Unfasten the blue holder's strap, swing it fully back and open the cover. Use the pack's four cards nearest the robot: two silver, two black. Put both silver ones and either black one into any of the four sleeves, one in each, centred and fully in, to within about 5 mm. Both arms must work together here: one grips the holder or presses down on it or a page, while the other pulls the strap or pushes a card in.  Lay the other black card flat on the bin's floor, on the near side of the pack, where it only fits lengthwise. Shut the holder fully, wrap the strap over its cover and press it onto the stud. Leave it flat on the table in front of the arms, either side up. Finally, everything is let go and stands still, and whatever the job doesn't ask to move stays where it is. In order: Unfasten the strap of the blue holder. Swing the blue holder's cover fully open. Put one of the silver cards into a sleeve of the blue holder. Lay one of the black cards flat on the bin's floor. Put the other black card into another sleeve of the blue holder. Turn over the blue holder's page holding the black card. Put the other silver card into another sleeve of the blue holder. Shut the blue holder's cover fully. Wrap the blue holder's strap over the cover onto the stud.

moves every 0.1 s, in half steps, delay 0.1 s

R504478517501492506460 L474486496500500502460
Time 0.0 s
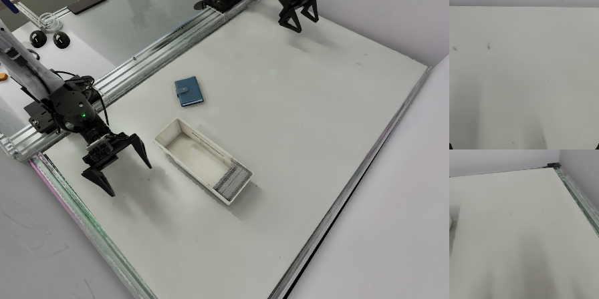C563 R442618291563532429424504435094 L570620436560539430425495434094

R506456536503482513460 L449472492501500502460
R509434547503476515460 L429460489501502504460
R514430563504468519484 L422450489498500508460
R517456574507462531490 L423464496502496517460
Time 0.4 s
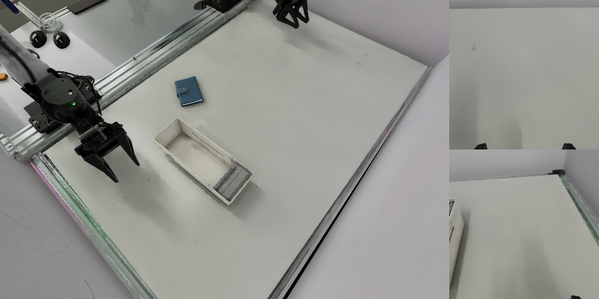C563 R442607295567532433429502430041 L560613433557537426422495437032

R515486563510468533500 L439492506507494520468
R513498573510464535500 L438510508512496528486
R513502581509462537500 L440518508514496534500
R511500564507468529500 L453514505511498530500
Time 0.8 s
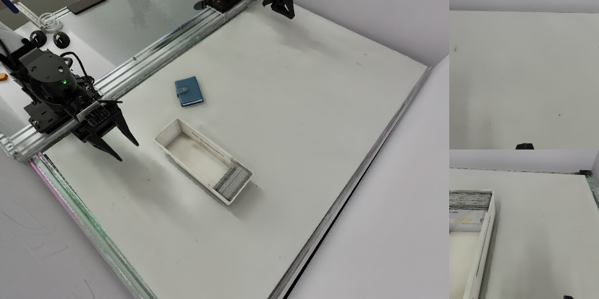C563 R444604304571542444439497420040 L550610432553542426422490438000

R514490569505466524500 L457502498508500533500
R513494575504464526500 L460500494507502539500
R512494562503470521500 L465498492506502534500
R516484572504466519500 L453498489505506540500
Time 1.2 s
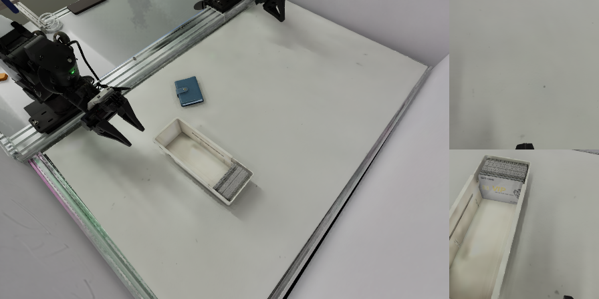C563 R445605315573554458454493411040 L544613433545554429424482438000

R515484574503466521500 L445502489506510545500
R514482561502472517500 L456498487501508537500
R514480569502466517500 L448496485500510541500
R511484573504466519500 L442496484501512546500
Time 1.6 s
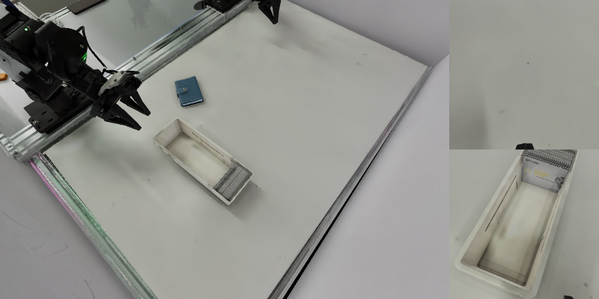C563 R447606325572563471470492405040 L538615433533564431426472439000

R510484560503470515500 L453490482499510537500
R516484572502466517500 L447490481501512539500
R513492575503466521500 L440500483503512546500
R512492561504472519500 L448500485505512538500
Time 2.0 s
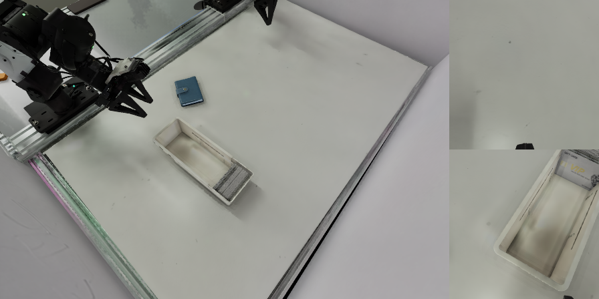C563 R448605336569571484487491401040 L531616432516571431431458441000

R514494571504468517500 L446498485504512542500
R509500572504468519500 L442496484504512544500
R511500566504472517500 L448494483503510540500
R515502576504468517500 L447494483502512542500
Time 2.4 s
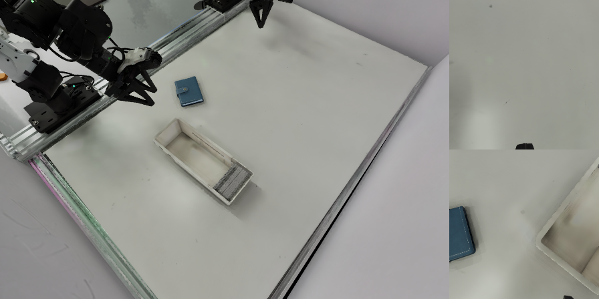C563 R450607345563577495501493400040 L525618431502574433436450442000

R515506576504470517500 L444494484502512542500
R515506576504470515500 L447492483501512539500
R515510576504472515500 L450490486501512539500
R513510567505476512500 L452488484500510535500
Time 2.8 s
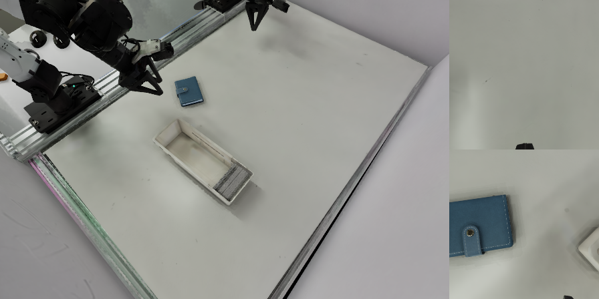C563 R451610356555584505516496401040 L519619430487575436444441442000

R514508561504478509500 L456486485500510533500
R513504555504480507500 L463484485499508529500
R514498545505484505500 L466484486500508525500
R513490532503488503500 L472482487497508520500
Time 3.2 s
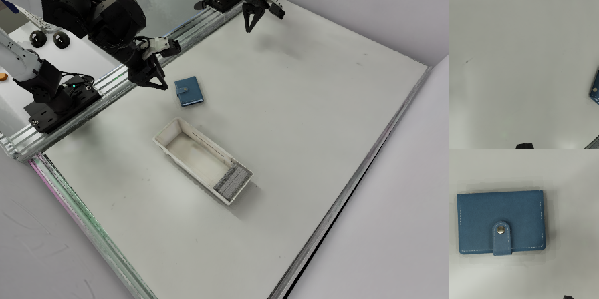C563 R452614365548587512526498404040 L515620430476574437451435442000

R511486521504492501500 L470484487499508520500
R509484513502494499500 L470486487499508522500
R510484511 L468486486500508525500
R508484510 L468486486500508525500
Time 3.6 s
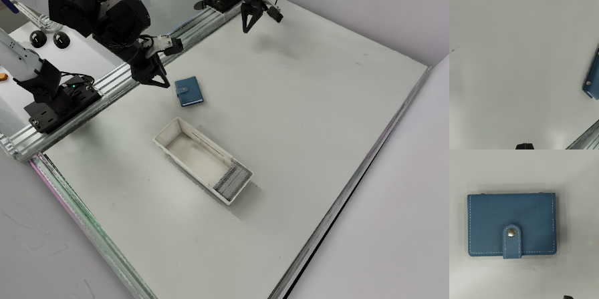C563 R452615367546588513529500404040 L512621430469573439455432442000

R508484510 L468484486498508524500
R508486508 L468484486498508524500
R505492505 L472484487497508520500
L479480487497506514500
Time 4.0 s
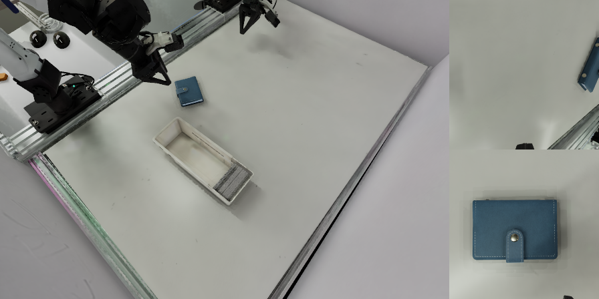C563 R453613368547587515530500405040 L509621429462571440460429442000

L485478486496506509500
L489478485494506507500
L491478486494504507500
L491480487497504505500
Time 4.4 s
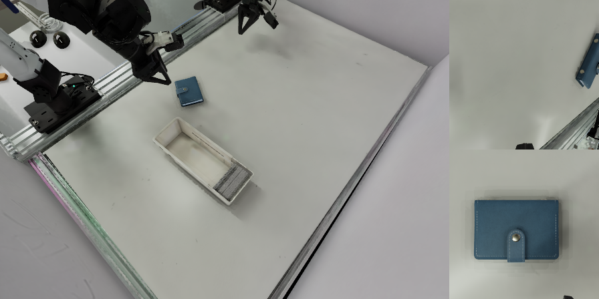C563 R453613368546587515531500405040 L508621429459569441461428442000

L492484490497504505500
L493490496
L494500501
L497504503
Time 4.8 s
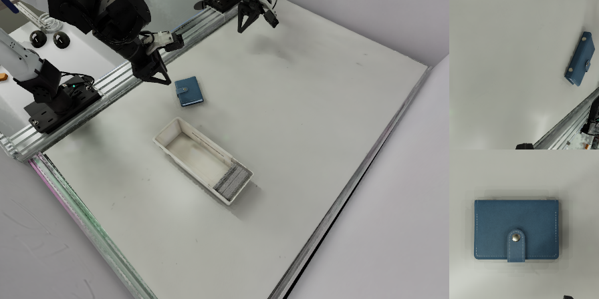C563 R453613368546587515531500405040 L507618427457567440462426445000

L499504504
hold
hold
hold
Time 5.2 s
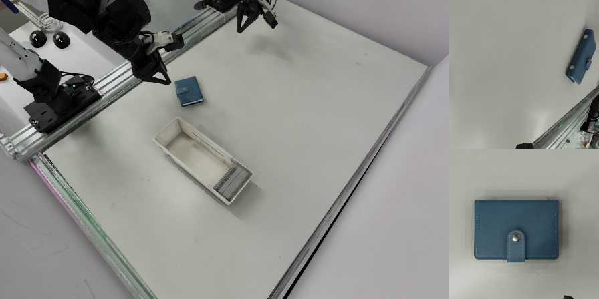C563 R453613368546587515531500405040 L507619428456567440462426444000

R511522507501500494500
R521544513503500486500
R528560519506502483500
R525568516507502481500
R528552513507504481500
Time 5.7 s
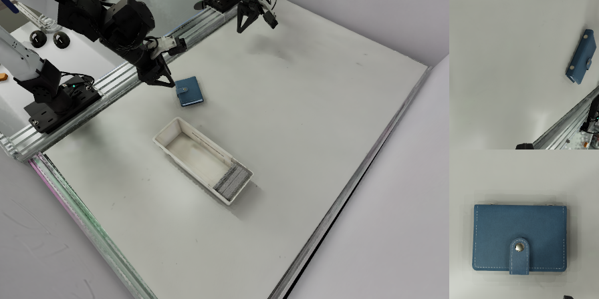C563 R455621370548586517533500405040 L507619428456567440462426444000

R527524509507504481500
R527516509507504481500
R519516507506504483500
R513526507505504487500
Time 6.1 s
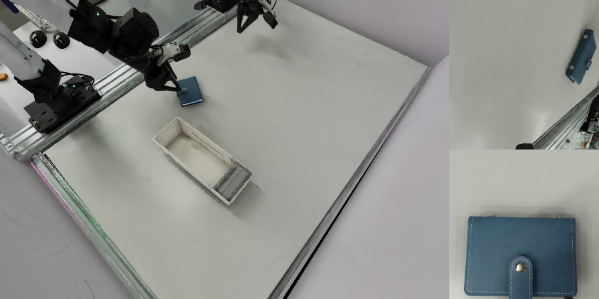C563 R458624371554582518532499405040 L507619428456567440462426444000

R507528506504504491500
R507522506504504491500
R507520504504504491500
R505522503504504491500
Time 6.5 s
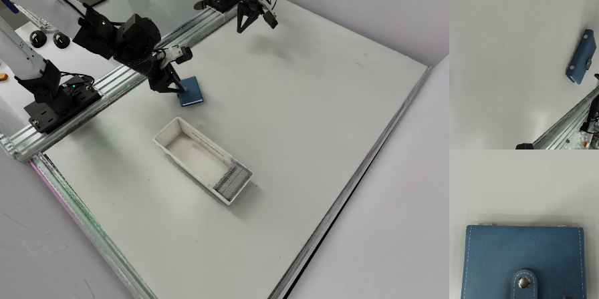C563 R460627373557580519533499405040 L507619428456567440462426444000

R502520500504506493500
R498516500503504495500
R499508498503504497500
R497506497503504497500
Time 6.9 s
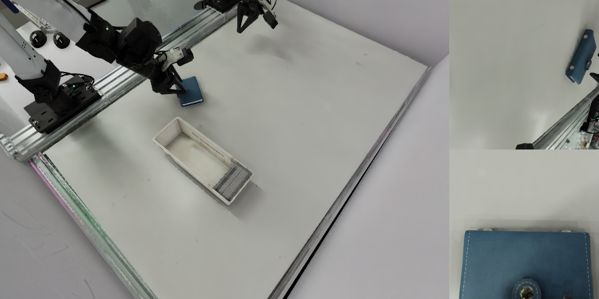C563 R461629373559578520532499405040 L507619428456567440462426444000

R495508497
R495510497
R493510496
R495506497
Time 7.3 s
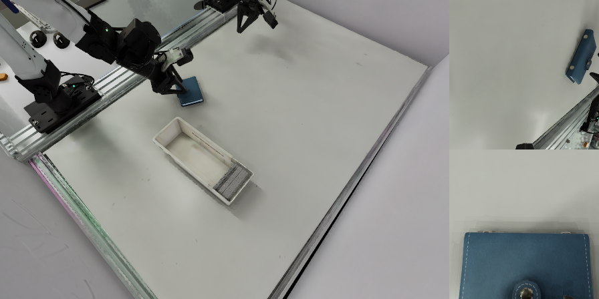C563 R461629373560578520532500405040 L507619428456567440462426444000

hold
hold
hold
hold
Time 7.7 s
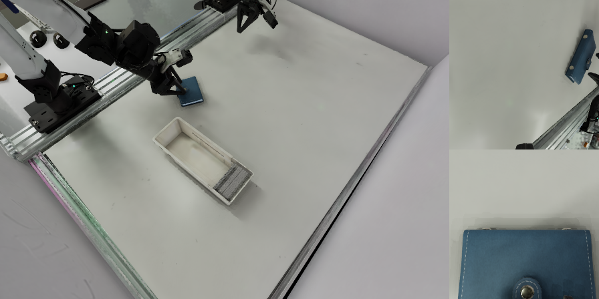C563 R461630373560577520531500405040 L507619428456567440462426444000

hold
R502506499
R504512499
R504512501
R504514501
R506514501
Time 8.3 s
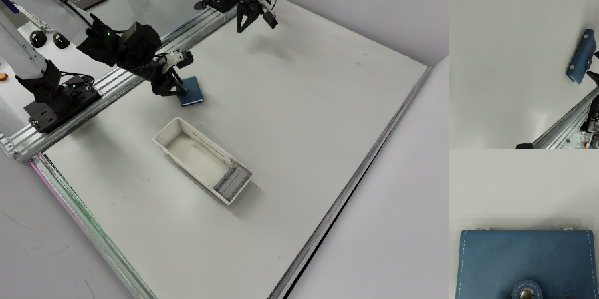C563 R461631373560578520531500405040 L507619428456567440462426444000

R506510501
R506514501
R508514502
R506514501
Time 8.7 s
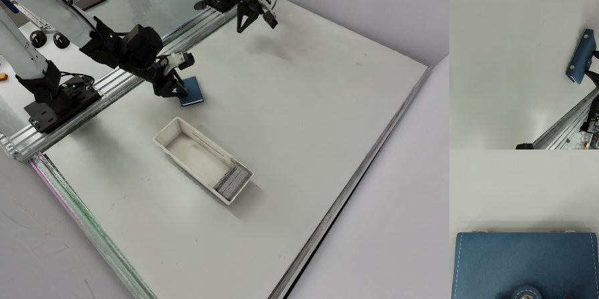C563 R462632374561577520531500405040 L507619428456567440462426444000

R504518501
R500500500500500500500
R500500500
hold
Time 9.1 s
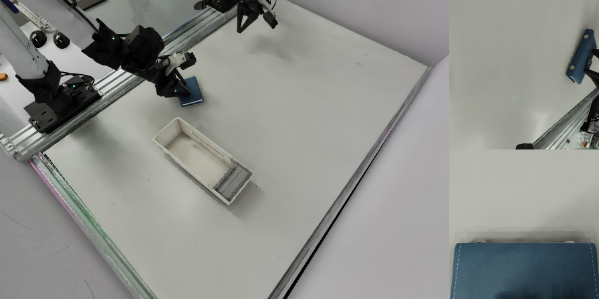C563 R464632374562575520531500405040 L507619428456568440462426444000

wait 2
R498500500
R498500500500500502495
R498500500500500502495
R498500500500500502495
R498500500500500502495
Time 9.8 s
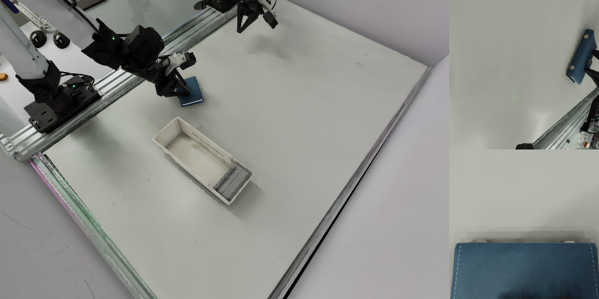C563 R463632374562575521531500405036 L507619428456568440462426444000

R498500500500500502495
R498500500500500502495
R498500500500500502495
R498500500500500500495
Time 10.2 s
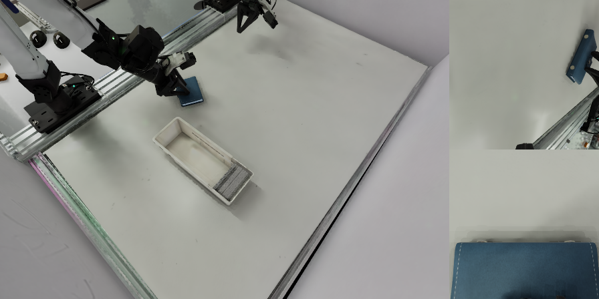C563 R463632374562575521531500405030 L507619428456568440462426444000

R498500500500500500495
R498500500500500500495
R500500500500500500495
R500500500500500500495
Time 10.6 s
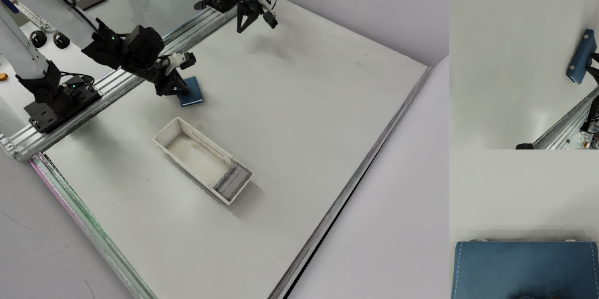C563 R463632374562576521531501405023 L507619428456568440462426444000

R500500500500500500495
R500500500500500500495
R500500500500500500495
R500500500500500500495
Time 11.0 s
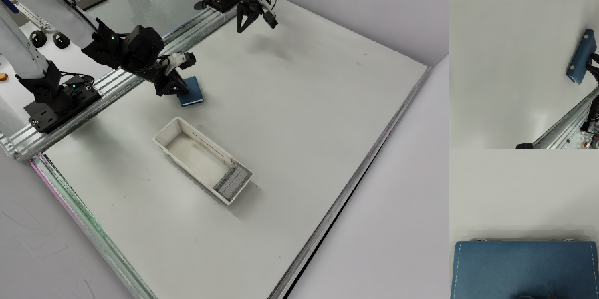C563 R463632374562576520531500405020 L507619428456568440462426444000

R500500500500500500495
R500500500500500500509
hold
hold
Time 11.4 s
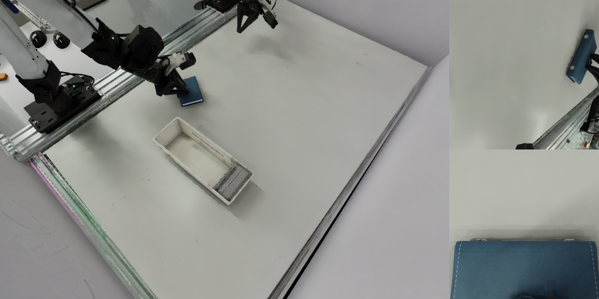C563 R463632374562576520531500405020 L507619428456568440462426444000

hold
R500494500 L496502493
R498490500 L489504485
R500486500 L484506480498500501500
R503482503500498500500 L481510477
R520480517500488498500 L483514475
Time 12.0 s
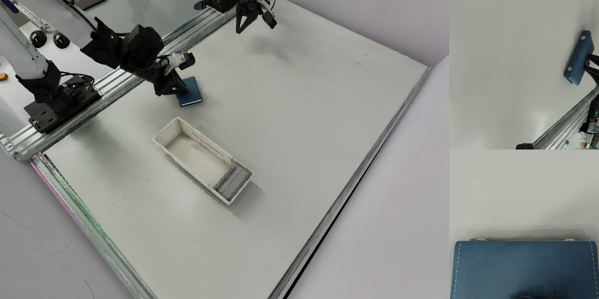C563 R462632374560577520531501405020 L505618426456566439462425446000

R535480533499478496500 L483518475
R552480550501466494500 L483518475500498502500
R562486560501458494500 L484516473
R560490568501454494500 L484514473499498504500
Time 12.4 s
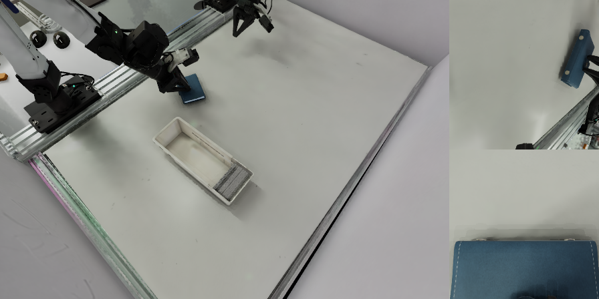C563 R467631377557578525539501408020 L502620423456566439462425446000

R557488569501452494500 L484516473
R554488573502452492500 L484516473499498504500
R557486571504452493500 L482514471
R555488571503452495500 L483512469
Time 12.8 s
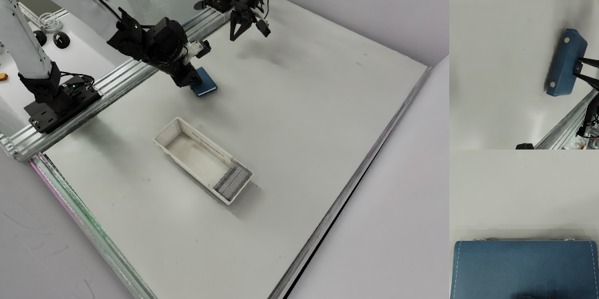C563 R474631384552579534554501416020 L500621420455565439463424446000

R553490570503452495500 L484512471498500501500
R536490556503462495500 L489510477
R529492552503464495500 L492506475
R524494547503466497500 L492506475
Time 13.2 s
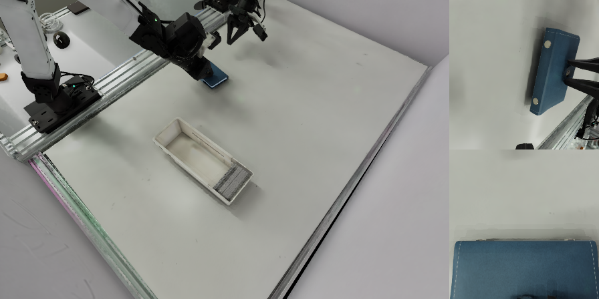C563 R481630391545579542567501426020 L498623418455564438464424447000

R531494549505466495500 L489506477
R527492543505472495500 L493504478
R519494540505476495500 L494502476496498501500
R516496537505478495500 L492502473
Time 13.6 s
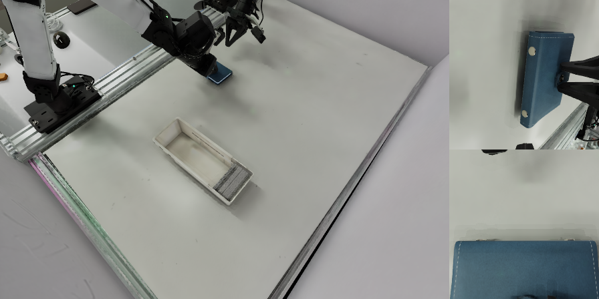C563 R485631395539579546575501434020 L497624417455565439464424446000

R518496535505478495500 L491502471
R519496531506482493500 L492504475
R514496526506486493500 L492504475
R511498523508488494500 L493502471
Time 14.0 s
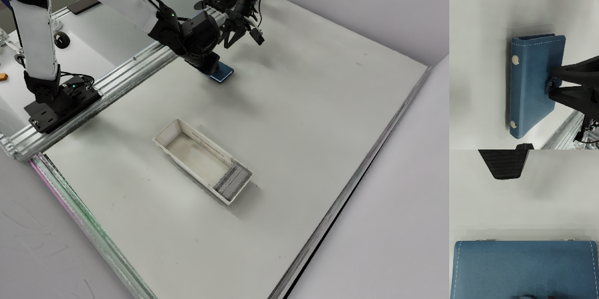C563 R486631397536580548579501438020 L495625415455564438465423447000

R511500523508490494500 L489502469
R511498521508490494500 L493498471
R511498521508490494500 L496494472
R511496521508490494500 L500490473494500501500
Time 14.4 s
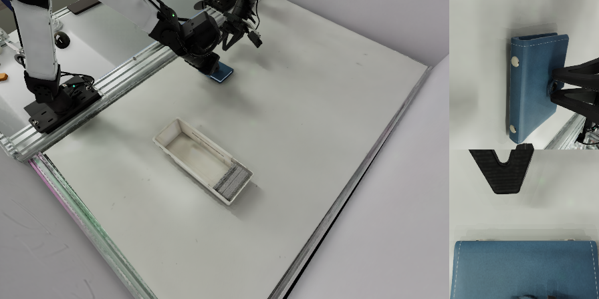C563 R486632397536580548579501439020 L494626414454564438465424446000

R511496521508492494500 L500492475494500501500
R512496519508492494500 L500492475
R512496519508492494500 L499492477
R512496517506492493500 L500494482
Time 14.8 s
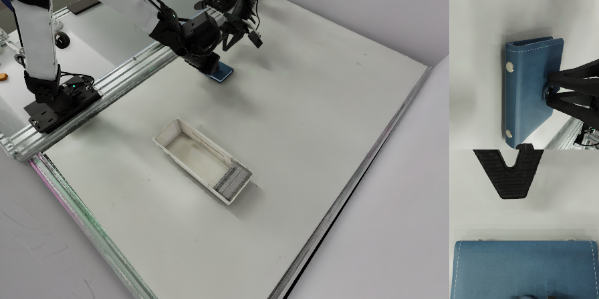C563 R486632398535580549580502440020 L494626413455564438465423447000

R511496515506494493500 L498494489
R508494510503496495500 L499498496
R505494505
R506494501
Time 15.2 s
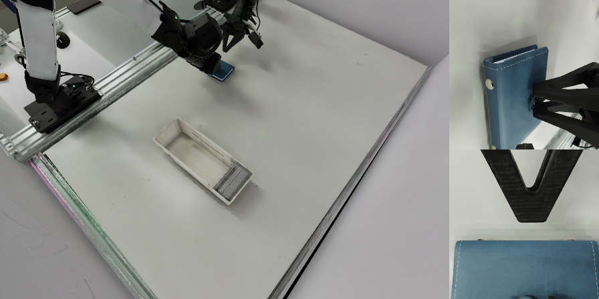C563 R487632400535578552582502442020 L494625411455563436465422448000

R504494499
R505496497
R505496497
R503496497
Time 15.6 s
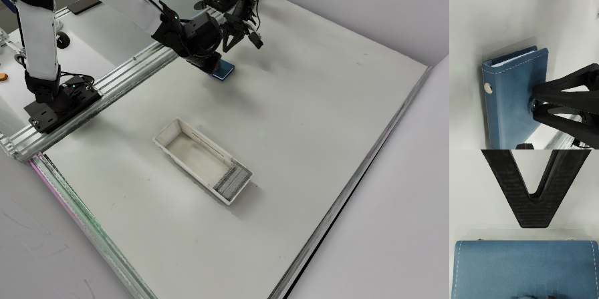C563 R487632400535577553582502443020 L494625411455563437465422448000

R502496499
R502498499
R500498498
hold
L493506494
L487512487
R500500500 L482516481
L483518477
L488514474
L491514471497496497500
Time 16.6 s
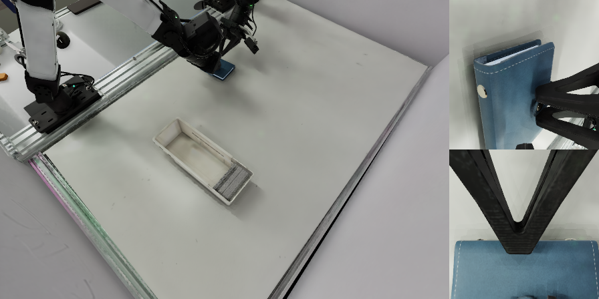C563 R487632400535577553582502443020 L490628409452563439465422448000

L496512474497494497500
L499512477497494497500
L504512484497494497500
L505512487497496497500
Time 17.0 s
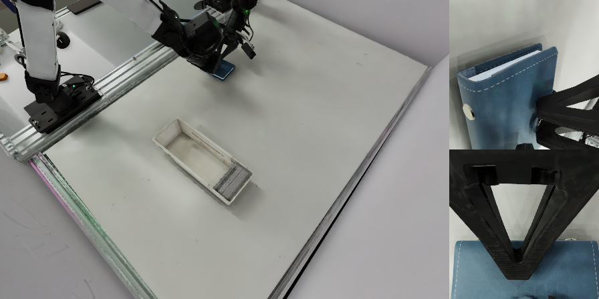C563 R487632400535577553582501443020 L488631407452563438465422448000

L504512491497496497500
L504512491
L503516495
L505520497
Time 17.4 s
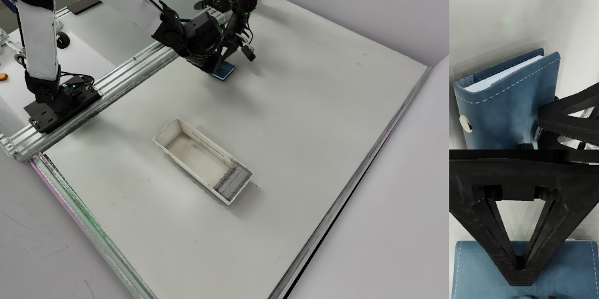C563 R488632400536578552582501442020 L488632405453562437465421449000

L505526503503496497500
R497498503 L506532510507496496500
R497498503 L507542520515494496500
R499498504 L509552531522494495500
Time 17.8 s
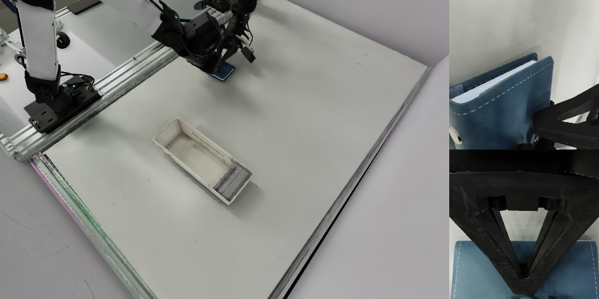C563 R488632400536578551582500442020 L488632404452559435465420452000

R499498504 L510562542528492494500
R499498504 L510570552534492494500
R499498504 L512580561541490493500
R499498504 L512590569547490493500
R497494503507498498500 L513588567545490492500
R498490501512498495500 L513586567545490492500
R496486501516498492500 L513586567543490492500
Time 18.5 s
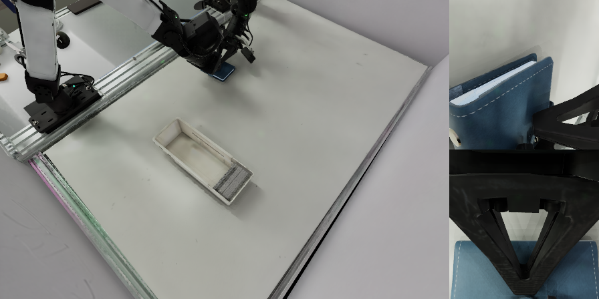C563 R488632400536578552582501442020 L488632403452560436465420452000

R494482499519498488500 L513586567543490492500
R494478499518500486500 L513586567543490492500
R493476496518500486500 L513586567543490492500
R493472496517500490500 L513586567543490492500
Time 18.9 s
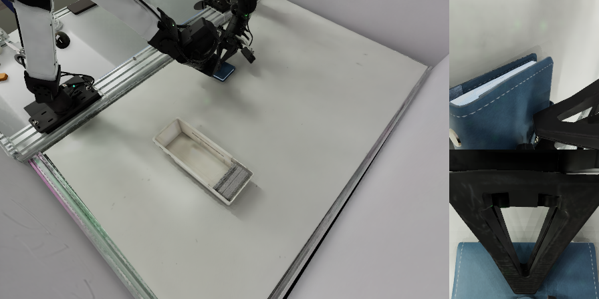C563 R487632399541571558582500442020 L488632403452560436465420452000

R491470494516500492500 L513586567543490492500
R490468491514498493500 L513586567543490492500
R488466491512498493500 L515586567543490492500
R484464490510498494500 L515586567543488492500
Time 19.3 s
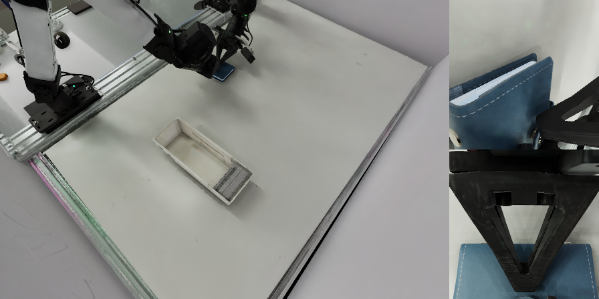C563 R487631399543567561582501442020 L488632403452560436465420452000

R484462490510498494500 L516586568543488492500
R481464483507498498500 L518586570543488492500
R480468479 L518588570545488492500
R476474473500498502500 L520588571543488492500
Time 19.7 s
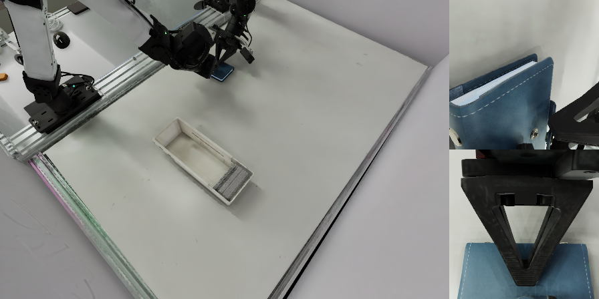C563 R486629398544565563582501442020 L487632403452560436465420452000

R473478469495498505500 L520586569543488492500
R470488462488500507500 L520586571543488492500
R467498459483500510500 L518586570543488492500
R472504464485500511520 L518566560536490494500
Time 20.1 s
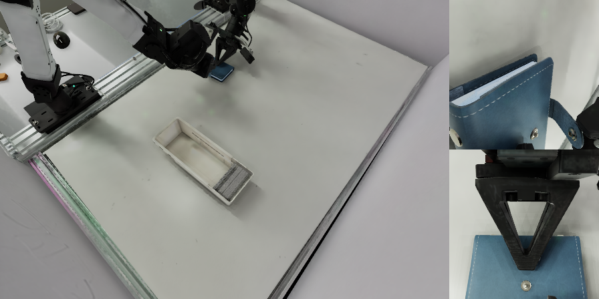C563 R483625395542565563582501443020 L487632403452560436465420452000

R475508469487502509520 L519546550528490494500
R479510474489502510514 L519528542522492495500
R483516475489504510500 L517508531513494497500
R476512461480504516500 L517496531509494496500
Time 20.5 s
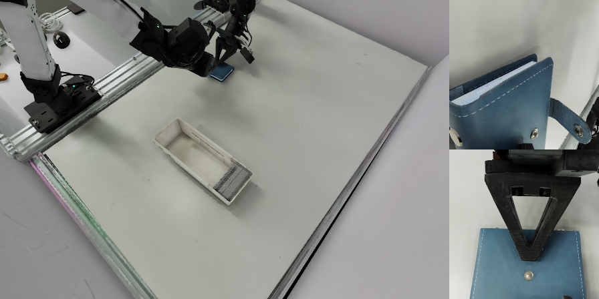C563 R482624394541566563583501444039 L487632403452560436465420451000

R471508450472504522500 L517484531507496498500
R476504453473504518500 L518486527505496497500
R489498462479504511500 L522482530503496497500
R491502471484504506500 L522488536505496497500
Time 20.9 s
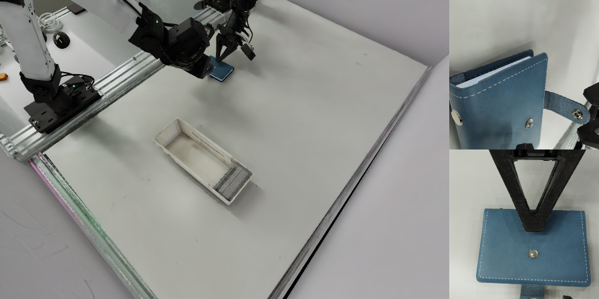C563 R479624391536573558583503445039 L488629404453561436465420450000

R494508476486504507500 L521490540507498498500
R497506477488506505500 L518492535
R501502480489506503500 L514496534
R502500482491504502500 L510498535
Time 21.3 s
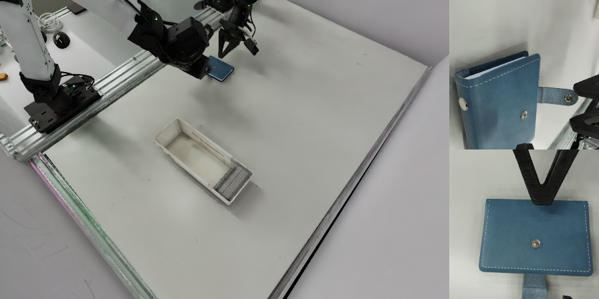C563 R478625390534575556583503444039 L490627406454561436465421450000

R503498488494502501500 L512496536
R503498495 L512492536
R500498498 L512492536
L508498535
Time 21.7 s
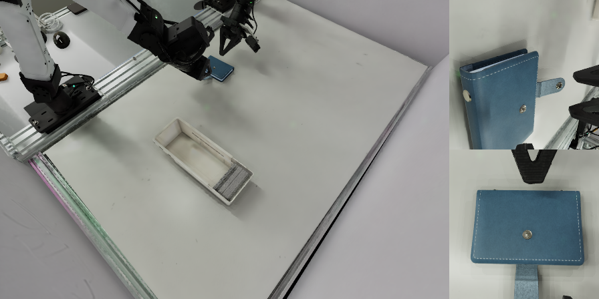C563 R478625388535578552582502443039 L492624407454561436465421450000

L507506532
L505510530
L506510528
L506510526
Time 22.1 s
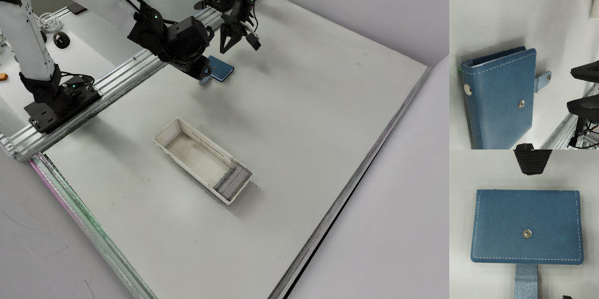C563 R478625388535578552582502443039 L492624408454561436465421449000

L506508526
L505506522
L501502513
L499500504
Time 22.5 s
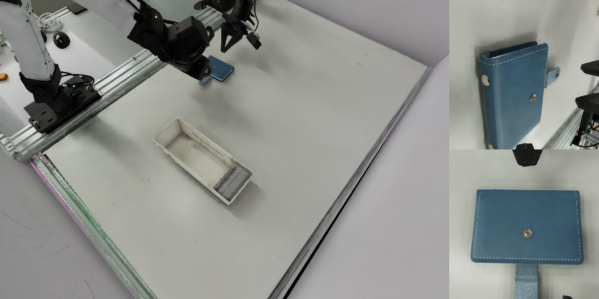C563 R478625388535578552582502443039 L493625411454563437465422448000

hold
hold
hold
R501500504509510506536 L526490510503514497500
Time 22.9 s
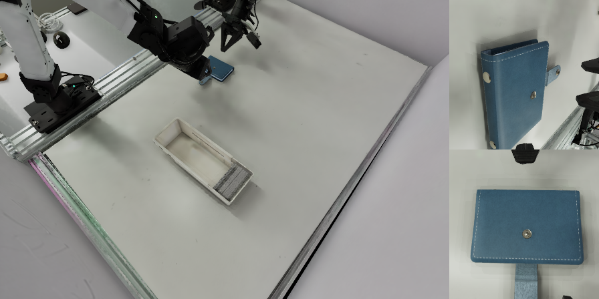C563 R478625388535578552582502443039 L493625411454563437465422448000

R500500508515522514536 L552480523508528492500
R498500508515522514523 L553476519506528491500
R498500510520528519500 L547466518501536486500
R497500514523532524500 L533472533501546486500
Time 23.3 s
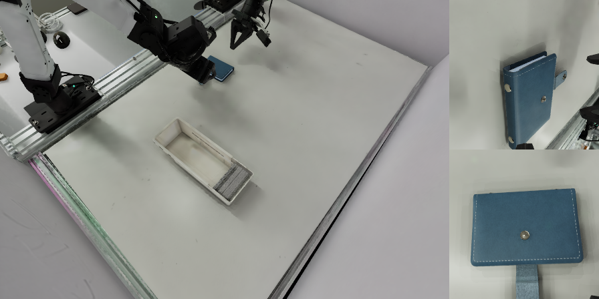C563 R478625388535577553578507438074 L502623413453566442459425448000

R494500517528538527500 L531476541498548481540
R494502517530542530500 L534478537493548478540
R493502519532542530500 L517492539485546476540
R489504518533542533500 L502498535479544474540
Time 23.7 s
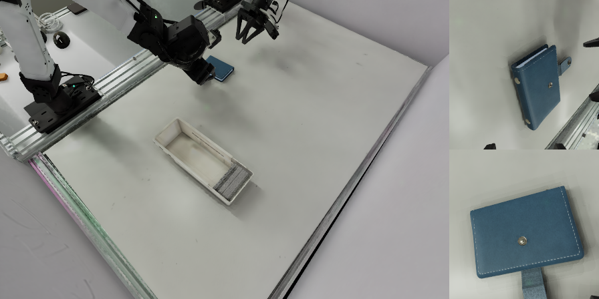C563 R479624389536576554565522427074 L508619417449570449442429460040

R489506518533542533500 L499496529470540472540
R489504518533542533500 L498494524464538471534
R489504518531544532500 L498494524460536470515
R491502518531544532500 L501494515456536469508
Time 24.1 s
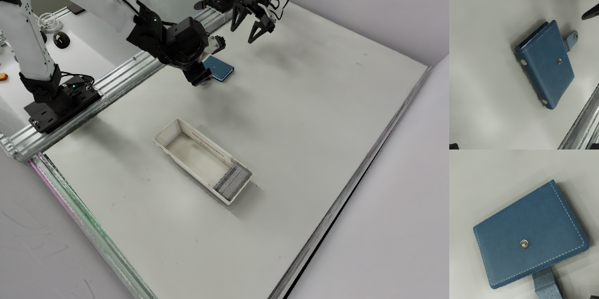C563 R478624390537573557542542419074 L509620423449570450426435482092

R491502520531542532500 L503494511454534468500
R490502522531542532500 L504492507452534468500
R490504524533542533500 L504490507452534468500
R488504524533542533500 L505490505452534468500
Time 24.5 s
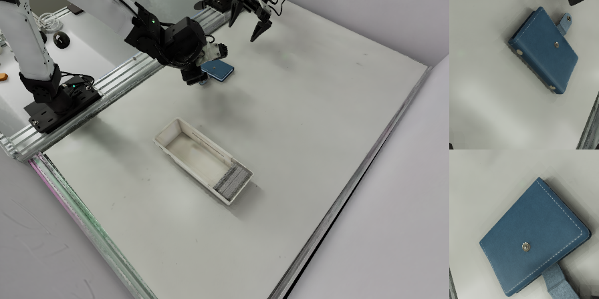C563 R478624391539571558518556419074 L509620427451568445417445506093

R490502522531542532500 L505490505452536468500
R492502523532542530500 L502490507450536467500
R492500523532540530500 L502490509450536467500
R492502523532542530500 L500488508450536467500
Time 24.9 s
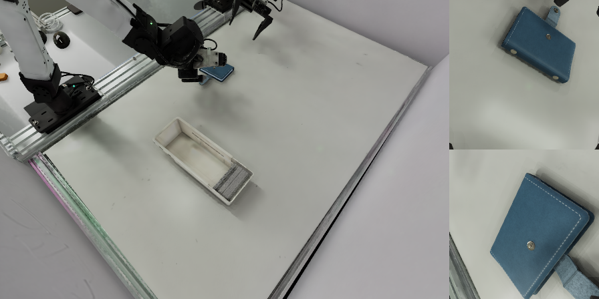C563 R477624393541569560493568427074 L510620430452563439412461528093

R493502521530540530500 L500488508450536467500
R493504521530540530500 L500488508452536468500
R497508522525534525500 L500488510452536468500
R499512522522530522500 L500488510452536468500
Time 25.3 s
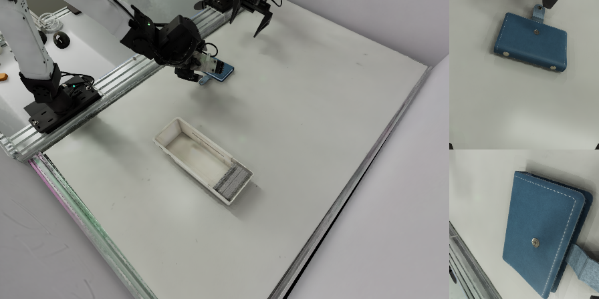C563 R477624395543567561473573437074 L511620432452558434413479545093

R502518525515522516500 L499488506462528477500
R505524524510514511500 L496490501475520486500
R504532519504510507500 L493490496485512494500
R504540515501508506500 L493492496490508500500
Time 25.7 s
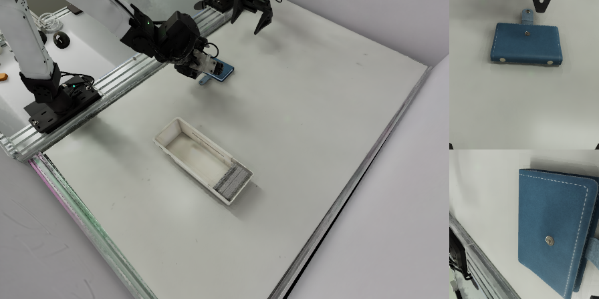C563 R478622399545564562464577447074 L511620434450554432418497557093

R505546514499506506500 L495494497493506502500
R503550513496506507500 L494494499495504503500
R505546514497504505500 L496498499
R504540509497504503500
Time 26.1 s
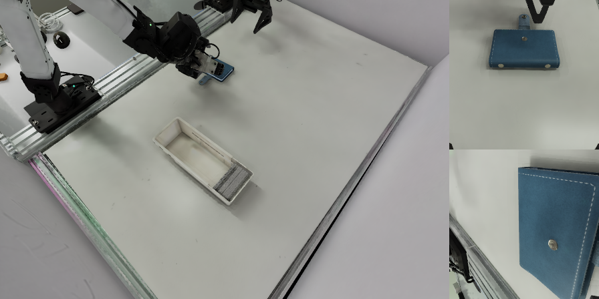C563 R478624400545564562463577448074 L511619434449552431419499559093

R504532507
R505528505
R503528505495504503500 L500504500
R503530505495504503500 L500504502
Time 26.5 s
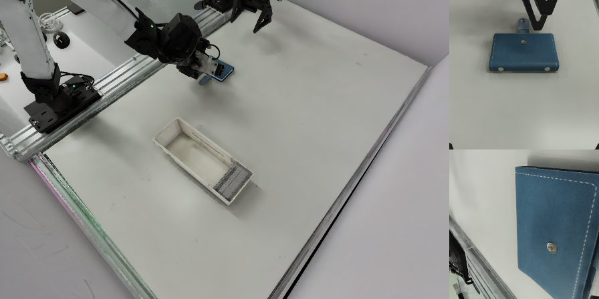C563 R479625401545564562462577448074 L511618433449551431420500560093

R501530504497504503500 L500504502
R501526502
R502516499
R500506498
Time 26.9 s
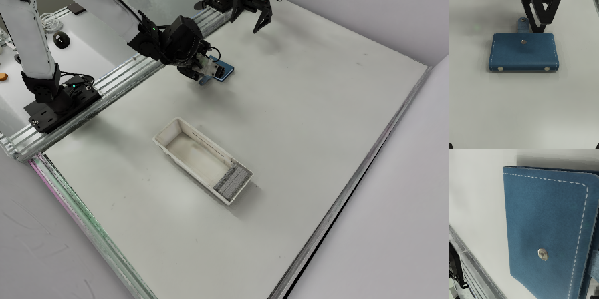C563 R479628401545566561460576448074 L511618433448551431420499560093

hold
hold
R496502499
R496502501
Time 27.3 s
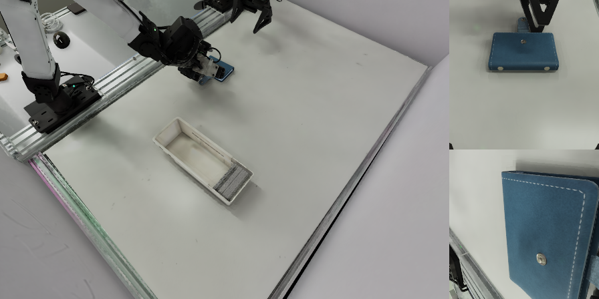C563 R479629401545566561460576448074 L511619433448551431420499559093

R496502499
R496502501
R496502501
R496502501
R496504499
R496502499
R496502499
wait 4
R497500503500498500500
R494500507
R491500510500496500500
R490500514
R495498511
R498496508
R500496502
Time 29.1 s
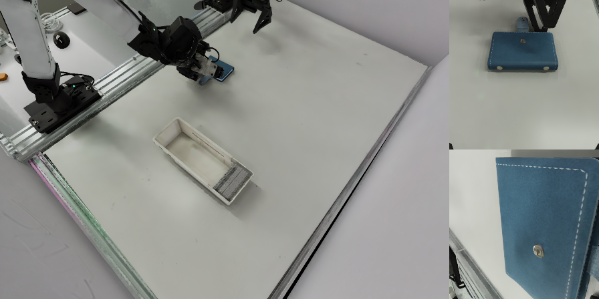C563 R478629403544566561461575447074 L511619433448551431420499559093

R502496500
R501496502
R502494500
R502494500
R502494500
R502494500
R502494500
R502494500
R502494500
R502494500
R502496500
R502496500
R502496500
R502496500
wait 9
R500498502500498500460
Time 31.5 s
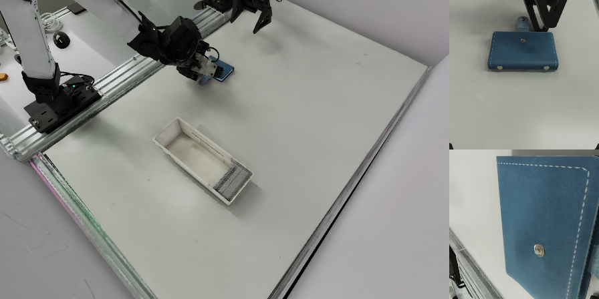C563 R478629403544566561461575447074 L511619433448551431419499559093

R500498500500498500460
R500498500500498500472
hold
hold
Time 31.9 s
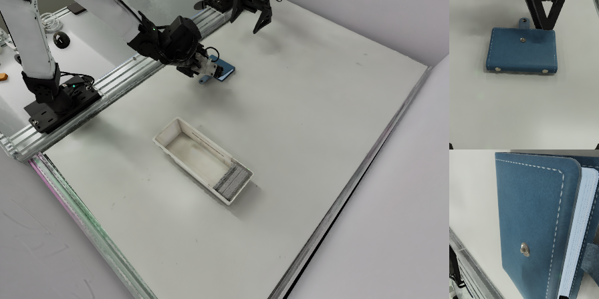C563 R478629403544566561461575447034 L511619433448551431419499559093

hold
hold
hold
R503492503
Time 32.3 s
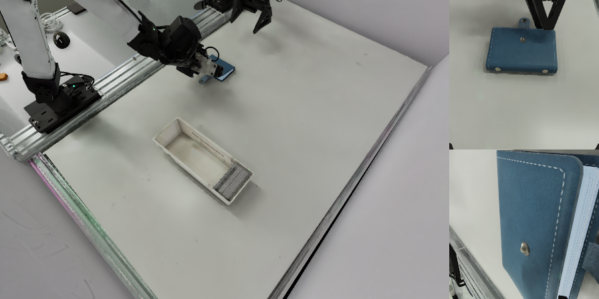C563 R478629403544565562462576447033 L511619433448551431419499559093

R505486505
R510476509
R515468514
R521462524
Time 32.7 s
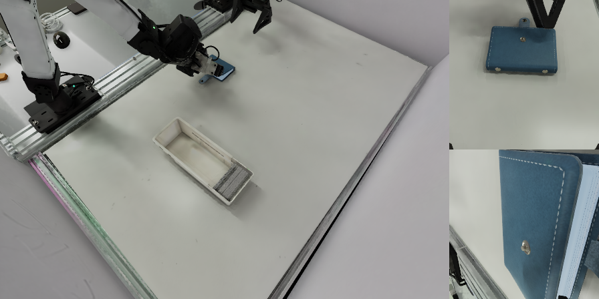C563 R478627403543566562462575447033 L511619433448551431419499559093

R525460533
R532462547
R539466553499504504500
R546482558497506505500
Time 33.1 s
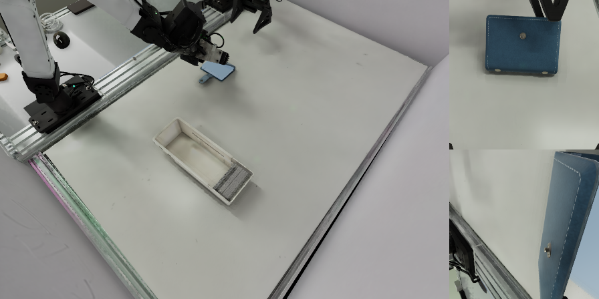C563 R482619409544563564466577447033 L511619433448551431419499559093

R548508557496508509500
R545542550494510515500
R538564538492510517500
R532566528492510517500
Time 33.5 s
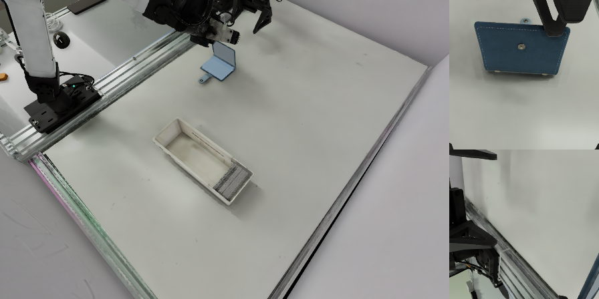C563 R490613420545561565469579447033 L511619433448551431419499559093

R523554514493510513500
R522550510493510511500
R521550507493508511500
R524548510494508509500
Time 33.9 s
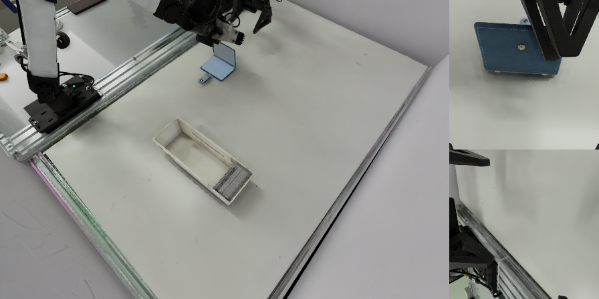C563 R494616423544563564467578447033 L511619433448551431419499559093

R520550509494508509500
R517550508496508509500
R517548508496506509500
R518548509496506509500
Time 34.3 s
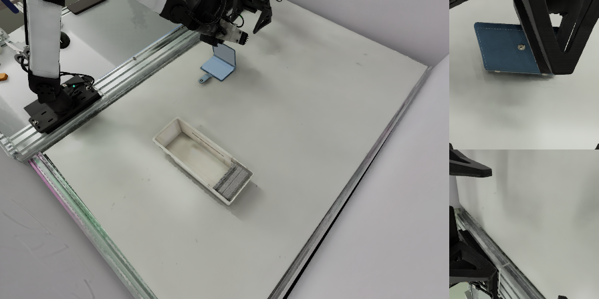C563 R497617425544563564466578447033 L511619433448551431419499559093

R517548508494506509500
R509546504494506509500
R503544503494506509500
R502544500494506509500
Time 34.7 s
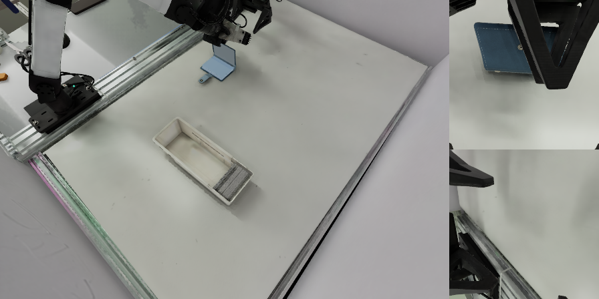C563 R499618426544563564466578447033 L511619433448551431419499559093

R502544499494506509500
R502544499494506509500
R500542498494506509500
R497540495494506509500
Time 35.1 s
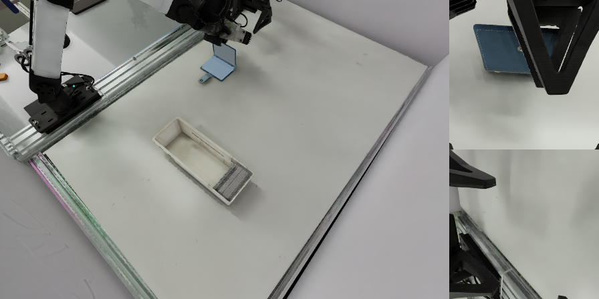C563 R499618427544562564466578448033 L511619433448551431419499559093

R494540492494504509500
R492534492494502507500
R491522494497502505500
R491512494
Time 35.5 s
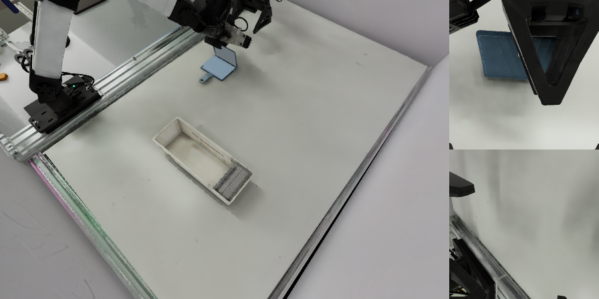C563 R500621427544564563463577447032 L511619433448551431419499559093

R491512494
R488476497
R486440499
R474430481497496503500
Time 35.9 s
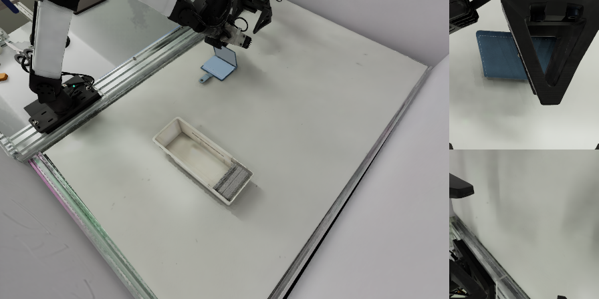C563 R500621426544565562462576447032 L511619433448551431419499559093

R465418467500492500500
R454398452504490493519
R445384446508488485519
R455390448510490484513
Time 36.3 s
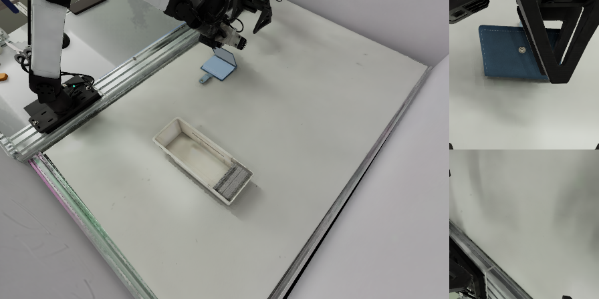C563 R493619421539571559458571443050 L511619433448551431419499559093

R460398445513490479500
R458410443515490473500
R464426454514490477500
R472432452513492470500
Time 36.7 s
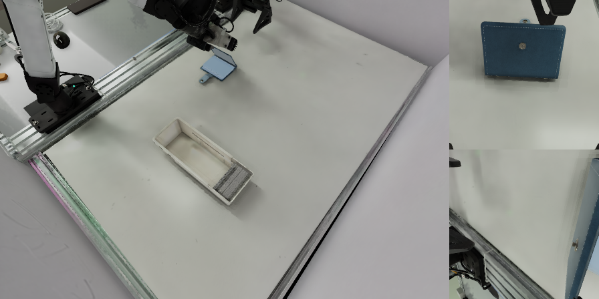C563 R486614412540570559458571444051 L511619433448551431419499559093

R481438452514492468500
R481446460513490470500
R485458468512492476500
R494462484511492480500
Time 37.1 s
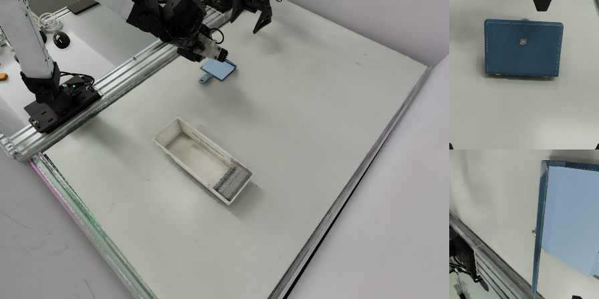C563 R481616402542569559459573445051 L511619433448551431419499559093

R490470491510494484500
R489470493510494486500
R496466493510496486500
R499462494510496484500
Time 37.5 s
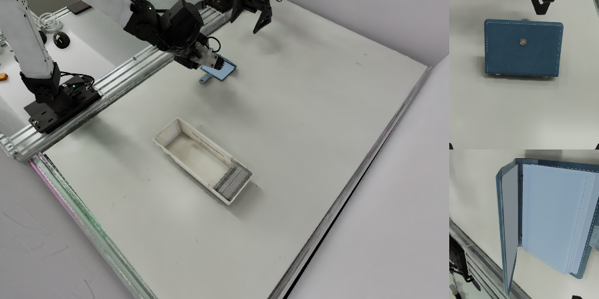C563 R478620401540570559457571444051 L511619433448551431419499559093

R501460496510496484500
R501462496508494483500
R502460499508494483500
R504458499508494483500
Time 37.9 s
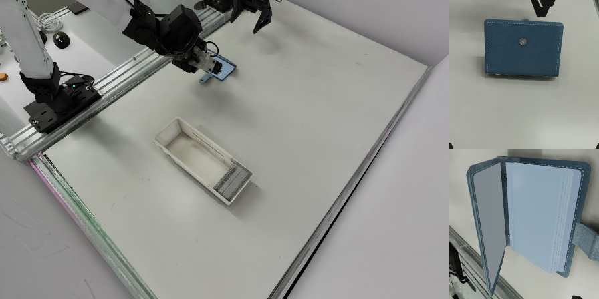C563 R476623399540571558456570444051 L511619433448551431419499559093

R504460499510496484500
R504462499510496486500
R504460499510496486500
R508456502510496484500
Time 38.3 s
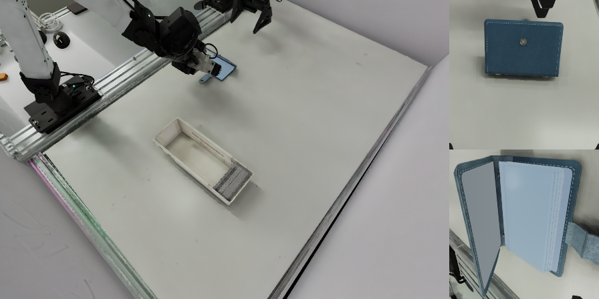C563 R476624399539571558455570444051 L511619433448551431419499559093

R508456502510494484500
R508456502510494484500
R508454502510494484500
R507454504510494484500
R507456504508496485500
R505460505507496487500
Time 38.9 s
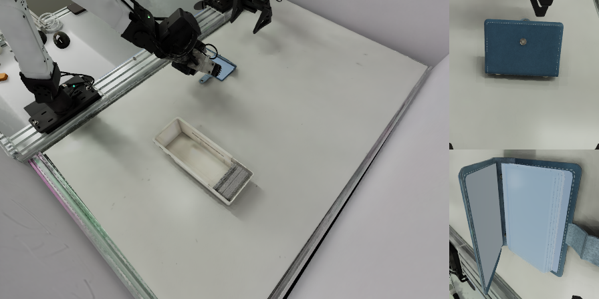C563 R476622398541569560458573446051 L511619433448551431419499559093

R505472505504498491500
R501490502
R498506500
R499510498
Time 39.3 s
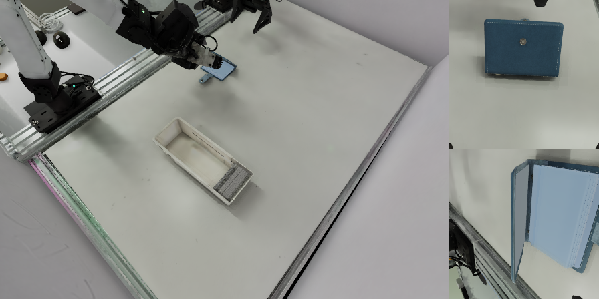C563 R477617399544565562463576447051 L511619433448551431419499559093

R499508498
R500506498
R500506498
R500506498
R500506498
R498506500
R500506498
R500506498
R500506498
R500506498
R500506500
R500506498
R500506500
R507526504498504501460
R514544510498510501460
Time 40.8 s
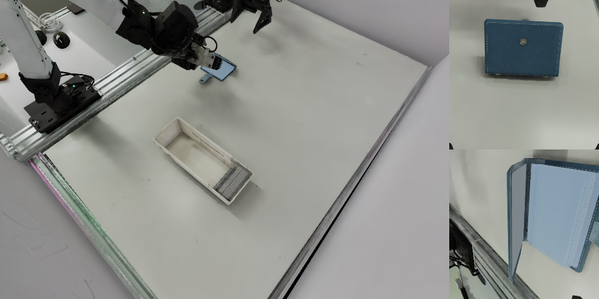C563 R477618399543565562462576447045 L511619433448551431419499559093

R517550514500512502462
R519544515500512500487
R516534518500508498500
R518528519501508496500
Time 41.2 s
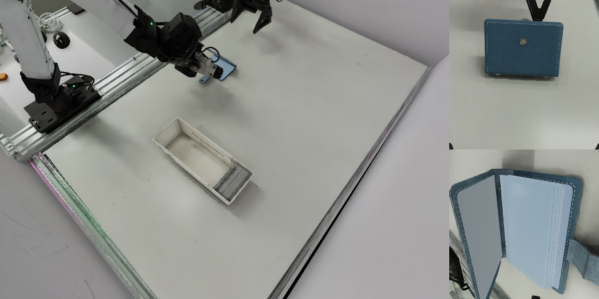C563 R478626399544568558456573447000 L511619433448551431419499559093

R529516524501506494500
R542504531502506490500
R542502539501504494500
R549496545501502496500
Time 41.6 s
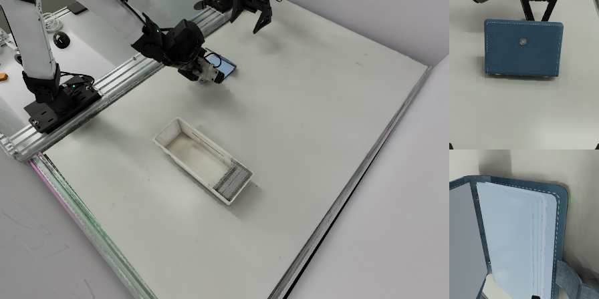C563 R480633401544570556453571448000 L511619433448551431419499559093

R548484547501502496500
R543484545502502500500
R536478546
R536472548
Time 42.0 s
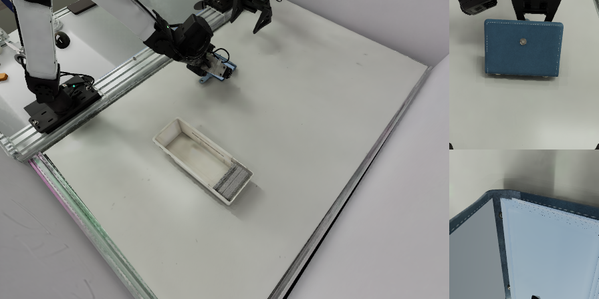C563 R487632407545569556454572448000 L511619433448551431419499559093

R539474553500500500500
R540476555500500498500
R540488557
R536498554
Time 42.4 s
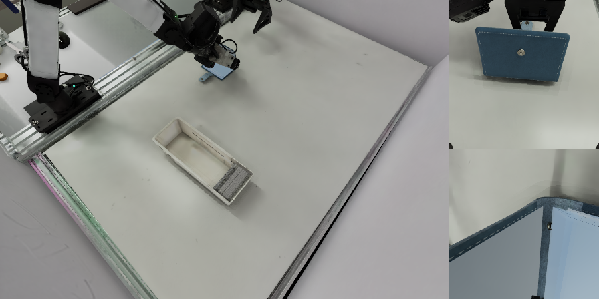C563 R493630413546568557455573449000 L511619433448551431419499559093

R528500544500500498500
R526500537501500496500
R524496530501500494500
R526490529504500493500
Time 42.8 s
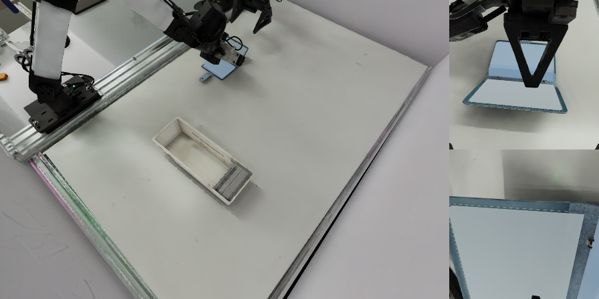C563 R497632419546569557455573448000 L511619433448551431419499559093

R525486531504500491500
R525484531505500489500
R524480528505500489500
R523482526504498491500
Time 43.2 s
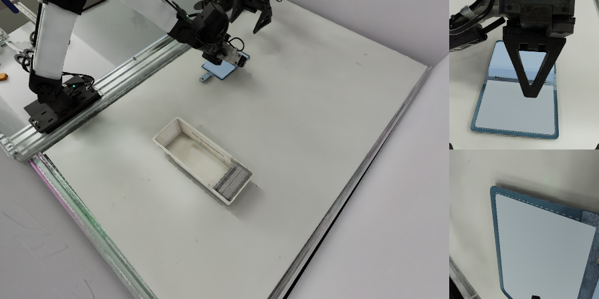C563 R498634420546569556455573448000 L511619433448551431419499559093

R521484524504498491500
R520486521504496493500
R514486518504498493500
R514482518504498493500
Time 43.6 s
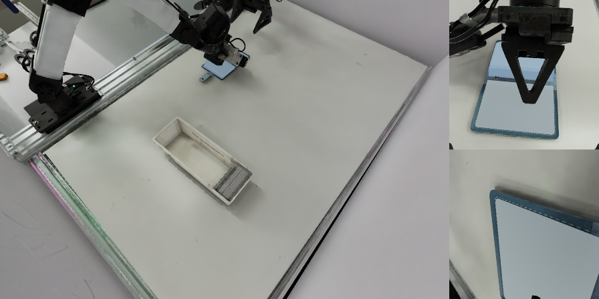C563 R499635421546569556455573448000 L511619433448551431419499559093

R512476517504498493500
R512476517504498493500
R512476517504498493500
R512476517504498493500
R510478517504498493500
R507484514503498495500
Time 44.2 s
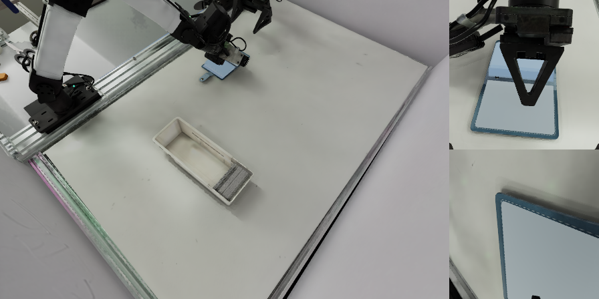C563 R500634422547567557456574449000 L511619433448551431419499559093

R504492509
R503494503
R502496500
hold
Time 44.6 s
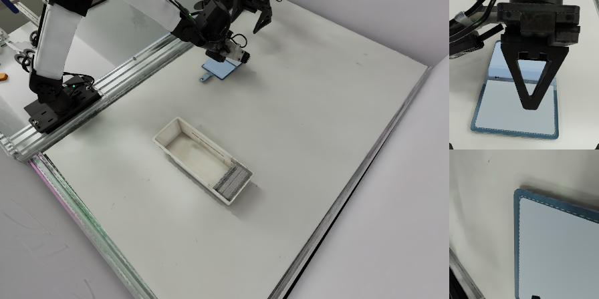C563 R501633423548566558458575449000 L511619433448551431419499559093

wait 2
R478494478497494503500
R458486459493490504500
R436480439490486508500
R435474439488486507500
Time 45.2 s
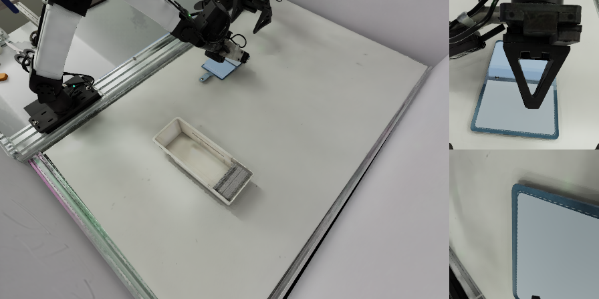C563 R499634422545567558458574447000 L511619433448551431419499559093

R443460429486482505500
R447458423483478502500
R434470414478474505500
R434482424480478507500
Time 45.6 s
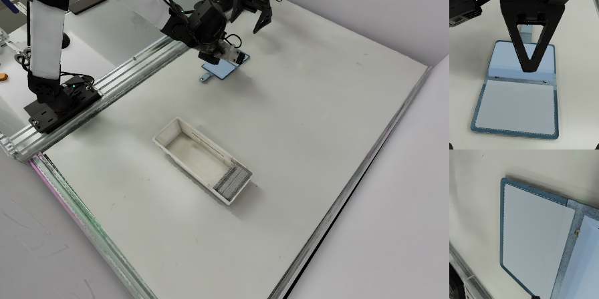C563 R494628413542570557462571441000 L511619433448551431419499559093

R450478424476474505500
R465470426475472502500
R476462420473470500500
R487466410469470499500
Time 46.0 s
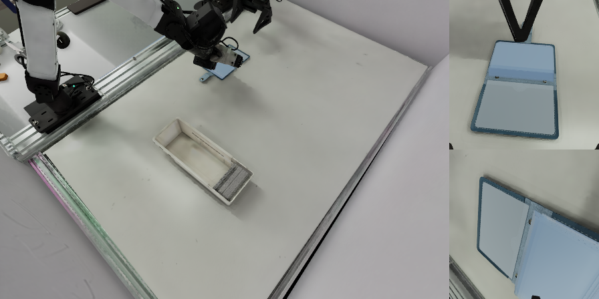C563 R491626400536577553468563429000 L511619433448551431419499559093

R484480406467468500500
R475500409466470504500
R470504404463468508500
R471504398461466509500
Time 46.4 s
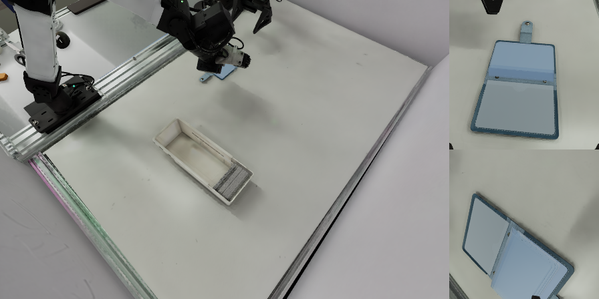C563 R493621388534582547480555419000 L511619433448551431419499559093

R471504407465468510500
R470506404465468510500
R464512403464466512500
R464512411466468512500
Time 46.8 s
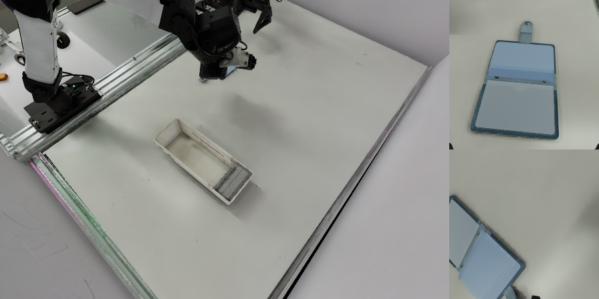C563 R495618376531586540491545411000 L511619433448551431419499559093

R467508406464468512500
R468504404464466512500
R467504414466468512500
R469504408466468512500
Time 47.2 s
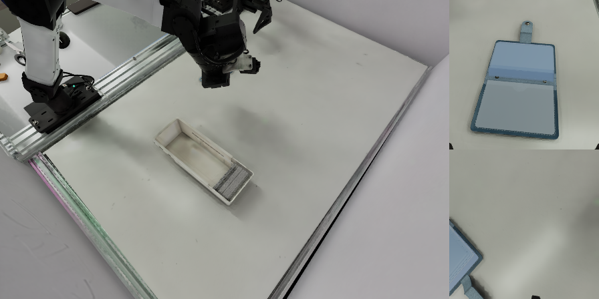C563 R496616364529591531504531405000 L511619433448551431419499559093

R467504406466468512500
R468504412468470513500
R471502409467468510500
R472502405467468510500
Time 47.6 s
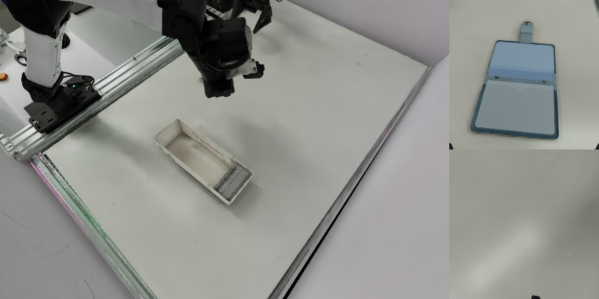C563 R497613350527594520518515403000 L511619433448551431419499559093

R475502416469470511500
R477502410465470510500
R477504406463468509500
R474504422469470511500
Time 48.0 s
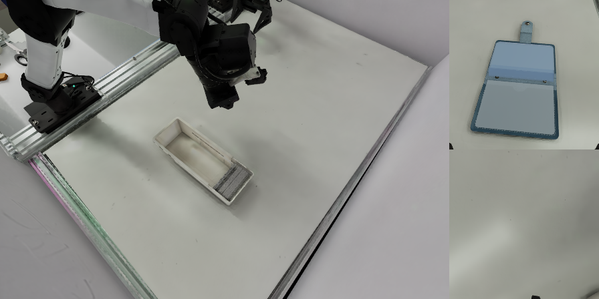C563 R498611337529595509530500405000 L511619433448551431419499559093

R477496416464470506500
R478488412461468501500
R479490433469474501500
R478490429465472500500
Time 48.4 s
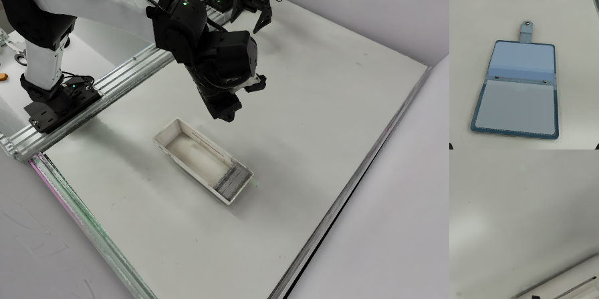C563 R499610328530595500541487410000 L511619433448551431419499559093

R476486422459470498500
R472482413453464499500
R473472407450464496500
R479466425458472494500
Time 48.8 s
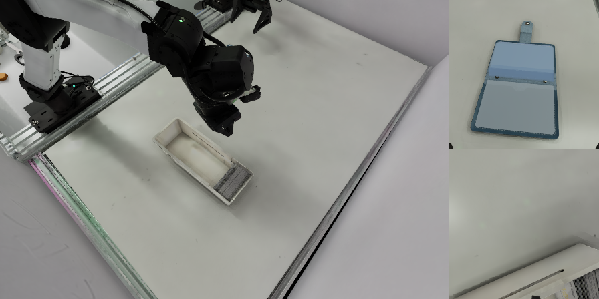C563 R497613318531594490553474419000 L511619433448551431419499559093

R479468433462474495500
R481472442464476495500
R478476445466476498500
R477478451471482499500
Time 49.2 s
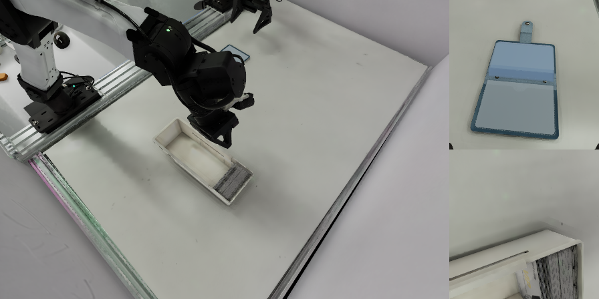C563 R497612310536591480562460432000 L511619433448551431419499559093

R477480457477486501500
R477486468481490502500
R473490475485494504500
R470494478486496505500
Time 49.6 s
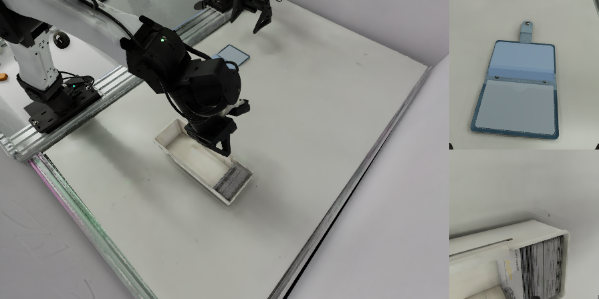C563 R496612305539589475566454440000 L511619433448551431419499559093

R468492478488498505500
R466494477488498505500
R468490478491498504500
R471486483491500502500
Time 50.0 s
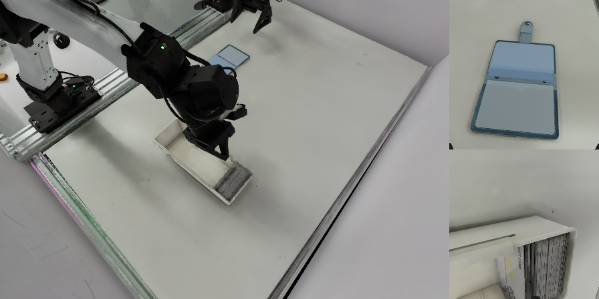C563 R495614303538588473568453443000 L511619433448551431419499559093

R475482486493500502500
R476480490493502502500
R476480490495502503500
R476480490
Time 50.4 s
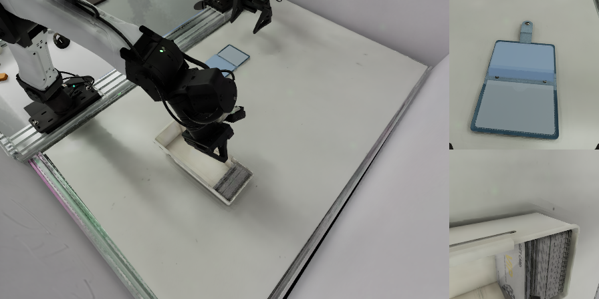C563 R495615302538588472568453444000 L511619433448551431419499559093

R477480492
R477482492
R481490495
R486504499
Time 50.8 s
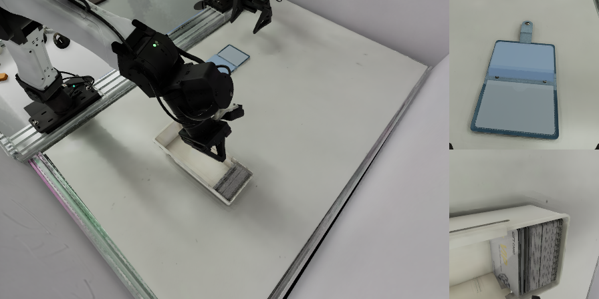C563 R493610301540587470567450445000 L511619433448551431419499559093

R489512502501500506500
R491516504502500507500
R495514505
R499510504
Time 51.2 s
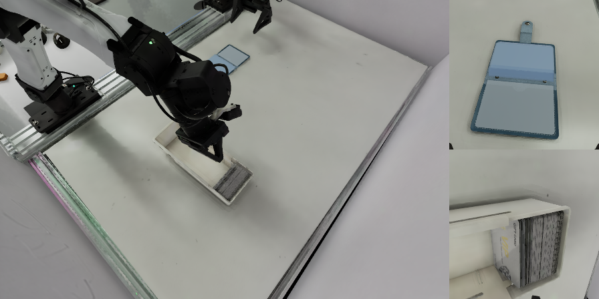C563 R492611301538588470568452445000 L511619433448551431419499559093

R501508502
R504506501
R504506501
R504506501
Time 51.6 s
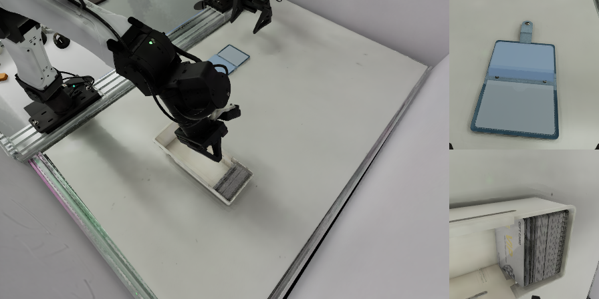C563 R491611301537588470569452445000 L511619433448551431419499559093

R504504501
R504504501
R504504501
R504504501
R504504499
R504502499
R504500499
R504496499
R504492499
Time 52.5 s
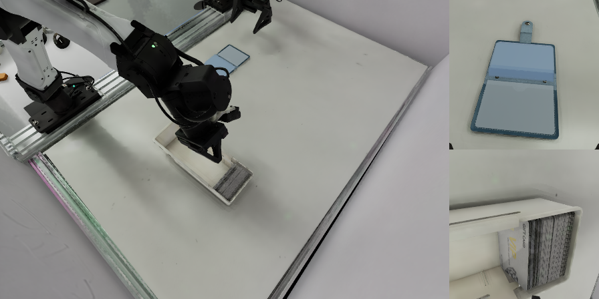C563 R491613301536588470569453445000 L511619433448551431419499559093

R504492499
R513510491493500488514
R518526484486500480511
R516530483486500480510
R515528481484502480500
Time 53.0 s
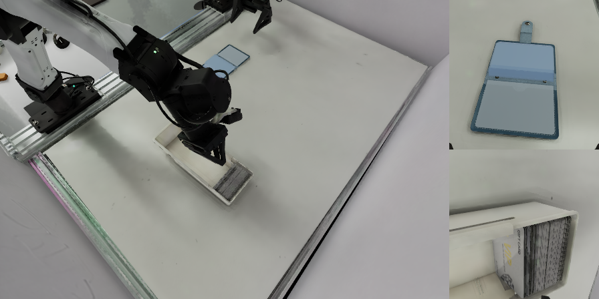C563 R492616301539587469568450445012 L511619433448551431419499559093

R525508475481502475500
R525506473481502475500
R520508476482502479500
R515502479486502482500
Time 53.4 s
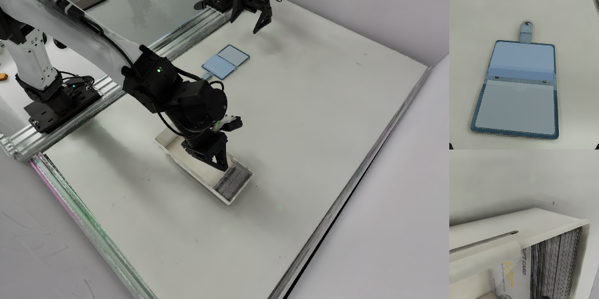C563 R494620299545582465563443448012 L511619433448551431419499559093

R508506483489502487500
R501514488493502494500
R496514491
R494520492
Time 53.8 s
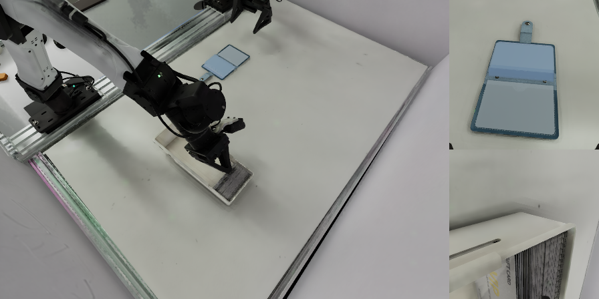C563 R497620298550578462560437450012 L511619433448551431419499559093

R491526494497502503500
R489528493
R489526495
R489520495
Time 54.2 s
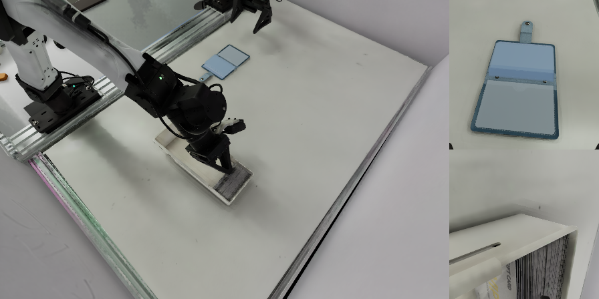C563 R497622298549578462560437450012 L511619433448551431419499559093

R489514495
R489514495
R489514495
R491512496
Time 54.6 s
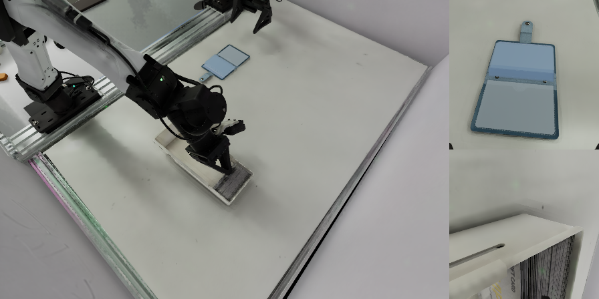C563 R496623298549578461560438450012 L511619433448551431419499559093

R495506495
R499500496
R501498496
hold
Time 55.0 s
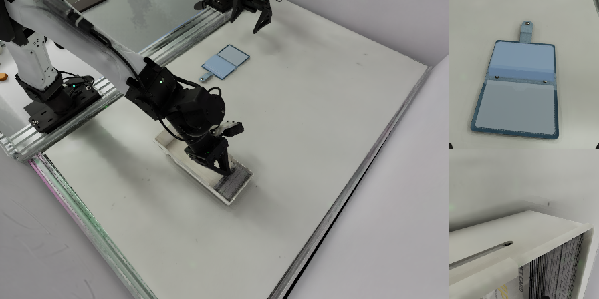C563 R496624297549578460560437451012 L511619433448551431419499559093

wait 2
R498506501
R498510501
R498512501501500502500
R498514501
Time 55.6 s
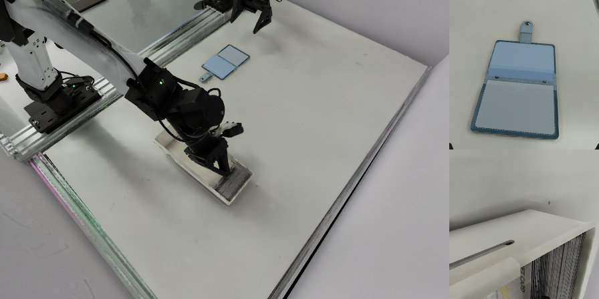C563 R495624297548578460560437451012 L511619433448551431419499559093

R500514502
R498518501503500505500
R498518501
R500500500500500500500
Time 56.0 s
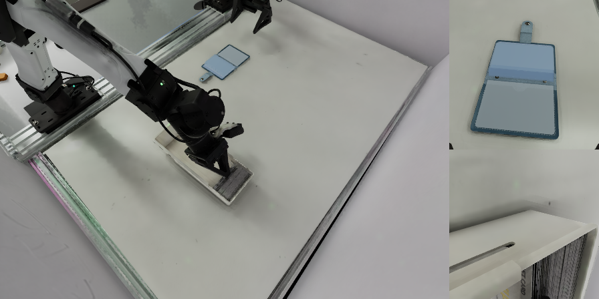C563 R496624297549578460560437451012 L511619433448551431419499559093

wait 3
R500488500499500498500
R502476499499500496500
R504462499498500493500
R507450498496500491500
R497440505504500501500
R487430513512500511500
R477420519519500523500
R472416524526500527500
R472434524522502522500
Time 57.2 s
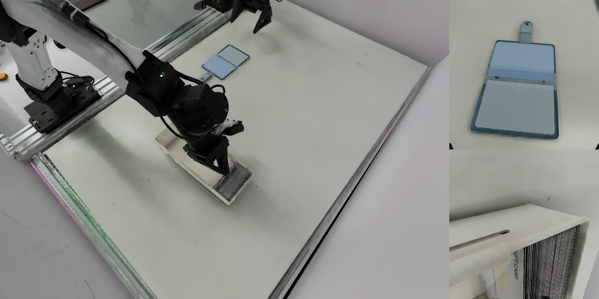C563 R495619297544582462564442449012 L511619433448551431419499559093

R469466525519502517500
R469492525515500514500
R480492522512500509500
R492484517510500502500
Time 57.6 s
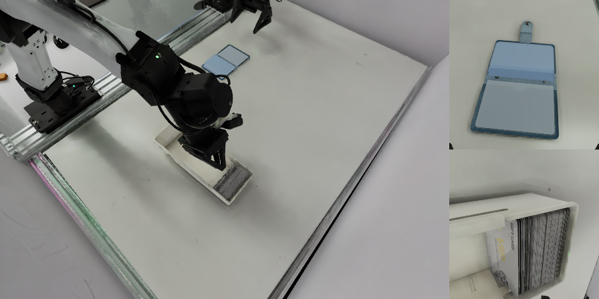C563 R492615298536587466568451446012 L511619433448551431419499559093

R497480514506500499500
R502478509505500497500
R505478505
R505478503
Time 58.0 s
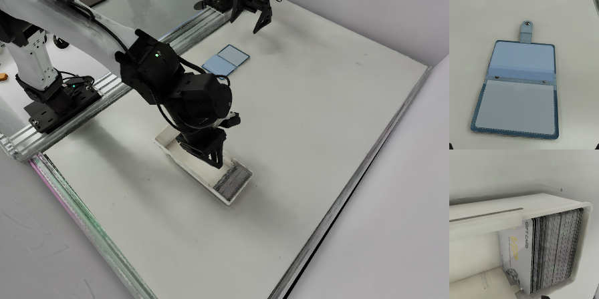C563 R491615299534589469569454444012 L511619433448551431419499559093

R504482501
R502488500
R502488500
R502488499
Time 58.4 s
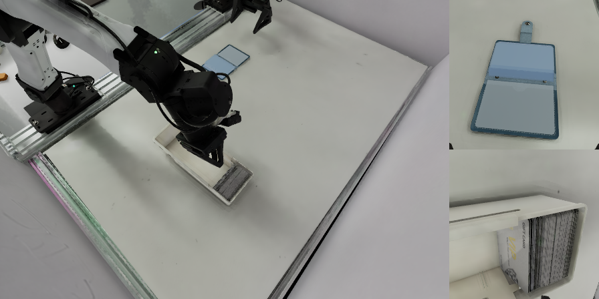C563 R491614300535589470568454444012 L511619433448551431419499559093

R502492499
hold
hold
hold
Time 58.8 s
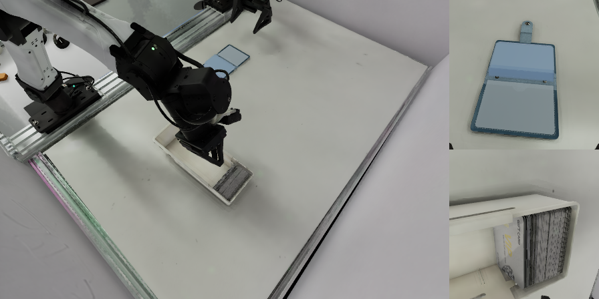C563 R491613300536588469568453444012 L511619433448551431419499559093

hold
R508518492492500490500
R515532487488500483500
R515534487486500482500
R518536486486500482500
R523524481482500479500
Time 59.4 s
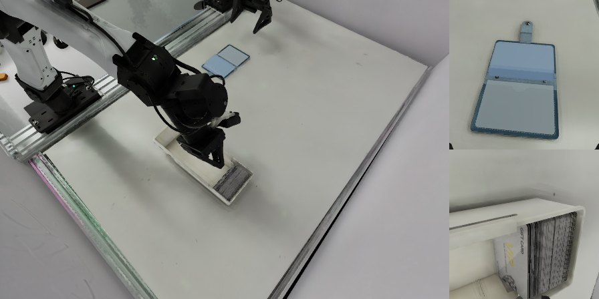C563 R492616299540585467565448445012 L511619433448551431419499559093

R522524478482500479500
R517522481481500483500
R514512483485500486500
R509514488487500493500
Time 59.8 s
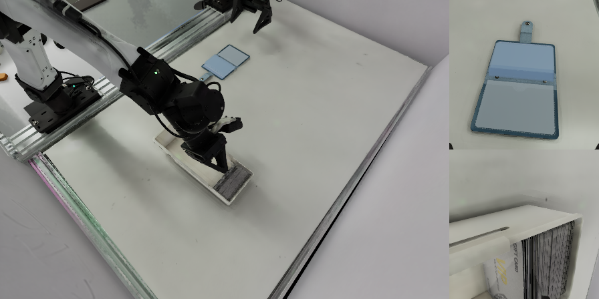C563 R495620298548579463560439448012 L511619433448551431419499559093

R502520490492500498500
R496524493494500501500
R491532496497500505500
R488540497496500507500
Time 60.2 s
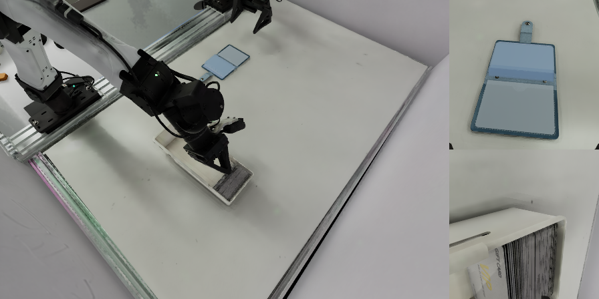C563 R496619297550577461558436449012 L511619433448551431419499559093

R490540498496500507500
R490538498496500507500
R488538497498502508500
R488540497498500508500
R488540497498500508500
R488540497498500508500
R488538499498500508500
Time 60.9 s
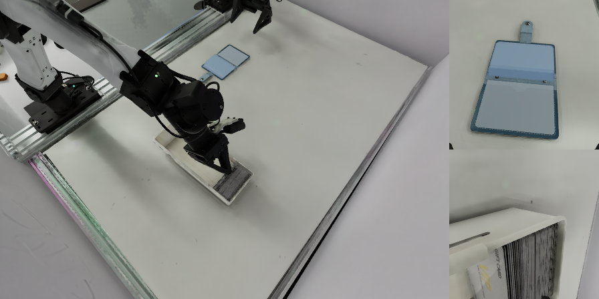C563 R496619297551577461558436449012 L511619433448551431419499559093

R492532498498500508500
R496524499
R498512500
hold
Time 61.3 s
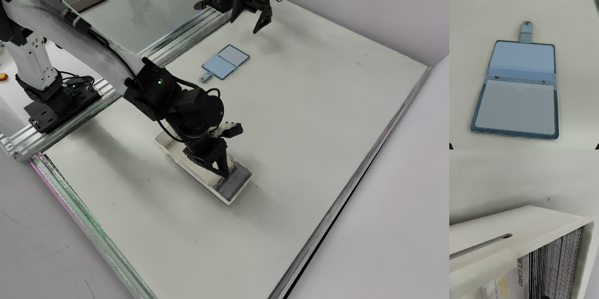C563 R495624296547579460560438450012 L511619433448551431419499559093

R500496498
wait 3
R500502502
R500504502
R500508502
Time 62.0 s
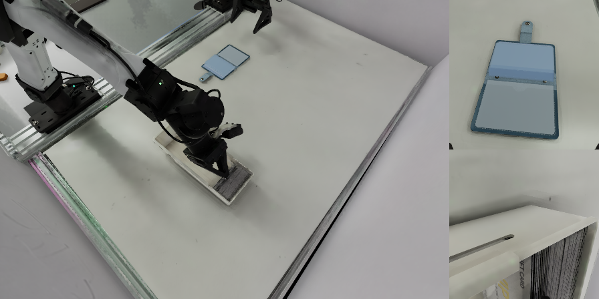C563 R495624296548578460560438450012 L511619433448551431419499559093

R498512501501500502500
R498514501
R498518501
R498518501
R498518501
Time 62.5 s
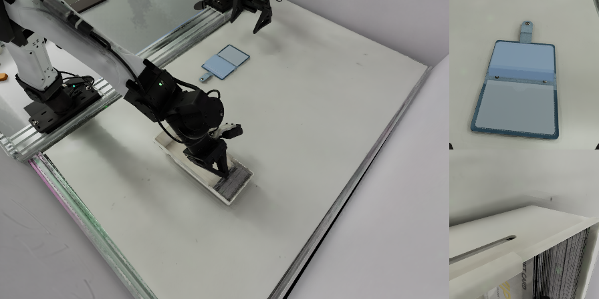C563 R495624296548578460560438450012 L511619433448551431419499559093

R498516501
R498516501
R500500500500500500500
hold
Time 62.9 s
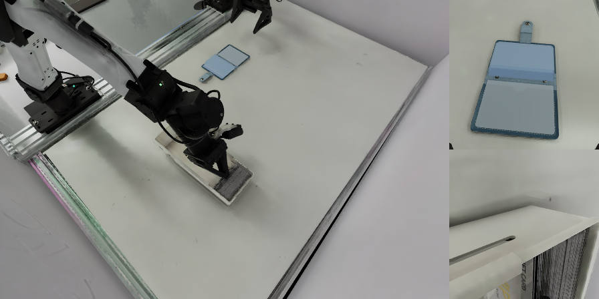C563 R495624296548578460560437450012 L511619433448551431419499559093

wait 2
R500488500499500498500
R502474499499500496500
R504462499498500493500
R507450498496500491500
R497438505504500501500
R487428513512500511500
R477418519520500521500
R472412524524500527500
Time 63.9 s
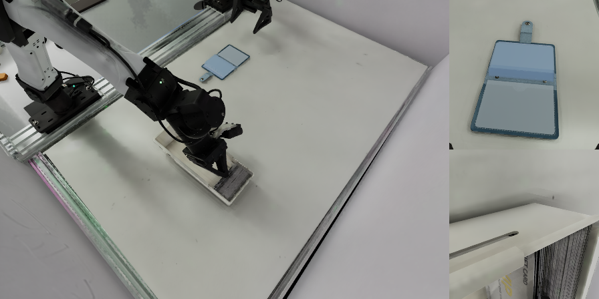C563 R494623296545580461562441449012 L511619433448551431419499559093

R474428523522502520500
R474456523517502514500
R472484522514502512500
R479486518511500507500
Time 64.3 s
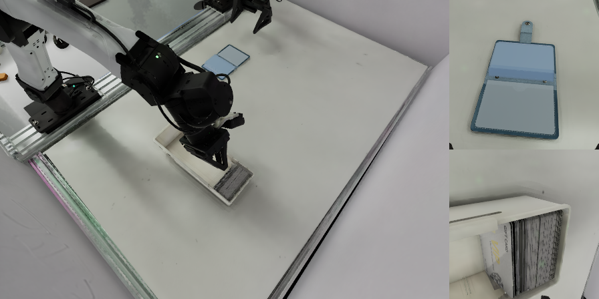C563 R492615298537587467568450446012 L511619433448551431419499559093

R491480512508500502500
R498476510507500498500
R501474506
R506472501501502494500
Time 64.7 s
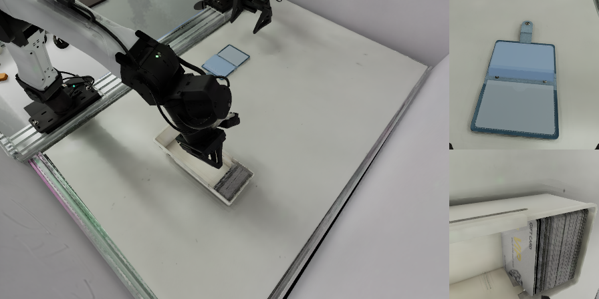C563 R490616300534589470569455444012 L511619433448551431419499559093

R506472499499502494500
R507474498498500493500
R504480499
R502484499
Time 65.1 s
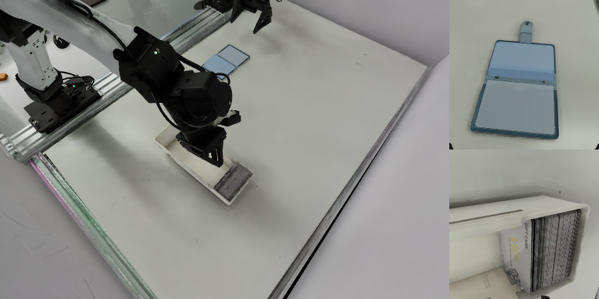C563 R491614300535589470568454443012 L511619433448551431419499559093

R502490499
hold
R500504498
R500506498
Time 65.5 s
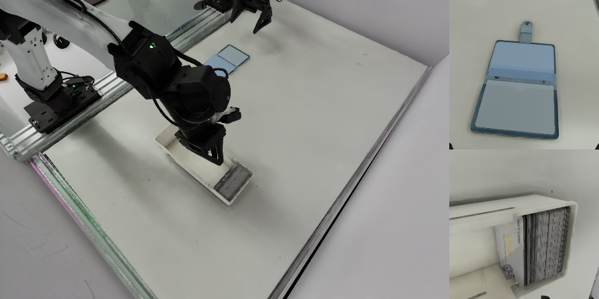C563 R491612300537588470567452444012 L511619433448551431419499559093

R500506500
R500506500
R500506500
R500506500
R498506500
R496508501
R496508501
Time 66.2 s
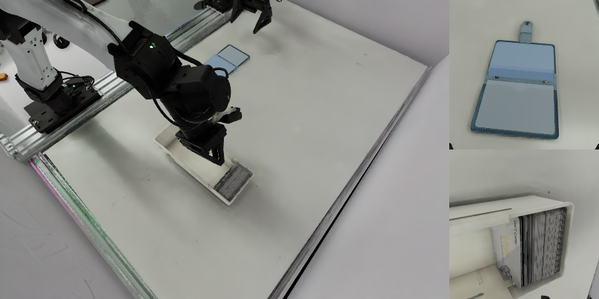C563 R492612300537587469567452444012 L511619433448551431419499559093

R496506501
hold
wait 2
R508514494494502492500
R515528487487502485500
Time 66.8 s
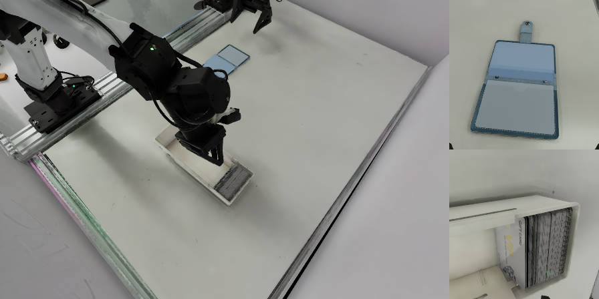C563 R491613300537588469568452444012 L511619433448551431419499559093

R515526487487500485500
R523518481484502480500
R532502477481502475500
R530502478481502475500
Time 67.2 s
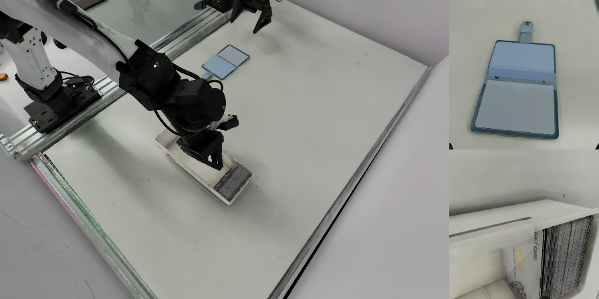C563 R492620299542584466565446446012 L511619433448551431419499559093

R526502479483502477500
R523490481486502482500
R520488484489502487500
R515492487492502492500
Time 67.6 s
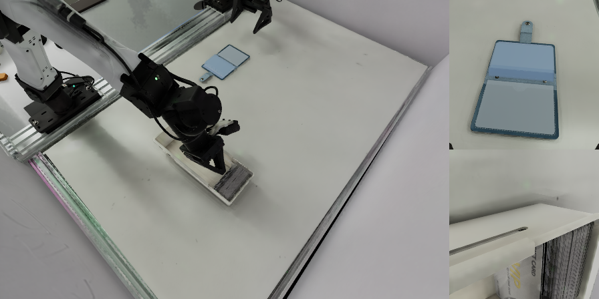C563 R493623298547580463561440449012 L511619433448551431419499559093

R509498490495502497500
R504508493
R501516494
R501516494
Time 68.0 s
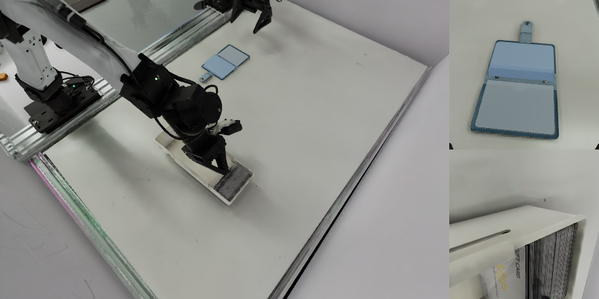C563 R495621297549578461560437450012 L511619433448551431419499559093

R499516496
R499516496
R499514496
R499514496
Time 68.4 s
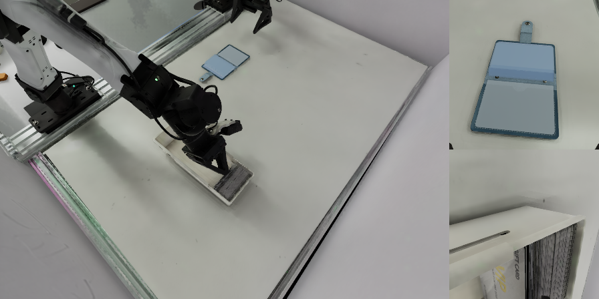C563 R495622297550578461559437450012 L511619433448551431419499559093

R499514496
R499514496
R499514498
R498516500
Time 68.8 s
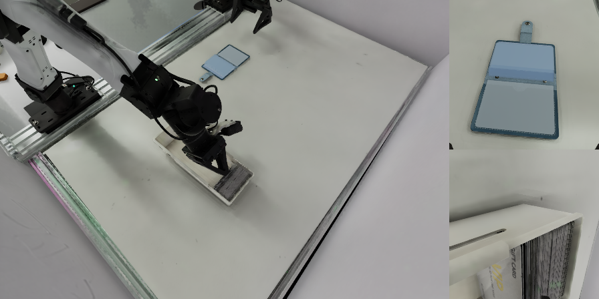C563 R495621297550577460559436450012 L511619433448551431419499559093

R498516500
R498516501
R498510501
hold
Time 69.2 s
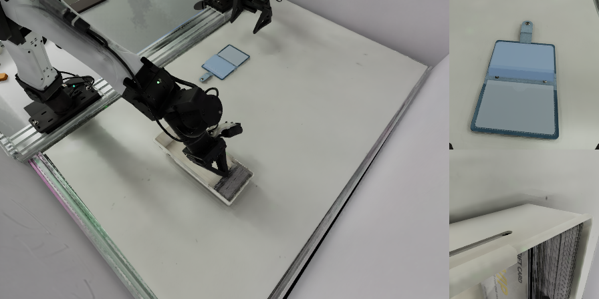C563 R494623296549578460559437450012 L511619433448551431419499559093

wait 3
R500502500501500502500
R500506500
R500510500
R500512502501500504500
R500512502
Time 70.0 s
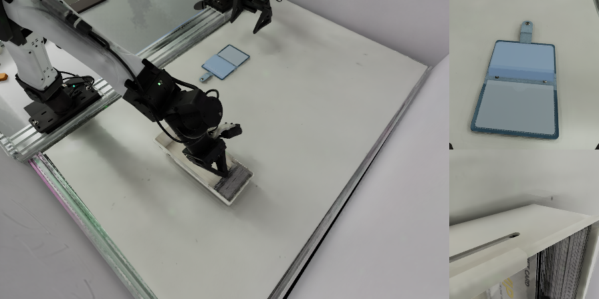C563 R494624296548578460560437450012 L511619433448551431419499559093

R498516501503500505500
R500500500500500500500
hold
hold
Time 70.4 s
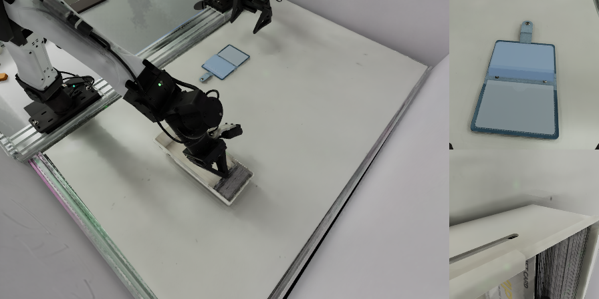C563 R494624296548578460560437450012 L511619433448551431419499559093

hold
R497504503
R495508505503500503500
R492510506503500505500
R490514508505500505500
R489516510506500508500
R487520511508500508500
R485520513510500509500
R482518516510500511500
R479518518512500511500
R477518519511500513500
R474518521513500513500
R470516524515500514500
R469516525517500514500
R467514527517498516500
R473504524514498512500
R481494520513500507500
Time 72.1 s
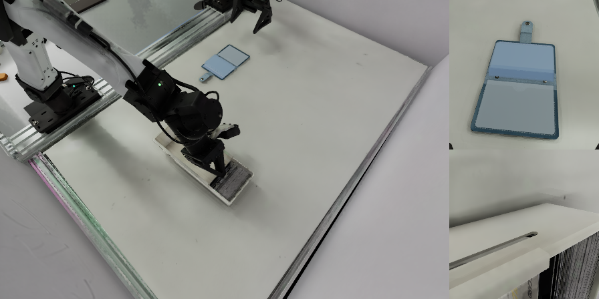C563 R493626297546580461562440449012 L511619433448551431419499559093

R483490519511500505500
R483486519511500505500
R483482519511500505500
R484478517510500502500
R486474517510500502500
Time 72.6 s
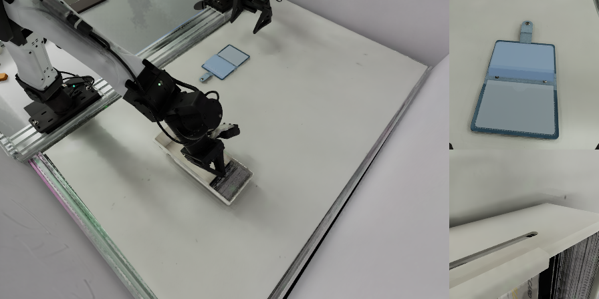C563 R492626298545581462562441448012 L511619433448551431419499559093

R488470516508500500500
R490466514508500500500
R493462513507500498500
R497446512506500493500
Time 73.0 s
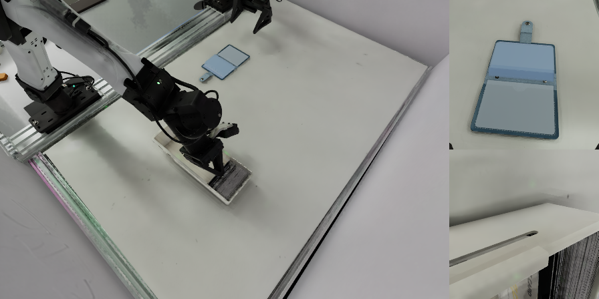C563 R492626298545581462562442448012 L511619433448551431419499559093

R502432509504500491500
R504434507518494492500
R511440505532490493500
R516448504547486495500
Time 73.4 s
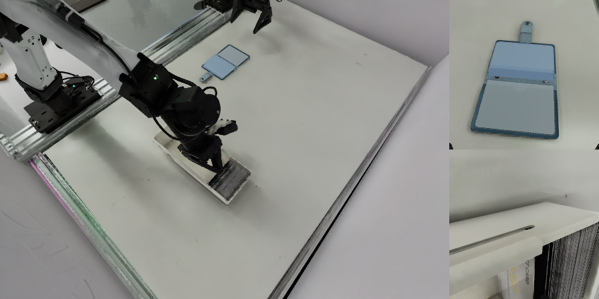C563 R492622300545583468564444447012 L511619433448551431419499559093

R513456499554484499500
R504484507559480504500
R497510522563476511500
R492516533567474514500
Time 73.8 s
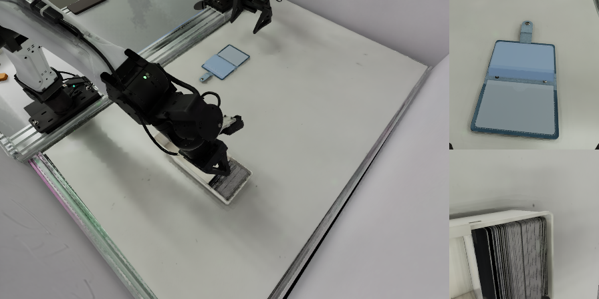C563 R495615295550585484563451440012 L511619433448551431419499559093

R494506534567474512500
R492498533566474510500
R488496534563476511500
R480502538551482510500
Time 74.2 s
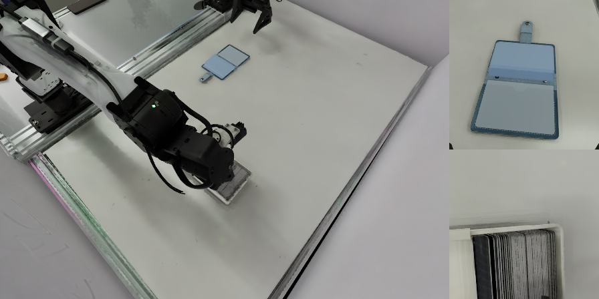C563 R498618293547588510570469436012 L511619433448551431419499559093

R477508544540486512500
R472508547532490512500
R483500535523492506500
R490496526520494503500
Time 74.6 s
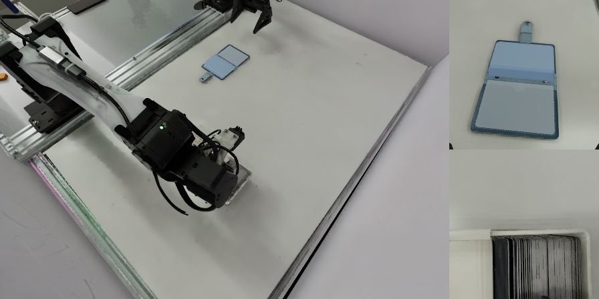C563 R496622296541588525575483436012 L511619433448551431419499559093

R492492523516496500500
R493490521515496499500
R496488517513498499500
R494488517513498499500
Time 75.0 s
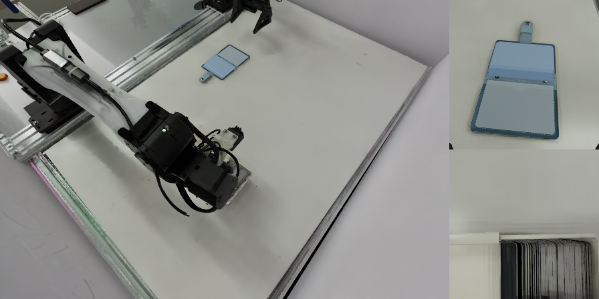C563 R496622296540587527576485436012 L511619433448551431419499559093

R494488517513498499500
R494488517513498499500
R494488515512498501500
R496490509508498500500
R497492503
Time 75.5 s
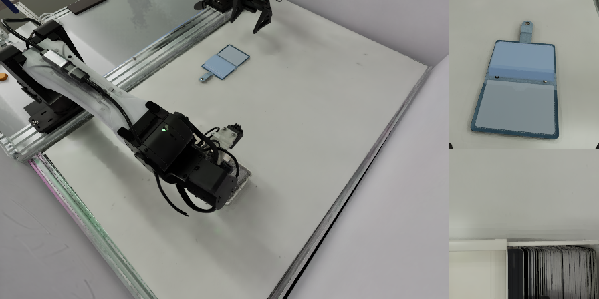C563 R495622298540586531576487436012 L511619433448551431419499559093

hold
hold
hold
hold
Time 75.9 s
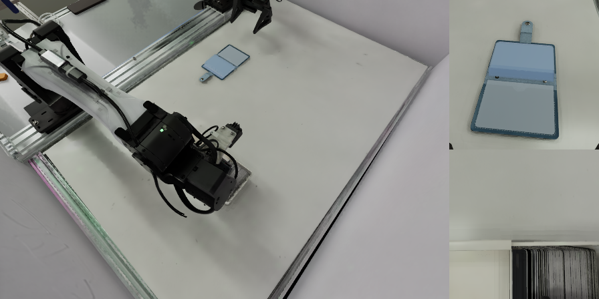C563 R495621299541585533576488436012 L511619433448551431419499559093

hold
R500502502
R495504503
R492506506
R487508509
R495496505
R500500500500500500500
hold
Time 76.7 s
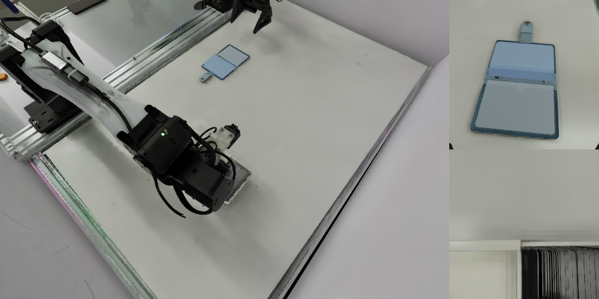C563 R494623299540585534576489436012 L511619433448551431419499559093

hold
hold
hold
hold
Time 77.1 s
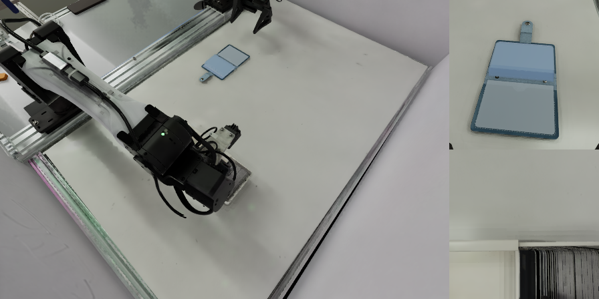C563 R494623299540585534576490436012 L511619433448551431419499559093

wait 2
R500502500
R500506500
R500506500500500500508
R500506502500500500508
R498506501500500500505
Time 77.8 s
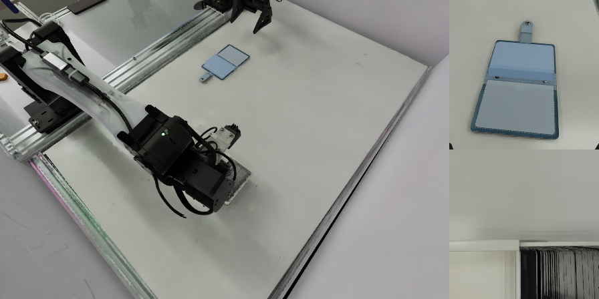C563 R494623299540585534576490436016 L511619433448551431419499559093

R498506501
R498506501
R498506501
R500490502499500498500
R500470500495500495500
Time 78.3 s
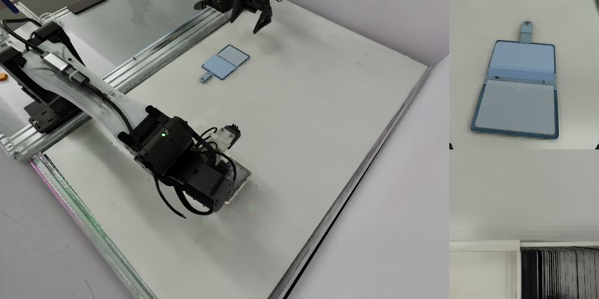C563 R494623299540585534576489436019 L511619433448551431419499559093

R498454501493500494500
R498438501490502491500
R500440500490502491500
R503440497490502491500
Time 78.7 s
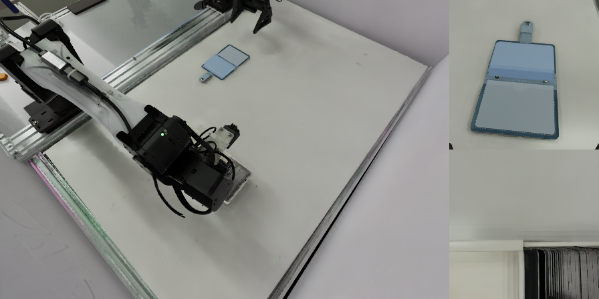C563 R493622300540585534576490436019 L511619433448551431419499559093

R506454491489502493492
R504474493493502496492
R503482495492502498495
R501486494494502499500
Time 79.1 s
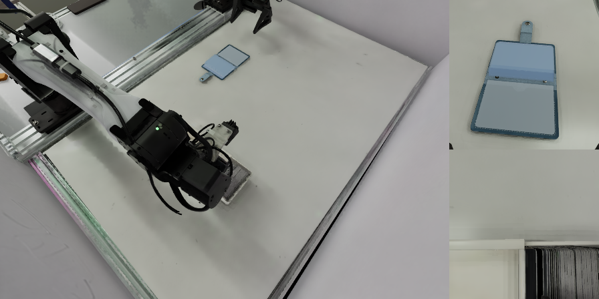C563 R493620300541585534576488436012 L511619433448551431419499559093

R501490494494502499500
R501496494
R501500496496502501500
R501500496
R501494494
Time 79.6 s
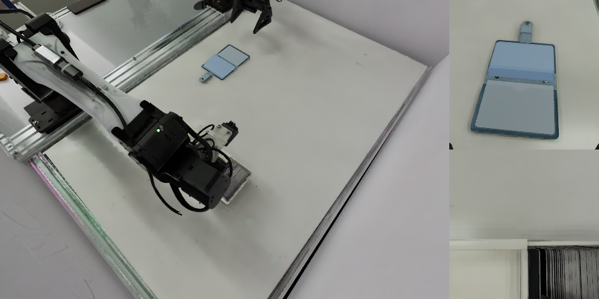C563 R493622300541585534576489436012 L511619433448551431419499559093

R501494494
R501494494
R501494494
R501494494
R501494494
R501494496
R501494496
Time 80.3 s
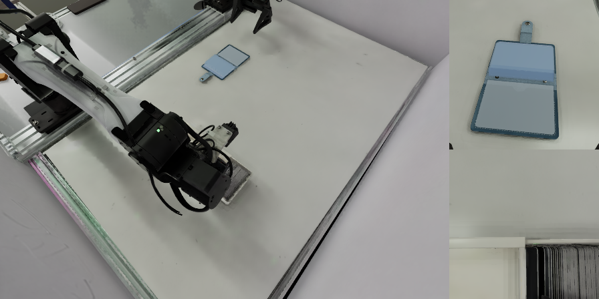C563 R493622299540586532576488436012 L511619433448551431419499559093

R500492498
R500490498
R502490500
R502490500
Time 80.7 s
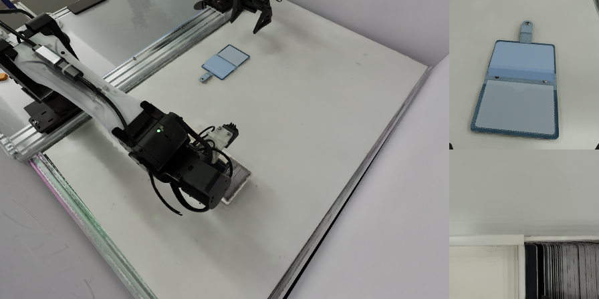C563 R493622299540586532576488436012 L511619433449551431419499559093

R502490500
R502490500
R502490500
R502492500
R502492500
R500496500
hold
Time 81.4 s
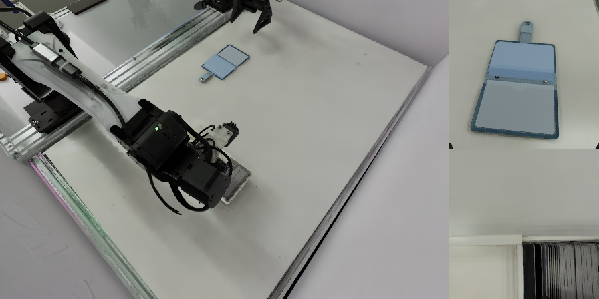C563 R493621299541586531575488436012 L511619433449551431419499559093

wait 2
R500506502501500502500
R500514502
R500514502
R498520501503500505500
R498526501503500505500
R497526503505500505500
R497532503504500507500
R497538503504500507500
R495540503506500508500
R495540503506500508500
R495538503504500507500
R497538503504498507500
R495540503506500508500
R495538503504500507500
R497528503505500505500
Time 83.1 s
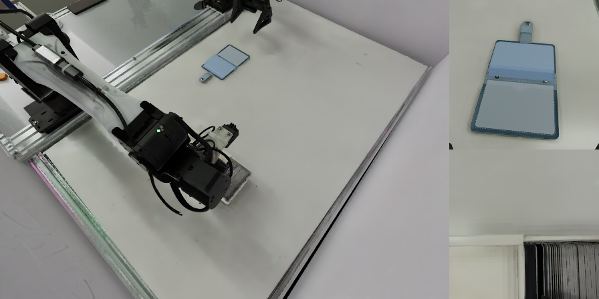C563 R493623299540586532576489435012 L511619433449551431419499559093

R500500500500500500500
hold
hold
hold
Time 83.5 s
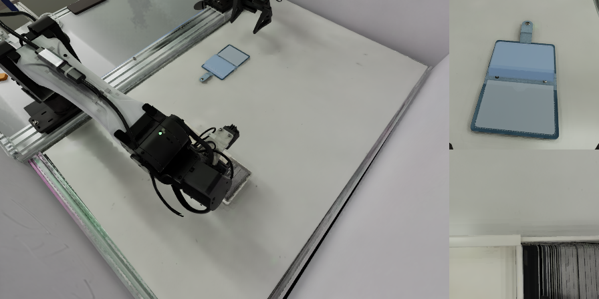C563 R493623299540586532575488435012 L511619433449551431419499559093

R498504501
R498506501
R498506501501500502508
R498506501501500502508
R498506501501500502505
hold
R502492499
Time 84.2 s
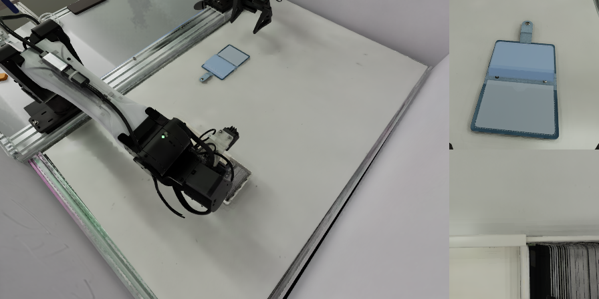C563 R493626299538586533576491435019 L511619433449551431419499559093

R502486499
R505470497495500495500
R507452496494500490500
R508436494493500488500
R510420494491500487500
R510420492491500487500
R510422492491500486500
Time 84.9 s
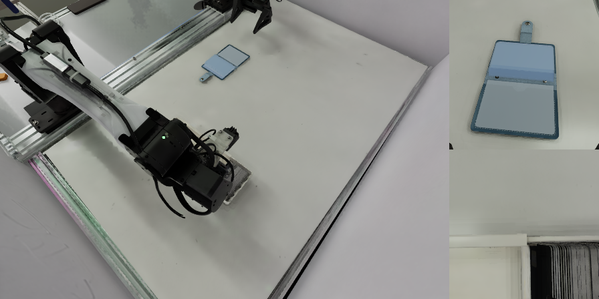C563 R493624299539586533576490435019 L511619433449551431419499559093

R505442495492500490492
R502460499496500493492
R500472500497500495495
R500480500
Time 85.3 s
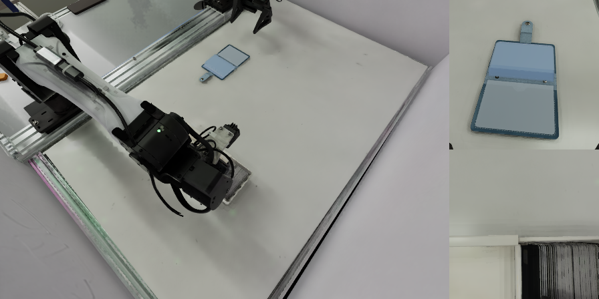C563 R494622299540586532575488435012 L511619433449551431419499559093

R498482500497500497500
R498488501499500498500
R498494501498500500500
R498496501
R498496501
R498496501
R498494501
R498494501
R498492501
R500488500
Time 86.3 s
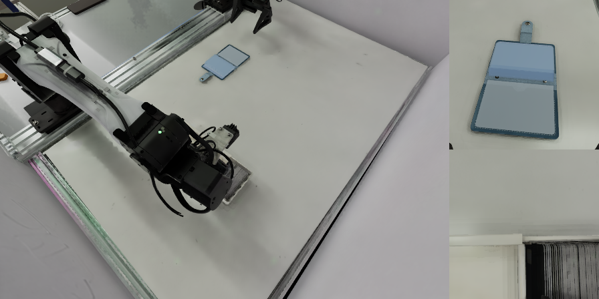C563 R493623299539586532576490435012 L511619433449551431419499559093

R502484499
R507480498
R507478498
R504486499
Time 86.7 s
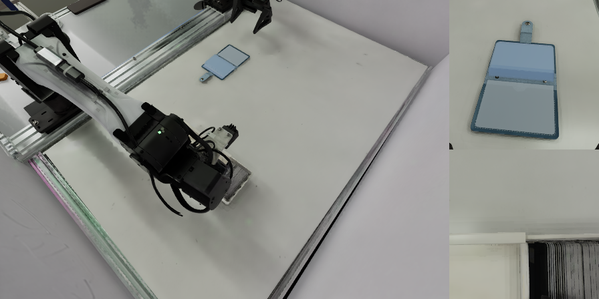C563 R493622299540586532576489435012 L511619433449551431419499559093

R502494500
hold
R500504500
R500504500
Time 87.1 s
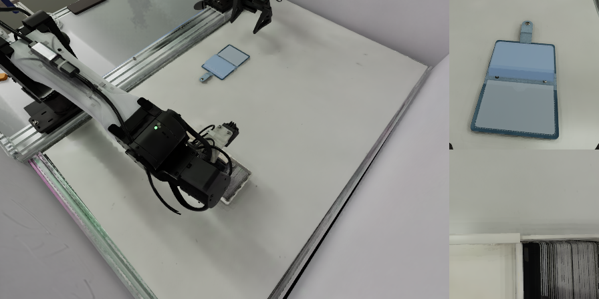C563 R493620299541586531575487436012 L511619433449551431419499559093

R500504500
hold
R500504500
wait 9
R500506502
R500506502
R500506502
R498506501
R498508501
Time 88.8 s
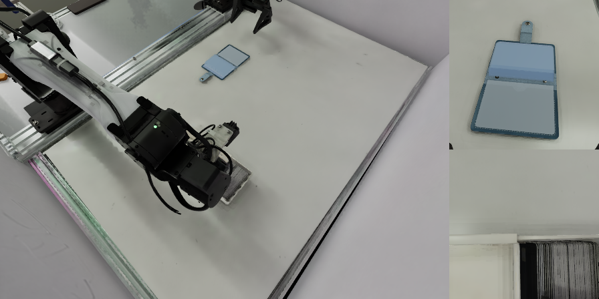C563 R493620298542586530575486436012 L511619433449551431419499559093

R497508503
R497508503
R497514503503500503500
R497520503505500505500
R497520503505500505500
R498518501
R500512502503500503500
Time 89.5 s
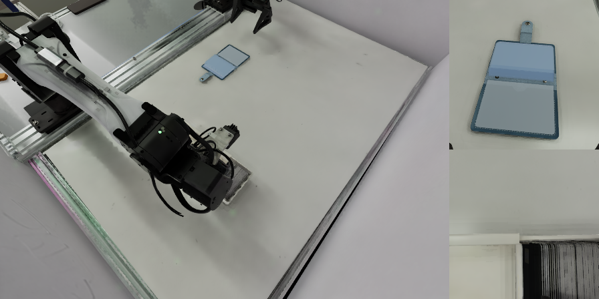C563 R493623299540586532576489435012 L511619433449551431419499559093

R500506500
R500510500
R500514502501500502500
R500510500
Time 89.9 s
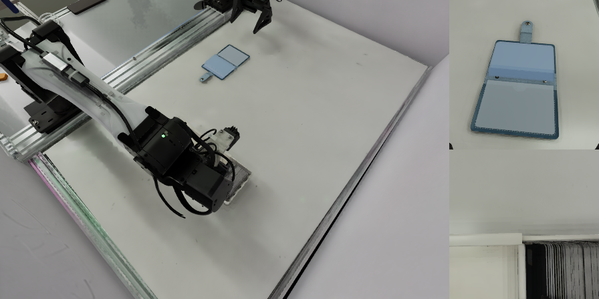C563 R493624299539586532576490435012 L511619433449551431419499559093

R500510502
R500506500
hold
hold
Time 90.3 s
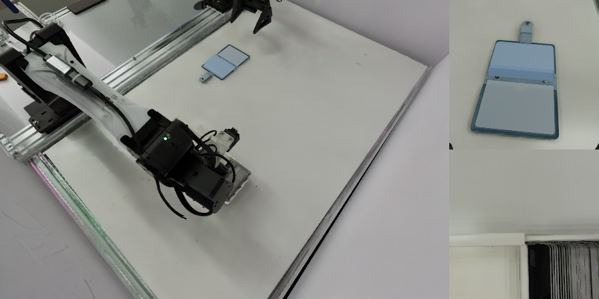C563 R493626299538586533576492435012 L511619433449551431419499559093

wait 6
R500500500502500500488
R500500500502500500488
hold
hold
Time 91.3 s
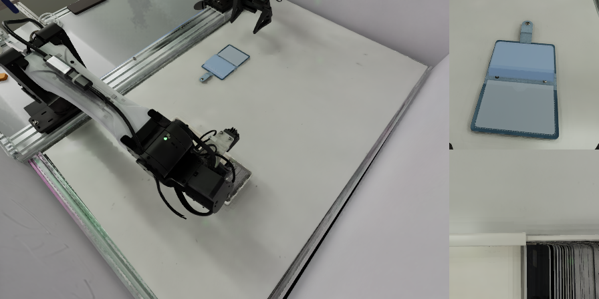C563 R493626299537587533576492435000 L511619433449551431419499559093

hold
hold
hold
hold
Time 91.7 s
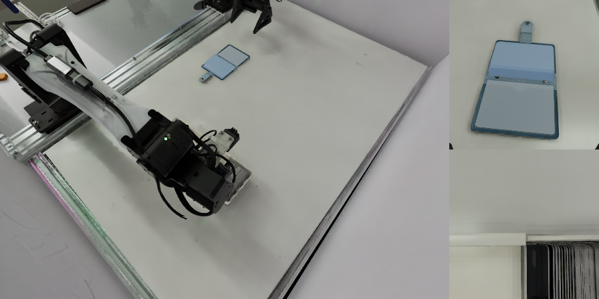C563 R492626299537587534576493435000 L511619433449551431419499559093

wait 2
R502494499
R502486499
R502484499
R502478499
R502474499497500495500
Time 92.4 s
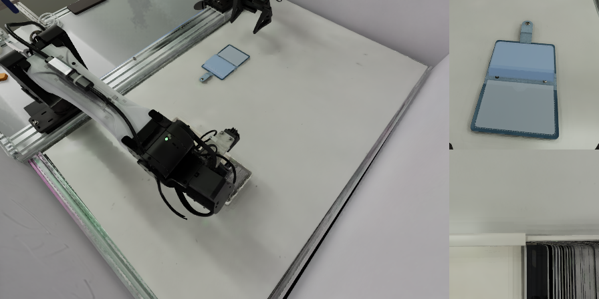C563 R492626299536587534576493435000 L511619433449551431419499559093

R502468499497500495500
R503470497498500493500
R503464497496500493500
R502458499494500490500
R502452499492500490500
R502448499493500488500
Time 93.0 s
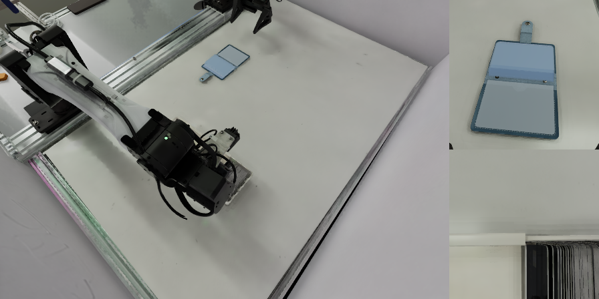C563 R492625299536587534576494435000 L511619433449551431419499559093

R502444499491500487500
R502444499493498488500
R503444497492498490500
R505448497492500490500
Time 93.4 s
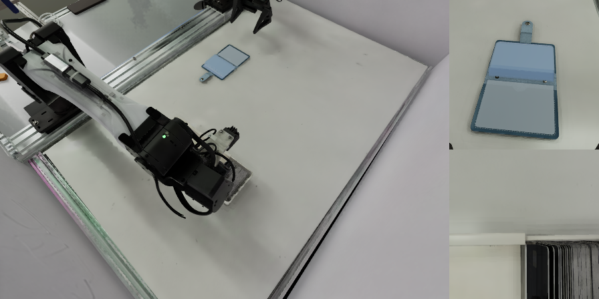C563 R492624299537587533576492435000 L511619433449551431419499559093

R503450497494500490500
R503450497494500490500
R502450499494500490500
R502454499494500490500
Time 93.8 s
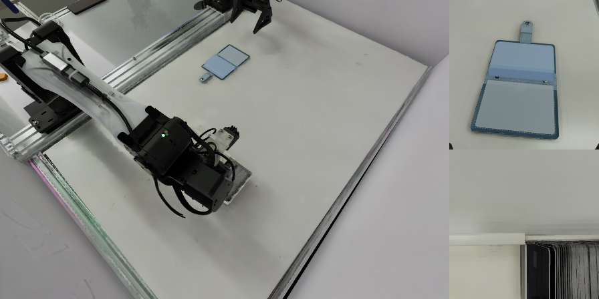C563 R493623299538586533576491435000 L511619433449551431419499559093

R502466499496500493500
R500490500
R498514501
R495526503503500505500
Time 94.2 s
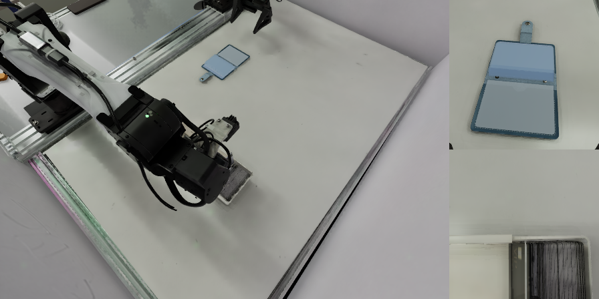C563 R494615298543585530575484436000 L511619433449551431419499559093

R495524503503500505500
R498520501
R500512500
R500512500
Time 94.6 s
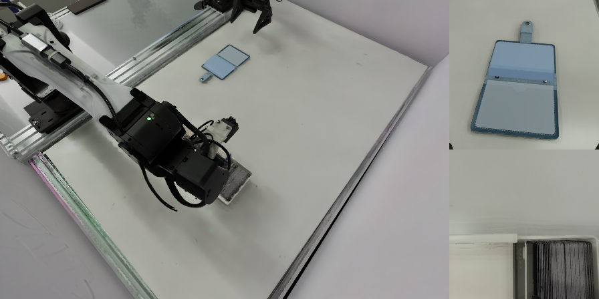C563 R493617299542586530575486436000 L511619433449551431419499559093

R500512500
R500512500
R500512500
R500510500
R500506500
hold
R502496500
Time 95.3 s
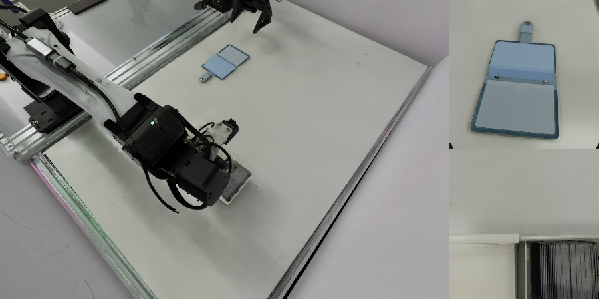C563 R493618299541586531575487435000 L511619433449551431419499559093

R502496500
R502496499
R502496499
R506466499489500487500
R513436499479502476500
R511414515488510472500
R516380527495518470500
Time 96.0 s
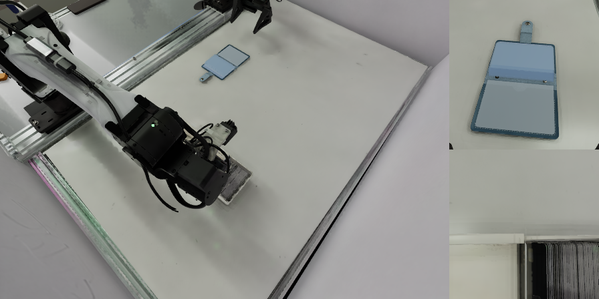C563 R492620300542585530575485435000 L511619433449551431419499559093

R523384551512526474500
R527410575528530480500
R527442593540532487500
R524462596547532493500
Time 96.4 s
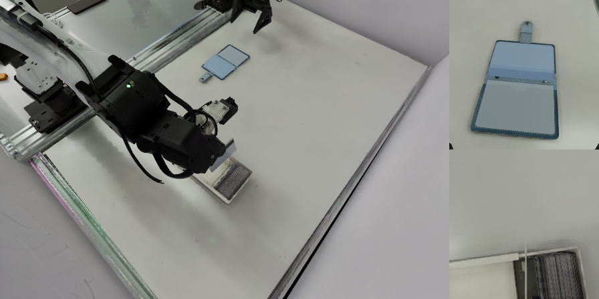C563 R494608307553580528566482427000 L511619433449551431419499559093

R522462590549536493500
R521452583547538491500
R523442584548538489500
R524442588547536491500
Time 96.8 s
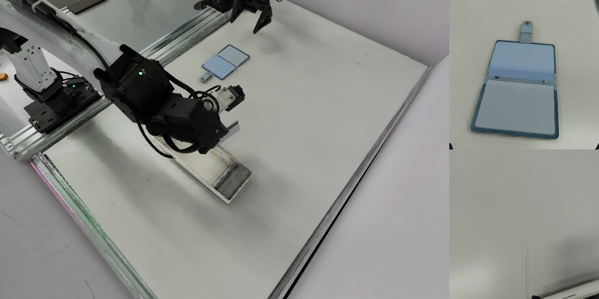C563 R496609322557573537552503414000 L511619433449551431419499559093

R526446589549536491500
R524446586549536491500
R525444584548536489500
R525440582548538487500
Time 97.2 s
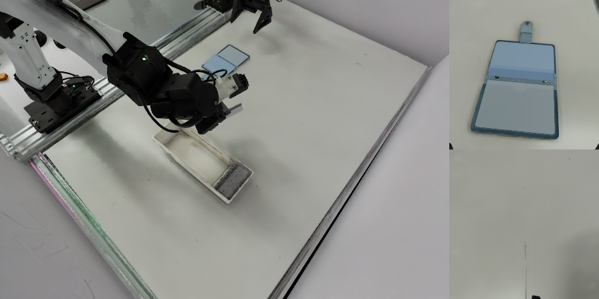C563 R497609335561567543539522410000 L511619433449551431419499559093

R528444579545540484500
R529448575545542484500
R530454573545542484500
R530456573545544484500
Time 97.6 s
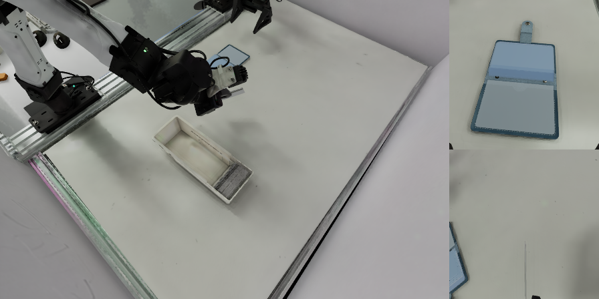C563 R498609351568557546522545413000 L511619433449551431419499559093

R527468568543544486500
R523476565543544486500
R525472543532538485500
R523474541532538485500
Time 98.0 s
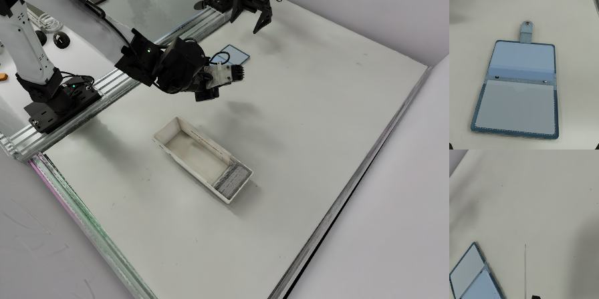C563 R498613364572551546509560420000 L511619433449551431419499559093

R525480543534540486500
R518488537530534489500
R515498549535536492500
R515502549537538492500
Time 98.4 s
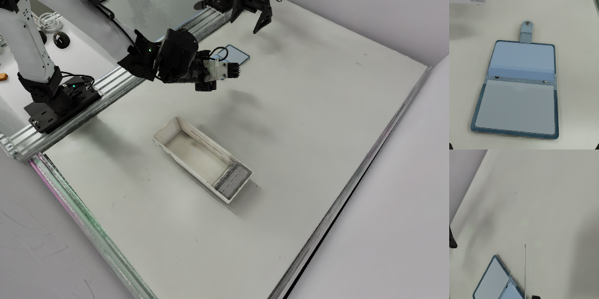C563 R498614375578543545499572431000 L511619433449551431419499559093

R514496534531536491500
R512500544533536492500 L501504480499502498500
R514496545537540491500 L501508461499504496500
R516490529531536489500 L504508460
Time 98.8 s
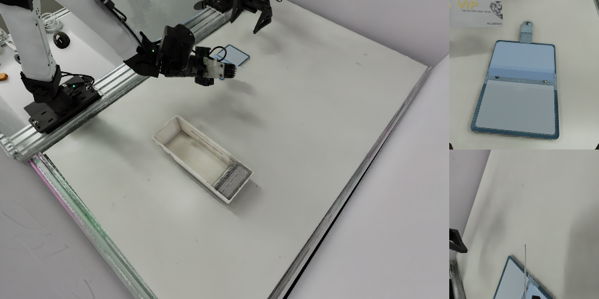C563 R498618385583539541490582443000 L510620433448551432420498560093

R514492543535536490500 L501506455497504495500
R520484544538540487500 L501504455495504495500
R522478530532536485500 L501504463495504495500
R521480540534536488500 L499506463497504495500
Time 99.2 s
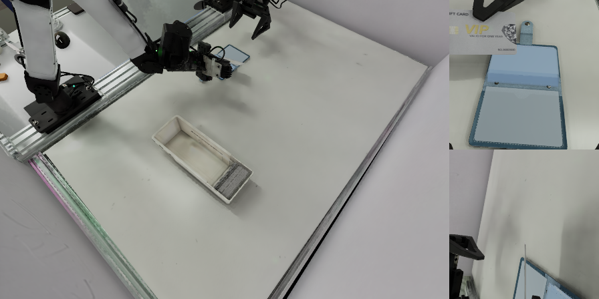C563 R498623396586535537482588457000 L509622428445551434422497562093

R524472539536538486500 L499504463497504495500
R529466534535536484500 L499502463497504495500
R523468532529530484500 L499502469
R519468523522522485500 L501500478497502497500
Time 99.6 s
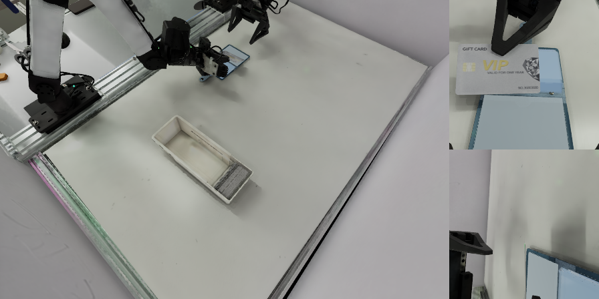C563 R498626405589532532477593470000 L508623425444551435424498564093

R517466514516520485500 L500500482
R518466512512516484500 L498502483499502498500
R516468512510514486500 L498500483
R514468510510512486500 L498498483497504497500
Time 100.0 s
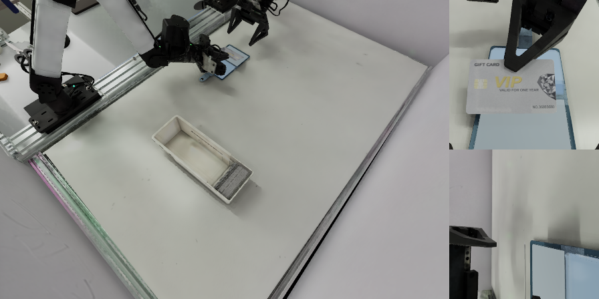C563 R498627408590531531476594474000 L507624425443551436424497565093

R515470508509512488500 L500498484
R515470508509510488500 L500498484
R514470510507510487500 L499496485497504497500
R515470508507510487500 L499496485
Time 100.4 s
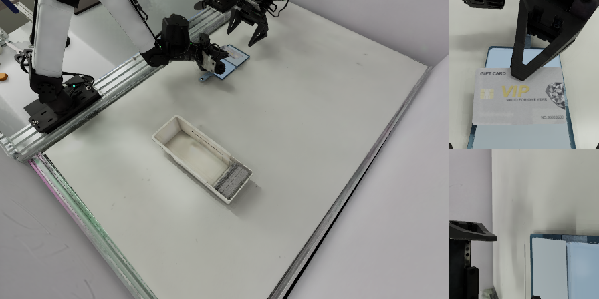C563 R497628411590531531476594476000 L507624425443551436425497566093

R514468501507510487500 L499496487
R515466497505510487500 L498498489
R516464494505512487500 L498498491
R516464494506512485500 L501498494
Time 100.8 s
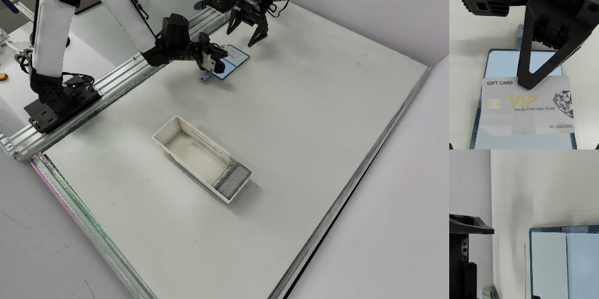C563 R497628412590531532476594477000 L507624424442551437425498566093

R516464494505510487500 L501498494
R516464494505510487500
R516470494505508489500
R511476497504506491500
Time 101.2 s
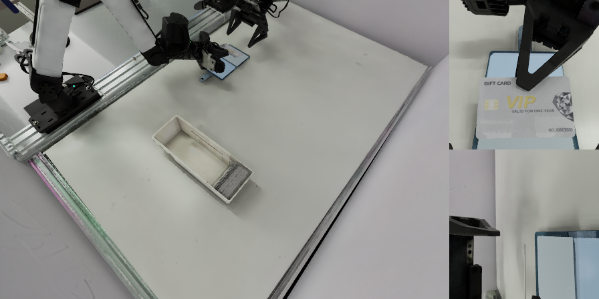C563 R498627412591528530478595478000 L507624423442551437425498567093

R507484498501504494500
R502494499
hold
hold
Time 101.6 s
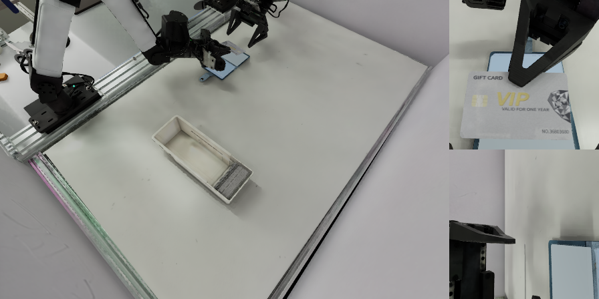C563 R499624411593524527481596480000 L507624423442551436425499567093

hold
L499502494498500501500
L497500487496500501500
L494500482493502502500
L491496479493502502500
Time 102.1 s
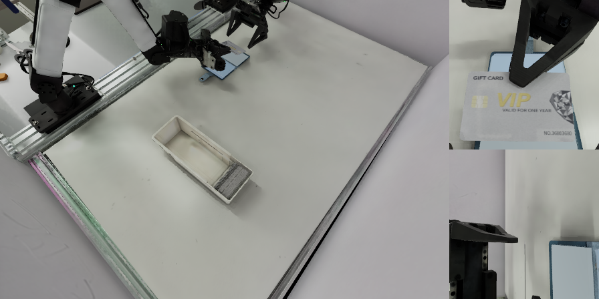C563 R499624411593524527481596480000 L506624422442551436426500567093

L493494478493500504500
L494494476493500504500
L496492481493500504500
L497492487495500505500
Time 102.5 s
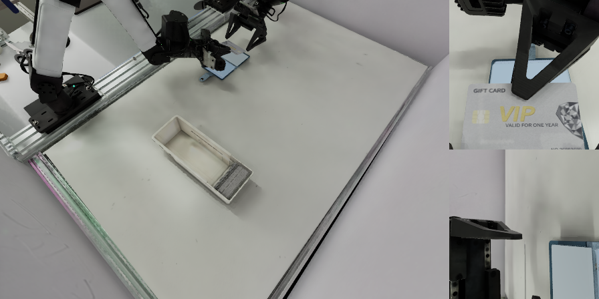C563 R499624411593524527481596480000 L505625419441549435427502568093

L499492494497500505500
L499492498
L496494499501500506500
L496492499
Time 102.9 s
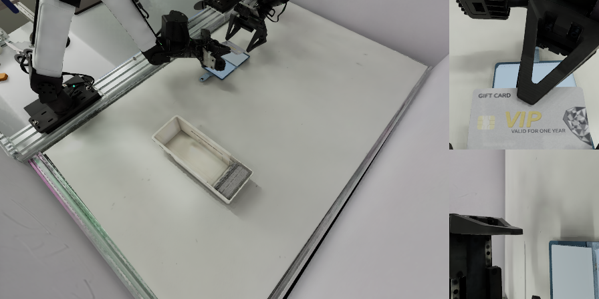C563 R499624411593524527481596480000 L506625418442548435427503568093

L496492499
L496498501
L495504503501500504500
L497510505503500505500
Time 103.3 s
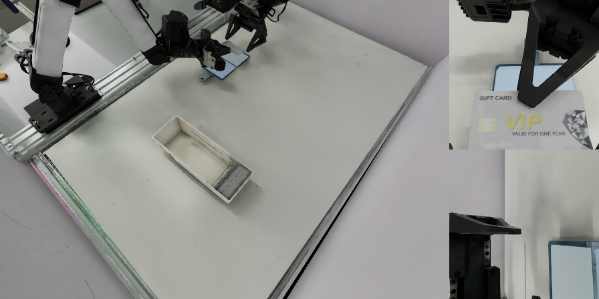C563 R499624411593525527480596480000 L505624417441547434426502568093

L496516507507500504500
L496514509505500503500
L496510507
L496508507
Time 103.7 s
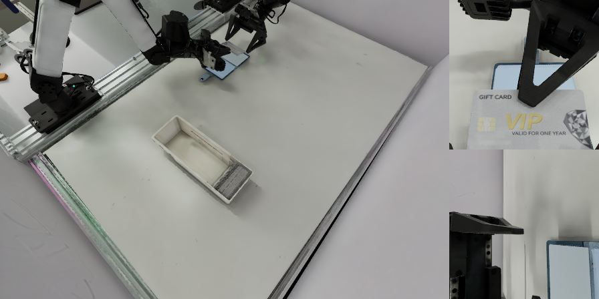C563 R499624411593525527480596479000 L505625418441547435426501568093

L496508507
L496508507
L496508507
L496506507504502501495
L496506507504502501495
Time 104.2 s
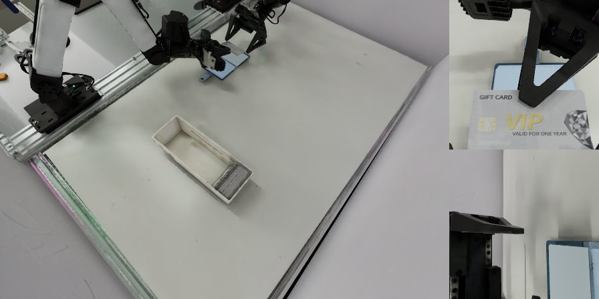C563 R499624411593525527480596479000 L505625417440547435426500568093

L496506507504500501493
L499506506502500500493
L499506504502500500493
L501504504502500499493
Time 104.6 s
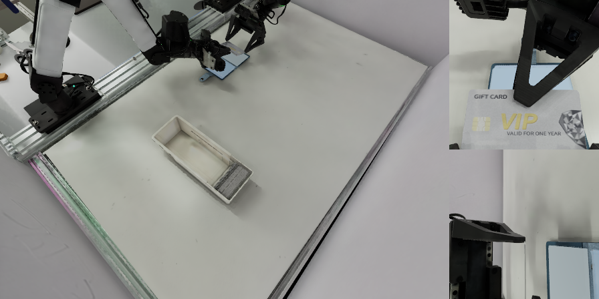C563 R499624411593525527480596479000 L505626418439547435427499568083

L501504504502500499493
L501504504502500499494
L501504502
R500496498 L501504502
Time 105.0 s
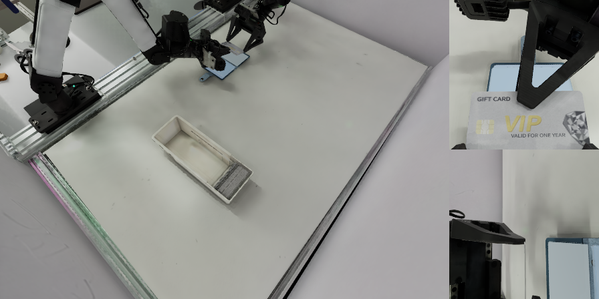C563 R499625412592526528480596479000 L505626418439547436427499568076

R501496496 L501504502
R501496496
R501496496
R501496496
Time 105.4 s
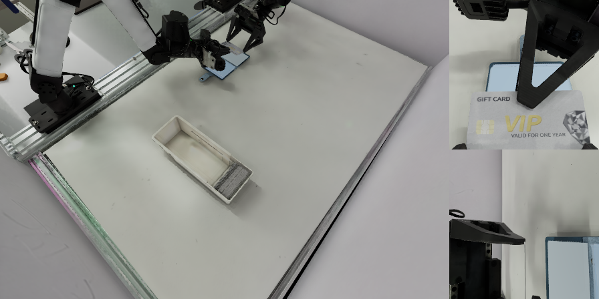C563 R499625412592526528480596479000 L504626418439547436427499568076

R501496496
R501496496
R501496496
R501496496
R501496496
R500496498
R500496498
hold
R500496498
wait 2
R500496498
R500496498
R500496498
R502496500
R502496500
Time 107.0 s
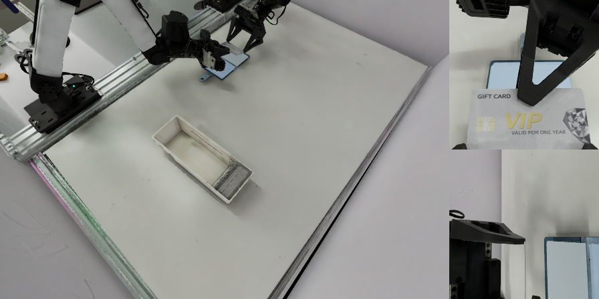C563 R499625412593526528480596479000 L505626418440548436427499568075

R502496500
R502496500
R502496500
R502496500
R502496500
hold
R501496502
R501496502 L500498500500500502518
L500498500500500502518
L500500502500500502513
L498500501
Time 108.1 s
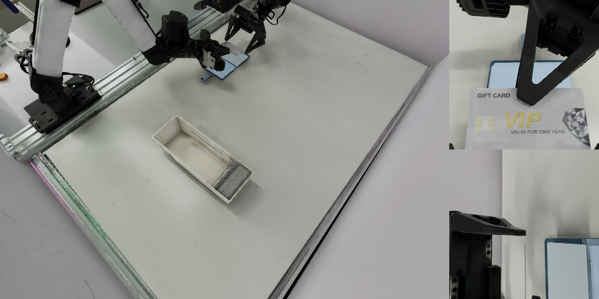C563 R499622411594522527483597481000 L505626418440548436427498568093

R498514501499498506500
R496528501495498511500
R494530501495498511500
R493528502495496511500
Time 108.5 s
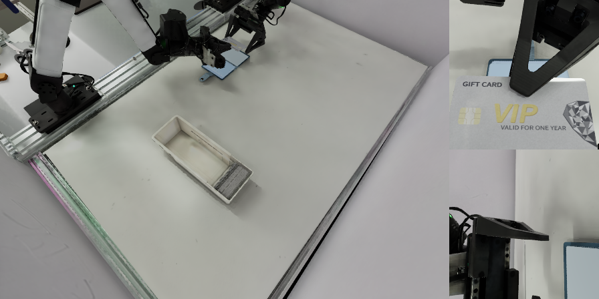C563 R500621412594519527485597482000 L505626419440548436427498568093

R494528501495498511500 L508494508
R496526501495498511500 L517490516
R495520503496498507500 L514488518
R498512501497498505500 L513486522
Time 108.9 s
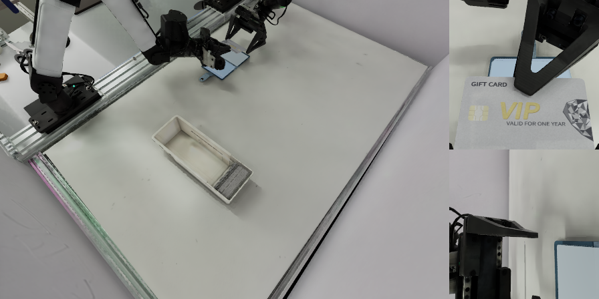C563 R499623411594523527482596481000 L506627419440548436426498567093

R500504502 L507480520
L507476520494504501500
L508472516494504501500
R501496502 L500474508492506500500
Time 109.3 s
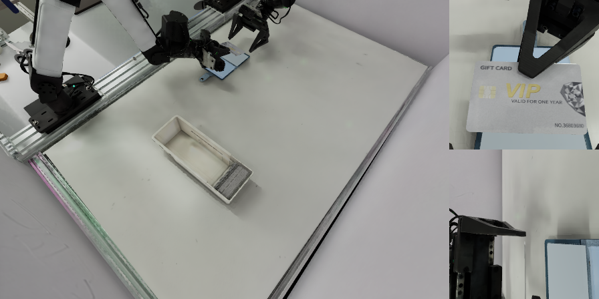C563 R499625411593526527479596480000 L508627422441549436425497567093

R501494502 L492478500494506501500
R502494500 L486480490494506501500
R502496500 L488480491494504501500
R502496500 L492480490494504501500
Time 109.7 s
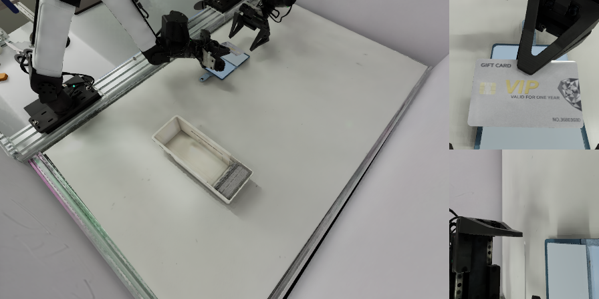C563 R499625411593526527479596480000 L508627423441549437426497567093

R500496500 L494480490492502500500
R500496500 L496480491492502500500
L496480491492502500500
L495482495494502501500
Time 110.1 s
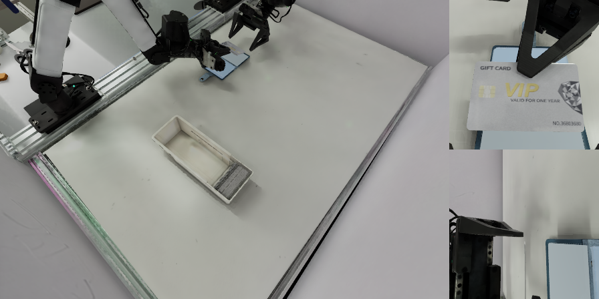C563 R499625411593526527480596480000 L508627422441549436426497567093

L495482495494502501500
L497484497494502501500
L497488497
L498494500
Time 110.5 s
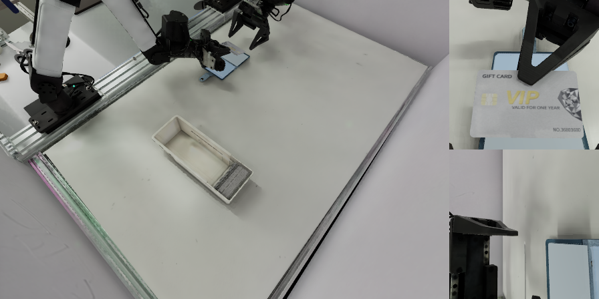C563 R499625411593526527480596479000 L508625422440547435426499567093

hold
hold
hold
L493502494
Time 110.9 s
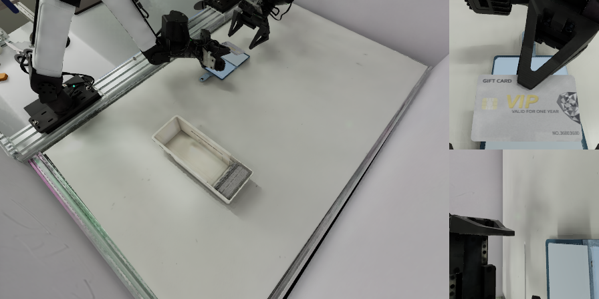C563 R499625411593526527480596479000 L508624421440547435426499568093

L487502487498500500500
L489502487
L491504486
L495508488499496498500
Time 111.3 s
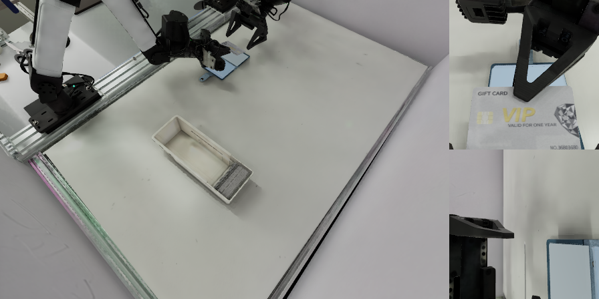C563 R499624411593525527480596479000 L506623420439545435427501569093

L493512488
L496514491
L504516493503496497500
L509518496505494497500
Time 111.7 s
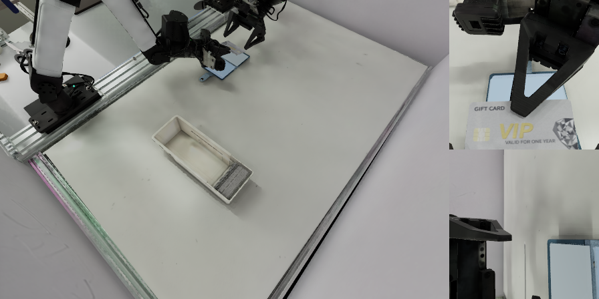C563 R499624411593525527480596480000 L504622418438543435428502569093

L508520500505494497500
L508520500505494497500
L508522500507494498500
L508526502509496498500
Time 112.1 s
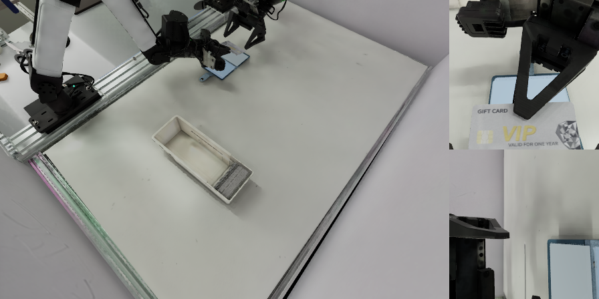C563 R499624411593525527480596480000 L504622418439543434428503569093

L505526503508496500500
L503522505508498500500
L501518504506498499500
L501514504
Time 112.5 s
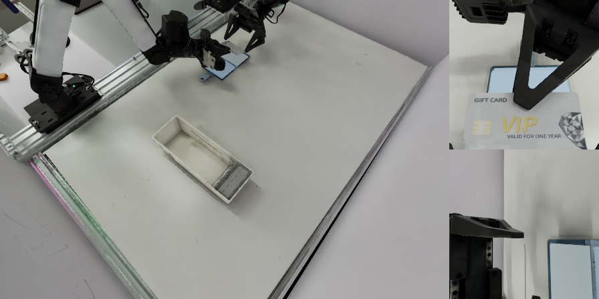C563 R499624411593525527480596480000 L504625418439545435427500568093

L501510502
L501508502
L501506502
L501506502
L501506502
L500506502502500500495
L500504502502500500495
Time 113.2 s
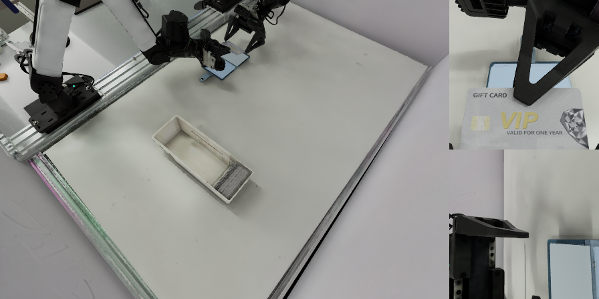C563 R499624411593525527480596480000 L504626418440546435426499568093

L500502502500500500493
L500500502500500500493
L500500502500500500493
L500500500500500500493
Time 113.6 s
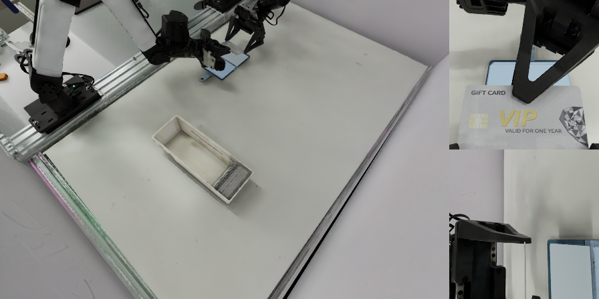C563 R499624411593525527480596480000 L504627419440547435426499568085

L500500500500500500493
L500500500500500500495
L500500500500500500506
hold
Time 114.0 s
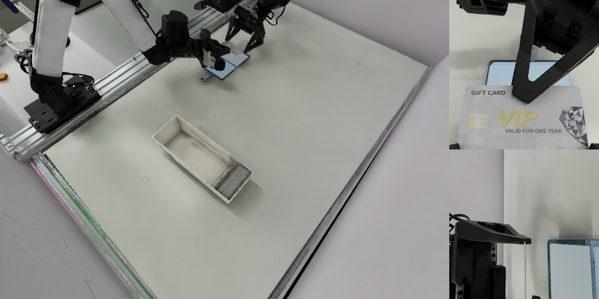C563 R499624411593525527480596480000 L504627419440547435426499568084

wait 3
R500500500500500500533
R500502500500500500533
R500500500500500500526
hold
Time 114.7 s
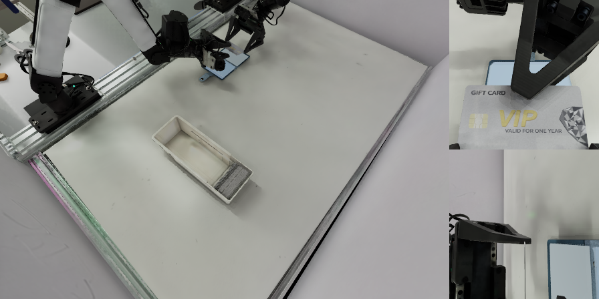C563 R499624411593525527480596480032 L504627419440547435426499568084

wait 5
R492498492
R484494482
R477492476500498502500
R477484476500494500500
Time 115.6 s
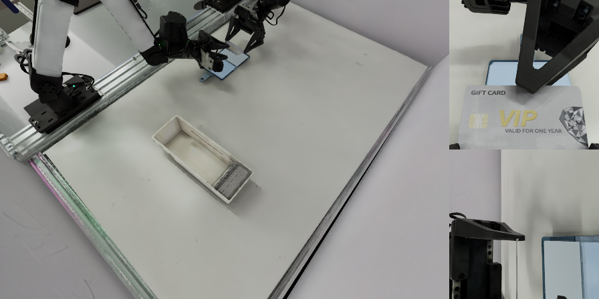C563 R496625410592527527478595479032 L504627419440547435426499568084

R482486473499488506500
R484496473497480514500
R482510479492472523500
R475526484490464533500
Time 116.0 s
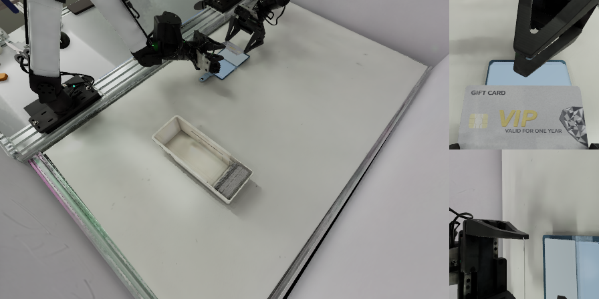C563 R494621406591528532478595478032 L504627419440547435426499568084

R468544488486460542500
R462554489485456546500
R459558490484454548500
R461552493484454548500
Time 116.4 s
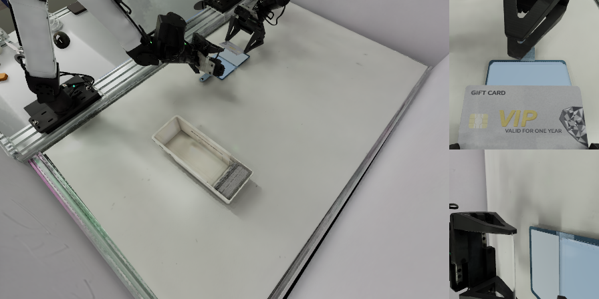C563 R491623401580541543469590470032 L504627419440547435426499568084

R465540493487454544500 L505496497504500491500
R465532493487454544500 L509494496511500482500
R467526498492464535500 L509496496513500479500
R470524503494476525500 L508488492512500476500
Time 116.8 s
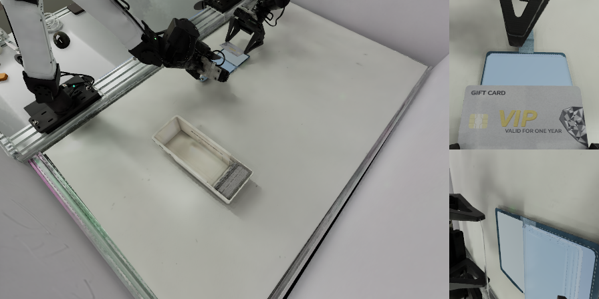C563 R489627398562557553461582459032 L504629420441551437426497567084

R473520508498484518500 L508488492510500478500
R482514508499490512500 L508492494511500478500
R490506506500494508500 L508492494513500481500
R495502505501494506500 L508488492511500480500
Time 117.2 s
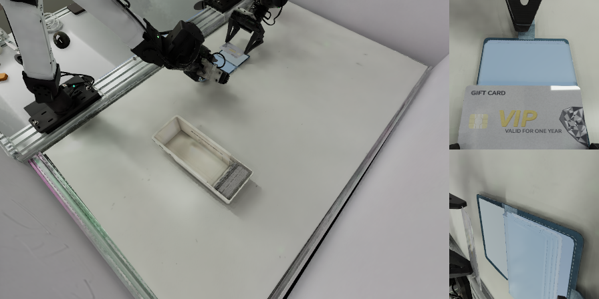C563 R486629398555562556458578454032 L505630420446561442426498567084

R499506504501496504500 L508486492511500480500
R503508505 L508486492511500480500
R505516505 L508486492511500480500
R503524503 L508486492511500480500
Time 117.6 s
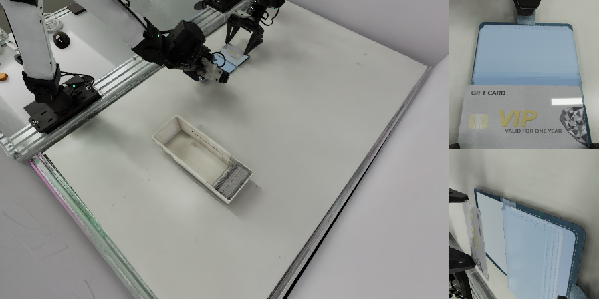C563 R485629399552563558458578454032 L505631421451570447425498567084

R504528501 L503494495510500484500
R504530501 L499498494509500488500
R504532501 L499500494506500491500
R502534500499502504500 L500494490503498495500
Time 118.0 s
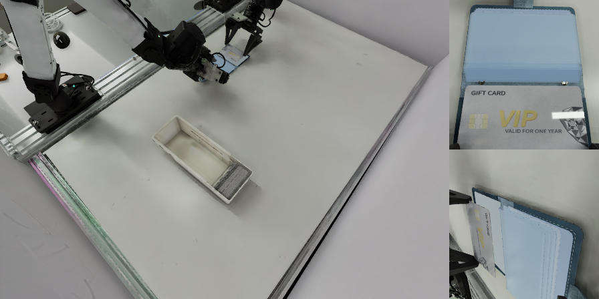C563 R485630399552563558457578454032 L504633422455576453426497567084

R500534500 L503490486
R499536498499502506500 L503488486
R497538495498502508500 L503488486
R495540495496504507500 L503488486
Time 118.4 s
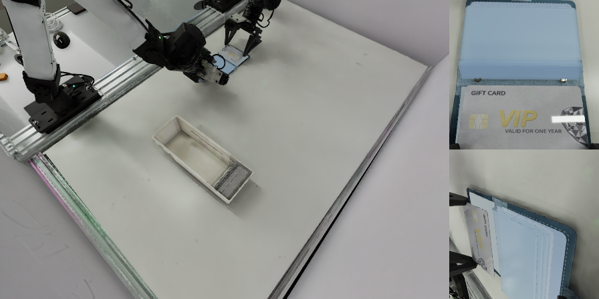C563 R485631399551563558457577454032 L504633422457577454425498567084

R493542496496502509500 L503486486
R495540497496502507500 L503488488
R496540493496504507500 L502492492
R496538493496504507500 L499496498
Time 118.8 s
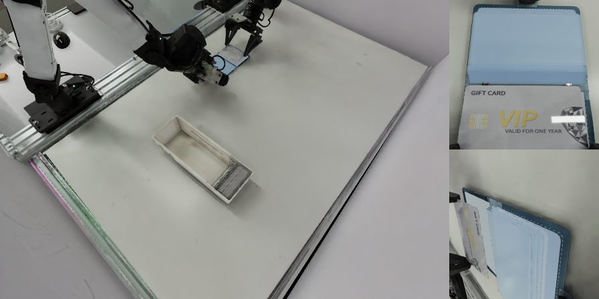C563 R484632399551564558456577453032 L505632421457577453425498566084

R497534495496504507500
R498534493496504507500
R497534495497504505500
R498530493497504505500 L502498499
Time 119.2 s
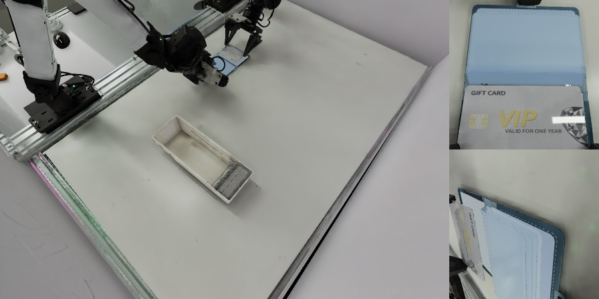C563 R484633399550564558456577453032 L504632421457577454425498566084

R496526493497504505500 L503498497
R494526492498504508500 L503498497
R493524494498504508500 L500498498
R491524494498502508500 L500498498
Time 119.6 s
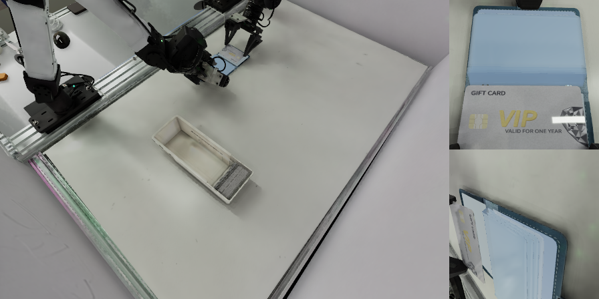C563 R485633399551564558457577453032 L504632421457577454425498566084

R491524496498502508500 L500498500
R491524494498504508500 L500500500
R491524496498502508500
R491524496498502508500 L497500497
R491524494498502508500 L493500494500502498500
R489526495498502510500 L490502491
R489524495498502510500 L489502487
R489524495498502510500 L489504487502500499500
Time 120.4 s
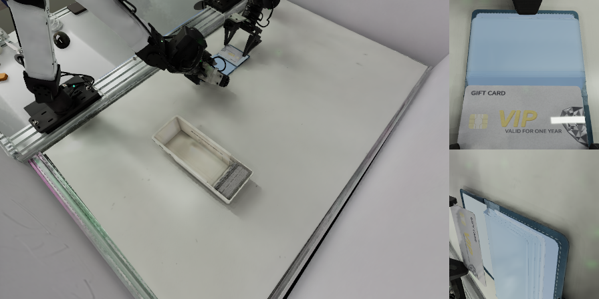C563 R485633399551563558457577454032 L504632420457578454426499567084

R489524495498502510500 L491506487
R489524495498502510500 L494508490
R488524497498502510500 L497510495
R489526495498502510500 L499512498
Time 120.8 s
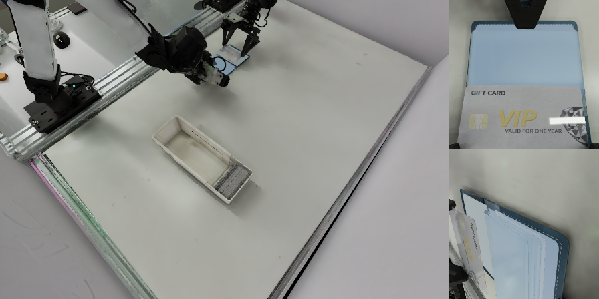C563 R485633399551563558457577454032 L502631418457578454426499567084

R489524495498502510500 L499512498
R489524495498502510500 L499510498
R489524495498502510500 L499510498
R489524495498502510500 L499508498
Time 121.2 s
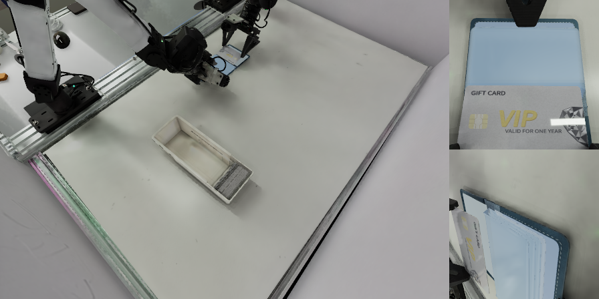C563 R485633399551563558457577454032 L502632419458578455426498567084

R489524495498502510500 L500504498
R489524495498502510500 L501500496
R489524495498502510500
R489524495498502510500
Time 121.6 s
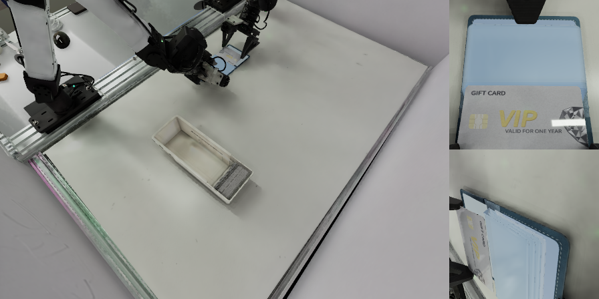C563 R485633399551563558457577454032 L502632418458578455426498567084

R489524495498502510500
R489526495498502510500
R489524495498502510500
R489524495496502509500 L500504502
R489524495498502510500 L499506504502500499500
R489524495498502510500 L499508504
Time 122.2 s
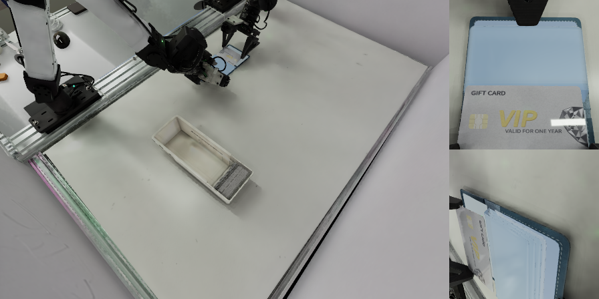C563 R485633399551563558457578454032 L502633418458578454426499567084

R489524495498504510500 L499510506504500499500
R489524495496502509500 L499512506
R489524495498502510500 L498514508506500501500
R489524493498504510500 L500500500500500500500
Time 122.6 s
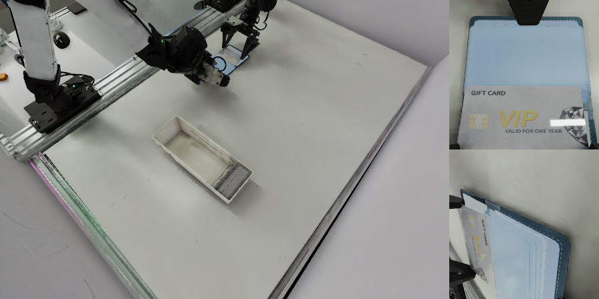C563 R485633399551563558457578454032 L502633418458578454426499567084

R489524493498504510500
R489524495496502509500
R489524493498504510500
R489524493498504510500 L500494498498500500500
R489526493498504510500 L501486496496500499500
R489526493496504509500 L501480494492500498500
R489524493496504509500 L502474490490500498500
R489524493498504510500 L501478494492500498500
R490526491498504510500 L501482496494500499500
R490524491496504509500 L502488499496500499500
R489526493496504509500 L501492502499500498500
R489526493498504510500 L501496504500500498500
R489524493498504510500 L501500506502500499500
R490524491496504509500 L501498506
R489526493496504509500 L501498506
R489524493498504510500 L501498506
R489524493498504510500 L501498506
R490524491498504510500 L501498506
R489524493496504509500 L501498506
R489526493496504509500 L499498506
R489526493498504510500 L499498506
R490526491498504510500 L499498506
R490524491496504509500 L499498506
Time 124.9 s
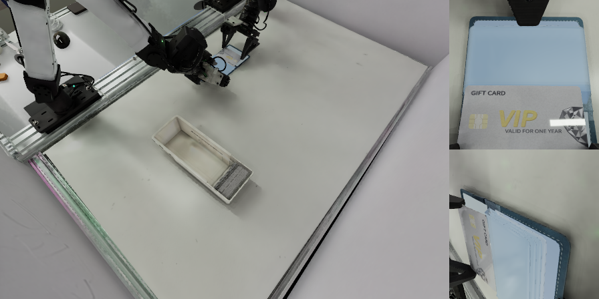C563 R485633399551563558457578454032 L502633418458579454426499567084

R489524493496504509500 L499498504
R489526493498504510500
R490526491496504509500
R490526491498504510500
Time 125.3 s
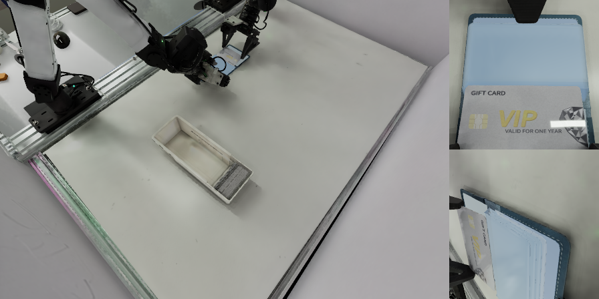C563 R485633399551563558457578454032 L502633418459579455426499567084

R489524493496504509500
R489526493498504510500 L498502501
R489526493498504510500 L498504501501500502500
R490524491496504509500 L497508503
R489524493496504509500 L499510504
R489524493498504510500 L499514504503500503500
R489524493498504510500 L499516506
R490524491496504509500 L497518505505500503500
R489524493496504509500 L496522507507500504500
R489524493498504510500 L496524507507500504500
R489526493498504510500 L496526509509500504500
R490526491496504509500 L496526509509500504500
R489524493496504509500 L500500500500500500500
R489524493498504510500
R490524491498504510500
R490526491496504509500
R489524493496504509500 L500504502
R489524493496504509500 L500508502
R490526491498504510500 L499510504504500501500
R490526491498504510500 L499512504
R490524491496504509500 L499516506
R489524493496504509500 L499518506506500501500
R489526493496504509500 L498520508508500502500
R489524493498504510500 L498524510508500502500
R490524491498504510500 L498526510510500502500
R490524491496504509500 L498528510510500502500
R489524493496504509500 L498528510510500502500
R489524493498504510500 L500500500500500500500
R489526493498504510500
R490524491496504509500
R489524493496504509500
R489524493496504509500 L497502497
R490526491498504510500 L493502494
R490526491498504510500 L490504491
R490524491496504509500 L489504487
R489524495498504510500 L490504483
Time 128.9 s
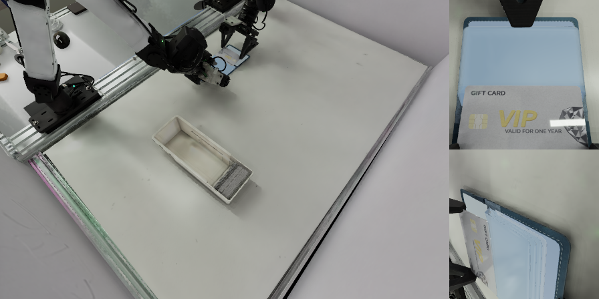C563 R485633399551563558457578454032 L501633418458579456426499568084

R489524493498504510500 L488504481
R490524491496504509500 L492504482
R489524493496504509500 L489504479497498503500
R489526493498504510500 L487506476497500505500
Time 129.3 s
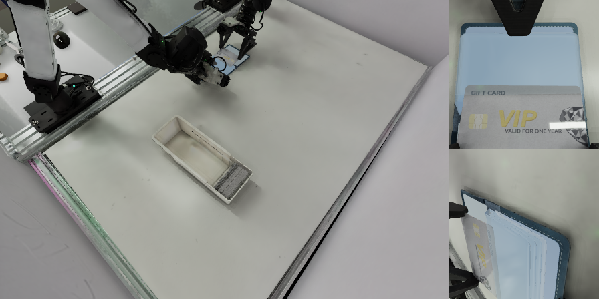C563 R485633399551563558457578454032 L499633417459580456426499567084

R490526491496504509500 L486506474496500507500
R490524491496504509500 L484504471494500507500
R489524493496504509500 L484504473494500507500
R489524493496504509500 L486504474494500507500
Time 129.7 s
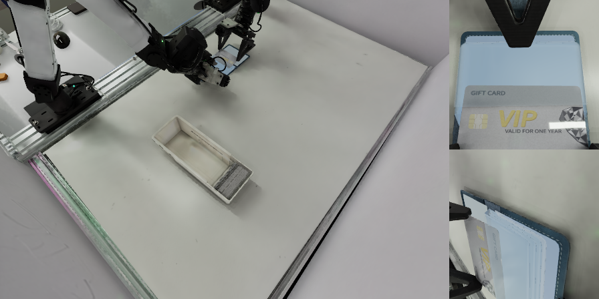C563 R485633399551563558457578454032 L498633415459580456426500567084

R490524491498504510500 L484504473494500509500
R490524491496504509500 L482504471494500509500
R490524491496504509500 L482504473494500509500
R489524493496502509500 L487504476494500507500
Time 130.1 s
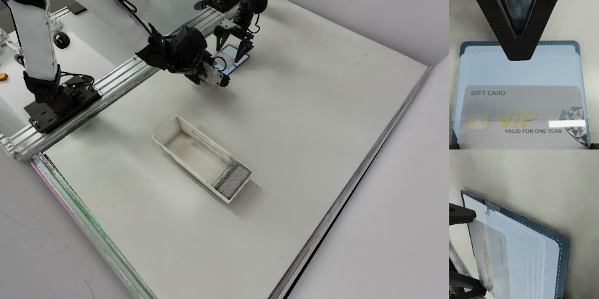C563 R485633399551563558457578454032 L496633414458579455426500567084

R489524493496504509500 L490504481496500507500
R489524493496504509500 L494502484497500505500
R489526493496504509500 L494502484497500505500
R490524491496504509500 L494504484497500505500
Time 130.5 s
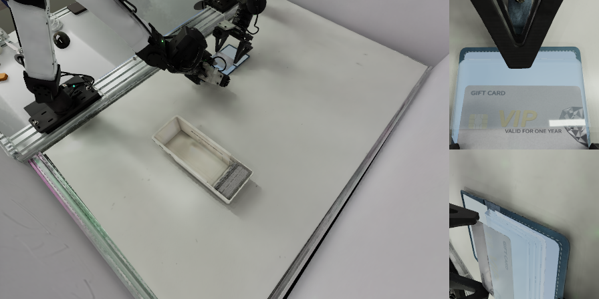C563 R485633399551563558457578454032 L496633413458578454426500567084

R490524491498504510500 L494504484497500505500
R490524491498504510500 L495502486497500505500
R490524491496504509500 L498502493
R489524493496502509500
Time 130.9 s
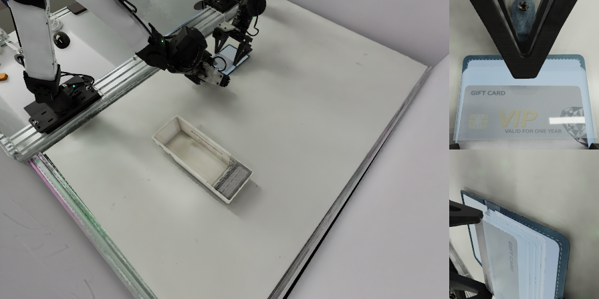C563 R485633399551563558457578454032 L495633411457577453426499567084

R489524493496502509500
R489524493498504510500
R489524493496504509500
R489524493496504509500 L503502505494500509500
R489524493496504509500 L505504505486498515500
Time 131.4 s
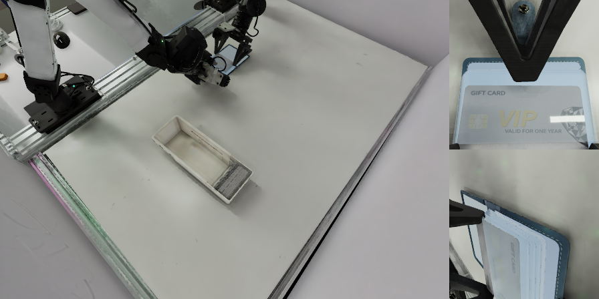C563 R485633399551563558457578454032 L495633411456576453426499567084

R490524491496504509500 L504504507481498518500
R490524491496504509500 L502504509479500520500
R490524491496504509500 L501500506481500518500
R490524491496504509500 L501498506481500518500
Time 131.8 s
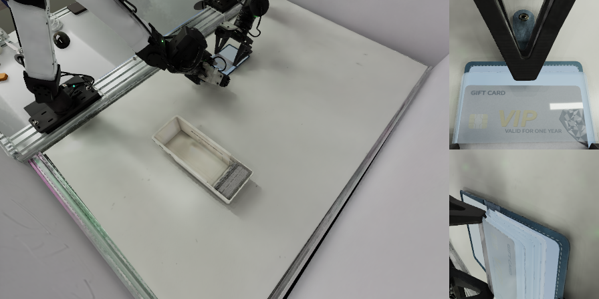C563 R485633399551563558457578454032 L495634411451569447426499567084

R491510494499502506500 L501498506481500518500
R493494494 L501498506479500518500
R493480496500502502500 L499500504482500516500
R494466499500500500500 L495502503487502513500
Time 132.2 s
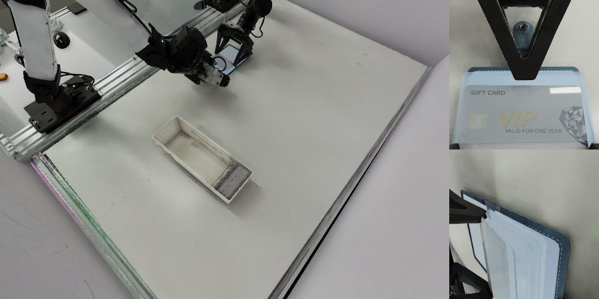C563 R485633399551563558457577454032 L495634411445558440426499567084

R494466499 L495502503492500508500
R495468497 L497502503495500503500
R498468500 L500504508
R498468500 L502504511
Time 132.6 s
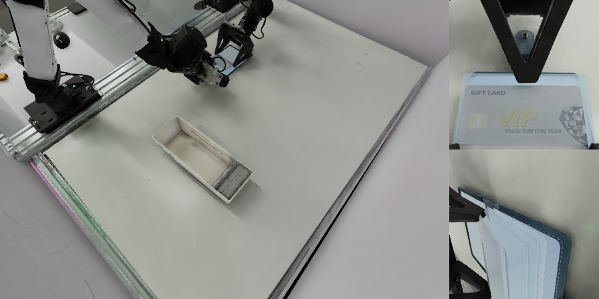C563 R485633399551564557456577453032 L495634410443554439426499568084

R498468501 L502504511
R498468501 L502504511
R503470505 L500504508
R510474511502502492500 L501502506
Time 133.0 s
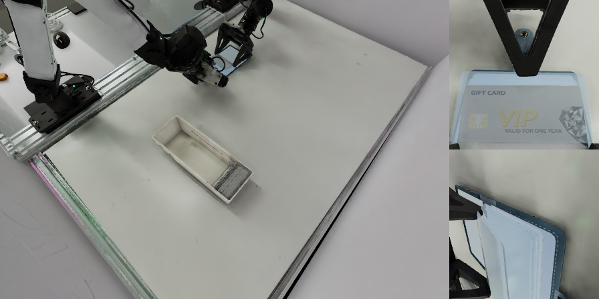C563 R484632399550566557454575453032 L495634410443554439426499568084

R512482509502502492500 L499502504
R513488507502502492500
R516488512504502493500
R517488516504500493500
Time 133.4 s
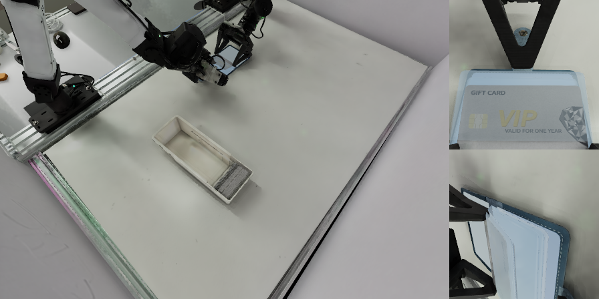C563 R484631398550566556454575453032 L494634411443554438426499568084

R520488521504500493500
R523488522504500493500
R527488523504500493500
R526494521503500495500
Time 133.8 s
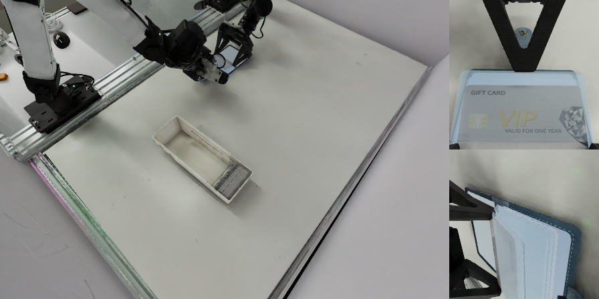C563 R485630400551565556455576453032 L494634411443554438426499568084

R519502517
R513508513
R508514510
R508514510
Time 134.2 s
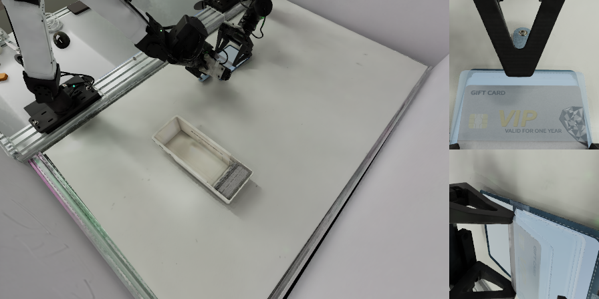C563 R487628401553564556456577454032 L494634411443554438426499568084

R508514510
R508514510
R504516507
R503512505
R503506503500500498500
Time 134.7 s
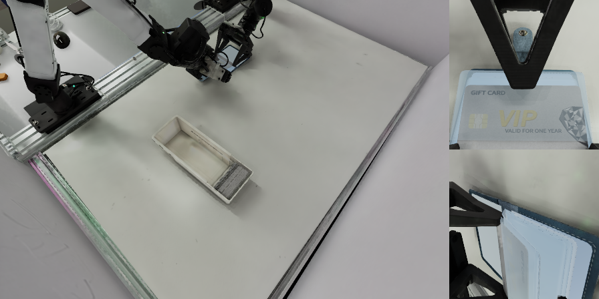C563 R487631402551565557455576454032 L494634411443554438426499568084

R500510500
R498514500
R496518499500500502500
R492522498497500503500
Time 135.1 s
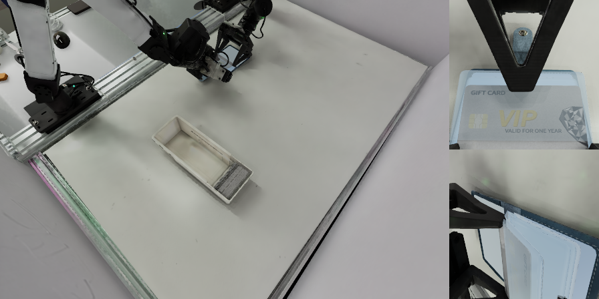C563 R488631402552564557456577454032 L494634411443554438426499568084

R491528496497500505500
R488526497497502505500
R488526497498500508500
R488526497498500508500
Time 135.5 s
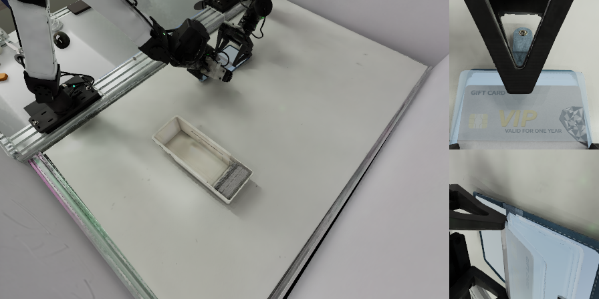C563 R488631402552563557456577454032 L494634411443554438426499568084

R486526497498500508500
R486526497498500508500
R487526495498500508500
R486526497498500508500
R486526497498500508500
R485526494498502510500
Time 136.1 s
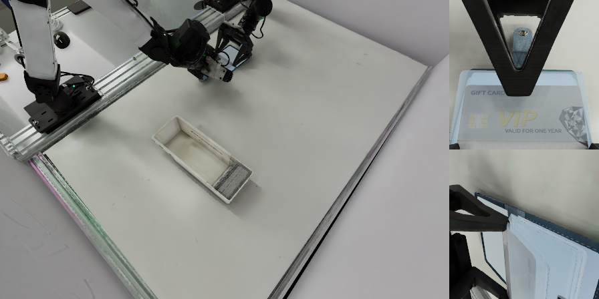C563 R488631402553563557457578454032 L494634411443554438426499568084

R485526494498500510500
R483526494498500510500
R483524496498500510500
R483524496498500510500 L500500500500500500514
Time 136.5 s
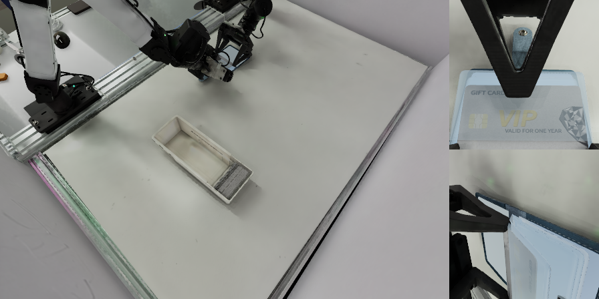C563 R488631402553562557457578454032 L494634411443554438426499568084

R483524494498500510500 L500500500500500500510
R483524494498500510500 L500500500500500500508
R483524494498500510500 L503496497
R483526494498502510500 L503496495
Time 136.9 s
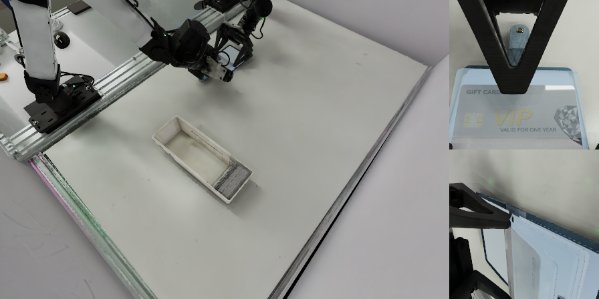C563 R488631402553562557457578455032 L494635412442555439427497568093

R483524494496502509500 L503496495
R483524494498502510500 L507496506510488500500
R483524494498500510500 L511494515524476504500
R483524496498500510500 L516490520534464504500
R483524496496500509500 L520484521538456505500
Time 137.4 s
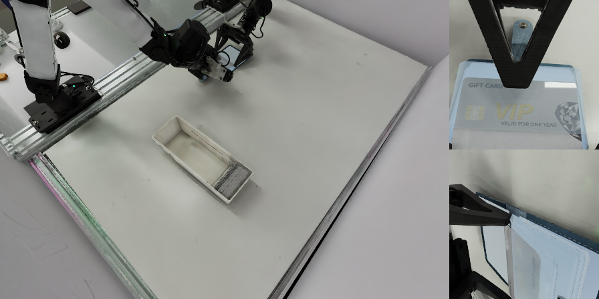C563 R488631402553562557457578455032 L495634413445557439423494564093

R483524494496500509500 L520488517540452506500
R483524494498500510500 L519496515542450506500
R483524494498502510500 L520500511542446506500
R483524496498500510500 L522496503542444506500
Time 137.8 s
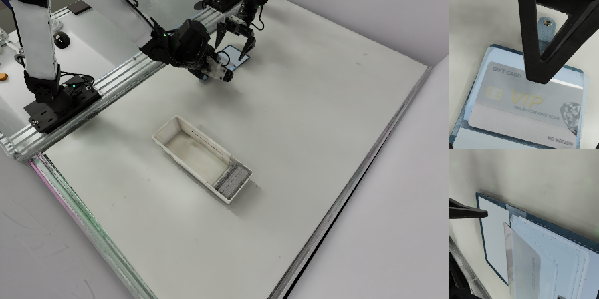C563 R488631402553562557457578455032 L498631415458568440411482542093

R483524496498500510500 L521492499538444503460
R483524496496500509500 L520488495536446503460
R483524496498500510500 L516488494536446503460
R483524494498500510500 L513490497536446505460
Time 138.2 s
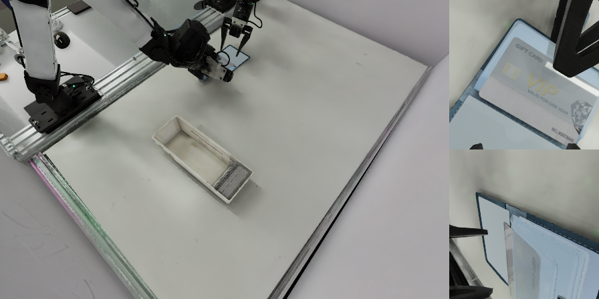C563 R488631402553562557457578455032 L499632417470578446405475517049

R483524494498502510500 L510500500538448503460
R483524496498500510500 L509510504541448502469
R483524494498500510500 L507508504541448502487
R483524494496500509500 L507510506543448502500
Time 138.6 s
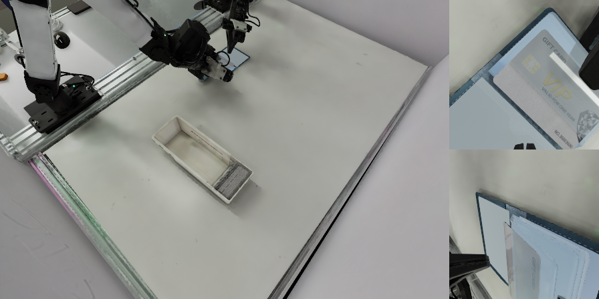C563 R488631402553562557457578455032 L498632417479587455404472491000

R483524494498500510500 L506510508543446502500
R483524496498500510500 L506506510543446500500
R483524496498500510500 L506504510543446500500
R483524494498502510500 L504504509543446500500
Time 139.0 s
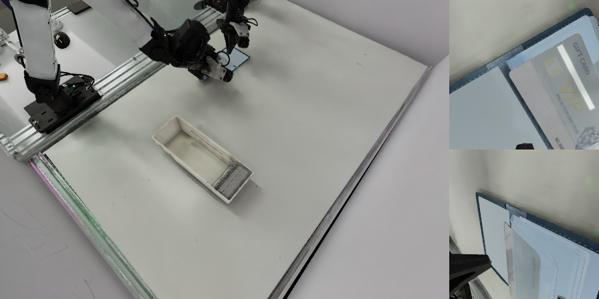C563 R488631402553562557457578455032 L498632417485593468410474465000

R483524494498502510500 L505504512543446500500
R483524494498500510500 L504504515543448500500
R483524494496500509500 L504502509541450500500
R483524496496500509500 L503500503537454499500
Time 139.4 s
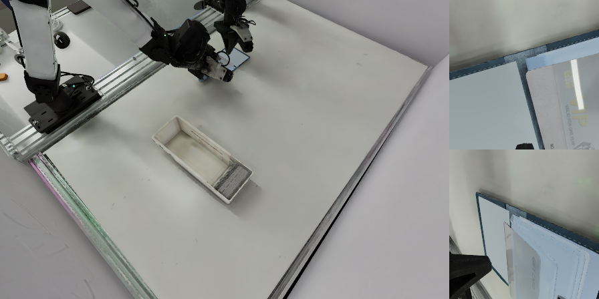C563 R488631402553562557457578455032 L497632417488597480420479444000

R483524496498500510500 L501502496530464497500
R483524494498500510500 L501504496521474497500
R483524494498502510500 L499504496515482496500
R483524496498500510500 L501504494512486495500
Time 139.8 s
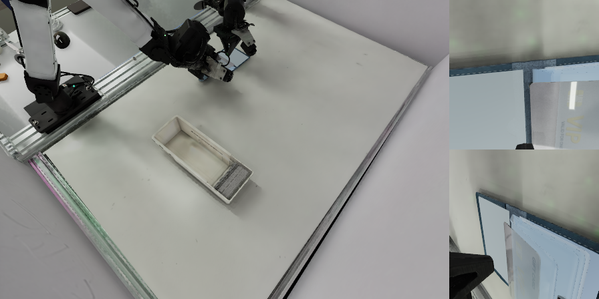C563 R488631402553562557457578455032 L497631414489599489430485430000

R483524494498500510500 L501508494507492496500
R483524494496500509500 L503514497505496497500
R483524494496500509500 L504514499
R483524494498500510500 L504512499
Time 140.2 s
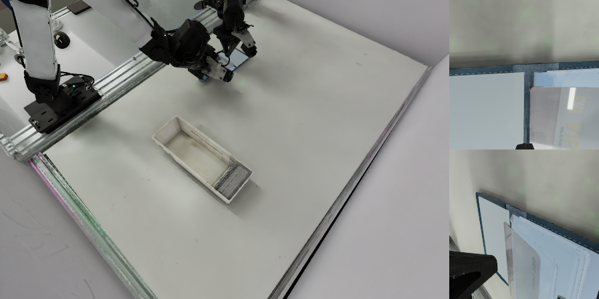C563 R488631402553562557457578455032 L497632414489599491433486427000

R483524494498500510500 L504510501
R483524496498500510500 L504508501
R483524496498500510500 L504508501
R483524494498502510500 L504508501
R483524494498502510500 L503504497
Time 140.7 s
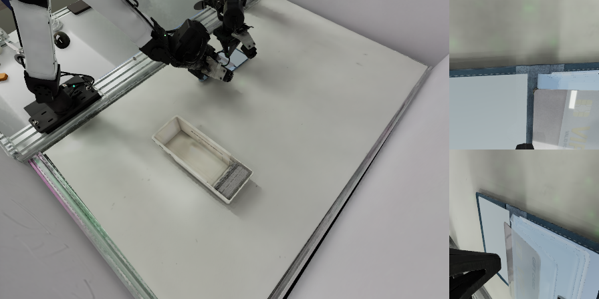C563 R488631402553562557457578455032 L497633414489599492433487427000

R483524496498500510500 L503498495
R483524494496500509500 L502494492
R483524494496500509500 L499494494
R483524496498500510500 L499496496
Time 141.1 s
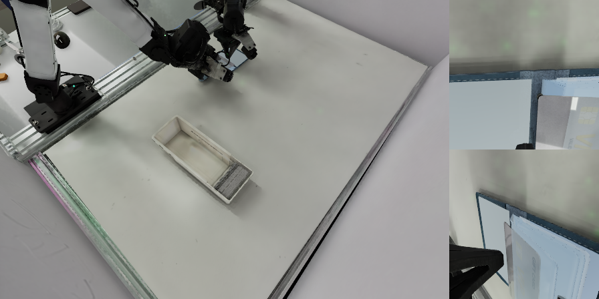C563 R488631402553562557457578455032 L497634413491599492433488427000

R483524494498500510500
R483524496498500510500
R483524494498500510500
R483524494496500509500
R483524494496502509500 L499504504
R483524494498500510500 L501508506504500501500
R483524494498500510500 L501514506
R483524496498500510500 L500518508506500499500
R483524494496500509500 L500518508506500499500
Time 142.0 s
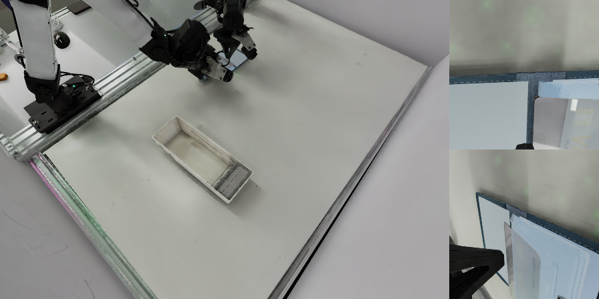C563 R488631402553562557457578455032 L497634414491599493433489427000

R483526494496502509500 L500518508506500499500
R483524496498500510500 L500516508
R483524494498500510500 L500516508506500501500
R483524496496500509500 L500518508506500499500
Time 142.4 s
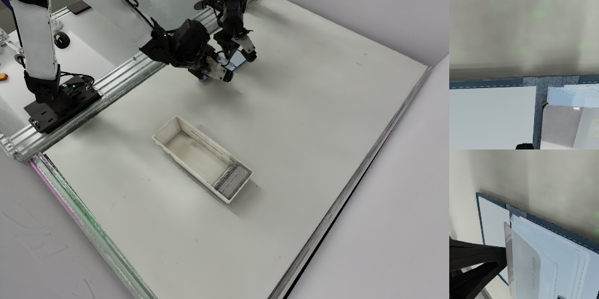C563 R488631402553562557457578455032 L497636414491599495433490426000

R483524494496500509500 L500500500500500500500
R483524494498500510500
R483524494498500510500
R483524494498500510500
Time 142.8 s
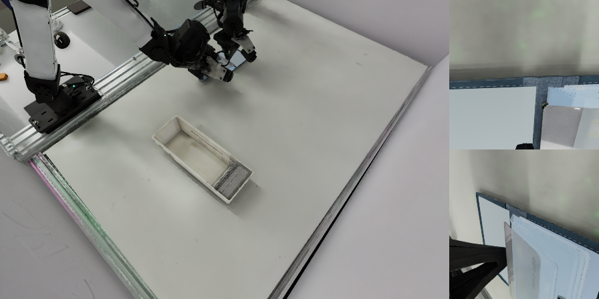C563 R488631402553562557457578455032 L497636414491599496433491426000

R483524494496500509500 L498492493495500503500
R483524494496502509500 L493484486491500504500
R483526494496502509500 L488482481488500507500
R483524494498500510500 L483482475487502511500
R483524494496500509500 L478480472484502515500
R483524494496500509500 L473478467481502518500
R483524494498500510500 L466478461479502520500
R483524494498500510500 L468478461479502520500
R483524494496500509500 L473476467482502516500
R483524494496500509500 L478476472484502515500
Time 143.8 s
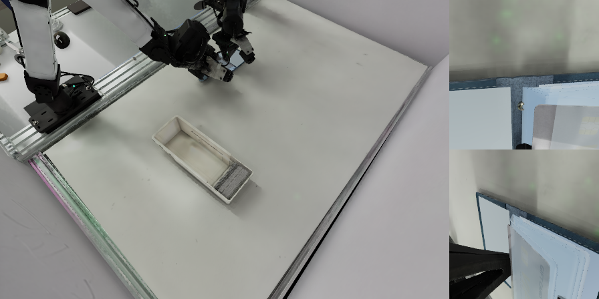C563 R488631402553562557457578455032 L495636412486599492433485427000

R483524494498500510500 L480474472485502513500
R483524494498500510500 L482472473483502510500
R483524494498500510500 L484470473483502510500
R483524494496500509500 L484468471483502510500
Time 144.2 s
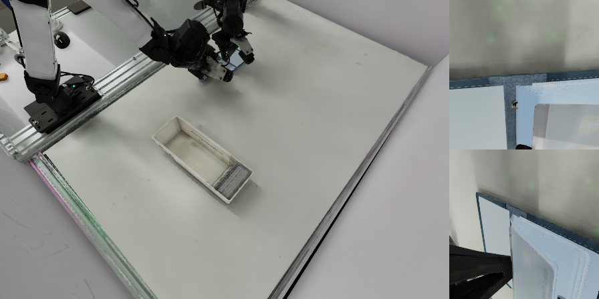C563 R488631402553562557457578455032 L494635411485598491434483427000

R483526494496502509500 L484468471481502510500
R483524494496500509500 L484466471481502510500
R483524494498500510500 L485464470481502510500
R483524494498500510500 L483462469481502510500
R483524494498500510500 L483460469479502509500
R483524494496500509500 L483458467479502509500
R483524494496502509500 L483456467479502511500
R483524494496500509500 L483454467479502511500
R483524494498500510500 L490454473480502505500
R483524494498500510500 L495454478483502502500
R483524494498500510500 L500456482484500500500
R483524494496502509500 L498460481485500501500
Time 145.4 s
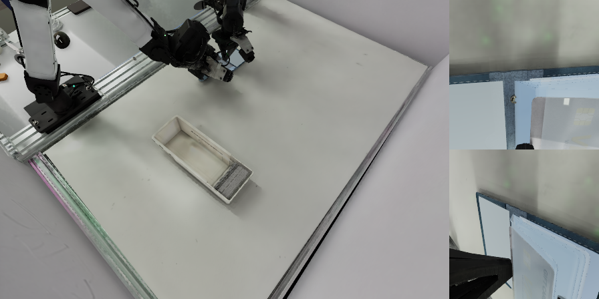C563 R488631402553562557457578455032 L494634411485598490434483427000

R483524494496502509500 L503466488488500497500
R483524494498500510500 L508472494493500496500
R483524494496500509500 L513472499494500492500
R483524494496500509500 L513470499494500492500
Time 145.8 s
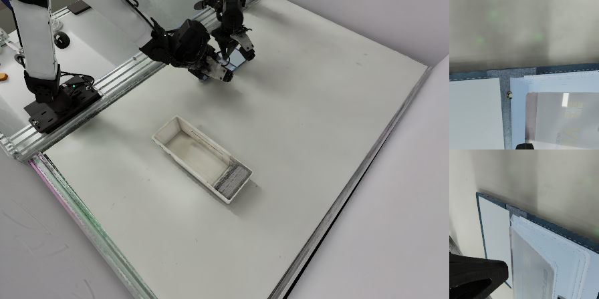C563 R488631402553562557457578455032 L495633411486598489433482428000

R483524494498500510500 L511470497493500494500
R483524494498500510500 L507472498495500497500
R483524494498500510500 L503474497494500499500
R483524494496502509500 L503474497494500501500
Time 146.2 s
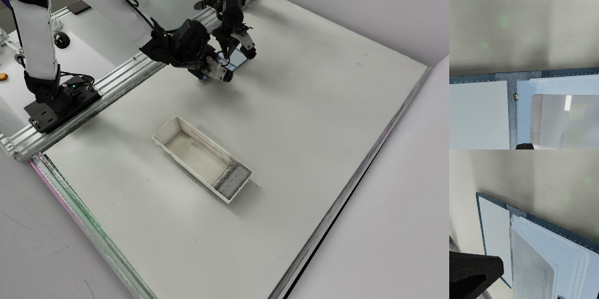C563 R488631402553562557457578455032 L496632411489599489433484427000

R483526494496502509500 L501474494492500500500
R483524494498500510500 L501476494494500501500
R483524494496500509500 L501484496
R483524494496500509500
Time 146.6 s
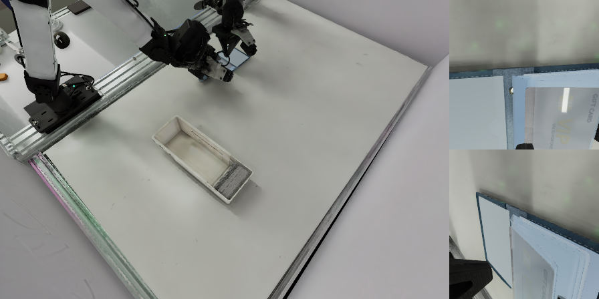C563 R488631402553562557457578455032 L496629410489598486433482428000

R483524494498500510500
R483524494498500510500
R483524494498500510500
R483526494496500509500
R483524494496502509500
R483526494496502509500
R486516497498500508500 L520492519490510498500
R492506500499500506500 L538482540483522496500
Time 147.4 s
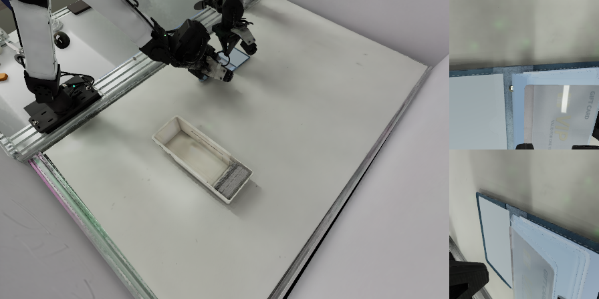C563 R488631402553562557457578455032 L496628410489598486433482428000

R494504501 L540482549481526495500
R497494503500500502500 L549476551474530496500
R502484507 L551478545468538494500
R502484507500500500500 L536490540476534496500
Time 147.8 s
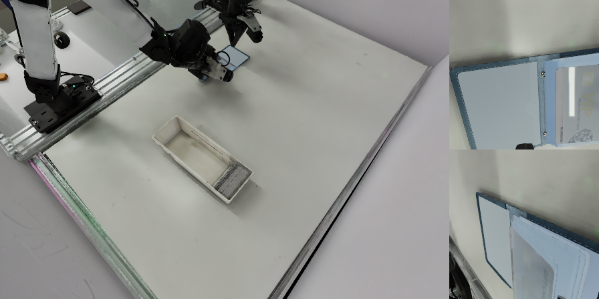C563 R489631402553562557457578455032 L504624420489597477425477438000

R502484507 L531490532472538495540
R503484505 L523490522468544494540
R503484503 L517500525464550495540
R503484505 L514498518462550495540
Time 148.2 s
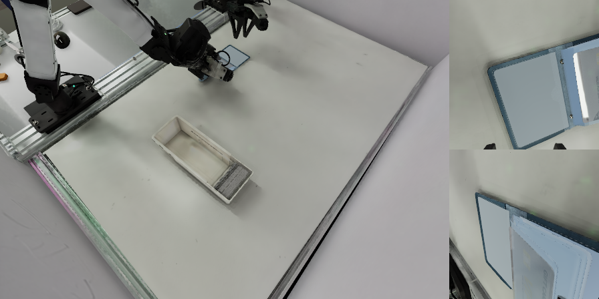C563 R489631403553563557456578454032 L509621425488594469417473451040

R503486503 L503498505458554494540
R503486503 L499500498456556494534
R506482508 L496500499456556494515
R511478513 L497498497454554493508
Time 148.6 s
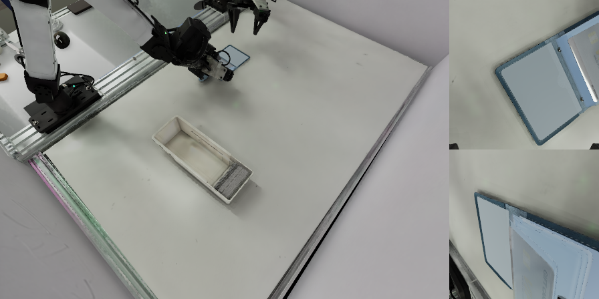C563 R489631403552564557456577454032 L512621429483589457408470474089

R518474519 L497496497454556493500
R525470523 L495494497452556493500
R535462525501500494500 L494494499452556493500
R540462528501500494500 L491492502452556493500
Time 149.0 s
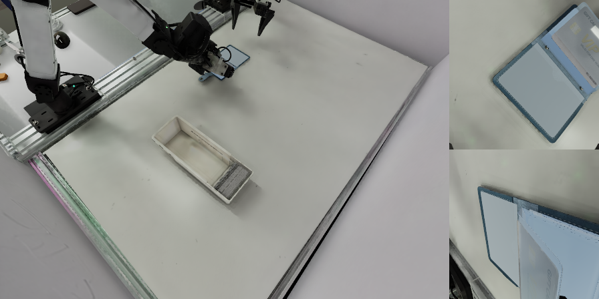C563 R490628406551565557455576454032 L514621430475580446404471502093

R544468531 L489490503452558493500
R543476535 L489490503452558493500
R544490538 L486492505452558495500
R546496540 L483500510454558495500
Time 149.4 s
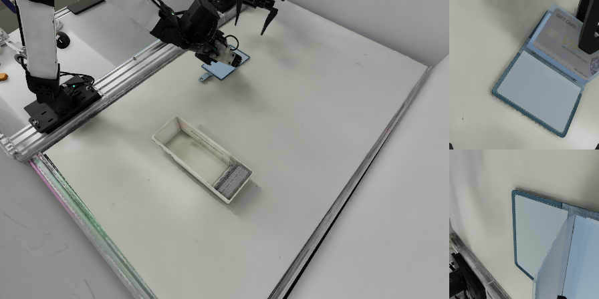C563 R495624411551564557456577453032 L516619430467571438406478525093

R548504540 L482504514455558497500
R548512538 L480502516455558497500
R534506521 L481500518455558497500
R519498505 L482494516455558497500
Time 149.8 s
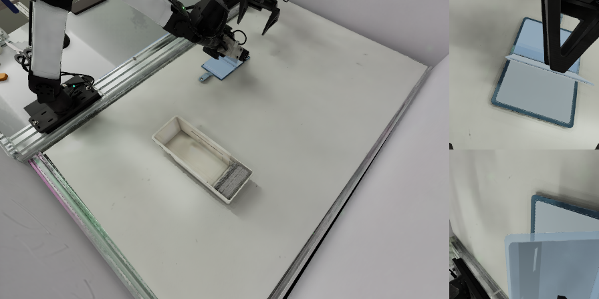C563 R501625418550565557456576453032 L517619432455562436413488549093

R494474472 L484488508463544501500
R483454451500500492500 L480486505472530504500
R470440435498498491500 L476488506484518508500
R479430419489490487500 L478492505489512510500
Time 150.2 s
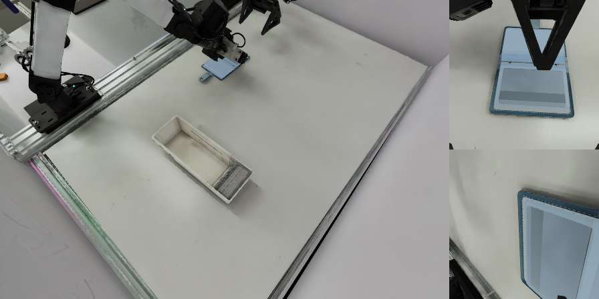C563 R498627417548568556452574452032 L518619433446556437424500565093

R493426410483480484500 L483492504493508511500
R498446423483476486500 L485494503493506511500
R495464420478470490500 L489494502495504511500
R498464421474466490500 L492498500498502510500
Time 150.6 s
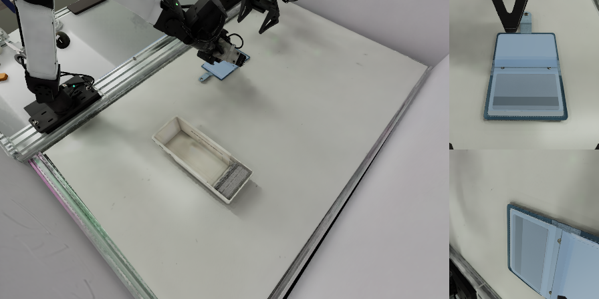C563 R496622402546573551455569443032 L516618433443553437427501568093

R501458435477466486500 L496498501499500506500
R504460425475466486500
R499466419472462489500
R499468430476466490500
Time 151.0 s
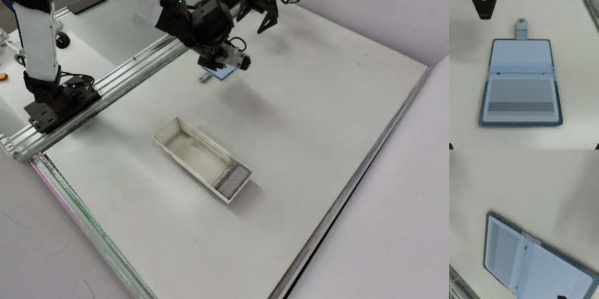C563 R496619391540579547465561429032 L515618433441550437427499568093

R501470420474464490500
R496486415471464493500
R496494425472468495500
R497500417470468497500
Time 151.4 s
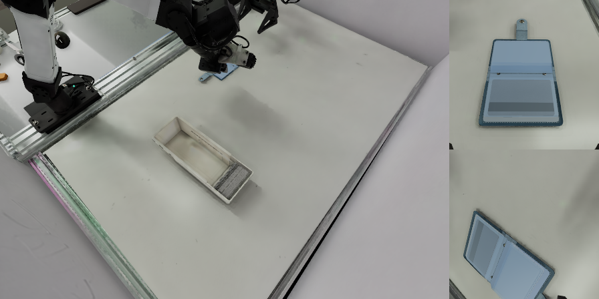C563 R497614380537583543478552418032 L515618433441550437427499568093

R495506410466466498500
R497506419469470499500
R497504409468468496500
R498502405466466498500
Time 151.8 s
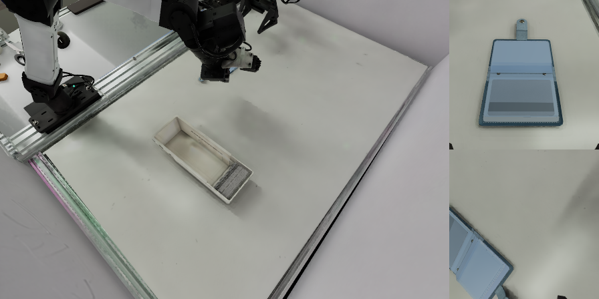C563 R497614368532588535489540409032 L515618433441550437427499568093

R499502418470470497500
R499502409468468496500
R496504406466468498500
R498502415469470499500
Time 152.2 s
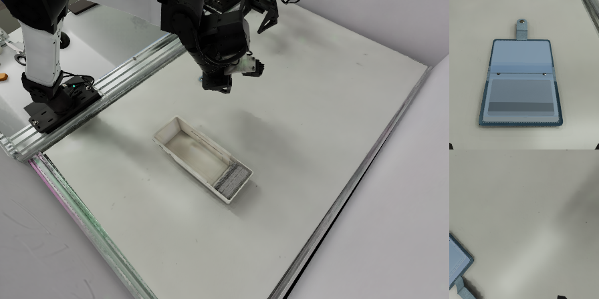C563 R497613358529592527500529404032 L515618433441550437427499568093

R502500408467470498500
R499500403466468498500
R500502416469470499500
R497504409466468498500
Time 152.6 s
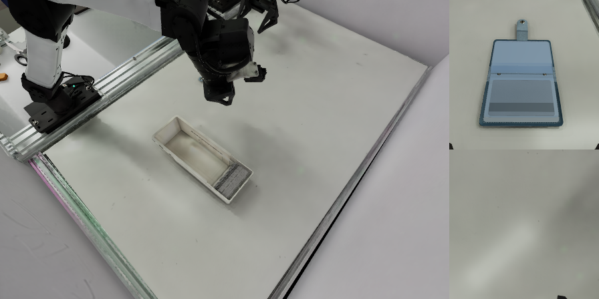C563 R497612346527595517513514402032 L515618433441550437427499568093

R496504404464466497500 L500504502
R498504421469472499500 L500504502
R498502415468470496467
R499502409464466495467
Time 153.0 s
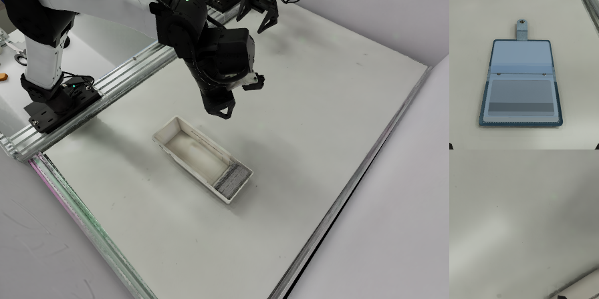C563 R496612335525597507526500403025 L515618433441550437427499568093

R495504402458462496482
R494504396454458495500
R492504397452458493500
R494494398451456490500
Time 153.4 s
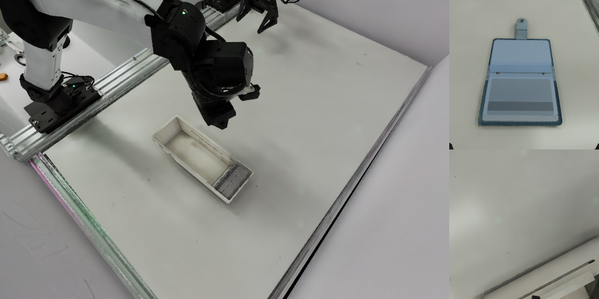C563 R494614324523597496542486410000 L515618434441551437427499568093

R499478403452458484500
R510460410455462481500
R513456419460466480500
R517458440470476480500
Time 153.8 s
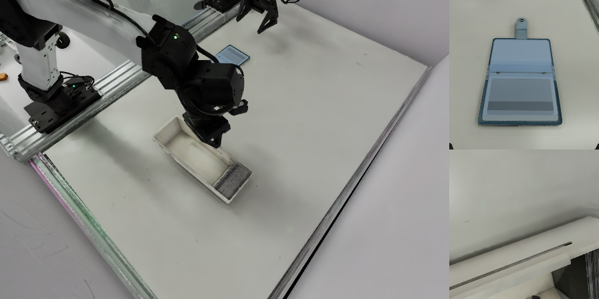C563 R490617313524596483558472424000 L515618434441551437427499568093

R513466448475480484500
R509470453479484485500
R509470453479486485500
R507468454479488487500
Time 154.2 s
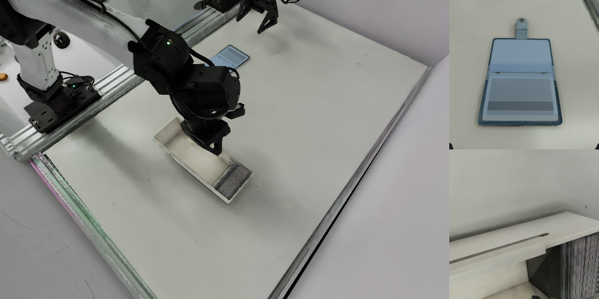C563 R491617308528593478565464433000 L515618434441551437427499568093

R508464457481488485500
R508464459481488485500
R506466458481490485500
R505466462483492486500
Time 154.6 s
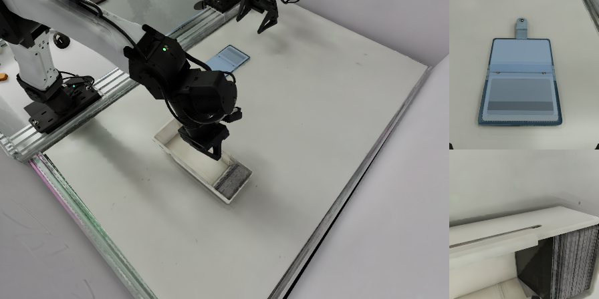C563 R490617305530592475569460439000 L515618434441551437427499568093

R508466469487494487500
R508466475489496487500
R508466477491498487500
R505466479493500488500
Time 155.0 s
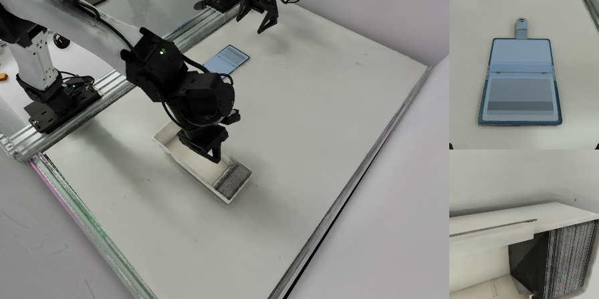C563 R490617303532591473570458442000 L515618434441551437427499568093

R505466479493502488500
R505470481495502488500
R505478487496502491500
R503494495
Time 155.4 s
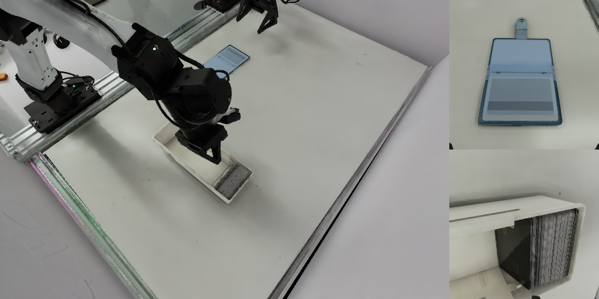C563 R491613301536589470568453443000 L515618434441551437427499568093

R502506500
R500510502
R500508502
R500508502
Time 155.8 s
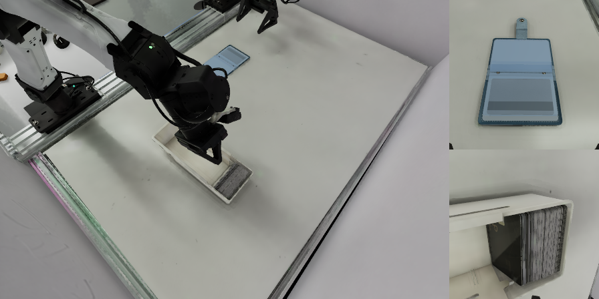C563 R491612300537588469567452444000 L515618434441551437427499568093

R500508502
R500508502
R500508502
R500506502
R500506502
R500506502
R500506502
R500506502
R500506502
R500506502
R500506502
R500506502
R500506502
R500506502
R498502500
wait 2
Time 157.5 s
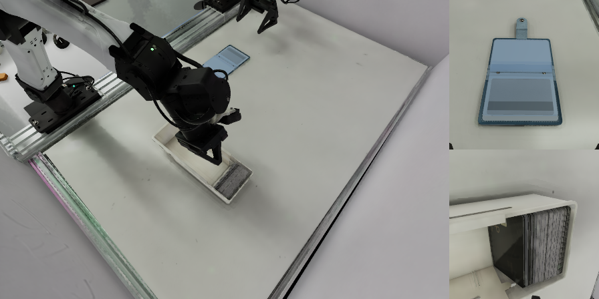C563 R491613300537588470567452443000 L515618434441551437427499568093

hold
R509514496489500487514
R516526492481500477511
R517526490479500474510
R531496481474500465500
R551462475470500456500
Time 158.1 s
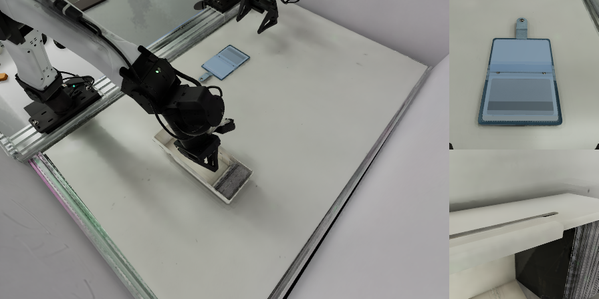C563 R488625300537587467567450444012 L515618434441551437427499568093

R551458477470500454500
R546456480471500458500
R541446483476500463500
R537444484480500471500
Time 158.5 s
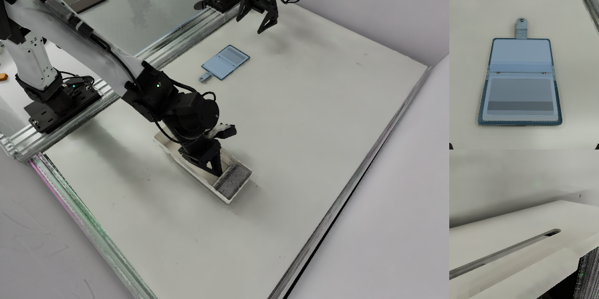C563 R491628299546580461561440449012 L515618434441551437427499568093

R530450489487500478500
R520456493490500483500
R514468495493500488500
R514474495492500490500
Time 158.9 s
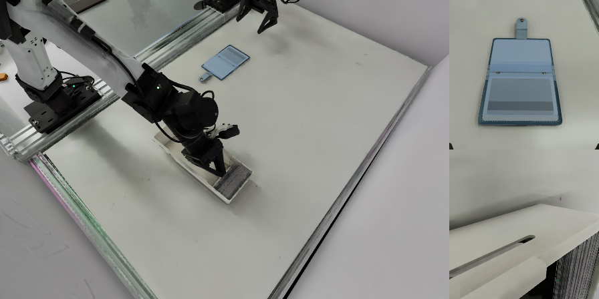C563 R493627298550576458558435451012 L515618434441551437427499568093

R513474497492500490500
R513474497492500490500
R513474497492500490500
R514474495492500490500
R513474497492500490500
R513474497492500490500
R511476497494500490500
R509476496496500493500
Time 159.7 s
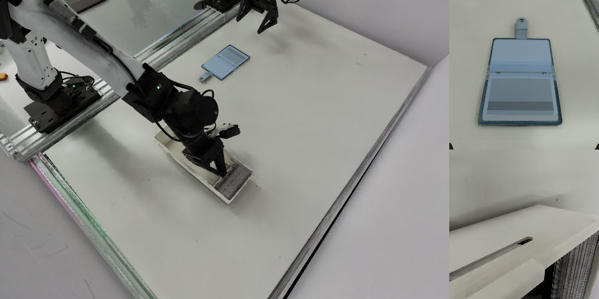C563 R494626298551574457557433453012 L515618434441551437427499568093

R505480495498502493500
R503482497
R500484498
R498492500
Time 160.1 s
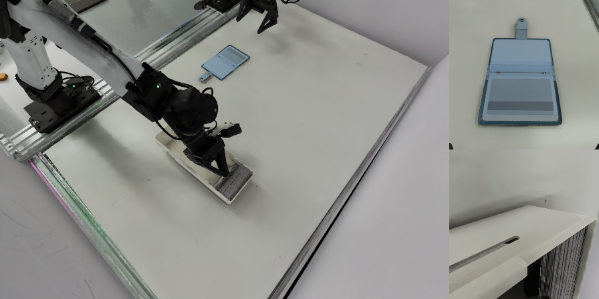C563 R495623297554571455554430454012 L515618434441551437427499568093

R495502503
R493512502
R493514502503500505500
R493514502503500505500
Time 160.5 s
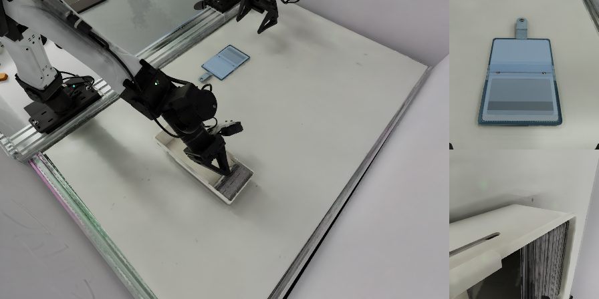C563 R495622297554570454554429454012 L515618434441551437427499568093

R493514504503500505500
R493514502503500505500
R493512502503500505500
R495512503
R497510503
R498508501
R500506502
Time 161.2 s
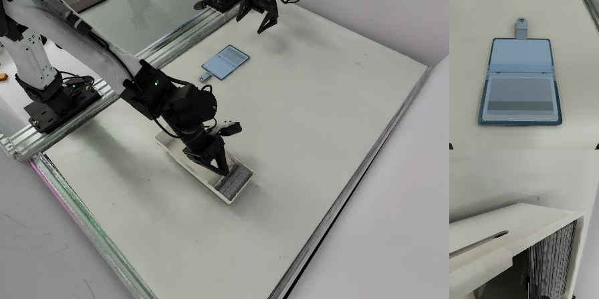C563 R495623297553571455555430454012 L515618434441551437427499568093

R500504500
R502504500
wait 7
R500506500
R500510500501500502500
R500514500
R500516500
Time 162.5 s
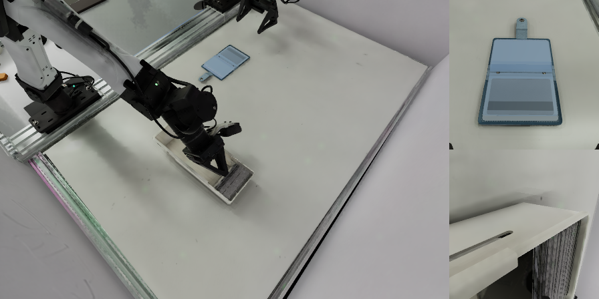C563 R494624297552572455555431453012 L515618434441551437427499568093

R500514500501500502500
R500512500
R500506498
hold
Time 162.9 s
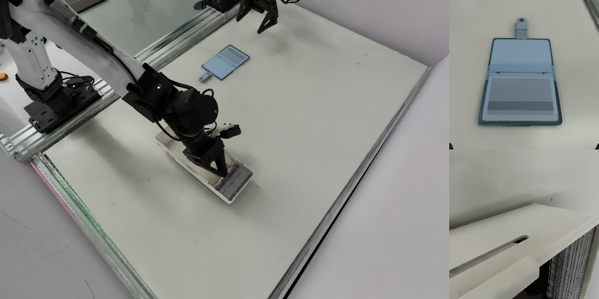C563 R494626297551573455556432453012 L515618434441551437427499568093

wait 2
R500504498
R500508498500500502500
R500510500
R498512500
R500508500
R500506498
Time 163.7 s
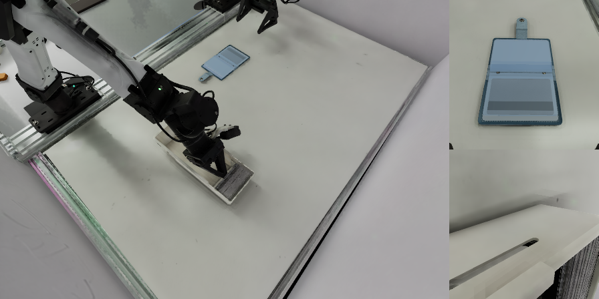C563 R494627297551574456557433453012 L515618434441551437427499568093

R500504498
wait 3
R502482499499500496500
R507462498498500491500
R509442496497500489500
R512424495496500485500
R504416499501500494500
R499412504509500504500
R496410507515500514500
R491416512520500519500
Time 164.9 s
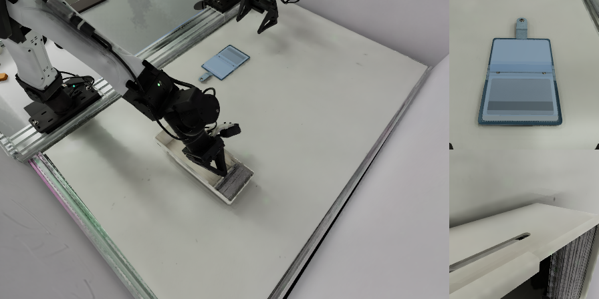C563 R495623298549576458559436451012 L515618434441551437427499568093

R477430517524500527500
R464448522527500533500
R463470518522500528500
R464494514515502522500
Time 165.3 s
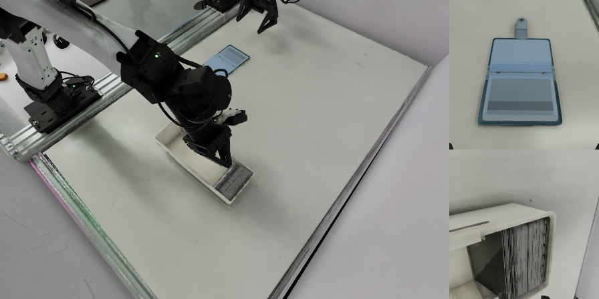C563 R496612299544582464563443447012 L515618434441551437427499568093

R464516512512502519500
R473514508509502514500
R485504504506502508500
R489494502
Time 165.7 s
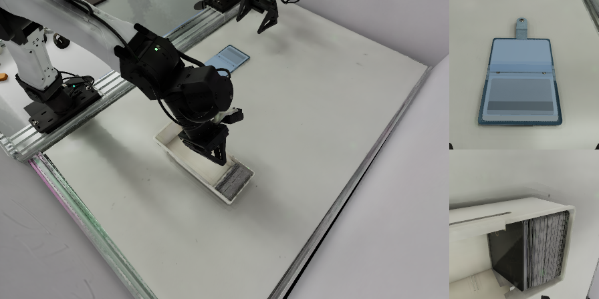C563 R492614301536588468568452444012 L515618434441551437427499568093

R496488499
R499488496
R501490496
R502494499
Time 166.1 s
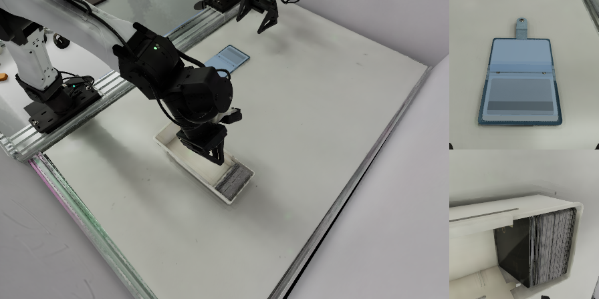C563 R491613300535588469568453443012 L515618434441551437427499568093

R502496500
R502496500
R502494500
R502496500
R502496500
R502496500
R502496500
R502496500
R502496500
R502496500
R502496500
R502496500
R502496500
R502496499
R502496499
R510512492489500485500
R517526488479500474500
R513528487479500474500
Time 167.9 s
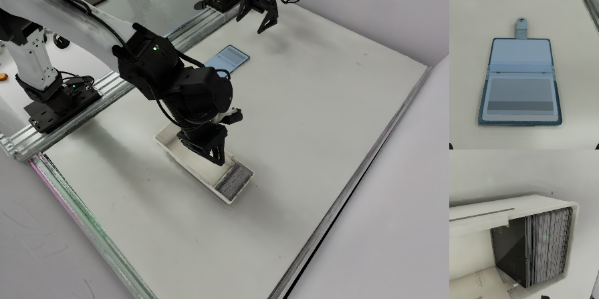C563 R492614300538587468566451443012 L515618434441551437427499568093

R517522481476500472500
R528502476473500467500
R528498478473500467500
R525496481474500471500
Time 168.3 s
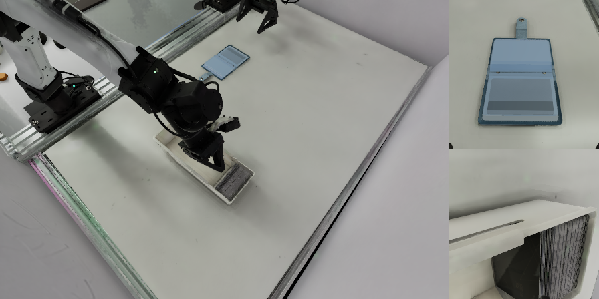C563 R492621299546581463561441447012 L515618434441551437427499568093

R522488485478500478500
R515492489483500486500
R508500494487500493500
R499508498492500498500
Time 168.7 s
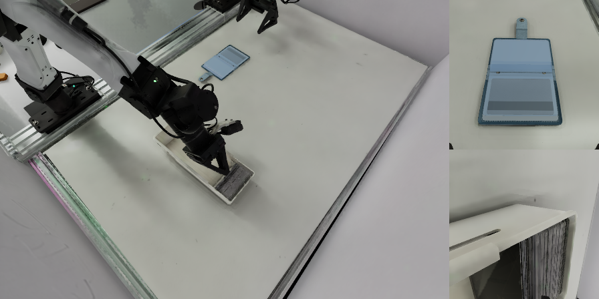C563 R495621297554573457554432451012 L515618434441551437427499568093

R491518502493500502500
R489526503495500505500
R489526503496500507500
R489524503496500507500
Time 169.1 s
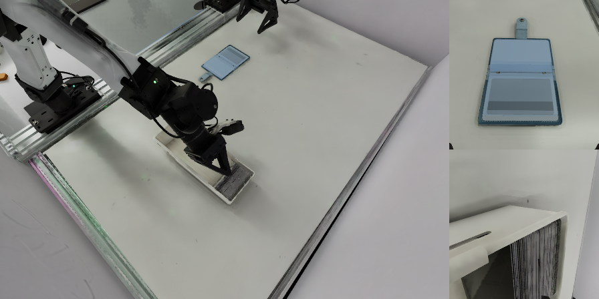C563 R496621296555571456553430452012 L515618434441551437427499568093

R491524504497500505500
R491524504497500505500
R491524504497500505500
R491524504496498507500
R491522502497498505500
R493520502
R494516499
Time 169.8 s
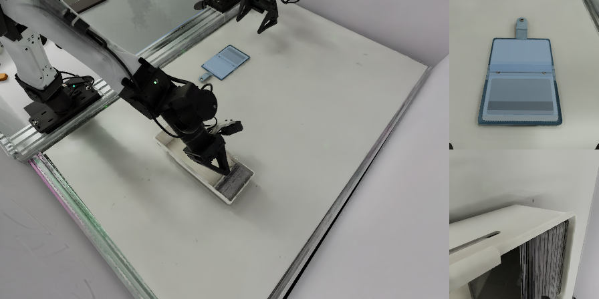C563 R495622297554572456554430453012 L515618434441551437427499568093

R498510500
R500506500
R500506500
R500504500
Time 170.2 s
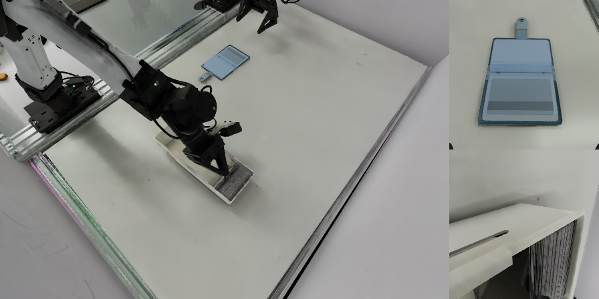C563 R495623297554572456555430454012 L515618434441551437427499568093

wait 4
R500504500
R498508500500500502500
R498510501
R498514501501500504500
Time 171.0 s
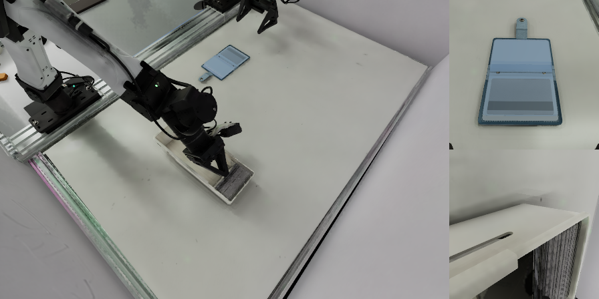C563 R495624297553572456555431453012 L515618434441551437427499568093

R498514501
R498514501
R498510501
R498508500
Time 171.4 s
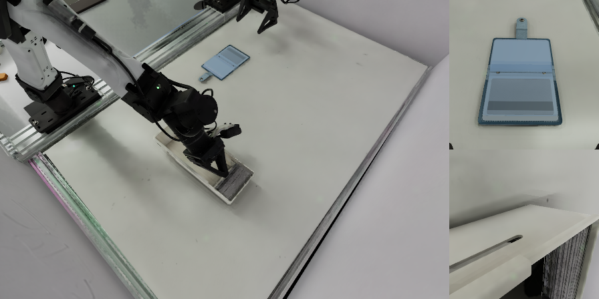C563 R495625297553573456556431453012 L515618434441551437427499568093

R498508500
R498506500
R498506500
R498506500
R498504500
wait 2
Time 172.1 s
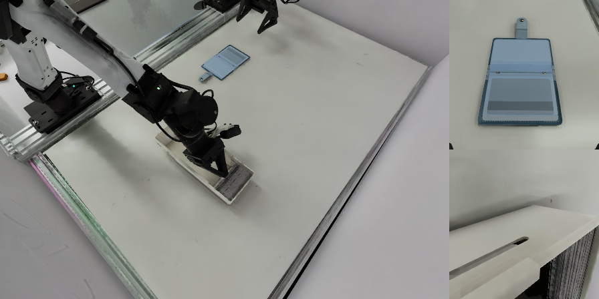C563 R494626297552573456556432453012 L515618434441551437427499568093

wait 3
R502482499499500498500
R505466497498500493500
R507450498497500489500
R509434496495500486500
R502428500503500497500
R497420503511500507500
R492416508517500516500
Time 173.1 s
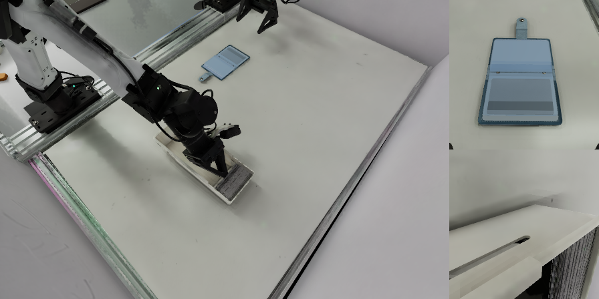C563 R494626297550575457558434452012 L515618434441551437427499568093

R491414512522500520500
R479428520527502525500
R467444525531502532500
R465466525526502527500
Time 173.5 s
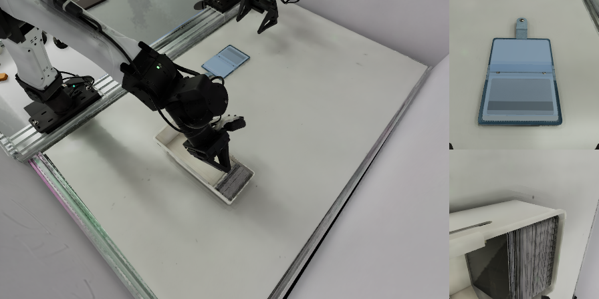C563 R496615297545580460562440450012 L515618434441551437427499568093

R468490521522500522500
R467514519519502517500
R474512514514502512500
R484500508511502507500
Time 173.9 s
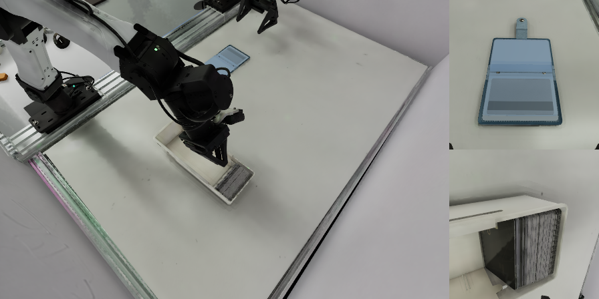C563 R493613299538586466567448446012 L515618434441551437427499568093

R488494505510502502500
R493490504508502502500
R498488500
R502488499
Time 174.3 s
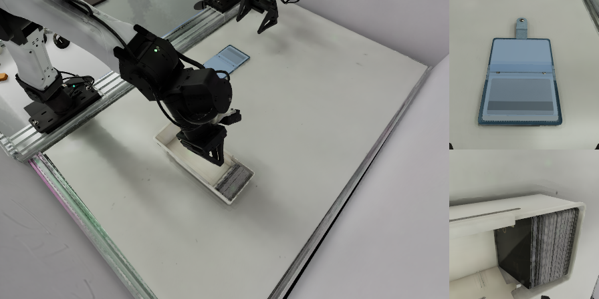C563 R491613300536588469568453444012 L515618434441551437427499568093

R502492500
hold
hold
R510514492489500485500
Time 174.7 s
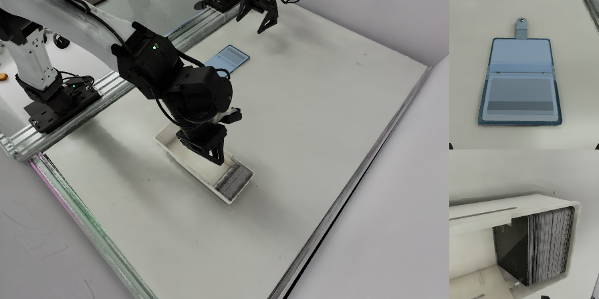C563 R491613300536588469568453443012 L515618434441551437427499568093

R517526488479500474500
R515528487477500474500
R525508483475500467500
R539478474469500459500
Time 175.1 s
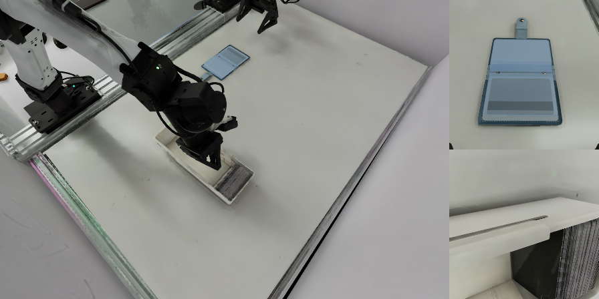C563 R490622301538587468566450444012 L515618434441551437427499568093

R539472474469500459500
R534472477470500464500
R531464481474498471500
R524466485478498478500
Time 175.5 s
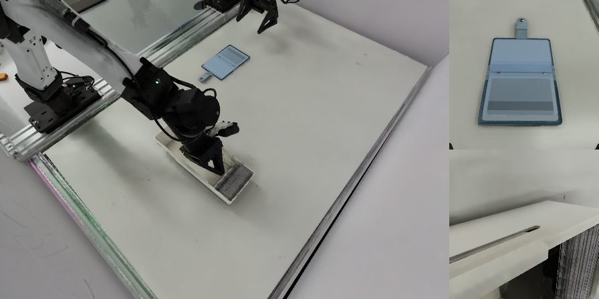C563 R493625298549578460558437448012 L515618434441551437427499568093

R517474490485498486500
R510480494488500491500
R502492499489500495500
R500500498490500498500
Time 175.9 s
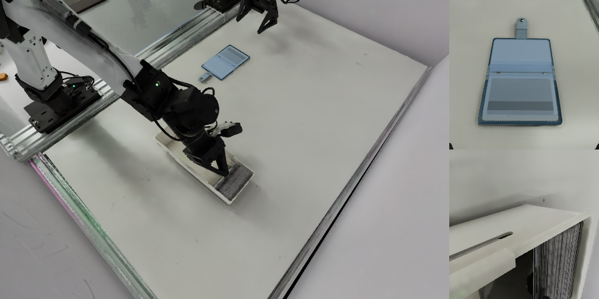C563 R495624297552574458555433450012 L515618434441551437427499568093

R500500500490498498500
R500500502492498498500
R498500501492498498500
R498502501492500498500
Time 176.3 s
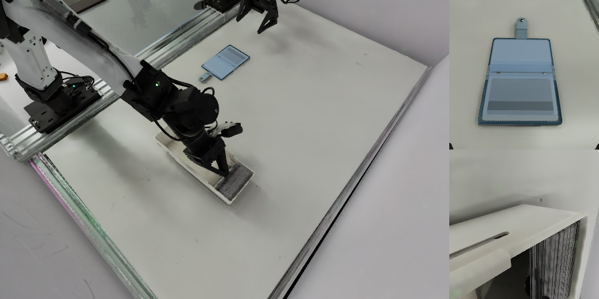C563 R495623297552574458555433451012 L515618434441551437427499568093

R498502501492498498500
R500500502492498498500
R500498500494498499500
R504492501494500499500
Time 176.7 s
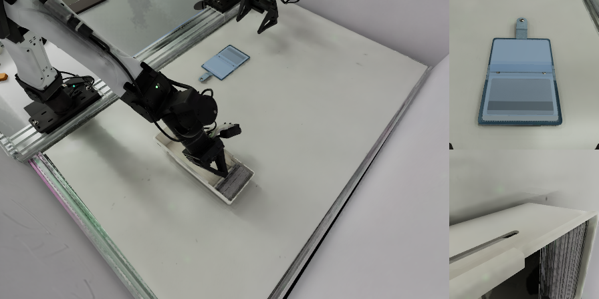C563 R494625297552573457556432452012 L515618434441551437427499568093

R504490501
R502492500
R500496500
R499496498
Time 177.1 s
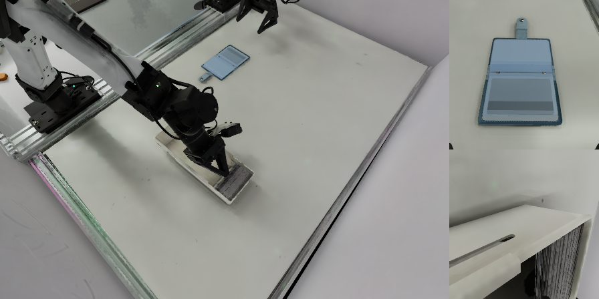C563 R495624297553572455555431453012 L515618434441551437427499568093

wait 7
R493476504510500511500
R487454509521500524500
R486430515529500534500
R485416521535500535500
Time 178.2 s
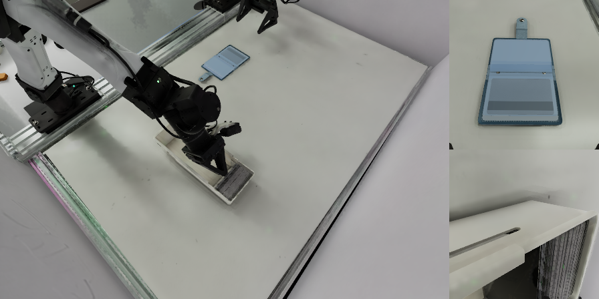C563 R496618297548577458560436451012 L515618434441551437427499568093

R472456522531500532500
R457510523527500531500
R456552522522502528500
R467552517518502521500
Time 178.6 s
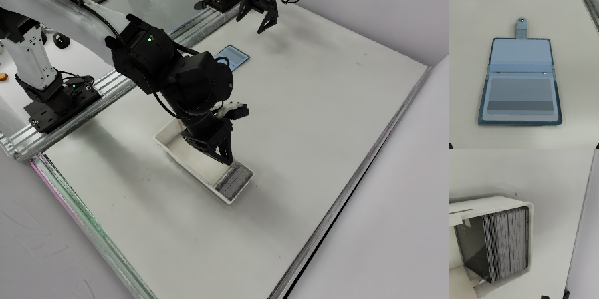C563 R496607298543583464564444448012 L515618434441551437427499568093

R483540510513502513500
R490536508510502509500
R495532505509502506500
R500524502505502503500
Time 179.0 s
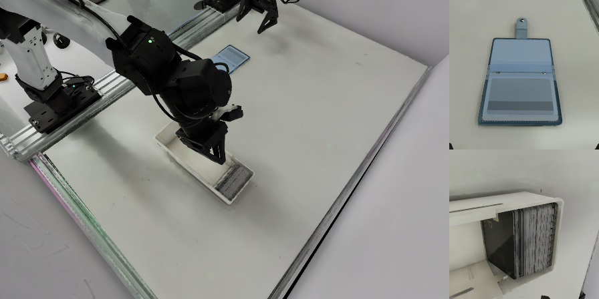C563 R492610299538587467567450445012 L515618434441551437427499568093

R502512500
hold
R504494499
R505492497
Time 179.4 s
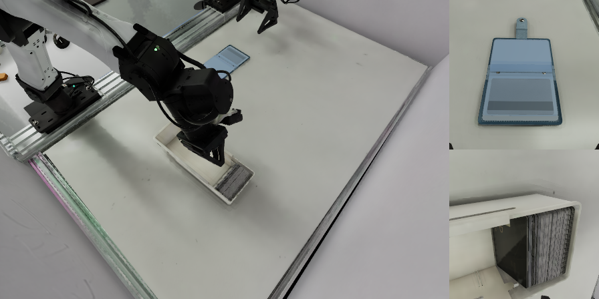C563 R492613300536588469567453443012 L515618434441551437427499568093

R505492497
R504494499
R504494499
R502496499
R502496499
R502496499
R502496499
R502496499
R502496499
R502496499
R502496499
R502496499
R502496499
R510512492489498487500
R515526487481500475500
R513530489481500477500
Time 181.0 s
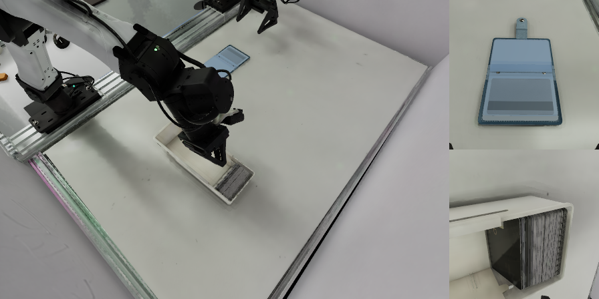C563 R493614299539587468566450444012 L515618434441551437427499568093

R513520489477500474500
R527494482475500467500
R525492481473500467500
R518490484476500472500
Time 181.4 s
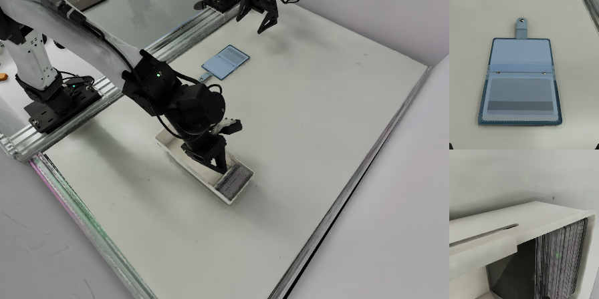C563 R494622298546580462561441447012 L515618434441551437427499568093

R515480487481500477500
R512480493485500484500
R505486497490500491500
R498492500493500496500
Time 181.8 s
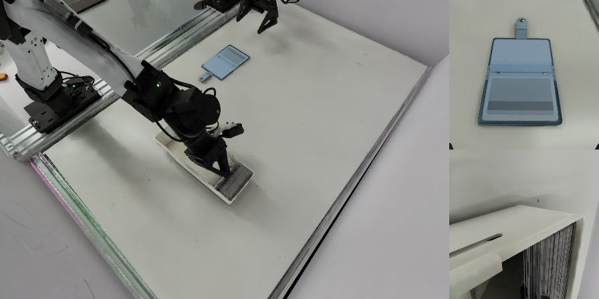C563 R496623296553573457555432452012 L515618434441551437427499568093

R491504504
R488514505497500503500
R488516507
R488514505
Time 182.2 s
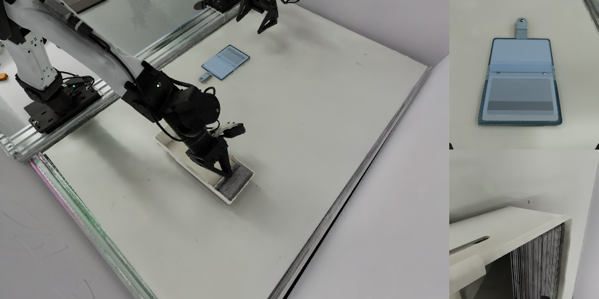C563 R497622295554571456553430452012 L515618434441551437427499568093

R488512507
R488512507
R488512507
R488512505
R490510506
R495506505
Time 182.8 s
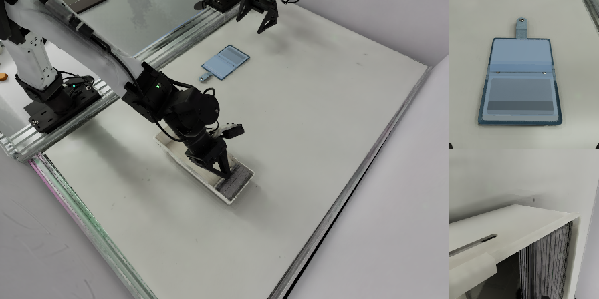C563 R496623296553572456554431453012 L515618434441551437427499568093

hold
hold
R500496500
R500496500
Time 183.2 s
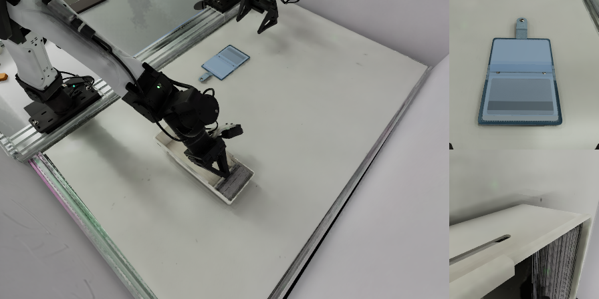C563 R495624296553572455555431453012 L515618434441551437427499568093

R500496500
hold
R500496500
R500496500
R500496500
R500496500
R500496500
R500496500
R500496500
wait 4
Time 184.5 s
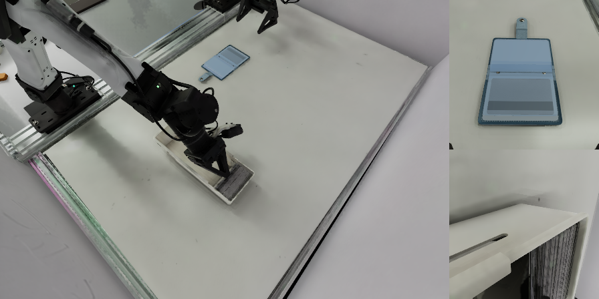C563 R495624296553572455555431453012 L515618434441551437427499568093

hold
R500506500
R498510501501500502500
R498512501
R498516501
R498520501501500504500
R498522501
R498520501
R498520501
R498520500
R500518500
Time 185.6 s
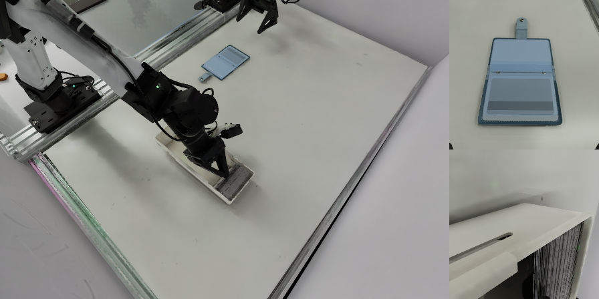C563 R495624296553572455555431453012 L515618434441551437427499568093

R500518500
R500518500
R500518500
R500518500
R498518500
R498514500
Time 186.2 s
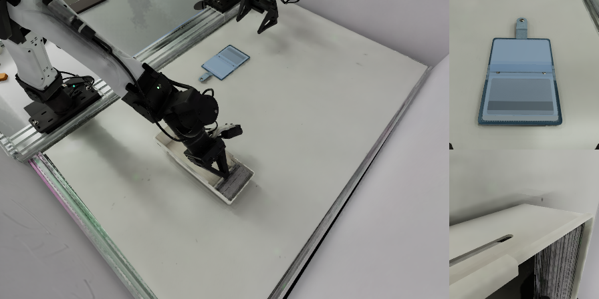C563 R495625296553572455555431453012 L515618434441551437427499568093

R500500500500500500500
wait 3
R502486500499500498500
R504474499499500496500
R505460497498500491500
R507448498497500489500
R501442502504500499500
R496434507510500509500
R491428512518500519500
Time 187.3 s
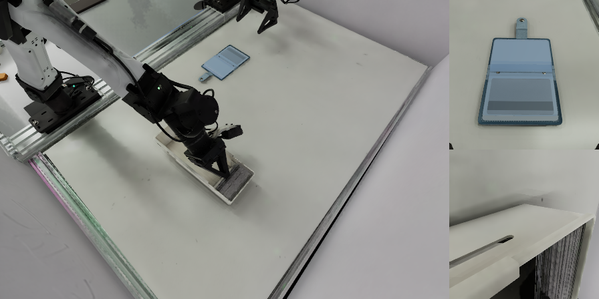C563 R495624296551574456556432453012 L515618434441551437427499568093

R486424515523500524500
R478432522528500527500
R465452526531500532500
R463478524526500529500
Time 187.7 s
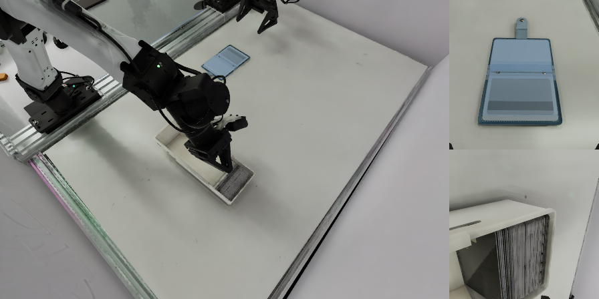C563 R497614297546579460561439450012 L515618434441551437427499568093

R464502522521502524500
R467516519516502518500
R476510513514502512500
R488496507509502504500
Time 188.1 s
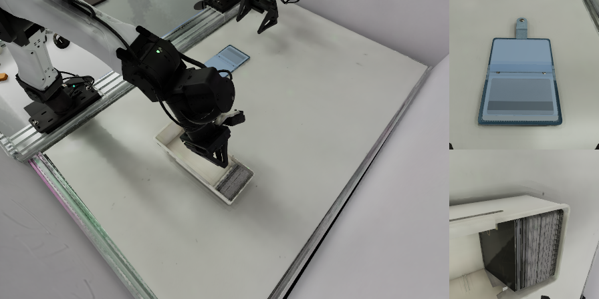C563 R494614299537586466567449446012 L515618434441551437427499568093

R495488505508502500500
R499486504507502498500
R500486500
R499490498
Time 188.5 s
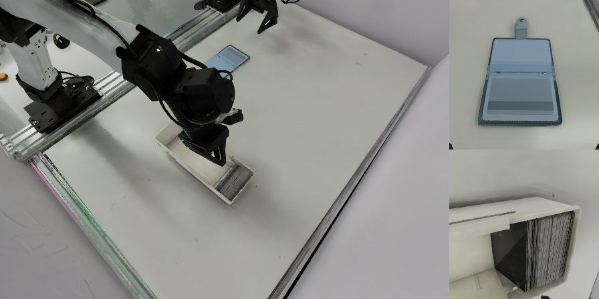C563 R493614300536588469568453444012 L515618434441551437427499568093

R499492496
R501492496
R502492499
R502492499
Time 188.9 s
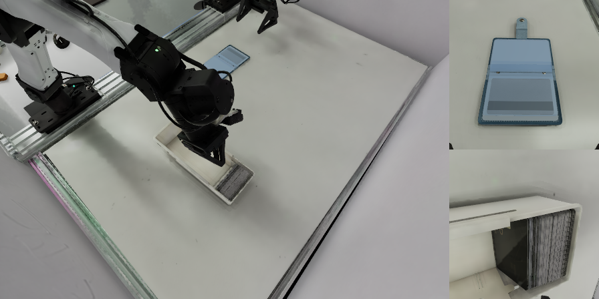C563 R492614300536588470568453443012 L515618434441551437427499568093

R502492499
R502492499
R502492499
R502492499
R502494499
R502494499
R502494499
R502494500
R502494500
R502494499
R502494500
R502494499
R510510492487500487500
R515524487479500474500
R513528489479500474500
R516532485477500474500
R528524480476500473500
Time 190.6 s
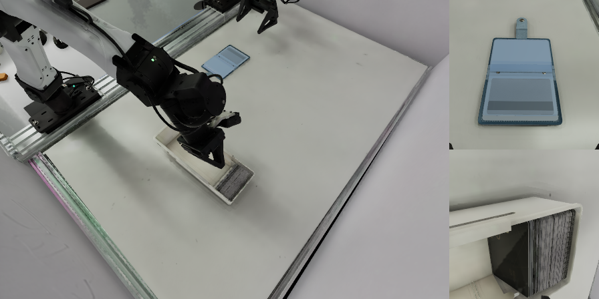C563 R492617299543584466563445445012 L515618434441551437427499568093

R523522481476500473500
R520518484477500476500
R515510489482500481500
R510510494486500488500
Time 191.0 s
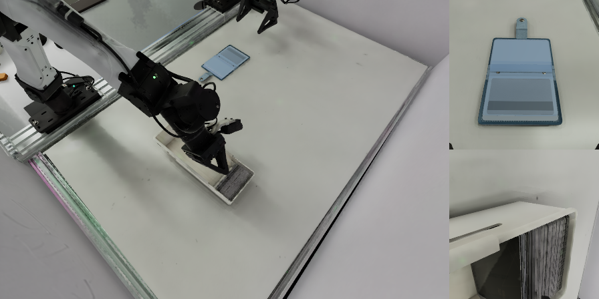C563 R495620297552574458556433451012 L515618434441551437427499568093

R507514498491500496500
R500520502494500501500
R493532504497500505500
R490540506498500508500
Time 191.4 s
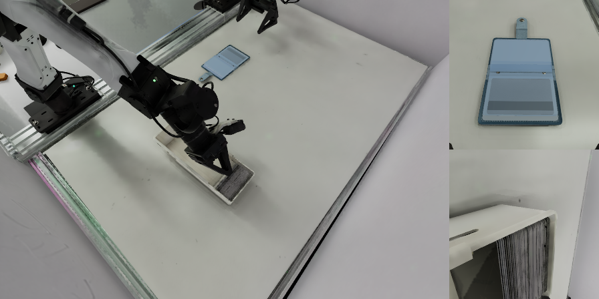C563 R497619295556570456552429453012 L515618434441551437427499568093

R490542508498500508500
R490542508498500508500
R488542507498500508500
R488542507498500510500
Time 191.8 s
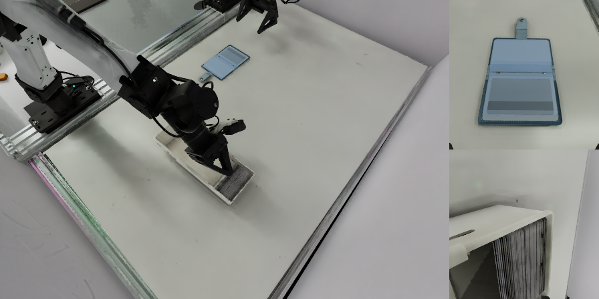C563 R497618295556570456552429453012 L515618434441551437427499568093

R487544509500500510500
R488540507500500510500
R492534506500500508500
R493528502
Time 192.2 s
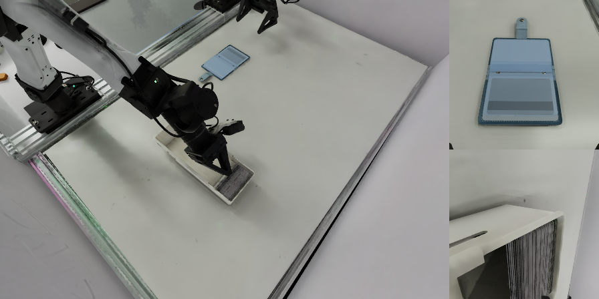C563 R496621296555571455553429454012 L515618434441551437427499568093

R496516501
hold
R502496499
R502496499
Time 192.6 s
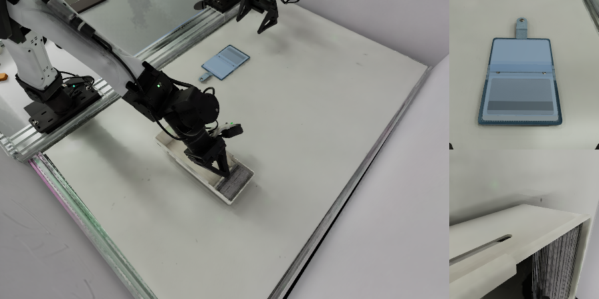C563 R496624296553572455555431453012 L515618434441551437427499568093

R502496499
R502496499
R502496499
R502496500
R502496500
hold
hold
R502496499
R502496499
hold
R502496499
hold
R502496500
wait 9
R500504500
R500508500
R498512501
R498516501501500502500
R498520501
R498522501
R498522501
R498520501
R498516501
R498516501
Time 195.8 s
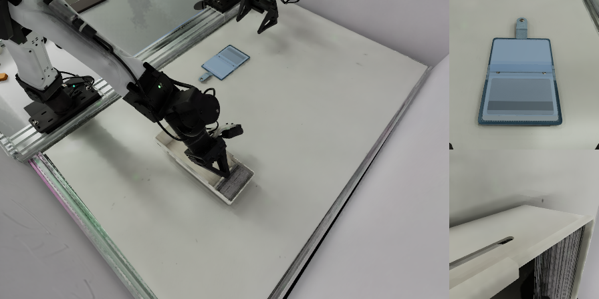C563 R495625296552573455556431453012 L515618434441551437427499568093

R498514501
R498514501
R496514501
R493512502
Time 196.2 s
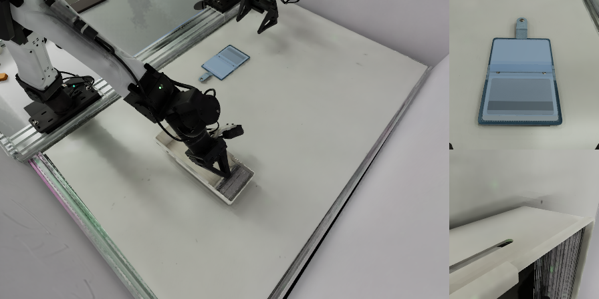C563 R496625296553572455555431454012 L515618434441551437427499568093

R493512502
R500500500500500500500
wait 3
R498504501
R495508503503500503500
R493510504
R492514506505500505500
R488516507506500508500
R486520509506500508500
R483518512508500510500
R478518515512500511500
R475518519513500513500
R472516524515500514500
R467516527517500516500
R464514530520498517500
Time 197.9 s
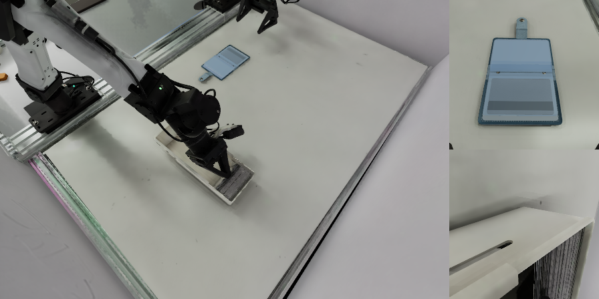C563 R496625296553572455554430453012 L515618434441551437427499568093

R461512534520498517500
R459510535522498520500
R461508534520498517500
R464504530519498517500
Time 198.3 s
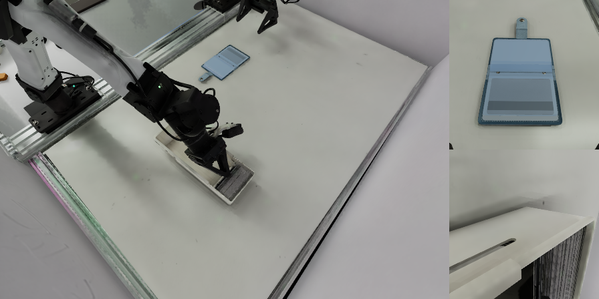C563 R495625297552574457555432451012 L515618434441551437427499568093

R469500525517498514500
R477488519512500509500
R480482516511500507500
R482478516509500504500
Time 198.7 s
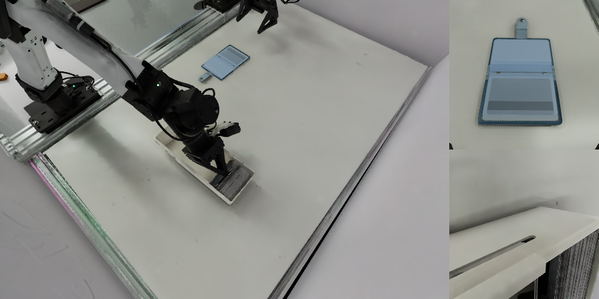C563 R494626299550576459558435450012 L515618434441551437427499568093

R482474516509500504500
R484470515509500504500
R485466513508500502500
R487462511506500499500
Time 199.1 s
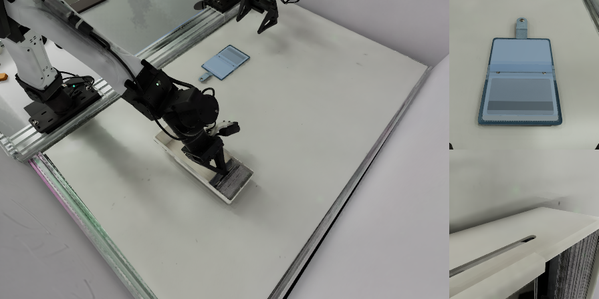C563 R493626299550577460558436450012 L515618434441551437427499568093

R492446508505500497500
R497430505504502493500
R499432504517496496500
R501434502533492498500
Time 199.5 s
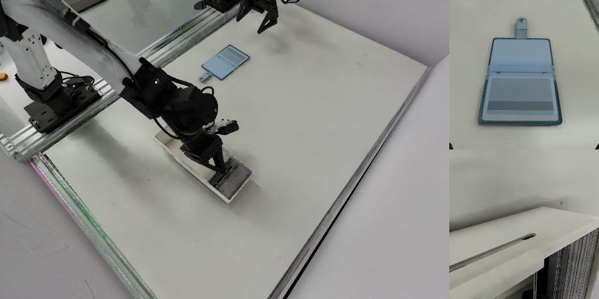C563 R492625300549578462560438449012 L515618434441551437427499568093

R506440501546486499500
R502450499553484503500
R493472504557482510500
R489496518562478515500
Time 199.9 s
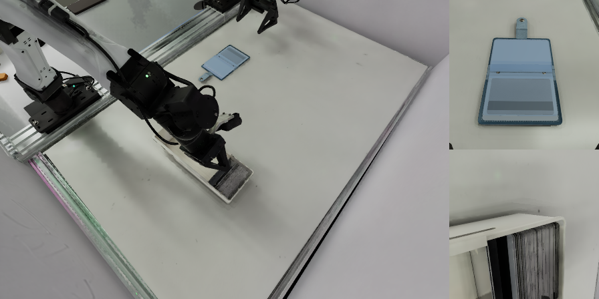C563 R496616297554582480560446441012 L515618434441551437427499568093

R483506529566476518500
R480502532566474518500
R478494532564474517500
R478490532562476515500
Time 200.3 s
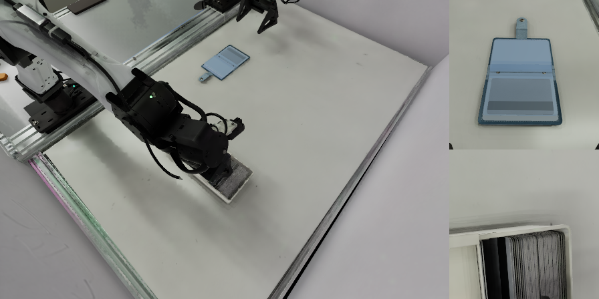C563 R497619296549587507569467436012 L515618434441551437427499568093

R473494535550482514500
R468500540538486513500
R467500541528490513500
R478494532520494509500
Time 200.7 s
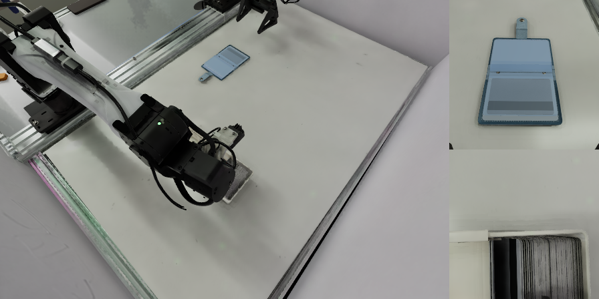C563 R496622297544587524574481435012 L515618434441551437427499568093

R487490521516496504500
R489486518514496503500
R490482516512496503500
R490482516512498503500
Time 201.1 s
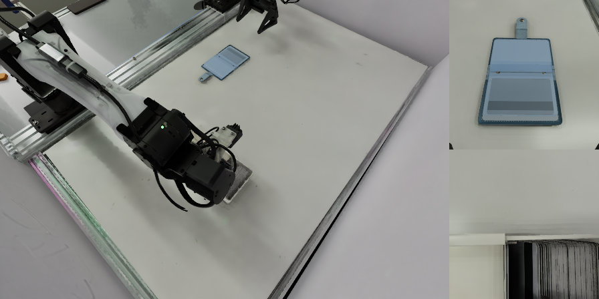C563 R495623298541587527575484436012 L515618434441551437427499568093

R488482516510498500500
R488478516510498500500
R488480516510498500500
R488482514508498502500
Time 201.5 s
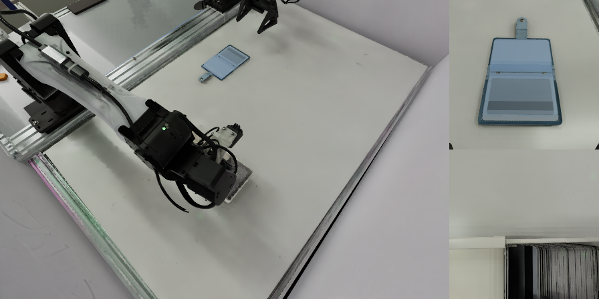C563 R495623299542586529575485436012 L515618434441551437427499568093

R489482510
R493484504
R498486501
R500488498
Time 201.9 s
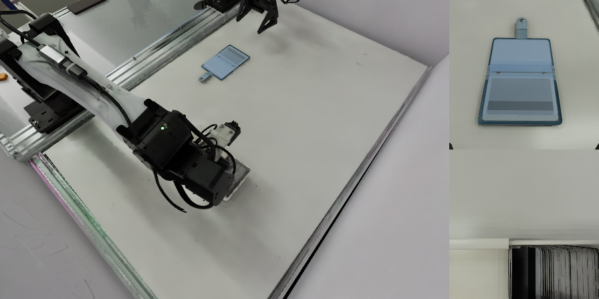C563 R494622301540586533576489436012 L515618434441551437427499568093

R506488493
R509488490495502495500
R511488490495502495500
R508488492495502495500
R508488492495502495500
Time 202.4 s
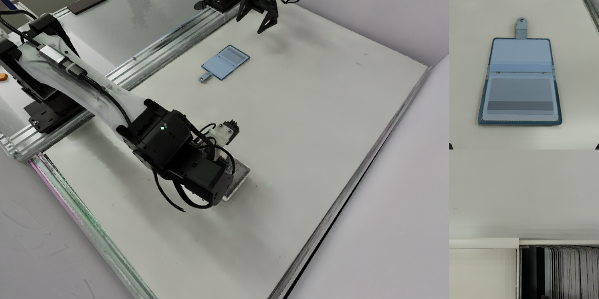C563 R493622301539586534576491436012 L515618434441551437427499568093

R506492493495500497500
R506496493
R503504497
R501506496
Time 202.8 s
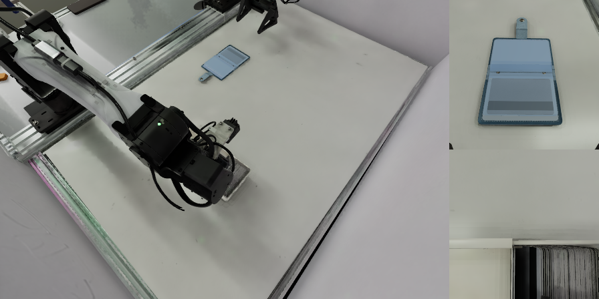C563 R494620301541585533576488436012 L515618434441551437427499568093

R500508498
R499508498
R499508498
R499508498
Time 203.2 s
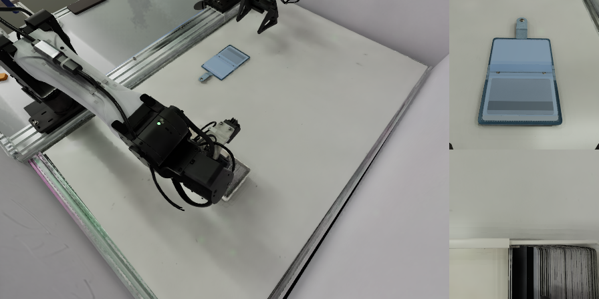C563 R494620301541585532576488436012 L515618434441551437427499568093

R498508500
R498508500
R500508502
R500508502
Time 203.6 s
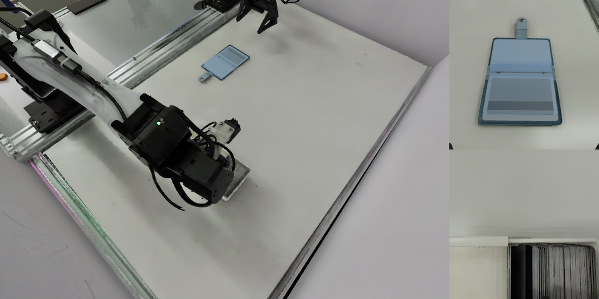C563 R494620300541586531576487436012 L515618434441551437427499568093

R500508502
R500508502
R500506502
R495510505505500505500
R492514508508502508500
R489516512510502511500
R479526518513502515500
R476530521516502518500
R476526521517502516500
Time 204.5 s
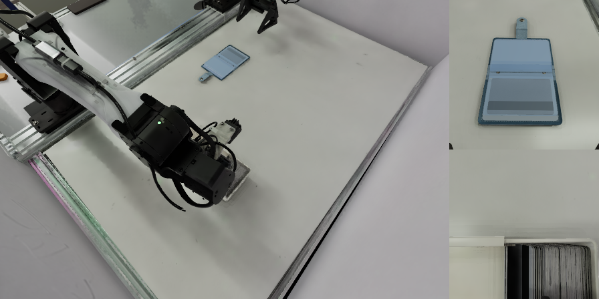C563 R494620300540586532576488436012 L515618434441551437427499568093

R481522518515502514500
R484516517512502511500
R487512513510502509500
R489512512510502509500
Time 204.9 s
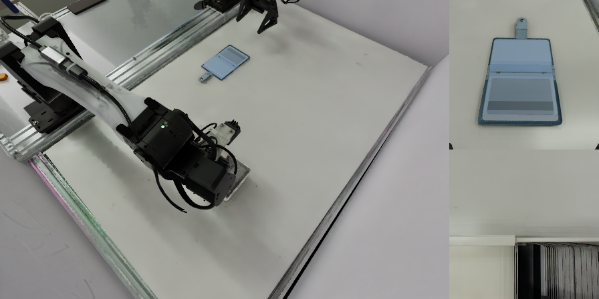C563 R493621301537587534576492436012 L515618434441551437427499568093

R489512512511502507500
R491512510509502506500
R491510510507502504500
R494506509505500503500
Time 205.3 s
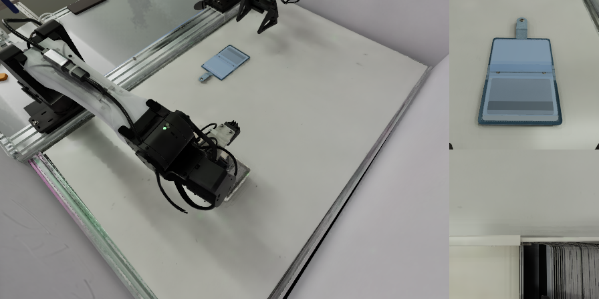C563 R492622301535587535576495435012 L515618434441551437427499568093

R496506507
R497506505
R497506503
hold
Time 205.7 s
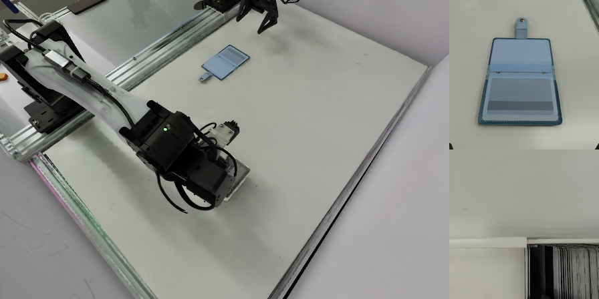C563 R492622302534586537576498435012 L515618434441551437427499568093

hold
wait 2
R498500501
hold
hold
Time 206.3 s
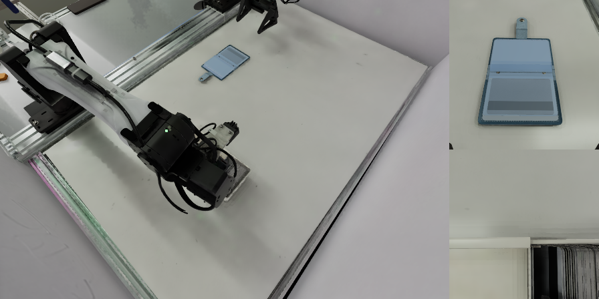C563 R491623303534586538576499435012 L515618434441551437427499568093

R500492500
R500492500
R500492500
R500490500
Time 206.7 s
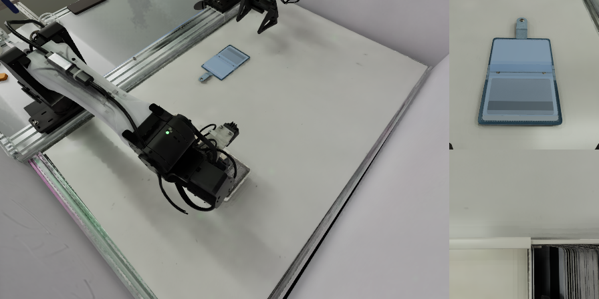C563 R491624303533586538576499435012 L515618434441551437427499568093

R500488500
R500488500
R500488500
R500488500
R500488500
R500490500
R500492500
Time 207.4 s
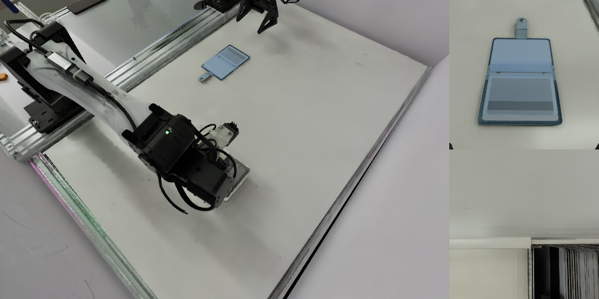C563 R491624303534586537576498435012 L515618434441551437427499568093

R500496498
hold
hold
hold
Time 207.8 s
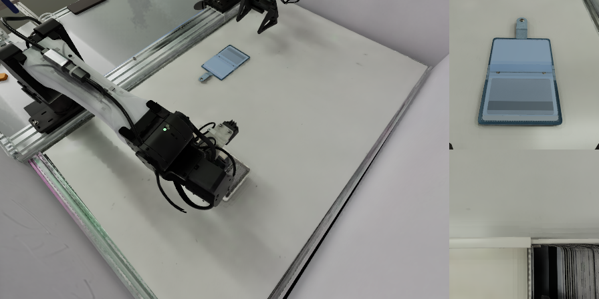C563 R491623303534586537576498435012 L515618434441551437427499568093

R500504500
R500506500
R500510500
R500512502502500500500
R500514502
R498518501501500502500
R498520501
R498522501503500503500
R498522501
R498522501
R498522501
R498520501
R498520501
R498520501
R498520501
R498520501
R498520501
R498520501
R498518501
R500500500500500500500
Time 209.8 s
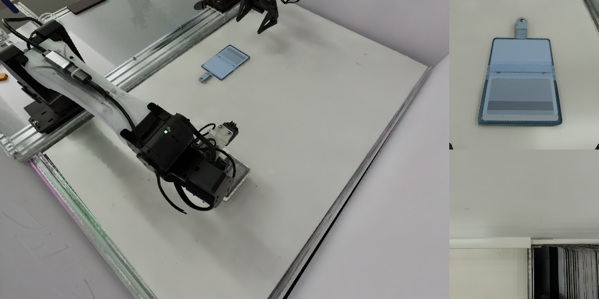C563 R491624303534586538576499435012 L515618434441551437427499568093

R500500500
R500494500
R500494500
R500490500
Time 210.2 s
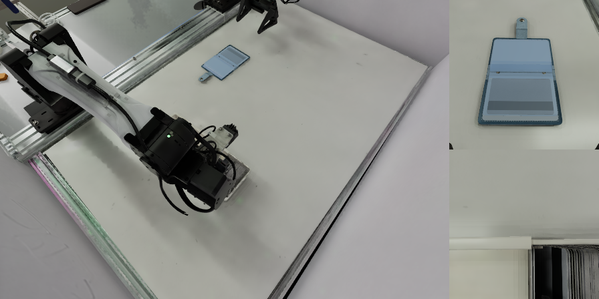C563 R491626303533586538576499435012 L515618434441551437427499568093

R500488500
R500488500
R500484500
R500484498
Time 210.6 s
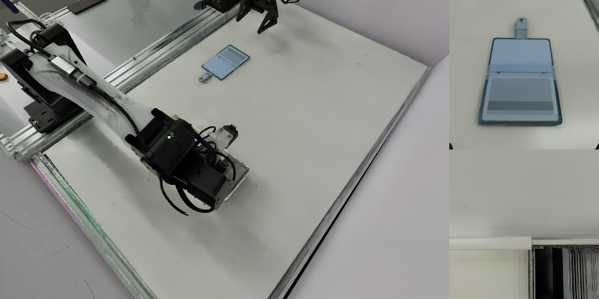C563 R491627303533586538576499435012 L515618434441551437427499568093

R503468497497500495500
R507450496496500493500
R510432494493500488500
R512416493491500486500
R512418493491500486500
R512424493491500486500
R512442495492500490500
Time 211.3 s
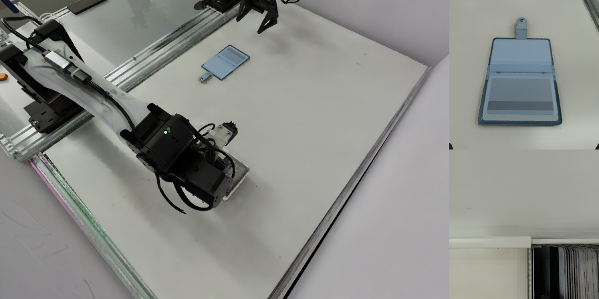C563 R491623303534586538576498435012 L515618434441551437427499568093

R511458498494500492500
R510468500495500495500
R512474501495500495500
R512478501495500495500
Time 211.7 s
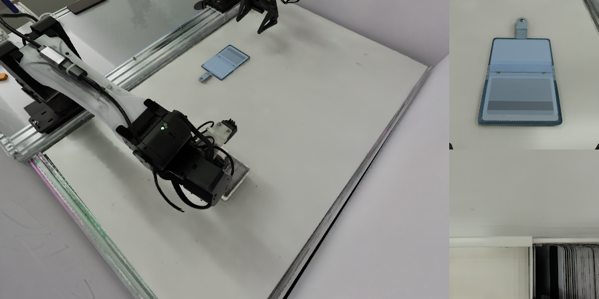C563 R490622303534586538576498435012 L515618434441551437427499568093

R512484503495500497500
R510484500
R510484500
R510484500
R510484500
R510484500
R509484498
R509484498
R505486495
R504486493
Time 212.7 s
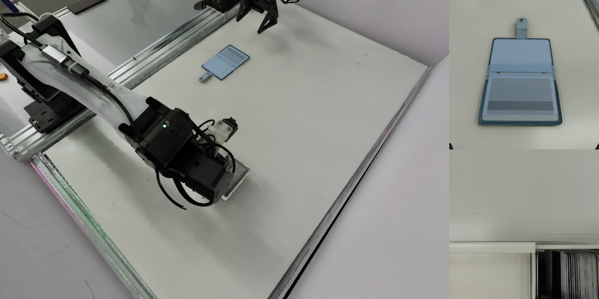C563 R491622304534586538576499436012 L515618434441551437427499568093

R504486493
R504488493
R503492495
R503498497
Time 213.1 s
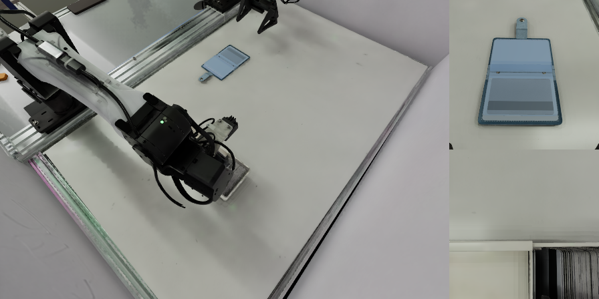C563 R491620304534587537576497435012 L515618434441551437427499568093

R503498497
R503498497
R503498497
R503498497
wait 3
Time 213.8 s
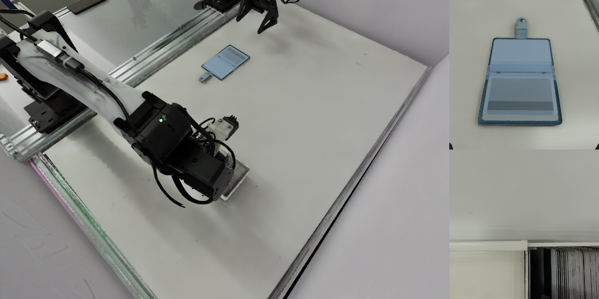C563 R491620303535586536576496435012 L515618434441551437427499568093

R498504500
R498504500
R500504502
R500504502
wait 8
R498508501501500502500
R498512501
R496518501503500503500
R495522503
R495522503
R497522505505500505500
R494522507505500505500
R492522506505500505500
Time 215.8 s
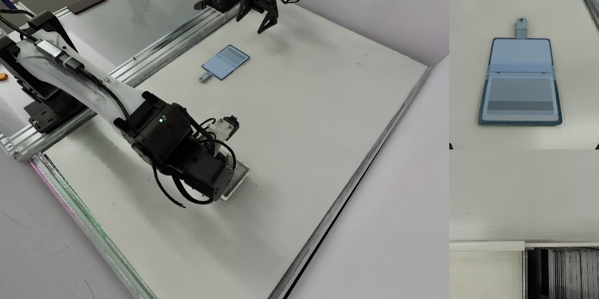C563 R492620303536586536576495435012 L515618434441551437427499568093

R492522506505500505500
R492522506505500505500
R494520507505500505500
R494520507505500505500
R495518505505500505500
R495516505
R495510505
R497502503
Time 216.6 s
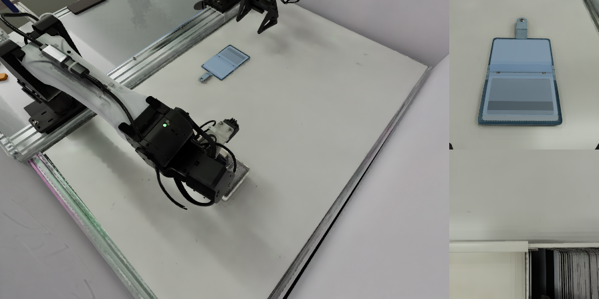C563 R491622303534587536576497435012 L515618434441551437427499568093

R499496504
R500496502
R500496502
R500496502
R500496502
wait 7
R500498502
hold
hold
hold
hold
R498500500
R500500500
hold
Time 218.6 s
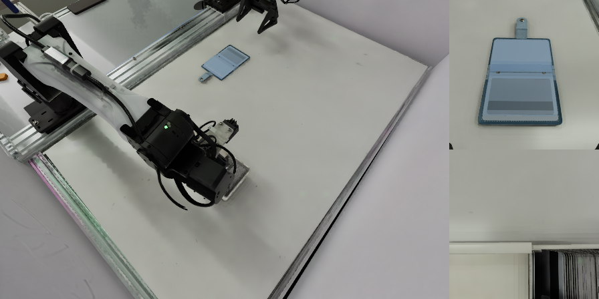C563 R491623304534586538576498435012 L515618434441551437427499568093

hold
hold
R498502500
R498506500
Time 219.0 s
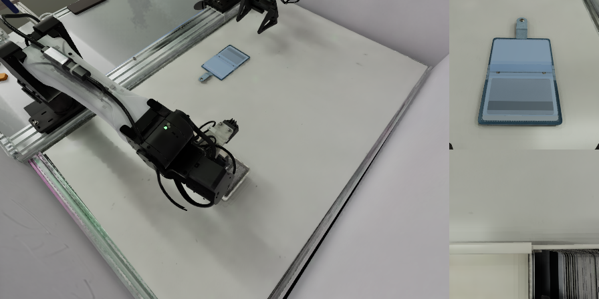C563 R491623304534586538576498435012 L515618434441551437427499568093

R498506500500500502524
R498506500500500502524
R499506498500500502516
R499506498
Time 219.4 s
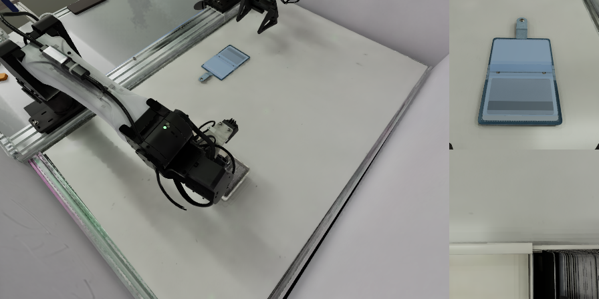C563 R491623304534586538576498435035 L515618434441551437427499568093

R501504496
R501502496
R507488496496500499500
R514474495495500497500
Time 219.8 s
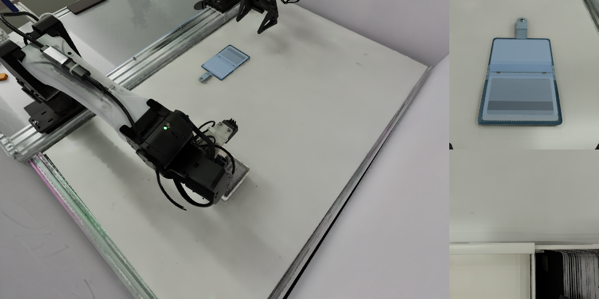C563 R491623304534586538576499435035 L515618434441551437427499568093

R522460493492500492500
R527450492490500489500
R519464496491500494500
R515476499493500496500
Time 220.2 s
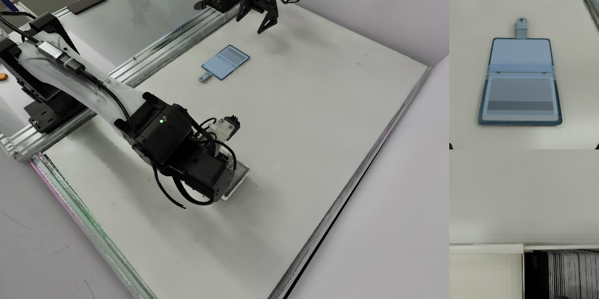C563 R493619303537586536576495435035 L515618434441551437427499568093

R508492500494500499476
R506502499496500501476
R507506498496500501484
R504512499
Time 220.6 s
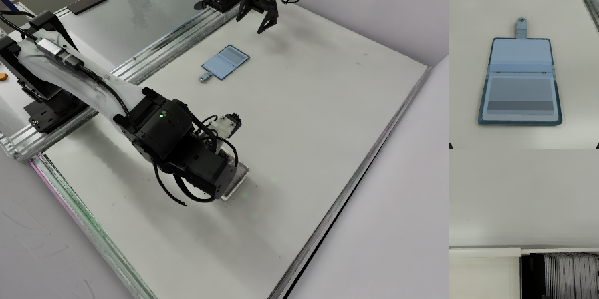C563 R493618304537586536575495435012 L515618434441551437427499568093

R504516499498498501500
R502522500499498504500
R502520500
R504520501
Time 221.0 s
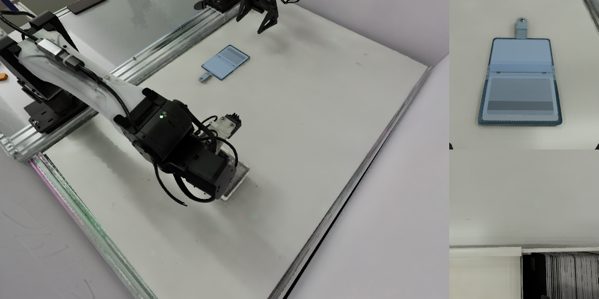C563 R493618304536586536575496434012 L515618434441551437427499568093

R504518499
R504516499
R504516499
R504514499
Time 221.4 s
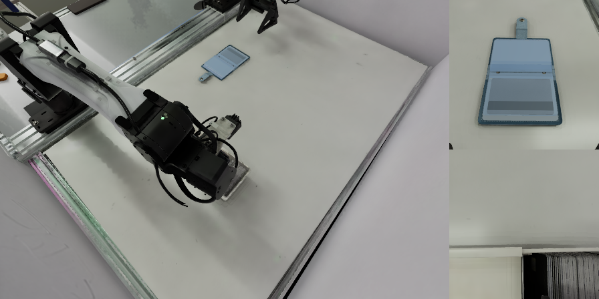C563 R493619304536586536575496434012 L515618434441551437427499568093

R506512499
R506504499
R505496497
R502492499
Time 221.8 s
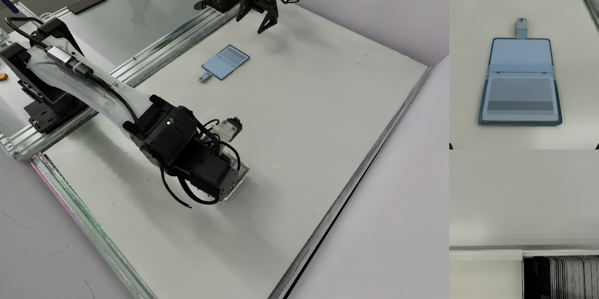C563 R493621304535586536576497435012 L515618434441551437427499568093

R500494498
R500494498
R500494498
R500496498
R500496498
R500496498
R500496498
R500496498
R500496498
R500496498
R500496498
R500496500
R500496500
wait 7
R498502500
R497508497501500502500
R495510497
R495516497
R495520495503500505500
R495524497
R493528494505500505500
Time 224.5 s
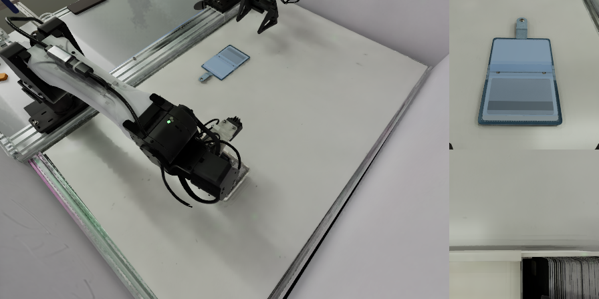C563 R493621304535587536576496435012 L515618434441551437427499568093

R492536492504500507500
R492538492504500507500
R493538494504500507500
R492538498506500508500
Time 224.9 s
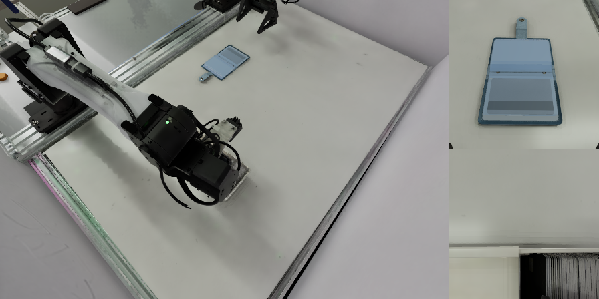C563 R493621303535587536576496436012 L515618434441551437427499568093

R492536498506500508500
R494536499504500507500
R494532499504500507500
R494520501
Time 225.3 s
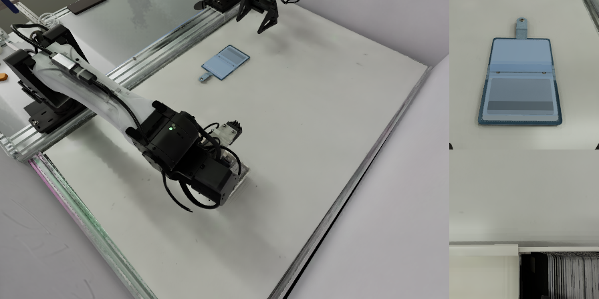C563 R493625303532587537576499436012 L515618434441551437427499568093

R498504501
R500494500
R502492499
R502492499
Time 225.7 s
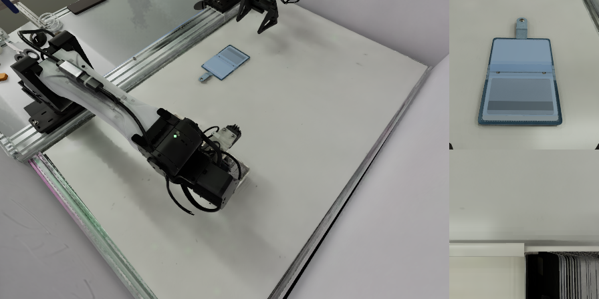C563 R492626303531587538576501436012 L515618434441551437427499568093

R502494499
hold
hold
R500498500500500500488
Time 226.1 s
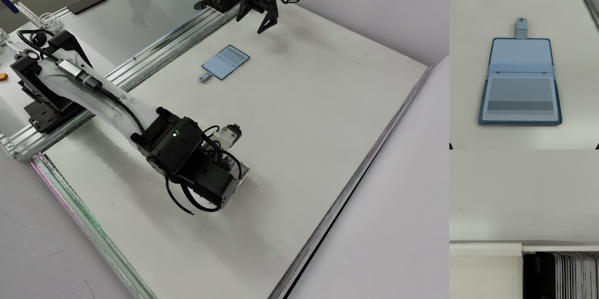C563 R492626303532587538576500436012 L515618434441551437427499568093

R500500500500500500488
hold
hold
hold
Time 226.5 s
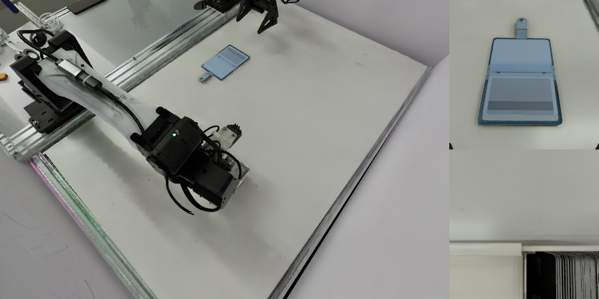C563 R492626303532587538577500436000 L515618434441551437427499568093

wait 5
R499494496
R498486489
R512460482488500489500
R525442475480500479500
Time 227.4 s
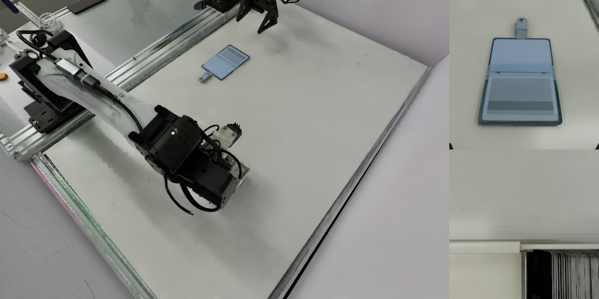C563 R493623302533587537576498436000 L515618434441551437427499568093

R529430482475500469500
R539404483465500459500
R526384496465508457500
R513376507469516458500
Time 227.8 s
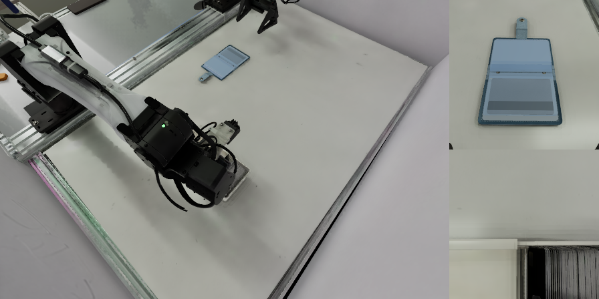C563 R493618301540586530576487436000 L515618434441551437427499568093

R501402515483530469500
R501430515494538476500
R506460508506548483500
R501482502515554489500
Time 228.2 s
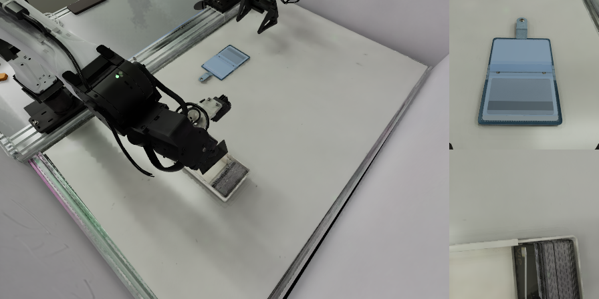C563 R489607304551583521567478429000 L515618434441551437427499568093

R502486500519558490500
R501478502519560490500
R501470502519560488500
R501464504519560488500
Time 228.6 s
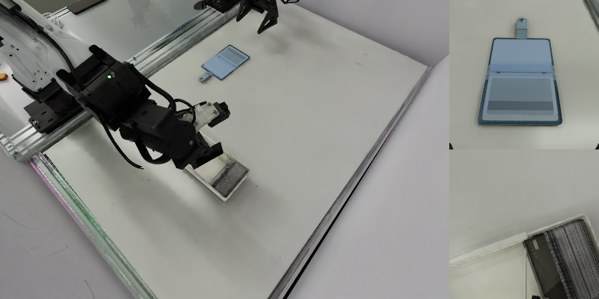C563 R485609306554583516543489411000 L515618434441551437427499568093

R501466504519560488500
R499472504521560491500
R497476503521560491500
R497478503521560491500
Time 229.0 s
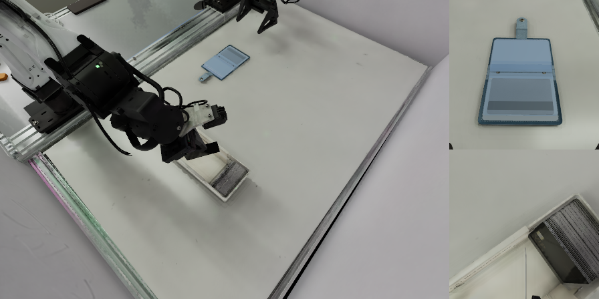C563 R482608308557582510518500402000 L515618434441551437427499568093

R495478503521560491500
R497474503521560491500
R495474503521562489500
R495476503521562491500
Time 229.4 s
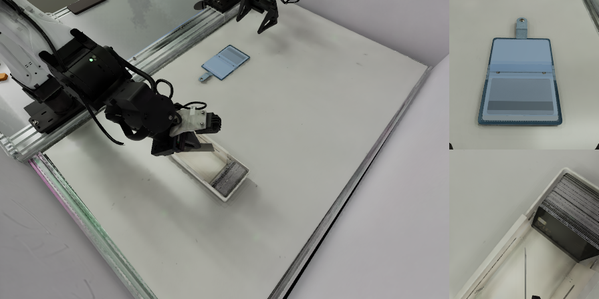C563 R479609309557582506495510401000 L515618434441551437427499568093

R493478502521562491500
R493478502521562491500
R493480502519562490500
R493480502519560490500
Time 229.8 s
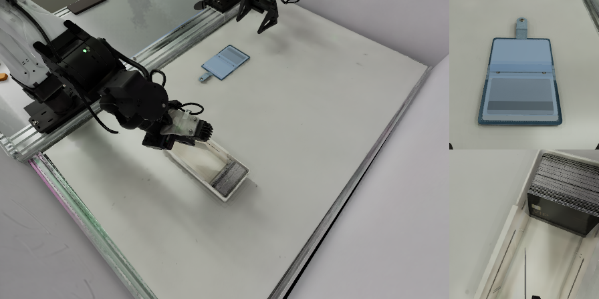C563 R476609311556583500468522408000 L515618434441551437427499568093

R501476502518556486500
R506474501517552481500
R516480504516540477500
R523486506515530473500
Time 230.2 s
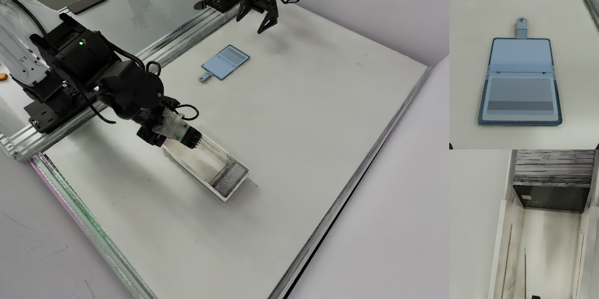C563 R474609313556583495447531421000 L515618434441551437427499568093

R522516501514522477500
R517540496513516481500
R516546494512512482500
R515550496512508484500
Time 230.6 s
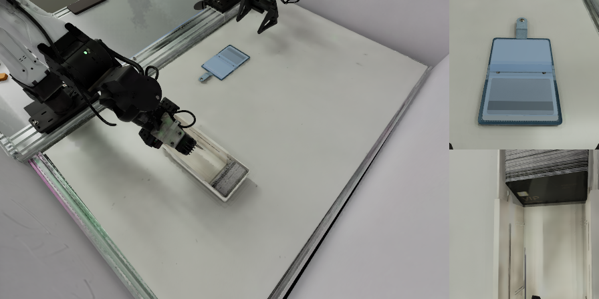C563 R474613315559581496441539429000 L515618434441551437427499568093

R514550495509506488500
R511542497507504489500
R513528499503504488500
R516520504501502488500
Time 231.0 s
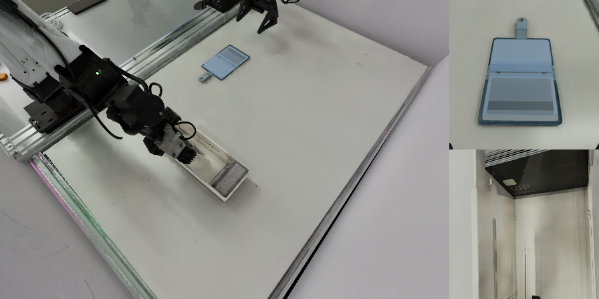C563 R473621315560580499440544433000 L515618434441551437427499568093

R517516506500502490500
R518514509500500492500
R518516512500500492500
R515516514499500494500
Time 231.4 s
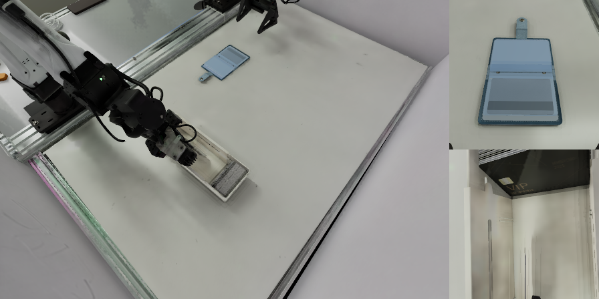C563 R474623315560580499440545434000 L515618434441551437427499568093

R515514514499498494500
R515514508497500495500
R513514499495500497500
R511510497495500495500
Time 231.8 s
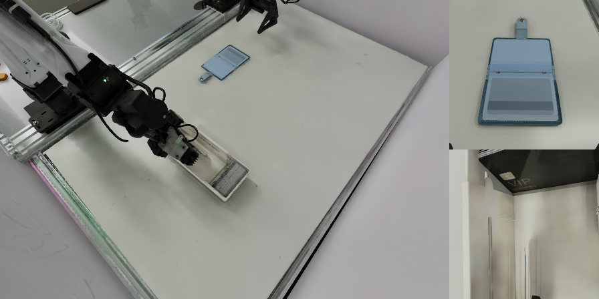C563 R474624316560580500440545434000 L515618434441551437427499568093

R511508497495500495500
R511504497493502494500
R513502497493502494500
R511502497493502494500
R511504497495500495500
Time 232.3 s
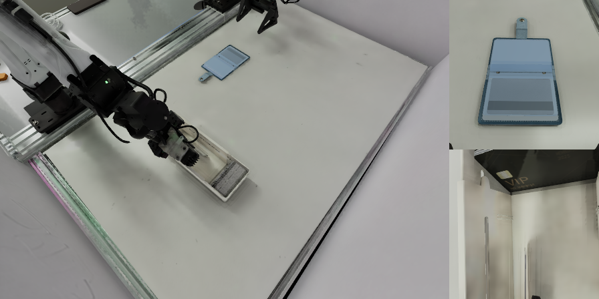C563 R474625316560580499440545434000 L515618434441551437427499568093

R509504498495500495500
R506506499
R504502499
hold
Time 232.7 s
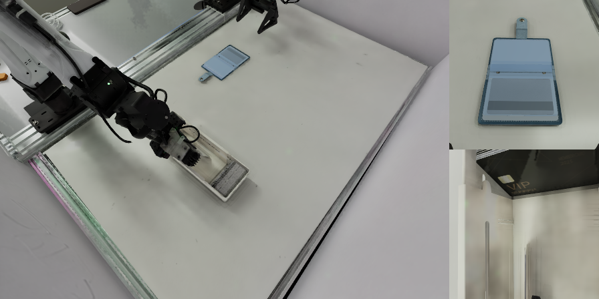C563 R475626316562579498441545433000 L515618434441551437427499568093

hold
hold
hold
hold
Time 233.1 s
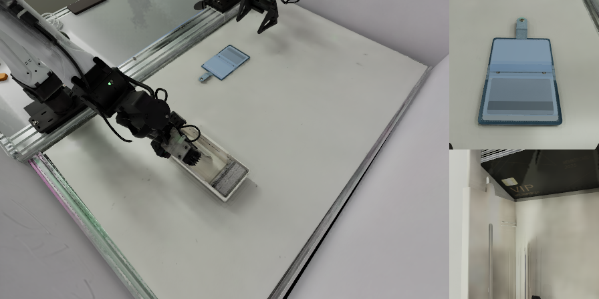C563 R476626316562578498442545432000 L515618434441551437427499568093

R498500500502502500514
R498500500500502500511
R498500500500500500509
hold
hold
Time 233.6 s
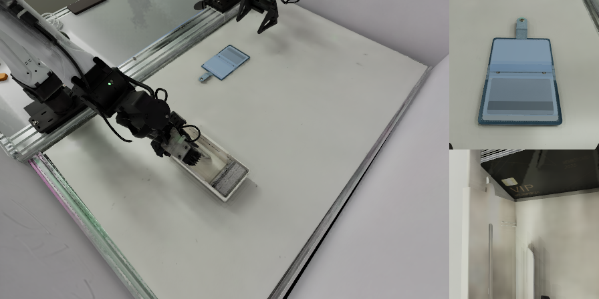C563 R476626316562578498441545432012 L515618434441551437427499568094

hold
R494474492
R489446485500496498500
R478444480499498504500
R473440477496498507500
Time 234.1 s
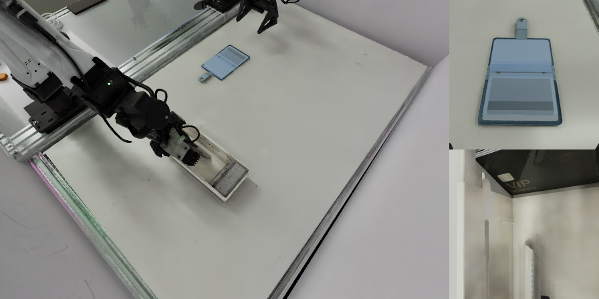C563 R474626316561580498440544433011 L515618434441551437427499568094

R489420485482490506500
R502410499471482507500
R510436500466470512489
R514464501465462518489
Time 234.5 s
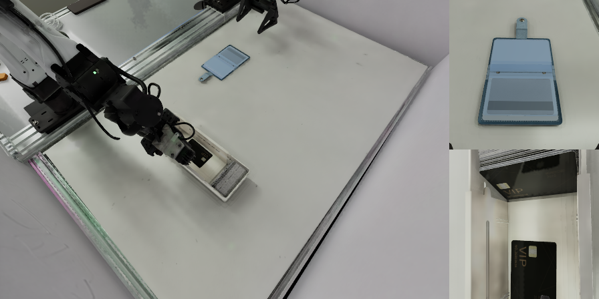C563 R473617313558581494442536427004 L515618434441551437427499568094

R511486498466456521500
R506502493467454525500
R504508491467452525500
R506504491466450523500
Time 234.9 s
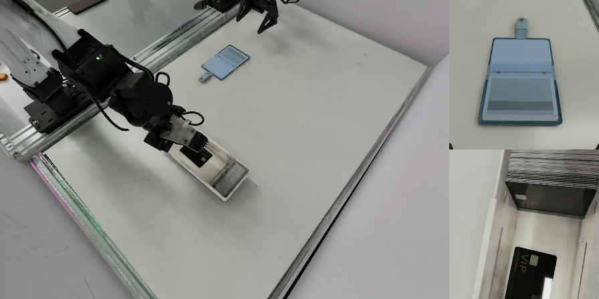C563 R475616312552585493455520413000 L515618434441551437427499568094

R510500494466450521500
R512498495466448521500
R514498493466448521500
R512498493466448521500
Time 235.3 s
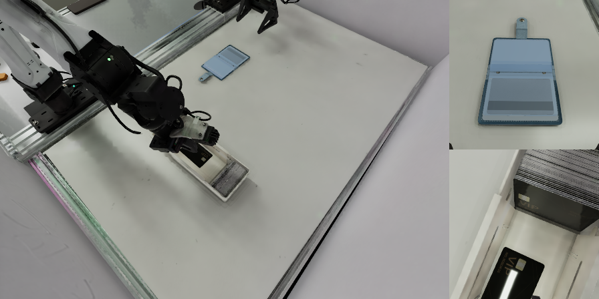C563 R477617310548587491472505404000 L515618434441551437427499568094

R512498493466448521500
R512496493466448521500
R513496491466448521500
R513496491466448521500
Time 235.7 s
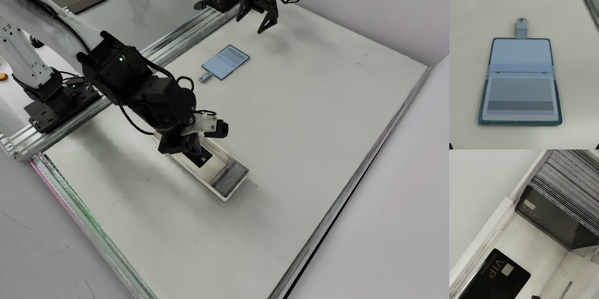C563 R480618309543590488498487401000 L515618434441551437427499568094

R513496491466450521500
R513496491466450521500
R514496491466448521500
R514496491466448523500
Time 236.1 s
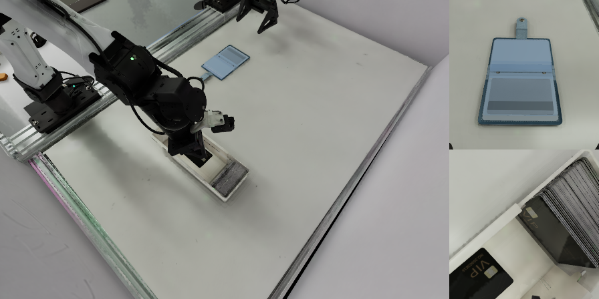C563 R482619307539591483522473406000 L515618434441551437427499568094

R514496491466448523500
R514496491466450523500
R514496491466450521500
R517494490464450520500
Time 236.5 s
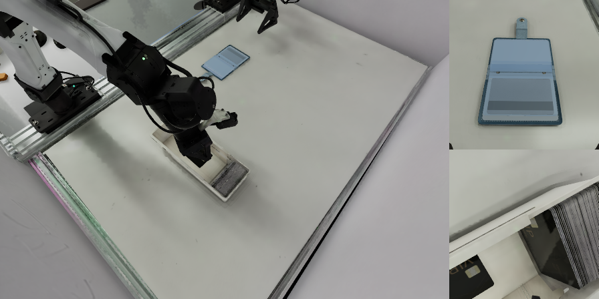C563 R485619306536591478542463417000 L515618434441551437427499568094

R524490487466452514500
R534486486467456510500
R539488485472464506500
R541492485477470503500
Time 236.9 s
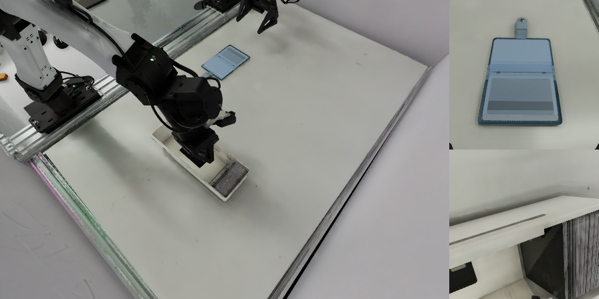C563 R487620304534590473563456435000 L515618434441551437427499568094

R534500479484480500500
R527504476488488499500
R522500477492494498500
R519498482494498499500
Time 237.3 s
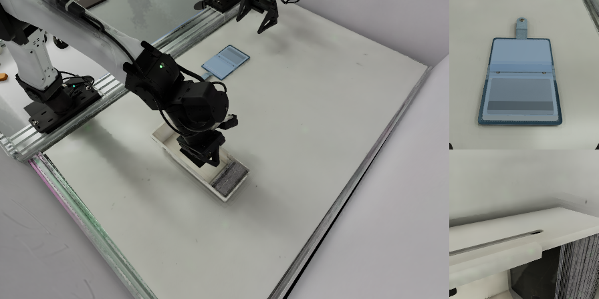C563 R490623303535589471568455442000 L515618434441551437427499568094

R517496490
R513498491498500500500
R510502494
R507506496
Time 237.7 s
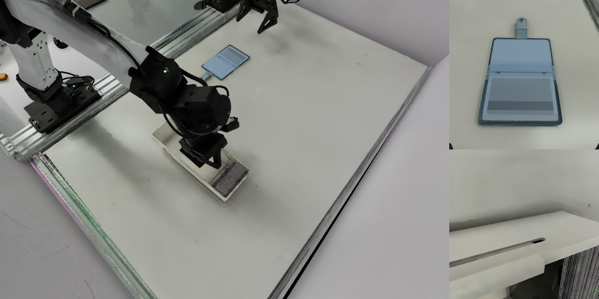C563 R490625302535589471569455443000 L515618434441551437427499568094

R509506498500502500500
R507502496
R505502495
R505498495
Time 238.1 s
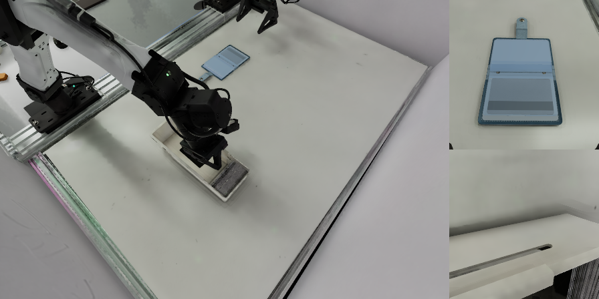C563 R491627302534590471569455443000 L515618434441551437427499568094

R505494495
R505492495
R506492493
R505492495
R505494497
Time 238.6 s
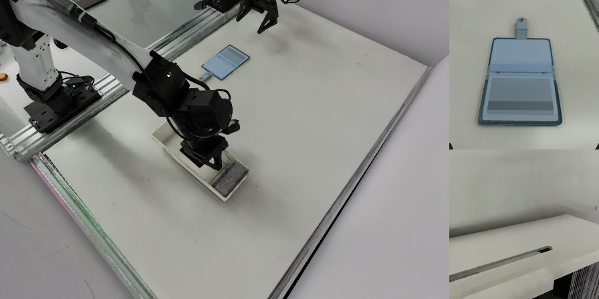C563 R491626302535589471568455443000 L515618434441551437427499568094

hold
hold
R496504501
R496504501
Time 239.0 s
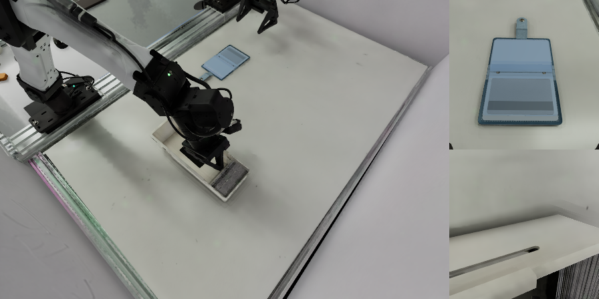C563 R492626302535589470568454442000 L515618434441551437427499568094

R496502501
R496502501
hold
hold
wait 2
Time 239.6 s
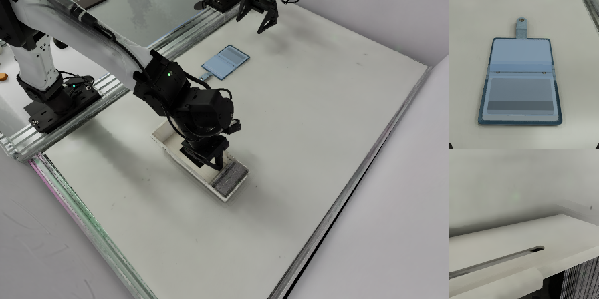C563 R491626302534589471568455442000 L515618434441551437427499568094

R499506498501498504500
R498512493502498509500
R502510490502498507500
R505508489503496505500
R505504489
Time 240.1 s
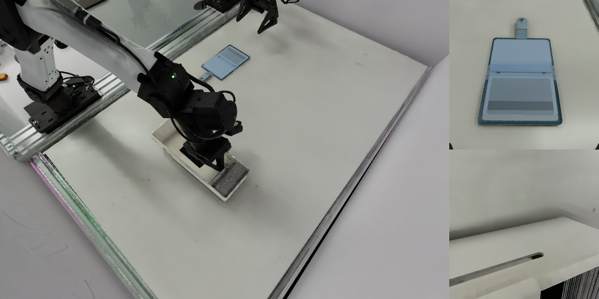C563 R492627301532590471569457442000 L515618434441551437427499568094

R509502490
R511502490
R510502492
R517496488500498498500
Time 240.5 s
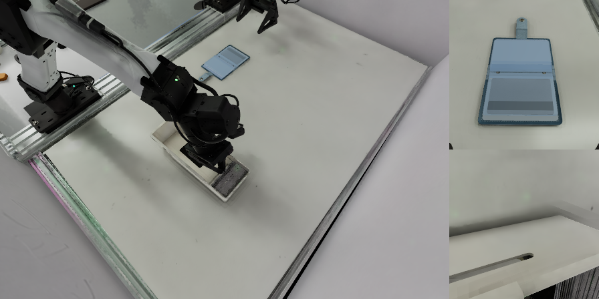C563 R493628300531591471569458442000 L515618434441551437427499568094

R527488484498498493500
R522488485498500491500
R517490490498498493500
R512492493499498494500
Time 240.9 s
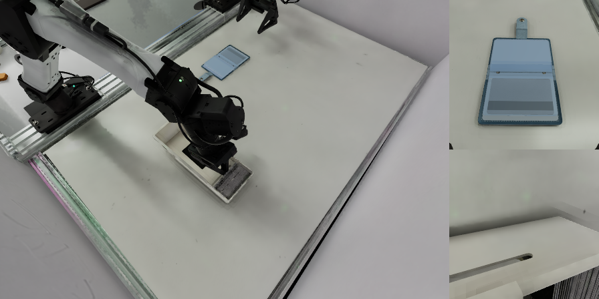C563 R495627299531591471569458442000 L515618434441551437427499568094

R512492493499498494500
R512494493499498494500
R512494493499498494500
R512494493499498494500
R510494492498498493500
R510494492497498495500
R509496496
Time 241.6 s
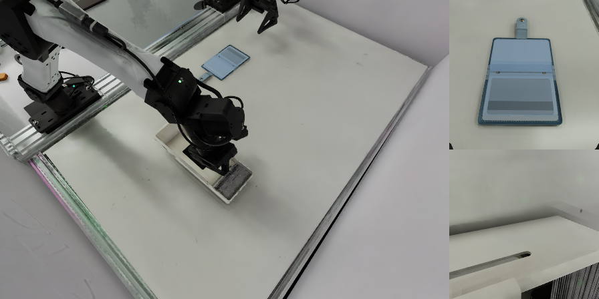C563 R496627298533590471569456442000 L515618434441551437427499568094

R504498499
hold
hold
hold
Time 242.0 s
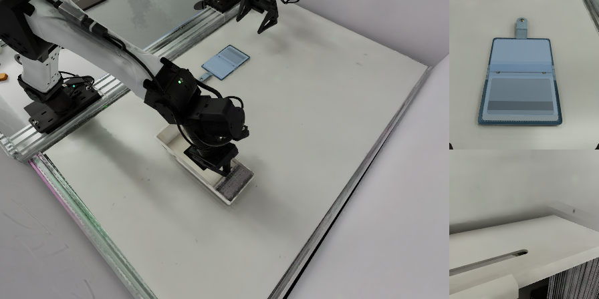C563 R496626297534589471569455443000 L515618434441551437427499568094

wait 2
R486476517498502500500
R474452531496502501500
R465436535
R459418535496506499500
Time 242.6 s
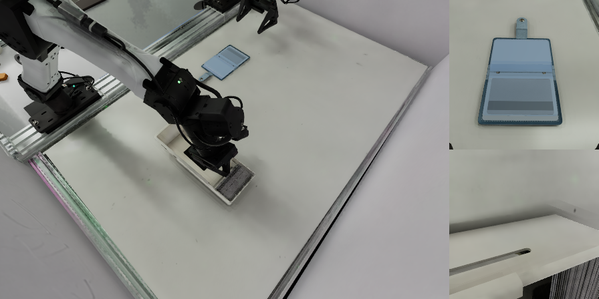C563 R496626298534589470569455443000 L515618434441551437427499568094

R465412526497504495500
R465426516500502498500
R466460512
R464486512504502509500
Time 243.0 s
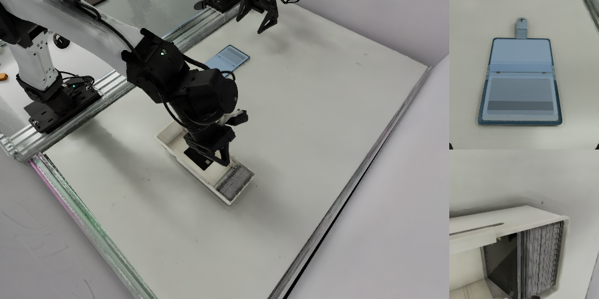C563 R496614300540586467566449445000 L515618434441551437427499568094

R468496515504500509500
R470494515504500509500
R472494514504500507500
R471494516504500507500
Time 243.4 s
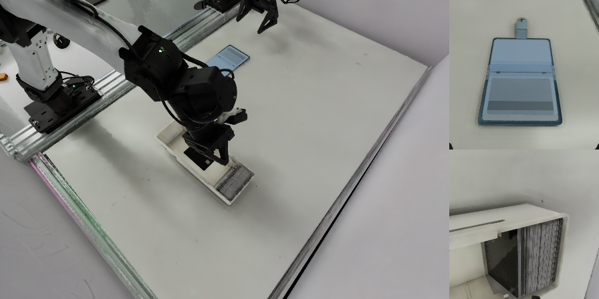C563 R495613300539586468566449445000 L515618434441551437427499568094

R474492512502500507500
R479492509
R489492503
R493502502
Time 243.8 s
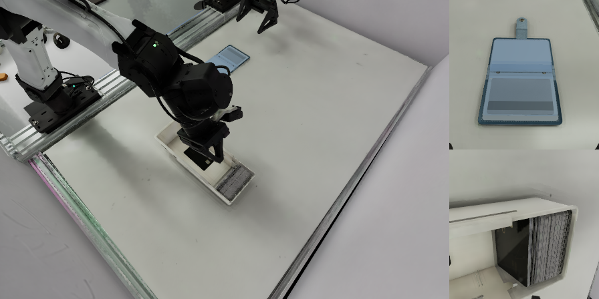C563 R492612301537587468567451444000 L515618434441551437427499568094

R498506501
R500508500
R502504499
R504502499
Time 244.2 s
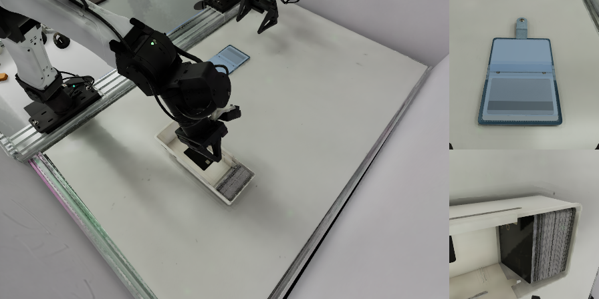C563 R491612301536588469568452444000 L515618434441551437427499568094

R504502499
R502502499
R502502499
R502502499
R504502499
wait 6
R515518487491502487514
R526530477481502477511
R524534477481502475510
R527524476478502472500
R538500472475502467500
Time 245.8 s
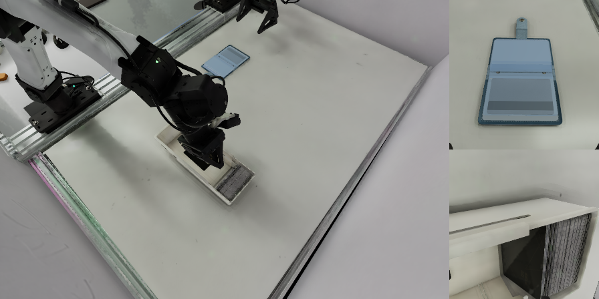C563 R492620300541584464564446445012 L515618434441551437427499568094

R540496471475502467500
R533496475476502472500
R530494478479500476500
R520502486485498486500
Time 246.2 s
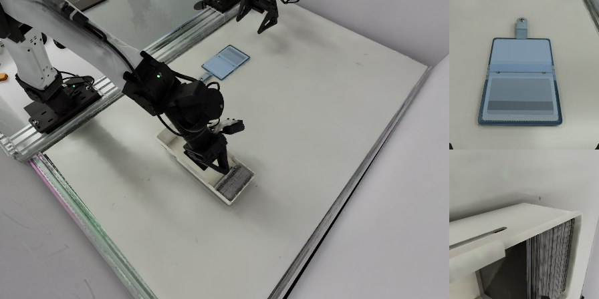C563 R495621297549576457556435449012 L515618434441551437427499568094

R512510493489498493500
R507514498492498498500
R500524500495498503500
R496532501497498505500
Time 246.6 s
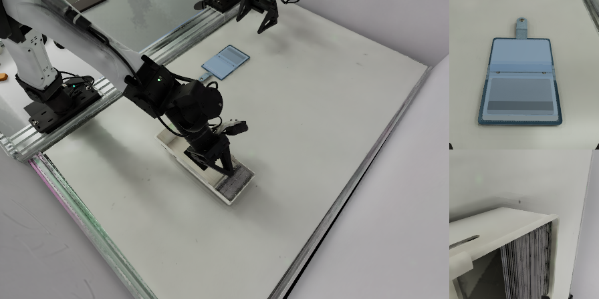C563 R498620296554571454552430451012 L515618434441551437427499568094

R495530503497498505500
R495526503497498505500
R495522503497498505500
R495518503
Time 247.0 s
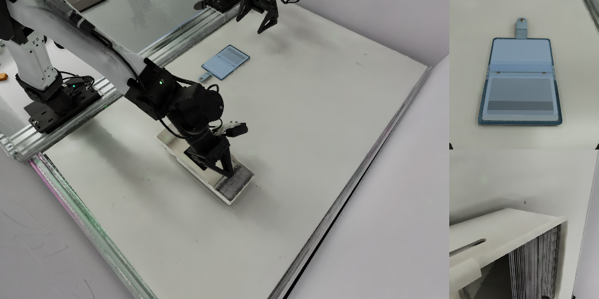C563 R498621295553572454552430451012 L515618434441551437427499568094

R496518501
R495518503
R495516503
R497512503
hold
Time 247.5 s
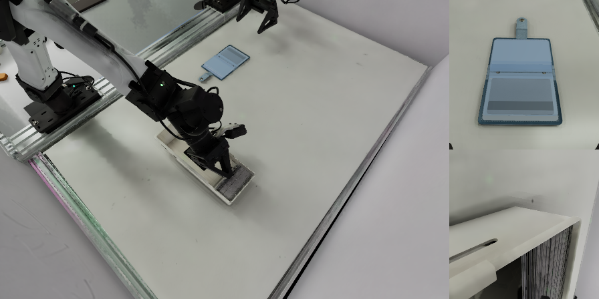C563 R497624296551572454554431452012 L515618434441551437427499568094

R502498500
hold
hold
hold
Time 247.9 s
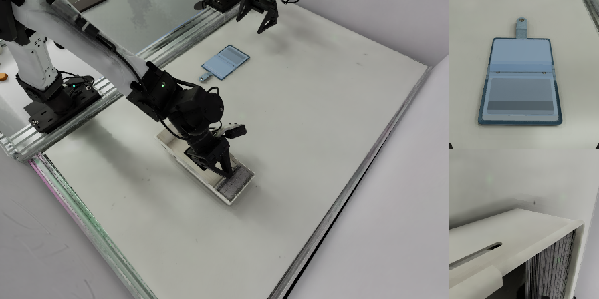C563 R497624296552572454554430453012 L515618434441551437427499568094

R498498501
R495498503
R495498503
R498494501
R502490500
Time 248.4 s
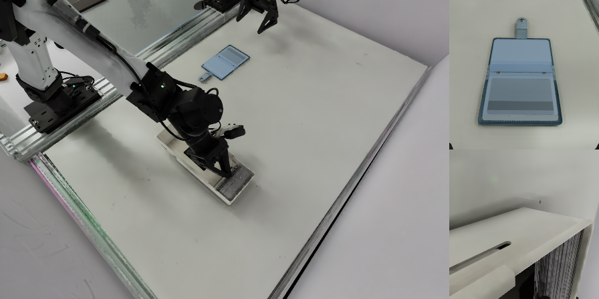C563 R496625296551572454555431453012 L515618434441551437427499568094

R502490500
R502490500
R500492500
R502492500
R502492500
R502492500
R500492500
R500492500
R500492500
R500492500
R500492500
R500492500
R500492500
R500496500
hold
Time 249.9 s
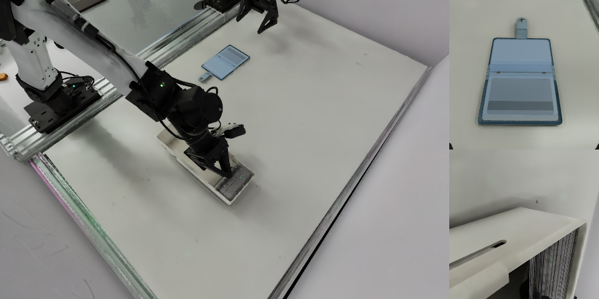C563 R497624296552572454554430453012 L515618434441551437427499568094

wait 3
R500506502
R498510501
R498514501501500502500
R498518501
R496522501503500505500
R496526501
R496526501
R496526501
R496526501
R496524501
R496524501
R496524501
R496524501
R498520501
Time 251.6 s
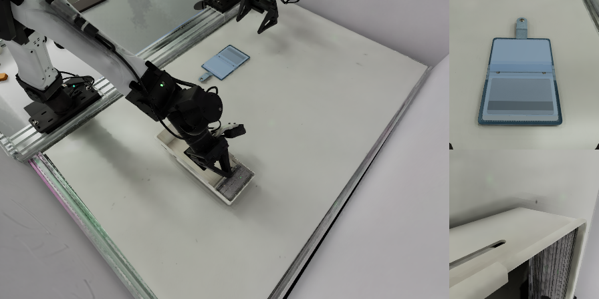C563 R497624296552572454555431453012 L515618434441551437427499568094

R500500500500500500500
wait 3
R498504501
R495508503503500503500
R495510505
R492514506505500505500
R490518508506500508500
R487520509506500508500
R483520510508500510500
R480518514510500511500
R477518517512500511500
R477518519513498513500
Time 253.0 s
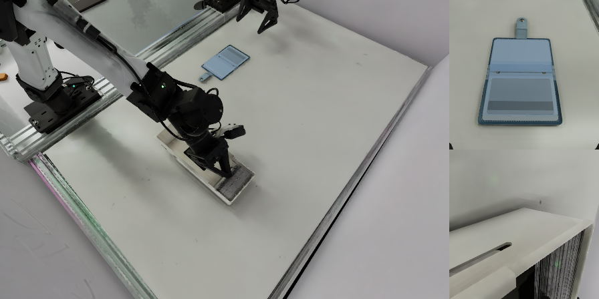C563 R496625296551572454554431452012 L515618434441551437427499568094

R474516523513498513500
R472514524515498514500
R469512525517498514500
R466512529519496517500
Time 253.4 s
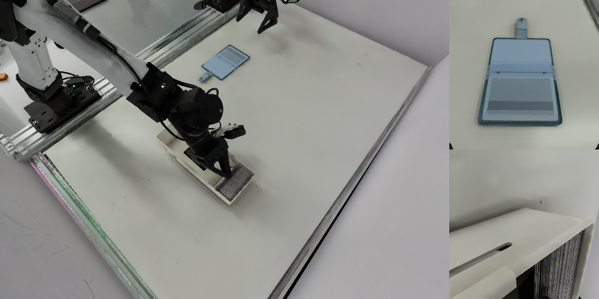C563 R496625296551573454554432451012 L515618434441551437427499568094

R469506527517496514500
R472502524513496513500
R474498521512496511500
R477494519510498511500
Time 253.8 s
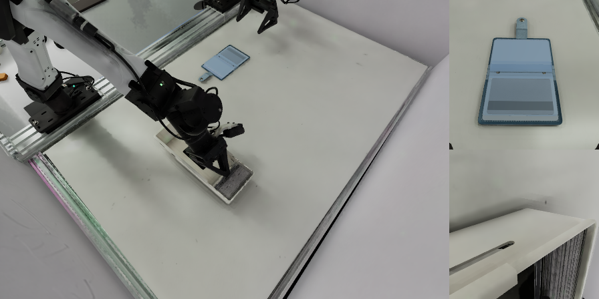C563 R495625297550574456555433450012 L515618434441551437427499568094

R479492518510498509500
R481488518509498506500
R484484517509498506500
R484480515507498504500
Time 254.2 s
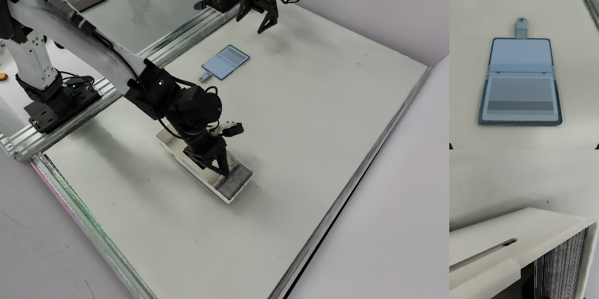C563 R495625298550575457555434449012 L515618434441551437427499568094

R485478513507498504500
R487474511505498503500
R494458509504498499500
R503434503500498490500
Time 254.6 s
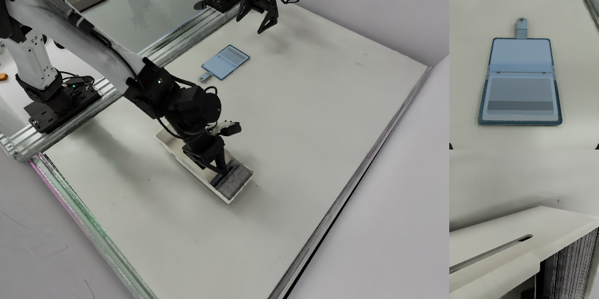C563 R493626299547578459558438448012 L515618434441551437427499568094

R510430500513494491500
R510432500526490494500
R515436499540486497500
R513442497546486499500
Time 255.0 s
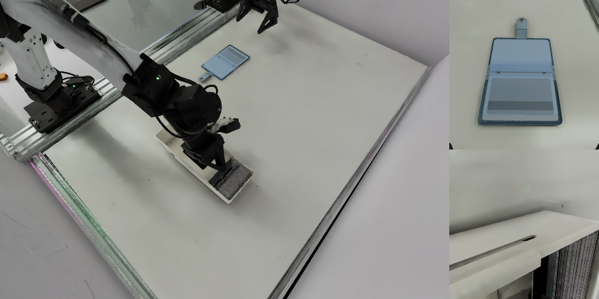C563 R494622300548581468560443444012 L515618434441551437427499568094

R508462502551484502500
R501490515553482509500
R494504523556478514500
R494500525556478514500
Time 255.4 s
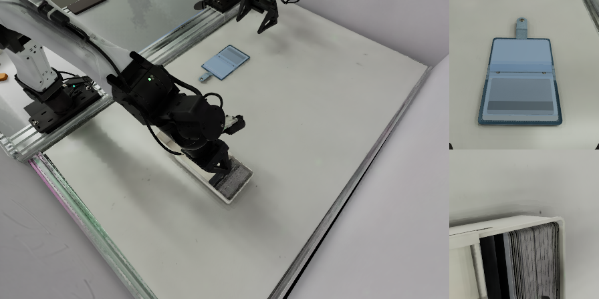C563 R496618297549586486562454436012 L515618434441551437427499568094

R494488523557476512500
R492482523557476510500
R490486526555478509500
R482492531555478511500
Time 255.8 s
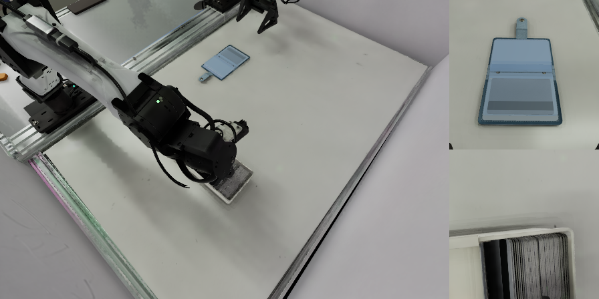C563 R498619295545588513569475432012 L515618434441551437427499568094

R479498534543482510500
R477498534531486509500
R475498535523490508500
R485492527516492504500
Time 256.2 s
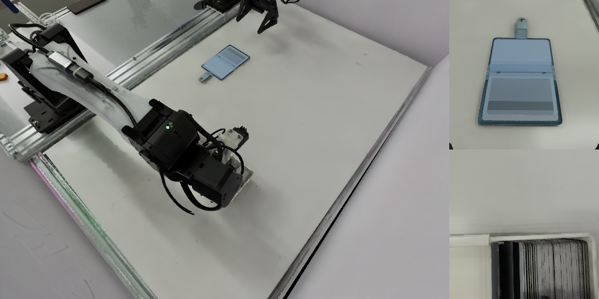C563 R497622297539588527573489433012 L515618434441551437427499568094

R496486517513494499500
R499484512509494496500
R500482510507496496500
R500480510507496496500
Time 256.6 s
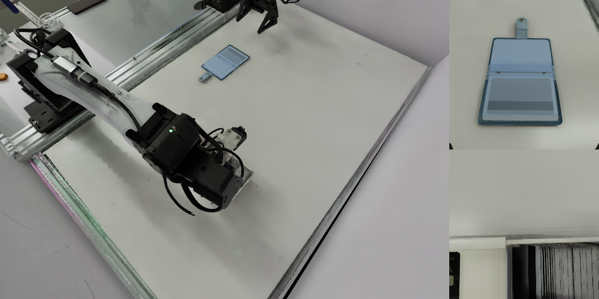C563 R496624299537588531574492433012 L515618434441551437427499568094

R498480510507496496500
R498480508507496496500
R498480508505496495500
R499484506
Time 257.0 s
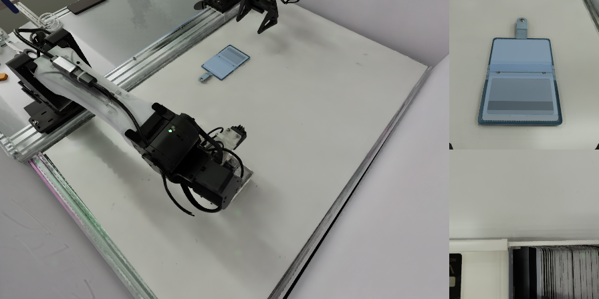C563 R496623299538587532574492434012 L515618434441551437427499568094

R499490504
R500492500
R501492496
R501492496
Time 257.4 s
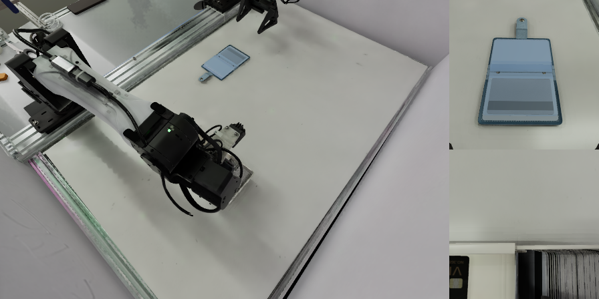C563 R495622300538586535575494435012 L515618434441551437427499568094

R501494496
R501494496
R500494498
R500494498
R500494498
R500494498
R500494500
R500494498
R500494498
R500494500
R500496500
R500496500
hold
R500504500
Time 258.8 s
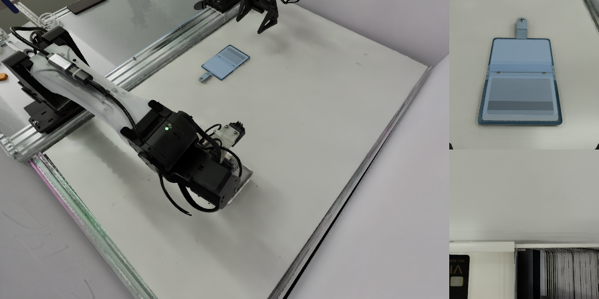C563 R495621300538586534575493434012 L515618434441551437427499568094

R500506500
R500506500
R500506500
R500506500
R500506498
R500504498
R500504498
R500510500501500502500
R498516501
R498516501
R498522501503500505500
R498524501
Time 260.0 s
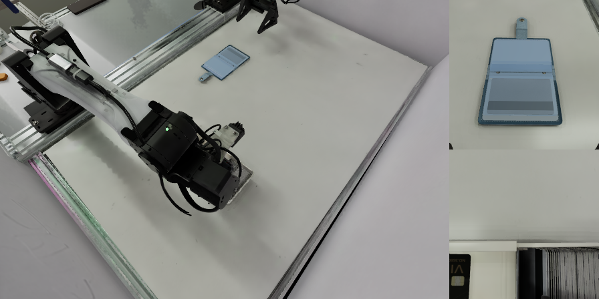C563 R495621300538586534575493434012 L515618434441551437427499568094

R500522502
R498528501503500505500
R497534503504500507500
R497534503504500507500
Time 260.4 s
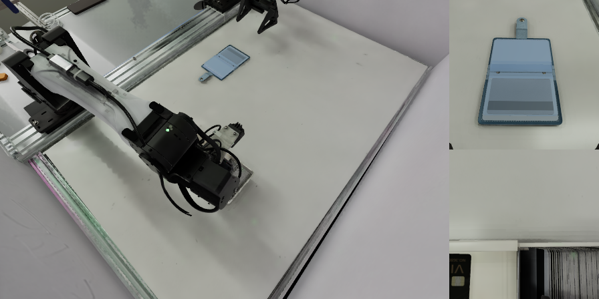C563 R495622300537586534575494434012 L515618434441551437427499568094

R497532503504500507500
R498532501504500507500
R497532503504500507500
R498530501505500505500
R498528501503500505500
R498526501
R497522503
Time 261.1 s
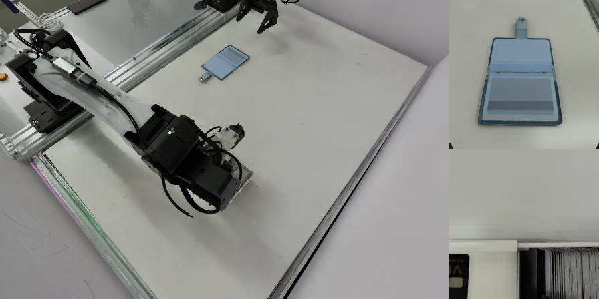C563 R495624300536586535575495434012 L515618434441551437427499568094

R500508502
R500496500
R500492498
R500492498
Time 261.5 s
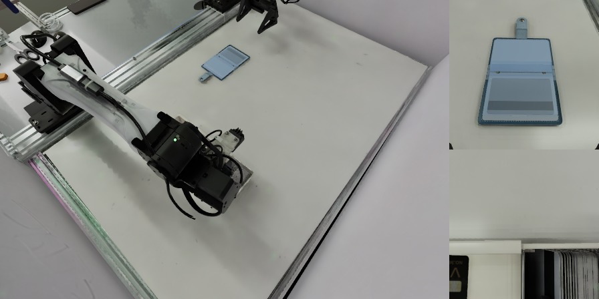C563 R494627300535587536575497434012 L515618434441551437427499568094

R500492500
R502492500
R502494500
R500494500
R500494498
R500494500
R500494500
R500494500
R500494500
R500494500
R500494500
R500494500
R500494500
R500494500
R500494500
R500496500
R500494500
R500496500
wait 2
R498504501502500500488
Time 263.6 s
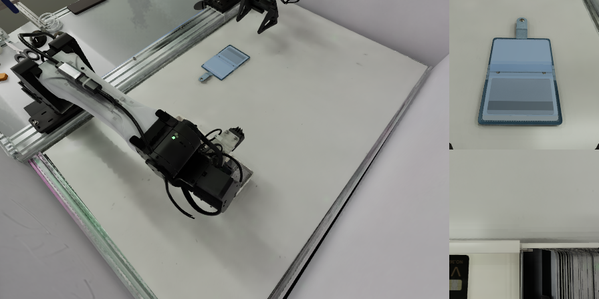C563 R495626300535587535575496434012 L515618434441551437427499568094

R498506501501500502488
R498504501
R500506502
R500504500
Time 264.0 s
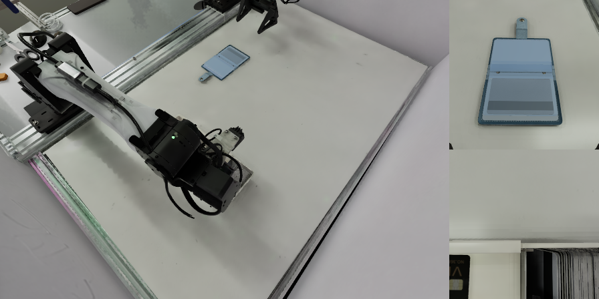C563 R494626300535587536575496434000 L515618434441551437427499568094

R500504500
R500504498
R500504498
R500504500
R502504500
R502506500
R502506499
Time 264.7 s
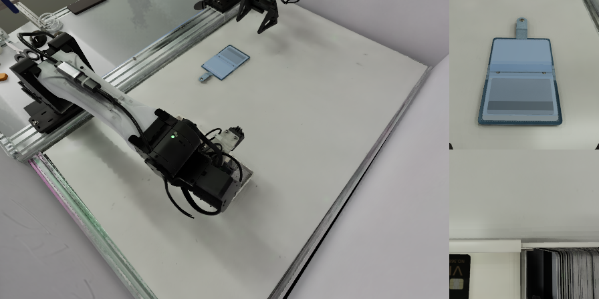C563 R494625300535587536575496434000 L515618434441551437427499568094

R500508498
R498512500
R498516501
R500516502
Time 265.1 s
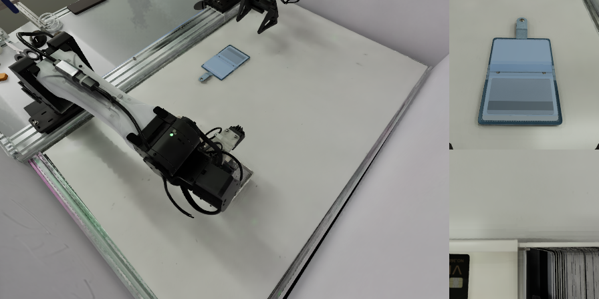C563 R495624300536587535575496434000 L515618434441551437427499568094

R500514502
R498510501
hold
hold
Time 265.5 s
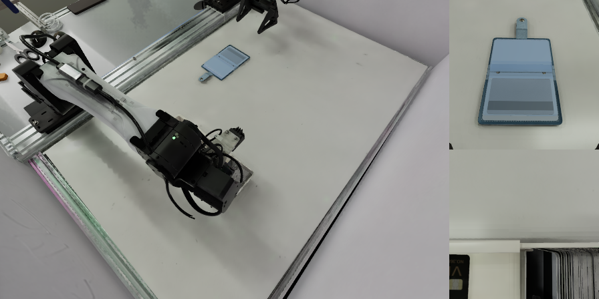C563 R494626300535587536575497434000 L515618434441551437427499568094

hold
R499494498
R498486493502500499500
R512460484492500490500
R525434473480500479500
R525436475480500479500
R530414476473500469500
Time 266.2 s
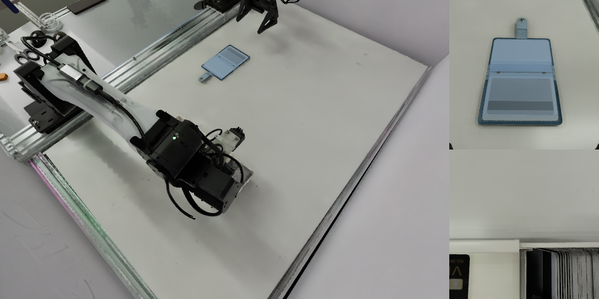C563 R495625300535587535575497434000 L515618434441551437427499568094

R538392478466500461500
R526372496469508459500
R517356508477514459500
R511376515483514467500
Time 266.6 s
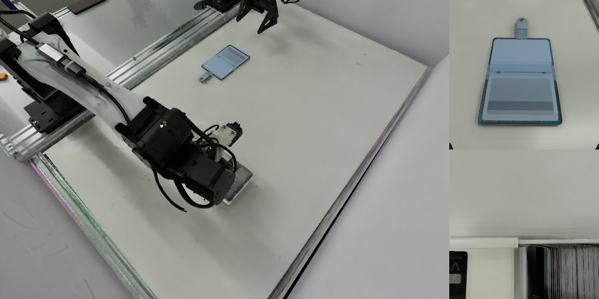C563 R494620300542586529574486434000 L515618434441551437427499568094

R522396536501518469500
R527424558518522476500
R524448553521518482500
R527448566531522483500
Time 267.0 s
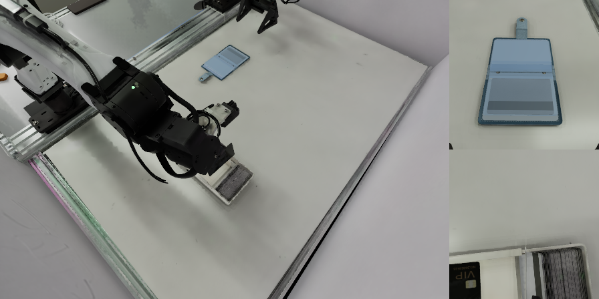C563 R493611307550583526565483426000 L515618434441551437427499568094

R533436570533526481500
R528436587542530481500
R530434596545530482500
R534434599550532481500
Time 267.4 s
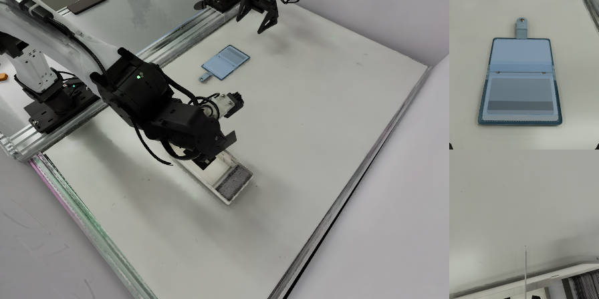C563 R495610315554579530556493417000 L515618434441551437427499568094

R534434597551532484500
R533436594551534484500
R530440598553534484500
R531434594552534482500
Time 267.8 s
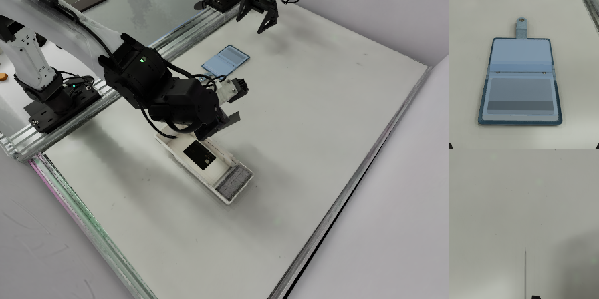C563 R496610329559572537541513410000 L515618434441551437427499568094

R537422587551534477500
R542420580547538474500
R541424578545540474500
R536432583547540474500
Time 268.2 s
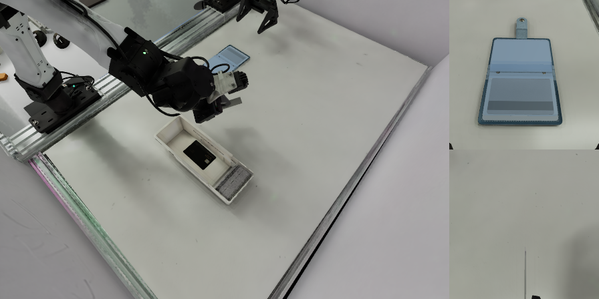C563 R497610344565564541524534409000 L515618434441551437427499568094

R536436581547540474500
R535444578547540474500
R534448574545540474500
R533442549535532474500
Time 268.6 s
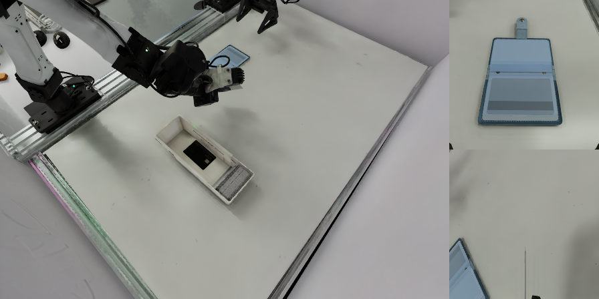C563 R497613359571556543508554416000 L515618434441551437427499568094

R532448547533532475500
R532456547534534477500
R525470543531530481500
R518480560535530484500 L495512488502498500500
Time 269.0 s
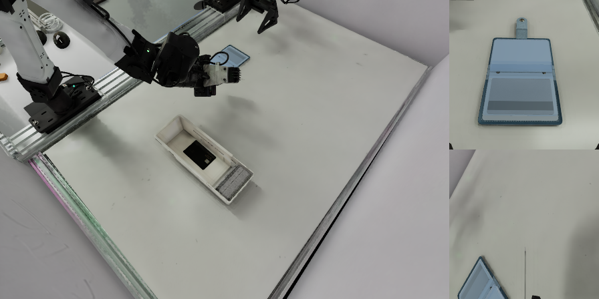C563 R498615370579547540497568426000 L515618434441551437427499568094

R520486562539532485500 L490524475504496499500
R520480546533530483500 L490524475504494499500
R518480554535532484500 L485528476504496499500
R520476554539536483500 L488524474504496499500
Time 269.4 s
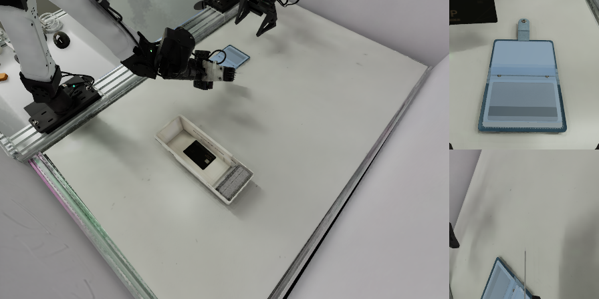C563 R497619379581544539489576436000 L514620431441551437426499568094

R521472542533532481500 L491520477
R519476556537532482500 L487522476
R521472557542534481500 L485522478
R523464543536532480500 L486520482
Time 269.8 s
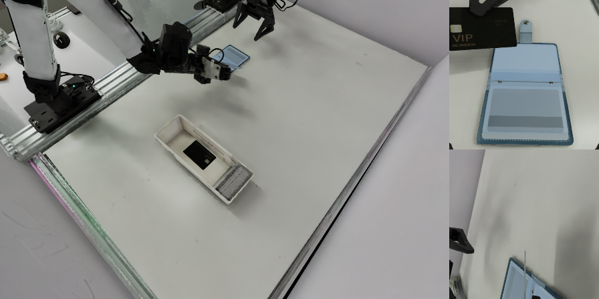C563 R497622389585539534481584450000 L512621428441551437426498567094

R524464555540532479500 L484520480
R529458552540534479500 L487520478
R532452547539532476500 L489520479
R528452548532524479500 L490516483500498498500
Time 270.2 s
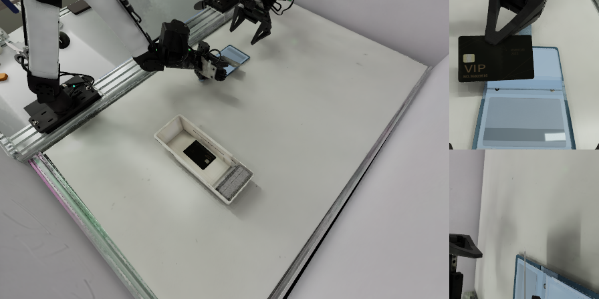C563 R497627399589536529475590464000 L509623425441551438426498568094

R524448537524518477500 L495510486
R524450528520514478500 L495508488499500498500
R521454526515510479500 L494508492
R519456525513508481500 L493510494
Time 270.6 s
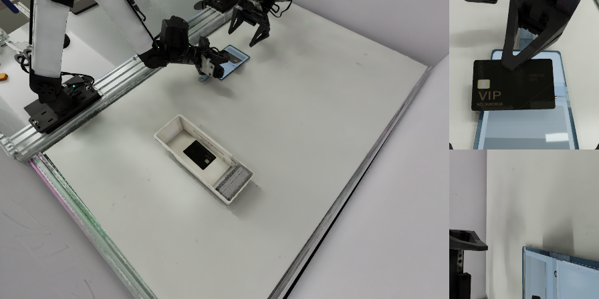C563 R497628405591533526474593473000 L508623423441551437426498568094

R519454523512506482500 L495508495
R519452523512506482500 L495508495
R519452523512506482500 L495508495500500498500
R519456523511504482500 L495508495
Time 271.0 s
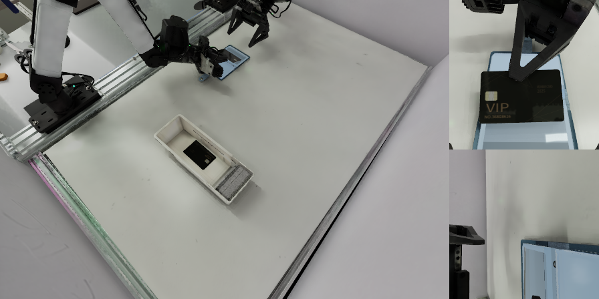C563 R496629408591533526473593476000 L507623423440550437427498568094

R518458521511504482500 L495508495
R519454515509504482500 L497508495
R520450511509506482500 L499508496
R522446510509506482500 L499508498
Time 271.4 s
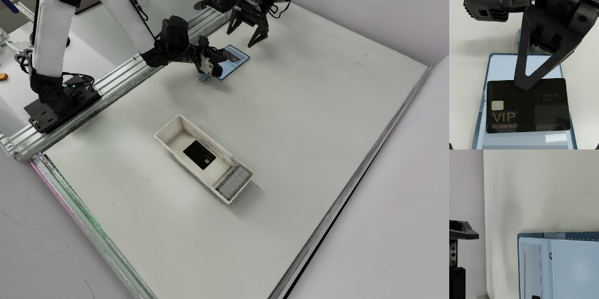C563 R496631409590534526472593476000 L507623422440550437427498568094

R522446510509504482500 L499508498
R522446510509504482500 L499508498
R520448509509504482500 L500508500
R519452507508504483500 L500506502
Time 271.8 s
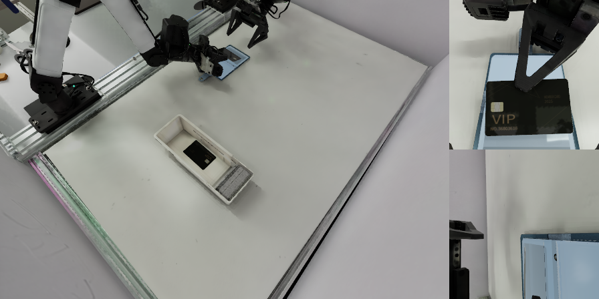C563 R497629410591532526474594477000 L507624422441551437427499568094

R511464505505502487500
R506478501504502493500
R502488499
R500494500
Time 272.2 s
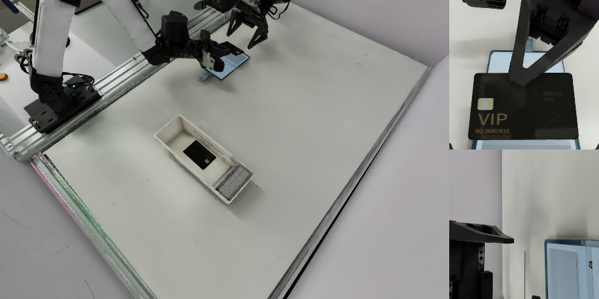C563 R499625411593525525479596480000 L507624422441551437427499568094

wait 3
L496500493498502501500
L493500488496502501500
L490500483493500502500
L490500483493500502500
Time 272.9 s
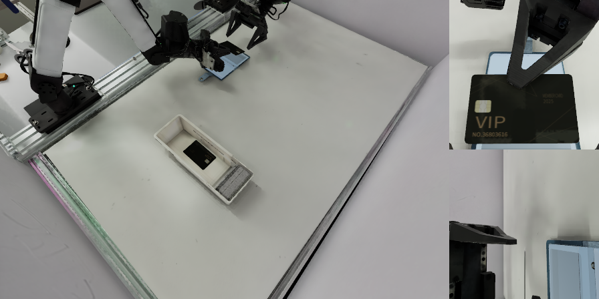C563 R499624411594525525480596480000 L506625421441551437427499568094

L490498481493498502500
L493498478493498502500
L494498482493498502500
L499498487
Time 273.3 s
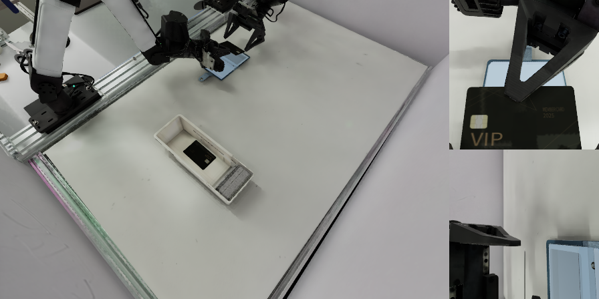C563 R499624411594525525480596480000 L504625419440548436427500569094

L502498492
L504496493
L503498495
L503500497
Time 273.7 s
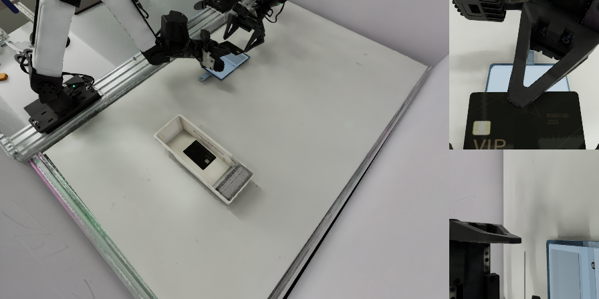C563 R499624411594525525480596480000 L504625418440547435427501568094

hold
hold
hold
hold
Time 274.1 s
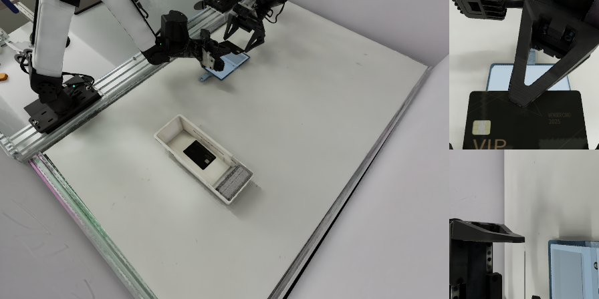C563 R499624411594524525480596480000 L504625418440547435427501568094

R500504500
R500506500
R500504500
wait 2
L500496498
L500494500
L500494500
L500494500
L500494500
L500494500
L500494500
L500494500
L500500502
L500504502502500500500
L497508503504502501500
L497512503506502501500
L497512503
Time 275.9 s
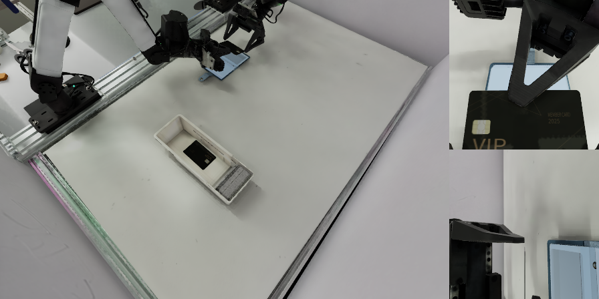C563 R499624411593525525480596480000 L504625419440548436427499568094

L500510502
L500508500
L500508500
L500508498
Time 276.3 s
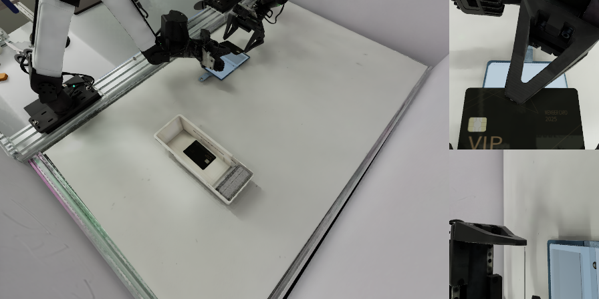C563 R499624411593525525480596480000 L503626419440548436427498568094

L502508499
L502506499500500500495
L500504500500500500495
L498502501500500500493
L498500500500500500493
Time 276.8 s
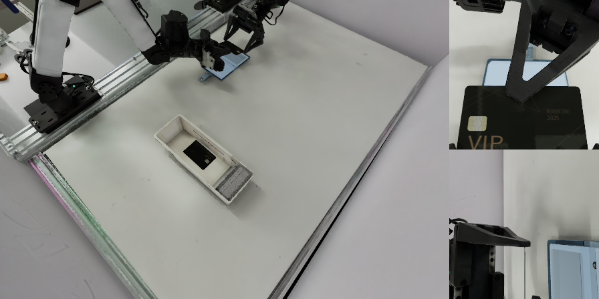C563 R499624411593525525480596480000 L504626419440548437427498568089

L500502500500500500493
L500500500500500500493
L500500500500500500495
L500500500500500500495
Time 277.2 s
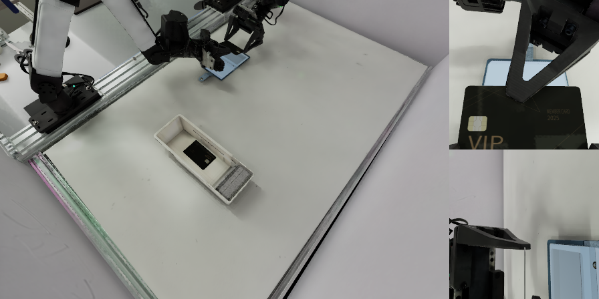C563 R499624411593525525480596480000 L504626419440548437427498568084

L500500500500500500506
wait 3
R500500500500500500533
R500500500500500500533
R500502500500500500526
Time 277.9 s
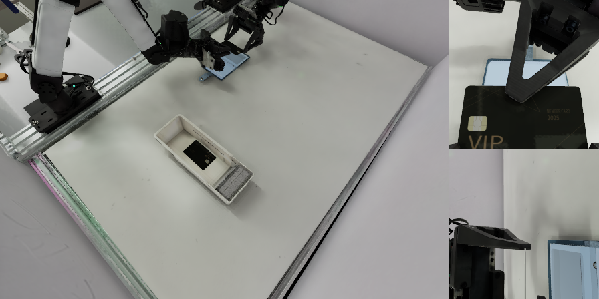C563 R499624411593525525480596480019 L504626419440548437427498568084

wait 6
R490498491
R482496481
R474494473500498502500
R467490467499496504500
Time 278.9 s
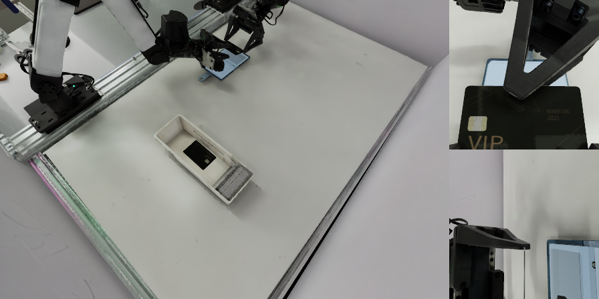C563 R497626410593527525478595479032 L504626419440548437427498568084

R470482470498488508500
R476474470498482510500
R474490471493472521500
R465512473489464530500
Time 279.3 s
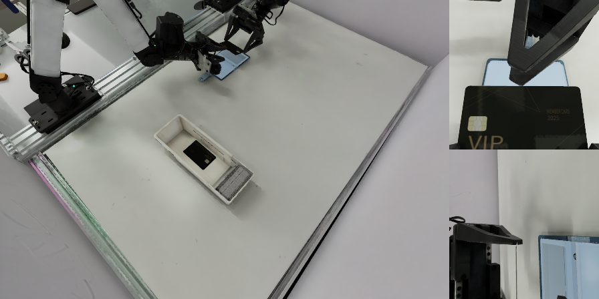C563 R495623406590530531476595479032 L504626419440548437427498568084

R458528479485458537500
R453538482484456541500
R448542485485454544500
R449536488486454542500
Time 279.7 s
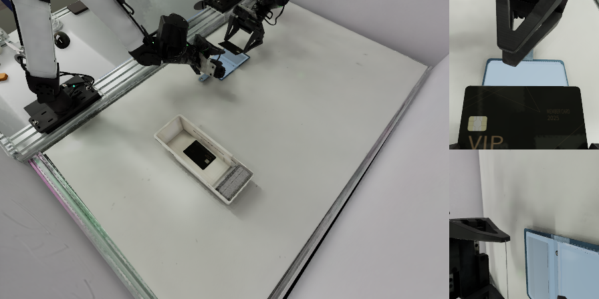C563 R492625401580543541467590471032 L504626419440548437427498568084

R455524489488454540500 L505496495502500490500
R457516490489452538500 L509492490505500481500
R462508495493464529500 L511494490508500475500
R465506500495474519500 L506496491510500476500
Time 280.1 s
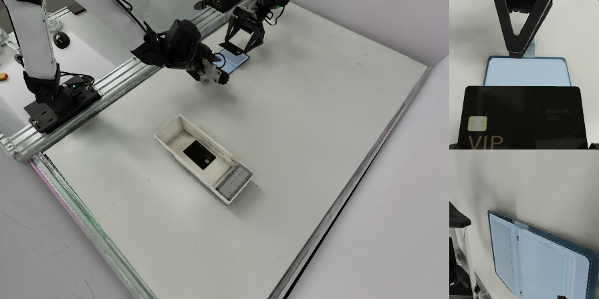C563 R489629398560560553457580458032 L504627418442552438427499568084

R466504504497484512500 L505500497514500477500
R477496503499488506500 L504506501517498480500
R485490503500492502500 L503506503517498480500
R489486502 L503504503515498479500
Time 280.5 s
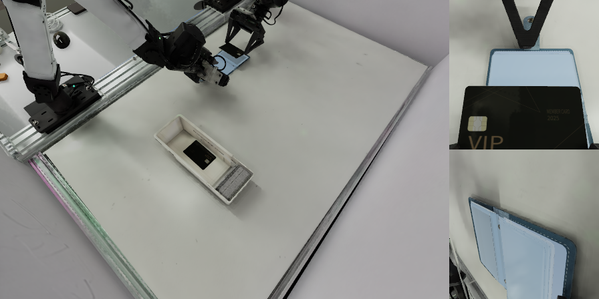C563 R486631398554564555455577455032 L504628417445560441427501569084

R493490502 L505502503515498479500
R498498501 L506500501515498479500
R500512502 L506502501515500479500
R500520500 L505506503517500480500
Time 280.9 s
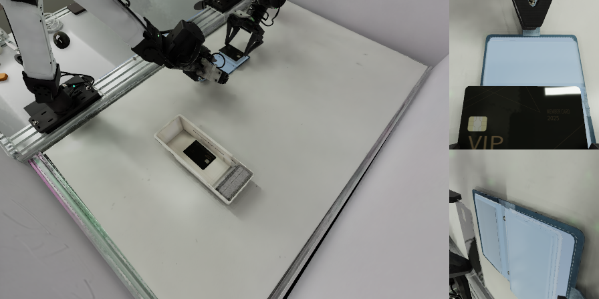C563 R485629399553563557456578454032 L504629417451569447427500569084

R500524500 L500514508518500484500
R500528500 L497518514519498488500
R500530500 L494520515516498492500
R498534500499502504500 L497516512514498495500
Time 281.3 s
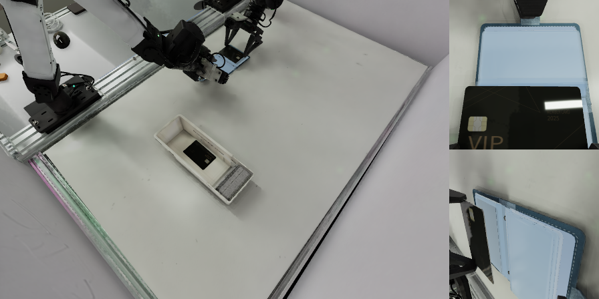C563 R485629399553563557457578454032 L504631418454575452428500569084

R494540499499502506500 L501510506509498496500
R491546496498502508500 L503508505507496498500
R489550493498502510500 L501504502505498497500
R487550493498502510500 L501504502
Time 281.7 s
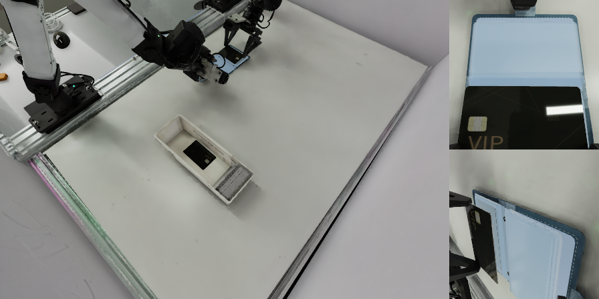C563 R485630399553563557456578454032 L504632419455577454428499569084

R487552493495502511500 L501504502
R487548495496502509500
R487546495496502509500
R487544493498502510500
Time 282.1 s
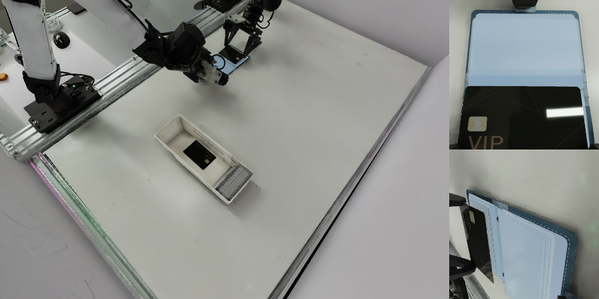C563 R485631399553564556456577454032 L504632419456578455428499569084

R489544493498504510500
R489544493498504510500
R487544495498502510500
R489538493498504508500
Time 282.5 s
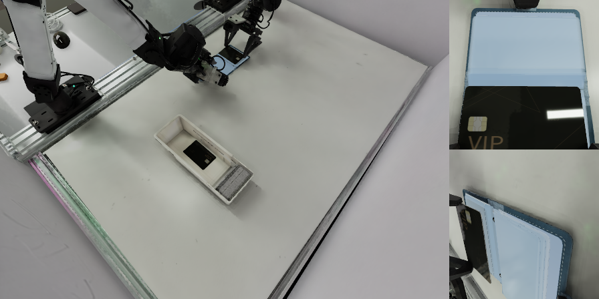C563 R485633399552564556455577454032 L504632419456578455427499569084

R491526494497504505500
R489526495497504505500
R489526493496504507500
R489524493498502508500
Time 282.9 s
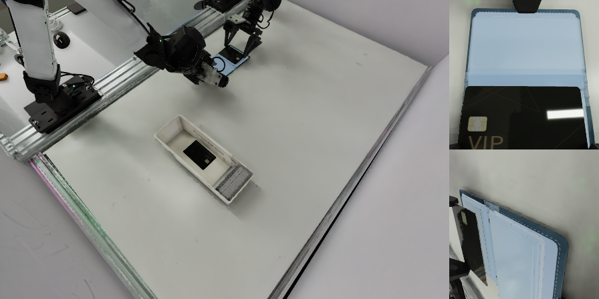C563 R485633399552563557456577454032 L504632419456578455427498569084

R490524491498502510500
R489524493498502510500
R487524495496502509500 L495500495
R487526495496502509500 L490500491502500499500
R487524495496502509500 L490500491
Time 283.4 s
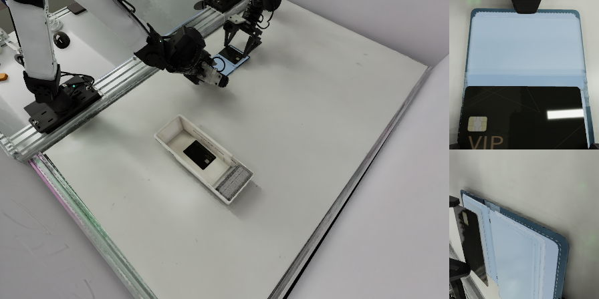C563 R485633399553563557456578454032 L503632419456578456427498569084

R487524493498502510500 L490500489
R487524493498502510500 L494502492
R487524493498502510500 L496504493502498499500
R487524495496502509500 L498502493
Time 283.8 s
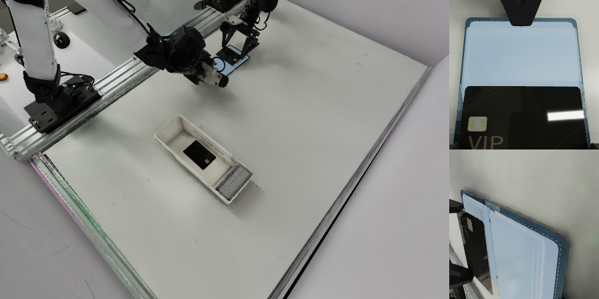C563 R485633399553563557456578454032 L501632418456579457428498569084

R487524495496502509500 L501500494
R487526495496502509500 L503500497
R487524493498502510500
R487524493498502510500
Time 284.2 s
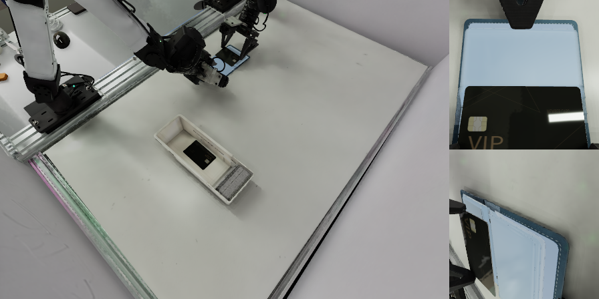C563 R485633399553563557456578454032 L501633417456579457428497569084

R487524493498502510500
R487524495496502509500
R487524495496502509500
R487524495496502509500
R487524493498502510500
R487524493498502510500
R487524493498502510500
R487524495496502509500
R487524495496502509500
R487526495496502509500 L500502500
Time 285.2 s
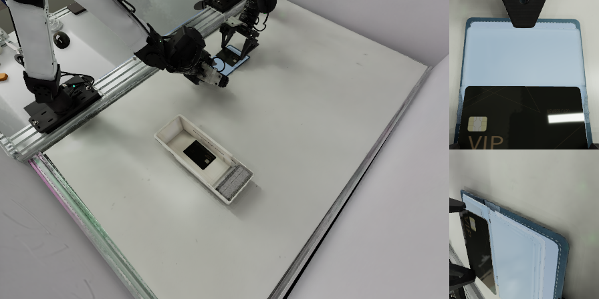C563 R485633399553563557456578454032 L501633417457579457427498569084

R487524493498502510500 L500506502502500500500
R487524493498502510500 L499508504
R487524493498502510500 L499510506504500501500
R487524495496502509500 L499510506
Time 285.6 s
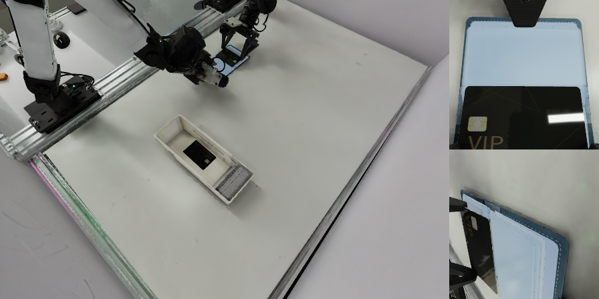C563 R485633399553563557456578454032 L501633417457579457427498569084

R486524497496502509500 L500500500500500500500
R487526495496502509500
R487524493498502510500
R487524493498502510500
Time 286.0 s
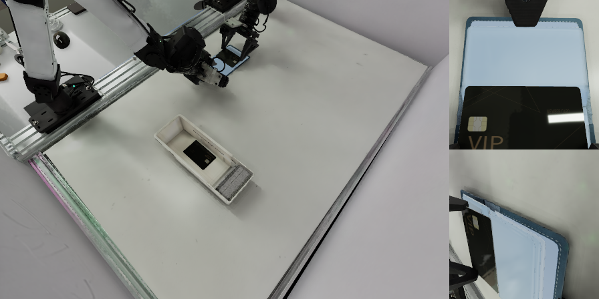C563 R485633399553563557456578454032 L501633417457579457427498569084

R487524493498502510500 L500494498498500500500
R487524495496502509500 L501486496496500499500
R487524495496502509500 L501480494494500499500
R487524495496502509500 L502472492490500498500
R487524493498502510500 L501478494494500499500
R487524493498502510500 L500484498
R487524493498502510500 L500488500498500500500
R487524495496502509500 L500494502
R487524495496502509500 L501498506502500499500
R487524495496502509500 L501498506
R487524495498502510500 L499498506
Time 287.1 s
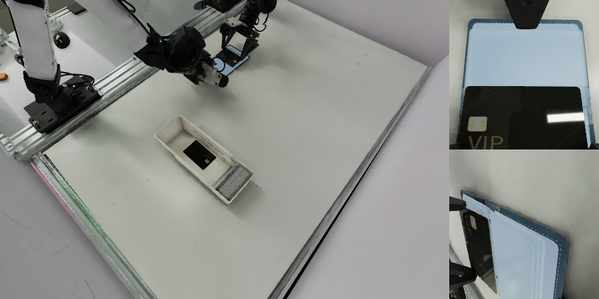C563 R485633399553563557456578454032 L501633417457579456427499569084

R487524493498502510500 L499498506
R487524493498502510500 L499496506
R487524495496502509500 L499496506
R487524495496502509500 L499496506
R487524495496502509500 L499496506
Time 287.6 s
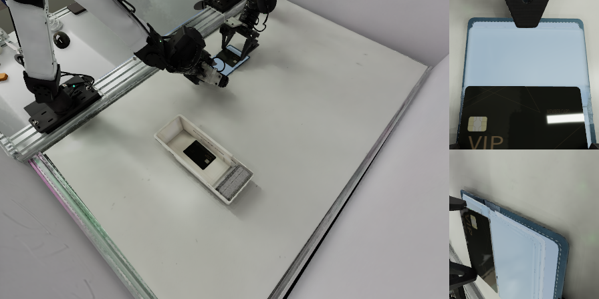C563 R485633399553563557456578454032 L501633417457579457427499569084

R487524493498502510500 L499496504
R487524493498502510500 L500496502
R487524493498502510500 L500494500
R487524495496502509500 L500496500
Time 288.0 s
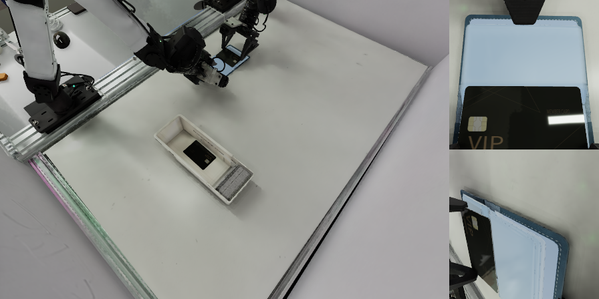C563 R485633399553563557456578454032 L501633417457580457427498569084

R487524495496502509500 L500496500
R487526495496502509500 L500496498
R487524493498502510500 L500496498
R487524493498502510500
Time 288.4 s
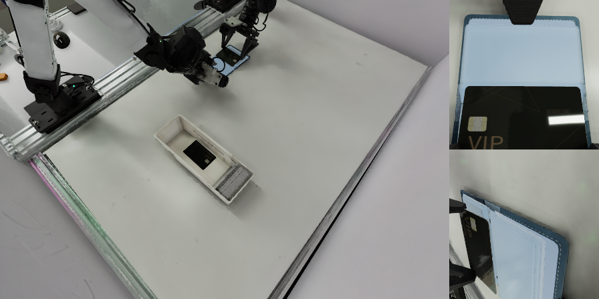C563 R485633399553563557456578454032 L501633418457580458427498568084

R487524495498502510500
R487524495496502509500
R487526495496502509500 L500504500
R487524495498502510500 L500506500502500500500
R487524493498502510500 L500510502
R487524493498502510500 L500512502
R487524495496502509500 L499514504504500501500
R487526495496502509500 L499518504
R487524495496502509500 L499520506506500501500
R487524493498502510500 L499522506508500502500
R487524493498502510500 L498526508508500502500
R487524493498502510500 L498528508508500502500
R487524495496502509500 L498526508508500502500
R487524495496502509500 L499524506508500502500
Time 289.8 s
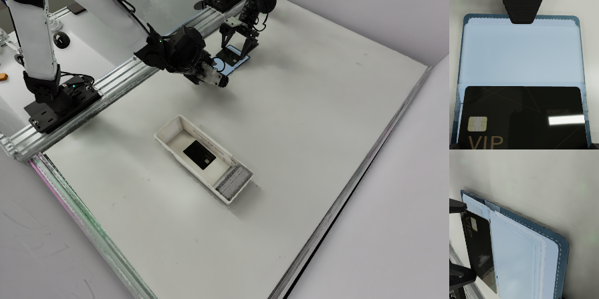C563 R485633399553563557456578454032 L501633418457580458427497568084

R487524495496502509500 L499522506508500502500
R487524493498502510500 L499522506508500502500
R487524493498502510500 L499522506508500502500
R487524493498502510500 L500500500500500500500
R487524495496502509500 L500500500
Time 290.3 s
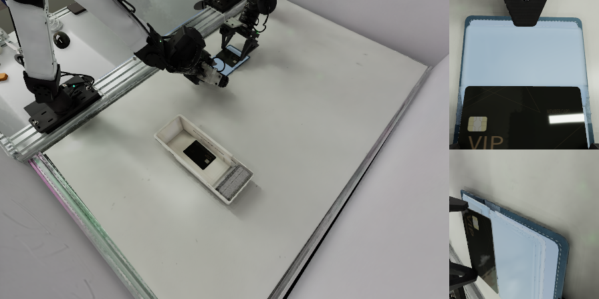C563 R485633399553563557456578454032 L501633417457580458427497569084

R487524495496502509500
R487524495496502509500
R487524495498502510500 L500492500498500500500
R487524493498502510500 L500486498496500499500
R487524493498502510500 L501480494494500499500
R487524495496502509500 L502472492490500498500
R487526495496502509500 L503478497492500498500
R487524495496502509500 L502484500494500499500
R487524493498502510500 L502484500
R487524493498502510500 L501490504496500499500
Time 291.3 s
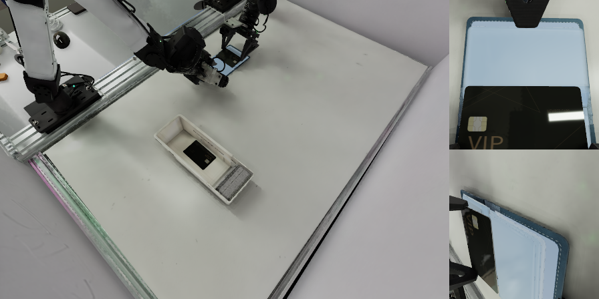C563 R485633399553563557456578454032 L501633417457580458427497569084

R487524493498502510500 L501494506498500500500
R487524495496502509500 L501494506
R487524495496502509500 L501494506
R487526495496502509500 L501494506
R487524493498502510500 L501494506
R487524493498502510500 L499494506
R487524493498502510500 L501494504
R487524495496502509500 L500494502
R487524495496502509500 L500494500
R487524495496502509500
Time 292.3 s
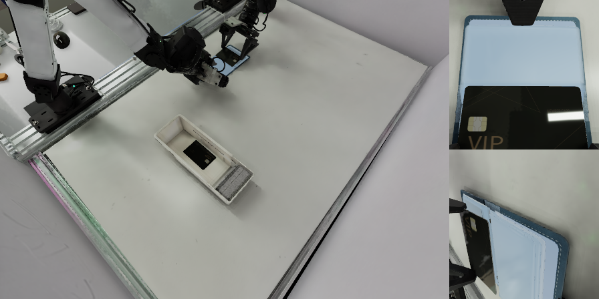C563 R485633399553563557456578454032 L501633418457580457427498569084

R487524493498502510500
R487524493498502510500
R487524493498502510500
R487524495496502509500
R487526495496502509500
R487526495496502509500
R487524493498502510500
R487524493498502510500 L500504500
R487524495498502510500 L500506502502500500500
R487524495496502509500 L500508502
R487524495496502509500 L498510501504500501500
R487524495498502510500 L500512502
R487524493498502510500 L499516504506500501500
R487524493498502510500 L499518504506500501500
R487526495496502509500 L499520506508500502500
R487524495496502509500 L499524506508500502500
R487524495496502509500 L498526508510500502500
R487524493498502510500 L499526506510500502500
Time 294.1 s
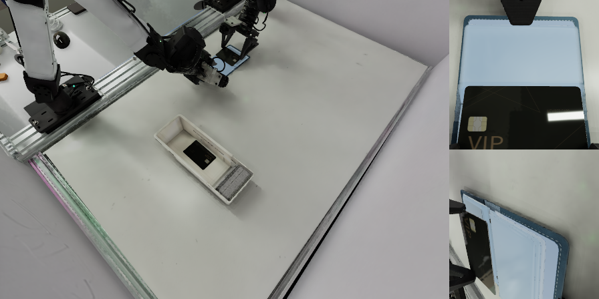C563 R485633399553563557456578455032 L501633418457580457427498569084

R487526493498502510500 L499522506508500502500
R487524495498502510500 L500500500500500500500
R487524495496502509500
R487526495496502509500
R487524495498502510500
R487526493496502509500 L497502497
R487524493496502509500 L496502493
R487524495498502510500 L492502490
R487524493498502510500 L491504486
R487524493496502509500 L488504481
R487524495496502509500 L489504479500500498500
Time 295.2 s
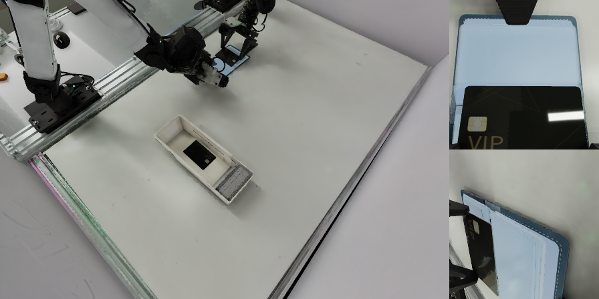C563 R485633399553563557456578455032 L500633418457580458428497569084

R487524495496502509500 L490504473
R487524493496502509500 L489504470498498500500
R487524493496502509500 L491504469
R487524493498502510500 L491504469
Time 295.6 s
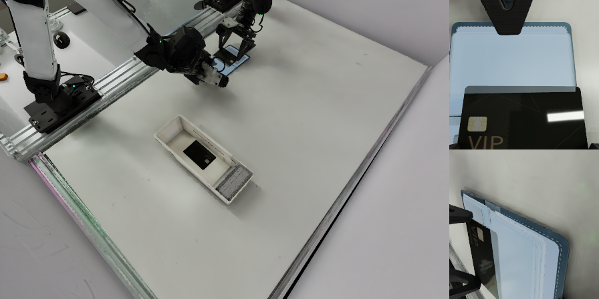C563 R485633399553563557456578455032 L498633417457580458428497570084

R487524495498502510500 L492504467496496501500
R487524495496502509500 L492504467
R486524497496502509500 L492504465495498503500
R487524495498502510500 L490504465495498503500
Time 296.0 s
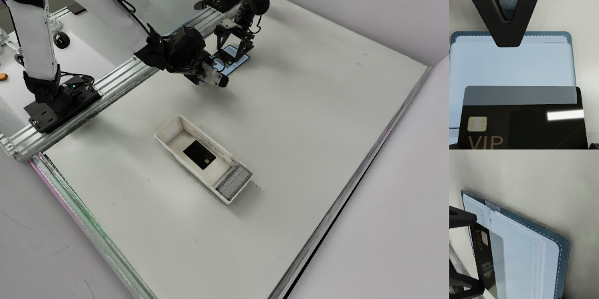C563 R485633399553563557456578455032 L497634416456579457428498569084

R487524493498502510500 L490502465
R487524493496502509500 L488502464
R487524495496502509500 L488502464495498503500
R487524495498502510500 L490502467495498503500
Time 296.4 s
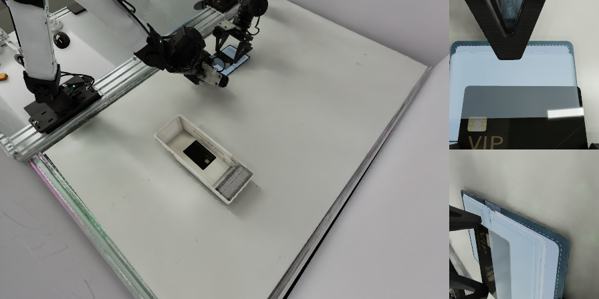C563 R485633399553563557456578455032 L495634414455578457428497570084

R487524495498502510500 L493502469495498503500
R487524493496502509500 L496502472
R487524495496502509500 L496502474
R487524495498502510500 L497502477
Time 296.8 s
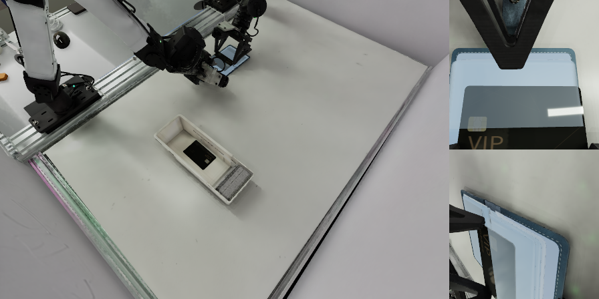C563 R485633399553563557456578455032 L495634413455578456428498569084

R487524495498502510500 L497502477
R487524495496502509500 L498502481
R487524495496502509500 L499500487
R487524495498502510500 L499500496
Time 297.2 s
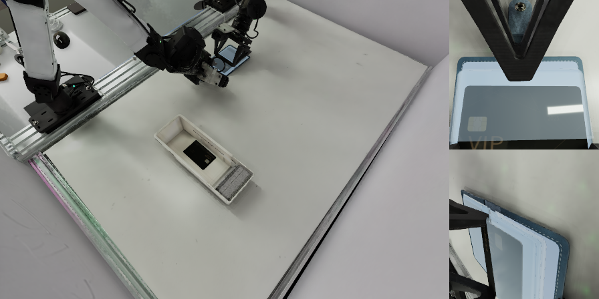C563 R485633399553563557456578455032 L494634410454577455428498569084

R487524493498502510500
R487524493496502509500
R487524495496502509500
R486524497496502509500 L504502501492498506500
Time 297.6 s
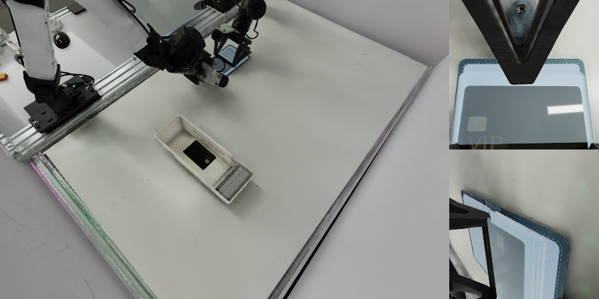C563 R485633399553563557456578455032 L494634410454577455428498569084

R487524495496502509500 L507504504487496513500
R487524493498502510500 L507504506481498518500
R487524493498502510500 L502504509480500522500
R487524493496502509500 L502500509480500522500
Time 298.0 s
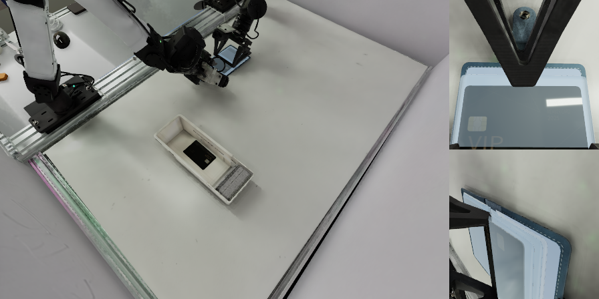C563 R485633399553563557457578455032 L494634410451571449427499569084

R485524494496502509500 L502500509481500520500
R489510495498502508500 L502498509481500520500
R491496494499502506500 L502498509481500520500
R495482495499500504500 L499500506484502517500
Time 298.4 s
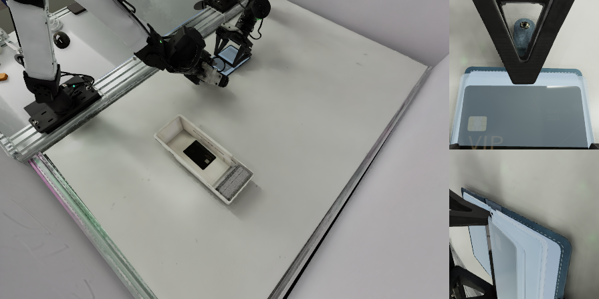C563 R485633399553563557457578455032 L494634410446563444427498569084

R497470497500500500500 L497502505487502513500
R495470497 L497502505489502510500
R497472497 L499502506494502507500
R499472498 L500502508
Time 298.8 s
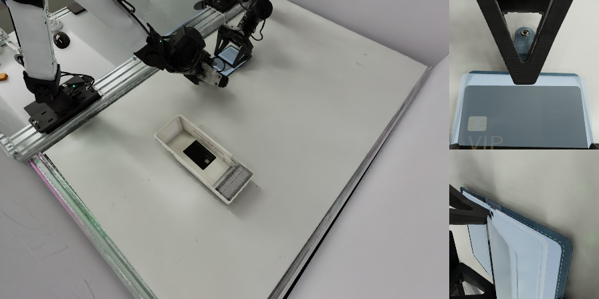C563 R485633399553564557456577454032 L494634409442556441428498569084

R499472498 L500502510
R499472498 L500502510
R499472498 L500502510
R501474504 L500502510
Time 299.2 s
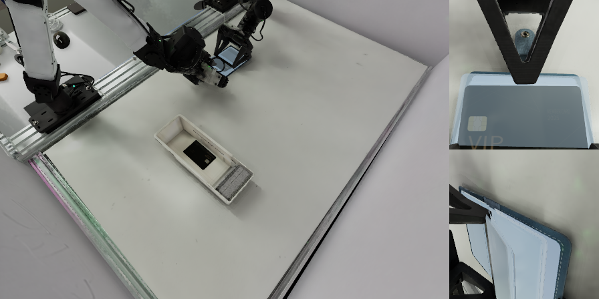C563 R484633399552564556455577454032 L494634409442555440428499569084

R505478512501502494500 L500502510
R510480511502502492500 L498502508
R510482509502502492500 L499502506
R516482512502502492500 L499502504
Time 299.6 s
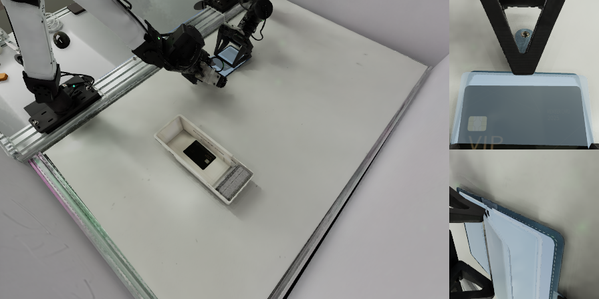C563 R484633398552566555453575454032 L494634410441554440428498569084

R517482516502500492500 L499502504
R520480519504500493500
R523480522504500493500
R527480523504500491500
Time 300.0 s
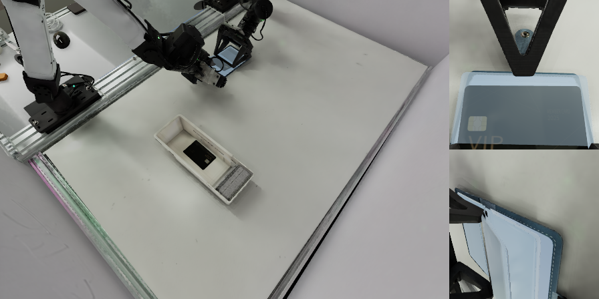C563 R483633398551566554453575454032 L494634410441554440428498569084

R533480524504500491500
R534480523504500491500
R530482520504500491500
R525490516502500492500
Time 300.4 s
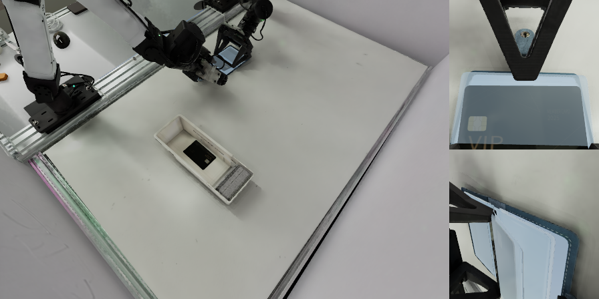C563 R485631400552565555453576454032 L494634410441554440428498570084

R521494515501500494500
R521494515501498494500
R521492515503498495500
R518496511
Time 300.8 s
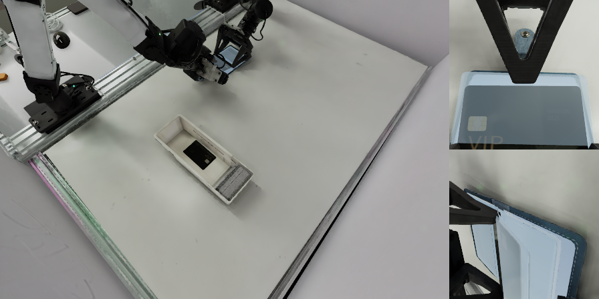C563 R486631400553565555454576454032 L494635410441554440428498570084

R509502506
R503506505500500498500
R500510502
R498514501500500502500
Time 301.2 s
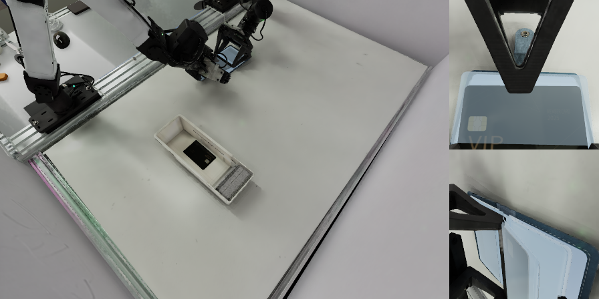C563 R487631401553565555454576454032 L494635410441554441428498570084

R496518499
R494522499
R492526498499500506500
R490526498499500506500
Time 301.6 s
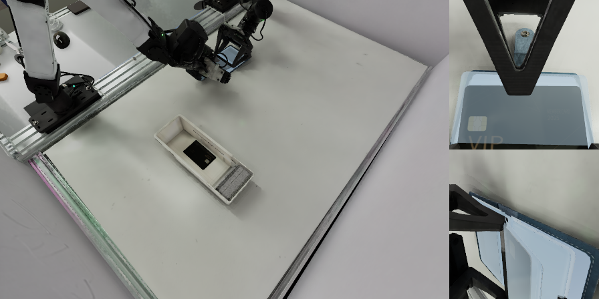C563 R487631401554564555455577455032 L494635410441554441428498570084

R490526498498500508500
R488526497498500508500
R488526497498500508500
R488526497498500508500
R488526497498500508500
R488526497498500508500
R486526497498500508500
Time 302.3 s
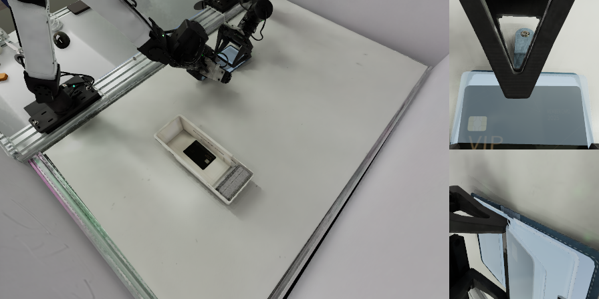C563 R488631401554563555456577455032 L494635410441554441428498570084

R484526496498500508500
R484526496498500510500
R484526496498502510500
R483524494498502510500
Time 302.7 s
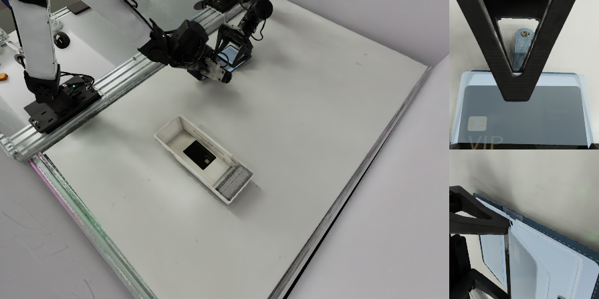C563 R488631402554563556456578455032 L494635410441554441428498570084

R483524494498502510500
R483526496498500510500 L500500500498500500514
R483524496498500510500 L500500500498500500510
R483524496498500510500 L500500500500500500509
R483524496498500510500 L500500500500500500508
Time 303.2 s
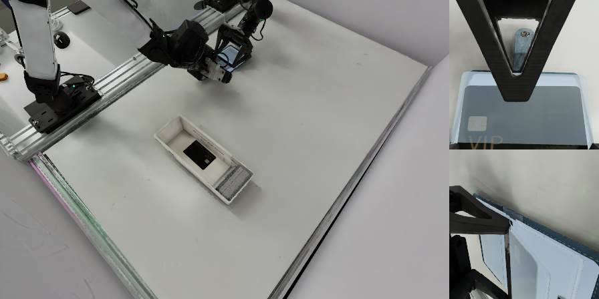C563 R488631402554563556456578455032 L494635410441554441428498570085

R483524496498500510500 L500500500500500500508
R483524496498500510500 L500502500500500500508
R483524496498500510500 L503500511512488501508
R483524496498500510500 L509498521526476502508
R483524496498500510500 L514494526536464505508
R483524494496500509500 L523488516539454501500
R483524494496500509500 L525490508539450501500
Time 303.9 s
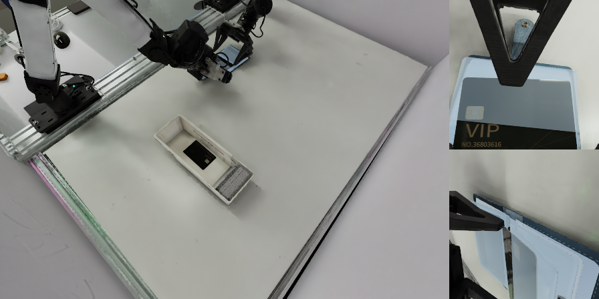C563 R488631402554563556456578455032 L495634414445560442423489562093

R483524494498500510500 L524494504539448499500
R483524496498500510500 L528490494535446498500
R483524496498500510500 L530484485533444498500
R483524494498500510500 L529484482533442498460
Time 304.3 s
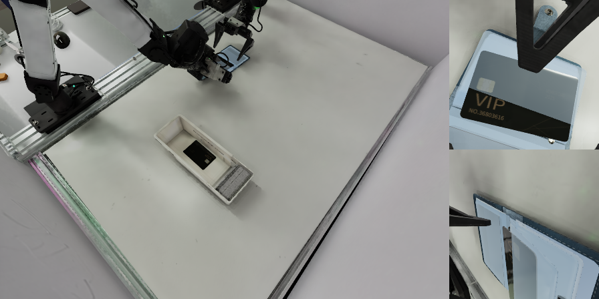C563 R488631402554563556456578455032 L496632417457571444411477539093

R483524496498500510500 L527486482533442498460
R483524494498500510500 L521486482532442497460
R483524494496502509500 L518482478530444497460
R483524494496502509500 L515490479530446497460
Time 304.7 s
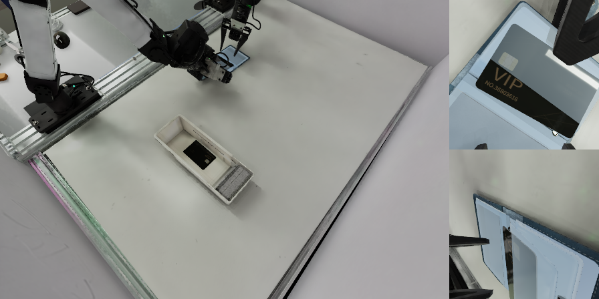C563 R488631402554563556456578455032 L497633418468581451405472515040

R483524494498500510500 L515498481532448497469
R483524496498500510500 L514500483532448495487
R483524496498500510500 L512502482534446496500
R483524494498500510500 L510500484534446496500
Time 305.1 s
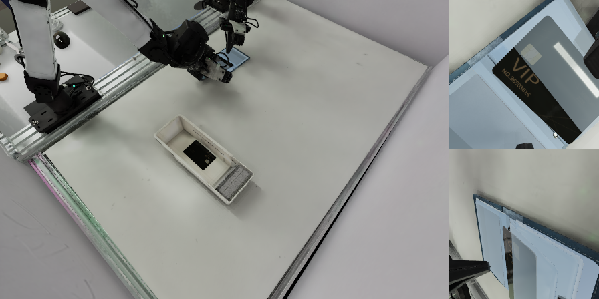C563 R488631402554563556456578455032 L497633419478590463405471486000

R483524496498500510500 L510496484534444496500
R483524496496500509500 L510494484534446494500
R483526494496500509500 L510494486534446494500
R483524494498500510500 L507496487534446494500
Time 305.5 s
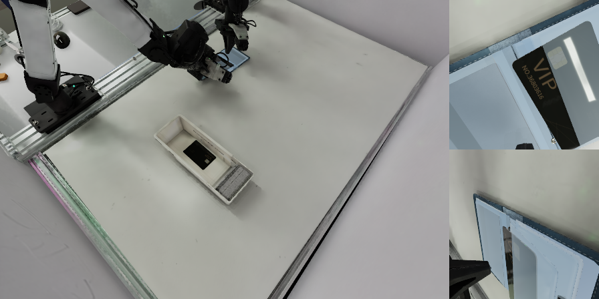C563 R488631402554563556456578455032 L496632418484596476412475460000

R483524496498500510500 L506498491534448494500
R483524496498500510500 L506496485531450493500
R483524496498500510500 L506494477527454492500
R483524496498500510500 L505496470518464492500
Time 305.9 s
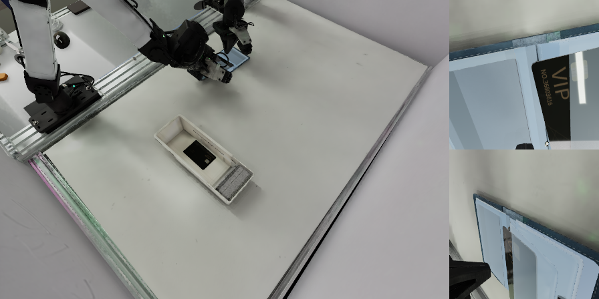C563 R488631402554563556456578455032 L496632417487599489423484438000

R483524494498500510500 L505498470510474492500
R483524494496500509500 L505502470504482493500
R483524494496502509500 L505502470502486492500
R483524494498502510500 L504506468498492493500
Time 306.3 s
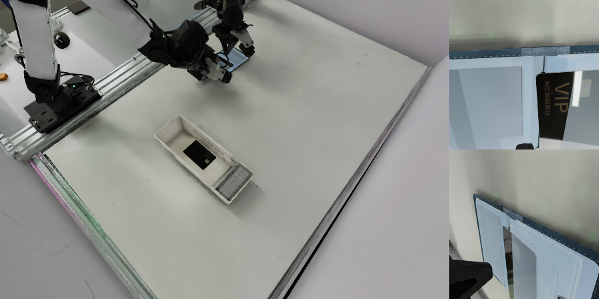C563 R488631402554563556456578455032 L496632416488599495430488429000

R483524496498500510500 L505510470495496495500
R483524496498500510500 L505510472493498494500
R483524496498500510500 L505508472493498494500
R483524496498500510500 L505506472493498494500
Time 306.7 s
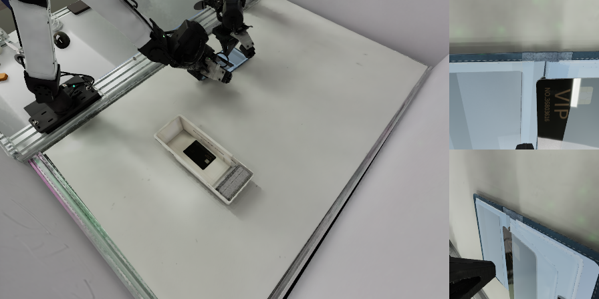C563 R488631402554563556456578455032 L496633416488599496431489428000

R483524496498500510500 L507506473493498494500
R483524496498500510500 L507506473493498494500
R483524494496500509500 L507506473491498494500
R483524496496500509500 L504504474493498494500
R483524494498500510500 L504498476491500494500
R483524496498500510500 L503494480493500496500
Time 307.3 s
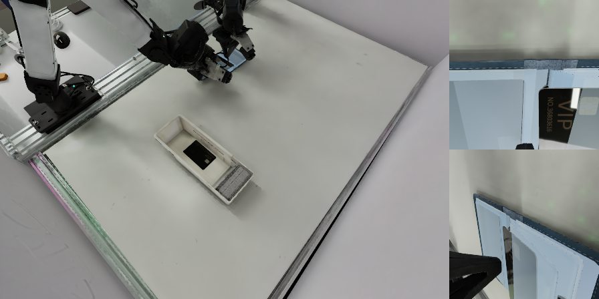C563 R488631402554563556456578455032 L496634414489599495432489428000

R483524496498500510500 L501494488
R483524496498500510500 L499496494
R483524496498500510500
R483524496498500510500
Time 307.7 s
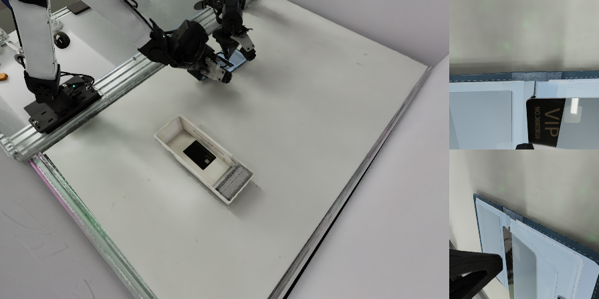C563 R488631402554563556456578455032 L496634413491599493432488428000

R483524494496500509500
R483524494496500509500
R483524494498500510500
R483524496498500510500 L503500505
R483524496498500510500 L508500510
R483524494498500510500 L506500510
R483524494498500510500 L506500510
R483524494498500510500 L506500510
R483524494496502509500 L506500510
R483524494496502509500 L506500510
R483524494496502509500 L504500509
R483524496498500510500 L502498509
R483524496498500510500 L501496506
R483524496498500510500 L501494502
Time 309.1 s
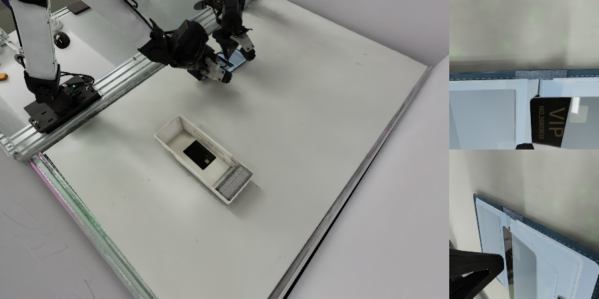C563 R488631402554563556456578455032 L496634414491599494432489428000

R483524496498500510500 L502494500
R483524496498500510500 L500494498
R483524496496500509500
R483524496496500509500
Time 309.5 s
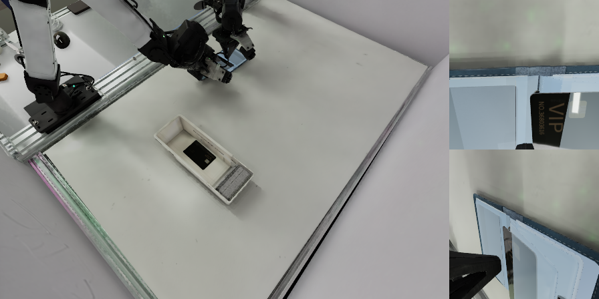C563 R488631402554563556456578455032 L496634414491599493431489429000

R483524496498500510500
R483524496498500510500
R483524496498500510500 L501504502502500499500
R483524496498500510500 L501510502
R483524496498500510500 L501514504504500499500
R483524496498500510500 L501518506506500499500
R483524494496500509500 L500522508508500500500
R483524494496500509500 L500526510508500500500
R483524496498500510500 L500530510510500500500
R483524496498500510500 L501534513513500499500
R483524496498500510500 L501538515513500499500
R483524496498500510500 L501540515515500499500
R483524496498500510500 L501540515515500499500
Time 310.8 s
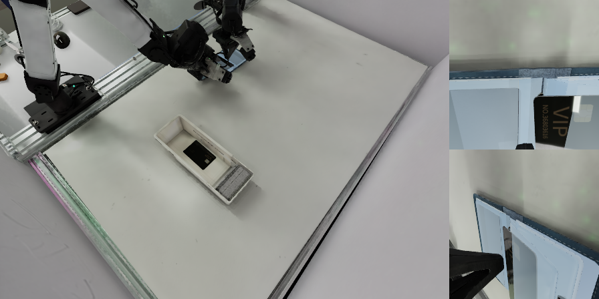C563 R488631402554563556456578455032 L496635414491599495431490428000

R483524496498500510500 L501540515515500499500
R483524494496500509500 L500500500500500500500
R483524494496500509500
R483524494498500510500
R483524496498500510500
R483524496498500510500 L497498497500500502500
R483524496498500510500 L494494492495500505500
R483524494498500510500 L487492487492502508500
R483524494496500509500 L482490479489502512500
R483524494496500509500 L477490476488502514500
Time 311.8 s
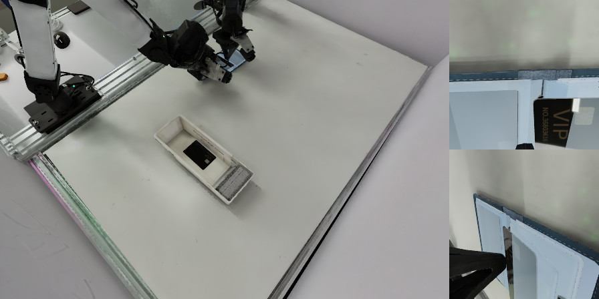C563 R488631402554563556456578455032 L496635414490599494431488428000

R483524494498502510500 L474490473488502516500
R483524496498500510500 L472490473488502518500
R483524496498500510500 L472490471488502518500
R483524496498500510500 L477488476488502514500
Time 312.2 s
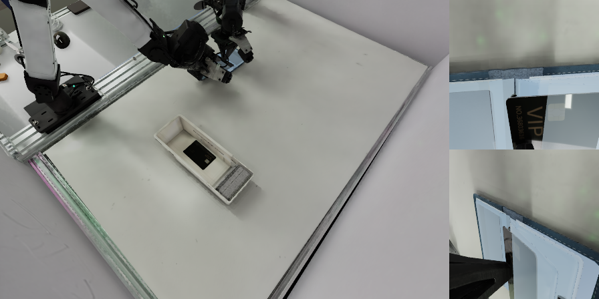C563 R488631402554563556456578455032 L493634411484598490431481430000

R483524496498500510500 L482488479489502510500
R483524496498500510500 L487486485492502506500
R483524496496500509500 L489484485492500506500
R483524494496500509500 L491484487493500504500
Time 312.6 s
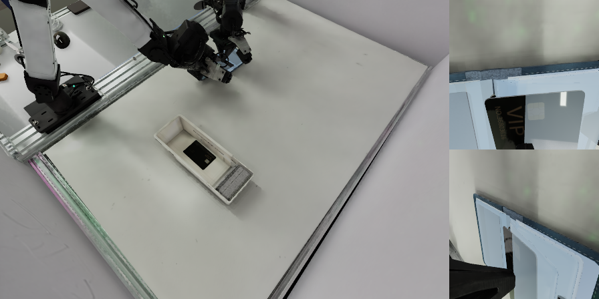C563 R488631402554563556456578455032 L492633409481597487432477431000

R483524494496500509500 L493482488493500504500
R483524496498500510500 L493482488493500504500
R483524496498500510500 L493484488493500504500
R483524496498500510500 L493484488493500504500
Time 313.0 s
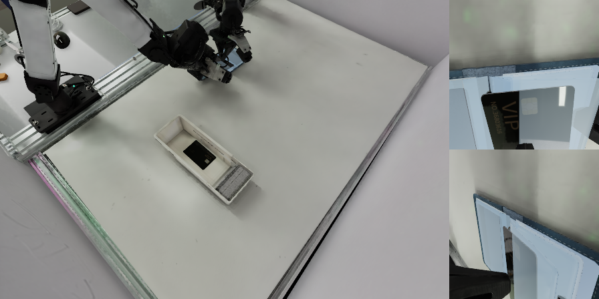C563 R488631402554563556456578455032 L492632409480597485432476431000

R483524496498500510500 L493484488493500504500
R483524496498500510500 L493484488493500504500
R483524496498500510500 L493484488493500504500
R483524496498500510500 L495484488493500502500
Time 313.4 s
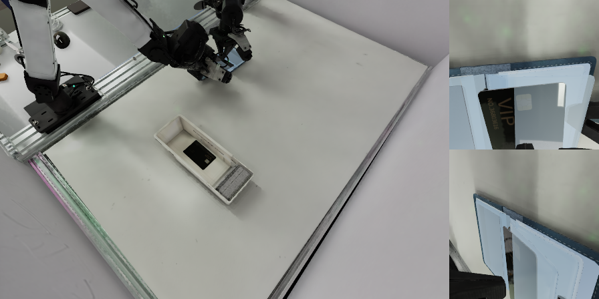C563 R488631402554563556456578455032 L492631408480597484432474431000

R483524494496500509500 L495484488493500502500
R483524494496500509500 L501486496496500499500
R483524494496500509500 L508488502499498496500
R483524496498500510500 L511490505502498492500
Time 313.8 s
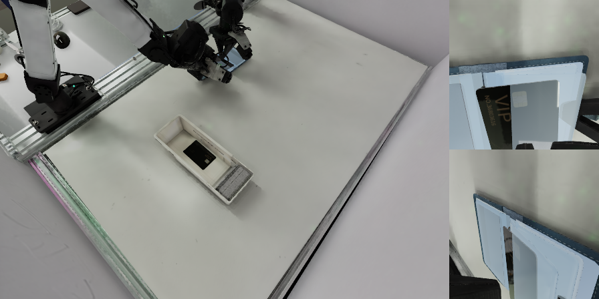C563 R488631402554563556456578455032 L492629408480596483432474432000

R483524496498500510500 L511494507502498492500
R483524496498500510500 L514496512504498491500
R483524496498500510500 L514494512504498491500
R483524496498500510500 L517494516507498489500
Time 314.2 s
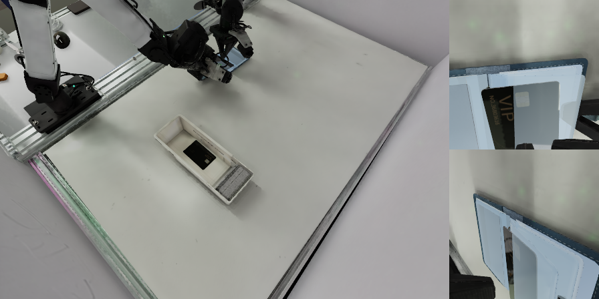C563 R488631402554563556456578455032 L493629408483597482432475431000

R483524494498500510500 L517494516507498489500
R483524494496500509500 L513496513506498491500
R483524494496500509500 L508496508503498495500
R483524494498500510500 L505496503
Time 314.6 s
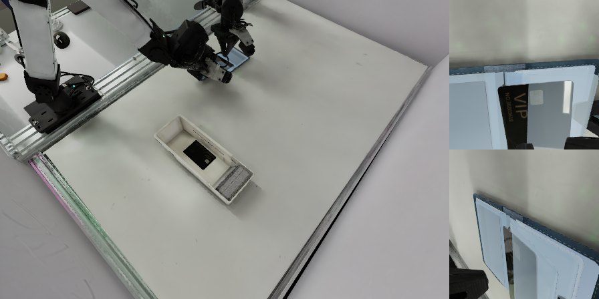C563 R488631402554563556456578455032 L494629410486598484431479430000

R483524496498500510500 L503494503
R483524496498500510500 L503494503
R483524494498502510500 L503494503
R483524494498500510500 L504496501
R483524496496500509500
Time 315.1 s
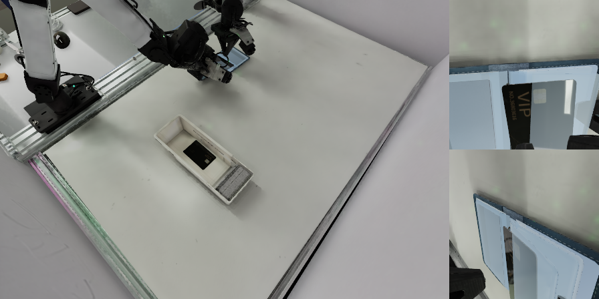C563 R488631402554563556456578455032 L495628410487598485431480430000

R483524496496500509500
R483524494498500510500
R483524496498500510500
R483524496498500510500 L499498496
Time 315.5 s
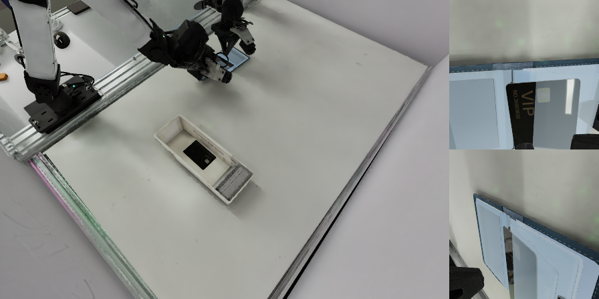C563 R488631402554563556456578455032 L495628411488598485431481430000

R483524496498500510500 L499498496
R483524494498500510500 L499498496
R483524494496500509500 L499498496
R483524494496500509500 L499498496
R483524494498502510500 L499498496
R483524496498500510500
R483524496498500510500
R483524496498500510500
R483524496498500510500
R483524496496500509500 L504510509505500497500
R483524494496500509500 L508516516509500496500
R483524496498500510500 L511522523514500495500
R483524496498500510500 L512526526515500496500
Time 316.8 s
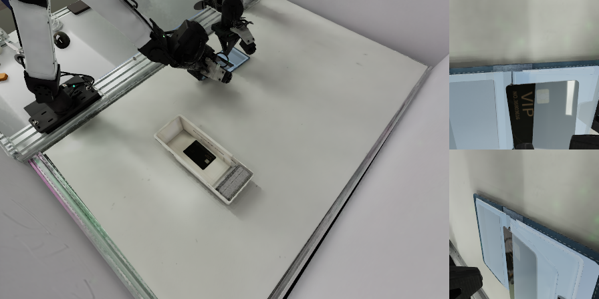C563 R488631402554563556456578455032 L496628411488598485431481430000

R483524496498500510500 L512528528515500496500
R483524496498500510500 L510530525515500496500
R483524496498500510500 L505534520513500497500
R483524496498500510500 L502540517513500499500
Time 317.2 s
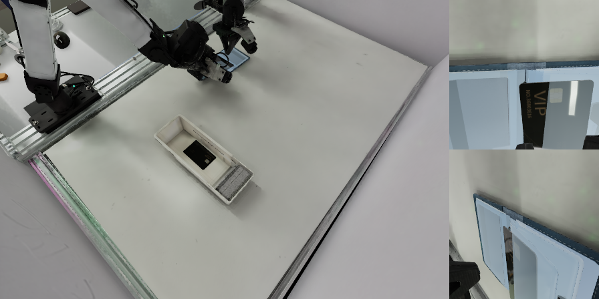C563 R488631402554563556456578455032 L497628412490599488431484429000

R483524494496500509500 L501542513513500499500
R483524494496500509500 L499538512511500498500
R483524494496500509500 L499532512509500498500
R483524496498500510500 L500526510506502499500
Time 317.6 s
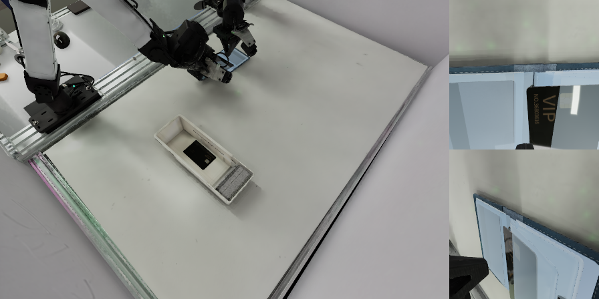C563 R488631402554563556456578455032 L497631413490599491431487428000

R483524496498500510500 L500524510506502499500
R483524496498500510500 L499524512508502500500
R483524496498500510500 L499524512508500500500
R483524494498500510500 L499524512508500500500
R483524494496500509500 L500518510
R483524494496500509500 L499510506
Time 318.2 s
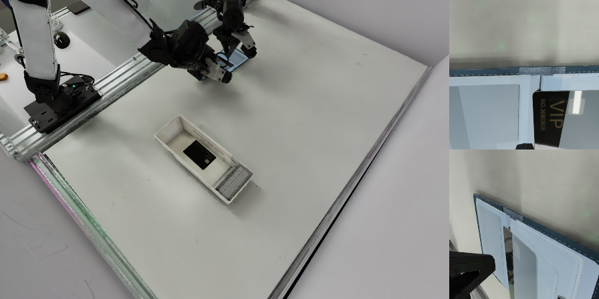C563 R488631402554563556456578455032 L497633414491599493431488428000

R483524494498500510500 L499504506
R483524496498500510500 L499502504
R483524496498500510500 L499502504
R483524494496500509500 L499502504
R483524494498500510500 L499502504
R483524494498500510500 L499502504
R483524496498500510500
R483524494496502509500
R483524494496502509500
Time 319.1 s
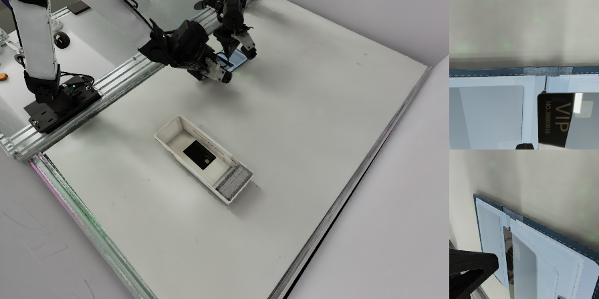C563 R488631402554563556456578455032 L497634414491599494431489428000

R483524494498500510500
R483524496498500510500
R483524496498500510500 L500504500
R483524494496500509500 L501508502502500500500
R483524494496500509500 L501512504
R483524496498500510500 L501516504504500499500
R483524496498500510500 L499516504
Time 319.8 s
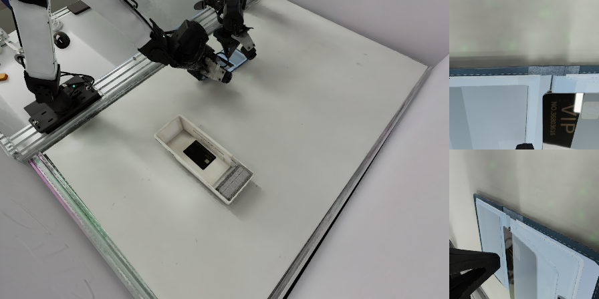C563 R488631402554563556456578455032 L497635416491599496431491428000

R483524496498500510500 L500516502504500499500
R483524496498500510500 L500500500500500500500
R483524496498500510500
R483524494496500509500
R483524494496500509500
R483524494496500509500 L495496495497500503500
R483524496498500510500 L491492487493500504500
R483524496498500510500 L484490480489502510500
R483524496498500510500 L478488472487502513500
R483524496498500510500 L471486466483502519500
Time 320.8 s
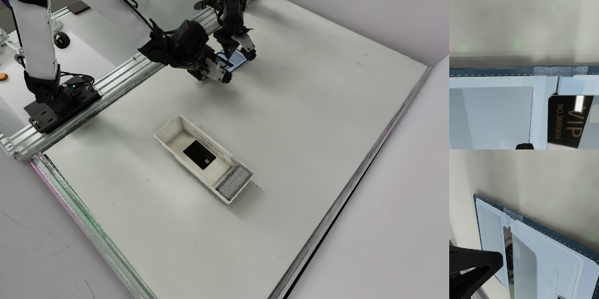C563 R488631402554563556456578455032 L497635415490599496431490428000

R483524494498500510500 L466484461480502522500
R483524494496500509500 L466482461482502522500
R483524494496500509500 L464480460482504522500
R483524494496502509500 L471480468483504519500
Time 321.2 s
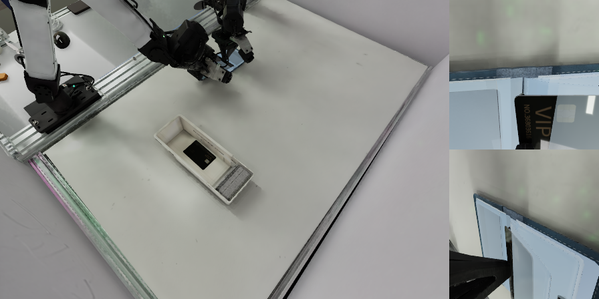C563 R488631402554563556456578455032 L493635412483598490432481429000

R483524496498500510500 L478478472484502515500
R483524496498500510500 L482478473485502511500
R483524496498500510500 L482474473485502511500
R483524496498500510500 L482472473485502511500
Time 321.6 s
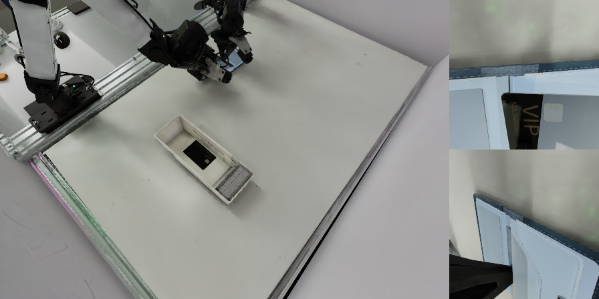C563 R488631402554563556456578455032 L493635411481598489432479429000

R483524494496500509500 L484470471483502510500
R483524496496500509500 L484468471483502510500
R483524496498500510500 L482464471483502510500
R483524496498500510500 L483462469481502510500
R483524496498500510500 L483460469481502510500
R483524494498500510500 L485458468481502510500
R483524494498500510500 L489458470481502510500
R483524494496500509500 L490456475482502508500
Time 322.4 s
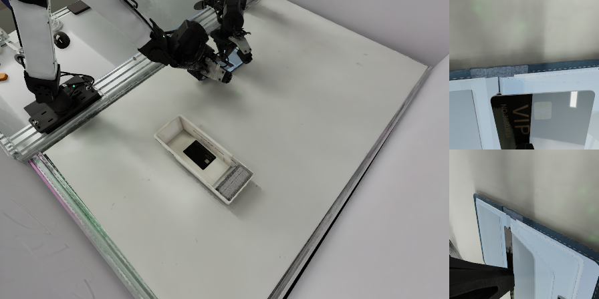C563 R488631402554563556456578455032 L492634410480597488432477430000

R483524494496500509500 L488454474482502508500
R483526494496502509500 L496454483485500503500
R483524496498500510500 L504458491490500498500
R483524496498500510500 L511464498494498492500
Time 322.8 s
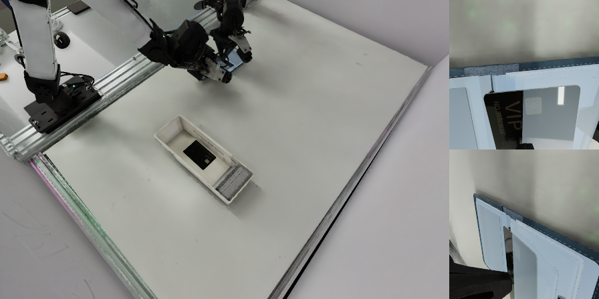C563 R488631402554563556456578455032 L492632409479597486433475431000

R483524496498500510500 L511466498496498493500
R483524496498500510500 L512466501496498493500
R483524494496500509500 L514466503496498491500
R483524494496500509500 L516466504496498491500
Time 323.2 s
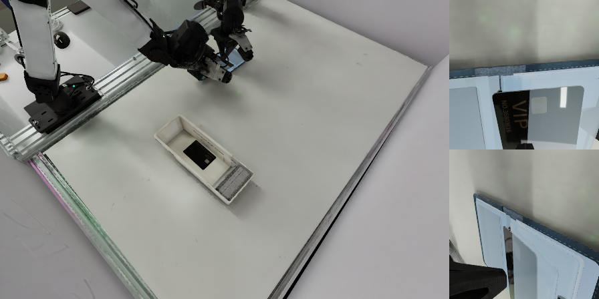C563 R488631402554563556456578455032 L493632410482597486432478430000

R483524496498500510500 L515466506497498489500
R483524496498500510500 L515468506498498491500
R483524496498500510500 L510470502498500493500
R483524496496500509500 L506470499
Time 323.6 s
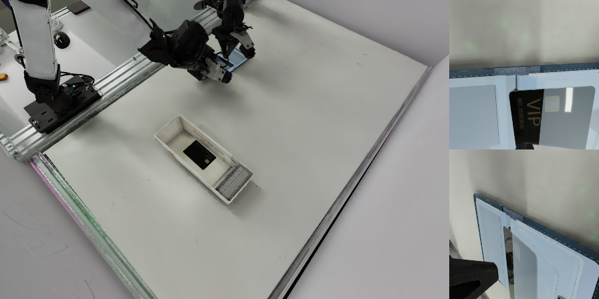C563 R488631402554562556456578455032 L495632411486598487432481429000

R483524494496500509500 L503470495494500499500
R483524496498500510500 L502470492492500498500
R483524496498500510500 L502470492492500500500
R483524496498500510500 L500472492492500500500
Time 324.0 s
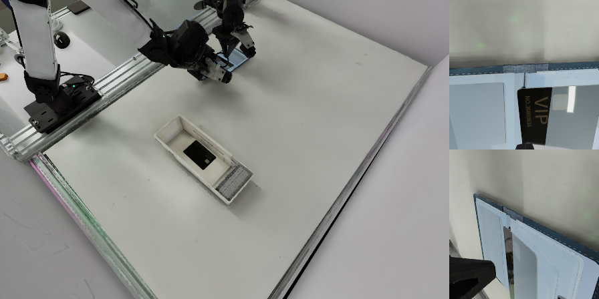C563 R488631402554562556456578455032 L496631412487598488432483429000

R483524494498500510500 L502478492
R483524494496500509500 L499490496
R483524494496500509500
R483524494498502510500
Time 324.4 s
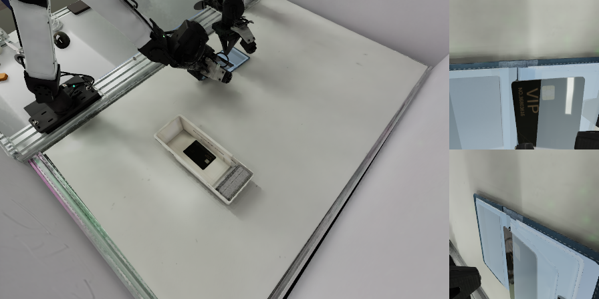C563 R488631402554562556456578455032 L496628412487598485432481430000

R483524496498500510500 L499500496
R483524496498500510500 L499500496
R483524494496500509500 L499500496
R483524496496500509500 L501500496
R483524496498500510500 L501500496
R483524496498500510500
R483524496498500510500
R483524494498500510500
R483524494496500509500
R483524494496500509500
R483524494498500510500 L502512507507500498500
R483524496498500510500 L505518512509500496500
R481524495498500510500 L509524514514500495500
R483524494498500510500 L512530519516500494500
R483524494496500509500 L511534521516500494500
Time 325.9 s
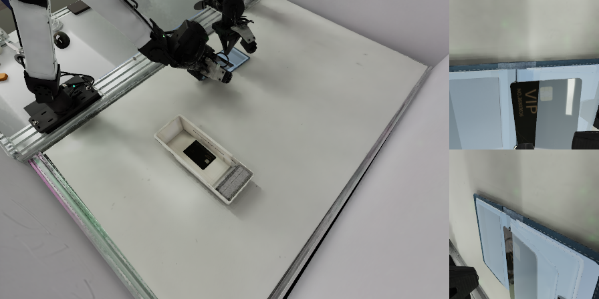C563 R488631402554562556456578455032 L496628411488598486432482429000

R483524494496500509500 L509528521514500495500
R483524494496502509500 L505528514509500496500
R483524496498500510500 L502530511509500496500
R481524495498500510500 L500532508509500498500
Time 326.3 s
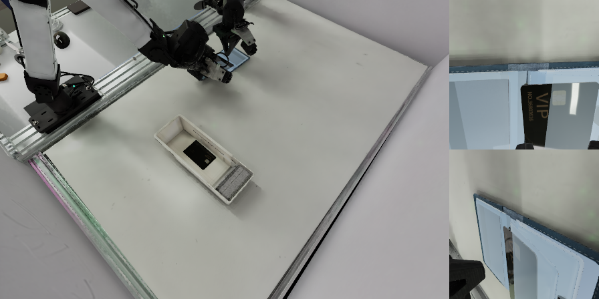C563 R488631402554562556456578455032 L497629412490599489431485429000

R483524496498500510500 L502530509507500498500
R483524494498500510500 L502524507
R483524496496500509500 L502518507
R483524496496500509500 L504518507
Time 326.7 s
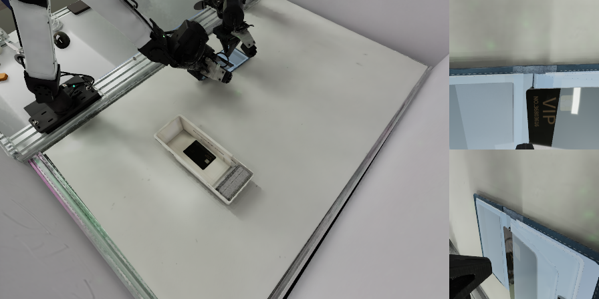C563 R488631402554562556456578455032 L497631413490599491431487428000

R483524494496500509500 L504518507
R483524496498500510500 L504518507
R483524494498500510500 L502518507
R483524496498500510500 L502514507
R483524496498500510500 L501510504
R483524494496500509500 L501506504
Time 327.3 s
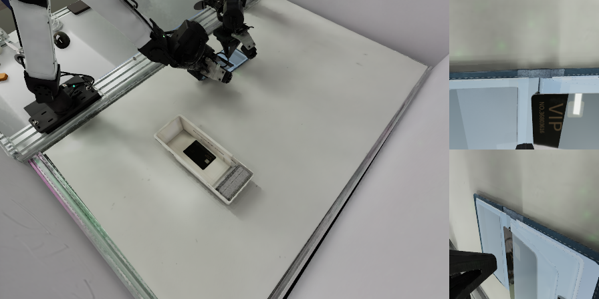C563 R488631402554562556456578455032 L497633413491599492431488428000

R483524494496500509500 L499506506
R483524494498500510500 L501504506
R483524496498500510500 L499502504
R481524495498500510500
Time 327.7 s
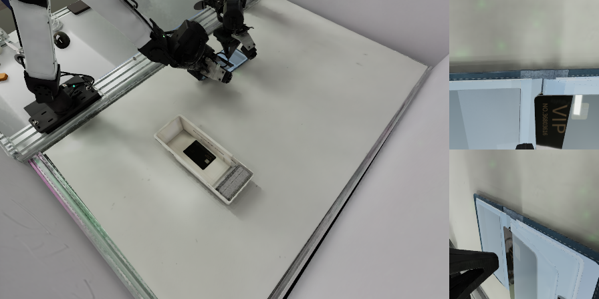C563 R488631402554562556456578455032 L497633414491599493431488428000

R483524494496500509500
R483524494496500509500 L500504502502500500500
R483524494498500510500 L501508504
R483524496498500510500 L501512506506500499500
R483524494498500510500 L501514506506500499500
R483524494498500510500 L499516506506500499500
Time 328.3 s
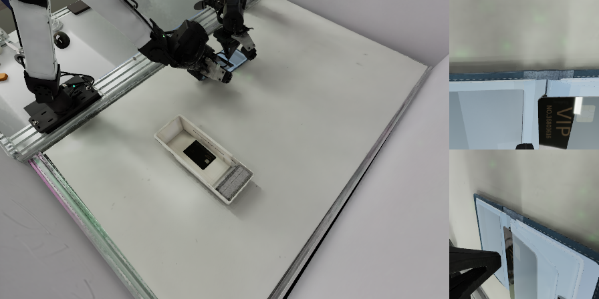C563 R488631402554562556456578455032 L497635414491599495431490428000

R483524494496500509500 L501512504
R483524494495502511500 L500500500500500500500
R483524494495502511500
R483524496498500510500
R483524496498500510500
R481524495498500510500 L497496495498500501500
R481524495496500509500 L492492490495500505500
R483524494496500509500 L486490482492502508500
R483524494496500509500 L479488476488502514500
R483524496498500510500 L475486469486502515500
R483524494498500510500 L470484464483502519500
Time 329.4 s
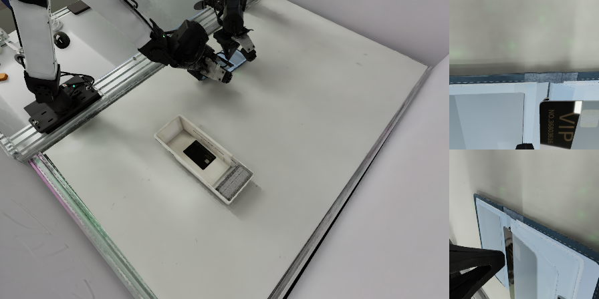C563 R488631402554562556456578455032 L497635414490599494431488428000

R481524495498500510500 L467484465483502520500
R483524496498500510500 L467482465483504520500
R483524494496500509500 L472482473486502517500
R483524494496500509500 L478482478488502514500
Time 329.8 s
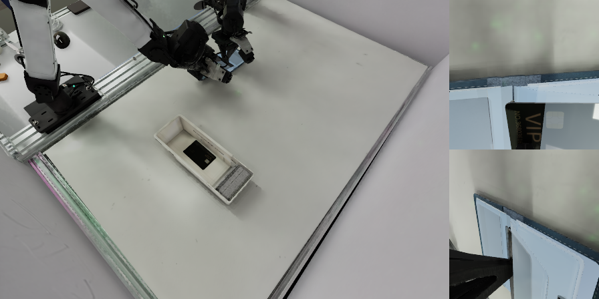C563 R488631402554562556456578455032 L494634410484598488432480430000

R483524494497500512500 L482480481489502512500
R481524495498500510500 L482478481489502512500
R483524496498500510500 L482476481487502511500
R483524494496500509500 L484472480487502511500
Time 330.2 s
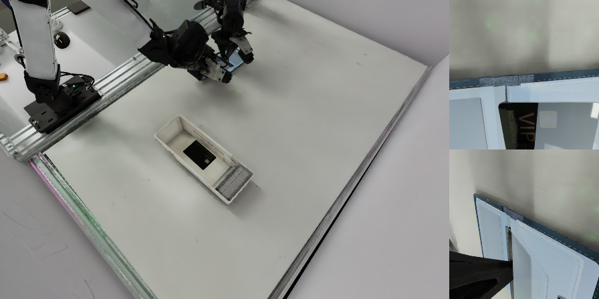C563 R488631402554562556456578455032 L494634410483598488432479430000

R483524494496500509500 L484470480487502509500
R483524494498500510500 L484468480486502509500
R483524496498500510500 L482466479485502511500
R483524496498500510500 L485464478485502511500
R483524494495500511500 L485462478485502511500
R483524494496500509500 L486460480486502509500
R483524494498500510500 L486458480484502508500
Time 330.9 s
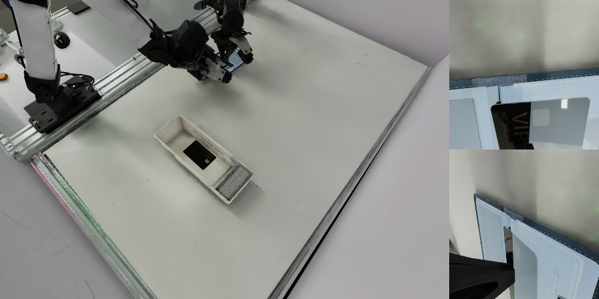C563 R488631402554562556456578455032 L493634409482597487432478430000

R481524495497500512500 L487456478484502508500
R483524496498500510500 L493456486487500503500
R483524494496500509500 L500458492490500500500
R483524494496500509500 L507460498493500496500
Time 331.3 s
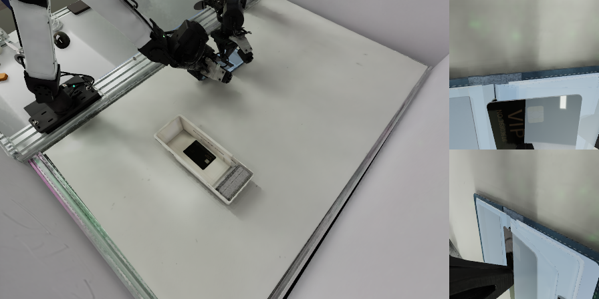C563 R488631402554562556456578455032 L493633409481597485432476430000

R483524494497500512500 L508462500495500495500
R481524495497500512500 L509464504496498493500
R481524495498500510500 L511466505498498493500
R483524494496502509500 L515466508498498491500
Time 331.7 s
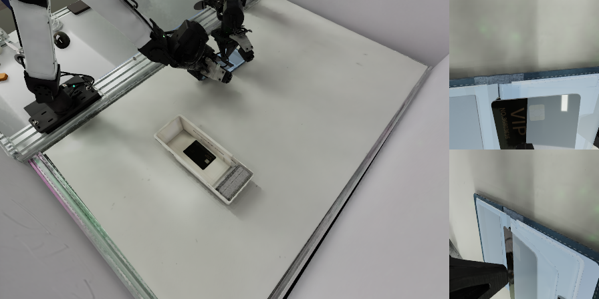C563 R488631402554562556456578455032 L494632409484597485432478430000

R483524494496500509500 L516466510498498491500
R481524495497500512500 L511466507498498493500
R481524495498500510500 L508466502497500495500
R483524496498500510500 L502468500
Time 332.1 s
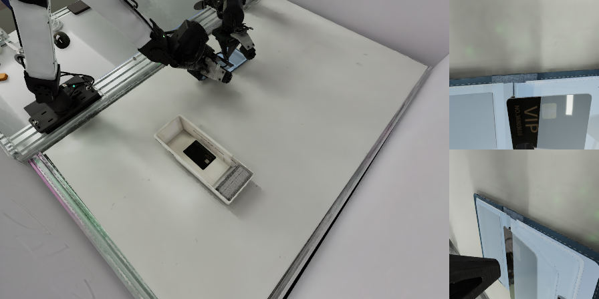C563 R488631402554562556456578455032 L496632410487598486432481430000

R481524493498500510500 L502470499
R483524494496500509500 L501468496494500501500
R483524494496500509500 L499468494494500501500
R481524493495500511500 L499470494494500501500
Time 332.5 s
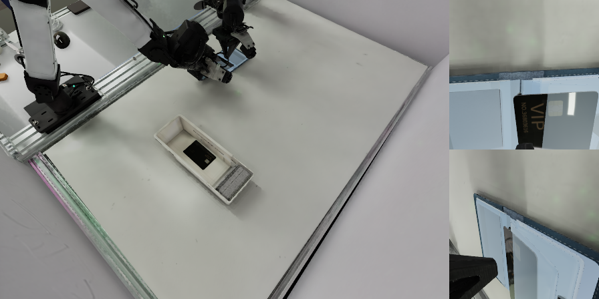C563 R488631402554562556456578455032 L496631411488598487432482429000

R483524496498500510500 L498478493
R483524496498500510500 L499488494
R483524496498500510500 L499494494
R483524494498500510500 L499496494
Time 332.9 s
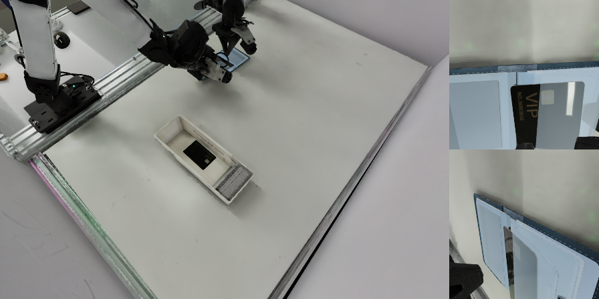C563 R488631402554562556456578455032 L496628411488598485432481430000

R483524494498500510500 L499498494
R483524494498500510500
R483524494496500509500
R483524494496500509500
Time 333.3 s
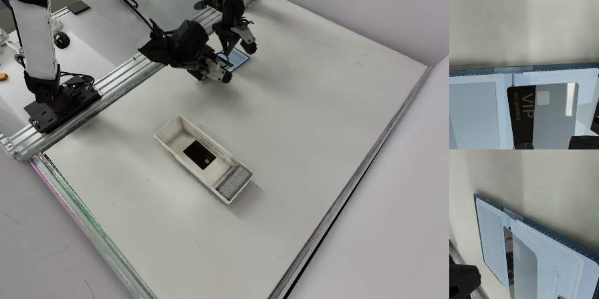C563 R488631402554562556456578455032 L496628410488598484432481430000

R483524494496500509500
R483524496498500510500 L502510509504500499500
R483524496498500510500 L506518516509500496500
R483524494498500510500 L509522521513500497500
R483524494498500510500 L511526523515500496500
R483524494498500510500 L510530525515500496500
R483524494496500509500 L509530523515500496500
R483524494496502509500 L506536518513500497500
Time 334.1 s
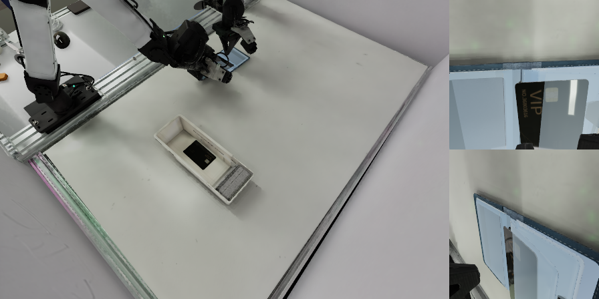C563 R488631402554562556456578455032 L496628412489599487431483429000

R483524494496500509500 L503540513511500497500
R483524494498500510500 L502540509511500497500
R483524496498500510500 L502536509509500498500
R483524496498500510500 L502530509509500498500
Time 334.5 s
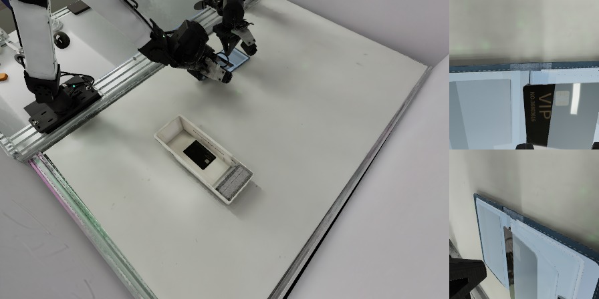C563 R488631402554562556456578455032 L497630413490599490431486429000

R483524494498500510500 L502524507507500498500
R483524496498500510500 L502522509507500498500
R483524496498500510500 L504522507507500498500
R483524494496500509500 L504522507507500498500
R483524494496500509500 L502520507
R483524494498500510500 L501514504
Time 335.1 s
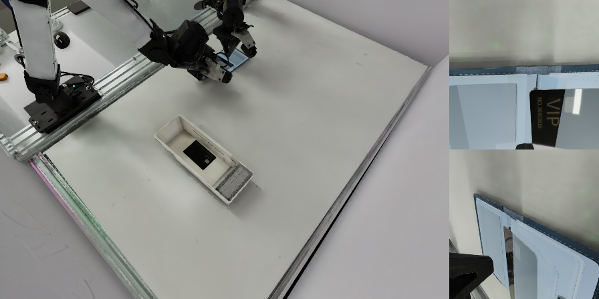C563 R488631402554562556456578455032 L497632413490599492431488428000

R481524495498500510500 L501506502
R483524494498500510500
R483524494498500510500
R483524494498500510500
R483524494496502509500
R483524494496502509500
R483524494498500510500 L500504502
R483524494498500510500 L499508504
R483524496498500510500 L499512504504500501500
R483524494496500509500 L499516506
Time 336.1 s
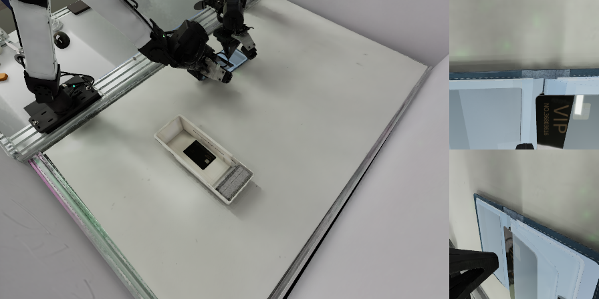C563 R488631402554562556456578455032 L497633414491599493431489428000

R483524494496500509500 L498520508506500501500
R481524493497500512500 L497518505
R483524496498500510500 L497516505503500503500
R483524496498500510500 L497516505503500503500
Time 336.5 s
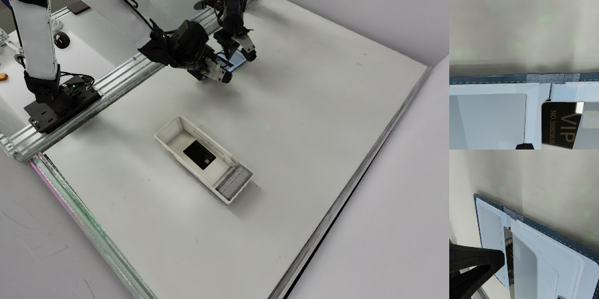C563 R488631402554562556456578455032 L497635414491599495431491428000

R483524494498500510500 L497520505505500503500
R483524494498500510500 L500500500500500500500
R483524494498500510500
R483524494495502511500 L500498500
R483524494496502509500 L500496500
R483524494496500509500 L500494502
R483524494498500510500 L500494502
R481524493498500510500 L500492500
R481524495497500512500 L500490500
R483524494495500511500 L500488500
R483524494496500509500 L498486500
R483524494498500510500 L498484500
R483524494498500510500 L498482500
R483524496498500510500 L500482500
R483524494496500509500 L497482495497500503500
R483524494496500509500 L492480492495500505500
R481524493497500512500 L487480487492500508500
R481524495498500510500 L483480484491502510500
R483524496498500510500 L484482482491502510500
R483524494498500510500 L483484486493502511500
R483524494498500510500 L485486486493500511500
R483524494496500509500 L487488485494500509500
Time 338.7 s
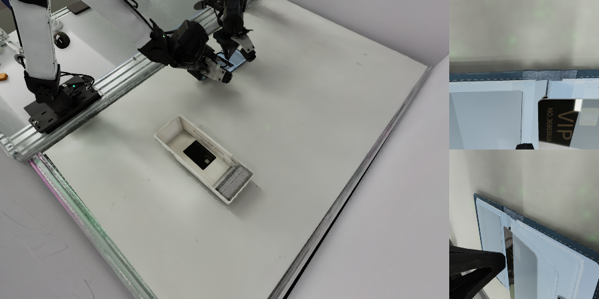C563 R488631402554562556456578455032 L496635414489599495431489428000

R483524494496502509500 L487490485494500509500
R483524494496502509500 L487492487494502509500
R483524494498500510500 L487492487494502507500
R481524493498500510500 L489494487494502507500
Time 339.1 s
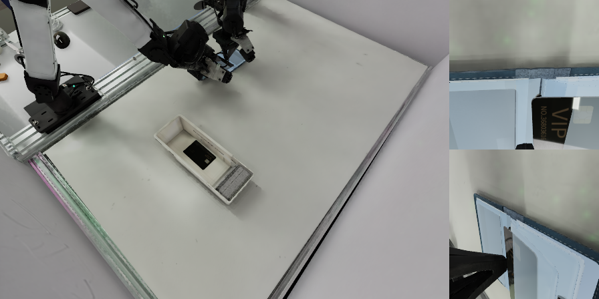C563 R488631402554562556456578455032 L496635414488599495432488428000

R481524493498500510500 L490494489497500505500
R483524494496500509500 L492494490497500505500
R483524494496500509500 L492494492497500505500
R483524494497500512500 L492494492497500505500
R483524494498500510500 L492494492
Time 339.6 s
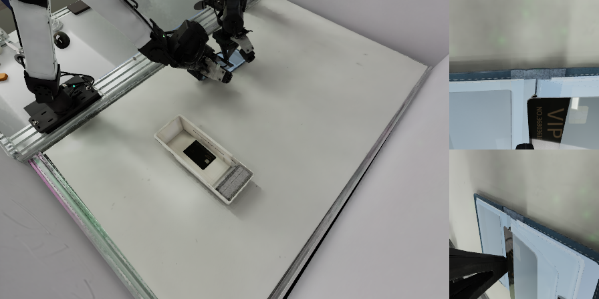C563 R488631402554562556456578455032 L495635413487599494432487428000

R481524495498500510500 L494494492
R483524494496500509500 L496494493
R483524494496502509500 L498494493
R483524494498500510500 L501496496
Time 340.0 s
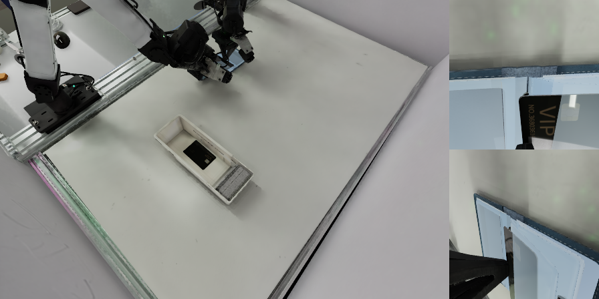C563 R488631402554562556456578455032 L494635413485599493432485428000

R483524494497500512500
R483524496498500510500
R483524494496500509500
R483524494496502509500
R483524494497500512500 L501504502
R483524494498500510500 L501506502502500499500
R483524496498500510500 L501510502
R483524494496500509500 L503512505
R483524494496502509500 L503516505504500499500
R483524494498500510500 L503518505
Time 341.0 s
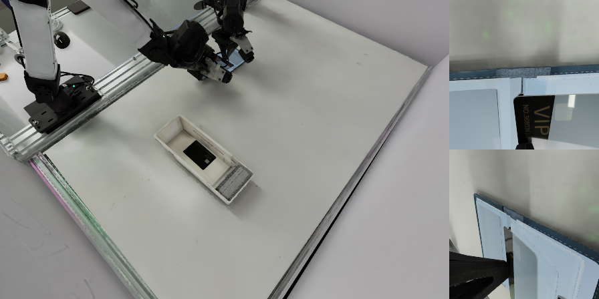C563 R488631402554562556456578455032 L494634412485599492432484429000

R483524494498500510500 L502522507507500498500
R483524494498500510500 L502522507507500498500
R483524494495500511500 L502522507505500497500
R483524494496500509500 L500500500500500500500
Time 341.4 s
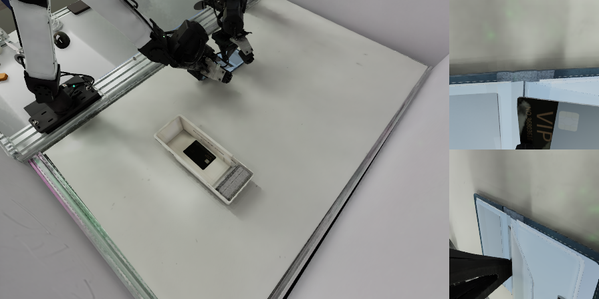C563 R488631402554562556456578455032 L494635412485599494432485428000

R483524494495500511500
R481524493497500512500
R481524493498500510500
R483524496498500510500 L499500498
R483524494495500511500 L497500495498500501500
R483524494496500509500 L495500495497500503500
R483524494498500510500 L494498492
R481524495498500510500 L492498492497500505500
R481524493497500512500 L488498489494500507500
R483524494495500511500 L489498487494500509500
R483524494496500509500 L487496487494500509500
R483524494498500510500 L485496484492500508500
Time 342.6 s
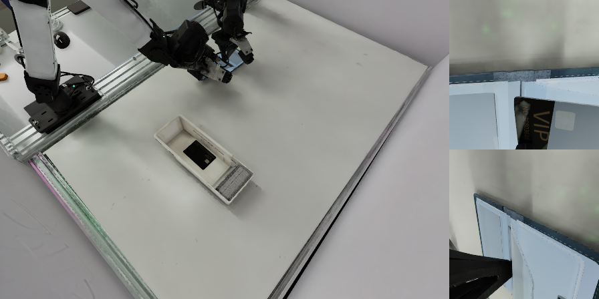C563 R488631402554562556456578455032 L494635412484598493432484429000

R483524494498500510500 L483496484491502510500
R483524494498500510500 L485496484491502510500
R483524494495500511500 L486496482491500510500
R483524494495502511500 L485496484492502508500
R483524494496502509500 L487496485492502508500
R483524494498500510500 L487496485492502508500
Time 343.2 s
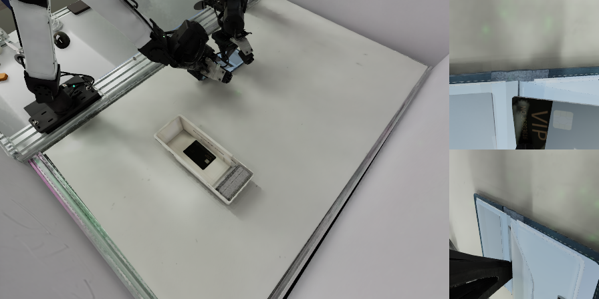C563 R488631402554562556456578455032 L494635412483598493432483428000

R483524494498500510500 L487496485492502506500
R483524494496500509500 L489498485492500506500
R481524493495500511500 L491498487493502504500
R483524494498500510500 L491498487493502504500
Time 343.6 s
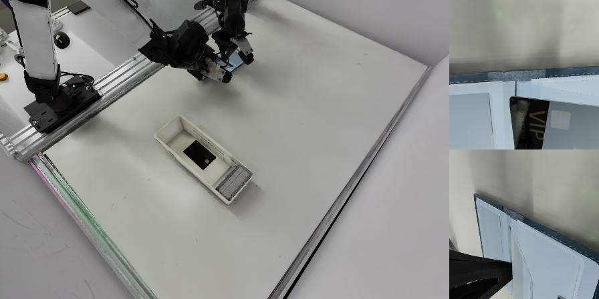C563 R488631402554562556456578455032 L494635411481598492433482428000

R483524494498500510500 L496490493495502503500
R483524494498500510500 L500480500498500501500
R483524494496500509500 L507472506
R483524494496502509500 L509464513500500500500
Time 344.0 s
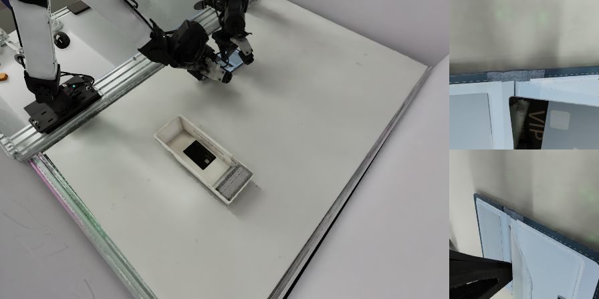C563 R488631402554562556456578455032 L493635411481598492433481428000

R483524494496502509500 L511466513
R481524493497500512500 L511472515
R481524493496500509500 L522482518511500482500
R483524494496500509500 L530490520515500471500
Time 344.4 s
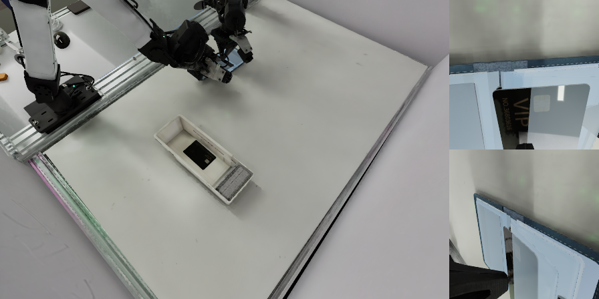C563 R488631402554562556456578455032 L492632410478597489433477429000

R483524494498500510500 L532492520516500469500
R481524493497500512500 L534508531520498468500
R481524493497500512500 L528520538524498469500
R483524494496500509500 L524528537523498473500
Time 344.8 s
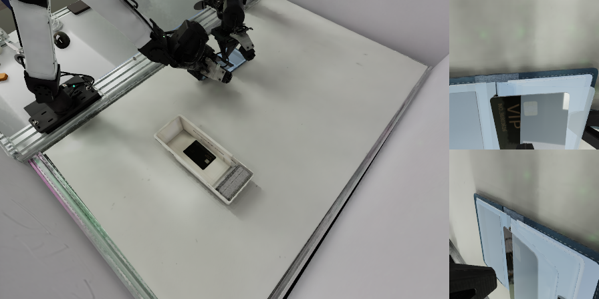C563 R488631402554562556456578455032 L494630408486598489432482429000

R483524494496502509500 L521530534522498478500
R483524494496502509500 L521524534519498482500
R481524493497500512500 L519518531516498485500
R481524493498500510500 L518512529516498485500
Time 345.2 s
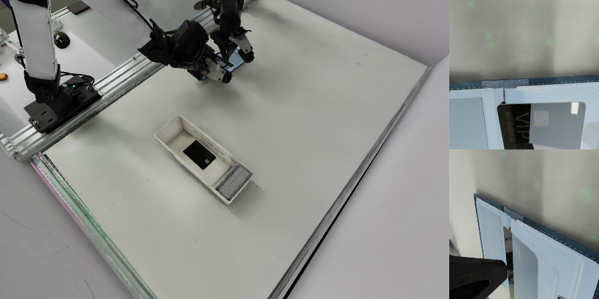C563 R488631402554562556456578455032 L495632408489599491431486429000

R481524493496500509500 L518512529515498487500
R481524493495500511500 L517512531515498487500
R483524494497500512500 L518512529515498487500
R483524494498500510500 L516510529513498489500
R483524494498500510500 L511506523511498490500
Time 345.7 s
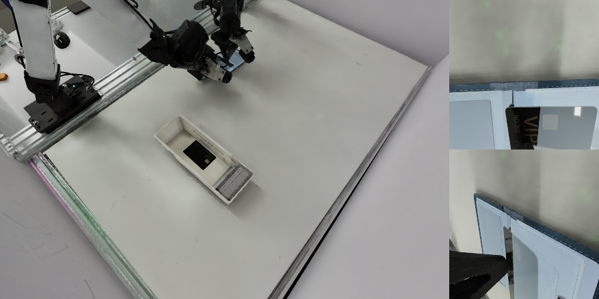C563 R488631402554562556456578455032 L496633410492599494431490428000

R483524494495500511500 L506502516508500494500
R483524494495502511500 L504500509
R483524494496502509500
R483524494498500510500
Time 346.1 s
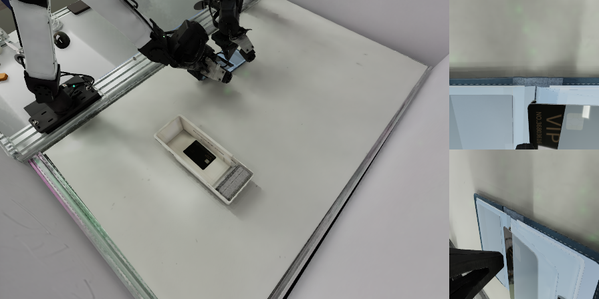C563 R488631402554562556456578455032 L497634412496600498431496428000

R481524493498500510500
R481524493496500509500 L499500496
R483524494496500509500 L499500496
R481524493497500512500 L499504498
R481524493497500512500 L500508500501500502500
R481524493497500512500 L500512502
R483524494495500511500 L500514502504500501500
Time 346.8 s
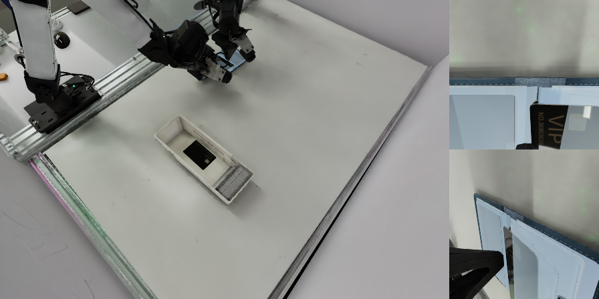C563 R488631402554562556456578455032 L497634412496600499431497428000

R483524494496502509500 L498512501
R483524494496502509500 L498512501
R481524493497500512500 L498514501501500502500
R481524493496500509500 L498516501
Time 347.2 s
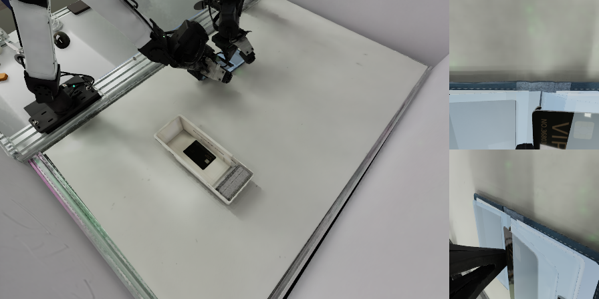C563 R488631402554562556456578455032 L497636413496600500431497428000

R481524493496500509500 L494516501501500504500
R483524494498500510500 L490516498501500506500
R481524493497500512500 L489516495500500508500
R481524493497500512500 L487518493498500508500
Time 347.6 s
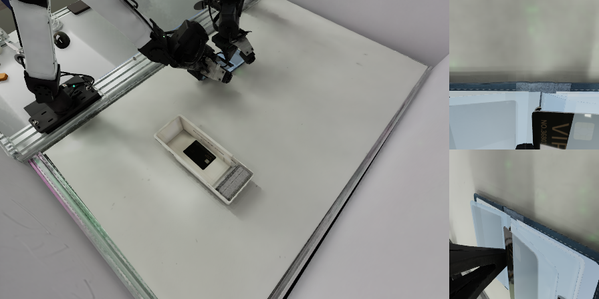C563 R488631402554562556456578455032 L497636412496600500431497428000

R483524494495500511500 L487514493498500510500
R483524494495502511500 L485514492498500510500
R483524494496502509500 L483514492497500512500
R483524494498500510500 L480516489497500514500
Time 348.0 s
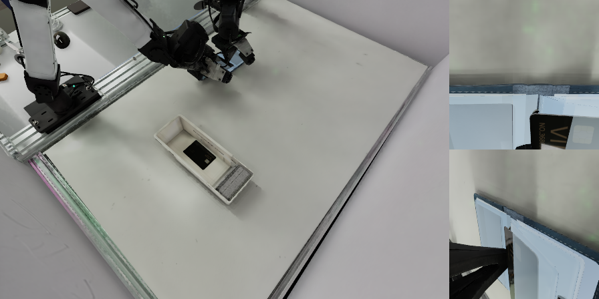C563 R488631402554562556456578455032 L497636412496600500431497428000

R481524493495500511500 L480516489497500514500
R483524494496500509500 L480516489497500514500
R481524493497500512500 L480516489497500514500
R481524493497500512500 L480516489497500514500
R483524494498500510500 L480516489497500514500
R483524494496500509500 L480516489497500514500
R483524494495502511500 L480516489495500513500
R481524493495500511500 L480516489495500513500
R481524493497500512500 L477514486494500515500
R481524493498500510500 L474512481492500517500
R481524493498500510500 L470510478489500518500
R481524493495500511500 L467508474489500522500
R481524493495502511500 L466506471487500521500
R483524494495500511500 L462504468484502523500
R483524494498500510500 L461502466484502525500
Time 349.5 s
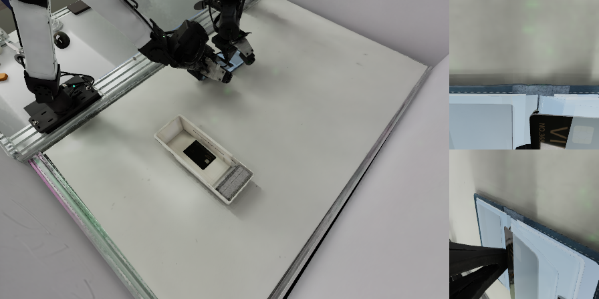C563 R488631402554562556456578455032 L497636412495600501431497428000

R481524493497500512500 L459500463482502524500
R481524493497500512500 L458496459481502526500
R483524494495500511500 L457494457479502526500
R481524493495502511500 L457492457477502525500
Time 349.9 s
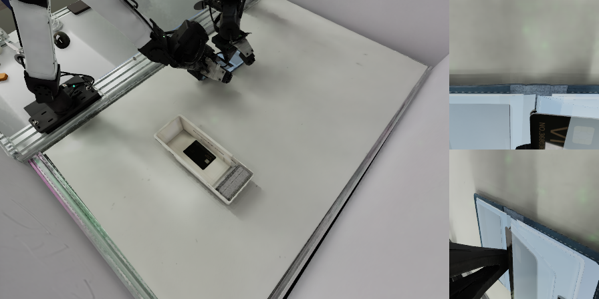C563 R488631402554562556456578455032 L495636411491600499431493428000

R481524493496502509500 L467490465481502518500
R483524494498500510500 L471488468482502516500
R481524493496500509500 L473486469482502516500
R481524493496500509500 L473484467482502516500
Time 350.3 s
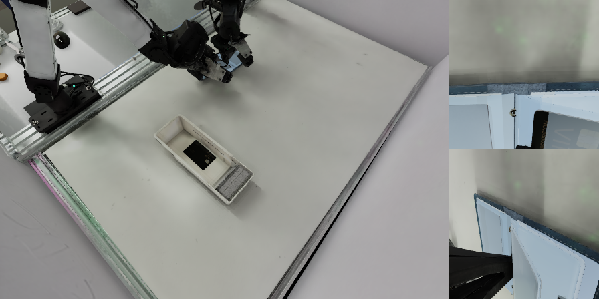C563 R488631402554562556456578455032 L494636410489599498432491428000

R481524493498500510500 L473480467480502516500
R481524493497500512500 L474478465480502516500
R481524493497500512500 L472476464480502516500
R483524494496502509500 L472474462478502515500
R483524494495502511500 L472470462478502515500
R481524493497500512500 L472468462476502515500
R481524493496500509500 L473466460476502515500
R481524493496500509500 L473462460476502515500
R481524493497500512500 L473460458473502516500
R481524493497500512500 L473458458473502516500
R481524493497500512500 L473456457473502516500
R481524493496500509500 L478452462474502512500
R483524494495502511500 L484448465475502508500
R483524494495502511500 L489444469476502506500
R481524493497500512500 L494444472477502503500
R481524493496500509500 L493450471479502503500
R483524494496500509500 L493460478483502502500
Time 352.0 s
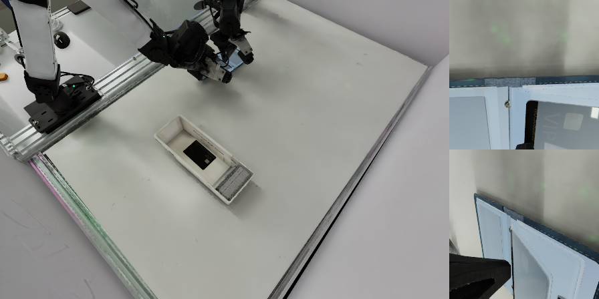C563 R488631402554562556456578455032 L494633409489599494432488428000

R481524493497500512500 L494468482485502503500
R483524494497500512500 L494470482485502503500
R481524493497500512500 L494470482485502503500
R483524494496500509500 L494470482485502503500
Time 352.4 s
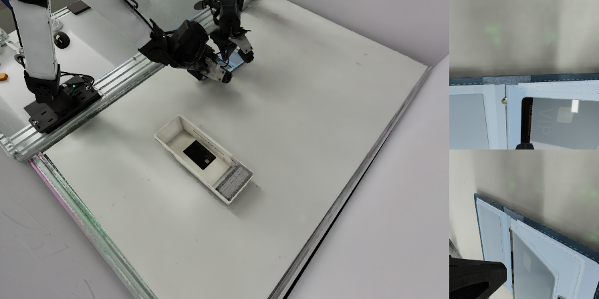C563 R488631402554562556456578455032 L494632408489599493432487428000

R483524494496502509500 L494474484487500503500
R481524493495502511500 L494484490493500502500
R481524493497500512500 L496498499
R481524493496500509500 L497506505
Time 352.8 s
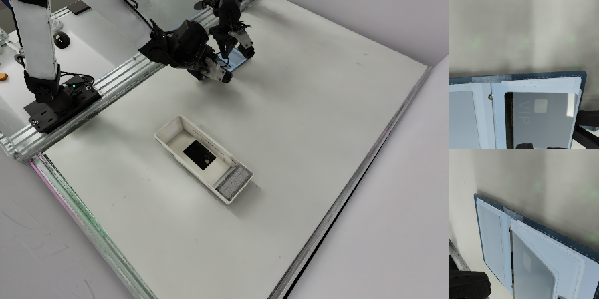C563 R488631402554562556456578455032 L494628406489598486431482429000

R481524493496500509500 L497506505
R481524493497500512500 L499506504
R481524493497500512500 L499506504
R481524493497500512500 L499506504
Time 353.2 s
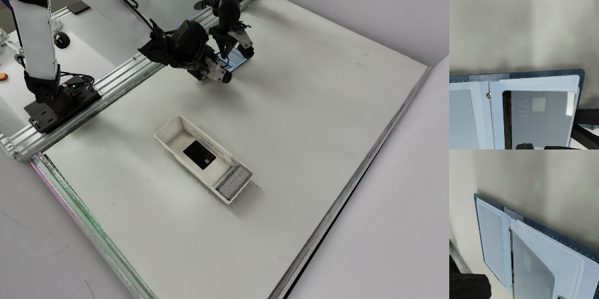C563 R488631402554562556456578455032 L493628406488598486431482430000

R481524493495502511500 L499506504
R483524494496502509500 L501506504
R481524493497500512500 L501506504
R481524493496500509500 L501506504
R481524493496500509500 L501506504
R481524493497500512500 L501506504
R481524493497500512500 L501506504
R481524493497500512500 L501506504
R481524493495502511500 L501506504
R483524494496502509500 L501506504
R483524494496500509500 L501506504
R486516497498500510500 L519498525494510499500
R490510498498500508500 L538490546486518497500
R494504501499500506500 L554480558479524495500
R498496501499500504500 L564448542464530495500
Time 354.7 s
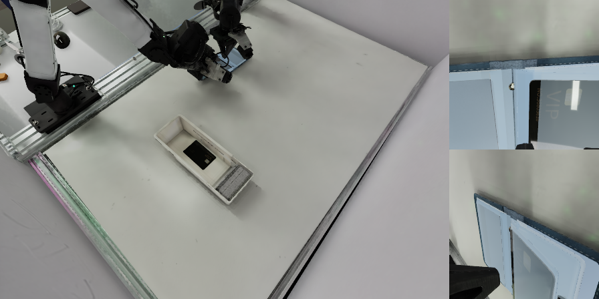C563 R488631402554562556456578455032 L495632414488599491429485431000

R503488505500500502500 L568434525454534495500
R505484505 L557444520456536495500
R505484505 L550456522456542494540
R505484505 L544462521454546493540
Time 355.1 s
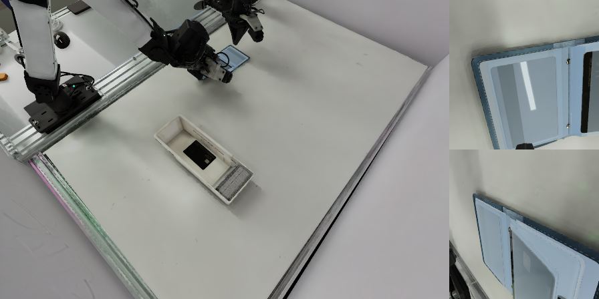C563 R488631402554563556455577455032 L505626423487597479422477442005

R505484505 L536466511452550493540
R503484505 L527466498449554490540
R505484505 L516468483447556489540
R505484505 L511470482445556489534
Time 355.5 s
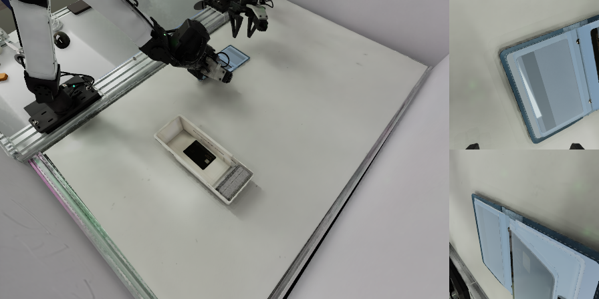C563 R488631402553564556455577455032 L510625430482593467413470462069

R508480510 L511468480445554489515
R511476515 L511466480443554488508
R516472518 L509462480443556488500
R523468522501500494500 L509464482443556488500
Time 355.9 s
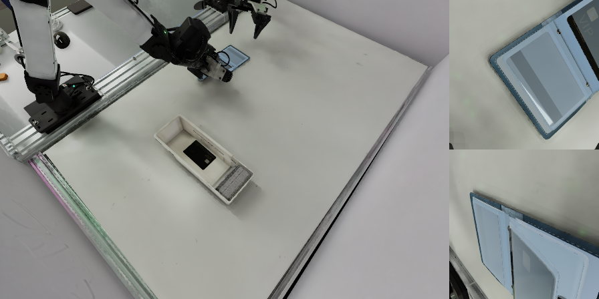C563 R488631403552566555453575454032 L512625431474585455406467490093

R534460523502500492500 L508462483443556488500
R543454527502500490500 L508464485441556488500
R550450531503500488500 L505462487442556486500
R551450535503502488500 L505464489442556486500
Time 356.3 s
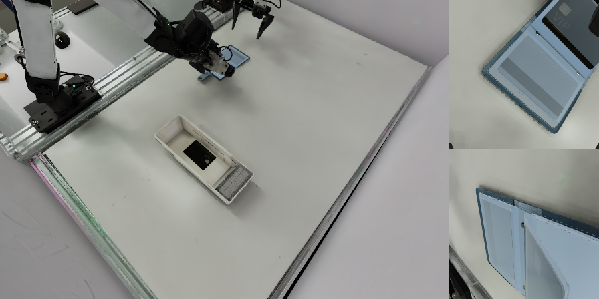C563 R490629407550567555452574453032 L513624432466578447406468513093

R554456540503502488500 L502466490442556486500
R556462540504502491500 L503472495443556488500
R559472543504502491500 L500476500447556491500
R560480541504502491500 L500476502447556491500
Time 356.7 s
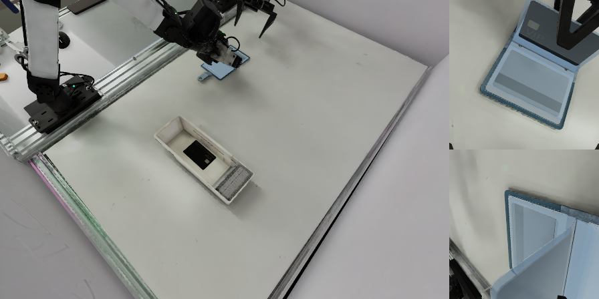C563 R496626413551566555453575453032 L515622432457567440411478539093

R551490535502502490500 L500470502445556491500
R544492529502502490500 L502464499443554490500
R517466498503500488500 L503462495453540491500
R492450473502500490500 L499466494465528493500
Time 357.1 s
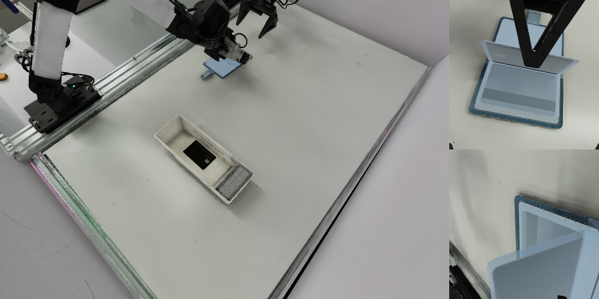C563 R502628418551566555453575454033 L516622434444557440423492564093

R474438455502498490500 L495468495476516498500
R469432431494492490500 L500470492482510500500
R478428414486484488500 L505472489485506503500
R496428423487482485500 L507474487487504503500
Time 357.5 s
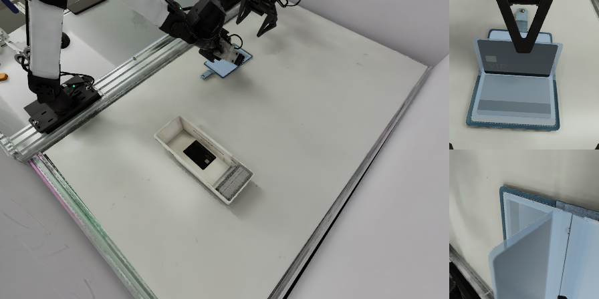C563 R497626413549569553451572451033 L515621434441555440427497568093

R499436419481474485500 L507478489489502502500
R500442422477468484500 L501488496
R504442433477468484500 L498496500
R512434427476464480500
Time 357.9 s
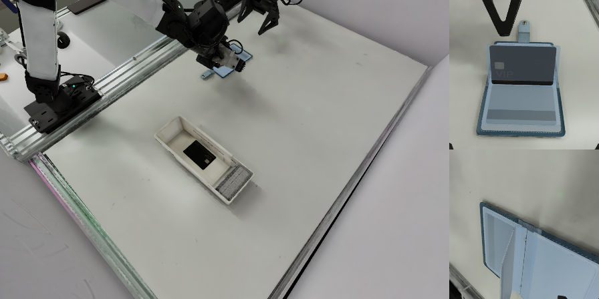C563 R495624398542577548455564438033 L516619433440551438428500570093

R513436421474462481500
R513438431478464482500
R511446422475464484500
R505458419472462487500
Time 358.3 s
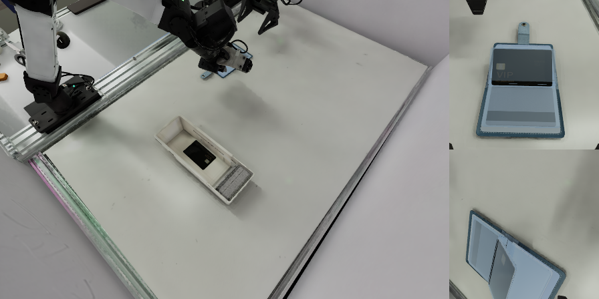C563 R497619387539581544466557425033 L516618433440550438428500570093

R503468429474466490500
R505476419472466489500
R503486412467464492500
R503488420471468493500
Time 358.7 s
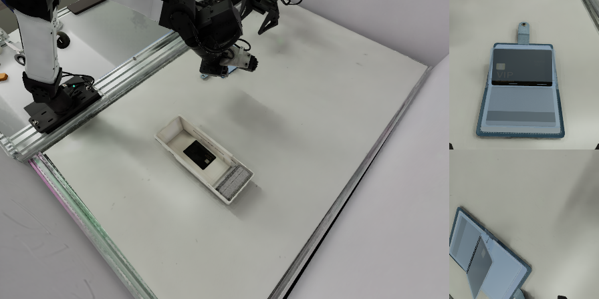C563 R496616377533586539479547414033 L516618433440550438428500570093

R508484409467468492500
R507482405465466492500
R508482417469468491500
R508482409467468492500
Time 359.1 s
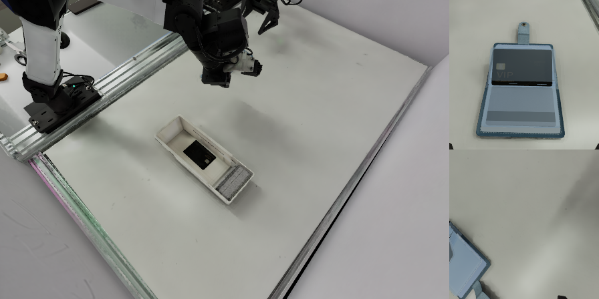C563 R497615364529591530491534406033 L516618433440550438428500570093

R505484404466466494500
R506484415469470492500
R506484407467468492500
R503484402465466493500
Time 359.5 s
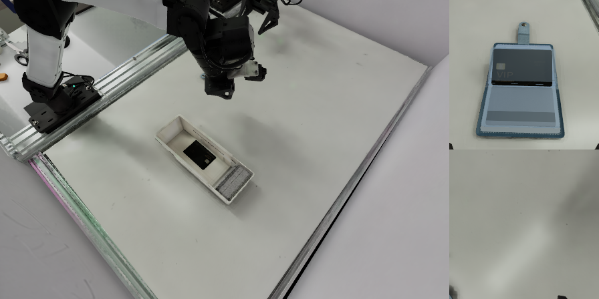C563 R497614354526594522502523403033 L516618433440550438428500570093

R511482414469470492500
R508482407467468492500
R503484402463466493500
R505484419469470492500
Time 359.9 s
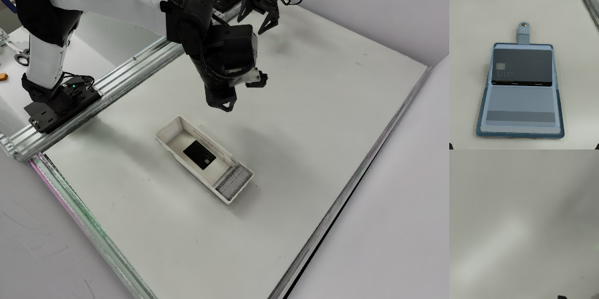C563 R497614342524596512516509402033 L516618433440550438428499570093

R505484413465468492467
R504484408463464491467
R502486400457460492482
R499486393453458489500
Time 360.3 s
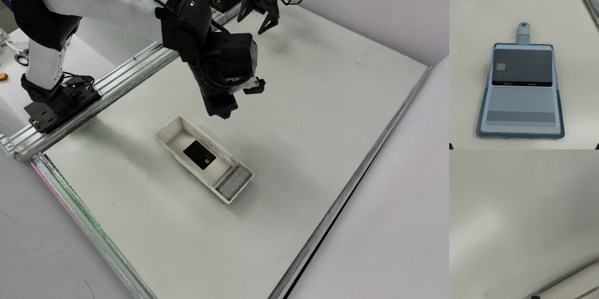C563 R495613330522598500533493406000 L516618433440551438428500570093

R497486392451456488500
R496480396450454486500
R508456401451456480500
R516438407453460474500
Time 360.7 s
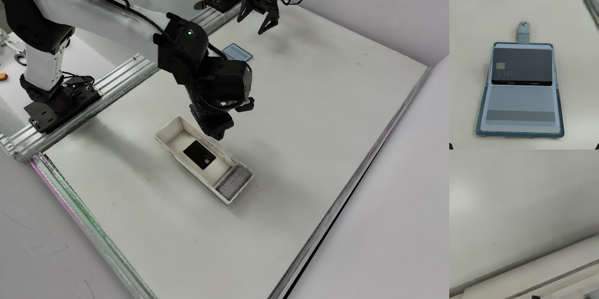C563 R491620320518598490550482415000 L516619433440551438428500570093

R522432417458466471500
R523440438469476476500
R521446446473480477500
R520450449476482480500
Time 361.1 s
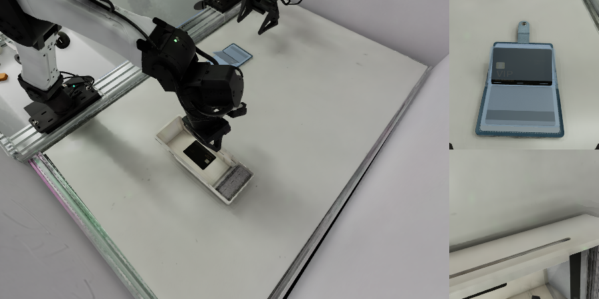C563 R490618311524595479561469427000 L516619433440551438428499570093

R516452450478484480500
R514448450478486480500
R514444452478488478500
R513444456478488478500
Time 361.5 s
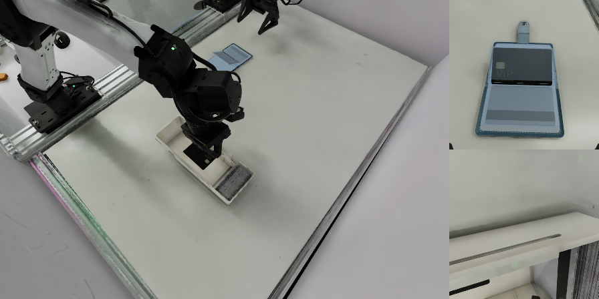C563 R490619307526593475567464435000 L516619433440551438428499570093

R515444456480490479500
R516444461482492479500
R517446465484494480500
R515448473488496481500
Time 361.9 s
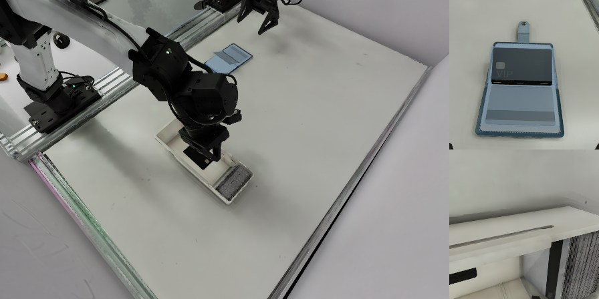C563 R490619304528592473570461440000 L516619433440551438428499570093

R514446477488498481500
R514446477490500481500
R514446477490500481500
R513450479492502484500
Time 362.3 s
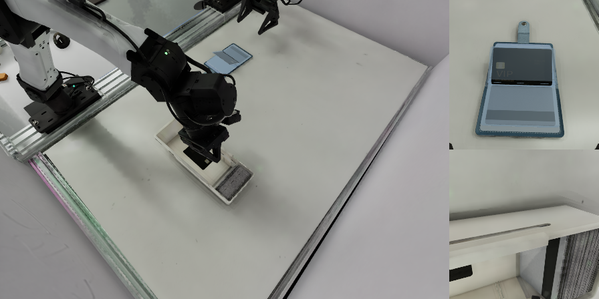C563 R491617304531591471569458442000 L516619433440551438428499570093

R512464484493502486500
R508486494498500493500
R502506499
R500512502
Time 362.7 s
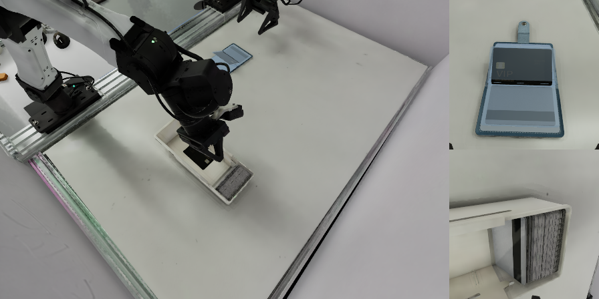C563 R492611301537587468566451443000 L516619433440551438428499570093

R498512501
R497512503
R497512503
R497512503
R500510502
R500510502
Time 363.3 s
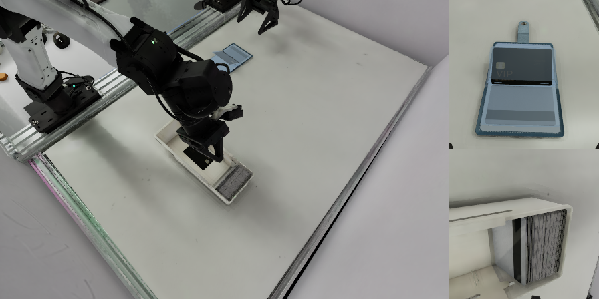C563 R492611301537587468566451443000 L516619433440551438428499570093

R500508502
R500508502
R500508502
R498508500
R500508500
R500506500
R500504502
hold
R500496500
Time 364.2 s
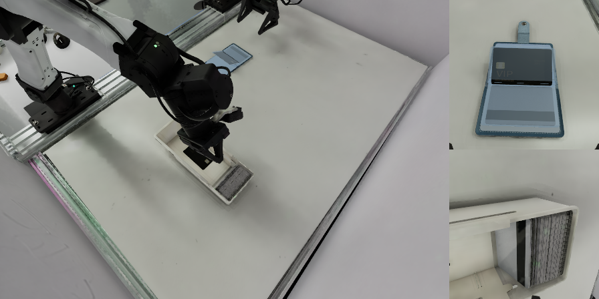C563 R492613301536588468566452443000 L516619433440551438428499570093

R500496500
R511512490489502487514
R519526482481502477511
R519526482479502474510
R532502477475502467500
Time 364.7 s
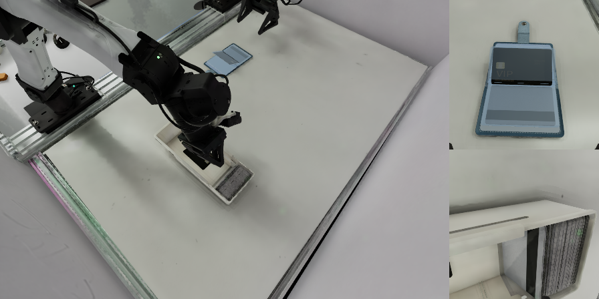C563 R491620301536587468566451443012 L516619433440551438428499570093

R549472469471502460500
R549468469469504458500
R540468471472504462500
R535464475477504468500
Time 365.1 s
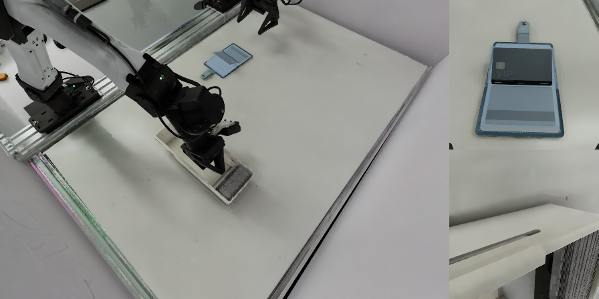C563 R493626298545580460560439447012 L516619433440551438428499570093

R532464479481502475500
R524470485486502482500
R517476490489502487500
R510488494492502492500
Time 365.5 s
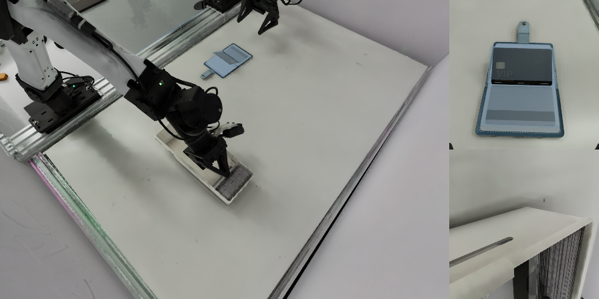C563 R495624297550574456555433450012 L516619433440551438428499570093

R505498495495502497500
R503498495495502497500
R503498495495502497500
R503498497495502497500
R503498497495502497500
R503498497495502497500
R503498497495502497500
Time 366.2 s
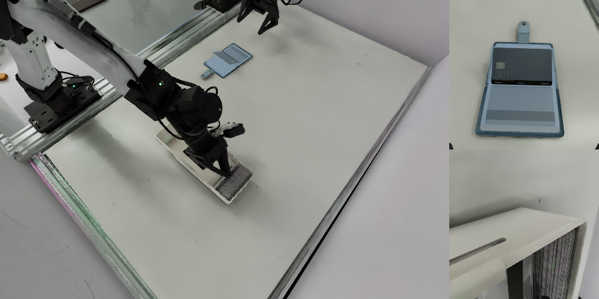C563 R496624296551573455554432451012 L516619433440551438428499570093

R503498497
R503498497
hold
hold
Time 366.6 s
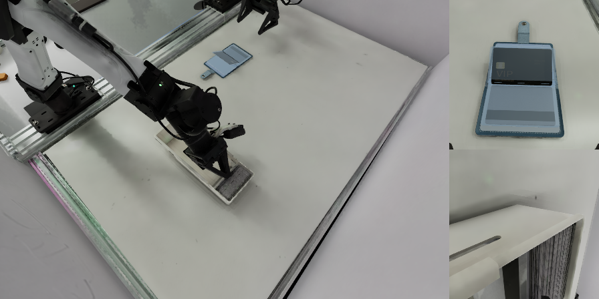C563 R496623295552572453553430452012 L516619433440551438428499570093

R501502502
R501504504
R501502504
R501502504
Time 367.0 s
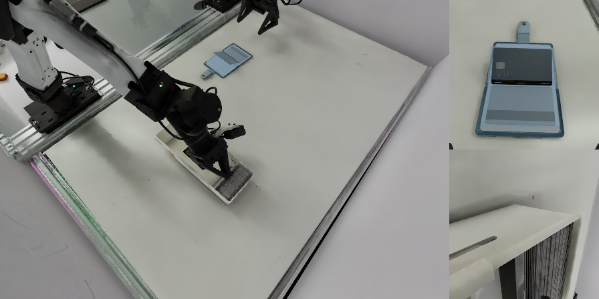C563 R496623295552572453553430452012 L516619433440551438428499570093

hold
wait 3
R497500503
R495500505
R495500505
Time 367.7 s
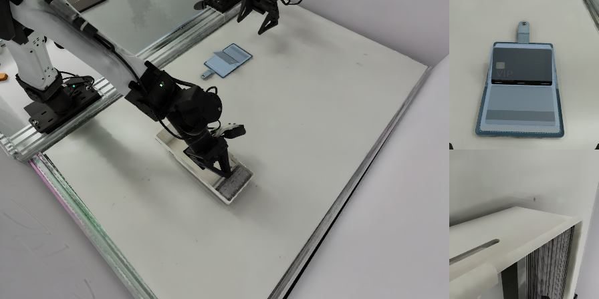C563 R496624296552572453553430452012 L516619433440551438428499570093

R495498503
R500492500
R500490500
R500490500
R500490500
R500490500
R500492500
R500492500
R500492500
R500492500
R500492500
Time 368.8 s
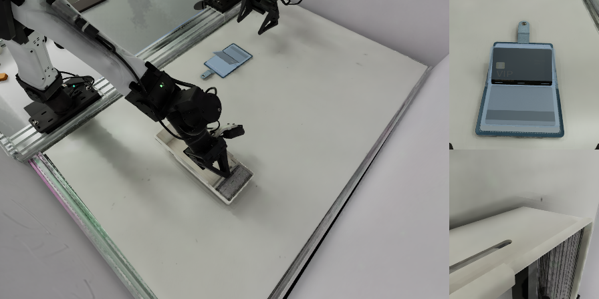C563 R496625296551572453554431452012 L516619433440551438428499570093

R500492500
R500492500
R500492500
R500492500
R500492500
R500494498
R500496498
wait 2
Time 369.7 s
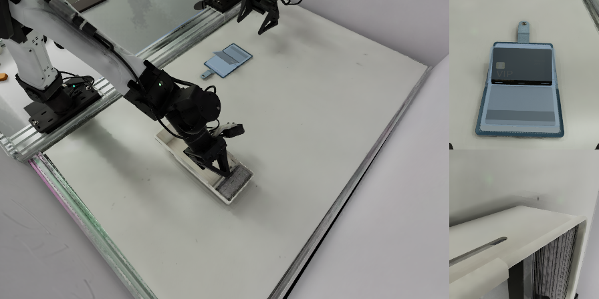C563 R495624296551572453554431452012 L516619433440551438428499570093

hold
hold
R502500499
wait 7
R502498499
R504498499
R505498497
R505498497
hold
R500504500
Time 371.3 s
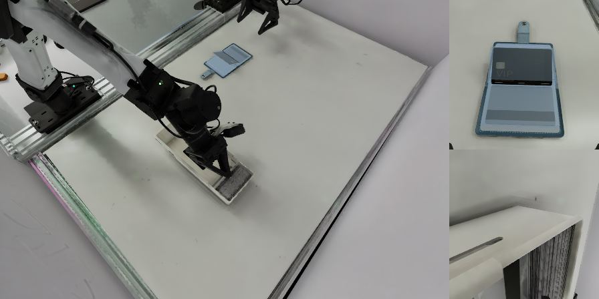C563 R496623296552572453553430452012 L516619433440551438428499570093

R498506501
R498506501
R498506501
R498506500
R498506500
R500506502
R500506502
R500506502
R498504500
R498506500
R500506502
R500506502
R500504502
R498504500
R498504500
R500504500
R500504502
R500504502
R498508501
R498512500
R498514500501500502500
R496518501
R498516501
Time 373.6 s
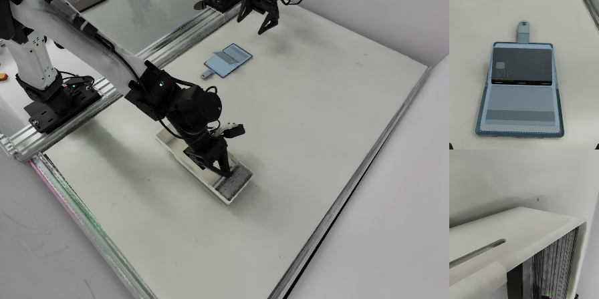C563 R496625296551572453554431452012 L516619433440551438428499570093

R498514501501500502500
R498512501
R498510501
R500500500
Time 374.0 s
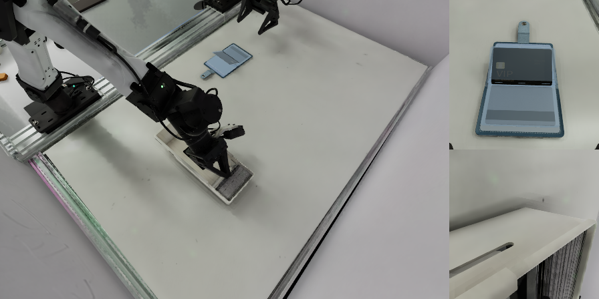C563 R496625296551573454554431452012 L516619433440551438428499570093

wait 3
R498504501
R495506503
R495510505503500503500
R490514506505500505500
R490518508507500506500
R487520509506500508500
R485520513508500508500
R482518516510498511500
R479518518512498511500
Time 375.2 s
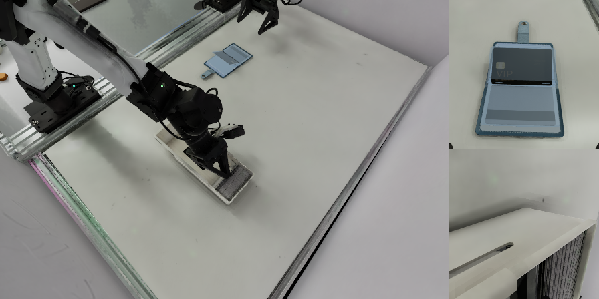C563 R496625296551573454554431451012 L516619433440551438428499570093

R476518521514498512500
R473516524515498514500
R471516528517498514500
R468514529519496515500
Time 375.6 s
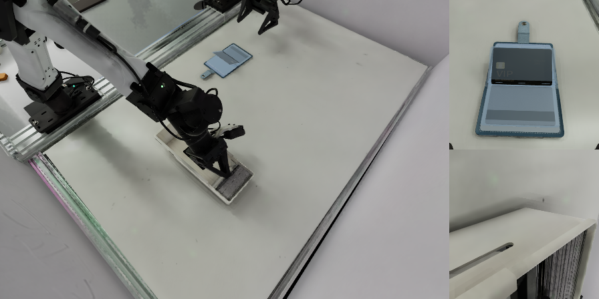C563 R496625297550573454554432450012 L516619433440551438428499570093

R466512531519496515500
R466508529517496514500
R469504527515496514500
R472500522512496511500
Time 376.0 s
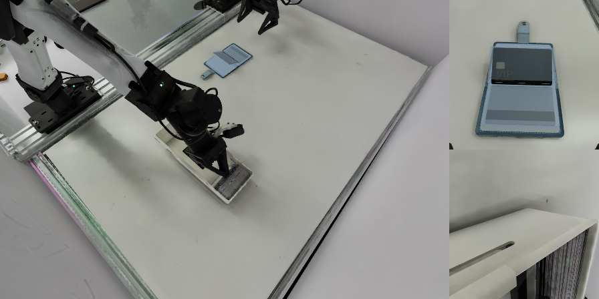C563 R495625297550575456554434448012 L516619433440551438428499570093

R474496521510498509500
R477492519510498509500
R479490520509498506500
R480486516507498506500
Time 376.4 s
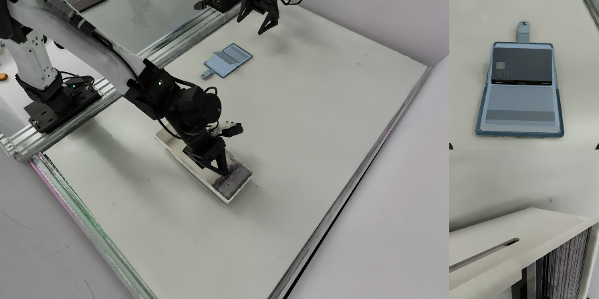C563 R494625298549576458556435448012 L516619433440551438428499570093

R485480513505498503500
R490470508
R492464508
R497448505501500494500
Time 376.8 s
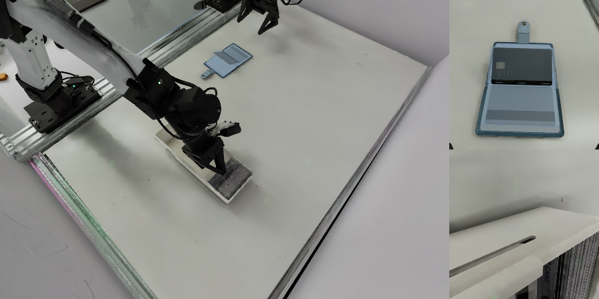C563 R493626299547578459557438447012 L516619433440551438428499570093

R503430503498500489500
R503430503513496491500
R506434501526492494500
R510440502538488495500
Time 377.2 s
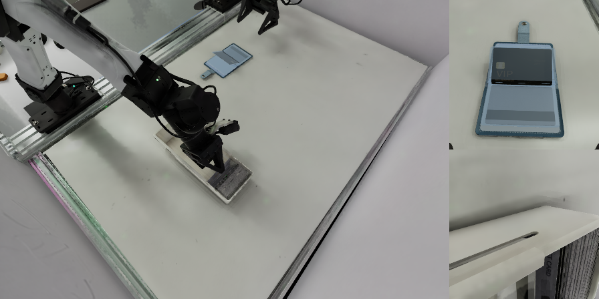C563 R492625300547580463559440446012 L516619433440551438428499570093

R506448499546486499500
R496468507550484504500
R491490518553482509500
R487508528556478514500
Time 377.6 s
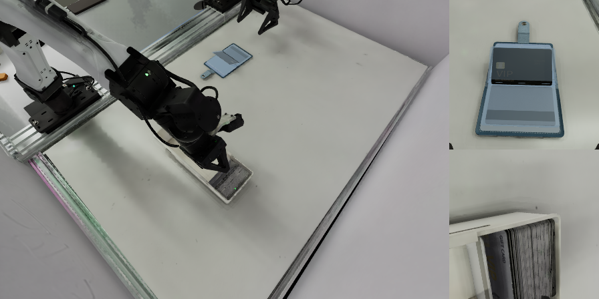C563 R495616297551583479559448438012 L516619433440551438428499570093

R486512532558478516500
R486504532558476514500
R484496531556476514500
R480496532554478513500
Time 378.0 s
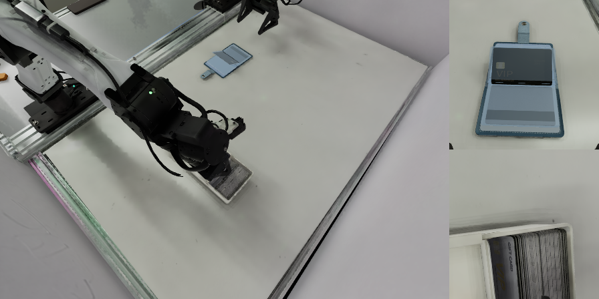C563 R496618297548588503565467432012 L516619433440551438428499570093

R477500536554478513500
R475508537542482512500
R475510537532486512500
R475510537524490510500
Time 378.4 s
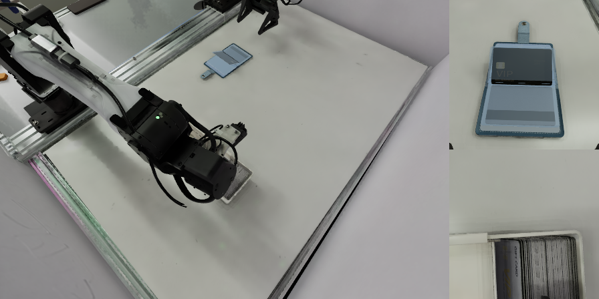C563 R496620297543587523571484431012 L516619433440551438428499570093

R485502529517492506500
R490498522514494501500
R494494517510494500500
R494490515509494498500
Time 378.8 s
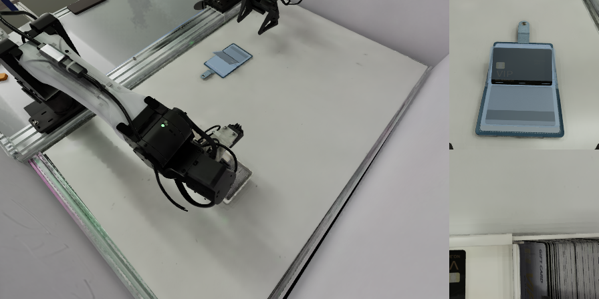C563 R494622299539587529572491432012 L516619433440551438428499570093

R495490513507496498500
R495488511507496498500
R495488513506496499500
R493490511506496499500
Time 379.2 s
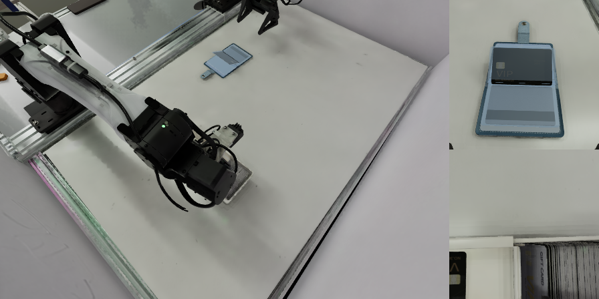C563 R494622300539587531573491432012 L516619433440551438428499570093

R496490509
R499490504
R500492500
R501492496
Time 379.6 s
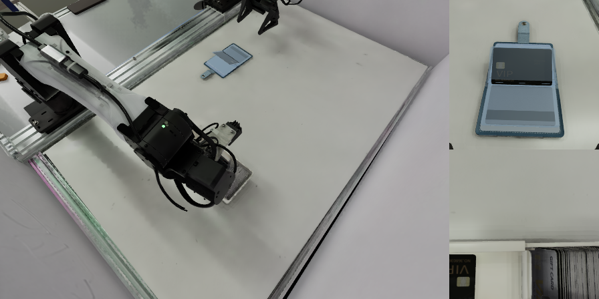C563 R493622302538586534574494433012 L516619433440551438428499570093

R501492494
R503494497
R503494497
R502494499
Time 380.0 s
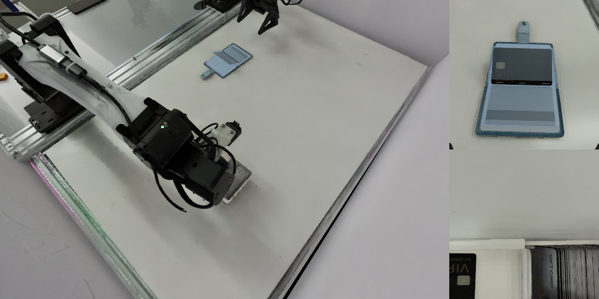C563 R493621301539586533574493433012 L516619433440551438428499570093

R502494499
R502494499
R502496499
R502496499
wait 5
R503500497
R508500492
R511502490
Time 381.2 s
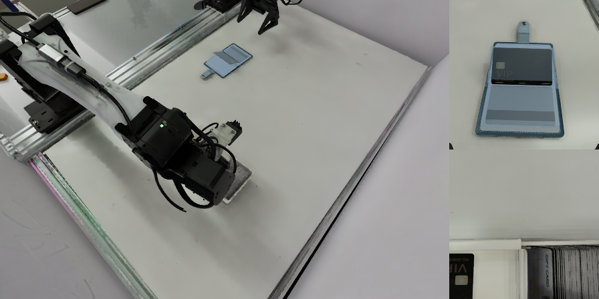C563 R494620301539586533574492433012 L516619433440551438428499570093

R505516495
R494538501506500510500
R488548505507500512500
R491546504507500512500
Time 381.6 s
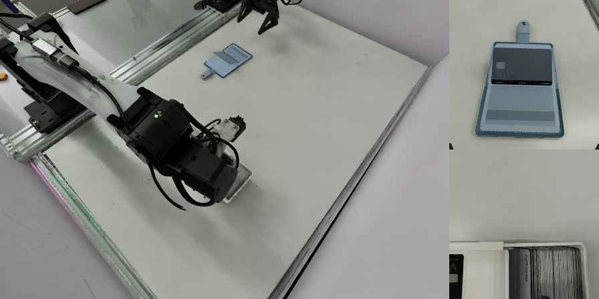C563 R496616299541585532574489433012 L516619433440551438428499570093

R493538502506500510500
R494534501504500507500
R493532502504500507500
R493522502
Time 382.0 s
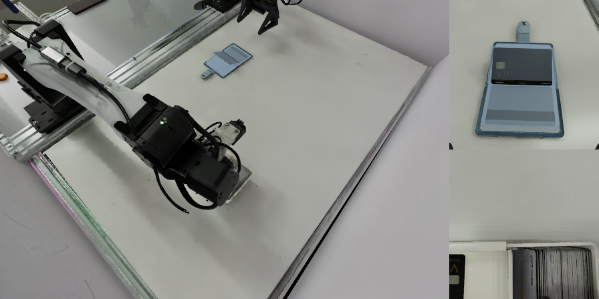C563 R496619299540586533574491433012 L516619433440551438428499570093

R494516501
R496510501
R496508501
R496508501
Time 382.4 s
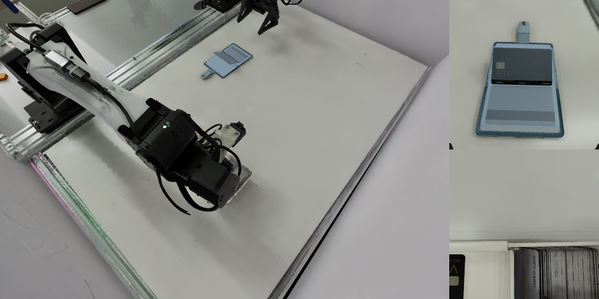C563 R496620299539586533574492433012 L516619433440551438428499570093

R496506501
R498504501
hold
hold
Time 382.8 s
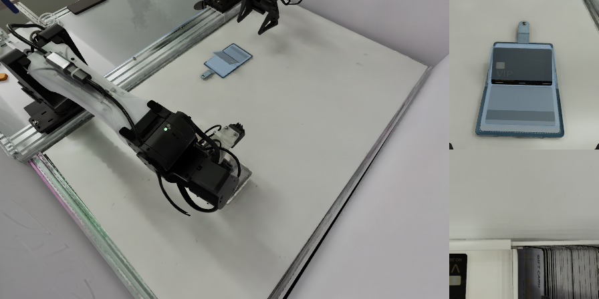C563 R495621300538586534574493433012 L516619433440551438428499570093

hold
R500504502
R498510501500500502500
R498510501
R502506499500500500500
R502510499
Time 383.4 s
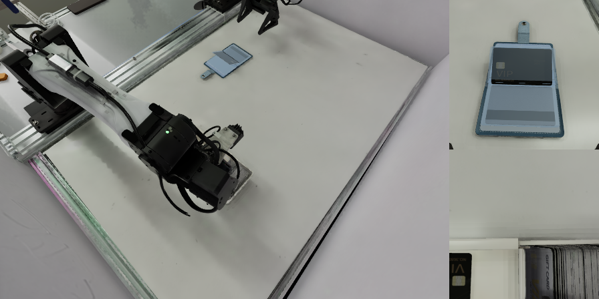C563 R494623300537586535574495433012 L516619433440551438428499570093

R502510500
R502514500500500502500
R502514499
R507510498
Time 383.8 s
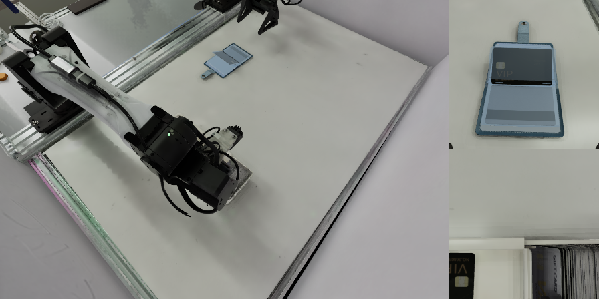C563 R493625301535587536574498433012 L516619433440551438428499570093

R507506498
R507502496
R507502496
R507500496
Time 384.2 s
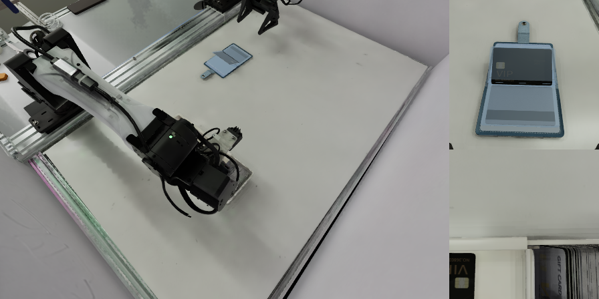C563 R493626301534587536574498433012 L516619433440551438428499570093

R509500496
R507498496
R507498498
R504498499
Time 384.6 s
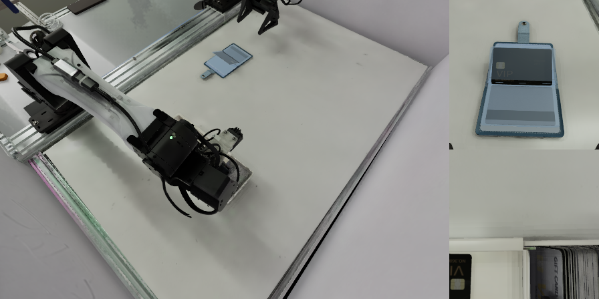C563 R493626301535587535574497433012 L516619433440551438428499570093

hold
hold
R498498500501500502488
R498498500501500502488
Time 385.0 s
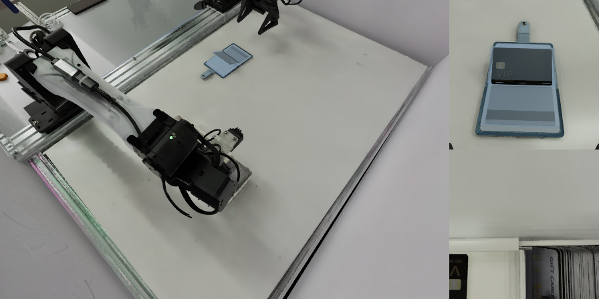C563 R494626300536587535574496433004 L516619433440551438428499570093

hold
hold
hold
hold
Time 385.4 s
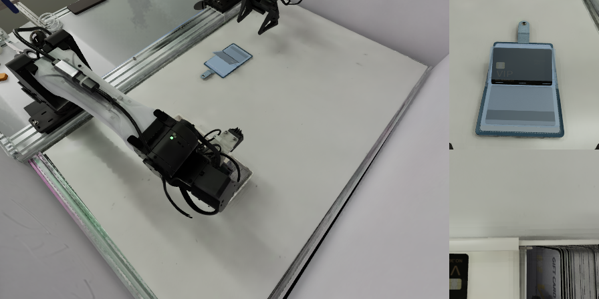C563 R494626300536587535574497433000 L516619433440551438428500570093

hold
hold
hold
hold
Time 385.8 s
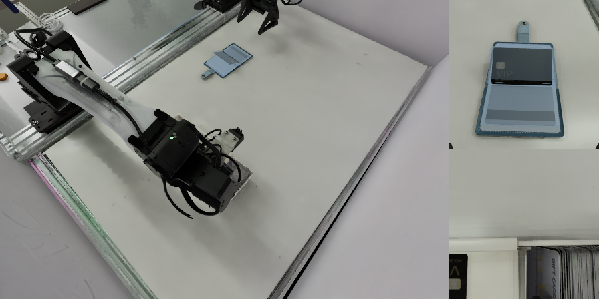C563 R494626300535587535574497433000 L516619433440551438428500570093

hold
hold
R500486498
R501474496500500498500
R512450486490500489500
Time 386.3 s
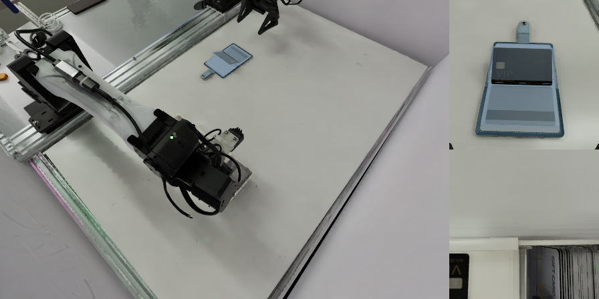C563 R494624300536587535574496433000 L516619433440551438428500570093

R521436480480500481500
R525426483474500473500
R530404485465500465500
R521378499469510459500
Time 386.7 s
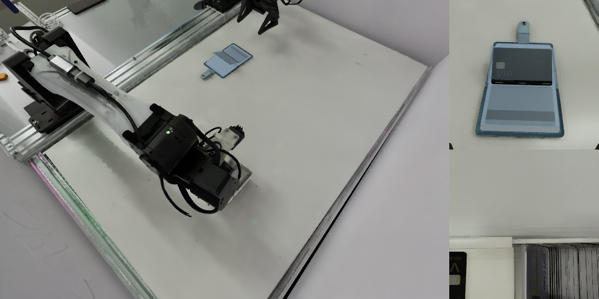C563 R494622299539587531574491433000 L516619433440551438428500570093

R509364513474518461500
R507382541496526466500
R514406559514532468500
R520440571528536476500
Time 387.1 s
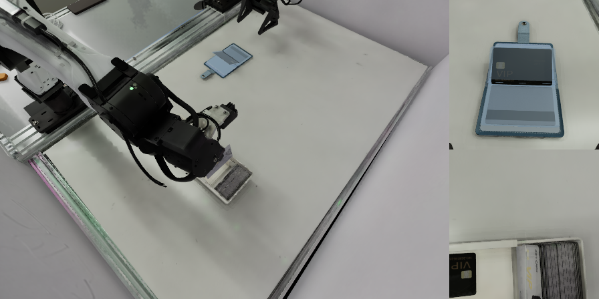C563 R493607304551583522566478428000 L516619433440551438428500570093

R518462580539538483500
R519462583545540484500
R517454582545540482500
R517444582546542480500
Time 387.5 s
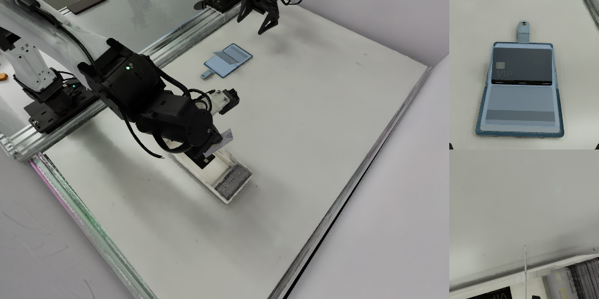C563 R492609316554579527551494414000 L516619433440551438428500570093

R517440582546542480500
R517442582546542480500
R517444584546542480500
R516450578544544480500
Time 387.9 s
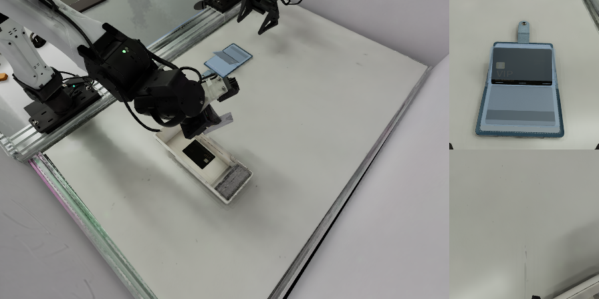C563 R491607329561573530533511406000 L516619433440551438428500570093

R518450572542546481500
R518450568542546479500
R519450566543548477500
R515456567544548478500
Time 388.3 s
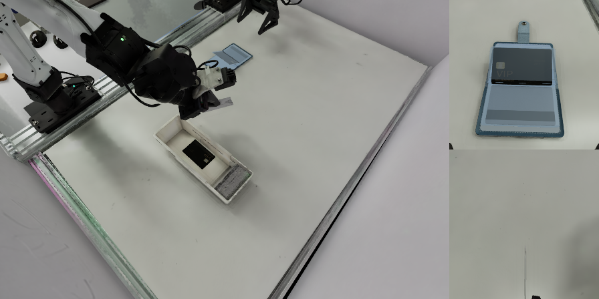C563 R490606340566568532517528405000 L516619433440551438428500570093

R513458567545548476500
R511462566545548476500
R509466566545550474500
R507470565545550474500
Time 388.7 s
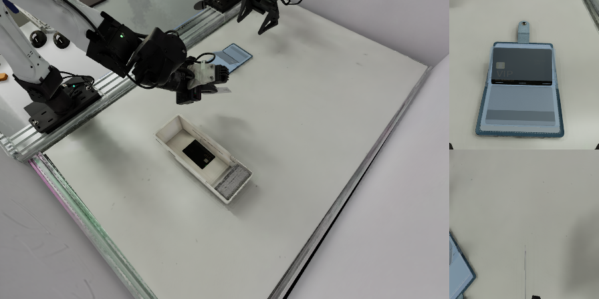C563 R488609355573561531496549413000 L516619433440551438428500570093

R507470563547550474500
R507478557545550476500
R506486551544548480500
R508484535536542480500
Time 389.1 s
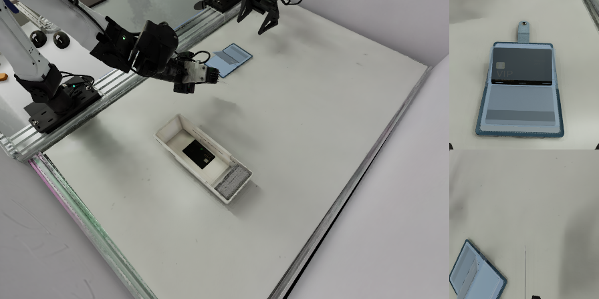C563 R485615368578556527480564426000 L516619433440551438428500570093

R505488538538544480500
R499498545542546481500
R490510559543546484500
R486510565545546484500
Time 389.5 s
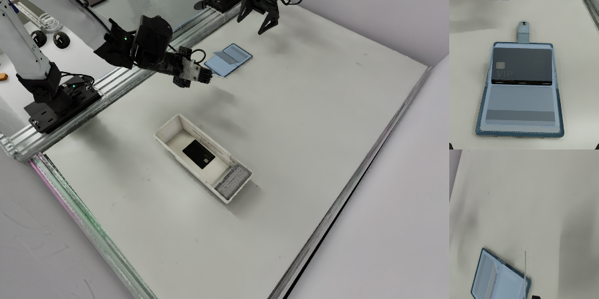C563 R484618376582552523471573439000 L516619433440551438428500570093

R494494542537540482500
R497488538535536482500
R497490536531532483500
R496492532527526484500
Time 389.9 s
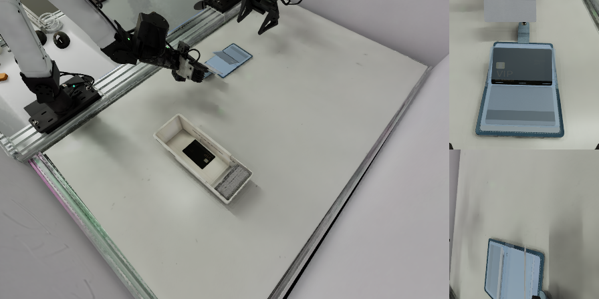C563 R481623387585549519463582456000 L516619433440551438428500570093

R502490535523520483500
R512480526519516482500
R519474523517514480500
R522466520513512479500
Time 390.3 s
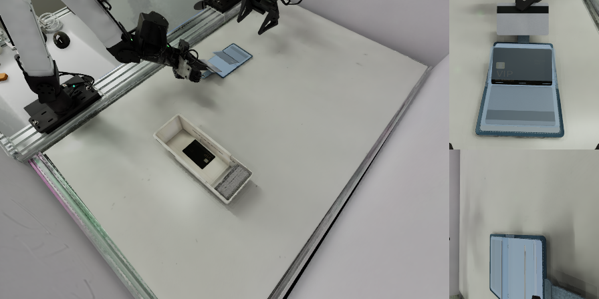C563 R480627393586548518461584463000 L516619433440551438428500570093

R524466512511510480500
R522468503509508482500
R517474498506506485500
R515480497505506487500
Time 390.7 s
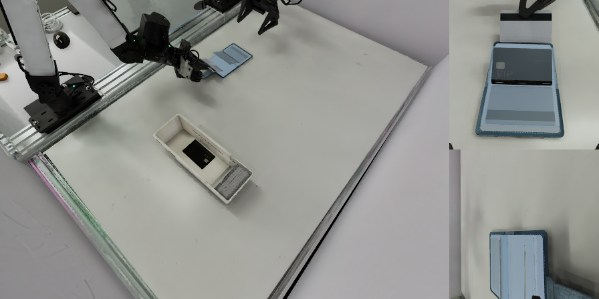C563 R481628396586547518461585465000 L516619433440551438428500570093

R513480497505506487500
R515482499503504486500
R513484499503504488500
R511482497503504488500
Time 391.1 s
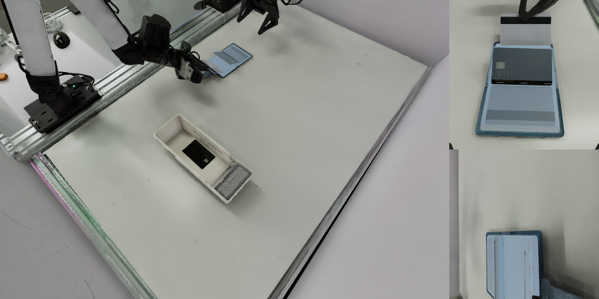C563 R481629396587547518461585465000 L516619433440551438428500570093

R509482496502504490500
R507482496502504490500
R507482496502504490500
R507482496502504490500
R507482496502504490500
R507482498502504490500
R507484498502504490500
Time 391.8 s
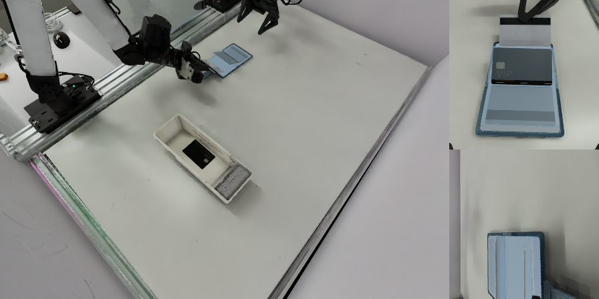C563 R482629396587546517462586465000 L516619433440551438428500570093

R505486497502504492500
R501492496
hold
R496502499
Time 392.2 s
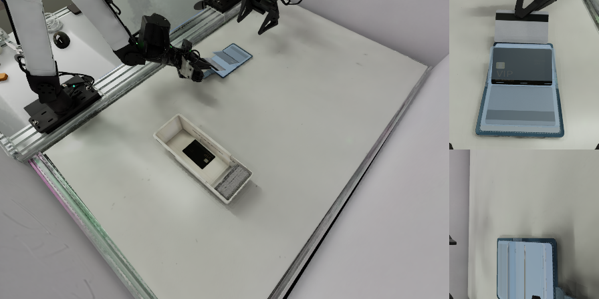C563 R483627395589542516465588467000 L516619433440551438428500570093

R494506499
R494506501
R494506501
R496506501
R498504501
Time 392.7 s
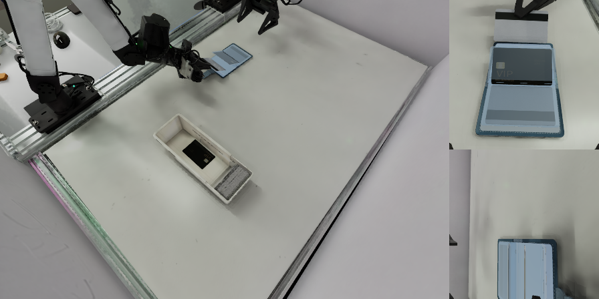C563 R483627395589542516465588467000 L516619433440551438428500570093

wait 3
R504512509499500506500
R510522517498502508500
R517522523498502508500
R527514525
R532504522
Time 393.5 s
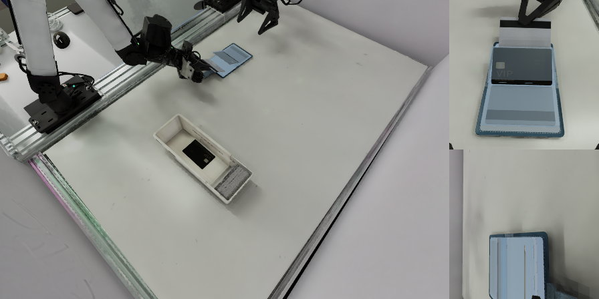C563 R483630397588544516463586466000 L516619433440551438428500570093

R528506519499502504500
R528504519
R526504521497500505500
R526488521
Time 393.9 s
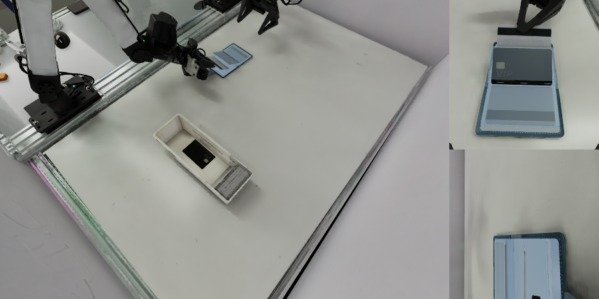C563 R486630400588544516463587467000 L516619433440551438428500570093

R528472521498500501500
R529476524498502501500
R531482524498502501500
R538478530
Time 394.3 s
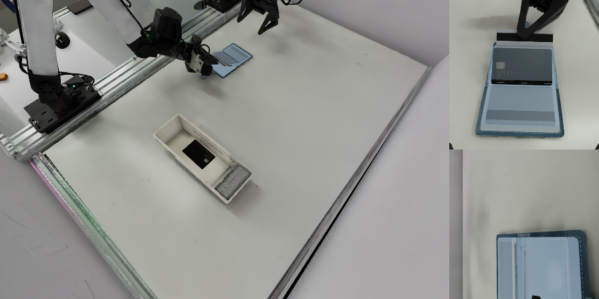C563 R490628404588545516462586465000 L516619433440551438428500570093

R542480531
R543488533500502500500
R545496536
R544500538503502497500
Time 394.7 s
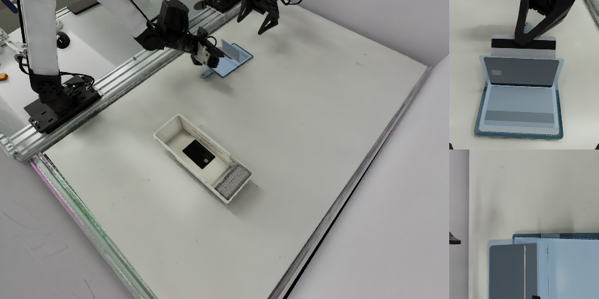C563 R495626409588545516463586466000 L516619433440551438428500570093

R546500540505502495500
R544482538512500484500 L492512490502500500500
R545462536521500474500 L485526478504498499500
R535456525518500476500 L484526480
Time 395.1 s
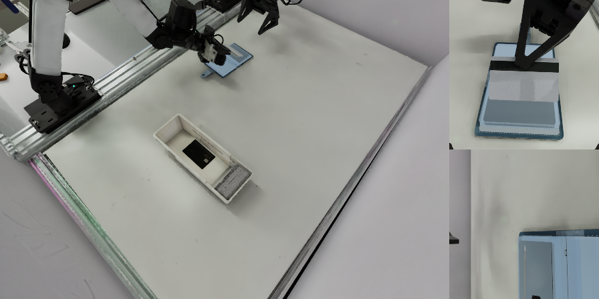C563 R500628414589542517465588468000 L516619432440551438428500569093

R522460510523500475500 L480530479
R509466498522498477500 L487530478506498499500
R503474495522498478500 L490528481
R498488491516498485500 L488528481
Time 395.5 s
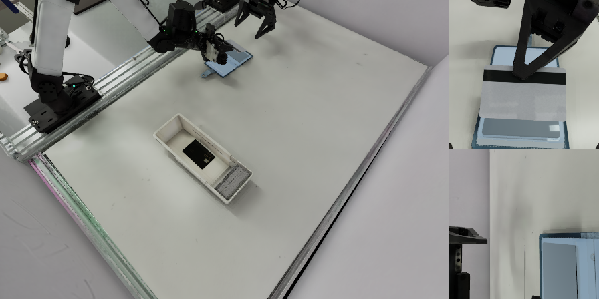C563 R501625415592533519472593475000 L513621429440551438428500570093

R501490496511498488500 L489526485
R503486495509498488500 L487524485504500499500
R505484495507498489500 L489524487
R505492495506498493500 L489518487502502500500
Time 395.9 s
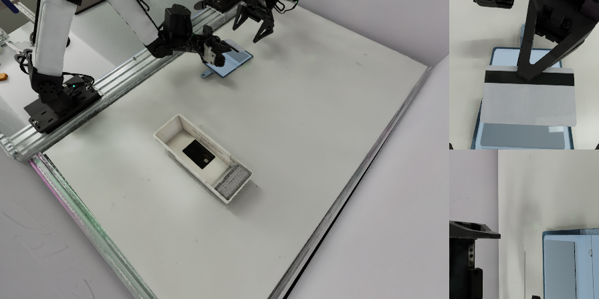C563 R500625415594527521477595479000 L511623427440551439429500570093

R505494495503498495500 L489514487501502502500
R505496495 L487510487501504502500
R505498495 L490508489
R505500495 L492508490
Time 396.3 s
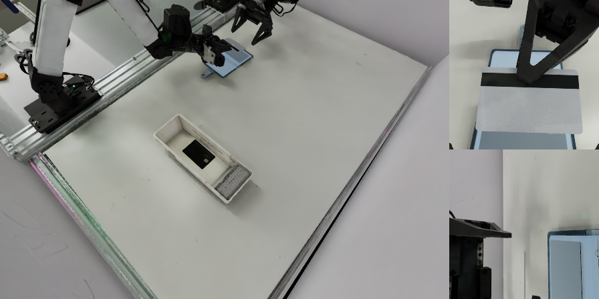C563 R500624415594525521479596480000 L510624426439551440430499571093

R503500495 L498504491
L498504491
L498504491
L498504491
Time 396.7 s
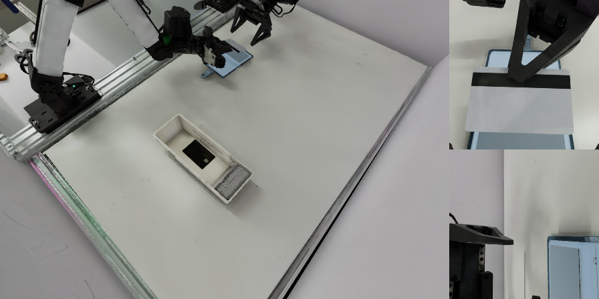C563 R501624414595525521479596481000 L510624426439551440430499571093

L500502492
L502500492
L504496493
L503496495
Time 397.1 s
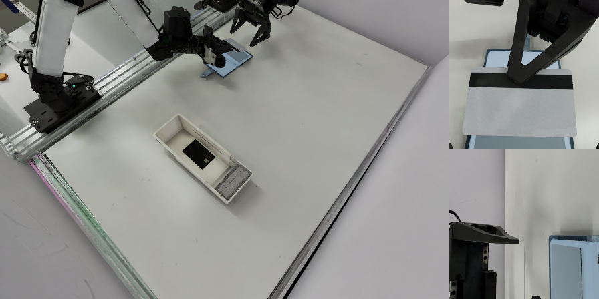C563 R501624414595524522480596481000 L509624425438551441430498571093

hold
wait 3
L493500494498502501500
L490500489496502501500
L487500487494502501500
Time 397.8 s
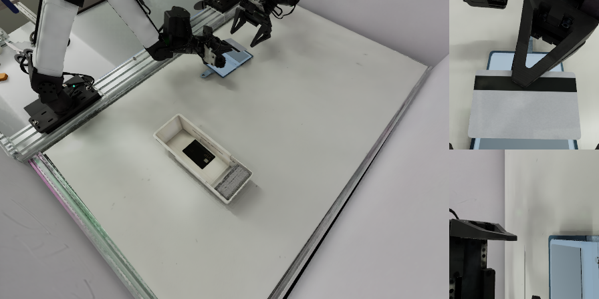C563 R501624414595524522480596481000 L509624424438551440430499572093

L487498487494502501500
L487498487494500501500
L486502490493500502500
L487504495
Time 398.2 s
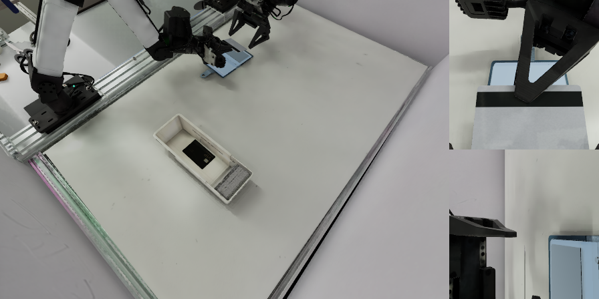C563 R501624414595524522480596480000 L508623420438549439431503573093

L489508502
L492508508
L491510512
L490510514
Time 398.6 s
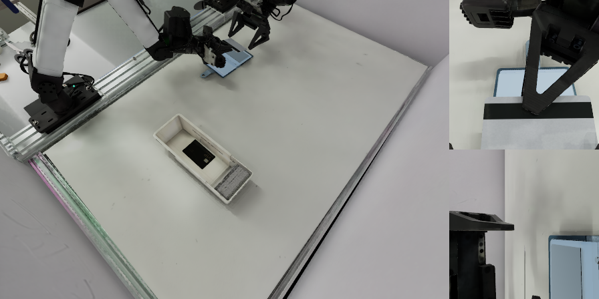C563 R501624414595524522480596480000 L508623419438548438431505572093

L490510514
L492510515
L494504509
L497500503
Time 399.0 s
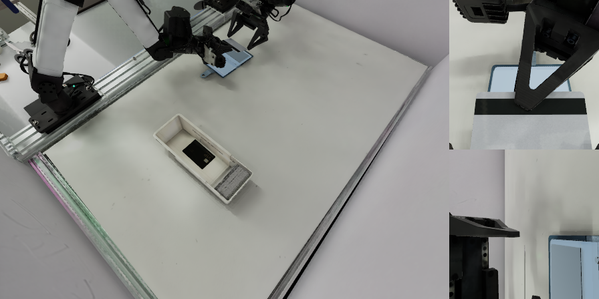C563 R501624414595524522480596480000 L507624420438548438431503572093

hold
hold
hold
L500498500
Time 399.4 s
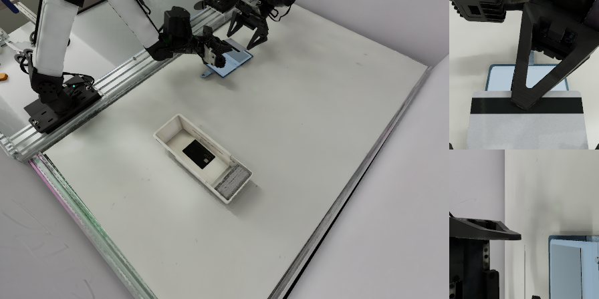C563 R501624414595524522480596480000 L506624421437548439431502572093

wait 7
L500504502502500500500
L497508503
L497514503506500501500
L497518505505500503500
L497516505505500503500
L497510503
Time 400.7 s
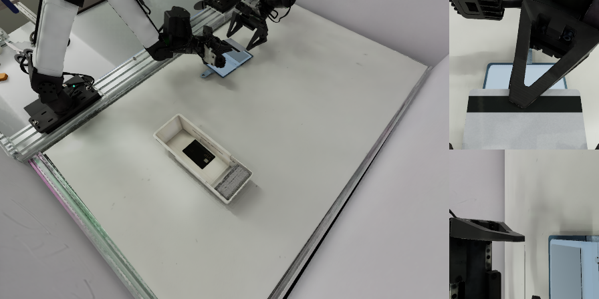C563 R501624414595524522480596480000 L506625421437548439431501572093

L500504502
L500504502
L500504502
L500504502
L500504502502500500495
L500502502502500500495
L500502500500500500493
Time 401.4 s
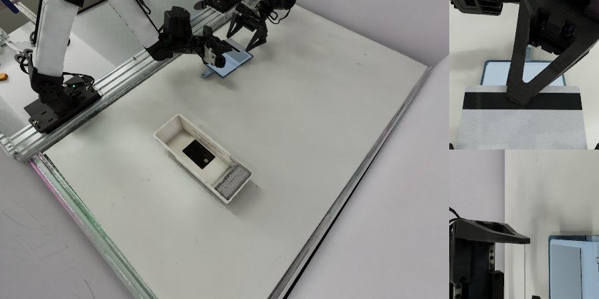C563 R501624414595524522480596480000 L506626421436548440431499572091

L500502500500500500493
L500502500500500500493
L500500500500500500493
L500500500500500498495
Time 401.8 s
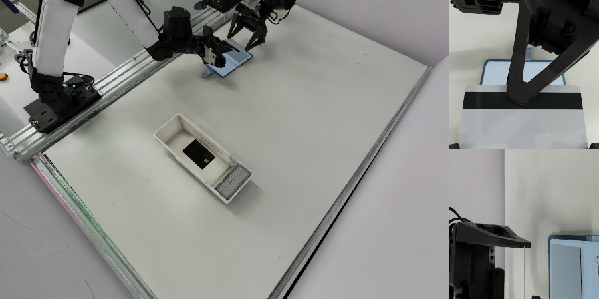C563 R501624414594524522480596480000 L506626421436548440431499572084

L500500500500500498495
L500500500500500500506
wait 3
R500500500500500500533
R500500500500500500533
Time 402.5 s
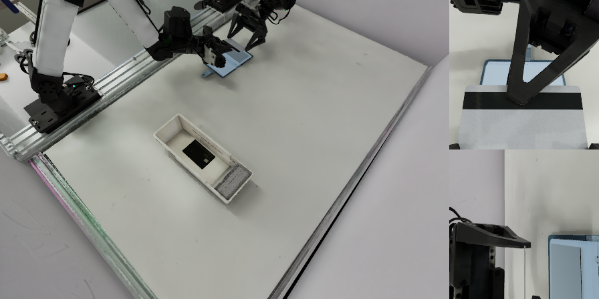C563 R501624414594524522480596480004 L506626421436548440431499572084

R500500500500500500526
R500500500
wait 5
R492496492
R483492484
R477490478500498502500
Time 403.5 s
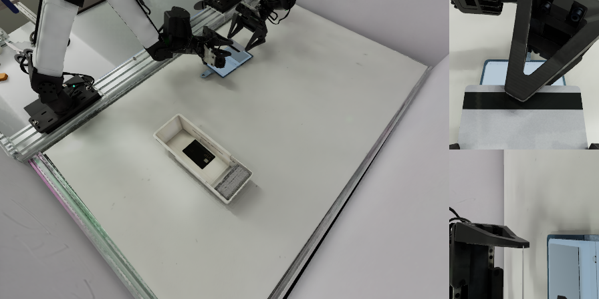C563 R500625414594526522478596480032 L506626421436548440431499572084

R477472476502496500500
R481468475501490504500
R481474475499482512500
R483484477497474520500
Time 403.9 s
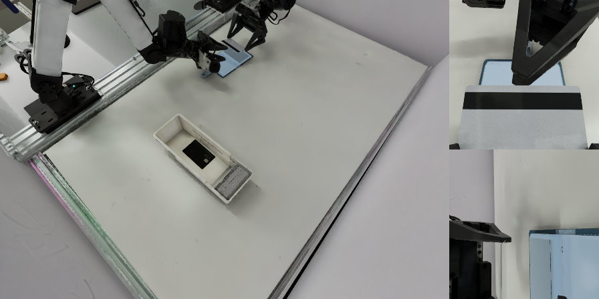C563 R495626410592530524475594478033 L506626421436548440431499572084

R480492483496466526500
R476500488495460530500 L507496496505500489500
R471510493492456533500 L514492491508498477500
R465516493491456537500 L514494491512498474500
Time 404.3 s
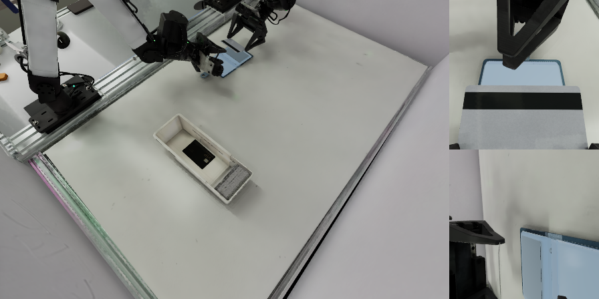C563 R493626404583543536465589472033 L506627422437550441431498572084

R464514495491454537500 L515490487511498472500
R470506497493454535500 L515492489513498472500
R476494498494454532500 L512498495514498475500
R483486504497464522500 L512500495516498475500
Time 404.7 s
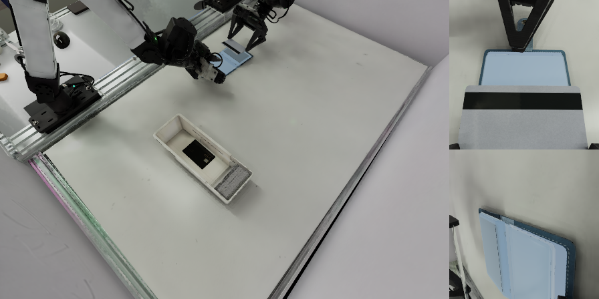C563 R488632401564560547454580461033 L506627421442560445431499572084

R486482509499476512500 L512498495516496477500
R491478512501484504500 L514496493516496477500
R500472510502490499500 L514494493516494477500
R504474509502494499500 L514492491516494477500
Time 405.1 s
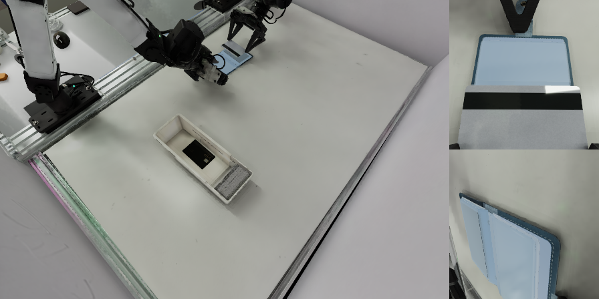C563 R486633401556565552452576456033 L506629422446567449431499572084

R504474507503496497500 L514492493514494477500
R508480508 L514492493514494477500
R511486507503498495500 L514492493514494477500
R513496505501500494500 L514496493516494477500
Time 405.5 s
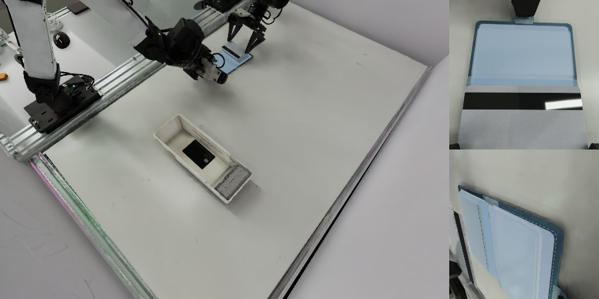C563 R485632402554565553452576456033 L506630422452576456431498572084

R514504503 L514498493517494480500
R512510503 L507506496514496483500
R512514503 L500510498513498487500
R512516503 L500512500511498490500
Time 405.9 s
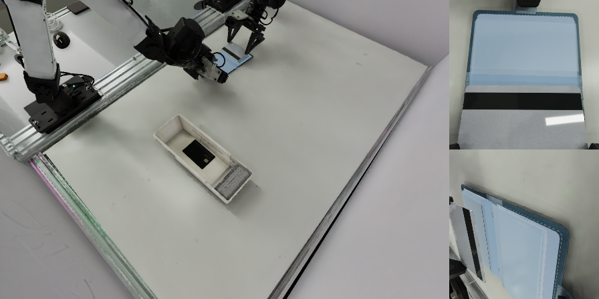C563 R485631402554565554452576456033 L506630422457580459431499572084

R510520500500502498500 L502508499508498492500
R509524498 L509504496506496493500
R505530497500502502500 L510502494504496493500
R502534499 L508500494503496495500
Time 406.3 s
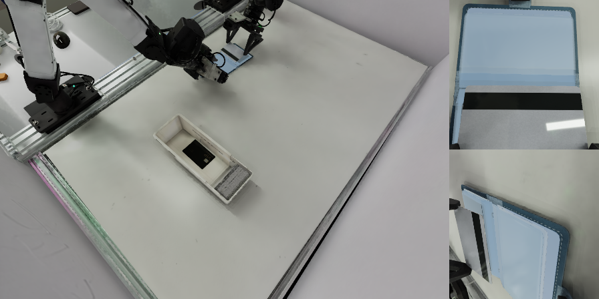C563 R485632402554565554452576456033 L505632422458582462431498572084

R500534498497502503500 L508500494503496495500
R499536498 L508498494
R500532498 L505498495
R501532496
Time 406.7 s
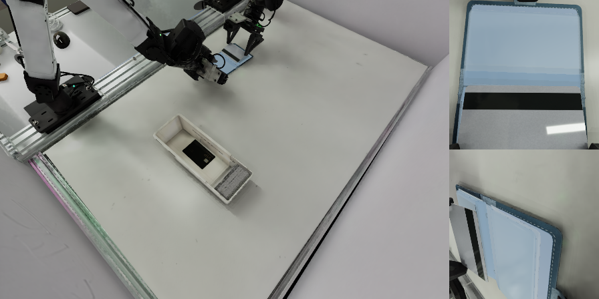C563 R485633402553565553452576456033 L506632422460583462430499571084

R501532496
R501532496
R501532496
R499532496
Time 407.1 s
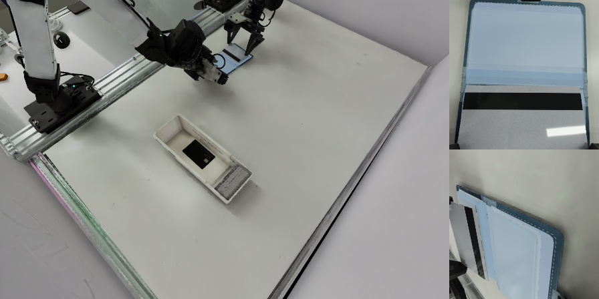C563 R486633402554565554453576456033 L506632422460584462430499571084

R496528493496502507500
R492528492496502509500
R490526491496502509500
R487526493496502509500
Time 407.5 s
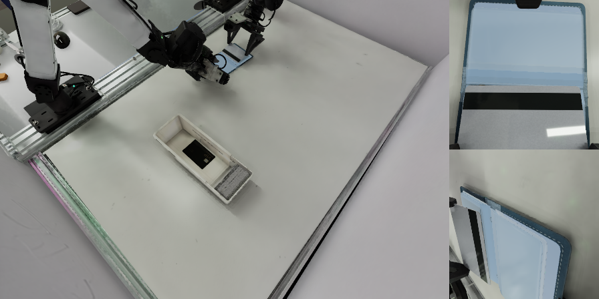C563 R487633402555563555454577456033 L506632422460584462430499571084

R487526495496502509500
R487526493496502509500
R487526493496502509500 L495500495500502500500
R488526491496502509500 L492502492500504498500
R487526493496502509500 L490502491
R487526493496502509500 L490502491
R487526493496502509500 L492504490503502497500
R487526493496502509500 L497504489
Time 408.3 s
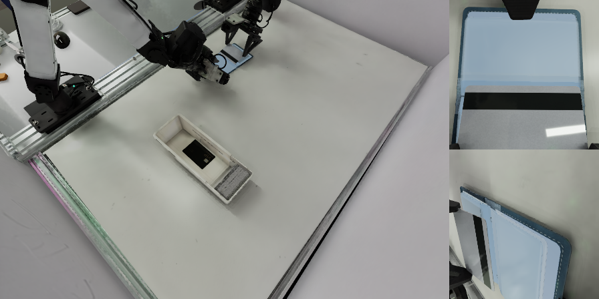C563 R487633402555563555454577456033 L504632420460584464432499573084

R487526493496502509500 L500502492
R487526493496502509500
R487526493496502509500 L503502503
R487526493496502509500
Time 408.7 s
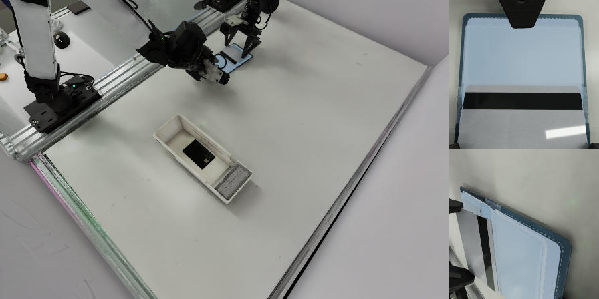C563 R487633402555563555454577456033 L504632419460584464432499573084

R487526493496502509500
R487526493496502509500
R487526493496502509500
R487528493496502509500
R487526493496502509500
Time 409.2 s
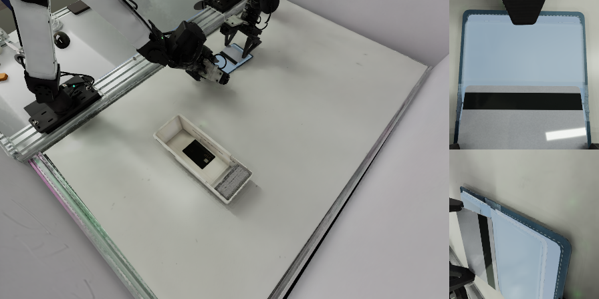C563 R487633402555563555454577456033 L504632419461585465432499573084

R487526493496502509500
R487526493496502509500
R487526493496502509500
R487526493496502509500
R487526493496502509500
R487526493496502509500 L500502500
R487526493496502509500 L500504502502500500500
R487526493496502509500 L498508501
R487526493496502509500 L497510503
R487526493496502509500 L499512504504500501500
R488526491496502509500 L499514506
R487526493496502509500 L497516505506502501500
R487526493496502509500 L500500500500500500500
R487526493496502509500
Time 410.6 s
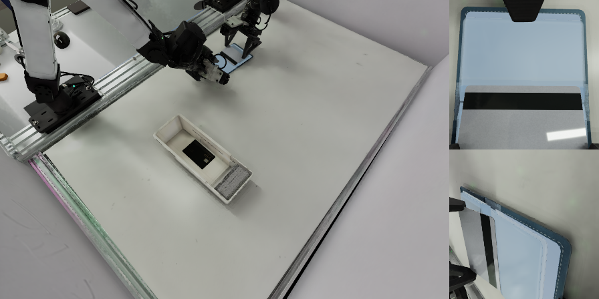C563 R487633402555563555454578456033 L504633420461585465431498573084

R487526493496502509500
R487526493496502509500
R487526493496502509500 L497502497
R487526493496502509500 L493502494
R487526493496502509500 L490502491
R487526493496502509500 L488502489
R487526493496502509500 L487502487
R487526493496502509500 L488504483499500498500
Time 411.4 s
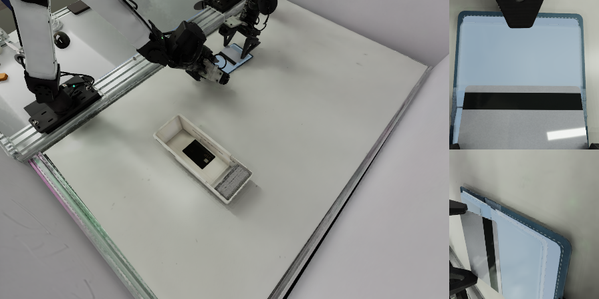C563 R487633402555563555454578456033 L503633419461585466432498573084

R487526493496502509500 L484504480
R487526493496502509500 L500500500500500500500
R487526493496502509500 L500500500500500500500
R487526493496502509500 L505500503
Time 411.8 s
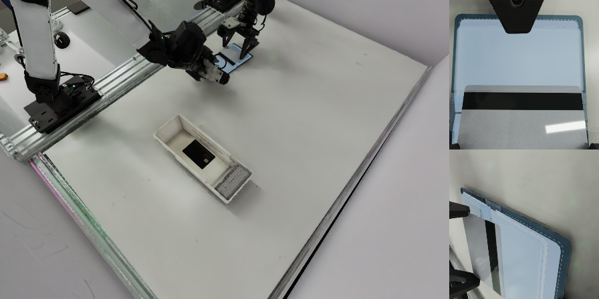C563 R487633402555563555454578456033 L502633419462586466432498573084

R488526491496502509500
R488526491496502509500 L506500508
R487528493495502511500 L513500513
R487526495496502509500 L516498518
R487526495496502509500 L522498522
R487528493496502509500 L523498526
R488526491496502509500 L520496529500504500500
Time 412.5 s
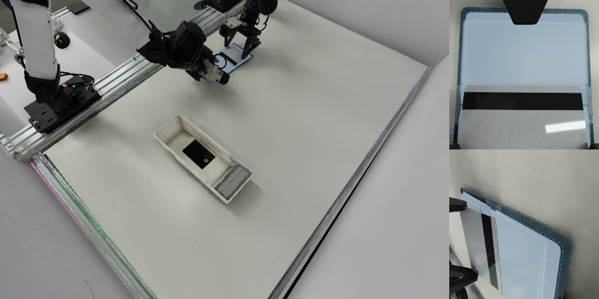C563 R487633402555563555454578456033 L505633420463586466431498572084

R488526491496502509500 L512496526
R487526493496502509500 L504494519498506501500
R487526493496502509500 L498496516
R487526493496502509500 L498496516
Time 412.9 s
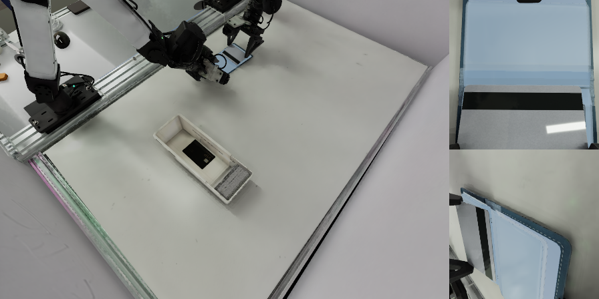C563 R487633402555563555454578456033 L506633421463587467431498573084

R487526493495502511500 L499496514
R487526493496502509500 L499496514
R487528493496502509500 L497496512
R487526493496502509500 L500492508494502507500
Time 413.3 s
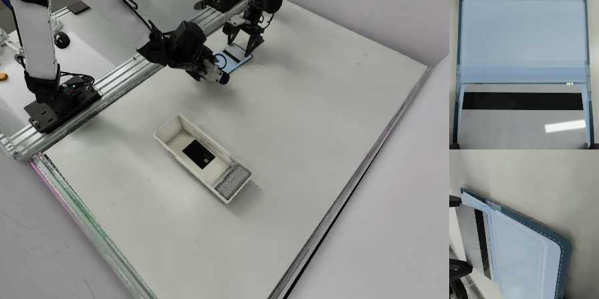C563 R487633402555563555454578456033 L507633422463587467432498573084

R487526493495502511500 L503488505489502512500
R487526493496502509500 L502488499489500510500
R487526493496502509500 L497490489492500506500
R487526493496502509500 L490492481493502502500
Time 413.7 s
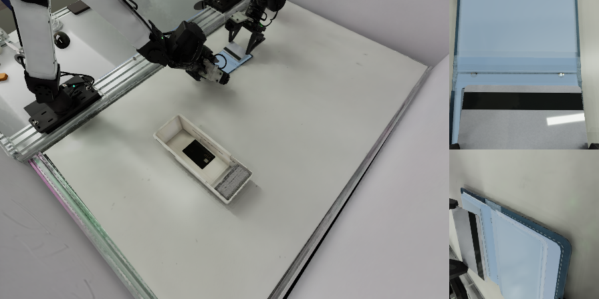C563 R487633402555563555454578456033 L508632424459584465432497573084

R487526493495502511500 L489494479496502499500
R487526493496502509500 L493494480
R487526493496502509500 L493494480
R487526493496502509500 L497494479
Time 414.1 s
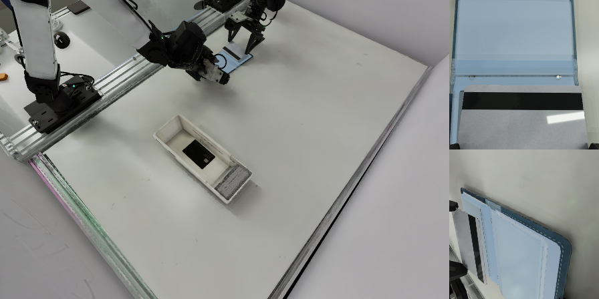C563 R487633402555563555454578456033 L507632424458584466432497574084

R487526493495502511500 L499494479
R487526493495502511500 L499494479
R487526493496502509500 L499494479
R487526493496502509500 L499494479
R487526493496502509500 L502494482
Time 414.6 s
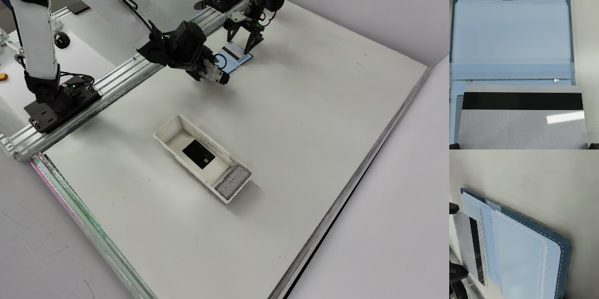C563 R487633402555563555454578456033 L506632424458584466433497574084

R487526493496502509500 L505498487
R487526493496502509500 L504502493
R487526493496502509500 L502504499
R488526491496502509500 L502506500
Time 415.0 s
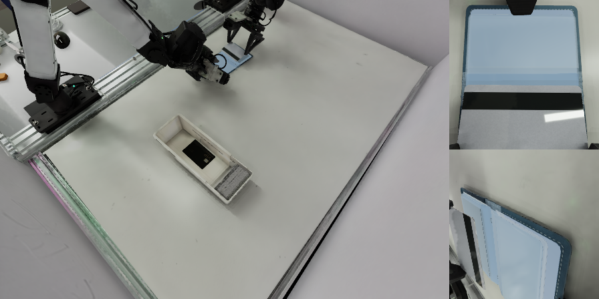C563 R487633402555563555454578456033 L506631421459583463432499573084

R488526491496502509500 L501506502
R487526493496502509500 L501506502
R487526495496502509500 L501504502
R487526493496502509500
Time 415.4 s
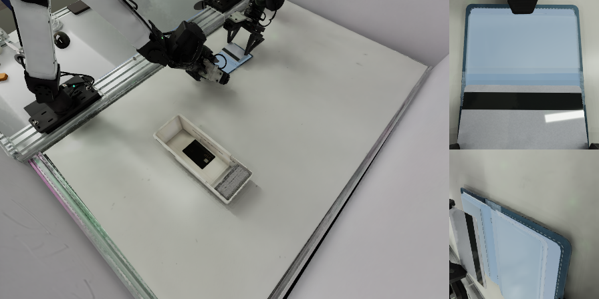C563 R487633402555563555454578456033 L506631422459583464432498573084

R487526493495502511500
R487526493495502511500
R487526493496502509500 L497502497495500505500
R487526493496502509500 L492504492489500510500
R487526493496502509500 L490504491489500512500
R487526493496502509500 L483506494488500516500
R487526493495502511500 L478508499489502520500
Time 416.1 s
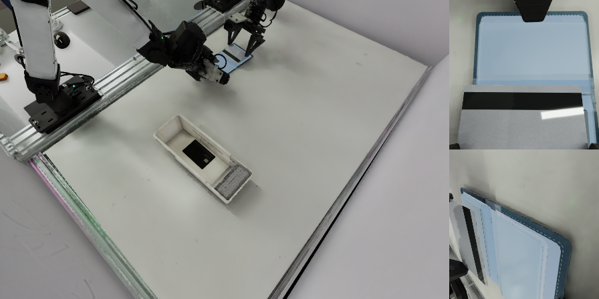C563 R487633402555563555454578456033 L507631419459582460432502573084

R487526493495502511500 L478510505491502520500
R487526493496502509500 L482508506494500517500
R487526493496502509500 L485504511497500514500
R487526493496502509500 L489502512499500512500
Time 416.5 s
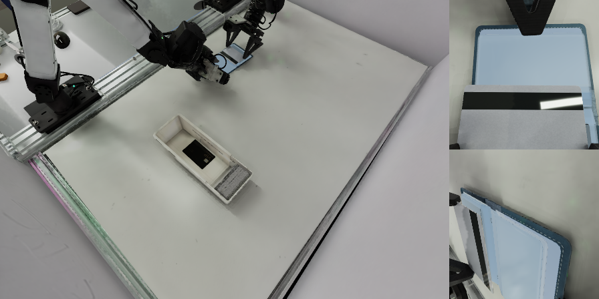C563 R487633402555563555454578456033 L505632417455578456433502574084

R487526493495502511500 L490504514502500511500
R487526493495502511500 L490504516502500511500
R487526493496502509500 L492504515502500509500
R487526493496502509500 L495504511
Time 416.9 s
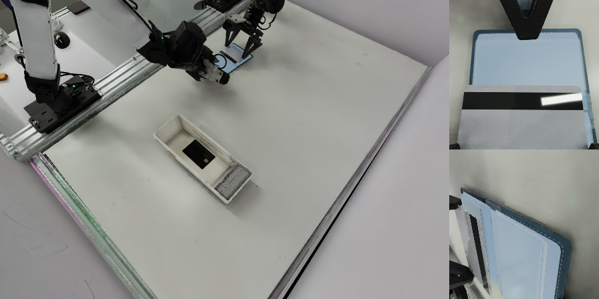C563 R487633402555563555454578456033 L504632418452576456433500574084

R487526493495502511500
R488526491495502511500
R488526491496502509500
R487526493496502509500
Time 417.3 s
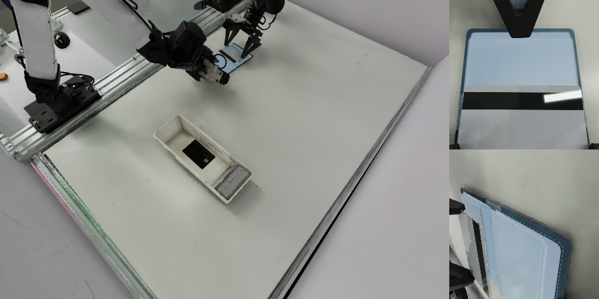C563 R487633402555563555454578456033 L503632419450575457433498574084

R487526495496502509500
R487526495495502511500
R487526493495502511500
R488526491495502511500 L500504500
R488526491496502509500 L500506502502500499500
R487526493496502509500 L500508502
R487526493496502509500 L500510502504500499500
R487526493496502509500 L499512504
R487528493495502511500 L499512504504500499500
R487526493495502511500 L501512502504500499500
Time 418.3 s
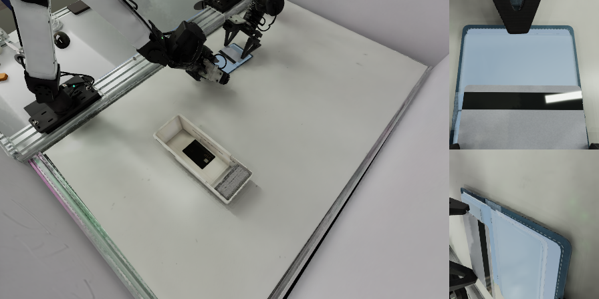C563 R487633402555563555454578456033 L503633420450576458433497574084

R487526493496502509500 L501512502504500499500
R487526493496502509500 L500514502504500499500
R487526493495502511500 L500500500500500500500
R487526493495502511500
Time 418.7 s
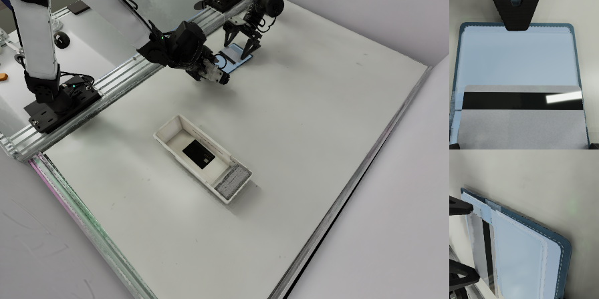C563 R487633402555563555454578456033 L503634419450575458433497574084

R487526493496502509500
R487526493496502509500
R487526493496502509500 L497500497
R487526493495502511500 L493502494
R487526493496502509500 L492502492500500498500
R487526493495502511500 L491502487501498496500
R487526493495502511500 L489502485
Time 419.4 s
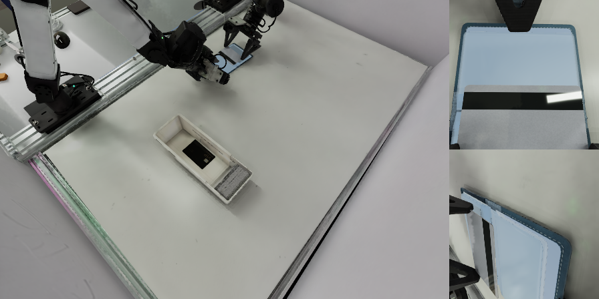C563 R487633402555563555454578456033 L503634419450575457432496573084

R487526493496502509500 L488502483499500494500
R487526493496502509500 L488504481498500493500
R487526493495502511500 L489504479498500493500
R487526493495502511500 L493504480498498493500
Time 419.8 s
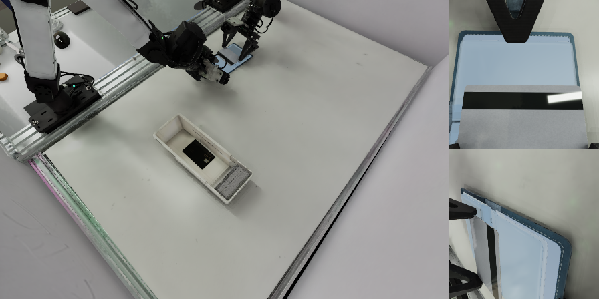C563 R487633402555563555454578456033 L501634418449575457432496573084

R487526493496502509500 L493502480497498495500
R487526493496502509500 L493504480497498497500
R487526493496502509500 L493504480494500501500
R487526493495502511500 L490506481491500502500
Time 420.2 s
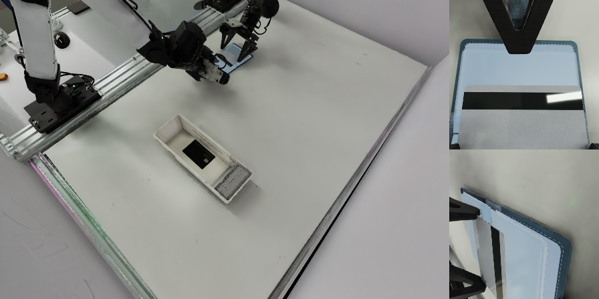C563 R487633402555563555454578456033 L500634416450574456432497573084

R487526493495502511500 L489506485490500506500
R487526493496502509500 L486508490490502508500
R488526491496502509500 L483508492491502510500
R487526493495502511500 L484508490491502512500
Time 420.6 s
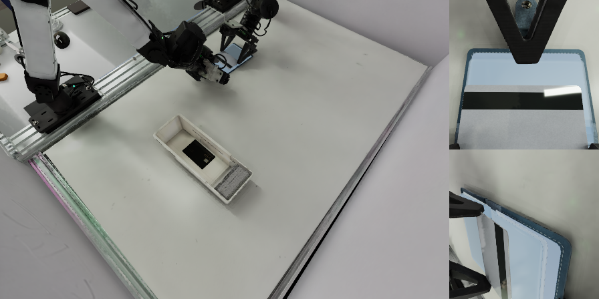C563 R487633402555563555454578456033 L499635414448570452432499573084

R487526493496502509500 L486506490491500512500
R487526493496502509500 L486506490491500512500
R487526493495502511500 L487504493494500509500
R487526493495502511500 L489504493497502505500
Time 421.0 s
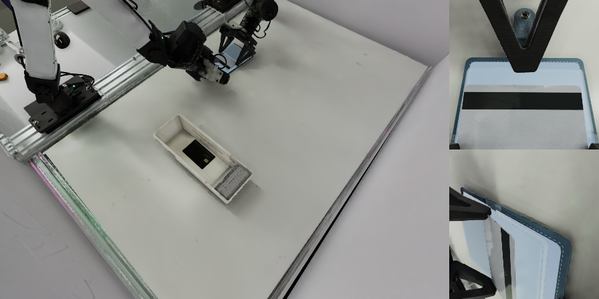C563 R487633402555563555454578456033 L498635413444565448431499573084

R487526493496502509500 L491506496
R487526493495502511500 L492506500
R487526493495502511500 L492506500
R487526493495502511500 L492506500
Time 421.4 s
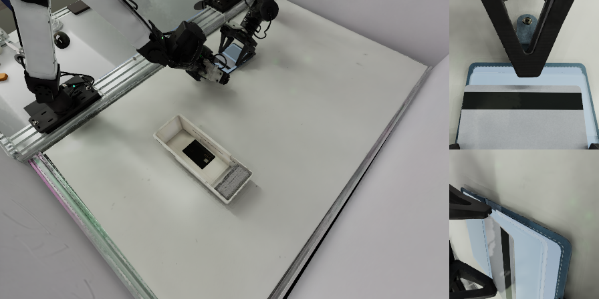C563 R487633402555563555454578456033 L498635412444564448432499573084

R487526493496502509500 L491506502
R487526493496502509500 L493506502
R487526493495502511500 L493506502
R487526493495502511500 L495506503
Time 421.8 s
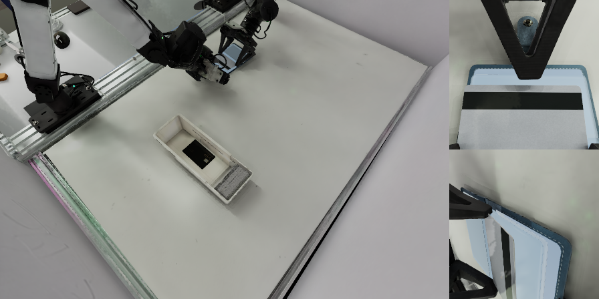C563 R487633402555563555454578456033 L498635412443563447432500573084

R487526493496502509500 L500500500500500500500
R487526493495502511500
R487528493495502511500
R487526493495502511500
R487526493496502509500 L505500505502500499500
R487526493496502509500 L510498511505500495500
R487526493496502509500 L515498516508500494500
R487526493495502511500 L520496519508500492500
R488526491495502511500 L525494523511500490500
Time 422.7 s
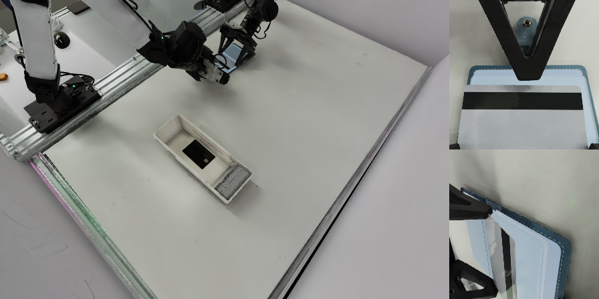C563 R487633402555563555454578456033 L497635412443563447432500574084

R488526491495502511500 L529492526513498489500
R487526493496502509500 L533490524512498486500
R487526495496502509500 L538488523510496486500
R487526495495502511500 L542488521510496484500
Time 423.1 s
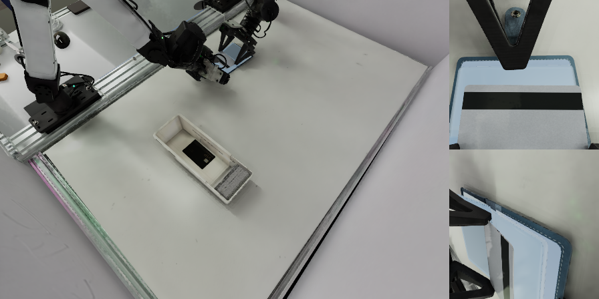C563 R487633402555563555454578456033 L498635415443567452434498575084

R487526493495502511500 L544488521510494484500
R488528491495502511500 L547490520511494482500
R488526491495502511500 L546490521511494482500
R487526493495502511500 L546490521511494480500
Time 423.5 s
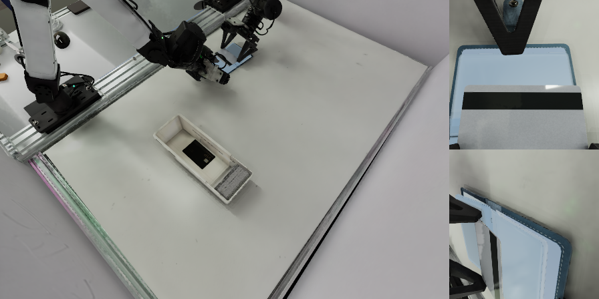C563 R487633402555563555454578456033 L500634418445570454434498575084

R487526493495502511500 L546490521511494482500
R487526493495502511500 L541492518510494484500
R487526493495502511500 L536492513508494485500
R487526493496502509500 L529490507503496486500
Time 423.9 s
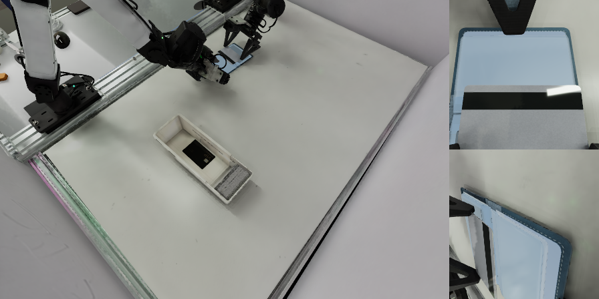C563 R487633402555563555454578456033 L503634420447573457434497575084

R487526493495502511500 L527490507503496488500
R487526493495502511500 L528490505503496488500
R487526493495502511500 L528490505503496488500
R487526493495502511500 L524490502500496490500
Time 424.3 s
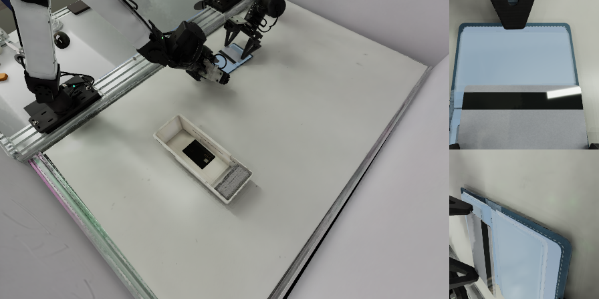C563 R487633402555563555454578456033 L504634420448574457434497575084

R487526493495502511500 L516490502495498497500
R487526493495502511500 L508488502486500505500
R485528492495502511500 L499488496486502507500
R487526493495502511500 L487490493488504505500
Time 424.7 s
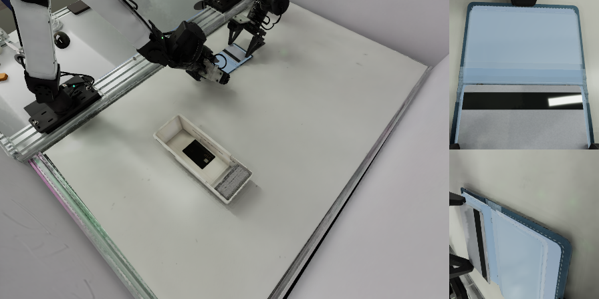C563 R487633402555563555454578456033 L507634422452577458431497572084

R487526493495502511500 L479490487488506505500
R487526493495502511500 L475490484491506504500
R487526493495502511500 L480490483491504504500
R487526493495502511500 L480490483491504504500
R487526493495502511500 L483490484489502503500
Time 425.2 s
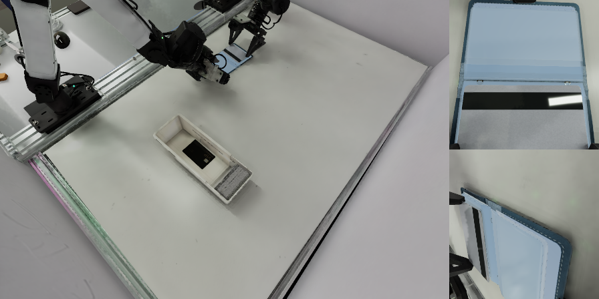C563 R487633402555563555454578456033 L507634423452577458431496572084

R487526493496502509500 L485490484489502503500
R487526493495502511500 L485490484489502503500
R487526493495502511500 L485490486489504503500
R487528493495502511500 L486490488491504504500
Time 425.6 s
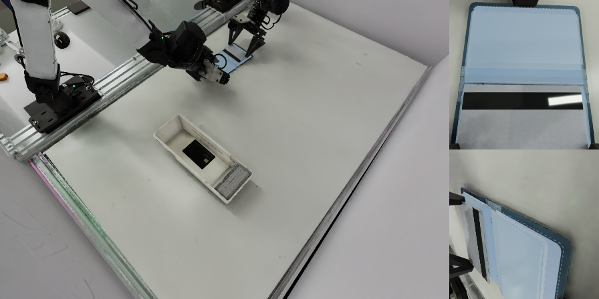C563 R487633402555563555454578456033 L507634422452577457431497572084

R487526493495502511500 L490492491493502504500
R487526493495502511500 L493492494495502505500
R487528493495502511500 L493494496
R487526493496502509500 L494496499
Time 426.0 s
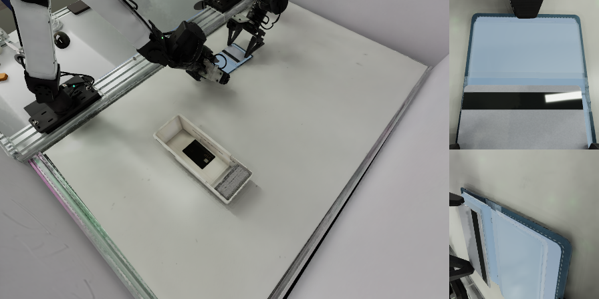C563 R487633402555563555454578456033 L506633421451575455431499573084

R487528493495502511500 L496498501
R487528493495502511500
R488526491495502511500
R487526493495502511500
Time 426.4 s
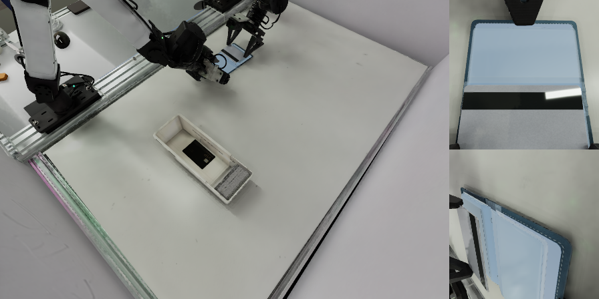C563 R487633402555563555454578456033 L505633420450574455432499573084

R487526493495502511500
R485528492495502511500 L498502500506500493500
R487526493495502511500 L495502497511500488500
R487526493496502509500 L493504494516500483500
R487526493496502509500 L498504489520498478500
R487526493495502511500 L508502483520494476500
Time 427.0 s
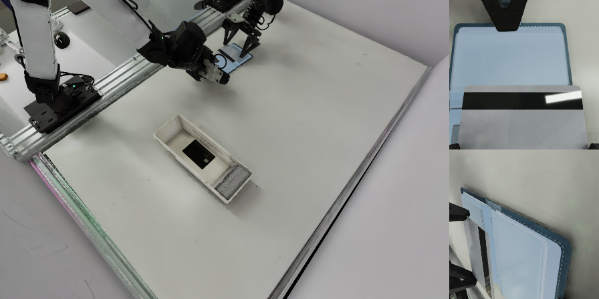C563 R487633402555563555454578456033 L502633421450577459434497575084

R487526493495502511500 L512504484521494474500
R485528492495502511500 L514506491517492480500
R487526493495502511500 L517508496514492483500
R487526493495502511500 L520510501511494488500
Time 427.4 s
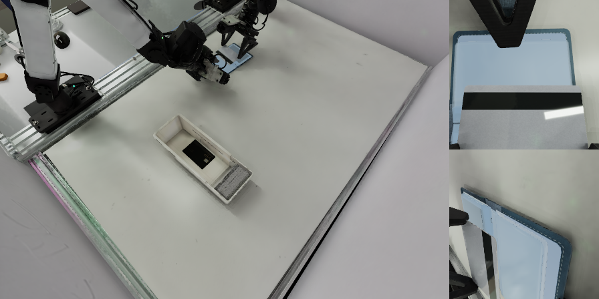C563 R487633402555563555454578456033 L501632419457582464434499575084

R487526493495502511500 L519508498509494490500
R487526493495502511500 L518506494506496491500
R487526493495502511500 L518504492504496493500
R487526493495502511500 L514504493503496495500
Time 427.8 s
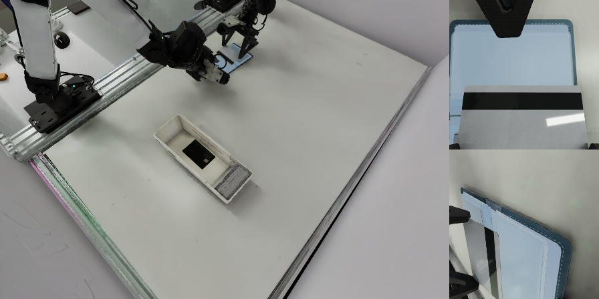C563 R487633402555563555454578456033 L502632419459584465433498574084

R487526493495502511500 L509508498
R487526493495502511500 L505510503
R487526493495502511500 L503510503
R487526493495502511500 L501504502
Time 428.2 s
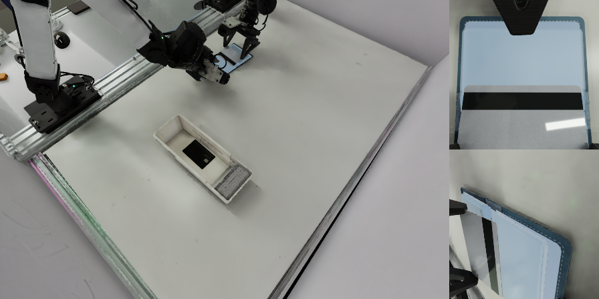C563 R487633402555563555454578456033 L503633418461586466432499573084

R487526493495502511500
R487526493495502511500
R487526493495502511500
R487526493495502511500
R488526491495502511500 L500504502
R488526491495502511500 L500504502
R487528493495502511500
R485526492495502511500
R487526493495502511500 L498502501
R487526493495502511500
R485526492495502511500
R485526492495502511500
R485528492495502511500
R487526493496502509500
R487526493495502511500
R485528492495502511500
R485526492495502511500
R485526492495502511500
R485528492495502511500
R487526493495502511500 L499504504
R487526493495502511500 L499506504
R487526493496502509500 L499510506502500500500
R485528492495502511500 L498512508504500501500
R485526492495502511500 L500514508
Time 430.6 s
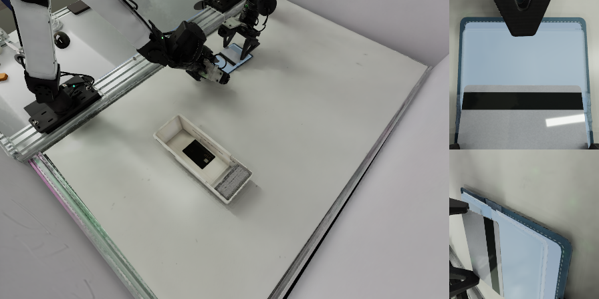C563 R487633402555563555454578456033 L503633418461585465432499574084

R487526493495502511500 L500500500500500500500
R487526493495502511500 L500500500
R487526493495502511500
R485526492495502511500
R485528492495502511500 L501502502
R487528493495502511500 L501506504502500500500
R487526493495502511500 L501508506
R487526493496502509500 L498512508506500501500
R487526493495502511500 L500500500500500500500
R485526492495502511500
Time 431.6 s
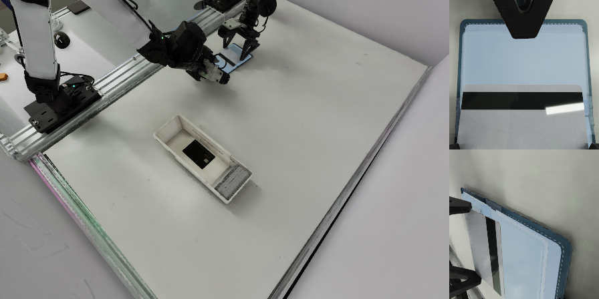C563 R487633402555563555454578456033 L502633417460585465433499574084

R487526493495502511500
R487526493495502511500
R487526493495502511500 L502490499498500500500
R487526493495502511500 L503484495494500499500
R487526493495502511500 L502478492492500498500
R487528493495502511500 L502470490490500498500
R487526493495502511500 L503476495493500496500
R488526491495502511500 L502482499495500497500
R485526492495502511500 L502482499
R487526493496502509500 L504488501497500495500
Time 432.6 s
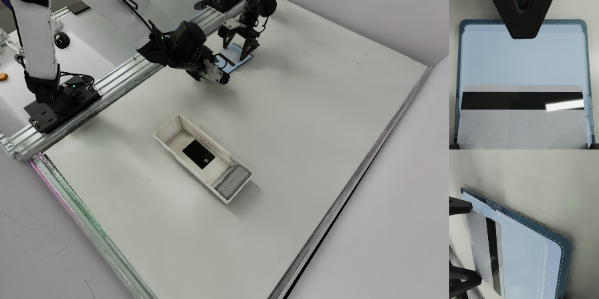C563 R487633402555563555454578456033 L502633418460585465433498574084

R485526492495502511500 L503492503501500496500
R487526493495502511500 L503494505
R487526493495502511500 L505494505
R487526493495502511500 L505492503
R487526493496502509500 L505492503
R485526492495502511500 L503492505
R485528492495502511500 L503492503
R487526493495502511500 L503492503
R487528493495502511500 L505494503
R487526493495502511500 L504494501
R487526493495502511500 L502494499
R487526493495502511500 L499496496
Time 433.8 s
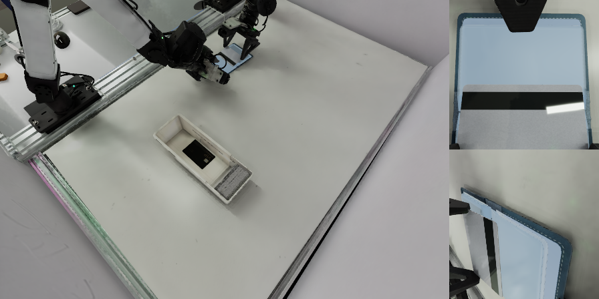C563 R487633402555563555454578456033 L503633419462586467432498573084

R485528492495502511500 L499496494
R488526491495502511500 L499496494
R487526493495502511500 L499496494
R487526493495502511500 L499496494
R485526492495502511500 L499496494
R487526493495502511500 L499496494
R485526492495502511500 L499496496
R485528492495502511500 L499498498
R485526492495502511500 L499498498
R487526493495502511500
R485528492495502511500
R487526493495502511500
R487526493495502511500
R487526493495502511500
R488526491495502511500
R485526492495502511500
R487526493495502511500
R485526492495502511500 L500500500
R485526492495502511500 L500504500
R485526492495502511500 L500506502502500500500
R485526492495502511500 L498508501
R487526493495502511500 L497512503
R485528492495502511500 L499514504504500501500
R485526492495502511500 L499516506
R487526493495502511500 L499520506506500501500
R485528492495502511500 L498522508508500502500
R487526493495502511500 L498526508508500502500
R487526493495502511500 L498524508508500502500
R487526493495502511500 L498524508508500502500
R485526492495502511500 L498524508508500502500
R487526493495502511500 L498524508508500502500
R487526493495502511500 L498524508508500502500
R487526493495502511500 L500500500500500500500
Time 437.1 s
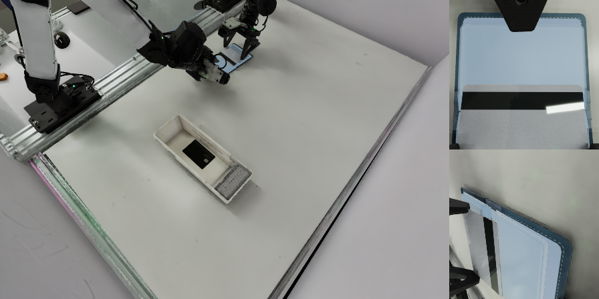C563 R487633402555563555454578456033 L503633418461586466432498574084

R487526493495502511500 L500500500
R485528492495502511500
R487526493495502511500
R487526493495502511500 L504492501499500498500
R485526492495502511500 L504484499497500497500
R488526491495502511500 L505478495494500499500
R485526492495502511500 L504472493492500498500
R485528492495502511500 L503476497495500497500
R485526492495502511500 L502482500497500497500
R487526493495502511500 L502484500
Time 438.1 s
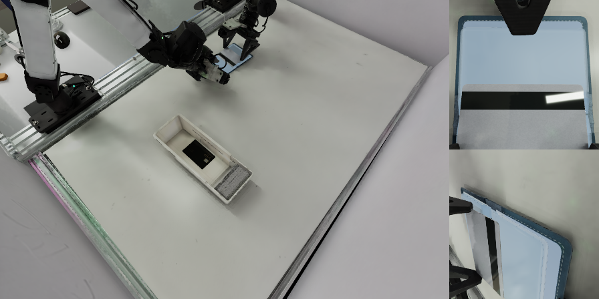C563 R487633402555563555454578456033 L503634418461585466432498574084

R487526493495502511500 L505488503499498498500
R485526492495502511500 L504494507500498498500
R485526492495502511500 L504494507
R487526493495502511500 L502494507
R485528492495502511500 L502494507
R485526492495502511500 L502494507
R485526492495502511500 L502494507
R487526493495502511500 L501494506
R487526493495502511500 L501494504
R485526492495502511500 L500496500
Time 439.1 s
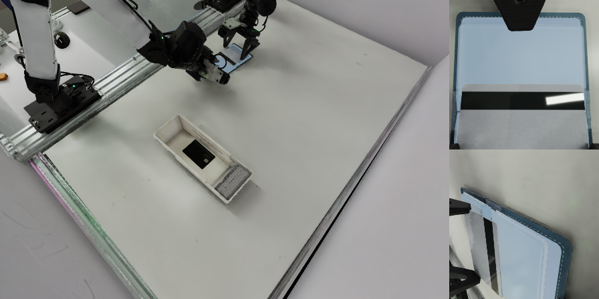C563 R487633402555563555454578456033 L503633419462586466432498573084

R485526492495502511500
R485526492495502511500
R488526491495502511500
R488526491495502511500
R487526493495502511500
R485526494495502511500
R485526492495502511500
R485526492495502511500
R488526491495502511500 L500502500502502500500
R485526492495502511500 L500506500
R485526492495502511500 L500508502
R485528492495502511500 L499510504504500501500
R485526492495502511500 L499514504
R485526492495502511500 L499516504506500501500
R485526492495502511500 L499518506508500502500
R485526492495502511500 L498522508508500502500
R485526492495502511500 L498524508508500502500
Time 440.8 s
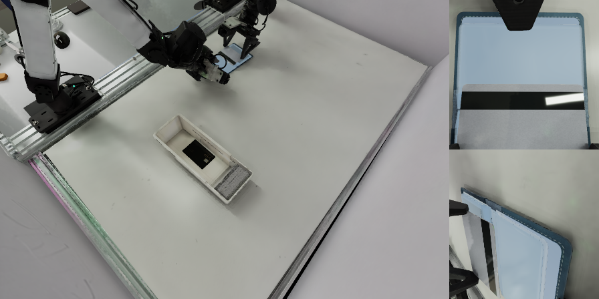C563 R487633402555563555454578456033 L503633419462586466432498573084

R485526492495502511500 L498524508510500502500
R485528492495502511500 L498522508508500502500
R485526492495502511500 L500500500500500500500
R485526492495502511500
R487526493495502511500
R485528492495502511500
R485528492495502511500 L500494498498500500500
R487526493495502511500 L501488496496500499500
R485528492495502511500 L501480494494500499500
R485526492495502511500 L502474490490500498500
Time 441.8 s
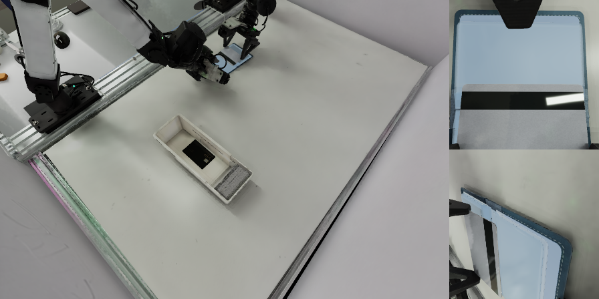C563 R487633402555563555454578456033 L503633419462586467432498573084

R485526492495502511500 L499484494494500499500
R485528492495502511500 L499498498498500500500
R485528492495502511500 L498506500
R485526492495502511500 L498512500504500501500
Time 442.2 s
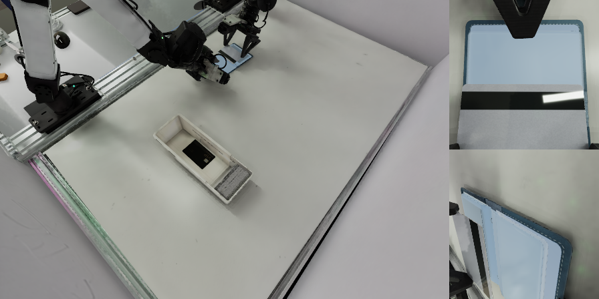C563 R487633402555563555454578456033 L503631418462585464432501573084

R485528492495502511500 L498518501506502501500
R485526492495502511500 L498516500
R487526493495502511500 L498516500
R485528492495502511500 L498512500
R487526493495502511500 L499510498
R487526493495502511500 L500510498
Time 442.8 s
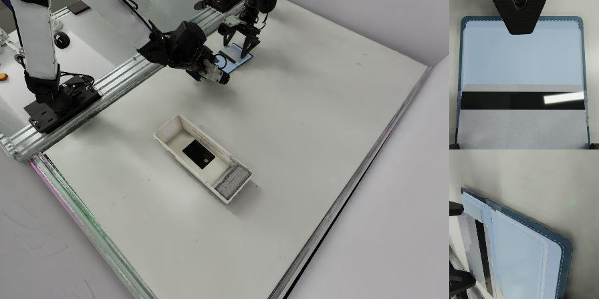C563 R487633402555563555454578456033 L503632419462586465432500573084

R487526493495502511500 L500510498
R485526492495502511500 L500508498
R485526492495502511500 L499502496
R486526490495502511500 L499496494
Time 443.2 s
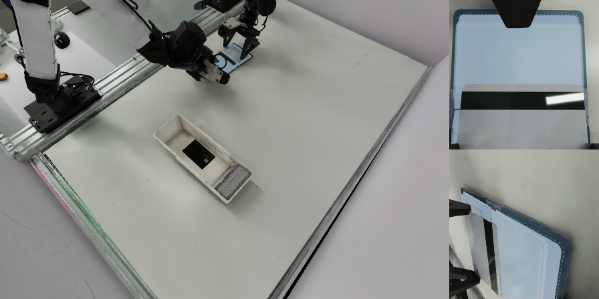C563 R487633402555563555454578456033 L503633419462586467432498573084

R488526491495502511500 L501496494
R485528492495502511500 L501498494
R485528494495502511500
R485526492495502511500
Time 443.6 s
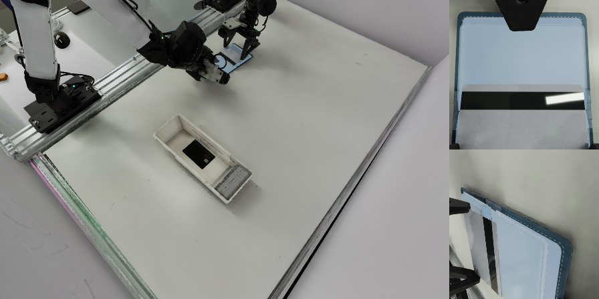C563 R487633402555563555454578456033 L503633418462586467432498573084

R485526492495502511500
R488526491495502511500
R485526492495502511500 L500502502
R485526492495502511500 L500504502
R485526492495502511500 L499506504501500502500
R485526492495502511500 L499510506
R485528492495502511500 L499512506503500503500
R485528492495502511500 L496514507
R485526492495502511500 L500500500500500500500
R485526492495502511500
R485526492495502511500
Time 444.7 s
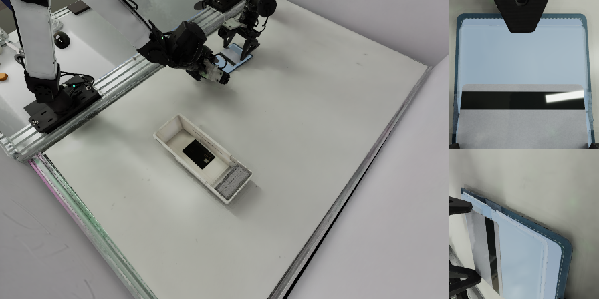C563 R487633402555563555454578456033 L503634418461586467433498574084

R485528492495502511500
R485526492495502511500 L496500499
R485526492495502511500 L493502496
R485526492495502511500 L489502493
R487526493495502511500 L490502491
R485526492495502511500 L486502488
R485526492495502511500 L485502486
R487526493495502511500 L485504484
R485528492495502511500 L486504482498496501500
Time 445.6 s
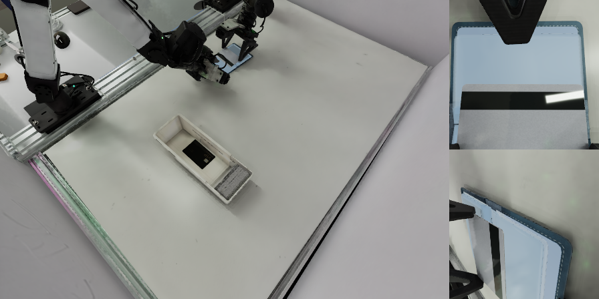C563 R487633402555563555454578456033 L501633417461586467433498575084

R485526492495502511500 L490504483
R486526490495502511500 L492504484495496503500
R485526492495502511500 L489506485492496506500
R485526492495502511500 L489506485490496508500
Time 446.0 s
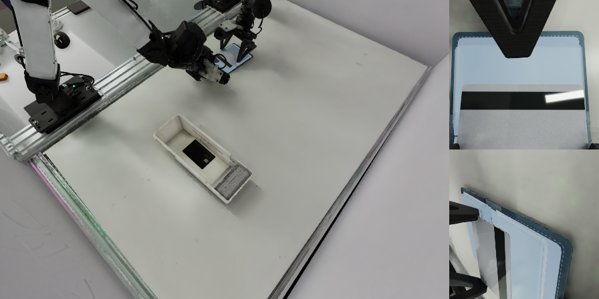C563 R487633402555563555454578456033 L500634416461585466433499574084

R485526492495502511500 L487508487489496512500
R485528492495502511500 L483508492488498516500
R485526492495502511500 L480512497490498516500
R485526492495502511500 L480510497489498518500
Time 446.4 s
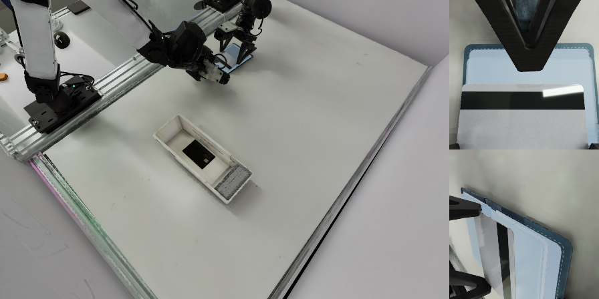C563 R487633402555563555454578456033 L499634413458582462433500574084

R485526492495502511500 L481508495489500518500
R485526492495502511500 L484506496492500515500
R485528492495502511500 L488506499495500511500
R487526493495502511500 L491504504496498509500
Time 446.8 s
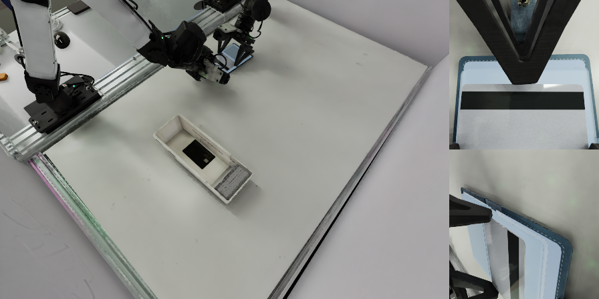C563 R487633402555563555454578456033 L497635412455579459433500575084

R485526492495502511500 L492504506498498508500
R485526492495502511500 L494506507498498508500
R485528492495502511500 L494504507501498506500
R487526493495502511500 L494506507501498506500
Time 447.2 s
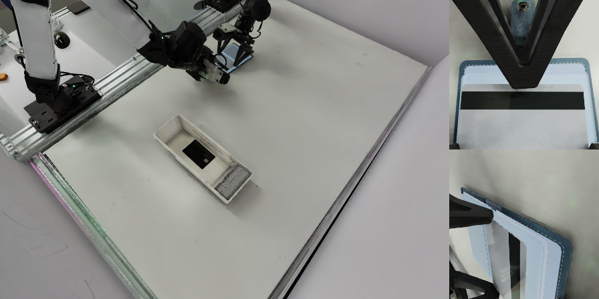C563 R487633402555563555454578456033 L497635412454578458433501575084

R485526492495502511500 L494506507
R485526492495502511500 L496506507
R486526490495502511500 L496506507
R485526492495502511500 L496506507
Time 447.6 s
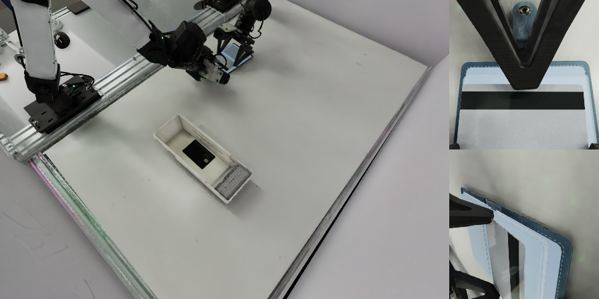C563 R487633402555563555454578456033 L497635412452576456433500574084

R485528492495502511500 L496506507
R485526492495502511500 L498506508
R485526492495502511500 L498504508
R485526492495502511500 L500504508
R485528492495502511500 L498504508
R485528492495502511500 L500504508
R485528492495502511500 L498504508
R485526492495502511500 L501504506
R485526492495502511500 L499504504
R485526492495502511500 L499504504
R485528492495502511500 L504502509503500497500
R485526492495502511500 L511500513505500495500
R487526493495502511500 L516500518508500494500
R485526492495502511500 L520498521508500492500
R488526491495502511500 L523496524511500490500
R486526490495502511500 L525494525511498488500
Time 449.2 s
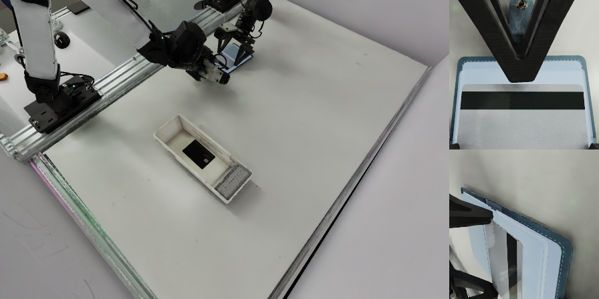C563 R487633402555563555454578456033 L497635413452577458433499574084

R485526492495502511500 L530492520508498485500
R485526492495502511500 L535490519508498483500
R485526492495502511500 L539490516509498482500
R485526492495502511500 L543490517509496482500
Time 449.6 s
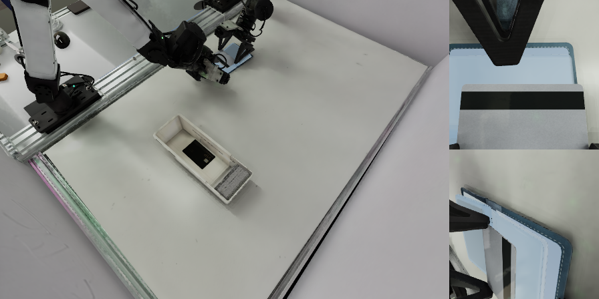C563 R487633402555563555454578456033 L498635417452579462435497576084

R485526492495502511500 L546490515509494480500
R485526492495502511500 L548490516509494480500
R485526492495502511500 L550490516510494478500
R485526492495502511500 L548492514510494478500
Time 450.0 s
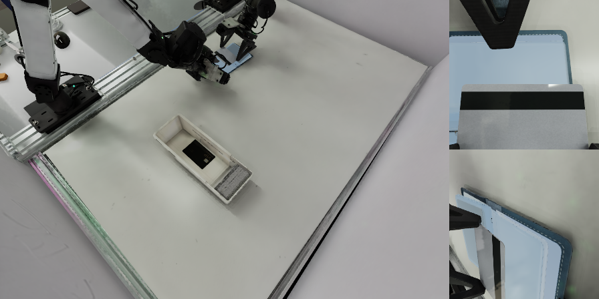C563 R487633402555563555454578456033 L499634419453581464435496576084

R485526492495502511500 L545492509507494479500
R485526492496502509500 L540492504505494481500
R485526492496502509500 L535492498502496482500
R485526492495502511500 L532492495502496482500
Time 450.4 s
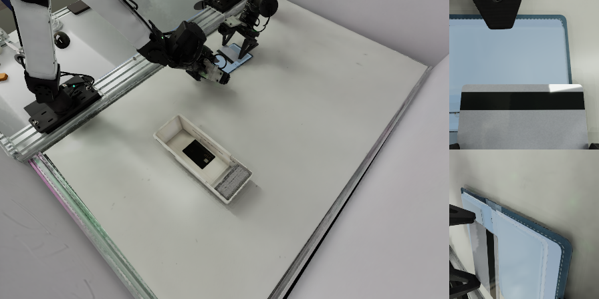C563 R487633402555563555454578456033 L501634421455583466434495575084

R485526492495502511500 L532492495502496484500
R485526492495502511500 L532492495502496484500
R485526492496502509500 L529492493499496485500
R485526492495502511500 L524488494494496492500
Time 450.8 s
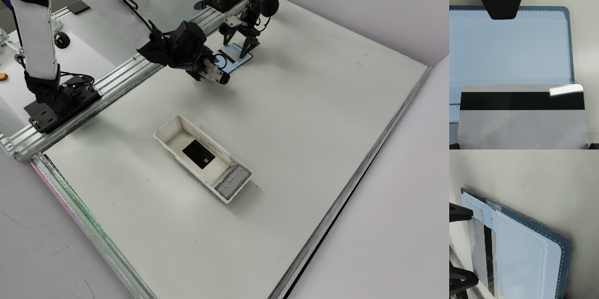C563 R487633402555563555454578456033 L504634422459586468433496574084

R485526492495502511500 L515484496487498501500
R485526492495502511500 L506484491487500503500
R485526492495502511500 L493486486487502503500
R485526492495502511500 L480486481489506503500
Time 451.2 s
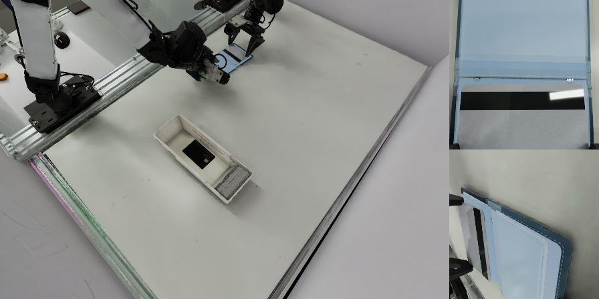C563 R487633402555563555454578456033 L507634423462587468430496572084

R485526492495502511500 L477488478489506503500
R485526492495502511500 L481488477489506503500
R485526492495502511500 L481486477489506503500
R485526492495502511500 L481486477489504503500
R485526492495502511500 L483486477489504503500
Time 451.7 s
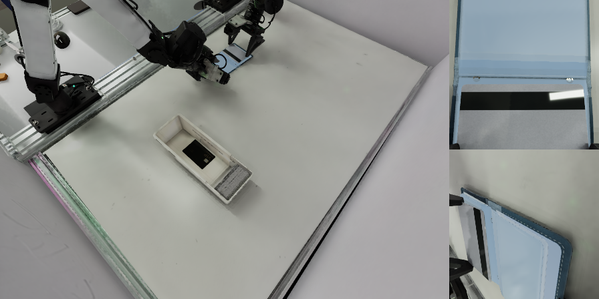C563 R487633402555563555454578456033 L507634423462587468431497572084

R485526492495502511500 L483486477489504503500
R485526492495502511500 L483486477489504503500
R485526492495502511500 L484486480489504503500
R487526493496502509500 L490488481489502503500
R485526492495502511500 L496488483489502503500
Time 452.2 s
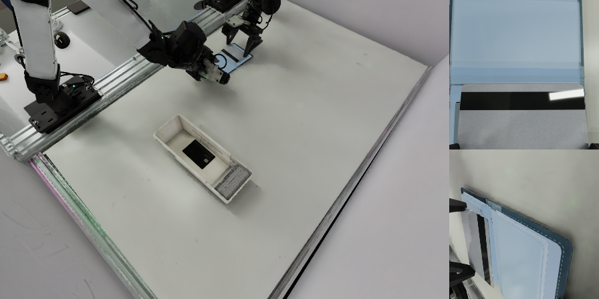C563 R487633402555563555454578456033 L506634423462587468431496573084

R485526492495502511500 L496488485491502504500
R487526493496502509500 L497490489493502502500
R485526492495502511500 L498492493
R485526492495502511500 L499494496
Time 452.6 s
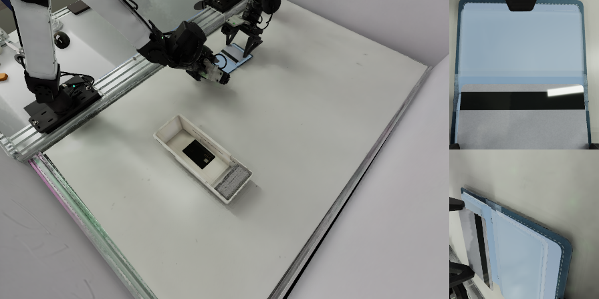C563 R487633402555563555454578456033 L505633421461585466432498573084

R485526492495502511500 L499496498
R485526492496502509500
R488526491496502509500
R486526490495502511500
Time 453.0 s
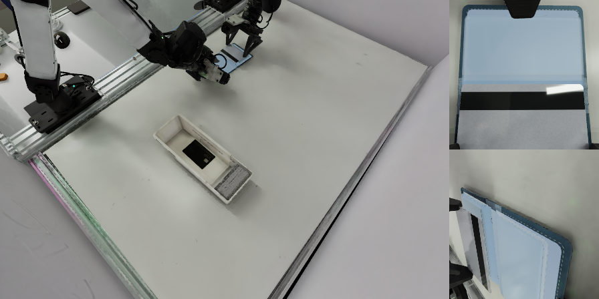C563 R487633402555563555454578456033 L505632420460585465432499573084

R485526492495502511500
R485526494495502511500 L500500500503500497500
R485526494495502511500 L499500498508500494500
R485526492496502509500 L499500496511500490500
R486526490495502511500 L503502497513500487500
R486526490495502511500 L506508501518498486500
R487526493496502509500 L508516508520496484500
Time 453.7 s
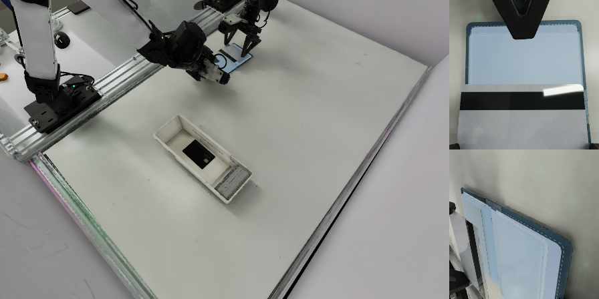C563 R487633402555563555454578456033 L503630418462586465434501575084

R485526492496502509500 L509520513519496488500
R485526492495502511500 L510524517519496490500
R485526492495502511500 L512526519518496494500
R485526492495502511500 L510526517515496496500
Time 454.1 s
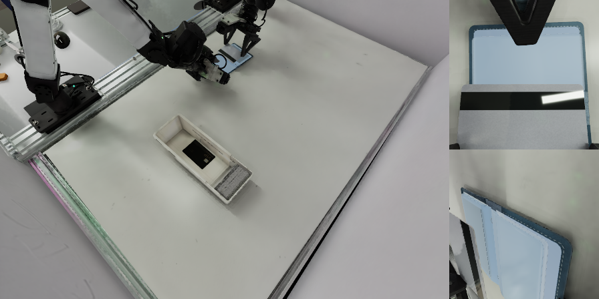C563 R487633402555563555454578456033 L503629417465588468434502575084

R485526492495502511500 L509526514514496495500
R485526492496502509500 L507522512511496497500
R485526492496502509500 L506514510507498498500
R485526492495502511500 L503504505
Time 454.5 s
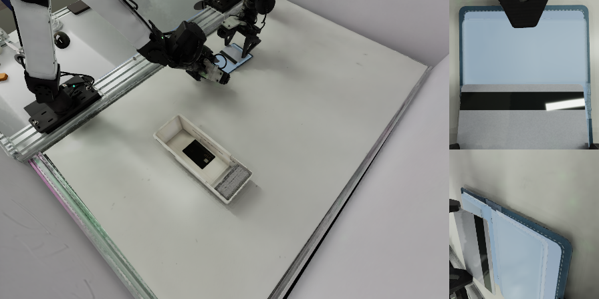C563 R487633402555563555454578456033 L504632419467590472433498574084

R485526492495502511500
R485526492496502509500
R485526492495502511500
R485526492495502511500
R485526492495502511500
R485526492495502511500
R485526492495502511500 L500502500
R485526492495502511500 L500506500502500500500
R485526492496502509500 L500508502
R485526492496502509500 L500510502
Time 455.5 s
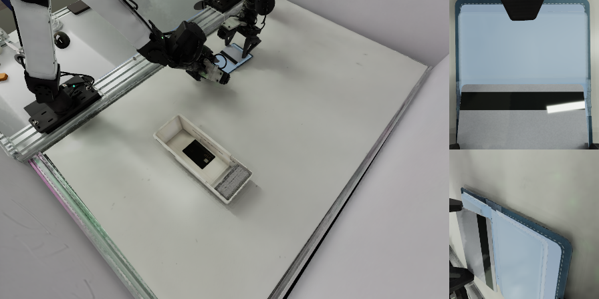C563 R487633402555563555454578456033 L504632419468591473433498574084

R485526492495502511500 L500512502504500501500
R485526492495502511500 L500512502
R485526492495502511500 L499514504
R485526492495502511500 L499516506506500501500
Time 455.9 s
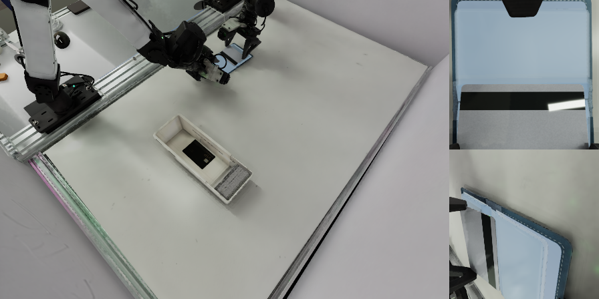C563 R487633402555563555454578456033 L504633419468591474433497574084

R487526493496502509500 L500500500500500500500
R485526492495502511500
R485526492495502511500
R485526492495502511500
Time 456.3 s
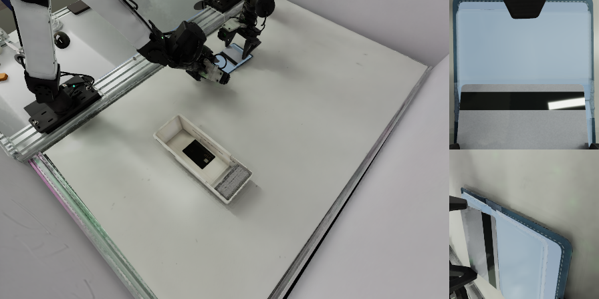C563 R487633402555563555454578456033 L504633419468591474433497574084

R485526492495502511500 L496502499
R485526492495502511500 L493502496
R485526492496502509500 L489502493
R486526490495502511500 L486502490
R485526492495502511500 L484502488499500498500
R485526492495502511500 L485502486
R485526492495502511500 L481504483
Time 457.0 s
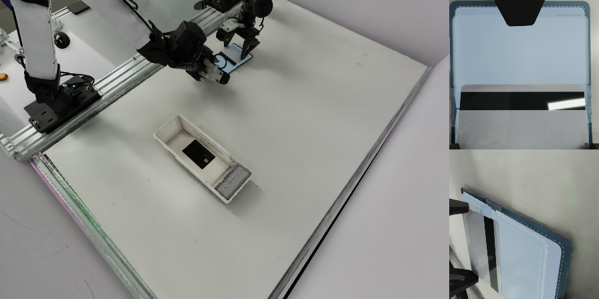C563 R487633402555563555454578456033 L503633419468591474433497574084

R485526492495502511500 L482504481496500501500
R485526492496502509500 L486504480
R485526492496502509500 L488504481493498504500
R485526492495502511500 L488504483492498508500
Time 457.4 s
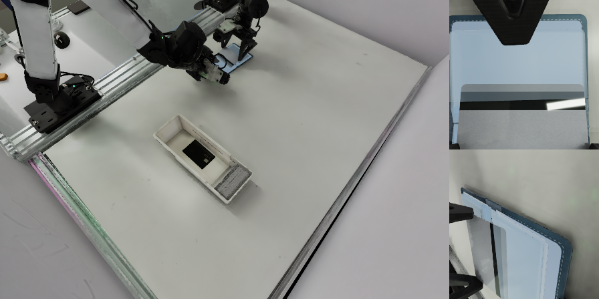C563 R487633402555563555454578456033 L501633417468591474433498574084

R485526492495502511500 L486506482489498510500
R485526492495502511500 L483506484488500514500
R485526492495502511500 L479508485488500516500
R485526492496502509500 L479510485486500517500
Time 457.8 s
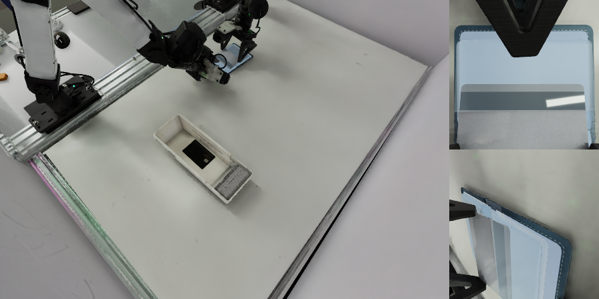C563 R487633402555563555454578456033 L500633415466589470433499574084

R485526492495502511500 L477510484486500517500
R485526492495502511500 L477508484486500515500
R485526492495502511500 L477506486488500514500
R485526492495502511500 L484506490491500512500
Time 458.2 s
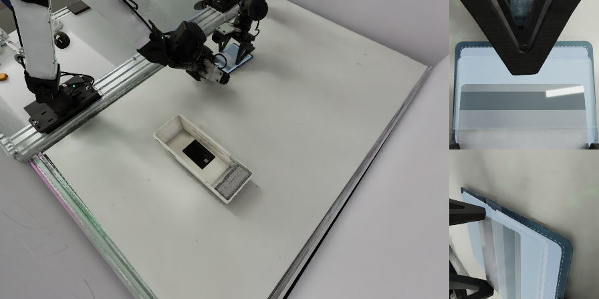C563 R487633402555563555454578456033 L498634414462586467433499574084

R485526492495502511500 L485504492494502509500
R485526492495502511500 L487504495494502507500
R486526490495502511500 L491504496494502507500
R485526492495502511500 L491502496495502505500
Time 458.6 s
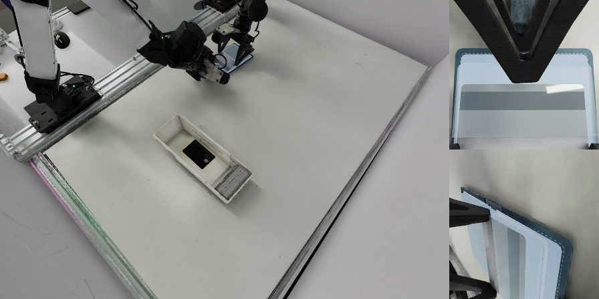C563 R487633402555563555454578456033 L498635413460585465432499574084

R485526492495502511500 L490504498495502505500
R485526492495502511500 L492502498497500505500
R485526492495502511500 L494502499
R485526492495502511500 L496502501
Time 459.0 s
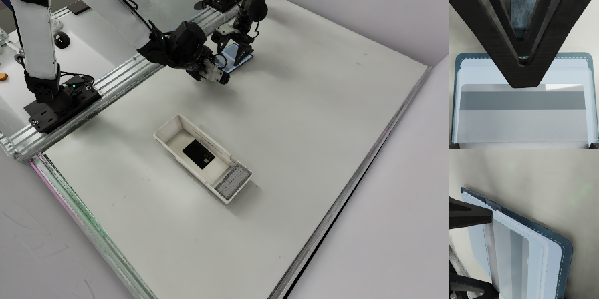C563 R487633402555563555454578456033 L497635412459584464433499574084

R485526492495502511500 L498502501
R485526492495502511500 L497502503
R485526492495502511500 L497502503
R485526492495502511500 L497502503
R485526492495502511500
R485526492496502509500 L498502501502500500514
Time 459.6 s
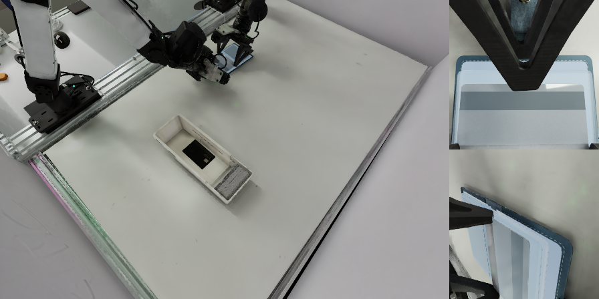C563 R487633402555563555454578456033 L497635412459583463433499574084

R485526492495502511500 L497502503502500500510
R485526492495502511500 L499502504502500500508
R485526492495502511500 L501504504
R485526492495502511500 L501502504
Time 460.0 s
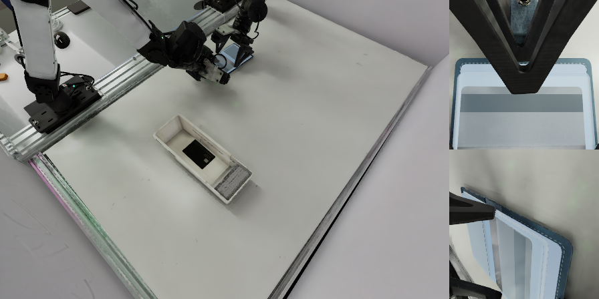C563 R487633402555563555454578456033 L496635412458583463432498574093

R485526492495502511500 L501502504
R485526492495502511500 L511486513509486496500
R485526492495502511500 L520472521518472494500
R485526492495502511500 L523464522520462493500
R485526492495502511500 L525454516518456492500
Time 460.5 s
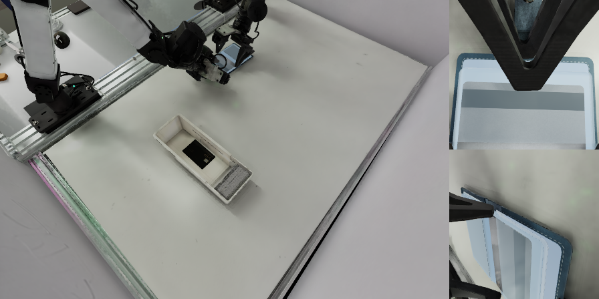C563 R487633402555563555455578456033 L497634414460585465427494568093

R485526492495502511500 L527458509516452494500
R485526492496502509500 L528464505516448494500
R485526492495502511500 L531468499518444494500
R486526490495502511500 L530464495516442494500
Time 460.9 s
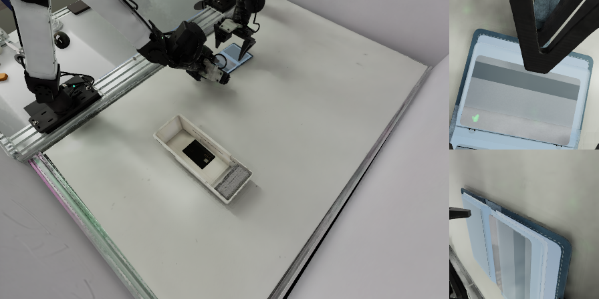C563 R487633402555563555455578456033 L498631416467588466416489553093

R485526492495502511500 L529468491516440494460
R485526492495502511500 L528468488516440494460
R485526492495502511500 L524476487518440492460
R485526492495502511500 L521486491520440493460
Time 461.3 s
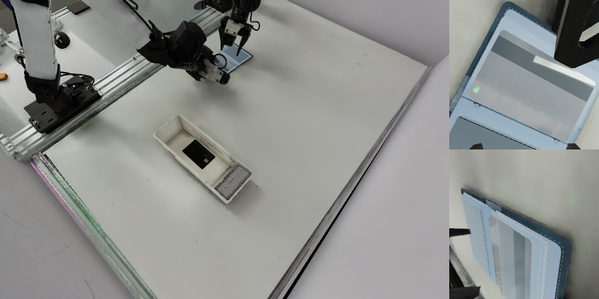C563 R487633402555563555455578456033 L499631417475592470406484529052

R485526492495502511500 L518490492520440493460
R485526492495502511500 L518492494523440491469
R485526492495502511500 L517492496523440491487
R485526492495502511500 L518488494523440491500
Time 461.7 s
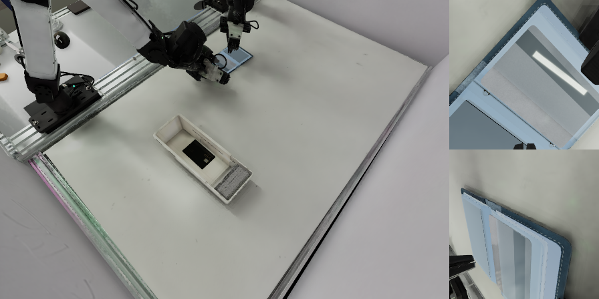C563 R487633402555563555455578456033 L499631417483595476401483503001

R485526492495502511500 L518488494521440491500
R485526492495502511500 L517488496523440491500
R485526492495502511500 L517488498523442491500
R485526492495502511500 L517488498523442491500
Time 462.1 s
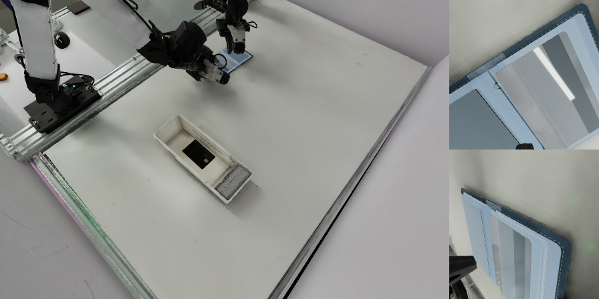C563 R487633402555563555455578456033 L498631417489598484405485472000

R485526492495502511500 L516488500523442491500
R485526492495502511500 L516488500523442489500
R485526492495502511500 L515486497521446491500
R485526492495502511500 L514486493519450490500
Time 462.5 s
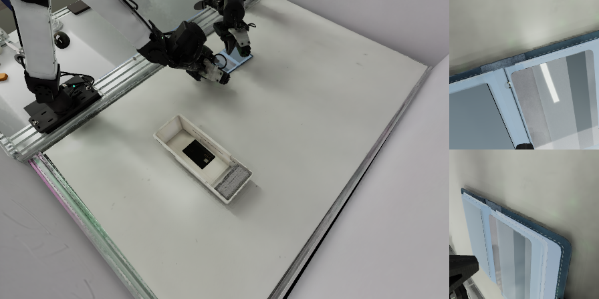C563 R487633402555563555455578456033 L498631416492599491414488451000

R485526492496502509500 L513488487513460489500
R485526492495502511500 L514492483509468490500
R485526492495502511500 L513492487505480489500
R485526492495502511500 L514494491502486490500
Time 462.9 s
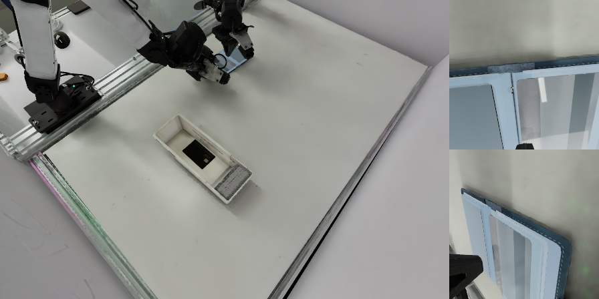C563 R487633402555563555455578456033 L497632414493600497425493435000

R485526492495502511500 L514498495502492492500
R486526490495502511500 L511500497501496494500
R486526490495502511500 L511506497501498494500
R485526492495502511500 L511504497
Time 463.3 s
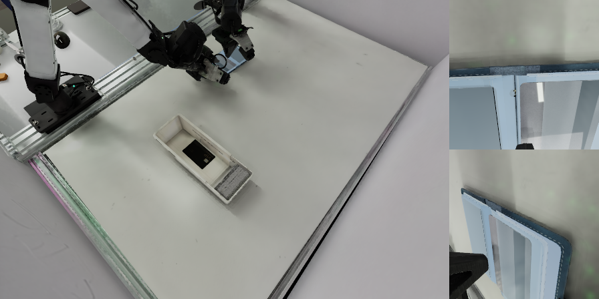C563 R487633402555563555455578456033 L497633414493600498426493433000

R485526494496502509500 L512500495499498494500
R485526494495502511500 L512498495499498494500
R485526492495502511500 L511498497499498494500
R486526490495502511500 L511496497499500494500
R486526490495502511500 L511496497499500494500
R485526492495502511500 L511496497
R485526492495502511500 L510496494
R485526492495502511500 L508496494
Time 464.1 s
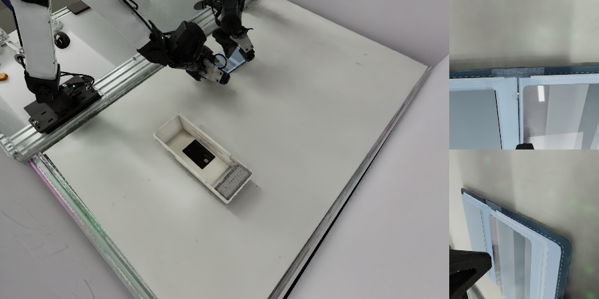C563 R487633402555563555455578456033 L497634414494600499427495432000

R485526492495502511500 L508496494
R485526492495502511500 L506496493
R485526492495502511500 L503496495
R485526492495502511500 L501496496
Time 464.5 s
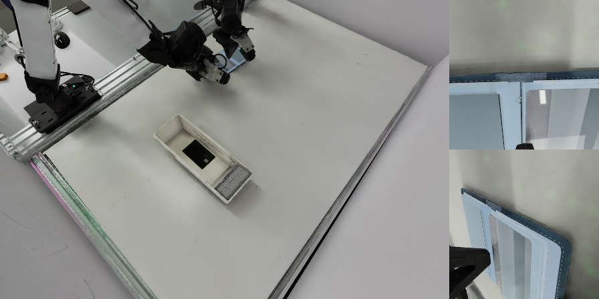C563 R487633402555563555455578456033 L498634414495600498427495432000

R485526492495502511500
R485526492495502511500
R485526492495502511500
R485526492495502511500
R485526492495502511500 L503500505
R485526492495502511500 L506500508
R485526492495502511500 L504500507
R485526492495502511500 L502500507
R485526492495502511500 L502500507
R485526492495502511500 L501500506
R485526492495502511500 L502504509
R485526492495502511500 L502508511
R485526492496502509500 L502512511504500501500
R485526492495502511500 L501516513
R485526492495502511500 L501520515506500501500
R485526492495502511500 L501522515506500501500
R485526492495502511500 L501524515508500502500
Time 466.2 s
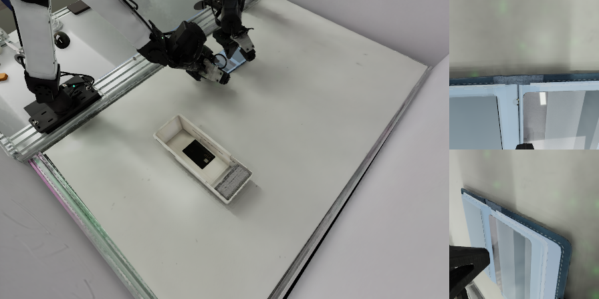C563 R487633402555563555455578456033 L498634413495600498426496432000

R485526492495502511500 L501524515508500502500
R485526492495502511500 L498522510505500503500
R485526492495502511500 L495518505503500505500
R485526492495502511500 L489514502500500508500
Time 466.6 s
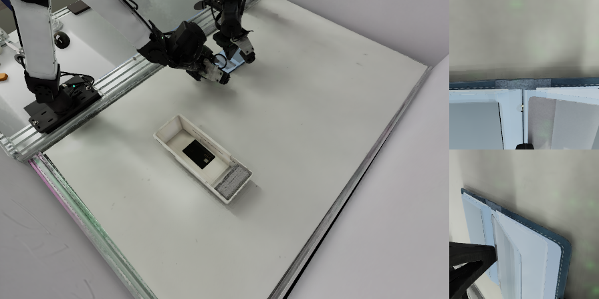C563 R487633402555563555455578456033 L498636414496600501426497432000

R485526492495502511500 L488512499498500510500
R485526492495502511500 L484512496497500512500
R485526492495502511500 L483512496497500514500
R485526492495502511500 L483512496497500512500
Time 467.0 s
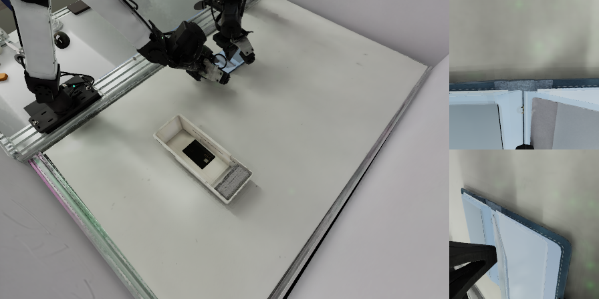C563 R487633402555563555455578456033 L498636414495600501427497432000

R485526492495502511500 L484512496497500512500
R485526492495502511500 L484512496498502510500
R485526492495502511500 L484512496498502510500
R485526492496502509500 L486512497498502510500
R485526492495502511500 L486512497498502510500
R485526492495502511500 L486510497498502510500
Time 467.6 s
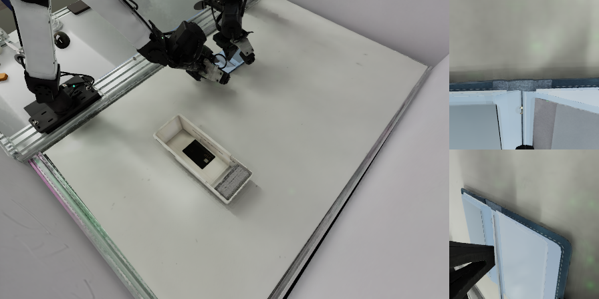C563 R487633402555563555455578456033 L498636414493600501427496432000

R485526492495502511500 L486510497498500508500
R485526492495502511500 L488510497497500505500
R485526492495502511500 L491510496
R485526492495502511500 L491510496
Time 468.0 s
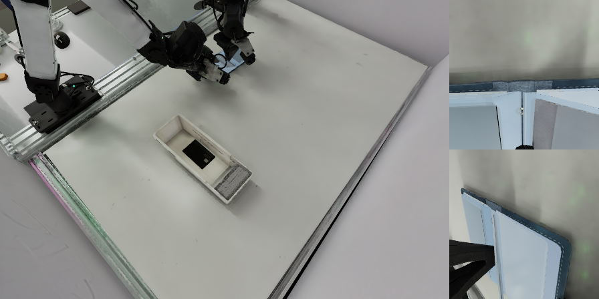C563 R487633402555563555455578456033 L498636414491600501427494432000

R485526492495502511500 L487508493495500505500
R485526492495502511500 L486506490494500507500
R485526492495502511500 L482504488492500508500
R485526492495502511500 L480502483491500510500
R486526490495502511500 L478500480489502512500
R485526492495502511500 L477496478487502513500
R485526492495502511500 L473492475484502515500
R485526492495502511500 L472490473484502515500
R485526492495502511500 L472488471483502512500
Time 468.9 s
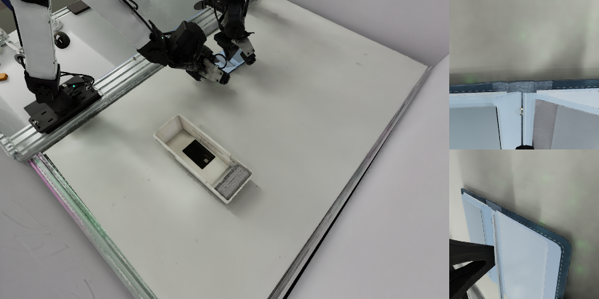C563 R487633402555563555455578456033 L497636414490599501428493431000

R485526492495502511500 L472484471483502512500
R485526492495502511500 L475482469483502512500
R485526492495502511500 L475480469483502512500
R485526492495502511500 L475478469481502510500
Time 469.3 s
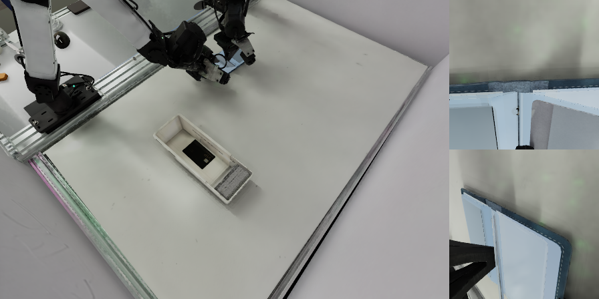C563 R487633402555563555455578456033 L497636414488599499428491431000

R485526492495502511500 L478476472482502508500
R485526492495502511500 L478472470482502508500
R485526492495502511500 L478470470482502508500
R485526492496502509500 L479468468480502507500
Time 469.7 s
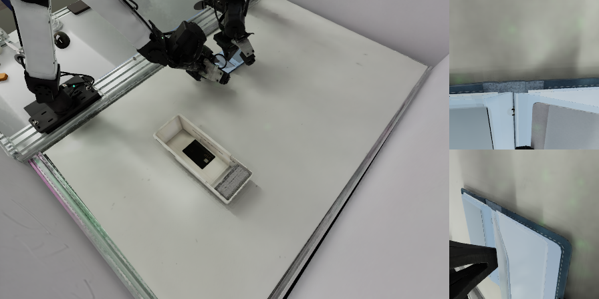C563 R487633402555563555455578456033 L497636414488599499428491431000

R485526492495502511500 L479466468479502509500
R485526492495502511500 L479462468479502509500
R485526492495502511500 L479460466477502509500
R485526492495502511500 L477458466477502509500
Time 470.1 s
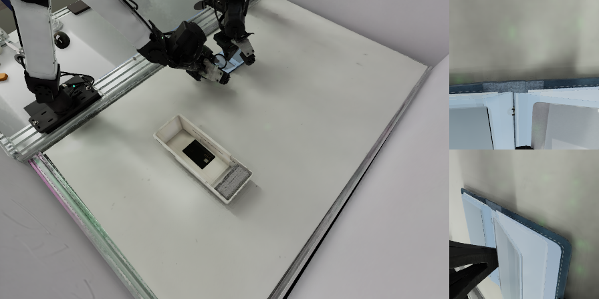C563 R487633402555563555455578456033 L497636414488599499428491431000

R485526492495502511500 L478456464477502509500
R485526492495502511500 L478454464477502509500
R485526492495502511500 L478450462475502508500
R485526492495502511500 L484446465476502505500
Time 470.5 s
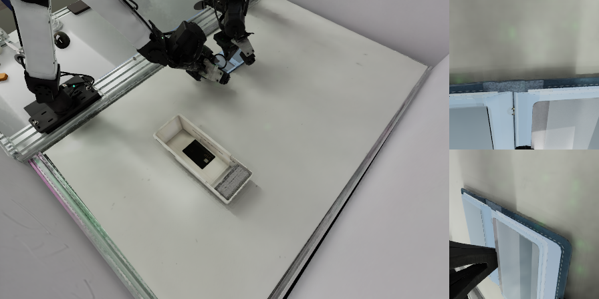C563 R487633402555563555455578456033 L497636414488599499428490431000

R485526492495502511500 L489444469477502503500
R486526490495502511500 L494442472480502499500
R486526490495502511500 L500442475481502495500
R485526492495502511500 L500446475481502495500
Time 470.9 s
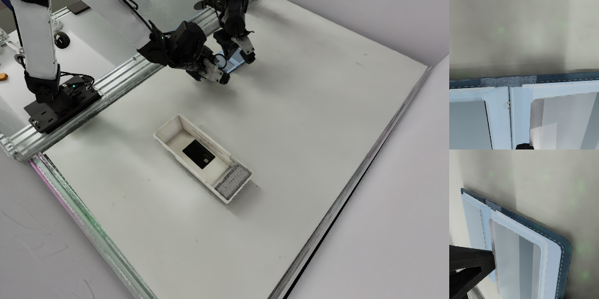C563 R487633402555563555455578456033 L497634413488599497428489432000

R485526494495502511500 L500450475483502496500
R485526494495502511500 L499454477483502496500
R485526492495502511500 L499458479484502496500
R486526490495502511500 L499460485489502495500
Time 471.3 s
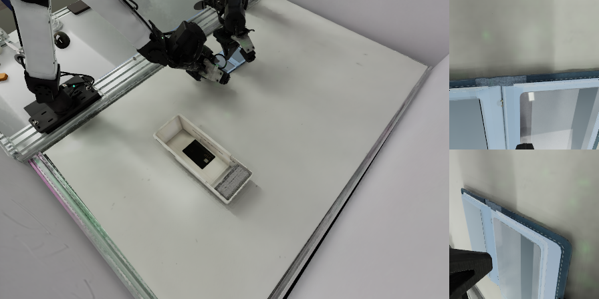C563 R487633402555563555455578456033 L496633411487599493428486432000

R486526490495502511500 L500462490491502496500
R485526492495502511500 L502466492491500494500
R485526494495502511500 L503476495495500495500
R485526492495502511500 L504488499
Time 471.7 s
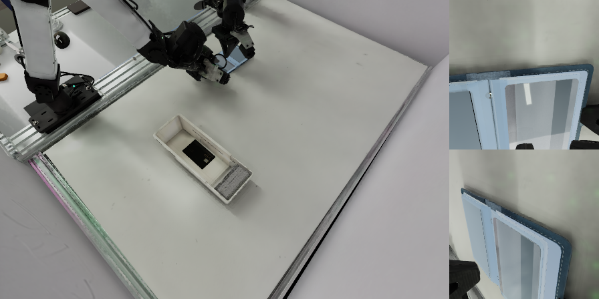C563 R487633402555563555455578456033 L496629410487599488427483434000

R485526492495502511500 L506500501
R486526490495502511500 L505504503
R485526492495502511500 L504506507
R485526492495502511500 L503506505
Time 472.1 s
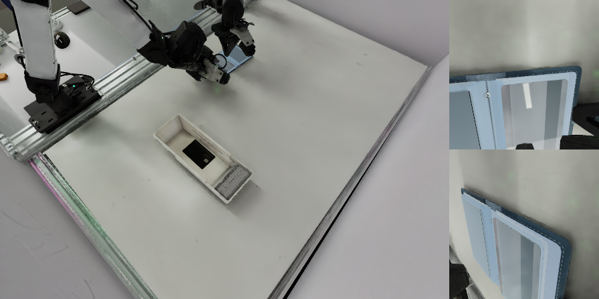C563 R487633402555563555455578456033 L496627409489599487427483434000

R485526492495502511500 L501506502
R485526492495502511500 L501506502
R485526492495502511500 L500504502
R485526492495502511500 L500504502
R485526492495502511500 L500504500
R485526492495502511500 L500504500
R485526492495502511500 L500504500
R485526492495502511500
R485526492495502511500 L500504500
R485526492495502511500 L500504500
R485526492495502511500
R485526492495502511500 L500504500
R485526492495502511500 L521498524500500502500
R485526492495502511500 L541492545497500505500
R485526492495502511500 L543490552497500505500
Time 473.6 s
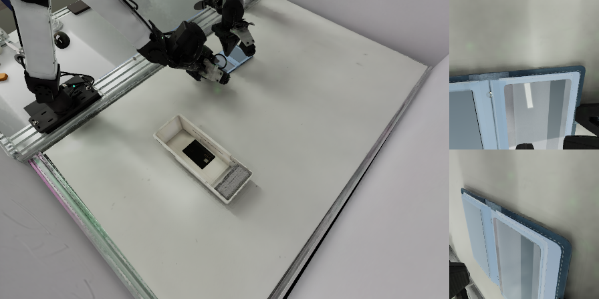C563 R487633402555563555455578456033 L497628410489599488427484434000

R485526492495502511500 L547486563488500514540
R485526492495502511500 L540482557479504520540
R485526492495502511500 L522488546481506520537
R485526492495502511500 L515494539476506523509
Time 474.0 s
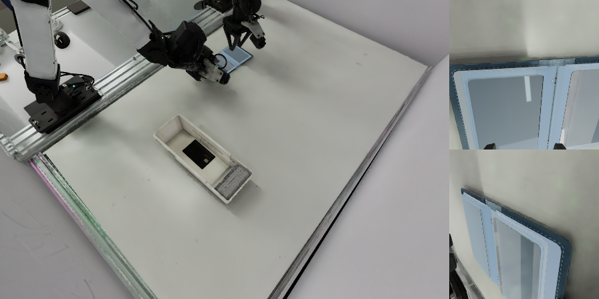C563 R487633402555563555455578456033 L505628421485598488430481431040

R485526492495502511500 L506500528471508526505
R485526492495502511500 L503504532471508526500
R485526492495502511500 L504502526471506526500
R485526492495502511500 L500498510470508522500
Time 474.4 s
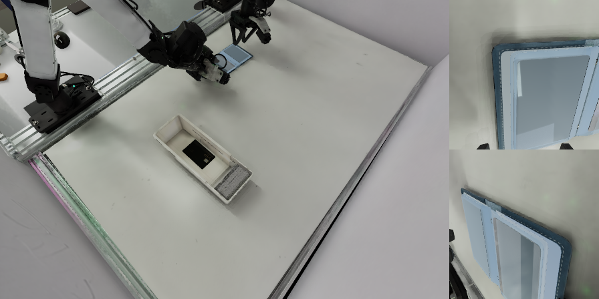C563 R487633402555563555455578456033 L509630429474595481434468432046

R485526492495502511500 L494498507472508520500
R485526492495502511500 L489500502476508515500
R485526492495502511500 L487502495479506509500
R485526492495502511500 L486500490482506506500
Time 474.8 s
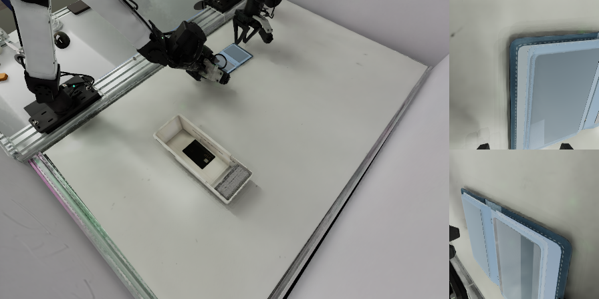C563 R487633402555563555455578456033 L509632431468591476435460435046

R485526492495502511500 L486502488485504504500
R485526492495502511500 L486504488486504505500
R485526492495502511500 L485508492490504506500
R485526492495502511500 L486508497492502506500
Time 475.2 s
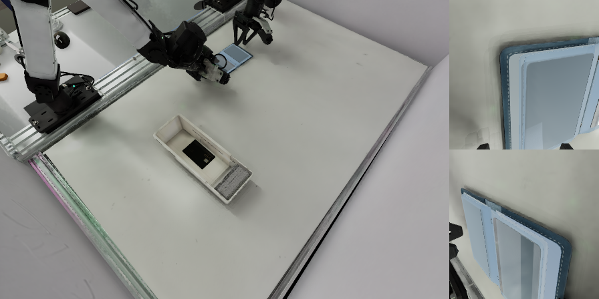C563 R487633402555563555455578456033 L509632429467590472435457437046

R486526490495502511500 L485508501495502505500
R486526490496502509500 L485508504497502505500
R485526492495502511500 L484508506497502505500
R485526494495502511500 L486508507497502505500
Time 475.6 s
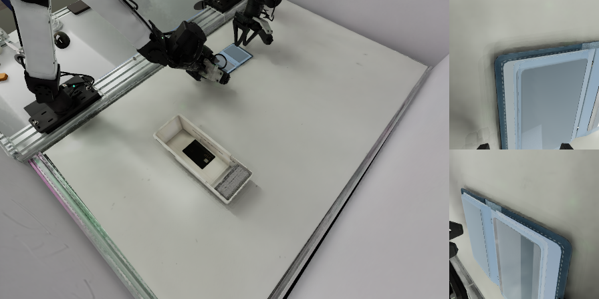C563 R487633402555563555455578456033 L509632428467590470435456438046

R485526492495502511500 L486508507497502505500
R485526492495502511500 L487504503497502505500
R486526490495502511500 L492498498
R485526492495502511500 L495496497
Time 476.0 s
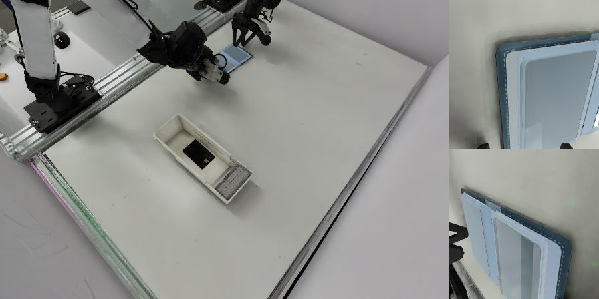C563 R487633402555563555455578456033 L507633429465589470435454439046

R485526492495502511500
R485526492495502511500
R485526492495502511500
R485526492495502511500
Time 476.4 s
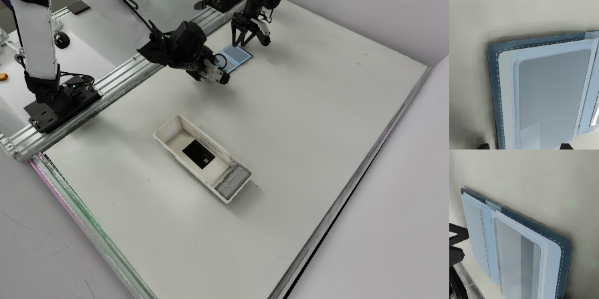C563 R487633402555563555455578456033 L507633429465588470436453439046

R485526492495502511500
R485526492495502511500 L499500498
R485526492495502511500 L495504495
R485526492495502511500 L492504492
R485526492495502511500 L490506489
R485526492495502511500 L491506487
R485526492495502511500 L491506487
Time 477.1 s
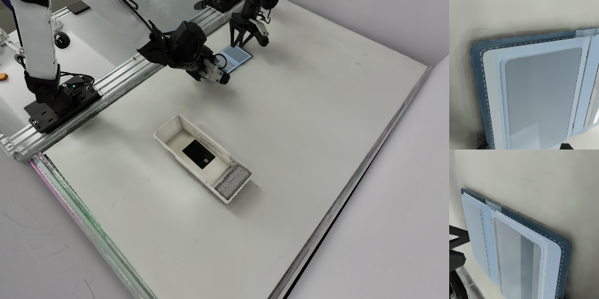C563 R487633402555563555455578456033 L505633428464588469436453440046

R485526492495502511500 L489506485
R485526492495502511500 L486504480
R485526492495502511500 L486502482
R485526492495502511500 L486498482
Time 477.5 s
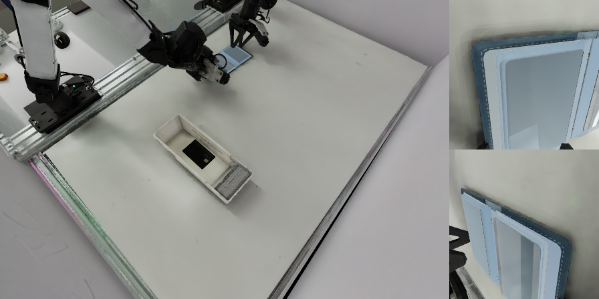C563 R487633402555563555455578456033 L505633428466589469436454438046

R485526492495502511500 L488494483
R485526492495502511500 L487490485
R485526492495502511500 L487484485
R485526492495502511500 L487478485497504503500
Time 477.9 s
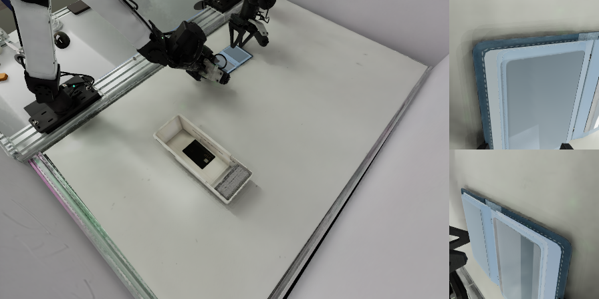C563 R487633402555563555455578456033 L505633428467589470436455437046

R485526492495502511500 L487470485497504503500
R485526492495502511500 L488462483497504503500
R485526492495502511500 L487450478495504503500
R485526492495502511500 L488442472493504502500
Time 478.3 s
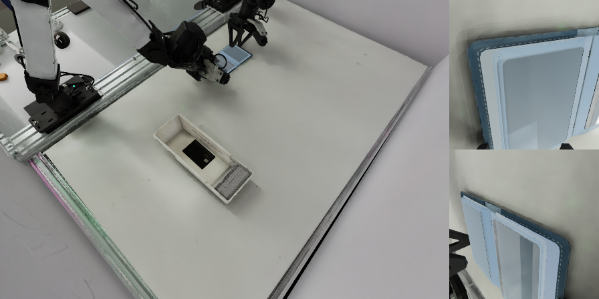C563 R487633402555563555455578456033 L504632428466590472436456437046

R485526492495502511500 L481436467493502502500
R485526492495502511500 L478440470
R485526492495502511500 L467448467
R485526492495502511500 L458452463
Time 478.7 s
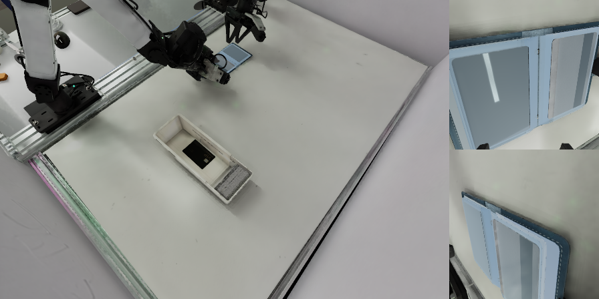C563 R487633402555563555455578456033 L501625424465588469435453440046

R485526492495502511500 L456464461
R486526490495502511500 L462474462
R485526492495502511500 L473488467505494497500
R485526492495502511500 L489498477505492495500
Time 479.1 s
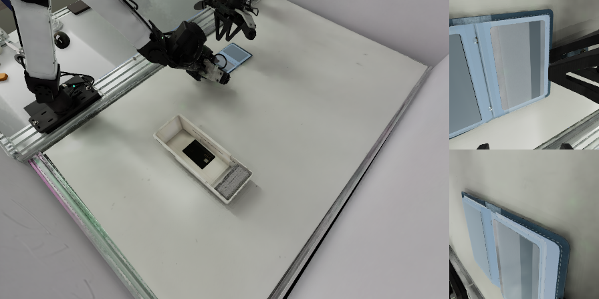C563 R487633402555563555455578456033 L492619419462587469435451443046

R485526492495502511500 L495506478506494493500
R485526492495502511500 L496508481506494493500
R485526492495502511500 L495508476504496493500
R485526492495502511500 L496508474501496494500
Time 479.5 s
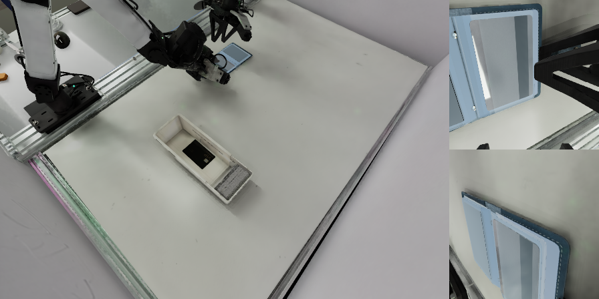C563 R487633402555563555455578456033 L489620417462588470435452441046

R485526492495502511500 L498506473501496494500
R485526492495502511500 L499504471499496494500
R485526492495502511500 L498502467498496493500
R485526492495502511500 L501502469498496493500
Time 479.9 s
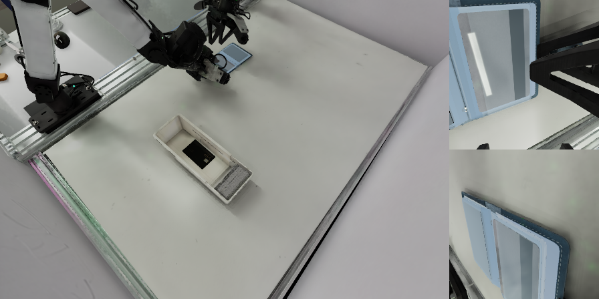C563 R487633402555563555455578456033 L486621416462588472435453440046

R485526492495502511500 L507500473498496493500
R485526492495502511500 L510500474496496493500
R485526492495502511500 L512498476495496495500
R485526492495502511500 L511498478495496495500
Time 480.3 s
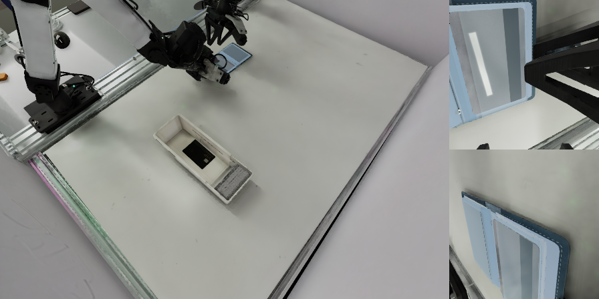C563 R487633402555563555455578456033 L485621415462588472436453439046

R485526492495502511500 L511500478497496495500
R485526492495502511500 L511500482497498495500
R485526492495502511500 L508500485
R485526492495502511500 L506500493
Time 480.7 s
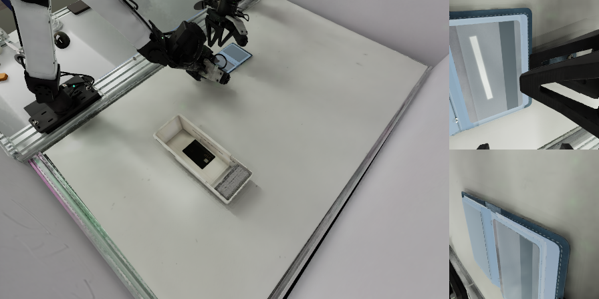C563 R487633402555563555455578456033 L486621413464589470435454439046

R485526492495502511500 L504498499
R485526492495502511500
R485526492495502511500
R485526492495502511500
R485526492495502511500 L522504520500498500500
R485526492495502511500 L546506538
R485526492495502511500 L561508552500496500500
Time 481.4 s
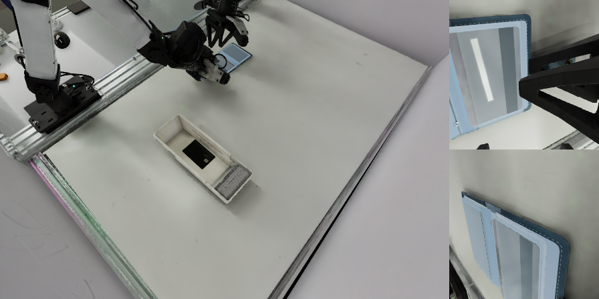C563 R487633402555563555455578456033 L487622413465589470435454439046

R486526490495502511500 L570508566
R485526492495502511500 L566502569498500501500
R485526492495502511500 L557502571
R485526492495502511500 L546516567501506504500
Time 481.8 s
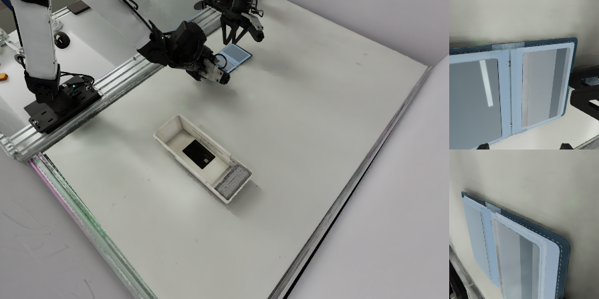C563 R487633402555563555455578456033 L500623419469589467438455435046

R485526492495502511500 L531526559503508505500
R485526492495502511500 L518532554503508505500
R485526492495502511500 L510530546502508507500
R485526492495502511500 L506524536501508506500
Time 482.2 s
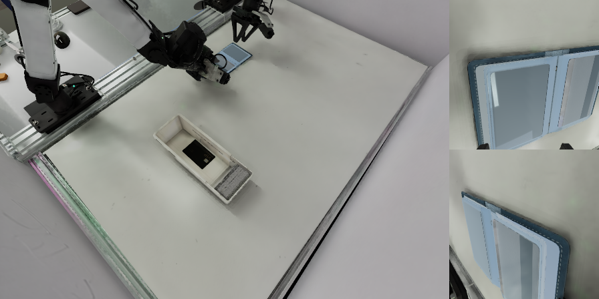C563 R487633402555563555455578456033 L508626425469590468439456435046

R485526492495502511500 L499522522499508506500
R485526492495502511500 L490524516499506506500
R485526492495502511500 L484528515501506506500
R485526492495502511500 L482530514502504507500
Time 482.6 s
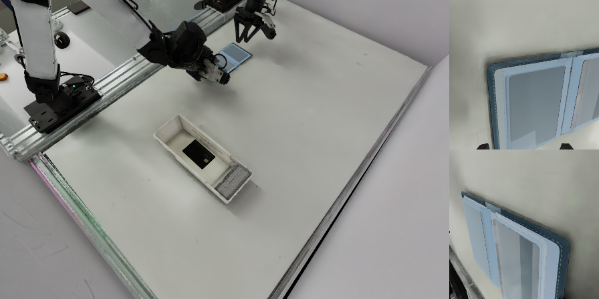C563 R487633402555563555455578456033 L510628427469589467438455436046

R485526492495502511500 L481530512502504507500
R485526492495502511500 L479528511502504507500
R485526492495502511500 L480524514502502507500
R485526492495502511500 L482518516504502507500
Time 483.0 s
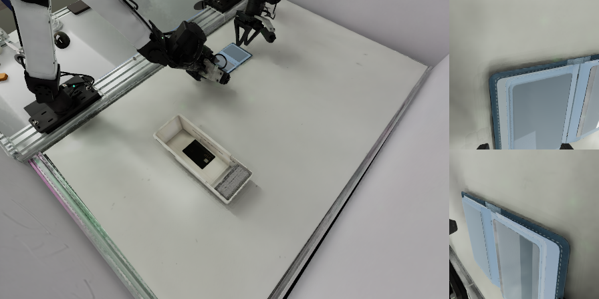C563 R487633402555563555455578456033 L510631426469589466438454437046

R485526492495502511500 L481516518504502507500
R485526492495502511500 L481514520504504507500
R485526492495502511500 L481514520504504507500
R485526492495502511500 L481514520504504507500
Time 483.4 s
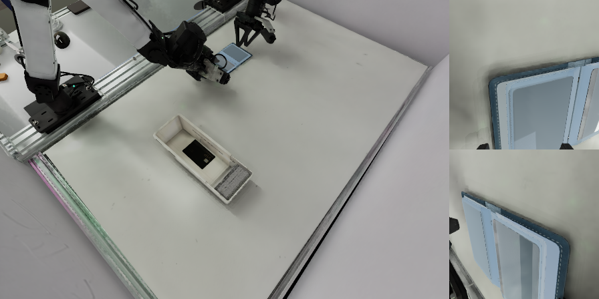C563 R487633402555563555455578456033 L510631426469589466438454437046

R485526492495502511500 L481512518504502507500
R485526492495502511500 L487506511503502505500
R485526492495502511500 L493502504
R485526492495502511500
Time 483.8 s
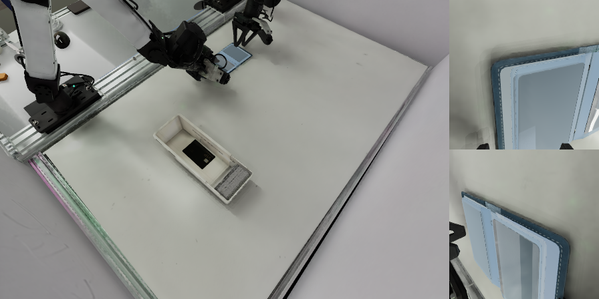C563 R487633402555563555455578456033 L508632428466589468438454437046

R485526492495502511500
R485526492495502511500
R485526492495502511500
R485526492495502511500
R485526492495502511500 L500504500
R485526492495502511500 L498506500
R485526492495502511500 L498510500
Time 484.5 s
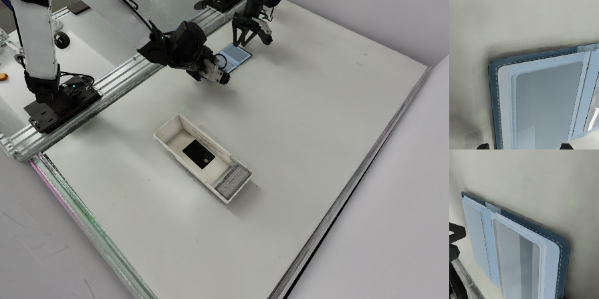C563 R487633402555563555455578456033 L508632428466588468438453437046

R486526490495504511500 L499512498
R485526492495502511500 L499512496
R485526492495502511500 L499510494
R486526490495502511500 L499510494
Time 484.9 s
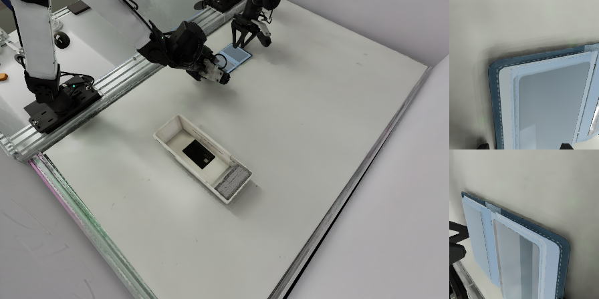C563 R487633402555563555455578456033 L507634428466588469438453437046

R485526492495502511500 L499514498
R485526492495502511500 L500500500500500500500
R485526492495502511500 L500500500
R485526492495502511500 L500498502
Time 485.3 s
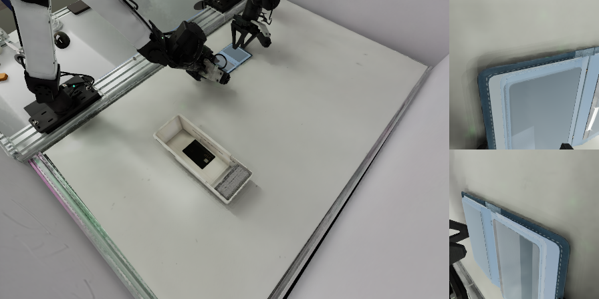C563 R487633402555563555455578456033 L507634426466588467438452438046

R485526492495502511500 L501498502
R485526492495502511500 L496500499
R485526492495502511500 L493502494
R485526492495502511500 L490502491504498499500
R485526492495502511500 L490502489506498499500
R485526492495502511500 L490498489504498499500
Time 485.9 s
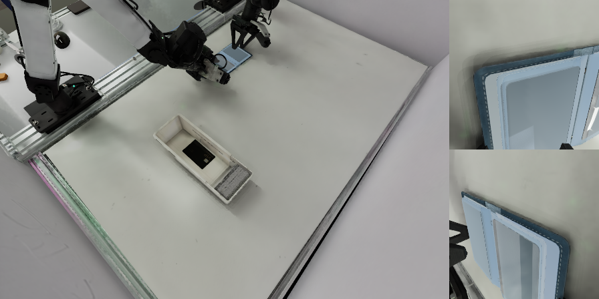C563 R487633402555563555455578456033 L506634426466588467438453438046

R485526492495502511500 L490494489
R485526492495502511500 L490490489
R485526492495502511500 L492486492
R485526492495502511500 L490480491
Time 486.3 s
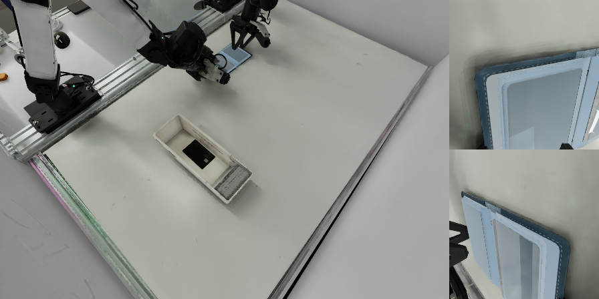C563 R487633402555563555455578456033 L506634426467589468438455436046

R485526492495502511500 L488474489
R485526492495502511500 L488466489
R485526492495504511500 L489458487
R485526492495504511500 L494458482
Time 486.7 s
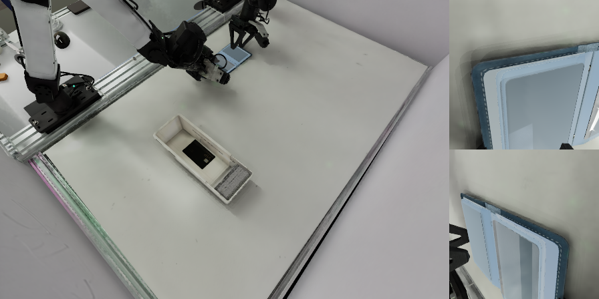C563 R487633402555563555455578456033 L505634427467590471438456435046

R486526490495504511500 L496462481
R486526488495504511500 L497464479492500500500
R486526488495504511500 L497464479492500500500
R486526490495504511500 L499464479492500500500
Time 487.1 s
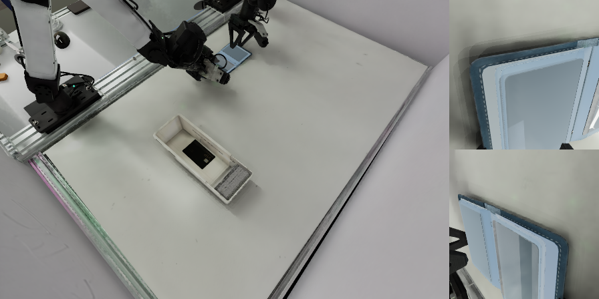C563 R487633402555563555455578456033 L505633428466590472438457435046

R485526492495504511500 L499464477492500500500
R486526490495504511500 L501468478490500500500
R486526490495504511500 L501478480492500498500
R486528488495504511500 L500490490
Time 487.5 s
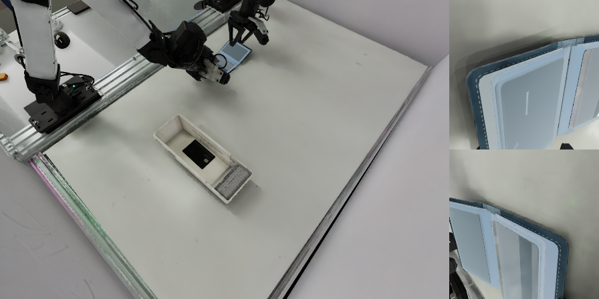C563 R487633402555563555455578456033 L504629425466589470438455436046

R486526490495504511500
R486526490495504511500 L504506501
R486526490495504511500 L503506503
R486526490495504511500 L503506503
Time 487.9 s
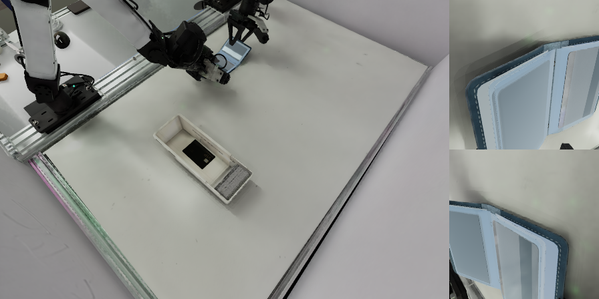C563 R487633402555563555455578456033 L504628424466589469438454437046

R486526490495504511500 L503506503
R486526490495504511500 L503506503
R486526490495504511500 L503506503
R486526490495504511500 L503506503
R486526490495504511500 L503504503
R486526490495504511500 L503504503
R486526490495504511500 L503504503
R486526490495504511500 L503504503
R486526490495504511500 L501504502
R486526490495504511500 L501504502
R486526490495504511500 L501504502
R486526490495504511500 L501504502
R486526490495504511500 L496492499
R486526490495504511500 L489480495
R486526488495504511500 L480466491
R486526488495504511500 L469452484
R486528490495504511500 L455446475
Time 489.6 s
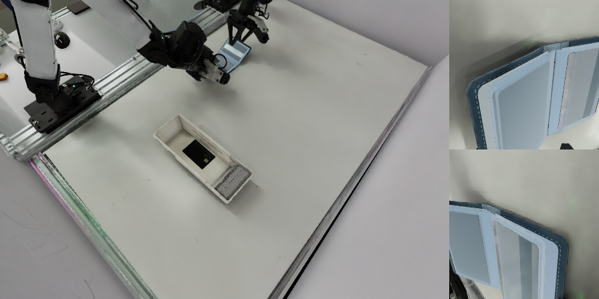C563 R487633402555563555455578456033 L503628424467589470437455436046

R485526492495504511500 L446446468
R486526490495504511500 L444458466
R486526490495504511500 L452470470
R486526488495504511500 L461480476
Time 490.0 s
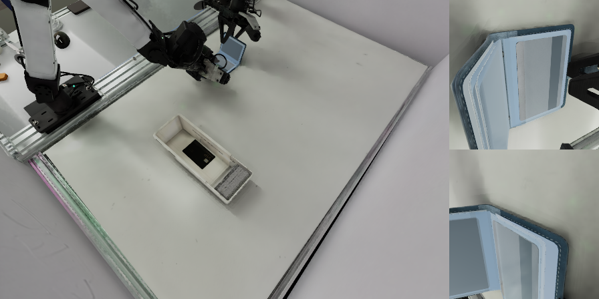C563 R487633402555563555455578456033 L494621418466589469436454438046

R486526490495504511500 L475490486503494503500
R486526490495504511500 L481498487504494501500
R486526490495504511500 L483502486
R486526490495504511500 L482500481
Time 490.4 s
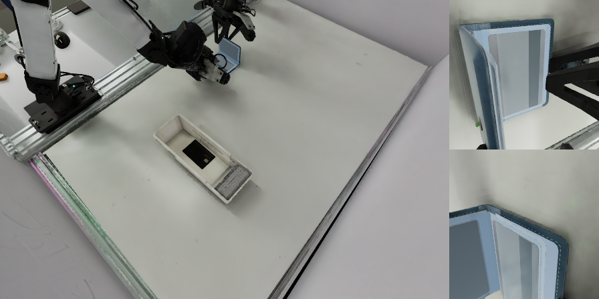C563 R487633402555563555455578456033 L491621417467589469437455437046

R486526490495504511500 L480498479
R486526490495504511500 L481496477
R486526490495504511500 L481496475
R486526490495504511500 L481496475
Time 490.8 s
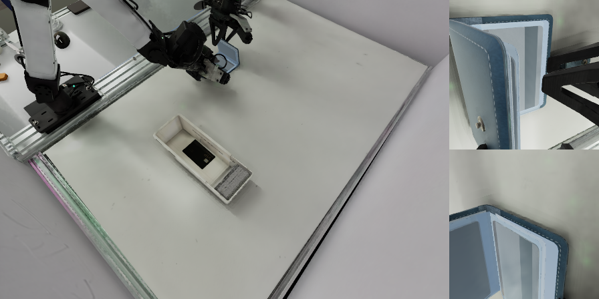C563 R487633402555563555455578456033 L489622416467590470438456436046

R486526490495504511500 L487494478
R486526490495504511500 L492494484
R486526490495504511500 L495492486
R486526490495504511500 L495492486
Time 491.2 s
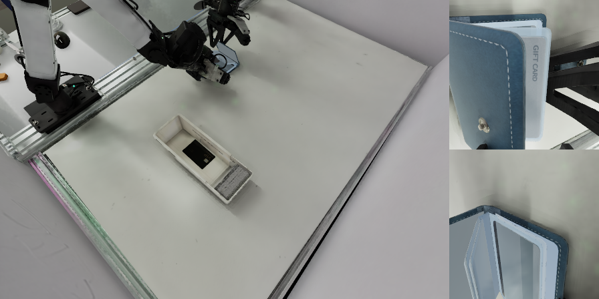C563 R487633402555563555455578456033 L488622414467590470438456435046

R486526490495504511500 L495492486
R486526490495504511500 L495492486
R486526490495504511500 L497494489
R486526490495504511500 L498496493
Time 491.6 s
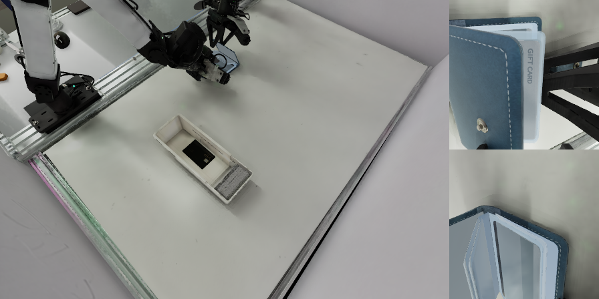C563 R487633402555563555455578456033 L487622413467589469438455436046

R486526488495504511500
R486526488495504511500
R486526490495504511500
R486526490495504511500
R487510493496502507500 L495498497497502505525
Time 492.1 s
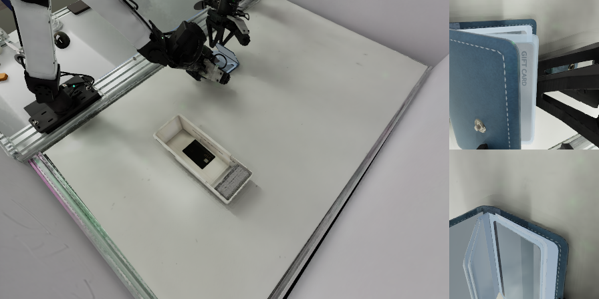C563 R487633402555563555455578456033 L487621413467589469438455436046

R490494491499502506500 L490494491491502510525
R491478494499500504500 L484492488488502514516
R493462494500500500500 L482492488486502517500
R493462496 L484496496490500514500
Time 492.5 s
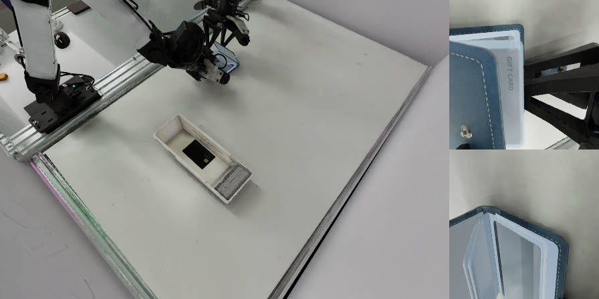C563 R487633402555563555455578456033 L486620410465587465439451438071

R493464496 L488502505495500511500
R497464497 L493502511498500508500
R500464498 L495504513501500506500
R500464498 L496504516502502507500
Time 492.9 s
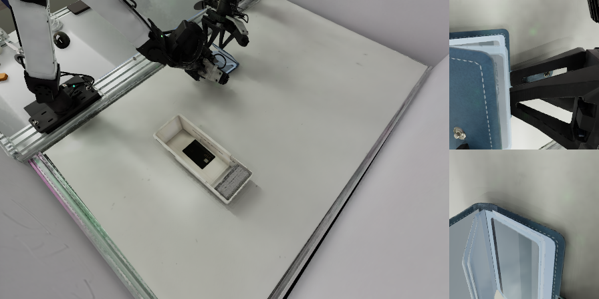C563 R486633402554565554453576456033 L485620408463585462441447440071

R500464498 L497502514
R484462482504500493505 L498496508
R472462464507500489505 L499496506
R457470448507500487500 L501494504
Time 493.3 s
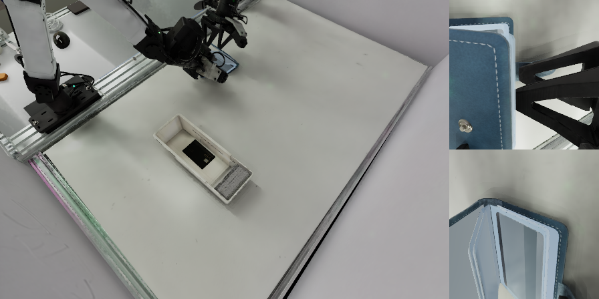C563 R484631401553565554452576456035 L484621410460584464441446440071

R454474446510498486500 L502494500
R457474457512494482500 L502496500
R463470464513492481500
R478474480513490481500 L500510498
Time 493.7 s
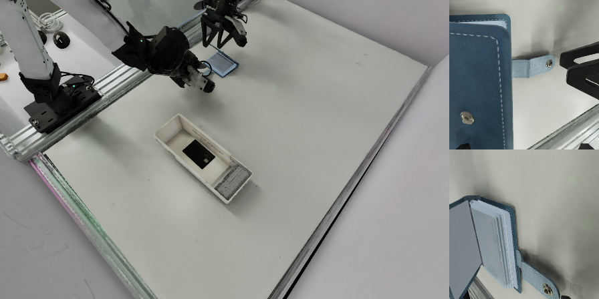C563 R474629389555564554451577459037 L484620410459584463442445440071

R489480493511490480500 L499518496
R502490509509490482500 L497524495
R507500514508492485500 L496532493
R512508517505494487500 L496536493
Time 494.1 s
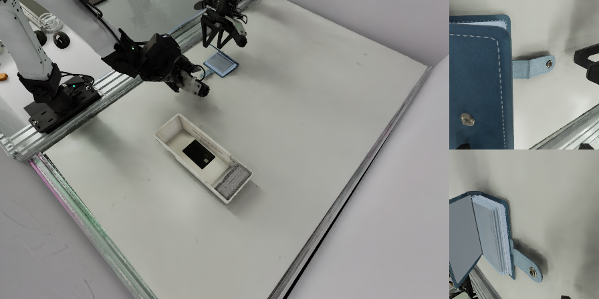C563 R472628387557560556455580460037 L484620410459583462442445441071

R512518517504494491500 L498542493
R506522516505494495500 L499544496
R505516512505496495500 L500544498
R505506512504496493500 L503542503505498497471
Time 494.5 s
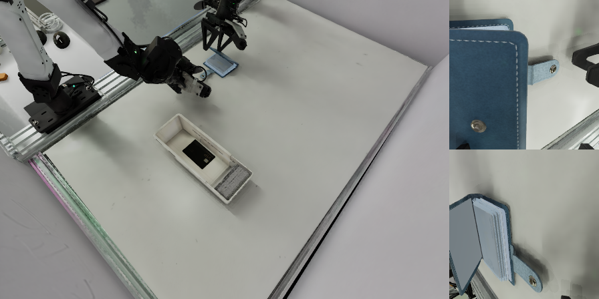C563 R473630387558559556456581460037 L484623410459583462442444441071

R505502512504496493500 L505542505505498497471
R503504511505496495500 L509540506505498497481
R502506511505496495500 L509540506505498497500
R500506510505496497500 L509536506505498497500
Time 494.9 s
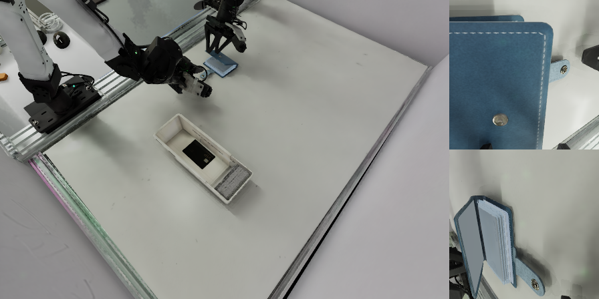C563 R474630388559558556458582460037 L484626411459583462442444441043

R498504508 L509536506507498498500
R499500506 L511536507507498498500
R499498504 L511534505505498497500
L509532504505498497500
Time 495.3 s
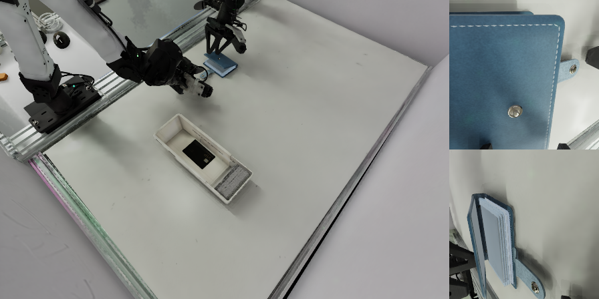C563 R474630389559556558460583461037 L484628412459583463442445440043

L508528502
R498504500 L506524499
L506524499
L506524499505500497500
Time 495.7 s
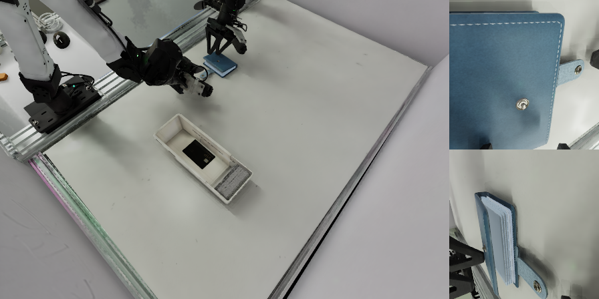C563 R474630389559556559460583461037 L484628412459583463442445440043

L506522501
L508516502
L506514501
L505514503
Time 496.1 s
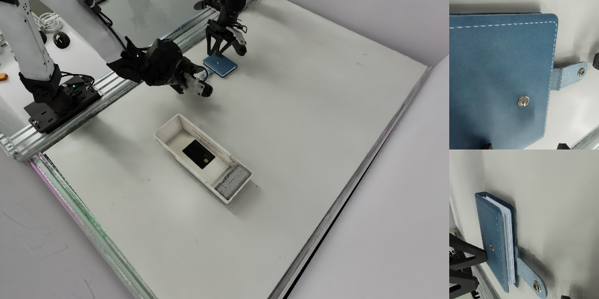C563 R474630389559556559460583461037 L484629412459583463442445440042

R497504503 L509518506503500495460
R497508505498498501500 L512520509503500495460
R498510510 L516520512503500497474
R498512510 L516512510
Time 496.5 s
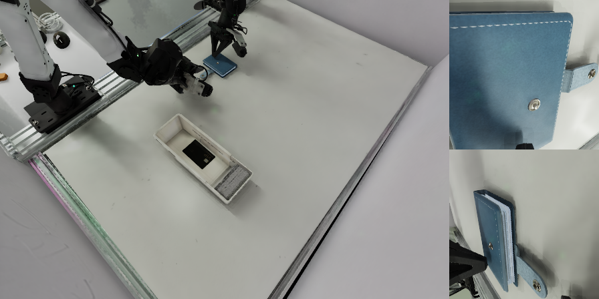C563 R474631390558556559460583461037 L485631413459584464442446439000

R502510509498498500500 L515510508
R508506508 L512510509
R515500506 L514512512
R520496509 L515514514
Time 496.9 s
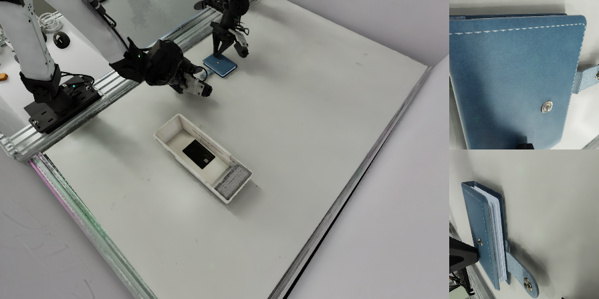C563 R473633392556557560459582460037 L486632414458583464442445440000

R522496510 L515514514503498495500
R526496510 L515514514504498493500
R525494506 L515514514506498491500
R526490504 L515514514506498491500
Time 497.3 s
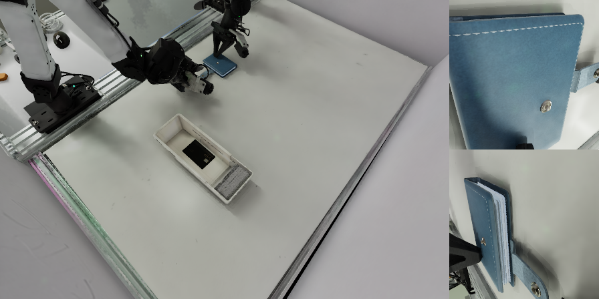C563 R474633394556556561461583460037 L486632414456582463443443441000

R522486501 L515514514506496491500
R521480499 L515514514506496491500
R521474497 L515514514506496491500
R521468497499504496500 L515514516506496491500
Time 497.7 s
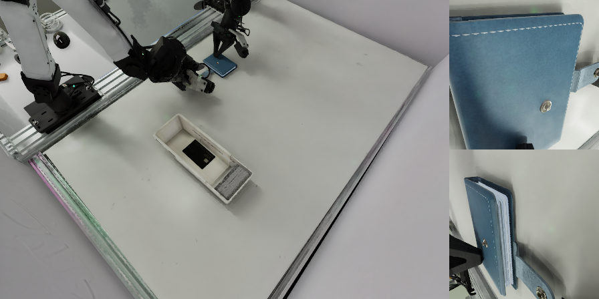C563 R474633395555557561459582460037 L486632414456582463442443441000

R523460499499504496500 L515514514506496491500
R524452502497504495500 L515514514506496491500
R529444507498504493500 L515514514506496491500
R536434513498504491500 L515514514506496491500
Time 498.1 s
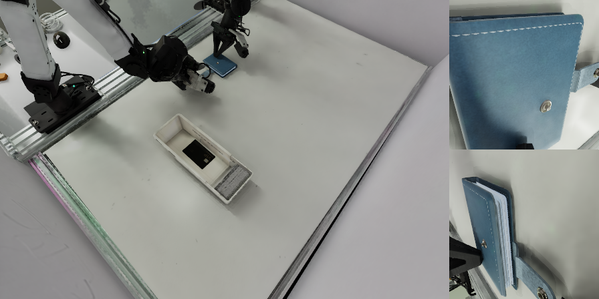C563 R475633395554558561458581460037 L486632414456582463442443441000

R547432520498504489500 L515514514506496491500
R554432525498504489500 L515514514506496491500
R556438530498504489500 L515514514506496491500
R556448530500506492500 L515514514506496491500
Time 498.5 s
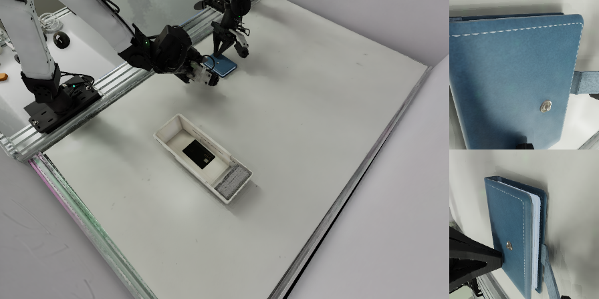C563 R478628399554558561458581459037 L486632414456582463442443441000

R556464532498506493500 L515514514506496491500
R556478532497506497500 L515514514506496491500
R549498526486506507500 L515514516506496493500
R544510521477506517500 L515514516506496493500
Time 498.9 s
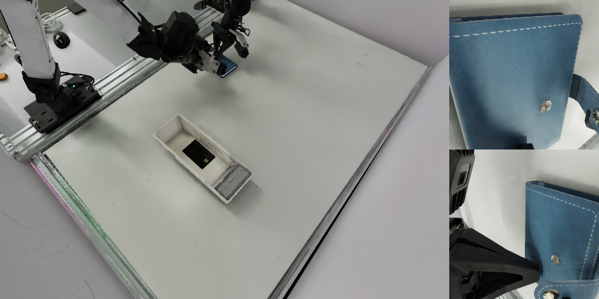C563 R485624405555557561460582459037 L486632414457582463442443442000

R536510515477506517500 L515512514506496493500
R529512509478504513500 L515514514508496492500
R510524494483504510500 L513514515508496492500
R505530487486504509500 L515514516508496492500
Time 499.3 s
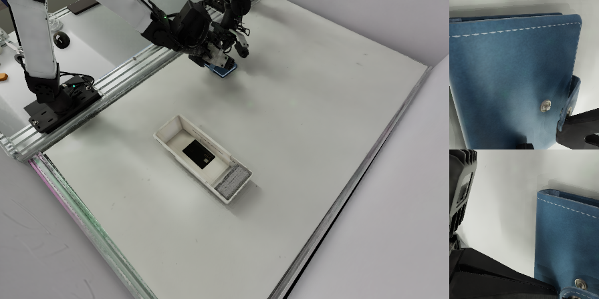C563 R489626409550566556453575454037 L486632414457582462443443442000

R503530488488504505500 L515514514508496492500
R502522490491502504500 L513514513508498492500
R502520492491502504500 L513512513508498492500
R502518492491502504500 L513512513508498492500
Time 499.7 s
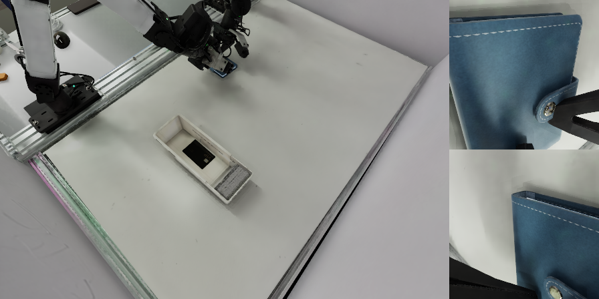C563 R488628408549568555451573453037 L486632414457582462443443442000

R498524491490502506500 L513512515508496492500
R497530489490502508500 L513512513508496492500
R495534488490502508500 L513514513508498492500
R491540487487502509500 L513512513508498492500
R491540487487502509500 L513512515508496492500
R491540487487502509500 L513512515508498492500
R491540487489502510500 L513512513508498492500
R491540487489502510500 L513514513508496492500
R491540487487502509500 L513514513508496492500
R491540487487502509500 L513512513508496492500
R491540487487502509500 L513512513508496492500
R491540487487502509500 L513512513506496491500
R491540487487502509500 L513514513508496492500
R485552484486502515500 L513514513508498492500
R480562481485504519500 L513514515508498492500
R474568479483504520500 L513512513508496492500
R474568479483504520500 L513512513508496492500
R473574477482504522500 L513512513506498493500
R469580476482504524500 L513512513506498493500
R465584475481504526500 L513512513508498492500
R463590473481504528500 L513512513508498492500
R460594472478504530500 L513512513508498494500
R458598471478504532500 L513512513506496493500
R460598472478504532500 L513512513506496493500
R460596472478504530500 L513512513508496492500
R460596472478504530500 L513512513508498492500
R458596471478504530500 L513512513508498494500
R458598471478504530500 L513512513508498494500
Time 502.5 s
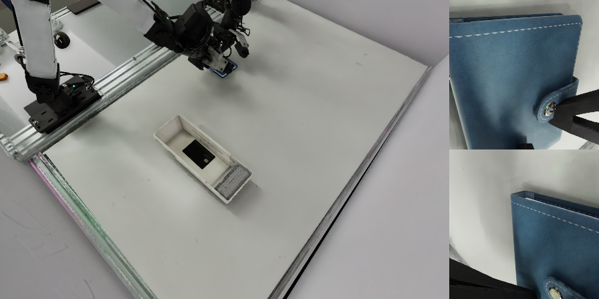C563 R488628408548569554450573453037 L486632414457582462442443442000

R460596472478504530500 L513512513506498493500
R460596472478504530500 L513512513506498493500
R460596472478504530500 L513512513508496494500
R468566478484504523500 L509500513506498493500
R475538484488502518500 L508488510505498495500
R479528485490502514500 L506484508
R486500490494502509500 L505472503502500499500
R493474496497500503500 L500460500500500500500
R496462499500500502500 L497456497
R497464497 L496458493
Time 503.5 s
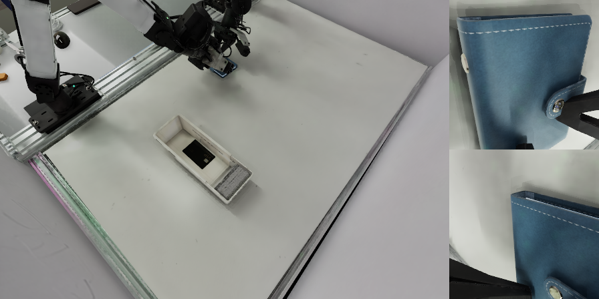C563 R488628408548569554450572453037 L487632415459584464442446439000

R499466498 L493460486493502504500
R502466499 L493458478490502506500
R504464499 L491458477488502505500
R504464499 L491458477488502505500
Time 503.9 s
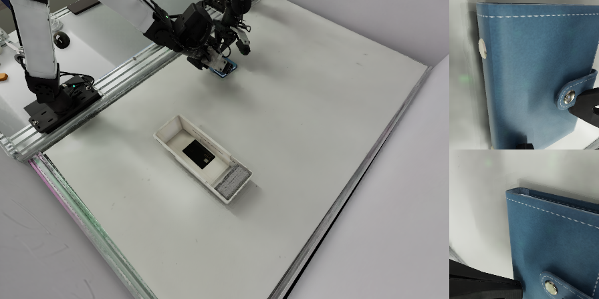C563 R488628408547570554449571452037 L488632417460585466442448438000

R504466499 L491458477488502505500
R494444484 L499442485488502505500
R486422472499500494500 L508434500493502504500
R475408459502500492500 L517432516
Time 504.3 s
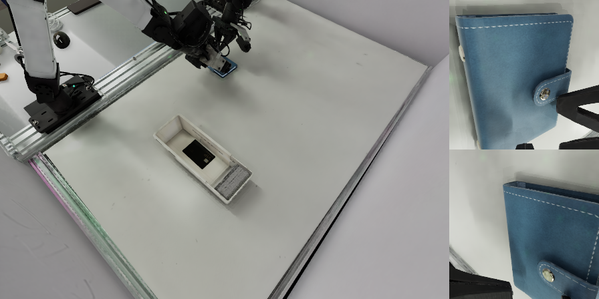C563 R486625407545571553447570452037 L488627415459583463442445440000

R464416452 L520436528
R456438442 L518442535503504503500
R447458440497498505500 L518444537505506503500
R457488459496498509500 L510456533505506503500
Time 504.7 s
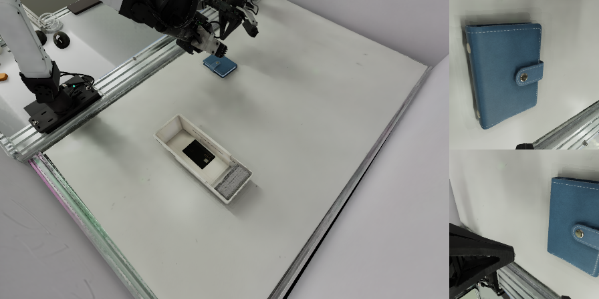C563 R483607402551567555452574454037 L493616417460582460443443441000

R469508476496496507500 L506468526505506505500
R480524489496496507500 L499482522505506505500
R485532492497496505500 L497490520505506505500
R490530491 L499486514503504503500
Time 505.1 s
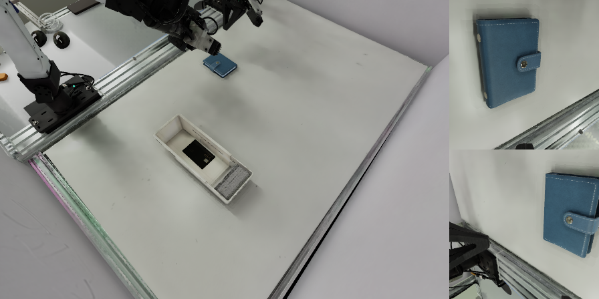C563 R479604399549568554450573453037 L495610420459583462443444440000

R492528492 L500482510
R498520493 L500480508
R503510495 L499486506
R507506498 L497494503
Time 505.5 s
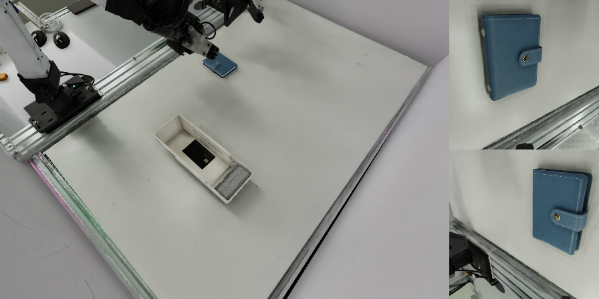C563 R478606398547570554450572452037 L496608422460583462442444440000

R504506501 L494498501
R504504501 L494498501
R504504501 L494498499
R504504501 L494498499
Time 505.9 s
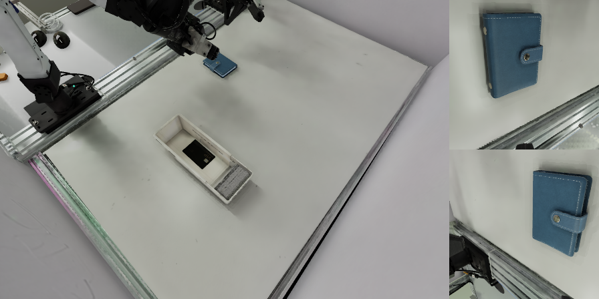C563 R478606398548569554450572452037 L496608422459583462442445440000

R502504500 L494498499
L496498499
hold
hold
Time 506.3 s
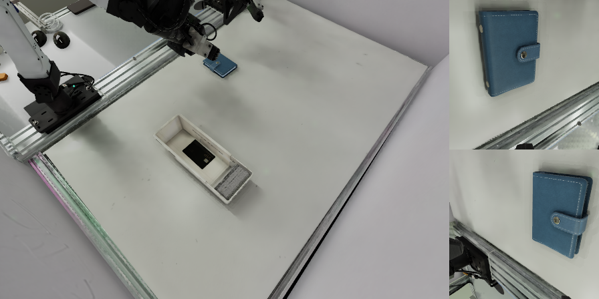C563 R478607398548569554450572452037 L495607422458582462442444441000

hold
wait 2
L500502500502500500540
L500502500502500500540
L500502500500500500533
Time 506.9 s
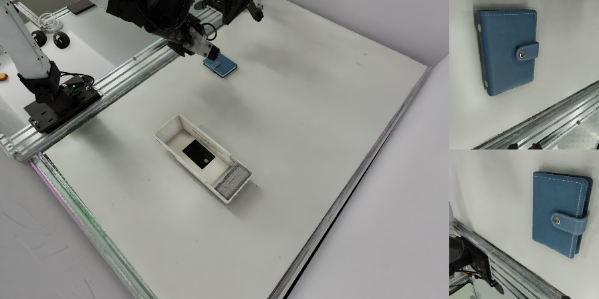C563 R478607398548569554450572452037 L495607422458582462442443441024

L500504500
L500506500
L500506500
L500504500
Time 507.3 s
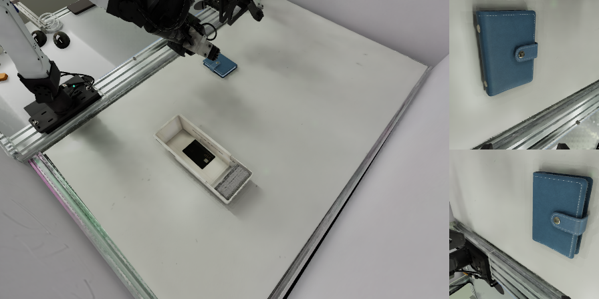C563 R478607398548569554450572452037 L495607422458582462442443441042

L500504500
L500504500
L500504500
L500504500
L500504500
L500504500
L500504500
L500504500
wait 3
L499504504
L499504504
L499502504
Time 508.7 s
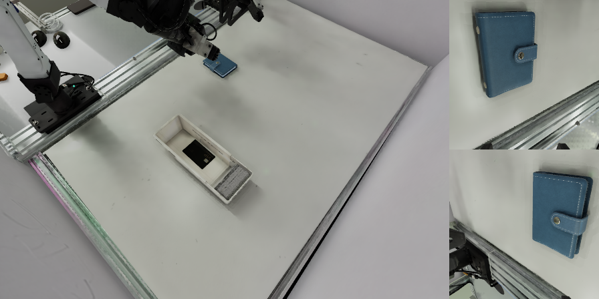C563 R478607398548569554450572452037 L495607421458582462442443441042

hold
hold
hold
hold
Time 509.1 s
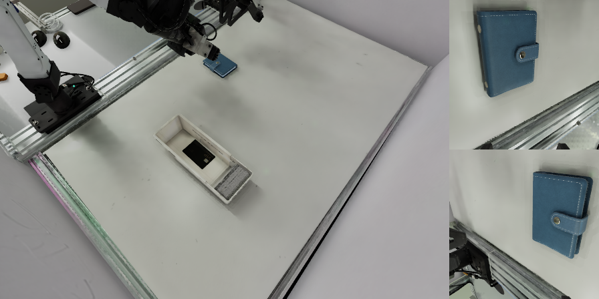C563 R478607398548569554450572452037 L495607422458582462442443441042

hold
hold
hold
hold
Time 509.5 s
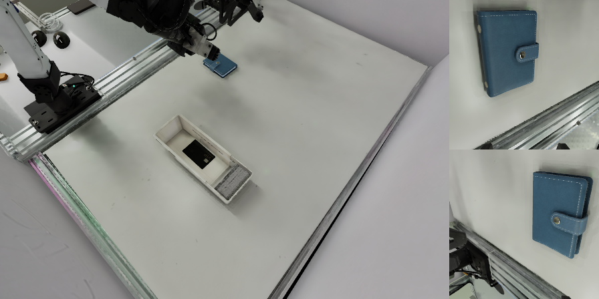C563 R478607398548569554450572452037 L495607422458582462442443441042

hold
hold
hold
hold
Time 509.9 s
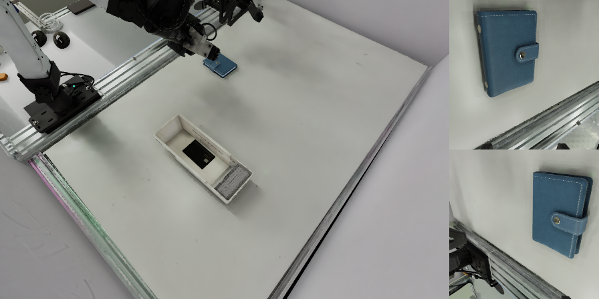C563 R478607398548569554450572452037 L495607422458582462442443441042

done
